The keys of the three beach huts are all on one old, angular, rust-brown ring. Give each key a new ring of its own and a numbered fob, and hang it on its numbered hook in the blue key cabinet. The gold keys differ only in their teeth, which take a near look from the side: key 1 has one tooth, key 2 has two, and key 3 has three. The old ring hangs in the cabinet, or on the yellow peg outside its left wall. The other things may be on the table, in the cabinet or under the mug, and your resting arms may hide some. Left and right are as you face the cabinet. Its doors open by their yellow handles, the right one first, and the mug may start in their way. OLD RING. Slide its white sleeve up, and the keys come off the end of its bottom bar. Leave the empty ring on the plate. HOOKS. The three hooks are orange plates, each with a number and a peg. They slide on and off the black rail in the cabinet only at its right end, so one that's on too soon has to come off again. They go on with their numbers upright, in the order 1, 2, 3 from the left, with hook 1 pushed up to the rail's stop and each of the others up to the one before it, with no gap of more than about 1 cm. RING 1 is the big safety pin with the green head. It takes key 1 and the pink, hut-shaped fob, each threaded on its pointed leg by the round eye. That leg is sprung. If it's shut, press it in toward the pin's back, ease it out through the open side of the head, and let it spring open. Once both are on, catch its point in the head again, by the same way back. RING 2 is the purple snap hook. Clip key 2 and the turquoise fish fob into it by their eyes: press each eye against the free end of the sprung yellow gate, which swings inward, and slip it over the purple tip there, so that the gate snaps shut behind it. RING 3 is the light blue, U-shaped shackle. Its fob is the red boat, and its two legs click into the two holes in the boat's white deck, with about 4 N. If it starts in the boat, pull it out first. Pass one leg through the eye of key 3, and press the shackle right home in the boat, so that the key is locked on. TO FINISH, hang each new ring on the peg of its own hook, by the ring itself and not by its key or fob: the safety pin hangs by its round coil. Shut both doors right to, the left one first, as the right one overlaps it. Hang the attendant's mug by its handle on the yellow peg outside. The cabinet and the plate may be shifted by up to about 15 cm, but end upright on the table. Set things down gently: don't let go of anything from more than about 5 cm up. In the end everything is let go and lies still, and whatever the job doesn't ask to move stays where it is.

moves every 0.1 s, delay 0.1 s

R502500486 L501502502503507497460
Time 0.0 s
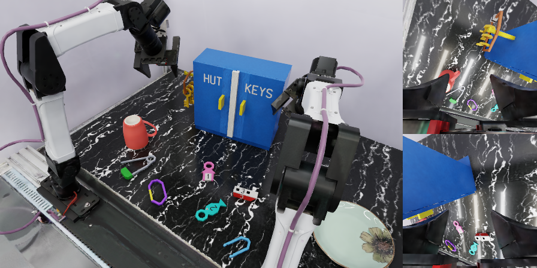C542 R563633404510576565570541441090 L467615449520583553598487483091

R504501472 L503503504505513495460
R502502460499503500500 L504503506508519492460
R502490457502506499500 L507492509512523488477
R496484470503512498460 L510483510515525485482
R490488480501517499460 L513481510516527484492
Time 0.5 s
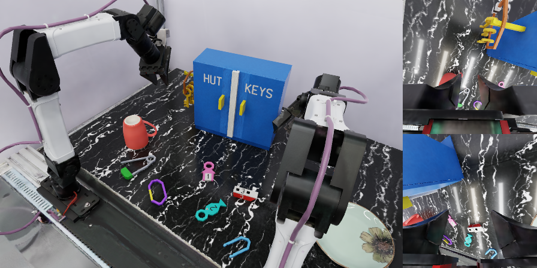C542 R562641390509582557566538435085 L465623450529582549594485470034

R487497488498522500466 L515482510516528485500
R482507489495525501494 L516485510516528485500
R480510487493527502500 L516485509516528486500
R481509484493528502500 L515485507516528485500
R484506482493529502500 L514483507516529485500
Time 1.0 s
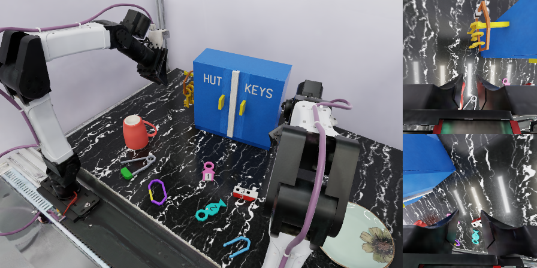C542 R555644384518586548549534420046 L467625452552572546580477445030

R484507479492530502500 L514482506517529485500
R483508478491530502500 L514481505517529485500
R482510477490530502500 L514483504517530485500
R482513476490530502500 L514486503516530485500
R482516475489530502500 L513490503515530486500
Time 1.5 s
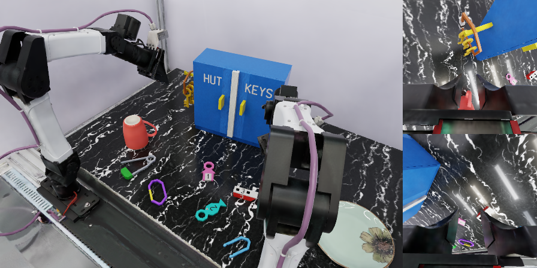C542 R546649379525592532522527406046 L468624455573558536558476422030

R482519474487530502500 L513496502514530487500
R482522473486529502500 L512500501513530487500
R482524472485529502500 L511500500512530487500
R483520474486528502500 L510497499512528487500
R489513479489522500500 L509493499511523489500
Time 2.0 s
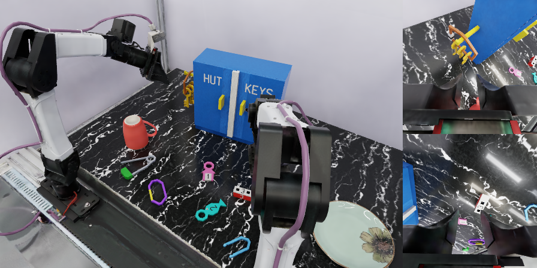C542 R537655373525596512491514401046 L470626457587546519531480407030

R491510482491519499500 L510487499511521489500
R493507484492516499500 L509482501511519489500
R492506485492515499500 L508483501510517490500
R492507486492513499500 L505489499507515491500
R493506487493511499500 L504491497505513493500
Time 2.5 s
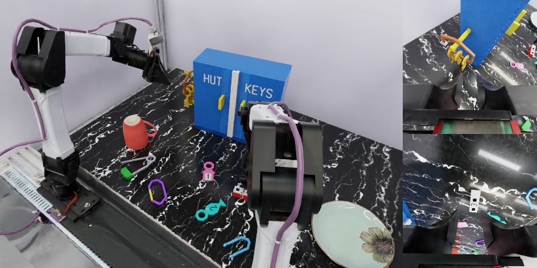C542 R533659369523597499471506404046 L472627458593537505511487402030

R495502490494507499500 L504492498506517491500
R497500492496505499500 L505492500507521490500
R498499493496503499500 L505494500508524488500
R498499494496502499500 L504496497508526487500
R498499494496501499500 L502495491505521489500
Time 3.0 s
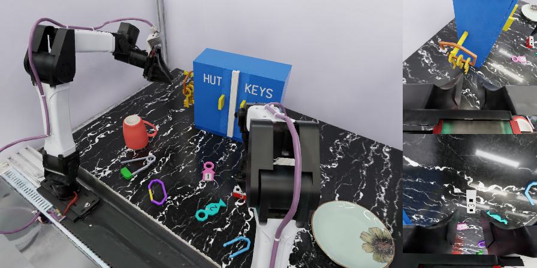C542 R532661367523597495465504407046 L473628461594532491493495400030

R498499494496501499500 L501492488502514491500
R499499495497501499500 L500489485499508492500
R500498497 L500486488499505493500
R501498499 L501486491499504493500
R501499500 L501486492499504494500
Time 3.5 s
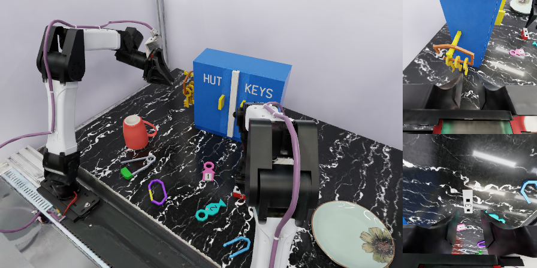C542 R531661366523597492464501407046 L473629460594529481480500402030

R501499500 L501487494498503495500
L501489497499502496500
L501492500
R502500500 L500497501
L500500501
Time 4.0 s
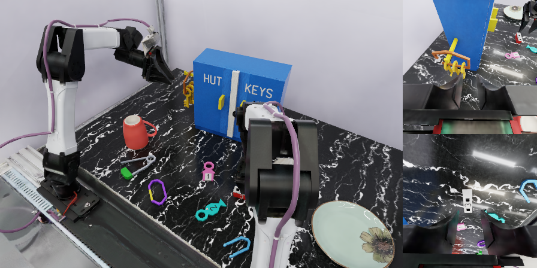C542 R531660366523597492463501407046 L473626459595524477477500403030

L500501502
L500503501
L500503501
L500503501
L500503501
L500503501
L500503501
L500503501
R500509503 L500503501
R499516505500499499500 L500502501
R499520505 L500502500
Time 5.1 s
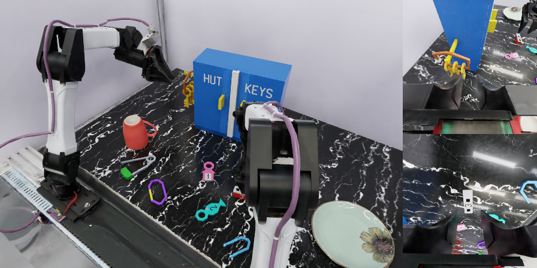C542 R531661366524597492463501407046 L474626459595523477477500403030

R499523503
R499522501
R499519501
R499514501
R499513501
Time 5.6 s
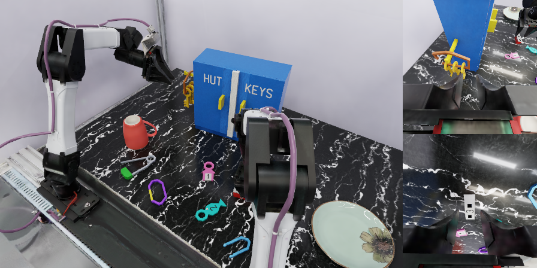C542 R531667367525597492464501407046 L474626459595523477477499403030

R499513501
R499515500
R499516499
R499514499
R499511499
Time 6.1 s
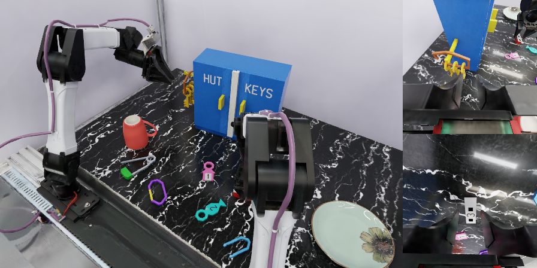C542 R531670368525597492464502407046 L474626459595523477477499403030

R499508499
R499507498
R499506498
R499506497
R499505498
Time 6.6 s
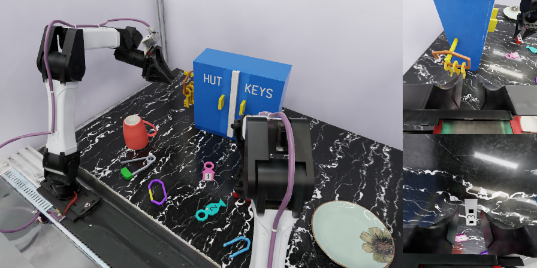C542 R531671368525597493464502407046 L473626459595524477477499403030

R499504498
hold
hold
hold
hold
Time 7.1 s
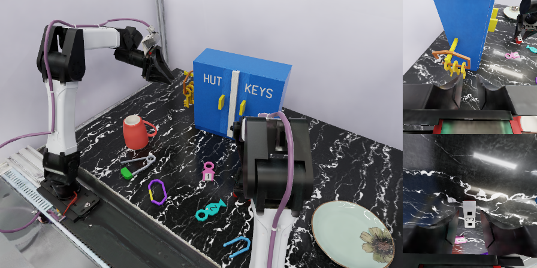C542 R531672367525597492464501407046 L473626459595524477477499403030

R500499500500499500460
R500499500500499500460
R500499500500499500466
R500499500500499500479
R500499500500500500479
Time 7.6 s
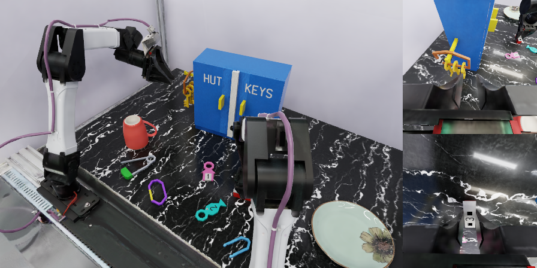C542 R531672367525597492464501407022 L473626459595524477477499403030

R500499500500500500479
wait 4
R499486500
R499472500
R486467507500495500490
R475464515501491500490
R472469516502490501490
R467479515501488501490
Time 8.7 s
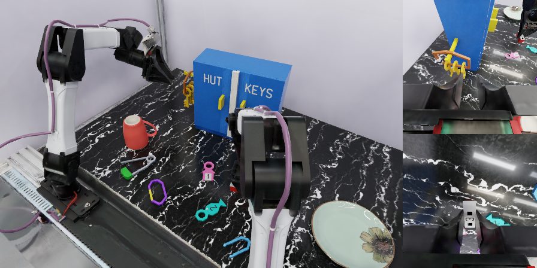C542 R527666370526596494469502405022 L473626459595524477477499403030

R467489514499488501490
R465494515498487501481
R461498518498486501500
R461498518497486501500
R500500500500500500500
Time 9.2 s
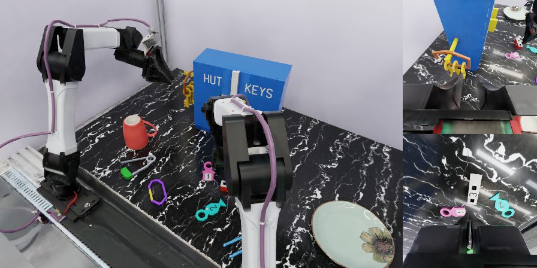C542 R513662377526597500486503401000 L473626459595524477477499403030

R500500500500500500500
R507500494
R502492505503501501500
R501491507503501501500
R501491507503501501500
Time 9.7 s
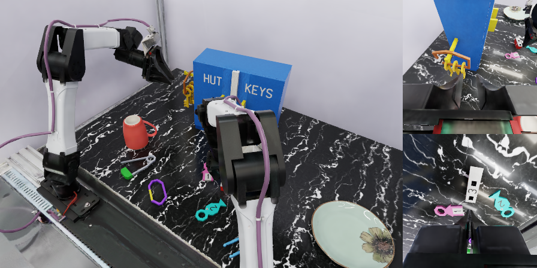C542 R511665376526596497489500401000 L473626459595524477477499403030

R501491507504501501500 L509502498
R501491507504501501500 L517504496500500501500
R501491506503501501500 L524505495
R501491506503501501500 L528499495503500501500
R500492505 L523493497505500500500
R500495501 L518491500505499499500
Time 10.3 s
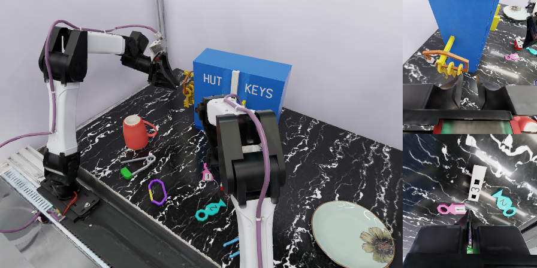C542 R510663378526597499489502401000 L479631456594525476477495403030

R500497499 L515493502505499499500
R500498499 L511494502504499499500
L512495501504500499500
L512496500504500499500
R500501498 L511497499503500499500
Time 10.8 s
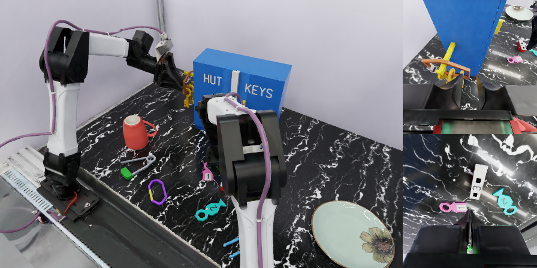C542 R510662378526597501489503401000 L483631456594525477477497403030

R500502498 L511498498
R500501498 L512498498
R500501498 L512498499503500500500
R500501498 L510497500503500500500
R500501498 L507495501503500500500
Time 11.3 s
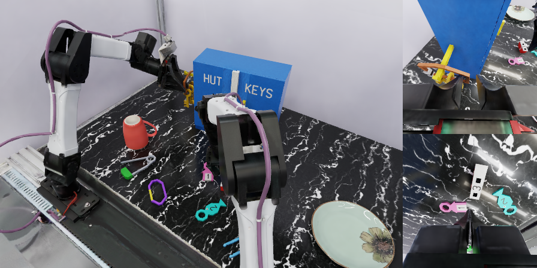C542 R510662378526597501489503401000 L486633456594525477477497403030

R500501498 L505496501503500499500
R500501498 L504496501503500499500
R500501498 L504496501503500499500
R500502498 L503496501
R500501498 L503496500
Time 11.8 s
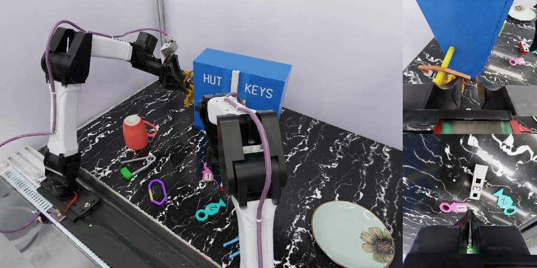C542 R510662378526597500489503401000 L487632456594525478477498403030

R500501498 L502497500
R499501498 L501497500
R499501499 L501497500
L500497500
L500497500
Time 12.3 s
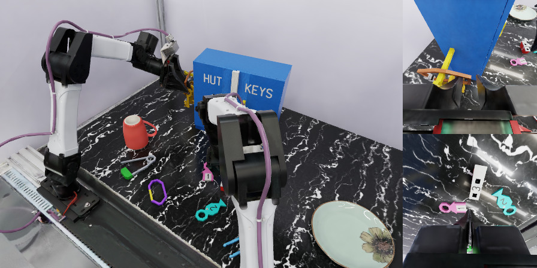C542 R510662378526597500489503401000 L488632456594525478477499403030

L500497500
L500498500
hold
hold
hold
L500499500500500500469
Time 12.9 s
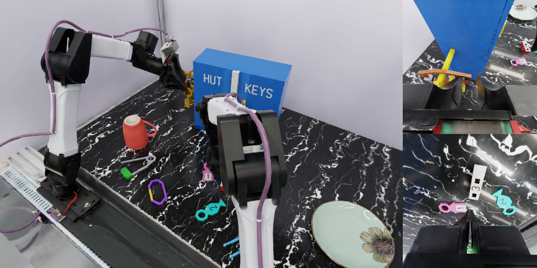C542 R510662378526597500489503401000 L488632456594525478477500403030

L500499500500500500469
L500499500500500500480
L500500500500500500495
L500500500500500500495
L500500500500500500495
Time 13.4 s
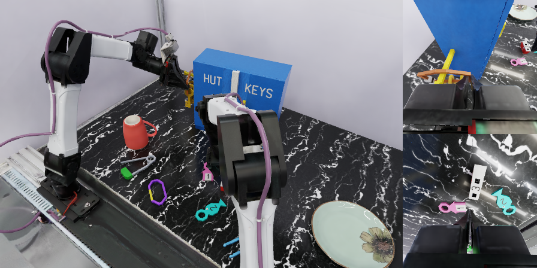C542 R510662378526597500489503401000 L488632456594525478477500403006

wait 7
L500500500500500500514
L500500500500500500511
L500500500500500500509
hold
hold
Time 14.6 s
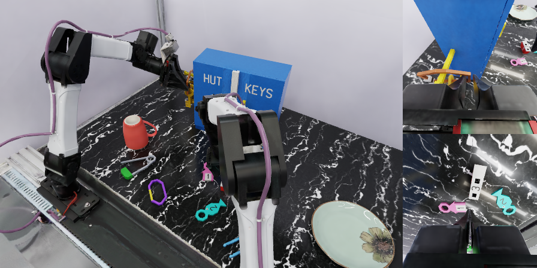C542 R510662378526597500489503401000 L488632456594525478477500403016

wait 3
L502500499
L504500498
L506500498
L507500498
L505501500
L503502501
L500502501
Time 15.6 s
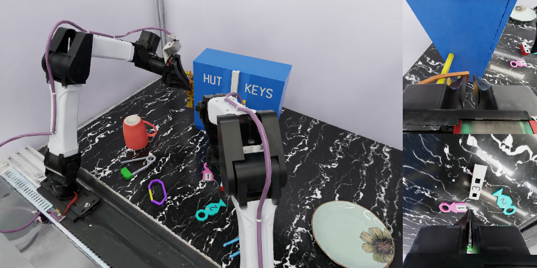C542 R510662378526597500489503401000 L490631455594525477477500403016

L500503501
L499503501
L499503501
L499503500
L499503500
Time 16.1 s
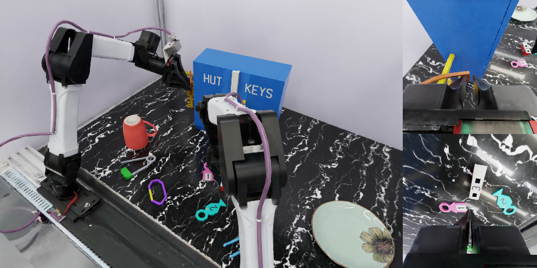C542 R510662378526597500489503401000 L490631455594525478477500403016

hold
hold
L500500501500500500484
L500499500500500500484
L500499500499500500491
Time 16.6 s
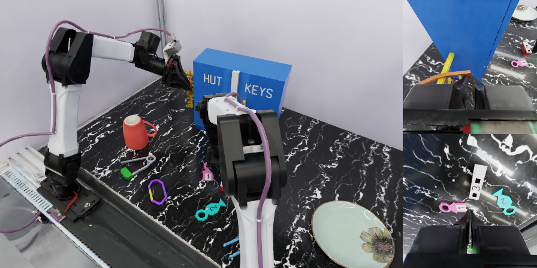C542 R510662378526597500489503401000 L490632455594525478477500403008

L500500500499500500494
L500500500499500500494
L500500500499500500494
hold
hold
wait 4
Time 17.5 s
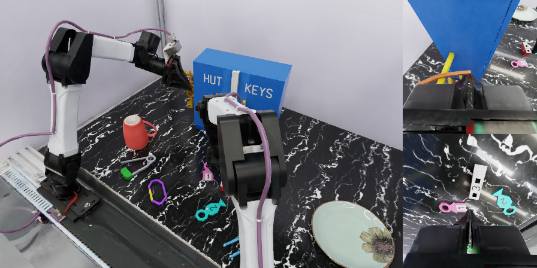C542 R510662378526597500489503401000 L490632455594525478478499403007

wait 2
L500495500
L500490500
L500486500
L500481500
L500482501
L501483502504500499494
L501485503505501498494
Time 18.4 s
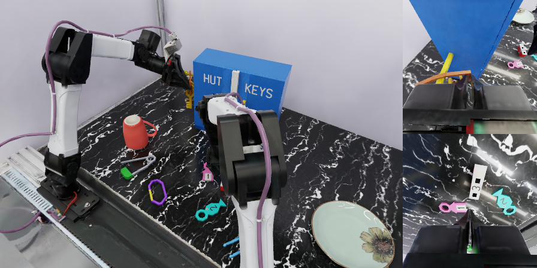C542 R510662378526597500489503401000 L489631454594526477478495403007

L502485503505501498494
L502485503506501497494
L502486504506501497494
L502488504506501497493
L502489503506501497494
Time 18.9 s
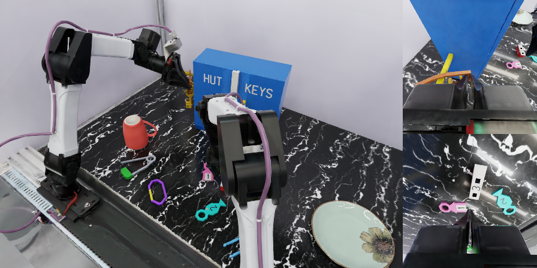C542 R510662378526597500489503401000 L489630454594526477478494403007

L501491502505500498494
L500494501503500499494
L500498501
hold
L501503501
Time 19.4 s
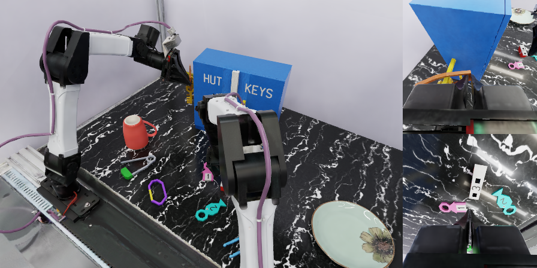C542 R510662378526597500489503401000 L490626455594525478477499403007

L501503501
L501503500
L500503500
L500503500
L500503500
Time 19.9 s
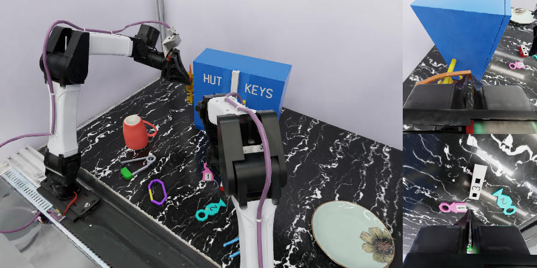C542 R510662378526597500489503401000 L490626455594525478477500403007

L500503500
L500503500
L500507500
L500510500
L500513500
L500516499
L499520498
L499523498497500501493
L499522498496500501494
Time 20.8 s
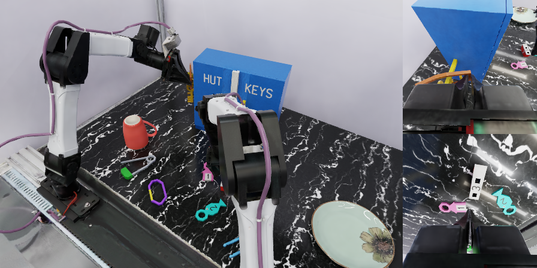C542 R510662378526597500489503401000 L490627456595525479478503403007

L499519498496500501494
L499518498496500502494
L499517497495500502494
L498518497495500502493
L498518497495500502493
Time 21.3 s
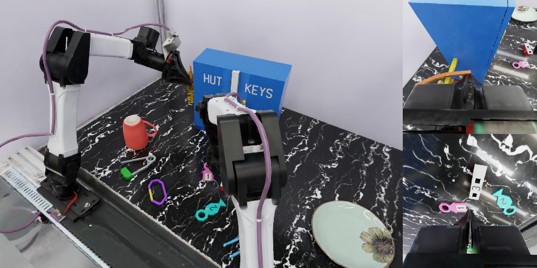C542 R510662378526597500489503401000 L490628456595524479478504403007

L499516497495500502494
L499513498496500502494
L500507499
hold
hold
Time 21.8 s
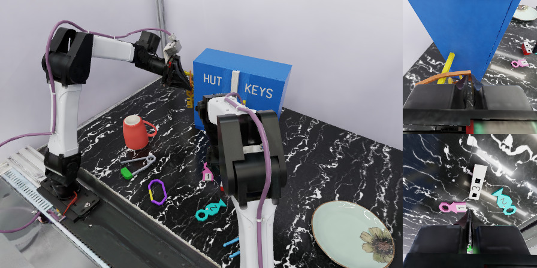C542 R510662378526597500489503401000 L490632455594525478478500403007

L496500500499500500509
L493500501
L490500502
L488500501
L485500502
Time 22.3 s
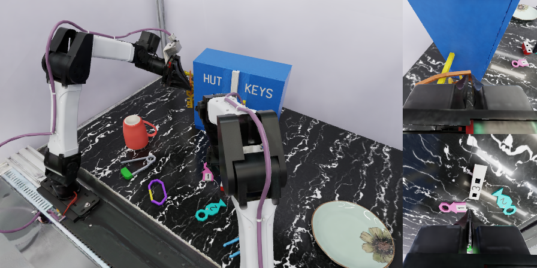C542 R510662378526597500489503401000 L490632455594525478477501403007

L483500502
L484499503
L486498502
L489498502
L489498502
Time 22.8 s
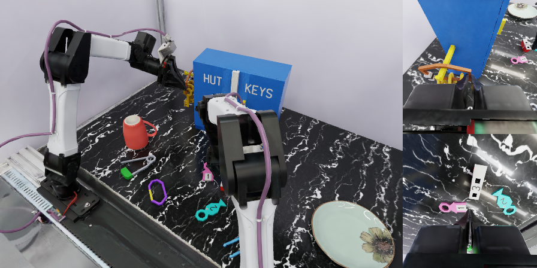C542 R510662378526597500489503401000 L485632456594525478477501403007

L488498502
L489498503
L491498502
L494499501
L496499500
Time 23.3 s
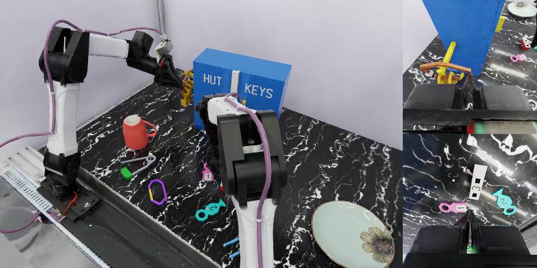C542 R510662378526597500489503401000 L483632457594526478477501403007

L497499500
L497499500
L497499500
L497499500
hold
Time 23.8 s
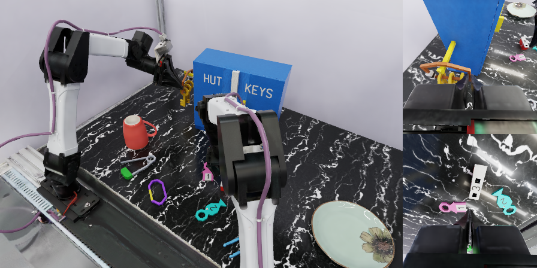C542 R510662378526597500489503401000 L482632457594525478477500403007

hold
hold
hold
hold
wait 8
L501500501501500500519
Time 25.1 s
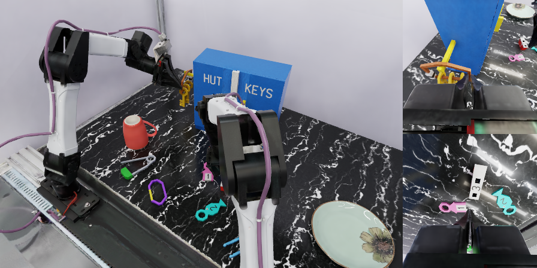C542 R510662378526597500489503401000 L482632457594525478477499403007

L501500501501500500519
L501500501501500500515
hold
hold
hold
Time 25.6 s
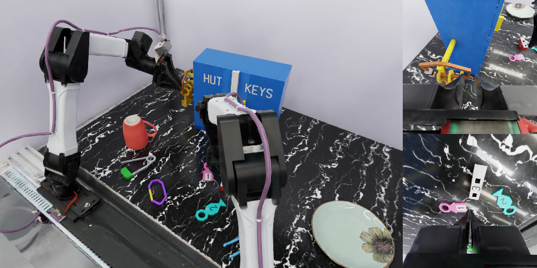C542 R510662378526597500489503401000 L482632457594525477477499403025

hold
hold
hold
L490496503
L481494505501500501500
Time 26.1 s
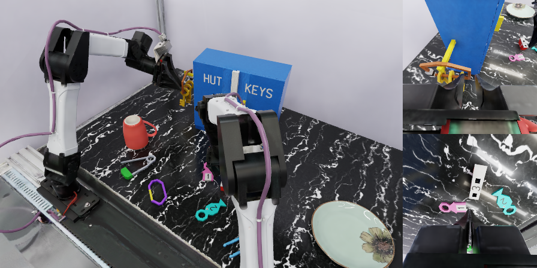C542 R510662378526597500489503401000 L482632457594525478477499403025

L479495502500496508505
L480499497499493515505
L486506489498489521500
L490503487500486524500
L492496485503483523500
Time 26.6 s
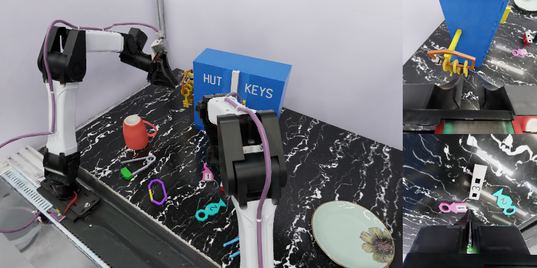C542 R510662378526597500489503401000 L476632460592535484483498401029

L492496485503480522500
L491500489503476520500
L491503495504473518500
L491504497504471514500
L491501499506469511500
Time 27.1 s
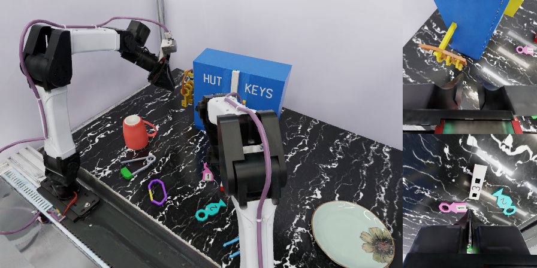C542 R510662378526597500489503401000 L475631454583556502503500400029

L491498501507468507500
L492495503509467504500
L492493505509467501500
L492492506509466498500
L492491506510466495500
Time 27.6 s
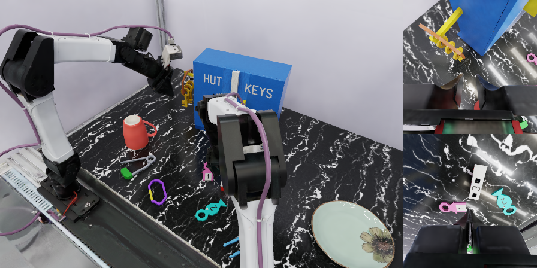C542 R510662378526597500489503401000 L474633450572563529532507406029

L492490506510466492500
L492488506510467490500
L492486508511467487500
L492485508511467485500
L491485507511467484500
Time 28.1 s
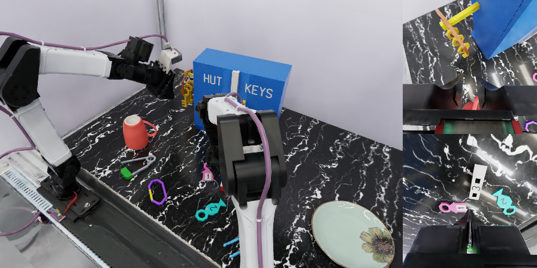C542 R510662378526597500489503401000 L473634448562557554560511421029

L492484507511468482500
L491482507511469480500
L497481509510474482500
L502480511508480485500
L506480512508484488500
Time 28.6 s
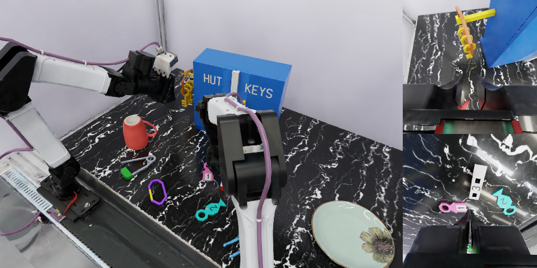C542 R510662378526597500489503401000 L473634448552545573580506440029

L506485511506488491500
L507489510505489493500
L507488510504491494500
L508485510505491493500
L508484510505492493500
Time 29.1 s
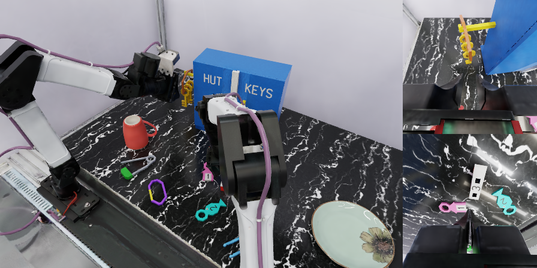C542 R510662378526597500489503401000 L476633449548540578585503447029

L506485508505492494500
L503487507504493495500
L501487507504494495500
L499488506504494495500
L499488506504494496500
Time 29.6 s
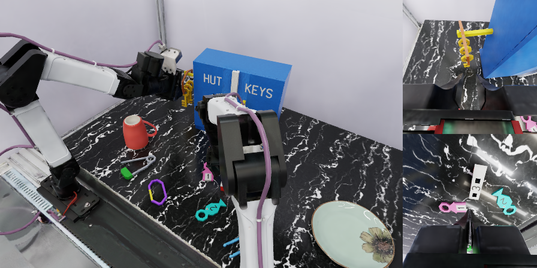C542 R510662378526597500489503401000 L478632450547539579586501448029

L499489506504494496500
L499490505504495497500
L500492504503497497500
L500495502
L500498501
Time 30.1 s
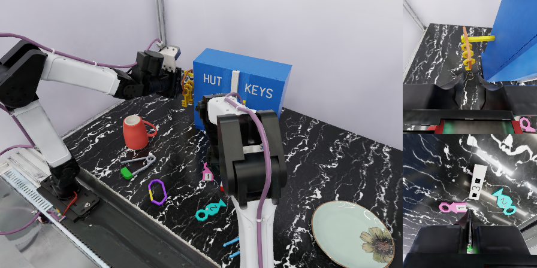C542 R510662378526597500489503401000 L478629451544534583588500453029

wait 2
L500502499
L500502499
L500502499
L500502499
L500502499
L500502499
L500502499
L503504504
L506506509
L508507514
L509504518
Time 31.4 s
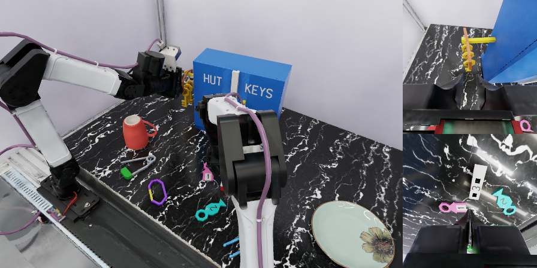C542 R510662378526597500489503401000 L479630452544535583588500453029

L509500518
L507497518502500497500
L505496513502500498500
L505497511
L505496510
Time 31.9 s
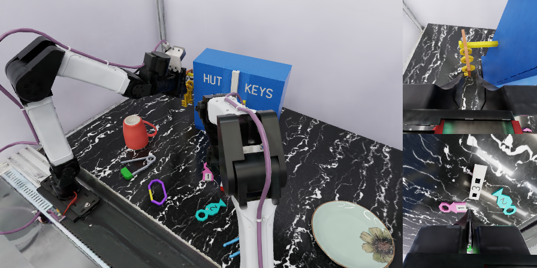C542 R510662378526597500489503401000 L482633457544535583589500453029

L505496511
L504498512
L503499512
L503499512
L502497509
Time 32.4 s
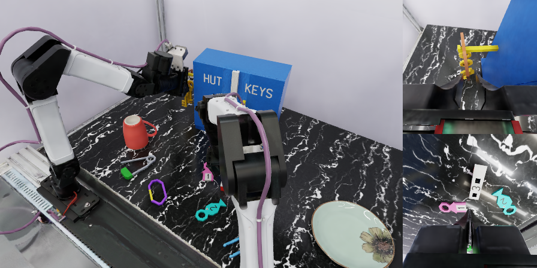C542 R510662378526597500489503401000 L484634459544535583589500454029

L502496507
L501495506
L501495505
L500496505
L500497505
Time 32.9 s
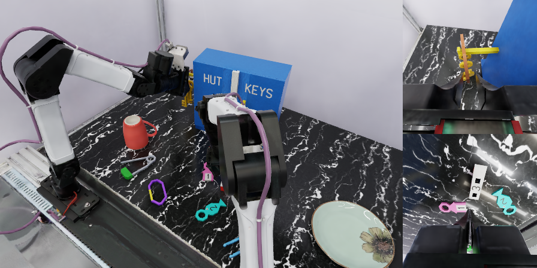C542 R510662378526597500489503401000 L484634460544535583589499454029

L500497505
L500498503
hold
hold
L500500500500501500470
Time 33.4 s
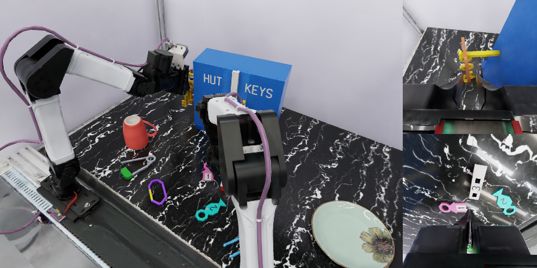C542 R510662378526597500489503401000 L484633461544534583588500453029

L500500500500500500470
L500500500500500500481
L500500499500500500494
L500500499500500500494
L500500499500500500494
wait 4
L499496500
L499491500
L499486500
L499482500
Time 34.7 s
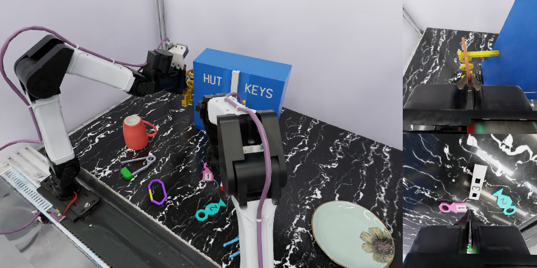C542 R510662378526597500489503401000 L484633461545534583588500453007

L499482500
L499483500
L500483500
L500483500502500497494
L500483500502500497494
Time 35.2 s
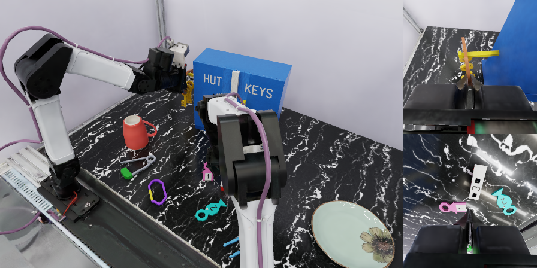C542 R510662378526597500489503401000 L484633461544536582588501453007

L500483500502500497494
L500483500502500497494
L500484500502500497494
L501486501502500497494
L501492501
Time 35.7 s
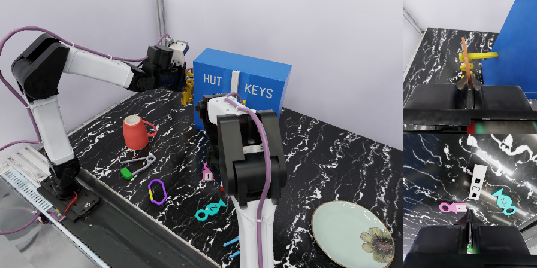C542 R510662378526597500489503401000 L484630461544535582588500453007

hold
L500503500
L500503500
L500503500
L500503500
L500503500
L500503500
L500503500
L500502500
L500502501
R501485499 L492502504
R502470498 L484503508
R502470498 L484503507
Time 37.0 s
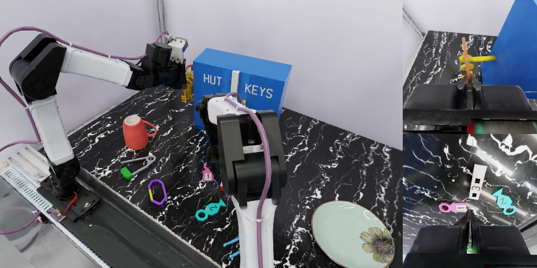C542 R510661378526597500489503401000 L484628462545534583588499452007

R504466492501496506540 L479503507
R506465483500492512540 L479501505
R507465480501489516533 L469499504
R506466479502487517500 L460497504
R501476479501486516500 L459498502
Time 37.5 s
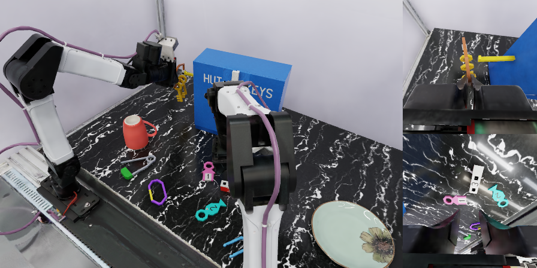C542 R513651377517598502491504400039 L474629466543535583589498454007

R498482480502483516500 L462495491502507501494
R497483480504482517500 L466493481502512501494
R498483483505484515500 L473494477501515502494
R499478486510483516500 L488489468501520502494
R498476488514482516500 L502490459500525502494
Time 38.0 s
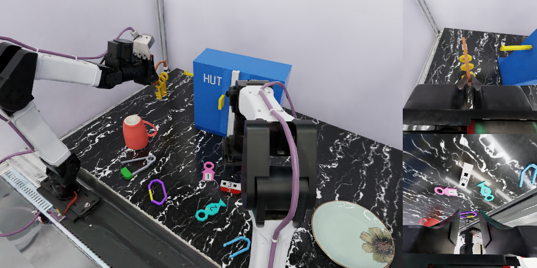C542 R516646369500600503504503400039 L458624465547531582587498451007

R497481490512484513500 L508501461498523503494
R498479491515484513500 L512503456497524504494
R497478493517482513500 L513503455496525504494
R497483493515485512500 L510507461496521505494
R499480493517484511500 L510504457496523504494
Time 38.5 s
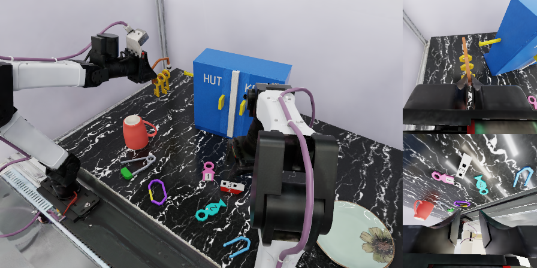C542 R517640364484598512517515403039 L460617453566528570573498431007

R498479493520483510500 L511502454496525504494
R497483494517485509500 L509506460496521504494
R499480493520485508500 L509501457497523504494
R499478494522484508500 L511497455497525503494
R498483495520486506500 L510499461497522503494
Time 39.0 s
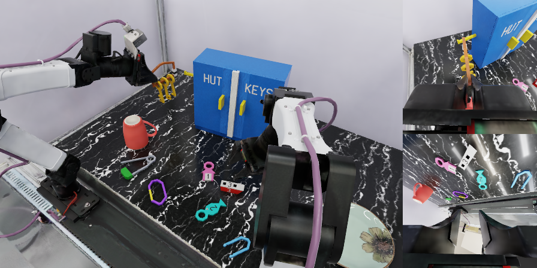C542 R519635359473593523527531409039 L462614441580528553555499417007

R499480495522485505500 L511493458498524502494
R499479495524484505500 L511487455499525501494
R499483497521486504500 L510488461499522501494
R500481496523486503500 L511485456499524501494
R499480495526485502500 L512486452499526501494
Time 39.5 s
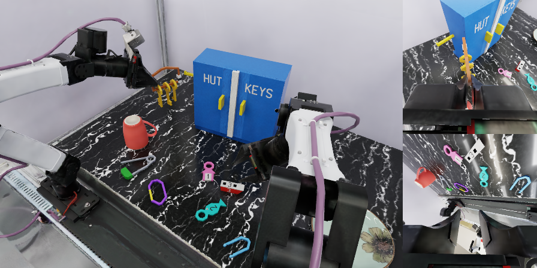C542 R521631355465586536535548419039 L465610429589529534536499407006

R498483496523487502500 L510491457498523501494
R500481496525487501500 L510489454498525501494
R500479497527486500500 L510488451498526501494
R499483498523487500500 L509490457497523501494
R501481496525487498500 L509489453497525501494
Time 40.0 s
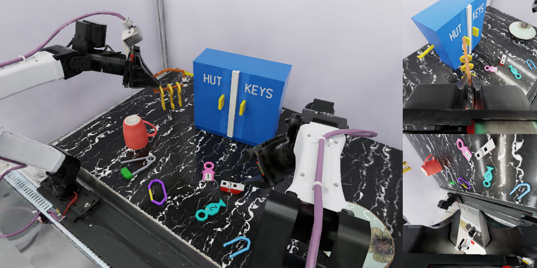C542 R523627351459578548542563434039 L468604417595528513513501401006

R500479496527486497500 L508491450497526502494
R499483497524488497500 L506493456497523502494
R500481496526488496500 L507491454496525502494
R500480496527487495500 L506493452495526502494
R500483497524489496500 L506496458495523503494
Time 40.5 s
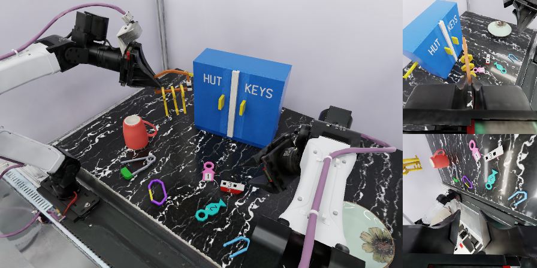C542 R524622348457568559549572452039 L471597404596526491490503401006

R501482497526489494500 L506495455495524503494
R500481496527488493500 L505494453495525503494
R499483497524489494500 L504496458494522503494
R501481496526490492500 L503494455494524503494
R500481496527489491500 L503493453494526504494
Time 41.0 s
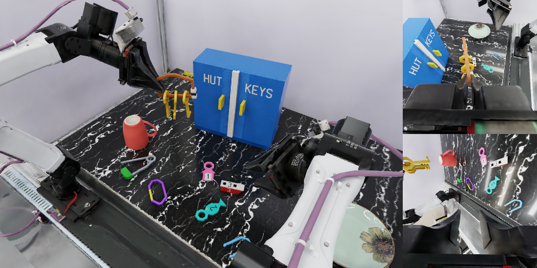C542 R526618345457558569556577470039 L475592392592526469467505406006

R500484497524490492500 L502495459494523504494
R500482496525490491500 L502494455494524504494
R500481496527490489500 L500494452494525504494
R500484496523491491500 L500495457494522504494
R500482495525491489500 L500492455494524504494
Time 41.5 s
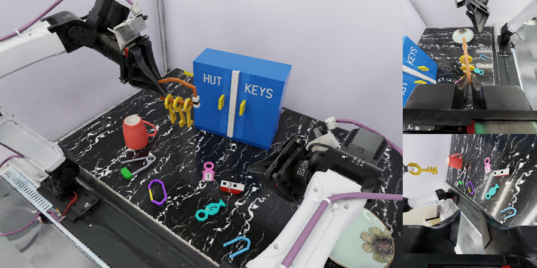C542 R528615342458547578564576488039 L478586379582527449445507417006

R500480495526490488500 L499493454493525505494
R500484496523491490500 L499494460493522505494
R500482495525491487500 L496499470493517505494
R499481493526491486500 L492505481493510506494
R501480491528492483500 L491505486493508506494
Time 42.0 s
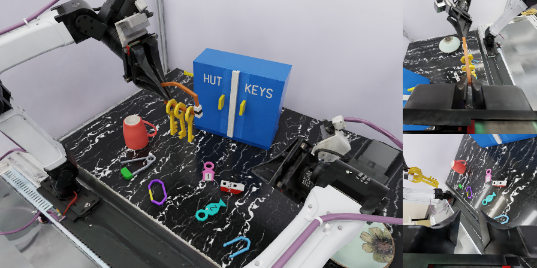C542 R530611339460536584572569505039 L480582369570527434430508429006

R501479490530492482500 L493504487493507505494
R499479490529491481500 L494503488493507505494
R498480490529491482500 L494504488493506505494
R490478493528489483500 L495504489494506505494
R482476497528487484500 L495503491495504504494
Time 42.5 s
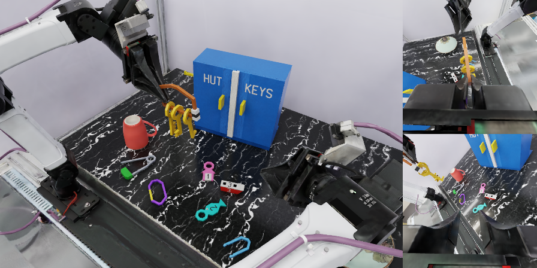C542 R533605336464521591585549522039 L480583367568527431428505431006

R468473504528482485500 L496501494496503502494
R460469510528479486500 L497500497
R455463515526477488500
R452459519524476489500
R457464516521479491500
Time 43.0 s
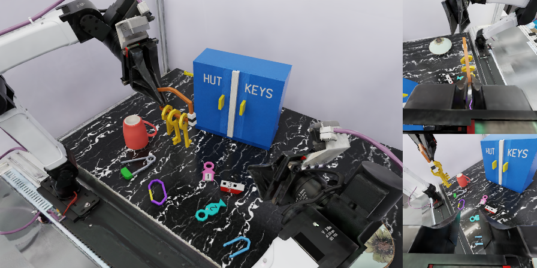C542 R525601337454505588585529543039 L478583365564525428425500434006

R455462515522481490500
R463464513522486491500
R473469513519491492500
R486480511514496495500
R490485511511497496500
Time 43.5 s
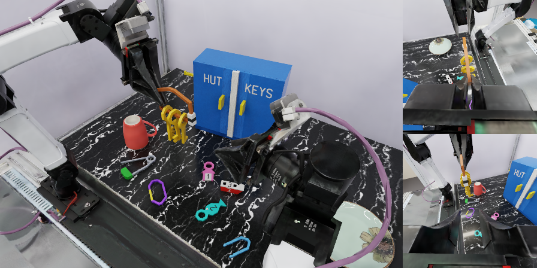C542 R509592342431495573572513569039 L478583365564525428425500434006

R491484509511498496500
R488484508511497496500
R489483507511497496500
R492482506511498495500
R493482506512498495500
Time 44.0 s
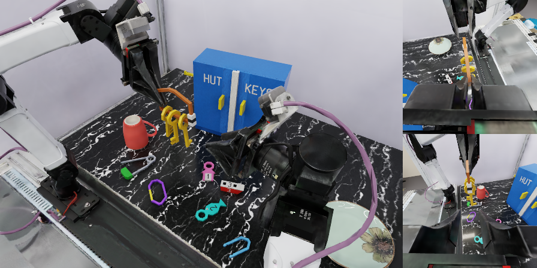C542 R504590344427493568568510573039 L478583365564525427425500434006

R493483505512498495500
R492484505512498495500
R493484505511499495500
R496485504511500495500
R498486503510501496500
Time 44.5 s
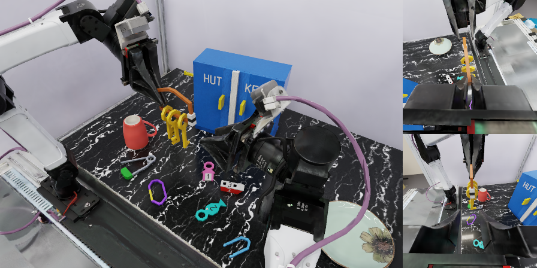C542 R501588345424491565564506576039 L478583365564525428425501434006

R500489502509501497500
R500489502508501497500
R500489502508501497500
R500491502507501497500
R500491501506501498500
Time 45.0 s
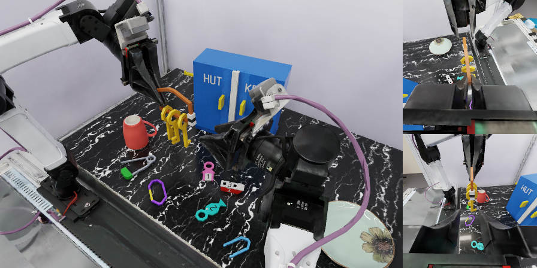C542 R501587346424490565565503576039 L478583365564525428425501434006

R499492501505501498500
R500494500504500499500
R500497500
hold
R500502500
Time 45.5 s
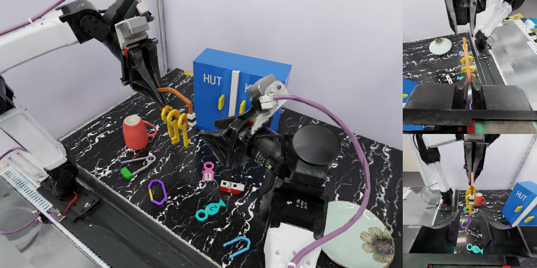C542 R501584346424488564565495576039 L478583365564525428425501434006

R500504500
R500504500
R500504500
R500504500
R500504500
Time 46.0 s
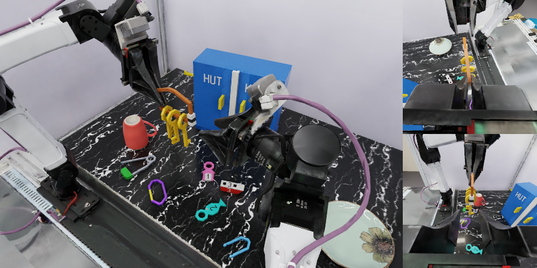C542 R501584346424487564565495576039 L478583365564525428425501434006

R500504500
R500504500
R500504500
R500504500
R500504500
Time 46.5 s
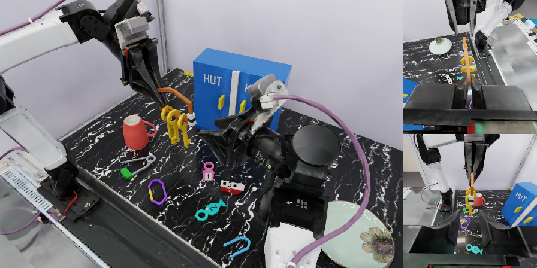C542 R501584346424487564565495576039 L478583365564525428425501434006

R500503500
hold
hold
hold
hold
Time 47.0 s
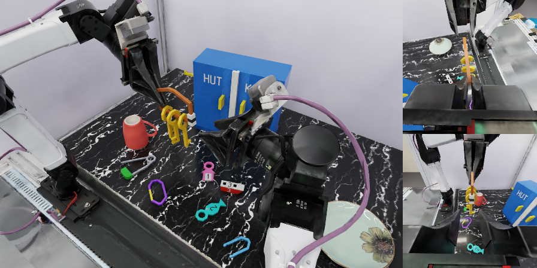C542 R501585346424488564565497576039 L478583365564525428425501434006

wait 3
R495503506498501500500
R490506512496501500500
R491505512497501500500
R492501515499503499500
R495494516503505498500
R493489513505504498500
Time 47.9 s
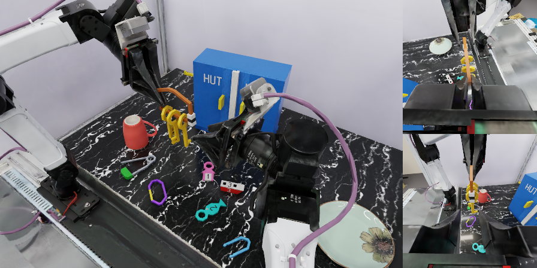C542 R498590349424492564564506577039 L478583365564525428425501434006

R494486512506504497500
R495485510506504498500
R495484509507503497500
R494485508507502498500
R494485509507502498500
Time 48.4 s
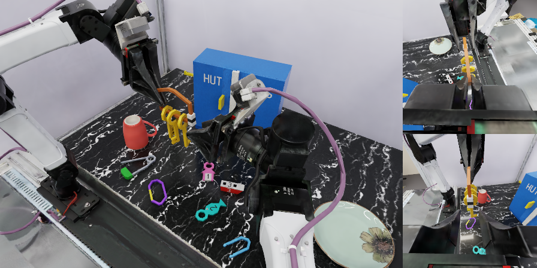C542 R495590352425493566565507575039 L478583365564525428425501434006

R494484508507502498500
R495482506508501497500
R498481504509501497500
R499482502508501497500
R499483500508501498500
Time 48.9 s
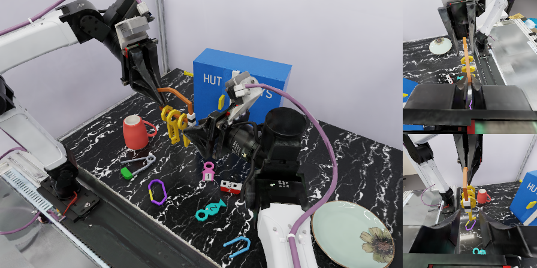C542 R493591355426494567566508575039 L478583365564525428425501434006

R499482500508501498500
R499482499508500498500
R499484499508500498500
R499488499506500498500
R499493499504500499500
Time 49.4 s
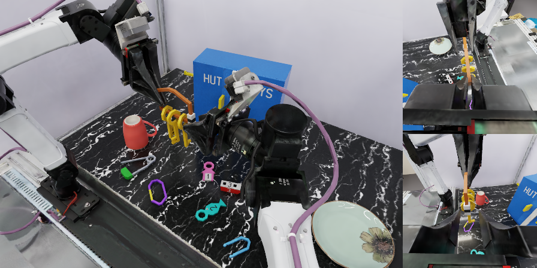C542 R493588356426492567567504574039 L478583365564525428425501434006

R499495499
R500497500
hold
hold
R500500500500500500460
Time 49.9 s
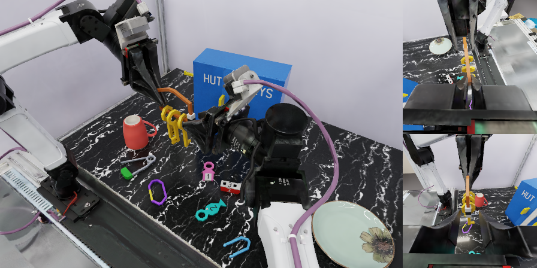C542 R493587355426491566567501575039 L478583365564525428425501434006

R500500500500500500460
R500501500499500500474
R501501501499501500489
R501501501499501501489
R501501501499501501489
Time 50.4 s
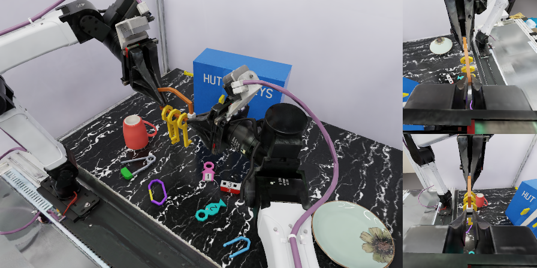C542 R493587355425490566566501575011 L478583365565525428426501433006

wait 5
R501498501
R500495501
R500491502
R500488502
R500487502
R501488502
R501489502
R501489502
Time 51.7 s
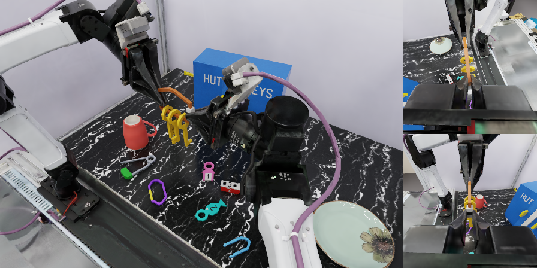C542 R493583355426490566566501575011 L478583365565525428426501433006

R501492502
R501494502
R501497502
R501498502
R502498502
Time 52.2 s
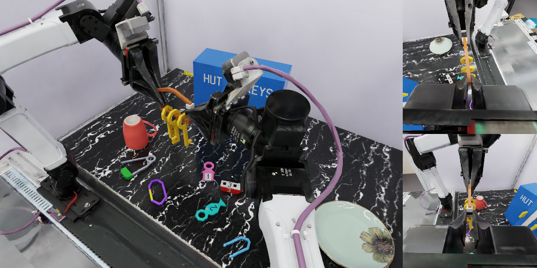C542 R492581355425490566566501575011 L478583365565525428426501433006

R502498502
R502498502
R501498502
hold
hold
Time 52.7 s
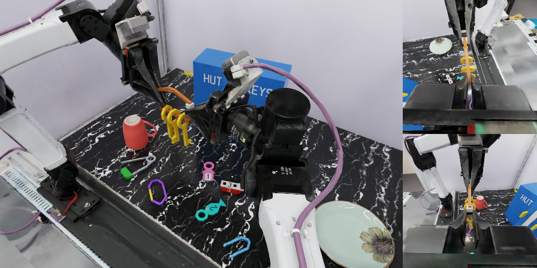C542 R492581356425491566566501575011 L478583365565525428426500433006

hold
hold
R500499500500500500523
R500499500500500500523
R500499500501500500521
R498503498
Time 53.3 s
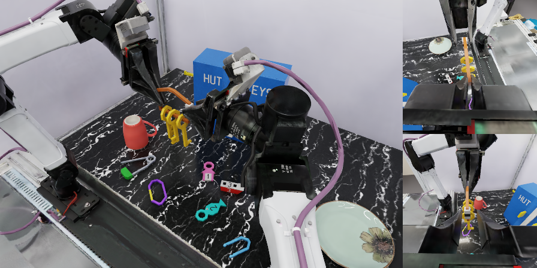C542 R493579357427490568568502573032 L478583365564525428426500433006

R497506497499497499500
R497506497499497499500 L502499501
R497506496499497499500 L502499501
R497506497499497499500 L502499501
R498506497499497499500 L502499501
R498506498 L502499501
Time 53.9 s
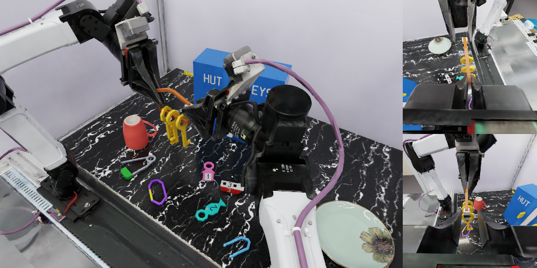C542 R493579356427490567567501574033 L478583365564525428425500434006

R499506499
R500504500
R501502500
hold
hold
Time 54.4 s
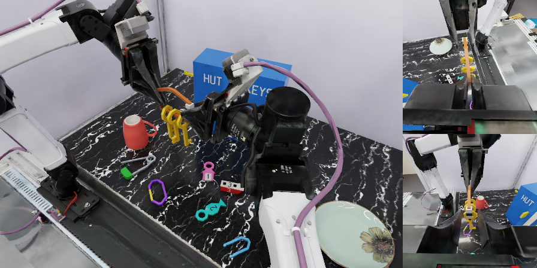C542 R492580356425491566566502575033 L478583365565525428425501434006

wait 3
R506501495
R512501490
R516505486501500500500
R514507482503499501500
R505515486504498505500
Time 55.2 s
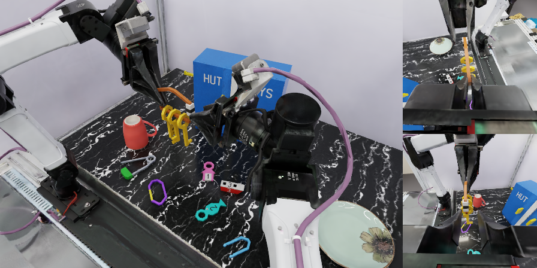C542 R497582354427491568568501573033 L478583365565525428425501433006

R499520490506497507500
R496512495505497507500
R496505496508498506500
R496500497509498506500
R497506498508499507500
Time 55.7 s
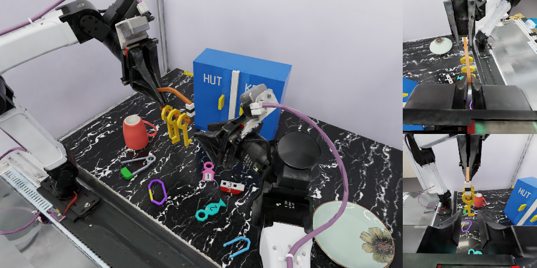C542 R498590351427483567567500574033 L478583365565525428426501433006

R498503500506499506500
R498499500506500506500
R498495500506501505500
R499498500505501505500
R499501502504501506500
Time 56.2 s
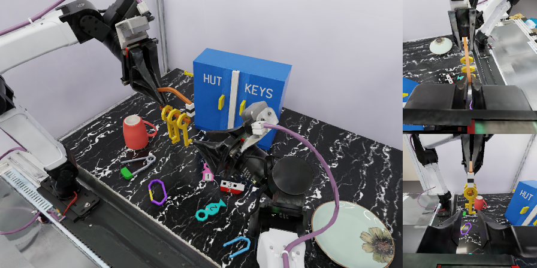C542 R498595350427477564566498575033 L478583365565525428426501433006

R499502503503501506500
R499503503503502507500
R499498502503502506500
R499495502502502505500
R500492502502501505500
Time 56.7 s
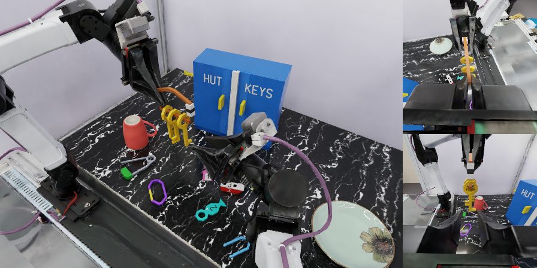C542 R498599351427473563566498575033 L478583365565525428426501433006

R500493502501501504500
R500495502500501504500
R500496502499501504500
R500498503498501504500
R500499503498501503500
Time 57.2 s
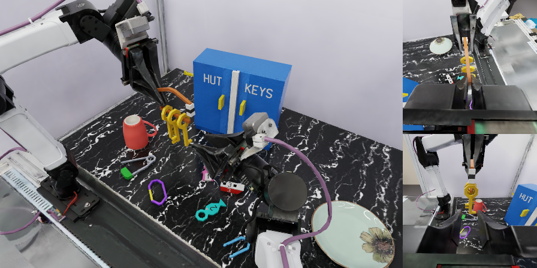C542 R497597350428470563567496575033 L478583365565525428426501433006

R501499502
hold
hold
hold
hold
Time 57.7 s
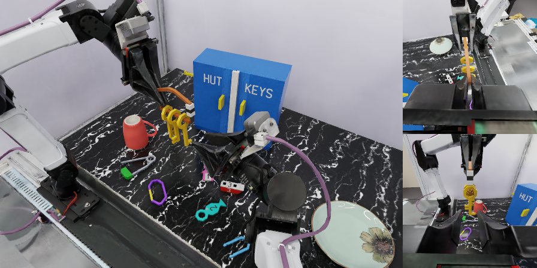C542 R497596351429469564567499574033 L478583365565525428426501433006

R495502505
R491502509499499500500
R487503514
R488501516500500500500
R493496513
R495492512504502499500
R495489509506502498500
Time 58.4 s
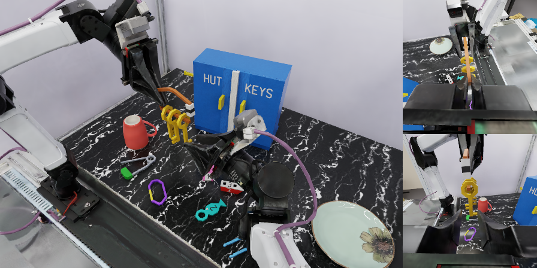C542 R493601355428471564565507576033 L478583365565525428426501433006

R495488508506501498500
R495490508505501498500
R495490508505501498500
R496490506505501498500
R495490506505501498500
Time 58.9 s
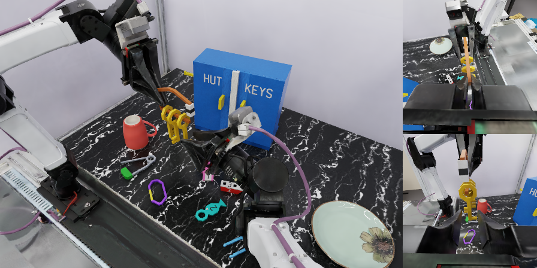C542 R491600357429471564565506576033 L478583365565525428426501433006

R495490507505501498500
R495490506505501498500
R497491505505501498500
R499491503505501498500
R500490502505500498500
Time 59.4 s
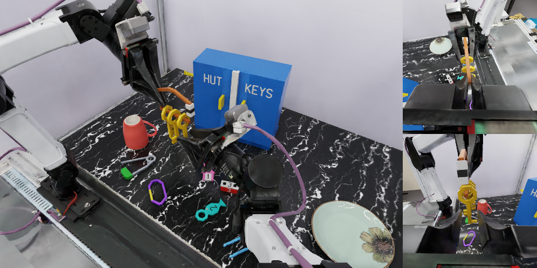C542 R489600359429470564566507575033 L478583365565525428426501433006

R499491501505500497500
R499490501505500497500
R499491500505500498500
R499494499503500498500
R499498498
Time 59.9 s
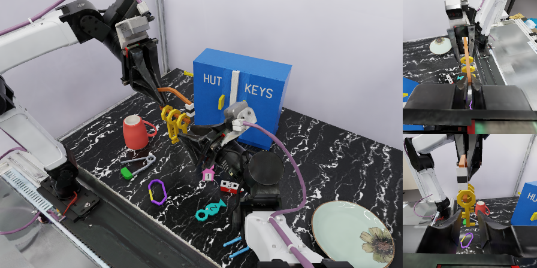C542 R489599360429469564566503575033 L478583365565525428426501433006

R499498498
R499498498
R499499499
hold
R498502499
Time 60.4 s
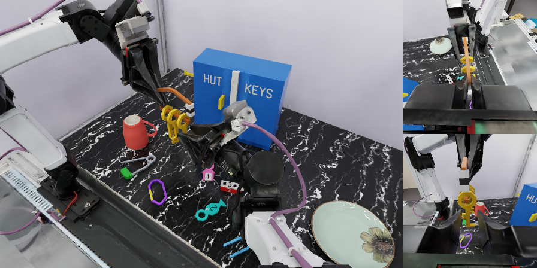C542 R489598360429469564567501575033 L478583365565525428426501433006

R497503499
R497503499
R499503500
R500503500
R501503501
R501503501
R501503501
R501503501
R501503501
R501503501
R501503500
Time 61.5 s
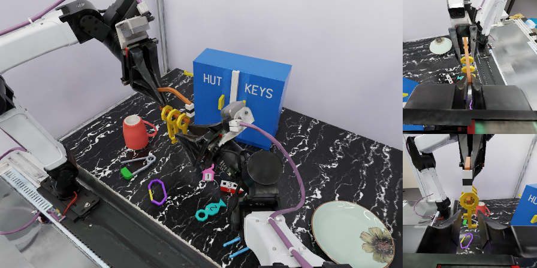C542 R488598359429469563566501575033 L478583365565525428426501433006

R501503500
R500503500
R500502500
hold
R500501500500499500466
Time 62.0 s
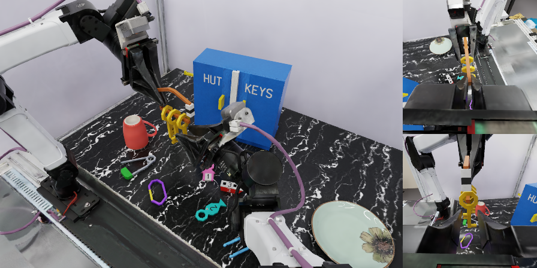C542 R488598359429469563566501575033 L478583365565525428426501433006

R500501500500499500466
R500501500500499500478
R500501500500499500493
R500501499500500500493
R500501499500500500493
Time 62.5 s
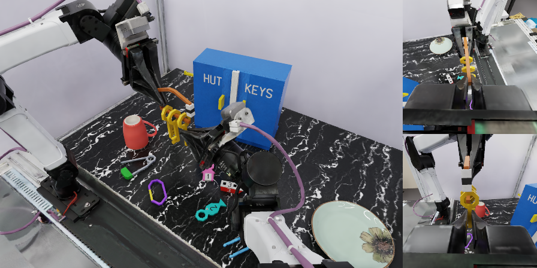C542 R488598360429469563566501575007 L478583365565525428426501433006

hold
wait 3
R503498498
R506495496500501500493
R509494493
R511492490
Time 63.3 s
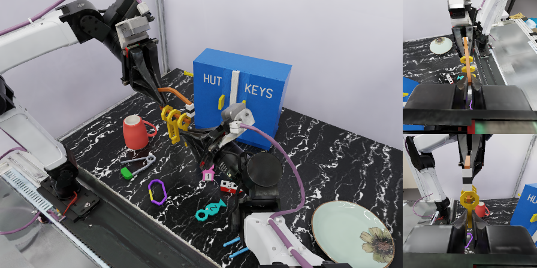C542 R489598359429469564567501574007 L479583365565525428426501433006

R511494488
R511497488
R510500487
R509500487
R506498488
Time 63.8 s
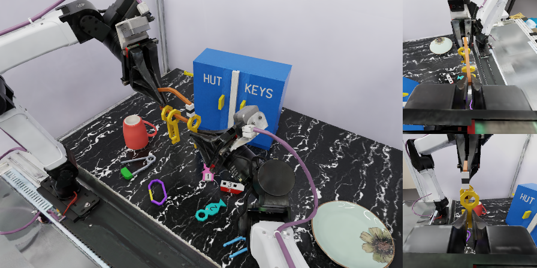C542 R494597356431469565569500573008 L479583365565525428426501433006

R504496489
R503495489
R504495490
R505494489
R504494490
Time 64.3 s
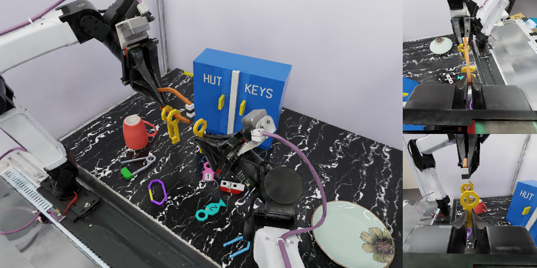C542 R497597353431470565568502573008 L479583365565525428426501433006

R502494492
R500495493
R499495495
R499496496
R499496497
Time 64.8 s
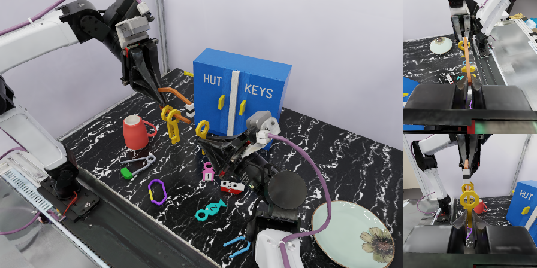C542 R498597352430469565567502574008 L479583365565525428426501433006

R500496497
R500496497
R500497498
R500497499
hold
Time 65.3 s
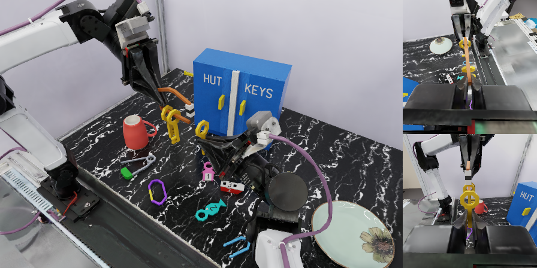C542 R498596351429469563567501575008 L478583365565525428426501433006

hold
hold
R512507507496502497493
R524515513493503494493
R533522518489504491493
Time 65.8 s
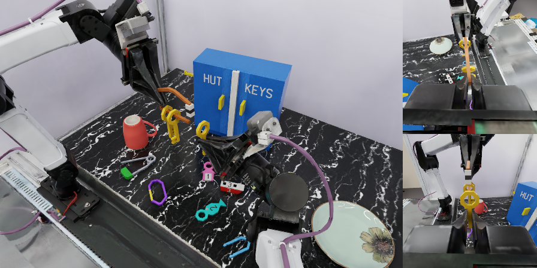C542 R500597351430470564567501574007 L478583365565525428426501433006

R523517514491501493493
R522521514489500492493
R524523513489499491493
R531523516489500488493
R525520514490501491493
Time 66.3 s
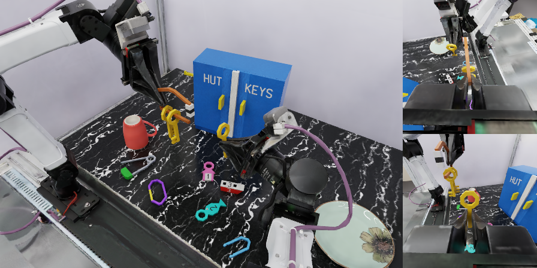C542 R511603357431484571571504570007 L478583365565525428426501433006

R521526514488500491493
R520531515486500490493
R522531516486500490493
R520539519482502488493
R514547518479503487493
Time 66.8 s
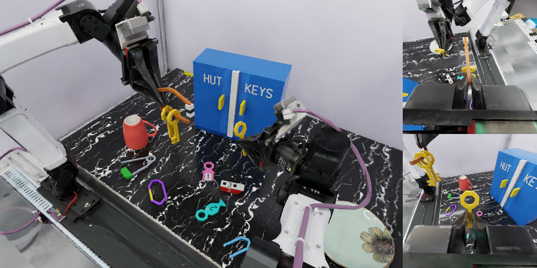C542 R522610363433501574574505567008 L478583365565525428426501433006

R508552519477504485493
R503556519476505484493
R500557518475505483493
R501554518476505482493
R503549520477505481493
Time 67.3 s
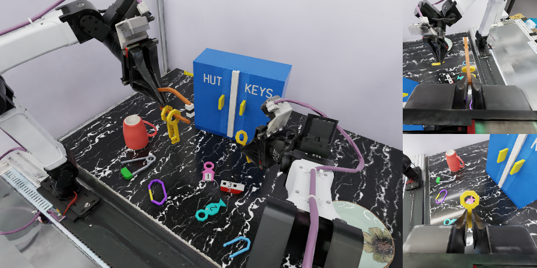C542 R525626372440530574579510560008 L478583365565525428426501433006

R504547520478505480493
R504546520478506480493
R505545520478506480493
R505543519478506480493
R506542520478505480493
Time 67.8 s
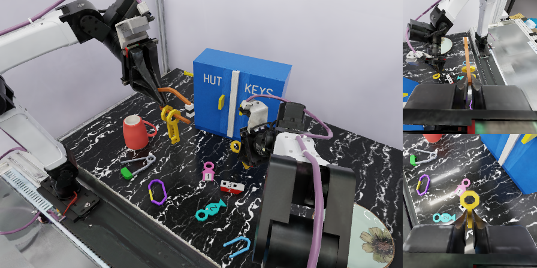C542 R525643381453560565585510552008 L478583365565525428426501433006

R505542519478505481493
R505542518478505481493
R504541515478505482493
R503536511480505484493
R503530507483505487493
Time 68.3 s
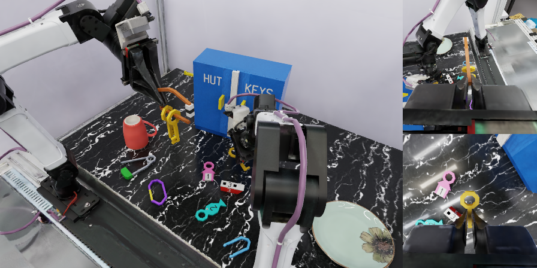C542 R527658390472583549589504546008 L478583365565525428426501433006

R502524501487504490493
R501520498491503493493
R499516498493501495493
R498513499495500497493
R496511500496499498493
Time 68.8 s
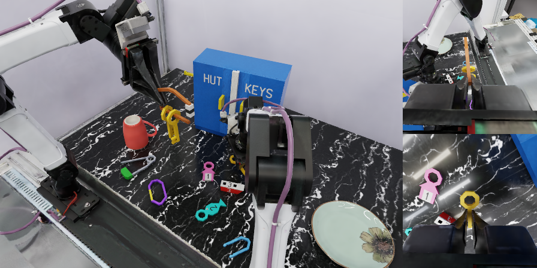C542 R528667392482590539591500541008 L478583365565525428426501433006

R495510500
R495510500
R494510501
R494510502
R494508501
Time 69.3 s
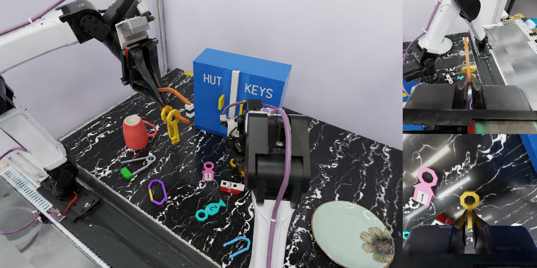C542 R529670392483592537591500541008 L478583365565525428426501433006

R494507500
R494505499
R493505499
R493505498
R493505498
R494505498
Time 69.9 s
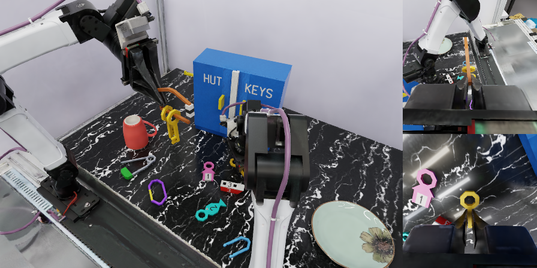C542 R528671392484591537591500541008 L478583365565525428426501433006

R497505498
R500503499
hold
hold
R501500500500501500518
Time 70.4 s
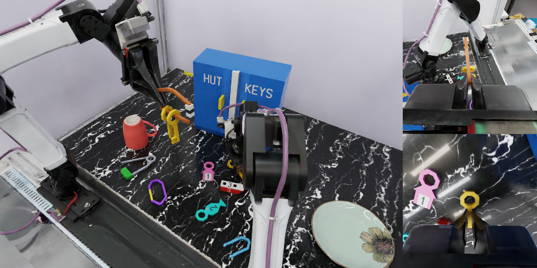C542 R527672392483592536591500542008 L478583365565525428426501433006

R501500500500501500518
R501500500500501500516
hold
hold
hold
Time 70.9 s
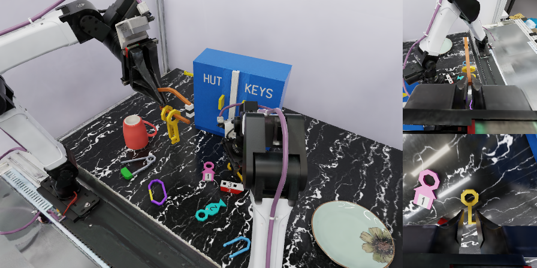C542 R527672392483592536591500542024 L478583365565525428426501433006

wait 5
R500484497501499501500
R499469496502499501500
R495453485508497506507
R490437476514496510507
R484427470521494514506
R483425473525492516500
R481431476527491517500
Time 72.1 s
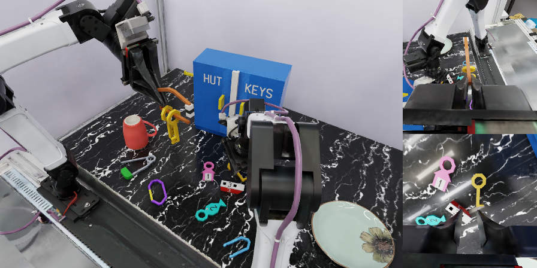C542 R525659382477587543591503542031 L478583365565525428426501433006

R479438475526490518500
R478440474525489518500
R477437474526489518500
R477435474527488517500
R476435471526488517500
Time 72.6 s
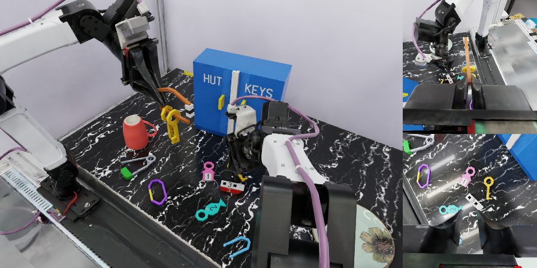C542 R520639371460567563587507549031 L478583365565525428426501433006

R476436469525488518500
R476437468525488519500
R476439466524488519500
R475439465524488519500
R473442469524488518500
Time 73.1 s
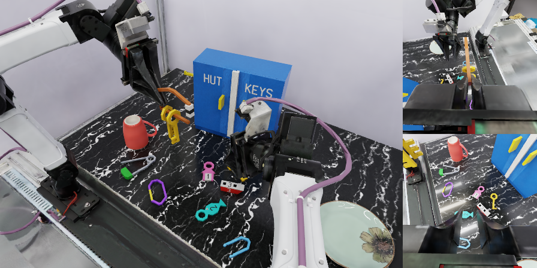C542 R515619359446537575582506556031 L478583365565525428426501433006

R471446472524487518500
R469455482523488517500
R468461490523489517500
R468467499523490516500
R469469503523491514500
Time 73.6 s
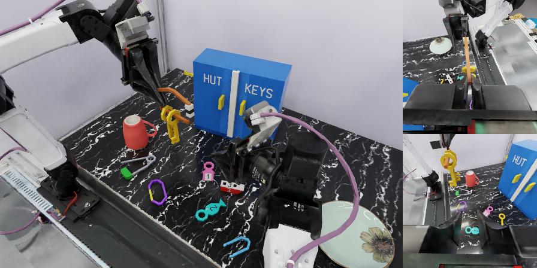C542 R506606351435505576576507565031 L478583365565525428426501433006

R475470505522493511500
R486471505518497508500
R490473504516500506500
R492476503515501506500
R490482503513500506500
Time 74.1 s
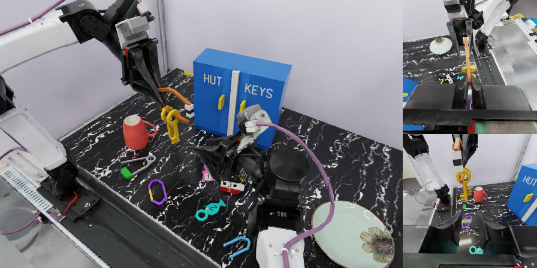C542 R498602353428485568568505573031 L478583365565525428426501433006

R492485504511501506500
R493486505510501505500
R493487504510501505500
R494487504510501505500
R496487502509502504500
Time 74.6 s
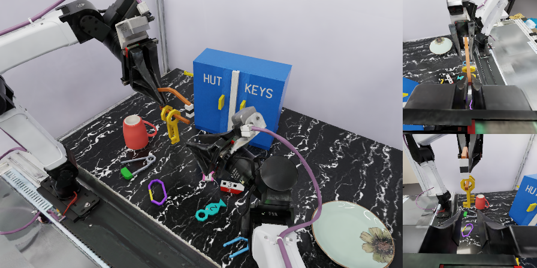C542 R494601355428476565566503575031 L478583365565525428426501433006

R499488501507502503500
R501489500505502502500
R501491500504502502500
R501493501502502501500
R501495501502502501500
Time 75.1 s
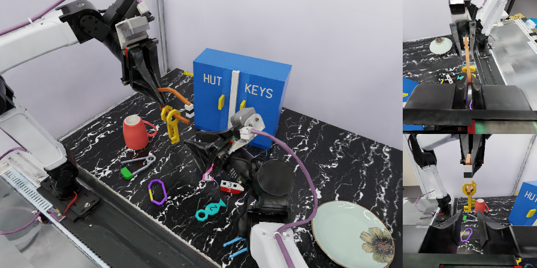C542 R493599355428471563566500575031 L478583365565525428426501433006

R501496501
R501496500
R500497500
R500497499
R500498499
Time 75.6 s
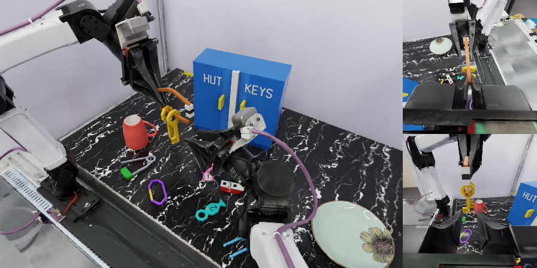C542 R493598356430470565568500574031 L478583365565525428426501433006

R500498499
hold
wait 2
R494500504500502500500
R489500508500503500500
R484500512500505500500
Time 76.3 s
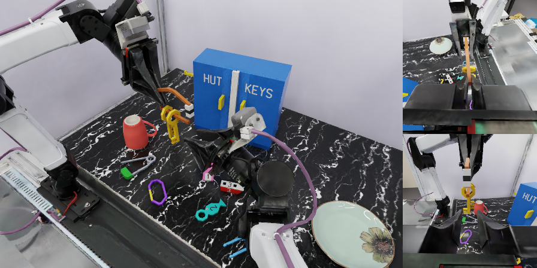C542 R492598355430469564567500574031 L478583365565525428426501433006

R487501516500507500500
R494501516500508500500
R497500518500507500500
R498500517500506499500
R497499514500505499500
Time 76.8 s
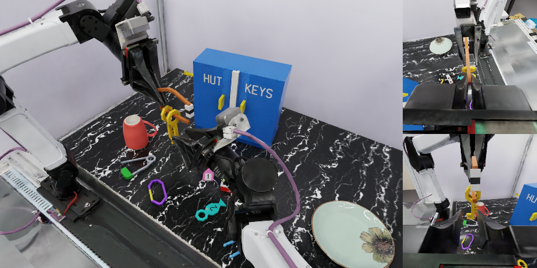C542 R487598358432468566570501572031 L478583365565525428426501433006

R496498512500503499500
R496498512501503499500
R496498511
R495498511
R495496509
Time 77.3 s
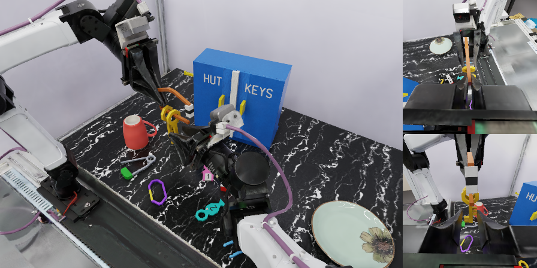C542 R485599361434469569571502570031 L478583365565525428426501433006

R496494509
R498495507
R499494505
R499493503503500499500
R499492503503500499500
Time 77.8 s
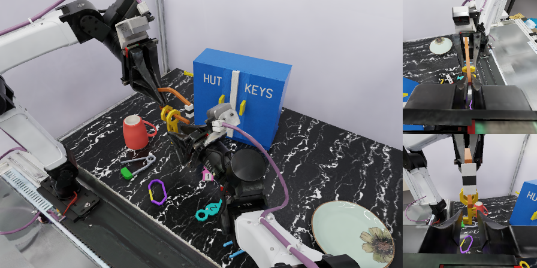C542 R484600363435470569572503569031 L478583365565525428426501433006

R499492503503500499500
R499494502
R499497501
hold
R498500499
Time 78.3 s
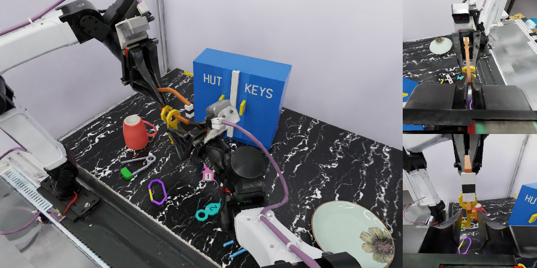C542 R484598363435469569572501569031 L478583365565525428426501433006

R497500499
R498501499
hold
hold
hold
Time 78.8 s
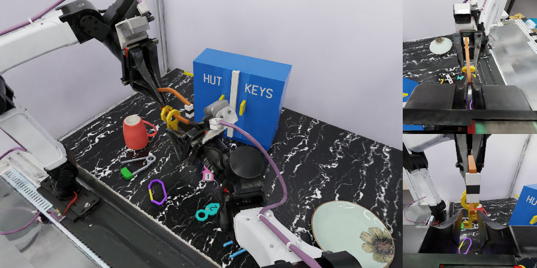C542 R483598363434469568572500570031 L478583365565525428426501433006

R501501501500501500468
R501501501499501500468
R501501501499501500479
R500501500499500500493
R500501500499500500493
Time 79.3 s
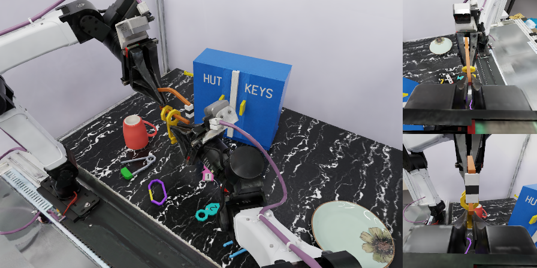C542 R483598363434469569572500569007 L478583365565525428426501433006

R500501500499500500493
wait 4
R503498498499498500493
R506495497500496500493
R510494493500496500493
R511493489500495500493
R512494485500496500493
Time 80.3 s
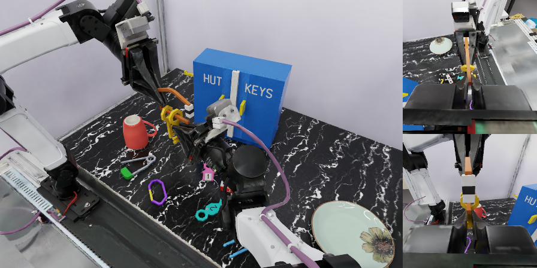C542 R485597363434469568572499570007 L478583365565525428426501433006

R511497483499495500493
R511501482498495500493
R512505483497496500493
R513506483497497501493
R513507483497498501493
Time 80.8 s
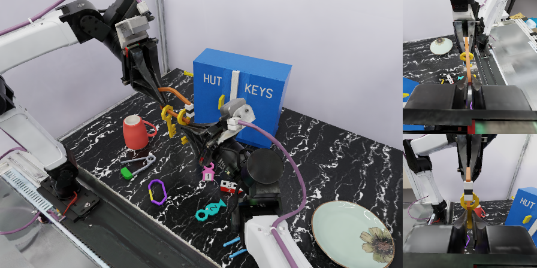C542 R490594358432468566570498571007 L479583365565525428426501433006

R512507484497498501493
R511508485497498501493
R512507489 L499501502
R513505490 L498502504
R512503490 L498502504
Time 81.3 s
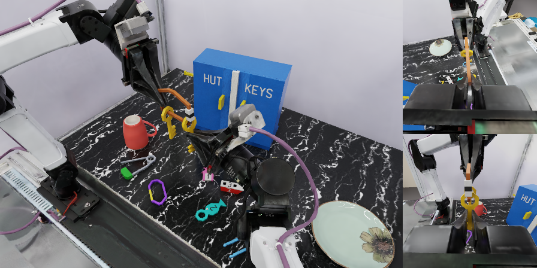C542 R493595354430470565568499573008 L479583364564525427424502435006

R513502490 L498502503500498502495
R513501490 L498502503500498502495
R512501490 L498503504500498502495
R510502492 L498503504500498503495
R509503494 L498503504500498503495
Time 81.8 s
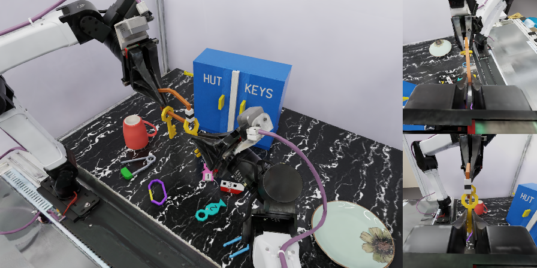C542 R495594351430470565568500573008 L479582364563524427424503435006

R507504496 L498502504500497502495
R506504497 L498501504500497502495
R503503497 L500500504
R501504497 L500500503
R501503497 L501499502
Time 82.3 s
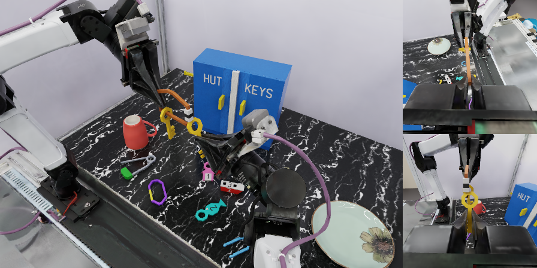C542 R497594350432469566570500572008 L478583364563525427425500434006

R500503498 L501499502
R500502499 L501499501
R500502500 L501499501
R499502500 L501499501
R499503500 L502499501
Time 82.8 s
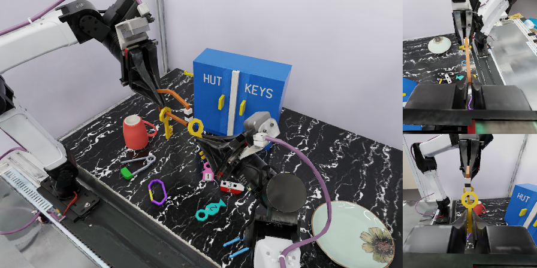C542 R497594350432468566569499572008 L478583365564526428425499433006

R500503501 L502499500
R500503501
R500502501
R500502501
R500502501
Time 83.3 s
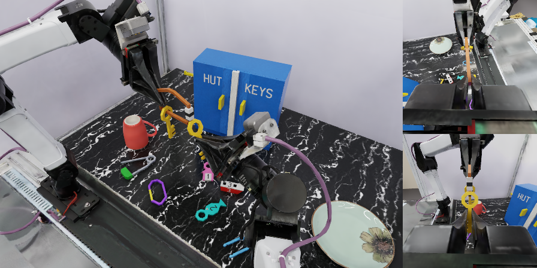C542 R497595350431468565569499572008 L478583365565526428426501433006

R500502501
R500502501
R510513499495501497493
R519525497491503494493
R527535495488505491493
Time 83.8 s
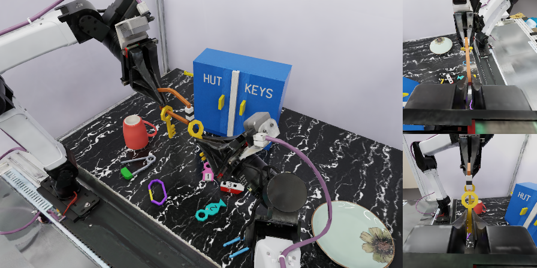C542 R499596350432470567570500571008 L478583365565526428426501433006

R526539492487504490493
R524541491487502489493
R524544491486501489493
R524544491485501489493
R524546490485501490493
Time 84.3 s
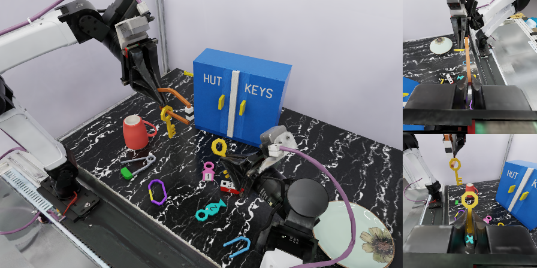C542 R511608348437488577577503564007 L478583365565526428426501433006

R523543489486500489493
R523540491487500489493
R522538493487500488493
R518539493487500489493
R514544495486501489493
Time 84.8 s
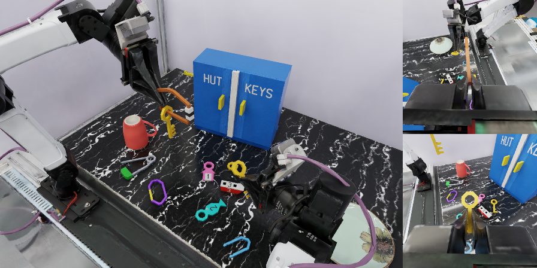C542 R523624346442510581582505557007 L478583365565526428426501433006

R511546498486502488493
R509537501489503487493
R510535508489504486493
R508536512489504485493
R507532512491503486493
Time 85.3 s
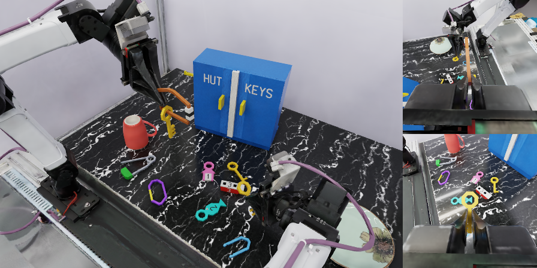C542 R527641345448531579585509552008 L478583365565526428426501433006

R509536515490505486493
R512538516489507485493
R511532516492506486493
R512530517493507487493
R513527517494507488493
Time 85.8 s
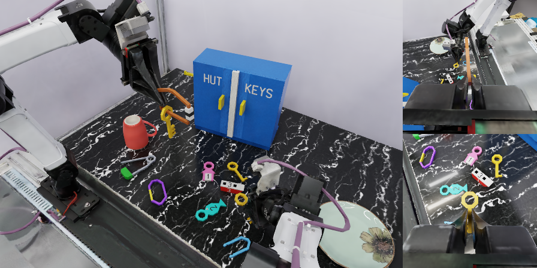C542 R527656348456552573588507548008 L478583365565526428426501433006

R511526517495506489493
R509518515497505491493
R508513513500504493493
R506509512502503495493
R504509511503502497493
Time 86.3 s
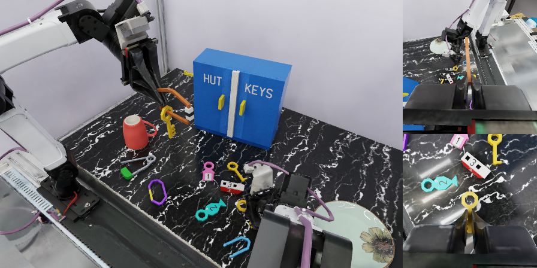C542 R530666351465563569591503542008 L478583365565526428426501433006

R502507509503501497493
R501504510504500498493
R501502510505500498493
R500503510505499499493
R500504508504499499493
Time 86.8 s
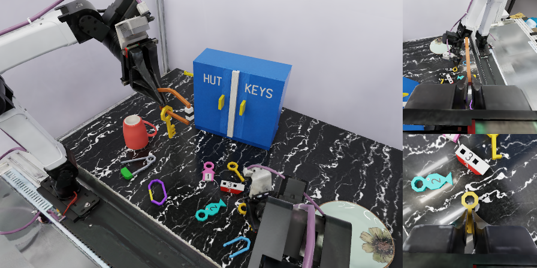C542 R531671351468565569591502541008 L478583365565526428426501433006

R500502509504499499493
R499499508504499499493
R499499506503499499493
R498499504
R498499503
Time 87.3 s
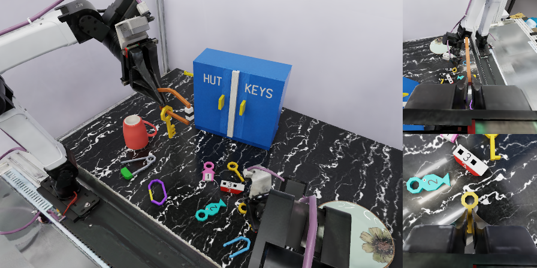C542 R531672352468564570591501541008 L478583365565526428426501433006

R498499503
R498500503
R498499502
hold
hold
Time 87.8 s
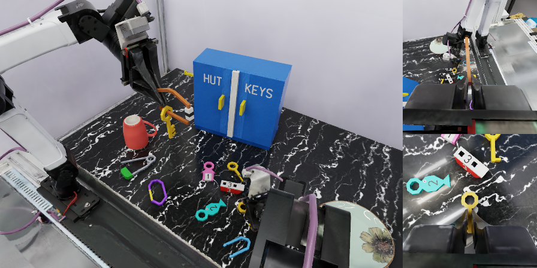C542 R531672353468563571591500542008 L478583365565526428426501433006

hold
R500500500500500500518
R500500500500500500518
R500500500500500500516
hold
hold
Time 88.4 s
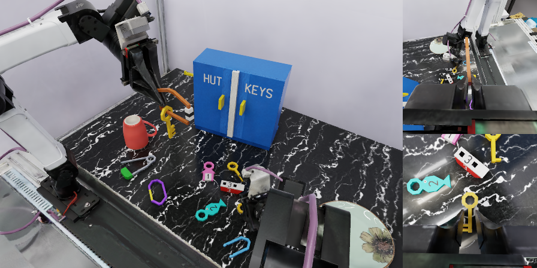C542 R531672353468563571591500542024 L478583365565526428426501433006

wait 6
R500484500
R499469501501500501500
R496450504507497505507
R493435510513495509507
R487432510516492513506
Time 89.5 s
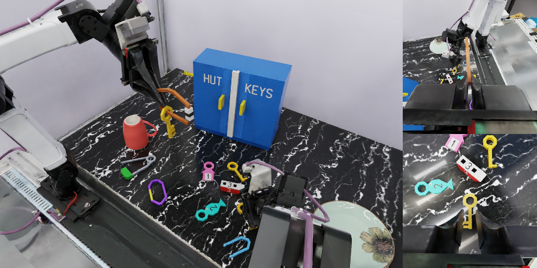C542 R530664354468560573591498542028 L478583365565526428426501433006

R483434508516490517500
R480432508518488518500
R479429509519487518500
R479426509521487518500
R480422511522487517500
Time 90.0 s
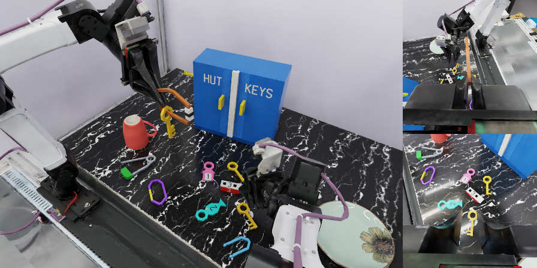C542 R526643357453538580587503549031 L478583365565526428426501433006

R482419512524487517500
R483416512525487516500
R485414511526488515500
R486413510526488514500
R486414509526488514500
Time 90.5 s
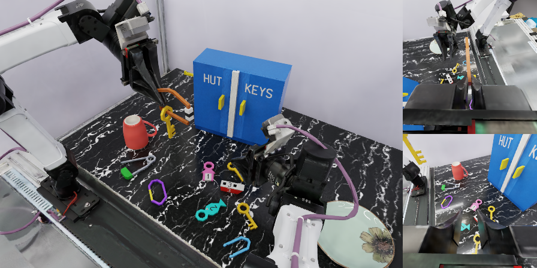C542 R520619362440507580580507560031 L478583365565526428426501433006

R485416508525489514500
R473422503525489512500
R460427497526490511500
R454450490521494508500
R459471490515499506500
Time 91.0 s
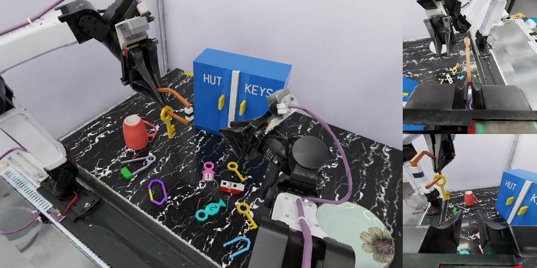C542 R510598365429479568568504573031 L478583365565526428426501433006

R467490491508504505500
R481496495505506503500
R488502501503508502500
R492506505501509502500
R491510505499508502500
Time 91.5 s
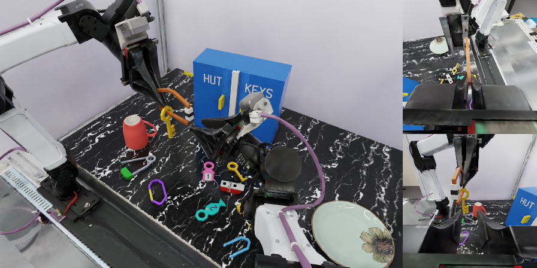C542 R495594359427470561565499576031 L478583365565526428426501433006

R492507504500507501500
R496504505501507500500
R498504505501507500500
R498505505500506500500
R498504504500506500500
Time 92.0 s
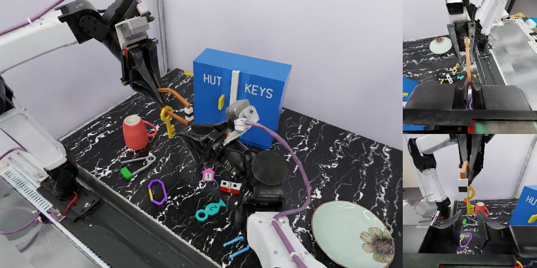C542 R490597358428469562566500576031 L478583365565526428426501433006

R498503503501506500500
R498503503501505500500
R500502504501505500500
R503501505501505500500
R504500505501505499500
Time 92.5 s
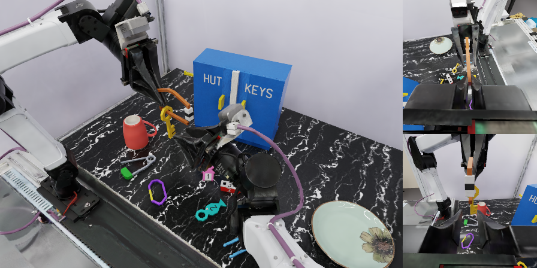C542 R487598358429469563566500575031 L478583365565526428426501433006

R505500504501505499500
R504500504500504499500
R504500504501504500500
R503500503501503500500
R502500502
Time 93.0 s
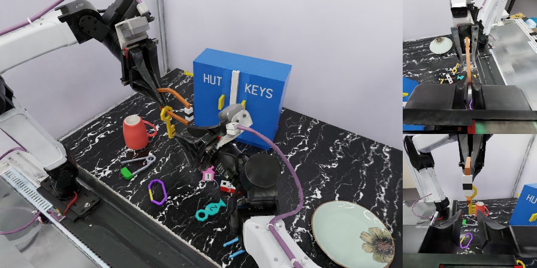C542 R488598359430469565568500573031 L478583365565526428426501433006

hold
hold
hold
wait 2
R495501504501496502500
R490502509501492505500
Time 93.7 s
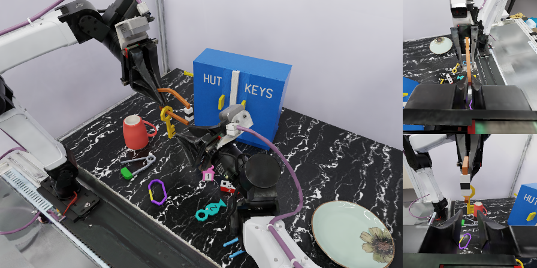C542 R488598359432469566569500572031 L478583365565526428426501433006

R485502513502489507500
R483499512503486509500
R486487504507488507500
R487472498512489507500
R487471497513490505500
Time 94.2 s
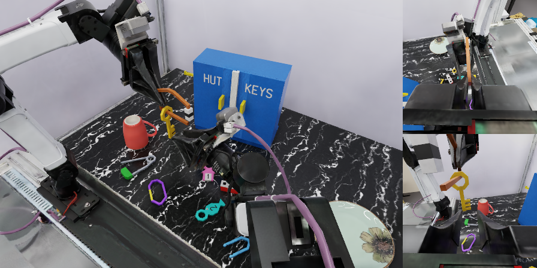C542 R485606366429468563564509577031 L478583365565526428426501433006

R487477498508492503500
R490486499504494501500
R494489498503495501500
R496489498503496501500
R497490498503496501500
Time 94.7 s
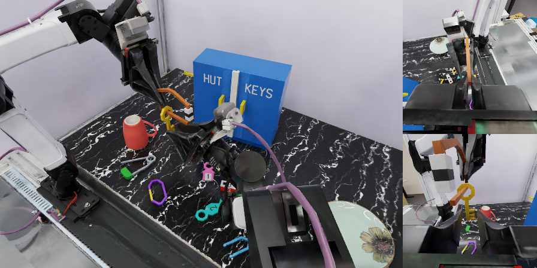C542 R482602366427463558560505580031 L478583365565526428426501433006

R497490499502496501500
R497491499502496500500
R497492499502497500500
R498496498
hold
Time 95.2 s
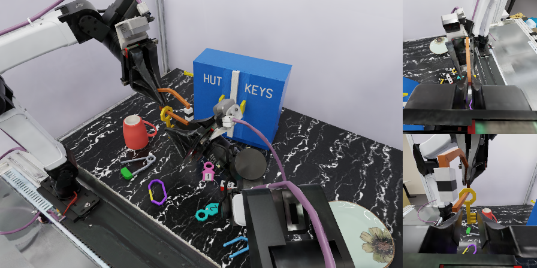C542 R481600366426461555558504581031 L478583365565526428426501433006

hold
hold
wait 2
R499498502501501499500
R497497503501501497500
R495497504500501496500
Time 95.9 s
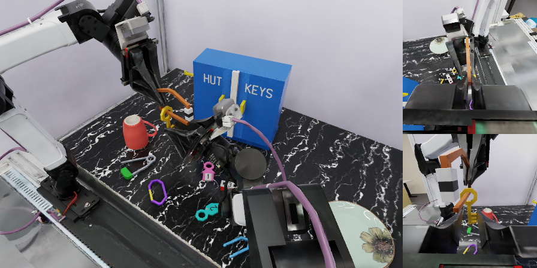C542 R481600366425461554557504582031 L478583365565526428426501433006

R493498505500502494500
R494501504499502495500
R497503503498502496500
R500505504498502497500
R501505504498502498500
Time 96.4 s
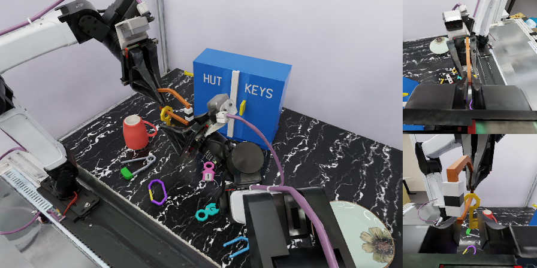C542 R479598366424463553557501582031 L478583365565526428426501433006

R501503503498502498500
R501502503498502498500
R501502502
hold
R500500501500501500468
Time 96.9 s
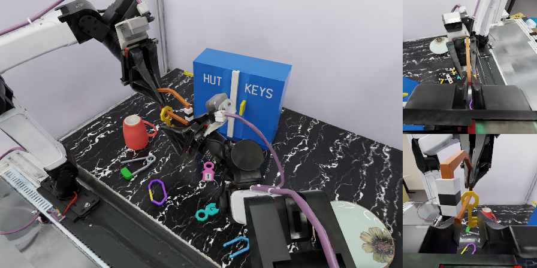C542 R479599367424465555558501582031 L478583365565526428426501433006

R500500501500501500468
R500499501500501500479
R500499501500501501493
R500499501500500501493
R501499500500500501493
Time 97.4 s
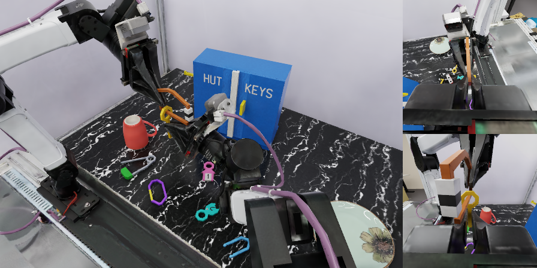C542 R479599367424466555558501581007 L478583365565526428426501433006

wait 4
R503498499501507500493
R506497497501513500493
R508497494501515499493
R511499491500515499493
R514503492499511498493 L501502502
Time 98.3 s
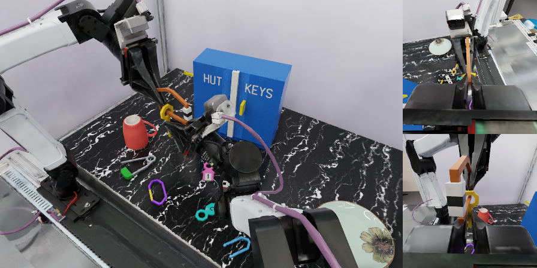C542 R480597365429464561565500576007 L478582364564524427425501434006

R514508493498508498493 L501503503
R514510492498505498493 L501503503
R514512491497503498493 L501503503
R512513494497502498493 L501502502
R510512493497501498493
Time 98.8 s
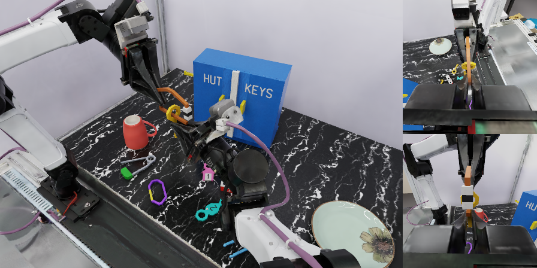C542 R484595361434463565571499571007 L478583365565525428425501433006

R507512492497499498493
R508511490497499498493
R507510490497498498493
R507510490497498499493
R507511490497498499493
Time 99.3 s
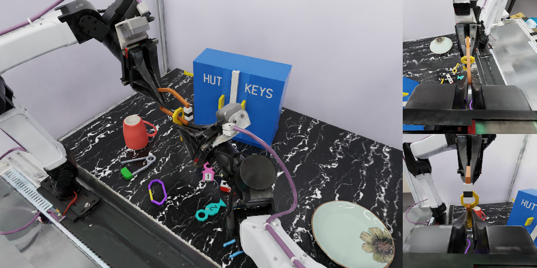C542 R487595359434464566572498570007 L478583365565526429426501433006

R506511491496499499493
R503510493497498499493
R501510495497498499493
R500511497496498499493
R501511498496499499493
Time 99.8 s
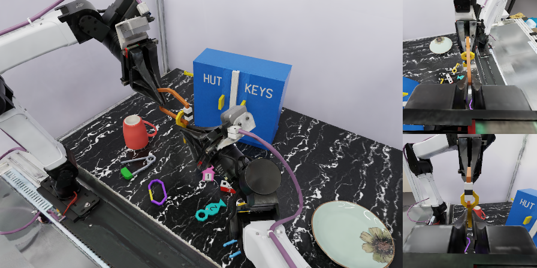C542 R489594357434464566571498570007 L478583365565526428426501433006

R500511498496499499493
R500511498497499499493
R499509498497498500493
R499507499
R499503500 L500498500
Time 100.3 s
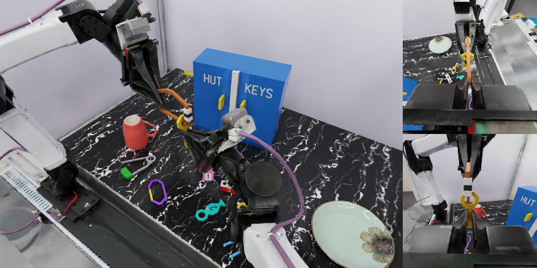C542 R489597357434466567571499570007 L478584365565526428426499433006

hold
hold
hold
hold
R500498499
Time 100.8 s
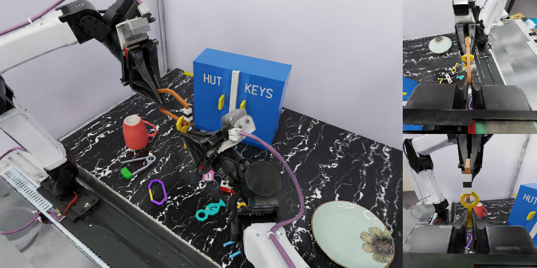C542 R489598357433467566570501571007 L478584365565526428426499433006

R500498499
hold
hold
hold
hold
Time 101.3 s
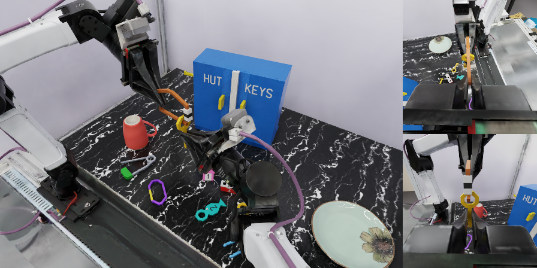C542 R489597357433466566570500571007 L478584365565526428426500433006

hold
R502500497
R504500495500502500493
R505500492
R507499491
R509501492
R509506493497501500493
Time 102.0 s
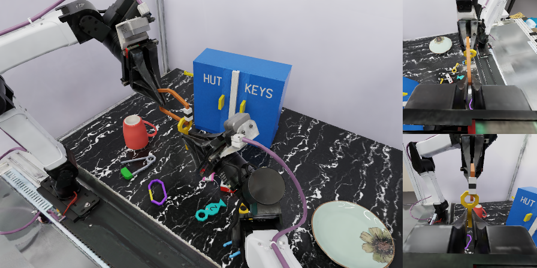C542 R490596354434464566571498570007 L478583365565526428426501433006

R511505492497501501493
R513505491497501501493
R512506491497501501493 L499501501
R509506494497500501492 L498500501
R504505494497499500493 L499500501
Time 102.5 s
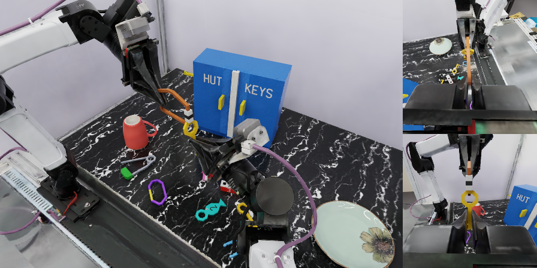C542 R494597351435464568573499569008 L479583365564526428425501434006

R503505495497498500493
R505504493
R505505493
R503503494
R501501495
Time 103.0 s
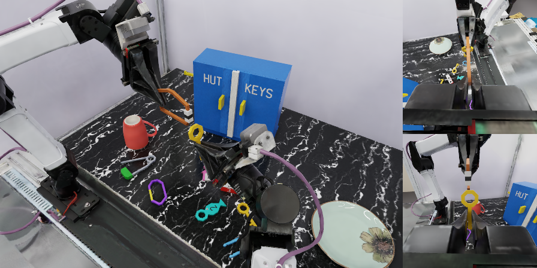C542 R497598349436465568573500569008 L478583365565526428425501433006

R499501497
R499502498
hold
hold
hold
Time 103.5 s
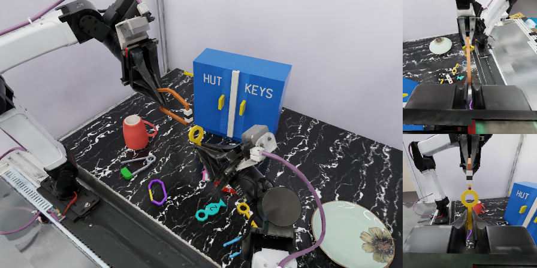C542 R497598348435466568572500570008 L478583365565526428425501433006

hold
hold
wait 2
R513511501496503495493
R524520500492506490493
R525522500491506489493
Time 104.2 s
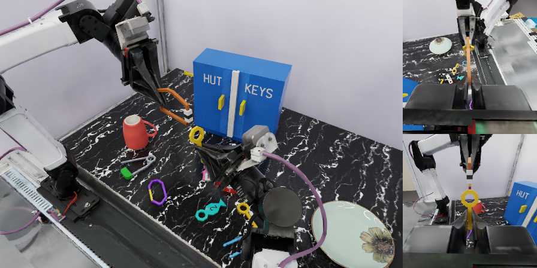C542 R499599348435467569573500568008 L478583365565526428425501433006

R525528499488505486493
R525533500486505484493
R523529501487504486493
R523528502488502484493
R522531503487499481493
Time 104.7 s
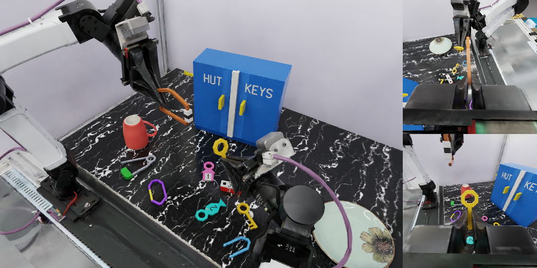C542 R511608347441486579581496559007 L478583365565526428425501433006

R517525503490498484493
R515529506488495483493
R511535508487492482493
R510537514486488480493
R508540516485486480493
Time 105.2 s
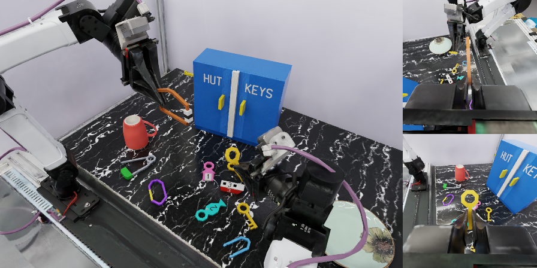C542 R519617351440509580579490560007 L478583365565526428425501433006

R504542514485483480493
R501540513486482479493
R501537512487482478493
R501534512489482477493
R502534512488482478493
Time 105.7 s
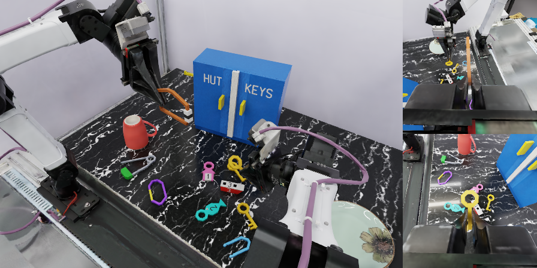C542 R523632359433538564566491574007 L478583365565526428425501433006

R503535513487482478493
R505533514486482479493
R505533514486482479493
R503522507490486485493
R502520505491486486493
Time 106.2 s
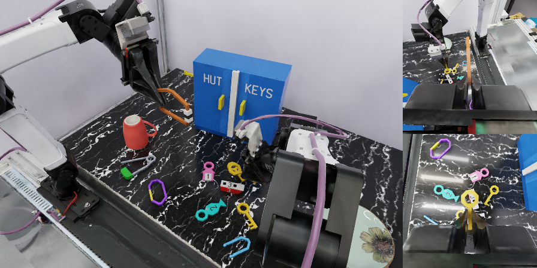C542 R526645367435563543549491587008 L478583365565526428425501433006

R502516504491487488493
R502515508492487488493
R499512505493490491493
R498511500493491493493
R498507500494492494493
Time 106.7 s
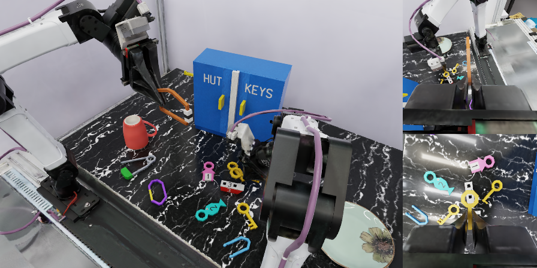C542 R528653371441575530539494592008 L478583365565526428425501433006

R498506504495492494493
R497507503495492495493
R496507502495492495493
R496506502495492496493
R497505502495492496493
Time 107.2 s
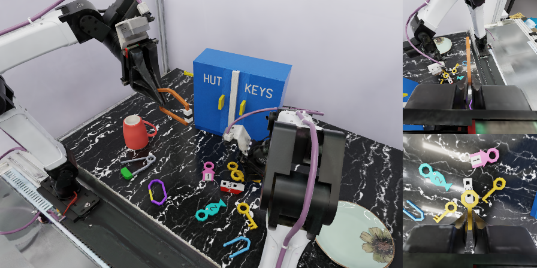C542 R529656372445580523534496594008 L478583365565526428425501433006

R496503501496493497493
R495501499496494498493
R494499497497495499493
R493498497498495500493
R493498498498496500493
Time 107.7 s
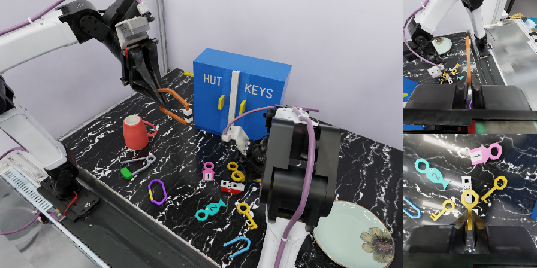C542 R530658373448583519531498595008 L478583365565526428425501433006

R493497498499496501493
R494498498499496501493
R496499498
R498500499
hold
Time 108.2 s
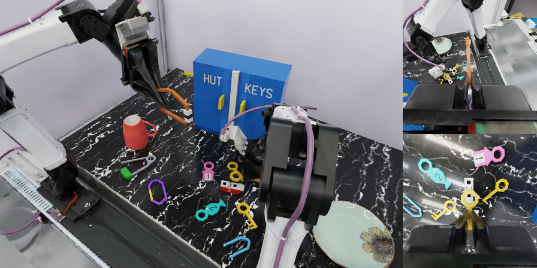C542 R529657373447583516528499596008 L478583365565526428425501433006

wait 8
R499503501
R500507501501501502493
R500512501
R501516499500501503493
R502519497500501504493
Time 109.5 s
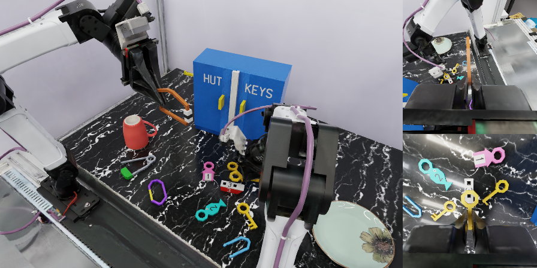C542 R528658373446583516527498596008 L478583365565526428425501433006

R502519496499501504493
R502516497500500503493
R504515497
R504515497501501503493
R505516496500501503493
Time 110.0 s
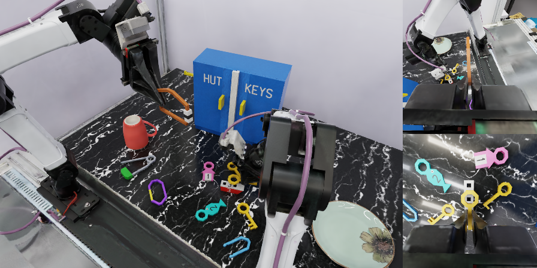C542 R528662374444581516526499597008 L478583365565526428425501433006

R504513496
R504510496
R503507495
R503506495
R503506495
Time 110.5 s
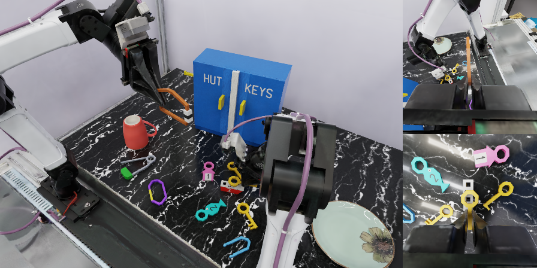C542 R528664374443580516526499597008 L478583365565526428425501433006

R503506494
R503505495
R501503497
hold
hold
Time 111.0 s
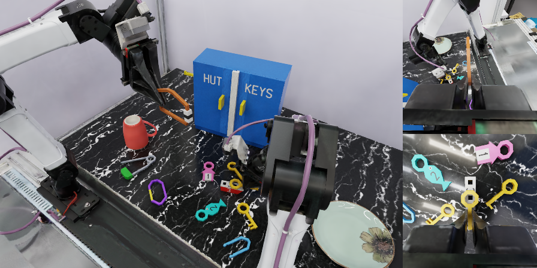C542 R529666372442580516527500596008 L478583365565526428425501433006

hold
R500500500500500500514
R500500500500500500514
R500500499500500500513
hold
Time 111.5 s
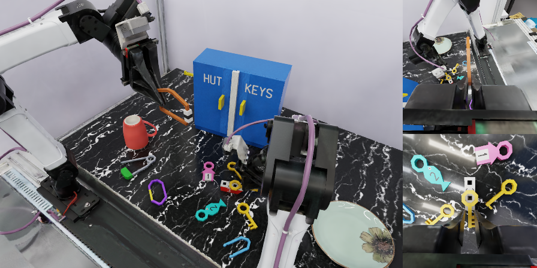C542 R529666373442580517527500596020 L478583365565526428425501433006

hold
hold
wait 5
R500484500 L504502511497499503495
R499469498 L508504522494497506495
R499469499 L508505521493497506495
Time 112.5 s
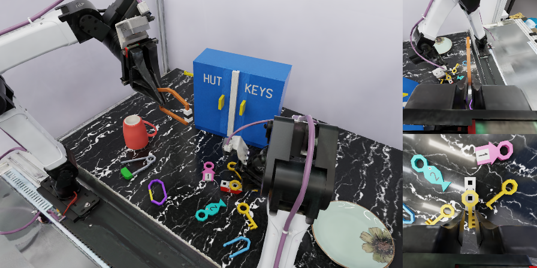C542 R529666372442580516527500596020 L479583366565526429426500432006

R496462491505501497507 L508509520491498507495
R491460480508502496507 L505508514490500507495
R488461470509503495505 L506504515489500506495
R487463467511504494500 L507503518489500505495
R486468469511504493500 L507504517488500506495
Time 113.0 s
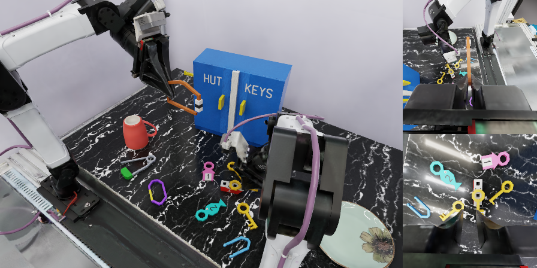C542 R527654365444579523528492596027 L483585376568528433432490427006

R486473469510505493500 L506503516488500506495
R492482481507505494500 L503500509490501504495
R494482481507505494500 L503500509489501503495
R494482479507506493500 L504500510488501503495
R490480470508506492500 L506500514487500504495
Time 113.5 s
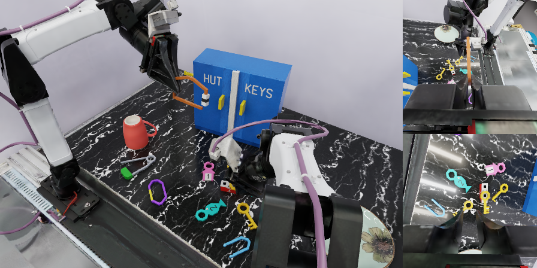C542 R521643354448578534529479593027 L486587384569528434437480425006

R493481478507506493500 L505501510489501503495
R494479479508506493500 L505502510488500504495
R495482477506508493500 L505501509488500504495
R492481470506508493500 L507500513487499504495
R495471486510509492500 L512504515485498506495
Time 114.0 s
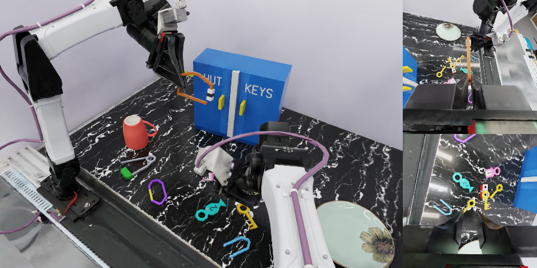C542 R515635344453576546529464589027 L489588390570528434440472425006

R501466505512510492500 L514507515484498507495
R506474517509511492500 L513506511484498507495
R510473533509511492500 L515505508485498505495
R512468544512511493500 L516505506486498504495
R513464553514510493500 L519506505486498504495
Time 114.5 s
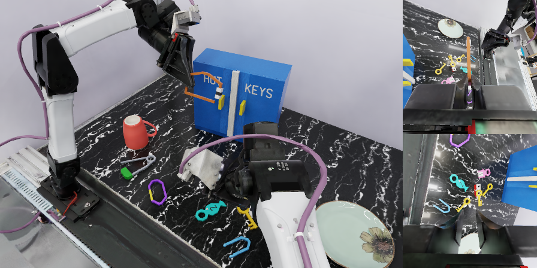C542 R513626343461573556529452583027 L494592397571527435447460425006

R511470544513508495500 L516507503487499504495
R509468544514507495500 L519513501486499505495
R509466545515507495500 L521517499486499506495
R509458552517507494500 L525520497486499506495
R508464544515507495500 L520515496489500505495
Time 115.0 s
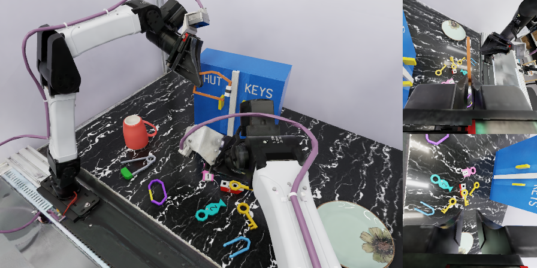C542 R515620356467571562530445578027 L500594400574525437454451426006

R508465544515507495500 L522516497489500505495
R509463545515507495500 L523519499489499506495
R509458552517507494500 L526523499488498507495
R508463544515506495500 L521522498490499507495
R506471530513505496500 L524525496490498508495
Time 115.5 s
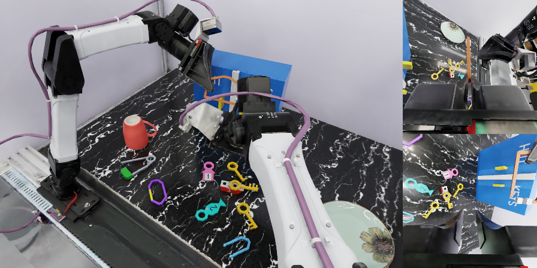C542 R517613370472566570530437571027 L507598400574522437458442430006

R505476517510504497500 L525526495490496508495
R504478513509503497500 L522526495491497508495
R504479512509503497500 L513523490493497506495
R503479512509503497500 L504516488495498504495
R503481511508503498500 L497513484497499503495
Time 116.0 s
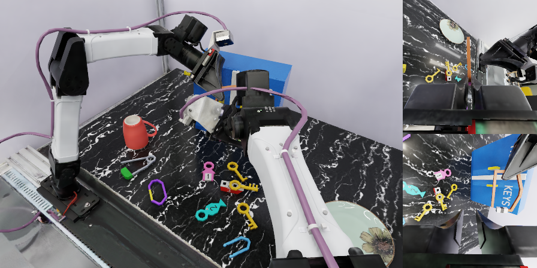C542 R518611373475563573530433568027 L514604398574522437465432435006

R502486508505502499500 L494503483
R502493504503502500500 L493492483501500498495
L493490485502500497495
R500504499 L493493486
R499505498 L494498487
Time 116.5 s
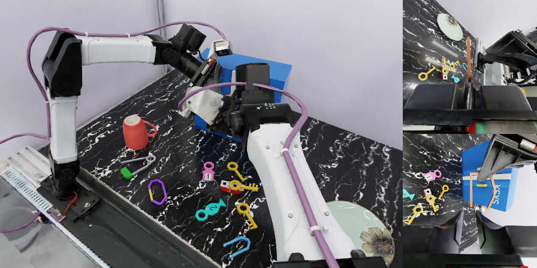C542 R519605376477558578530428562027 L512607394574522437468429437006

R499505498 L494501486
R499505498 L495501488
R499505498 L496499491
R499505498 L497497494
R499505498 L498498495
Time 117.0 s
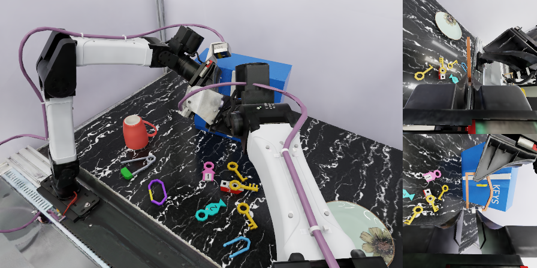C542 R519605376477558578530428562027 L511608391574523437468429437006

R500505498 L497498495
R500505498 L497498495
R500503499 L497498495
L499498496
L500500498
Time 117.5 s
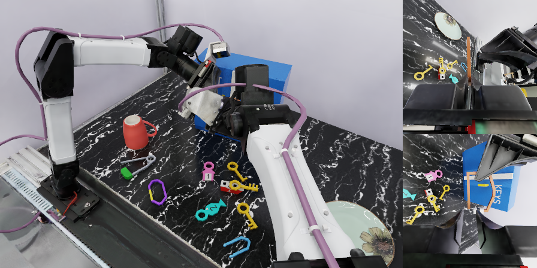C542 R519607376477559578531429563027 L510607390574522437467430437006

hold
L500502501
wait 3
R497504504
R495507508500500499500
R493509511
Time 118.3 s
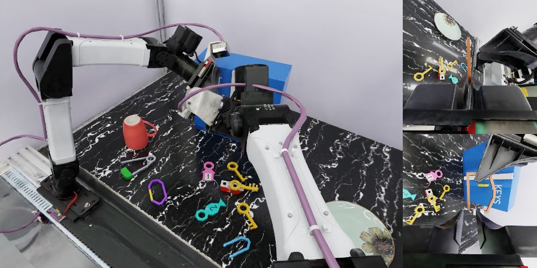C542 R518607376477559577530429563027 L510607390574522437467430436006

R494509513
R498506511
R499503511503501500500
R500502511504501500500
R499502511504501500500
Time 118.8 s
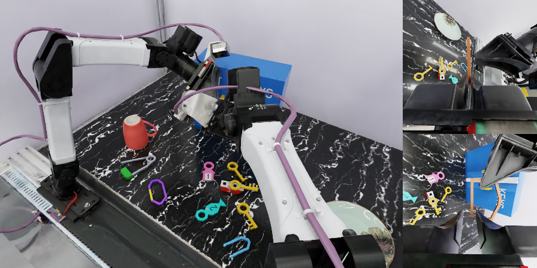C542 R516610378477560576530430565027 L510607390574522437467430436006

R498503512503501500500
R498503512
R499502511
R500500509
R500498506
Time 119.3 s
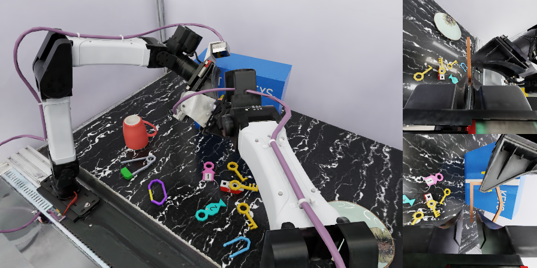C542 R515612381477560577530429564027 L510607390574522437467430436006

R500498505
R500498505
R500498504
R500499504
R500500502
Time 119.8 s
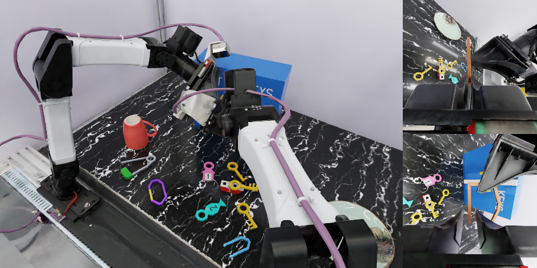C542 R516612382478559578530428563027 L510607389574522437467430436006

hold
hold
R500500500500500500473
R500500500500500500473
R500500500500500500482
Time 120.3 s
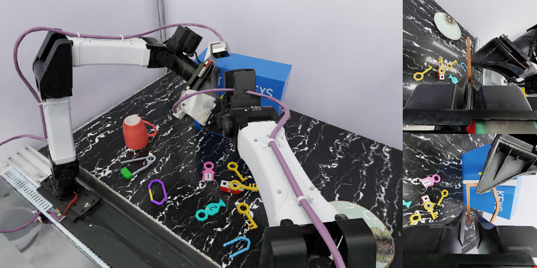C542 R515612382478558578530428562011 L510607390574522437467430436006

R500499501500500500495
R500499501500500500495
R501499501500500500495
R500499501
R500499500
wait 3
L500500499499500500535
L500500499499500500535
L500500500499500500530
R500496500 L500501500
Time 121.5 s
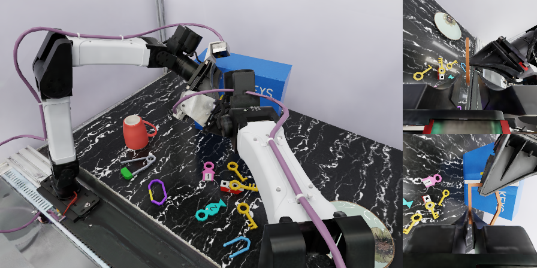C542 R515613382478559577530429563005 L510607390575522437468430437039

R500496499 L494499505
R500496500 L488498510
R500496500 L484497512
R500496500 L486496510
R501496500 L487494507
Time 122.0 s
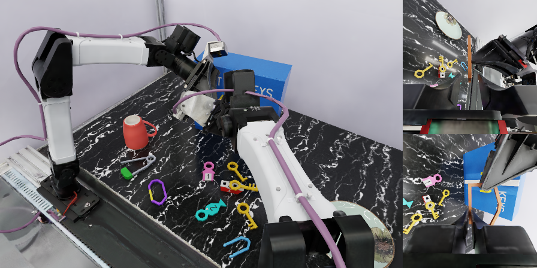C542 R515613382478559577530429563005 L508607392575523438469429437039

R500496500 L489492503
R500496500 L488492503
R500496500 L488493505
R500497499 L488493505
R500498499 L489492505
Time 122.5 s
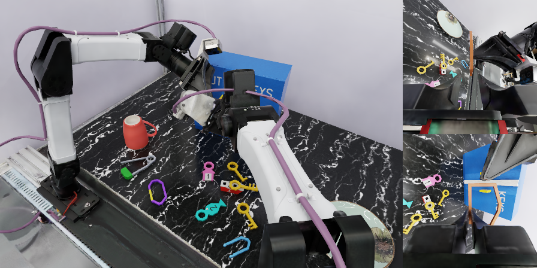C542 R515613383478559578530428563006 L505607395575523438470429437039

L490493503
L492494501
L494496500
L496496499
L497496499
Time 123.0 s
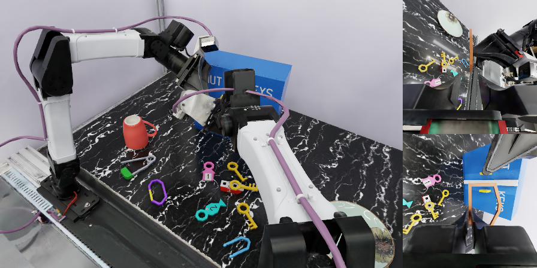C542 R515612382478559578530428563006 L503606396575523438469429437039

L497496499
L497496499
L498496500
L498497500
L499498500
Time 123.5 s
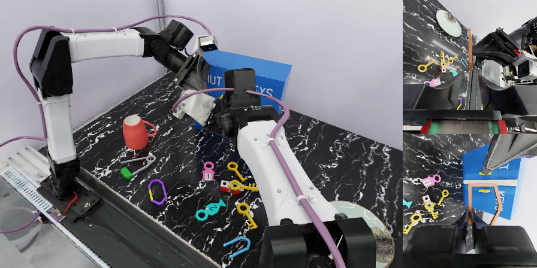C542 R515612382478559578530428563006 L502605396574522437468429437039

hold
hold
hold
hold
R512508493497501502495 L491504500502499505540
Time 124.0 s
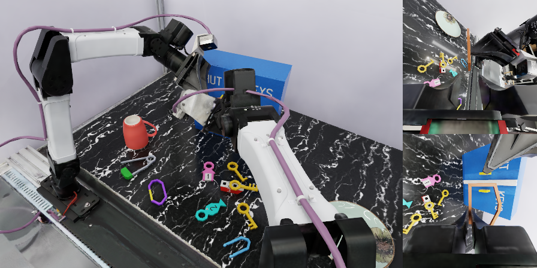C542 R515612382478559578530428563006 L502604396574522437467430437039

R523515485495503504495 L482508499504499510540
R533522478492505505495 L474511499506499514540
R525522480492503505495 L479512500506498513513
R520525479491501506495 L476518500506498516508
R519528478490500507495 L474522500507498518500
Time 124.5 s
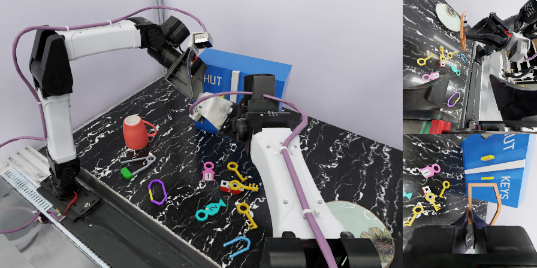C542 R525614378482560578537431562006 L497604396572529437471430435089

R525533473488501508495 L469521500508498520500
R520526478491500506495 L476518501507498516500
R517526478491499506495 L473519500507498517500
R517527477491498507495 L471518500508498517500
R523531473489499508495 L467517500510498518500
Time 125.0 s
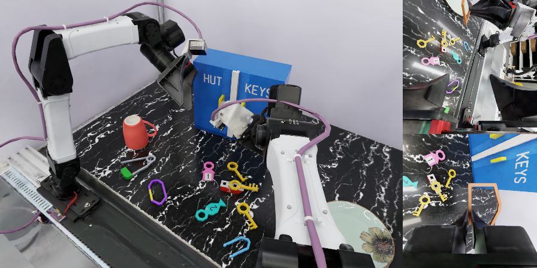C542 R535620371482566573546440565006 L489609395567543439483429431089

R518526478491499507495 L473512500509499515500
R515527478490497507495 L470509499509499515500
R514529477490497508495 L467509498510499515500
R520534473488498510495 L463509499511499517500
R515531478490498509495 L469506499510499514500
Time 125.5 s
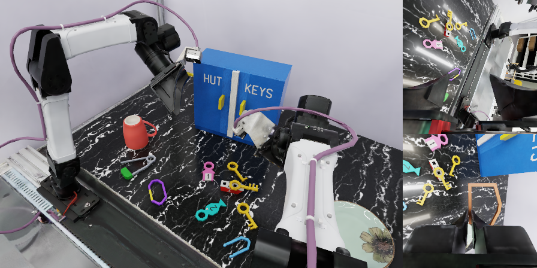C542 R546625364483570569553447566006 L481613395559557443495432427089

R513533477489497510495 L467509498509500515500
R513533476489497511495 L466512499509499517500
R518535472489499512495 L462514499509499519500
R513529478491499510495 L467512498508499516500
R511526479492498510495 L465513498508499517500
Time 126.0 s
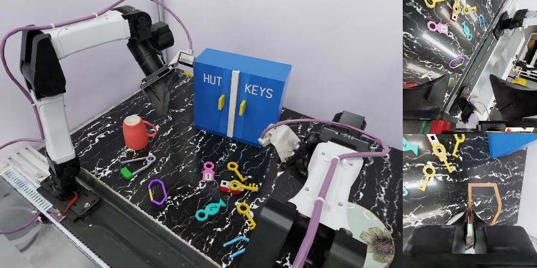C542 R558634355483576563561458567006 L473615395551569449504438421089

R512525479492497511495 L464515499508499518500
R518528475491499513495 L461517501509499520500
R513521480493499511495 L467514500507500517500
R511518481494498511495 L468515504507500518500
R512517481494498511495 L468517507508499518500
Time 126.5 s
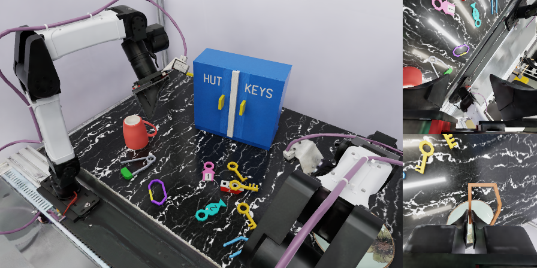C542 R568643347481581555567470568006 L465618396541579454513445417089

R519521478493500513495 L465520509508499521500
R512519481494500512495 L470517507507499517500
R509520480494500512495 L471517510507499518500
R510518479494500512495 L473520514507499519500
R518521476493501513495 L471523519508499522500
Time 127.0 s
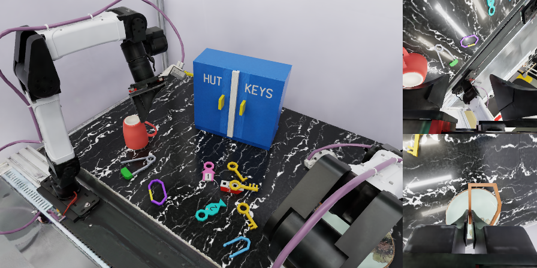C542 R578648341478584550571479567006 L459622399530587461520454414089

R523525471491503514495 L471527523508499524500
R521527470490503515495 L472530526507499526500
R518525469489502515495 L473529527508499525500
R507518476492500512495 L472529531509498527500
R496512483494499510495 L471529535511498528500
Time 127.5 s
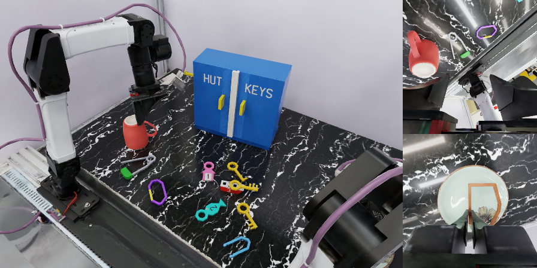C542 R592656333474586545577490563006 L453630407512594467529465411089

R485506489496497509495 L475522530510498523500
R483504493498497509495 L477521531511499523500
R484503494498497508495 L478518530512499521500
R485504494498498508495 L479518531512499521500
R486504495498499508495 L482514524510499517500
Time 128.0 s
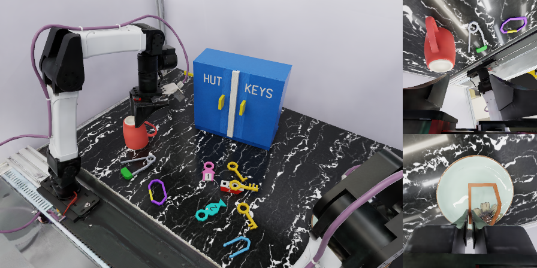C542 R593657331472586543578494563006 L448639416491596474535479409089

R489503496499499507495 L483511522509499515500
R492502498500500505495 L484508519509499514500
R496500500 L485508519508499514500
R498498502 L485509517507498514500
R500498502 L486508516507498513500
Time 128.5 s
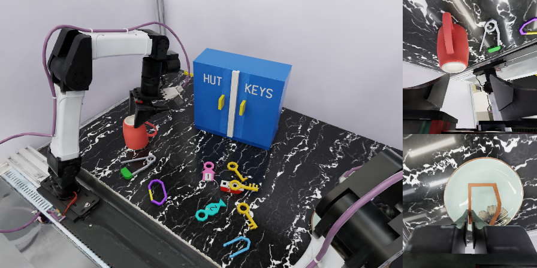C542 R590659329466585540577500564006 L445643422481596480537488408089

R500498502 L486506514507499512500
R500499502 L487505514507499511500
L487505514506499511500
L488504512505499511500
L489503510505499510500
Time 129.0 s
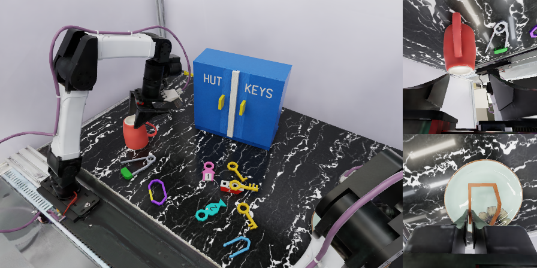C542 R590658330466585541577500564006 L444646425475595483538493408089

L490501507505499508500
L490499506504499507500
L491499505504499507500
L490499504504499507500
L491499504503500507500
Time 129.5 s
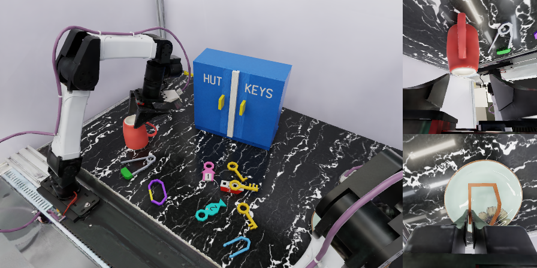C542 R590658330466584541577500564006 L443646426473595484538496408089

L493500502502500505500
L495500500500500504500
L496500499
L498500498
L499499498
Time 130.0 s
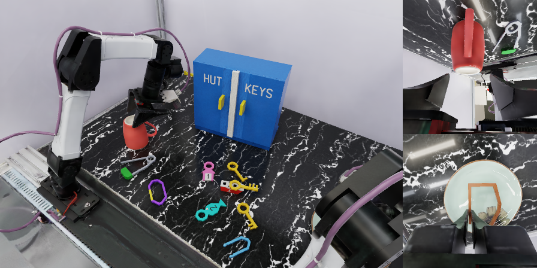C542 R590658330466584541577500564006 L441646427468594487539501408089

L499499498
hold
hold
R500505499
R500511499
R499516499
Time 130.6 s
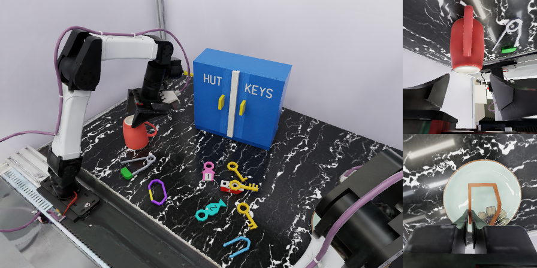C542 R590658330466585542577499564006 L441646427467593486539500408089

R499521499
R500521500
R501520500
R500520500
R499517499
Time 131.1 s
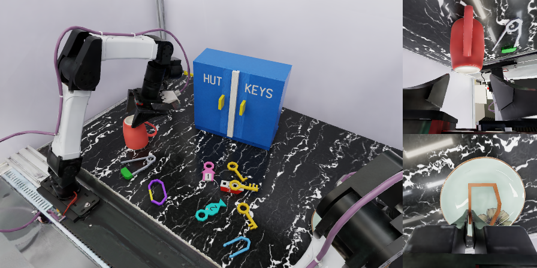C542 R590663330468585542577497564006 L441646427467593486539500408089

R498516499
R498516499
R498517499
R497518499498500502495
R497515499
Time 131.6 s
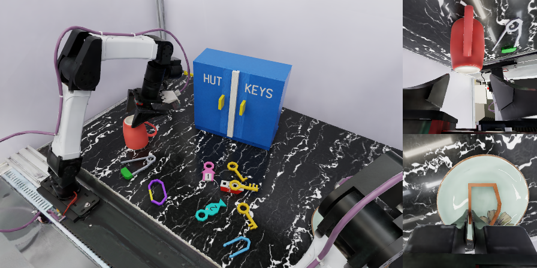C542 R591666330468585542577497564006 L441646427467593486539500408089

R497512498
R498510498
R497509498498500503495
R496509498498500503495
R496509498498500503495
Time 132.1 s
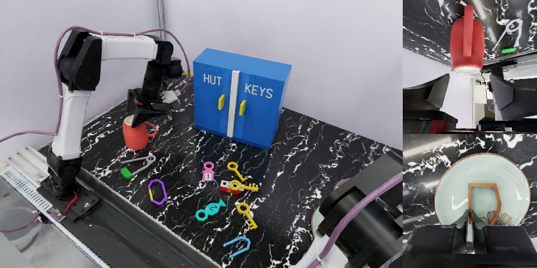C542 R591667330469585543577496564006 L441646427467593486539500408089

R497507498498499502495
R498505498
R499502499
hold
hold
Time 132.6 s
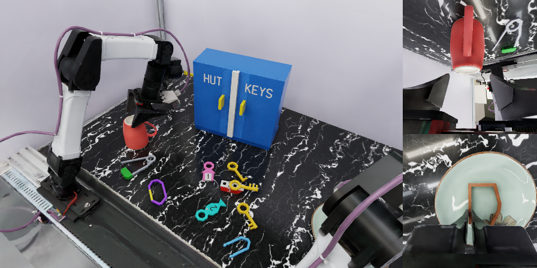C542 R590669330467585542577499564006 L441646427467593486539500408089

R500500499499500500518
R500500498499500500518
R500500498499500500516
hold
hold
hold
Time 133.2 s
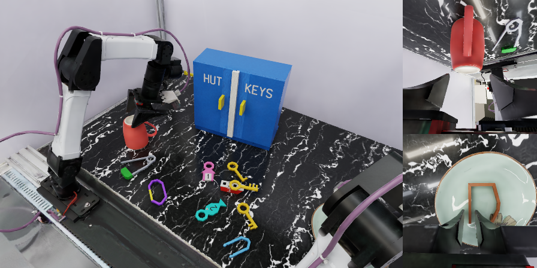C542 R590669330467585542577499564022 L441646427467593486539500408089

hold
hold
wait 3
L500508502501503500500
L500517503501505500500
L499523503500505500500
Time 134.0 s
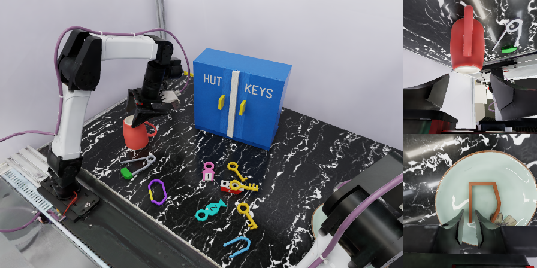C542 R590669330467585541577499564022 L441647427467594486538500408089

L500526503500505500500
L501525504501504500500
L501526503
L500526502
L500524502
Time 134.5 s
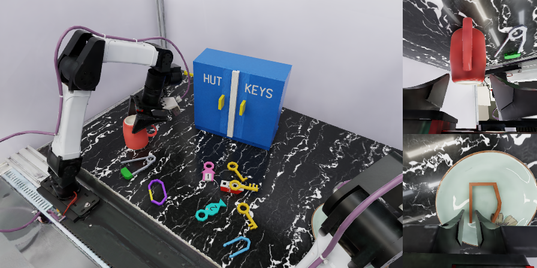C542 R590669330466585541577500564022 L441653427468594488535499406089

L500522502
L500518502
L499519500
L498519499
L498521499499501503500
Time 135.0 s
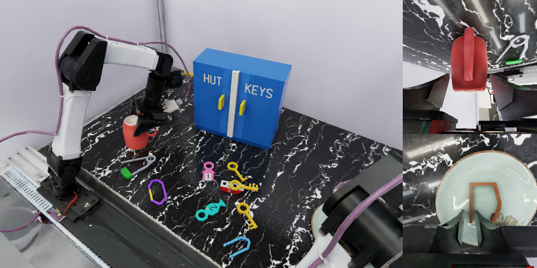C542 R590669330466585541577500564022 L441657428470595489534500406089

L498521499498500503500
L498518499499500503500
L498515499499501503500
L497512498499501503500
L497511498499501503500
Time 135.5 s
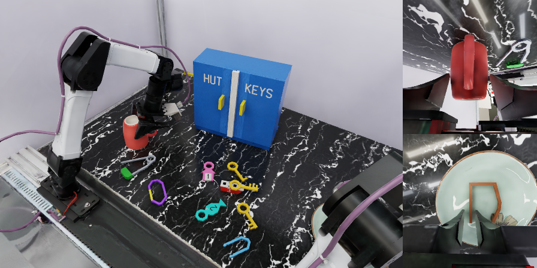C542 R590669330466585541577500564022 L441660428470595489534500406089

L497510498498500503500
L497510498498501503500
L497509498498500503500
L498506498
L499502499
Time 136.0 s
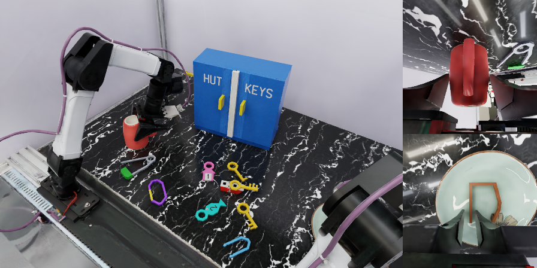C542 R590669330466585541577500564022 L441662428468594488534500406089

L500500500
hold
L500499500501500500460
L500499500501500500460
L500499500500500500460
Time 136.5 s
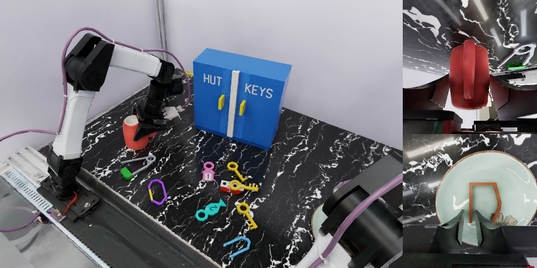C542 R590669330466585541577500564022 L440663428467594488534500406080

L500499500500500500460
L500499500500500500460
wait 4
L500490500
L500481500
L500472500
L500463500
L499456499
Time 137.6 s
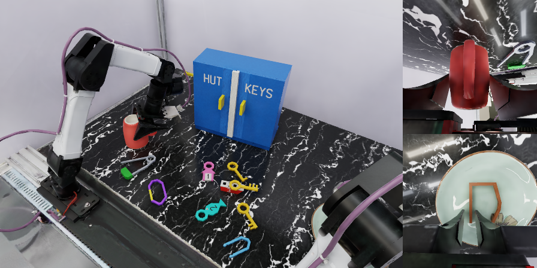C542 R590669330466585541577500564022 L441661428467594488534500406080

L497453497
L495451495
L495448495
L495456495
L495465495
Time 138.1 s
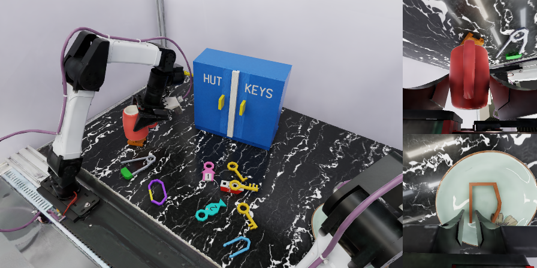C542 R590669330466585541577500564022 L442652429467593487534500406080

L494474494
L495478494
L496479496
L497481497
L498486498
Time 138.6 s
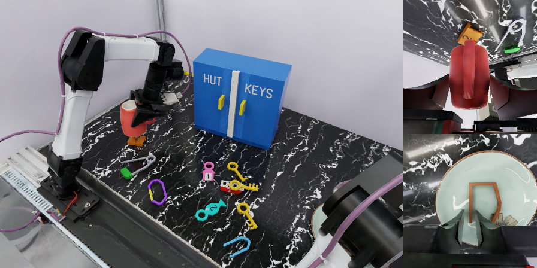C542 R590669330466585541577500564022 L441647428466593487534499406080

L499493498
hold
L499503499
L499503500
L500503500
L500503499
L500503499
L499503500
L500503500
L500503500
L500503500
R500485501 L500494501502499493490
R499471500 L501485503506499486490
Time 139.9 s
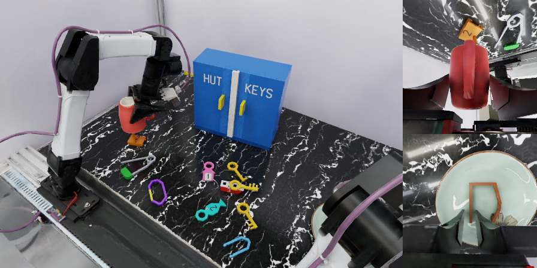C542 R590669330466585541577500564022 L440643428468594489534500406080

R492462510503504500512 L502483508510499480490
R484459518506507500512 L502482513514498476490
R479464520507508501509 L505487515514498478490
R471471529509511503500 L508494519514498479490
R466481533510514505500 L511499521513499480490
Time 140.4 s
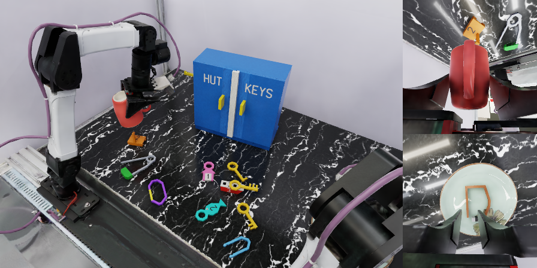C542 R589658333471584545579495561034 L438638430482598496538503407080

R464487538511516506500 L512501523514499479490
R468484543514517504500 L512497525516499477490
R473481546516518502500 L513493526518499476490
R475480547517519502500 L514492527518499476490
R476479548517519502500 L515491529519499476490
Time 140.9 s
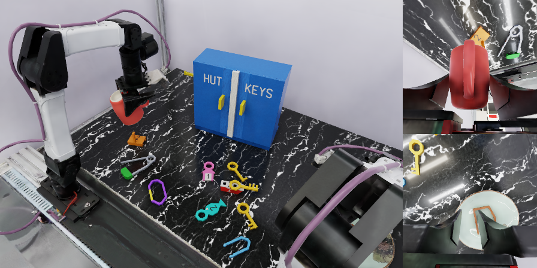C542 R575654344474579556588495548034 L436638433497600504542505409080

R477478549517519502500 L516492531519499476490
R478478549517519502500 L516491531519499476490
R478478548517519502500 L517489532520499476490
R481478547517520501500 L518487534521499475490
R483477547517521500500 L518486535522500475490
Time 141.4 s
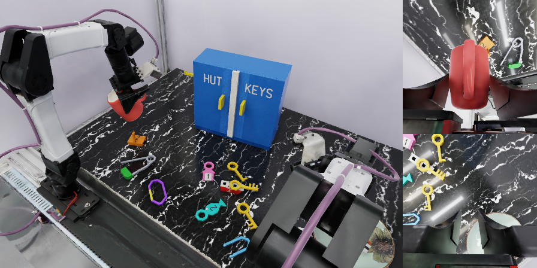C542 R562649358482570570595493532034 L434638437513598515548507413080

R484475547517522499500 L518484536523500475490
R485473547518522499500 L518483537523500475490
R485472547518523499500 L520480538524500475490
R486471546519523500500 L520478539525500475490
R486470546520524500500 L520477540526500474490
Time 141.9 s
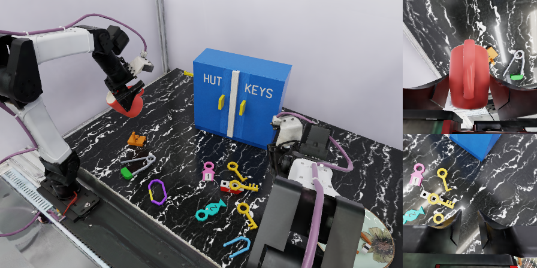C542 R551646373494561579599491514034 L433639442528592526554508416080

R486470545520524500500 L520475540526501474490
R486472544520524501500 L519472541527500474490
R486474544519525501500 L520469542527501474490
R487472545520525501500 L520467541528500474490
R487465547521525501500 L519465541528500474490
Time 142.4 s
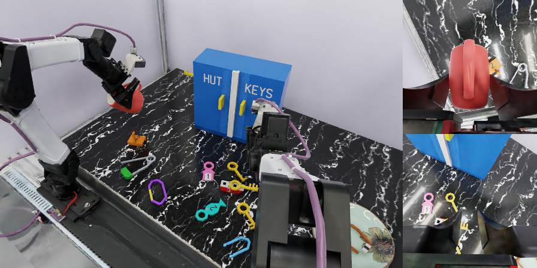C542 R539643385509552585599491495034 L433640447541583539560508420080

R487458549524525501500 L519463541529500474490
R487456548524525502500 L518460541529500474490
R486457547524524502500 L518458541530501474490
R485460545524524503500 L517455540531501474490
R484461542523524503500 L516453539532501475490
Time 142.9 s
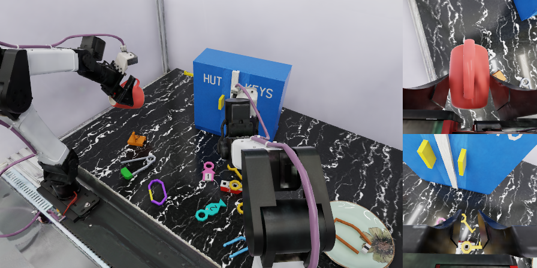C542 R529637400526541587597492475034 L432641453551569550566505425080

R492466530520520503500 L515449540534501473490
R500470518517515503500 L515446542536500472490
R508475508514511503500 L514443543538500470490
R508477506512509502500 L514441543539500470490
R506478506512507502500 L518441542540500470490
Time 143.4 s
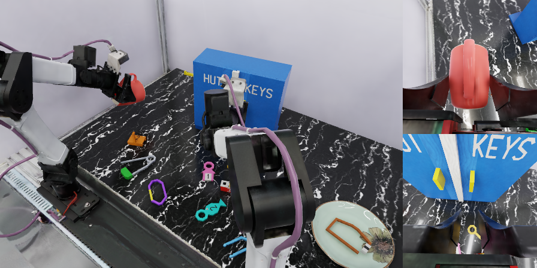C542 R525634408537533587592495462034 L432640460559549564574501432080

R505479506511506502500 L519444541540499470490
R503480506510505502500 L532450535539499471490
R501484505508503501500 L543453532539499473490
R500488504506501501500 L544452526537500476490
R498491503504500501500 L554455521535500480490
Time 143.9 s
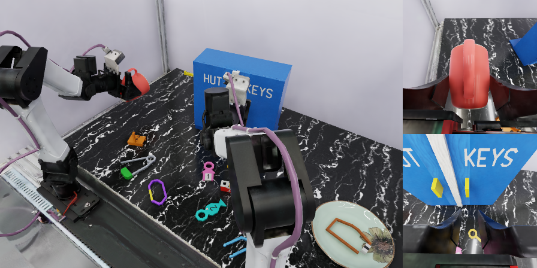C542 R527630409542527586590499456034 L436641469562528573577495437080

R497495502 L559457515533500483490
R498498501 L560458511530499485490
R498500500 L542453509528499487490
R498501500 L533449510526497487490
R498501499 L531446513526496487490
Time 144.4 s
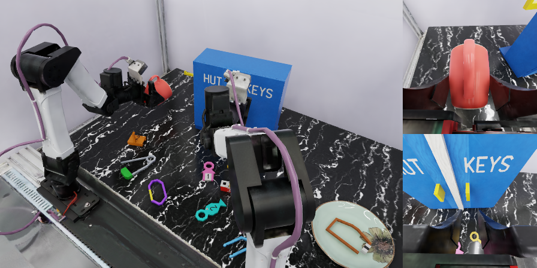C542 R527629410543525587590502456034 L456648470566519572574495433080

R498501499 L537450513525496488490
L537450510524499488490
L533446511524500487490
L526442514524499486490
L525440515524498486490
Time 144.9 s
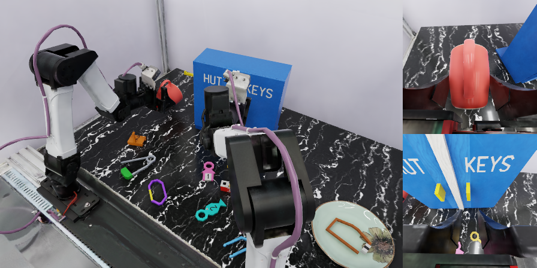C542 R526629410543525587590502456034 L466653470565519574576497435080

L526441512523499486490
L525442509523500486490
L522442509522500485490
L519442510522500485490
L518441510522500485490
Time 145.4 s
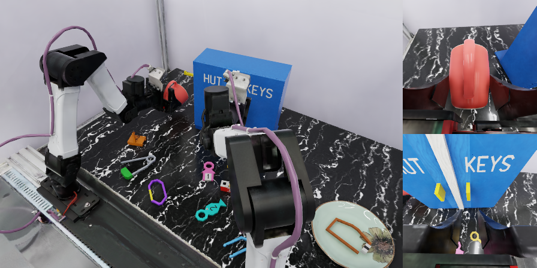C542 R526629410542525587590501456034 L471655471563519575577499436080

L519439510522500485490
L520439510522501485490
L517439509522501485490
L514439509521501485490
L511439509521501485490
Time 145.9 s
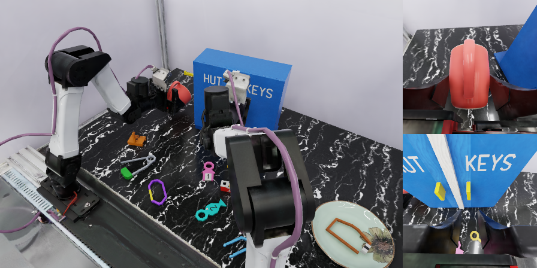C542 R526629410542526587590501456034 L474656471563518576577500436080

L511439508521501485490
L511439508521501485490
L511439508521501485490
L511440508521501485490
L509444507519501486490
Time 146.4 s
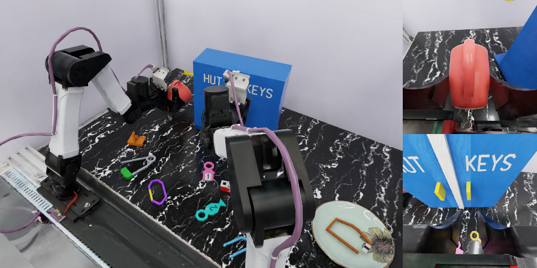C542 R526629410542525587590501456034 L475654472563515576577500436080

L507450506517501487490
L504458504515500489490
L503464503513500490490
L502469502511500492490
L501475501509500493490
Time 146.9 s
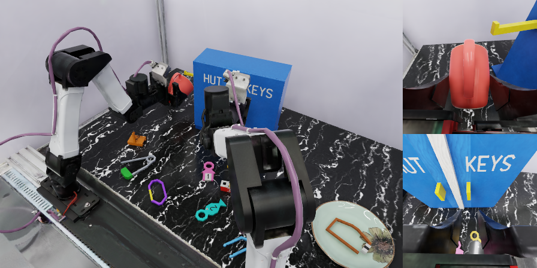C542 R526629410542525587590501456034 L476646473564504576577501436080

L501481501507500495490
L500486500505500496490
L500491500503500498490
L500496500
hold
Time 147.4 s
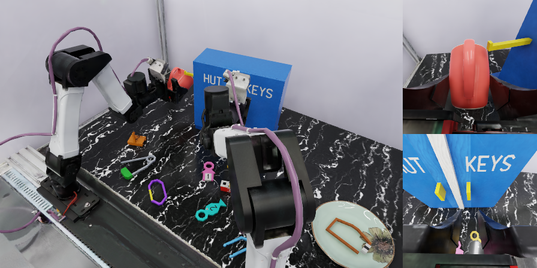C542 R526629410542525587590501456034 L477640474564495576577501436080

L499502499
L500502499
hold
hold
L499502500
L499502500
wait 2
L499502500
L503500501499501499490
L506499502499502498490
L506498503499502498490
L508497503500502498490
L511497503500503497490
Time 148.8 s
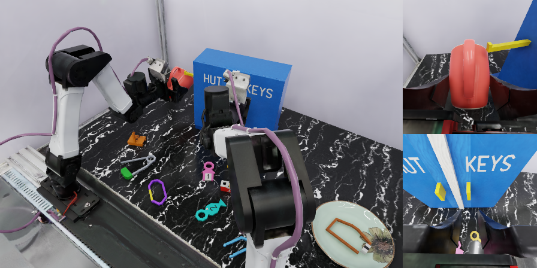C542 R526629410542525587590501456034 L477640474564494576576500436080

L511499502500503498490
L512501500500503498490
L513504498
L512505498
L510505500
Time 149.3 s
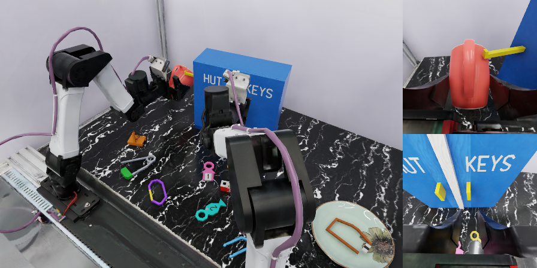C542 R526629410542525587590501456034 L480638473565492575575500434080

L506504502
L504505503
L503506503
L503506503
L503505503
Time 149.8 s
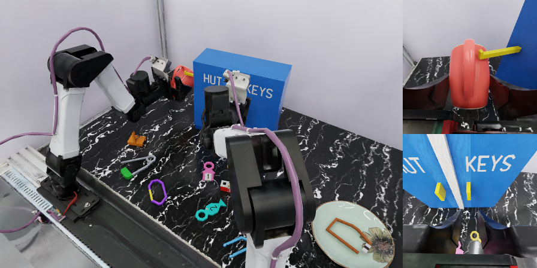C542 R526629410542525587590501456034 L481638473566493575575499434080

L502501502
L501497501
L500496500
L500497500
L500497500
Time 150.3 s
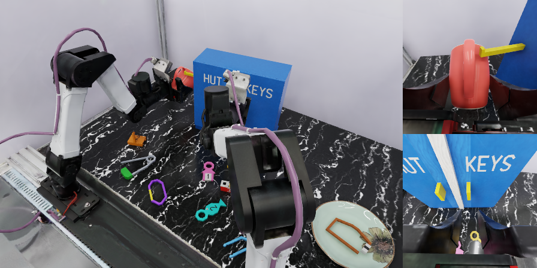C542 R526629410542525587590501456034 L482640474566493575575499434080

hold
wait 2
L503499498
L506499497
L509499495
L511499495
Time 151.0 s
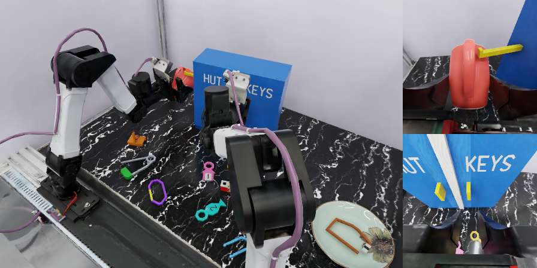C542 R526629410542525587590501456034 L483639473567492574574499433080

L507500497
L505501499
L504503500
L504503500
L506504498
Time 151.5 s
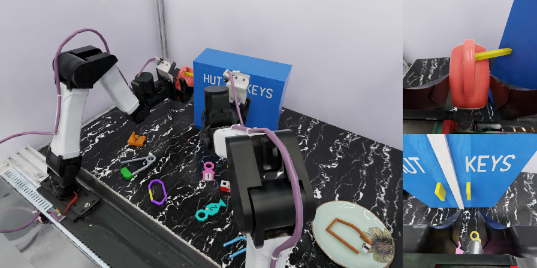C542 R526629410542525587590501456034 L486638471568491573573499432080

L506505498
L505506498498498502490
L503506500498498502490
L501506501498498502490
L500506502
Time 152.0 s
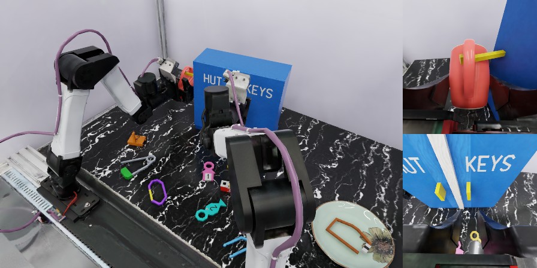C542 R526629410542525587590501456034 L488638470567491574574498432080

L499506502
L499507501
L499507501
L499507501
L500506501
L500505500
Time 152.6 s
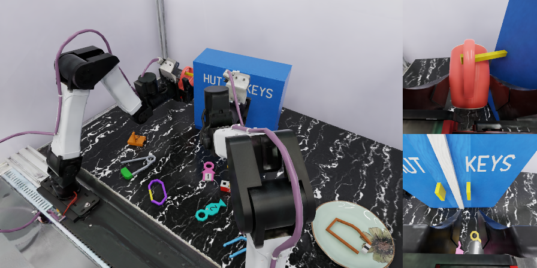C542 R526629410542525587590501456034 L488638471566492574574498433080

L500504500
L500502499
hold
hold
hold
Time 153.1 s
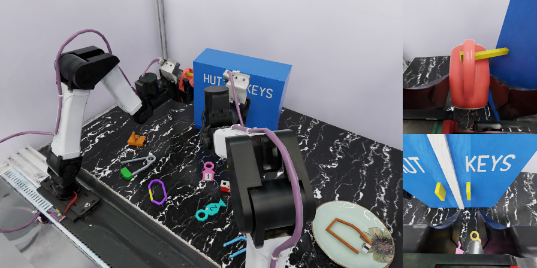C542 R526629410542525587590501456034 L488639471566493575575498433080

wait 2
L500503500
L500506500
L500508500
L500508500
L500505500
L499502500503500498490
L499502500
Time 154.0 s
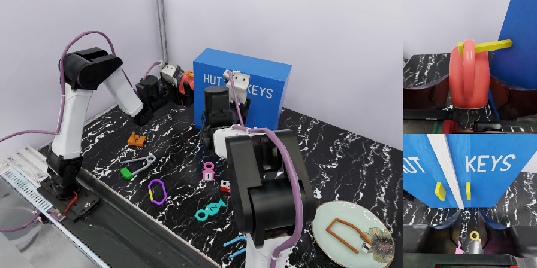C542 R526629410542525587590501456034 L488643471566494575575498433080

L499502499
L499502499
L499502499
L499502499
L499502499
L499502499
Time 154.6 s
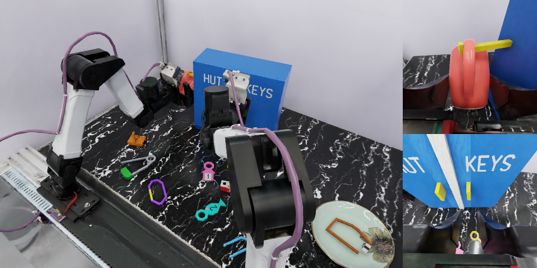C542 R526629410542525587590501456034 L488643471566492574575498433080

L499502499
L499502499
L499502499
L499502499
L499502499
L499502499
L499502499499500500514
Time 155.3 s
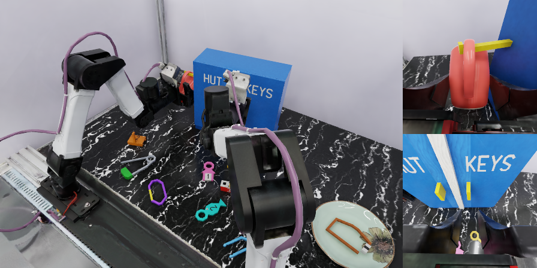C542 R526629410542525587590501456034 L488643471566492574575499433080

L499502499499500500511
L499502499499500500510
L499506499
L499511499496500503500
L499512499496500503500
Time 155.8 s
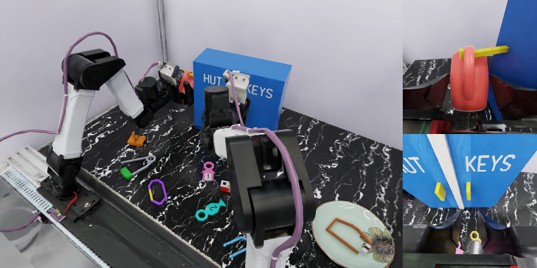C542 R526629410542525587590501456034 L488640471566488574575499433089

L499512499496500503500
L499510500496500503500
L500508500497500502500
L500504500
hold
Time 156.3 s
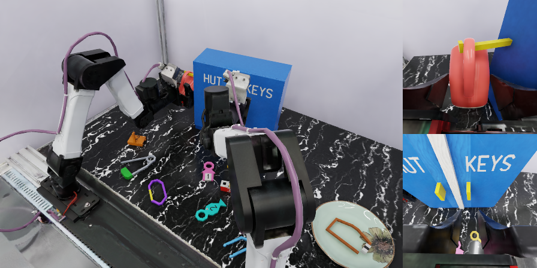C542 R526629410542525587590501456034 L488643471566492574575499433089

hold
L500497500
L500497500
L500497500
L500497500
L500497500
L500497500
L500497500
L500497500
L495497494499500501500
L490496488498500502500
L485494483497500503500
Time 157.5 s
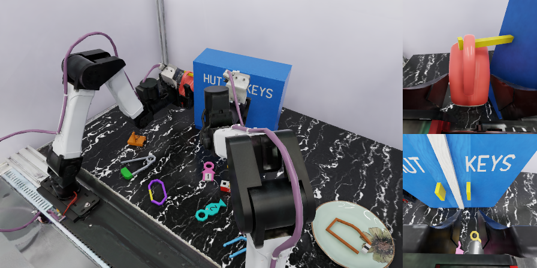C542 R526629410542525587590501456034 L487644470566494575575499433089

L484489482497500503500
L484490483496500504500
L484495483495500505500
L484500483494500505500
L485503484494501506500
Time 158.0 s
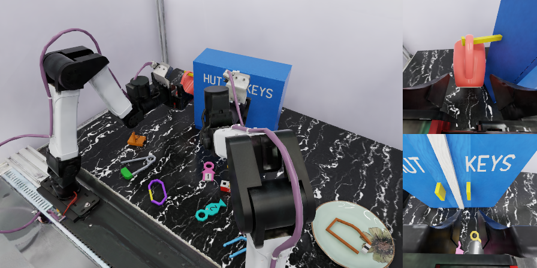C542 R526629410542525587590501456034 L481640463566499575575499434089

L488505487495501505500
L490505490495500504500
L491505492496500504500
L492505492496500504500
L492503493497500504500
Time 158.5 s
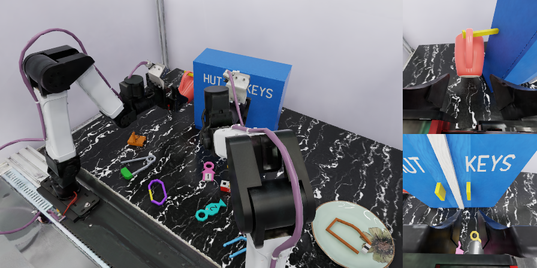C542 R526629410542525587590501456034 L477640458566505575575498434089

L492502493497500503500
L493503493497500503500
L494504494497500503500
L496504496498500503500
L497504498498501502500
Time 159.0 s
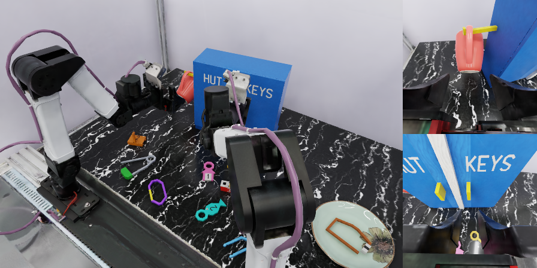C542 R526629410542525587590501456034 L475639455566508575575498434089

L498504499
L499504499
L498502499
L498502499
L498502500
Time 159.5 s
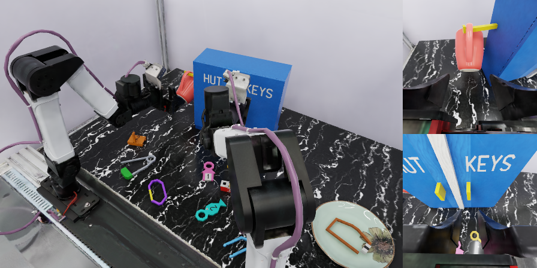C542 R526629410542525587590501456034 L474640455566509574575498434089

hold
hold
hold
hold
hold
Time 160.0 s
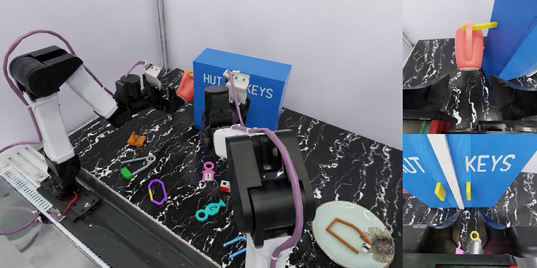C542 R526629410542525587590501456034 L474640454566510574575498433089

R504502509
R507505517
R510507524
R510507528
R510504523
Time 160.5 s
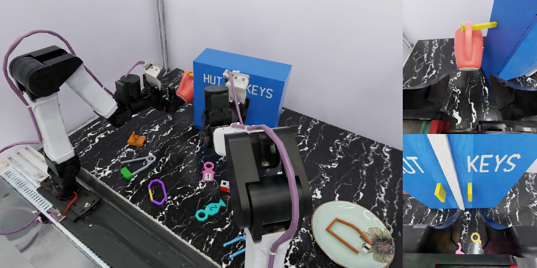C542 R527630412542526587590501456034 L474640454567510574574498433089

R509501520
R507498519
R507498520
R507499517
R507500515
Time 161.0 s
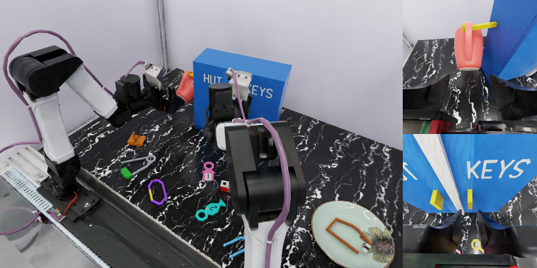C542 R529632417542526587590501456034 L474640454567510574574498433089

R507500515
R507500516
R508501517
R507501514
R505500512
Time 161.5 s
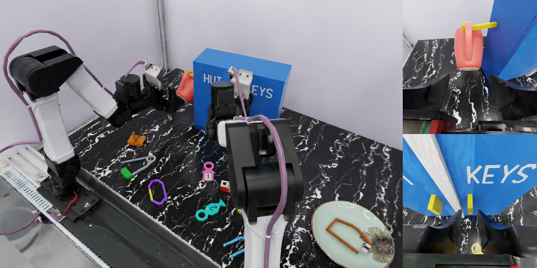C542 R530633420542526587590502456034 L474640454567510574574498433089

R504499509
R504499509501499499465
R504499509501499499465
R504499509501499499477
R504499508501499500492
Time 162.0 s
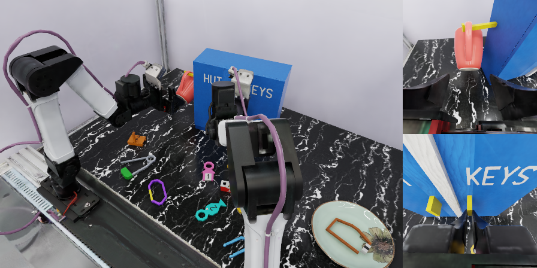C542 R531633421542526587590501456009 L474640454567510574574498433089

R504499508501499500492
R504499508501499500492
R504499508
R504499508
R504499508
R504499508
R504499508
R504499508
R504499508
R504499508
R504499508
R504499508
R504499508
R504499508
R504499508
R502499502502492500491
R500499495501484500491
R498500488501477499491
R497500482501473499491
R497500480500471499491
R498500480500471499491
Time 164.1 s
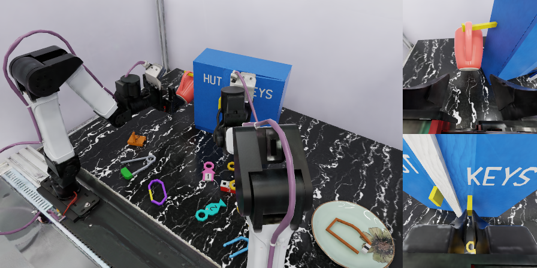C542 R530633417526525593596500473009 L474640454567510574574498433089

R499500480500470499491
R500501479500470499491
R502501478501470499491
R502501477501470499491
R503501477501470499491
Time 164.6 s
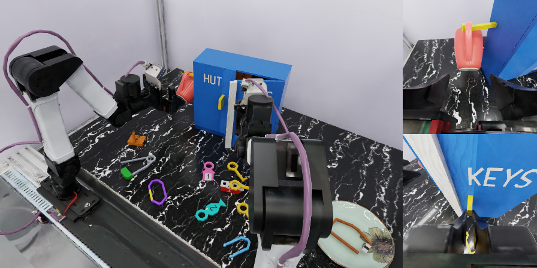C542 R530633409494526596600501506009 L474640454567510574574498433089

R505501477501471499491
R503501483501479499491
R504501483500480499491
R505502485500482499491
R507501484500482498491
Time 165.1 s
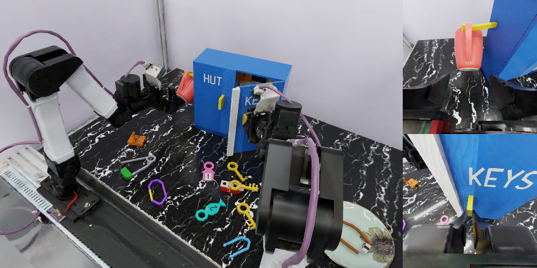C542 R532633403467525591594501534010 L474640454567510574574498433089

R504501489500487499491
R503501491499488499491
R504501493499489499491
R505501492499487499491
R505501492499487499491
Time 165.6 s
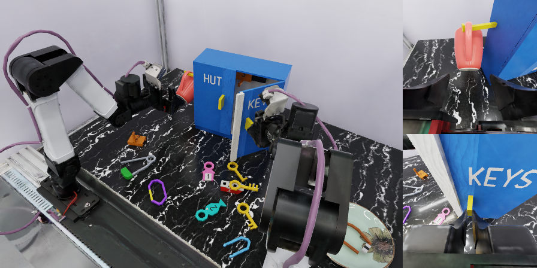C542 R534633399455525586589500546009 L474640454567510574574498433089

R504501492500487499491
R503501495500490499531
R501501497500493499531
R500501498500495500528
R498503498498496501500
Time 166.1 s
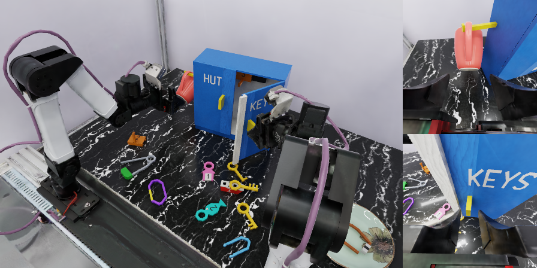C542 R536632397448525582584497554038 L474640454567510574574498433089

R498504497498497502500
R499504498497497502500
R499504498498498502500
R500503498
R499502498
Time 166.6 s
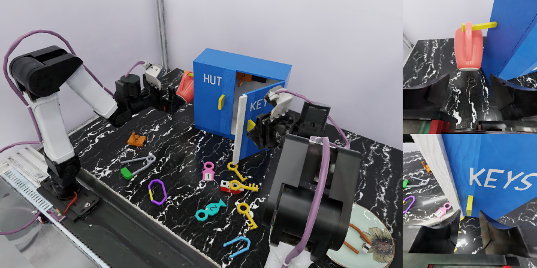C542 R536633397446525580582498557039 L474640454567510574574498433089

hold
hold
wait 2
R508497487
R515494475499501500500
R514494475
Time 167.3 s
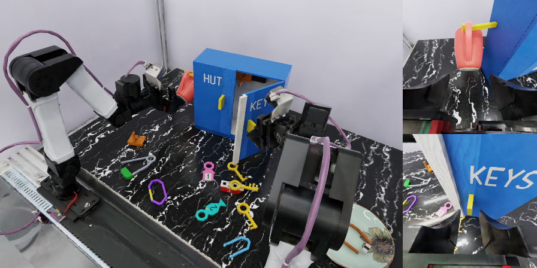C542 R537633396445525580582500557039 L474640454567510574574498433089

R510491466500505500534
R502489461501508500534
R500492457501511500525
R500487463502517499500
R501486472502523499500
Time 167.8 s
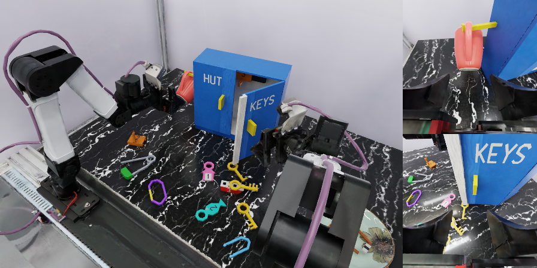C542 R541631382451526583586501550073 L474640454567510574574498433089

R496488485501527500500
R494488496501530501500
R489487508501532501500
R491489513501534502500
R493489516502537502500
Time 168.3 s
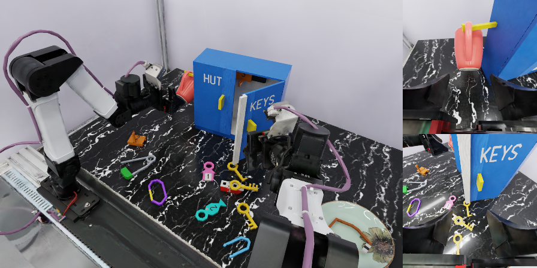C542 R534627376473527592596499529073 L474640454567510574574498433089

R497488517502539503500
R499487516503540502500
R502483516504541502500
R503479518505541502500
R502478518506541502500
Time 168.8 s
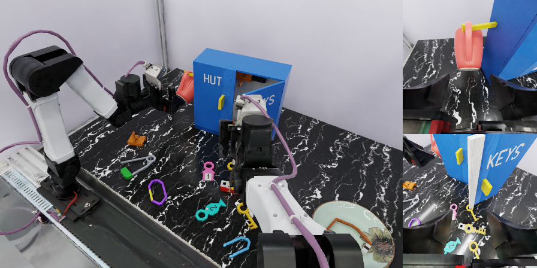C542 R524626382502529596600499498073 L474640454567510574574498433089

R502480516505541502500
R503482514504541502500
R515483515504536502500
R527485516505530501500
R537490513504522500500
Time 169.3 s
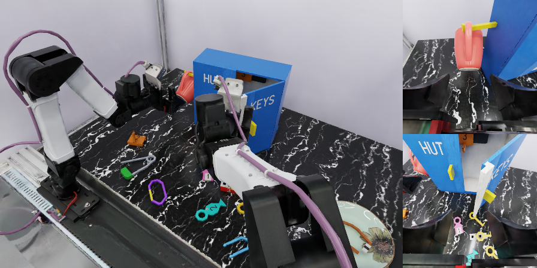C542 R519622391534528590593499465073 L474640454567510574574498433089

R538492513504516500500
R538491513504510500500
R535489514504506500500
R528488504505495500478
R522487496505485500478
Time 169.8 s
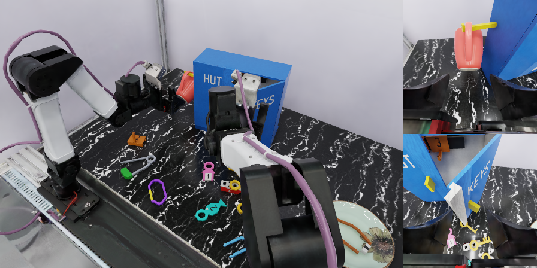C542 R532623395546529584588499452071 L474640454567510574574498433089

R523487485505481499484
R529485476506482498500
R533483477506485498500
R534484481507486498500
R534485487506486497500
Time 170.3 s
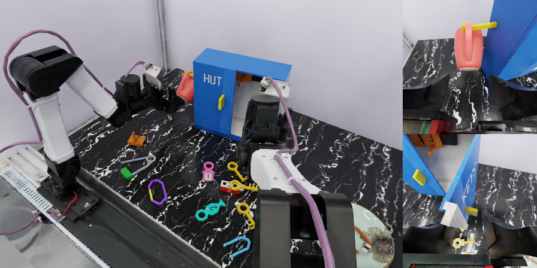C542 R545623388531531590595501467052 L474640454567510574574498433089

R534488490506486497500
R535488497505486497500
R535488501505486497500
R534488508505483496500
R533487515505479496500
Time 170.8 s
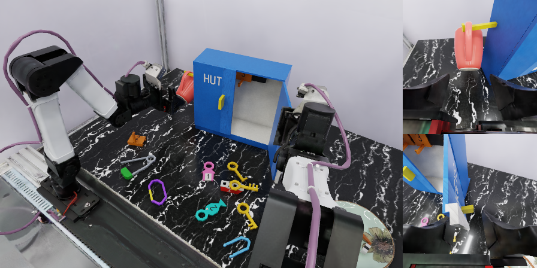C542 R561623384519530593598503479052 L474640454567510574574498433089

R527486518505475495500
R520485518505472495500
R515486514505470495500
R514487510504469496500
R514489496504477496500
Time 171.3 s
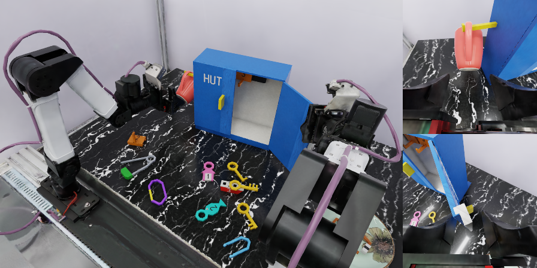C542 R575621389494528596600503505052 L474640454567510574574498433089

R513492485503485497500
R508495477502491498500
R503495485501494498500
R501493488502496498500
R501492489502497498500
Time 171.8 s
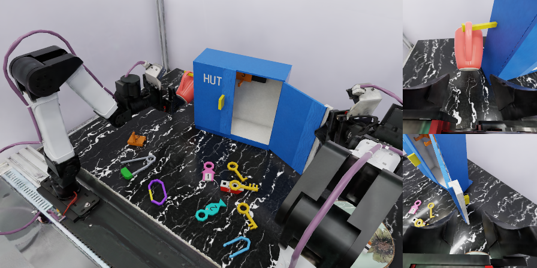C542 R582622384481527594598502519052 L474640454567510574574498433089

R503491489502499498500
R504491488
R503491489
R501490490502499497500
R501490490502499497500
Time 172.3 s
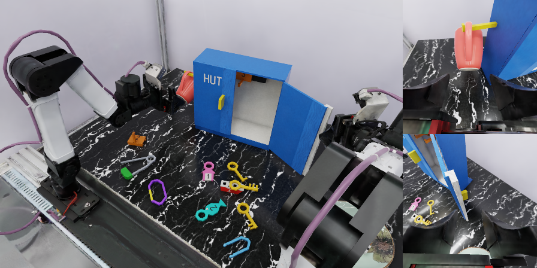C542 R584622381480527594598502520052 L474640454567510574574498433089

R501489489502499497500
R499489492
R497489494
R496489497
R495489497
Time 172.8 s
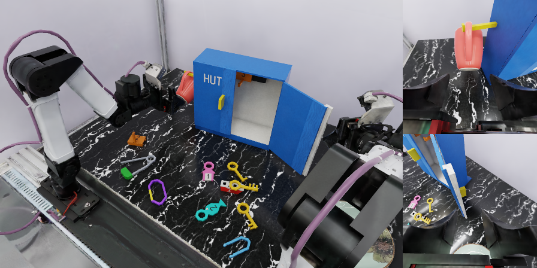C542 R585622379480527594598502520052 L474640454567510574574498433089

R496489497
R496489497
R497490498
R498495499
hold
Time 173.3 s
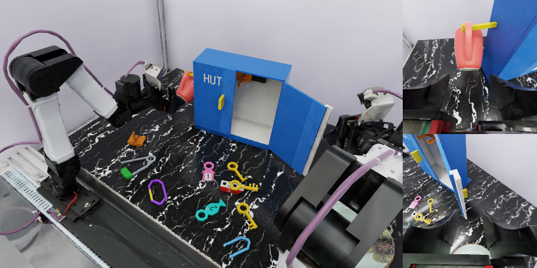C542 R584619378480525595598499521052 L474640454567510574574498433089

R500504500
R500504500
R500504500
R500504500
R500504500
R500503500
R500503500
R500503500
R500503500
R500503500
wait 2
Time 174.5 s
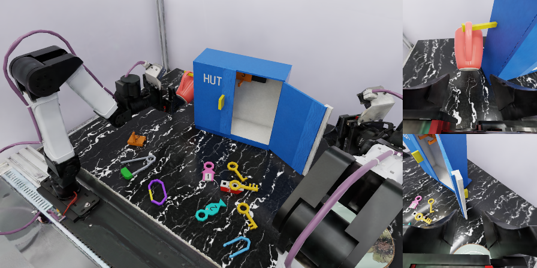C542 R584619378480525595598499521052 L474640454567510574574498433089

L508494488500500500460
L516489477500500500460
L521485469500499500460
L525480463499499500483
L521479465499496500487
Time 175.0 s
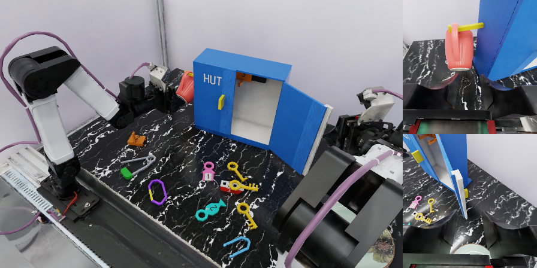C542 R584619378480525595598499521052 L480639448568510572573499431043

L518482469498494500500
L520484472496491501500
L522485473495489501500
L522485474494487501500
L522488474493485502500
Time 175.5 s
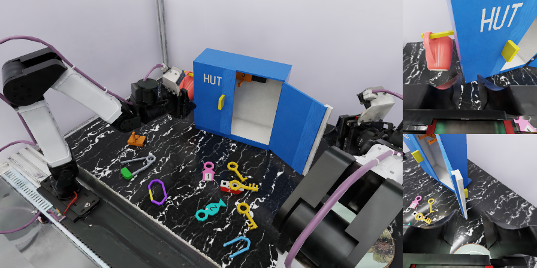C542 R584619378480525595598499521052 L491633435567512574574500433035

L521492476492482504500
L519497479492482505500
L510507486493484506500
L504513489493486507500
L501513490494487507500
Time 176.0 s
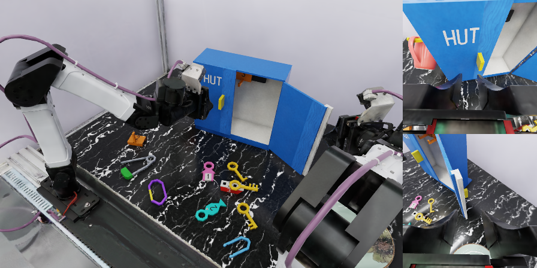C542 R584619378480525595598499521052 L503627425556516581582497443035

L506506489495489505500
L507503487496491504500
L503505490496492504500
L501506492497492504500
L501505492497493504500
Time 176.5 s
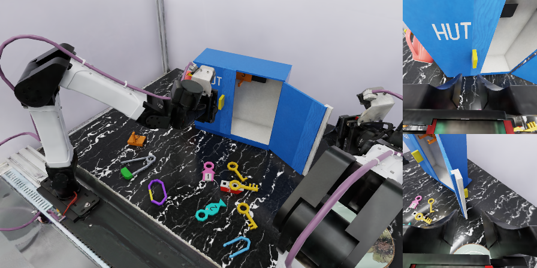C542 R584619378480525595598499521052 L507628422548522585587498451035

L502504491498494504500
L502503491498495503500
L501503492498495503500
L498504494498496503500
L497504496499496503500
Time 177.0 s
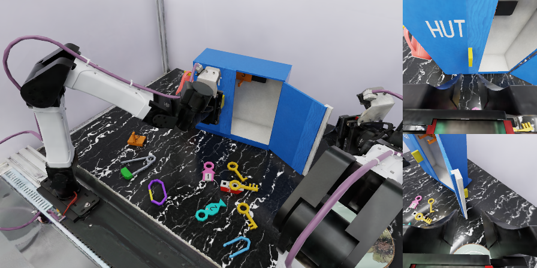C542 R584619378480525595598499521052 L509628419544524586589498455035

L496504497499497503500
L497502497500498502500
L498501497
L498501497
L498501497
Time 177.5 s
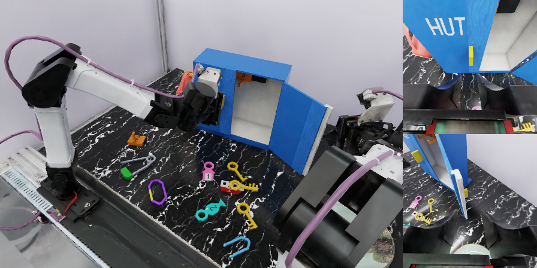C542 R584619378480525595598499521052 L509629419542526587590499457035

L498500498
hold
hold
hold
hold
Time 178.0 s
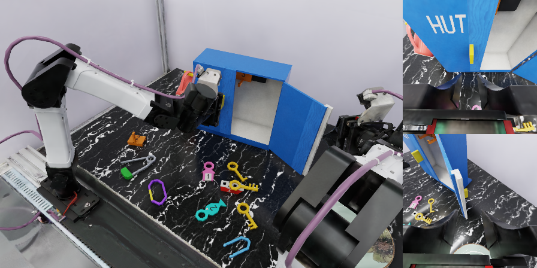C542 R584619378480525595598499521052 L508629419541526587591501458035

hold
L505499508
L510499516
L514500523
L514503525
L510503520
L510503515
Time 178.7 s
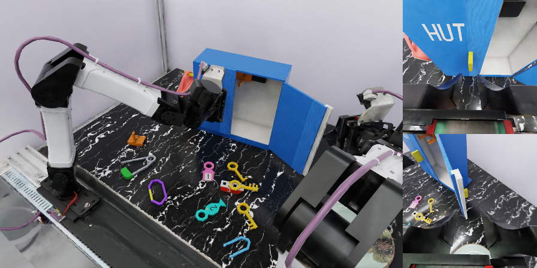C542 R584619378480525595598499521052 L511629424539526588592500460035

L510501512500504500500
L511501512500503499500
L508501511
L507501510
L507501509500503500500
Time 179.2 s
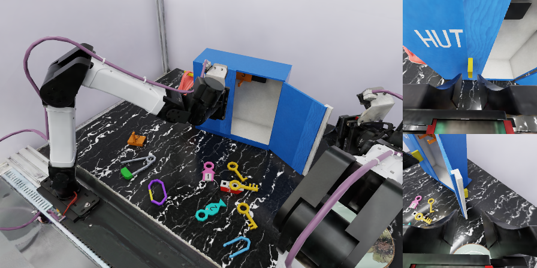C542 R584619378480525595598499521052 L513630427539526588592500460035

L508501511500503499500
L508502512500503499500
L507502510500503500500
L506501507500503500500
L506499505500503499500
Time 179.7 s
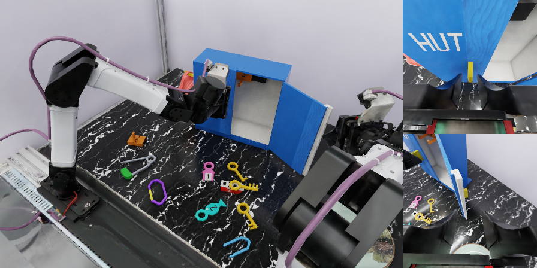C542 R584619378480525595598499521052 L514631430539526588592500460035

L504499504500503499465
L504499504500503500465
L504499504500503500477
L503499504501502500492
L502499504501502500491
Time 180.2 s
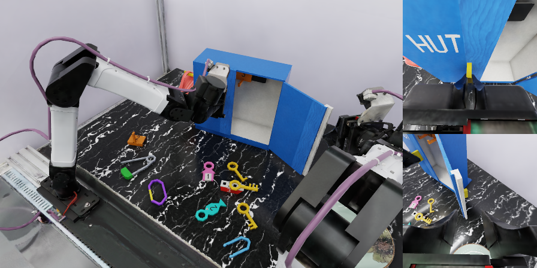C542 R584619378480525595598499521052 L515631430540526588591500459009

L502499504501502499491
L502499504
L502499504
L502499504
L502499504
L502499504
L502499504
L502499504
L502499504
L502499504
L502499504
L502499504
L502499504
L502499504
L498499498501509499491
L494499492501517499491
L490499487501524500491
L486500483500527500491
L485500484500528501491
L483500484501529501491
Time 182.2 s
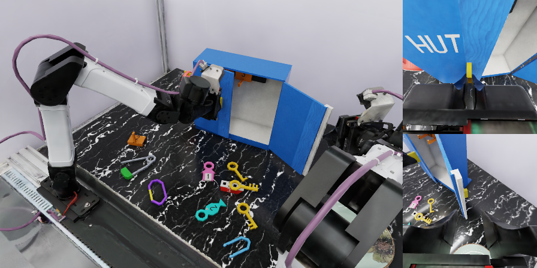C542 R584619378480525595598499521052 L512631426555526579582500443009

L482500485501529501491
L481500485501530500491
L480500487501529500491
L479501487501529500491
L478501489502529500491
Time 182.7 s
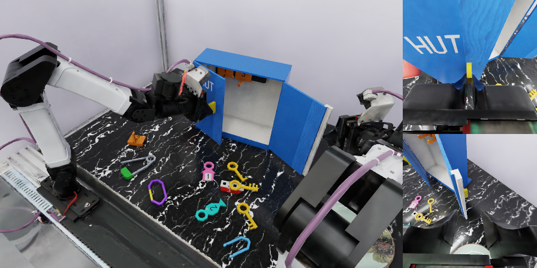C542 R584619378480525595598499521052 L506631421578527556558499419010

L478501489502529500491
L478501490502527500491
L480501492502524500491
L482501494502520500491
L487501495502514499491
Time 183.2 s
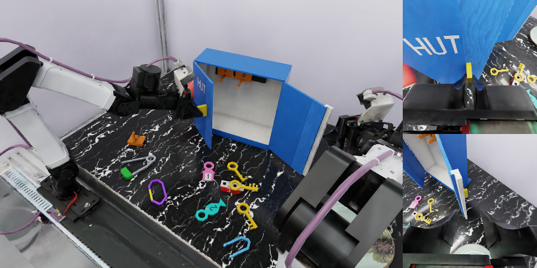C542 R584619378480525595598499521052 L498631418592527528529499404010

L488501497502511499490
L489501497502510499490
L487501498502511499490
L487501499502511499490
L487501499502510499490
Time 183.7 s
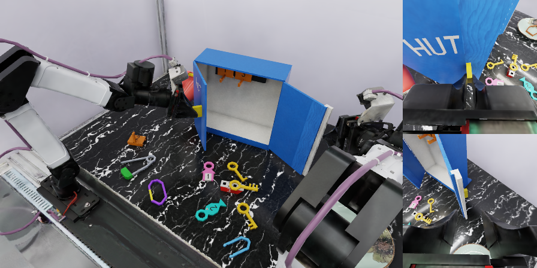C542 R584619378480525595598499521052 L495631417595527514515499401010

L491500498501507499530
L494500498501504499530
L496500499501502499527
L498501495
L499501494
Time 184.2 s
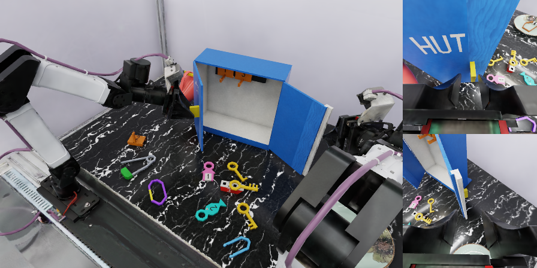C542 R584619378480525595598499521052 L492631419596526510510500401039

L499501493
L498502494
L498503495
L498503496
L498502497
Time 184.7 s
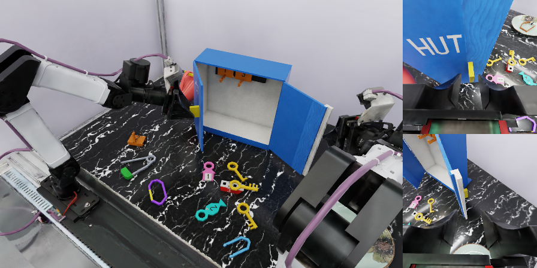C542 R584619378480525595598499521052 L492631418596526508508500400039

hold
hold
L500498500
L500497500
L500497500
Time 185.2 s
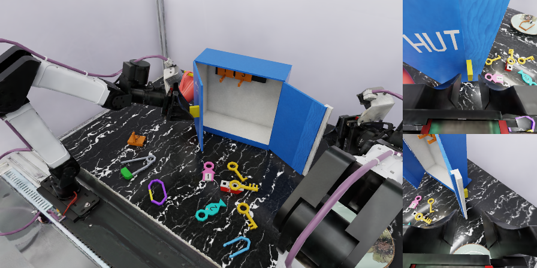C542 R584619378480525595598499521052 L492632417596526507508499400039

hold
hold
hold
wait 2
L486496498500499501500
L472491496
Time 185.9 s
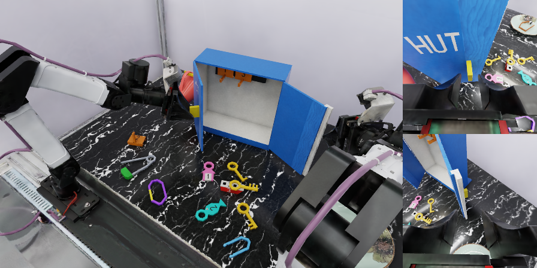C542 R584619378480525595598499521052 L492631417596525507508500400039

L473492496
L476479485499493501535
L483472474497488503535
L488473469495480504525
L492474474494474503500
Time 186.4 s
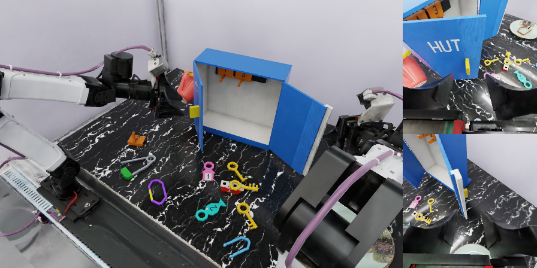C542 R584619378480525595598499521052 L484619412597521514513504401073

L498489490492467504500
L502499504492463505500
L504503512493460504500
L506502516495460503500
L507502518496459501500
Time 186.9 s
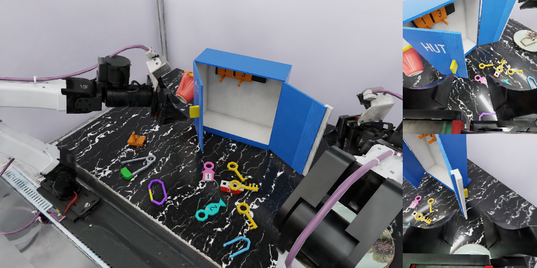C542 R584619378480525595598499521052 L486614401590525536537501407074

L508502518498459500500
L507501516499460499500
L508499515499461498500
L507498514500461497500
L507498512500461497500
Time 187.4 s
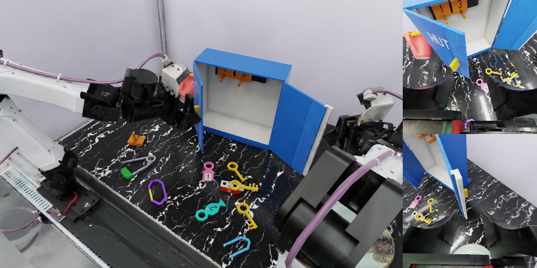C542 R584619378480525595598499521052 L492617401570528565568501426074

L505501512501462498500
L504503514501463499500
L497503524502469499500
L492503532502475500500
L487502537503483501500
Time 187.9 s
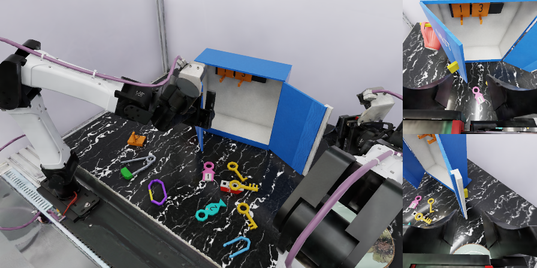C542 R584619378480525595598499521052 L498617404545528585589498454074

L488498540503488501500
L487497534503497501478
L486498525503506501478
L482501514503516502484
L479496507503522501500
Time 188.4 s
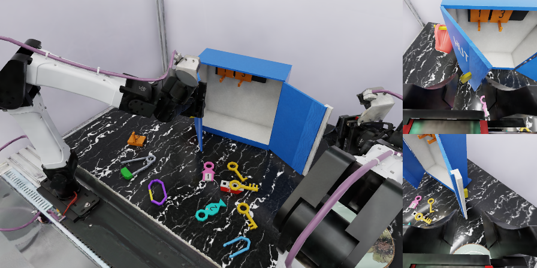C542 R584619378480525595598499521052 L493619416539528588592499460053

L479492506503526500500
L479493506504527500500
L477495509504527500500
L474498511503526501500
L473499515503522501500
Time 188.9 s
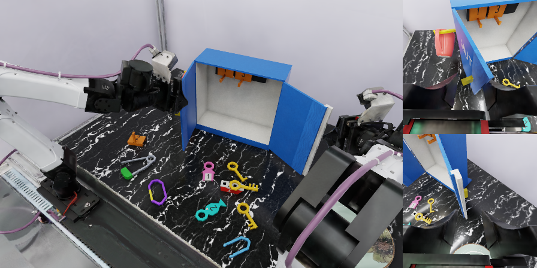C542 R584619378480525595598499521052 L481618420562527574577498436052

L474500518502519502500
L478503521502517503500
L480506524501516503500
L484508527500515503500
L487508530500515503500
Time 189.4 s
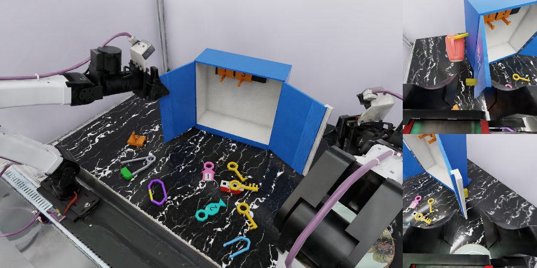C542 R584619378480525595598499521052 L468615432572524565568499426052

L494508530500520503500
L500504532501525503500
L494494522503523501500
L489490511504519499500
L485490499504515499500
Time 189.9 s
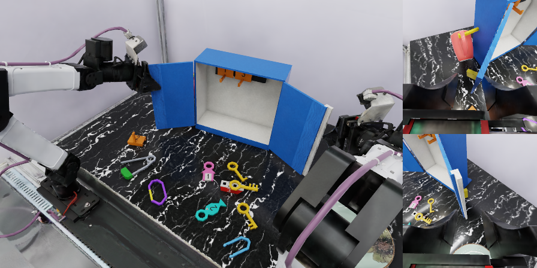C542 R584619378480525595598499521052 L460620445580529552555498416052

L485492495503511499500
L487492494502507500500
L489492494502505500500
L492494495501504500500
L492497496
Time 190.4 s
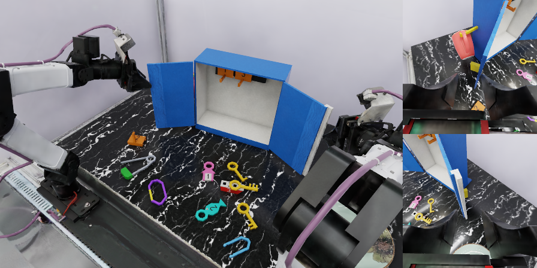C542 R584619378480525595598499521052 L454618445585526546548500412052

L492500497
L491500497
L491500497499501500500
L494501497
L497501497
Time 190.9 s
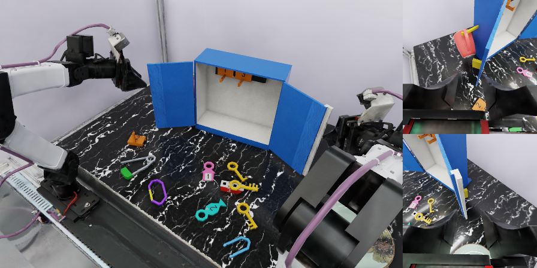C542 R584619378480525595598499521052 L451617444585525546547501412052

L499504497
L500505497
L500505498
L499505498
L499504498
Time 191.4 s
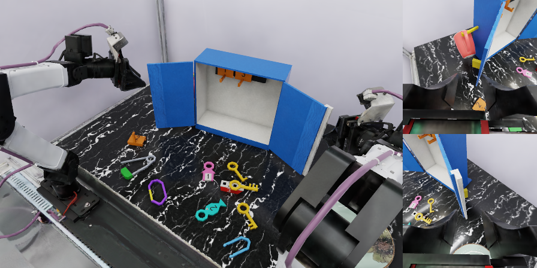C542 R584619378480525595598499521052 L450616444586525546547501412052

L499504499
L500502500
hold
hold
hold
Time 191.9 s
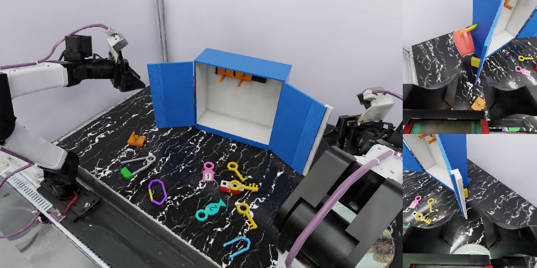C542 R584619378480525595598499521052 L450617443586526545546500411052

hold
R489501491503504500482 L495506501497496502476
R477501483505508500482 L490512501495492504476
R468500476507510500487 L485516502493489506483
R464485483512513497500 L480519503491485507500
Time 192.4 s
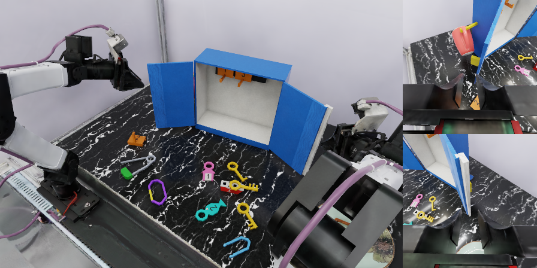C542 R580625374483526595599503517034 L449619443585528545547498412029

R463477494516514494500 L477521503490483508500
R465481501515514495500 L478520503491484508500
R473483515514514497500 L478521502491484508500
R481482528513515498500 L477522502490483508500
R485484535513515499500 L477521501490483507500
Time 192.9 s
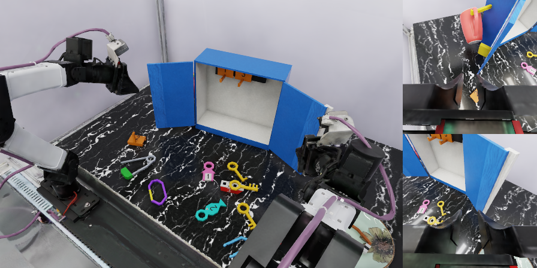C542 R563624372494516599600497506034 L444625444575540552559495419029

R486487538512515500500 L478521499490482507500
R489491539511516501500 L479522498490482507500
R491491538511516501500 L481522497490482508500
R490488538511516500500 L483522496490482508500
R490483539513516500500 L487522493490482508500
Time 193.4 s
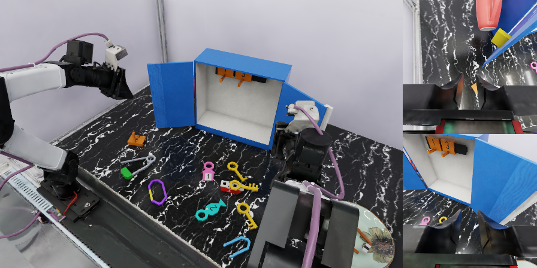C542 R553626386504509600600496496034 L437631444562552559572492431029

R491478540514516499500 L490522491490483507500
R490473542516516499500 L491522489490482507500
R490472542516516499500 L492521488490482507500
R489472540516515500500 L494520488491482507500
R488473540515514501500 L495520487491481508500
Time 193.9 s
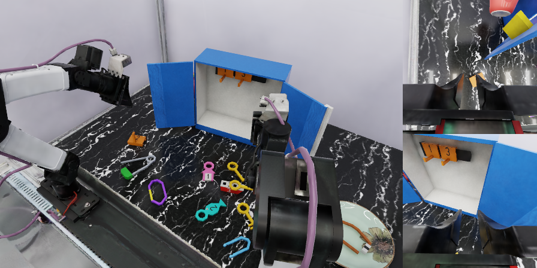C542 R544628401516502599599495484034 L436639440549564560582491443029

R487474540515514501500 L496520486491480508500
R487476539515514501500 L496521485491480508500
R485478538514514501500 L496523485491480508500
R484480537513513500500 L495524485491479509500
R486480534512513500500 L495524486491480509500
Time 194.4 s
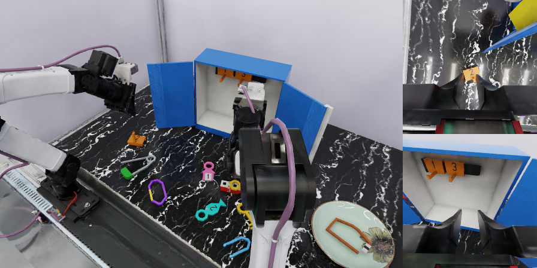C542 R536626417527492596596497473034 L439644434535573558589492455029

R491480524511511500500 L493518490494483507500
R493483519509510500500 L493514493495484506500
R495483515508509500500 L493509495497486505500
R493483517508507500500 L496509494497487506500
R492486515507506500500 L497507496498489505500
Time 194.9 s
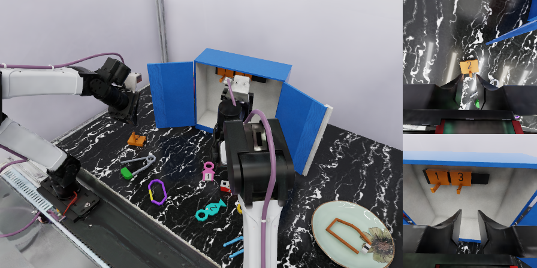C542 R532625427536485592593498464034 L439651429523581554595495468029

R492488512506505500500 L497504498499490504500
R493489510506505500500 L497501501501491503500
R494488509506504500500 L498499502502491503500
R493487509506504500500 L499499502502492504500
R493488509505503500500 L499499502501493504500
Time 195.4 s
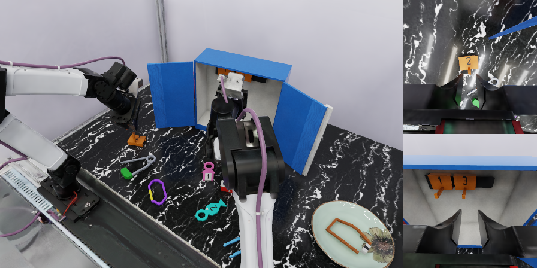C542 R530624431539482590592499460034 L439654426517584552596497474029

R493488508505503500500 L498498503502493503500
R494489506504502500500 L498495504503494502500
R496490503504502500500 L498494505504494502500
R496490502503501500500 L498494505504495502500
R496490502503501500500 L498494506504496502500
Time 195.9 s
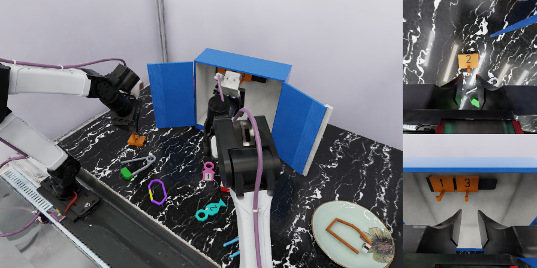C542 R529624433541481589591500458034 L439655425514585551597498477029

R496490502503501500500 L498494506504496502500
R496491502503501500500 L498493506504496502500
R497495501 L499494506503497502500
L499495505502498501500
L499498503
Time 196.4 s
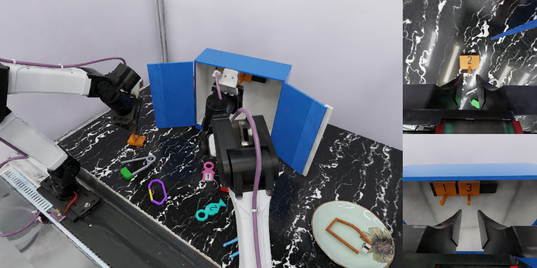C542 R527621434542478588590501457034 L439654426512584553598500479029

hold
L499502499
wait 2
R503501505
R505501511
R507501516500500501491
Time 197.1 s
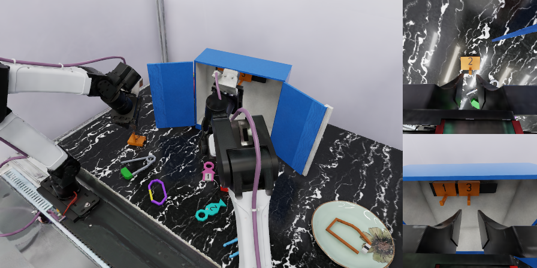C542 R527621434542478588590501457034 L439653427511584554598500480029

R510503517499500500491
R510505516497500500494
R512507515496500500500
R511508513496499500500
R508508510496498500500
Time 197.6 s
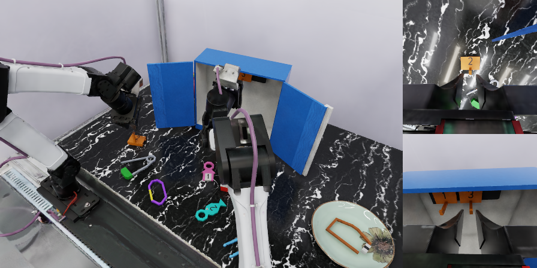C542 R529620439544476587590503456026 L439653427511584554598500480029

R506509509496498500500
R505508510497498500500
R505506511497498500500
R506507512497498500500
R506507509497498500500
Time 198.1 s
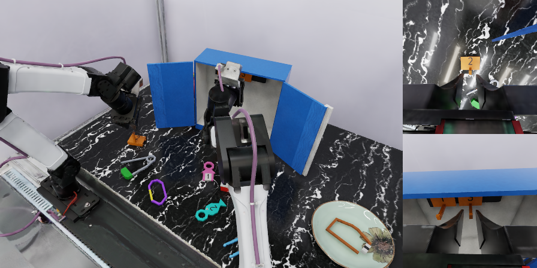C542 R530620442544476587589502455026 L439653427511584554598500480029

R505507506497498500500
R504507504497498500500
R503507503497497500500
R503506503497497500500
R503507503497498500500
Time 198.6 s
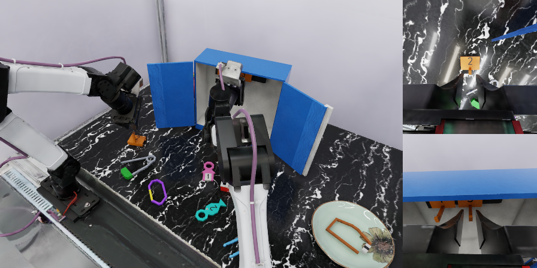C542 R531620444544476587590502456026 L439653427511584554598500480029

R503506502498498501500
R501504501
R499502501
hold
hold
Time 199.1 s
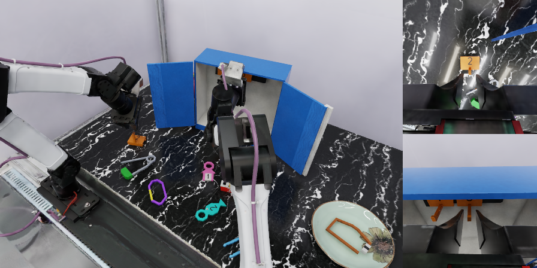C542 R532622444542478588590501457026 L439653427511584554598500480029

hold
R500500499500501500495
R500500499500501500495
R500499499500501500495
R500500499500501500495
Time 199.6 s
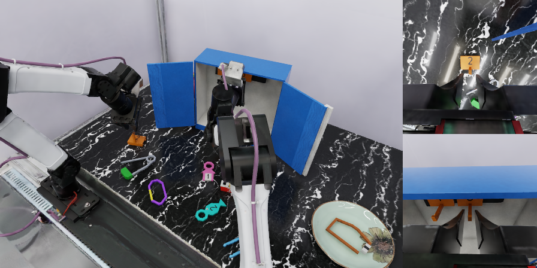C542 R532622444542479588591501458021 L439653427511584553598500480029

R500500499500501500495
R501500499500501500495
R501500499500501500495
R501500499500500500495
R501500500500500500495
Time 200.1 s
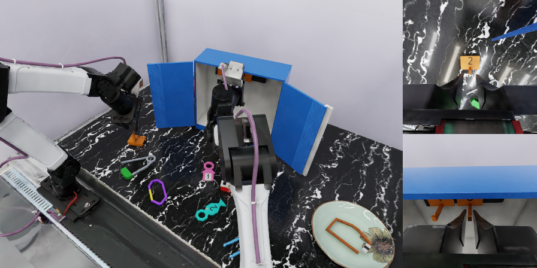C542 R532622444542479588591501458013 L439654427511584553598500480029

R501500499500500500495
R500500500500500500495
R500500500500500500495
R500500500500500500495
R500500500500500500495
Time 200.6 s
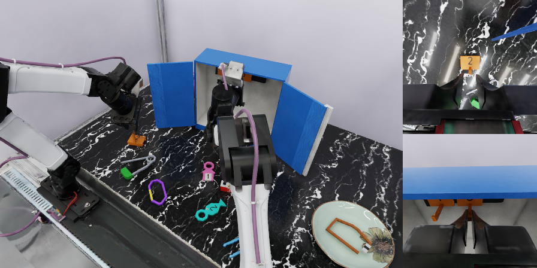C542 R532622444542479588591501458007 L439654427511584553598500480029

R500500500500500500495
R500500500500500500509
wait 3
R503499499500502500500
R506499499500504500500
R509499497500505500500
R512498496500505500500
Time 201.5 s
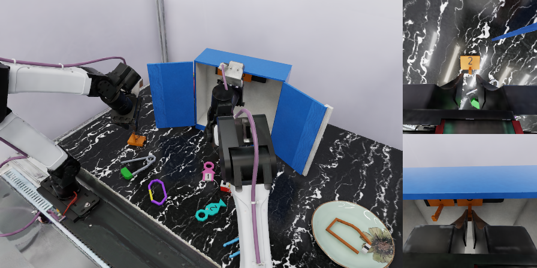C542 R532622444542479588590501457007 L439654427511584553598500480029

R514499495500505500500
R516499494500504500500
R519499492500504500500
R521499491500504499500
R519499492499504499500
R519498492499504499500
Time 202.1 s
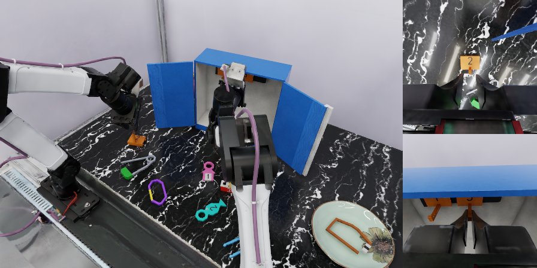C542 R533622444542477588590502457007 L439653427511584553598500480029

R521498491498504500500
R521499491498504500500
R523499490498505500500
R521498491498504500500
R520498491498504500500
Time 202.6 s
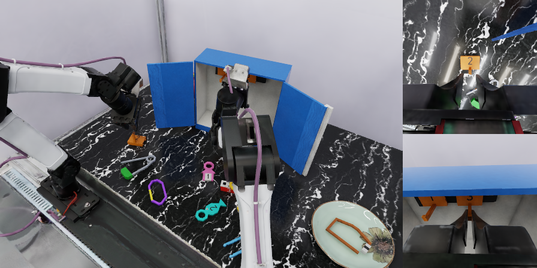C542 R536622443542477588590502457007 L439653427511584553598500480029

R519498492498504500500
R516497493498504500500
R514497494498504500500
R514497494498504500500
R514497494499504500500
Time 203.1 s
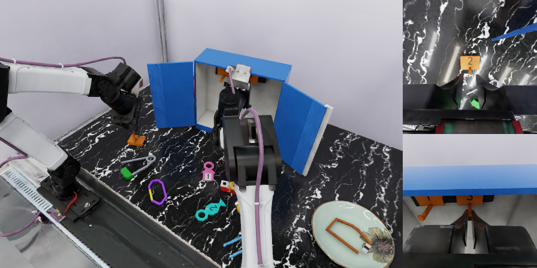C542 R537622442542477588590501457007 L439653427511584553598500480029

R513497495499504500500
R510497496499503500500
R506497498
R505497498
R503498499
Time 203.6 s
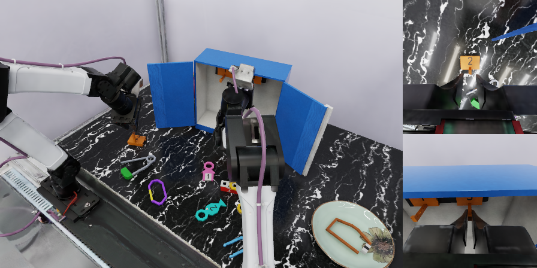C542 R540622441544479587589501455007 L439653427511584553598500480029

R503498499
R502498500
R502498500
R502497500
R502498500
R502498500
R501498500
R501498500
R501498500
R501498500
R504498499
R506498497
R509498496
R511498495
R513498494
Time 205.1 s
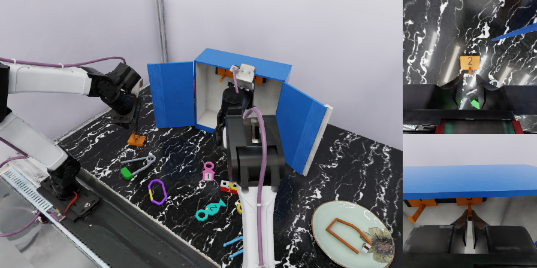C542 R541622440545479587589501454007 L439653427511584553598500480029

R513498494
R512498494
R511498494
R508499496
R507499496
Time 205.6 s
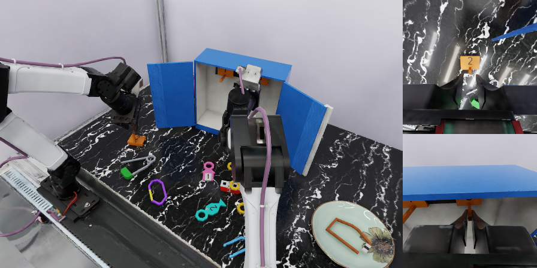C542 R545622438547479586588500452007 L439653427511584553598500480029

R507499496
R506499497
R506499496
R507499496
R506499497
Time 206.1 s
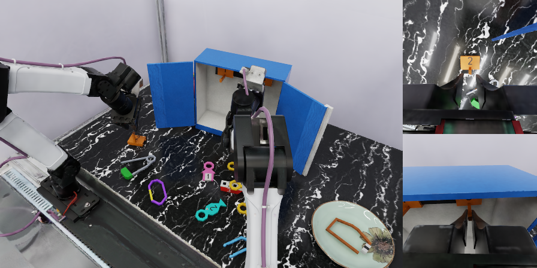C542 R548622437547479586588500452007 L439653427511584553598500480029

R504499498
hold
R500499500501497500500
R500499500501497500500
hold
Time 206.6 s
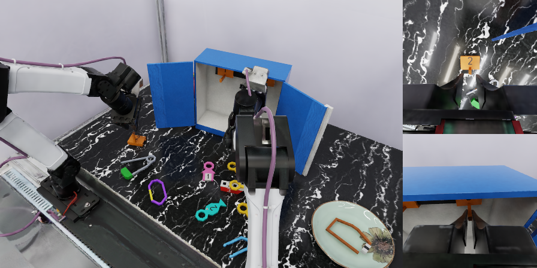C542 R549622436547479586588500452007 L439653427511584553598500480029

R498499500
R497499501
R497499501
R497499500
R497499500
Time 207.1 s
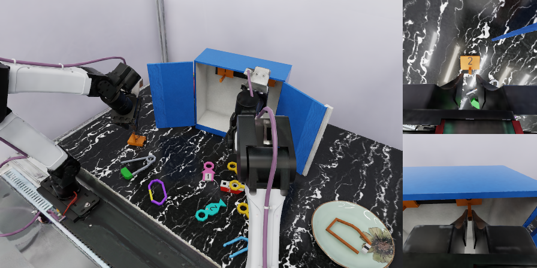C542 R550622436546479586588500453007 L439653427511584553598500480029

R500499499
R503499498
R506499496
R509499495
R509499495
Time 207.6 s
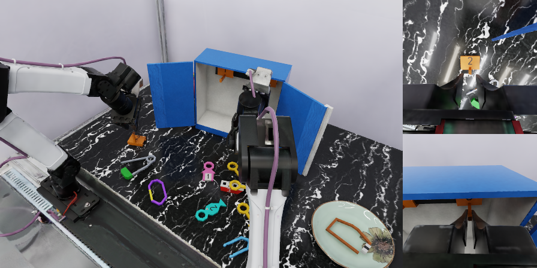C542 R551622435545479587589500454007 L439653427511584553598500480029

R507499495
R504499497
R504499497
R502498497
R497498498
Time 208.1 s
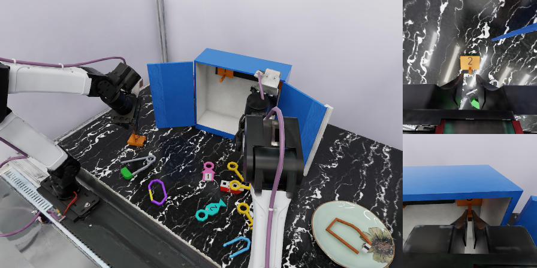C542 R557623433547479586588500452007 L439653427511584553598500480029

R498497498
R500497497
R501497497
R501497497
R500497498
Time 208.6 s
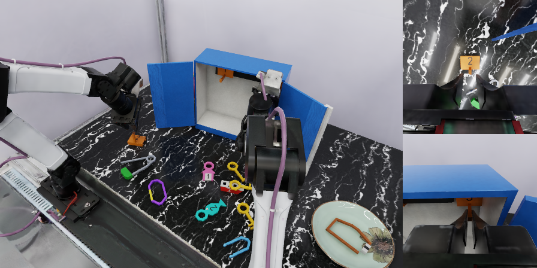C542 R557623433544479587589500455007 L439653427511584553598500480029

R500497498
R500497498
R500497498
R500497498
R500497498
R501498498
R501498498
R501498498
R501498499
R501498499
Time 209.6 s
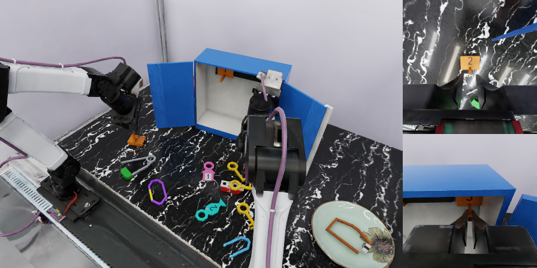C542 R557623432544479587589500455007 L439653427511584553598500480029

R501498499
R498498498501499500490
R495498496501496500493
R493498492501496500493
R492498490500497500494
R491499489
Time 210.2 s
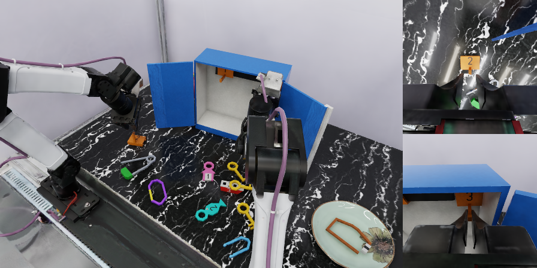C542 R556622431543479588590501456007 L439653427511584553598500480029

R490499488
R486501486
R483501485
R482501486
R485501492
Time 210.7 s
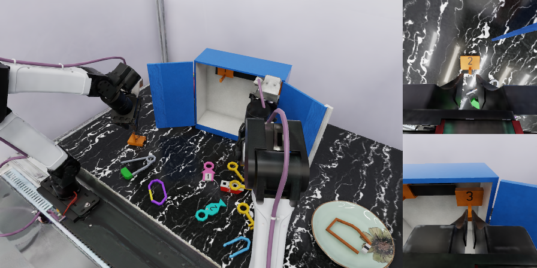C542 R553622424543479588590501456006 L439653427511584553598500480029

R485501495
R485502496
R484502496500497499494
R483502496500497499494
R483502497500496499494
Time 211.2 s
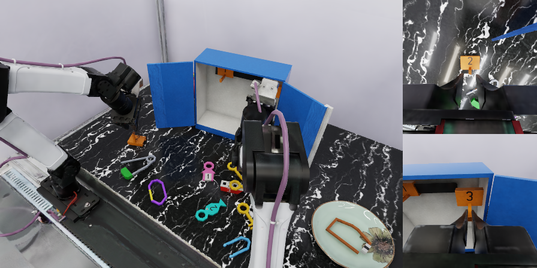C542 R551622420544479587589502455006 L439653427511584553598500480029

R482503497499496499494
R482503498499496499494
R483503501499496499494
R486503502499496499494
R487504504499496499494
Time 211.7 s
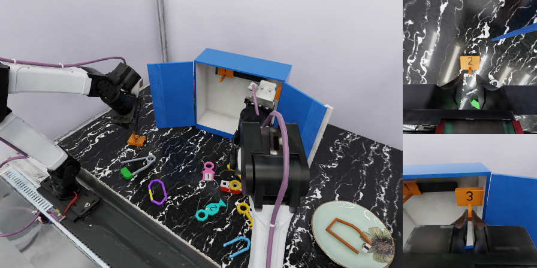C542 R550621418545478586589502454006 L439653427511584553598500480029

R487504504499495499494
R487504504499495499494
R487504505499495499494
R488504505498495499494
R489504505498496499494
R489504505498496499494
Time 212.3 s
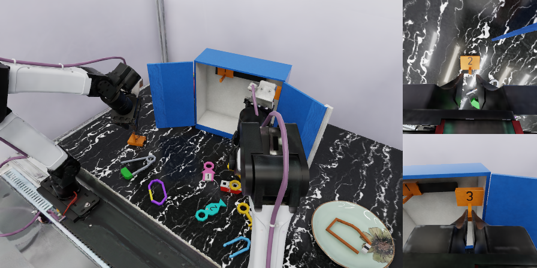C542 R549621418546478586589502454006 L439654427511584553598500480029

R490504504498496499494
R493504504498497499494
R497504503
R498504503
R498504503
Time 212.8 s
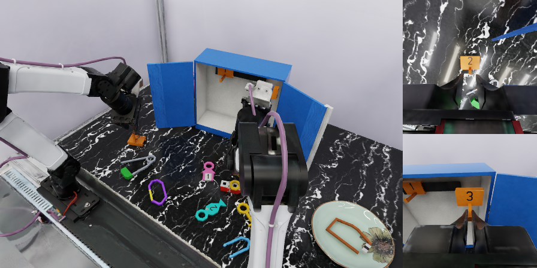C542 R547621418544478587589502455006 L439654427511584553598500480029

R499504502
R500503502
R500502501
hold
hold
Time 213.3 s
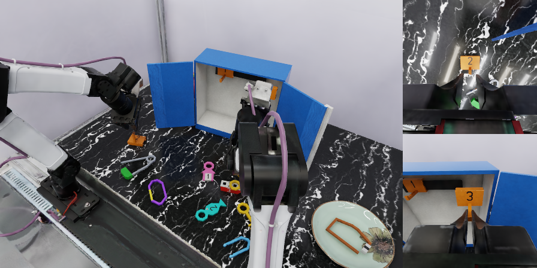C542 R547622419543479588590501457006 L439654427511584553598500480029

hold
R492507494494501505494
R482514487488502509494
R474519480483504513494
R471518474481506516494
R475520470480508518494
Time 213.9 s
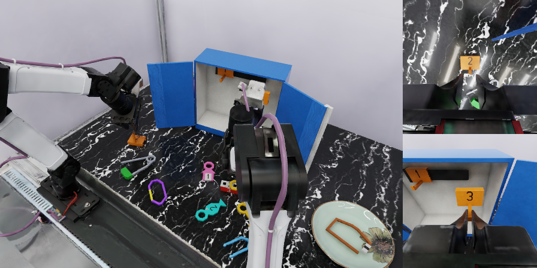C542 R540625417542491590591500458006 L439654427511584553598500480029

R479528469477510518494
R480534468475511518494
R479535468475511517494
R478529469476511517494
R479525467477511517494
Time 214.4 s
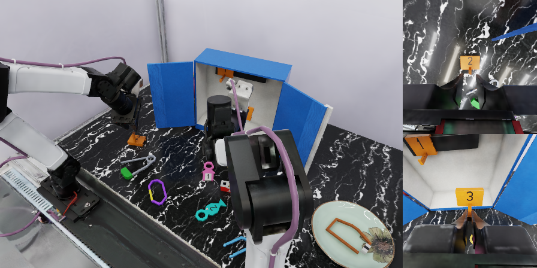C542 R527633408544523587589505454006 L439654427511584553598500480029

R479523466478512516494
R479522464478512516494
R478523463477512515494
R478523463477511515494
R477527463476511514494
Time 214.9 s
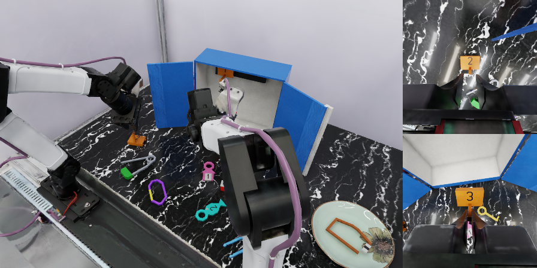C542 R515639400541552575584509447006 L439654427511584553598500480029

R475534462474510514494
R473539461472509514494
R473538460472508514494
R473533460473508514494
R472530461474508514494
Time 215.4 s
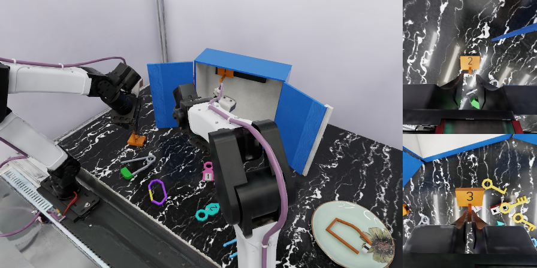C542 R504647391533577555579509439006 L439654427511584553598500480029

R471528461474508514494
R471528461473508514494
R473528462474508513494
R476526465476508511494
R480523468479507509494
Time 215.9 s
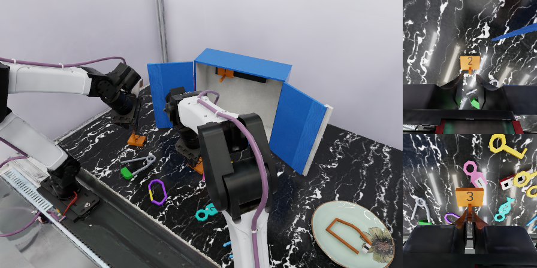C542 R492655381519593531575506434006 L439654427511584553598500480029

R486521474484506506494
R491520480488505504494
R496518485491504501494
R499518487492504500494
R501519488493503498494
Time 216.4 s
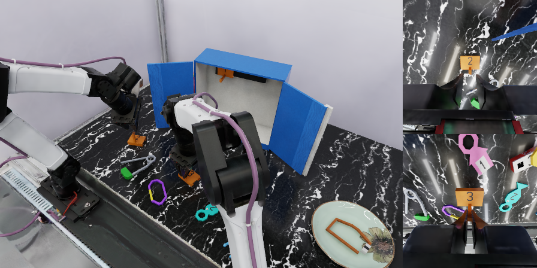C542 R486660376511598518572505431006 L439654427511584553598500480029

R502519489494503498494
R503520489495503497494
R504521490496503497494
R504520490496503497494
R504517491496503497494
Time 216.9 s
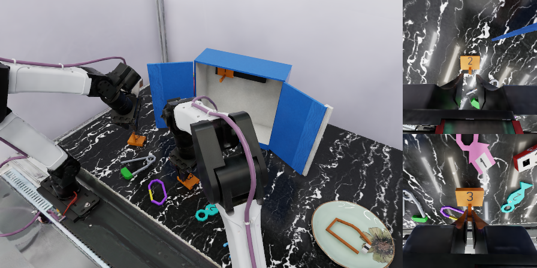C542 R486663376510598516572504430006 L439654427511584553598500480029

R504514491496503497494
R504513491496503497494
R505513490496502497494
R505513490495502497494
R505511491496502497494
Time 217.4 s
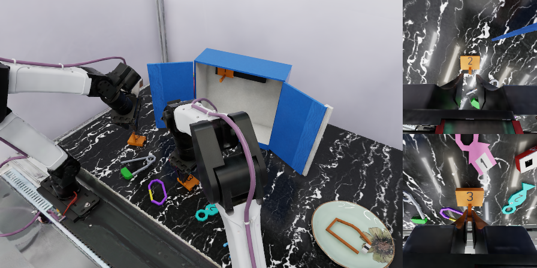C542 R486664375510598516571504430007 L439654427511584553598500480029

R503507494497502497494
R503502495
R503499498
R504499499
R504499500
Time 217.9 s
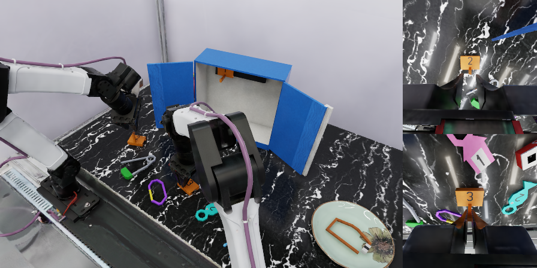C542 R485667374511598513570501429007 L439654427511584553598500480029

R503499500
R503499500
R502499501
hold
hold
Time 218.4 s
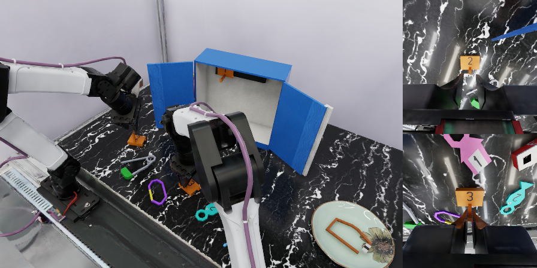C542 R486667373513598513570500429007 L439654427511584553598500480029

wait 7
R500499501501500501518
R500499501501500501518
R499499501501500501516
hold
hold
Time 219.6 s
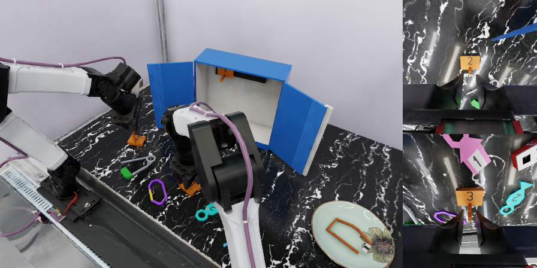C542 R486667373513598512570500428023 L439654427511584553598500480029

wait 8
R499498501
R499498501
R500484500
R500470500
R499454500
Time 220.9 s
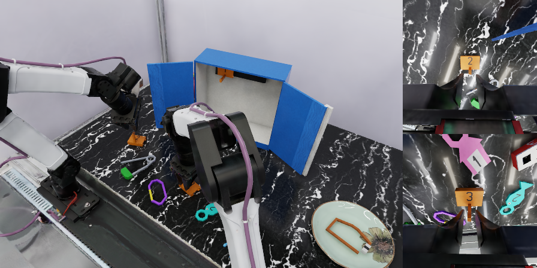C542 R487667373514598512570499428023 L439654427511584553598500480029

R498442501
R499454499
R502472494
R503490491496500499500
R503497492496499499500
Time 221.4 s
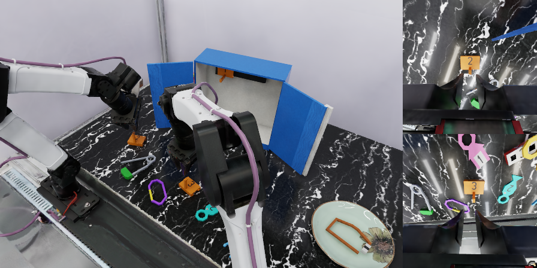C542 R486652375512598516570503429023 L439654427511584553598500480029

R501497496
R500497498
R499497499
R499497500
hold
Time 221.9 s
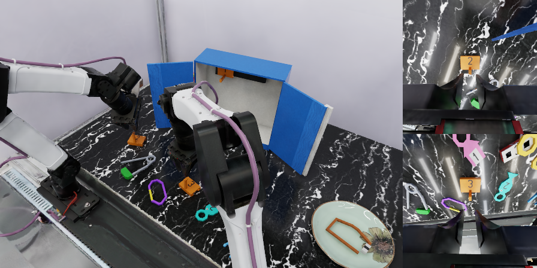C542 R486652373513598514570501429023 L439654427511584553598500480029

hold
hold
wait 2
L500509500
L499516500
L499519500
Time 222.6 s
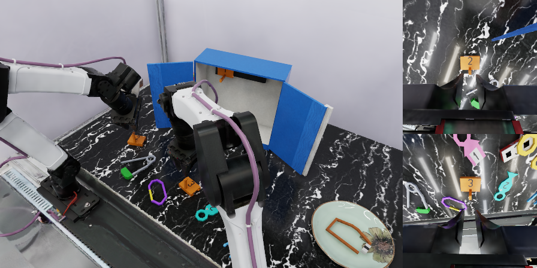C542 R486651373512598513570501429023 L439654427511584554598500480029

L500520500
L502516502
L503513503
L502510502
L502509502
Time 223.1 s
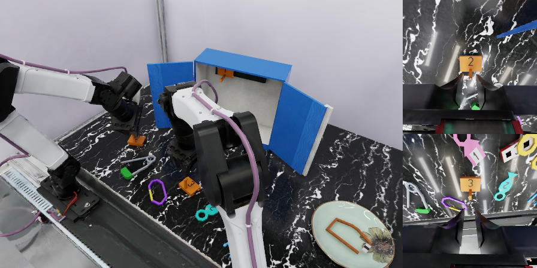C542 R486651373512598513570501429023 L439661426510584553598501480029

L501510501
L501511501
L501512501
L501508501
L501505501
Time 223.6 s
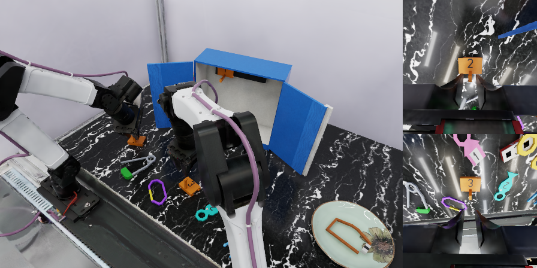C542 R486651373512598513570501429023 L439664426511584553598500480029

L500503500
L500502500
L500503499
L500502499
hold
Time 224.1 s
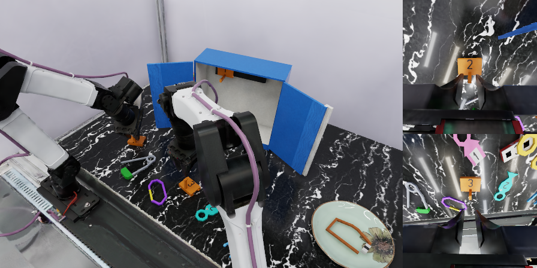C542 R486651373512598513570501429023 L439664427511584554598500480029

hold
hold
L500501500500499500471
L500500500500499500471
L499500500500499500482
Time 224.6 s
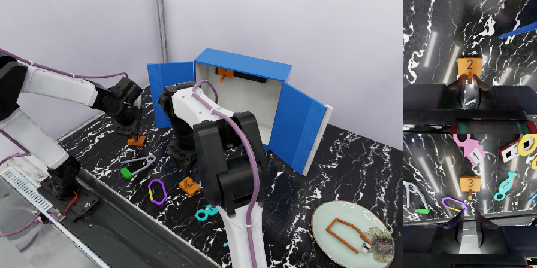C542 R486651373512598513570501429023 L439665427511584554598500480013

L498500500500499501494
L499500500500499501494
L499500499500500501494
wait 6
R509485512 L499485499
R518470524 L499470498
R523461531 L497468491500506500494
R527462525 L498467488502511498494
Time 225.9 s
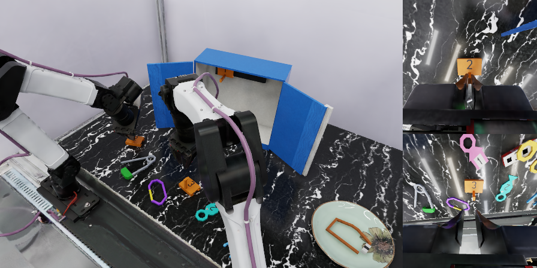C542 R487646380511598516570504429023 L438663426509585552598502480007

R525470512494499498500 L498474484502515498494
R516484498492498497500 L498485479500519499494
R509495489492498497500 L498495475498521500494
R505502483492498498500 L497501473498522500494
R504501487494498499500 L498502472498523500494
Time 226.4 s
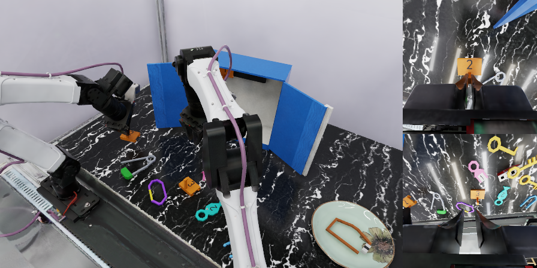C542 R494636388512598517569504428023 L435655421516583553595502468007

R503501492496499499500 L500501473499523499494
R501501494497499499500 L502500473499524499494
R500501496 L503500473498524498494
L504501472498524499494
L506501472498524498494
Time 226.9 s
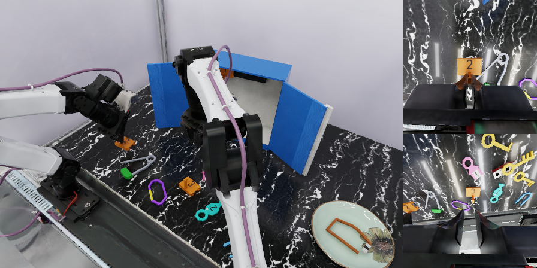C542 R495636386513598513570500428023 L433655412526583549586503449007

L508502471498524498494
L511502471498523498494
L513501471498523498494
L516501471498523498494
L517501472498522498494
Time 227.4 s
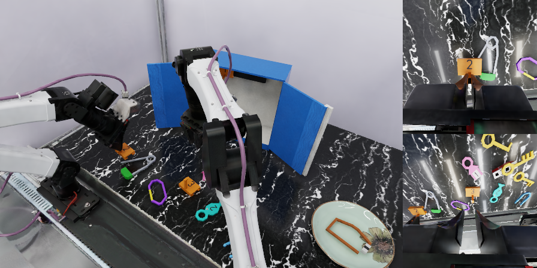C542 R495637386513598513570500428023 L434656404536584541571503430007

L519501472498522498494
L521501472498521498494
L522500472498521497494
L523500473498520497494
L523500474498519497494
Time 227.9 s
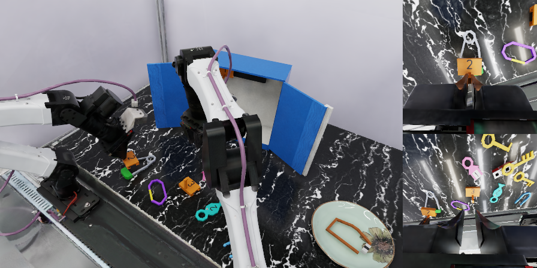C542 R495636386513598513570500428023 L440656394545584531552503415007

L524499474498519497494
L526498474498519496494
L527497474498519495494
L529494475498519494494
L530493474498519493494
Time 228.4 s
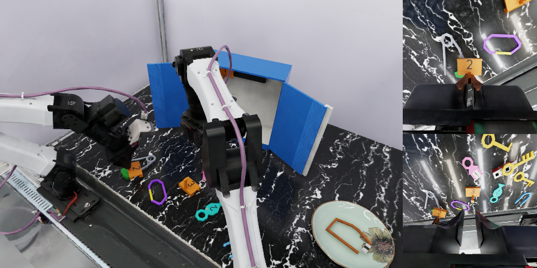C542 R495636386513598513570500428023 L445658385548586520533503406007

L531492474498520493494
L533490473498521493494
L534488473498521492494
L535486473498521492494
L537484472497521491494
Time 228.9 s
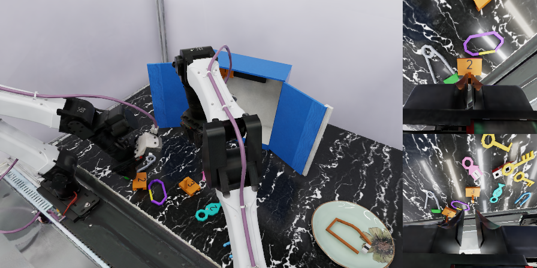C542 R495636386513598513570500428023 L450661377548587509513503401007

L537483471497521491494
L536484470497522491494
L536484470497522491494
L535485469496522491494
L535485469496522491494
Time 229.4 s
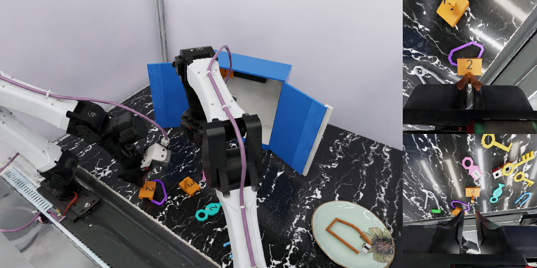C542 R495636386513598513570500428023 L458660369549587498491503400007

L535484468496522491494
L535484467496523491494
L535484467496523491494
L534485466495523492494
L532485467495522492494
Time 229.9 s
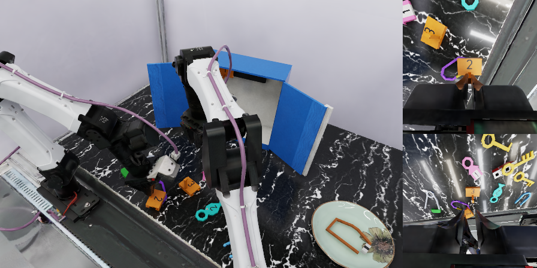C542 R495636386513598513570500428023 L465660361547587487470502404007

L530485469495520492494
L527484472495518492494
L522485478495514493494
L520485479495513493494
L519486480495512493494
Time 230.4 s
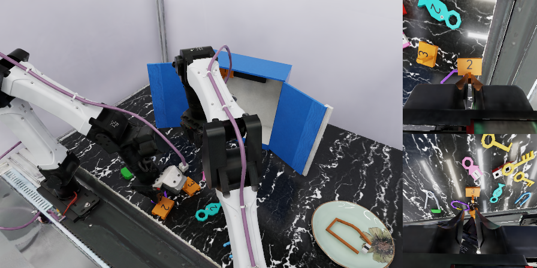C542 R495636386513598513570500428023 L470660355545587480456502410007

L519486479495512493494
L520486479494512494494
L520486479494512494494
L519486479494511494494
L516486481495510494494
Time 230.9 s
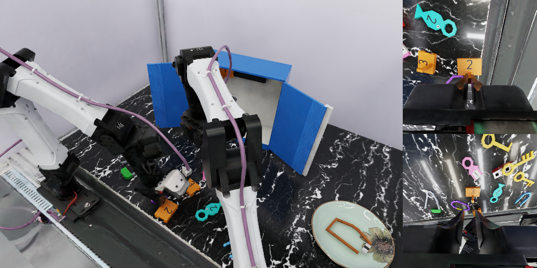C542 R495636386513598513570500428023 L473660352544587476449502414007

L514486483495508494494
L514486486495507494494
L513486487494506494494
L512487487494506494494
L512487487494506494494
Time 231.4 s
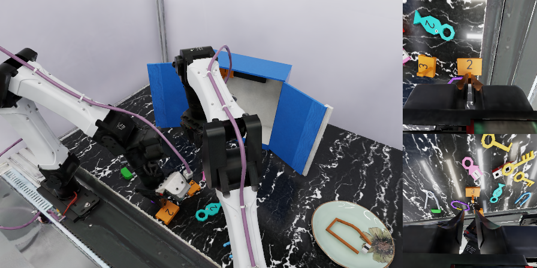C542 R495636386513598513570500428023 L474660351543586475447502415007

L511488489495505495494
L509491492496504496494
L505495495498502498494
L501500498
hold
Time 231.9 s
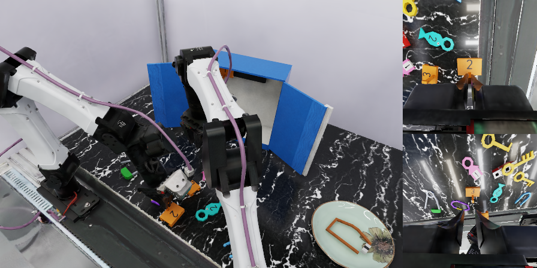C542 R495636386513598513570500428023 L477656348546583468443501418007

L499502501
L499501501
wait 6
L499506501
L499511501
L499511501
L498513501
L497515501
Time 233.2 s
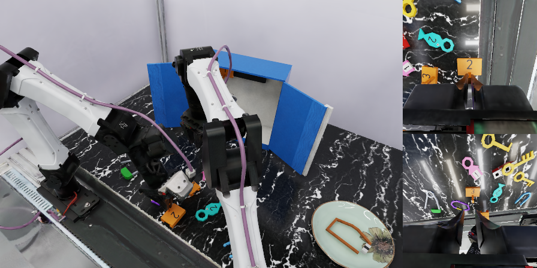C542 R495636386513598513570500428023 L478657347546583468442501418007

L495518502
L494519502
L494519502
L495517502
L496515502
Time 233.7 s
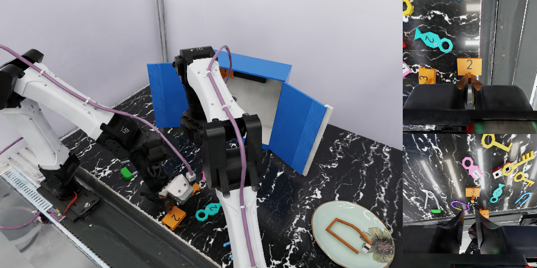C542 R495636386513598513570500428023 L478661347546583468442501418007

L495513502
L495510502
L494509502
L494509502
L493509502
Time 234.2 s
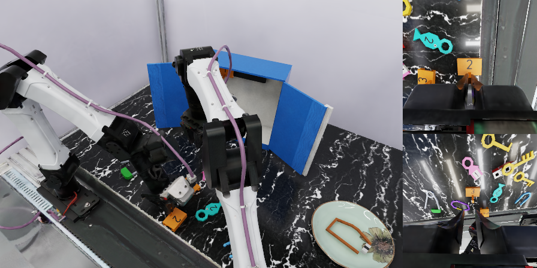C542 R495636386513598513570500428023 L478662347547582468442501418007

L494508502
L497504502
L500501501
hold
L500501501501500500518
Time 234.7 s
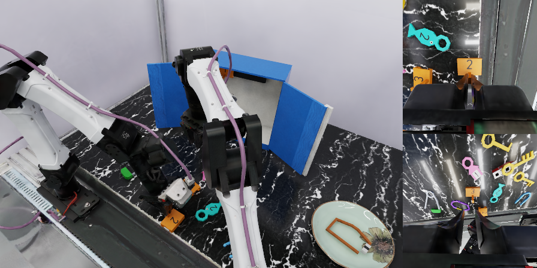C542 R495636386513598513570500428023 L477664347546583468442500418007

L500501501500500500518
L499501500500500500516
hold
hold
hold
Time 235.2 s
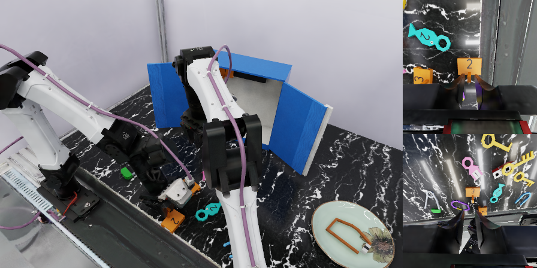C542 R495636386513598513570500428023 L477664348546583468443501418023

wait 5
L500485500
L499471500
R496508488500498501538 L499461499
R491516477499496502538 L502452497
R486522466499495503528 L501452496
R483506480504495505500 L497467497
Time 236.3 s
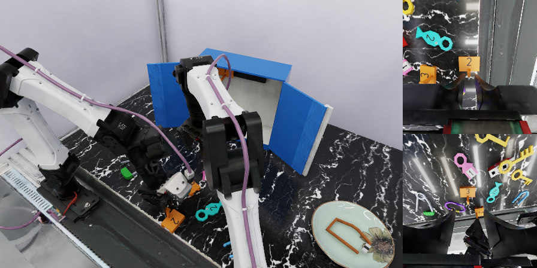C542 R496643380515599505570493429060 L477656347546583468442501418023

R478501484508495507500 L488474488
R477504483507495507500 L481477479
R479515471504494506500 L477473470
R481509477503495506500 L484474478499497499500
R479509479504496506500 L487477478499494499500
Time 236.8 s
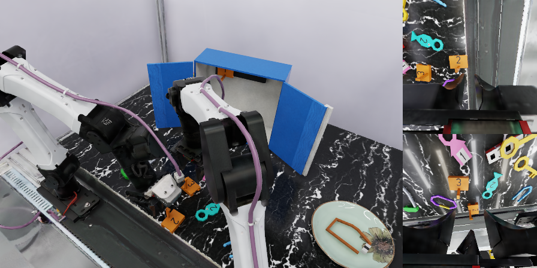C542 R492650368513599504575493434061 L470650339543584467439501421023

R479510480505496507500 L487481476499491499500
R479515472503496506500 L485482470499491499500
R481510476503497506500 L488481475498492498500
R481507482504498507500 L498485484498488497500
R483505486504499507500 L506490491498486497500
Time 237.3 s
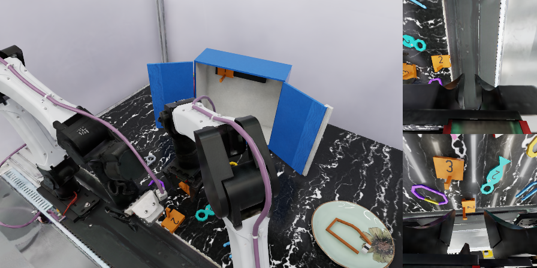C542 R487657358510599504579494439061 L463648328542585468441500420023

R485505485503499506500 L508493492498486496500
R485504485503499505500 L509495491498488496500
R486502488503499505500 L510497492498490497500
R488501489502500505500 L510499493498491497500
R489499491502500505500 L509499494499492498500
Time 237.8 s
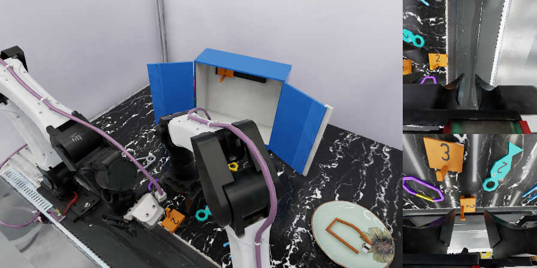C542 R484661353508600504581496442061 L463649326547584473450500413023

R490499491502501505500 L508498494499493497500
R491500489502500504500 L507499494499493498500
R491500489502500504500 L507498495499494497500
R491498491502500504500 L507497496499494498500
R492496494502501504500 L507496498499496498500
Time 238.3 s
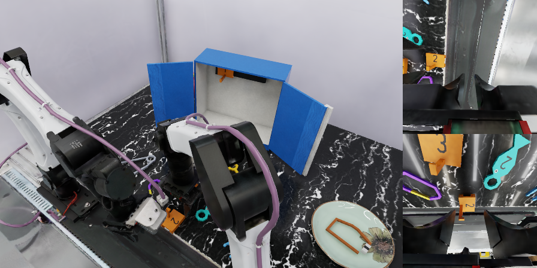C542 R483663350507600504582497443061 L463650324548584475455500411023

R493495496502501504500 L506496499499497498500
R494495496502501504500 L506495499499497498500
R494495496501501503500 L506495499499497497500
R495495495501501503500 L506495499500498498500
R495495496501501503500 L505496499
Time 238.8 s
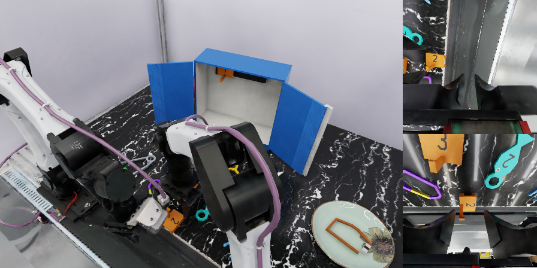C542 R482663350505600505582498442061 L464650324549584476457500410023

R497497497 L503496499
R498499499 L503496498
L502496498
L501497499
hold
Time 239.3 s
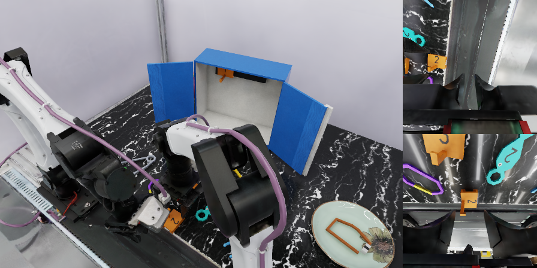C542 R481661349503600506581501442061 L465649323551583477458500409023

hold
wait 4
R500510500
R500517500499500499500
R500520500
R501522500
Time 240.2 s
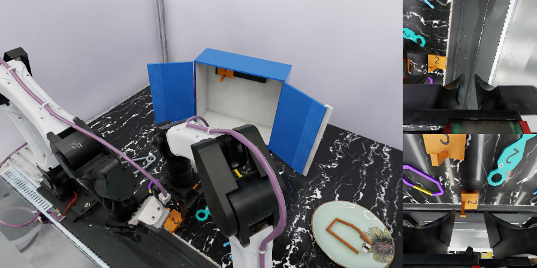C542 R481663349503600507581502442061 L465649323551583477458500409023

R500520501
R500518501
R500515501
R501514501
R501514500
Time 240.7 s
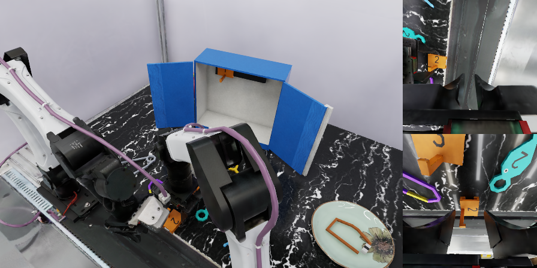C542 R481668349503600506581501442061 L465649323551583477458500409023

R501514500
R501514499
R501511499
R501509499
R501507499
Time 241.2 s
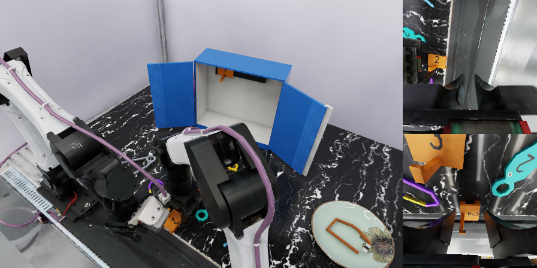C542 R480671350503600506581502442061 L465649323550583477458500409023

R502506499
R502506498
R502506498
R502505498
R502503498
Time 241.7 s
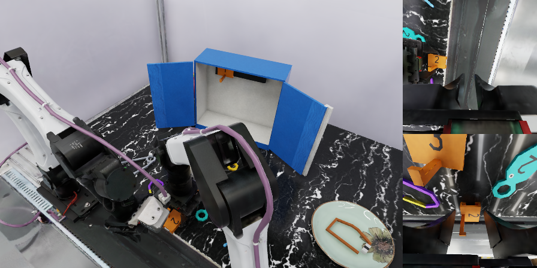C542 R480672350503600506581501442061 L465649323550583477458500409023

hold
hold
R501499501500501499460
R500499501500501499460
R500499501500500499460
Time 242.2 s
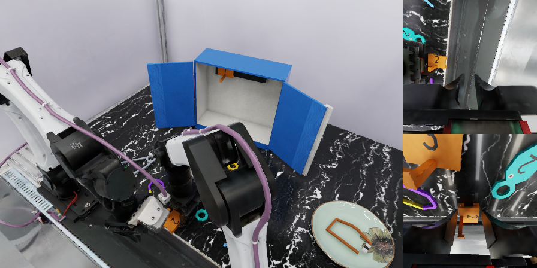C542 R481673349503600505581500442045 L465649323550583477458500409023

R500499501500500500461
R500499502501500500461
R500499502501500500461
R500499502
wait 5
R501485501
R501470502500499499490
R504459508502495493490
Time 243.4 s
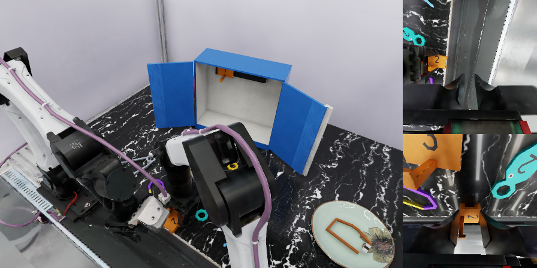C542 R481672349504600505581500441039 L465649323550583477458500409023

R507452513504490488490
R513457514504486483490
R518465511503483480490
R522474510501483477490
R524480510500482475490
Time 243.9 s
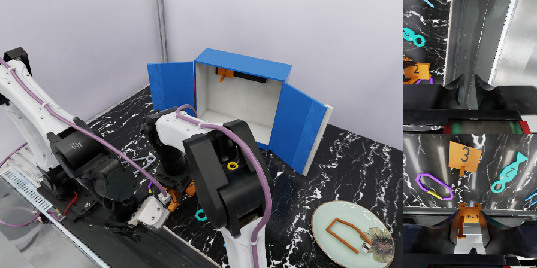C542 R481657358514598515586495449039 L465649323550583477458500409023

R524481512500482474490
R524479513501481474490
R524477515502481474490
R523476517503482474490
R523476518503482473490
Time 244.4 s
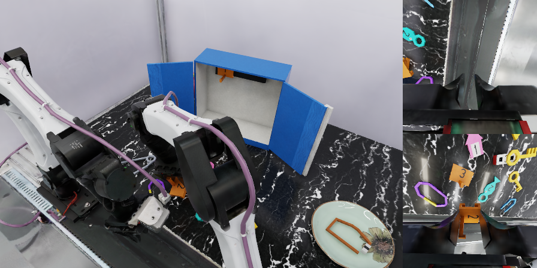C542 R485651364535590524590474465039 L465649323550583477458500409023

R522475519503482473490
R522475520503482473490
R522473520503482473490
R521473522503482473490
R520472523504481473490
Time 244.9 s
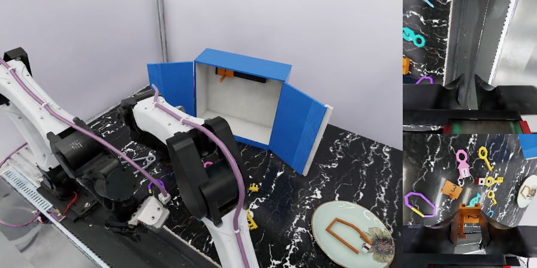C542 R491643371552577537586452480039 L465649323550583477458500409023

R518471524504481474490
R517471526505482474490
R516471526506482474490
R516471526507482474490
R516468526507482475490
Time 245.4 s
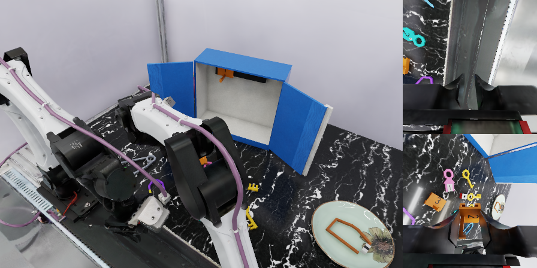C542 R496637379561560551572431496039 L465649323550583477458500409023

R515461528509482477490
R517455532512483478490
R521454534513483478490
R528458538513485479490
R534461542512487481490
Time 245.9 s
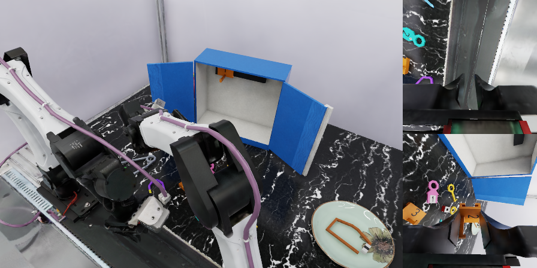C542 R501632387560542568550414509039 L465649323550583477458500409023

R532463540512490485490
R532464539512491488490
R530467537511490491490
R531470538510489492490
R534472539510489492490
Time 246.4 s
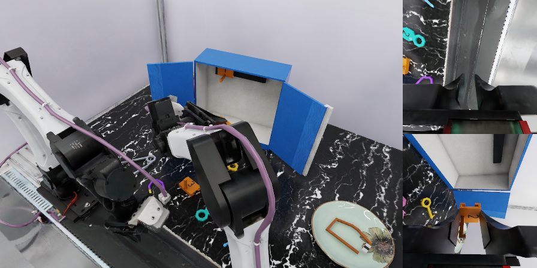C542 R514627399560527575532406509039 L465649323550583477458500409023

R534475539510488492490
R532479539509487491490
R531486539507486490490
R531490540506486489490
R530491539506486489490
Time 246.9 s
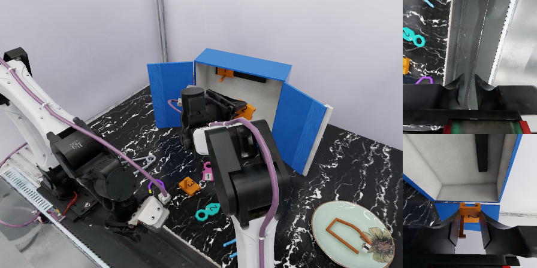C542 R529622411556517581522403505039 L465649323550583477458500409023

R530488539506486489490
R529483539508486489490
R527477539509486490490
R518473532510488492490
R513472528510488493490
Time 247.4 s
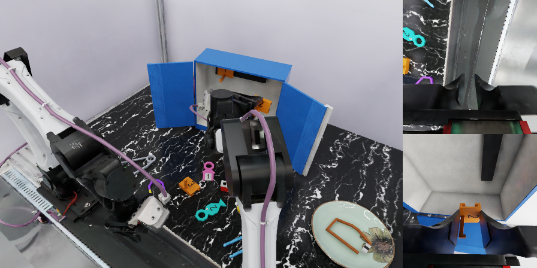C542 R543625422550513586510401509039 L465649323550583477458500409023

R510473525510489494490
R510475524509490494490
R509478521509491494490
R511479517508493495490
R509479515508493495490
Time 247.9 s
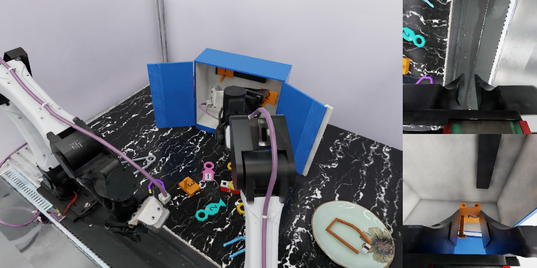C542 R548624428544509589505400507039 L465649323550583477458500409023

R507477514509494496490
R506477513509494496490
R507477513509494496490
R507478512509494496490
R506478510508495497490
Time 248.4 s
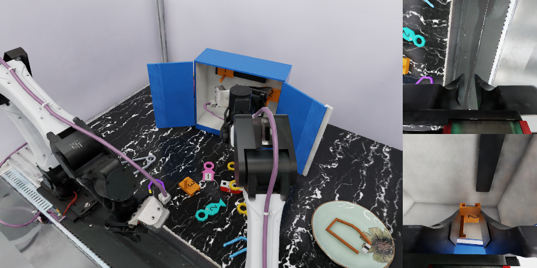C542 R551623431542507591502400507039 L465649323550583477458500409023

R503479508508496497490
R501478507508496498490
R500479506508496498490
R500480506508496498490
R501481505508496498490
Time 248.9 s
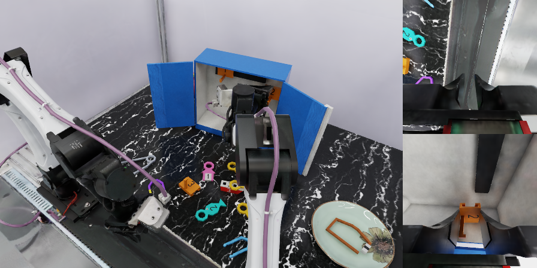C542 R552623433541506591501400506039 L465649323550583477458500409023

R501482504507497498490
R502486503506498499490
R501491501503499499490
R500496501
hold
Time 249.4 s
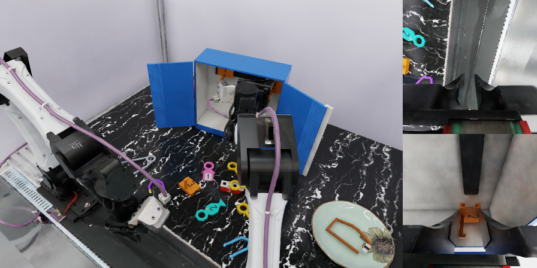C542 R553618434538499593499400499039 L465649323550583477458500409023

R500502499
R500502499
R500502499
R500502499
R500502499
R500502499
R500502499
R500502500
R500502500
R502502503499500500506
R505501506
R507500508500499500500
R509500509
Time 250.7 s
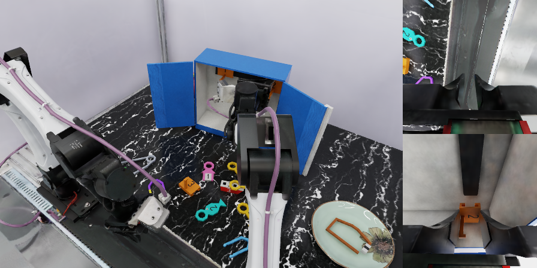C542 R553617435538499593499400499039 L465649323550583477458500409023

R508502507
R506503508
R505503509
R505502510
R504503510
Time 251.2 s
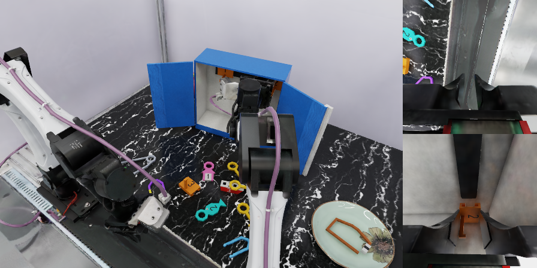C542 R555617437537498593499400499040 L465649323550583477458500409023

R503503507
R502504505
R502503503
R501503503
R502502502
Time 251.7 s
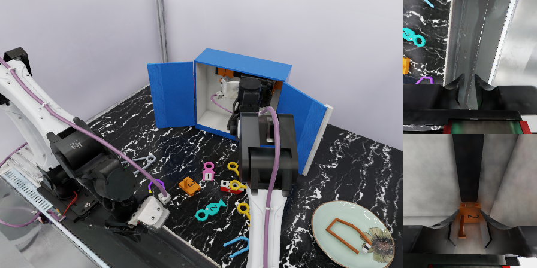C542 R555617439538499593499400499040 L465649323550583477458500409023

R502502502
R501502502
R501502501
hold
hold
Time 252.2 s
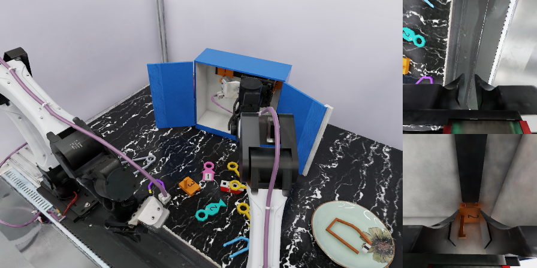C542 R556617439537499593499400500040 L465649323550583477458500409023

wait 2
R497499501500499500500
R494499502
R492498502500498500500
R490498503
R492498502
R493498502
R492498502
R491499503
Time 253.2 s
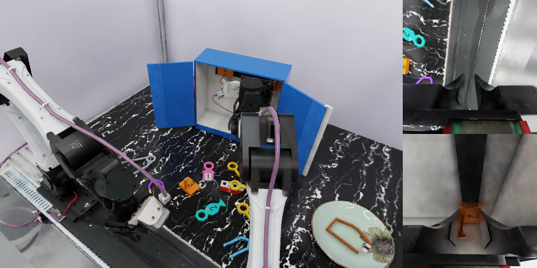C542 R556617439537499593499400500040 L465649323550583477458500409023

R490499503
R489500504
R488500503
R487500504
R487500503
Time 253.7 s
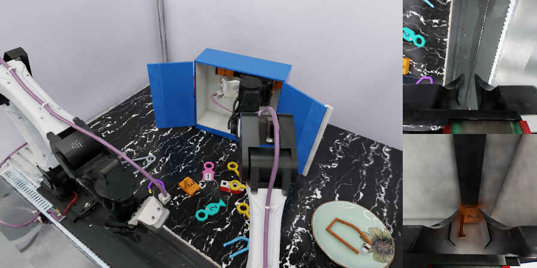C542 R555617440536499593499400500040 L465649323550583477458500409023

R488499504
R489500503
R490500503
R491500502
R491500502
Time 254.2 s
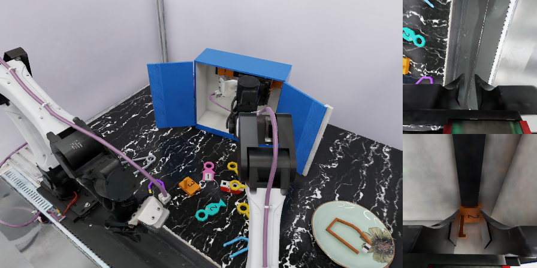C542 R554617441536499593499400500040 L465649323550583477458500409023

R491500502
R491500502
R492500502
R493500502
R495500502
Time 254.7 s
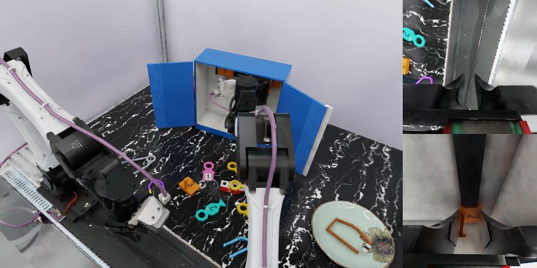C542 R552617441536499593499400500040 L465649323550583477458500409023

hold
hold
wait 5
R499500500499500500507
R496500501
R494500502
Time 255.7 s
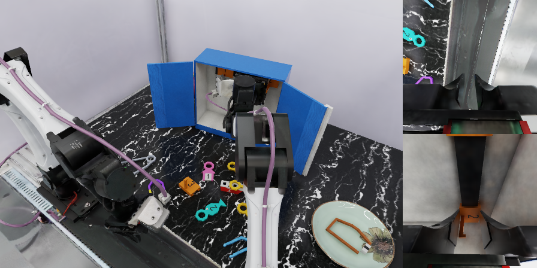C542 R551617442536500593499400500040 L465649323550583477458500409023

R492499503
R490499504
R489500505500501500500
R490500505
R491500504
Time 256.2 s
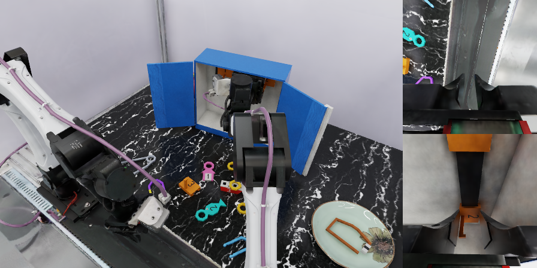C542 R548617443535500594499400500040 L465649323550583477458500409023

R491500504
R490500504
R489500504
R488500505
R489500505
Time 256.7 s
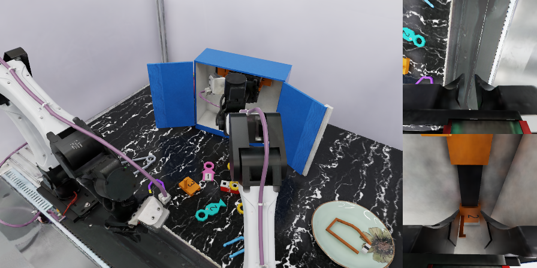C542 R546617445536500593499400500040 L465649323551583477458500409023

R490499504
R490499504
R489499505
R488500505
R487499505
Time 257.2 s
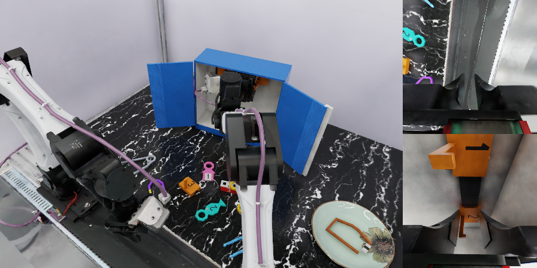C542 R543617446537500593499400501040 L465649323551583477458500409023

R487499505
R488499505
R489499505
R490499504
R492499503
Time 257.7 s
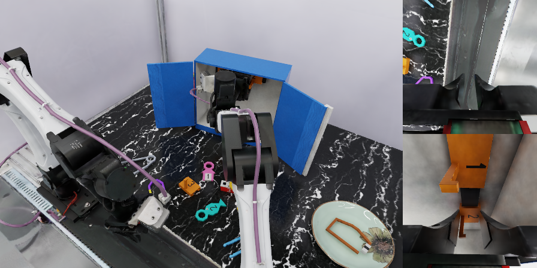C542 R539617448537500593499400501040 L465649323551583477458500409023

R493499502
R495499501
R497499501
R498499501
R498499501
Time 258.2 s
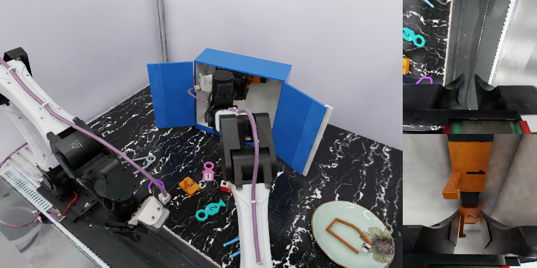C542 R538617448536500593499400501040 L465649323551583477458500409023

R498499500
hold
hold
hold
hold
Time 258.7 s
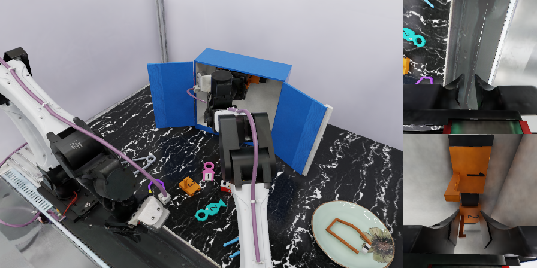C542 R537617449536500593499400501040 L465649323551583477458500409023

hold
R501499501501501501500
R502499501
R502499501
R502499500
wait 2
R502499500500501501514
R501499500500501501507
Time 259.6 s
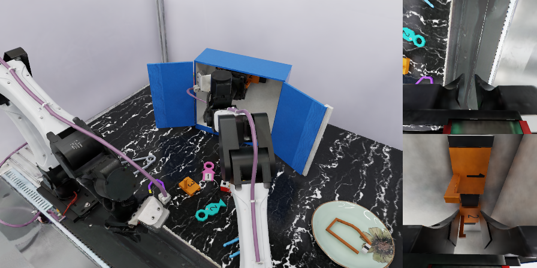C542 R537617449537500593499400500041 L465649323551583477458500409023

R501499500500501501505
R502502499
R502503499
R501503499
R501503499
R501503499
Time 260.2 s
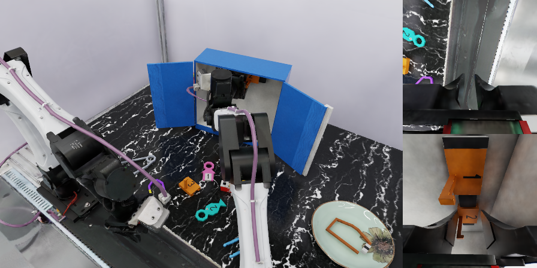C542 R537616449537500593499400500048 L465649323551583477458500409023

R501502499
hold
hold
hold
hold
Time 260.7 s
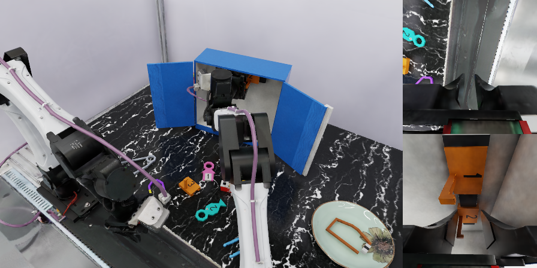C542 R537617449537500593500400500048 L465649323551583477458500409023

R498502494
R496503488
R490505476
R484500465
R480501458
R477499456
R476488457503500503500
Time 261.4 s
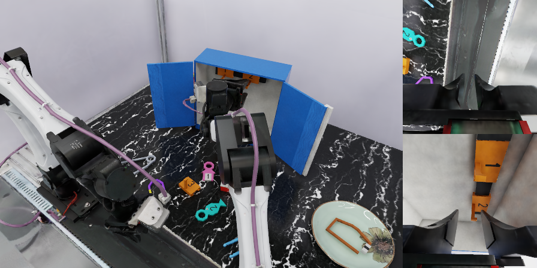C542 R533625440537505593499400506048 L465649323551583477458500409023

R477482457503502505500
R481483467502502505500
R479490471497503509514
R478500472490505512514
R484504476489505510511
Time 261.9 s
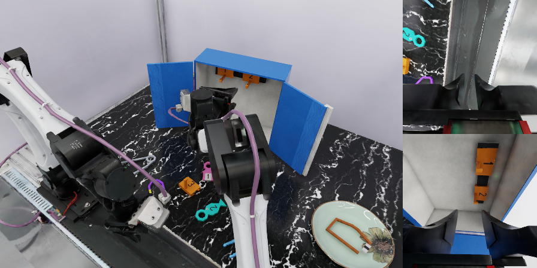C542 R523625428537510592504400509056 L465649323551583477458500409023

R479510474486505511500
R477512473484505512500
R483507478487505510500
R479504476487505512500
R477503473486506513500
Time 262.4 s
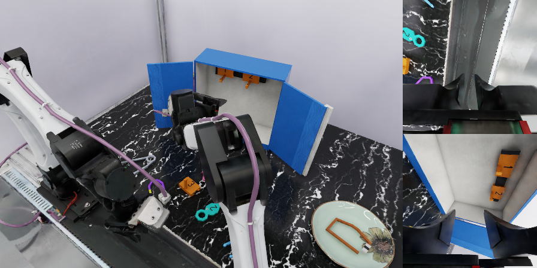C542 R513632421538532587517405527061 L465649323551583477458500409023

R484500477488505511500
R479503473486505512500
R477508470484506512500
R483505474487505510500
R477510473485504512500
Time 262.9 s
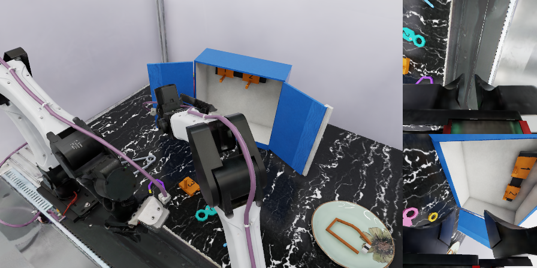C542 R504635415537550579531414540061 L465649323551583477458500409023

R475522470481504512500
R480520475482503510500
R475525473480503511500
R473532467477502512500
R478528472480502510500
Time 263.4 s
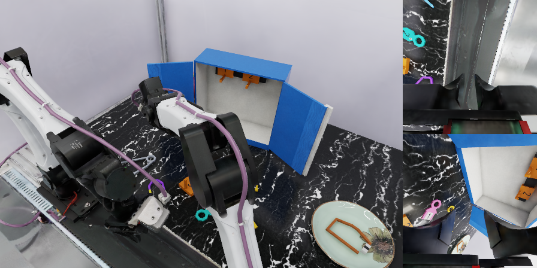C542 R495638408532565569544425550061 L465649323551583477458500409023

R475528468479502512500
R472528466477503513500
R478523472481502510500
R480525469479502511500
R484528463477502512500
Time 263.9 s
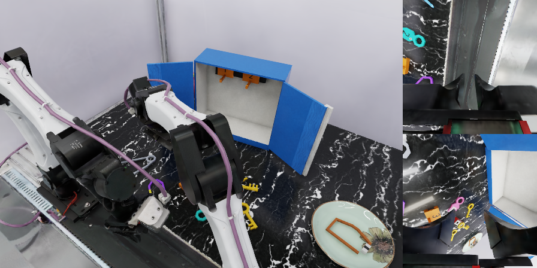C542 R486645401524581554555443561061 L465649323551583477458500409023

R489529461474503515500
R492529460473504516500
R500528460473504516500
R505525463476504515500
R509521468478503513500
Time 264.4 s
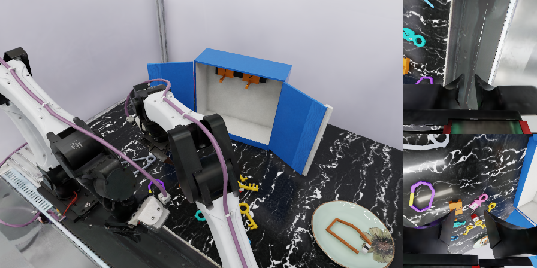C542 R481653391511594533565468569061 L465649323551583477458500409023

R508517473483502509500
R505513475485501508500
R504512476487500507500
R505511476487500506500
R507510477487501506500
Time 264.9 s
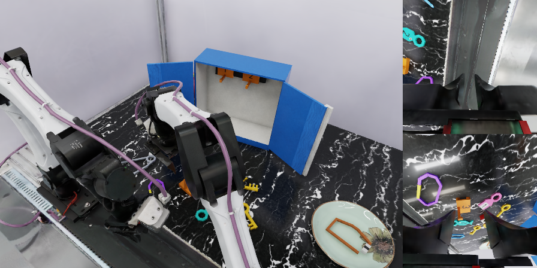C542 R483658386502598519569485570061 L465649323551583477458500409023

R508507479488501506500
R508507479488501506500
R508508478488500505500
R506505480490500504500
R504503483492499503500
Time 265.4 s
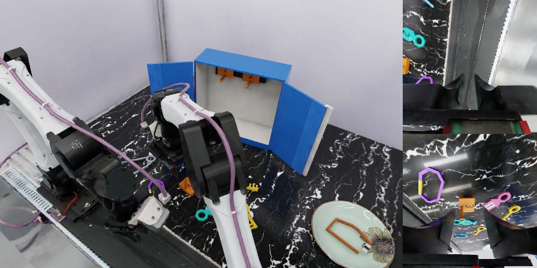C542 R485661383497599512572494570061 L465649323551583477458500409023

R504501485493499503500
R504501486494499502500
R504501486494499502500
R505500486494499501500
R504498489495499501500
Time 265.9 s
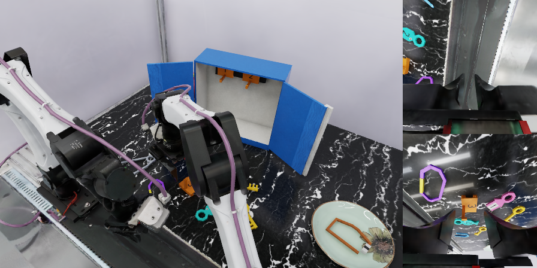C542 R485662381496600509572497570061 L465649323551583477458500409023

R503496493497499501500
R501496496
R500496499
R499495500
R499495502
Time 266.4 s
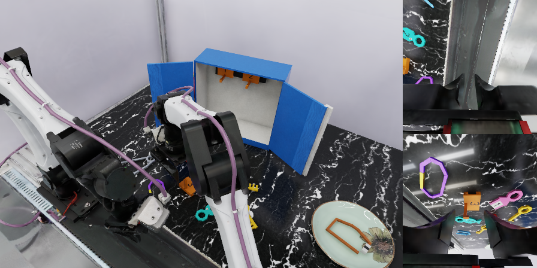C542 R486663379495600504572501570061 L465649323551583477458500409023

R499496502
R499497502
hold
hold
hold
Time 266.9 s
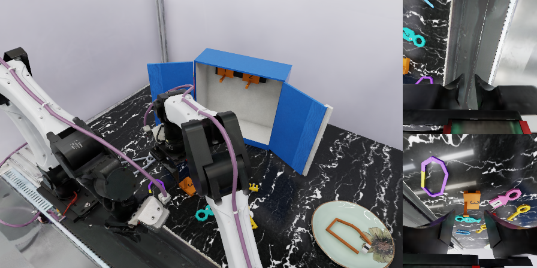C542 R486662379494600505571501570061 L465649323551583477458500409023

R502509501
R504516500500501499500
R505519499
R503520501
R502518505
R501518506
R502516505
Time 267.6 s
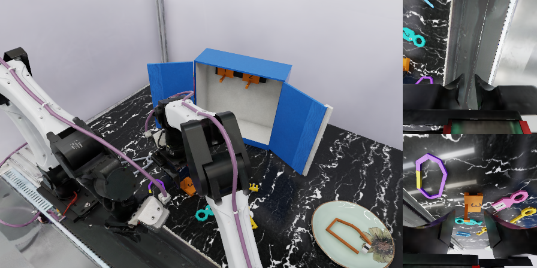C542 R486666377495600503571501570061 L465649323551583477458500409023

R502516504
R502518504
R503519503
R503520503
R503520502
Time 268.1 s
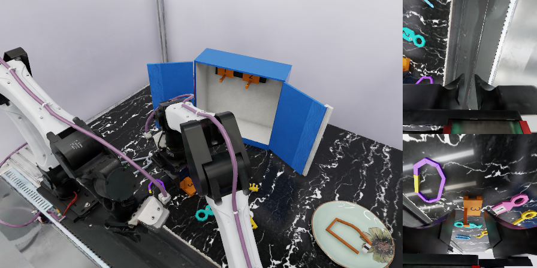C542 R486668378494600505571500570061 L465649323551583477458500409023

R503518502
R503516502
R503515501
R503515501
R503515500
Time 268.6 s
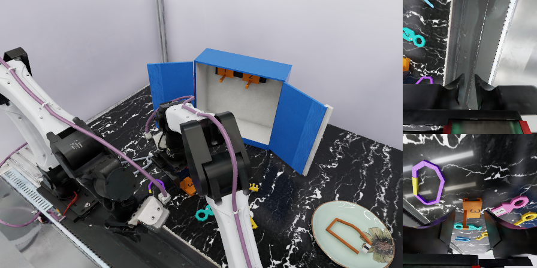C542 R486669379494600506571500570061 L465649323551583477458500409023

R503513499
R502509499
R501503499
hold
R500498501
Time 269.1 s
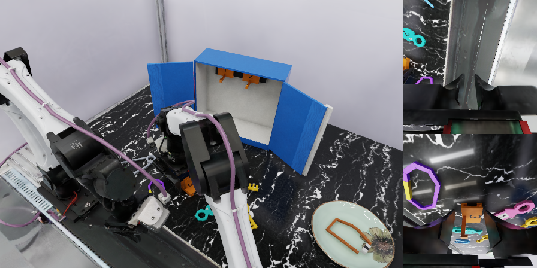C542 R486673378495600504572501570061 L465649323551583477458500409023

R500498501
R500498501
R500498501
R500498501
R500498501
R500498501
R500498501
R500498501
R500498501500500500460
R500498501500500500460
R500498501500500500460
R500498500500500500461
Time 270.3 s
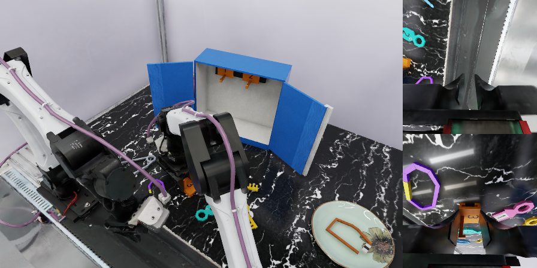C542 R486673378495600504572501570039 L465649323551583477458500409023

R500499500500500500461
R500500500500500500461
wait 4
R501485500
R501470500
R510460507506499495490
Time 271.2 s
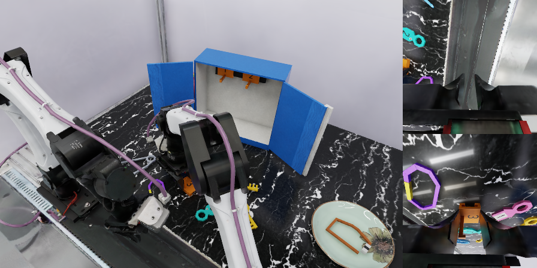C542 R486672379495600505572501570039 L465649323551583477458500409023

R520455512511498491490
R530458516517497487490
R535458522521495485490
R537460526524495485490
R538465528524494484490
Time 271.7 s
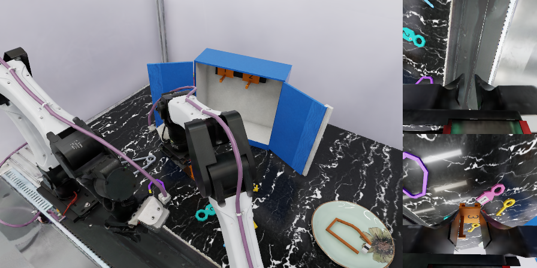C542 R493660384505598517569484570039 L465649323551583477458500409023

R537469530525494483490
R536469532526494483490
R535467534527495483490
R535463536528495484490
R535460538530495484490
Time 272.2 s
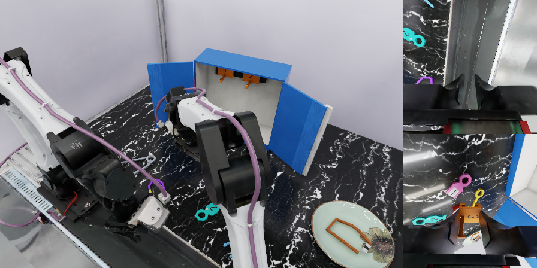C542 R506652391521589539559456568039 L465649323551583477458500409023

R535459537530495484490
R534458537530495483490
R533456537531494483490
R533455537531495483490
R533453536531495483490
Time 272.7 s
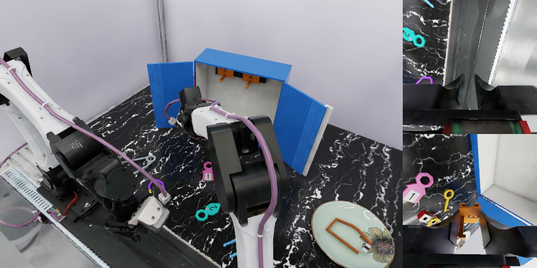C542 R519645401532572562543431558039 L465649323551583477458500409023

R533449538532495484490
R533447538533495484490
R523452529527496488490
R523452529527496489490
R523453530526496489490
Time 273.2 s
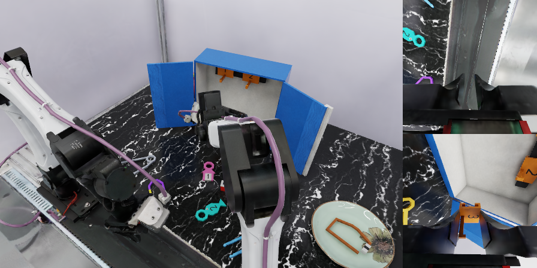C542 R532637411538548579526413541039 L465649323551583477458500409023

R523460528524496490490
R526466530522496490490
R524474533520495490490
R521477534519493490490
R514476529517493492490
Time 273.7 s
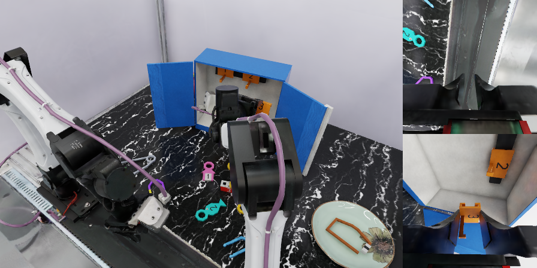C542 R543628420542527587514404524039 L465649323551583477458500409023

R510467526518493493490
R506462524519494494490
R505464523518494495490
R506471520516495495490
R505476516514495496490
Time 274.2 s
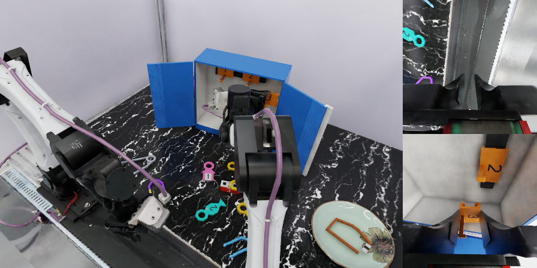C542 R550624428540515590506401514039 L465649323551583477458500409023

R503478514513496496490
R501477512512496497490
R502476511512496497490
R503477510512496497490
R503478510512496498490
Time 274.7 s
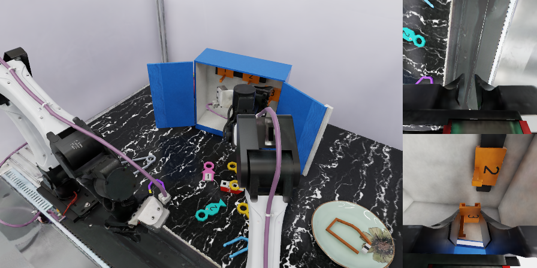C542 R552623432539509592502400509039 L465649323551583477458500409023

R502480508511497498490
R500482506510497499490
R499482504509498499490
R499482503509498499490
R499482503509499499490
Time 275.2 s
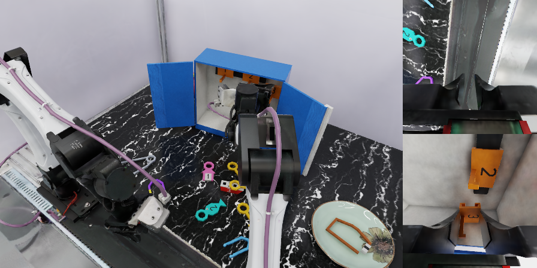C542 R553622433537506593501400507039 L465649323551583477458500409023

R499483503508499499490
R499484502508499499490
R499487501506499500490
R498491501504499500490
R498496500
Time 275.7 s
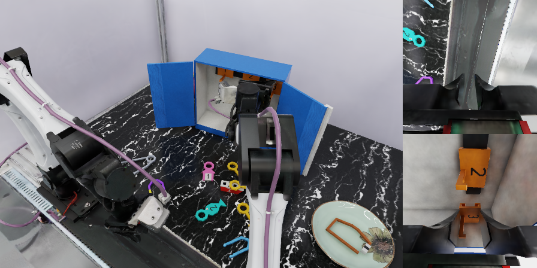C542 R553618434537500593500400501039 L465649323551583477458500409023

R498499500
hold
hold
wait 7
R503501503499499500506
R505501506499497500500
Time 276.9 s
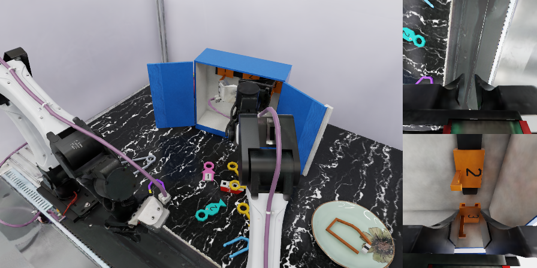C542 R553617434537499593500400499039 L465649323551583477458500409023

R506501508499497499500
R508500510499497499500
R507503508
R505505508
R505506508
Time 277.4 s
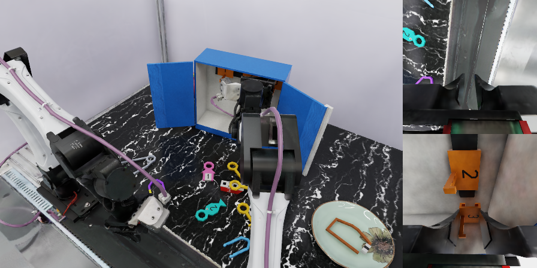C542 R554616436533498594500400498040 L465649323551583477458500409023

R504505510
R504504510
R504504507
R503505504
R503505502
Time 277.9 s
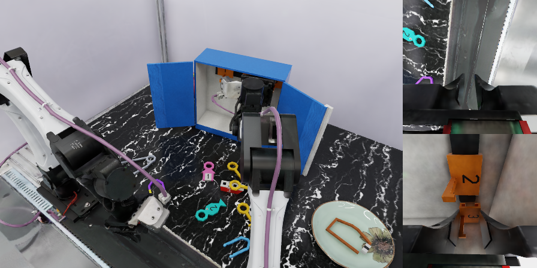C542 R555616439533498594500400498040 L465649323551583477458500409023

R503504502
R503504502
R503504502
R503504502
R502503501
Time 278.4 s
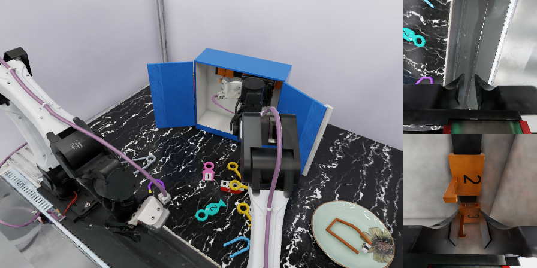C542 R555617439533499594499400499040 L465649323551583477458500409023

hold
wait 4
R497498501
R495498501
R492498502500499500500
R491500502
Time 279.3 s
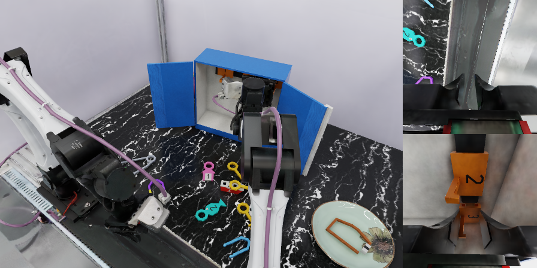C542 R556617440533500594499400500040 L465649323551583477458500409023

R493501502
R493501501
R492501502
R491502502
R490502503
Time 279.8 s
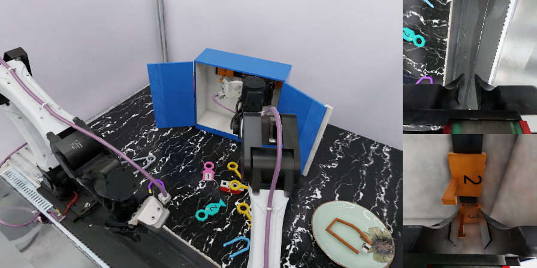C542 R556616440533499594499400500040 L465649323551583477458500409023

R489502503
R488503503500498501500
R487503504
R487502504
R487502504
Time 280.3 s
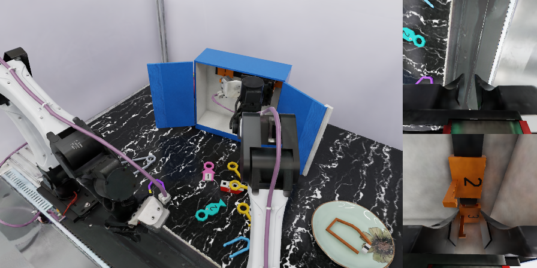C542 R555617440534500594499400500040 L465649323551583477458500409023

R488502505
R487502505500499501500
R487502505
R487502505
R487502504
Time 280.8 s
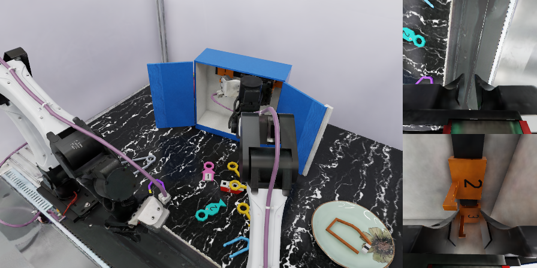C542 R555617441535500594499400500040 L465649323551583477458500409023

R487502504500497501500
R488502504500497501500
R491501503
R493500502
R495500502
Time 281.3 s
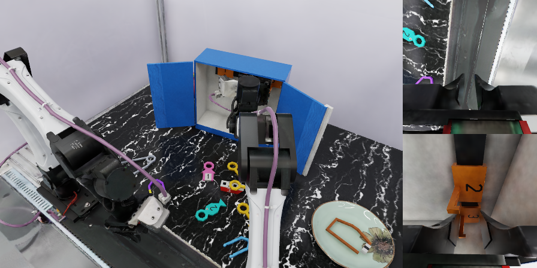C542 R553617441535500594499400501040 L465649323551583477458500409023

R495500502
R495500502
R495500502
R495500502
R495500502
R495500502
R495500502
R495500502
R495500502
R493500503501498500507
R490500504
R487500505
R486500506
R493499503
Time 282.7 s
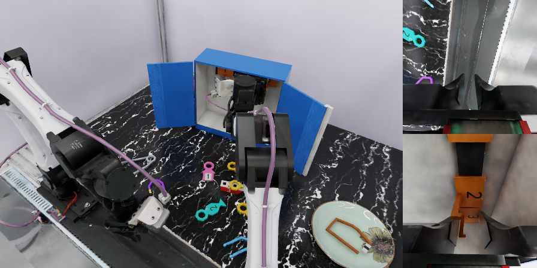C542 R549617443532500595499400500040 L465649323551583477458500409023

R501499500
R502499499500503500500
R501499500500503500500
R500499501500503500500
R499499501500503500500
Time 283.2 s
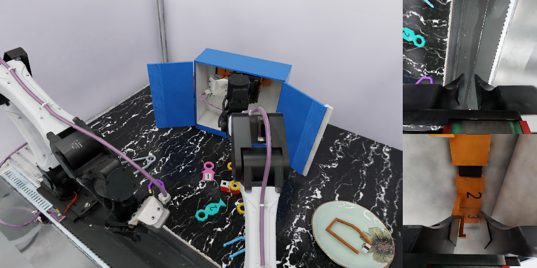C542 R545617445530500595499400500040 L465649323551583477458500409023

R499499501500503500500
R500499501500503500500
R504499499500504500500
R504499499500504500500
R501499500500503500500
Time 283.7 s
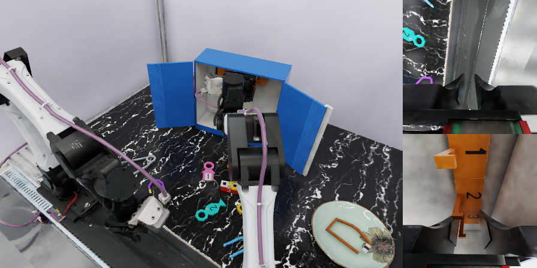C542 R542617446531499595499400500040 L465649323551583477458500409023

hold
R499499501
R496499502
R496499502
R496499502
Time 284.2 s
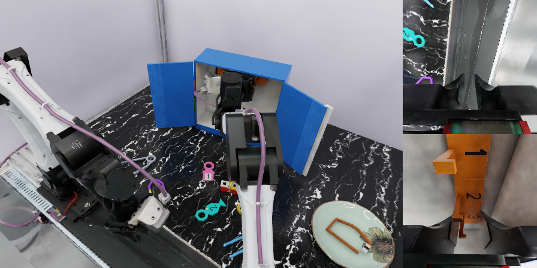C542 R542617446534500594500400500040 L465649323551583477458500409023

R496499502
R496499501
R496499501
R496499501
R496499501
R496499501
R496499501
R496499501
R496499501
R496499501
R497499501
R497499501
R499499501
R501500500499499500500
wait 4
R501500500499499500514
R501500500499499500507
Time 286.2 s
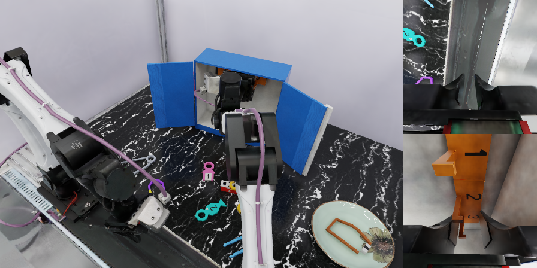C542 R541617447534500594500400500041 L465649323551583477458500409023

R504499499
R518498494500508500500
R526497492501511500500
R525496492501511500500
R522497492501510500500
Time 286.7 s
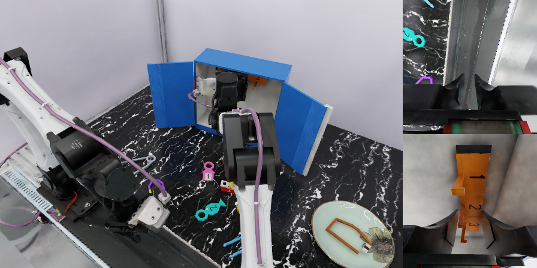C542 R535618449524501597499400501047 L465649323551583477458500409023

R520497493501510500500
R515497494501508500500
R508496495501505500500
R502497498
R499497499
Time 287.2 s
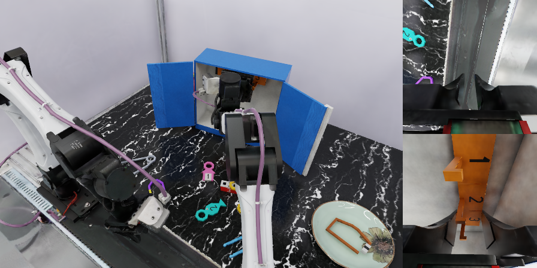C542 R541618447532501595499400501047 L465649323551583477458500409023

R498497500
R498497500
R498497500
R498497500
R498497500
R498497500
R499497500
R499498500
R499498500
R498498500
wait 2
R497500495
R494501489
R489503479
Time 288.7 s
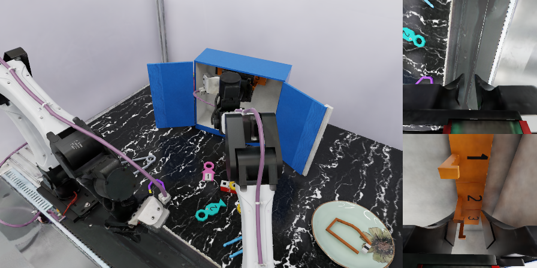C542 R541618446533500594499400501047 L465649323551583477458500409023

R485504471
R481504468
R481502470
R485501475
R492501484
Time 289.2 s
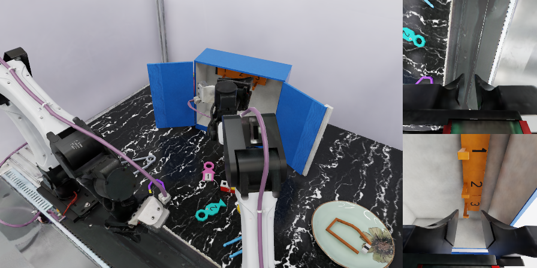C542 R536619436530501595499400502047 L465649323551583477458500409023

R494504486
R495506487
R494508486
R493506488
R493504489
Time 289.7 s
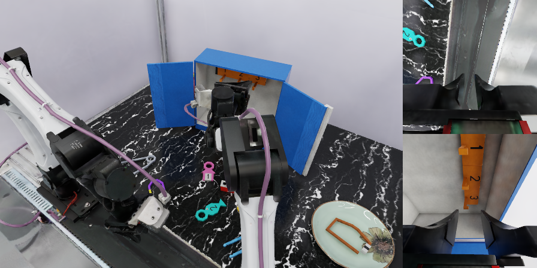C542 R534619431531500595499400500047 L465649323551583477458500409023

R494505489
R494506489
R495507491
R496507494
R497507496
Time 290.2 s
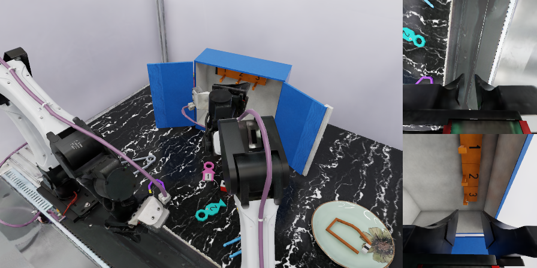C542 R533618428531499595499400499047 L465649323551583477458500409023

R498507497
R497507497
R497507498
R498505499
R500504500
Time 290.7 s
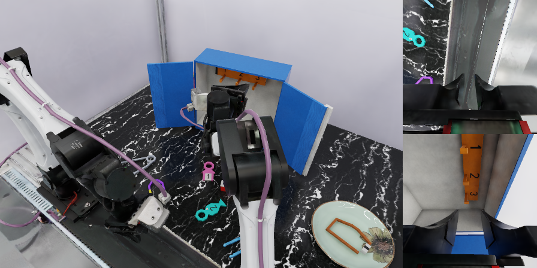C542 R532619427532499595499400500047 L465649323551583477458500409023

R501504500
R501504500
R501504501
R501503501
R500502501
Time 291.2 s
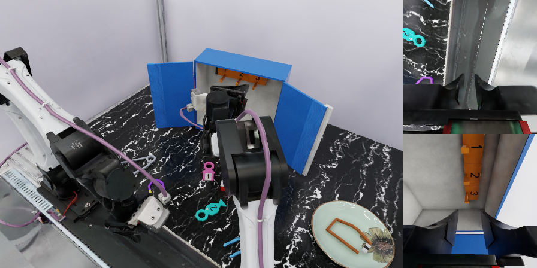C542 R532619427533500595499400500047 L465649323551583477458500409023

R500502501
R500502501
R501502501
R501502501
R500502501
R500502501
R500502501
R500502501
hold
R501507491498505506513
R501511482498511512513
R501516473497516517510
R499517466496519521500
R500513463497520523500
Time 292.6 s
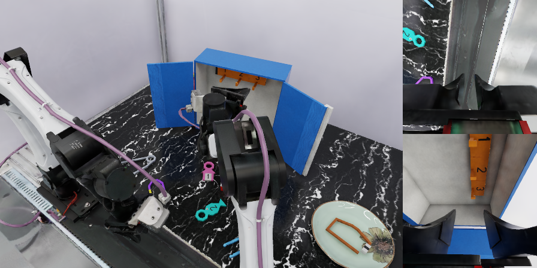C542 R532624424540505592507400503060 L465649323551583477458500409023

R503509460498522524500
R506511459499523523500
R505515458498523523500
R504518459497523523500
R503516459497523523500
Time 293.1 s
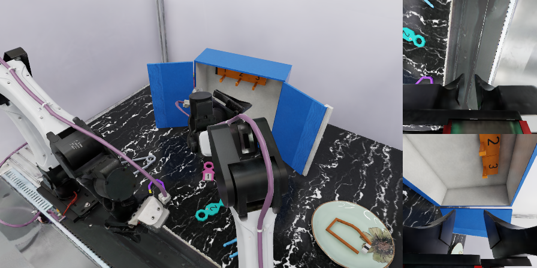C542 R531629412556520580532405502060 L465649323551583477458500409023

R502511459498524522500
R501507459499524522500
R501507457498524521500
R501509455498524521500
R502510454497524520500
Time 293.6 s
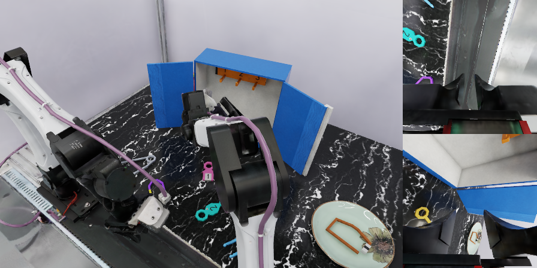C542 R531636401565540565555417496060 L465649323551583477458500409023

R501509452497524520500
R501509453497523519500
R500510453496523520500
R499511453496522521500
R500511454496523521500
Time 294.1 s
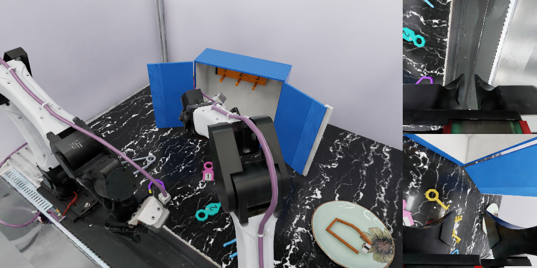C542 R530642388568557546570431482060 L465649323551583477458500409023

R500511454496523521500
R501509454496523521500
R500506455496523522500
R499505456497523522500
R498506455496523522500
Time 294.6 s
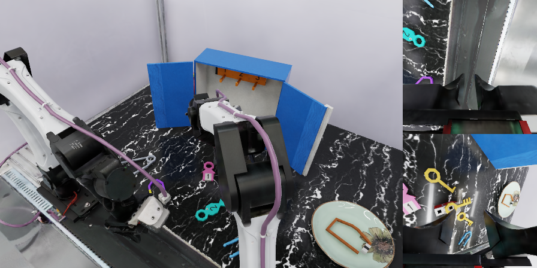C542 R529648376560575528579449467060 L465649323551583477458500409024

R498510452495523521500
R497513450493522521500
R496514450492522521500
R495512451493522521500
R494511452493522521500
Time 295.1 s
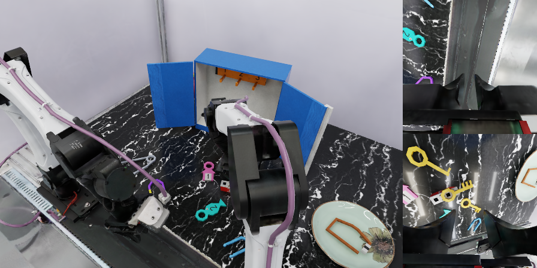C542 R529653364545588514579468448060 L465649323551583477458500409024

R494510453493521521500
R493510455494521522500
R492510455493521522500
R491511455493521522500
R490510457494521522500
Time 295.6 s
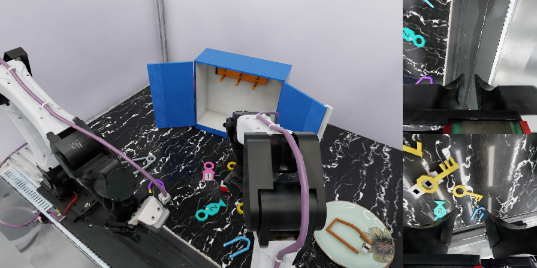C542 R529659351524597501571484431060 L465649323551583477458500409024

R489510459494521522500
R489509462495520521500
R489506467496518519500
R489505472496515517500
R490501480497510512500
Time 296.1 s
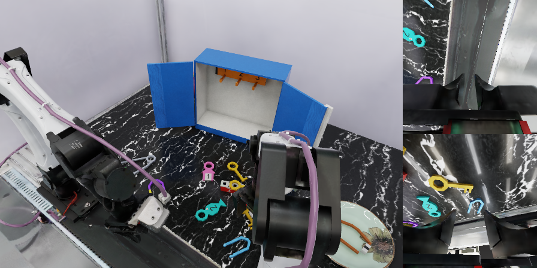C542 R528664338500600494555495417060 L465649323551583477458500409024

R490500482496509510500
R491500482496508509500
R492500480496508509500
R493500479495508509500
R493499480495508509500
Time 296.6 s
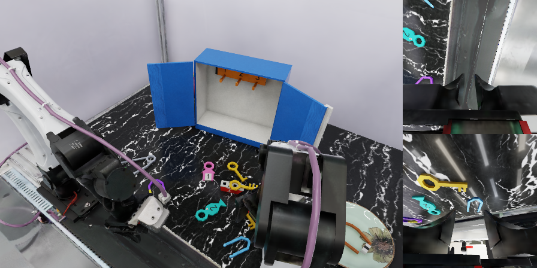C542 R527666335491599495548500412060 L465649323551583477458500409024

R492499481495508509500
R492499482495507508500
R492497484496505507500
R492496487496503505500
R493495488496503504500
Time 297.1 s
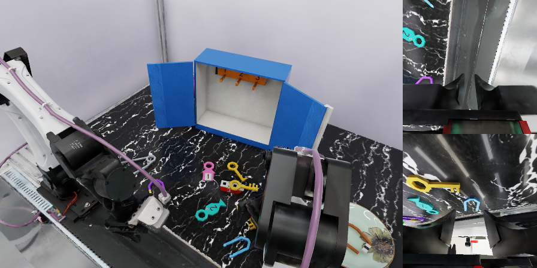C542 R527667333484599495543502410060 L465649323551583477458500409024

R494495488496502503500
R494496488496502503500
R494496488495502503500
R495497489495502503500
R497498492496502502500
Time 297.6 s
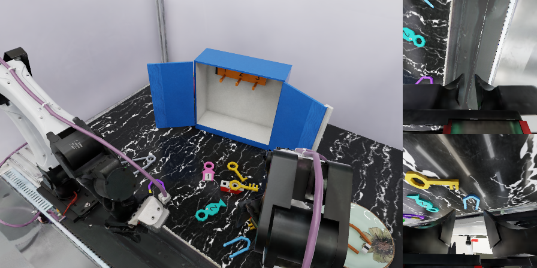C542 R526666331482598495542503409060 L465649323551583477458500409024

R498499495497501501500
R499500497
hold
hold
hold
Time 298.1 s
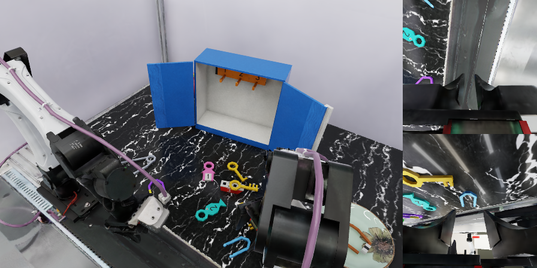C542 R525666329481598492540500408060 L465649323551583477458500409024

R498508502
R495514502
R496515503
R497517505
R499516507
R499516507
R499513507
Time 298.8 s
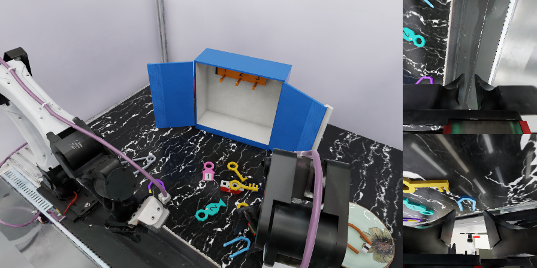C542 R524670328480598491539499408060 L465649323551583477458500409024

R500512507
R500512507
R500514505
R499514505
R499512505
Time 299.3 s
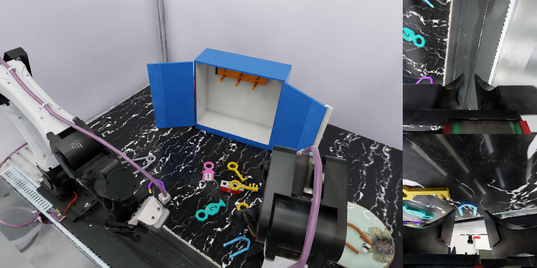C542 R524673329481598491539500408060 L465649323551583477458500409024

R500508506
R500506506
R500505505
R500505505
R500505505
R500505505
R499505504
R499505504
R499505504
R499505504
R499505504
R500505503
R500505503
R500505504
R500505504
R500505503
R500505504501499499460
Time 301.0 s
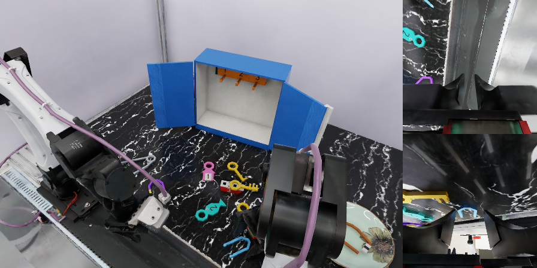C542 R524674329480598491539499408060 L465649323551583477458500409024

R500505503501499499460
R500505504501499499460
R501504505502500499464
R501504505502500499464
R501504505501500499463
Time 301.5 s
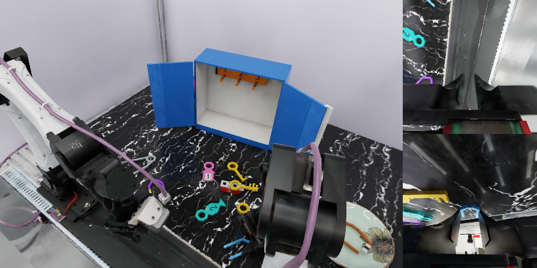C542 R524674329479597490539499408037 L465649323551583477458500409024

R501504505
R501504505
R501504505
R501504505
R501504505
R501504505
R501504505
R501504505
R501504505
R501504505
R501504505
R501504505
R501504505
R501490504
R501475504
R501460504
R502447505
R499439510504499496490
R496438512504497495490
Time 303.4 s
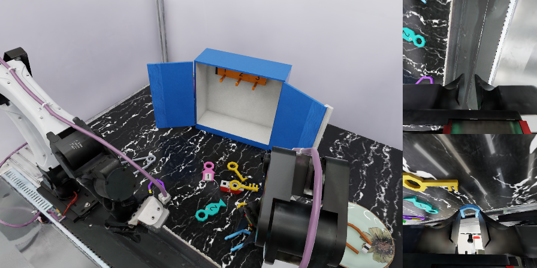C542 R524666332481598494540503408037 L465649323551583477458500409024

R492450520506495492490
R493461526507495489490
R495473527508495488490
R498477532509496487490
R500480537511496486490
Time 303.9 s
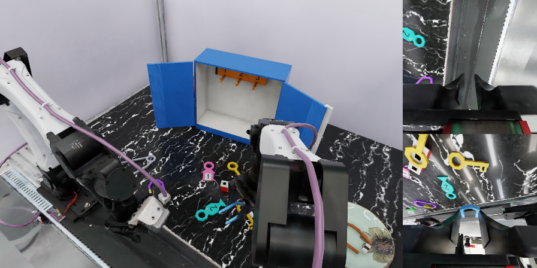C542 R520652343489599505549510413037 L465649323551583477458500409024

R502483536511497486490
R503486535514495485490
R505486535517494483490
R507487535520493481490
R508487535523492480490
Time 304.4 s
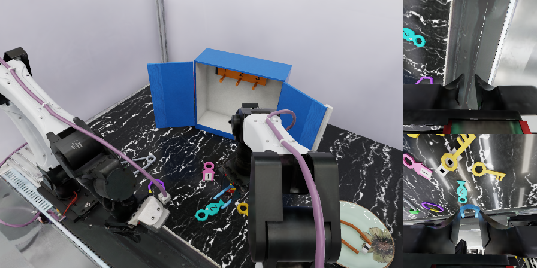C542 R517650354501599516558512419037 L465649323551583477458500409024

R510487531525492480490
R512487526525491479490
R513486523526490479490
R513485525527490478490
R513485525527490478490
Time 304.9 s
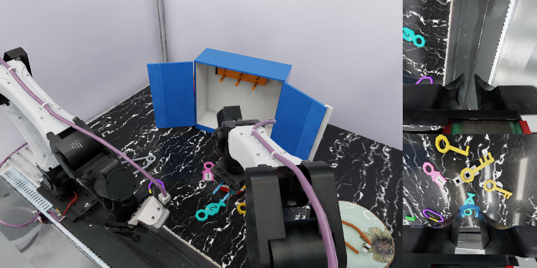C542 R516652360516591538570517430037 L465649323551583477458500409024

R513484526527490478490
R513481527528490479490
R513480527529490479490
R512478527530490479490
R511476528530491479490
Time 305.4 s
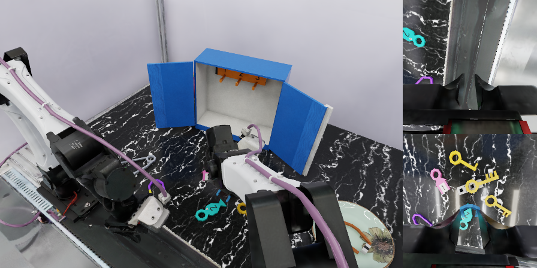C542 R518655363525576560582516446037 L465649323551583477458500409024

R510473529531491479490
R509471530531491479490
R509469529532491480490
R508467529532491480490
R507466529533492481490
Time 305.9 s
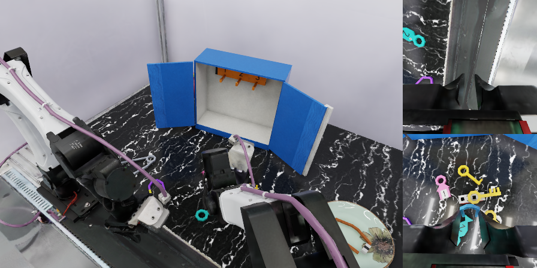C542 R519658367527554579592509463037 L465649323551583477458500409024

R506468527532492481490
R505467523526495486490
R504462520522498491490
R503459518518500495490
R504465514515501497490
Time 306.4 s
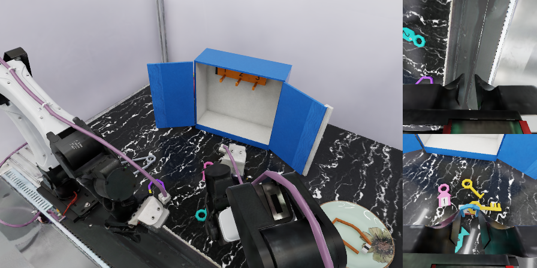C542 R520658372525533591597500474037 L465649323551583477458500409024

R504474509510502497490
R505479507508502498490
R505483505506502499490
R503487504505502499490
R503490503504502500490
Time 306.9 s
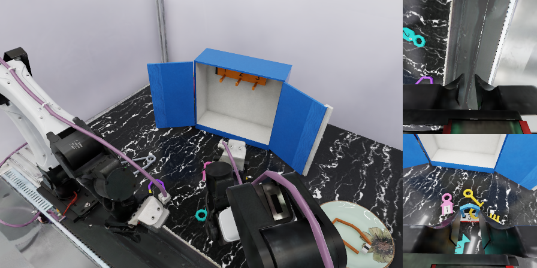C542 R520652374525525593597499474037 L465649323551583477458500409024

R502493502
R501496501
hold
hold
hold
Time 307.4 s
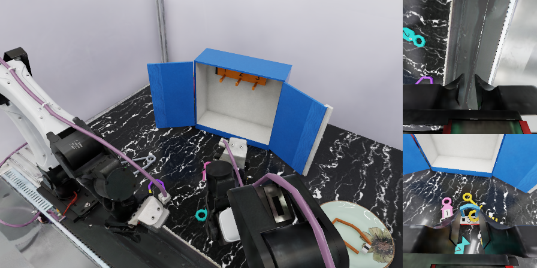C542 R521650375527522594596500472037 L465649323551583477458500409024

R499502500
R499502500
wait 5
R499507503
R499512505
R499512505
R499511504
R499505505
R499502505503500501490
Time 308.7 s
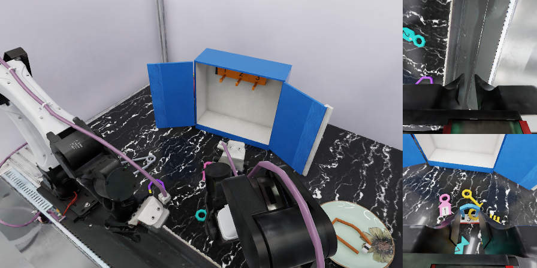C542 R521654376527524593596498472037 L465649323551583477458500409024

R500504503
R500504502
R500502502
R500502501
hold
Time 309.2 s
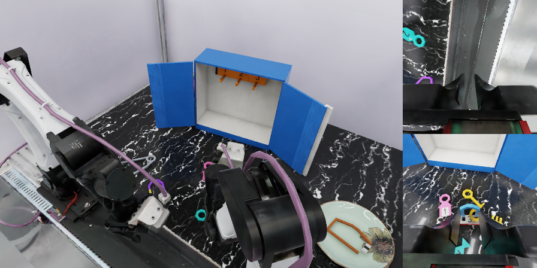C542 R520656376527524593596499472037 L465649323551583477458500409024

hold
hold
hold
R500501497
R500502495
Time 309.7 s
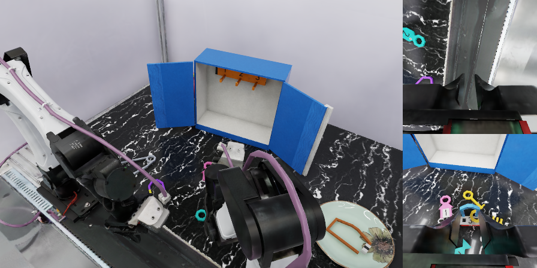C542 R520656377527522594596500472037 L465649323551583477458500409024

R499503492
R499504490
R499504490
R499502493
R499500495
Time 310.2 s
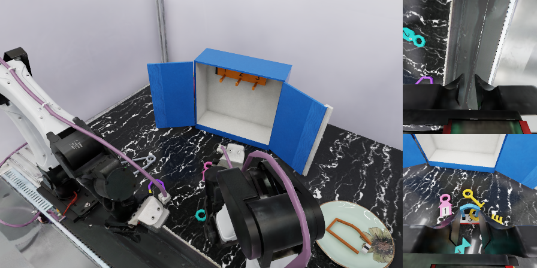C542 R520656376527523594596499472037 L465649323551583477458500409024

R499499496
R499500495
R499500496
R499499496
R499498498
R500497499
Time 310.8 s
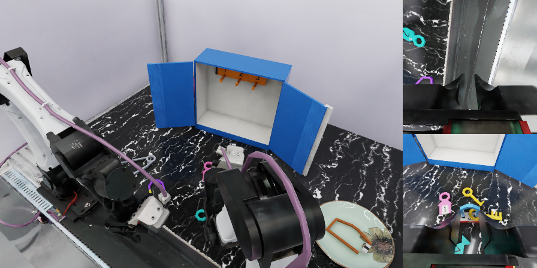C542 R520657375527523594596499473037 L465649323551583477458500409024

hold
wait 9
R501503498
R501505497500501500490
R501507498
R500508500
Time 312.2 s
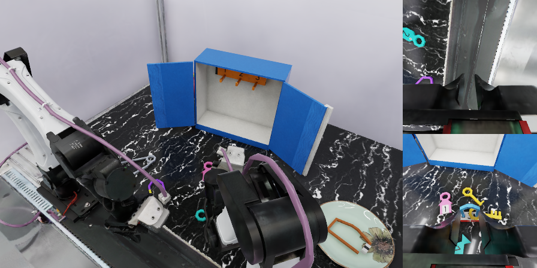C542 R520656374527522594596500472037 L465649323551583477458500409024

R500511501
R499514500
R499513500
R499513499
R499513499
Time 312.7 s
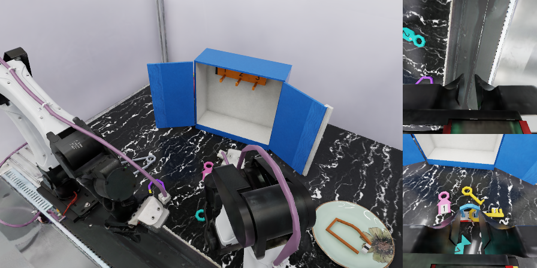C542 R520659374528522594596500472037 L465649323551583477458500409024

R499512500
R499510500
R499509499
R499509498
R499509498497500499490
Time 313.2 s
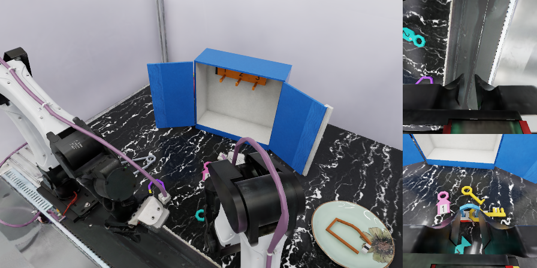C542 R521661375528520594596501471037 L465649323551583477458500409024

R499509498497500499490
R499509498497500499490
R499508498497499499490
R499508498497499499490
R499507498497499499490
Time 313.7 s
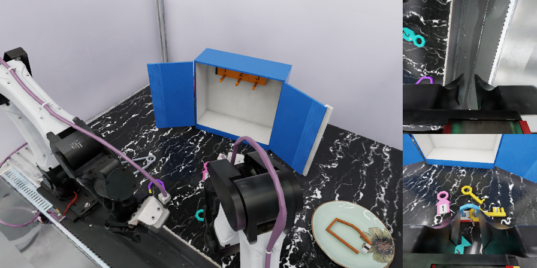C542 R521661375529520594596501471037 L465649323551583477458500409024

R499505498
hold
hold
hold
hold
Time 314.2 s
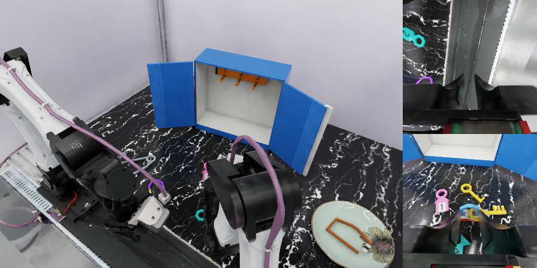C542 R521663374529521593596500470037 L465649323551583477458500409024

R499495499
R500490499499500500490
R500485499
R501480500499501501490
R501476502
R501472504503501502490
R500475507504501502490
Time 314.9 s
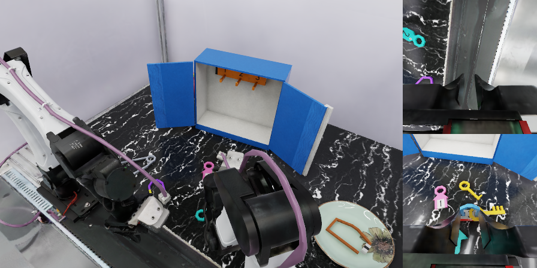C542 R521661372529527592596497471037 L465649323551583477458500409024

R499479509505501503490
R499481511506501503490
R498480512508501503490
R498477514509501503490
R498476515510502504490
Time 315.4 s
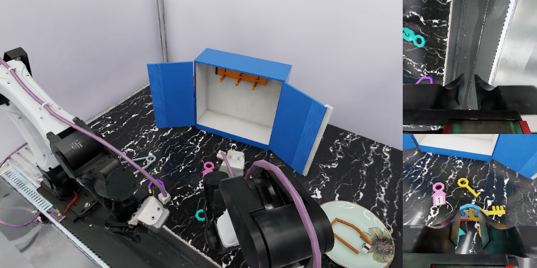C542 R521661370529531591596495471037 L465649323551583477458500409024

R498477513509501503490
R499481509508501503490
R501487505506501502490
R501493503504501501490
R502498502
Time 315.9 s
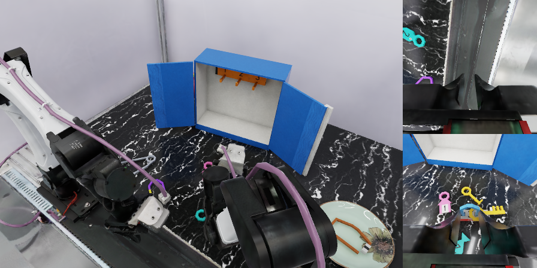C542 R520655373529525593596500471037 L465649323551583477458500409024

R501500500
R502502499
R501504499
R501504499
R501504499
R501504499
R501504499
R501503499
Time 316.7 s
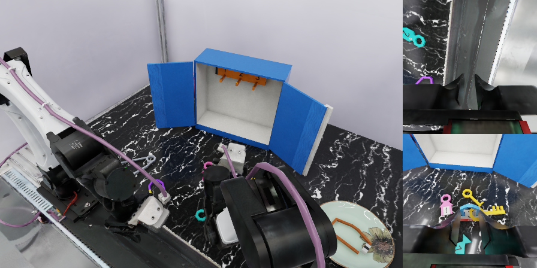C542 R520654374528523593596501471037 L465649323551583477458500409024

R501502499
hold
hold
R501506499
R501511499
R501516499
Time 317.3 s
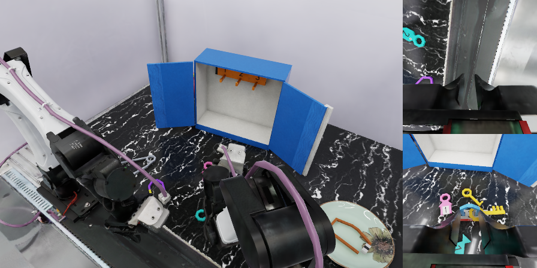C542 R520655374529524593596500470037 L465649323551583477458500409024

R500516499
R501509499
R501506498
R501505497
R501506496
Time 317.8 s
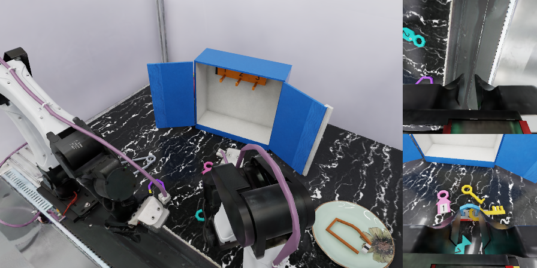C542 R520660375529524593595500470037 L465649323551583477458500409024

R501508495
R502508495
R502508495
R502510495
R502508494
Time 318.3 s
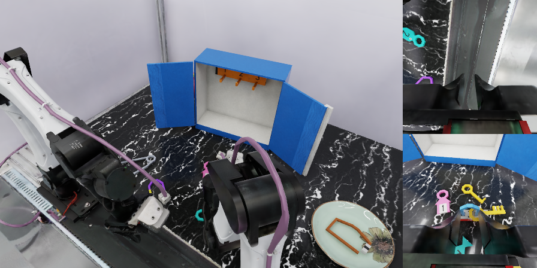C542 R520662375529523593595501470037 L465649323551583477458500409024

R501506494
R502507493
R502507493
R502507493
R502507492497500499490
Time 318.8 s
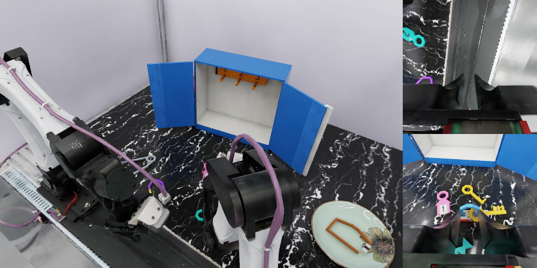C542 R520662376529521593595502470037 L465649323551583477458500409024

R501507493497500499490
R501507495497500499490
R502506496497500499490
R502506496497500499490
R501506496497500499490
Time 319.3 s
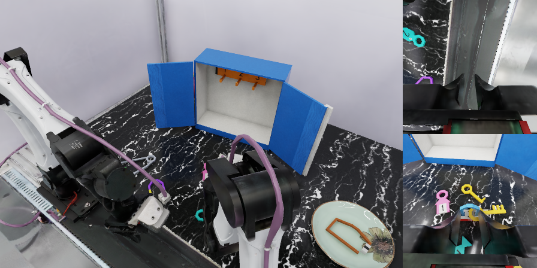C542 R520662375529521593595502470037 L465649323551583477458500409024

R500506497497500499490
R501506497497500499490
R502506497497500499490
R501506497497500499490
R500506497497500499490
R500506497497500499490
R501506497497500499490
R502506497
R501505497
R501505498
R500504498
R501504498
R501504498
R501504498
R500504498
R500504498
R500504498
R501504498
R500503498
R500503498
R500492498
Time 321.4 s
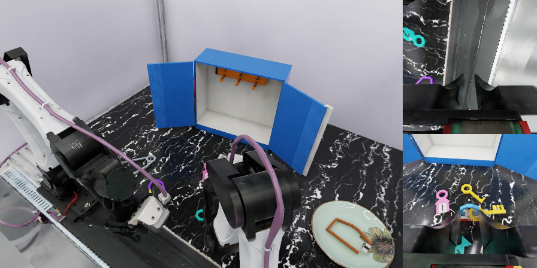C542 R520663375529521593595502470037 L465649323550583477458500409024

R501480499
R501470499
R499460502
R497449508506500502490
R495438515511500504490
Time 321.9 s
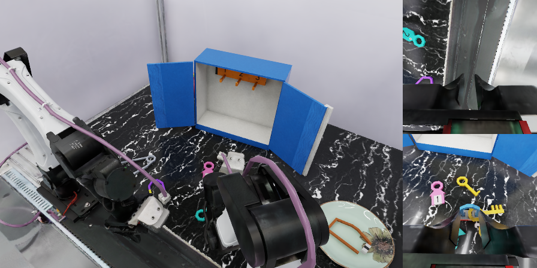C542 R522662369530533589595493470037 L465649323550583477458500409024

R496427531517500504490
R494430537520500505490
R497427545522501505490
R495435539522500505490
R494437537523499505490
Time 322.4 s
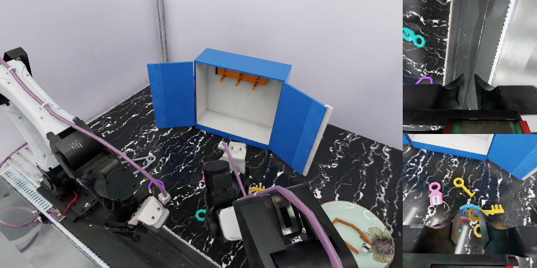C542 R524656369533538587594489469037 L465649323550583477458500409024

R496436547526499505490
R495438545526499505490
R494438544526499506490
R490437538527498506490
R489437536528497507490
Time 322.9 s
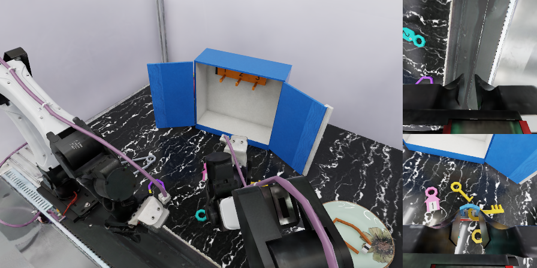C542 R526655373535539585594487468037 L465649323550583477458500409024

R489437536528498507490
R489437536528498507490
R495434547529499505490
R500439552528500504490
R506447556525501502490
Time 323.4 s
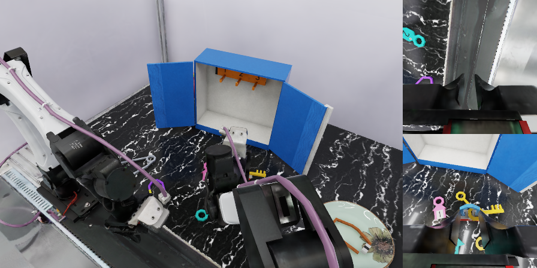C542 R525648379533531589594492468037 L465649323550583477458500409024

R509456554523502501490
R508458551522501500490
R509454552523501500490
R509452553524501499490
R509451551524502499490
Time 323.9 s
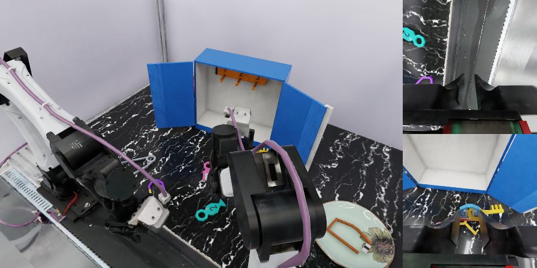C542 R529643396537523590593493464037 L465649323550583477458500409024

R509452551523502499490
R509453548523502499490
R510453546522502499490
R507458534521501499490
R506461528519500499490
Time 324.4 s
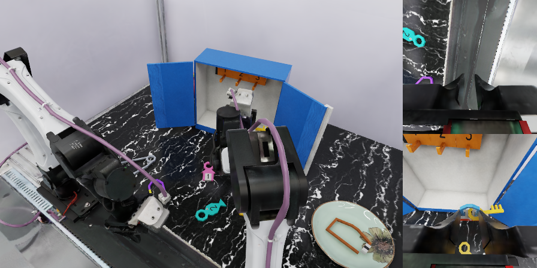C542 R534637413540513591591494460037 L465649323550583477458500409024

R504462524519500500490
R504461525519500500490
R504461523519500500490
R503463520518500500490
R502465517517500500490
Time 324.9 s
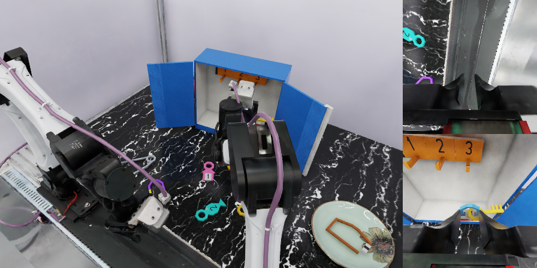C542 R536635420542508590591493458037 L465649323550583477458500409024

R501465516517500500490
R502466515517500500490
R502466514517500500490
R502466513517500501490
R501467510517500501490
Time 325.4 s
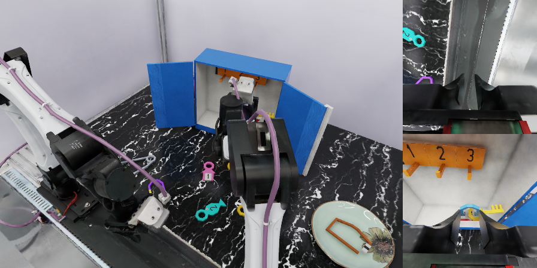C542 R537634424543506590590493458037 L465649323550583477458500409024

R500467508516500501490
R500468506516499501490
R500468506516499501490
R500468506516499501490
R499469506516499501490
R499470505515500501490
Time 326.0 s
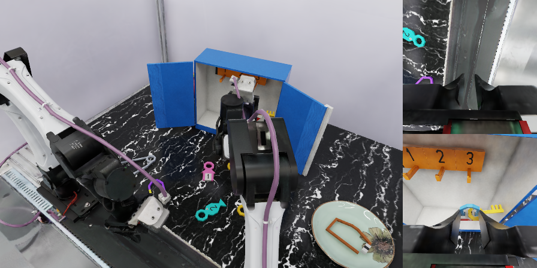C542 R537633425543504590590494458037 L465649323550583477458500409024

R499472504514500501490
R499475503512500501490
R499479502510500501490
R499484502507500500490
R499489501505500500490
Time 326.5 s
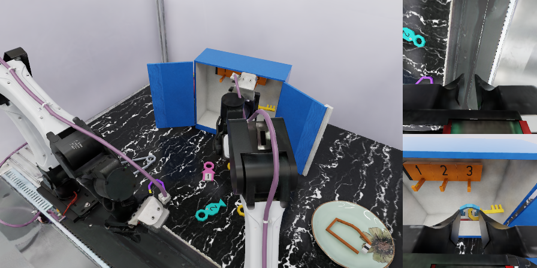C542 R537628427543497590590498457037 L465649323550583477458500409024

R499494500503500500490
hold
hold
R500503499
R501504499
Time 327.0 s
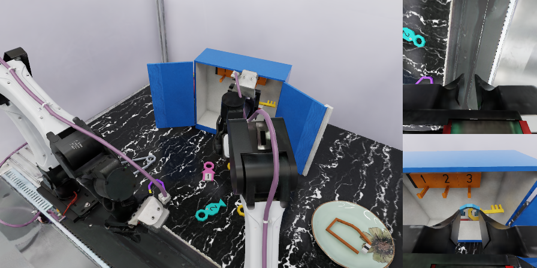C542 R537625427543492590590501457037 L465649323550583477458500409024

R501504499
R500504499
R500504499
R500504499
R501504499
R500504499
R501502503
R502499508
R504497511
R504494513
R505492511
R504493510
R503494510
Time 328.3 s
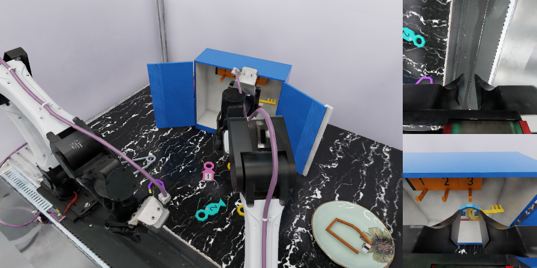C542 R538624430543493590590500457037 L465649323550583477458500409024

R503494511
R502495509
R502496507
R501496504
R501497504
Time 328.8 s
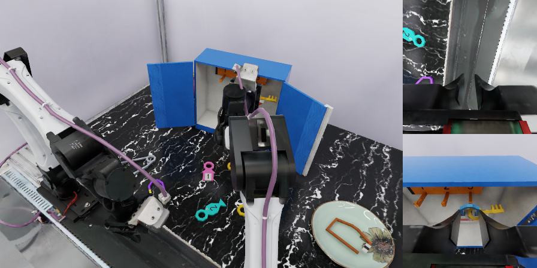C542 R539623432543494590590500457037 L465649323550583477458500409024

R501496504
R501496504
R501496503
R500498501
R500499501
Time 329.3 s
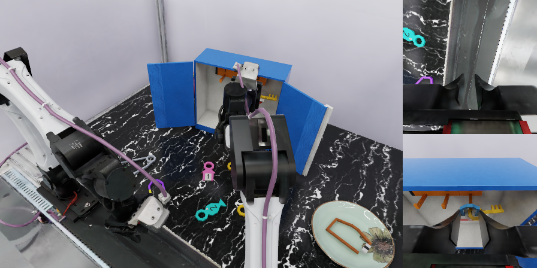C542 R539622433543493590590500457037 L465649323550583477458500409024

hold
R501500503
R502499506
R504500508
R505500509
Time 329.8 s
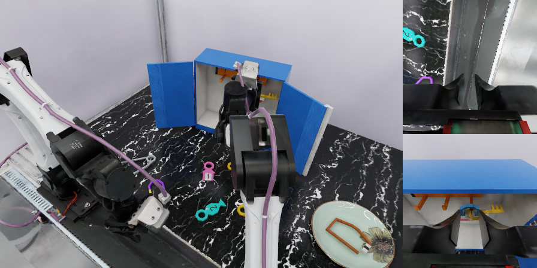C542 R539622434542493590590500457037 L465649323550583477458500409024

R504501505
R503501505
R502501506
R502499506
R503500506
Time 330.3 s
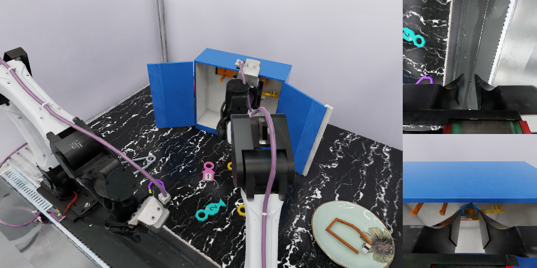C542 R541622437543493590590500457037 L465649323550583477458500409024

R504501506
R503500505
R502501503
R500501501
hold
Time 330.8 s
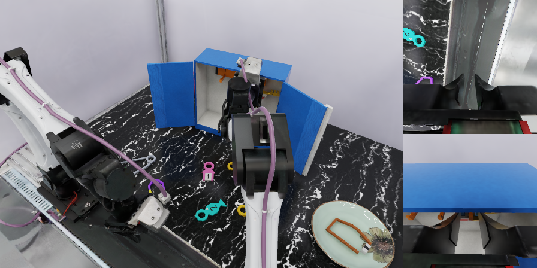C542 R542622439543493590590500457037 L465649323550583477458500409024

hold
R500503500
R500506500
R500506500
R500507500
R500507499
R500505499
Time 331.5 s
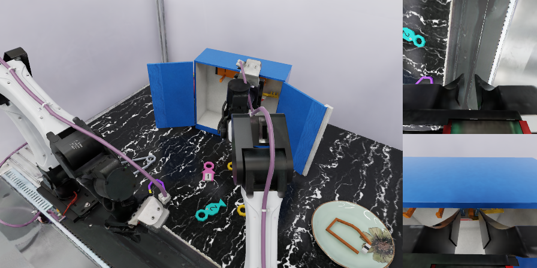C542 R542625439543495590590499457037 L465649323550583477458500409024

R500503499
R500502498
R500502498
R499502498
R500502498
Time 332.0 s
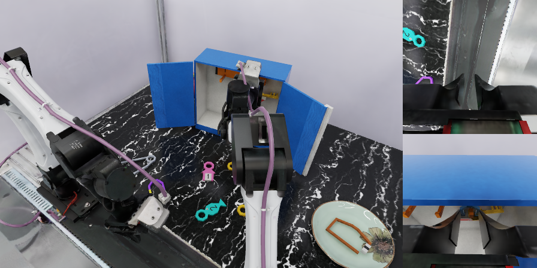C542 R542625439543494590590499457037 L465649323550583477458500409024

R500502498
R499503498500500501516
R500503498500500501516
R500502499500500501515
R500502499
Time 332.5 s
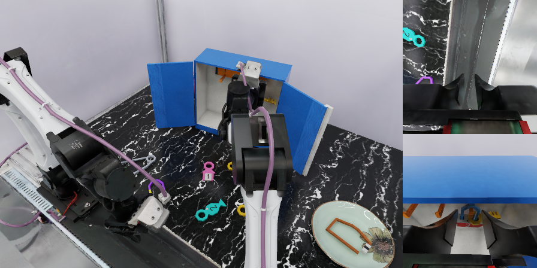C542 R542625439543493590590500457051 L465649323550583477458500409024

R500504499
R500504499
R500503499
hold
hold
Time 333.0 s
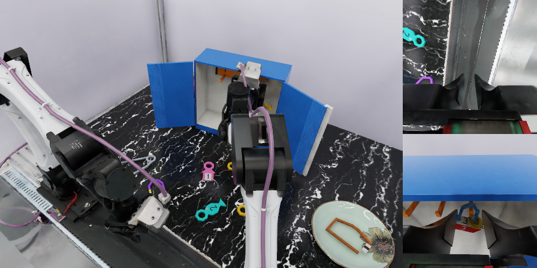C542 R542625439542493590591501457052 L465649323550583477458500409024

hold
hold
hold
hold
hold
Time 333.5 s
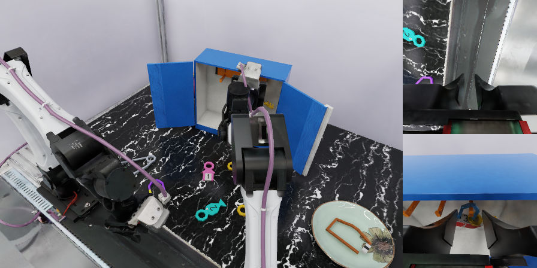C542 R542626439542493590591501457052 L465649323550583477458500409024

hold
hold
hold
hold
hold
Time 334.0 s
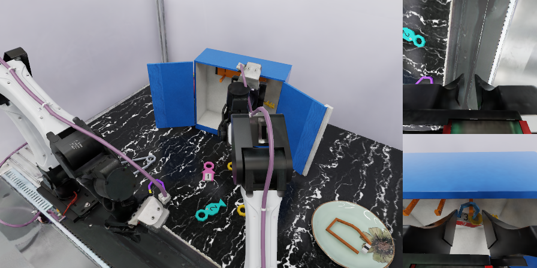C542 R542626439542494590591500457052 L465649323550583477458500409024

R500498500
hold
R494498489 L501501514502507501500
R489499478 L503501528504513503500
R484497468 L503502540506520505500
R482488464 L500502547508524506500
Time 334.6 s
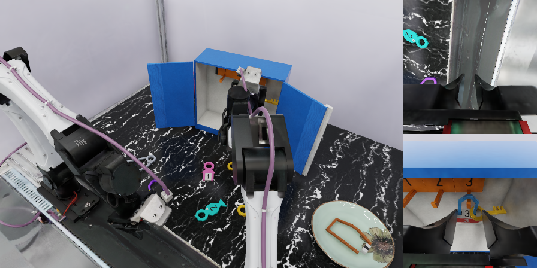C542 R542629435543496590590499457052 L467649328549584476454502411024

R478488464 L496503544508528507500
R477482465505500500500 L495503541508531507500
R480477465507501500500 L496504539507532507500
R482474465508502500500 L499506538506532506500
R488475476508502500500 L498507524504525506500
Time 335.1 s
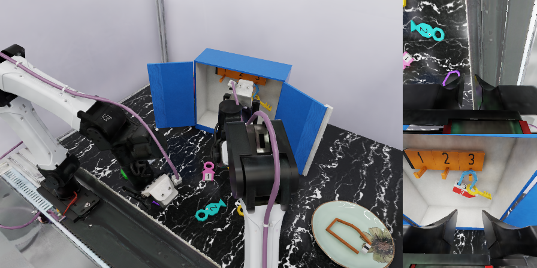C542 R534632421541500591591497459052 L468651347536590475435506425024

R494477485507502500500 L497512523504525506500
R499480492506502500500 L498515524504525506500
R501484493505502500500 L499512521502521505500
R509485507505502500500 L500514525503520505500
R515483519505502500500 L500513520502520505500
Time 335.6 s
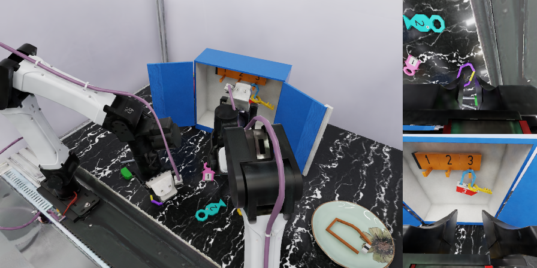C542 R532630415541498591591498459052 L469657359524594475419506442024

R519482527506501500500 L501512519502519504500
R517487527504501500500 L500510515500515504500
R509499518 L499509513500514504500
R500504511 L499507511499513503500
R497502508 L499507510499511504500
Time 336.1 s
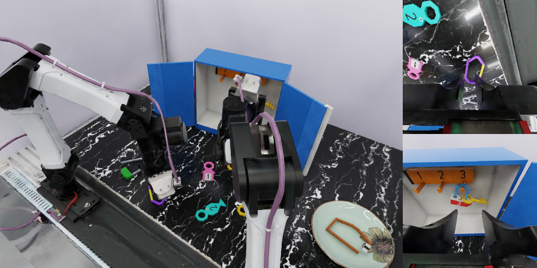C542 R539625421545494589589501455052 L470661367517596476410506456024

R497499507 L498506508499510504500
R497499506 L498505506499508504500
R498500504 L497504505499508504500
R499500502 L497505505499507504500
L496505506499506504500
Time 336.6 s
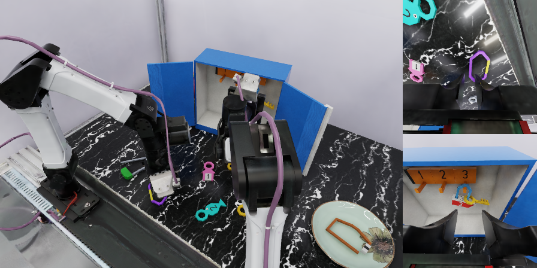C542 R538625423543494590590500457052 L471664371514596477406505465024

L496504505499505504500
L496502503498504504500
L496501501498503503500
L496500500498502503500
L495501499498501504500
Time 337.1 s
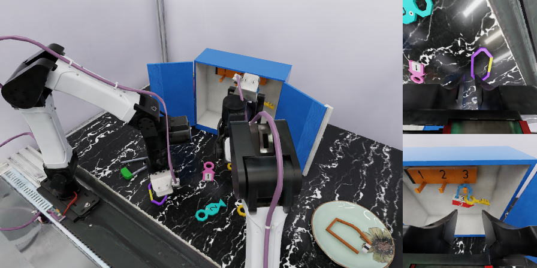C542 R538626423543494590590500457052 L471665372512597477405505469024

L495501499498501504500
L495501499498501504500
L495500499498500503500
L496500498
L497500497
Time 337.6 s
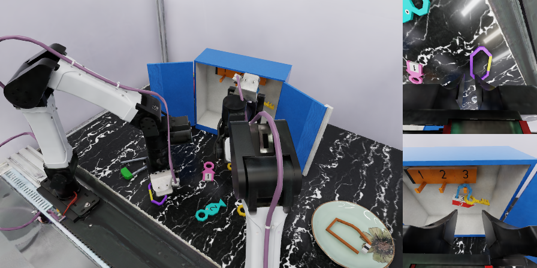C542 R538626423543494590590500457052 L470665373510597477405502470024

L499499497
L500499498
hold
hold
hold
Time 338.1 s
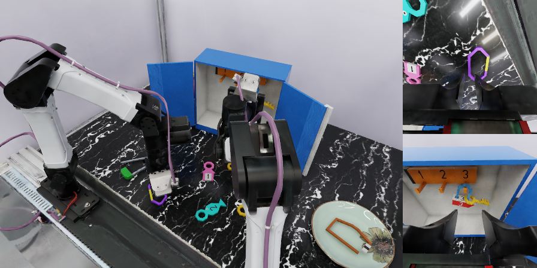C542 R538626423543494590590500457052 L469665372509597475405501470024

hold
L501507501
L500512501501499500500
L500515501
L498518501
L496519501
L495519501
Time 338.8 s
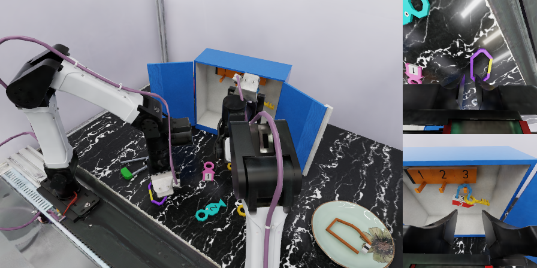C542 R538626423543494590590500457052 L471667372510596475405502470024

L495518501
L495518501
L495518501
L495516501
L495513501
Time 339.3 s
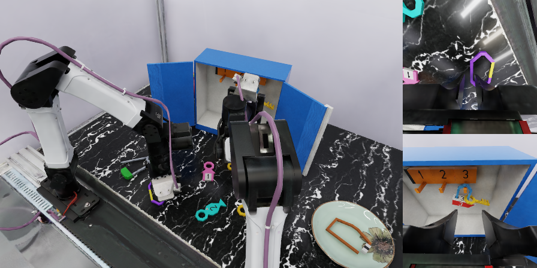C542 R538626423543494590590500457052 L471671372510596475405502470024

L495510501
L494509501
L493509501
L492509501
L493507501
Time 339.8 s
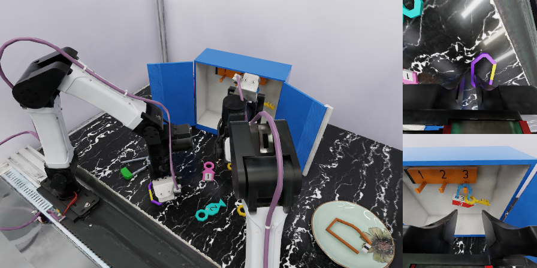C542 R538626423543494590590500457052 L471672372510596475405502470024

L496504501
L496504501
L496504501
L496504501
L495504501
L495504501
L496504501
L495504501
L495504501
L495504501
L495504501501500501476
L495504501501500501476
L498504502502500500485
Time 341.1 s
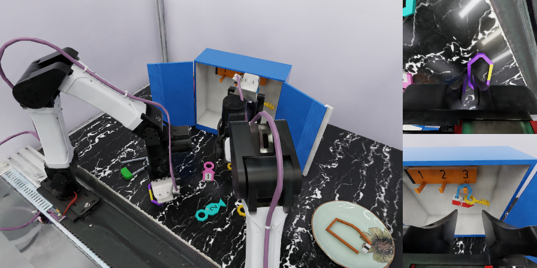C542 R538626423543494590590500457052 L469673372508596475405500469010

L502504503502500499495
L502504503502500499495
L502504503502500499495
L501504502
L501504503
L501504503
L501504503
L501504502
L501504503
L501504503
L501504503
L501504503
L501504503
L502504503
L501504502
L501504503
R497502495497494496500 L501492503
R494505490494487492500 L501480503
R492508485491482489500 L496467506502502499495
R490506481490479487500 L492455510502504499495
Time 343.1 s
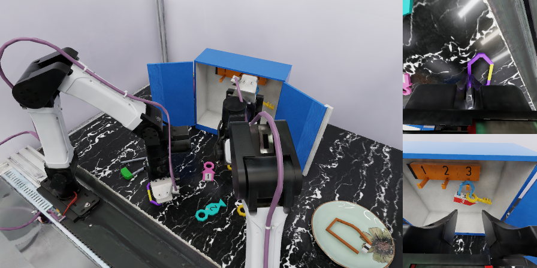C542 R536628422538496593593496462052 L468672372507596475405499469006

R491500482492479487500 L484451518502507497495
R488501483491479487500 L474455525502511498495
R488506486491481489500 L470467523502511500495
R488510486490482489500 L467488520502513501495
R489513484489481489500 L468506518502515502495
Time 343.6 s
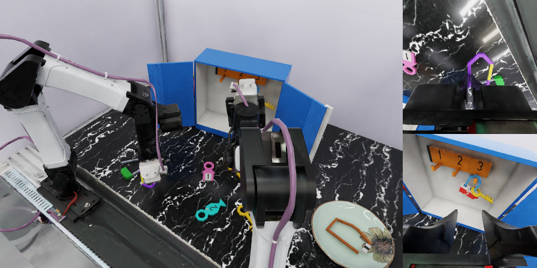C542 R534628417517501599597482484052 L463660379509596475404502474006

R491513484490484491500 L470513516501513502495
R490512482490482490500 L480508511501510501495
R488512481489480489500 L493499506502508498495
R487515479487478487500 L500494503502506497495
R487516477487477486500 L500493502502504498495
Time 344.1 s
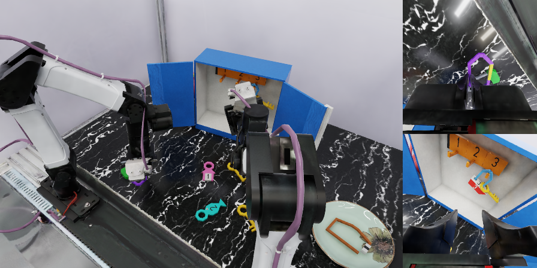C542 R532630413498509600595470505052 L455665383504596474401499483006

R486518476486476486500 L499493502502503498495
R485521474485475486500 L499493501502502499495
R484522473485475486500 L499494502
R484521473485475487500 L498496501
R485517474486475487500 L497498501
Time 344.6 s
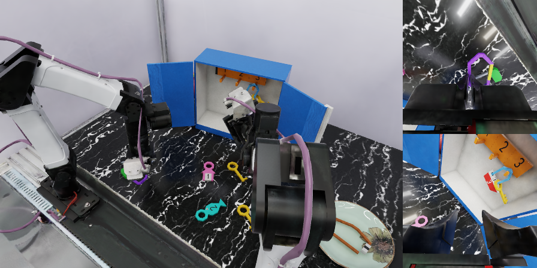C542 R529635407476525594585459533052 L455664384506597475401502485006

R485513475487475487500 L498498501
R487510476488475487500
R486510475488475487500 L501498500
R486512473487475488500 L502498500
R486513471486475488500 L503498501
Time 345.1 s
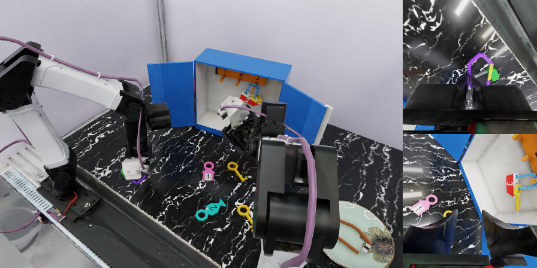C542 R526639401458542581565452559052 L454663384503597475401500486006

R486514469485475488500 L503498501
R487516468485475489500 L503498501
R487520467484475489500 L502499500
R486525465482475490500
R485528464481475490500
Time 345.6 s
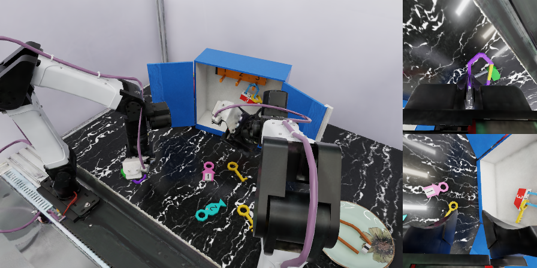C542 R523639396449558564539450577052 L454663384504597475401500486006

R484528462480475491500
R483526460481475491500
R481525458481475490500
R479526455481475489500
R481527454480476488500
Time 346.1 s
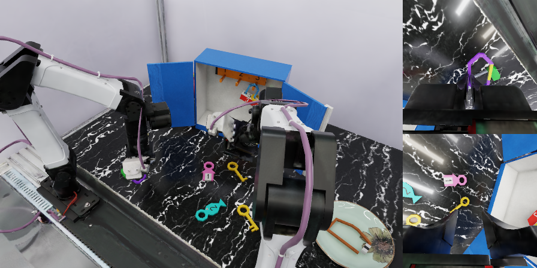C542 R520644389445573540510458590052 L454663384504597475401501486006

R481529452480476488500
R482529449480477488500
R481531445480477488500
R481531443481477487500
R482532443481479488500
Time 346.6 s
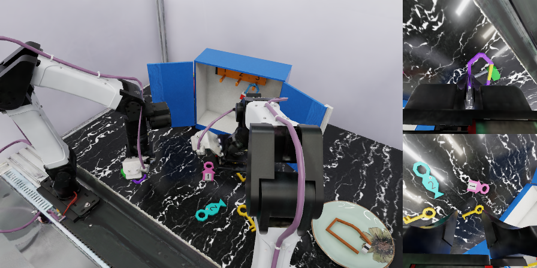C542 R512651379450585516480470593052 L454663384504597475401501486006

R485533443480481488500
R489528448481484490500
R495521458484489493500
R497520461485491494500
R498519462485493494500
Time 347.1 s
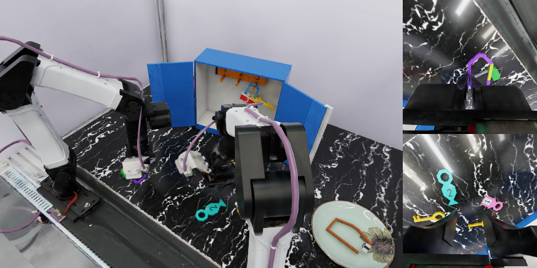C542 R506657369458591499459482589052 L454663384504597475401501486006

R496518461485492494500
R496517462485493495500
R497516463485494495500
R499515464485495495500
R499515464485494495500
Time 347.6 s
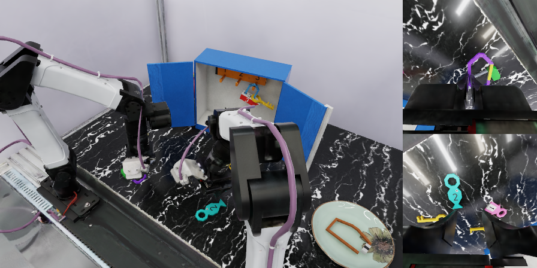C542 R504660365463593494452487587052 L455663384504597475401501486006

R499515464485494495500
R500514466486495496500
R502512468487497497500
R503510470487498497500
R503509471488498498500
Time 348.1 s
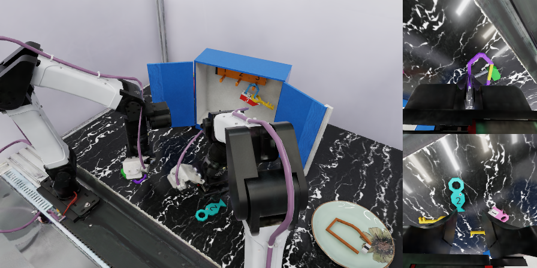C542 R503662363466593490448490585052 L455663384504597475401501485006

R503508472488498498500
R502508472488498498500
R502507475489499498500
R502505480491499498500
R501503487494500499500
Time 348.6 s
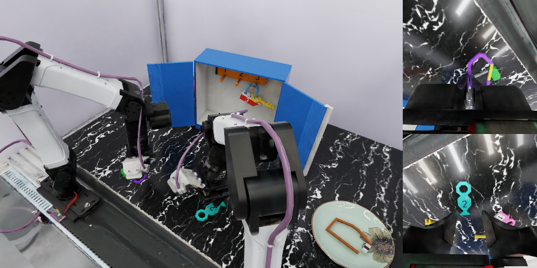C542 R503664359467593484447496585052 L455663384504597475401501486006

R501501493497500499500
R500500497
hold
hold
hold
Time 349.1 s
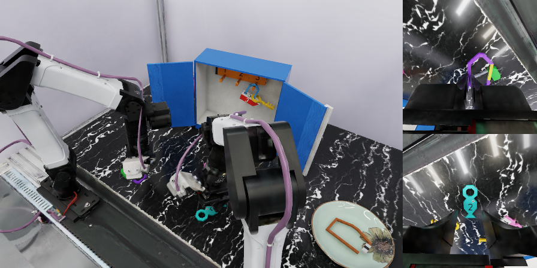C542 R503664356468593479447501585052 L455663384504597475401501486006

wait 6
R503507503
R505513504
R506514504
R505516506
R503514506
R503514507
R503510506
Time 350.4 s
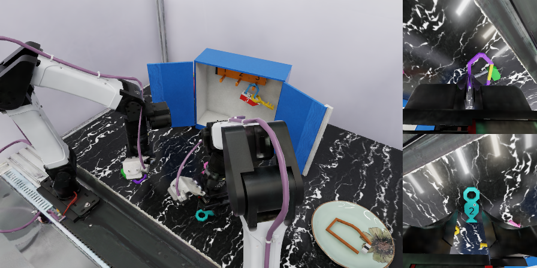C542 R503669355469592478446502584052 L455663384504597475401501486006

R503510506
R503509506
R503511505
R503512505
R503510505
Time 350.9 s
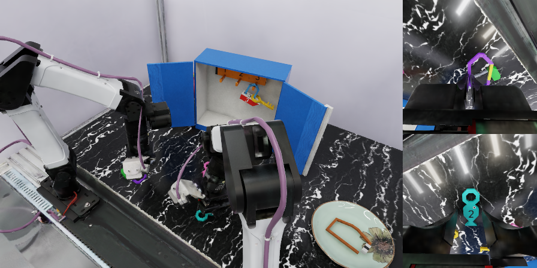C542 R503672355469593479446501584052 L455663384504597475401501486006

R503506506
R503504505
R503503505
R503503505
R503503505
R503503505
R503503505
R503503506
R503503505
R503503505
R503503505
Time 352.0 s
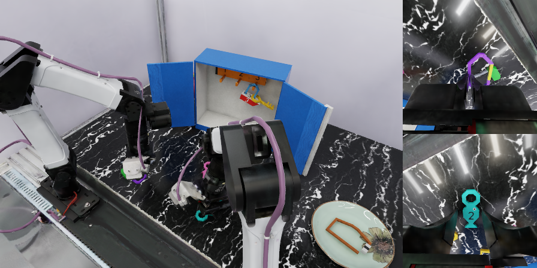C542 R503673356469593479446501584052 L455663384504597475401501486006

R502503504
R502503503
R501503502
R501503501
R501503501
R502503501
R501503501
R501503501
R502503501
R501503501
R501503501
R502503501
R502503501500500499460
R501503501500500499460
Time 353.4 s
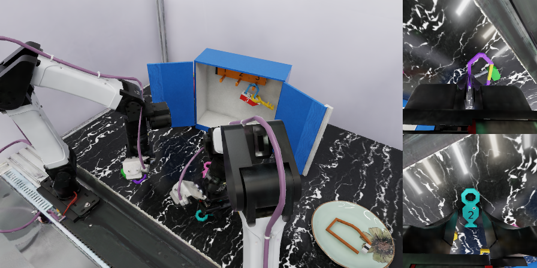C542 R504673356468592479447500585047 L455663384504597475401501486006

R501503501500500499460
R500502500500499499467
R500502500500499499467
R500502500500499499467
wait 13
R500487500 L502490504500497493495
R500473500 L505480508500493486495
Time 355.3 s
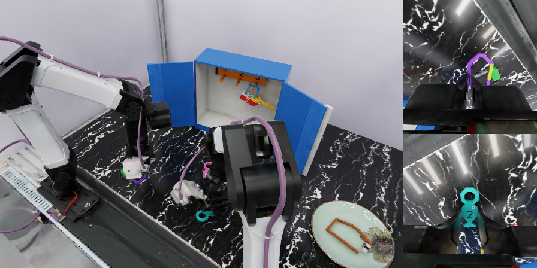C542 R504673356468592479447500585033 L455663384504597475401501486006

R498461506501505503490 L507471512499489479495
R495449509502511507490 L510467515498487476495
R493449510502518511490 L511468514497487476495
R488450508502522514490 L511470512497488477495
R484454508502524517490 L512470511497488477495
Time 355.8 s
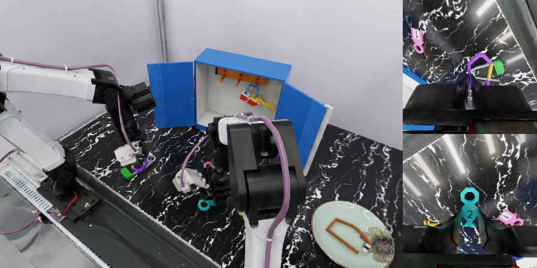C542 R506666361464592486454496589033 L455652388531593479407525474006

R482456509502524518490 L513469512497488476495
R481457513503525519490 L514467513496488475495
R480455517505525520490 L515467514496488475495
R480454519506525520490 L515466514497489475495
R480454519506525521490 L516464514497489474495
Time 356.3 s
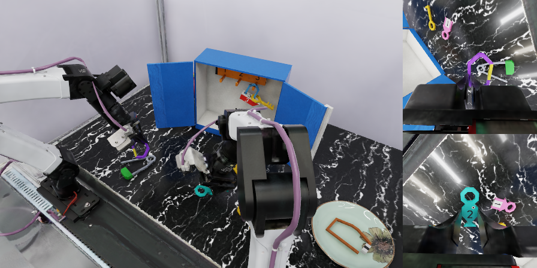C542 R504658365450586499481489598033 L457641393558580484423548459006

R480455518505525521490 L516463514497489473495
R480457517505525521490 L516461516497488473495
R480459516504525521490 L516460516498488473495
R480458516505524521490 L517459517498489473495
R481456518506524522490 L516458518498489472495
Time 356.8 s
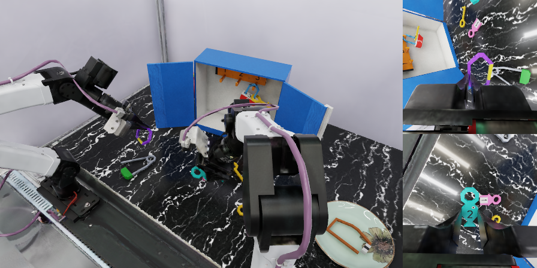C542 R502649371439577520512484598033 L459630397580560494446566448006

R482455519507524522490 L516457519498488472495
R483454519507524522490 L516455518499488471495
R483453520507523522490 L518454517500488471495
R483451521508523521490 L520454516500487470495
R483451521508522521490 L522454516500486470495
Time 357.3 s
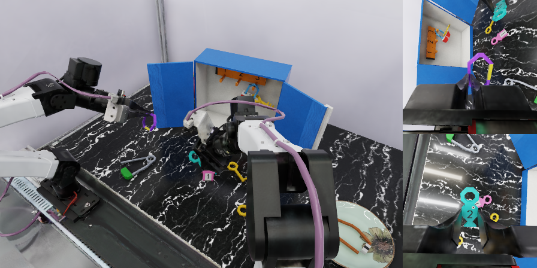C542 R500642377437565542543485589033 L463620401594535505475576440006

R483451521509523520490 L526455514500484470495
R485451521509523519490 L527454514501482469495
R485452520509522518490 L528454514501481469495
R486453519509520517490 L525456516501480470495
R488456516509518515490 L521458518500480472495
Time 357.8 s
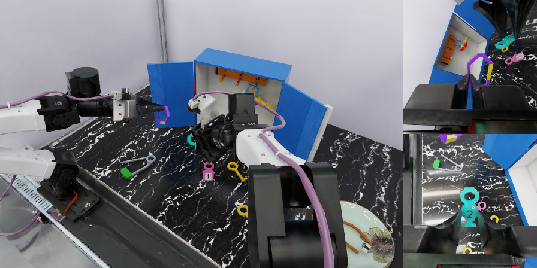C542 R498635383441553561568492573033 L473613398599510513501578437006

R489462511509512511490 L512464519501482478495
R490464509509510510490 L507464518501484479495
R490464507509508509490 L505466516501486481495
R490465506508507508490 L506468512501488481495
R489464505508506508490 L507474510500489484495
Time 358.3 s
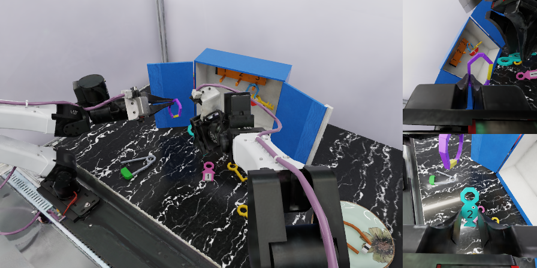C542 R497631387447547571579497561033 L479608400597495524519576438006

R489464505509506507490 L505476510500490484495
R490464505509506507490 L504475509500490484495
R490464505510506507490 L504474509500490484495
R490465503509504506490 L502477508500491486495
R491468502509503505490 L499478509500492488495
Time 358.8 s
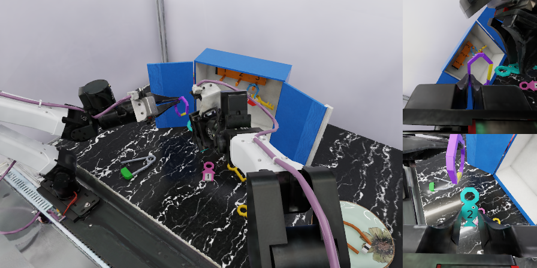C542 R496629388450544575583500555033 L483607399595488529528574439006

R491469501508501505490 L496479510500493489495
R491469500509500504490 L496482509500494491495
R490470499509499504490 L497484508500495492495
R490470499509499504490 L497486508500495493495
R491472500508499504490 L498487506500496494495
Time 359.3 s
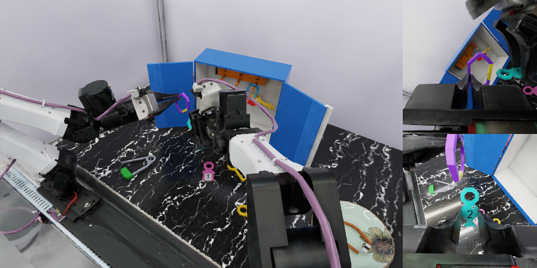C542 R496627389451542577584500554033 L483604401593483532534572440006

R494481500505500503490 L498489504500498495495
R498493501 L499491502500499496495
L500494501
R500503501 L500497501
R500503501
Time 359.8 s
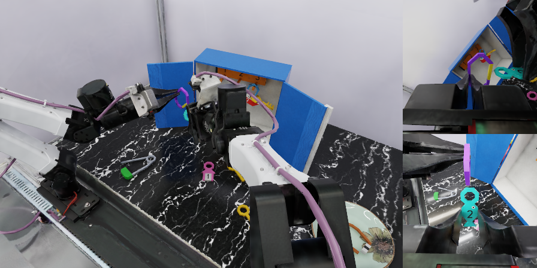C542 R494620389450535579584500554033 L483602402591478535539570441006

R500503501
R500503501
R500503501
R500503501
R500502501
R500502501
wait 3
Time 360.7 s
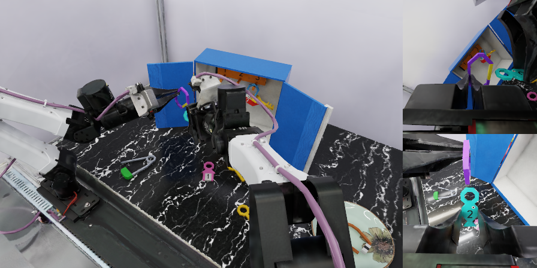C542 R494621389450536579584500554033 L483602402591478535539570441006

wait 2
R498497503500500498490
R496496506
R495495508501501497490
R496496507
R498497506
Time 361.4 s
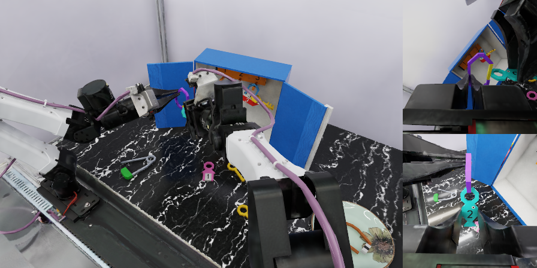C542 R492620391450536579584499554033 L483602402591479535539570441006

R498494506 L500498500
R498492506
R498492506
R497492506
R497492506
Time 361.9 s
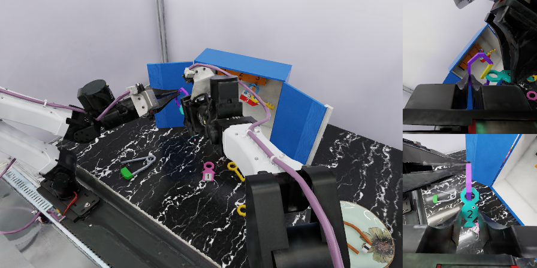C542 R491618393451537579585498553033 L483602402591479535539570441006

R498494504
R499495502
R500496501
R500497501
R500496501
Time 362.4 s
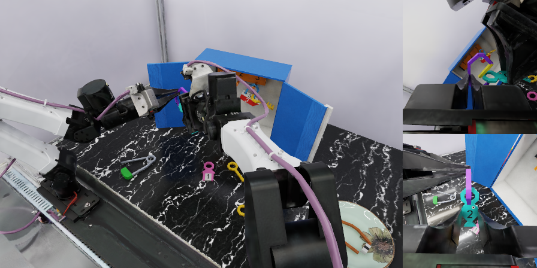C542 R490617394452538579585498553033 L483602402591478535539570441006

R500497501
R500498501
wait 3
R499501502
R498503503
R497504505
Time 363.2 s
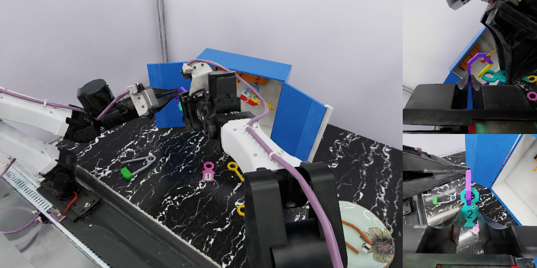C542 R490617394452537579585498553033 L483601402591478535539570441006

R496504506
R496503507
R496501508
R497499507
R499497505
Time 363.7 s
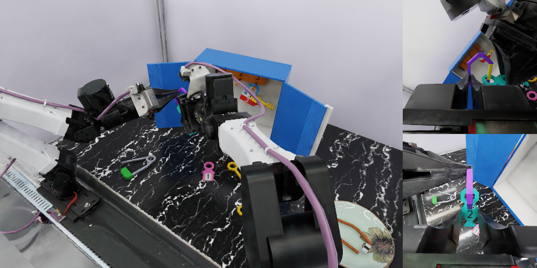C542 R489619395451539578585498553033 L483602402591479534539571441006

R500498503
R500498502
R500499502
R500499502
hold
hold
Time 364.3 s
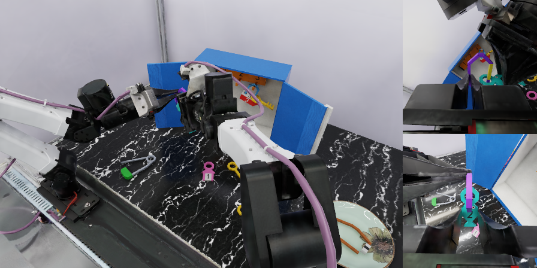C542 R489619396451537579585498553033 L483602402592479534539571441006

hold
R500502500
R500502499
R500502499
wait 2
R500502499499500500520
R500502499499500500520
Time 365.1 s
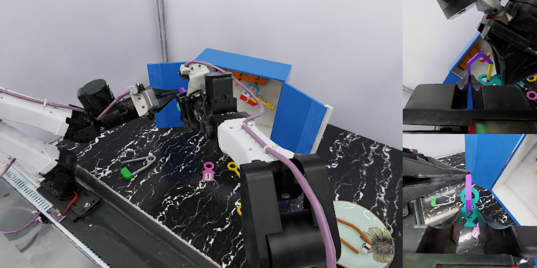C542 R489618397452536580585497553033 L483602402591479534539571441006

R500501499499500500519
hold
hold
hold
hold
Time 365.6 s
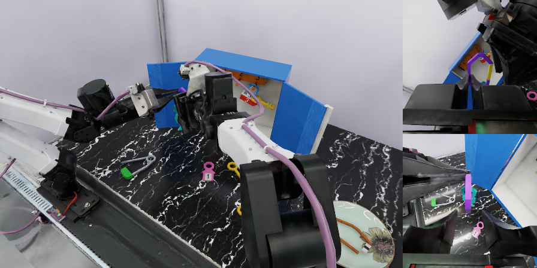C542 R489618397452536580585497553052 L483602402591479534539570441006

hold
hold
hold
hold
hold
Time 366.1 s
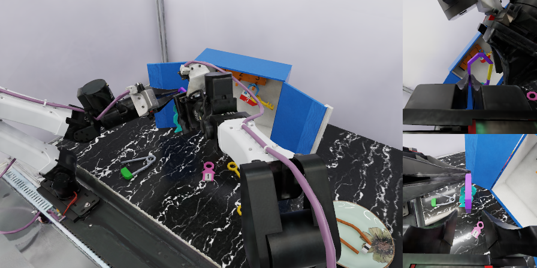C542 R489619397452537579585497553052 L483602402591479534539570441006

R505497491
R511492483
R519497472498500499477
R528501463496501498477
R524505468496501498483
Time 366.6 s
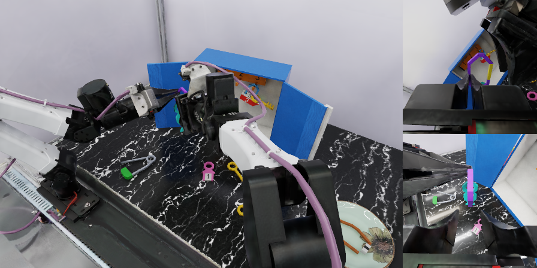C542 R491618393452538579585498552038 L483602402591479534539570441006

R524518471493500497500
R521531473490499495500
R524541470487500494500
R528542468486501494500
R527538467487500494500
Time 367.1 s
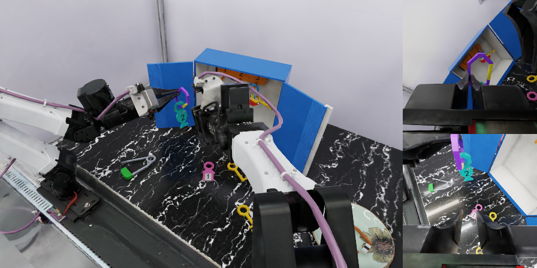C542 R500624384457548577587499549030 L483602402591479534539570441006

R527535468488500494500
R526536468488500494500
R526538467487499494500
R525538467487499494500
R526538466487500495500
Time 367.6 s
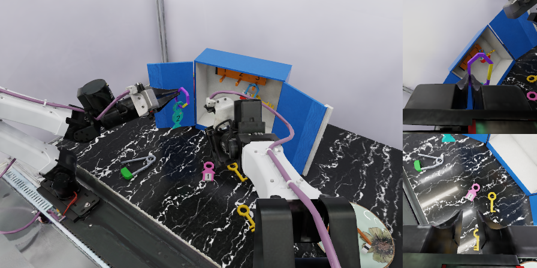C542 R510637375464562570589499546030 L483602402591479534539570441006

R525538466487500495500
R525538466487500495500
R525537466487500494500
R525538466487500494500
R524537467487500494500
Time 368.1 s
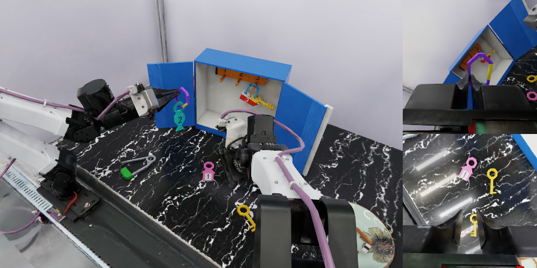C542 R519648366470574561590500544030 L483602402591479534539570441006

R519530473490500496500
R517528476490500496500
R515527477491500497500
R514527477490500497500
R513526477491500497500
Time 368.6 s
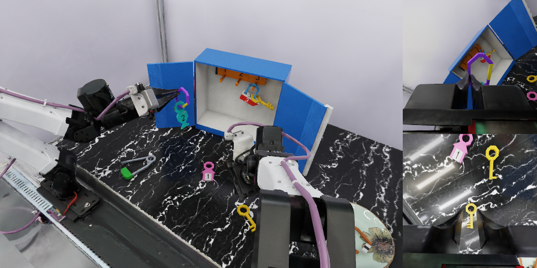C542 R526656360475580555590499543030 L483602402591479534539570441006

R510522480492500498500
R509520481493500498500
R508518482493500499500
R508518482493500499500
R507519482493501499500
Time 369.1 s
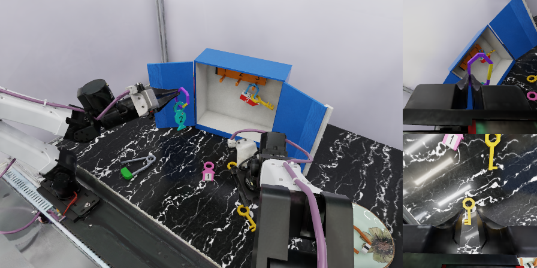C542 R529660357478583551591498542030 L483602402591479534539570441006

R507518481493501499500
R505516483494500500500
R504513485495500500500
R502512486495500500500
R501512486495500501500
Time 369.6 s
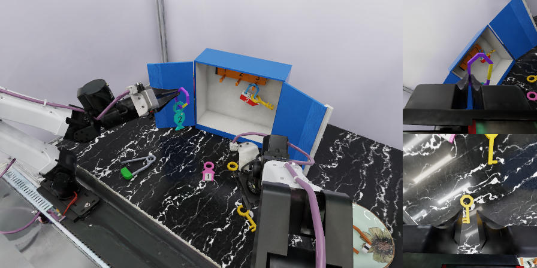C542 R531662356479584549591498542030 L483602402591478534539570441006

R501511487495500501500
R501511487495500501500
R500510488496500501500
R499506492
R499502496
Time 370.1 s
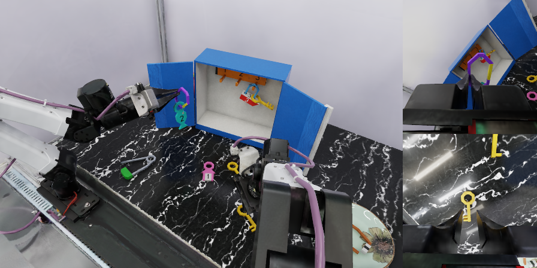C542 R531664353479586546591500541030 L483602402591478534539570441006

hold
R500498501
R500498501
R499498501
R499498501
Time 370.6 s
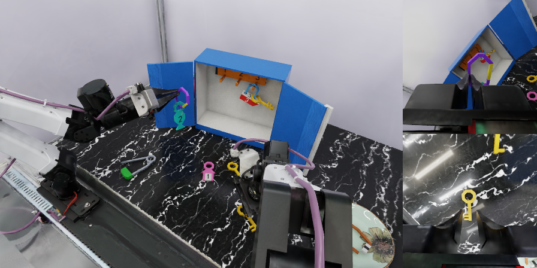C542 R531665352479587545591500541030 L483602402591478534539570441006

R499498501
R499498501
R499498501
R499499501
R499499501
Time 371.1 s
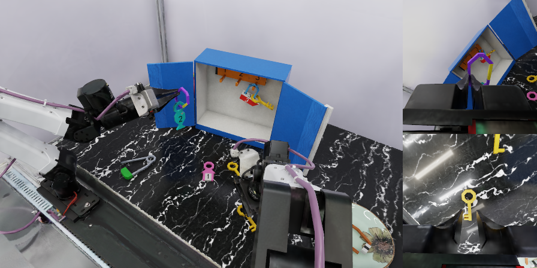C542 R531665352479587545591500541030 L483602402591478534539570441006

R499499501
R499499501
R500505498500497500500
R501511495500495500500
R501512495500496500500
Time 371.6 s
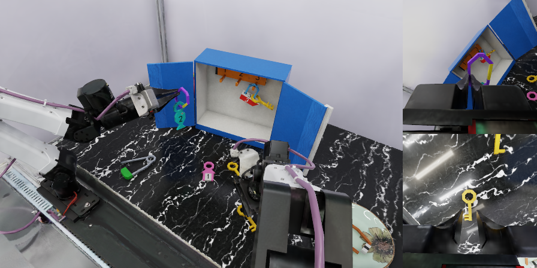C542 R531665352478587545591501542030 L483602402591478534539570441006

R501514498500497500500
R501513503
R501514504
R501512503
R501512503
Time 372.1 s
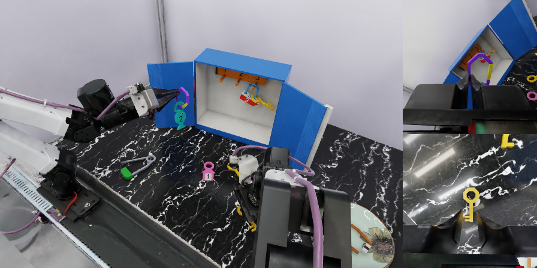C542 R531669350477587544589501545030 L483602402591478534539570441006

R502511504
R501513504
R501515502
R501512503
R501509503
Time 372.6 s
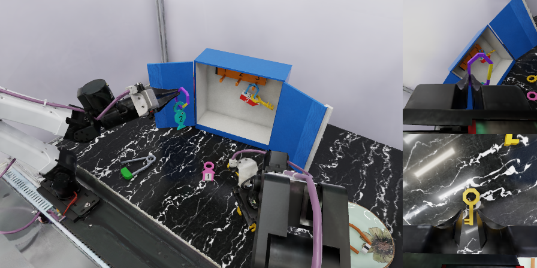C542 R531672350477587544589501545030 L483602402591478534539570441006

R501506503
R501505503
R501505501
R501505501
R501505501
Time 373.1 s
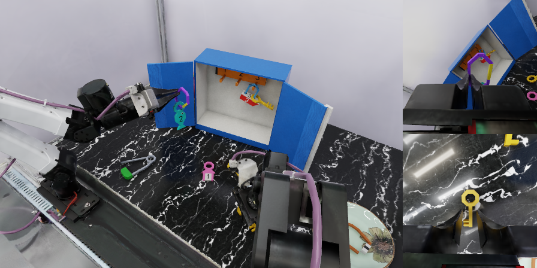C542 R531673351477586545589501545030 L483602402591478534539570441006

R501503500
R500503499
R500503498
R500503498
R500503498
R500503498
R500503498
R500503498
R500503498
R500503498499500499470
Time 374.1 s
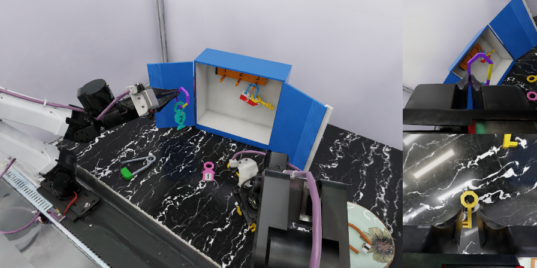C542 R531673351477586546589500545029 L483602402591478534539570441006

R500503498499500499470
R500503497498500500481
R500503495498501500493
R499503495498501500493
R499503495498500500493
R499503495
R499503495
R499503495
R499503495
R499503495
R499503495
R499503495
R499503495
R499503495
R499503495
R499503495
R499503495
R499503495
R499490495
R499476495
R492461501501500502493
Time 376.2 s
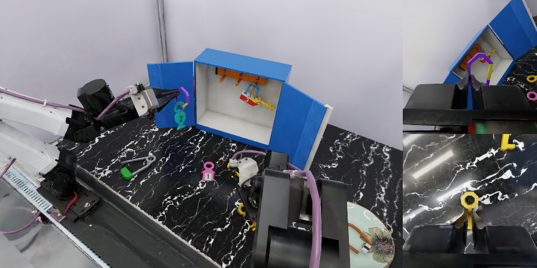C542 R531673352477586546589500546007 L483602402591478534539570441006

R486447510506499504493
R476439526514499507493
R465440533518498511493
R457444536519498513493
R456443540521498515493
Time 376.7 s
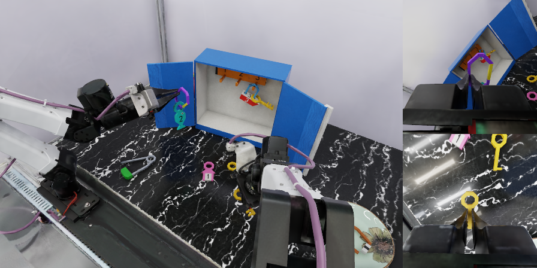C542 R526659357472580553588499548007 L483602402591478534539570441006

R457438546525499515493
R470446539521500512493
R469442540523500512493
R467438542524500513493
R460431547527499514493
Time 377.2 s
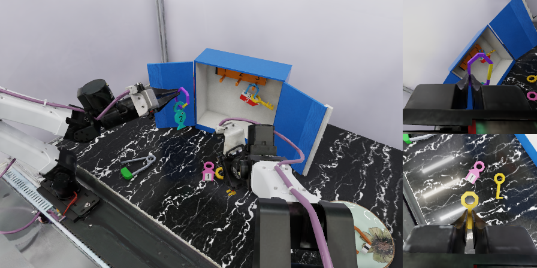C542 R514649367461566564586502550007 L483602402591478534539570441006

R468438539523499512493
R468436540524500512493
R468437541524500513493
R461433545526499515493
R470441537522500512493
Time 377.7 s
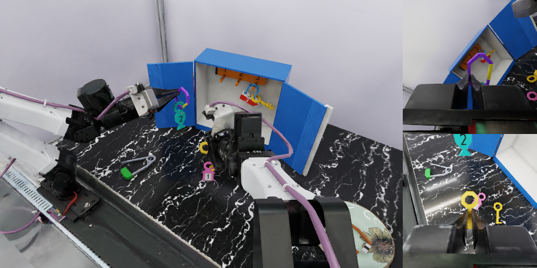C542 R502636379452546575585502553007 L483602402591478534539570441006

R470436538524501513493
R481445528519502510493
R486453522516502507493
R494462515512502505493
R497467510509503504493
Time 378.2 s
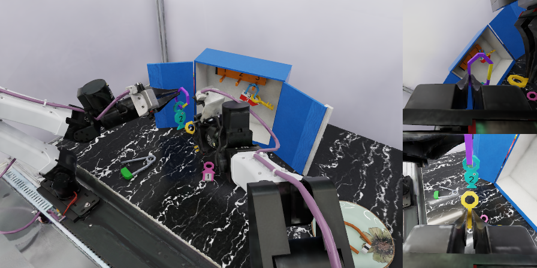C542 R494627387446529579583501556007 L483602402591478534539570441006

R497470509508503503493
R498472508507503503493
R498474507507502503493
R499481505505502502493
R500489501503501501493
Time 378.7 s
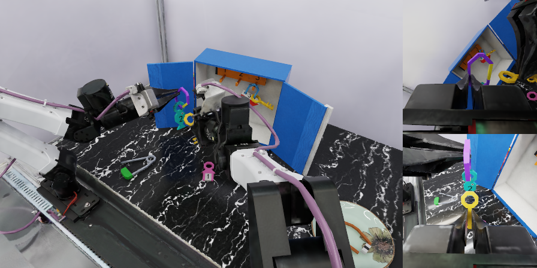C542 R493622390447523581584501554007 L483602402591478534539570441006

R500494499
R500496498
R500497498
hold
hold
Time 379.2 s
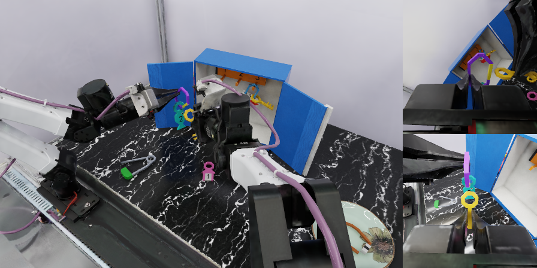C542 R493619390448521583584500554007 L483602402591478534539570441006

R500503500
R500503500
R500503500
R500503500
R500503500
R500502500
R500502500
R500502500
R497502503499500499493
R495501506500501499493
R493499508
R494501509
R497501510499502498493
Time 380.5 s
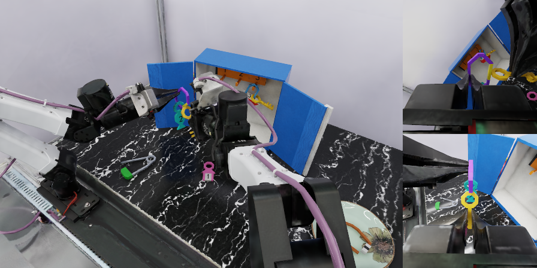C542 R491617391447520582584499554007 L483602402591478535539570441006

R498500509498502499493
R498498509
R498498508
R498498508
R498498508
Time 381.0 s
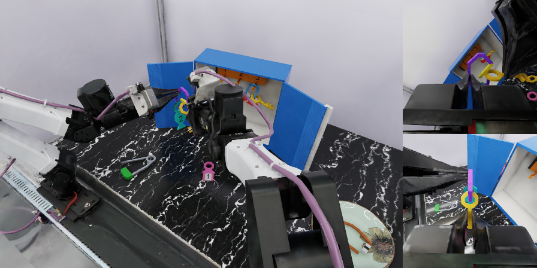C542 R490615393448521583584499554007 L483601402591478535539570441006

R498500507
R499501505
R500503504
R500503503
R500503503
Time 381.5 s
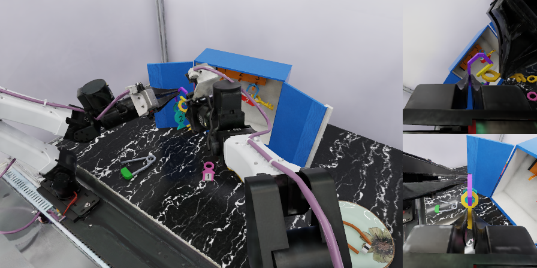C542 R489614394448521583584499554007 L483601402591478535539570441006

R500502503
R500502503
R500500502
hold
hold
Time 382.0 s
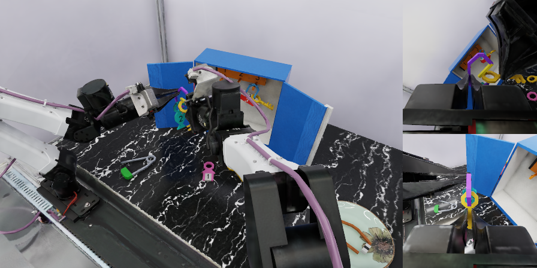C542 R489615395448522583585499553007 L483601402591478535539570441006

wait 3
R500501502
R499503504
R498504505501500500493
R497504506
R496503506
R496501507
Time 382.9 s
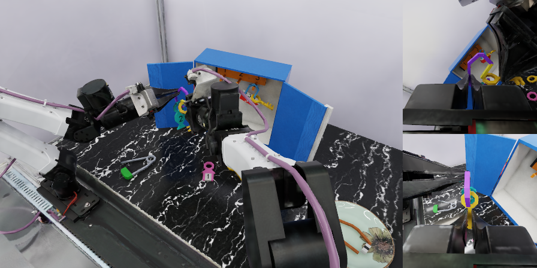C542 R489617396449523583585499553007 L483601402591478535539570441006

R497499505
R499499503
hold
hold
hold
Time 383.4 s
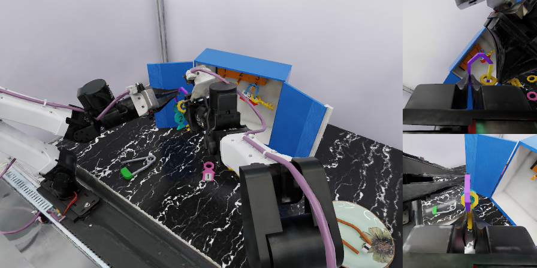C542 R488617397449522583585499553007 L483602402591478535539570441006

hold
hold
R499502500500500499520
R499502500500500499520
R500503500499500499518
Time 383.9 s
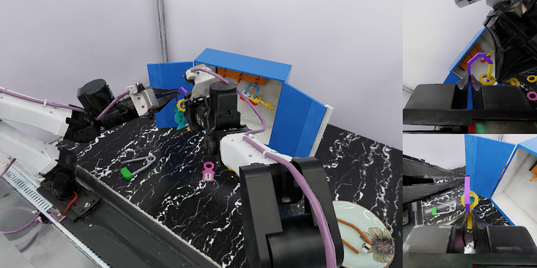C542 R488616398449521583585498553016 L483602402591479535539570441006

R500503500
R501503500
R501503500
R501502499
R501502499
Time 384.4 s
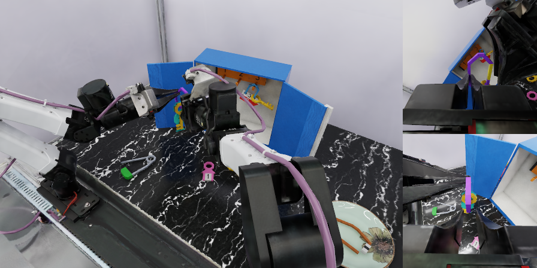C542 R488617398449521583585498553026 L483602402591479535539570441006

R500502499
R500502499
hold
hold
hold
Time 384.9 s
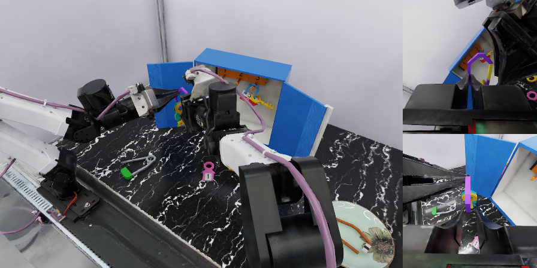C542 R488617398449522583585498553026 L483602402591479535539570441006

hold
hold
hold
hold
hold
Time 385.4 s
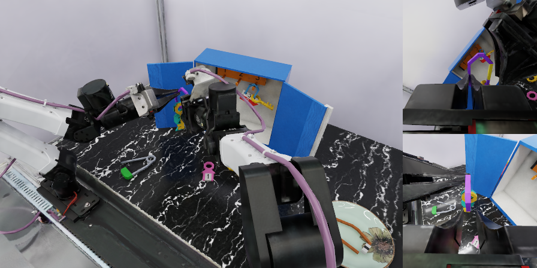C542 R488618398449522583585498553026 L483602402591479535539570441006

hold
hold
hold
hold
hold
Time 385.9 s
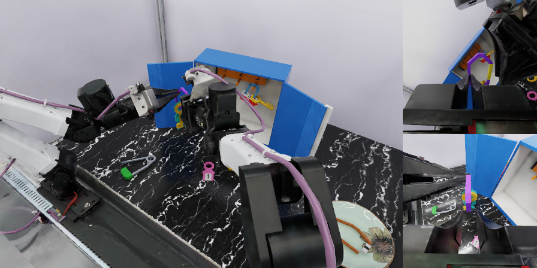C542 R488618397449522583585498553026 L483602402591479535539570441006

hold
hold
hold
hold
hold
hold
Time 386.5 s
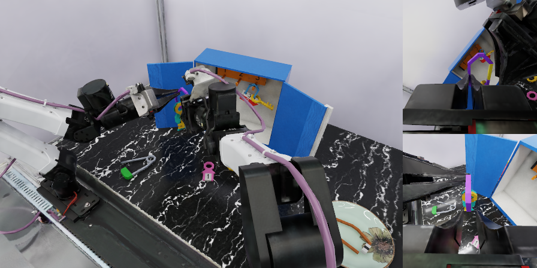C542 R488618397449522583585498553026 L483602402591479535539570441006

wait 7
R504496494 L504505514
R508494488 L507509528
R511492483 L511514539501500500495
R515484482 L515514539500501499495
R517482484 L518507533500503495495
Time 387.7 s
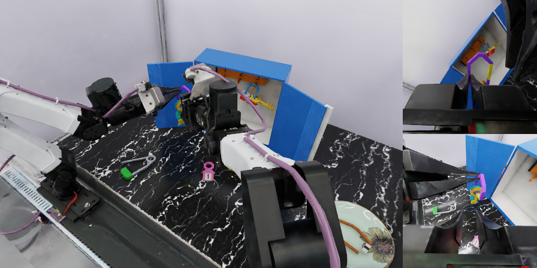C542 R488614396449520584585497553026 L484607412590482539539572442006

R520483488497500500500 L519500532500503492495
R518476497496499500500 L521494526497501488495
R515467504497498500500 L522492520495497485495
R514461508498497500500 L523493515493495484495
R510463506497497500500 L522495512491492483495
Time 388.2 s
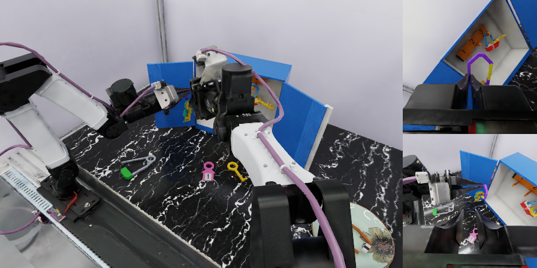C542 R495600396451518585586496551026 L491616425589482542542567439006

R507473503494497499500 L520497511490490483495
R504481501491498499500 L517497510489488483495
R496487488491498500500 L515497510489487483495
R489490477491498500500 L514499510488486484495
R484495469492499500500 L513500510488486484495
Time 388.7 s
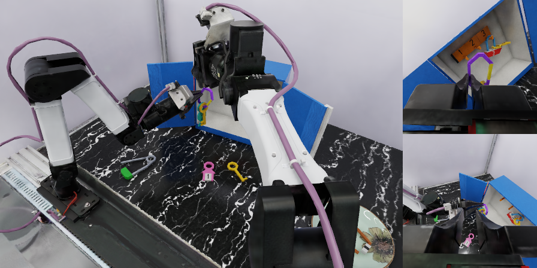C542 R496583397450516585586495551026 L499619427582475552556554437006

R487496473494499500500 L516506511486485484495
R493493481497500501500 L519510512484484483495
R502496491 L522513512482482482495
R504502496497502501500 L521514511481482480495
R504504497497502501500 L518512510482482480495
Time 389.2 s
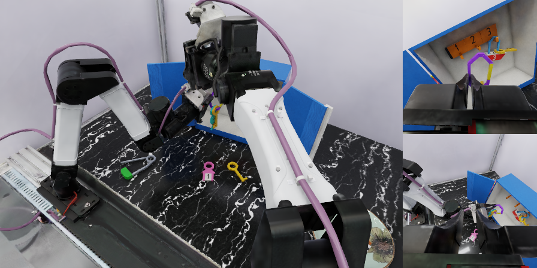C542 R492580391448520583584496554026 L508624430568474568572535441006

R503503497497502501500 L514511509484483482495
R503502498 L511509508486485484495
R502501498 L506506506490489488495
R502499498 L505508504491492491495
R501498499 L505510503492493493495
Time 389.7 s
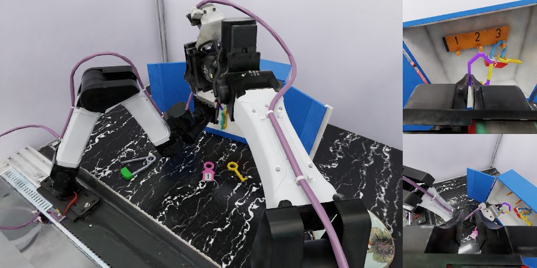C542 R492582390449522583585498553026 L514627433551475582586513450006

R501498499 L509511501492494494495
L511512500492495495495
L511513499492495497495
L511514500493495498495
L510515500493496499495
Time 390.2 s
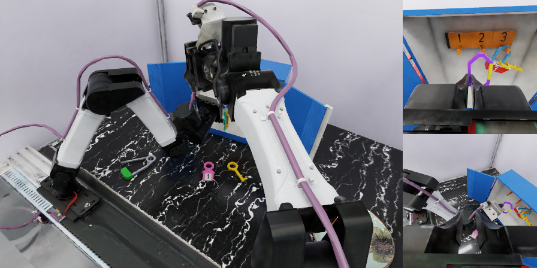C542 R492581390449522583585498553026 L516628434543476587590501456006

L508515499495497501495
L505514498496498503495
L505511498497499503495
L505510497497500503495
L506510497498500503495
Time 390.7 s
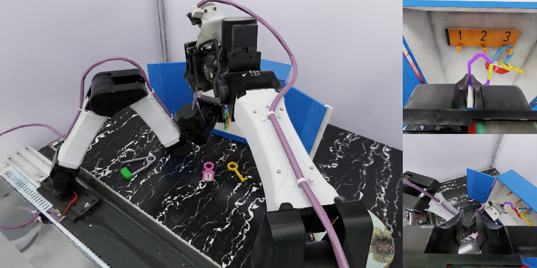C542 R492581390449522583585498553026 L516629435539478589591497459006

L505509497498500503495
L504507498
L501504499
hold
hold
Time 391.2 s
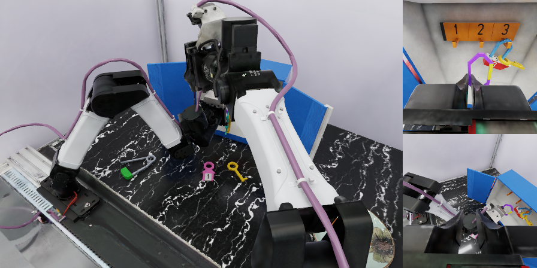C542 R492581390449522583585498553026 L518632434540481590591499459006

L500498501
L500498500
L500498501
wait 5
L502494504
L504490508
L506486512
L507485513501501501495
L506484516
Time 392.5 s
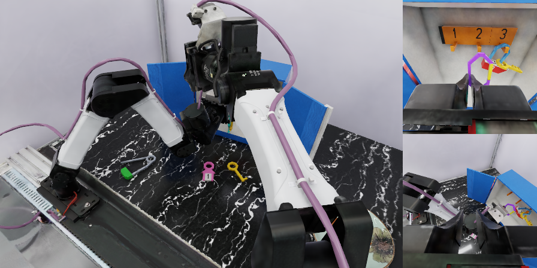C542 R492581390449522583585498553026 L520630435539480590591498459006

L507482516501502502495
L506485511501503502495
L505487505501503501495
L503489501501503500495
L502488500
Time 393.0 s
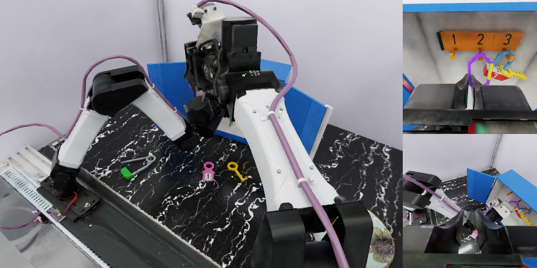C542 R492581390449522583585498553026 L521628439539481590592499460006

L502488500
L502488500
L501488500
L500488501
L499489501
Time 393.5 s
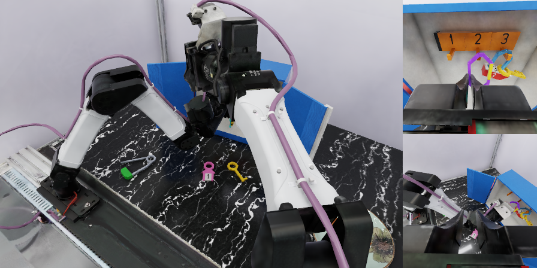C542 R492581390449522583585498553026 L522628439541481589591501458006

L498492501
L499497501
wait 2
L498500501
L497500502
L498500501
L498500501
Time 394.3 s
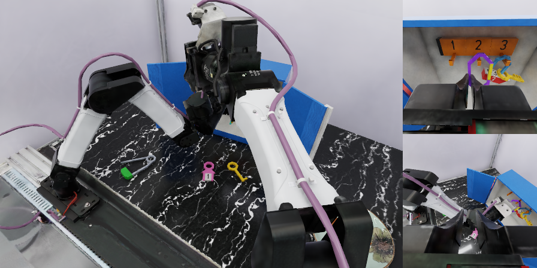C542 R492581390449522583585498553026 L522625440541480589591500458006

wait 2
L500500502
L501500504
L503500506
L505499508
L506501508
L507505507
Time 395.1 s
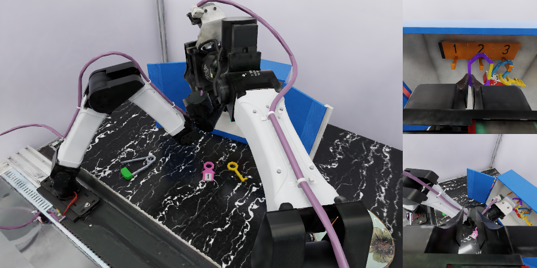C542 R492581390449522583585498553026 L522623442540479589591498459006

L507510507500501503495
L508512507499501504495
L508514505499501504495
L507517503499501505495
L506519501499501505495
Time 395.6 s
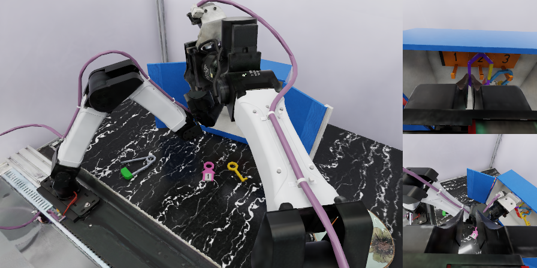C542 R492581390449522583585498553026 L523620444540477589591496458006

L505521501499500505495
L505521501499500505495
L505521501499500505495
L504520501499500505495
L503516500499500505495
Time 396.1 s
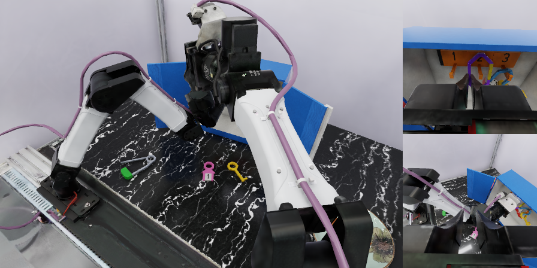C542 R492581390449522583585498553026 L523621444540478589591497458006

L501508500499500503495
hold
hold
L500498499
L500498500
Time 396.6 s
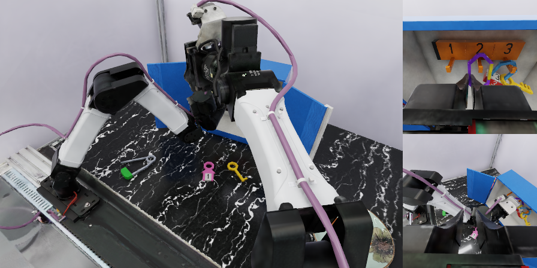C542 R492581390449522583585498553026 L524625444541480589591500458006

L500498500
L500497500
L500497500
L500497500
L500497500
L500497500
L500500500
L500503500
L500505500
L500507500
L500510499
L500511500
L500511500
L500510500
L499508499
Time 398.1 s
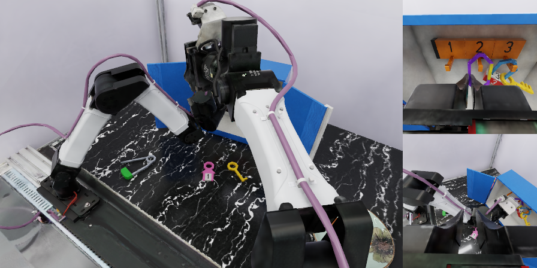C542 R492581390449522583585498553026 L524626445541480589591500458006

L499507500
L499507500
L499506500
L499504499500500501516
L499503499500500501516
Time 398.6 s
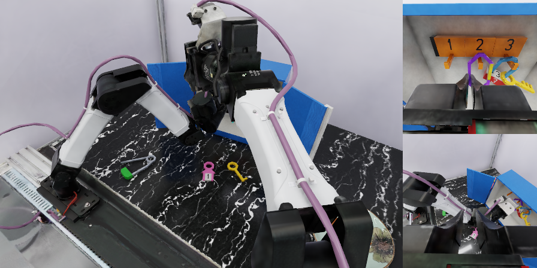C542 R492581390449522583585498553026 L524627445541480589591499458006

L499503500500500501514
L499504500
L499505500
L500505499
L499505500
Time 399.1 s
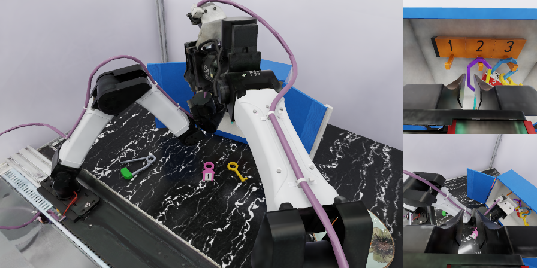C542 R492581390449522583585498553026 L524627445540479589591498458020

L500505500
L499504500
L500503500
L500502500
hold
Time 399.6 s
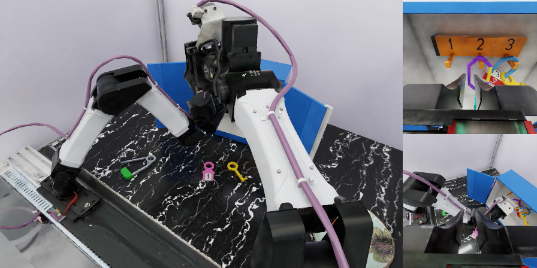C542 R492581390449522583585498553026 L524628444541479589591499458020

hold
hold
hold
hold
hold
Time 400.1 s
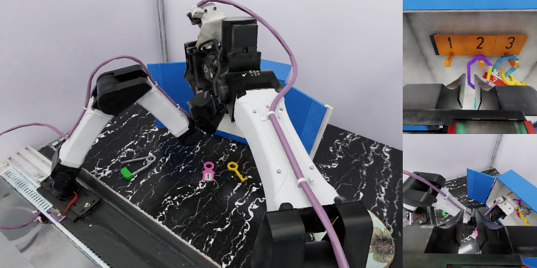C542 R492581390449522583585498553026 L524628444541480589591499458020

hold
L494499486
L487500473
L481498462
L479485455501499495500
L477469454501498491500
L474462458501496488500
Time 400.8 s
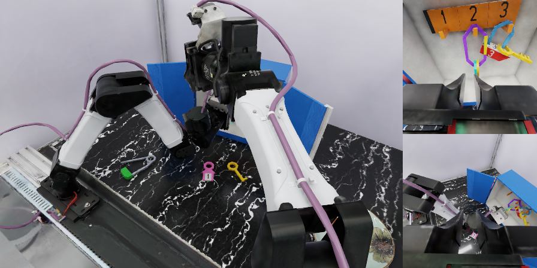C542 R492581390449522583585498553026 L520637434546486588589508455020

L478465474501495488500
L473477481495496494533
L467490485489498500533
L461499486483500505524
L464500487479501506500
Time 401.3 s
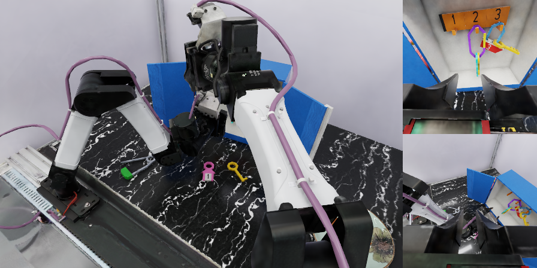C542 R492581390449522583585498553026 L511634423546489588589508455052

L467509489477502509500
L467523489476503513500
L466532490476504516500
L465536489476505518500
L463534491476505518500
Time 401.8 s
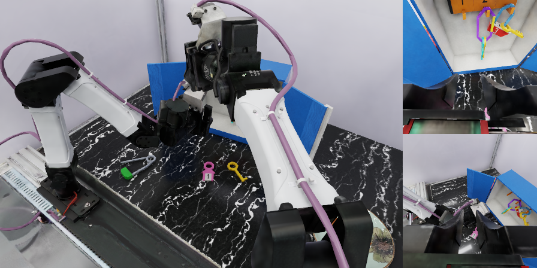C542 R492581390449522583585498553026 L500636418550516585585507448053

L462531490476505517500
L461529488476505517500
L461528487476504517500
L461527487476504517500
L463523487476504516500
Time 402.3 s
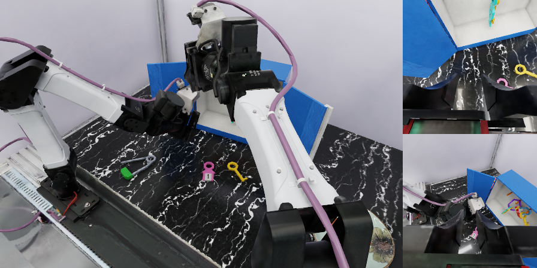C542 R492581390449522583585498553026 L487647416549550572579510439053

L465518487477505515500
L468513487477505513500
L471509487478505512500
L471507488479505512500
L473506489481506511500
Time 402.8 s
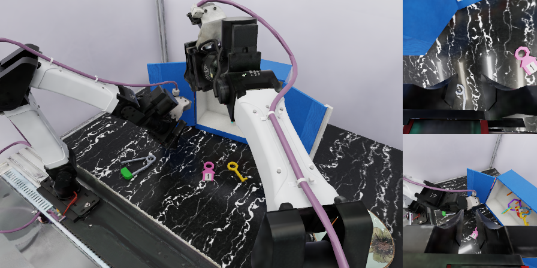C542 R492581390449522583585498553026 L472658412537578550574508433053

L476504490483506510500
L481502492486506509500
L490498495491504506500
L493498497493504505500
L494499499494503504500
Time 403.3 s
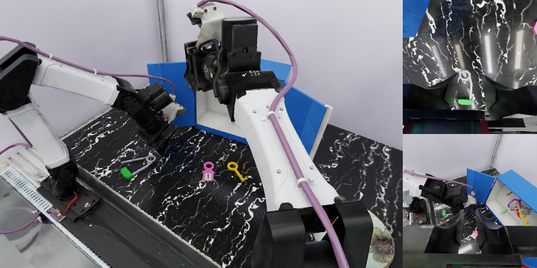C542 R492581390449522583585498553026 L463662408528591531569503428053

L493499501495502504500
L495498502496502504500
L496498502497502503500
L496498503497502503500
L496498503497501503500
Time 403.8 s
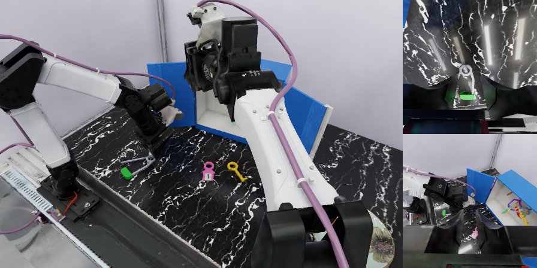C542 R492581390449522583585498553026 L459665406523595522567501426053

L497497504498501503500
L500495504
L503494505
L504493506
L504493506
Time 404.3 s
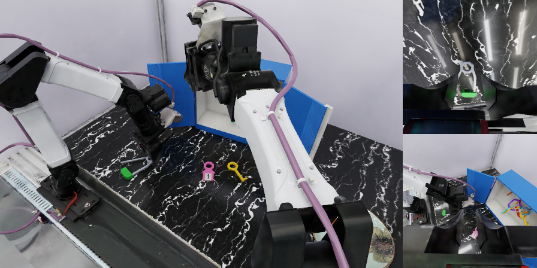C542 R492581390449522583585498553026 L457666405520596518566500425053

L505493506
L504494506
L502497504
L499499503
L498500501
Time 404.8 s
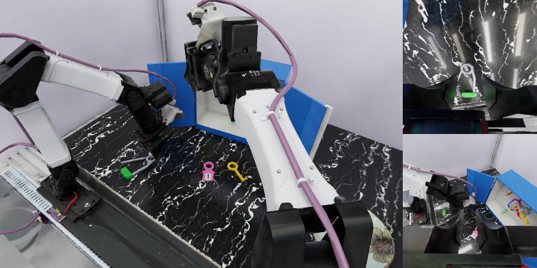C542 R492581390449522583585498553026 L459664407522596519566500425053

hold
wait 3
L499507503
L498513504500500500500
L498515504
L498518502
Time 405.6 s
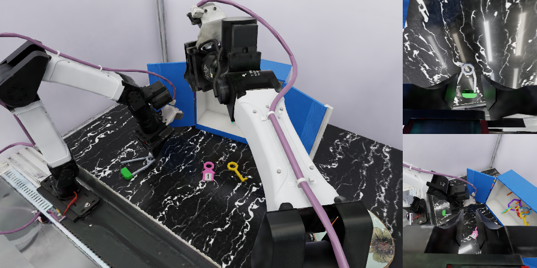C542 R492581390449522583585498553026 L458665408521596519566500425053

L497519499
L497519498
L497515497
L497514498
L497514498
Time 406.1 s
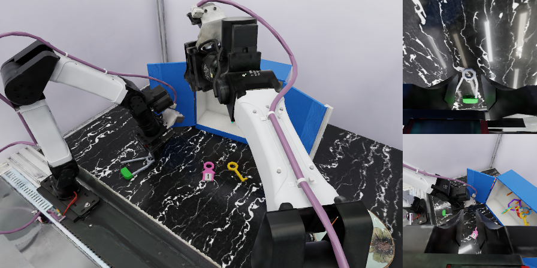C542 R492581390449522583585498553026 L458669408521596519566501425053

L496516497
L496517496
L496513496
L497510497
L497508497
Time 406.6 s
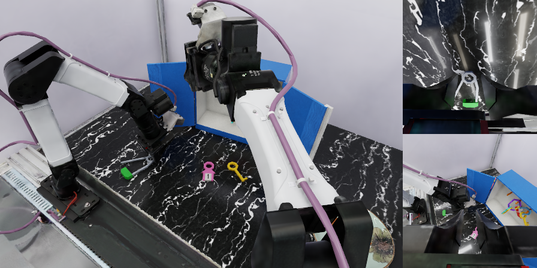C542 R492581390449522583585498553026 L459671408521596519566501425053

L496508496
L495508496
L495508496
L495507496
L498504497
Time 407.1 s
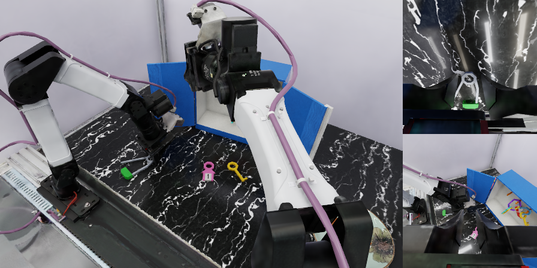C542 R492581390449522583585498553026 L458672408521596519566500425053

L498504497
L498504497
L498504497
L498504497
L498504498
L498504498
L498504497
L498504497
L498504497
L498504497499501500460
L498504497499501500460
L497504498499501501460
L496504498499500501469
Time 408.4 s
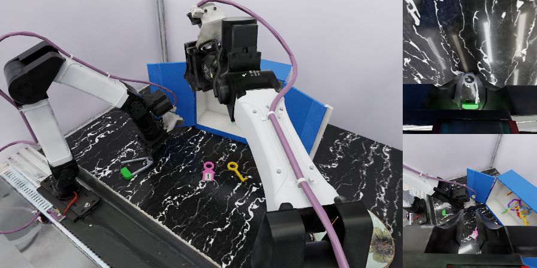C542 R492581390449522583585498553026 L459672408522596519566500425032

L496504498499500501469
L496504498499500501469
L496504498
L496504498
L496504498
L496504498
L496504498
L496504498
L496504498
L496504498
L496504498
L496504498
L496504498
L496504498
L496504498
R502515500496503499529 L496497498
R504531500492506498529 L496489498
R506540501489508498521 L496484498
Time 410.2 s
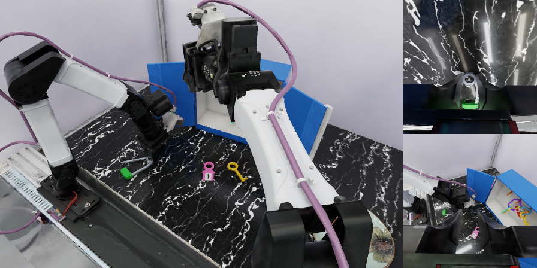C542 R493583390450523583585499552044 L459672408522596519566500425032

R507544500487510498500 L496476498
R505543500487511498500 L498468499
R504545499486511498500 L502462502
R505550499484512498500 L505466504502500497490
R507552500483513498500 L505474504502500497490
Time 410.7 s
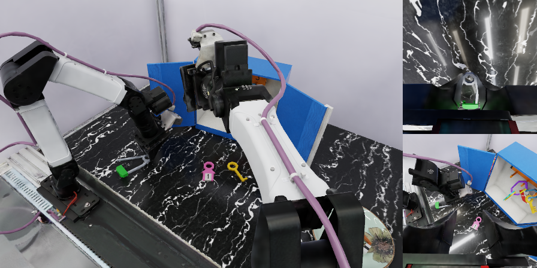C542 R495598390459536584590502543055 L456668407519597517566500425032

R507551500484513498500 L503482502
R507553499483513498500 L504485503
R507553498483513498500 L505484504502500497490
R506550497484512498500 L506484504502500497490
R507551497484513497500 L506485504502500497490
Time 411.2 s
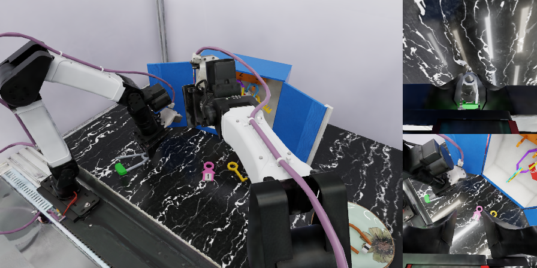C542 R497616390471552581595505531055 L456666407518597517565501424032

R507552496484513497500 L505489503502500497490
R507549496485513497500 L502495501
R507551496484513497500
R507551495484513497500 L499502500
R507549495485513497500
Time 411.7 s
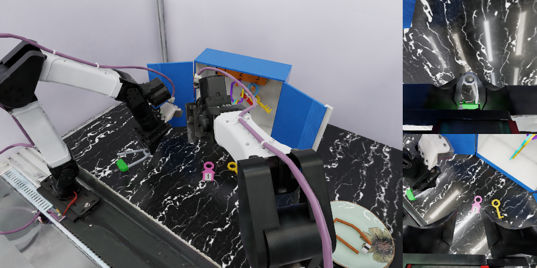C542 R500633390483566574598506517055 L457662408521596519565500424032

R507550494484513497500
R507549493484513497500
R506546494485512497500
R504533494489510497500
R503524496491509497500
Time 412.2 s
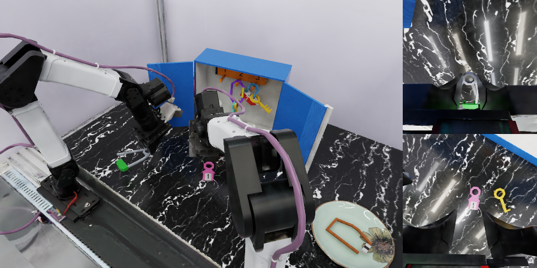C542 R502652389494578562600505504055 L457662408521596519565500424032

R502517497493508498500
R502517499493507498500
R502516499494507498500
R502511500495506498500
R502507501496505498500
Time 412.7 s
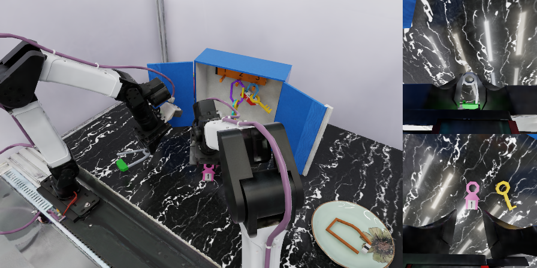C542 R503660388499583555600503497055 L457662408521596519565500424032

R501506501496505498500
R501506501496505498500
R501507500496505498500
R501506500496504498500
R501503500497504498500
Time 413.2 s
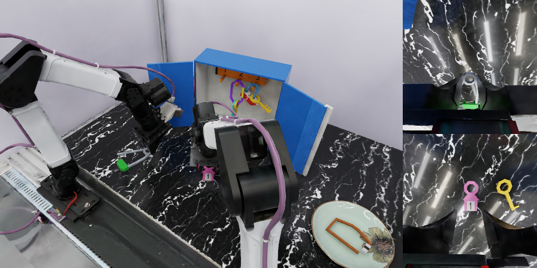C542 R504664388501585552600502494055 L458662408522596519565500424032

R500500501498503498500 L499502499
R500498500499503498500 L499502499
R500497501 L499501499
R500497500
R499497500
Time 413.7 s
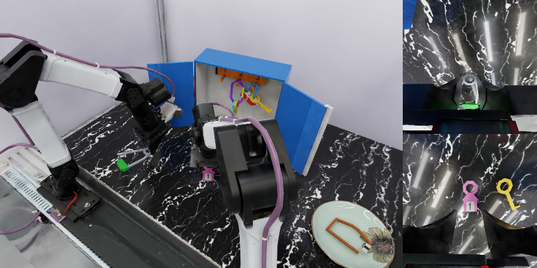C542 R504665388502586551600502492055 L458662408522596519565500424032

R499498500
hold
R501501499
R501502499
R501500500
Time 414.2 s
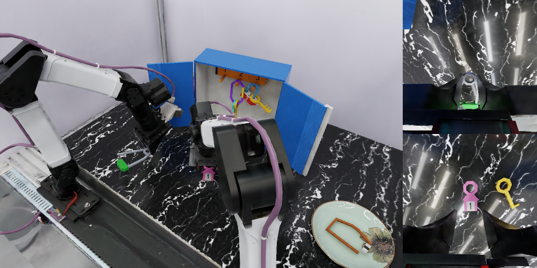C542 R504664388505586550600500491055 L458662408522596519565500424032

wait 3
R501506499
R502512498500499501500
R503514497
R502519497
R502521496
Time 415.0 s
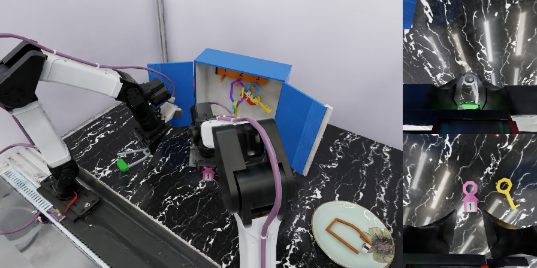C542 R504665388505586550600500490055 L458662408522596519565500424032

R501520497
R502515498
R502513498
R502513498
R501516497
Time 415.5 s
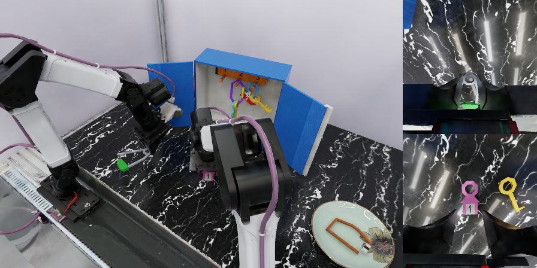C542 R504669388505586550600500490055 L457662408521596519565500424032

R501517496
R501514497
R502511497
R502508497
R502507497
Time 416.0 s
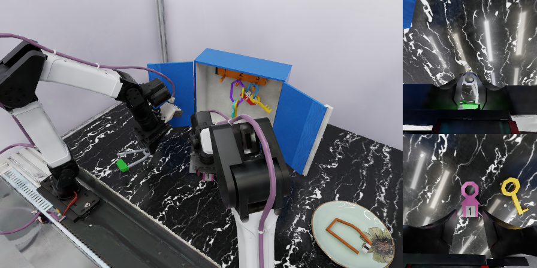C542 R504671388505586550600500490055 L457663408521596519565500424032

R502508496
R502508496
R501507496
R500504498
hold
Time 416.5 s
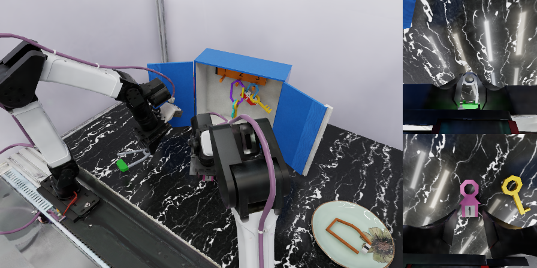C542 R504673387505586550600500491055 L457663408521596519565500424032

hold
hold
R501502498
R501501498
R501501498
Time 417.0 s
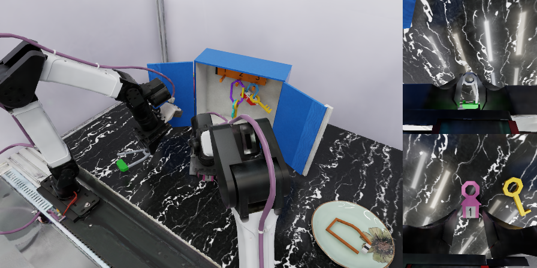C542 R504673388503586551600501492055 L457663408521596519565500424032

R501501498
R501501498
R501501498
R501501498
R501501498499500499460
R501501498499500499460
R500501498499500500460
R497501498499499500467
R497501498499499500467
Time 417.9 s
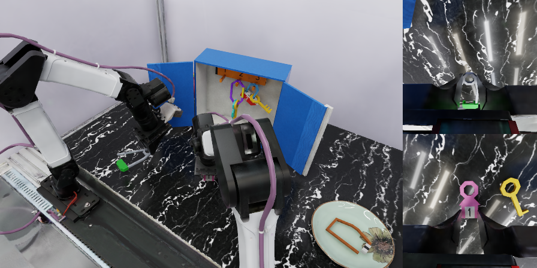C542 R505673388504586551600500492033 L457663408521596519565500424032

R498501498499500500467
R498501498
R498501498
R498501498
R499501498
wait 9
R500486498
R500472498
R498459495505497497490
R495446494512495493490
R492441495521492490490
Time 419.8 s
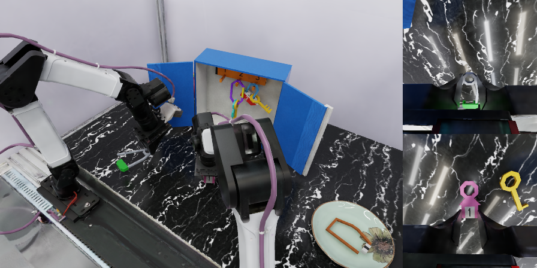C542 R505672384505589546600499491033 L457663408521596519565500424032

R491440499527491487490
R494446502531492485490
R496449507533494484490
R496447509535495485490 L514496495497496499490
R495441511537497486490 L528491491493493499490
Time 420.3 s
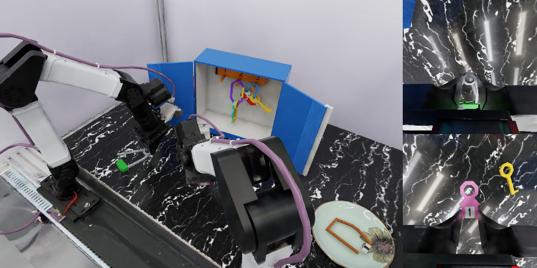C542 R500661374508579561599487503033 L457663408521596519566500425032

R498444517533499490490 L527490493493492499490
R498442515534500491490 L537484491493491497490
R497441512534501492490 L539482488491489496490
R499448509529502494490 L532485488492491497490
R495442506532503495490 L537485487490490496490
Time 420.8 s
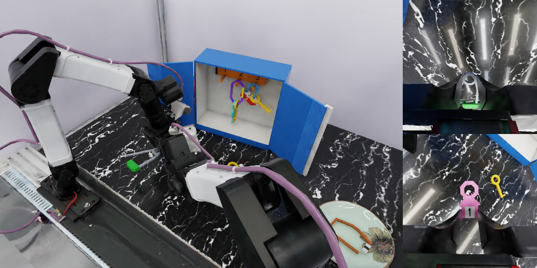C542 R497653371512560579596474505033 L467660406520597514572496431032

R495437505534504496490 L536484484489489497490
R498445503530505497490 L531485487491491497490
R496439500531506498490 L537483485490490497490
R496433498534508500490 L537483483489489497490
R498441498529508501490 L532485486491491498490
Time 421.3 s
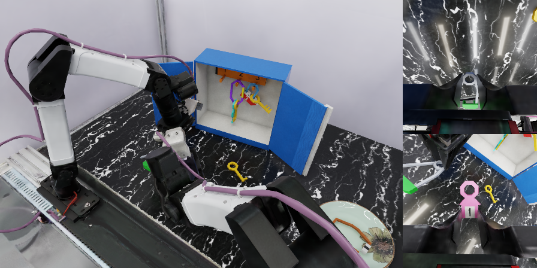C542 R493644369513540591594467501033 L478656403521597508579488440032

R497437493530510503490 L535485485490491497490
R498433490530513506490 L534484483489490498490
R499440489527512506490 L531484485490491498490
R498438485526513509490 L533484484490491497490
R501436483525515512490 L531484483489491498490
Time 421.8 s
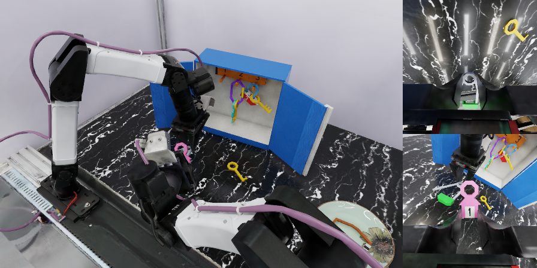C542 R487633364516517597594466490033 L491652400523597502584481450032

R501439481523515512490 L531484484490491498490
R505450485518512511490 L538483483489490497490
R511462492513511510490 L539482480487489498490
R513472496509509508490 L536479481486488497490
R511477497507507506490 L531478482485487497490
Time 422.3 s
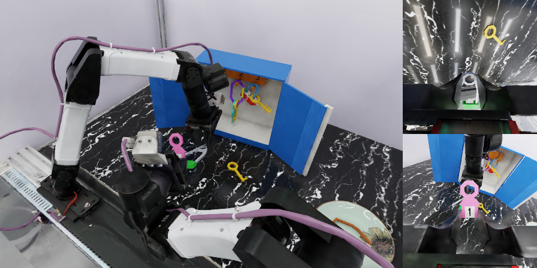C542 R485621360523502597594474478033 L503648396525597495589475461032

R508479497506505506490 L517479484484486498490
R507481498505504505490 L511478486484486498490
R506483498505503505490 L506479489484486498490
R503486499504502505490 L503478492485487498490
R501491500503501503490 L500475495485486497490
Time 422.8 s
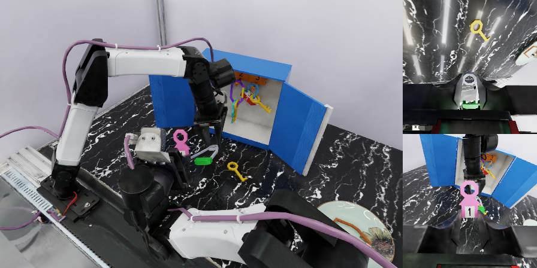C542 R487617359528499596594478472033 L508643392528595485593470479032

R499497501 L498472498486486496490
R498499501 L495469498486486494490
R498500501 L491467496486486494490
R498502501 L489465495486486493490
R498502501 L491463496486487492490
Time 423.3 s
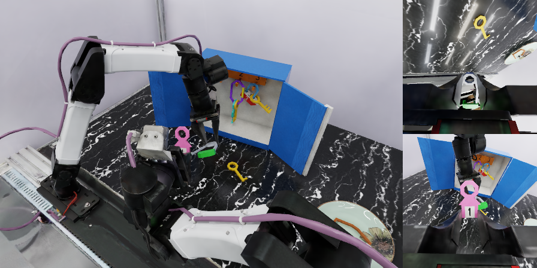C542 R487616359529497596594481471033 L505640393530592477595469500032

R498502501 L492465497486487492490
R498502501 L492466497486487493490
R498501501 L492468497487488493490
R498501501 L494469496488489493490
R498502501 L495471496490491493490
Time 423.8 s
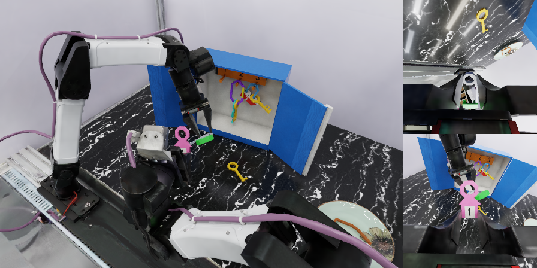C542 R487616359529497596594481471033 L501633394537588470593468519032

R499501501 L498475495492493493490
L499477496493494494490
L498478496493494494490
L497476497493494494490
L496476497493494493490
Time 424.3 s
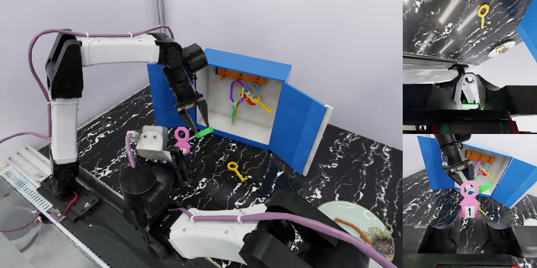C542 R487616359529497596594480471033 L499630393541585467590469530032

L498476497494495493490
L499479496495497494490
L501482496497499494490
L502484496497499494490
L501484496498500495490
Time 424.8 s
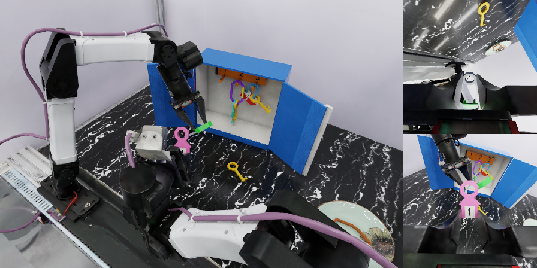C542 R487616359529497596594480471033 L497628394543584466588469535032

L501484496498500495490
L501485497498500495490
L501488498499500496490
L501493499
L501498500
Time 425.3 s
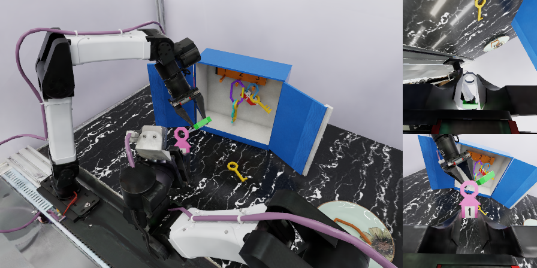C542 R487616359529497596594480471033 L497625393547581465587466536032

L502501501
L501501501
L501501501
L501501501
L501501501
hold
L501501501
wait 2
R501502502
R501504504
R501505505499500500490
R500506507
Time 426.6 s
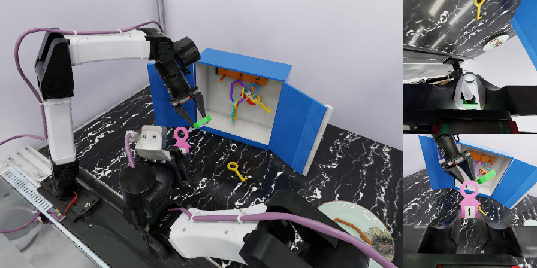C542 R487616359528497596594480472033 L498624393547581465586465536032

R500508508
R500509508
R499510506
R499508504 L500502501
R499506503 L500502501
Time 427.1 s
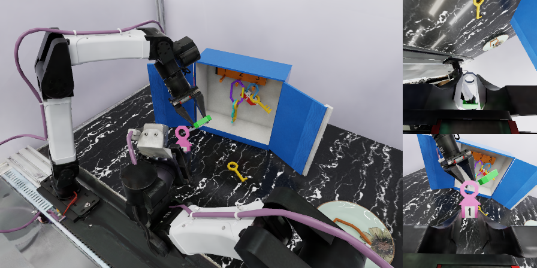C542 R487617361528498596594479472033 L498624393548581465586465536032

R499505502 L500502501
R500505502 L500502501
R500504502 L500502500
R500502501 L500502500
hold
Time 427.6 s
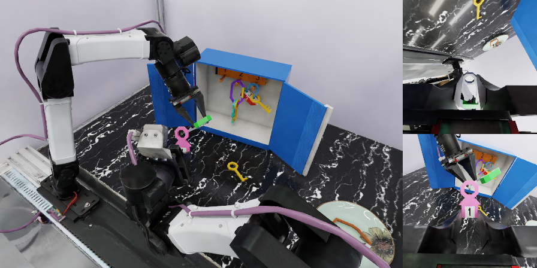C542 R487618362528498596594479472033 L498624393548581465586465536032

hold
R501502503
R503504505
R504506508
R504506509
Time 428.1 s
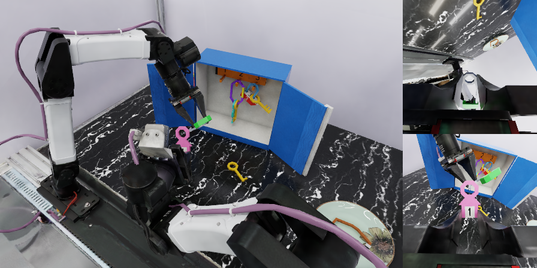C542 R488619363529498596594480471033 L498624393547581465586465536032

R504506509
R504507509
R504508510
R504509511
R504510511
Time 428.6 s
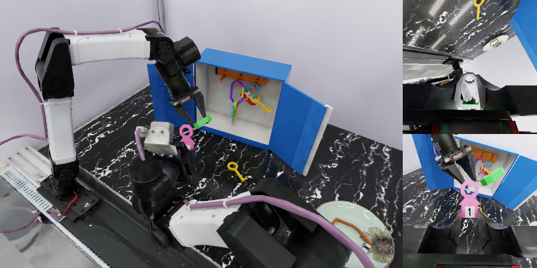C542 R490621367530498596593480471033 L498624393547581465586465536032

R505511512
R503508507
R503507507
R502506506
R503507506
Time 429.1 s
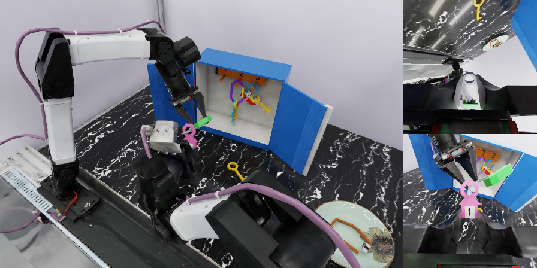C542 R491624371529499596594480471033 L498624393547581465586465536032

R503507504
R502506504
R503506504
R504507505
R504507505
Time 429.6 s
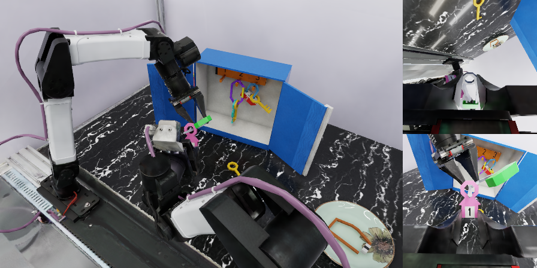C542 R492626374529499596594480471033 L498624393547581465586465536032

R502505503
R501503501
hold
hold
R501501498
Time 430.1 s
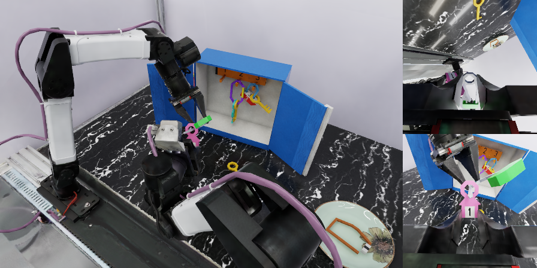C542 R492627375529499596594480472033 L498624393547581465586465536032

R501501498
R502502498
R502502498
R502502499
hold
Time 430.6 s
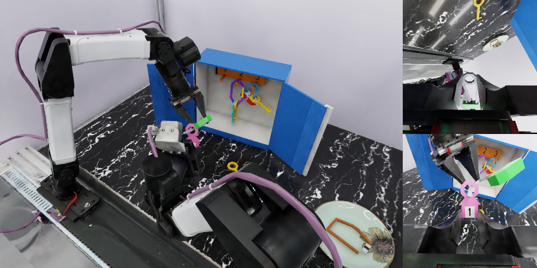C542 R493627375528499596594480472033 L498624393547581465586465536032

hold
hold
R500499500500499499520
R500499499500499499520
R500499499500499500519
hold
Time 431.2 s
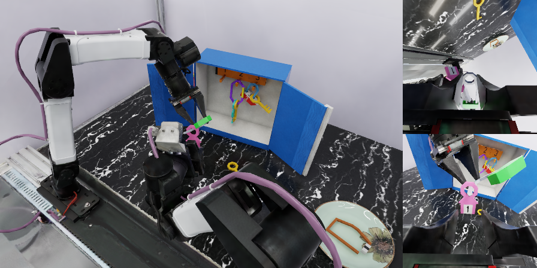C542 R493628375528499596594479472051 L498624393547581465586465536032

R500498500
R500498500
R501498500
hold
hold
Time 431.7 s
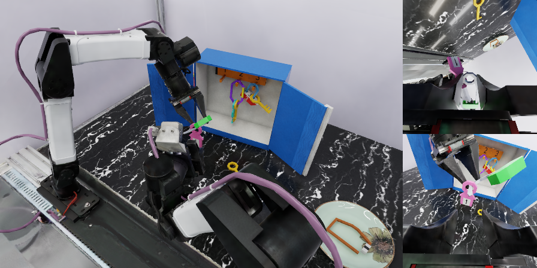C542 R493627375527499596594480473052 L498624393547581465586465536032

hold
hold
hold
hold
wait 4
R497504489
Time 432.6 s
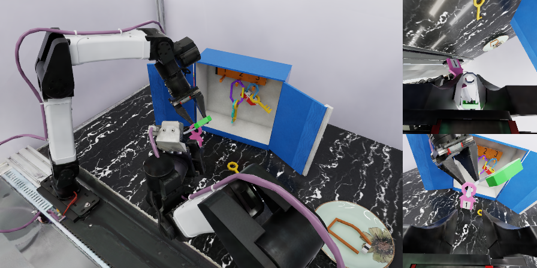C542 R493627375527498596594480473052 L498624393547581465586465536032

R494506478
R494509467
R495506461500501501500
R514502469497501503478
R532501478493500504478
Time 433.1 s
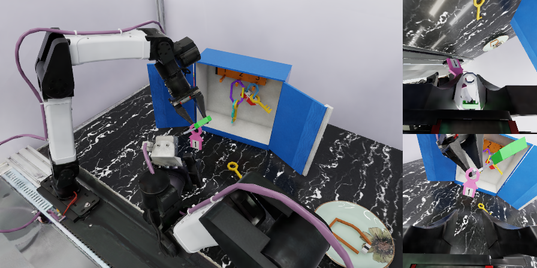C542 R491631366523501597594476478049 L498624393547581465586465536032

R544503486490499504483
R545511490486496502500
R540523492482491499500
R536530492478488497500
R535531492477487498500
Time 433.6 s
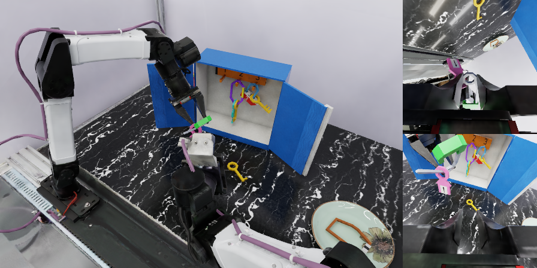C542 R509627361524509597596481478030 L498624393547581465586465536032

R532529491477486499500
R531529491477485499500
R514523494483486499500
R512519498483484500500
R513514503483482501500
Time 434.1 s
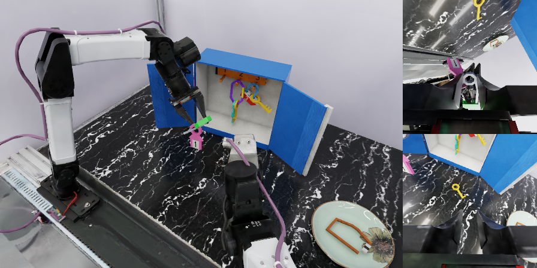C542 R527636357518531593597478488030 L498624393547581465586465536032

R517507506485485501500
R511507517485484501500
R496516527482480502500
R489521537481480502500
R489522541482483502500
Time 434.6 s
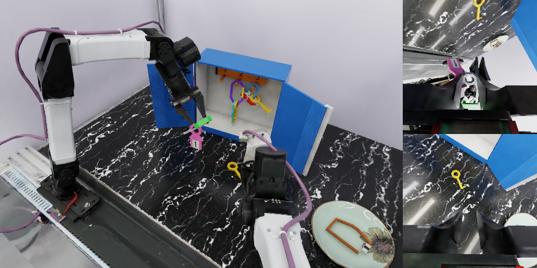C542 R534643360505553585598481506030 L498624393547581465586465536032

R488515535488486501500
R488509537490487501500
R487510540490487501500
R488511538490488500500
R486516537488488500500
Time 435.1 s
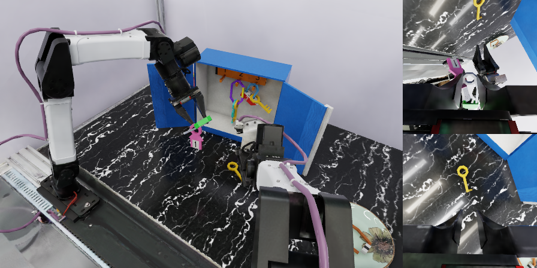C542 R533652373493570571597488522030 L498624393547581465586465536032

R486517532487488501500
R486515532488489501500
R489511522491491501500
R488511516492492500500
R488508514493492500500
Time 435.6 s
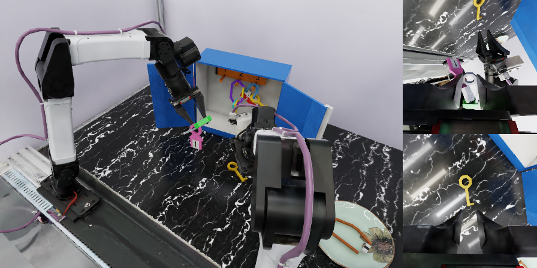C542 R531659384486580559595494531030 L498624393547581465586465536032

R489507518494492500500
R489508517494492501500
R490508513495493501500
R490507511495494501500
R490506511496494501500
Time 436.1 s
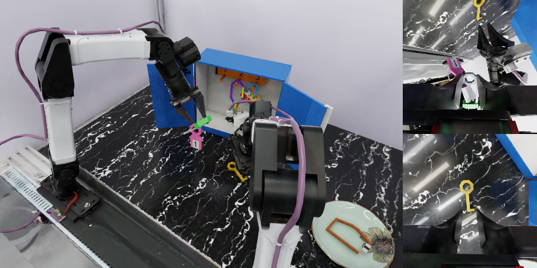C542 R530662388482584551593498536030 L498624393547581465586465536032

R490505512496494500500
R490505512497494500500
R490504509497494500500
R491503507498495500500
R492501505499495500500
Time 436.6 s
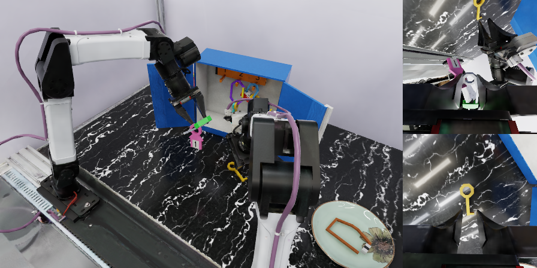C542 R529664391481586547593500538030 L498624393547581465586465536032

R492501505500496500500
R492501506501496501500
R492500507501496501500
R493500506501496501500
R495500505
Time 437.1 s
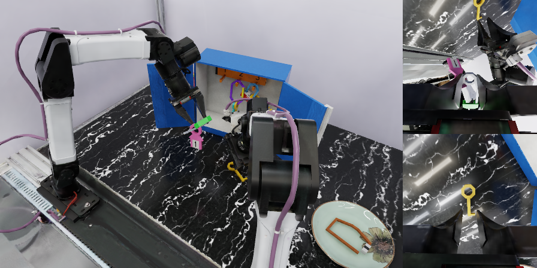C542 R528664391480586546592500540030 L498624393547581465586465536032

R498500501
hold
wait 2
R501508500
R502514501500501499500
R502517501
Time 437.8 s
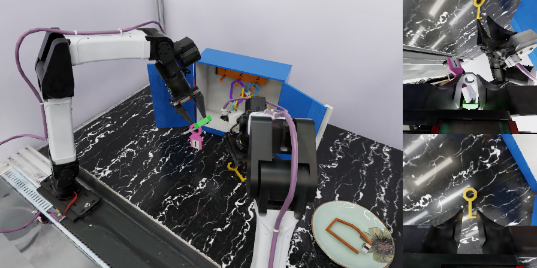C542 R527664392478586546591501542030 L498624393547581465586465536032

R502518501
R502518499
R501517498
R502514498
R502514499
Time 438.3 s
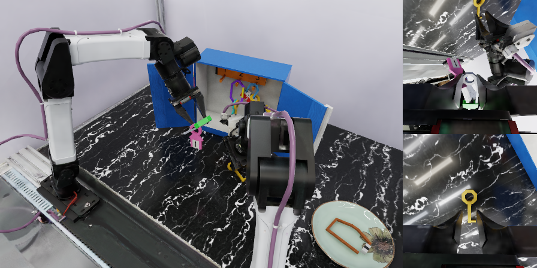C542 R527668393478586546591501542030 L498624393547581465586465536032

R502514499
R501516498
R501515497
R501512497
R502508498
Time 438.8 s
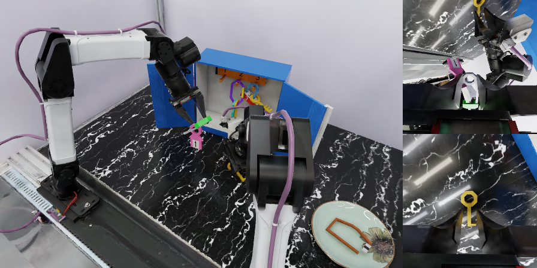C542 R527671393478586546591501542030 L498624393547581465586465536032

R501507498
R501507497
R501506497
R502504498
R502502500
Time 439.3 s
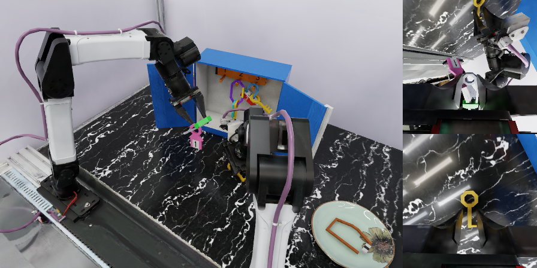C542 R527673393478586546591500542030 L498624393547581465586465536032

R502502499
R501502498
R501502498
R501501498
R500501498
R500501498
R500501498
R500501498
R500501498
R500501498499501500470
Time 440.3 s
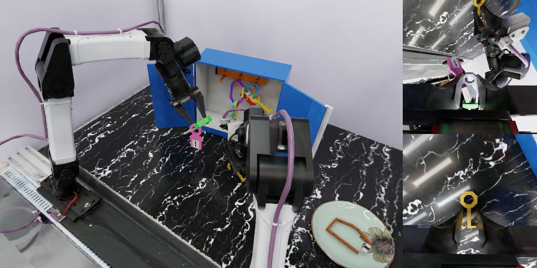C542 R527673393478586547591500542030 L498624393547581465586465536032

R500501498499501500470
R501502498499501500481
R499501497498501501493
R499501497498500501493
R499501497498500501493
R499501497
R499501497
R500501498
R500501498
R500501498
R500501498
hold
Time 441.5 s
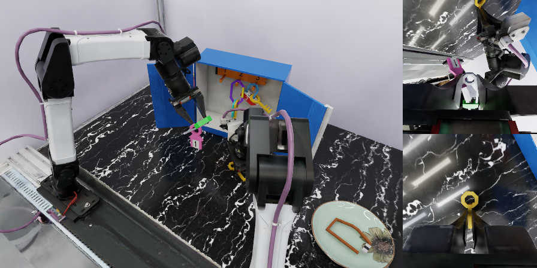C542 R527673393479586547591499541007 L498624393547581465586465536032

hold
hold
hold
hold
R500486499
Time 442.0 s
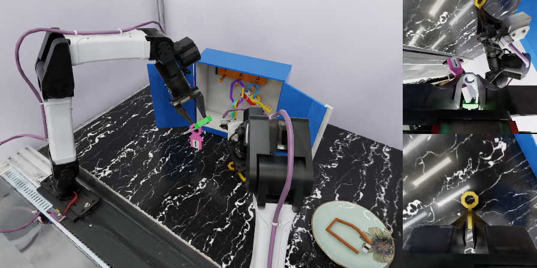C542 R527673393479586546591500541007 L498624393547581465586465536032

R500472499
R501459489505502500493
R502448481511504499493
R503443475519506498493
R505441476524508497493
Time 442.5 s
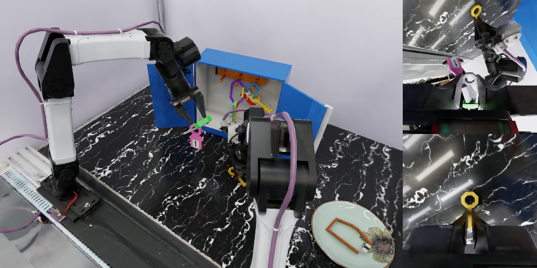C542 R527669384479589541592503540007 L498624393547581465586465536032

R507446482527509497493
R508452486528509497493
R509455487529509497493
R509454487530509497493
R509452487530509496493
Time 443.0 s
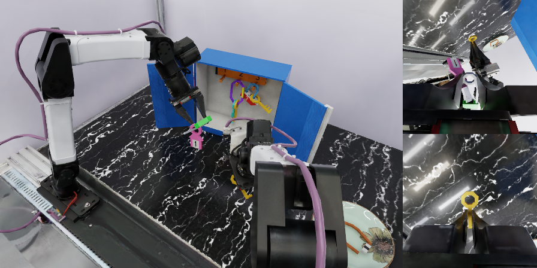C542 R526658366484582555594495533007 L498624393547581465586465536032

R509450487530510496493
R510451486529510496493
R509453483529510497493
R505455485528510497493
R501457486526511497493
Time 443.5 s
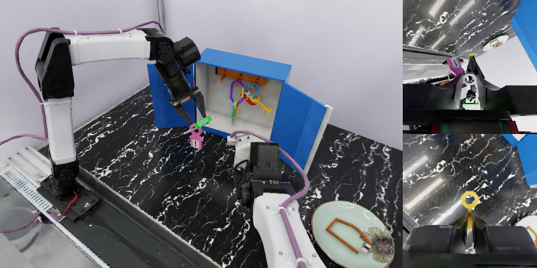C542 R527647354493567574596486522007 L498624393547581465586465536032

R491459492525511497493
R484462495523511498493
R478464501522512499493
R476463505522515500493
R487468509520515501493
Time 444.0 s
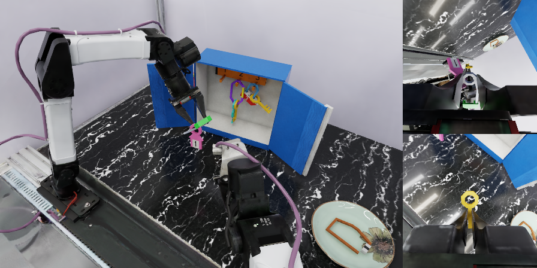C542 R518638347498550586596478515007 L498624393547581465586465536032

R487464512522517502493
R485458515525518503493
R486460514523515504493
R479455515525514506493
R480448518528517508493
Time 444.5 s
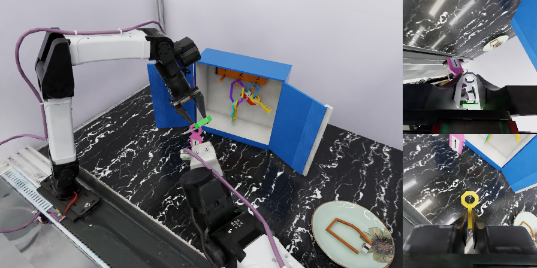C542 R508636347506543590595470508007 L498624393547581465586465536032

R471442521530516508493
R466436525532515510493
R472438527531517512493
R478440525530516513493
R483441521527514513493
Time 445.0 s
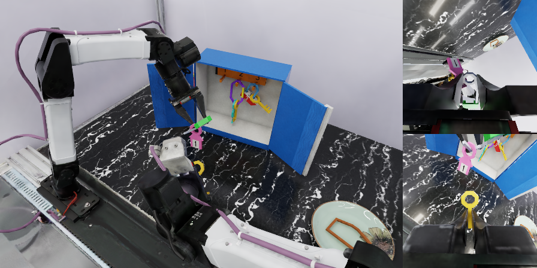C542 R496630353516525595593464494007 L498624393547581465586465536032

R491447514523511513493
R493452512520509512493
R493457509518507511493
R492461509516506510493
R491463508514505510493
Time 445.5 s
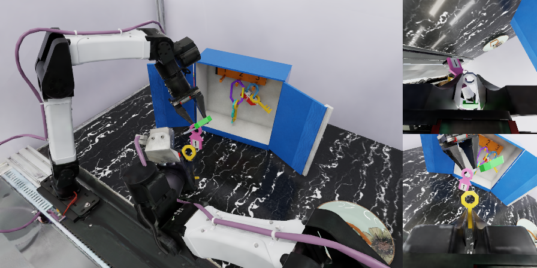C542 R491623358523511597593468482007 L498624393547581465586465536032

R493463507514505510493
R494464506514505510493
R494466505513504509493
R494467505512504509493
R496468504511503510493
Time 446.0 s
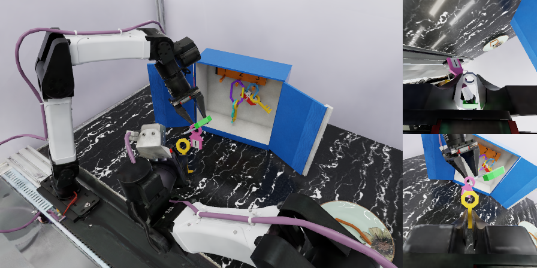C542 R488620361525505597592468478007 L498624393547581465586465536032

R498469502511503510493
R500473500509503510493
R501474500509503509493
R501476500508502509493
R501477500508502509493
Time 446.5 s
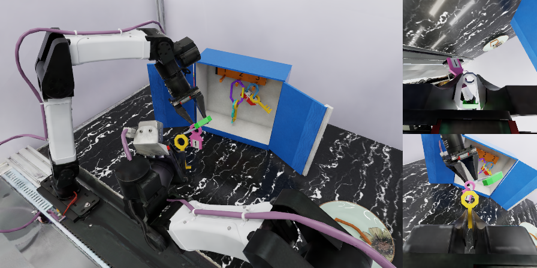C542 R487618362526503596592470476007 L498624393547581465586465536032

R500479500507502508493
R500482499506501507493
R501486499505500506493
R501491499503500504493
R501496499
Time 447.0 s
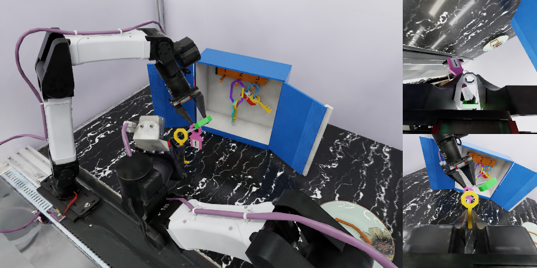C542 R487612362528499596594478472007 L498624393547581465586465536032

hold
R500503501
R499503501
R499503501
R499503500
R499503500
R499503501
R499503500
R499503500
R499503500
R499502500
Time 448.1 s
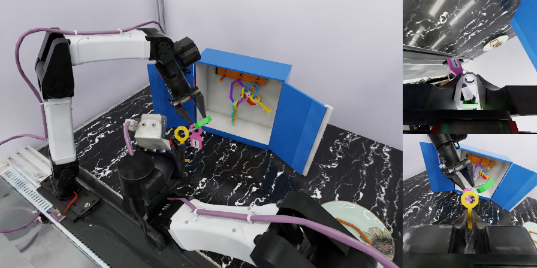C542 R487611362528498596594480472007 L498624393547581465586465536032

R499502501
hold
hold
hold
R501503503
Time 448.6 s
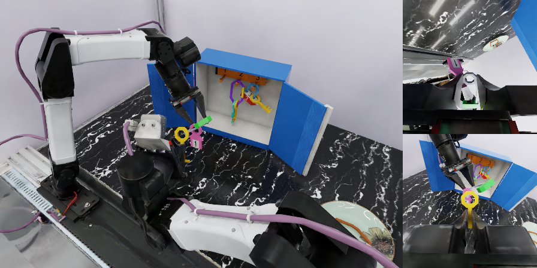C542 R487612362528498596594479472007 L498624393547581465586465536032

R501504505
R502505506
R502505508
R503504509
R503504509502500503493
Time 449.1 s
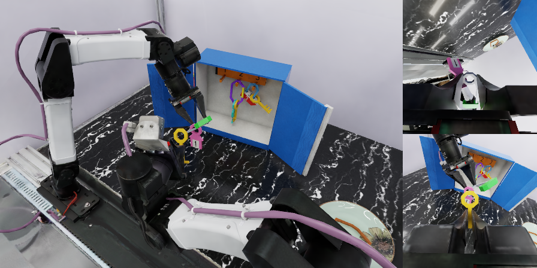C542 R486614363528499596593476473007 L498624393547581465586465536032

R502502507502500503493
R502500504503499503493
R502499503503500503493
R503498502502500503493
R504500502
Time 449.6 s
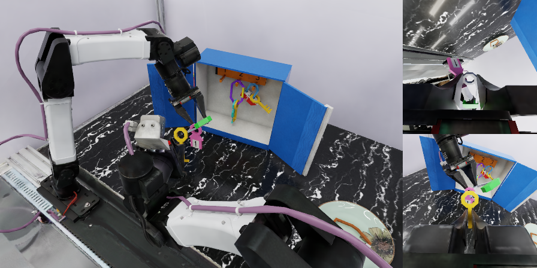C542 R486614364528499596594478473007 L498624393547581465586465536032

R504501501
R504501501
R502501500
hold
hold
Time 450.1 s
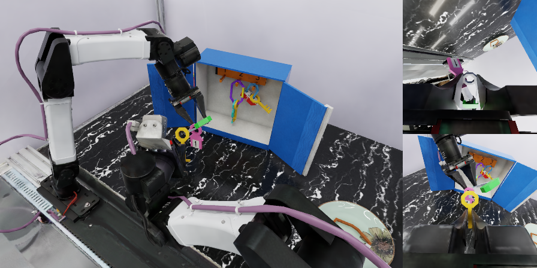C542 R487615365528499596593477472007 L498624393547581465586465536032

hold
hold
hold
hold
hold
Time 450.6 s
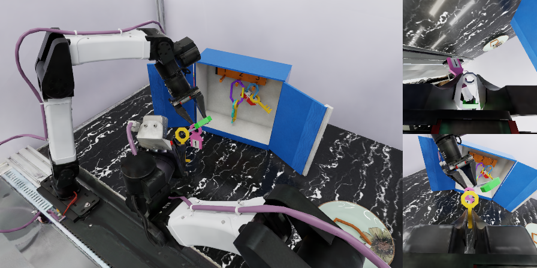C542 R487615365528498596594479473007 L498624393547581465586465536032

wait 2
R502501502
R503503506
R504505508
R503506510
R501508510
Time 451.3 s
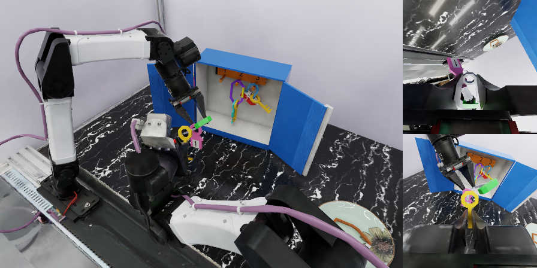C542 R489614366529498596594480471007 L498624393547581465586465536032

R500510511
R501513513
R502514514
R502515515
R501514515
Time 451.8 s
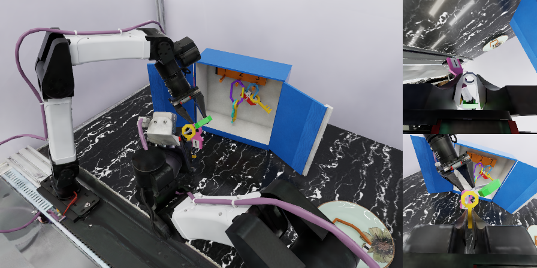C542 R491617370529498596594480471007 L498624393547581465586465536032

R501514514
R500512513
R499511511
R498508508
R498508507
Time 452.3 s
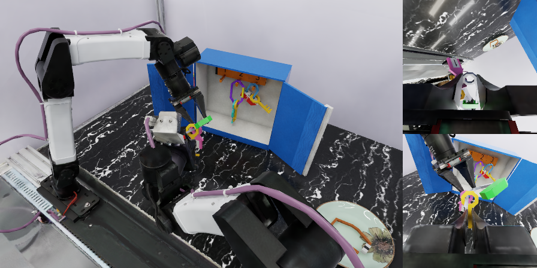C542 R493620374529498596594479471007 L498624393547581465586465536032

R498509508
R499510509
R499511509
R498508506
R497505504
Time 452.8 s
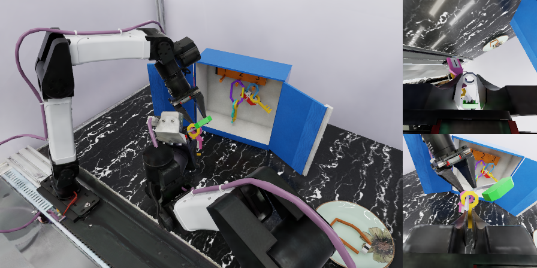C542 R493622376529498596594479472007 L498624393547581465586465537032

R497504503
R497505503
R498505503
R498504502
R499502501
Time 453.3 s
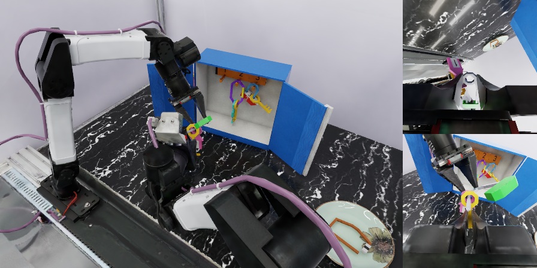C542 R493623377528499596594479472007 L498624393547581465586465537032

hold
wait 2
R500499500501500500520
R500499500501500500520
R500500500501500500518
hold
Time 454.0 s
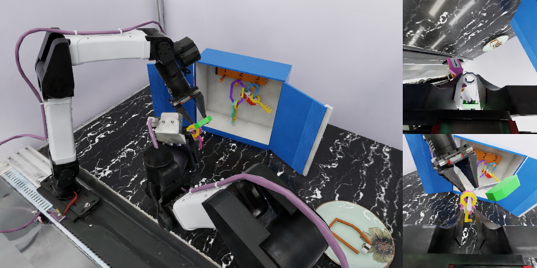C542 R493623377528498596594480472025 L498624393547581465586465536032

hold
hold
hold
hold
R500502499
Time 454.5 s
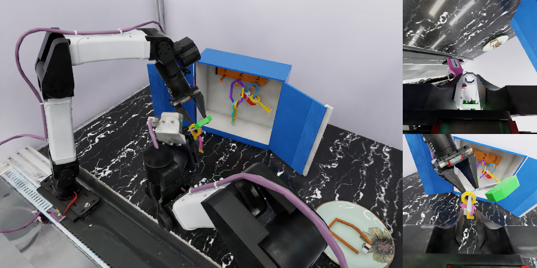C542 R493623377528497596594481472026 L498624393547581465586465536032

hold
hold
hold
R498503489 L501499499504506498490
R495506477 L502499497509512496490
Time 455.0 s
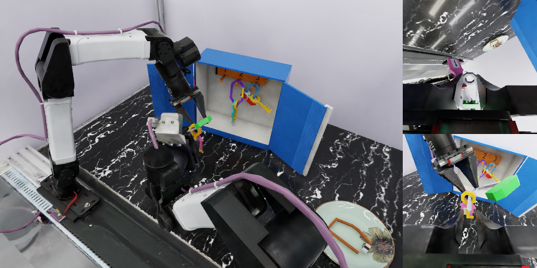C542 R493623377528498596594480472026 L498624393547581465587465536032

R495507467500499502500 L503498496513518495490
R496501462501498506500 L505497496516520493490
R510489471504496514500 L506497495518522493490
R521482482504494521500 L504499496518523494490
R527483492503491525500 L504499497519523494490
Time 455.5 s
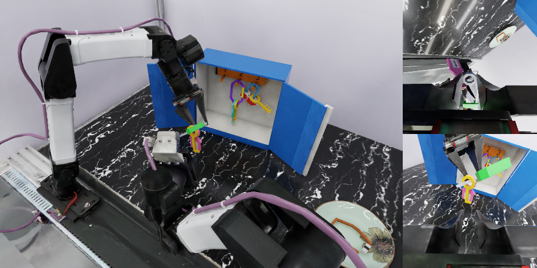C542 R492626367522499597596481478026 L498623391546582466589456514032

R525488498501487526500 L504500498519523494490
R520496500499483524500 L503501497519523494490
R514502500498480523500 L504500497519523494490
R510503499497478523500 L505500498519523494490
R508502498497476524500 L505500499519523494490
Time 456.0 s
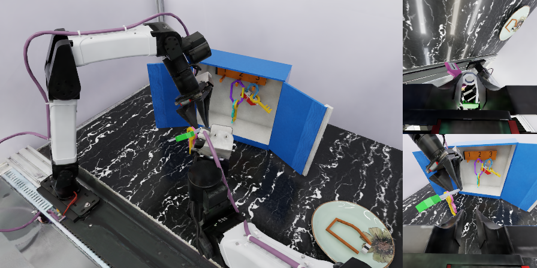C542 R507619366514497599598511486026 L499622388544584468584449481032

R506499498498475525500 L504500499519523494490
R505498497498475525500 L504500499519523494490
R503498496498474526500 L504499499519523494490
R501496495499473526500 L505499499520524494490
R501492494500473527500 L505499500520524494490
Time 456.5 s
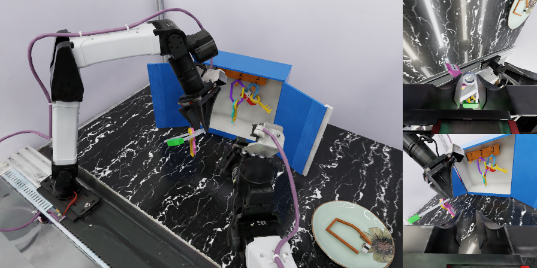C542 R519617366498498600593536503026 L500621386542586472570449450032

R501488494501473527500 L505500500520524495490
R502482494504473527500 L505500500519523495490
R503478494505474527500 L506500500519523495490
R504471493507475526500 L506499500519523494490
R505466492508475524500 L506499501519523494490
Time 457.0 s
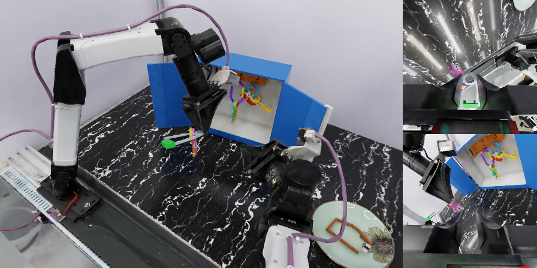C542 R528620366479498598574565517026 L501621383541588476548457424032

R499463493510480516500 L506498501519523494490
R494464494510485508500 L507497501519523494490
R489468495510490502500 L507497501519524494490
R492473496508494499500 L508497501519524494490
R496479499506497499500 L507498501519524494490
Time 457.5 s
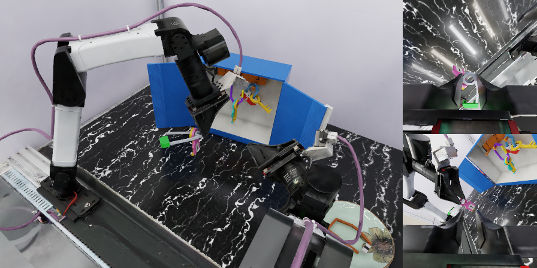C542 R529616364465489593556577531026 L502620381540589479521469407032

R498482500504498499500 L508498501519523494490
R499485501504499499500 L508497501519523494490
R500490500503500499500 L509496501520523494490
R500496500 L509494502520524493490
L509493502520524493490
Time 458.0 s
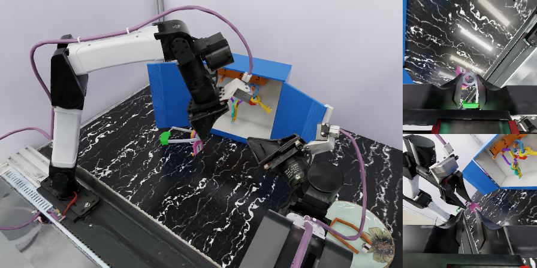C542 R528611364462485591556575536026 L502621378539591483491485402032

L509492502519524493490
L509491502519523492490
R501502501 L510490501519523492490
R501502501 L510489501520523492490
R501502501 L510488501520524491490
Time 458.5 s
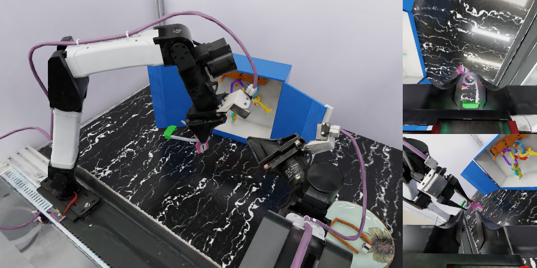C542 R528611364462484591556574536026 L503621376537592486462502407032

R501502501 L509487501520524491490
L509487502519524491490
L507486501519523491490
L507484501519523490490
L507482500520523490490
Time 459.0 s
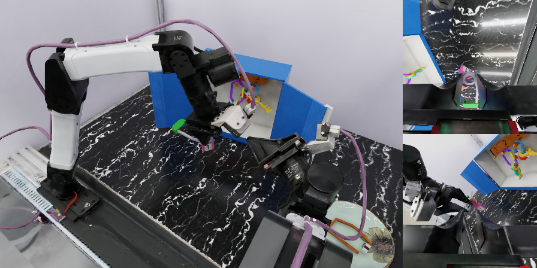C542 R528611364462484591556574536026 L505622374537593490437517425032

L508481500520524489490
L509482501520524490490
L509483501519523490490
L509483501519523490490
L509483500519523490490
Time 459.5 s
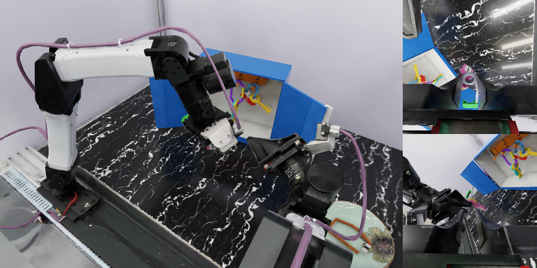C542 R528611364462484591556575536026 L505621372539592495419531451032

L509481500519523490490
L509480499520523490490
L509480500520523490490
L509481500520523491490
L509481500520523491490
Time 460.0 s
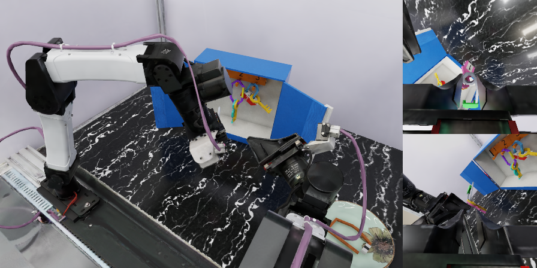C542 R529611364463484592556575536026 L506621369541591498410540483032

L510481500520523491490
L509481499520523491490
L510481497519523491490
L510482495519523490490
L512487491516517491490
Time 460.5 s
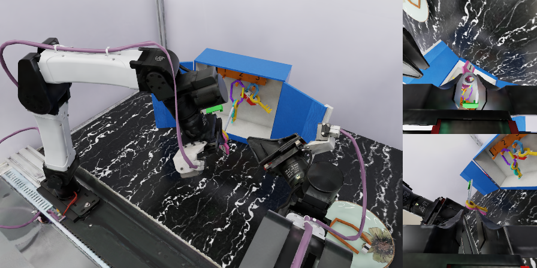C542 R529611364463485592556575535026 L507620367543590501411542517032

L513492489512511491490
L515493488508506491490
L514495490506502492490
L513496493505500493490
L512497495505499494490
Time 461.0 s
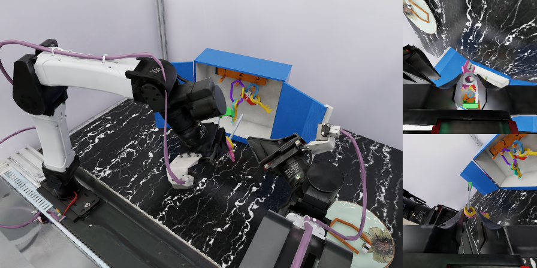C542 R529611364463485592556575535026 L509621362546589502416543534032

L512499496504499495490
L511502497504498496490
L511505496504498496490
L511505496504498496490
L510503498504498496490
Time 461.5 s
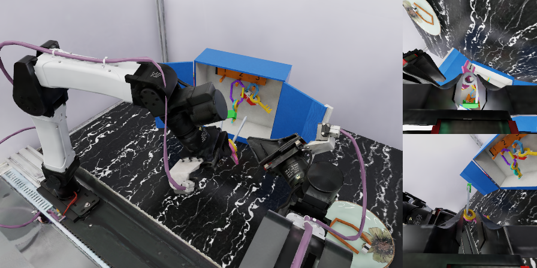C542 R529611364463485592556575535026 L511622359548588502418544536032

L509501501503497496490
L508499503503497496490
L507500503503497497490
L507500503503497497490
L507499503503497497490
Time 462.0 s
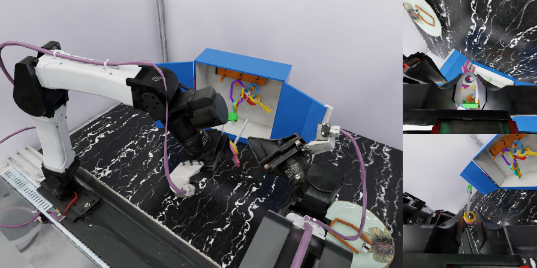C542 R529611364463485592556575535026 L511622358548587502418544537032

L506499503503497497490
L504499502502498498490
L502499501
hold
hold
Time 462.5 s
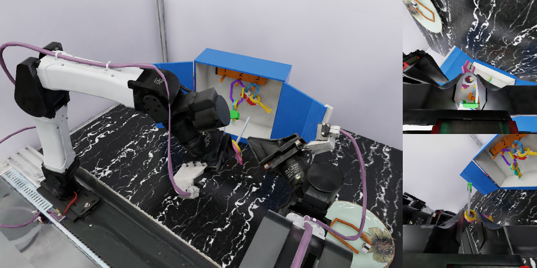C542 R529611364463485592556575535026 L513622359551586506419545536032

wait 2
R498499504
R496498507
R496498507
R498495509499501500500
R500493510
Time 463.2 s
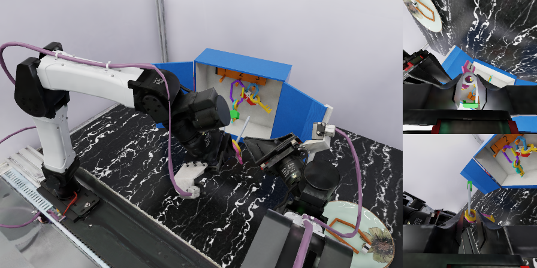C542 R527612365462485591555575535026 L513622359551586506419546536032

R500492510
R500493510
R500494510499502500500
R499493510
R500494508
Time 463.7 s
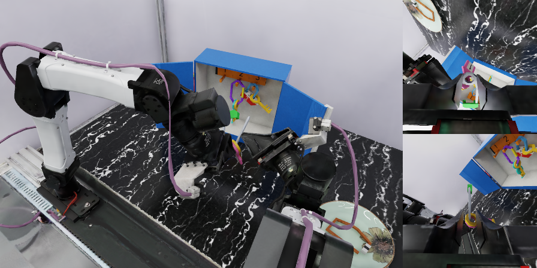C542 R525611368462487592555576534026 L513622359551586506419546536032

R502494505
R503495503
R503494502
R502493502
R502493502
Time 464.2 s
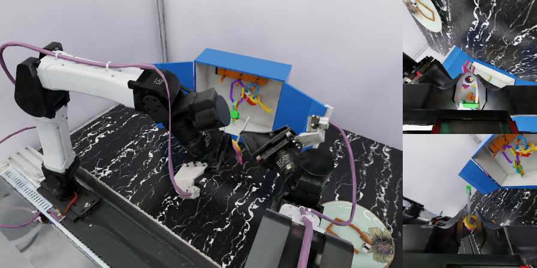C542 R525611370463488592555577532026 L513622359551586506419545536032

R502493501
R501495500
R500498500
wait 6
R499498502
R498498505
R497498508
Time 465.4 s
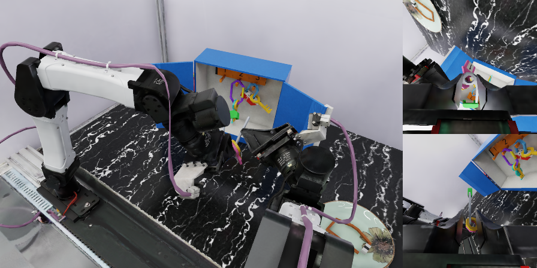C542 R526610370463487592556576533026 L513622359551586506418545536032

R496500510
R497503508
R498506509
R498507509497501501500
R499506509
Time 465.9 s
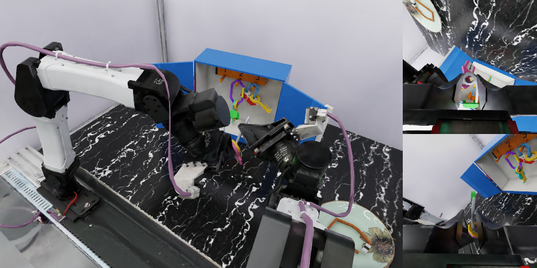C542 R524608372463485592557575535026 L513622359550586506418545536032

R500506507
R501507504
R501507503
R500507503
R500506502
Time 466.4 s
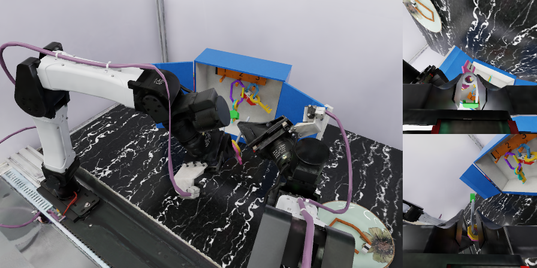C542 R524608374464486592557575534026 L513622359550586506418545536032

R500504501
hold
hold
hold
R500500500501499500473
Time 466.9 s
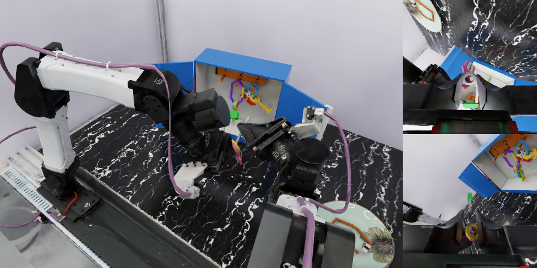C542 R524609374464488592556576532026 L513622359550586506418545536032

R500500500501499500473
R500500500501499500483
R500498499
R500498499
R500498499
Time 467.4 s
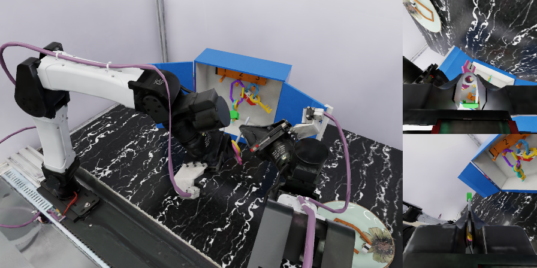C542 R524610375463488592556576532004 L513622359550586507418545536032

R500498499
R500498499
R500498499
R499498499
R499498499
R499498499
R499499499
R499499499
R499499499
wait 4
R499501501496499501496
R499503503492497502496
R498504504489496503496
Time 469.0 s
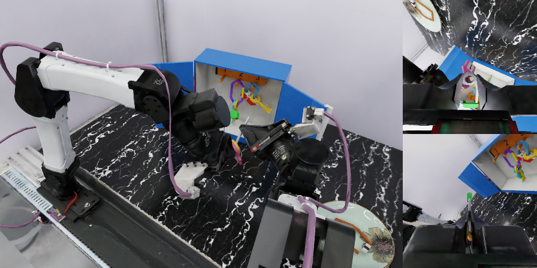C542 R524610375463488592556576533004 L513622359550586507418545536032

R498506505486495503496
R497506505485494503496
R497507505485494502496
R497507505485494502496
R497507505485493502496
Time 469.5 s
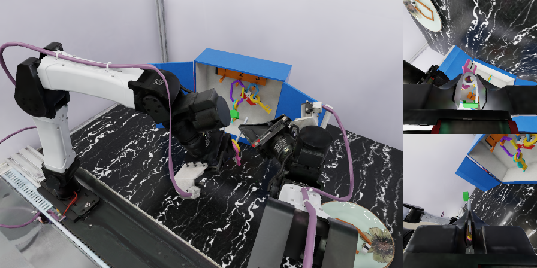C542 R524611376459499591552582525004 L513622359551586507418545536032

R497506503488495501496
R497504502492496501496
R496504501492494499496
R493505502491491497496
R491506503489488495496
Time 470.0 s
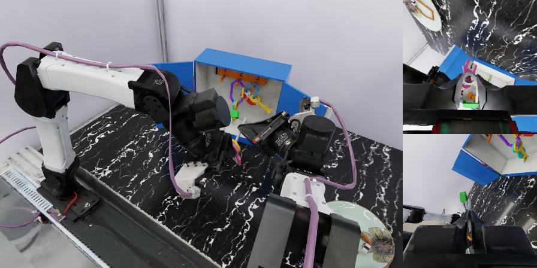C542 R523612377454508588550585519004 L513622359551586507419545536032

R490507503488487495496
R489508503488486494496
R489508502488486494496 L499501499
R489508501488486494496 L498501498
R489508500488486494496 L498501497
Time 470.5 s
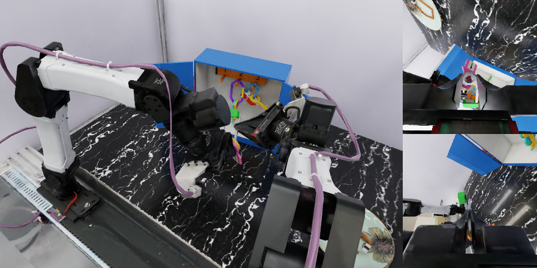C542 R521613379442520579552583517004 L514622360551585508419546536032

R491507498490490496496 L498501497
R493506497493494497496 L498501496
R495503495499495498496 L499501496
R494500495503494497496 L499501497
R494497496508492496496
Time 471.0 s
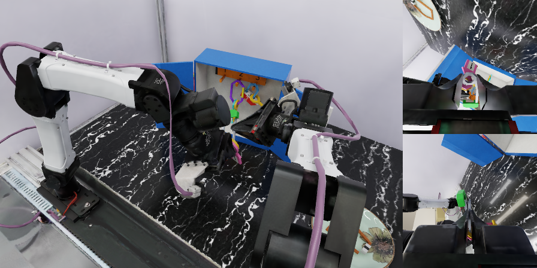C542 R519615380436528572554583516004 L513622360551586507418545535032

R493496496510491495496
R493495496512490495496
R493494496513490495496
R493496496511491496496
R494498497508493497496
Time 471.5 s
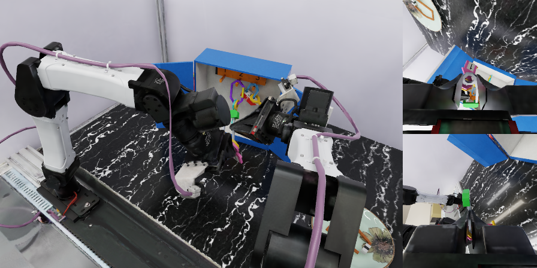C542 R518613379432524570556578528004 L513622359551586507418546536032

R497498497507498499496
R500498496506502501496
R502498496507505502496
R504496497506508502496
R504495499505506501496 L504498501
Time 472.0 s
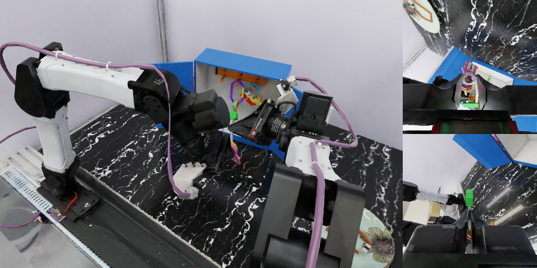C542 R517613378431518571554577533004 L512623359549587507418544536032

R504495500504504500496 L505497502
R502496500503503499496 L505498502
R502497500502502499496 L505498502
R502497500 L504498501
R501497499 L504498501
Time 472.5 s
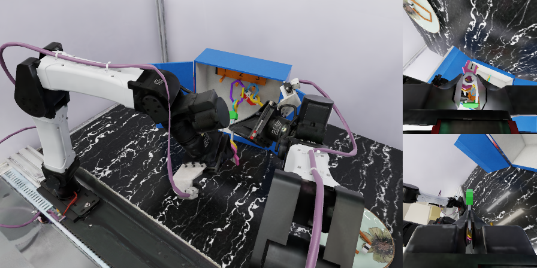C542 R517613378434515573555577534004 L512622359549587507418544536032

R501498499 L504498500
L503499500
hold
hold
hold
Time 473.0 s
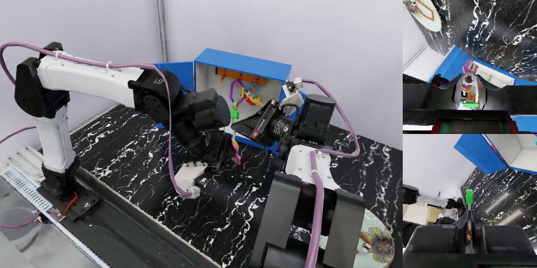C542 R519612378435515575556576533004 L513622359551586507418545536032

R498501499
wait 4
R499501499500500500516
R499501499500500500516
R499501500500499500514
R499504500 L500499503
R499506500 L500498505502497499490
R499506500 L499499505502498499490
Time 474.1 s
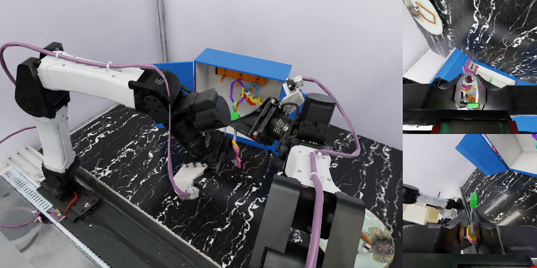C542 R519610378436514575557575535019 L513622358550586504419545537032

R500506500 L499499505502498499490
R500505500 L500499504
R500505500 L499499503
R499505500 L499499503
R500504500 L499500503
R499502499 L498500502
L498500501
L498501501
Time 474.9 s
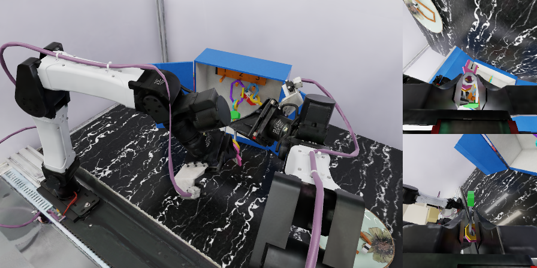C542 R518612378435515575556575534019 L514622359551586506419546537032

hold
hold
R505499494
R510498489 L500498500
R513497486 L499498499
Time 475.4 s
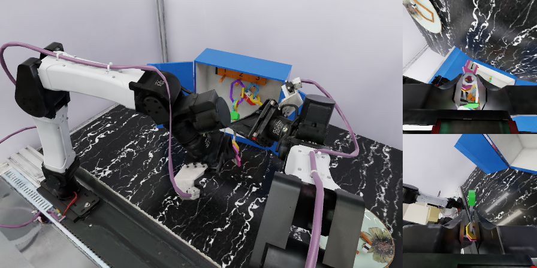C542 R518612378434515574555576534019 L513623359550586506419545537032

R512496488 L499498499
R510493488 L499498500
R507492488 L500498500
R508492488 L500498500
R509493489 L500498500
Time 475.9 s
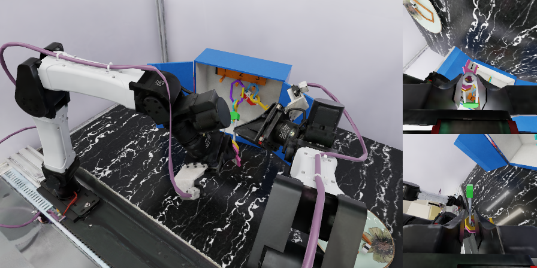C542 R521612374434515574555577533019 L513623359550586506418545536032

R509494489 L500498500
R508494489 L500498500
R507494491
R505493493
R503493495
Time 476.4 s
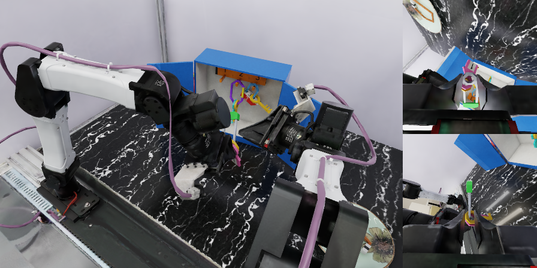C542 R524612372434515574555577533019 L513623359550586506418545536032

R503493496 L500498500
R503493497
R503493497
R503493497
R502495498
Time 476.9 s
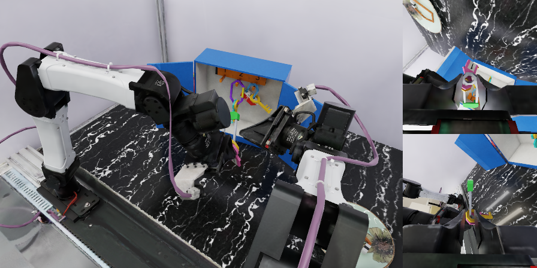C542 R524611371434515574555576534019 L513623359550586506418545536032

R501498499
hold
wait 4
L500499502496496495490
L500499505492491489490
L500500507489488484490
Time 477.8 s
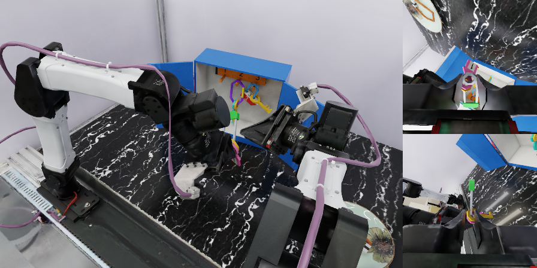C542 R524610370435515574556576534019 L513622359552585506419547535032

L502500509487486481490
L507499508486485478490
L511498510486484477490
L511498511486484477490
L512495512486483476490
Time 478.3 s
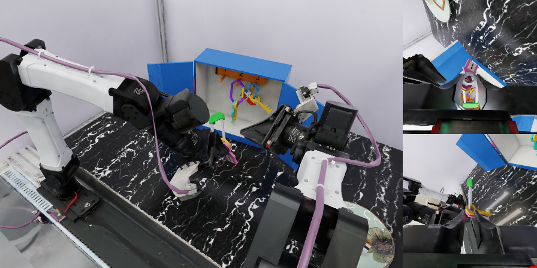C542 R524610370435515574556576534019 L510623360566575503426565516032

L511494513486483475490
L511493513486482475490
L510492514485482475490
L510491514485482474490
L509491515485482474490
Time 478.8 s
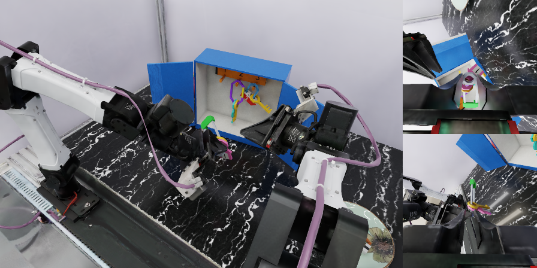C542 R524610370435515574556576534019 L511624363581558506442581493032

L508490516485482474490
L507489516485482474490
L506488516485482474490
L505488516485482473490
L504488517485482473490
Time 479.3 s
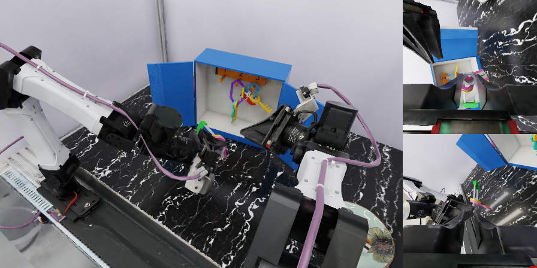C542 R524610370435515574556576534019 L511624367591539514466589471032

L503489519485482473490
L503490522485482474490
L502494525485482474490
L502498526485483476490
L501503533485483477490
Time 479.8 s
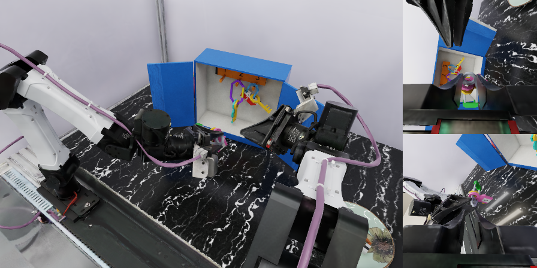C542 R524610370434515574556576534019 L512619373595516527498588453032

L501503538485483477490
L500502543485483476490
L499502546486483476490
L498502547486484476490
L498501547486485476490
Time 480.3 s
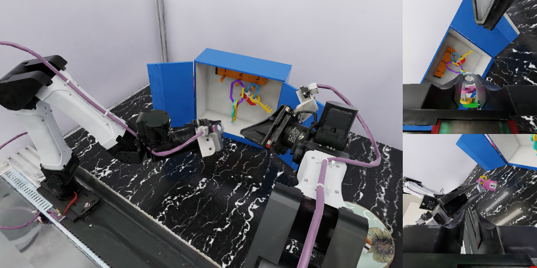C542 R524610370434515574556576534019 L512619386590499544529576442032

L497502547486485477490
L497503546486486477490
L497503546486486477490
L498502546486486476490
L499498546486486475490
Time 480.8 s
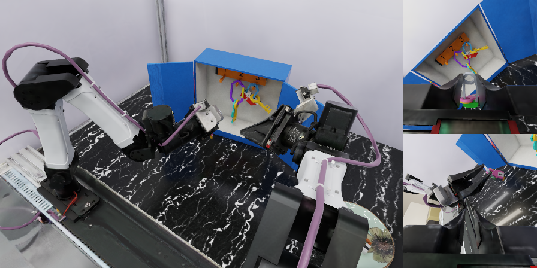C542 R524610370434515574556576534019 L511620404578488561556557440032

L501495546487486474490
L500496546487486475490
L500499546487486476490
L499502532490491482490
L499504529491491484490
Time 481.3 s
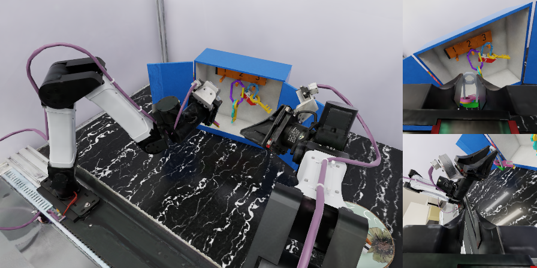C542 R524610370434515574556576534019 L510618421561480577578530446032

L500506526492492485490
L502506528492492486490
L501508523494494489490
L499508520494494491490
L501509517495495492490
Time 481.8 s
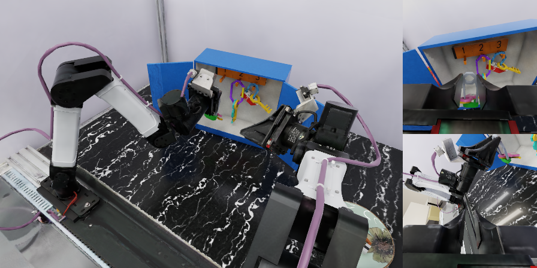C542 R524610370434515574556576534019 L510617430550478584587512451032

L502509517495495493490
L502512517496496495490
L501513516496496496490
L502514515496496497490
L503514514496496497490
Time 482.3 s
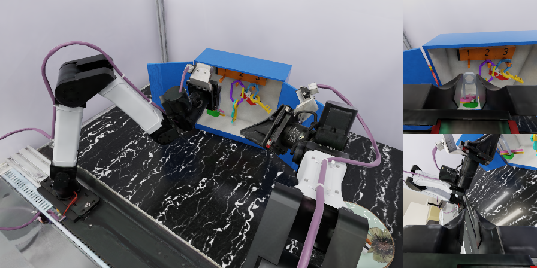C542 R524610370434515574556576534019 L509616434544478587589502455032

L503514513496497498490
L502515511497498499490
L502515508
L503515506
L503515505
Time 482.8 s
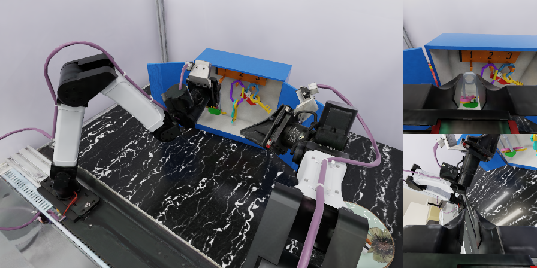C542 R524610370434515574556576534019 L509615437541478589590496457032

L503515505499499503490
L503515505499499503490
L503513505
L501508503
L500501502
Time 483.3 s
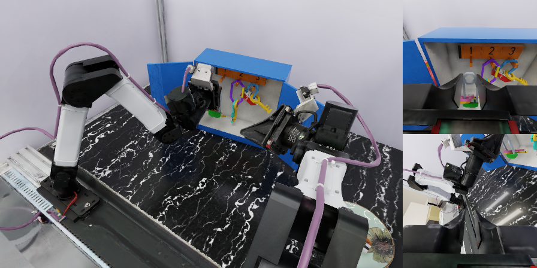C542 R524610370435515574556576534019 L510619438541480589591498458032

L500497500
L500497500
L500498500
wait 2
L502496503
L505494507
L504494507
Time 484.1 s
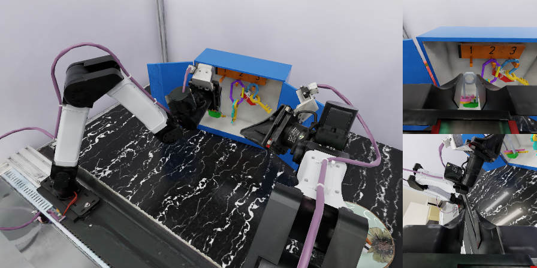C542 R524610370435515574556576534019 L510619439540480589591498458032

L506496507501500500490
L506500505
L508500505
L508500506501502502490
L508501506501502503490
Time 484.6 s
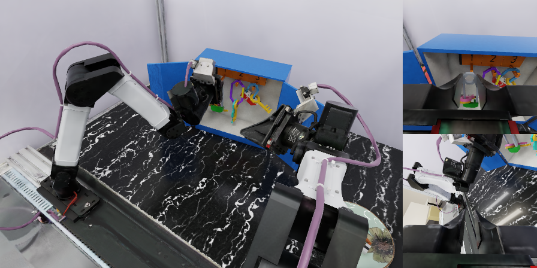C542 R524610370435515574556576534019 L511616442538478590592496460032

L509501506501503503490
L510502503501503503490
L509503500501504503490
L508504498501504503490
L507505498501504503490
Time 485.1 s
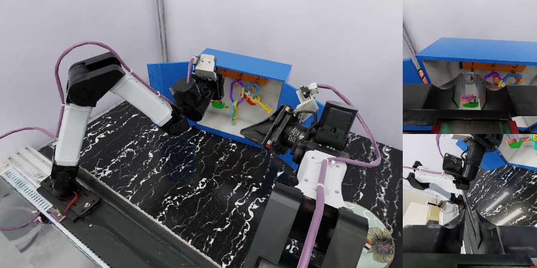C542 R524610370435515574556576534019 L512614444537478590592495461032

L507505498501504503490
L506505498501503503490
L505505498501503503490
L503503499
L502501499
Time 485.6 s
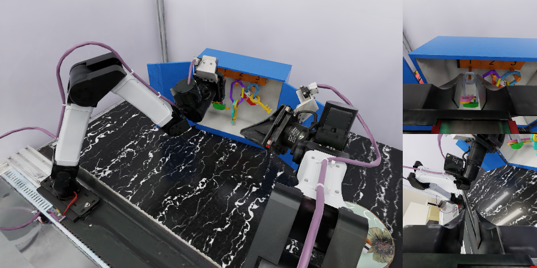C542 R524610370435515574556576534019 L514615444540478589591497459032

hold
hold
L498501501
L497502502
L497502502
L497502501
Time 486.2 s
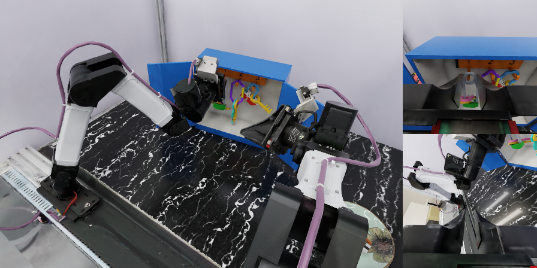C542 R524610370435515574556576534019 L514615444541478589591498458032

L498502500
L498502500
L498502500
L498502500
L498502499
L498502500
L498502500
L498502500
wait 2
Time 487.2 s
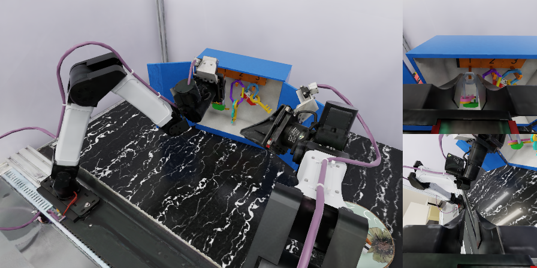C542 R524610370435515574556576534019 L513616444541478589591499458032

hold
hold
L501498502
L503498504
L504498506
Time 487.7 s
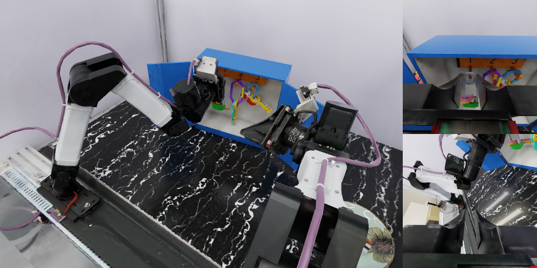C542 R524610370435515574556576534019 L513616444541478589591498458032

L506498508
L508497508
L509496509
L510496509
L510495509
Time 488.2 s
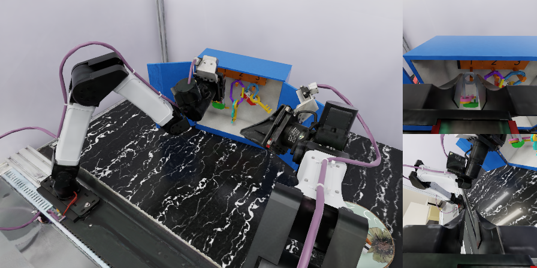C542 R524610370435515574556576534019 L514616446540478589591499458032

L509496507
L508496504
L507496502
L507495501
L507495501
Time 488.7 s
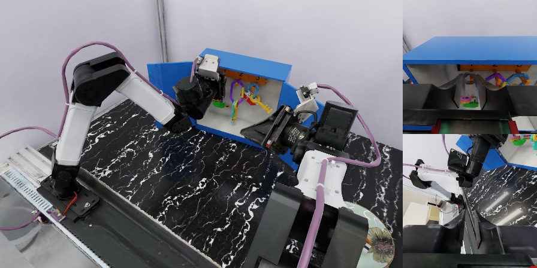C542 R524610370435515574556576534019 L514617448540478589591500459032

L506495501
L505496501
L503498500
hold
hold
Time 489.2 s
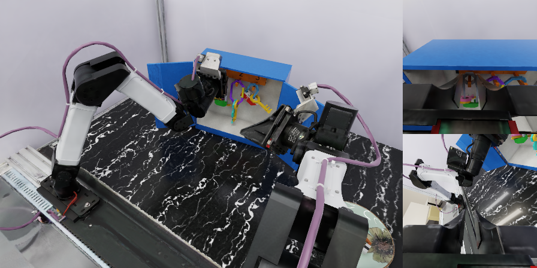C542 R524610370435515574556576534019 L516615449540478589591499458032

hold
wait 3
L500502500
L500506500
L500507500
L500505500
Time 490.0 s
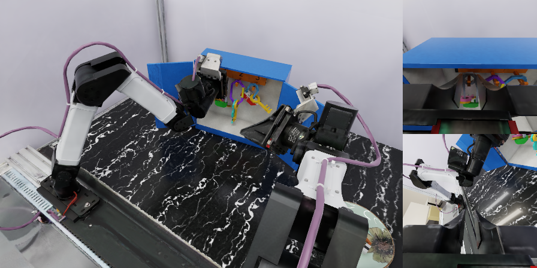C542 R524610370435515574556576534019 L516617449541479589591499458032

hold
L498498499
L498498499
L498498499
L498498500
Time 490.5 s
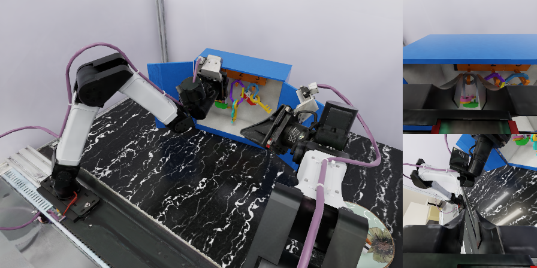C542 R524610370435515574556576534019 L516618449541479589591499458032

L499500500500500499516
L499501500500500500516
L499502499500500501515
L499503500
L499504500
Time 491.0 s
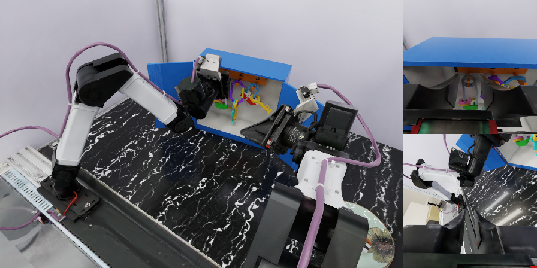C542 R524610370435515574556576534019 L516616449540477589591497458046

L499505500
L500505500
L500505500
L499504500
L499504500
L500504500
L500502500
hold
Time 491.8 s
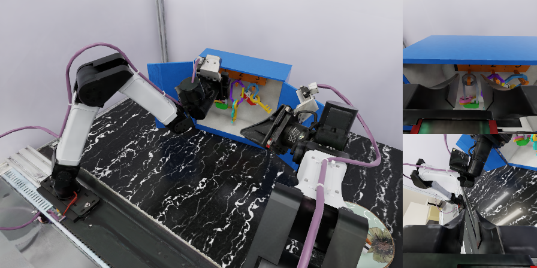C542 R524610370435515574556576534019 L516617449541478589591498458046

hold
hold
hold
L495499489
L489499477
L484498468
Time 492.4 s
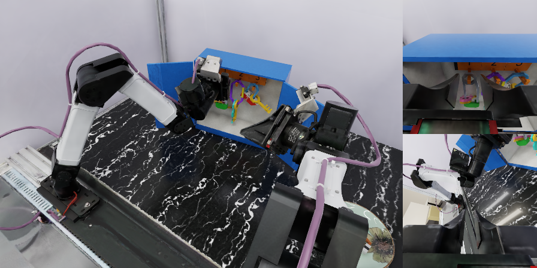C542 R524610370435515574556576534019 L516620448541480589591500458046

L481486462501499496500
L480473463502498492500
L479469470502496490500
L479472477501495490500
L483478487501495492500
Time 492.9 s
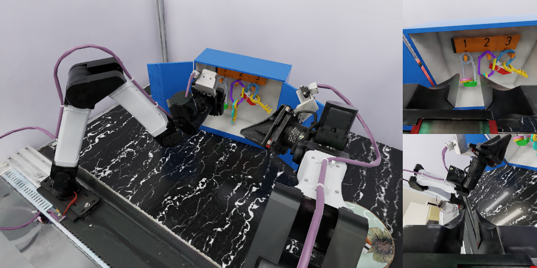C542 R524610370435515574556576534019 L512623435545482588589504455046

L485481489500496493500
L486482490501496494500
L487482489500497494500
L488481488501497494500
L488481489500497494500
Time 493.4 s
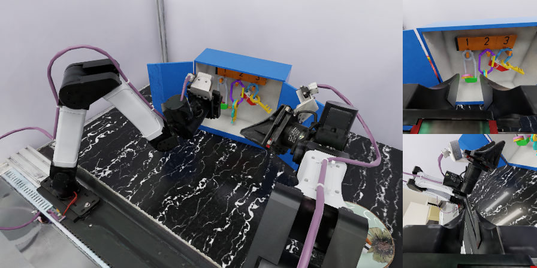C542 R524610370435515574556576534019 L509622430544481588590503456046

L488482490500497494500
L488483490500497494500
L490483492500497494500
L491484495501497494500
L492484497500497494500
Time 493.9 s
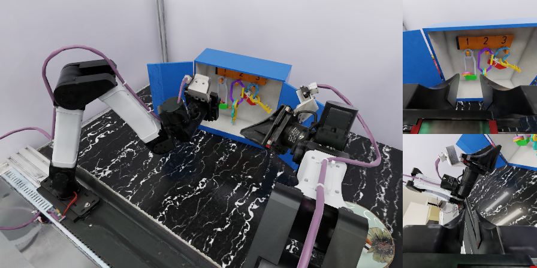C542 R524610370435515574556576534019 L507621427543481588590503456046

L492485498500497494500
L493485498500497494500
L494485498500498495500
L495486498500498495500
L496490499500499497500
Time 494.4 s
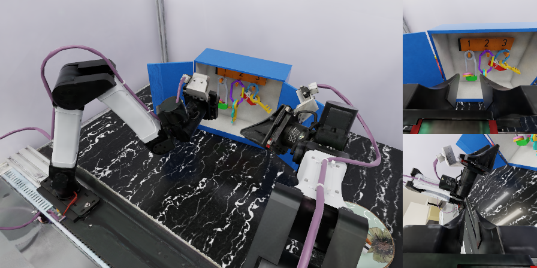C542 R524610370435515574556576534019 L506619427541480589591500458046

L498496500
hold
L501504500
L501504500
L501504500
L501503500
L501503500
L501503500
L501503500
L501502500
L501502500
R511500491500503500500 L488503497497504503508
R523501482499506500500 L474503494495508506508
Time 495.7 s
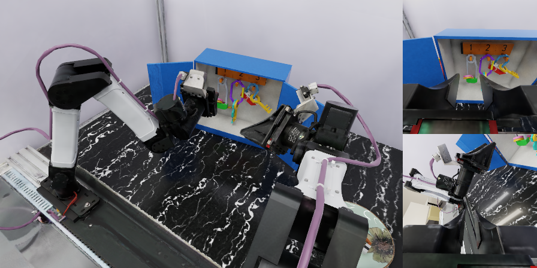C542 R524610370435515574556576534019 L505617427540479589591498459047

R527501477499506500500 L469500493494510505507
R526500469500505500500 L468491493492513502500
R522499466500503500500 L470493494491514502500
R519499468501502501500 L473505494491514506500
R520498467501503501500 L472509492490514508500
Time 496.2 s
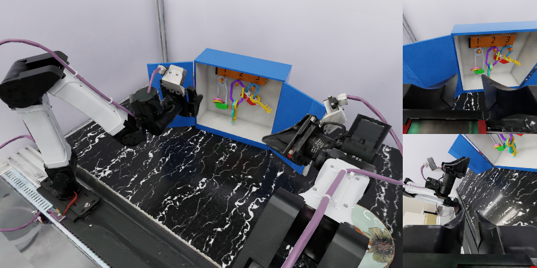C542 R538611363445516582560576525019 L491615424550488585586502449054

R520497466501502501500 L472512491489515509500
R517495468502501501500 L473514491489514509500
R507495477 L469513491488515509500
R494500486501496504500 L468515488488517511500
R487502492500495505500 L473519489488515511500
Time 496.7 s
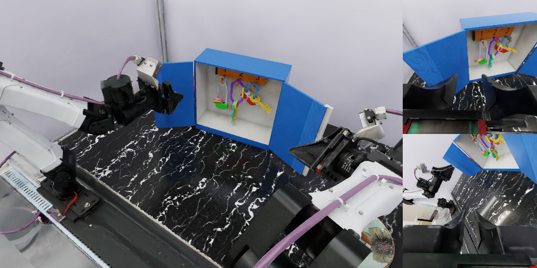C542 R550611354454518587565573520019 L477614422562499578578502438054

R488498495501496504500 L471519487488516512500
R490497496501496504500 L470521486486517513500
R491496497502496504500 L473522488487516513500
R492497497501497503500 L472515498488515510500
R495497499501498502500 L477510504490515508500
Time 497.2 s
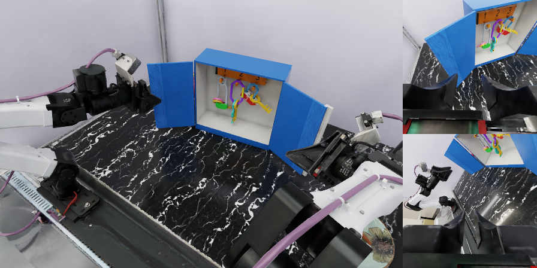C542 R548611353451517586563575521019 L461617420571514569569503428054

R497498500 L479503510492514506500
R498499501 L490496504495513503500
L501491503498513501500
L506489506501511499500
L502488514502507499500
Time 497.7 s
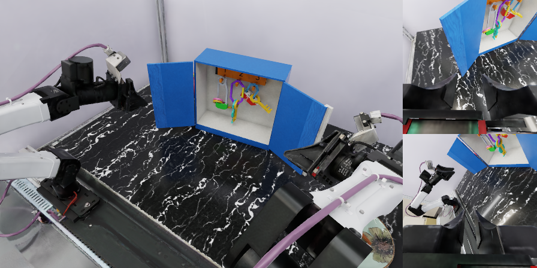C542 R547611352449515585561576523019 L453621424575527561563500422054

L499485517503504498500
L502480515505504497500
L503477513506504496500
L503476513506504496500
L502477515506503496500
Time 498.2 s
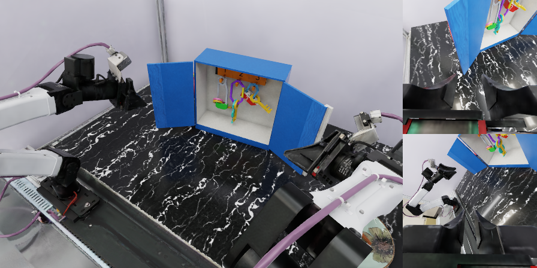C542 R547610353449515585561576523019 L451624428576531557561498420054

L502477516506502496500
L502478514507502496500
L503478511507502496500
L504477510507502496500
L504478509506502497500
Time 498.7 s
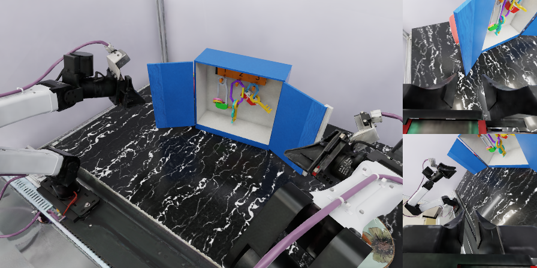C542 R547610353449515585561576523019 L450624430577530557560498420054

L504479509506501497500
L503479509506501497500
L503481508505501497500
L503482507505501497500
L502488505504500498500
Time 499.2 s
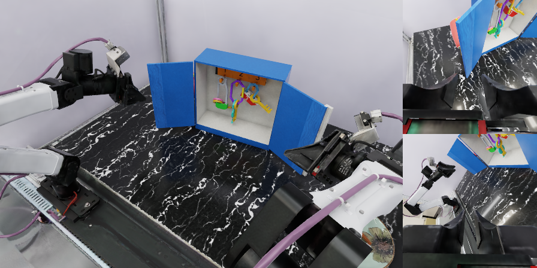C542 R547610353449515585561576523019 L451621432578528557559499419054

L501495502
L500499500
hold
hold
hold
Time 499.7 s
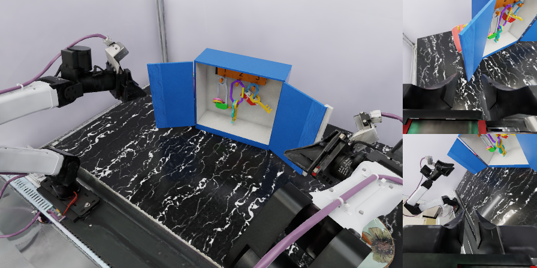C542 R547610353449515585561576523019 L451618433578525557559501419054

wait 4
L499502500
hold
L510502504
L521501507
L531501510
L536496514500499498500
L533493508500496497500
L530488499502494495500
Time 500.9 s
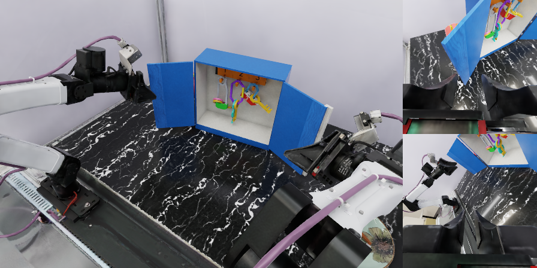C542 R547611353450515585561576523019 L459621434578529555557501418054

L529487484502493495500
L534487472501495493500
L541486463500498492500
L548486457499502490500
L557485458499504488500
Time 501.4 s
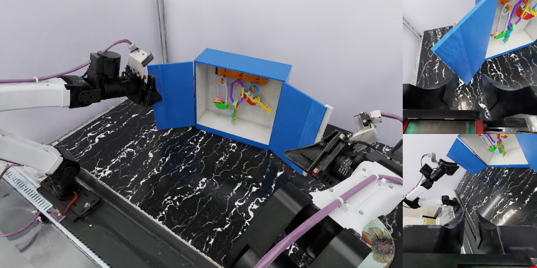C542 R547611353450515585561576523019 L462622432563532571573509432056

L565484458498506486500
L561481466498509484500
L568479469497506482500
L566478472496511479500
L564478473496514478500
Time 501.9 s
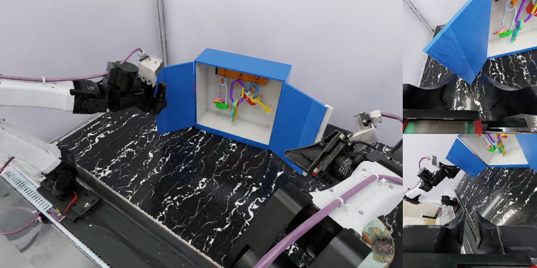C542 R547611353450515585561576523019 L466623426546532583583518447057

L572477471495512476500
L572476471495515475500
L570476472494517475500
L566476474494520473500
L570478475493514473500
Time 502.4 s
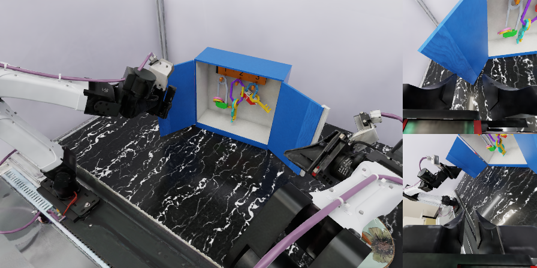C542 R547611353450515585561576523019 L469624424536531588587523456058

L570478475493515473500
L567476477494515473500
L565479481494508474500
L560482486495498477500
L546486491497484485500
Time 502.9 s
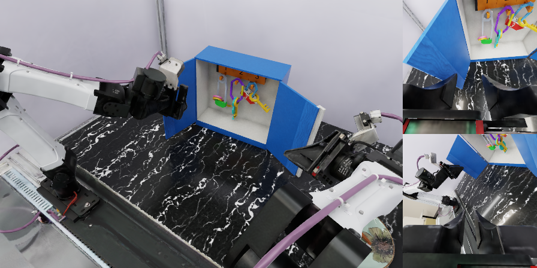C542 R547611353450515585561576523019 L484620419547528584586508449056

L532496497498476492500
L520502503499471497500
L512505507499468499500
L509506508500467501500
L506508495500472502500
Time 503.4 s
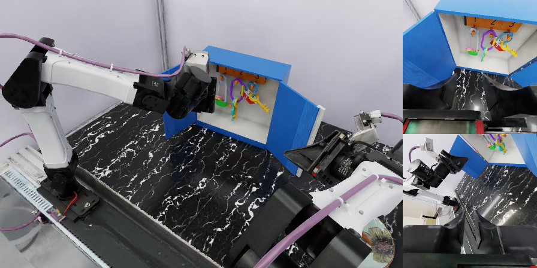C542 R547611353450515585561576523019 L502615418530526592595496470056

L502511482501478505500
L493516468503490506500
L487517462505499507500
L479520469507509506460
L479518477507515504460
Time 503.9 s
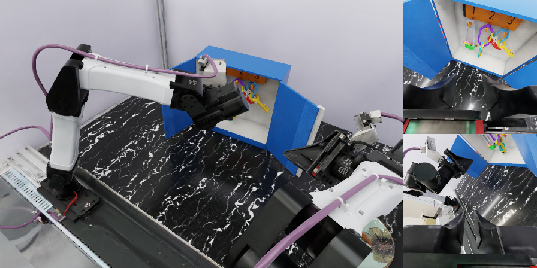C542 R547611353450515585561576523019 L508620408517529594598496483051

L480510484508519499460
L492497485506523493482
L499500485505526492488
L501508486505528494500
L497516497505527495500
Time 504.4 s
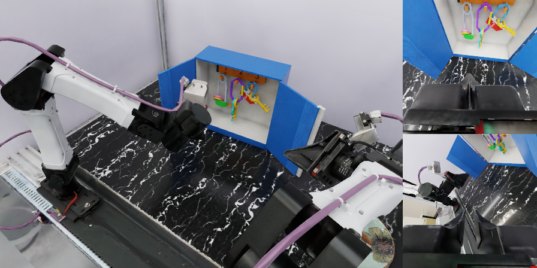C542 R547611353450515585561576523019 L498628403538524589592500460000

L494519507505527495500
L496511510504521495500
L495508518504518494500
L497506519504517494500
L490514524503517495500
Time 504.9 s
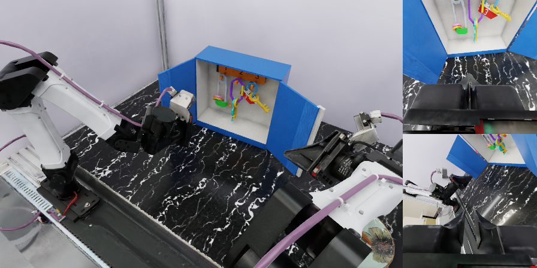C542 R547611353450515585561576523019 L494637407559521578580501440000

L498515526503515496500
L510510522503514496500
L527503511503513496500
L533504504502510498500
L537497502501508497500
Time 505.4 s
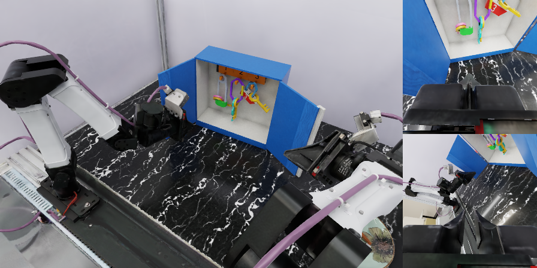C542 R547611353450515585561576523019 L492644418566519572574501432000

L538491505501505496500
L534493508501503497500
L531499510
L528502513500500500500
L526504517500498501500
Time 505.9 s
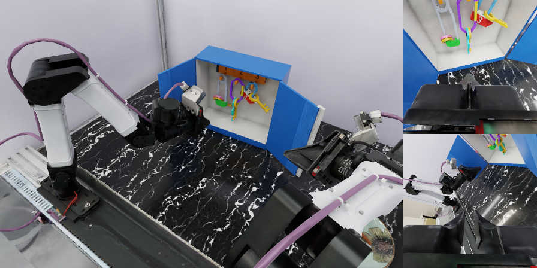C542 R547611353450515585561576523019 L506641420570515570570499429000

L522504519500495501500
L518506519499493502500
L510509514499494503500
L506509515499493503500
L504509515499492502500
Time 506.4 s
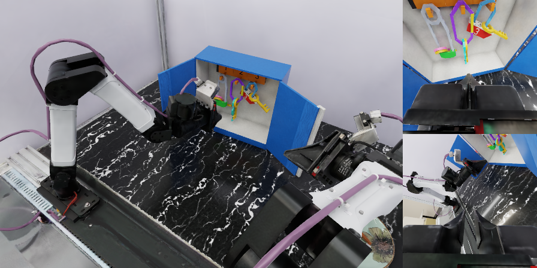C542 R547611353450515585561576523019 L515640426568514572573499431000

L504509516498492502500
L502509512498493502500
L500509511498494502500
L500509511498494501500
L501509511498495501500
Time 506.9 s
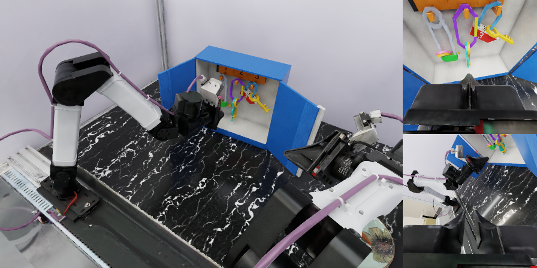C542 R547611353450515585561576523019 L517640429564515576577499436000

L501509511498495501500
L501509511498495501500
L501509510498495501500
L500509508498496501500
L498509506498497501500
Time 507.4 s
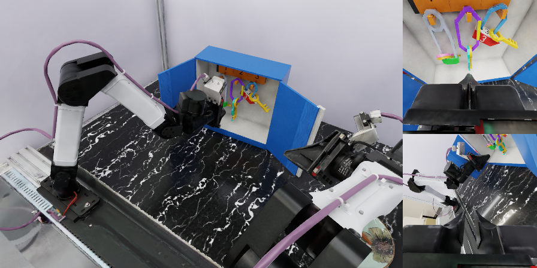C542 R547611353450515585561576523019 L518640432561515578579500438000

L497509504498497501500
L498508504498497500500
L498508504498497500500
L498507503
L499505502
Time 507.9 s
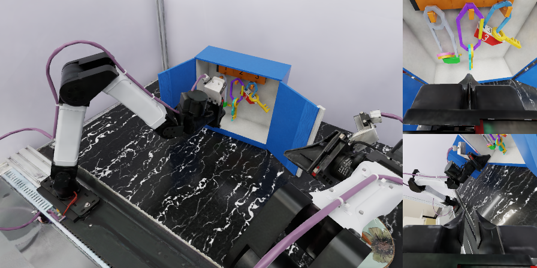C542 R547611353450515585561576523019 L518641433560516579580499440000

L499502501
hold
hold
hold
R510502507502501493535 L495500487
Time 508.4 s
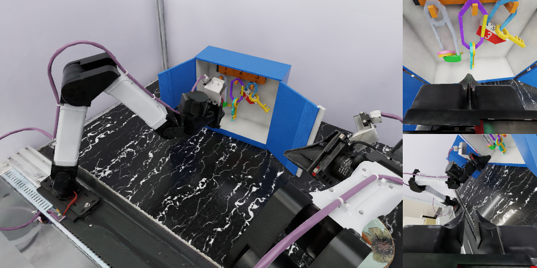C542 R547611353450515585561576523019 L517642433559517579581499441000

R520505514504503487535 L489501474
R530507520505504480526 L474501470500502500500
R538508526507505475500 L462500469500504500500
R538506526507506474500 L457488489502505497500
R537503525508505474500 L460478508503506493500
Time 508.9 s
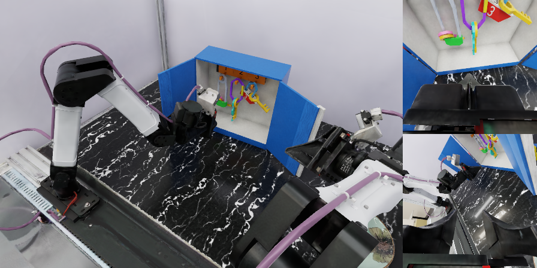C542 R552614356454520587570568521054 L509648426558522579580503440000

R535499523508505475500 L464479518503508493500
R528497519507504480500 L475486515503508496500
R528497519507504480500 L478488511503510497500
R528497519507503480500 L478488509503513498500
R531499521507504478500 L470490511503514499500
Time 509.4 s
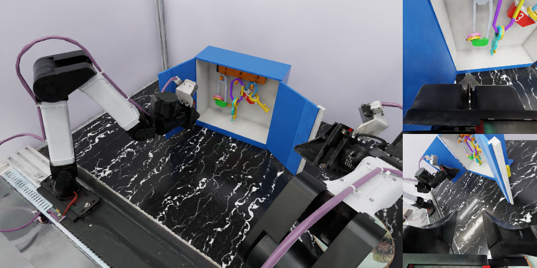C542 R560616362462524589582553521054 L496646435559519578580499440000

R527498518506503482500 L476488509503511498500
R527497518506504481500 L479487508504512498500
R528495519507504480500 L479489507504513498500
R531495521508504478500 L473491509504514499500
R528494518507503481500 L476490508504511498500
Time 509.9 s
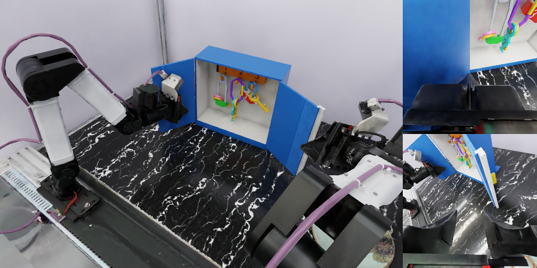C542 R566619366469527591590539519054 L484646443564520574576499435000

R531494520507504479500 L491489497505511498500
R532493521507504478500 L501489490505509498500
R532493522508504478500 L503490489505508499500
R527493518507503481500 L502491490504506499500
R525492516507503483500 L502491490504506499500
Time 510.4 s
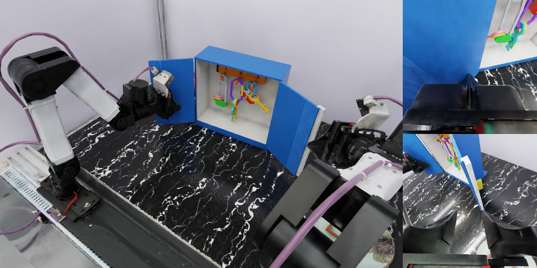C542 R573621371476528593595524518054 L479645446568520571573498431000

R523491514506503484500 L501491490504505499500
R523491515506503484500 L501491492504504499500
R522491514506503485500 L501493495503503499500
R521491514506503486500 L501497498
R521490514506503486500
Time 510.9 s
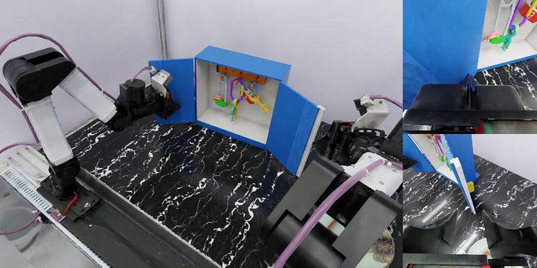C542 R577622373481528594598514516054 L479643444571516569570500428000

R520490513506503486500 L500502500
R518491512505502488500 L499502500
R516490510504502490500 L499502501
R514490508504501492500 L500502501
R512489508504501492500 L500502500
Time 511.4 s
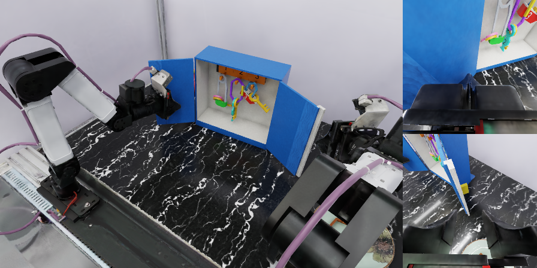C542 R580622375484528595599507515054 L480642444571516568569500428000

R511489507504501493500
R511489507504501493500 L500502500
R510490507504501494500 L499502501
R507493505503501495500 L499502501
R504497502
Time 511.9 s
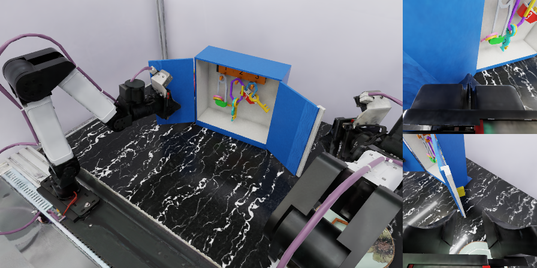C542 R582620377486526596599502514054 L480642444571516568569500428000

hold
hold
hold
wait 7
R492501509
R486501519
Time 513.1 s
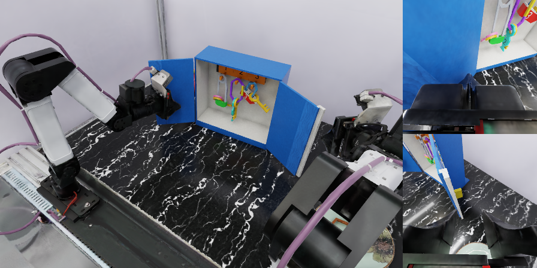C542 R583619377487525596599499514054 L479643444571516568569500428000

R480500527
R481500531
R483498527500506502500
R485496524501511502500
R484493511502519501500
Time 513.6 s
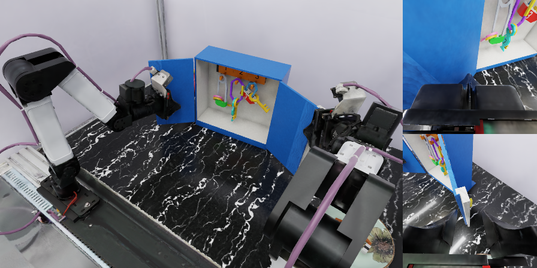C542 R574621387484527595599499516054 L479643444571516568569500428000

R483494499502525502500
R479493488502528502500
R478484487505528500500
R474484491506525500500
R472487494505521501500
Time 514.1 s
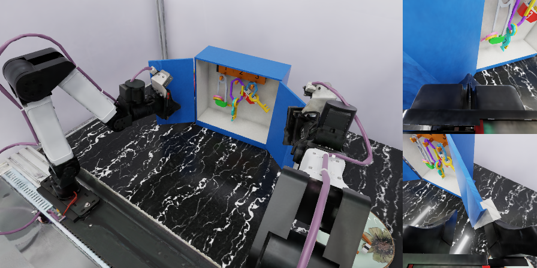C542 R561622387505529595600499495054 L479643444571516568569500428000

R472490499505519502500
R472491502505517502500
R473492506504517502500
R474492509504517502500
R477492514505518502500
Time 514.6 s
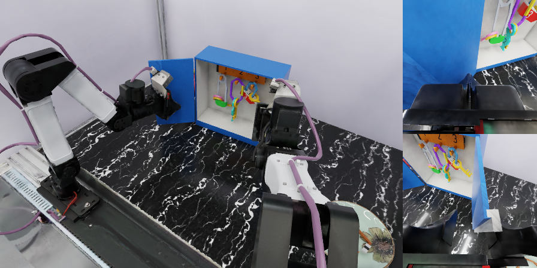C542 R545622388518529594598499482054 L479643444571516568569500428000

R479491519505520502500
R484490525505525502500
R488488526505529502500
R495487523506533502500
R500489519505535502500
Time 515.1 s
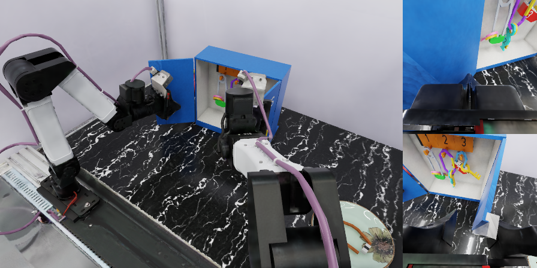C542 R532622397535528589593498464054 L479643444571516568569500428000

R501490514505536502500
R498491512504535502500
R489493499503528502500
R480495488503520502500
R478503471502510501460
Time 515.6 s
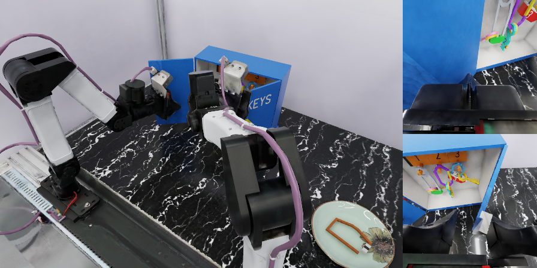C542 R525620406561527575578500437054 L479643444571516568569500428000

R480509464502503500460
R487510467502500500460
R494509463504495500484
R500503464508492501490
R501505461509489501500
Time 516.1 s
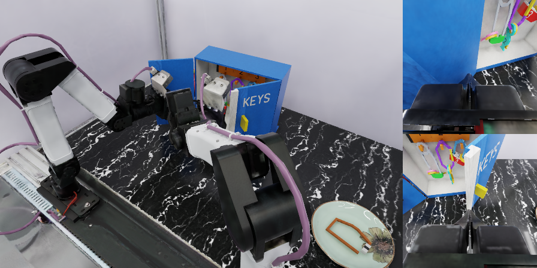C542 R516628394560528575579497439000 L479643444571516568569500428000

R501508467509483501500
R501511474510478501500
R512514492509476500500
R522512509509476500500
R525503522510480500500
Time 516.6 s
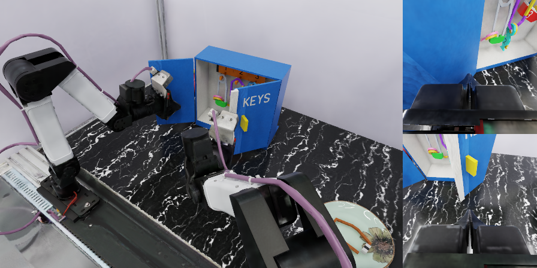C542 R519638380543526586590498456000 L479643444571516568569500428000

R523502526510479500500
R519507527508477499500
R522510528507477498500
R515504520506482498500
R504500524506483498500
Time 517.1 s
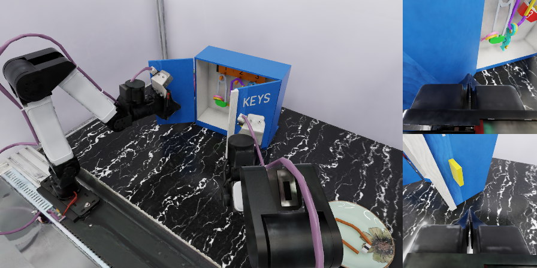C542 R534644389527523594596501472000 L479643444571516568569500428000

R496495530507484499500
R491492536507488499500
R491489537507493499500
R489484534507496499500
R488482533507498500500
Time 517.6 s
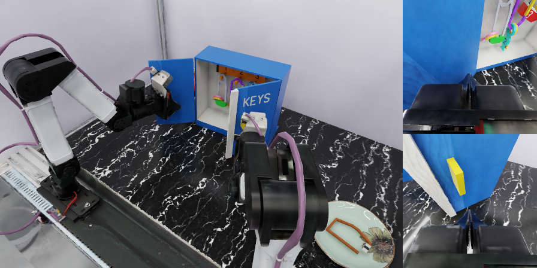C542 R533648399515522596599500485000 L479643444571516568569500428000

R489485533506498500500
R491489533504500500500
R496492532503503500500
R500492533502505500500
R505491531502509500500
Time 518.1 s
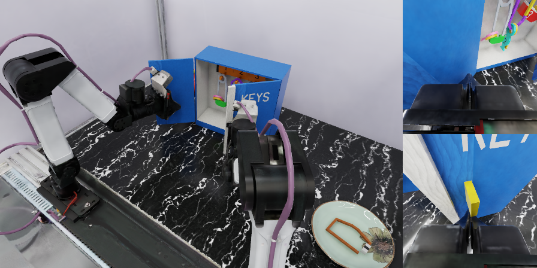C542 R528646411511518598599501488000 L479643444571516568569500428000

R509491529502511500500
R510492519502510500500
R510493516502510501500
R510493514502510501500
R510493515502510502500
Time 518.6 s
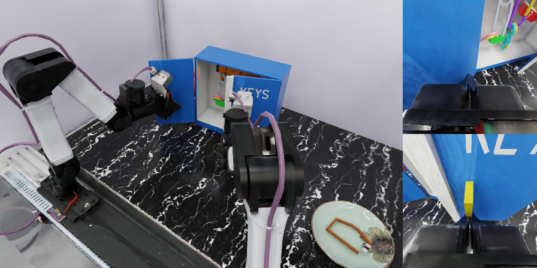C542 R529646420518518597598499482000 L479643444571516568569500428000

R508493511503508502500
R508493509503507502500
R508493509503507502500
R508493510503506502500
R508493510503506502500
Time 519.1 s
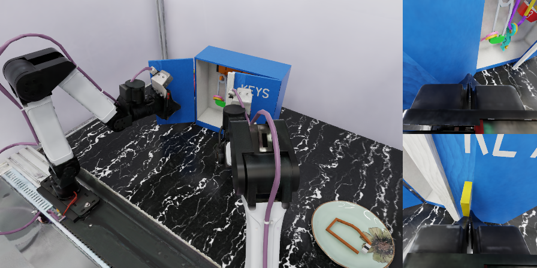C542 R530646424524518595597499476000 L479643444571516568569500428000

R508493510502506502500
R508493509502506502500
R507493506502505502500
R506493503503504502500
R505493502503504502500
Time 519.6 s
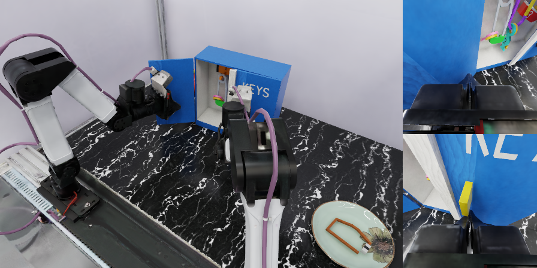C542 R531646426527518595596498473000 L479643444571516568569500428000

R505494503503503502500
R504493503503503502500
R503493503503503502500
R503494502502502502500
R502495502
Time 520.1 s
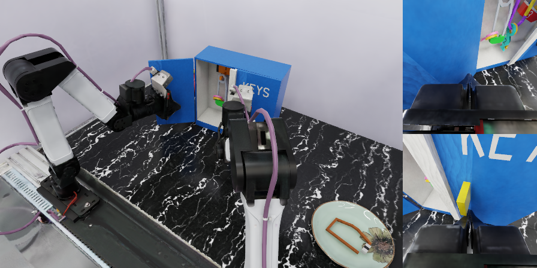C542 R532645426529518594596500471000 L479643444571516568569500428000

R501497501
R501497501
R501497501
R501497501
R501497501
R501497501
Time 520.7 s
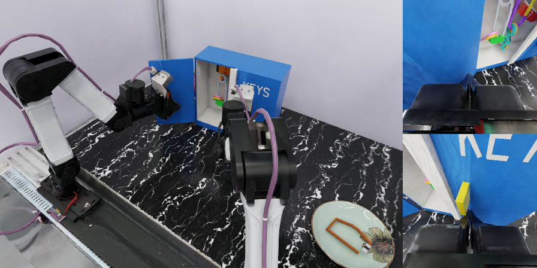C542 R532645426529518594595501470000 L479643444571516568569500428000

R501497501
R501497501
R500497501
R500497501
R495498491
R492498483
R490498477
R490499478
R489497479
R490497480
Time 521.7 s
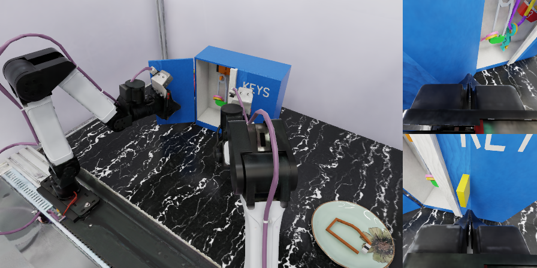C542 R531645423529517594595501470000 L479643444571516568569500428000

R492501478
R492502479
R492502481
R492503481
R492503480
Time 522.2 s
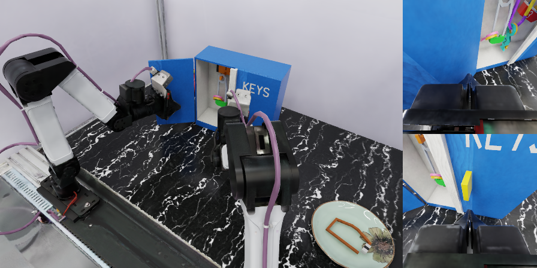C542 R529644420530516594595501470000 L479643444571516568569500428000

R492503481
R494503484
R495503487
R497504488
R497505488
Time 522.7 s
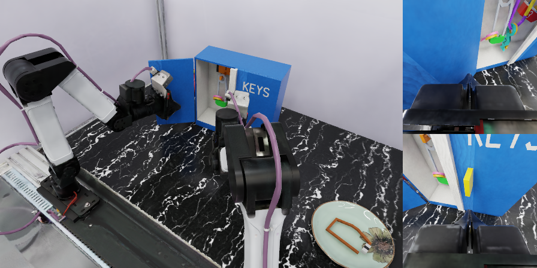C542 R528643418530515594595501470000 L479643444571516568569500428000

R497505488
R497504491
R497501495
R498502498
R500503498
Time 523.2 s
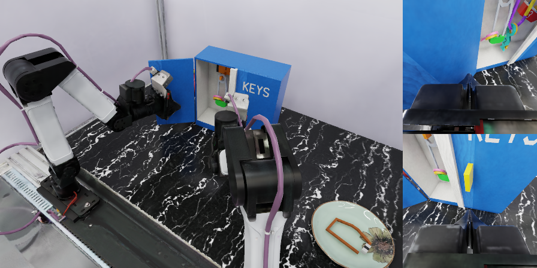C542 R527643415529516594595501470000 L479643444571516568569500428000

R500503499
R501503499
R500502500
R500502500
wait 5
R499489500498506501535 L493494488
R497477500496511502535 L485488477
R496471501496512502529 L481486474
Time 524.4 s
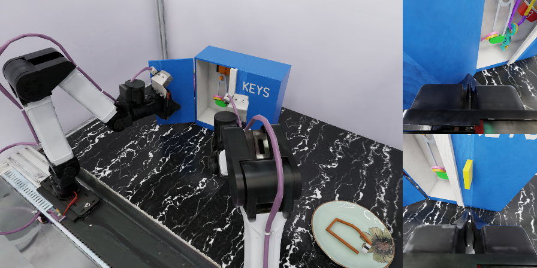C542 R527645414531519593595500468019 L479643443571517568569500428000

R496459503497514503500 L474481472500500499540
R500461501496517503500 L469483475499500500540
R502471498493517503500 L467493477497499502540
R503485496494512501500 L463494482496500504532
R505497494494508500500 L460496489496501505529
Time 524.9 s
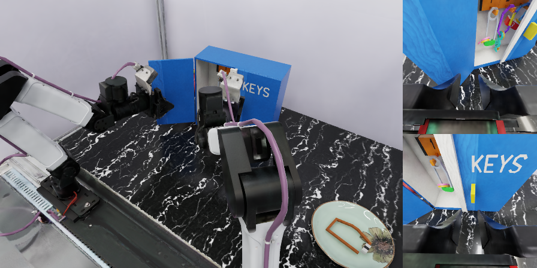C542 R523630416544522587589503455034 L470631434572511569569500428046

R507503494496505500500 L459500492495503507517
R505500498498503500500 L464500498494508508500
R504496500 L472502503493512510500
R503494502 L479499507493515510500
R502494502 L492495501495515507500
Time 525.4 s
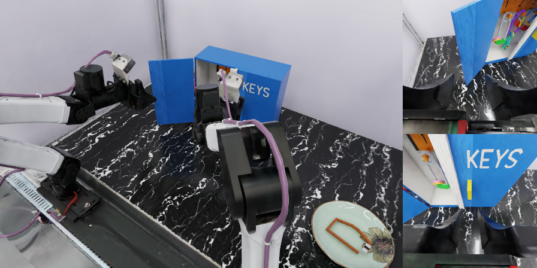C542 R524632414547526584587500451034 L454625438569515570571500430069

R502493502 L499494498496516506500
R502495502 L501497498496515505500
R502497501 L499496502497514505500
R501498501 L497493504499511504500
L499494501499511503500
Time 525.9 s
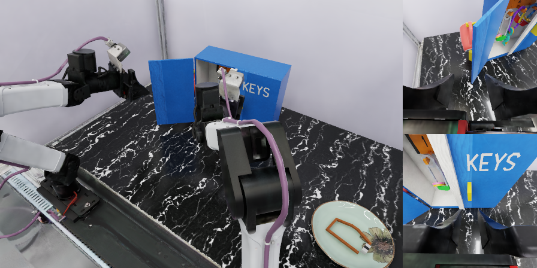C542 R524630414548526584587501450034 L450622443575522562564500423069

L501494499499510503500
L500495500499509502500
L500495500500508502500
L499495500500507502500
L500495499500507502500
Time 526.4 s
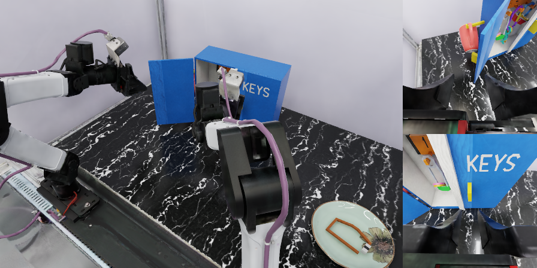C542 R524630415548525584587501450034 L449620445578524557559500419069

L501495498500506501500
L502497496500505501500
L502499495500505501500
L502499496500504501500
L502498496501504500500
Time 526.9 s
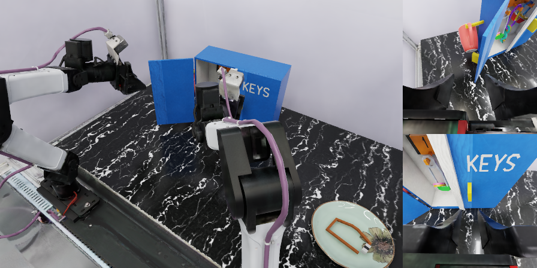C542 R524630415548525584587501450034 L448619446580526555557500418069

L501498497501503500500
L501498497
L501498498
L501498499
hold
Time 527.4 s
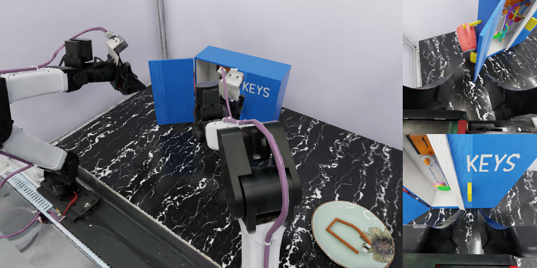C542 R524630415548525584587501450034 L449619445581525553555500416069

hold
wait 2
R505502509
R510505515
R510506517
R511516518
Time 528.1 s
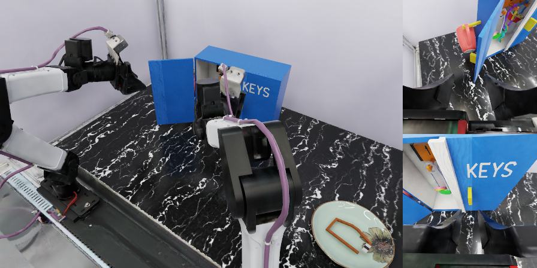C542 R525626416549523584586503449034 L449619445581525553554501416069

R507524517495498499500
R503525517495497499500
R501521514496497499500
R501519511496497499500
R502519511496497499500
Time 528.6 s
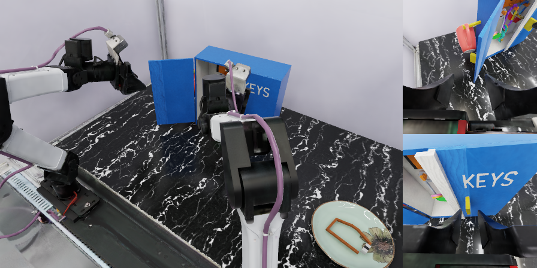C542 R529628421550523583585504447034 L449619445581525553554501416069

R502519512496497499500
R503521513496497498500
R503522512495496498500
R501521510495496498500
R500519508496496499500
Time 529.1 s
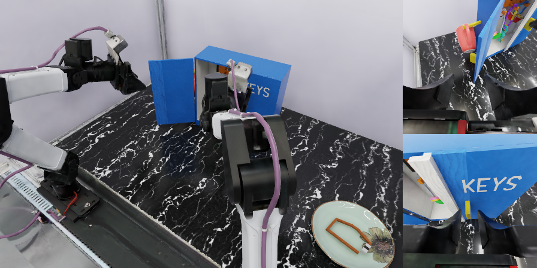C542 R530628424551523583585504447034 L449619445581525553554501416069

R499517506496497499465
R498518505496497499465
R498518505496497498478
R501518503496499499491
R501518502496499499491
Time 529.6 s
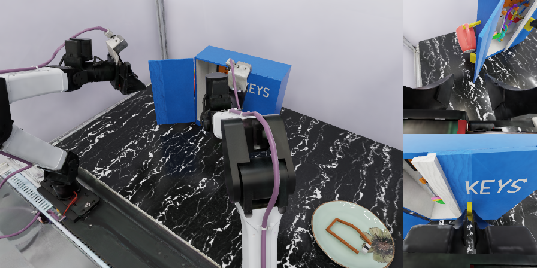C542 R530628425549523584586503449009 L449619445581525553554501416069

R501517502497499500491
R501517502497499500491
R501517502
R501517502
R501517502
R501517502
R501517502
R501517502
R501517502
R501517502
R501517502
R501517502
R501517502
R501517502
R499517496497492500491
R496517490497485500491
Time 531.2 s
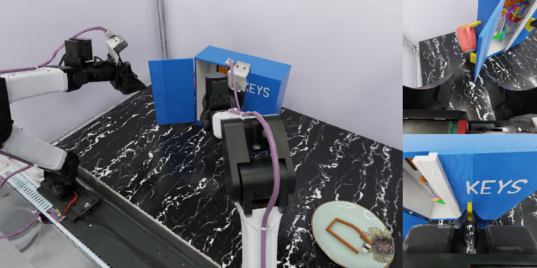C542 R530628425549523584586502450009 L449619445581525553554501416069

R495517483497479500491
R493518477496474500491
R494518475495472500491
R495518475495471499491
R496518474495471499491
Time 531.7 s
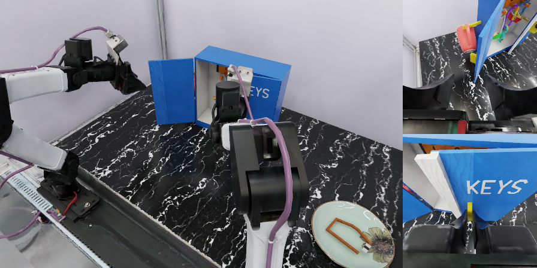C542 R528628420529521593595502470009 L449619445581525553554501416069

R497518474495470498491
R498519473495470498491
R499519472495471498491
R500519471495471498491
R502519470495471497491
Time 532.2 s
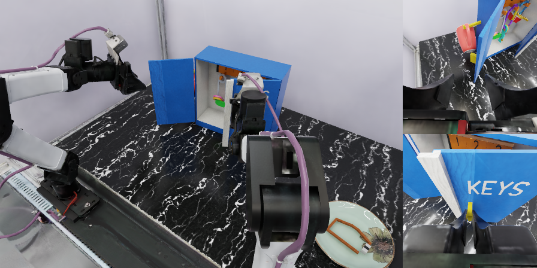C542 R528628412497520598600502502010 L449619445581525553554501416069

R503520472495472497491
R504520474495476497490
R504519476495480497490
R503519481495486496490
R504519482495489496490
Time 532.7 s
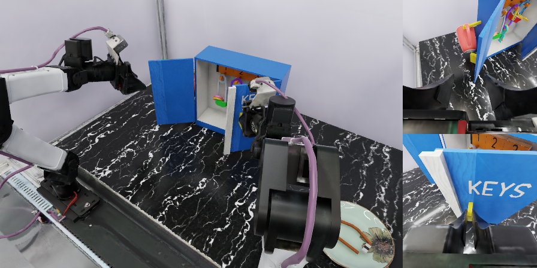C542 R529628406469520593595502531010 L449619445581525553554501416069

R504520483495490496490
R505520483494489496490
R505520482494488496490
R505519484494489496490
R503519487494493497490
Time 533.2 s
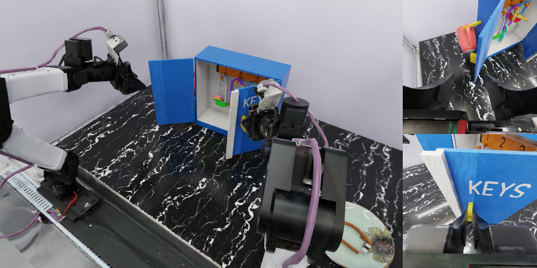C542 R531628403458519589590500543010 L449619445581525553554501416069

R502519490494496497490
R501519492494498497490
R501519493494499497490
R500519493494499498490
R500519493494499498490
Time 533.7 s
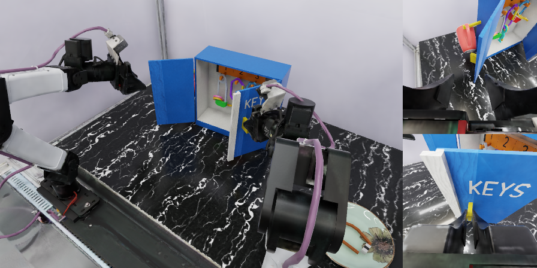C542 R531628401454520587588500547010 L449619445581525553554501416069

R500519494495499498490
R500519494495500498490
R500518494495500498490
R500519494495500498490
R500519494495500498490
R500519494494500498490
R500518494495500498490
R500519494495500498490
R500519494495500498520 L511500502
R500519494494500498520 L522500504
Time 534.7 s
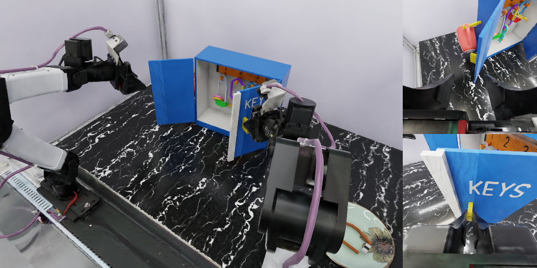C542 R531628401454520586588499548010 L449618445581525553555501416069

R500519494494500499518 L532499506
R498509496497500501500 L538500509
R497497498 L535497508499494499485
R498490501503500502500 L533495505500491498485
R498488502503500502500 L526494491500488497489
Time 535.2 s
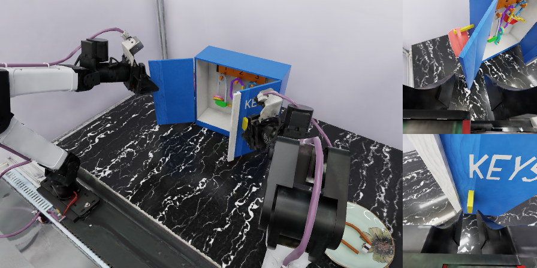C542 R532636399455528585588500547029 L461620444582527551553501415061

R498488503503500501500 L519494482500485497500
R498488502503500501500 L515497475500484498500
R498489502503500501500 L515499470499485498500
R499490502503500501500 L517502473498486498500
R499491501 L519507478497486499500
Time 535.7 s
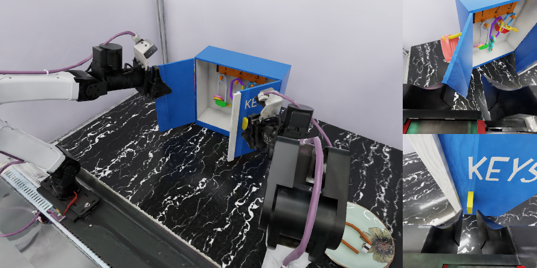C542 R532635399455527585589501546029 L472616434577523559561502420055

R499493500 L522511482496485500500
R499495500 L525511484497484500500
R499498500 L529510490496479500500
L531504495497475499500
L528496501498470497500
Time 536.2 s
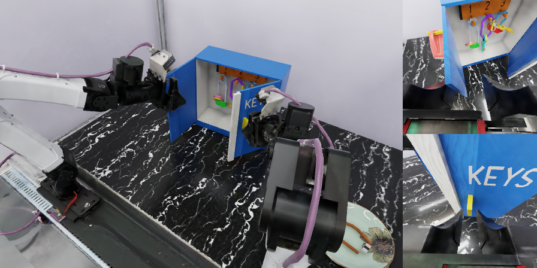C542 R532633400455525586589500546029 L483620423569526567569501428055

L522495505499467497500
L517495509499465497500
L514497510500465498500
L514499509500466498500
L513501507500466500500
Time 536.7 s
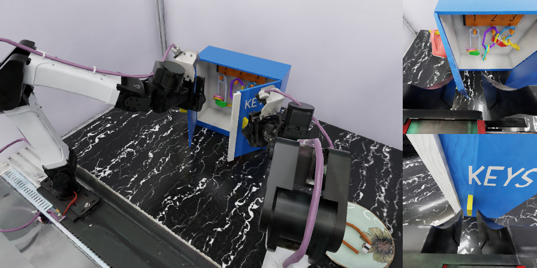C542 R532633400455525586589500546029 L496618423545526585589499454055

L510503494500472501500
L507504480500477502500
L497511465501488503460
L491516458501495503460
L486518466502499505460
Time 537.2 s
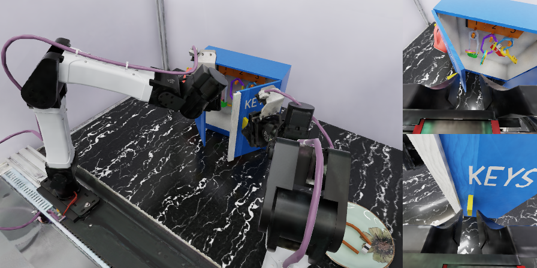C542 R532633400455525586589500546029 L504616417525526593597494476031

L481522469503504504483
L475525471504507504489
L473523469505510502500
L477516468506515499500
L481515469506518497500
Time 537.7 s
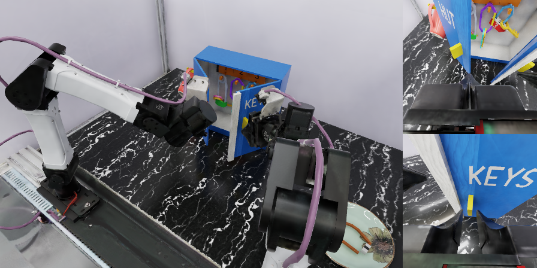C542 R532633400455525586589500546029 L498627403534527590594499465000

L485512478505515498500
L490513497504516497500
L492514514504518497500
L491515519504517498500
L494510527504517498500
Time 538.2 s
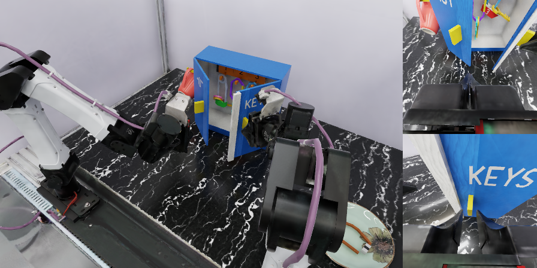C542 R532633400455525586589500546029 L490635399551523583585499448000

L502503528504518496500
L500506533504519497500
L501505523504515499500
L503505521504518499500
L505506521505520498500
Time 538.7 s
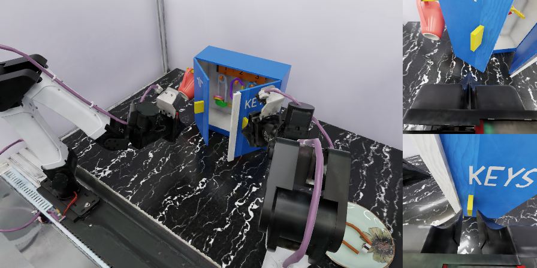C542 R532633400455525586589500546029 L485640414560520577579498439000

L501513528505520499500
L510514523504516501500
L527510507503516501500
L539503495502513500500
L543495496502509498500
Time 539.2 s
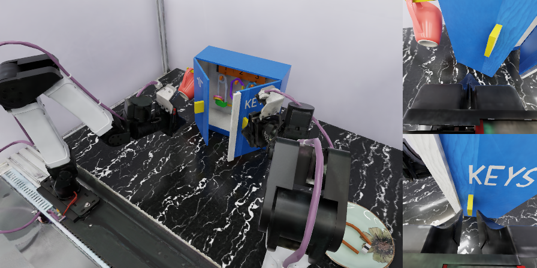C542 R532633400455525586589500546029 L486645424570519569570500429000

L542492500502506497500
L539495501502504498500
L536498505501503500500
L534500507
L532499510501500500500
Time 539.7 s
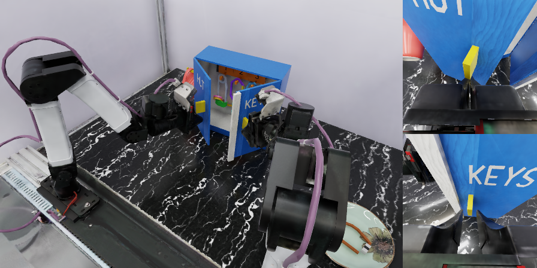C542 R532633400455525586589500546029 L500643426574517565566499425000

L531499513501497500500
L528500516501495500500
L525500516500493500500
L516501513500493501500
L512501512500492501500
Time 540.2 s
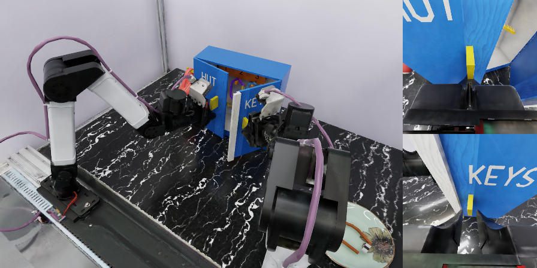C542 R532633400455525586589500546029 L511642431573516567568499427000

L510502511500492501500
L511503511500493500500
L508504508499494500500
L506504508499495500500
L506503508499495500500
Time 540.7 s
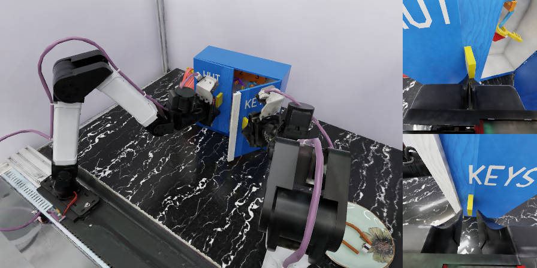C542 R532633400455525586589500546029 L514642434568515572573500431000

L507504507499495500500
L507504508499495500500
L508502509499495500500
L508499508500496499500
L507497507500497498500
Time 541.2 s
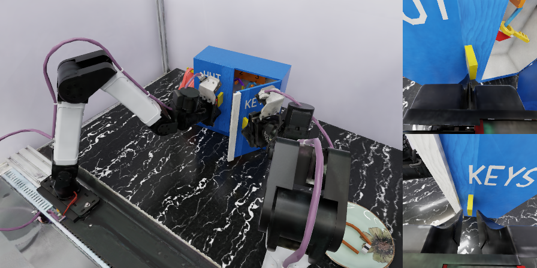C542 R532633400455525586589500546029 L515644436565518574575501434000

L506494506500497497500
L506494505501498496500
L506493505501498496500
L506493505501498496500
L505493505501498496500
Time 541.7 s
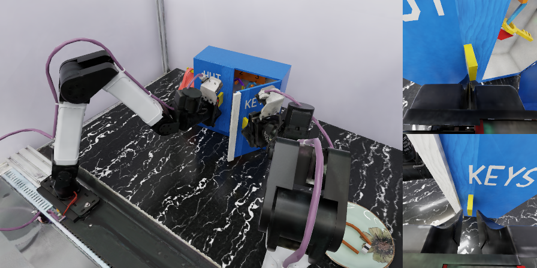C542 R532633400455525586589500546029 L515645437564519575576502435000

L505491504501499496500
L506492502501500496500
L506492502501501496500
L506492502501501496500
L506491502501501496500
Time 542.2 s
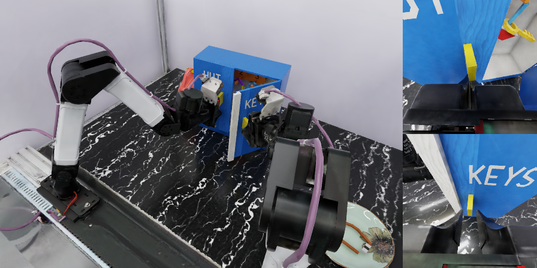C542 R532633400455525586589500546029 L515645437562519576577502436000

L506492502501501496500
L506491502501501496500
L499492489500501496500
L491493476500501496500
L482491466500502497500
L472491459
L466481468499504500500
L464473482499505501500
R497499506500504500500 L463470494498506504500
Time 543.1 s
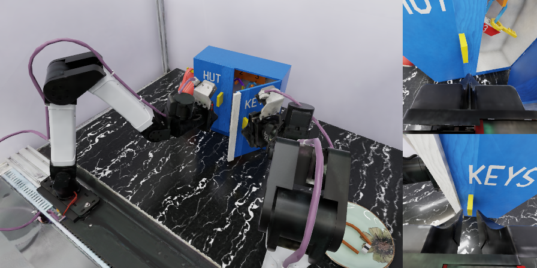C542 R532633400455525586589500546029 L510639427565515575576498434000

R493498512500509500500 L463475498496509508500
R493498517500514500500 L463484500495511512500
R491497520501518501500 L464493498494513515500
R496496521502521501500 L467497495494514516500
R501495522503524501500 L469496493494515516500
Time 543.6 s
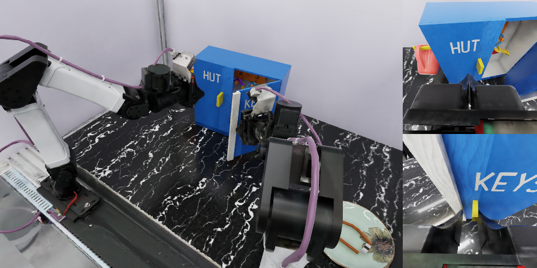C542 R528634403462527588592501539029 L499619431568512572573495432000

R503495521503524501500 L480502491495513514500
R504495521503525501500 L489508489496511511500
R505495521503525501500 L495517487497509510500
R506492522503525501500 L497523488497507510500
R507489523504525501500 L497519489498506508500
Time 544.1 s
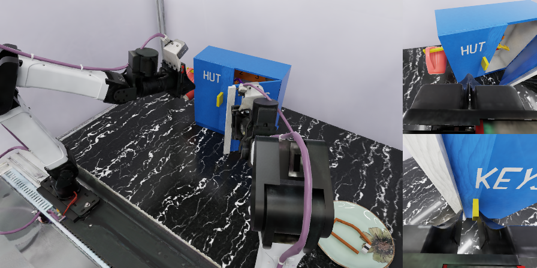C542 R526636409483529594598500518029 L493615432572519566568497427000

R508487523505526502500 L497516491498505507500
R510488522505526502500 L496514493499504506500
R511488520505526502500 L496511495499503504500
R512488519505526501500 L496507496
R513489518504526501500 L497504498
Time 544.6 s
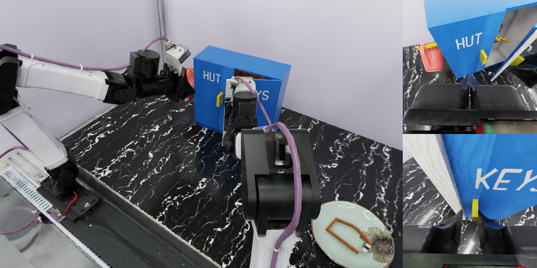C542 R526635416506528596600500494029 L493618429574524562564500423000

R513490518503526501500 L498502499
R512492516503526502500
R511493514503524502500
R512494511503522502500
R511494508503519501500 L500498501
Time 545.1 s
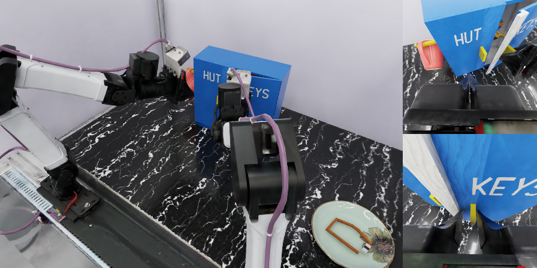C542 R528634423528527592596500471029 L492620429574526562564500423000

R511494507503517501500 L500498501
R510494506502516501500 L501498501
R509494504502513501500 L501498500
R508494503502512501500 L501498500
R508495503502512500500 L500498501
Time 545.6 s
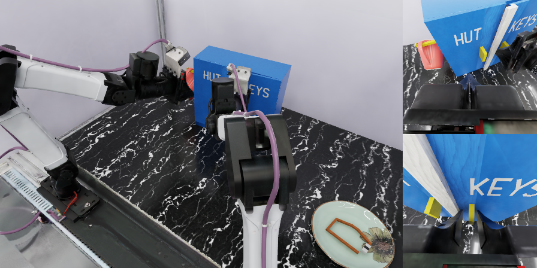C542 R530634427540527587591500458029 L492620429574526562564500423000

R506495503502510500500 L500498502
R504496501503508500500 L500498501
R503496499503506501500
R502496498503506501500
R502496499502505501500
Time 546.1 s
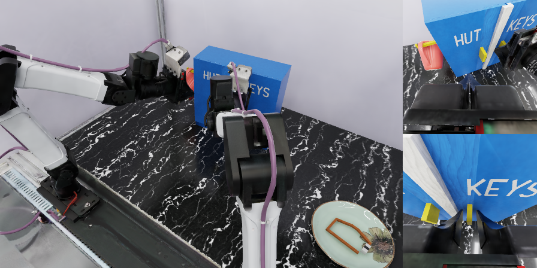C542 R531634428545527585588500453029 L492619429575525562564500423000

R501496499502505500500
R500496499502503500500
R500497500
hold
R501498501
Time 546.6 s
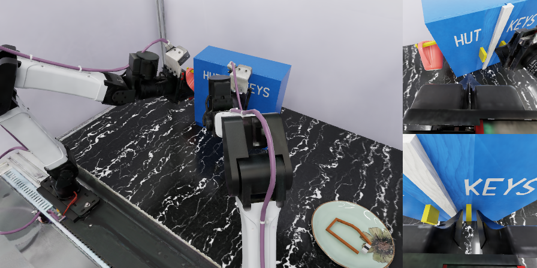C542 R532633427548526584586501450029 L492619429575525562564500423000

hold
hold
hold
hold
hold
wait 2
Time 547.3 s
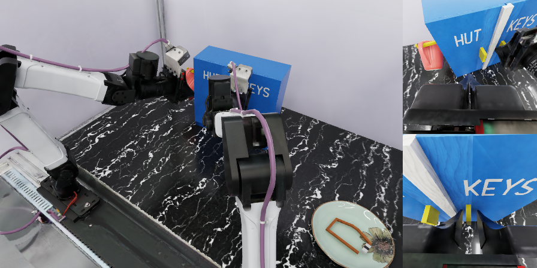C542 R532633427549525583586501449029 L492619429575525562564500423000

hold
hold
R493497488 L500500500500500500540
R486494476 L500500500500500500540
R487494476 L500500500500500500540
R484488470500501500520 L500500500500500500513
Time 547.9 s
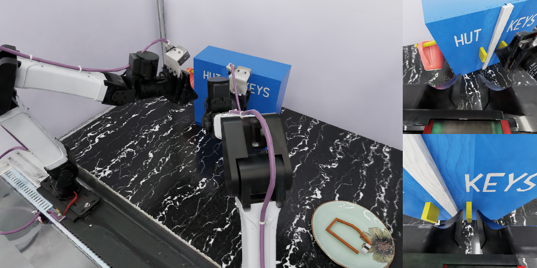C542 R530635425548526584587500450029 L492619429575525562564500423039

R487478472503502501520 L500500500500500500509
R490480469502502501515
R494485474
R495489477
R497494478
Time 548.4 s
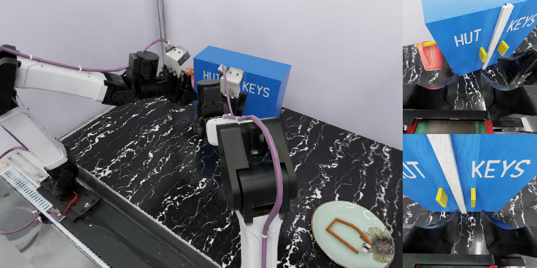C542 R524630419547525585587502451049 L492619429575525562564500423049

R496497478
R496495478
R497493480
R498494479
R498495479
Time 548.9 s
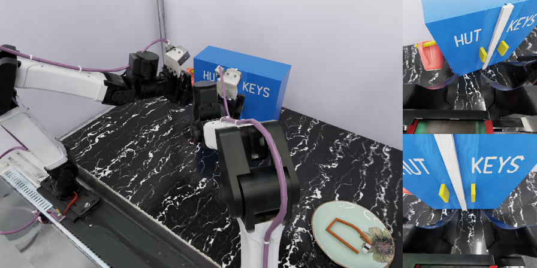C542 R522629415547524585587502451049 L492619429575525562564500423049

R497497480498502499500
R499498482497502500500
R501499485497502500500
R503500486497502500500
R503499487
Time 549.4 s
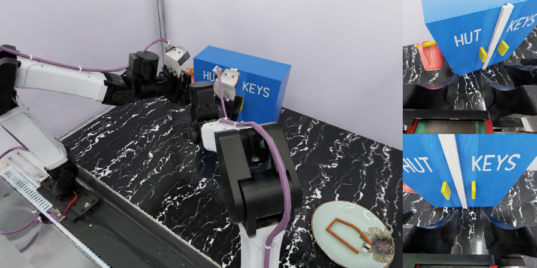C542 R520628413547525585587503451049 L492619429575525562564500423049

R503498488
R503498488
R502498490
R501500493
R500502497
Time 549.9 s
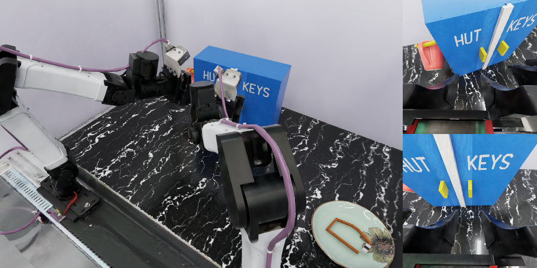C542 R521627411549525584586502449049 L492619429575525562564500423049

R500505499
R500504499
R500502500
hold
hold
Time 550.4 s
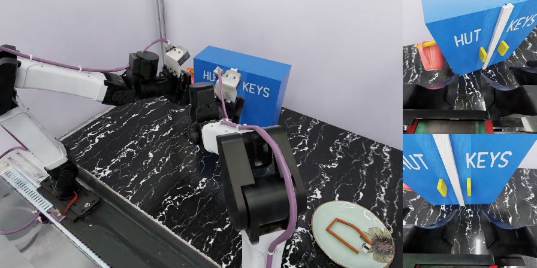C542 R521628410549526583586501449049 L492619429575525562564500423049

hold
hold
hold
hold
hold
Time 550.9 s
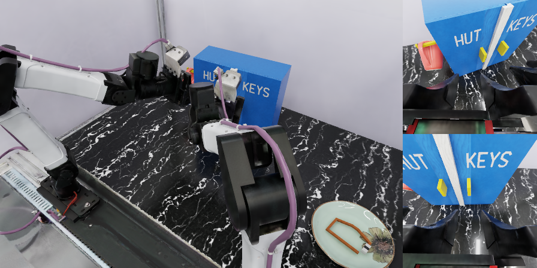C542 R521628410549526583586501449049 L492619429575525562564500423049

hold
hold
hold
hold
hold
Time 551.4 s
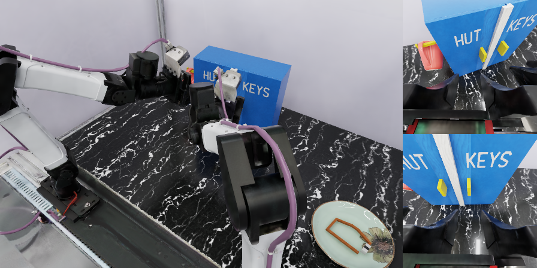C542 R521628410549526583586501449049 L492619429575525562564500423049

hold
hold
hold
hold
hold
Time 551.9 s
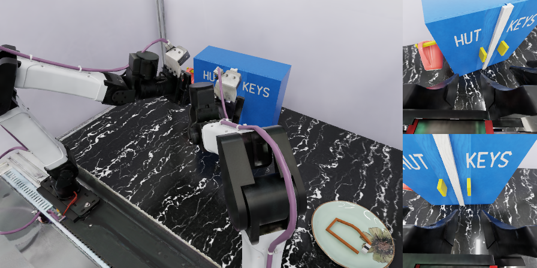C542 R521628410549526583586501449049 L492619429575525562564500423049

done
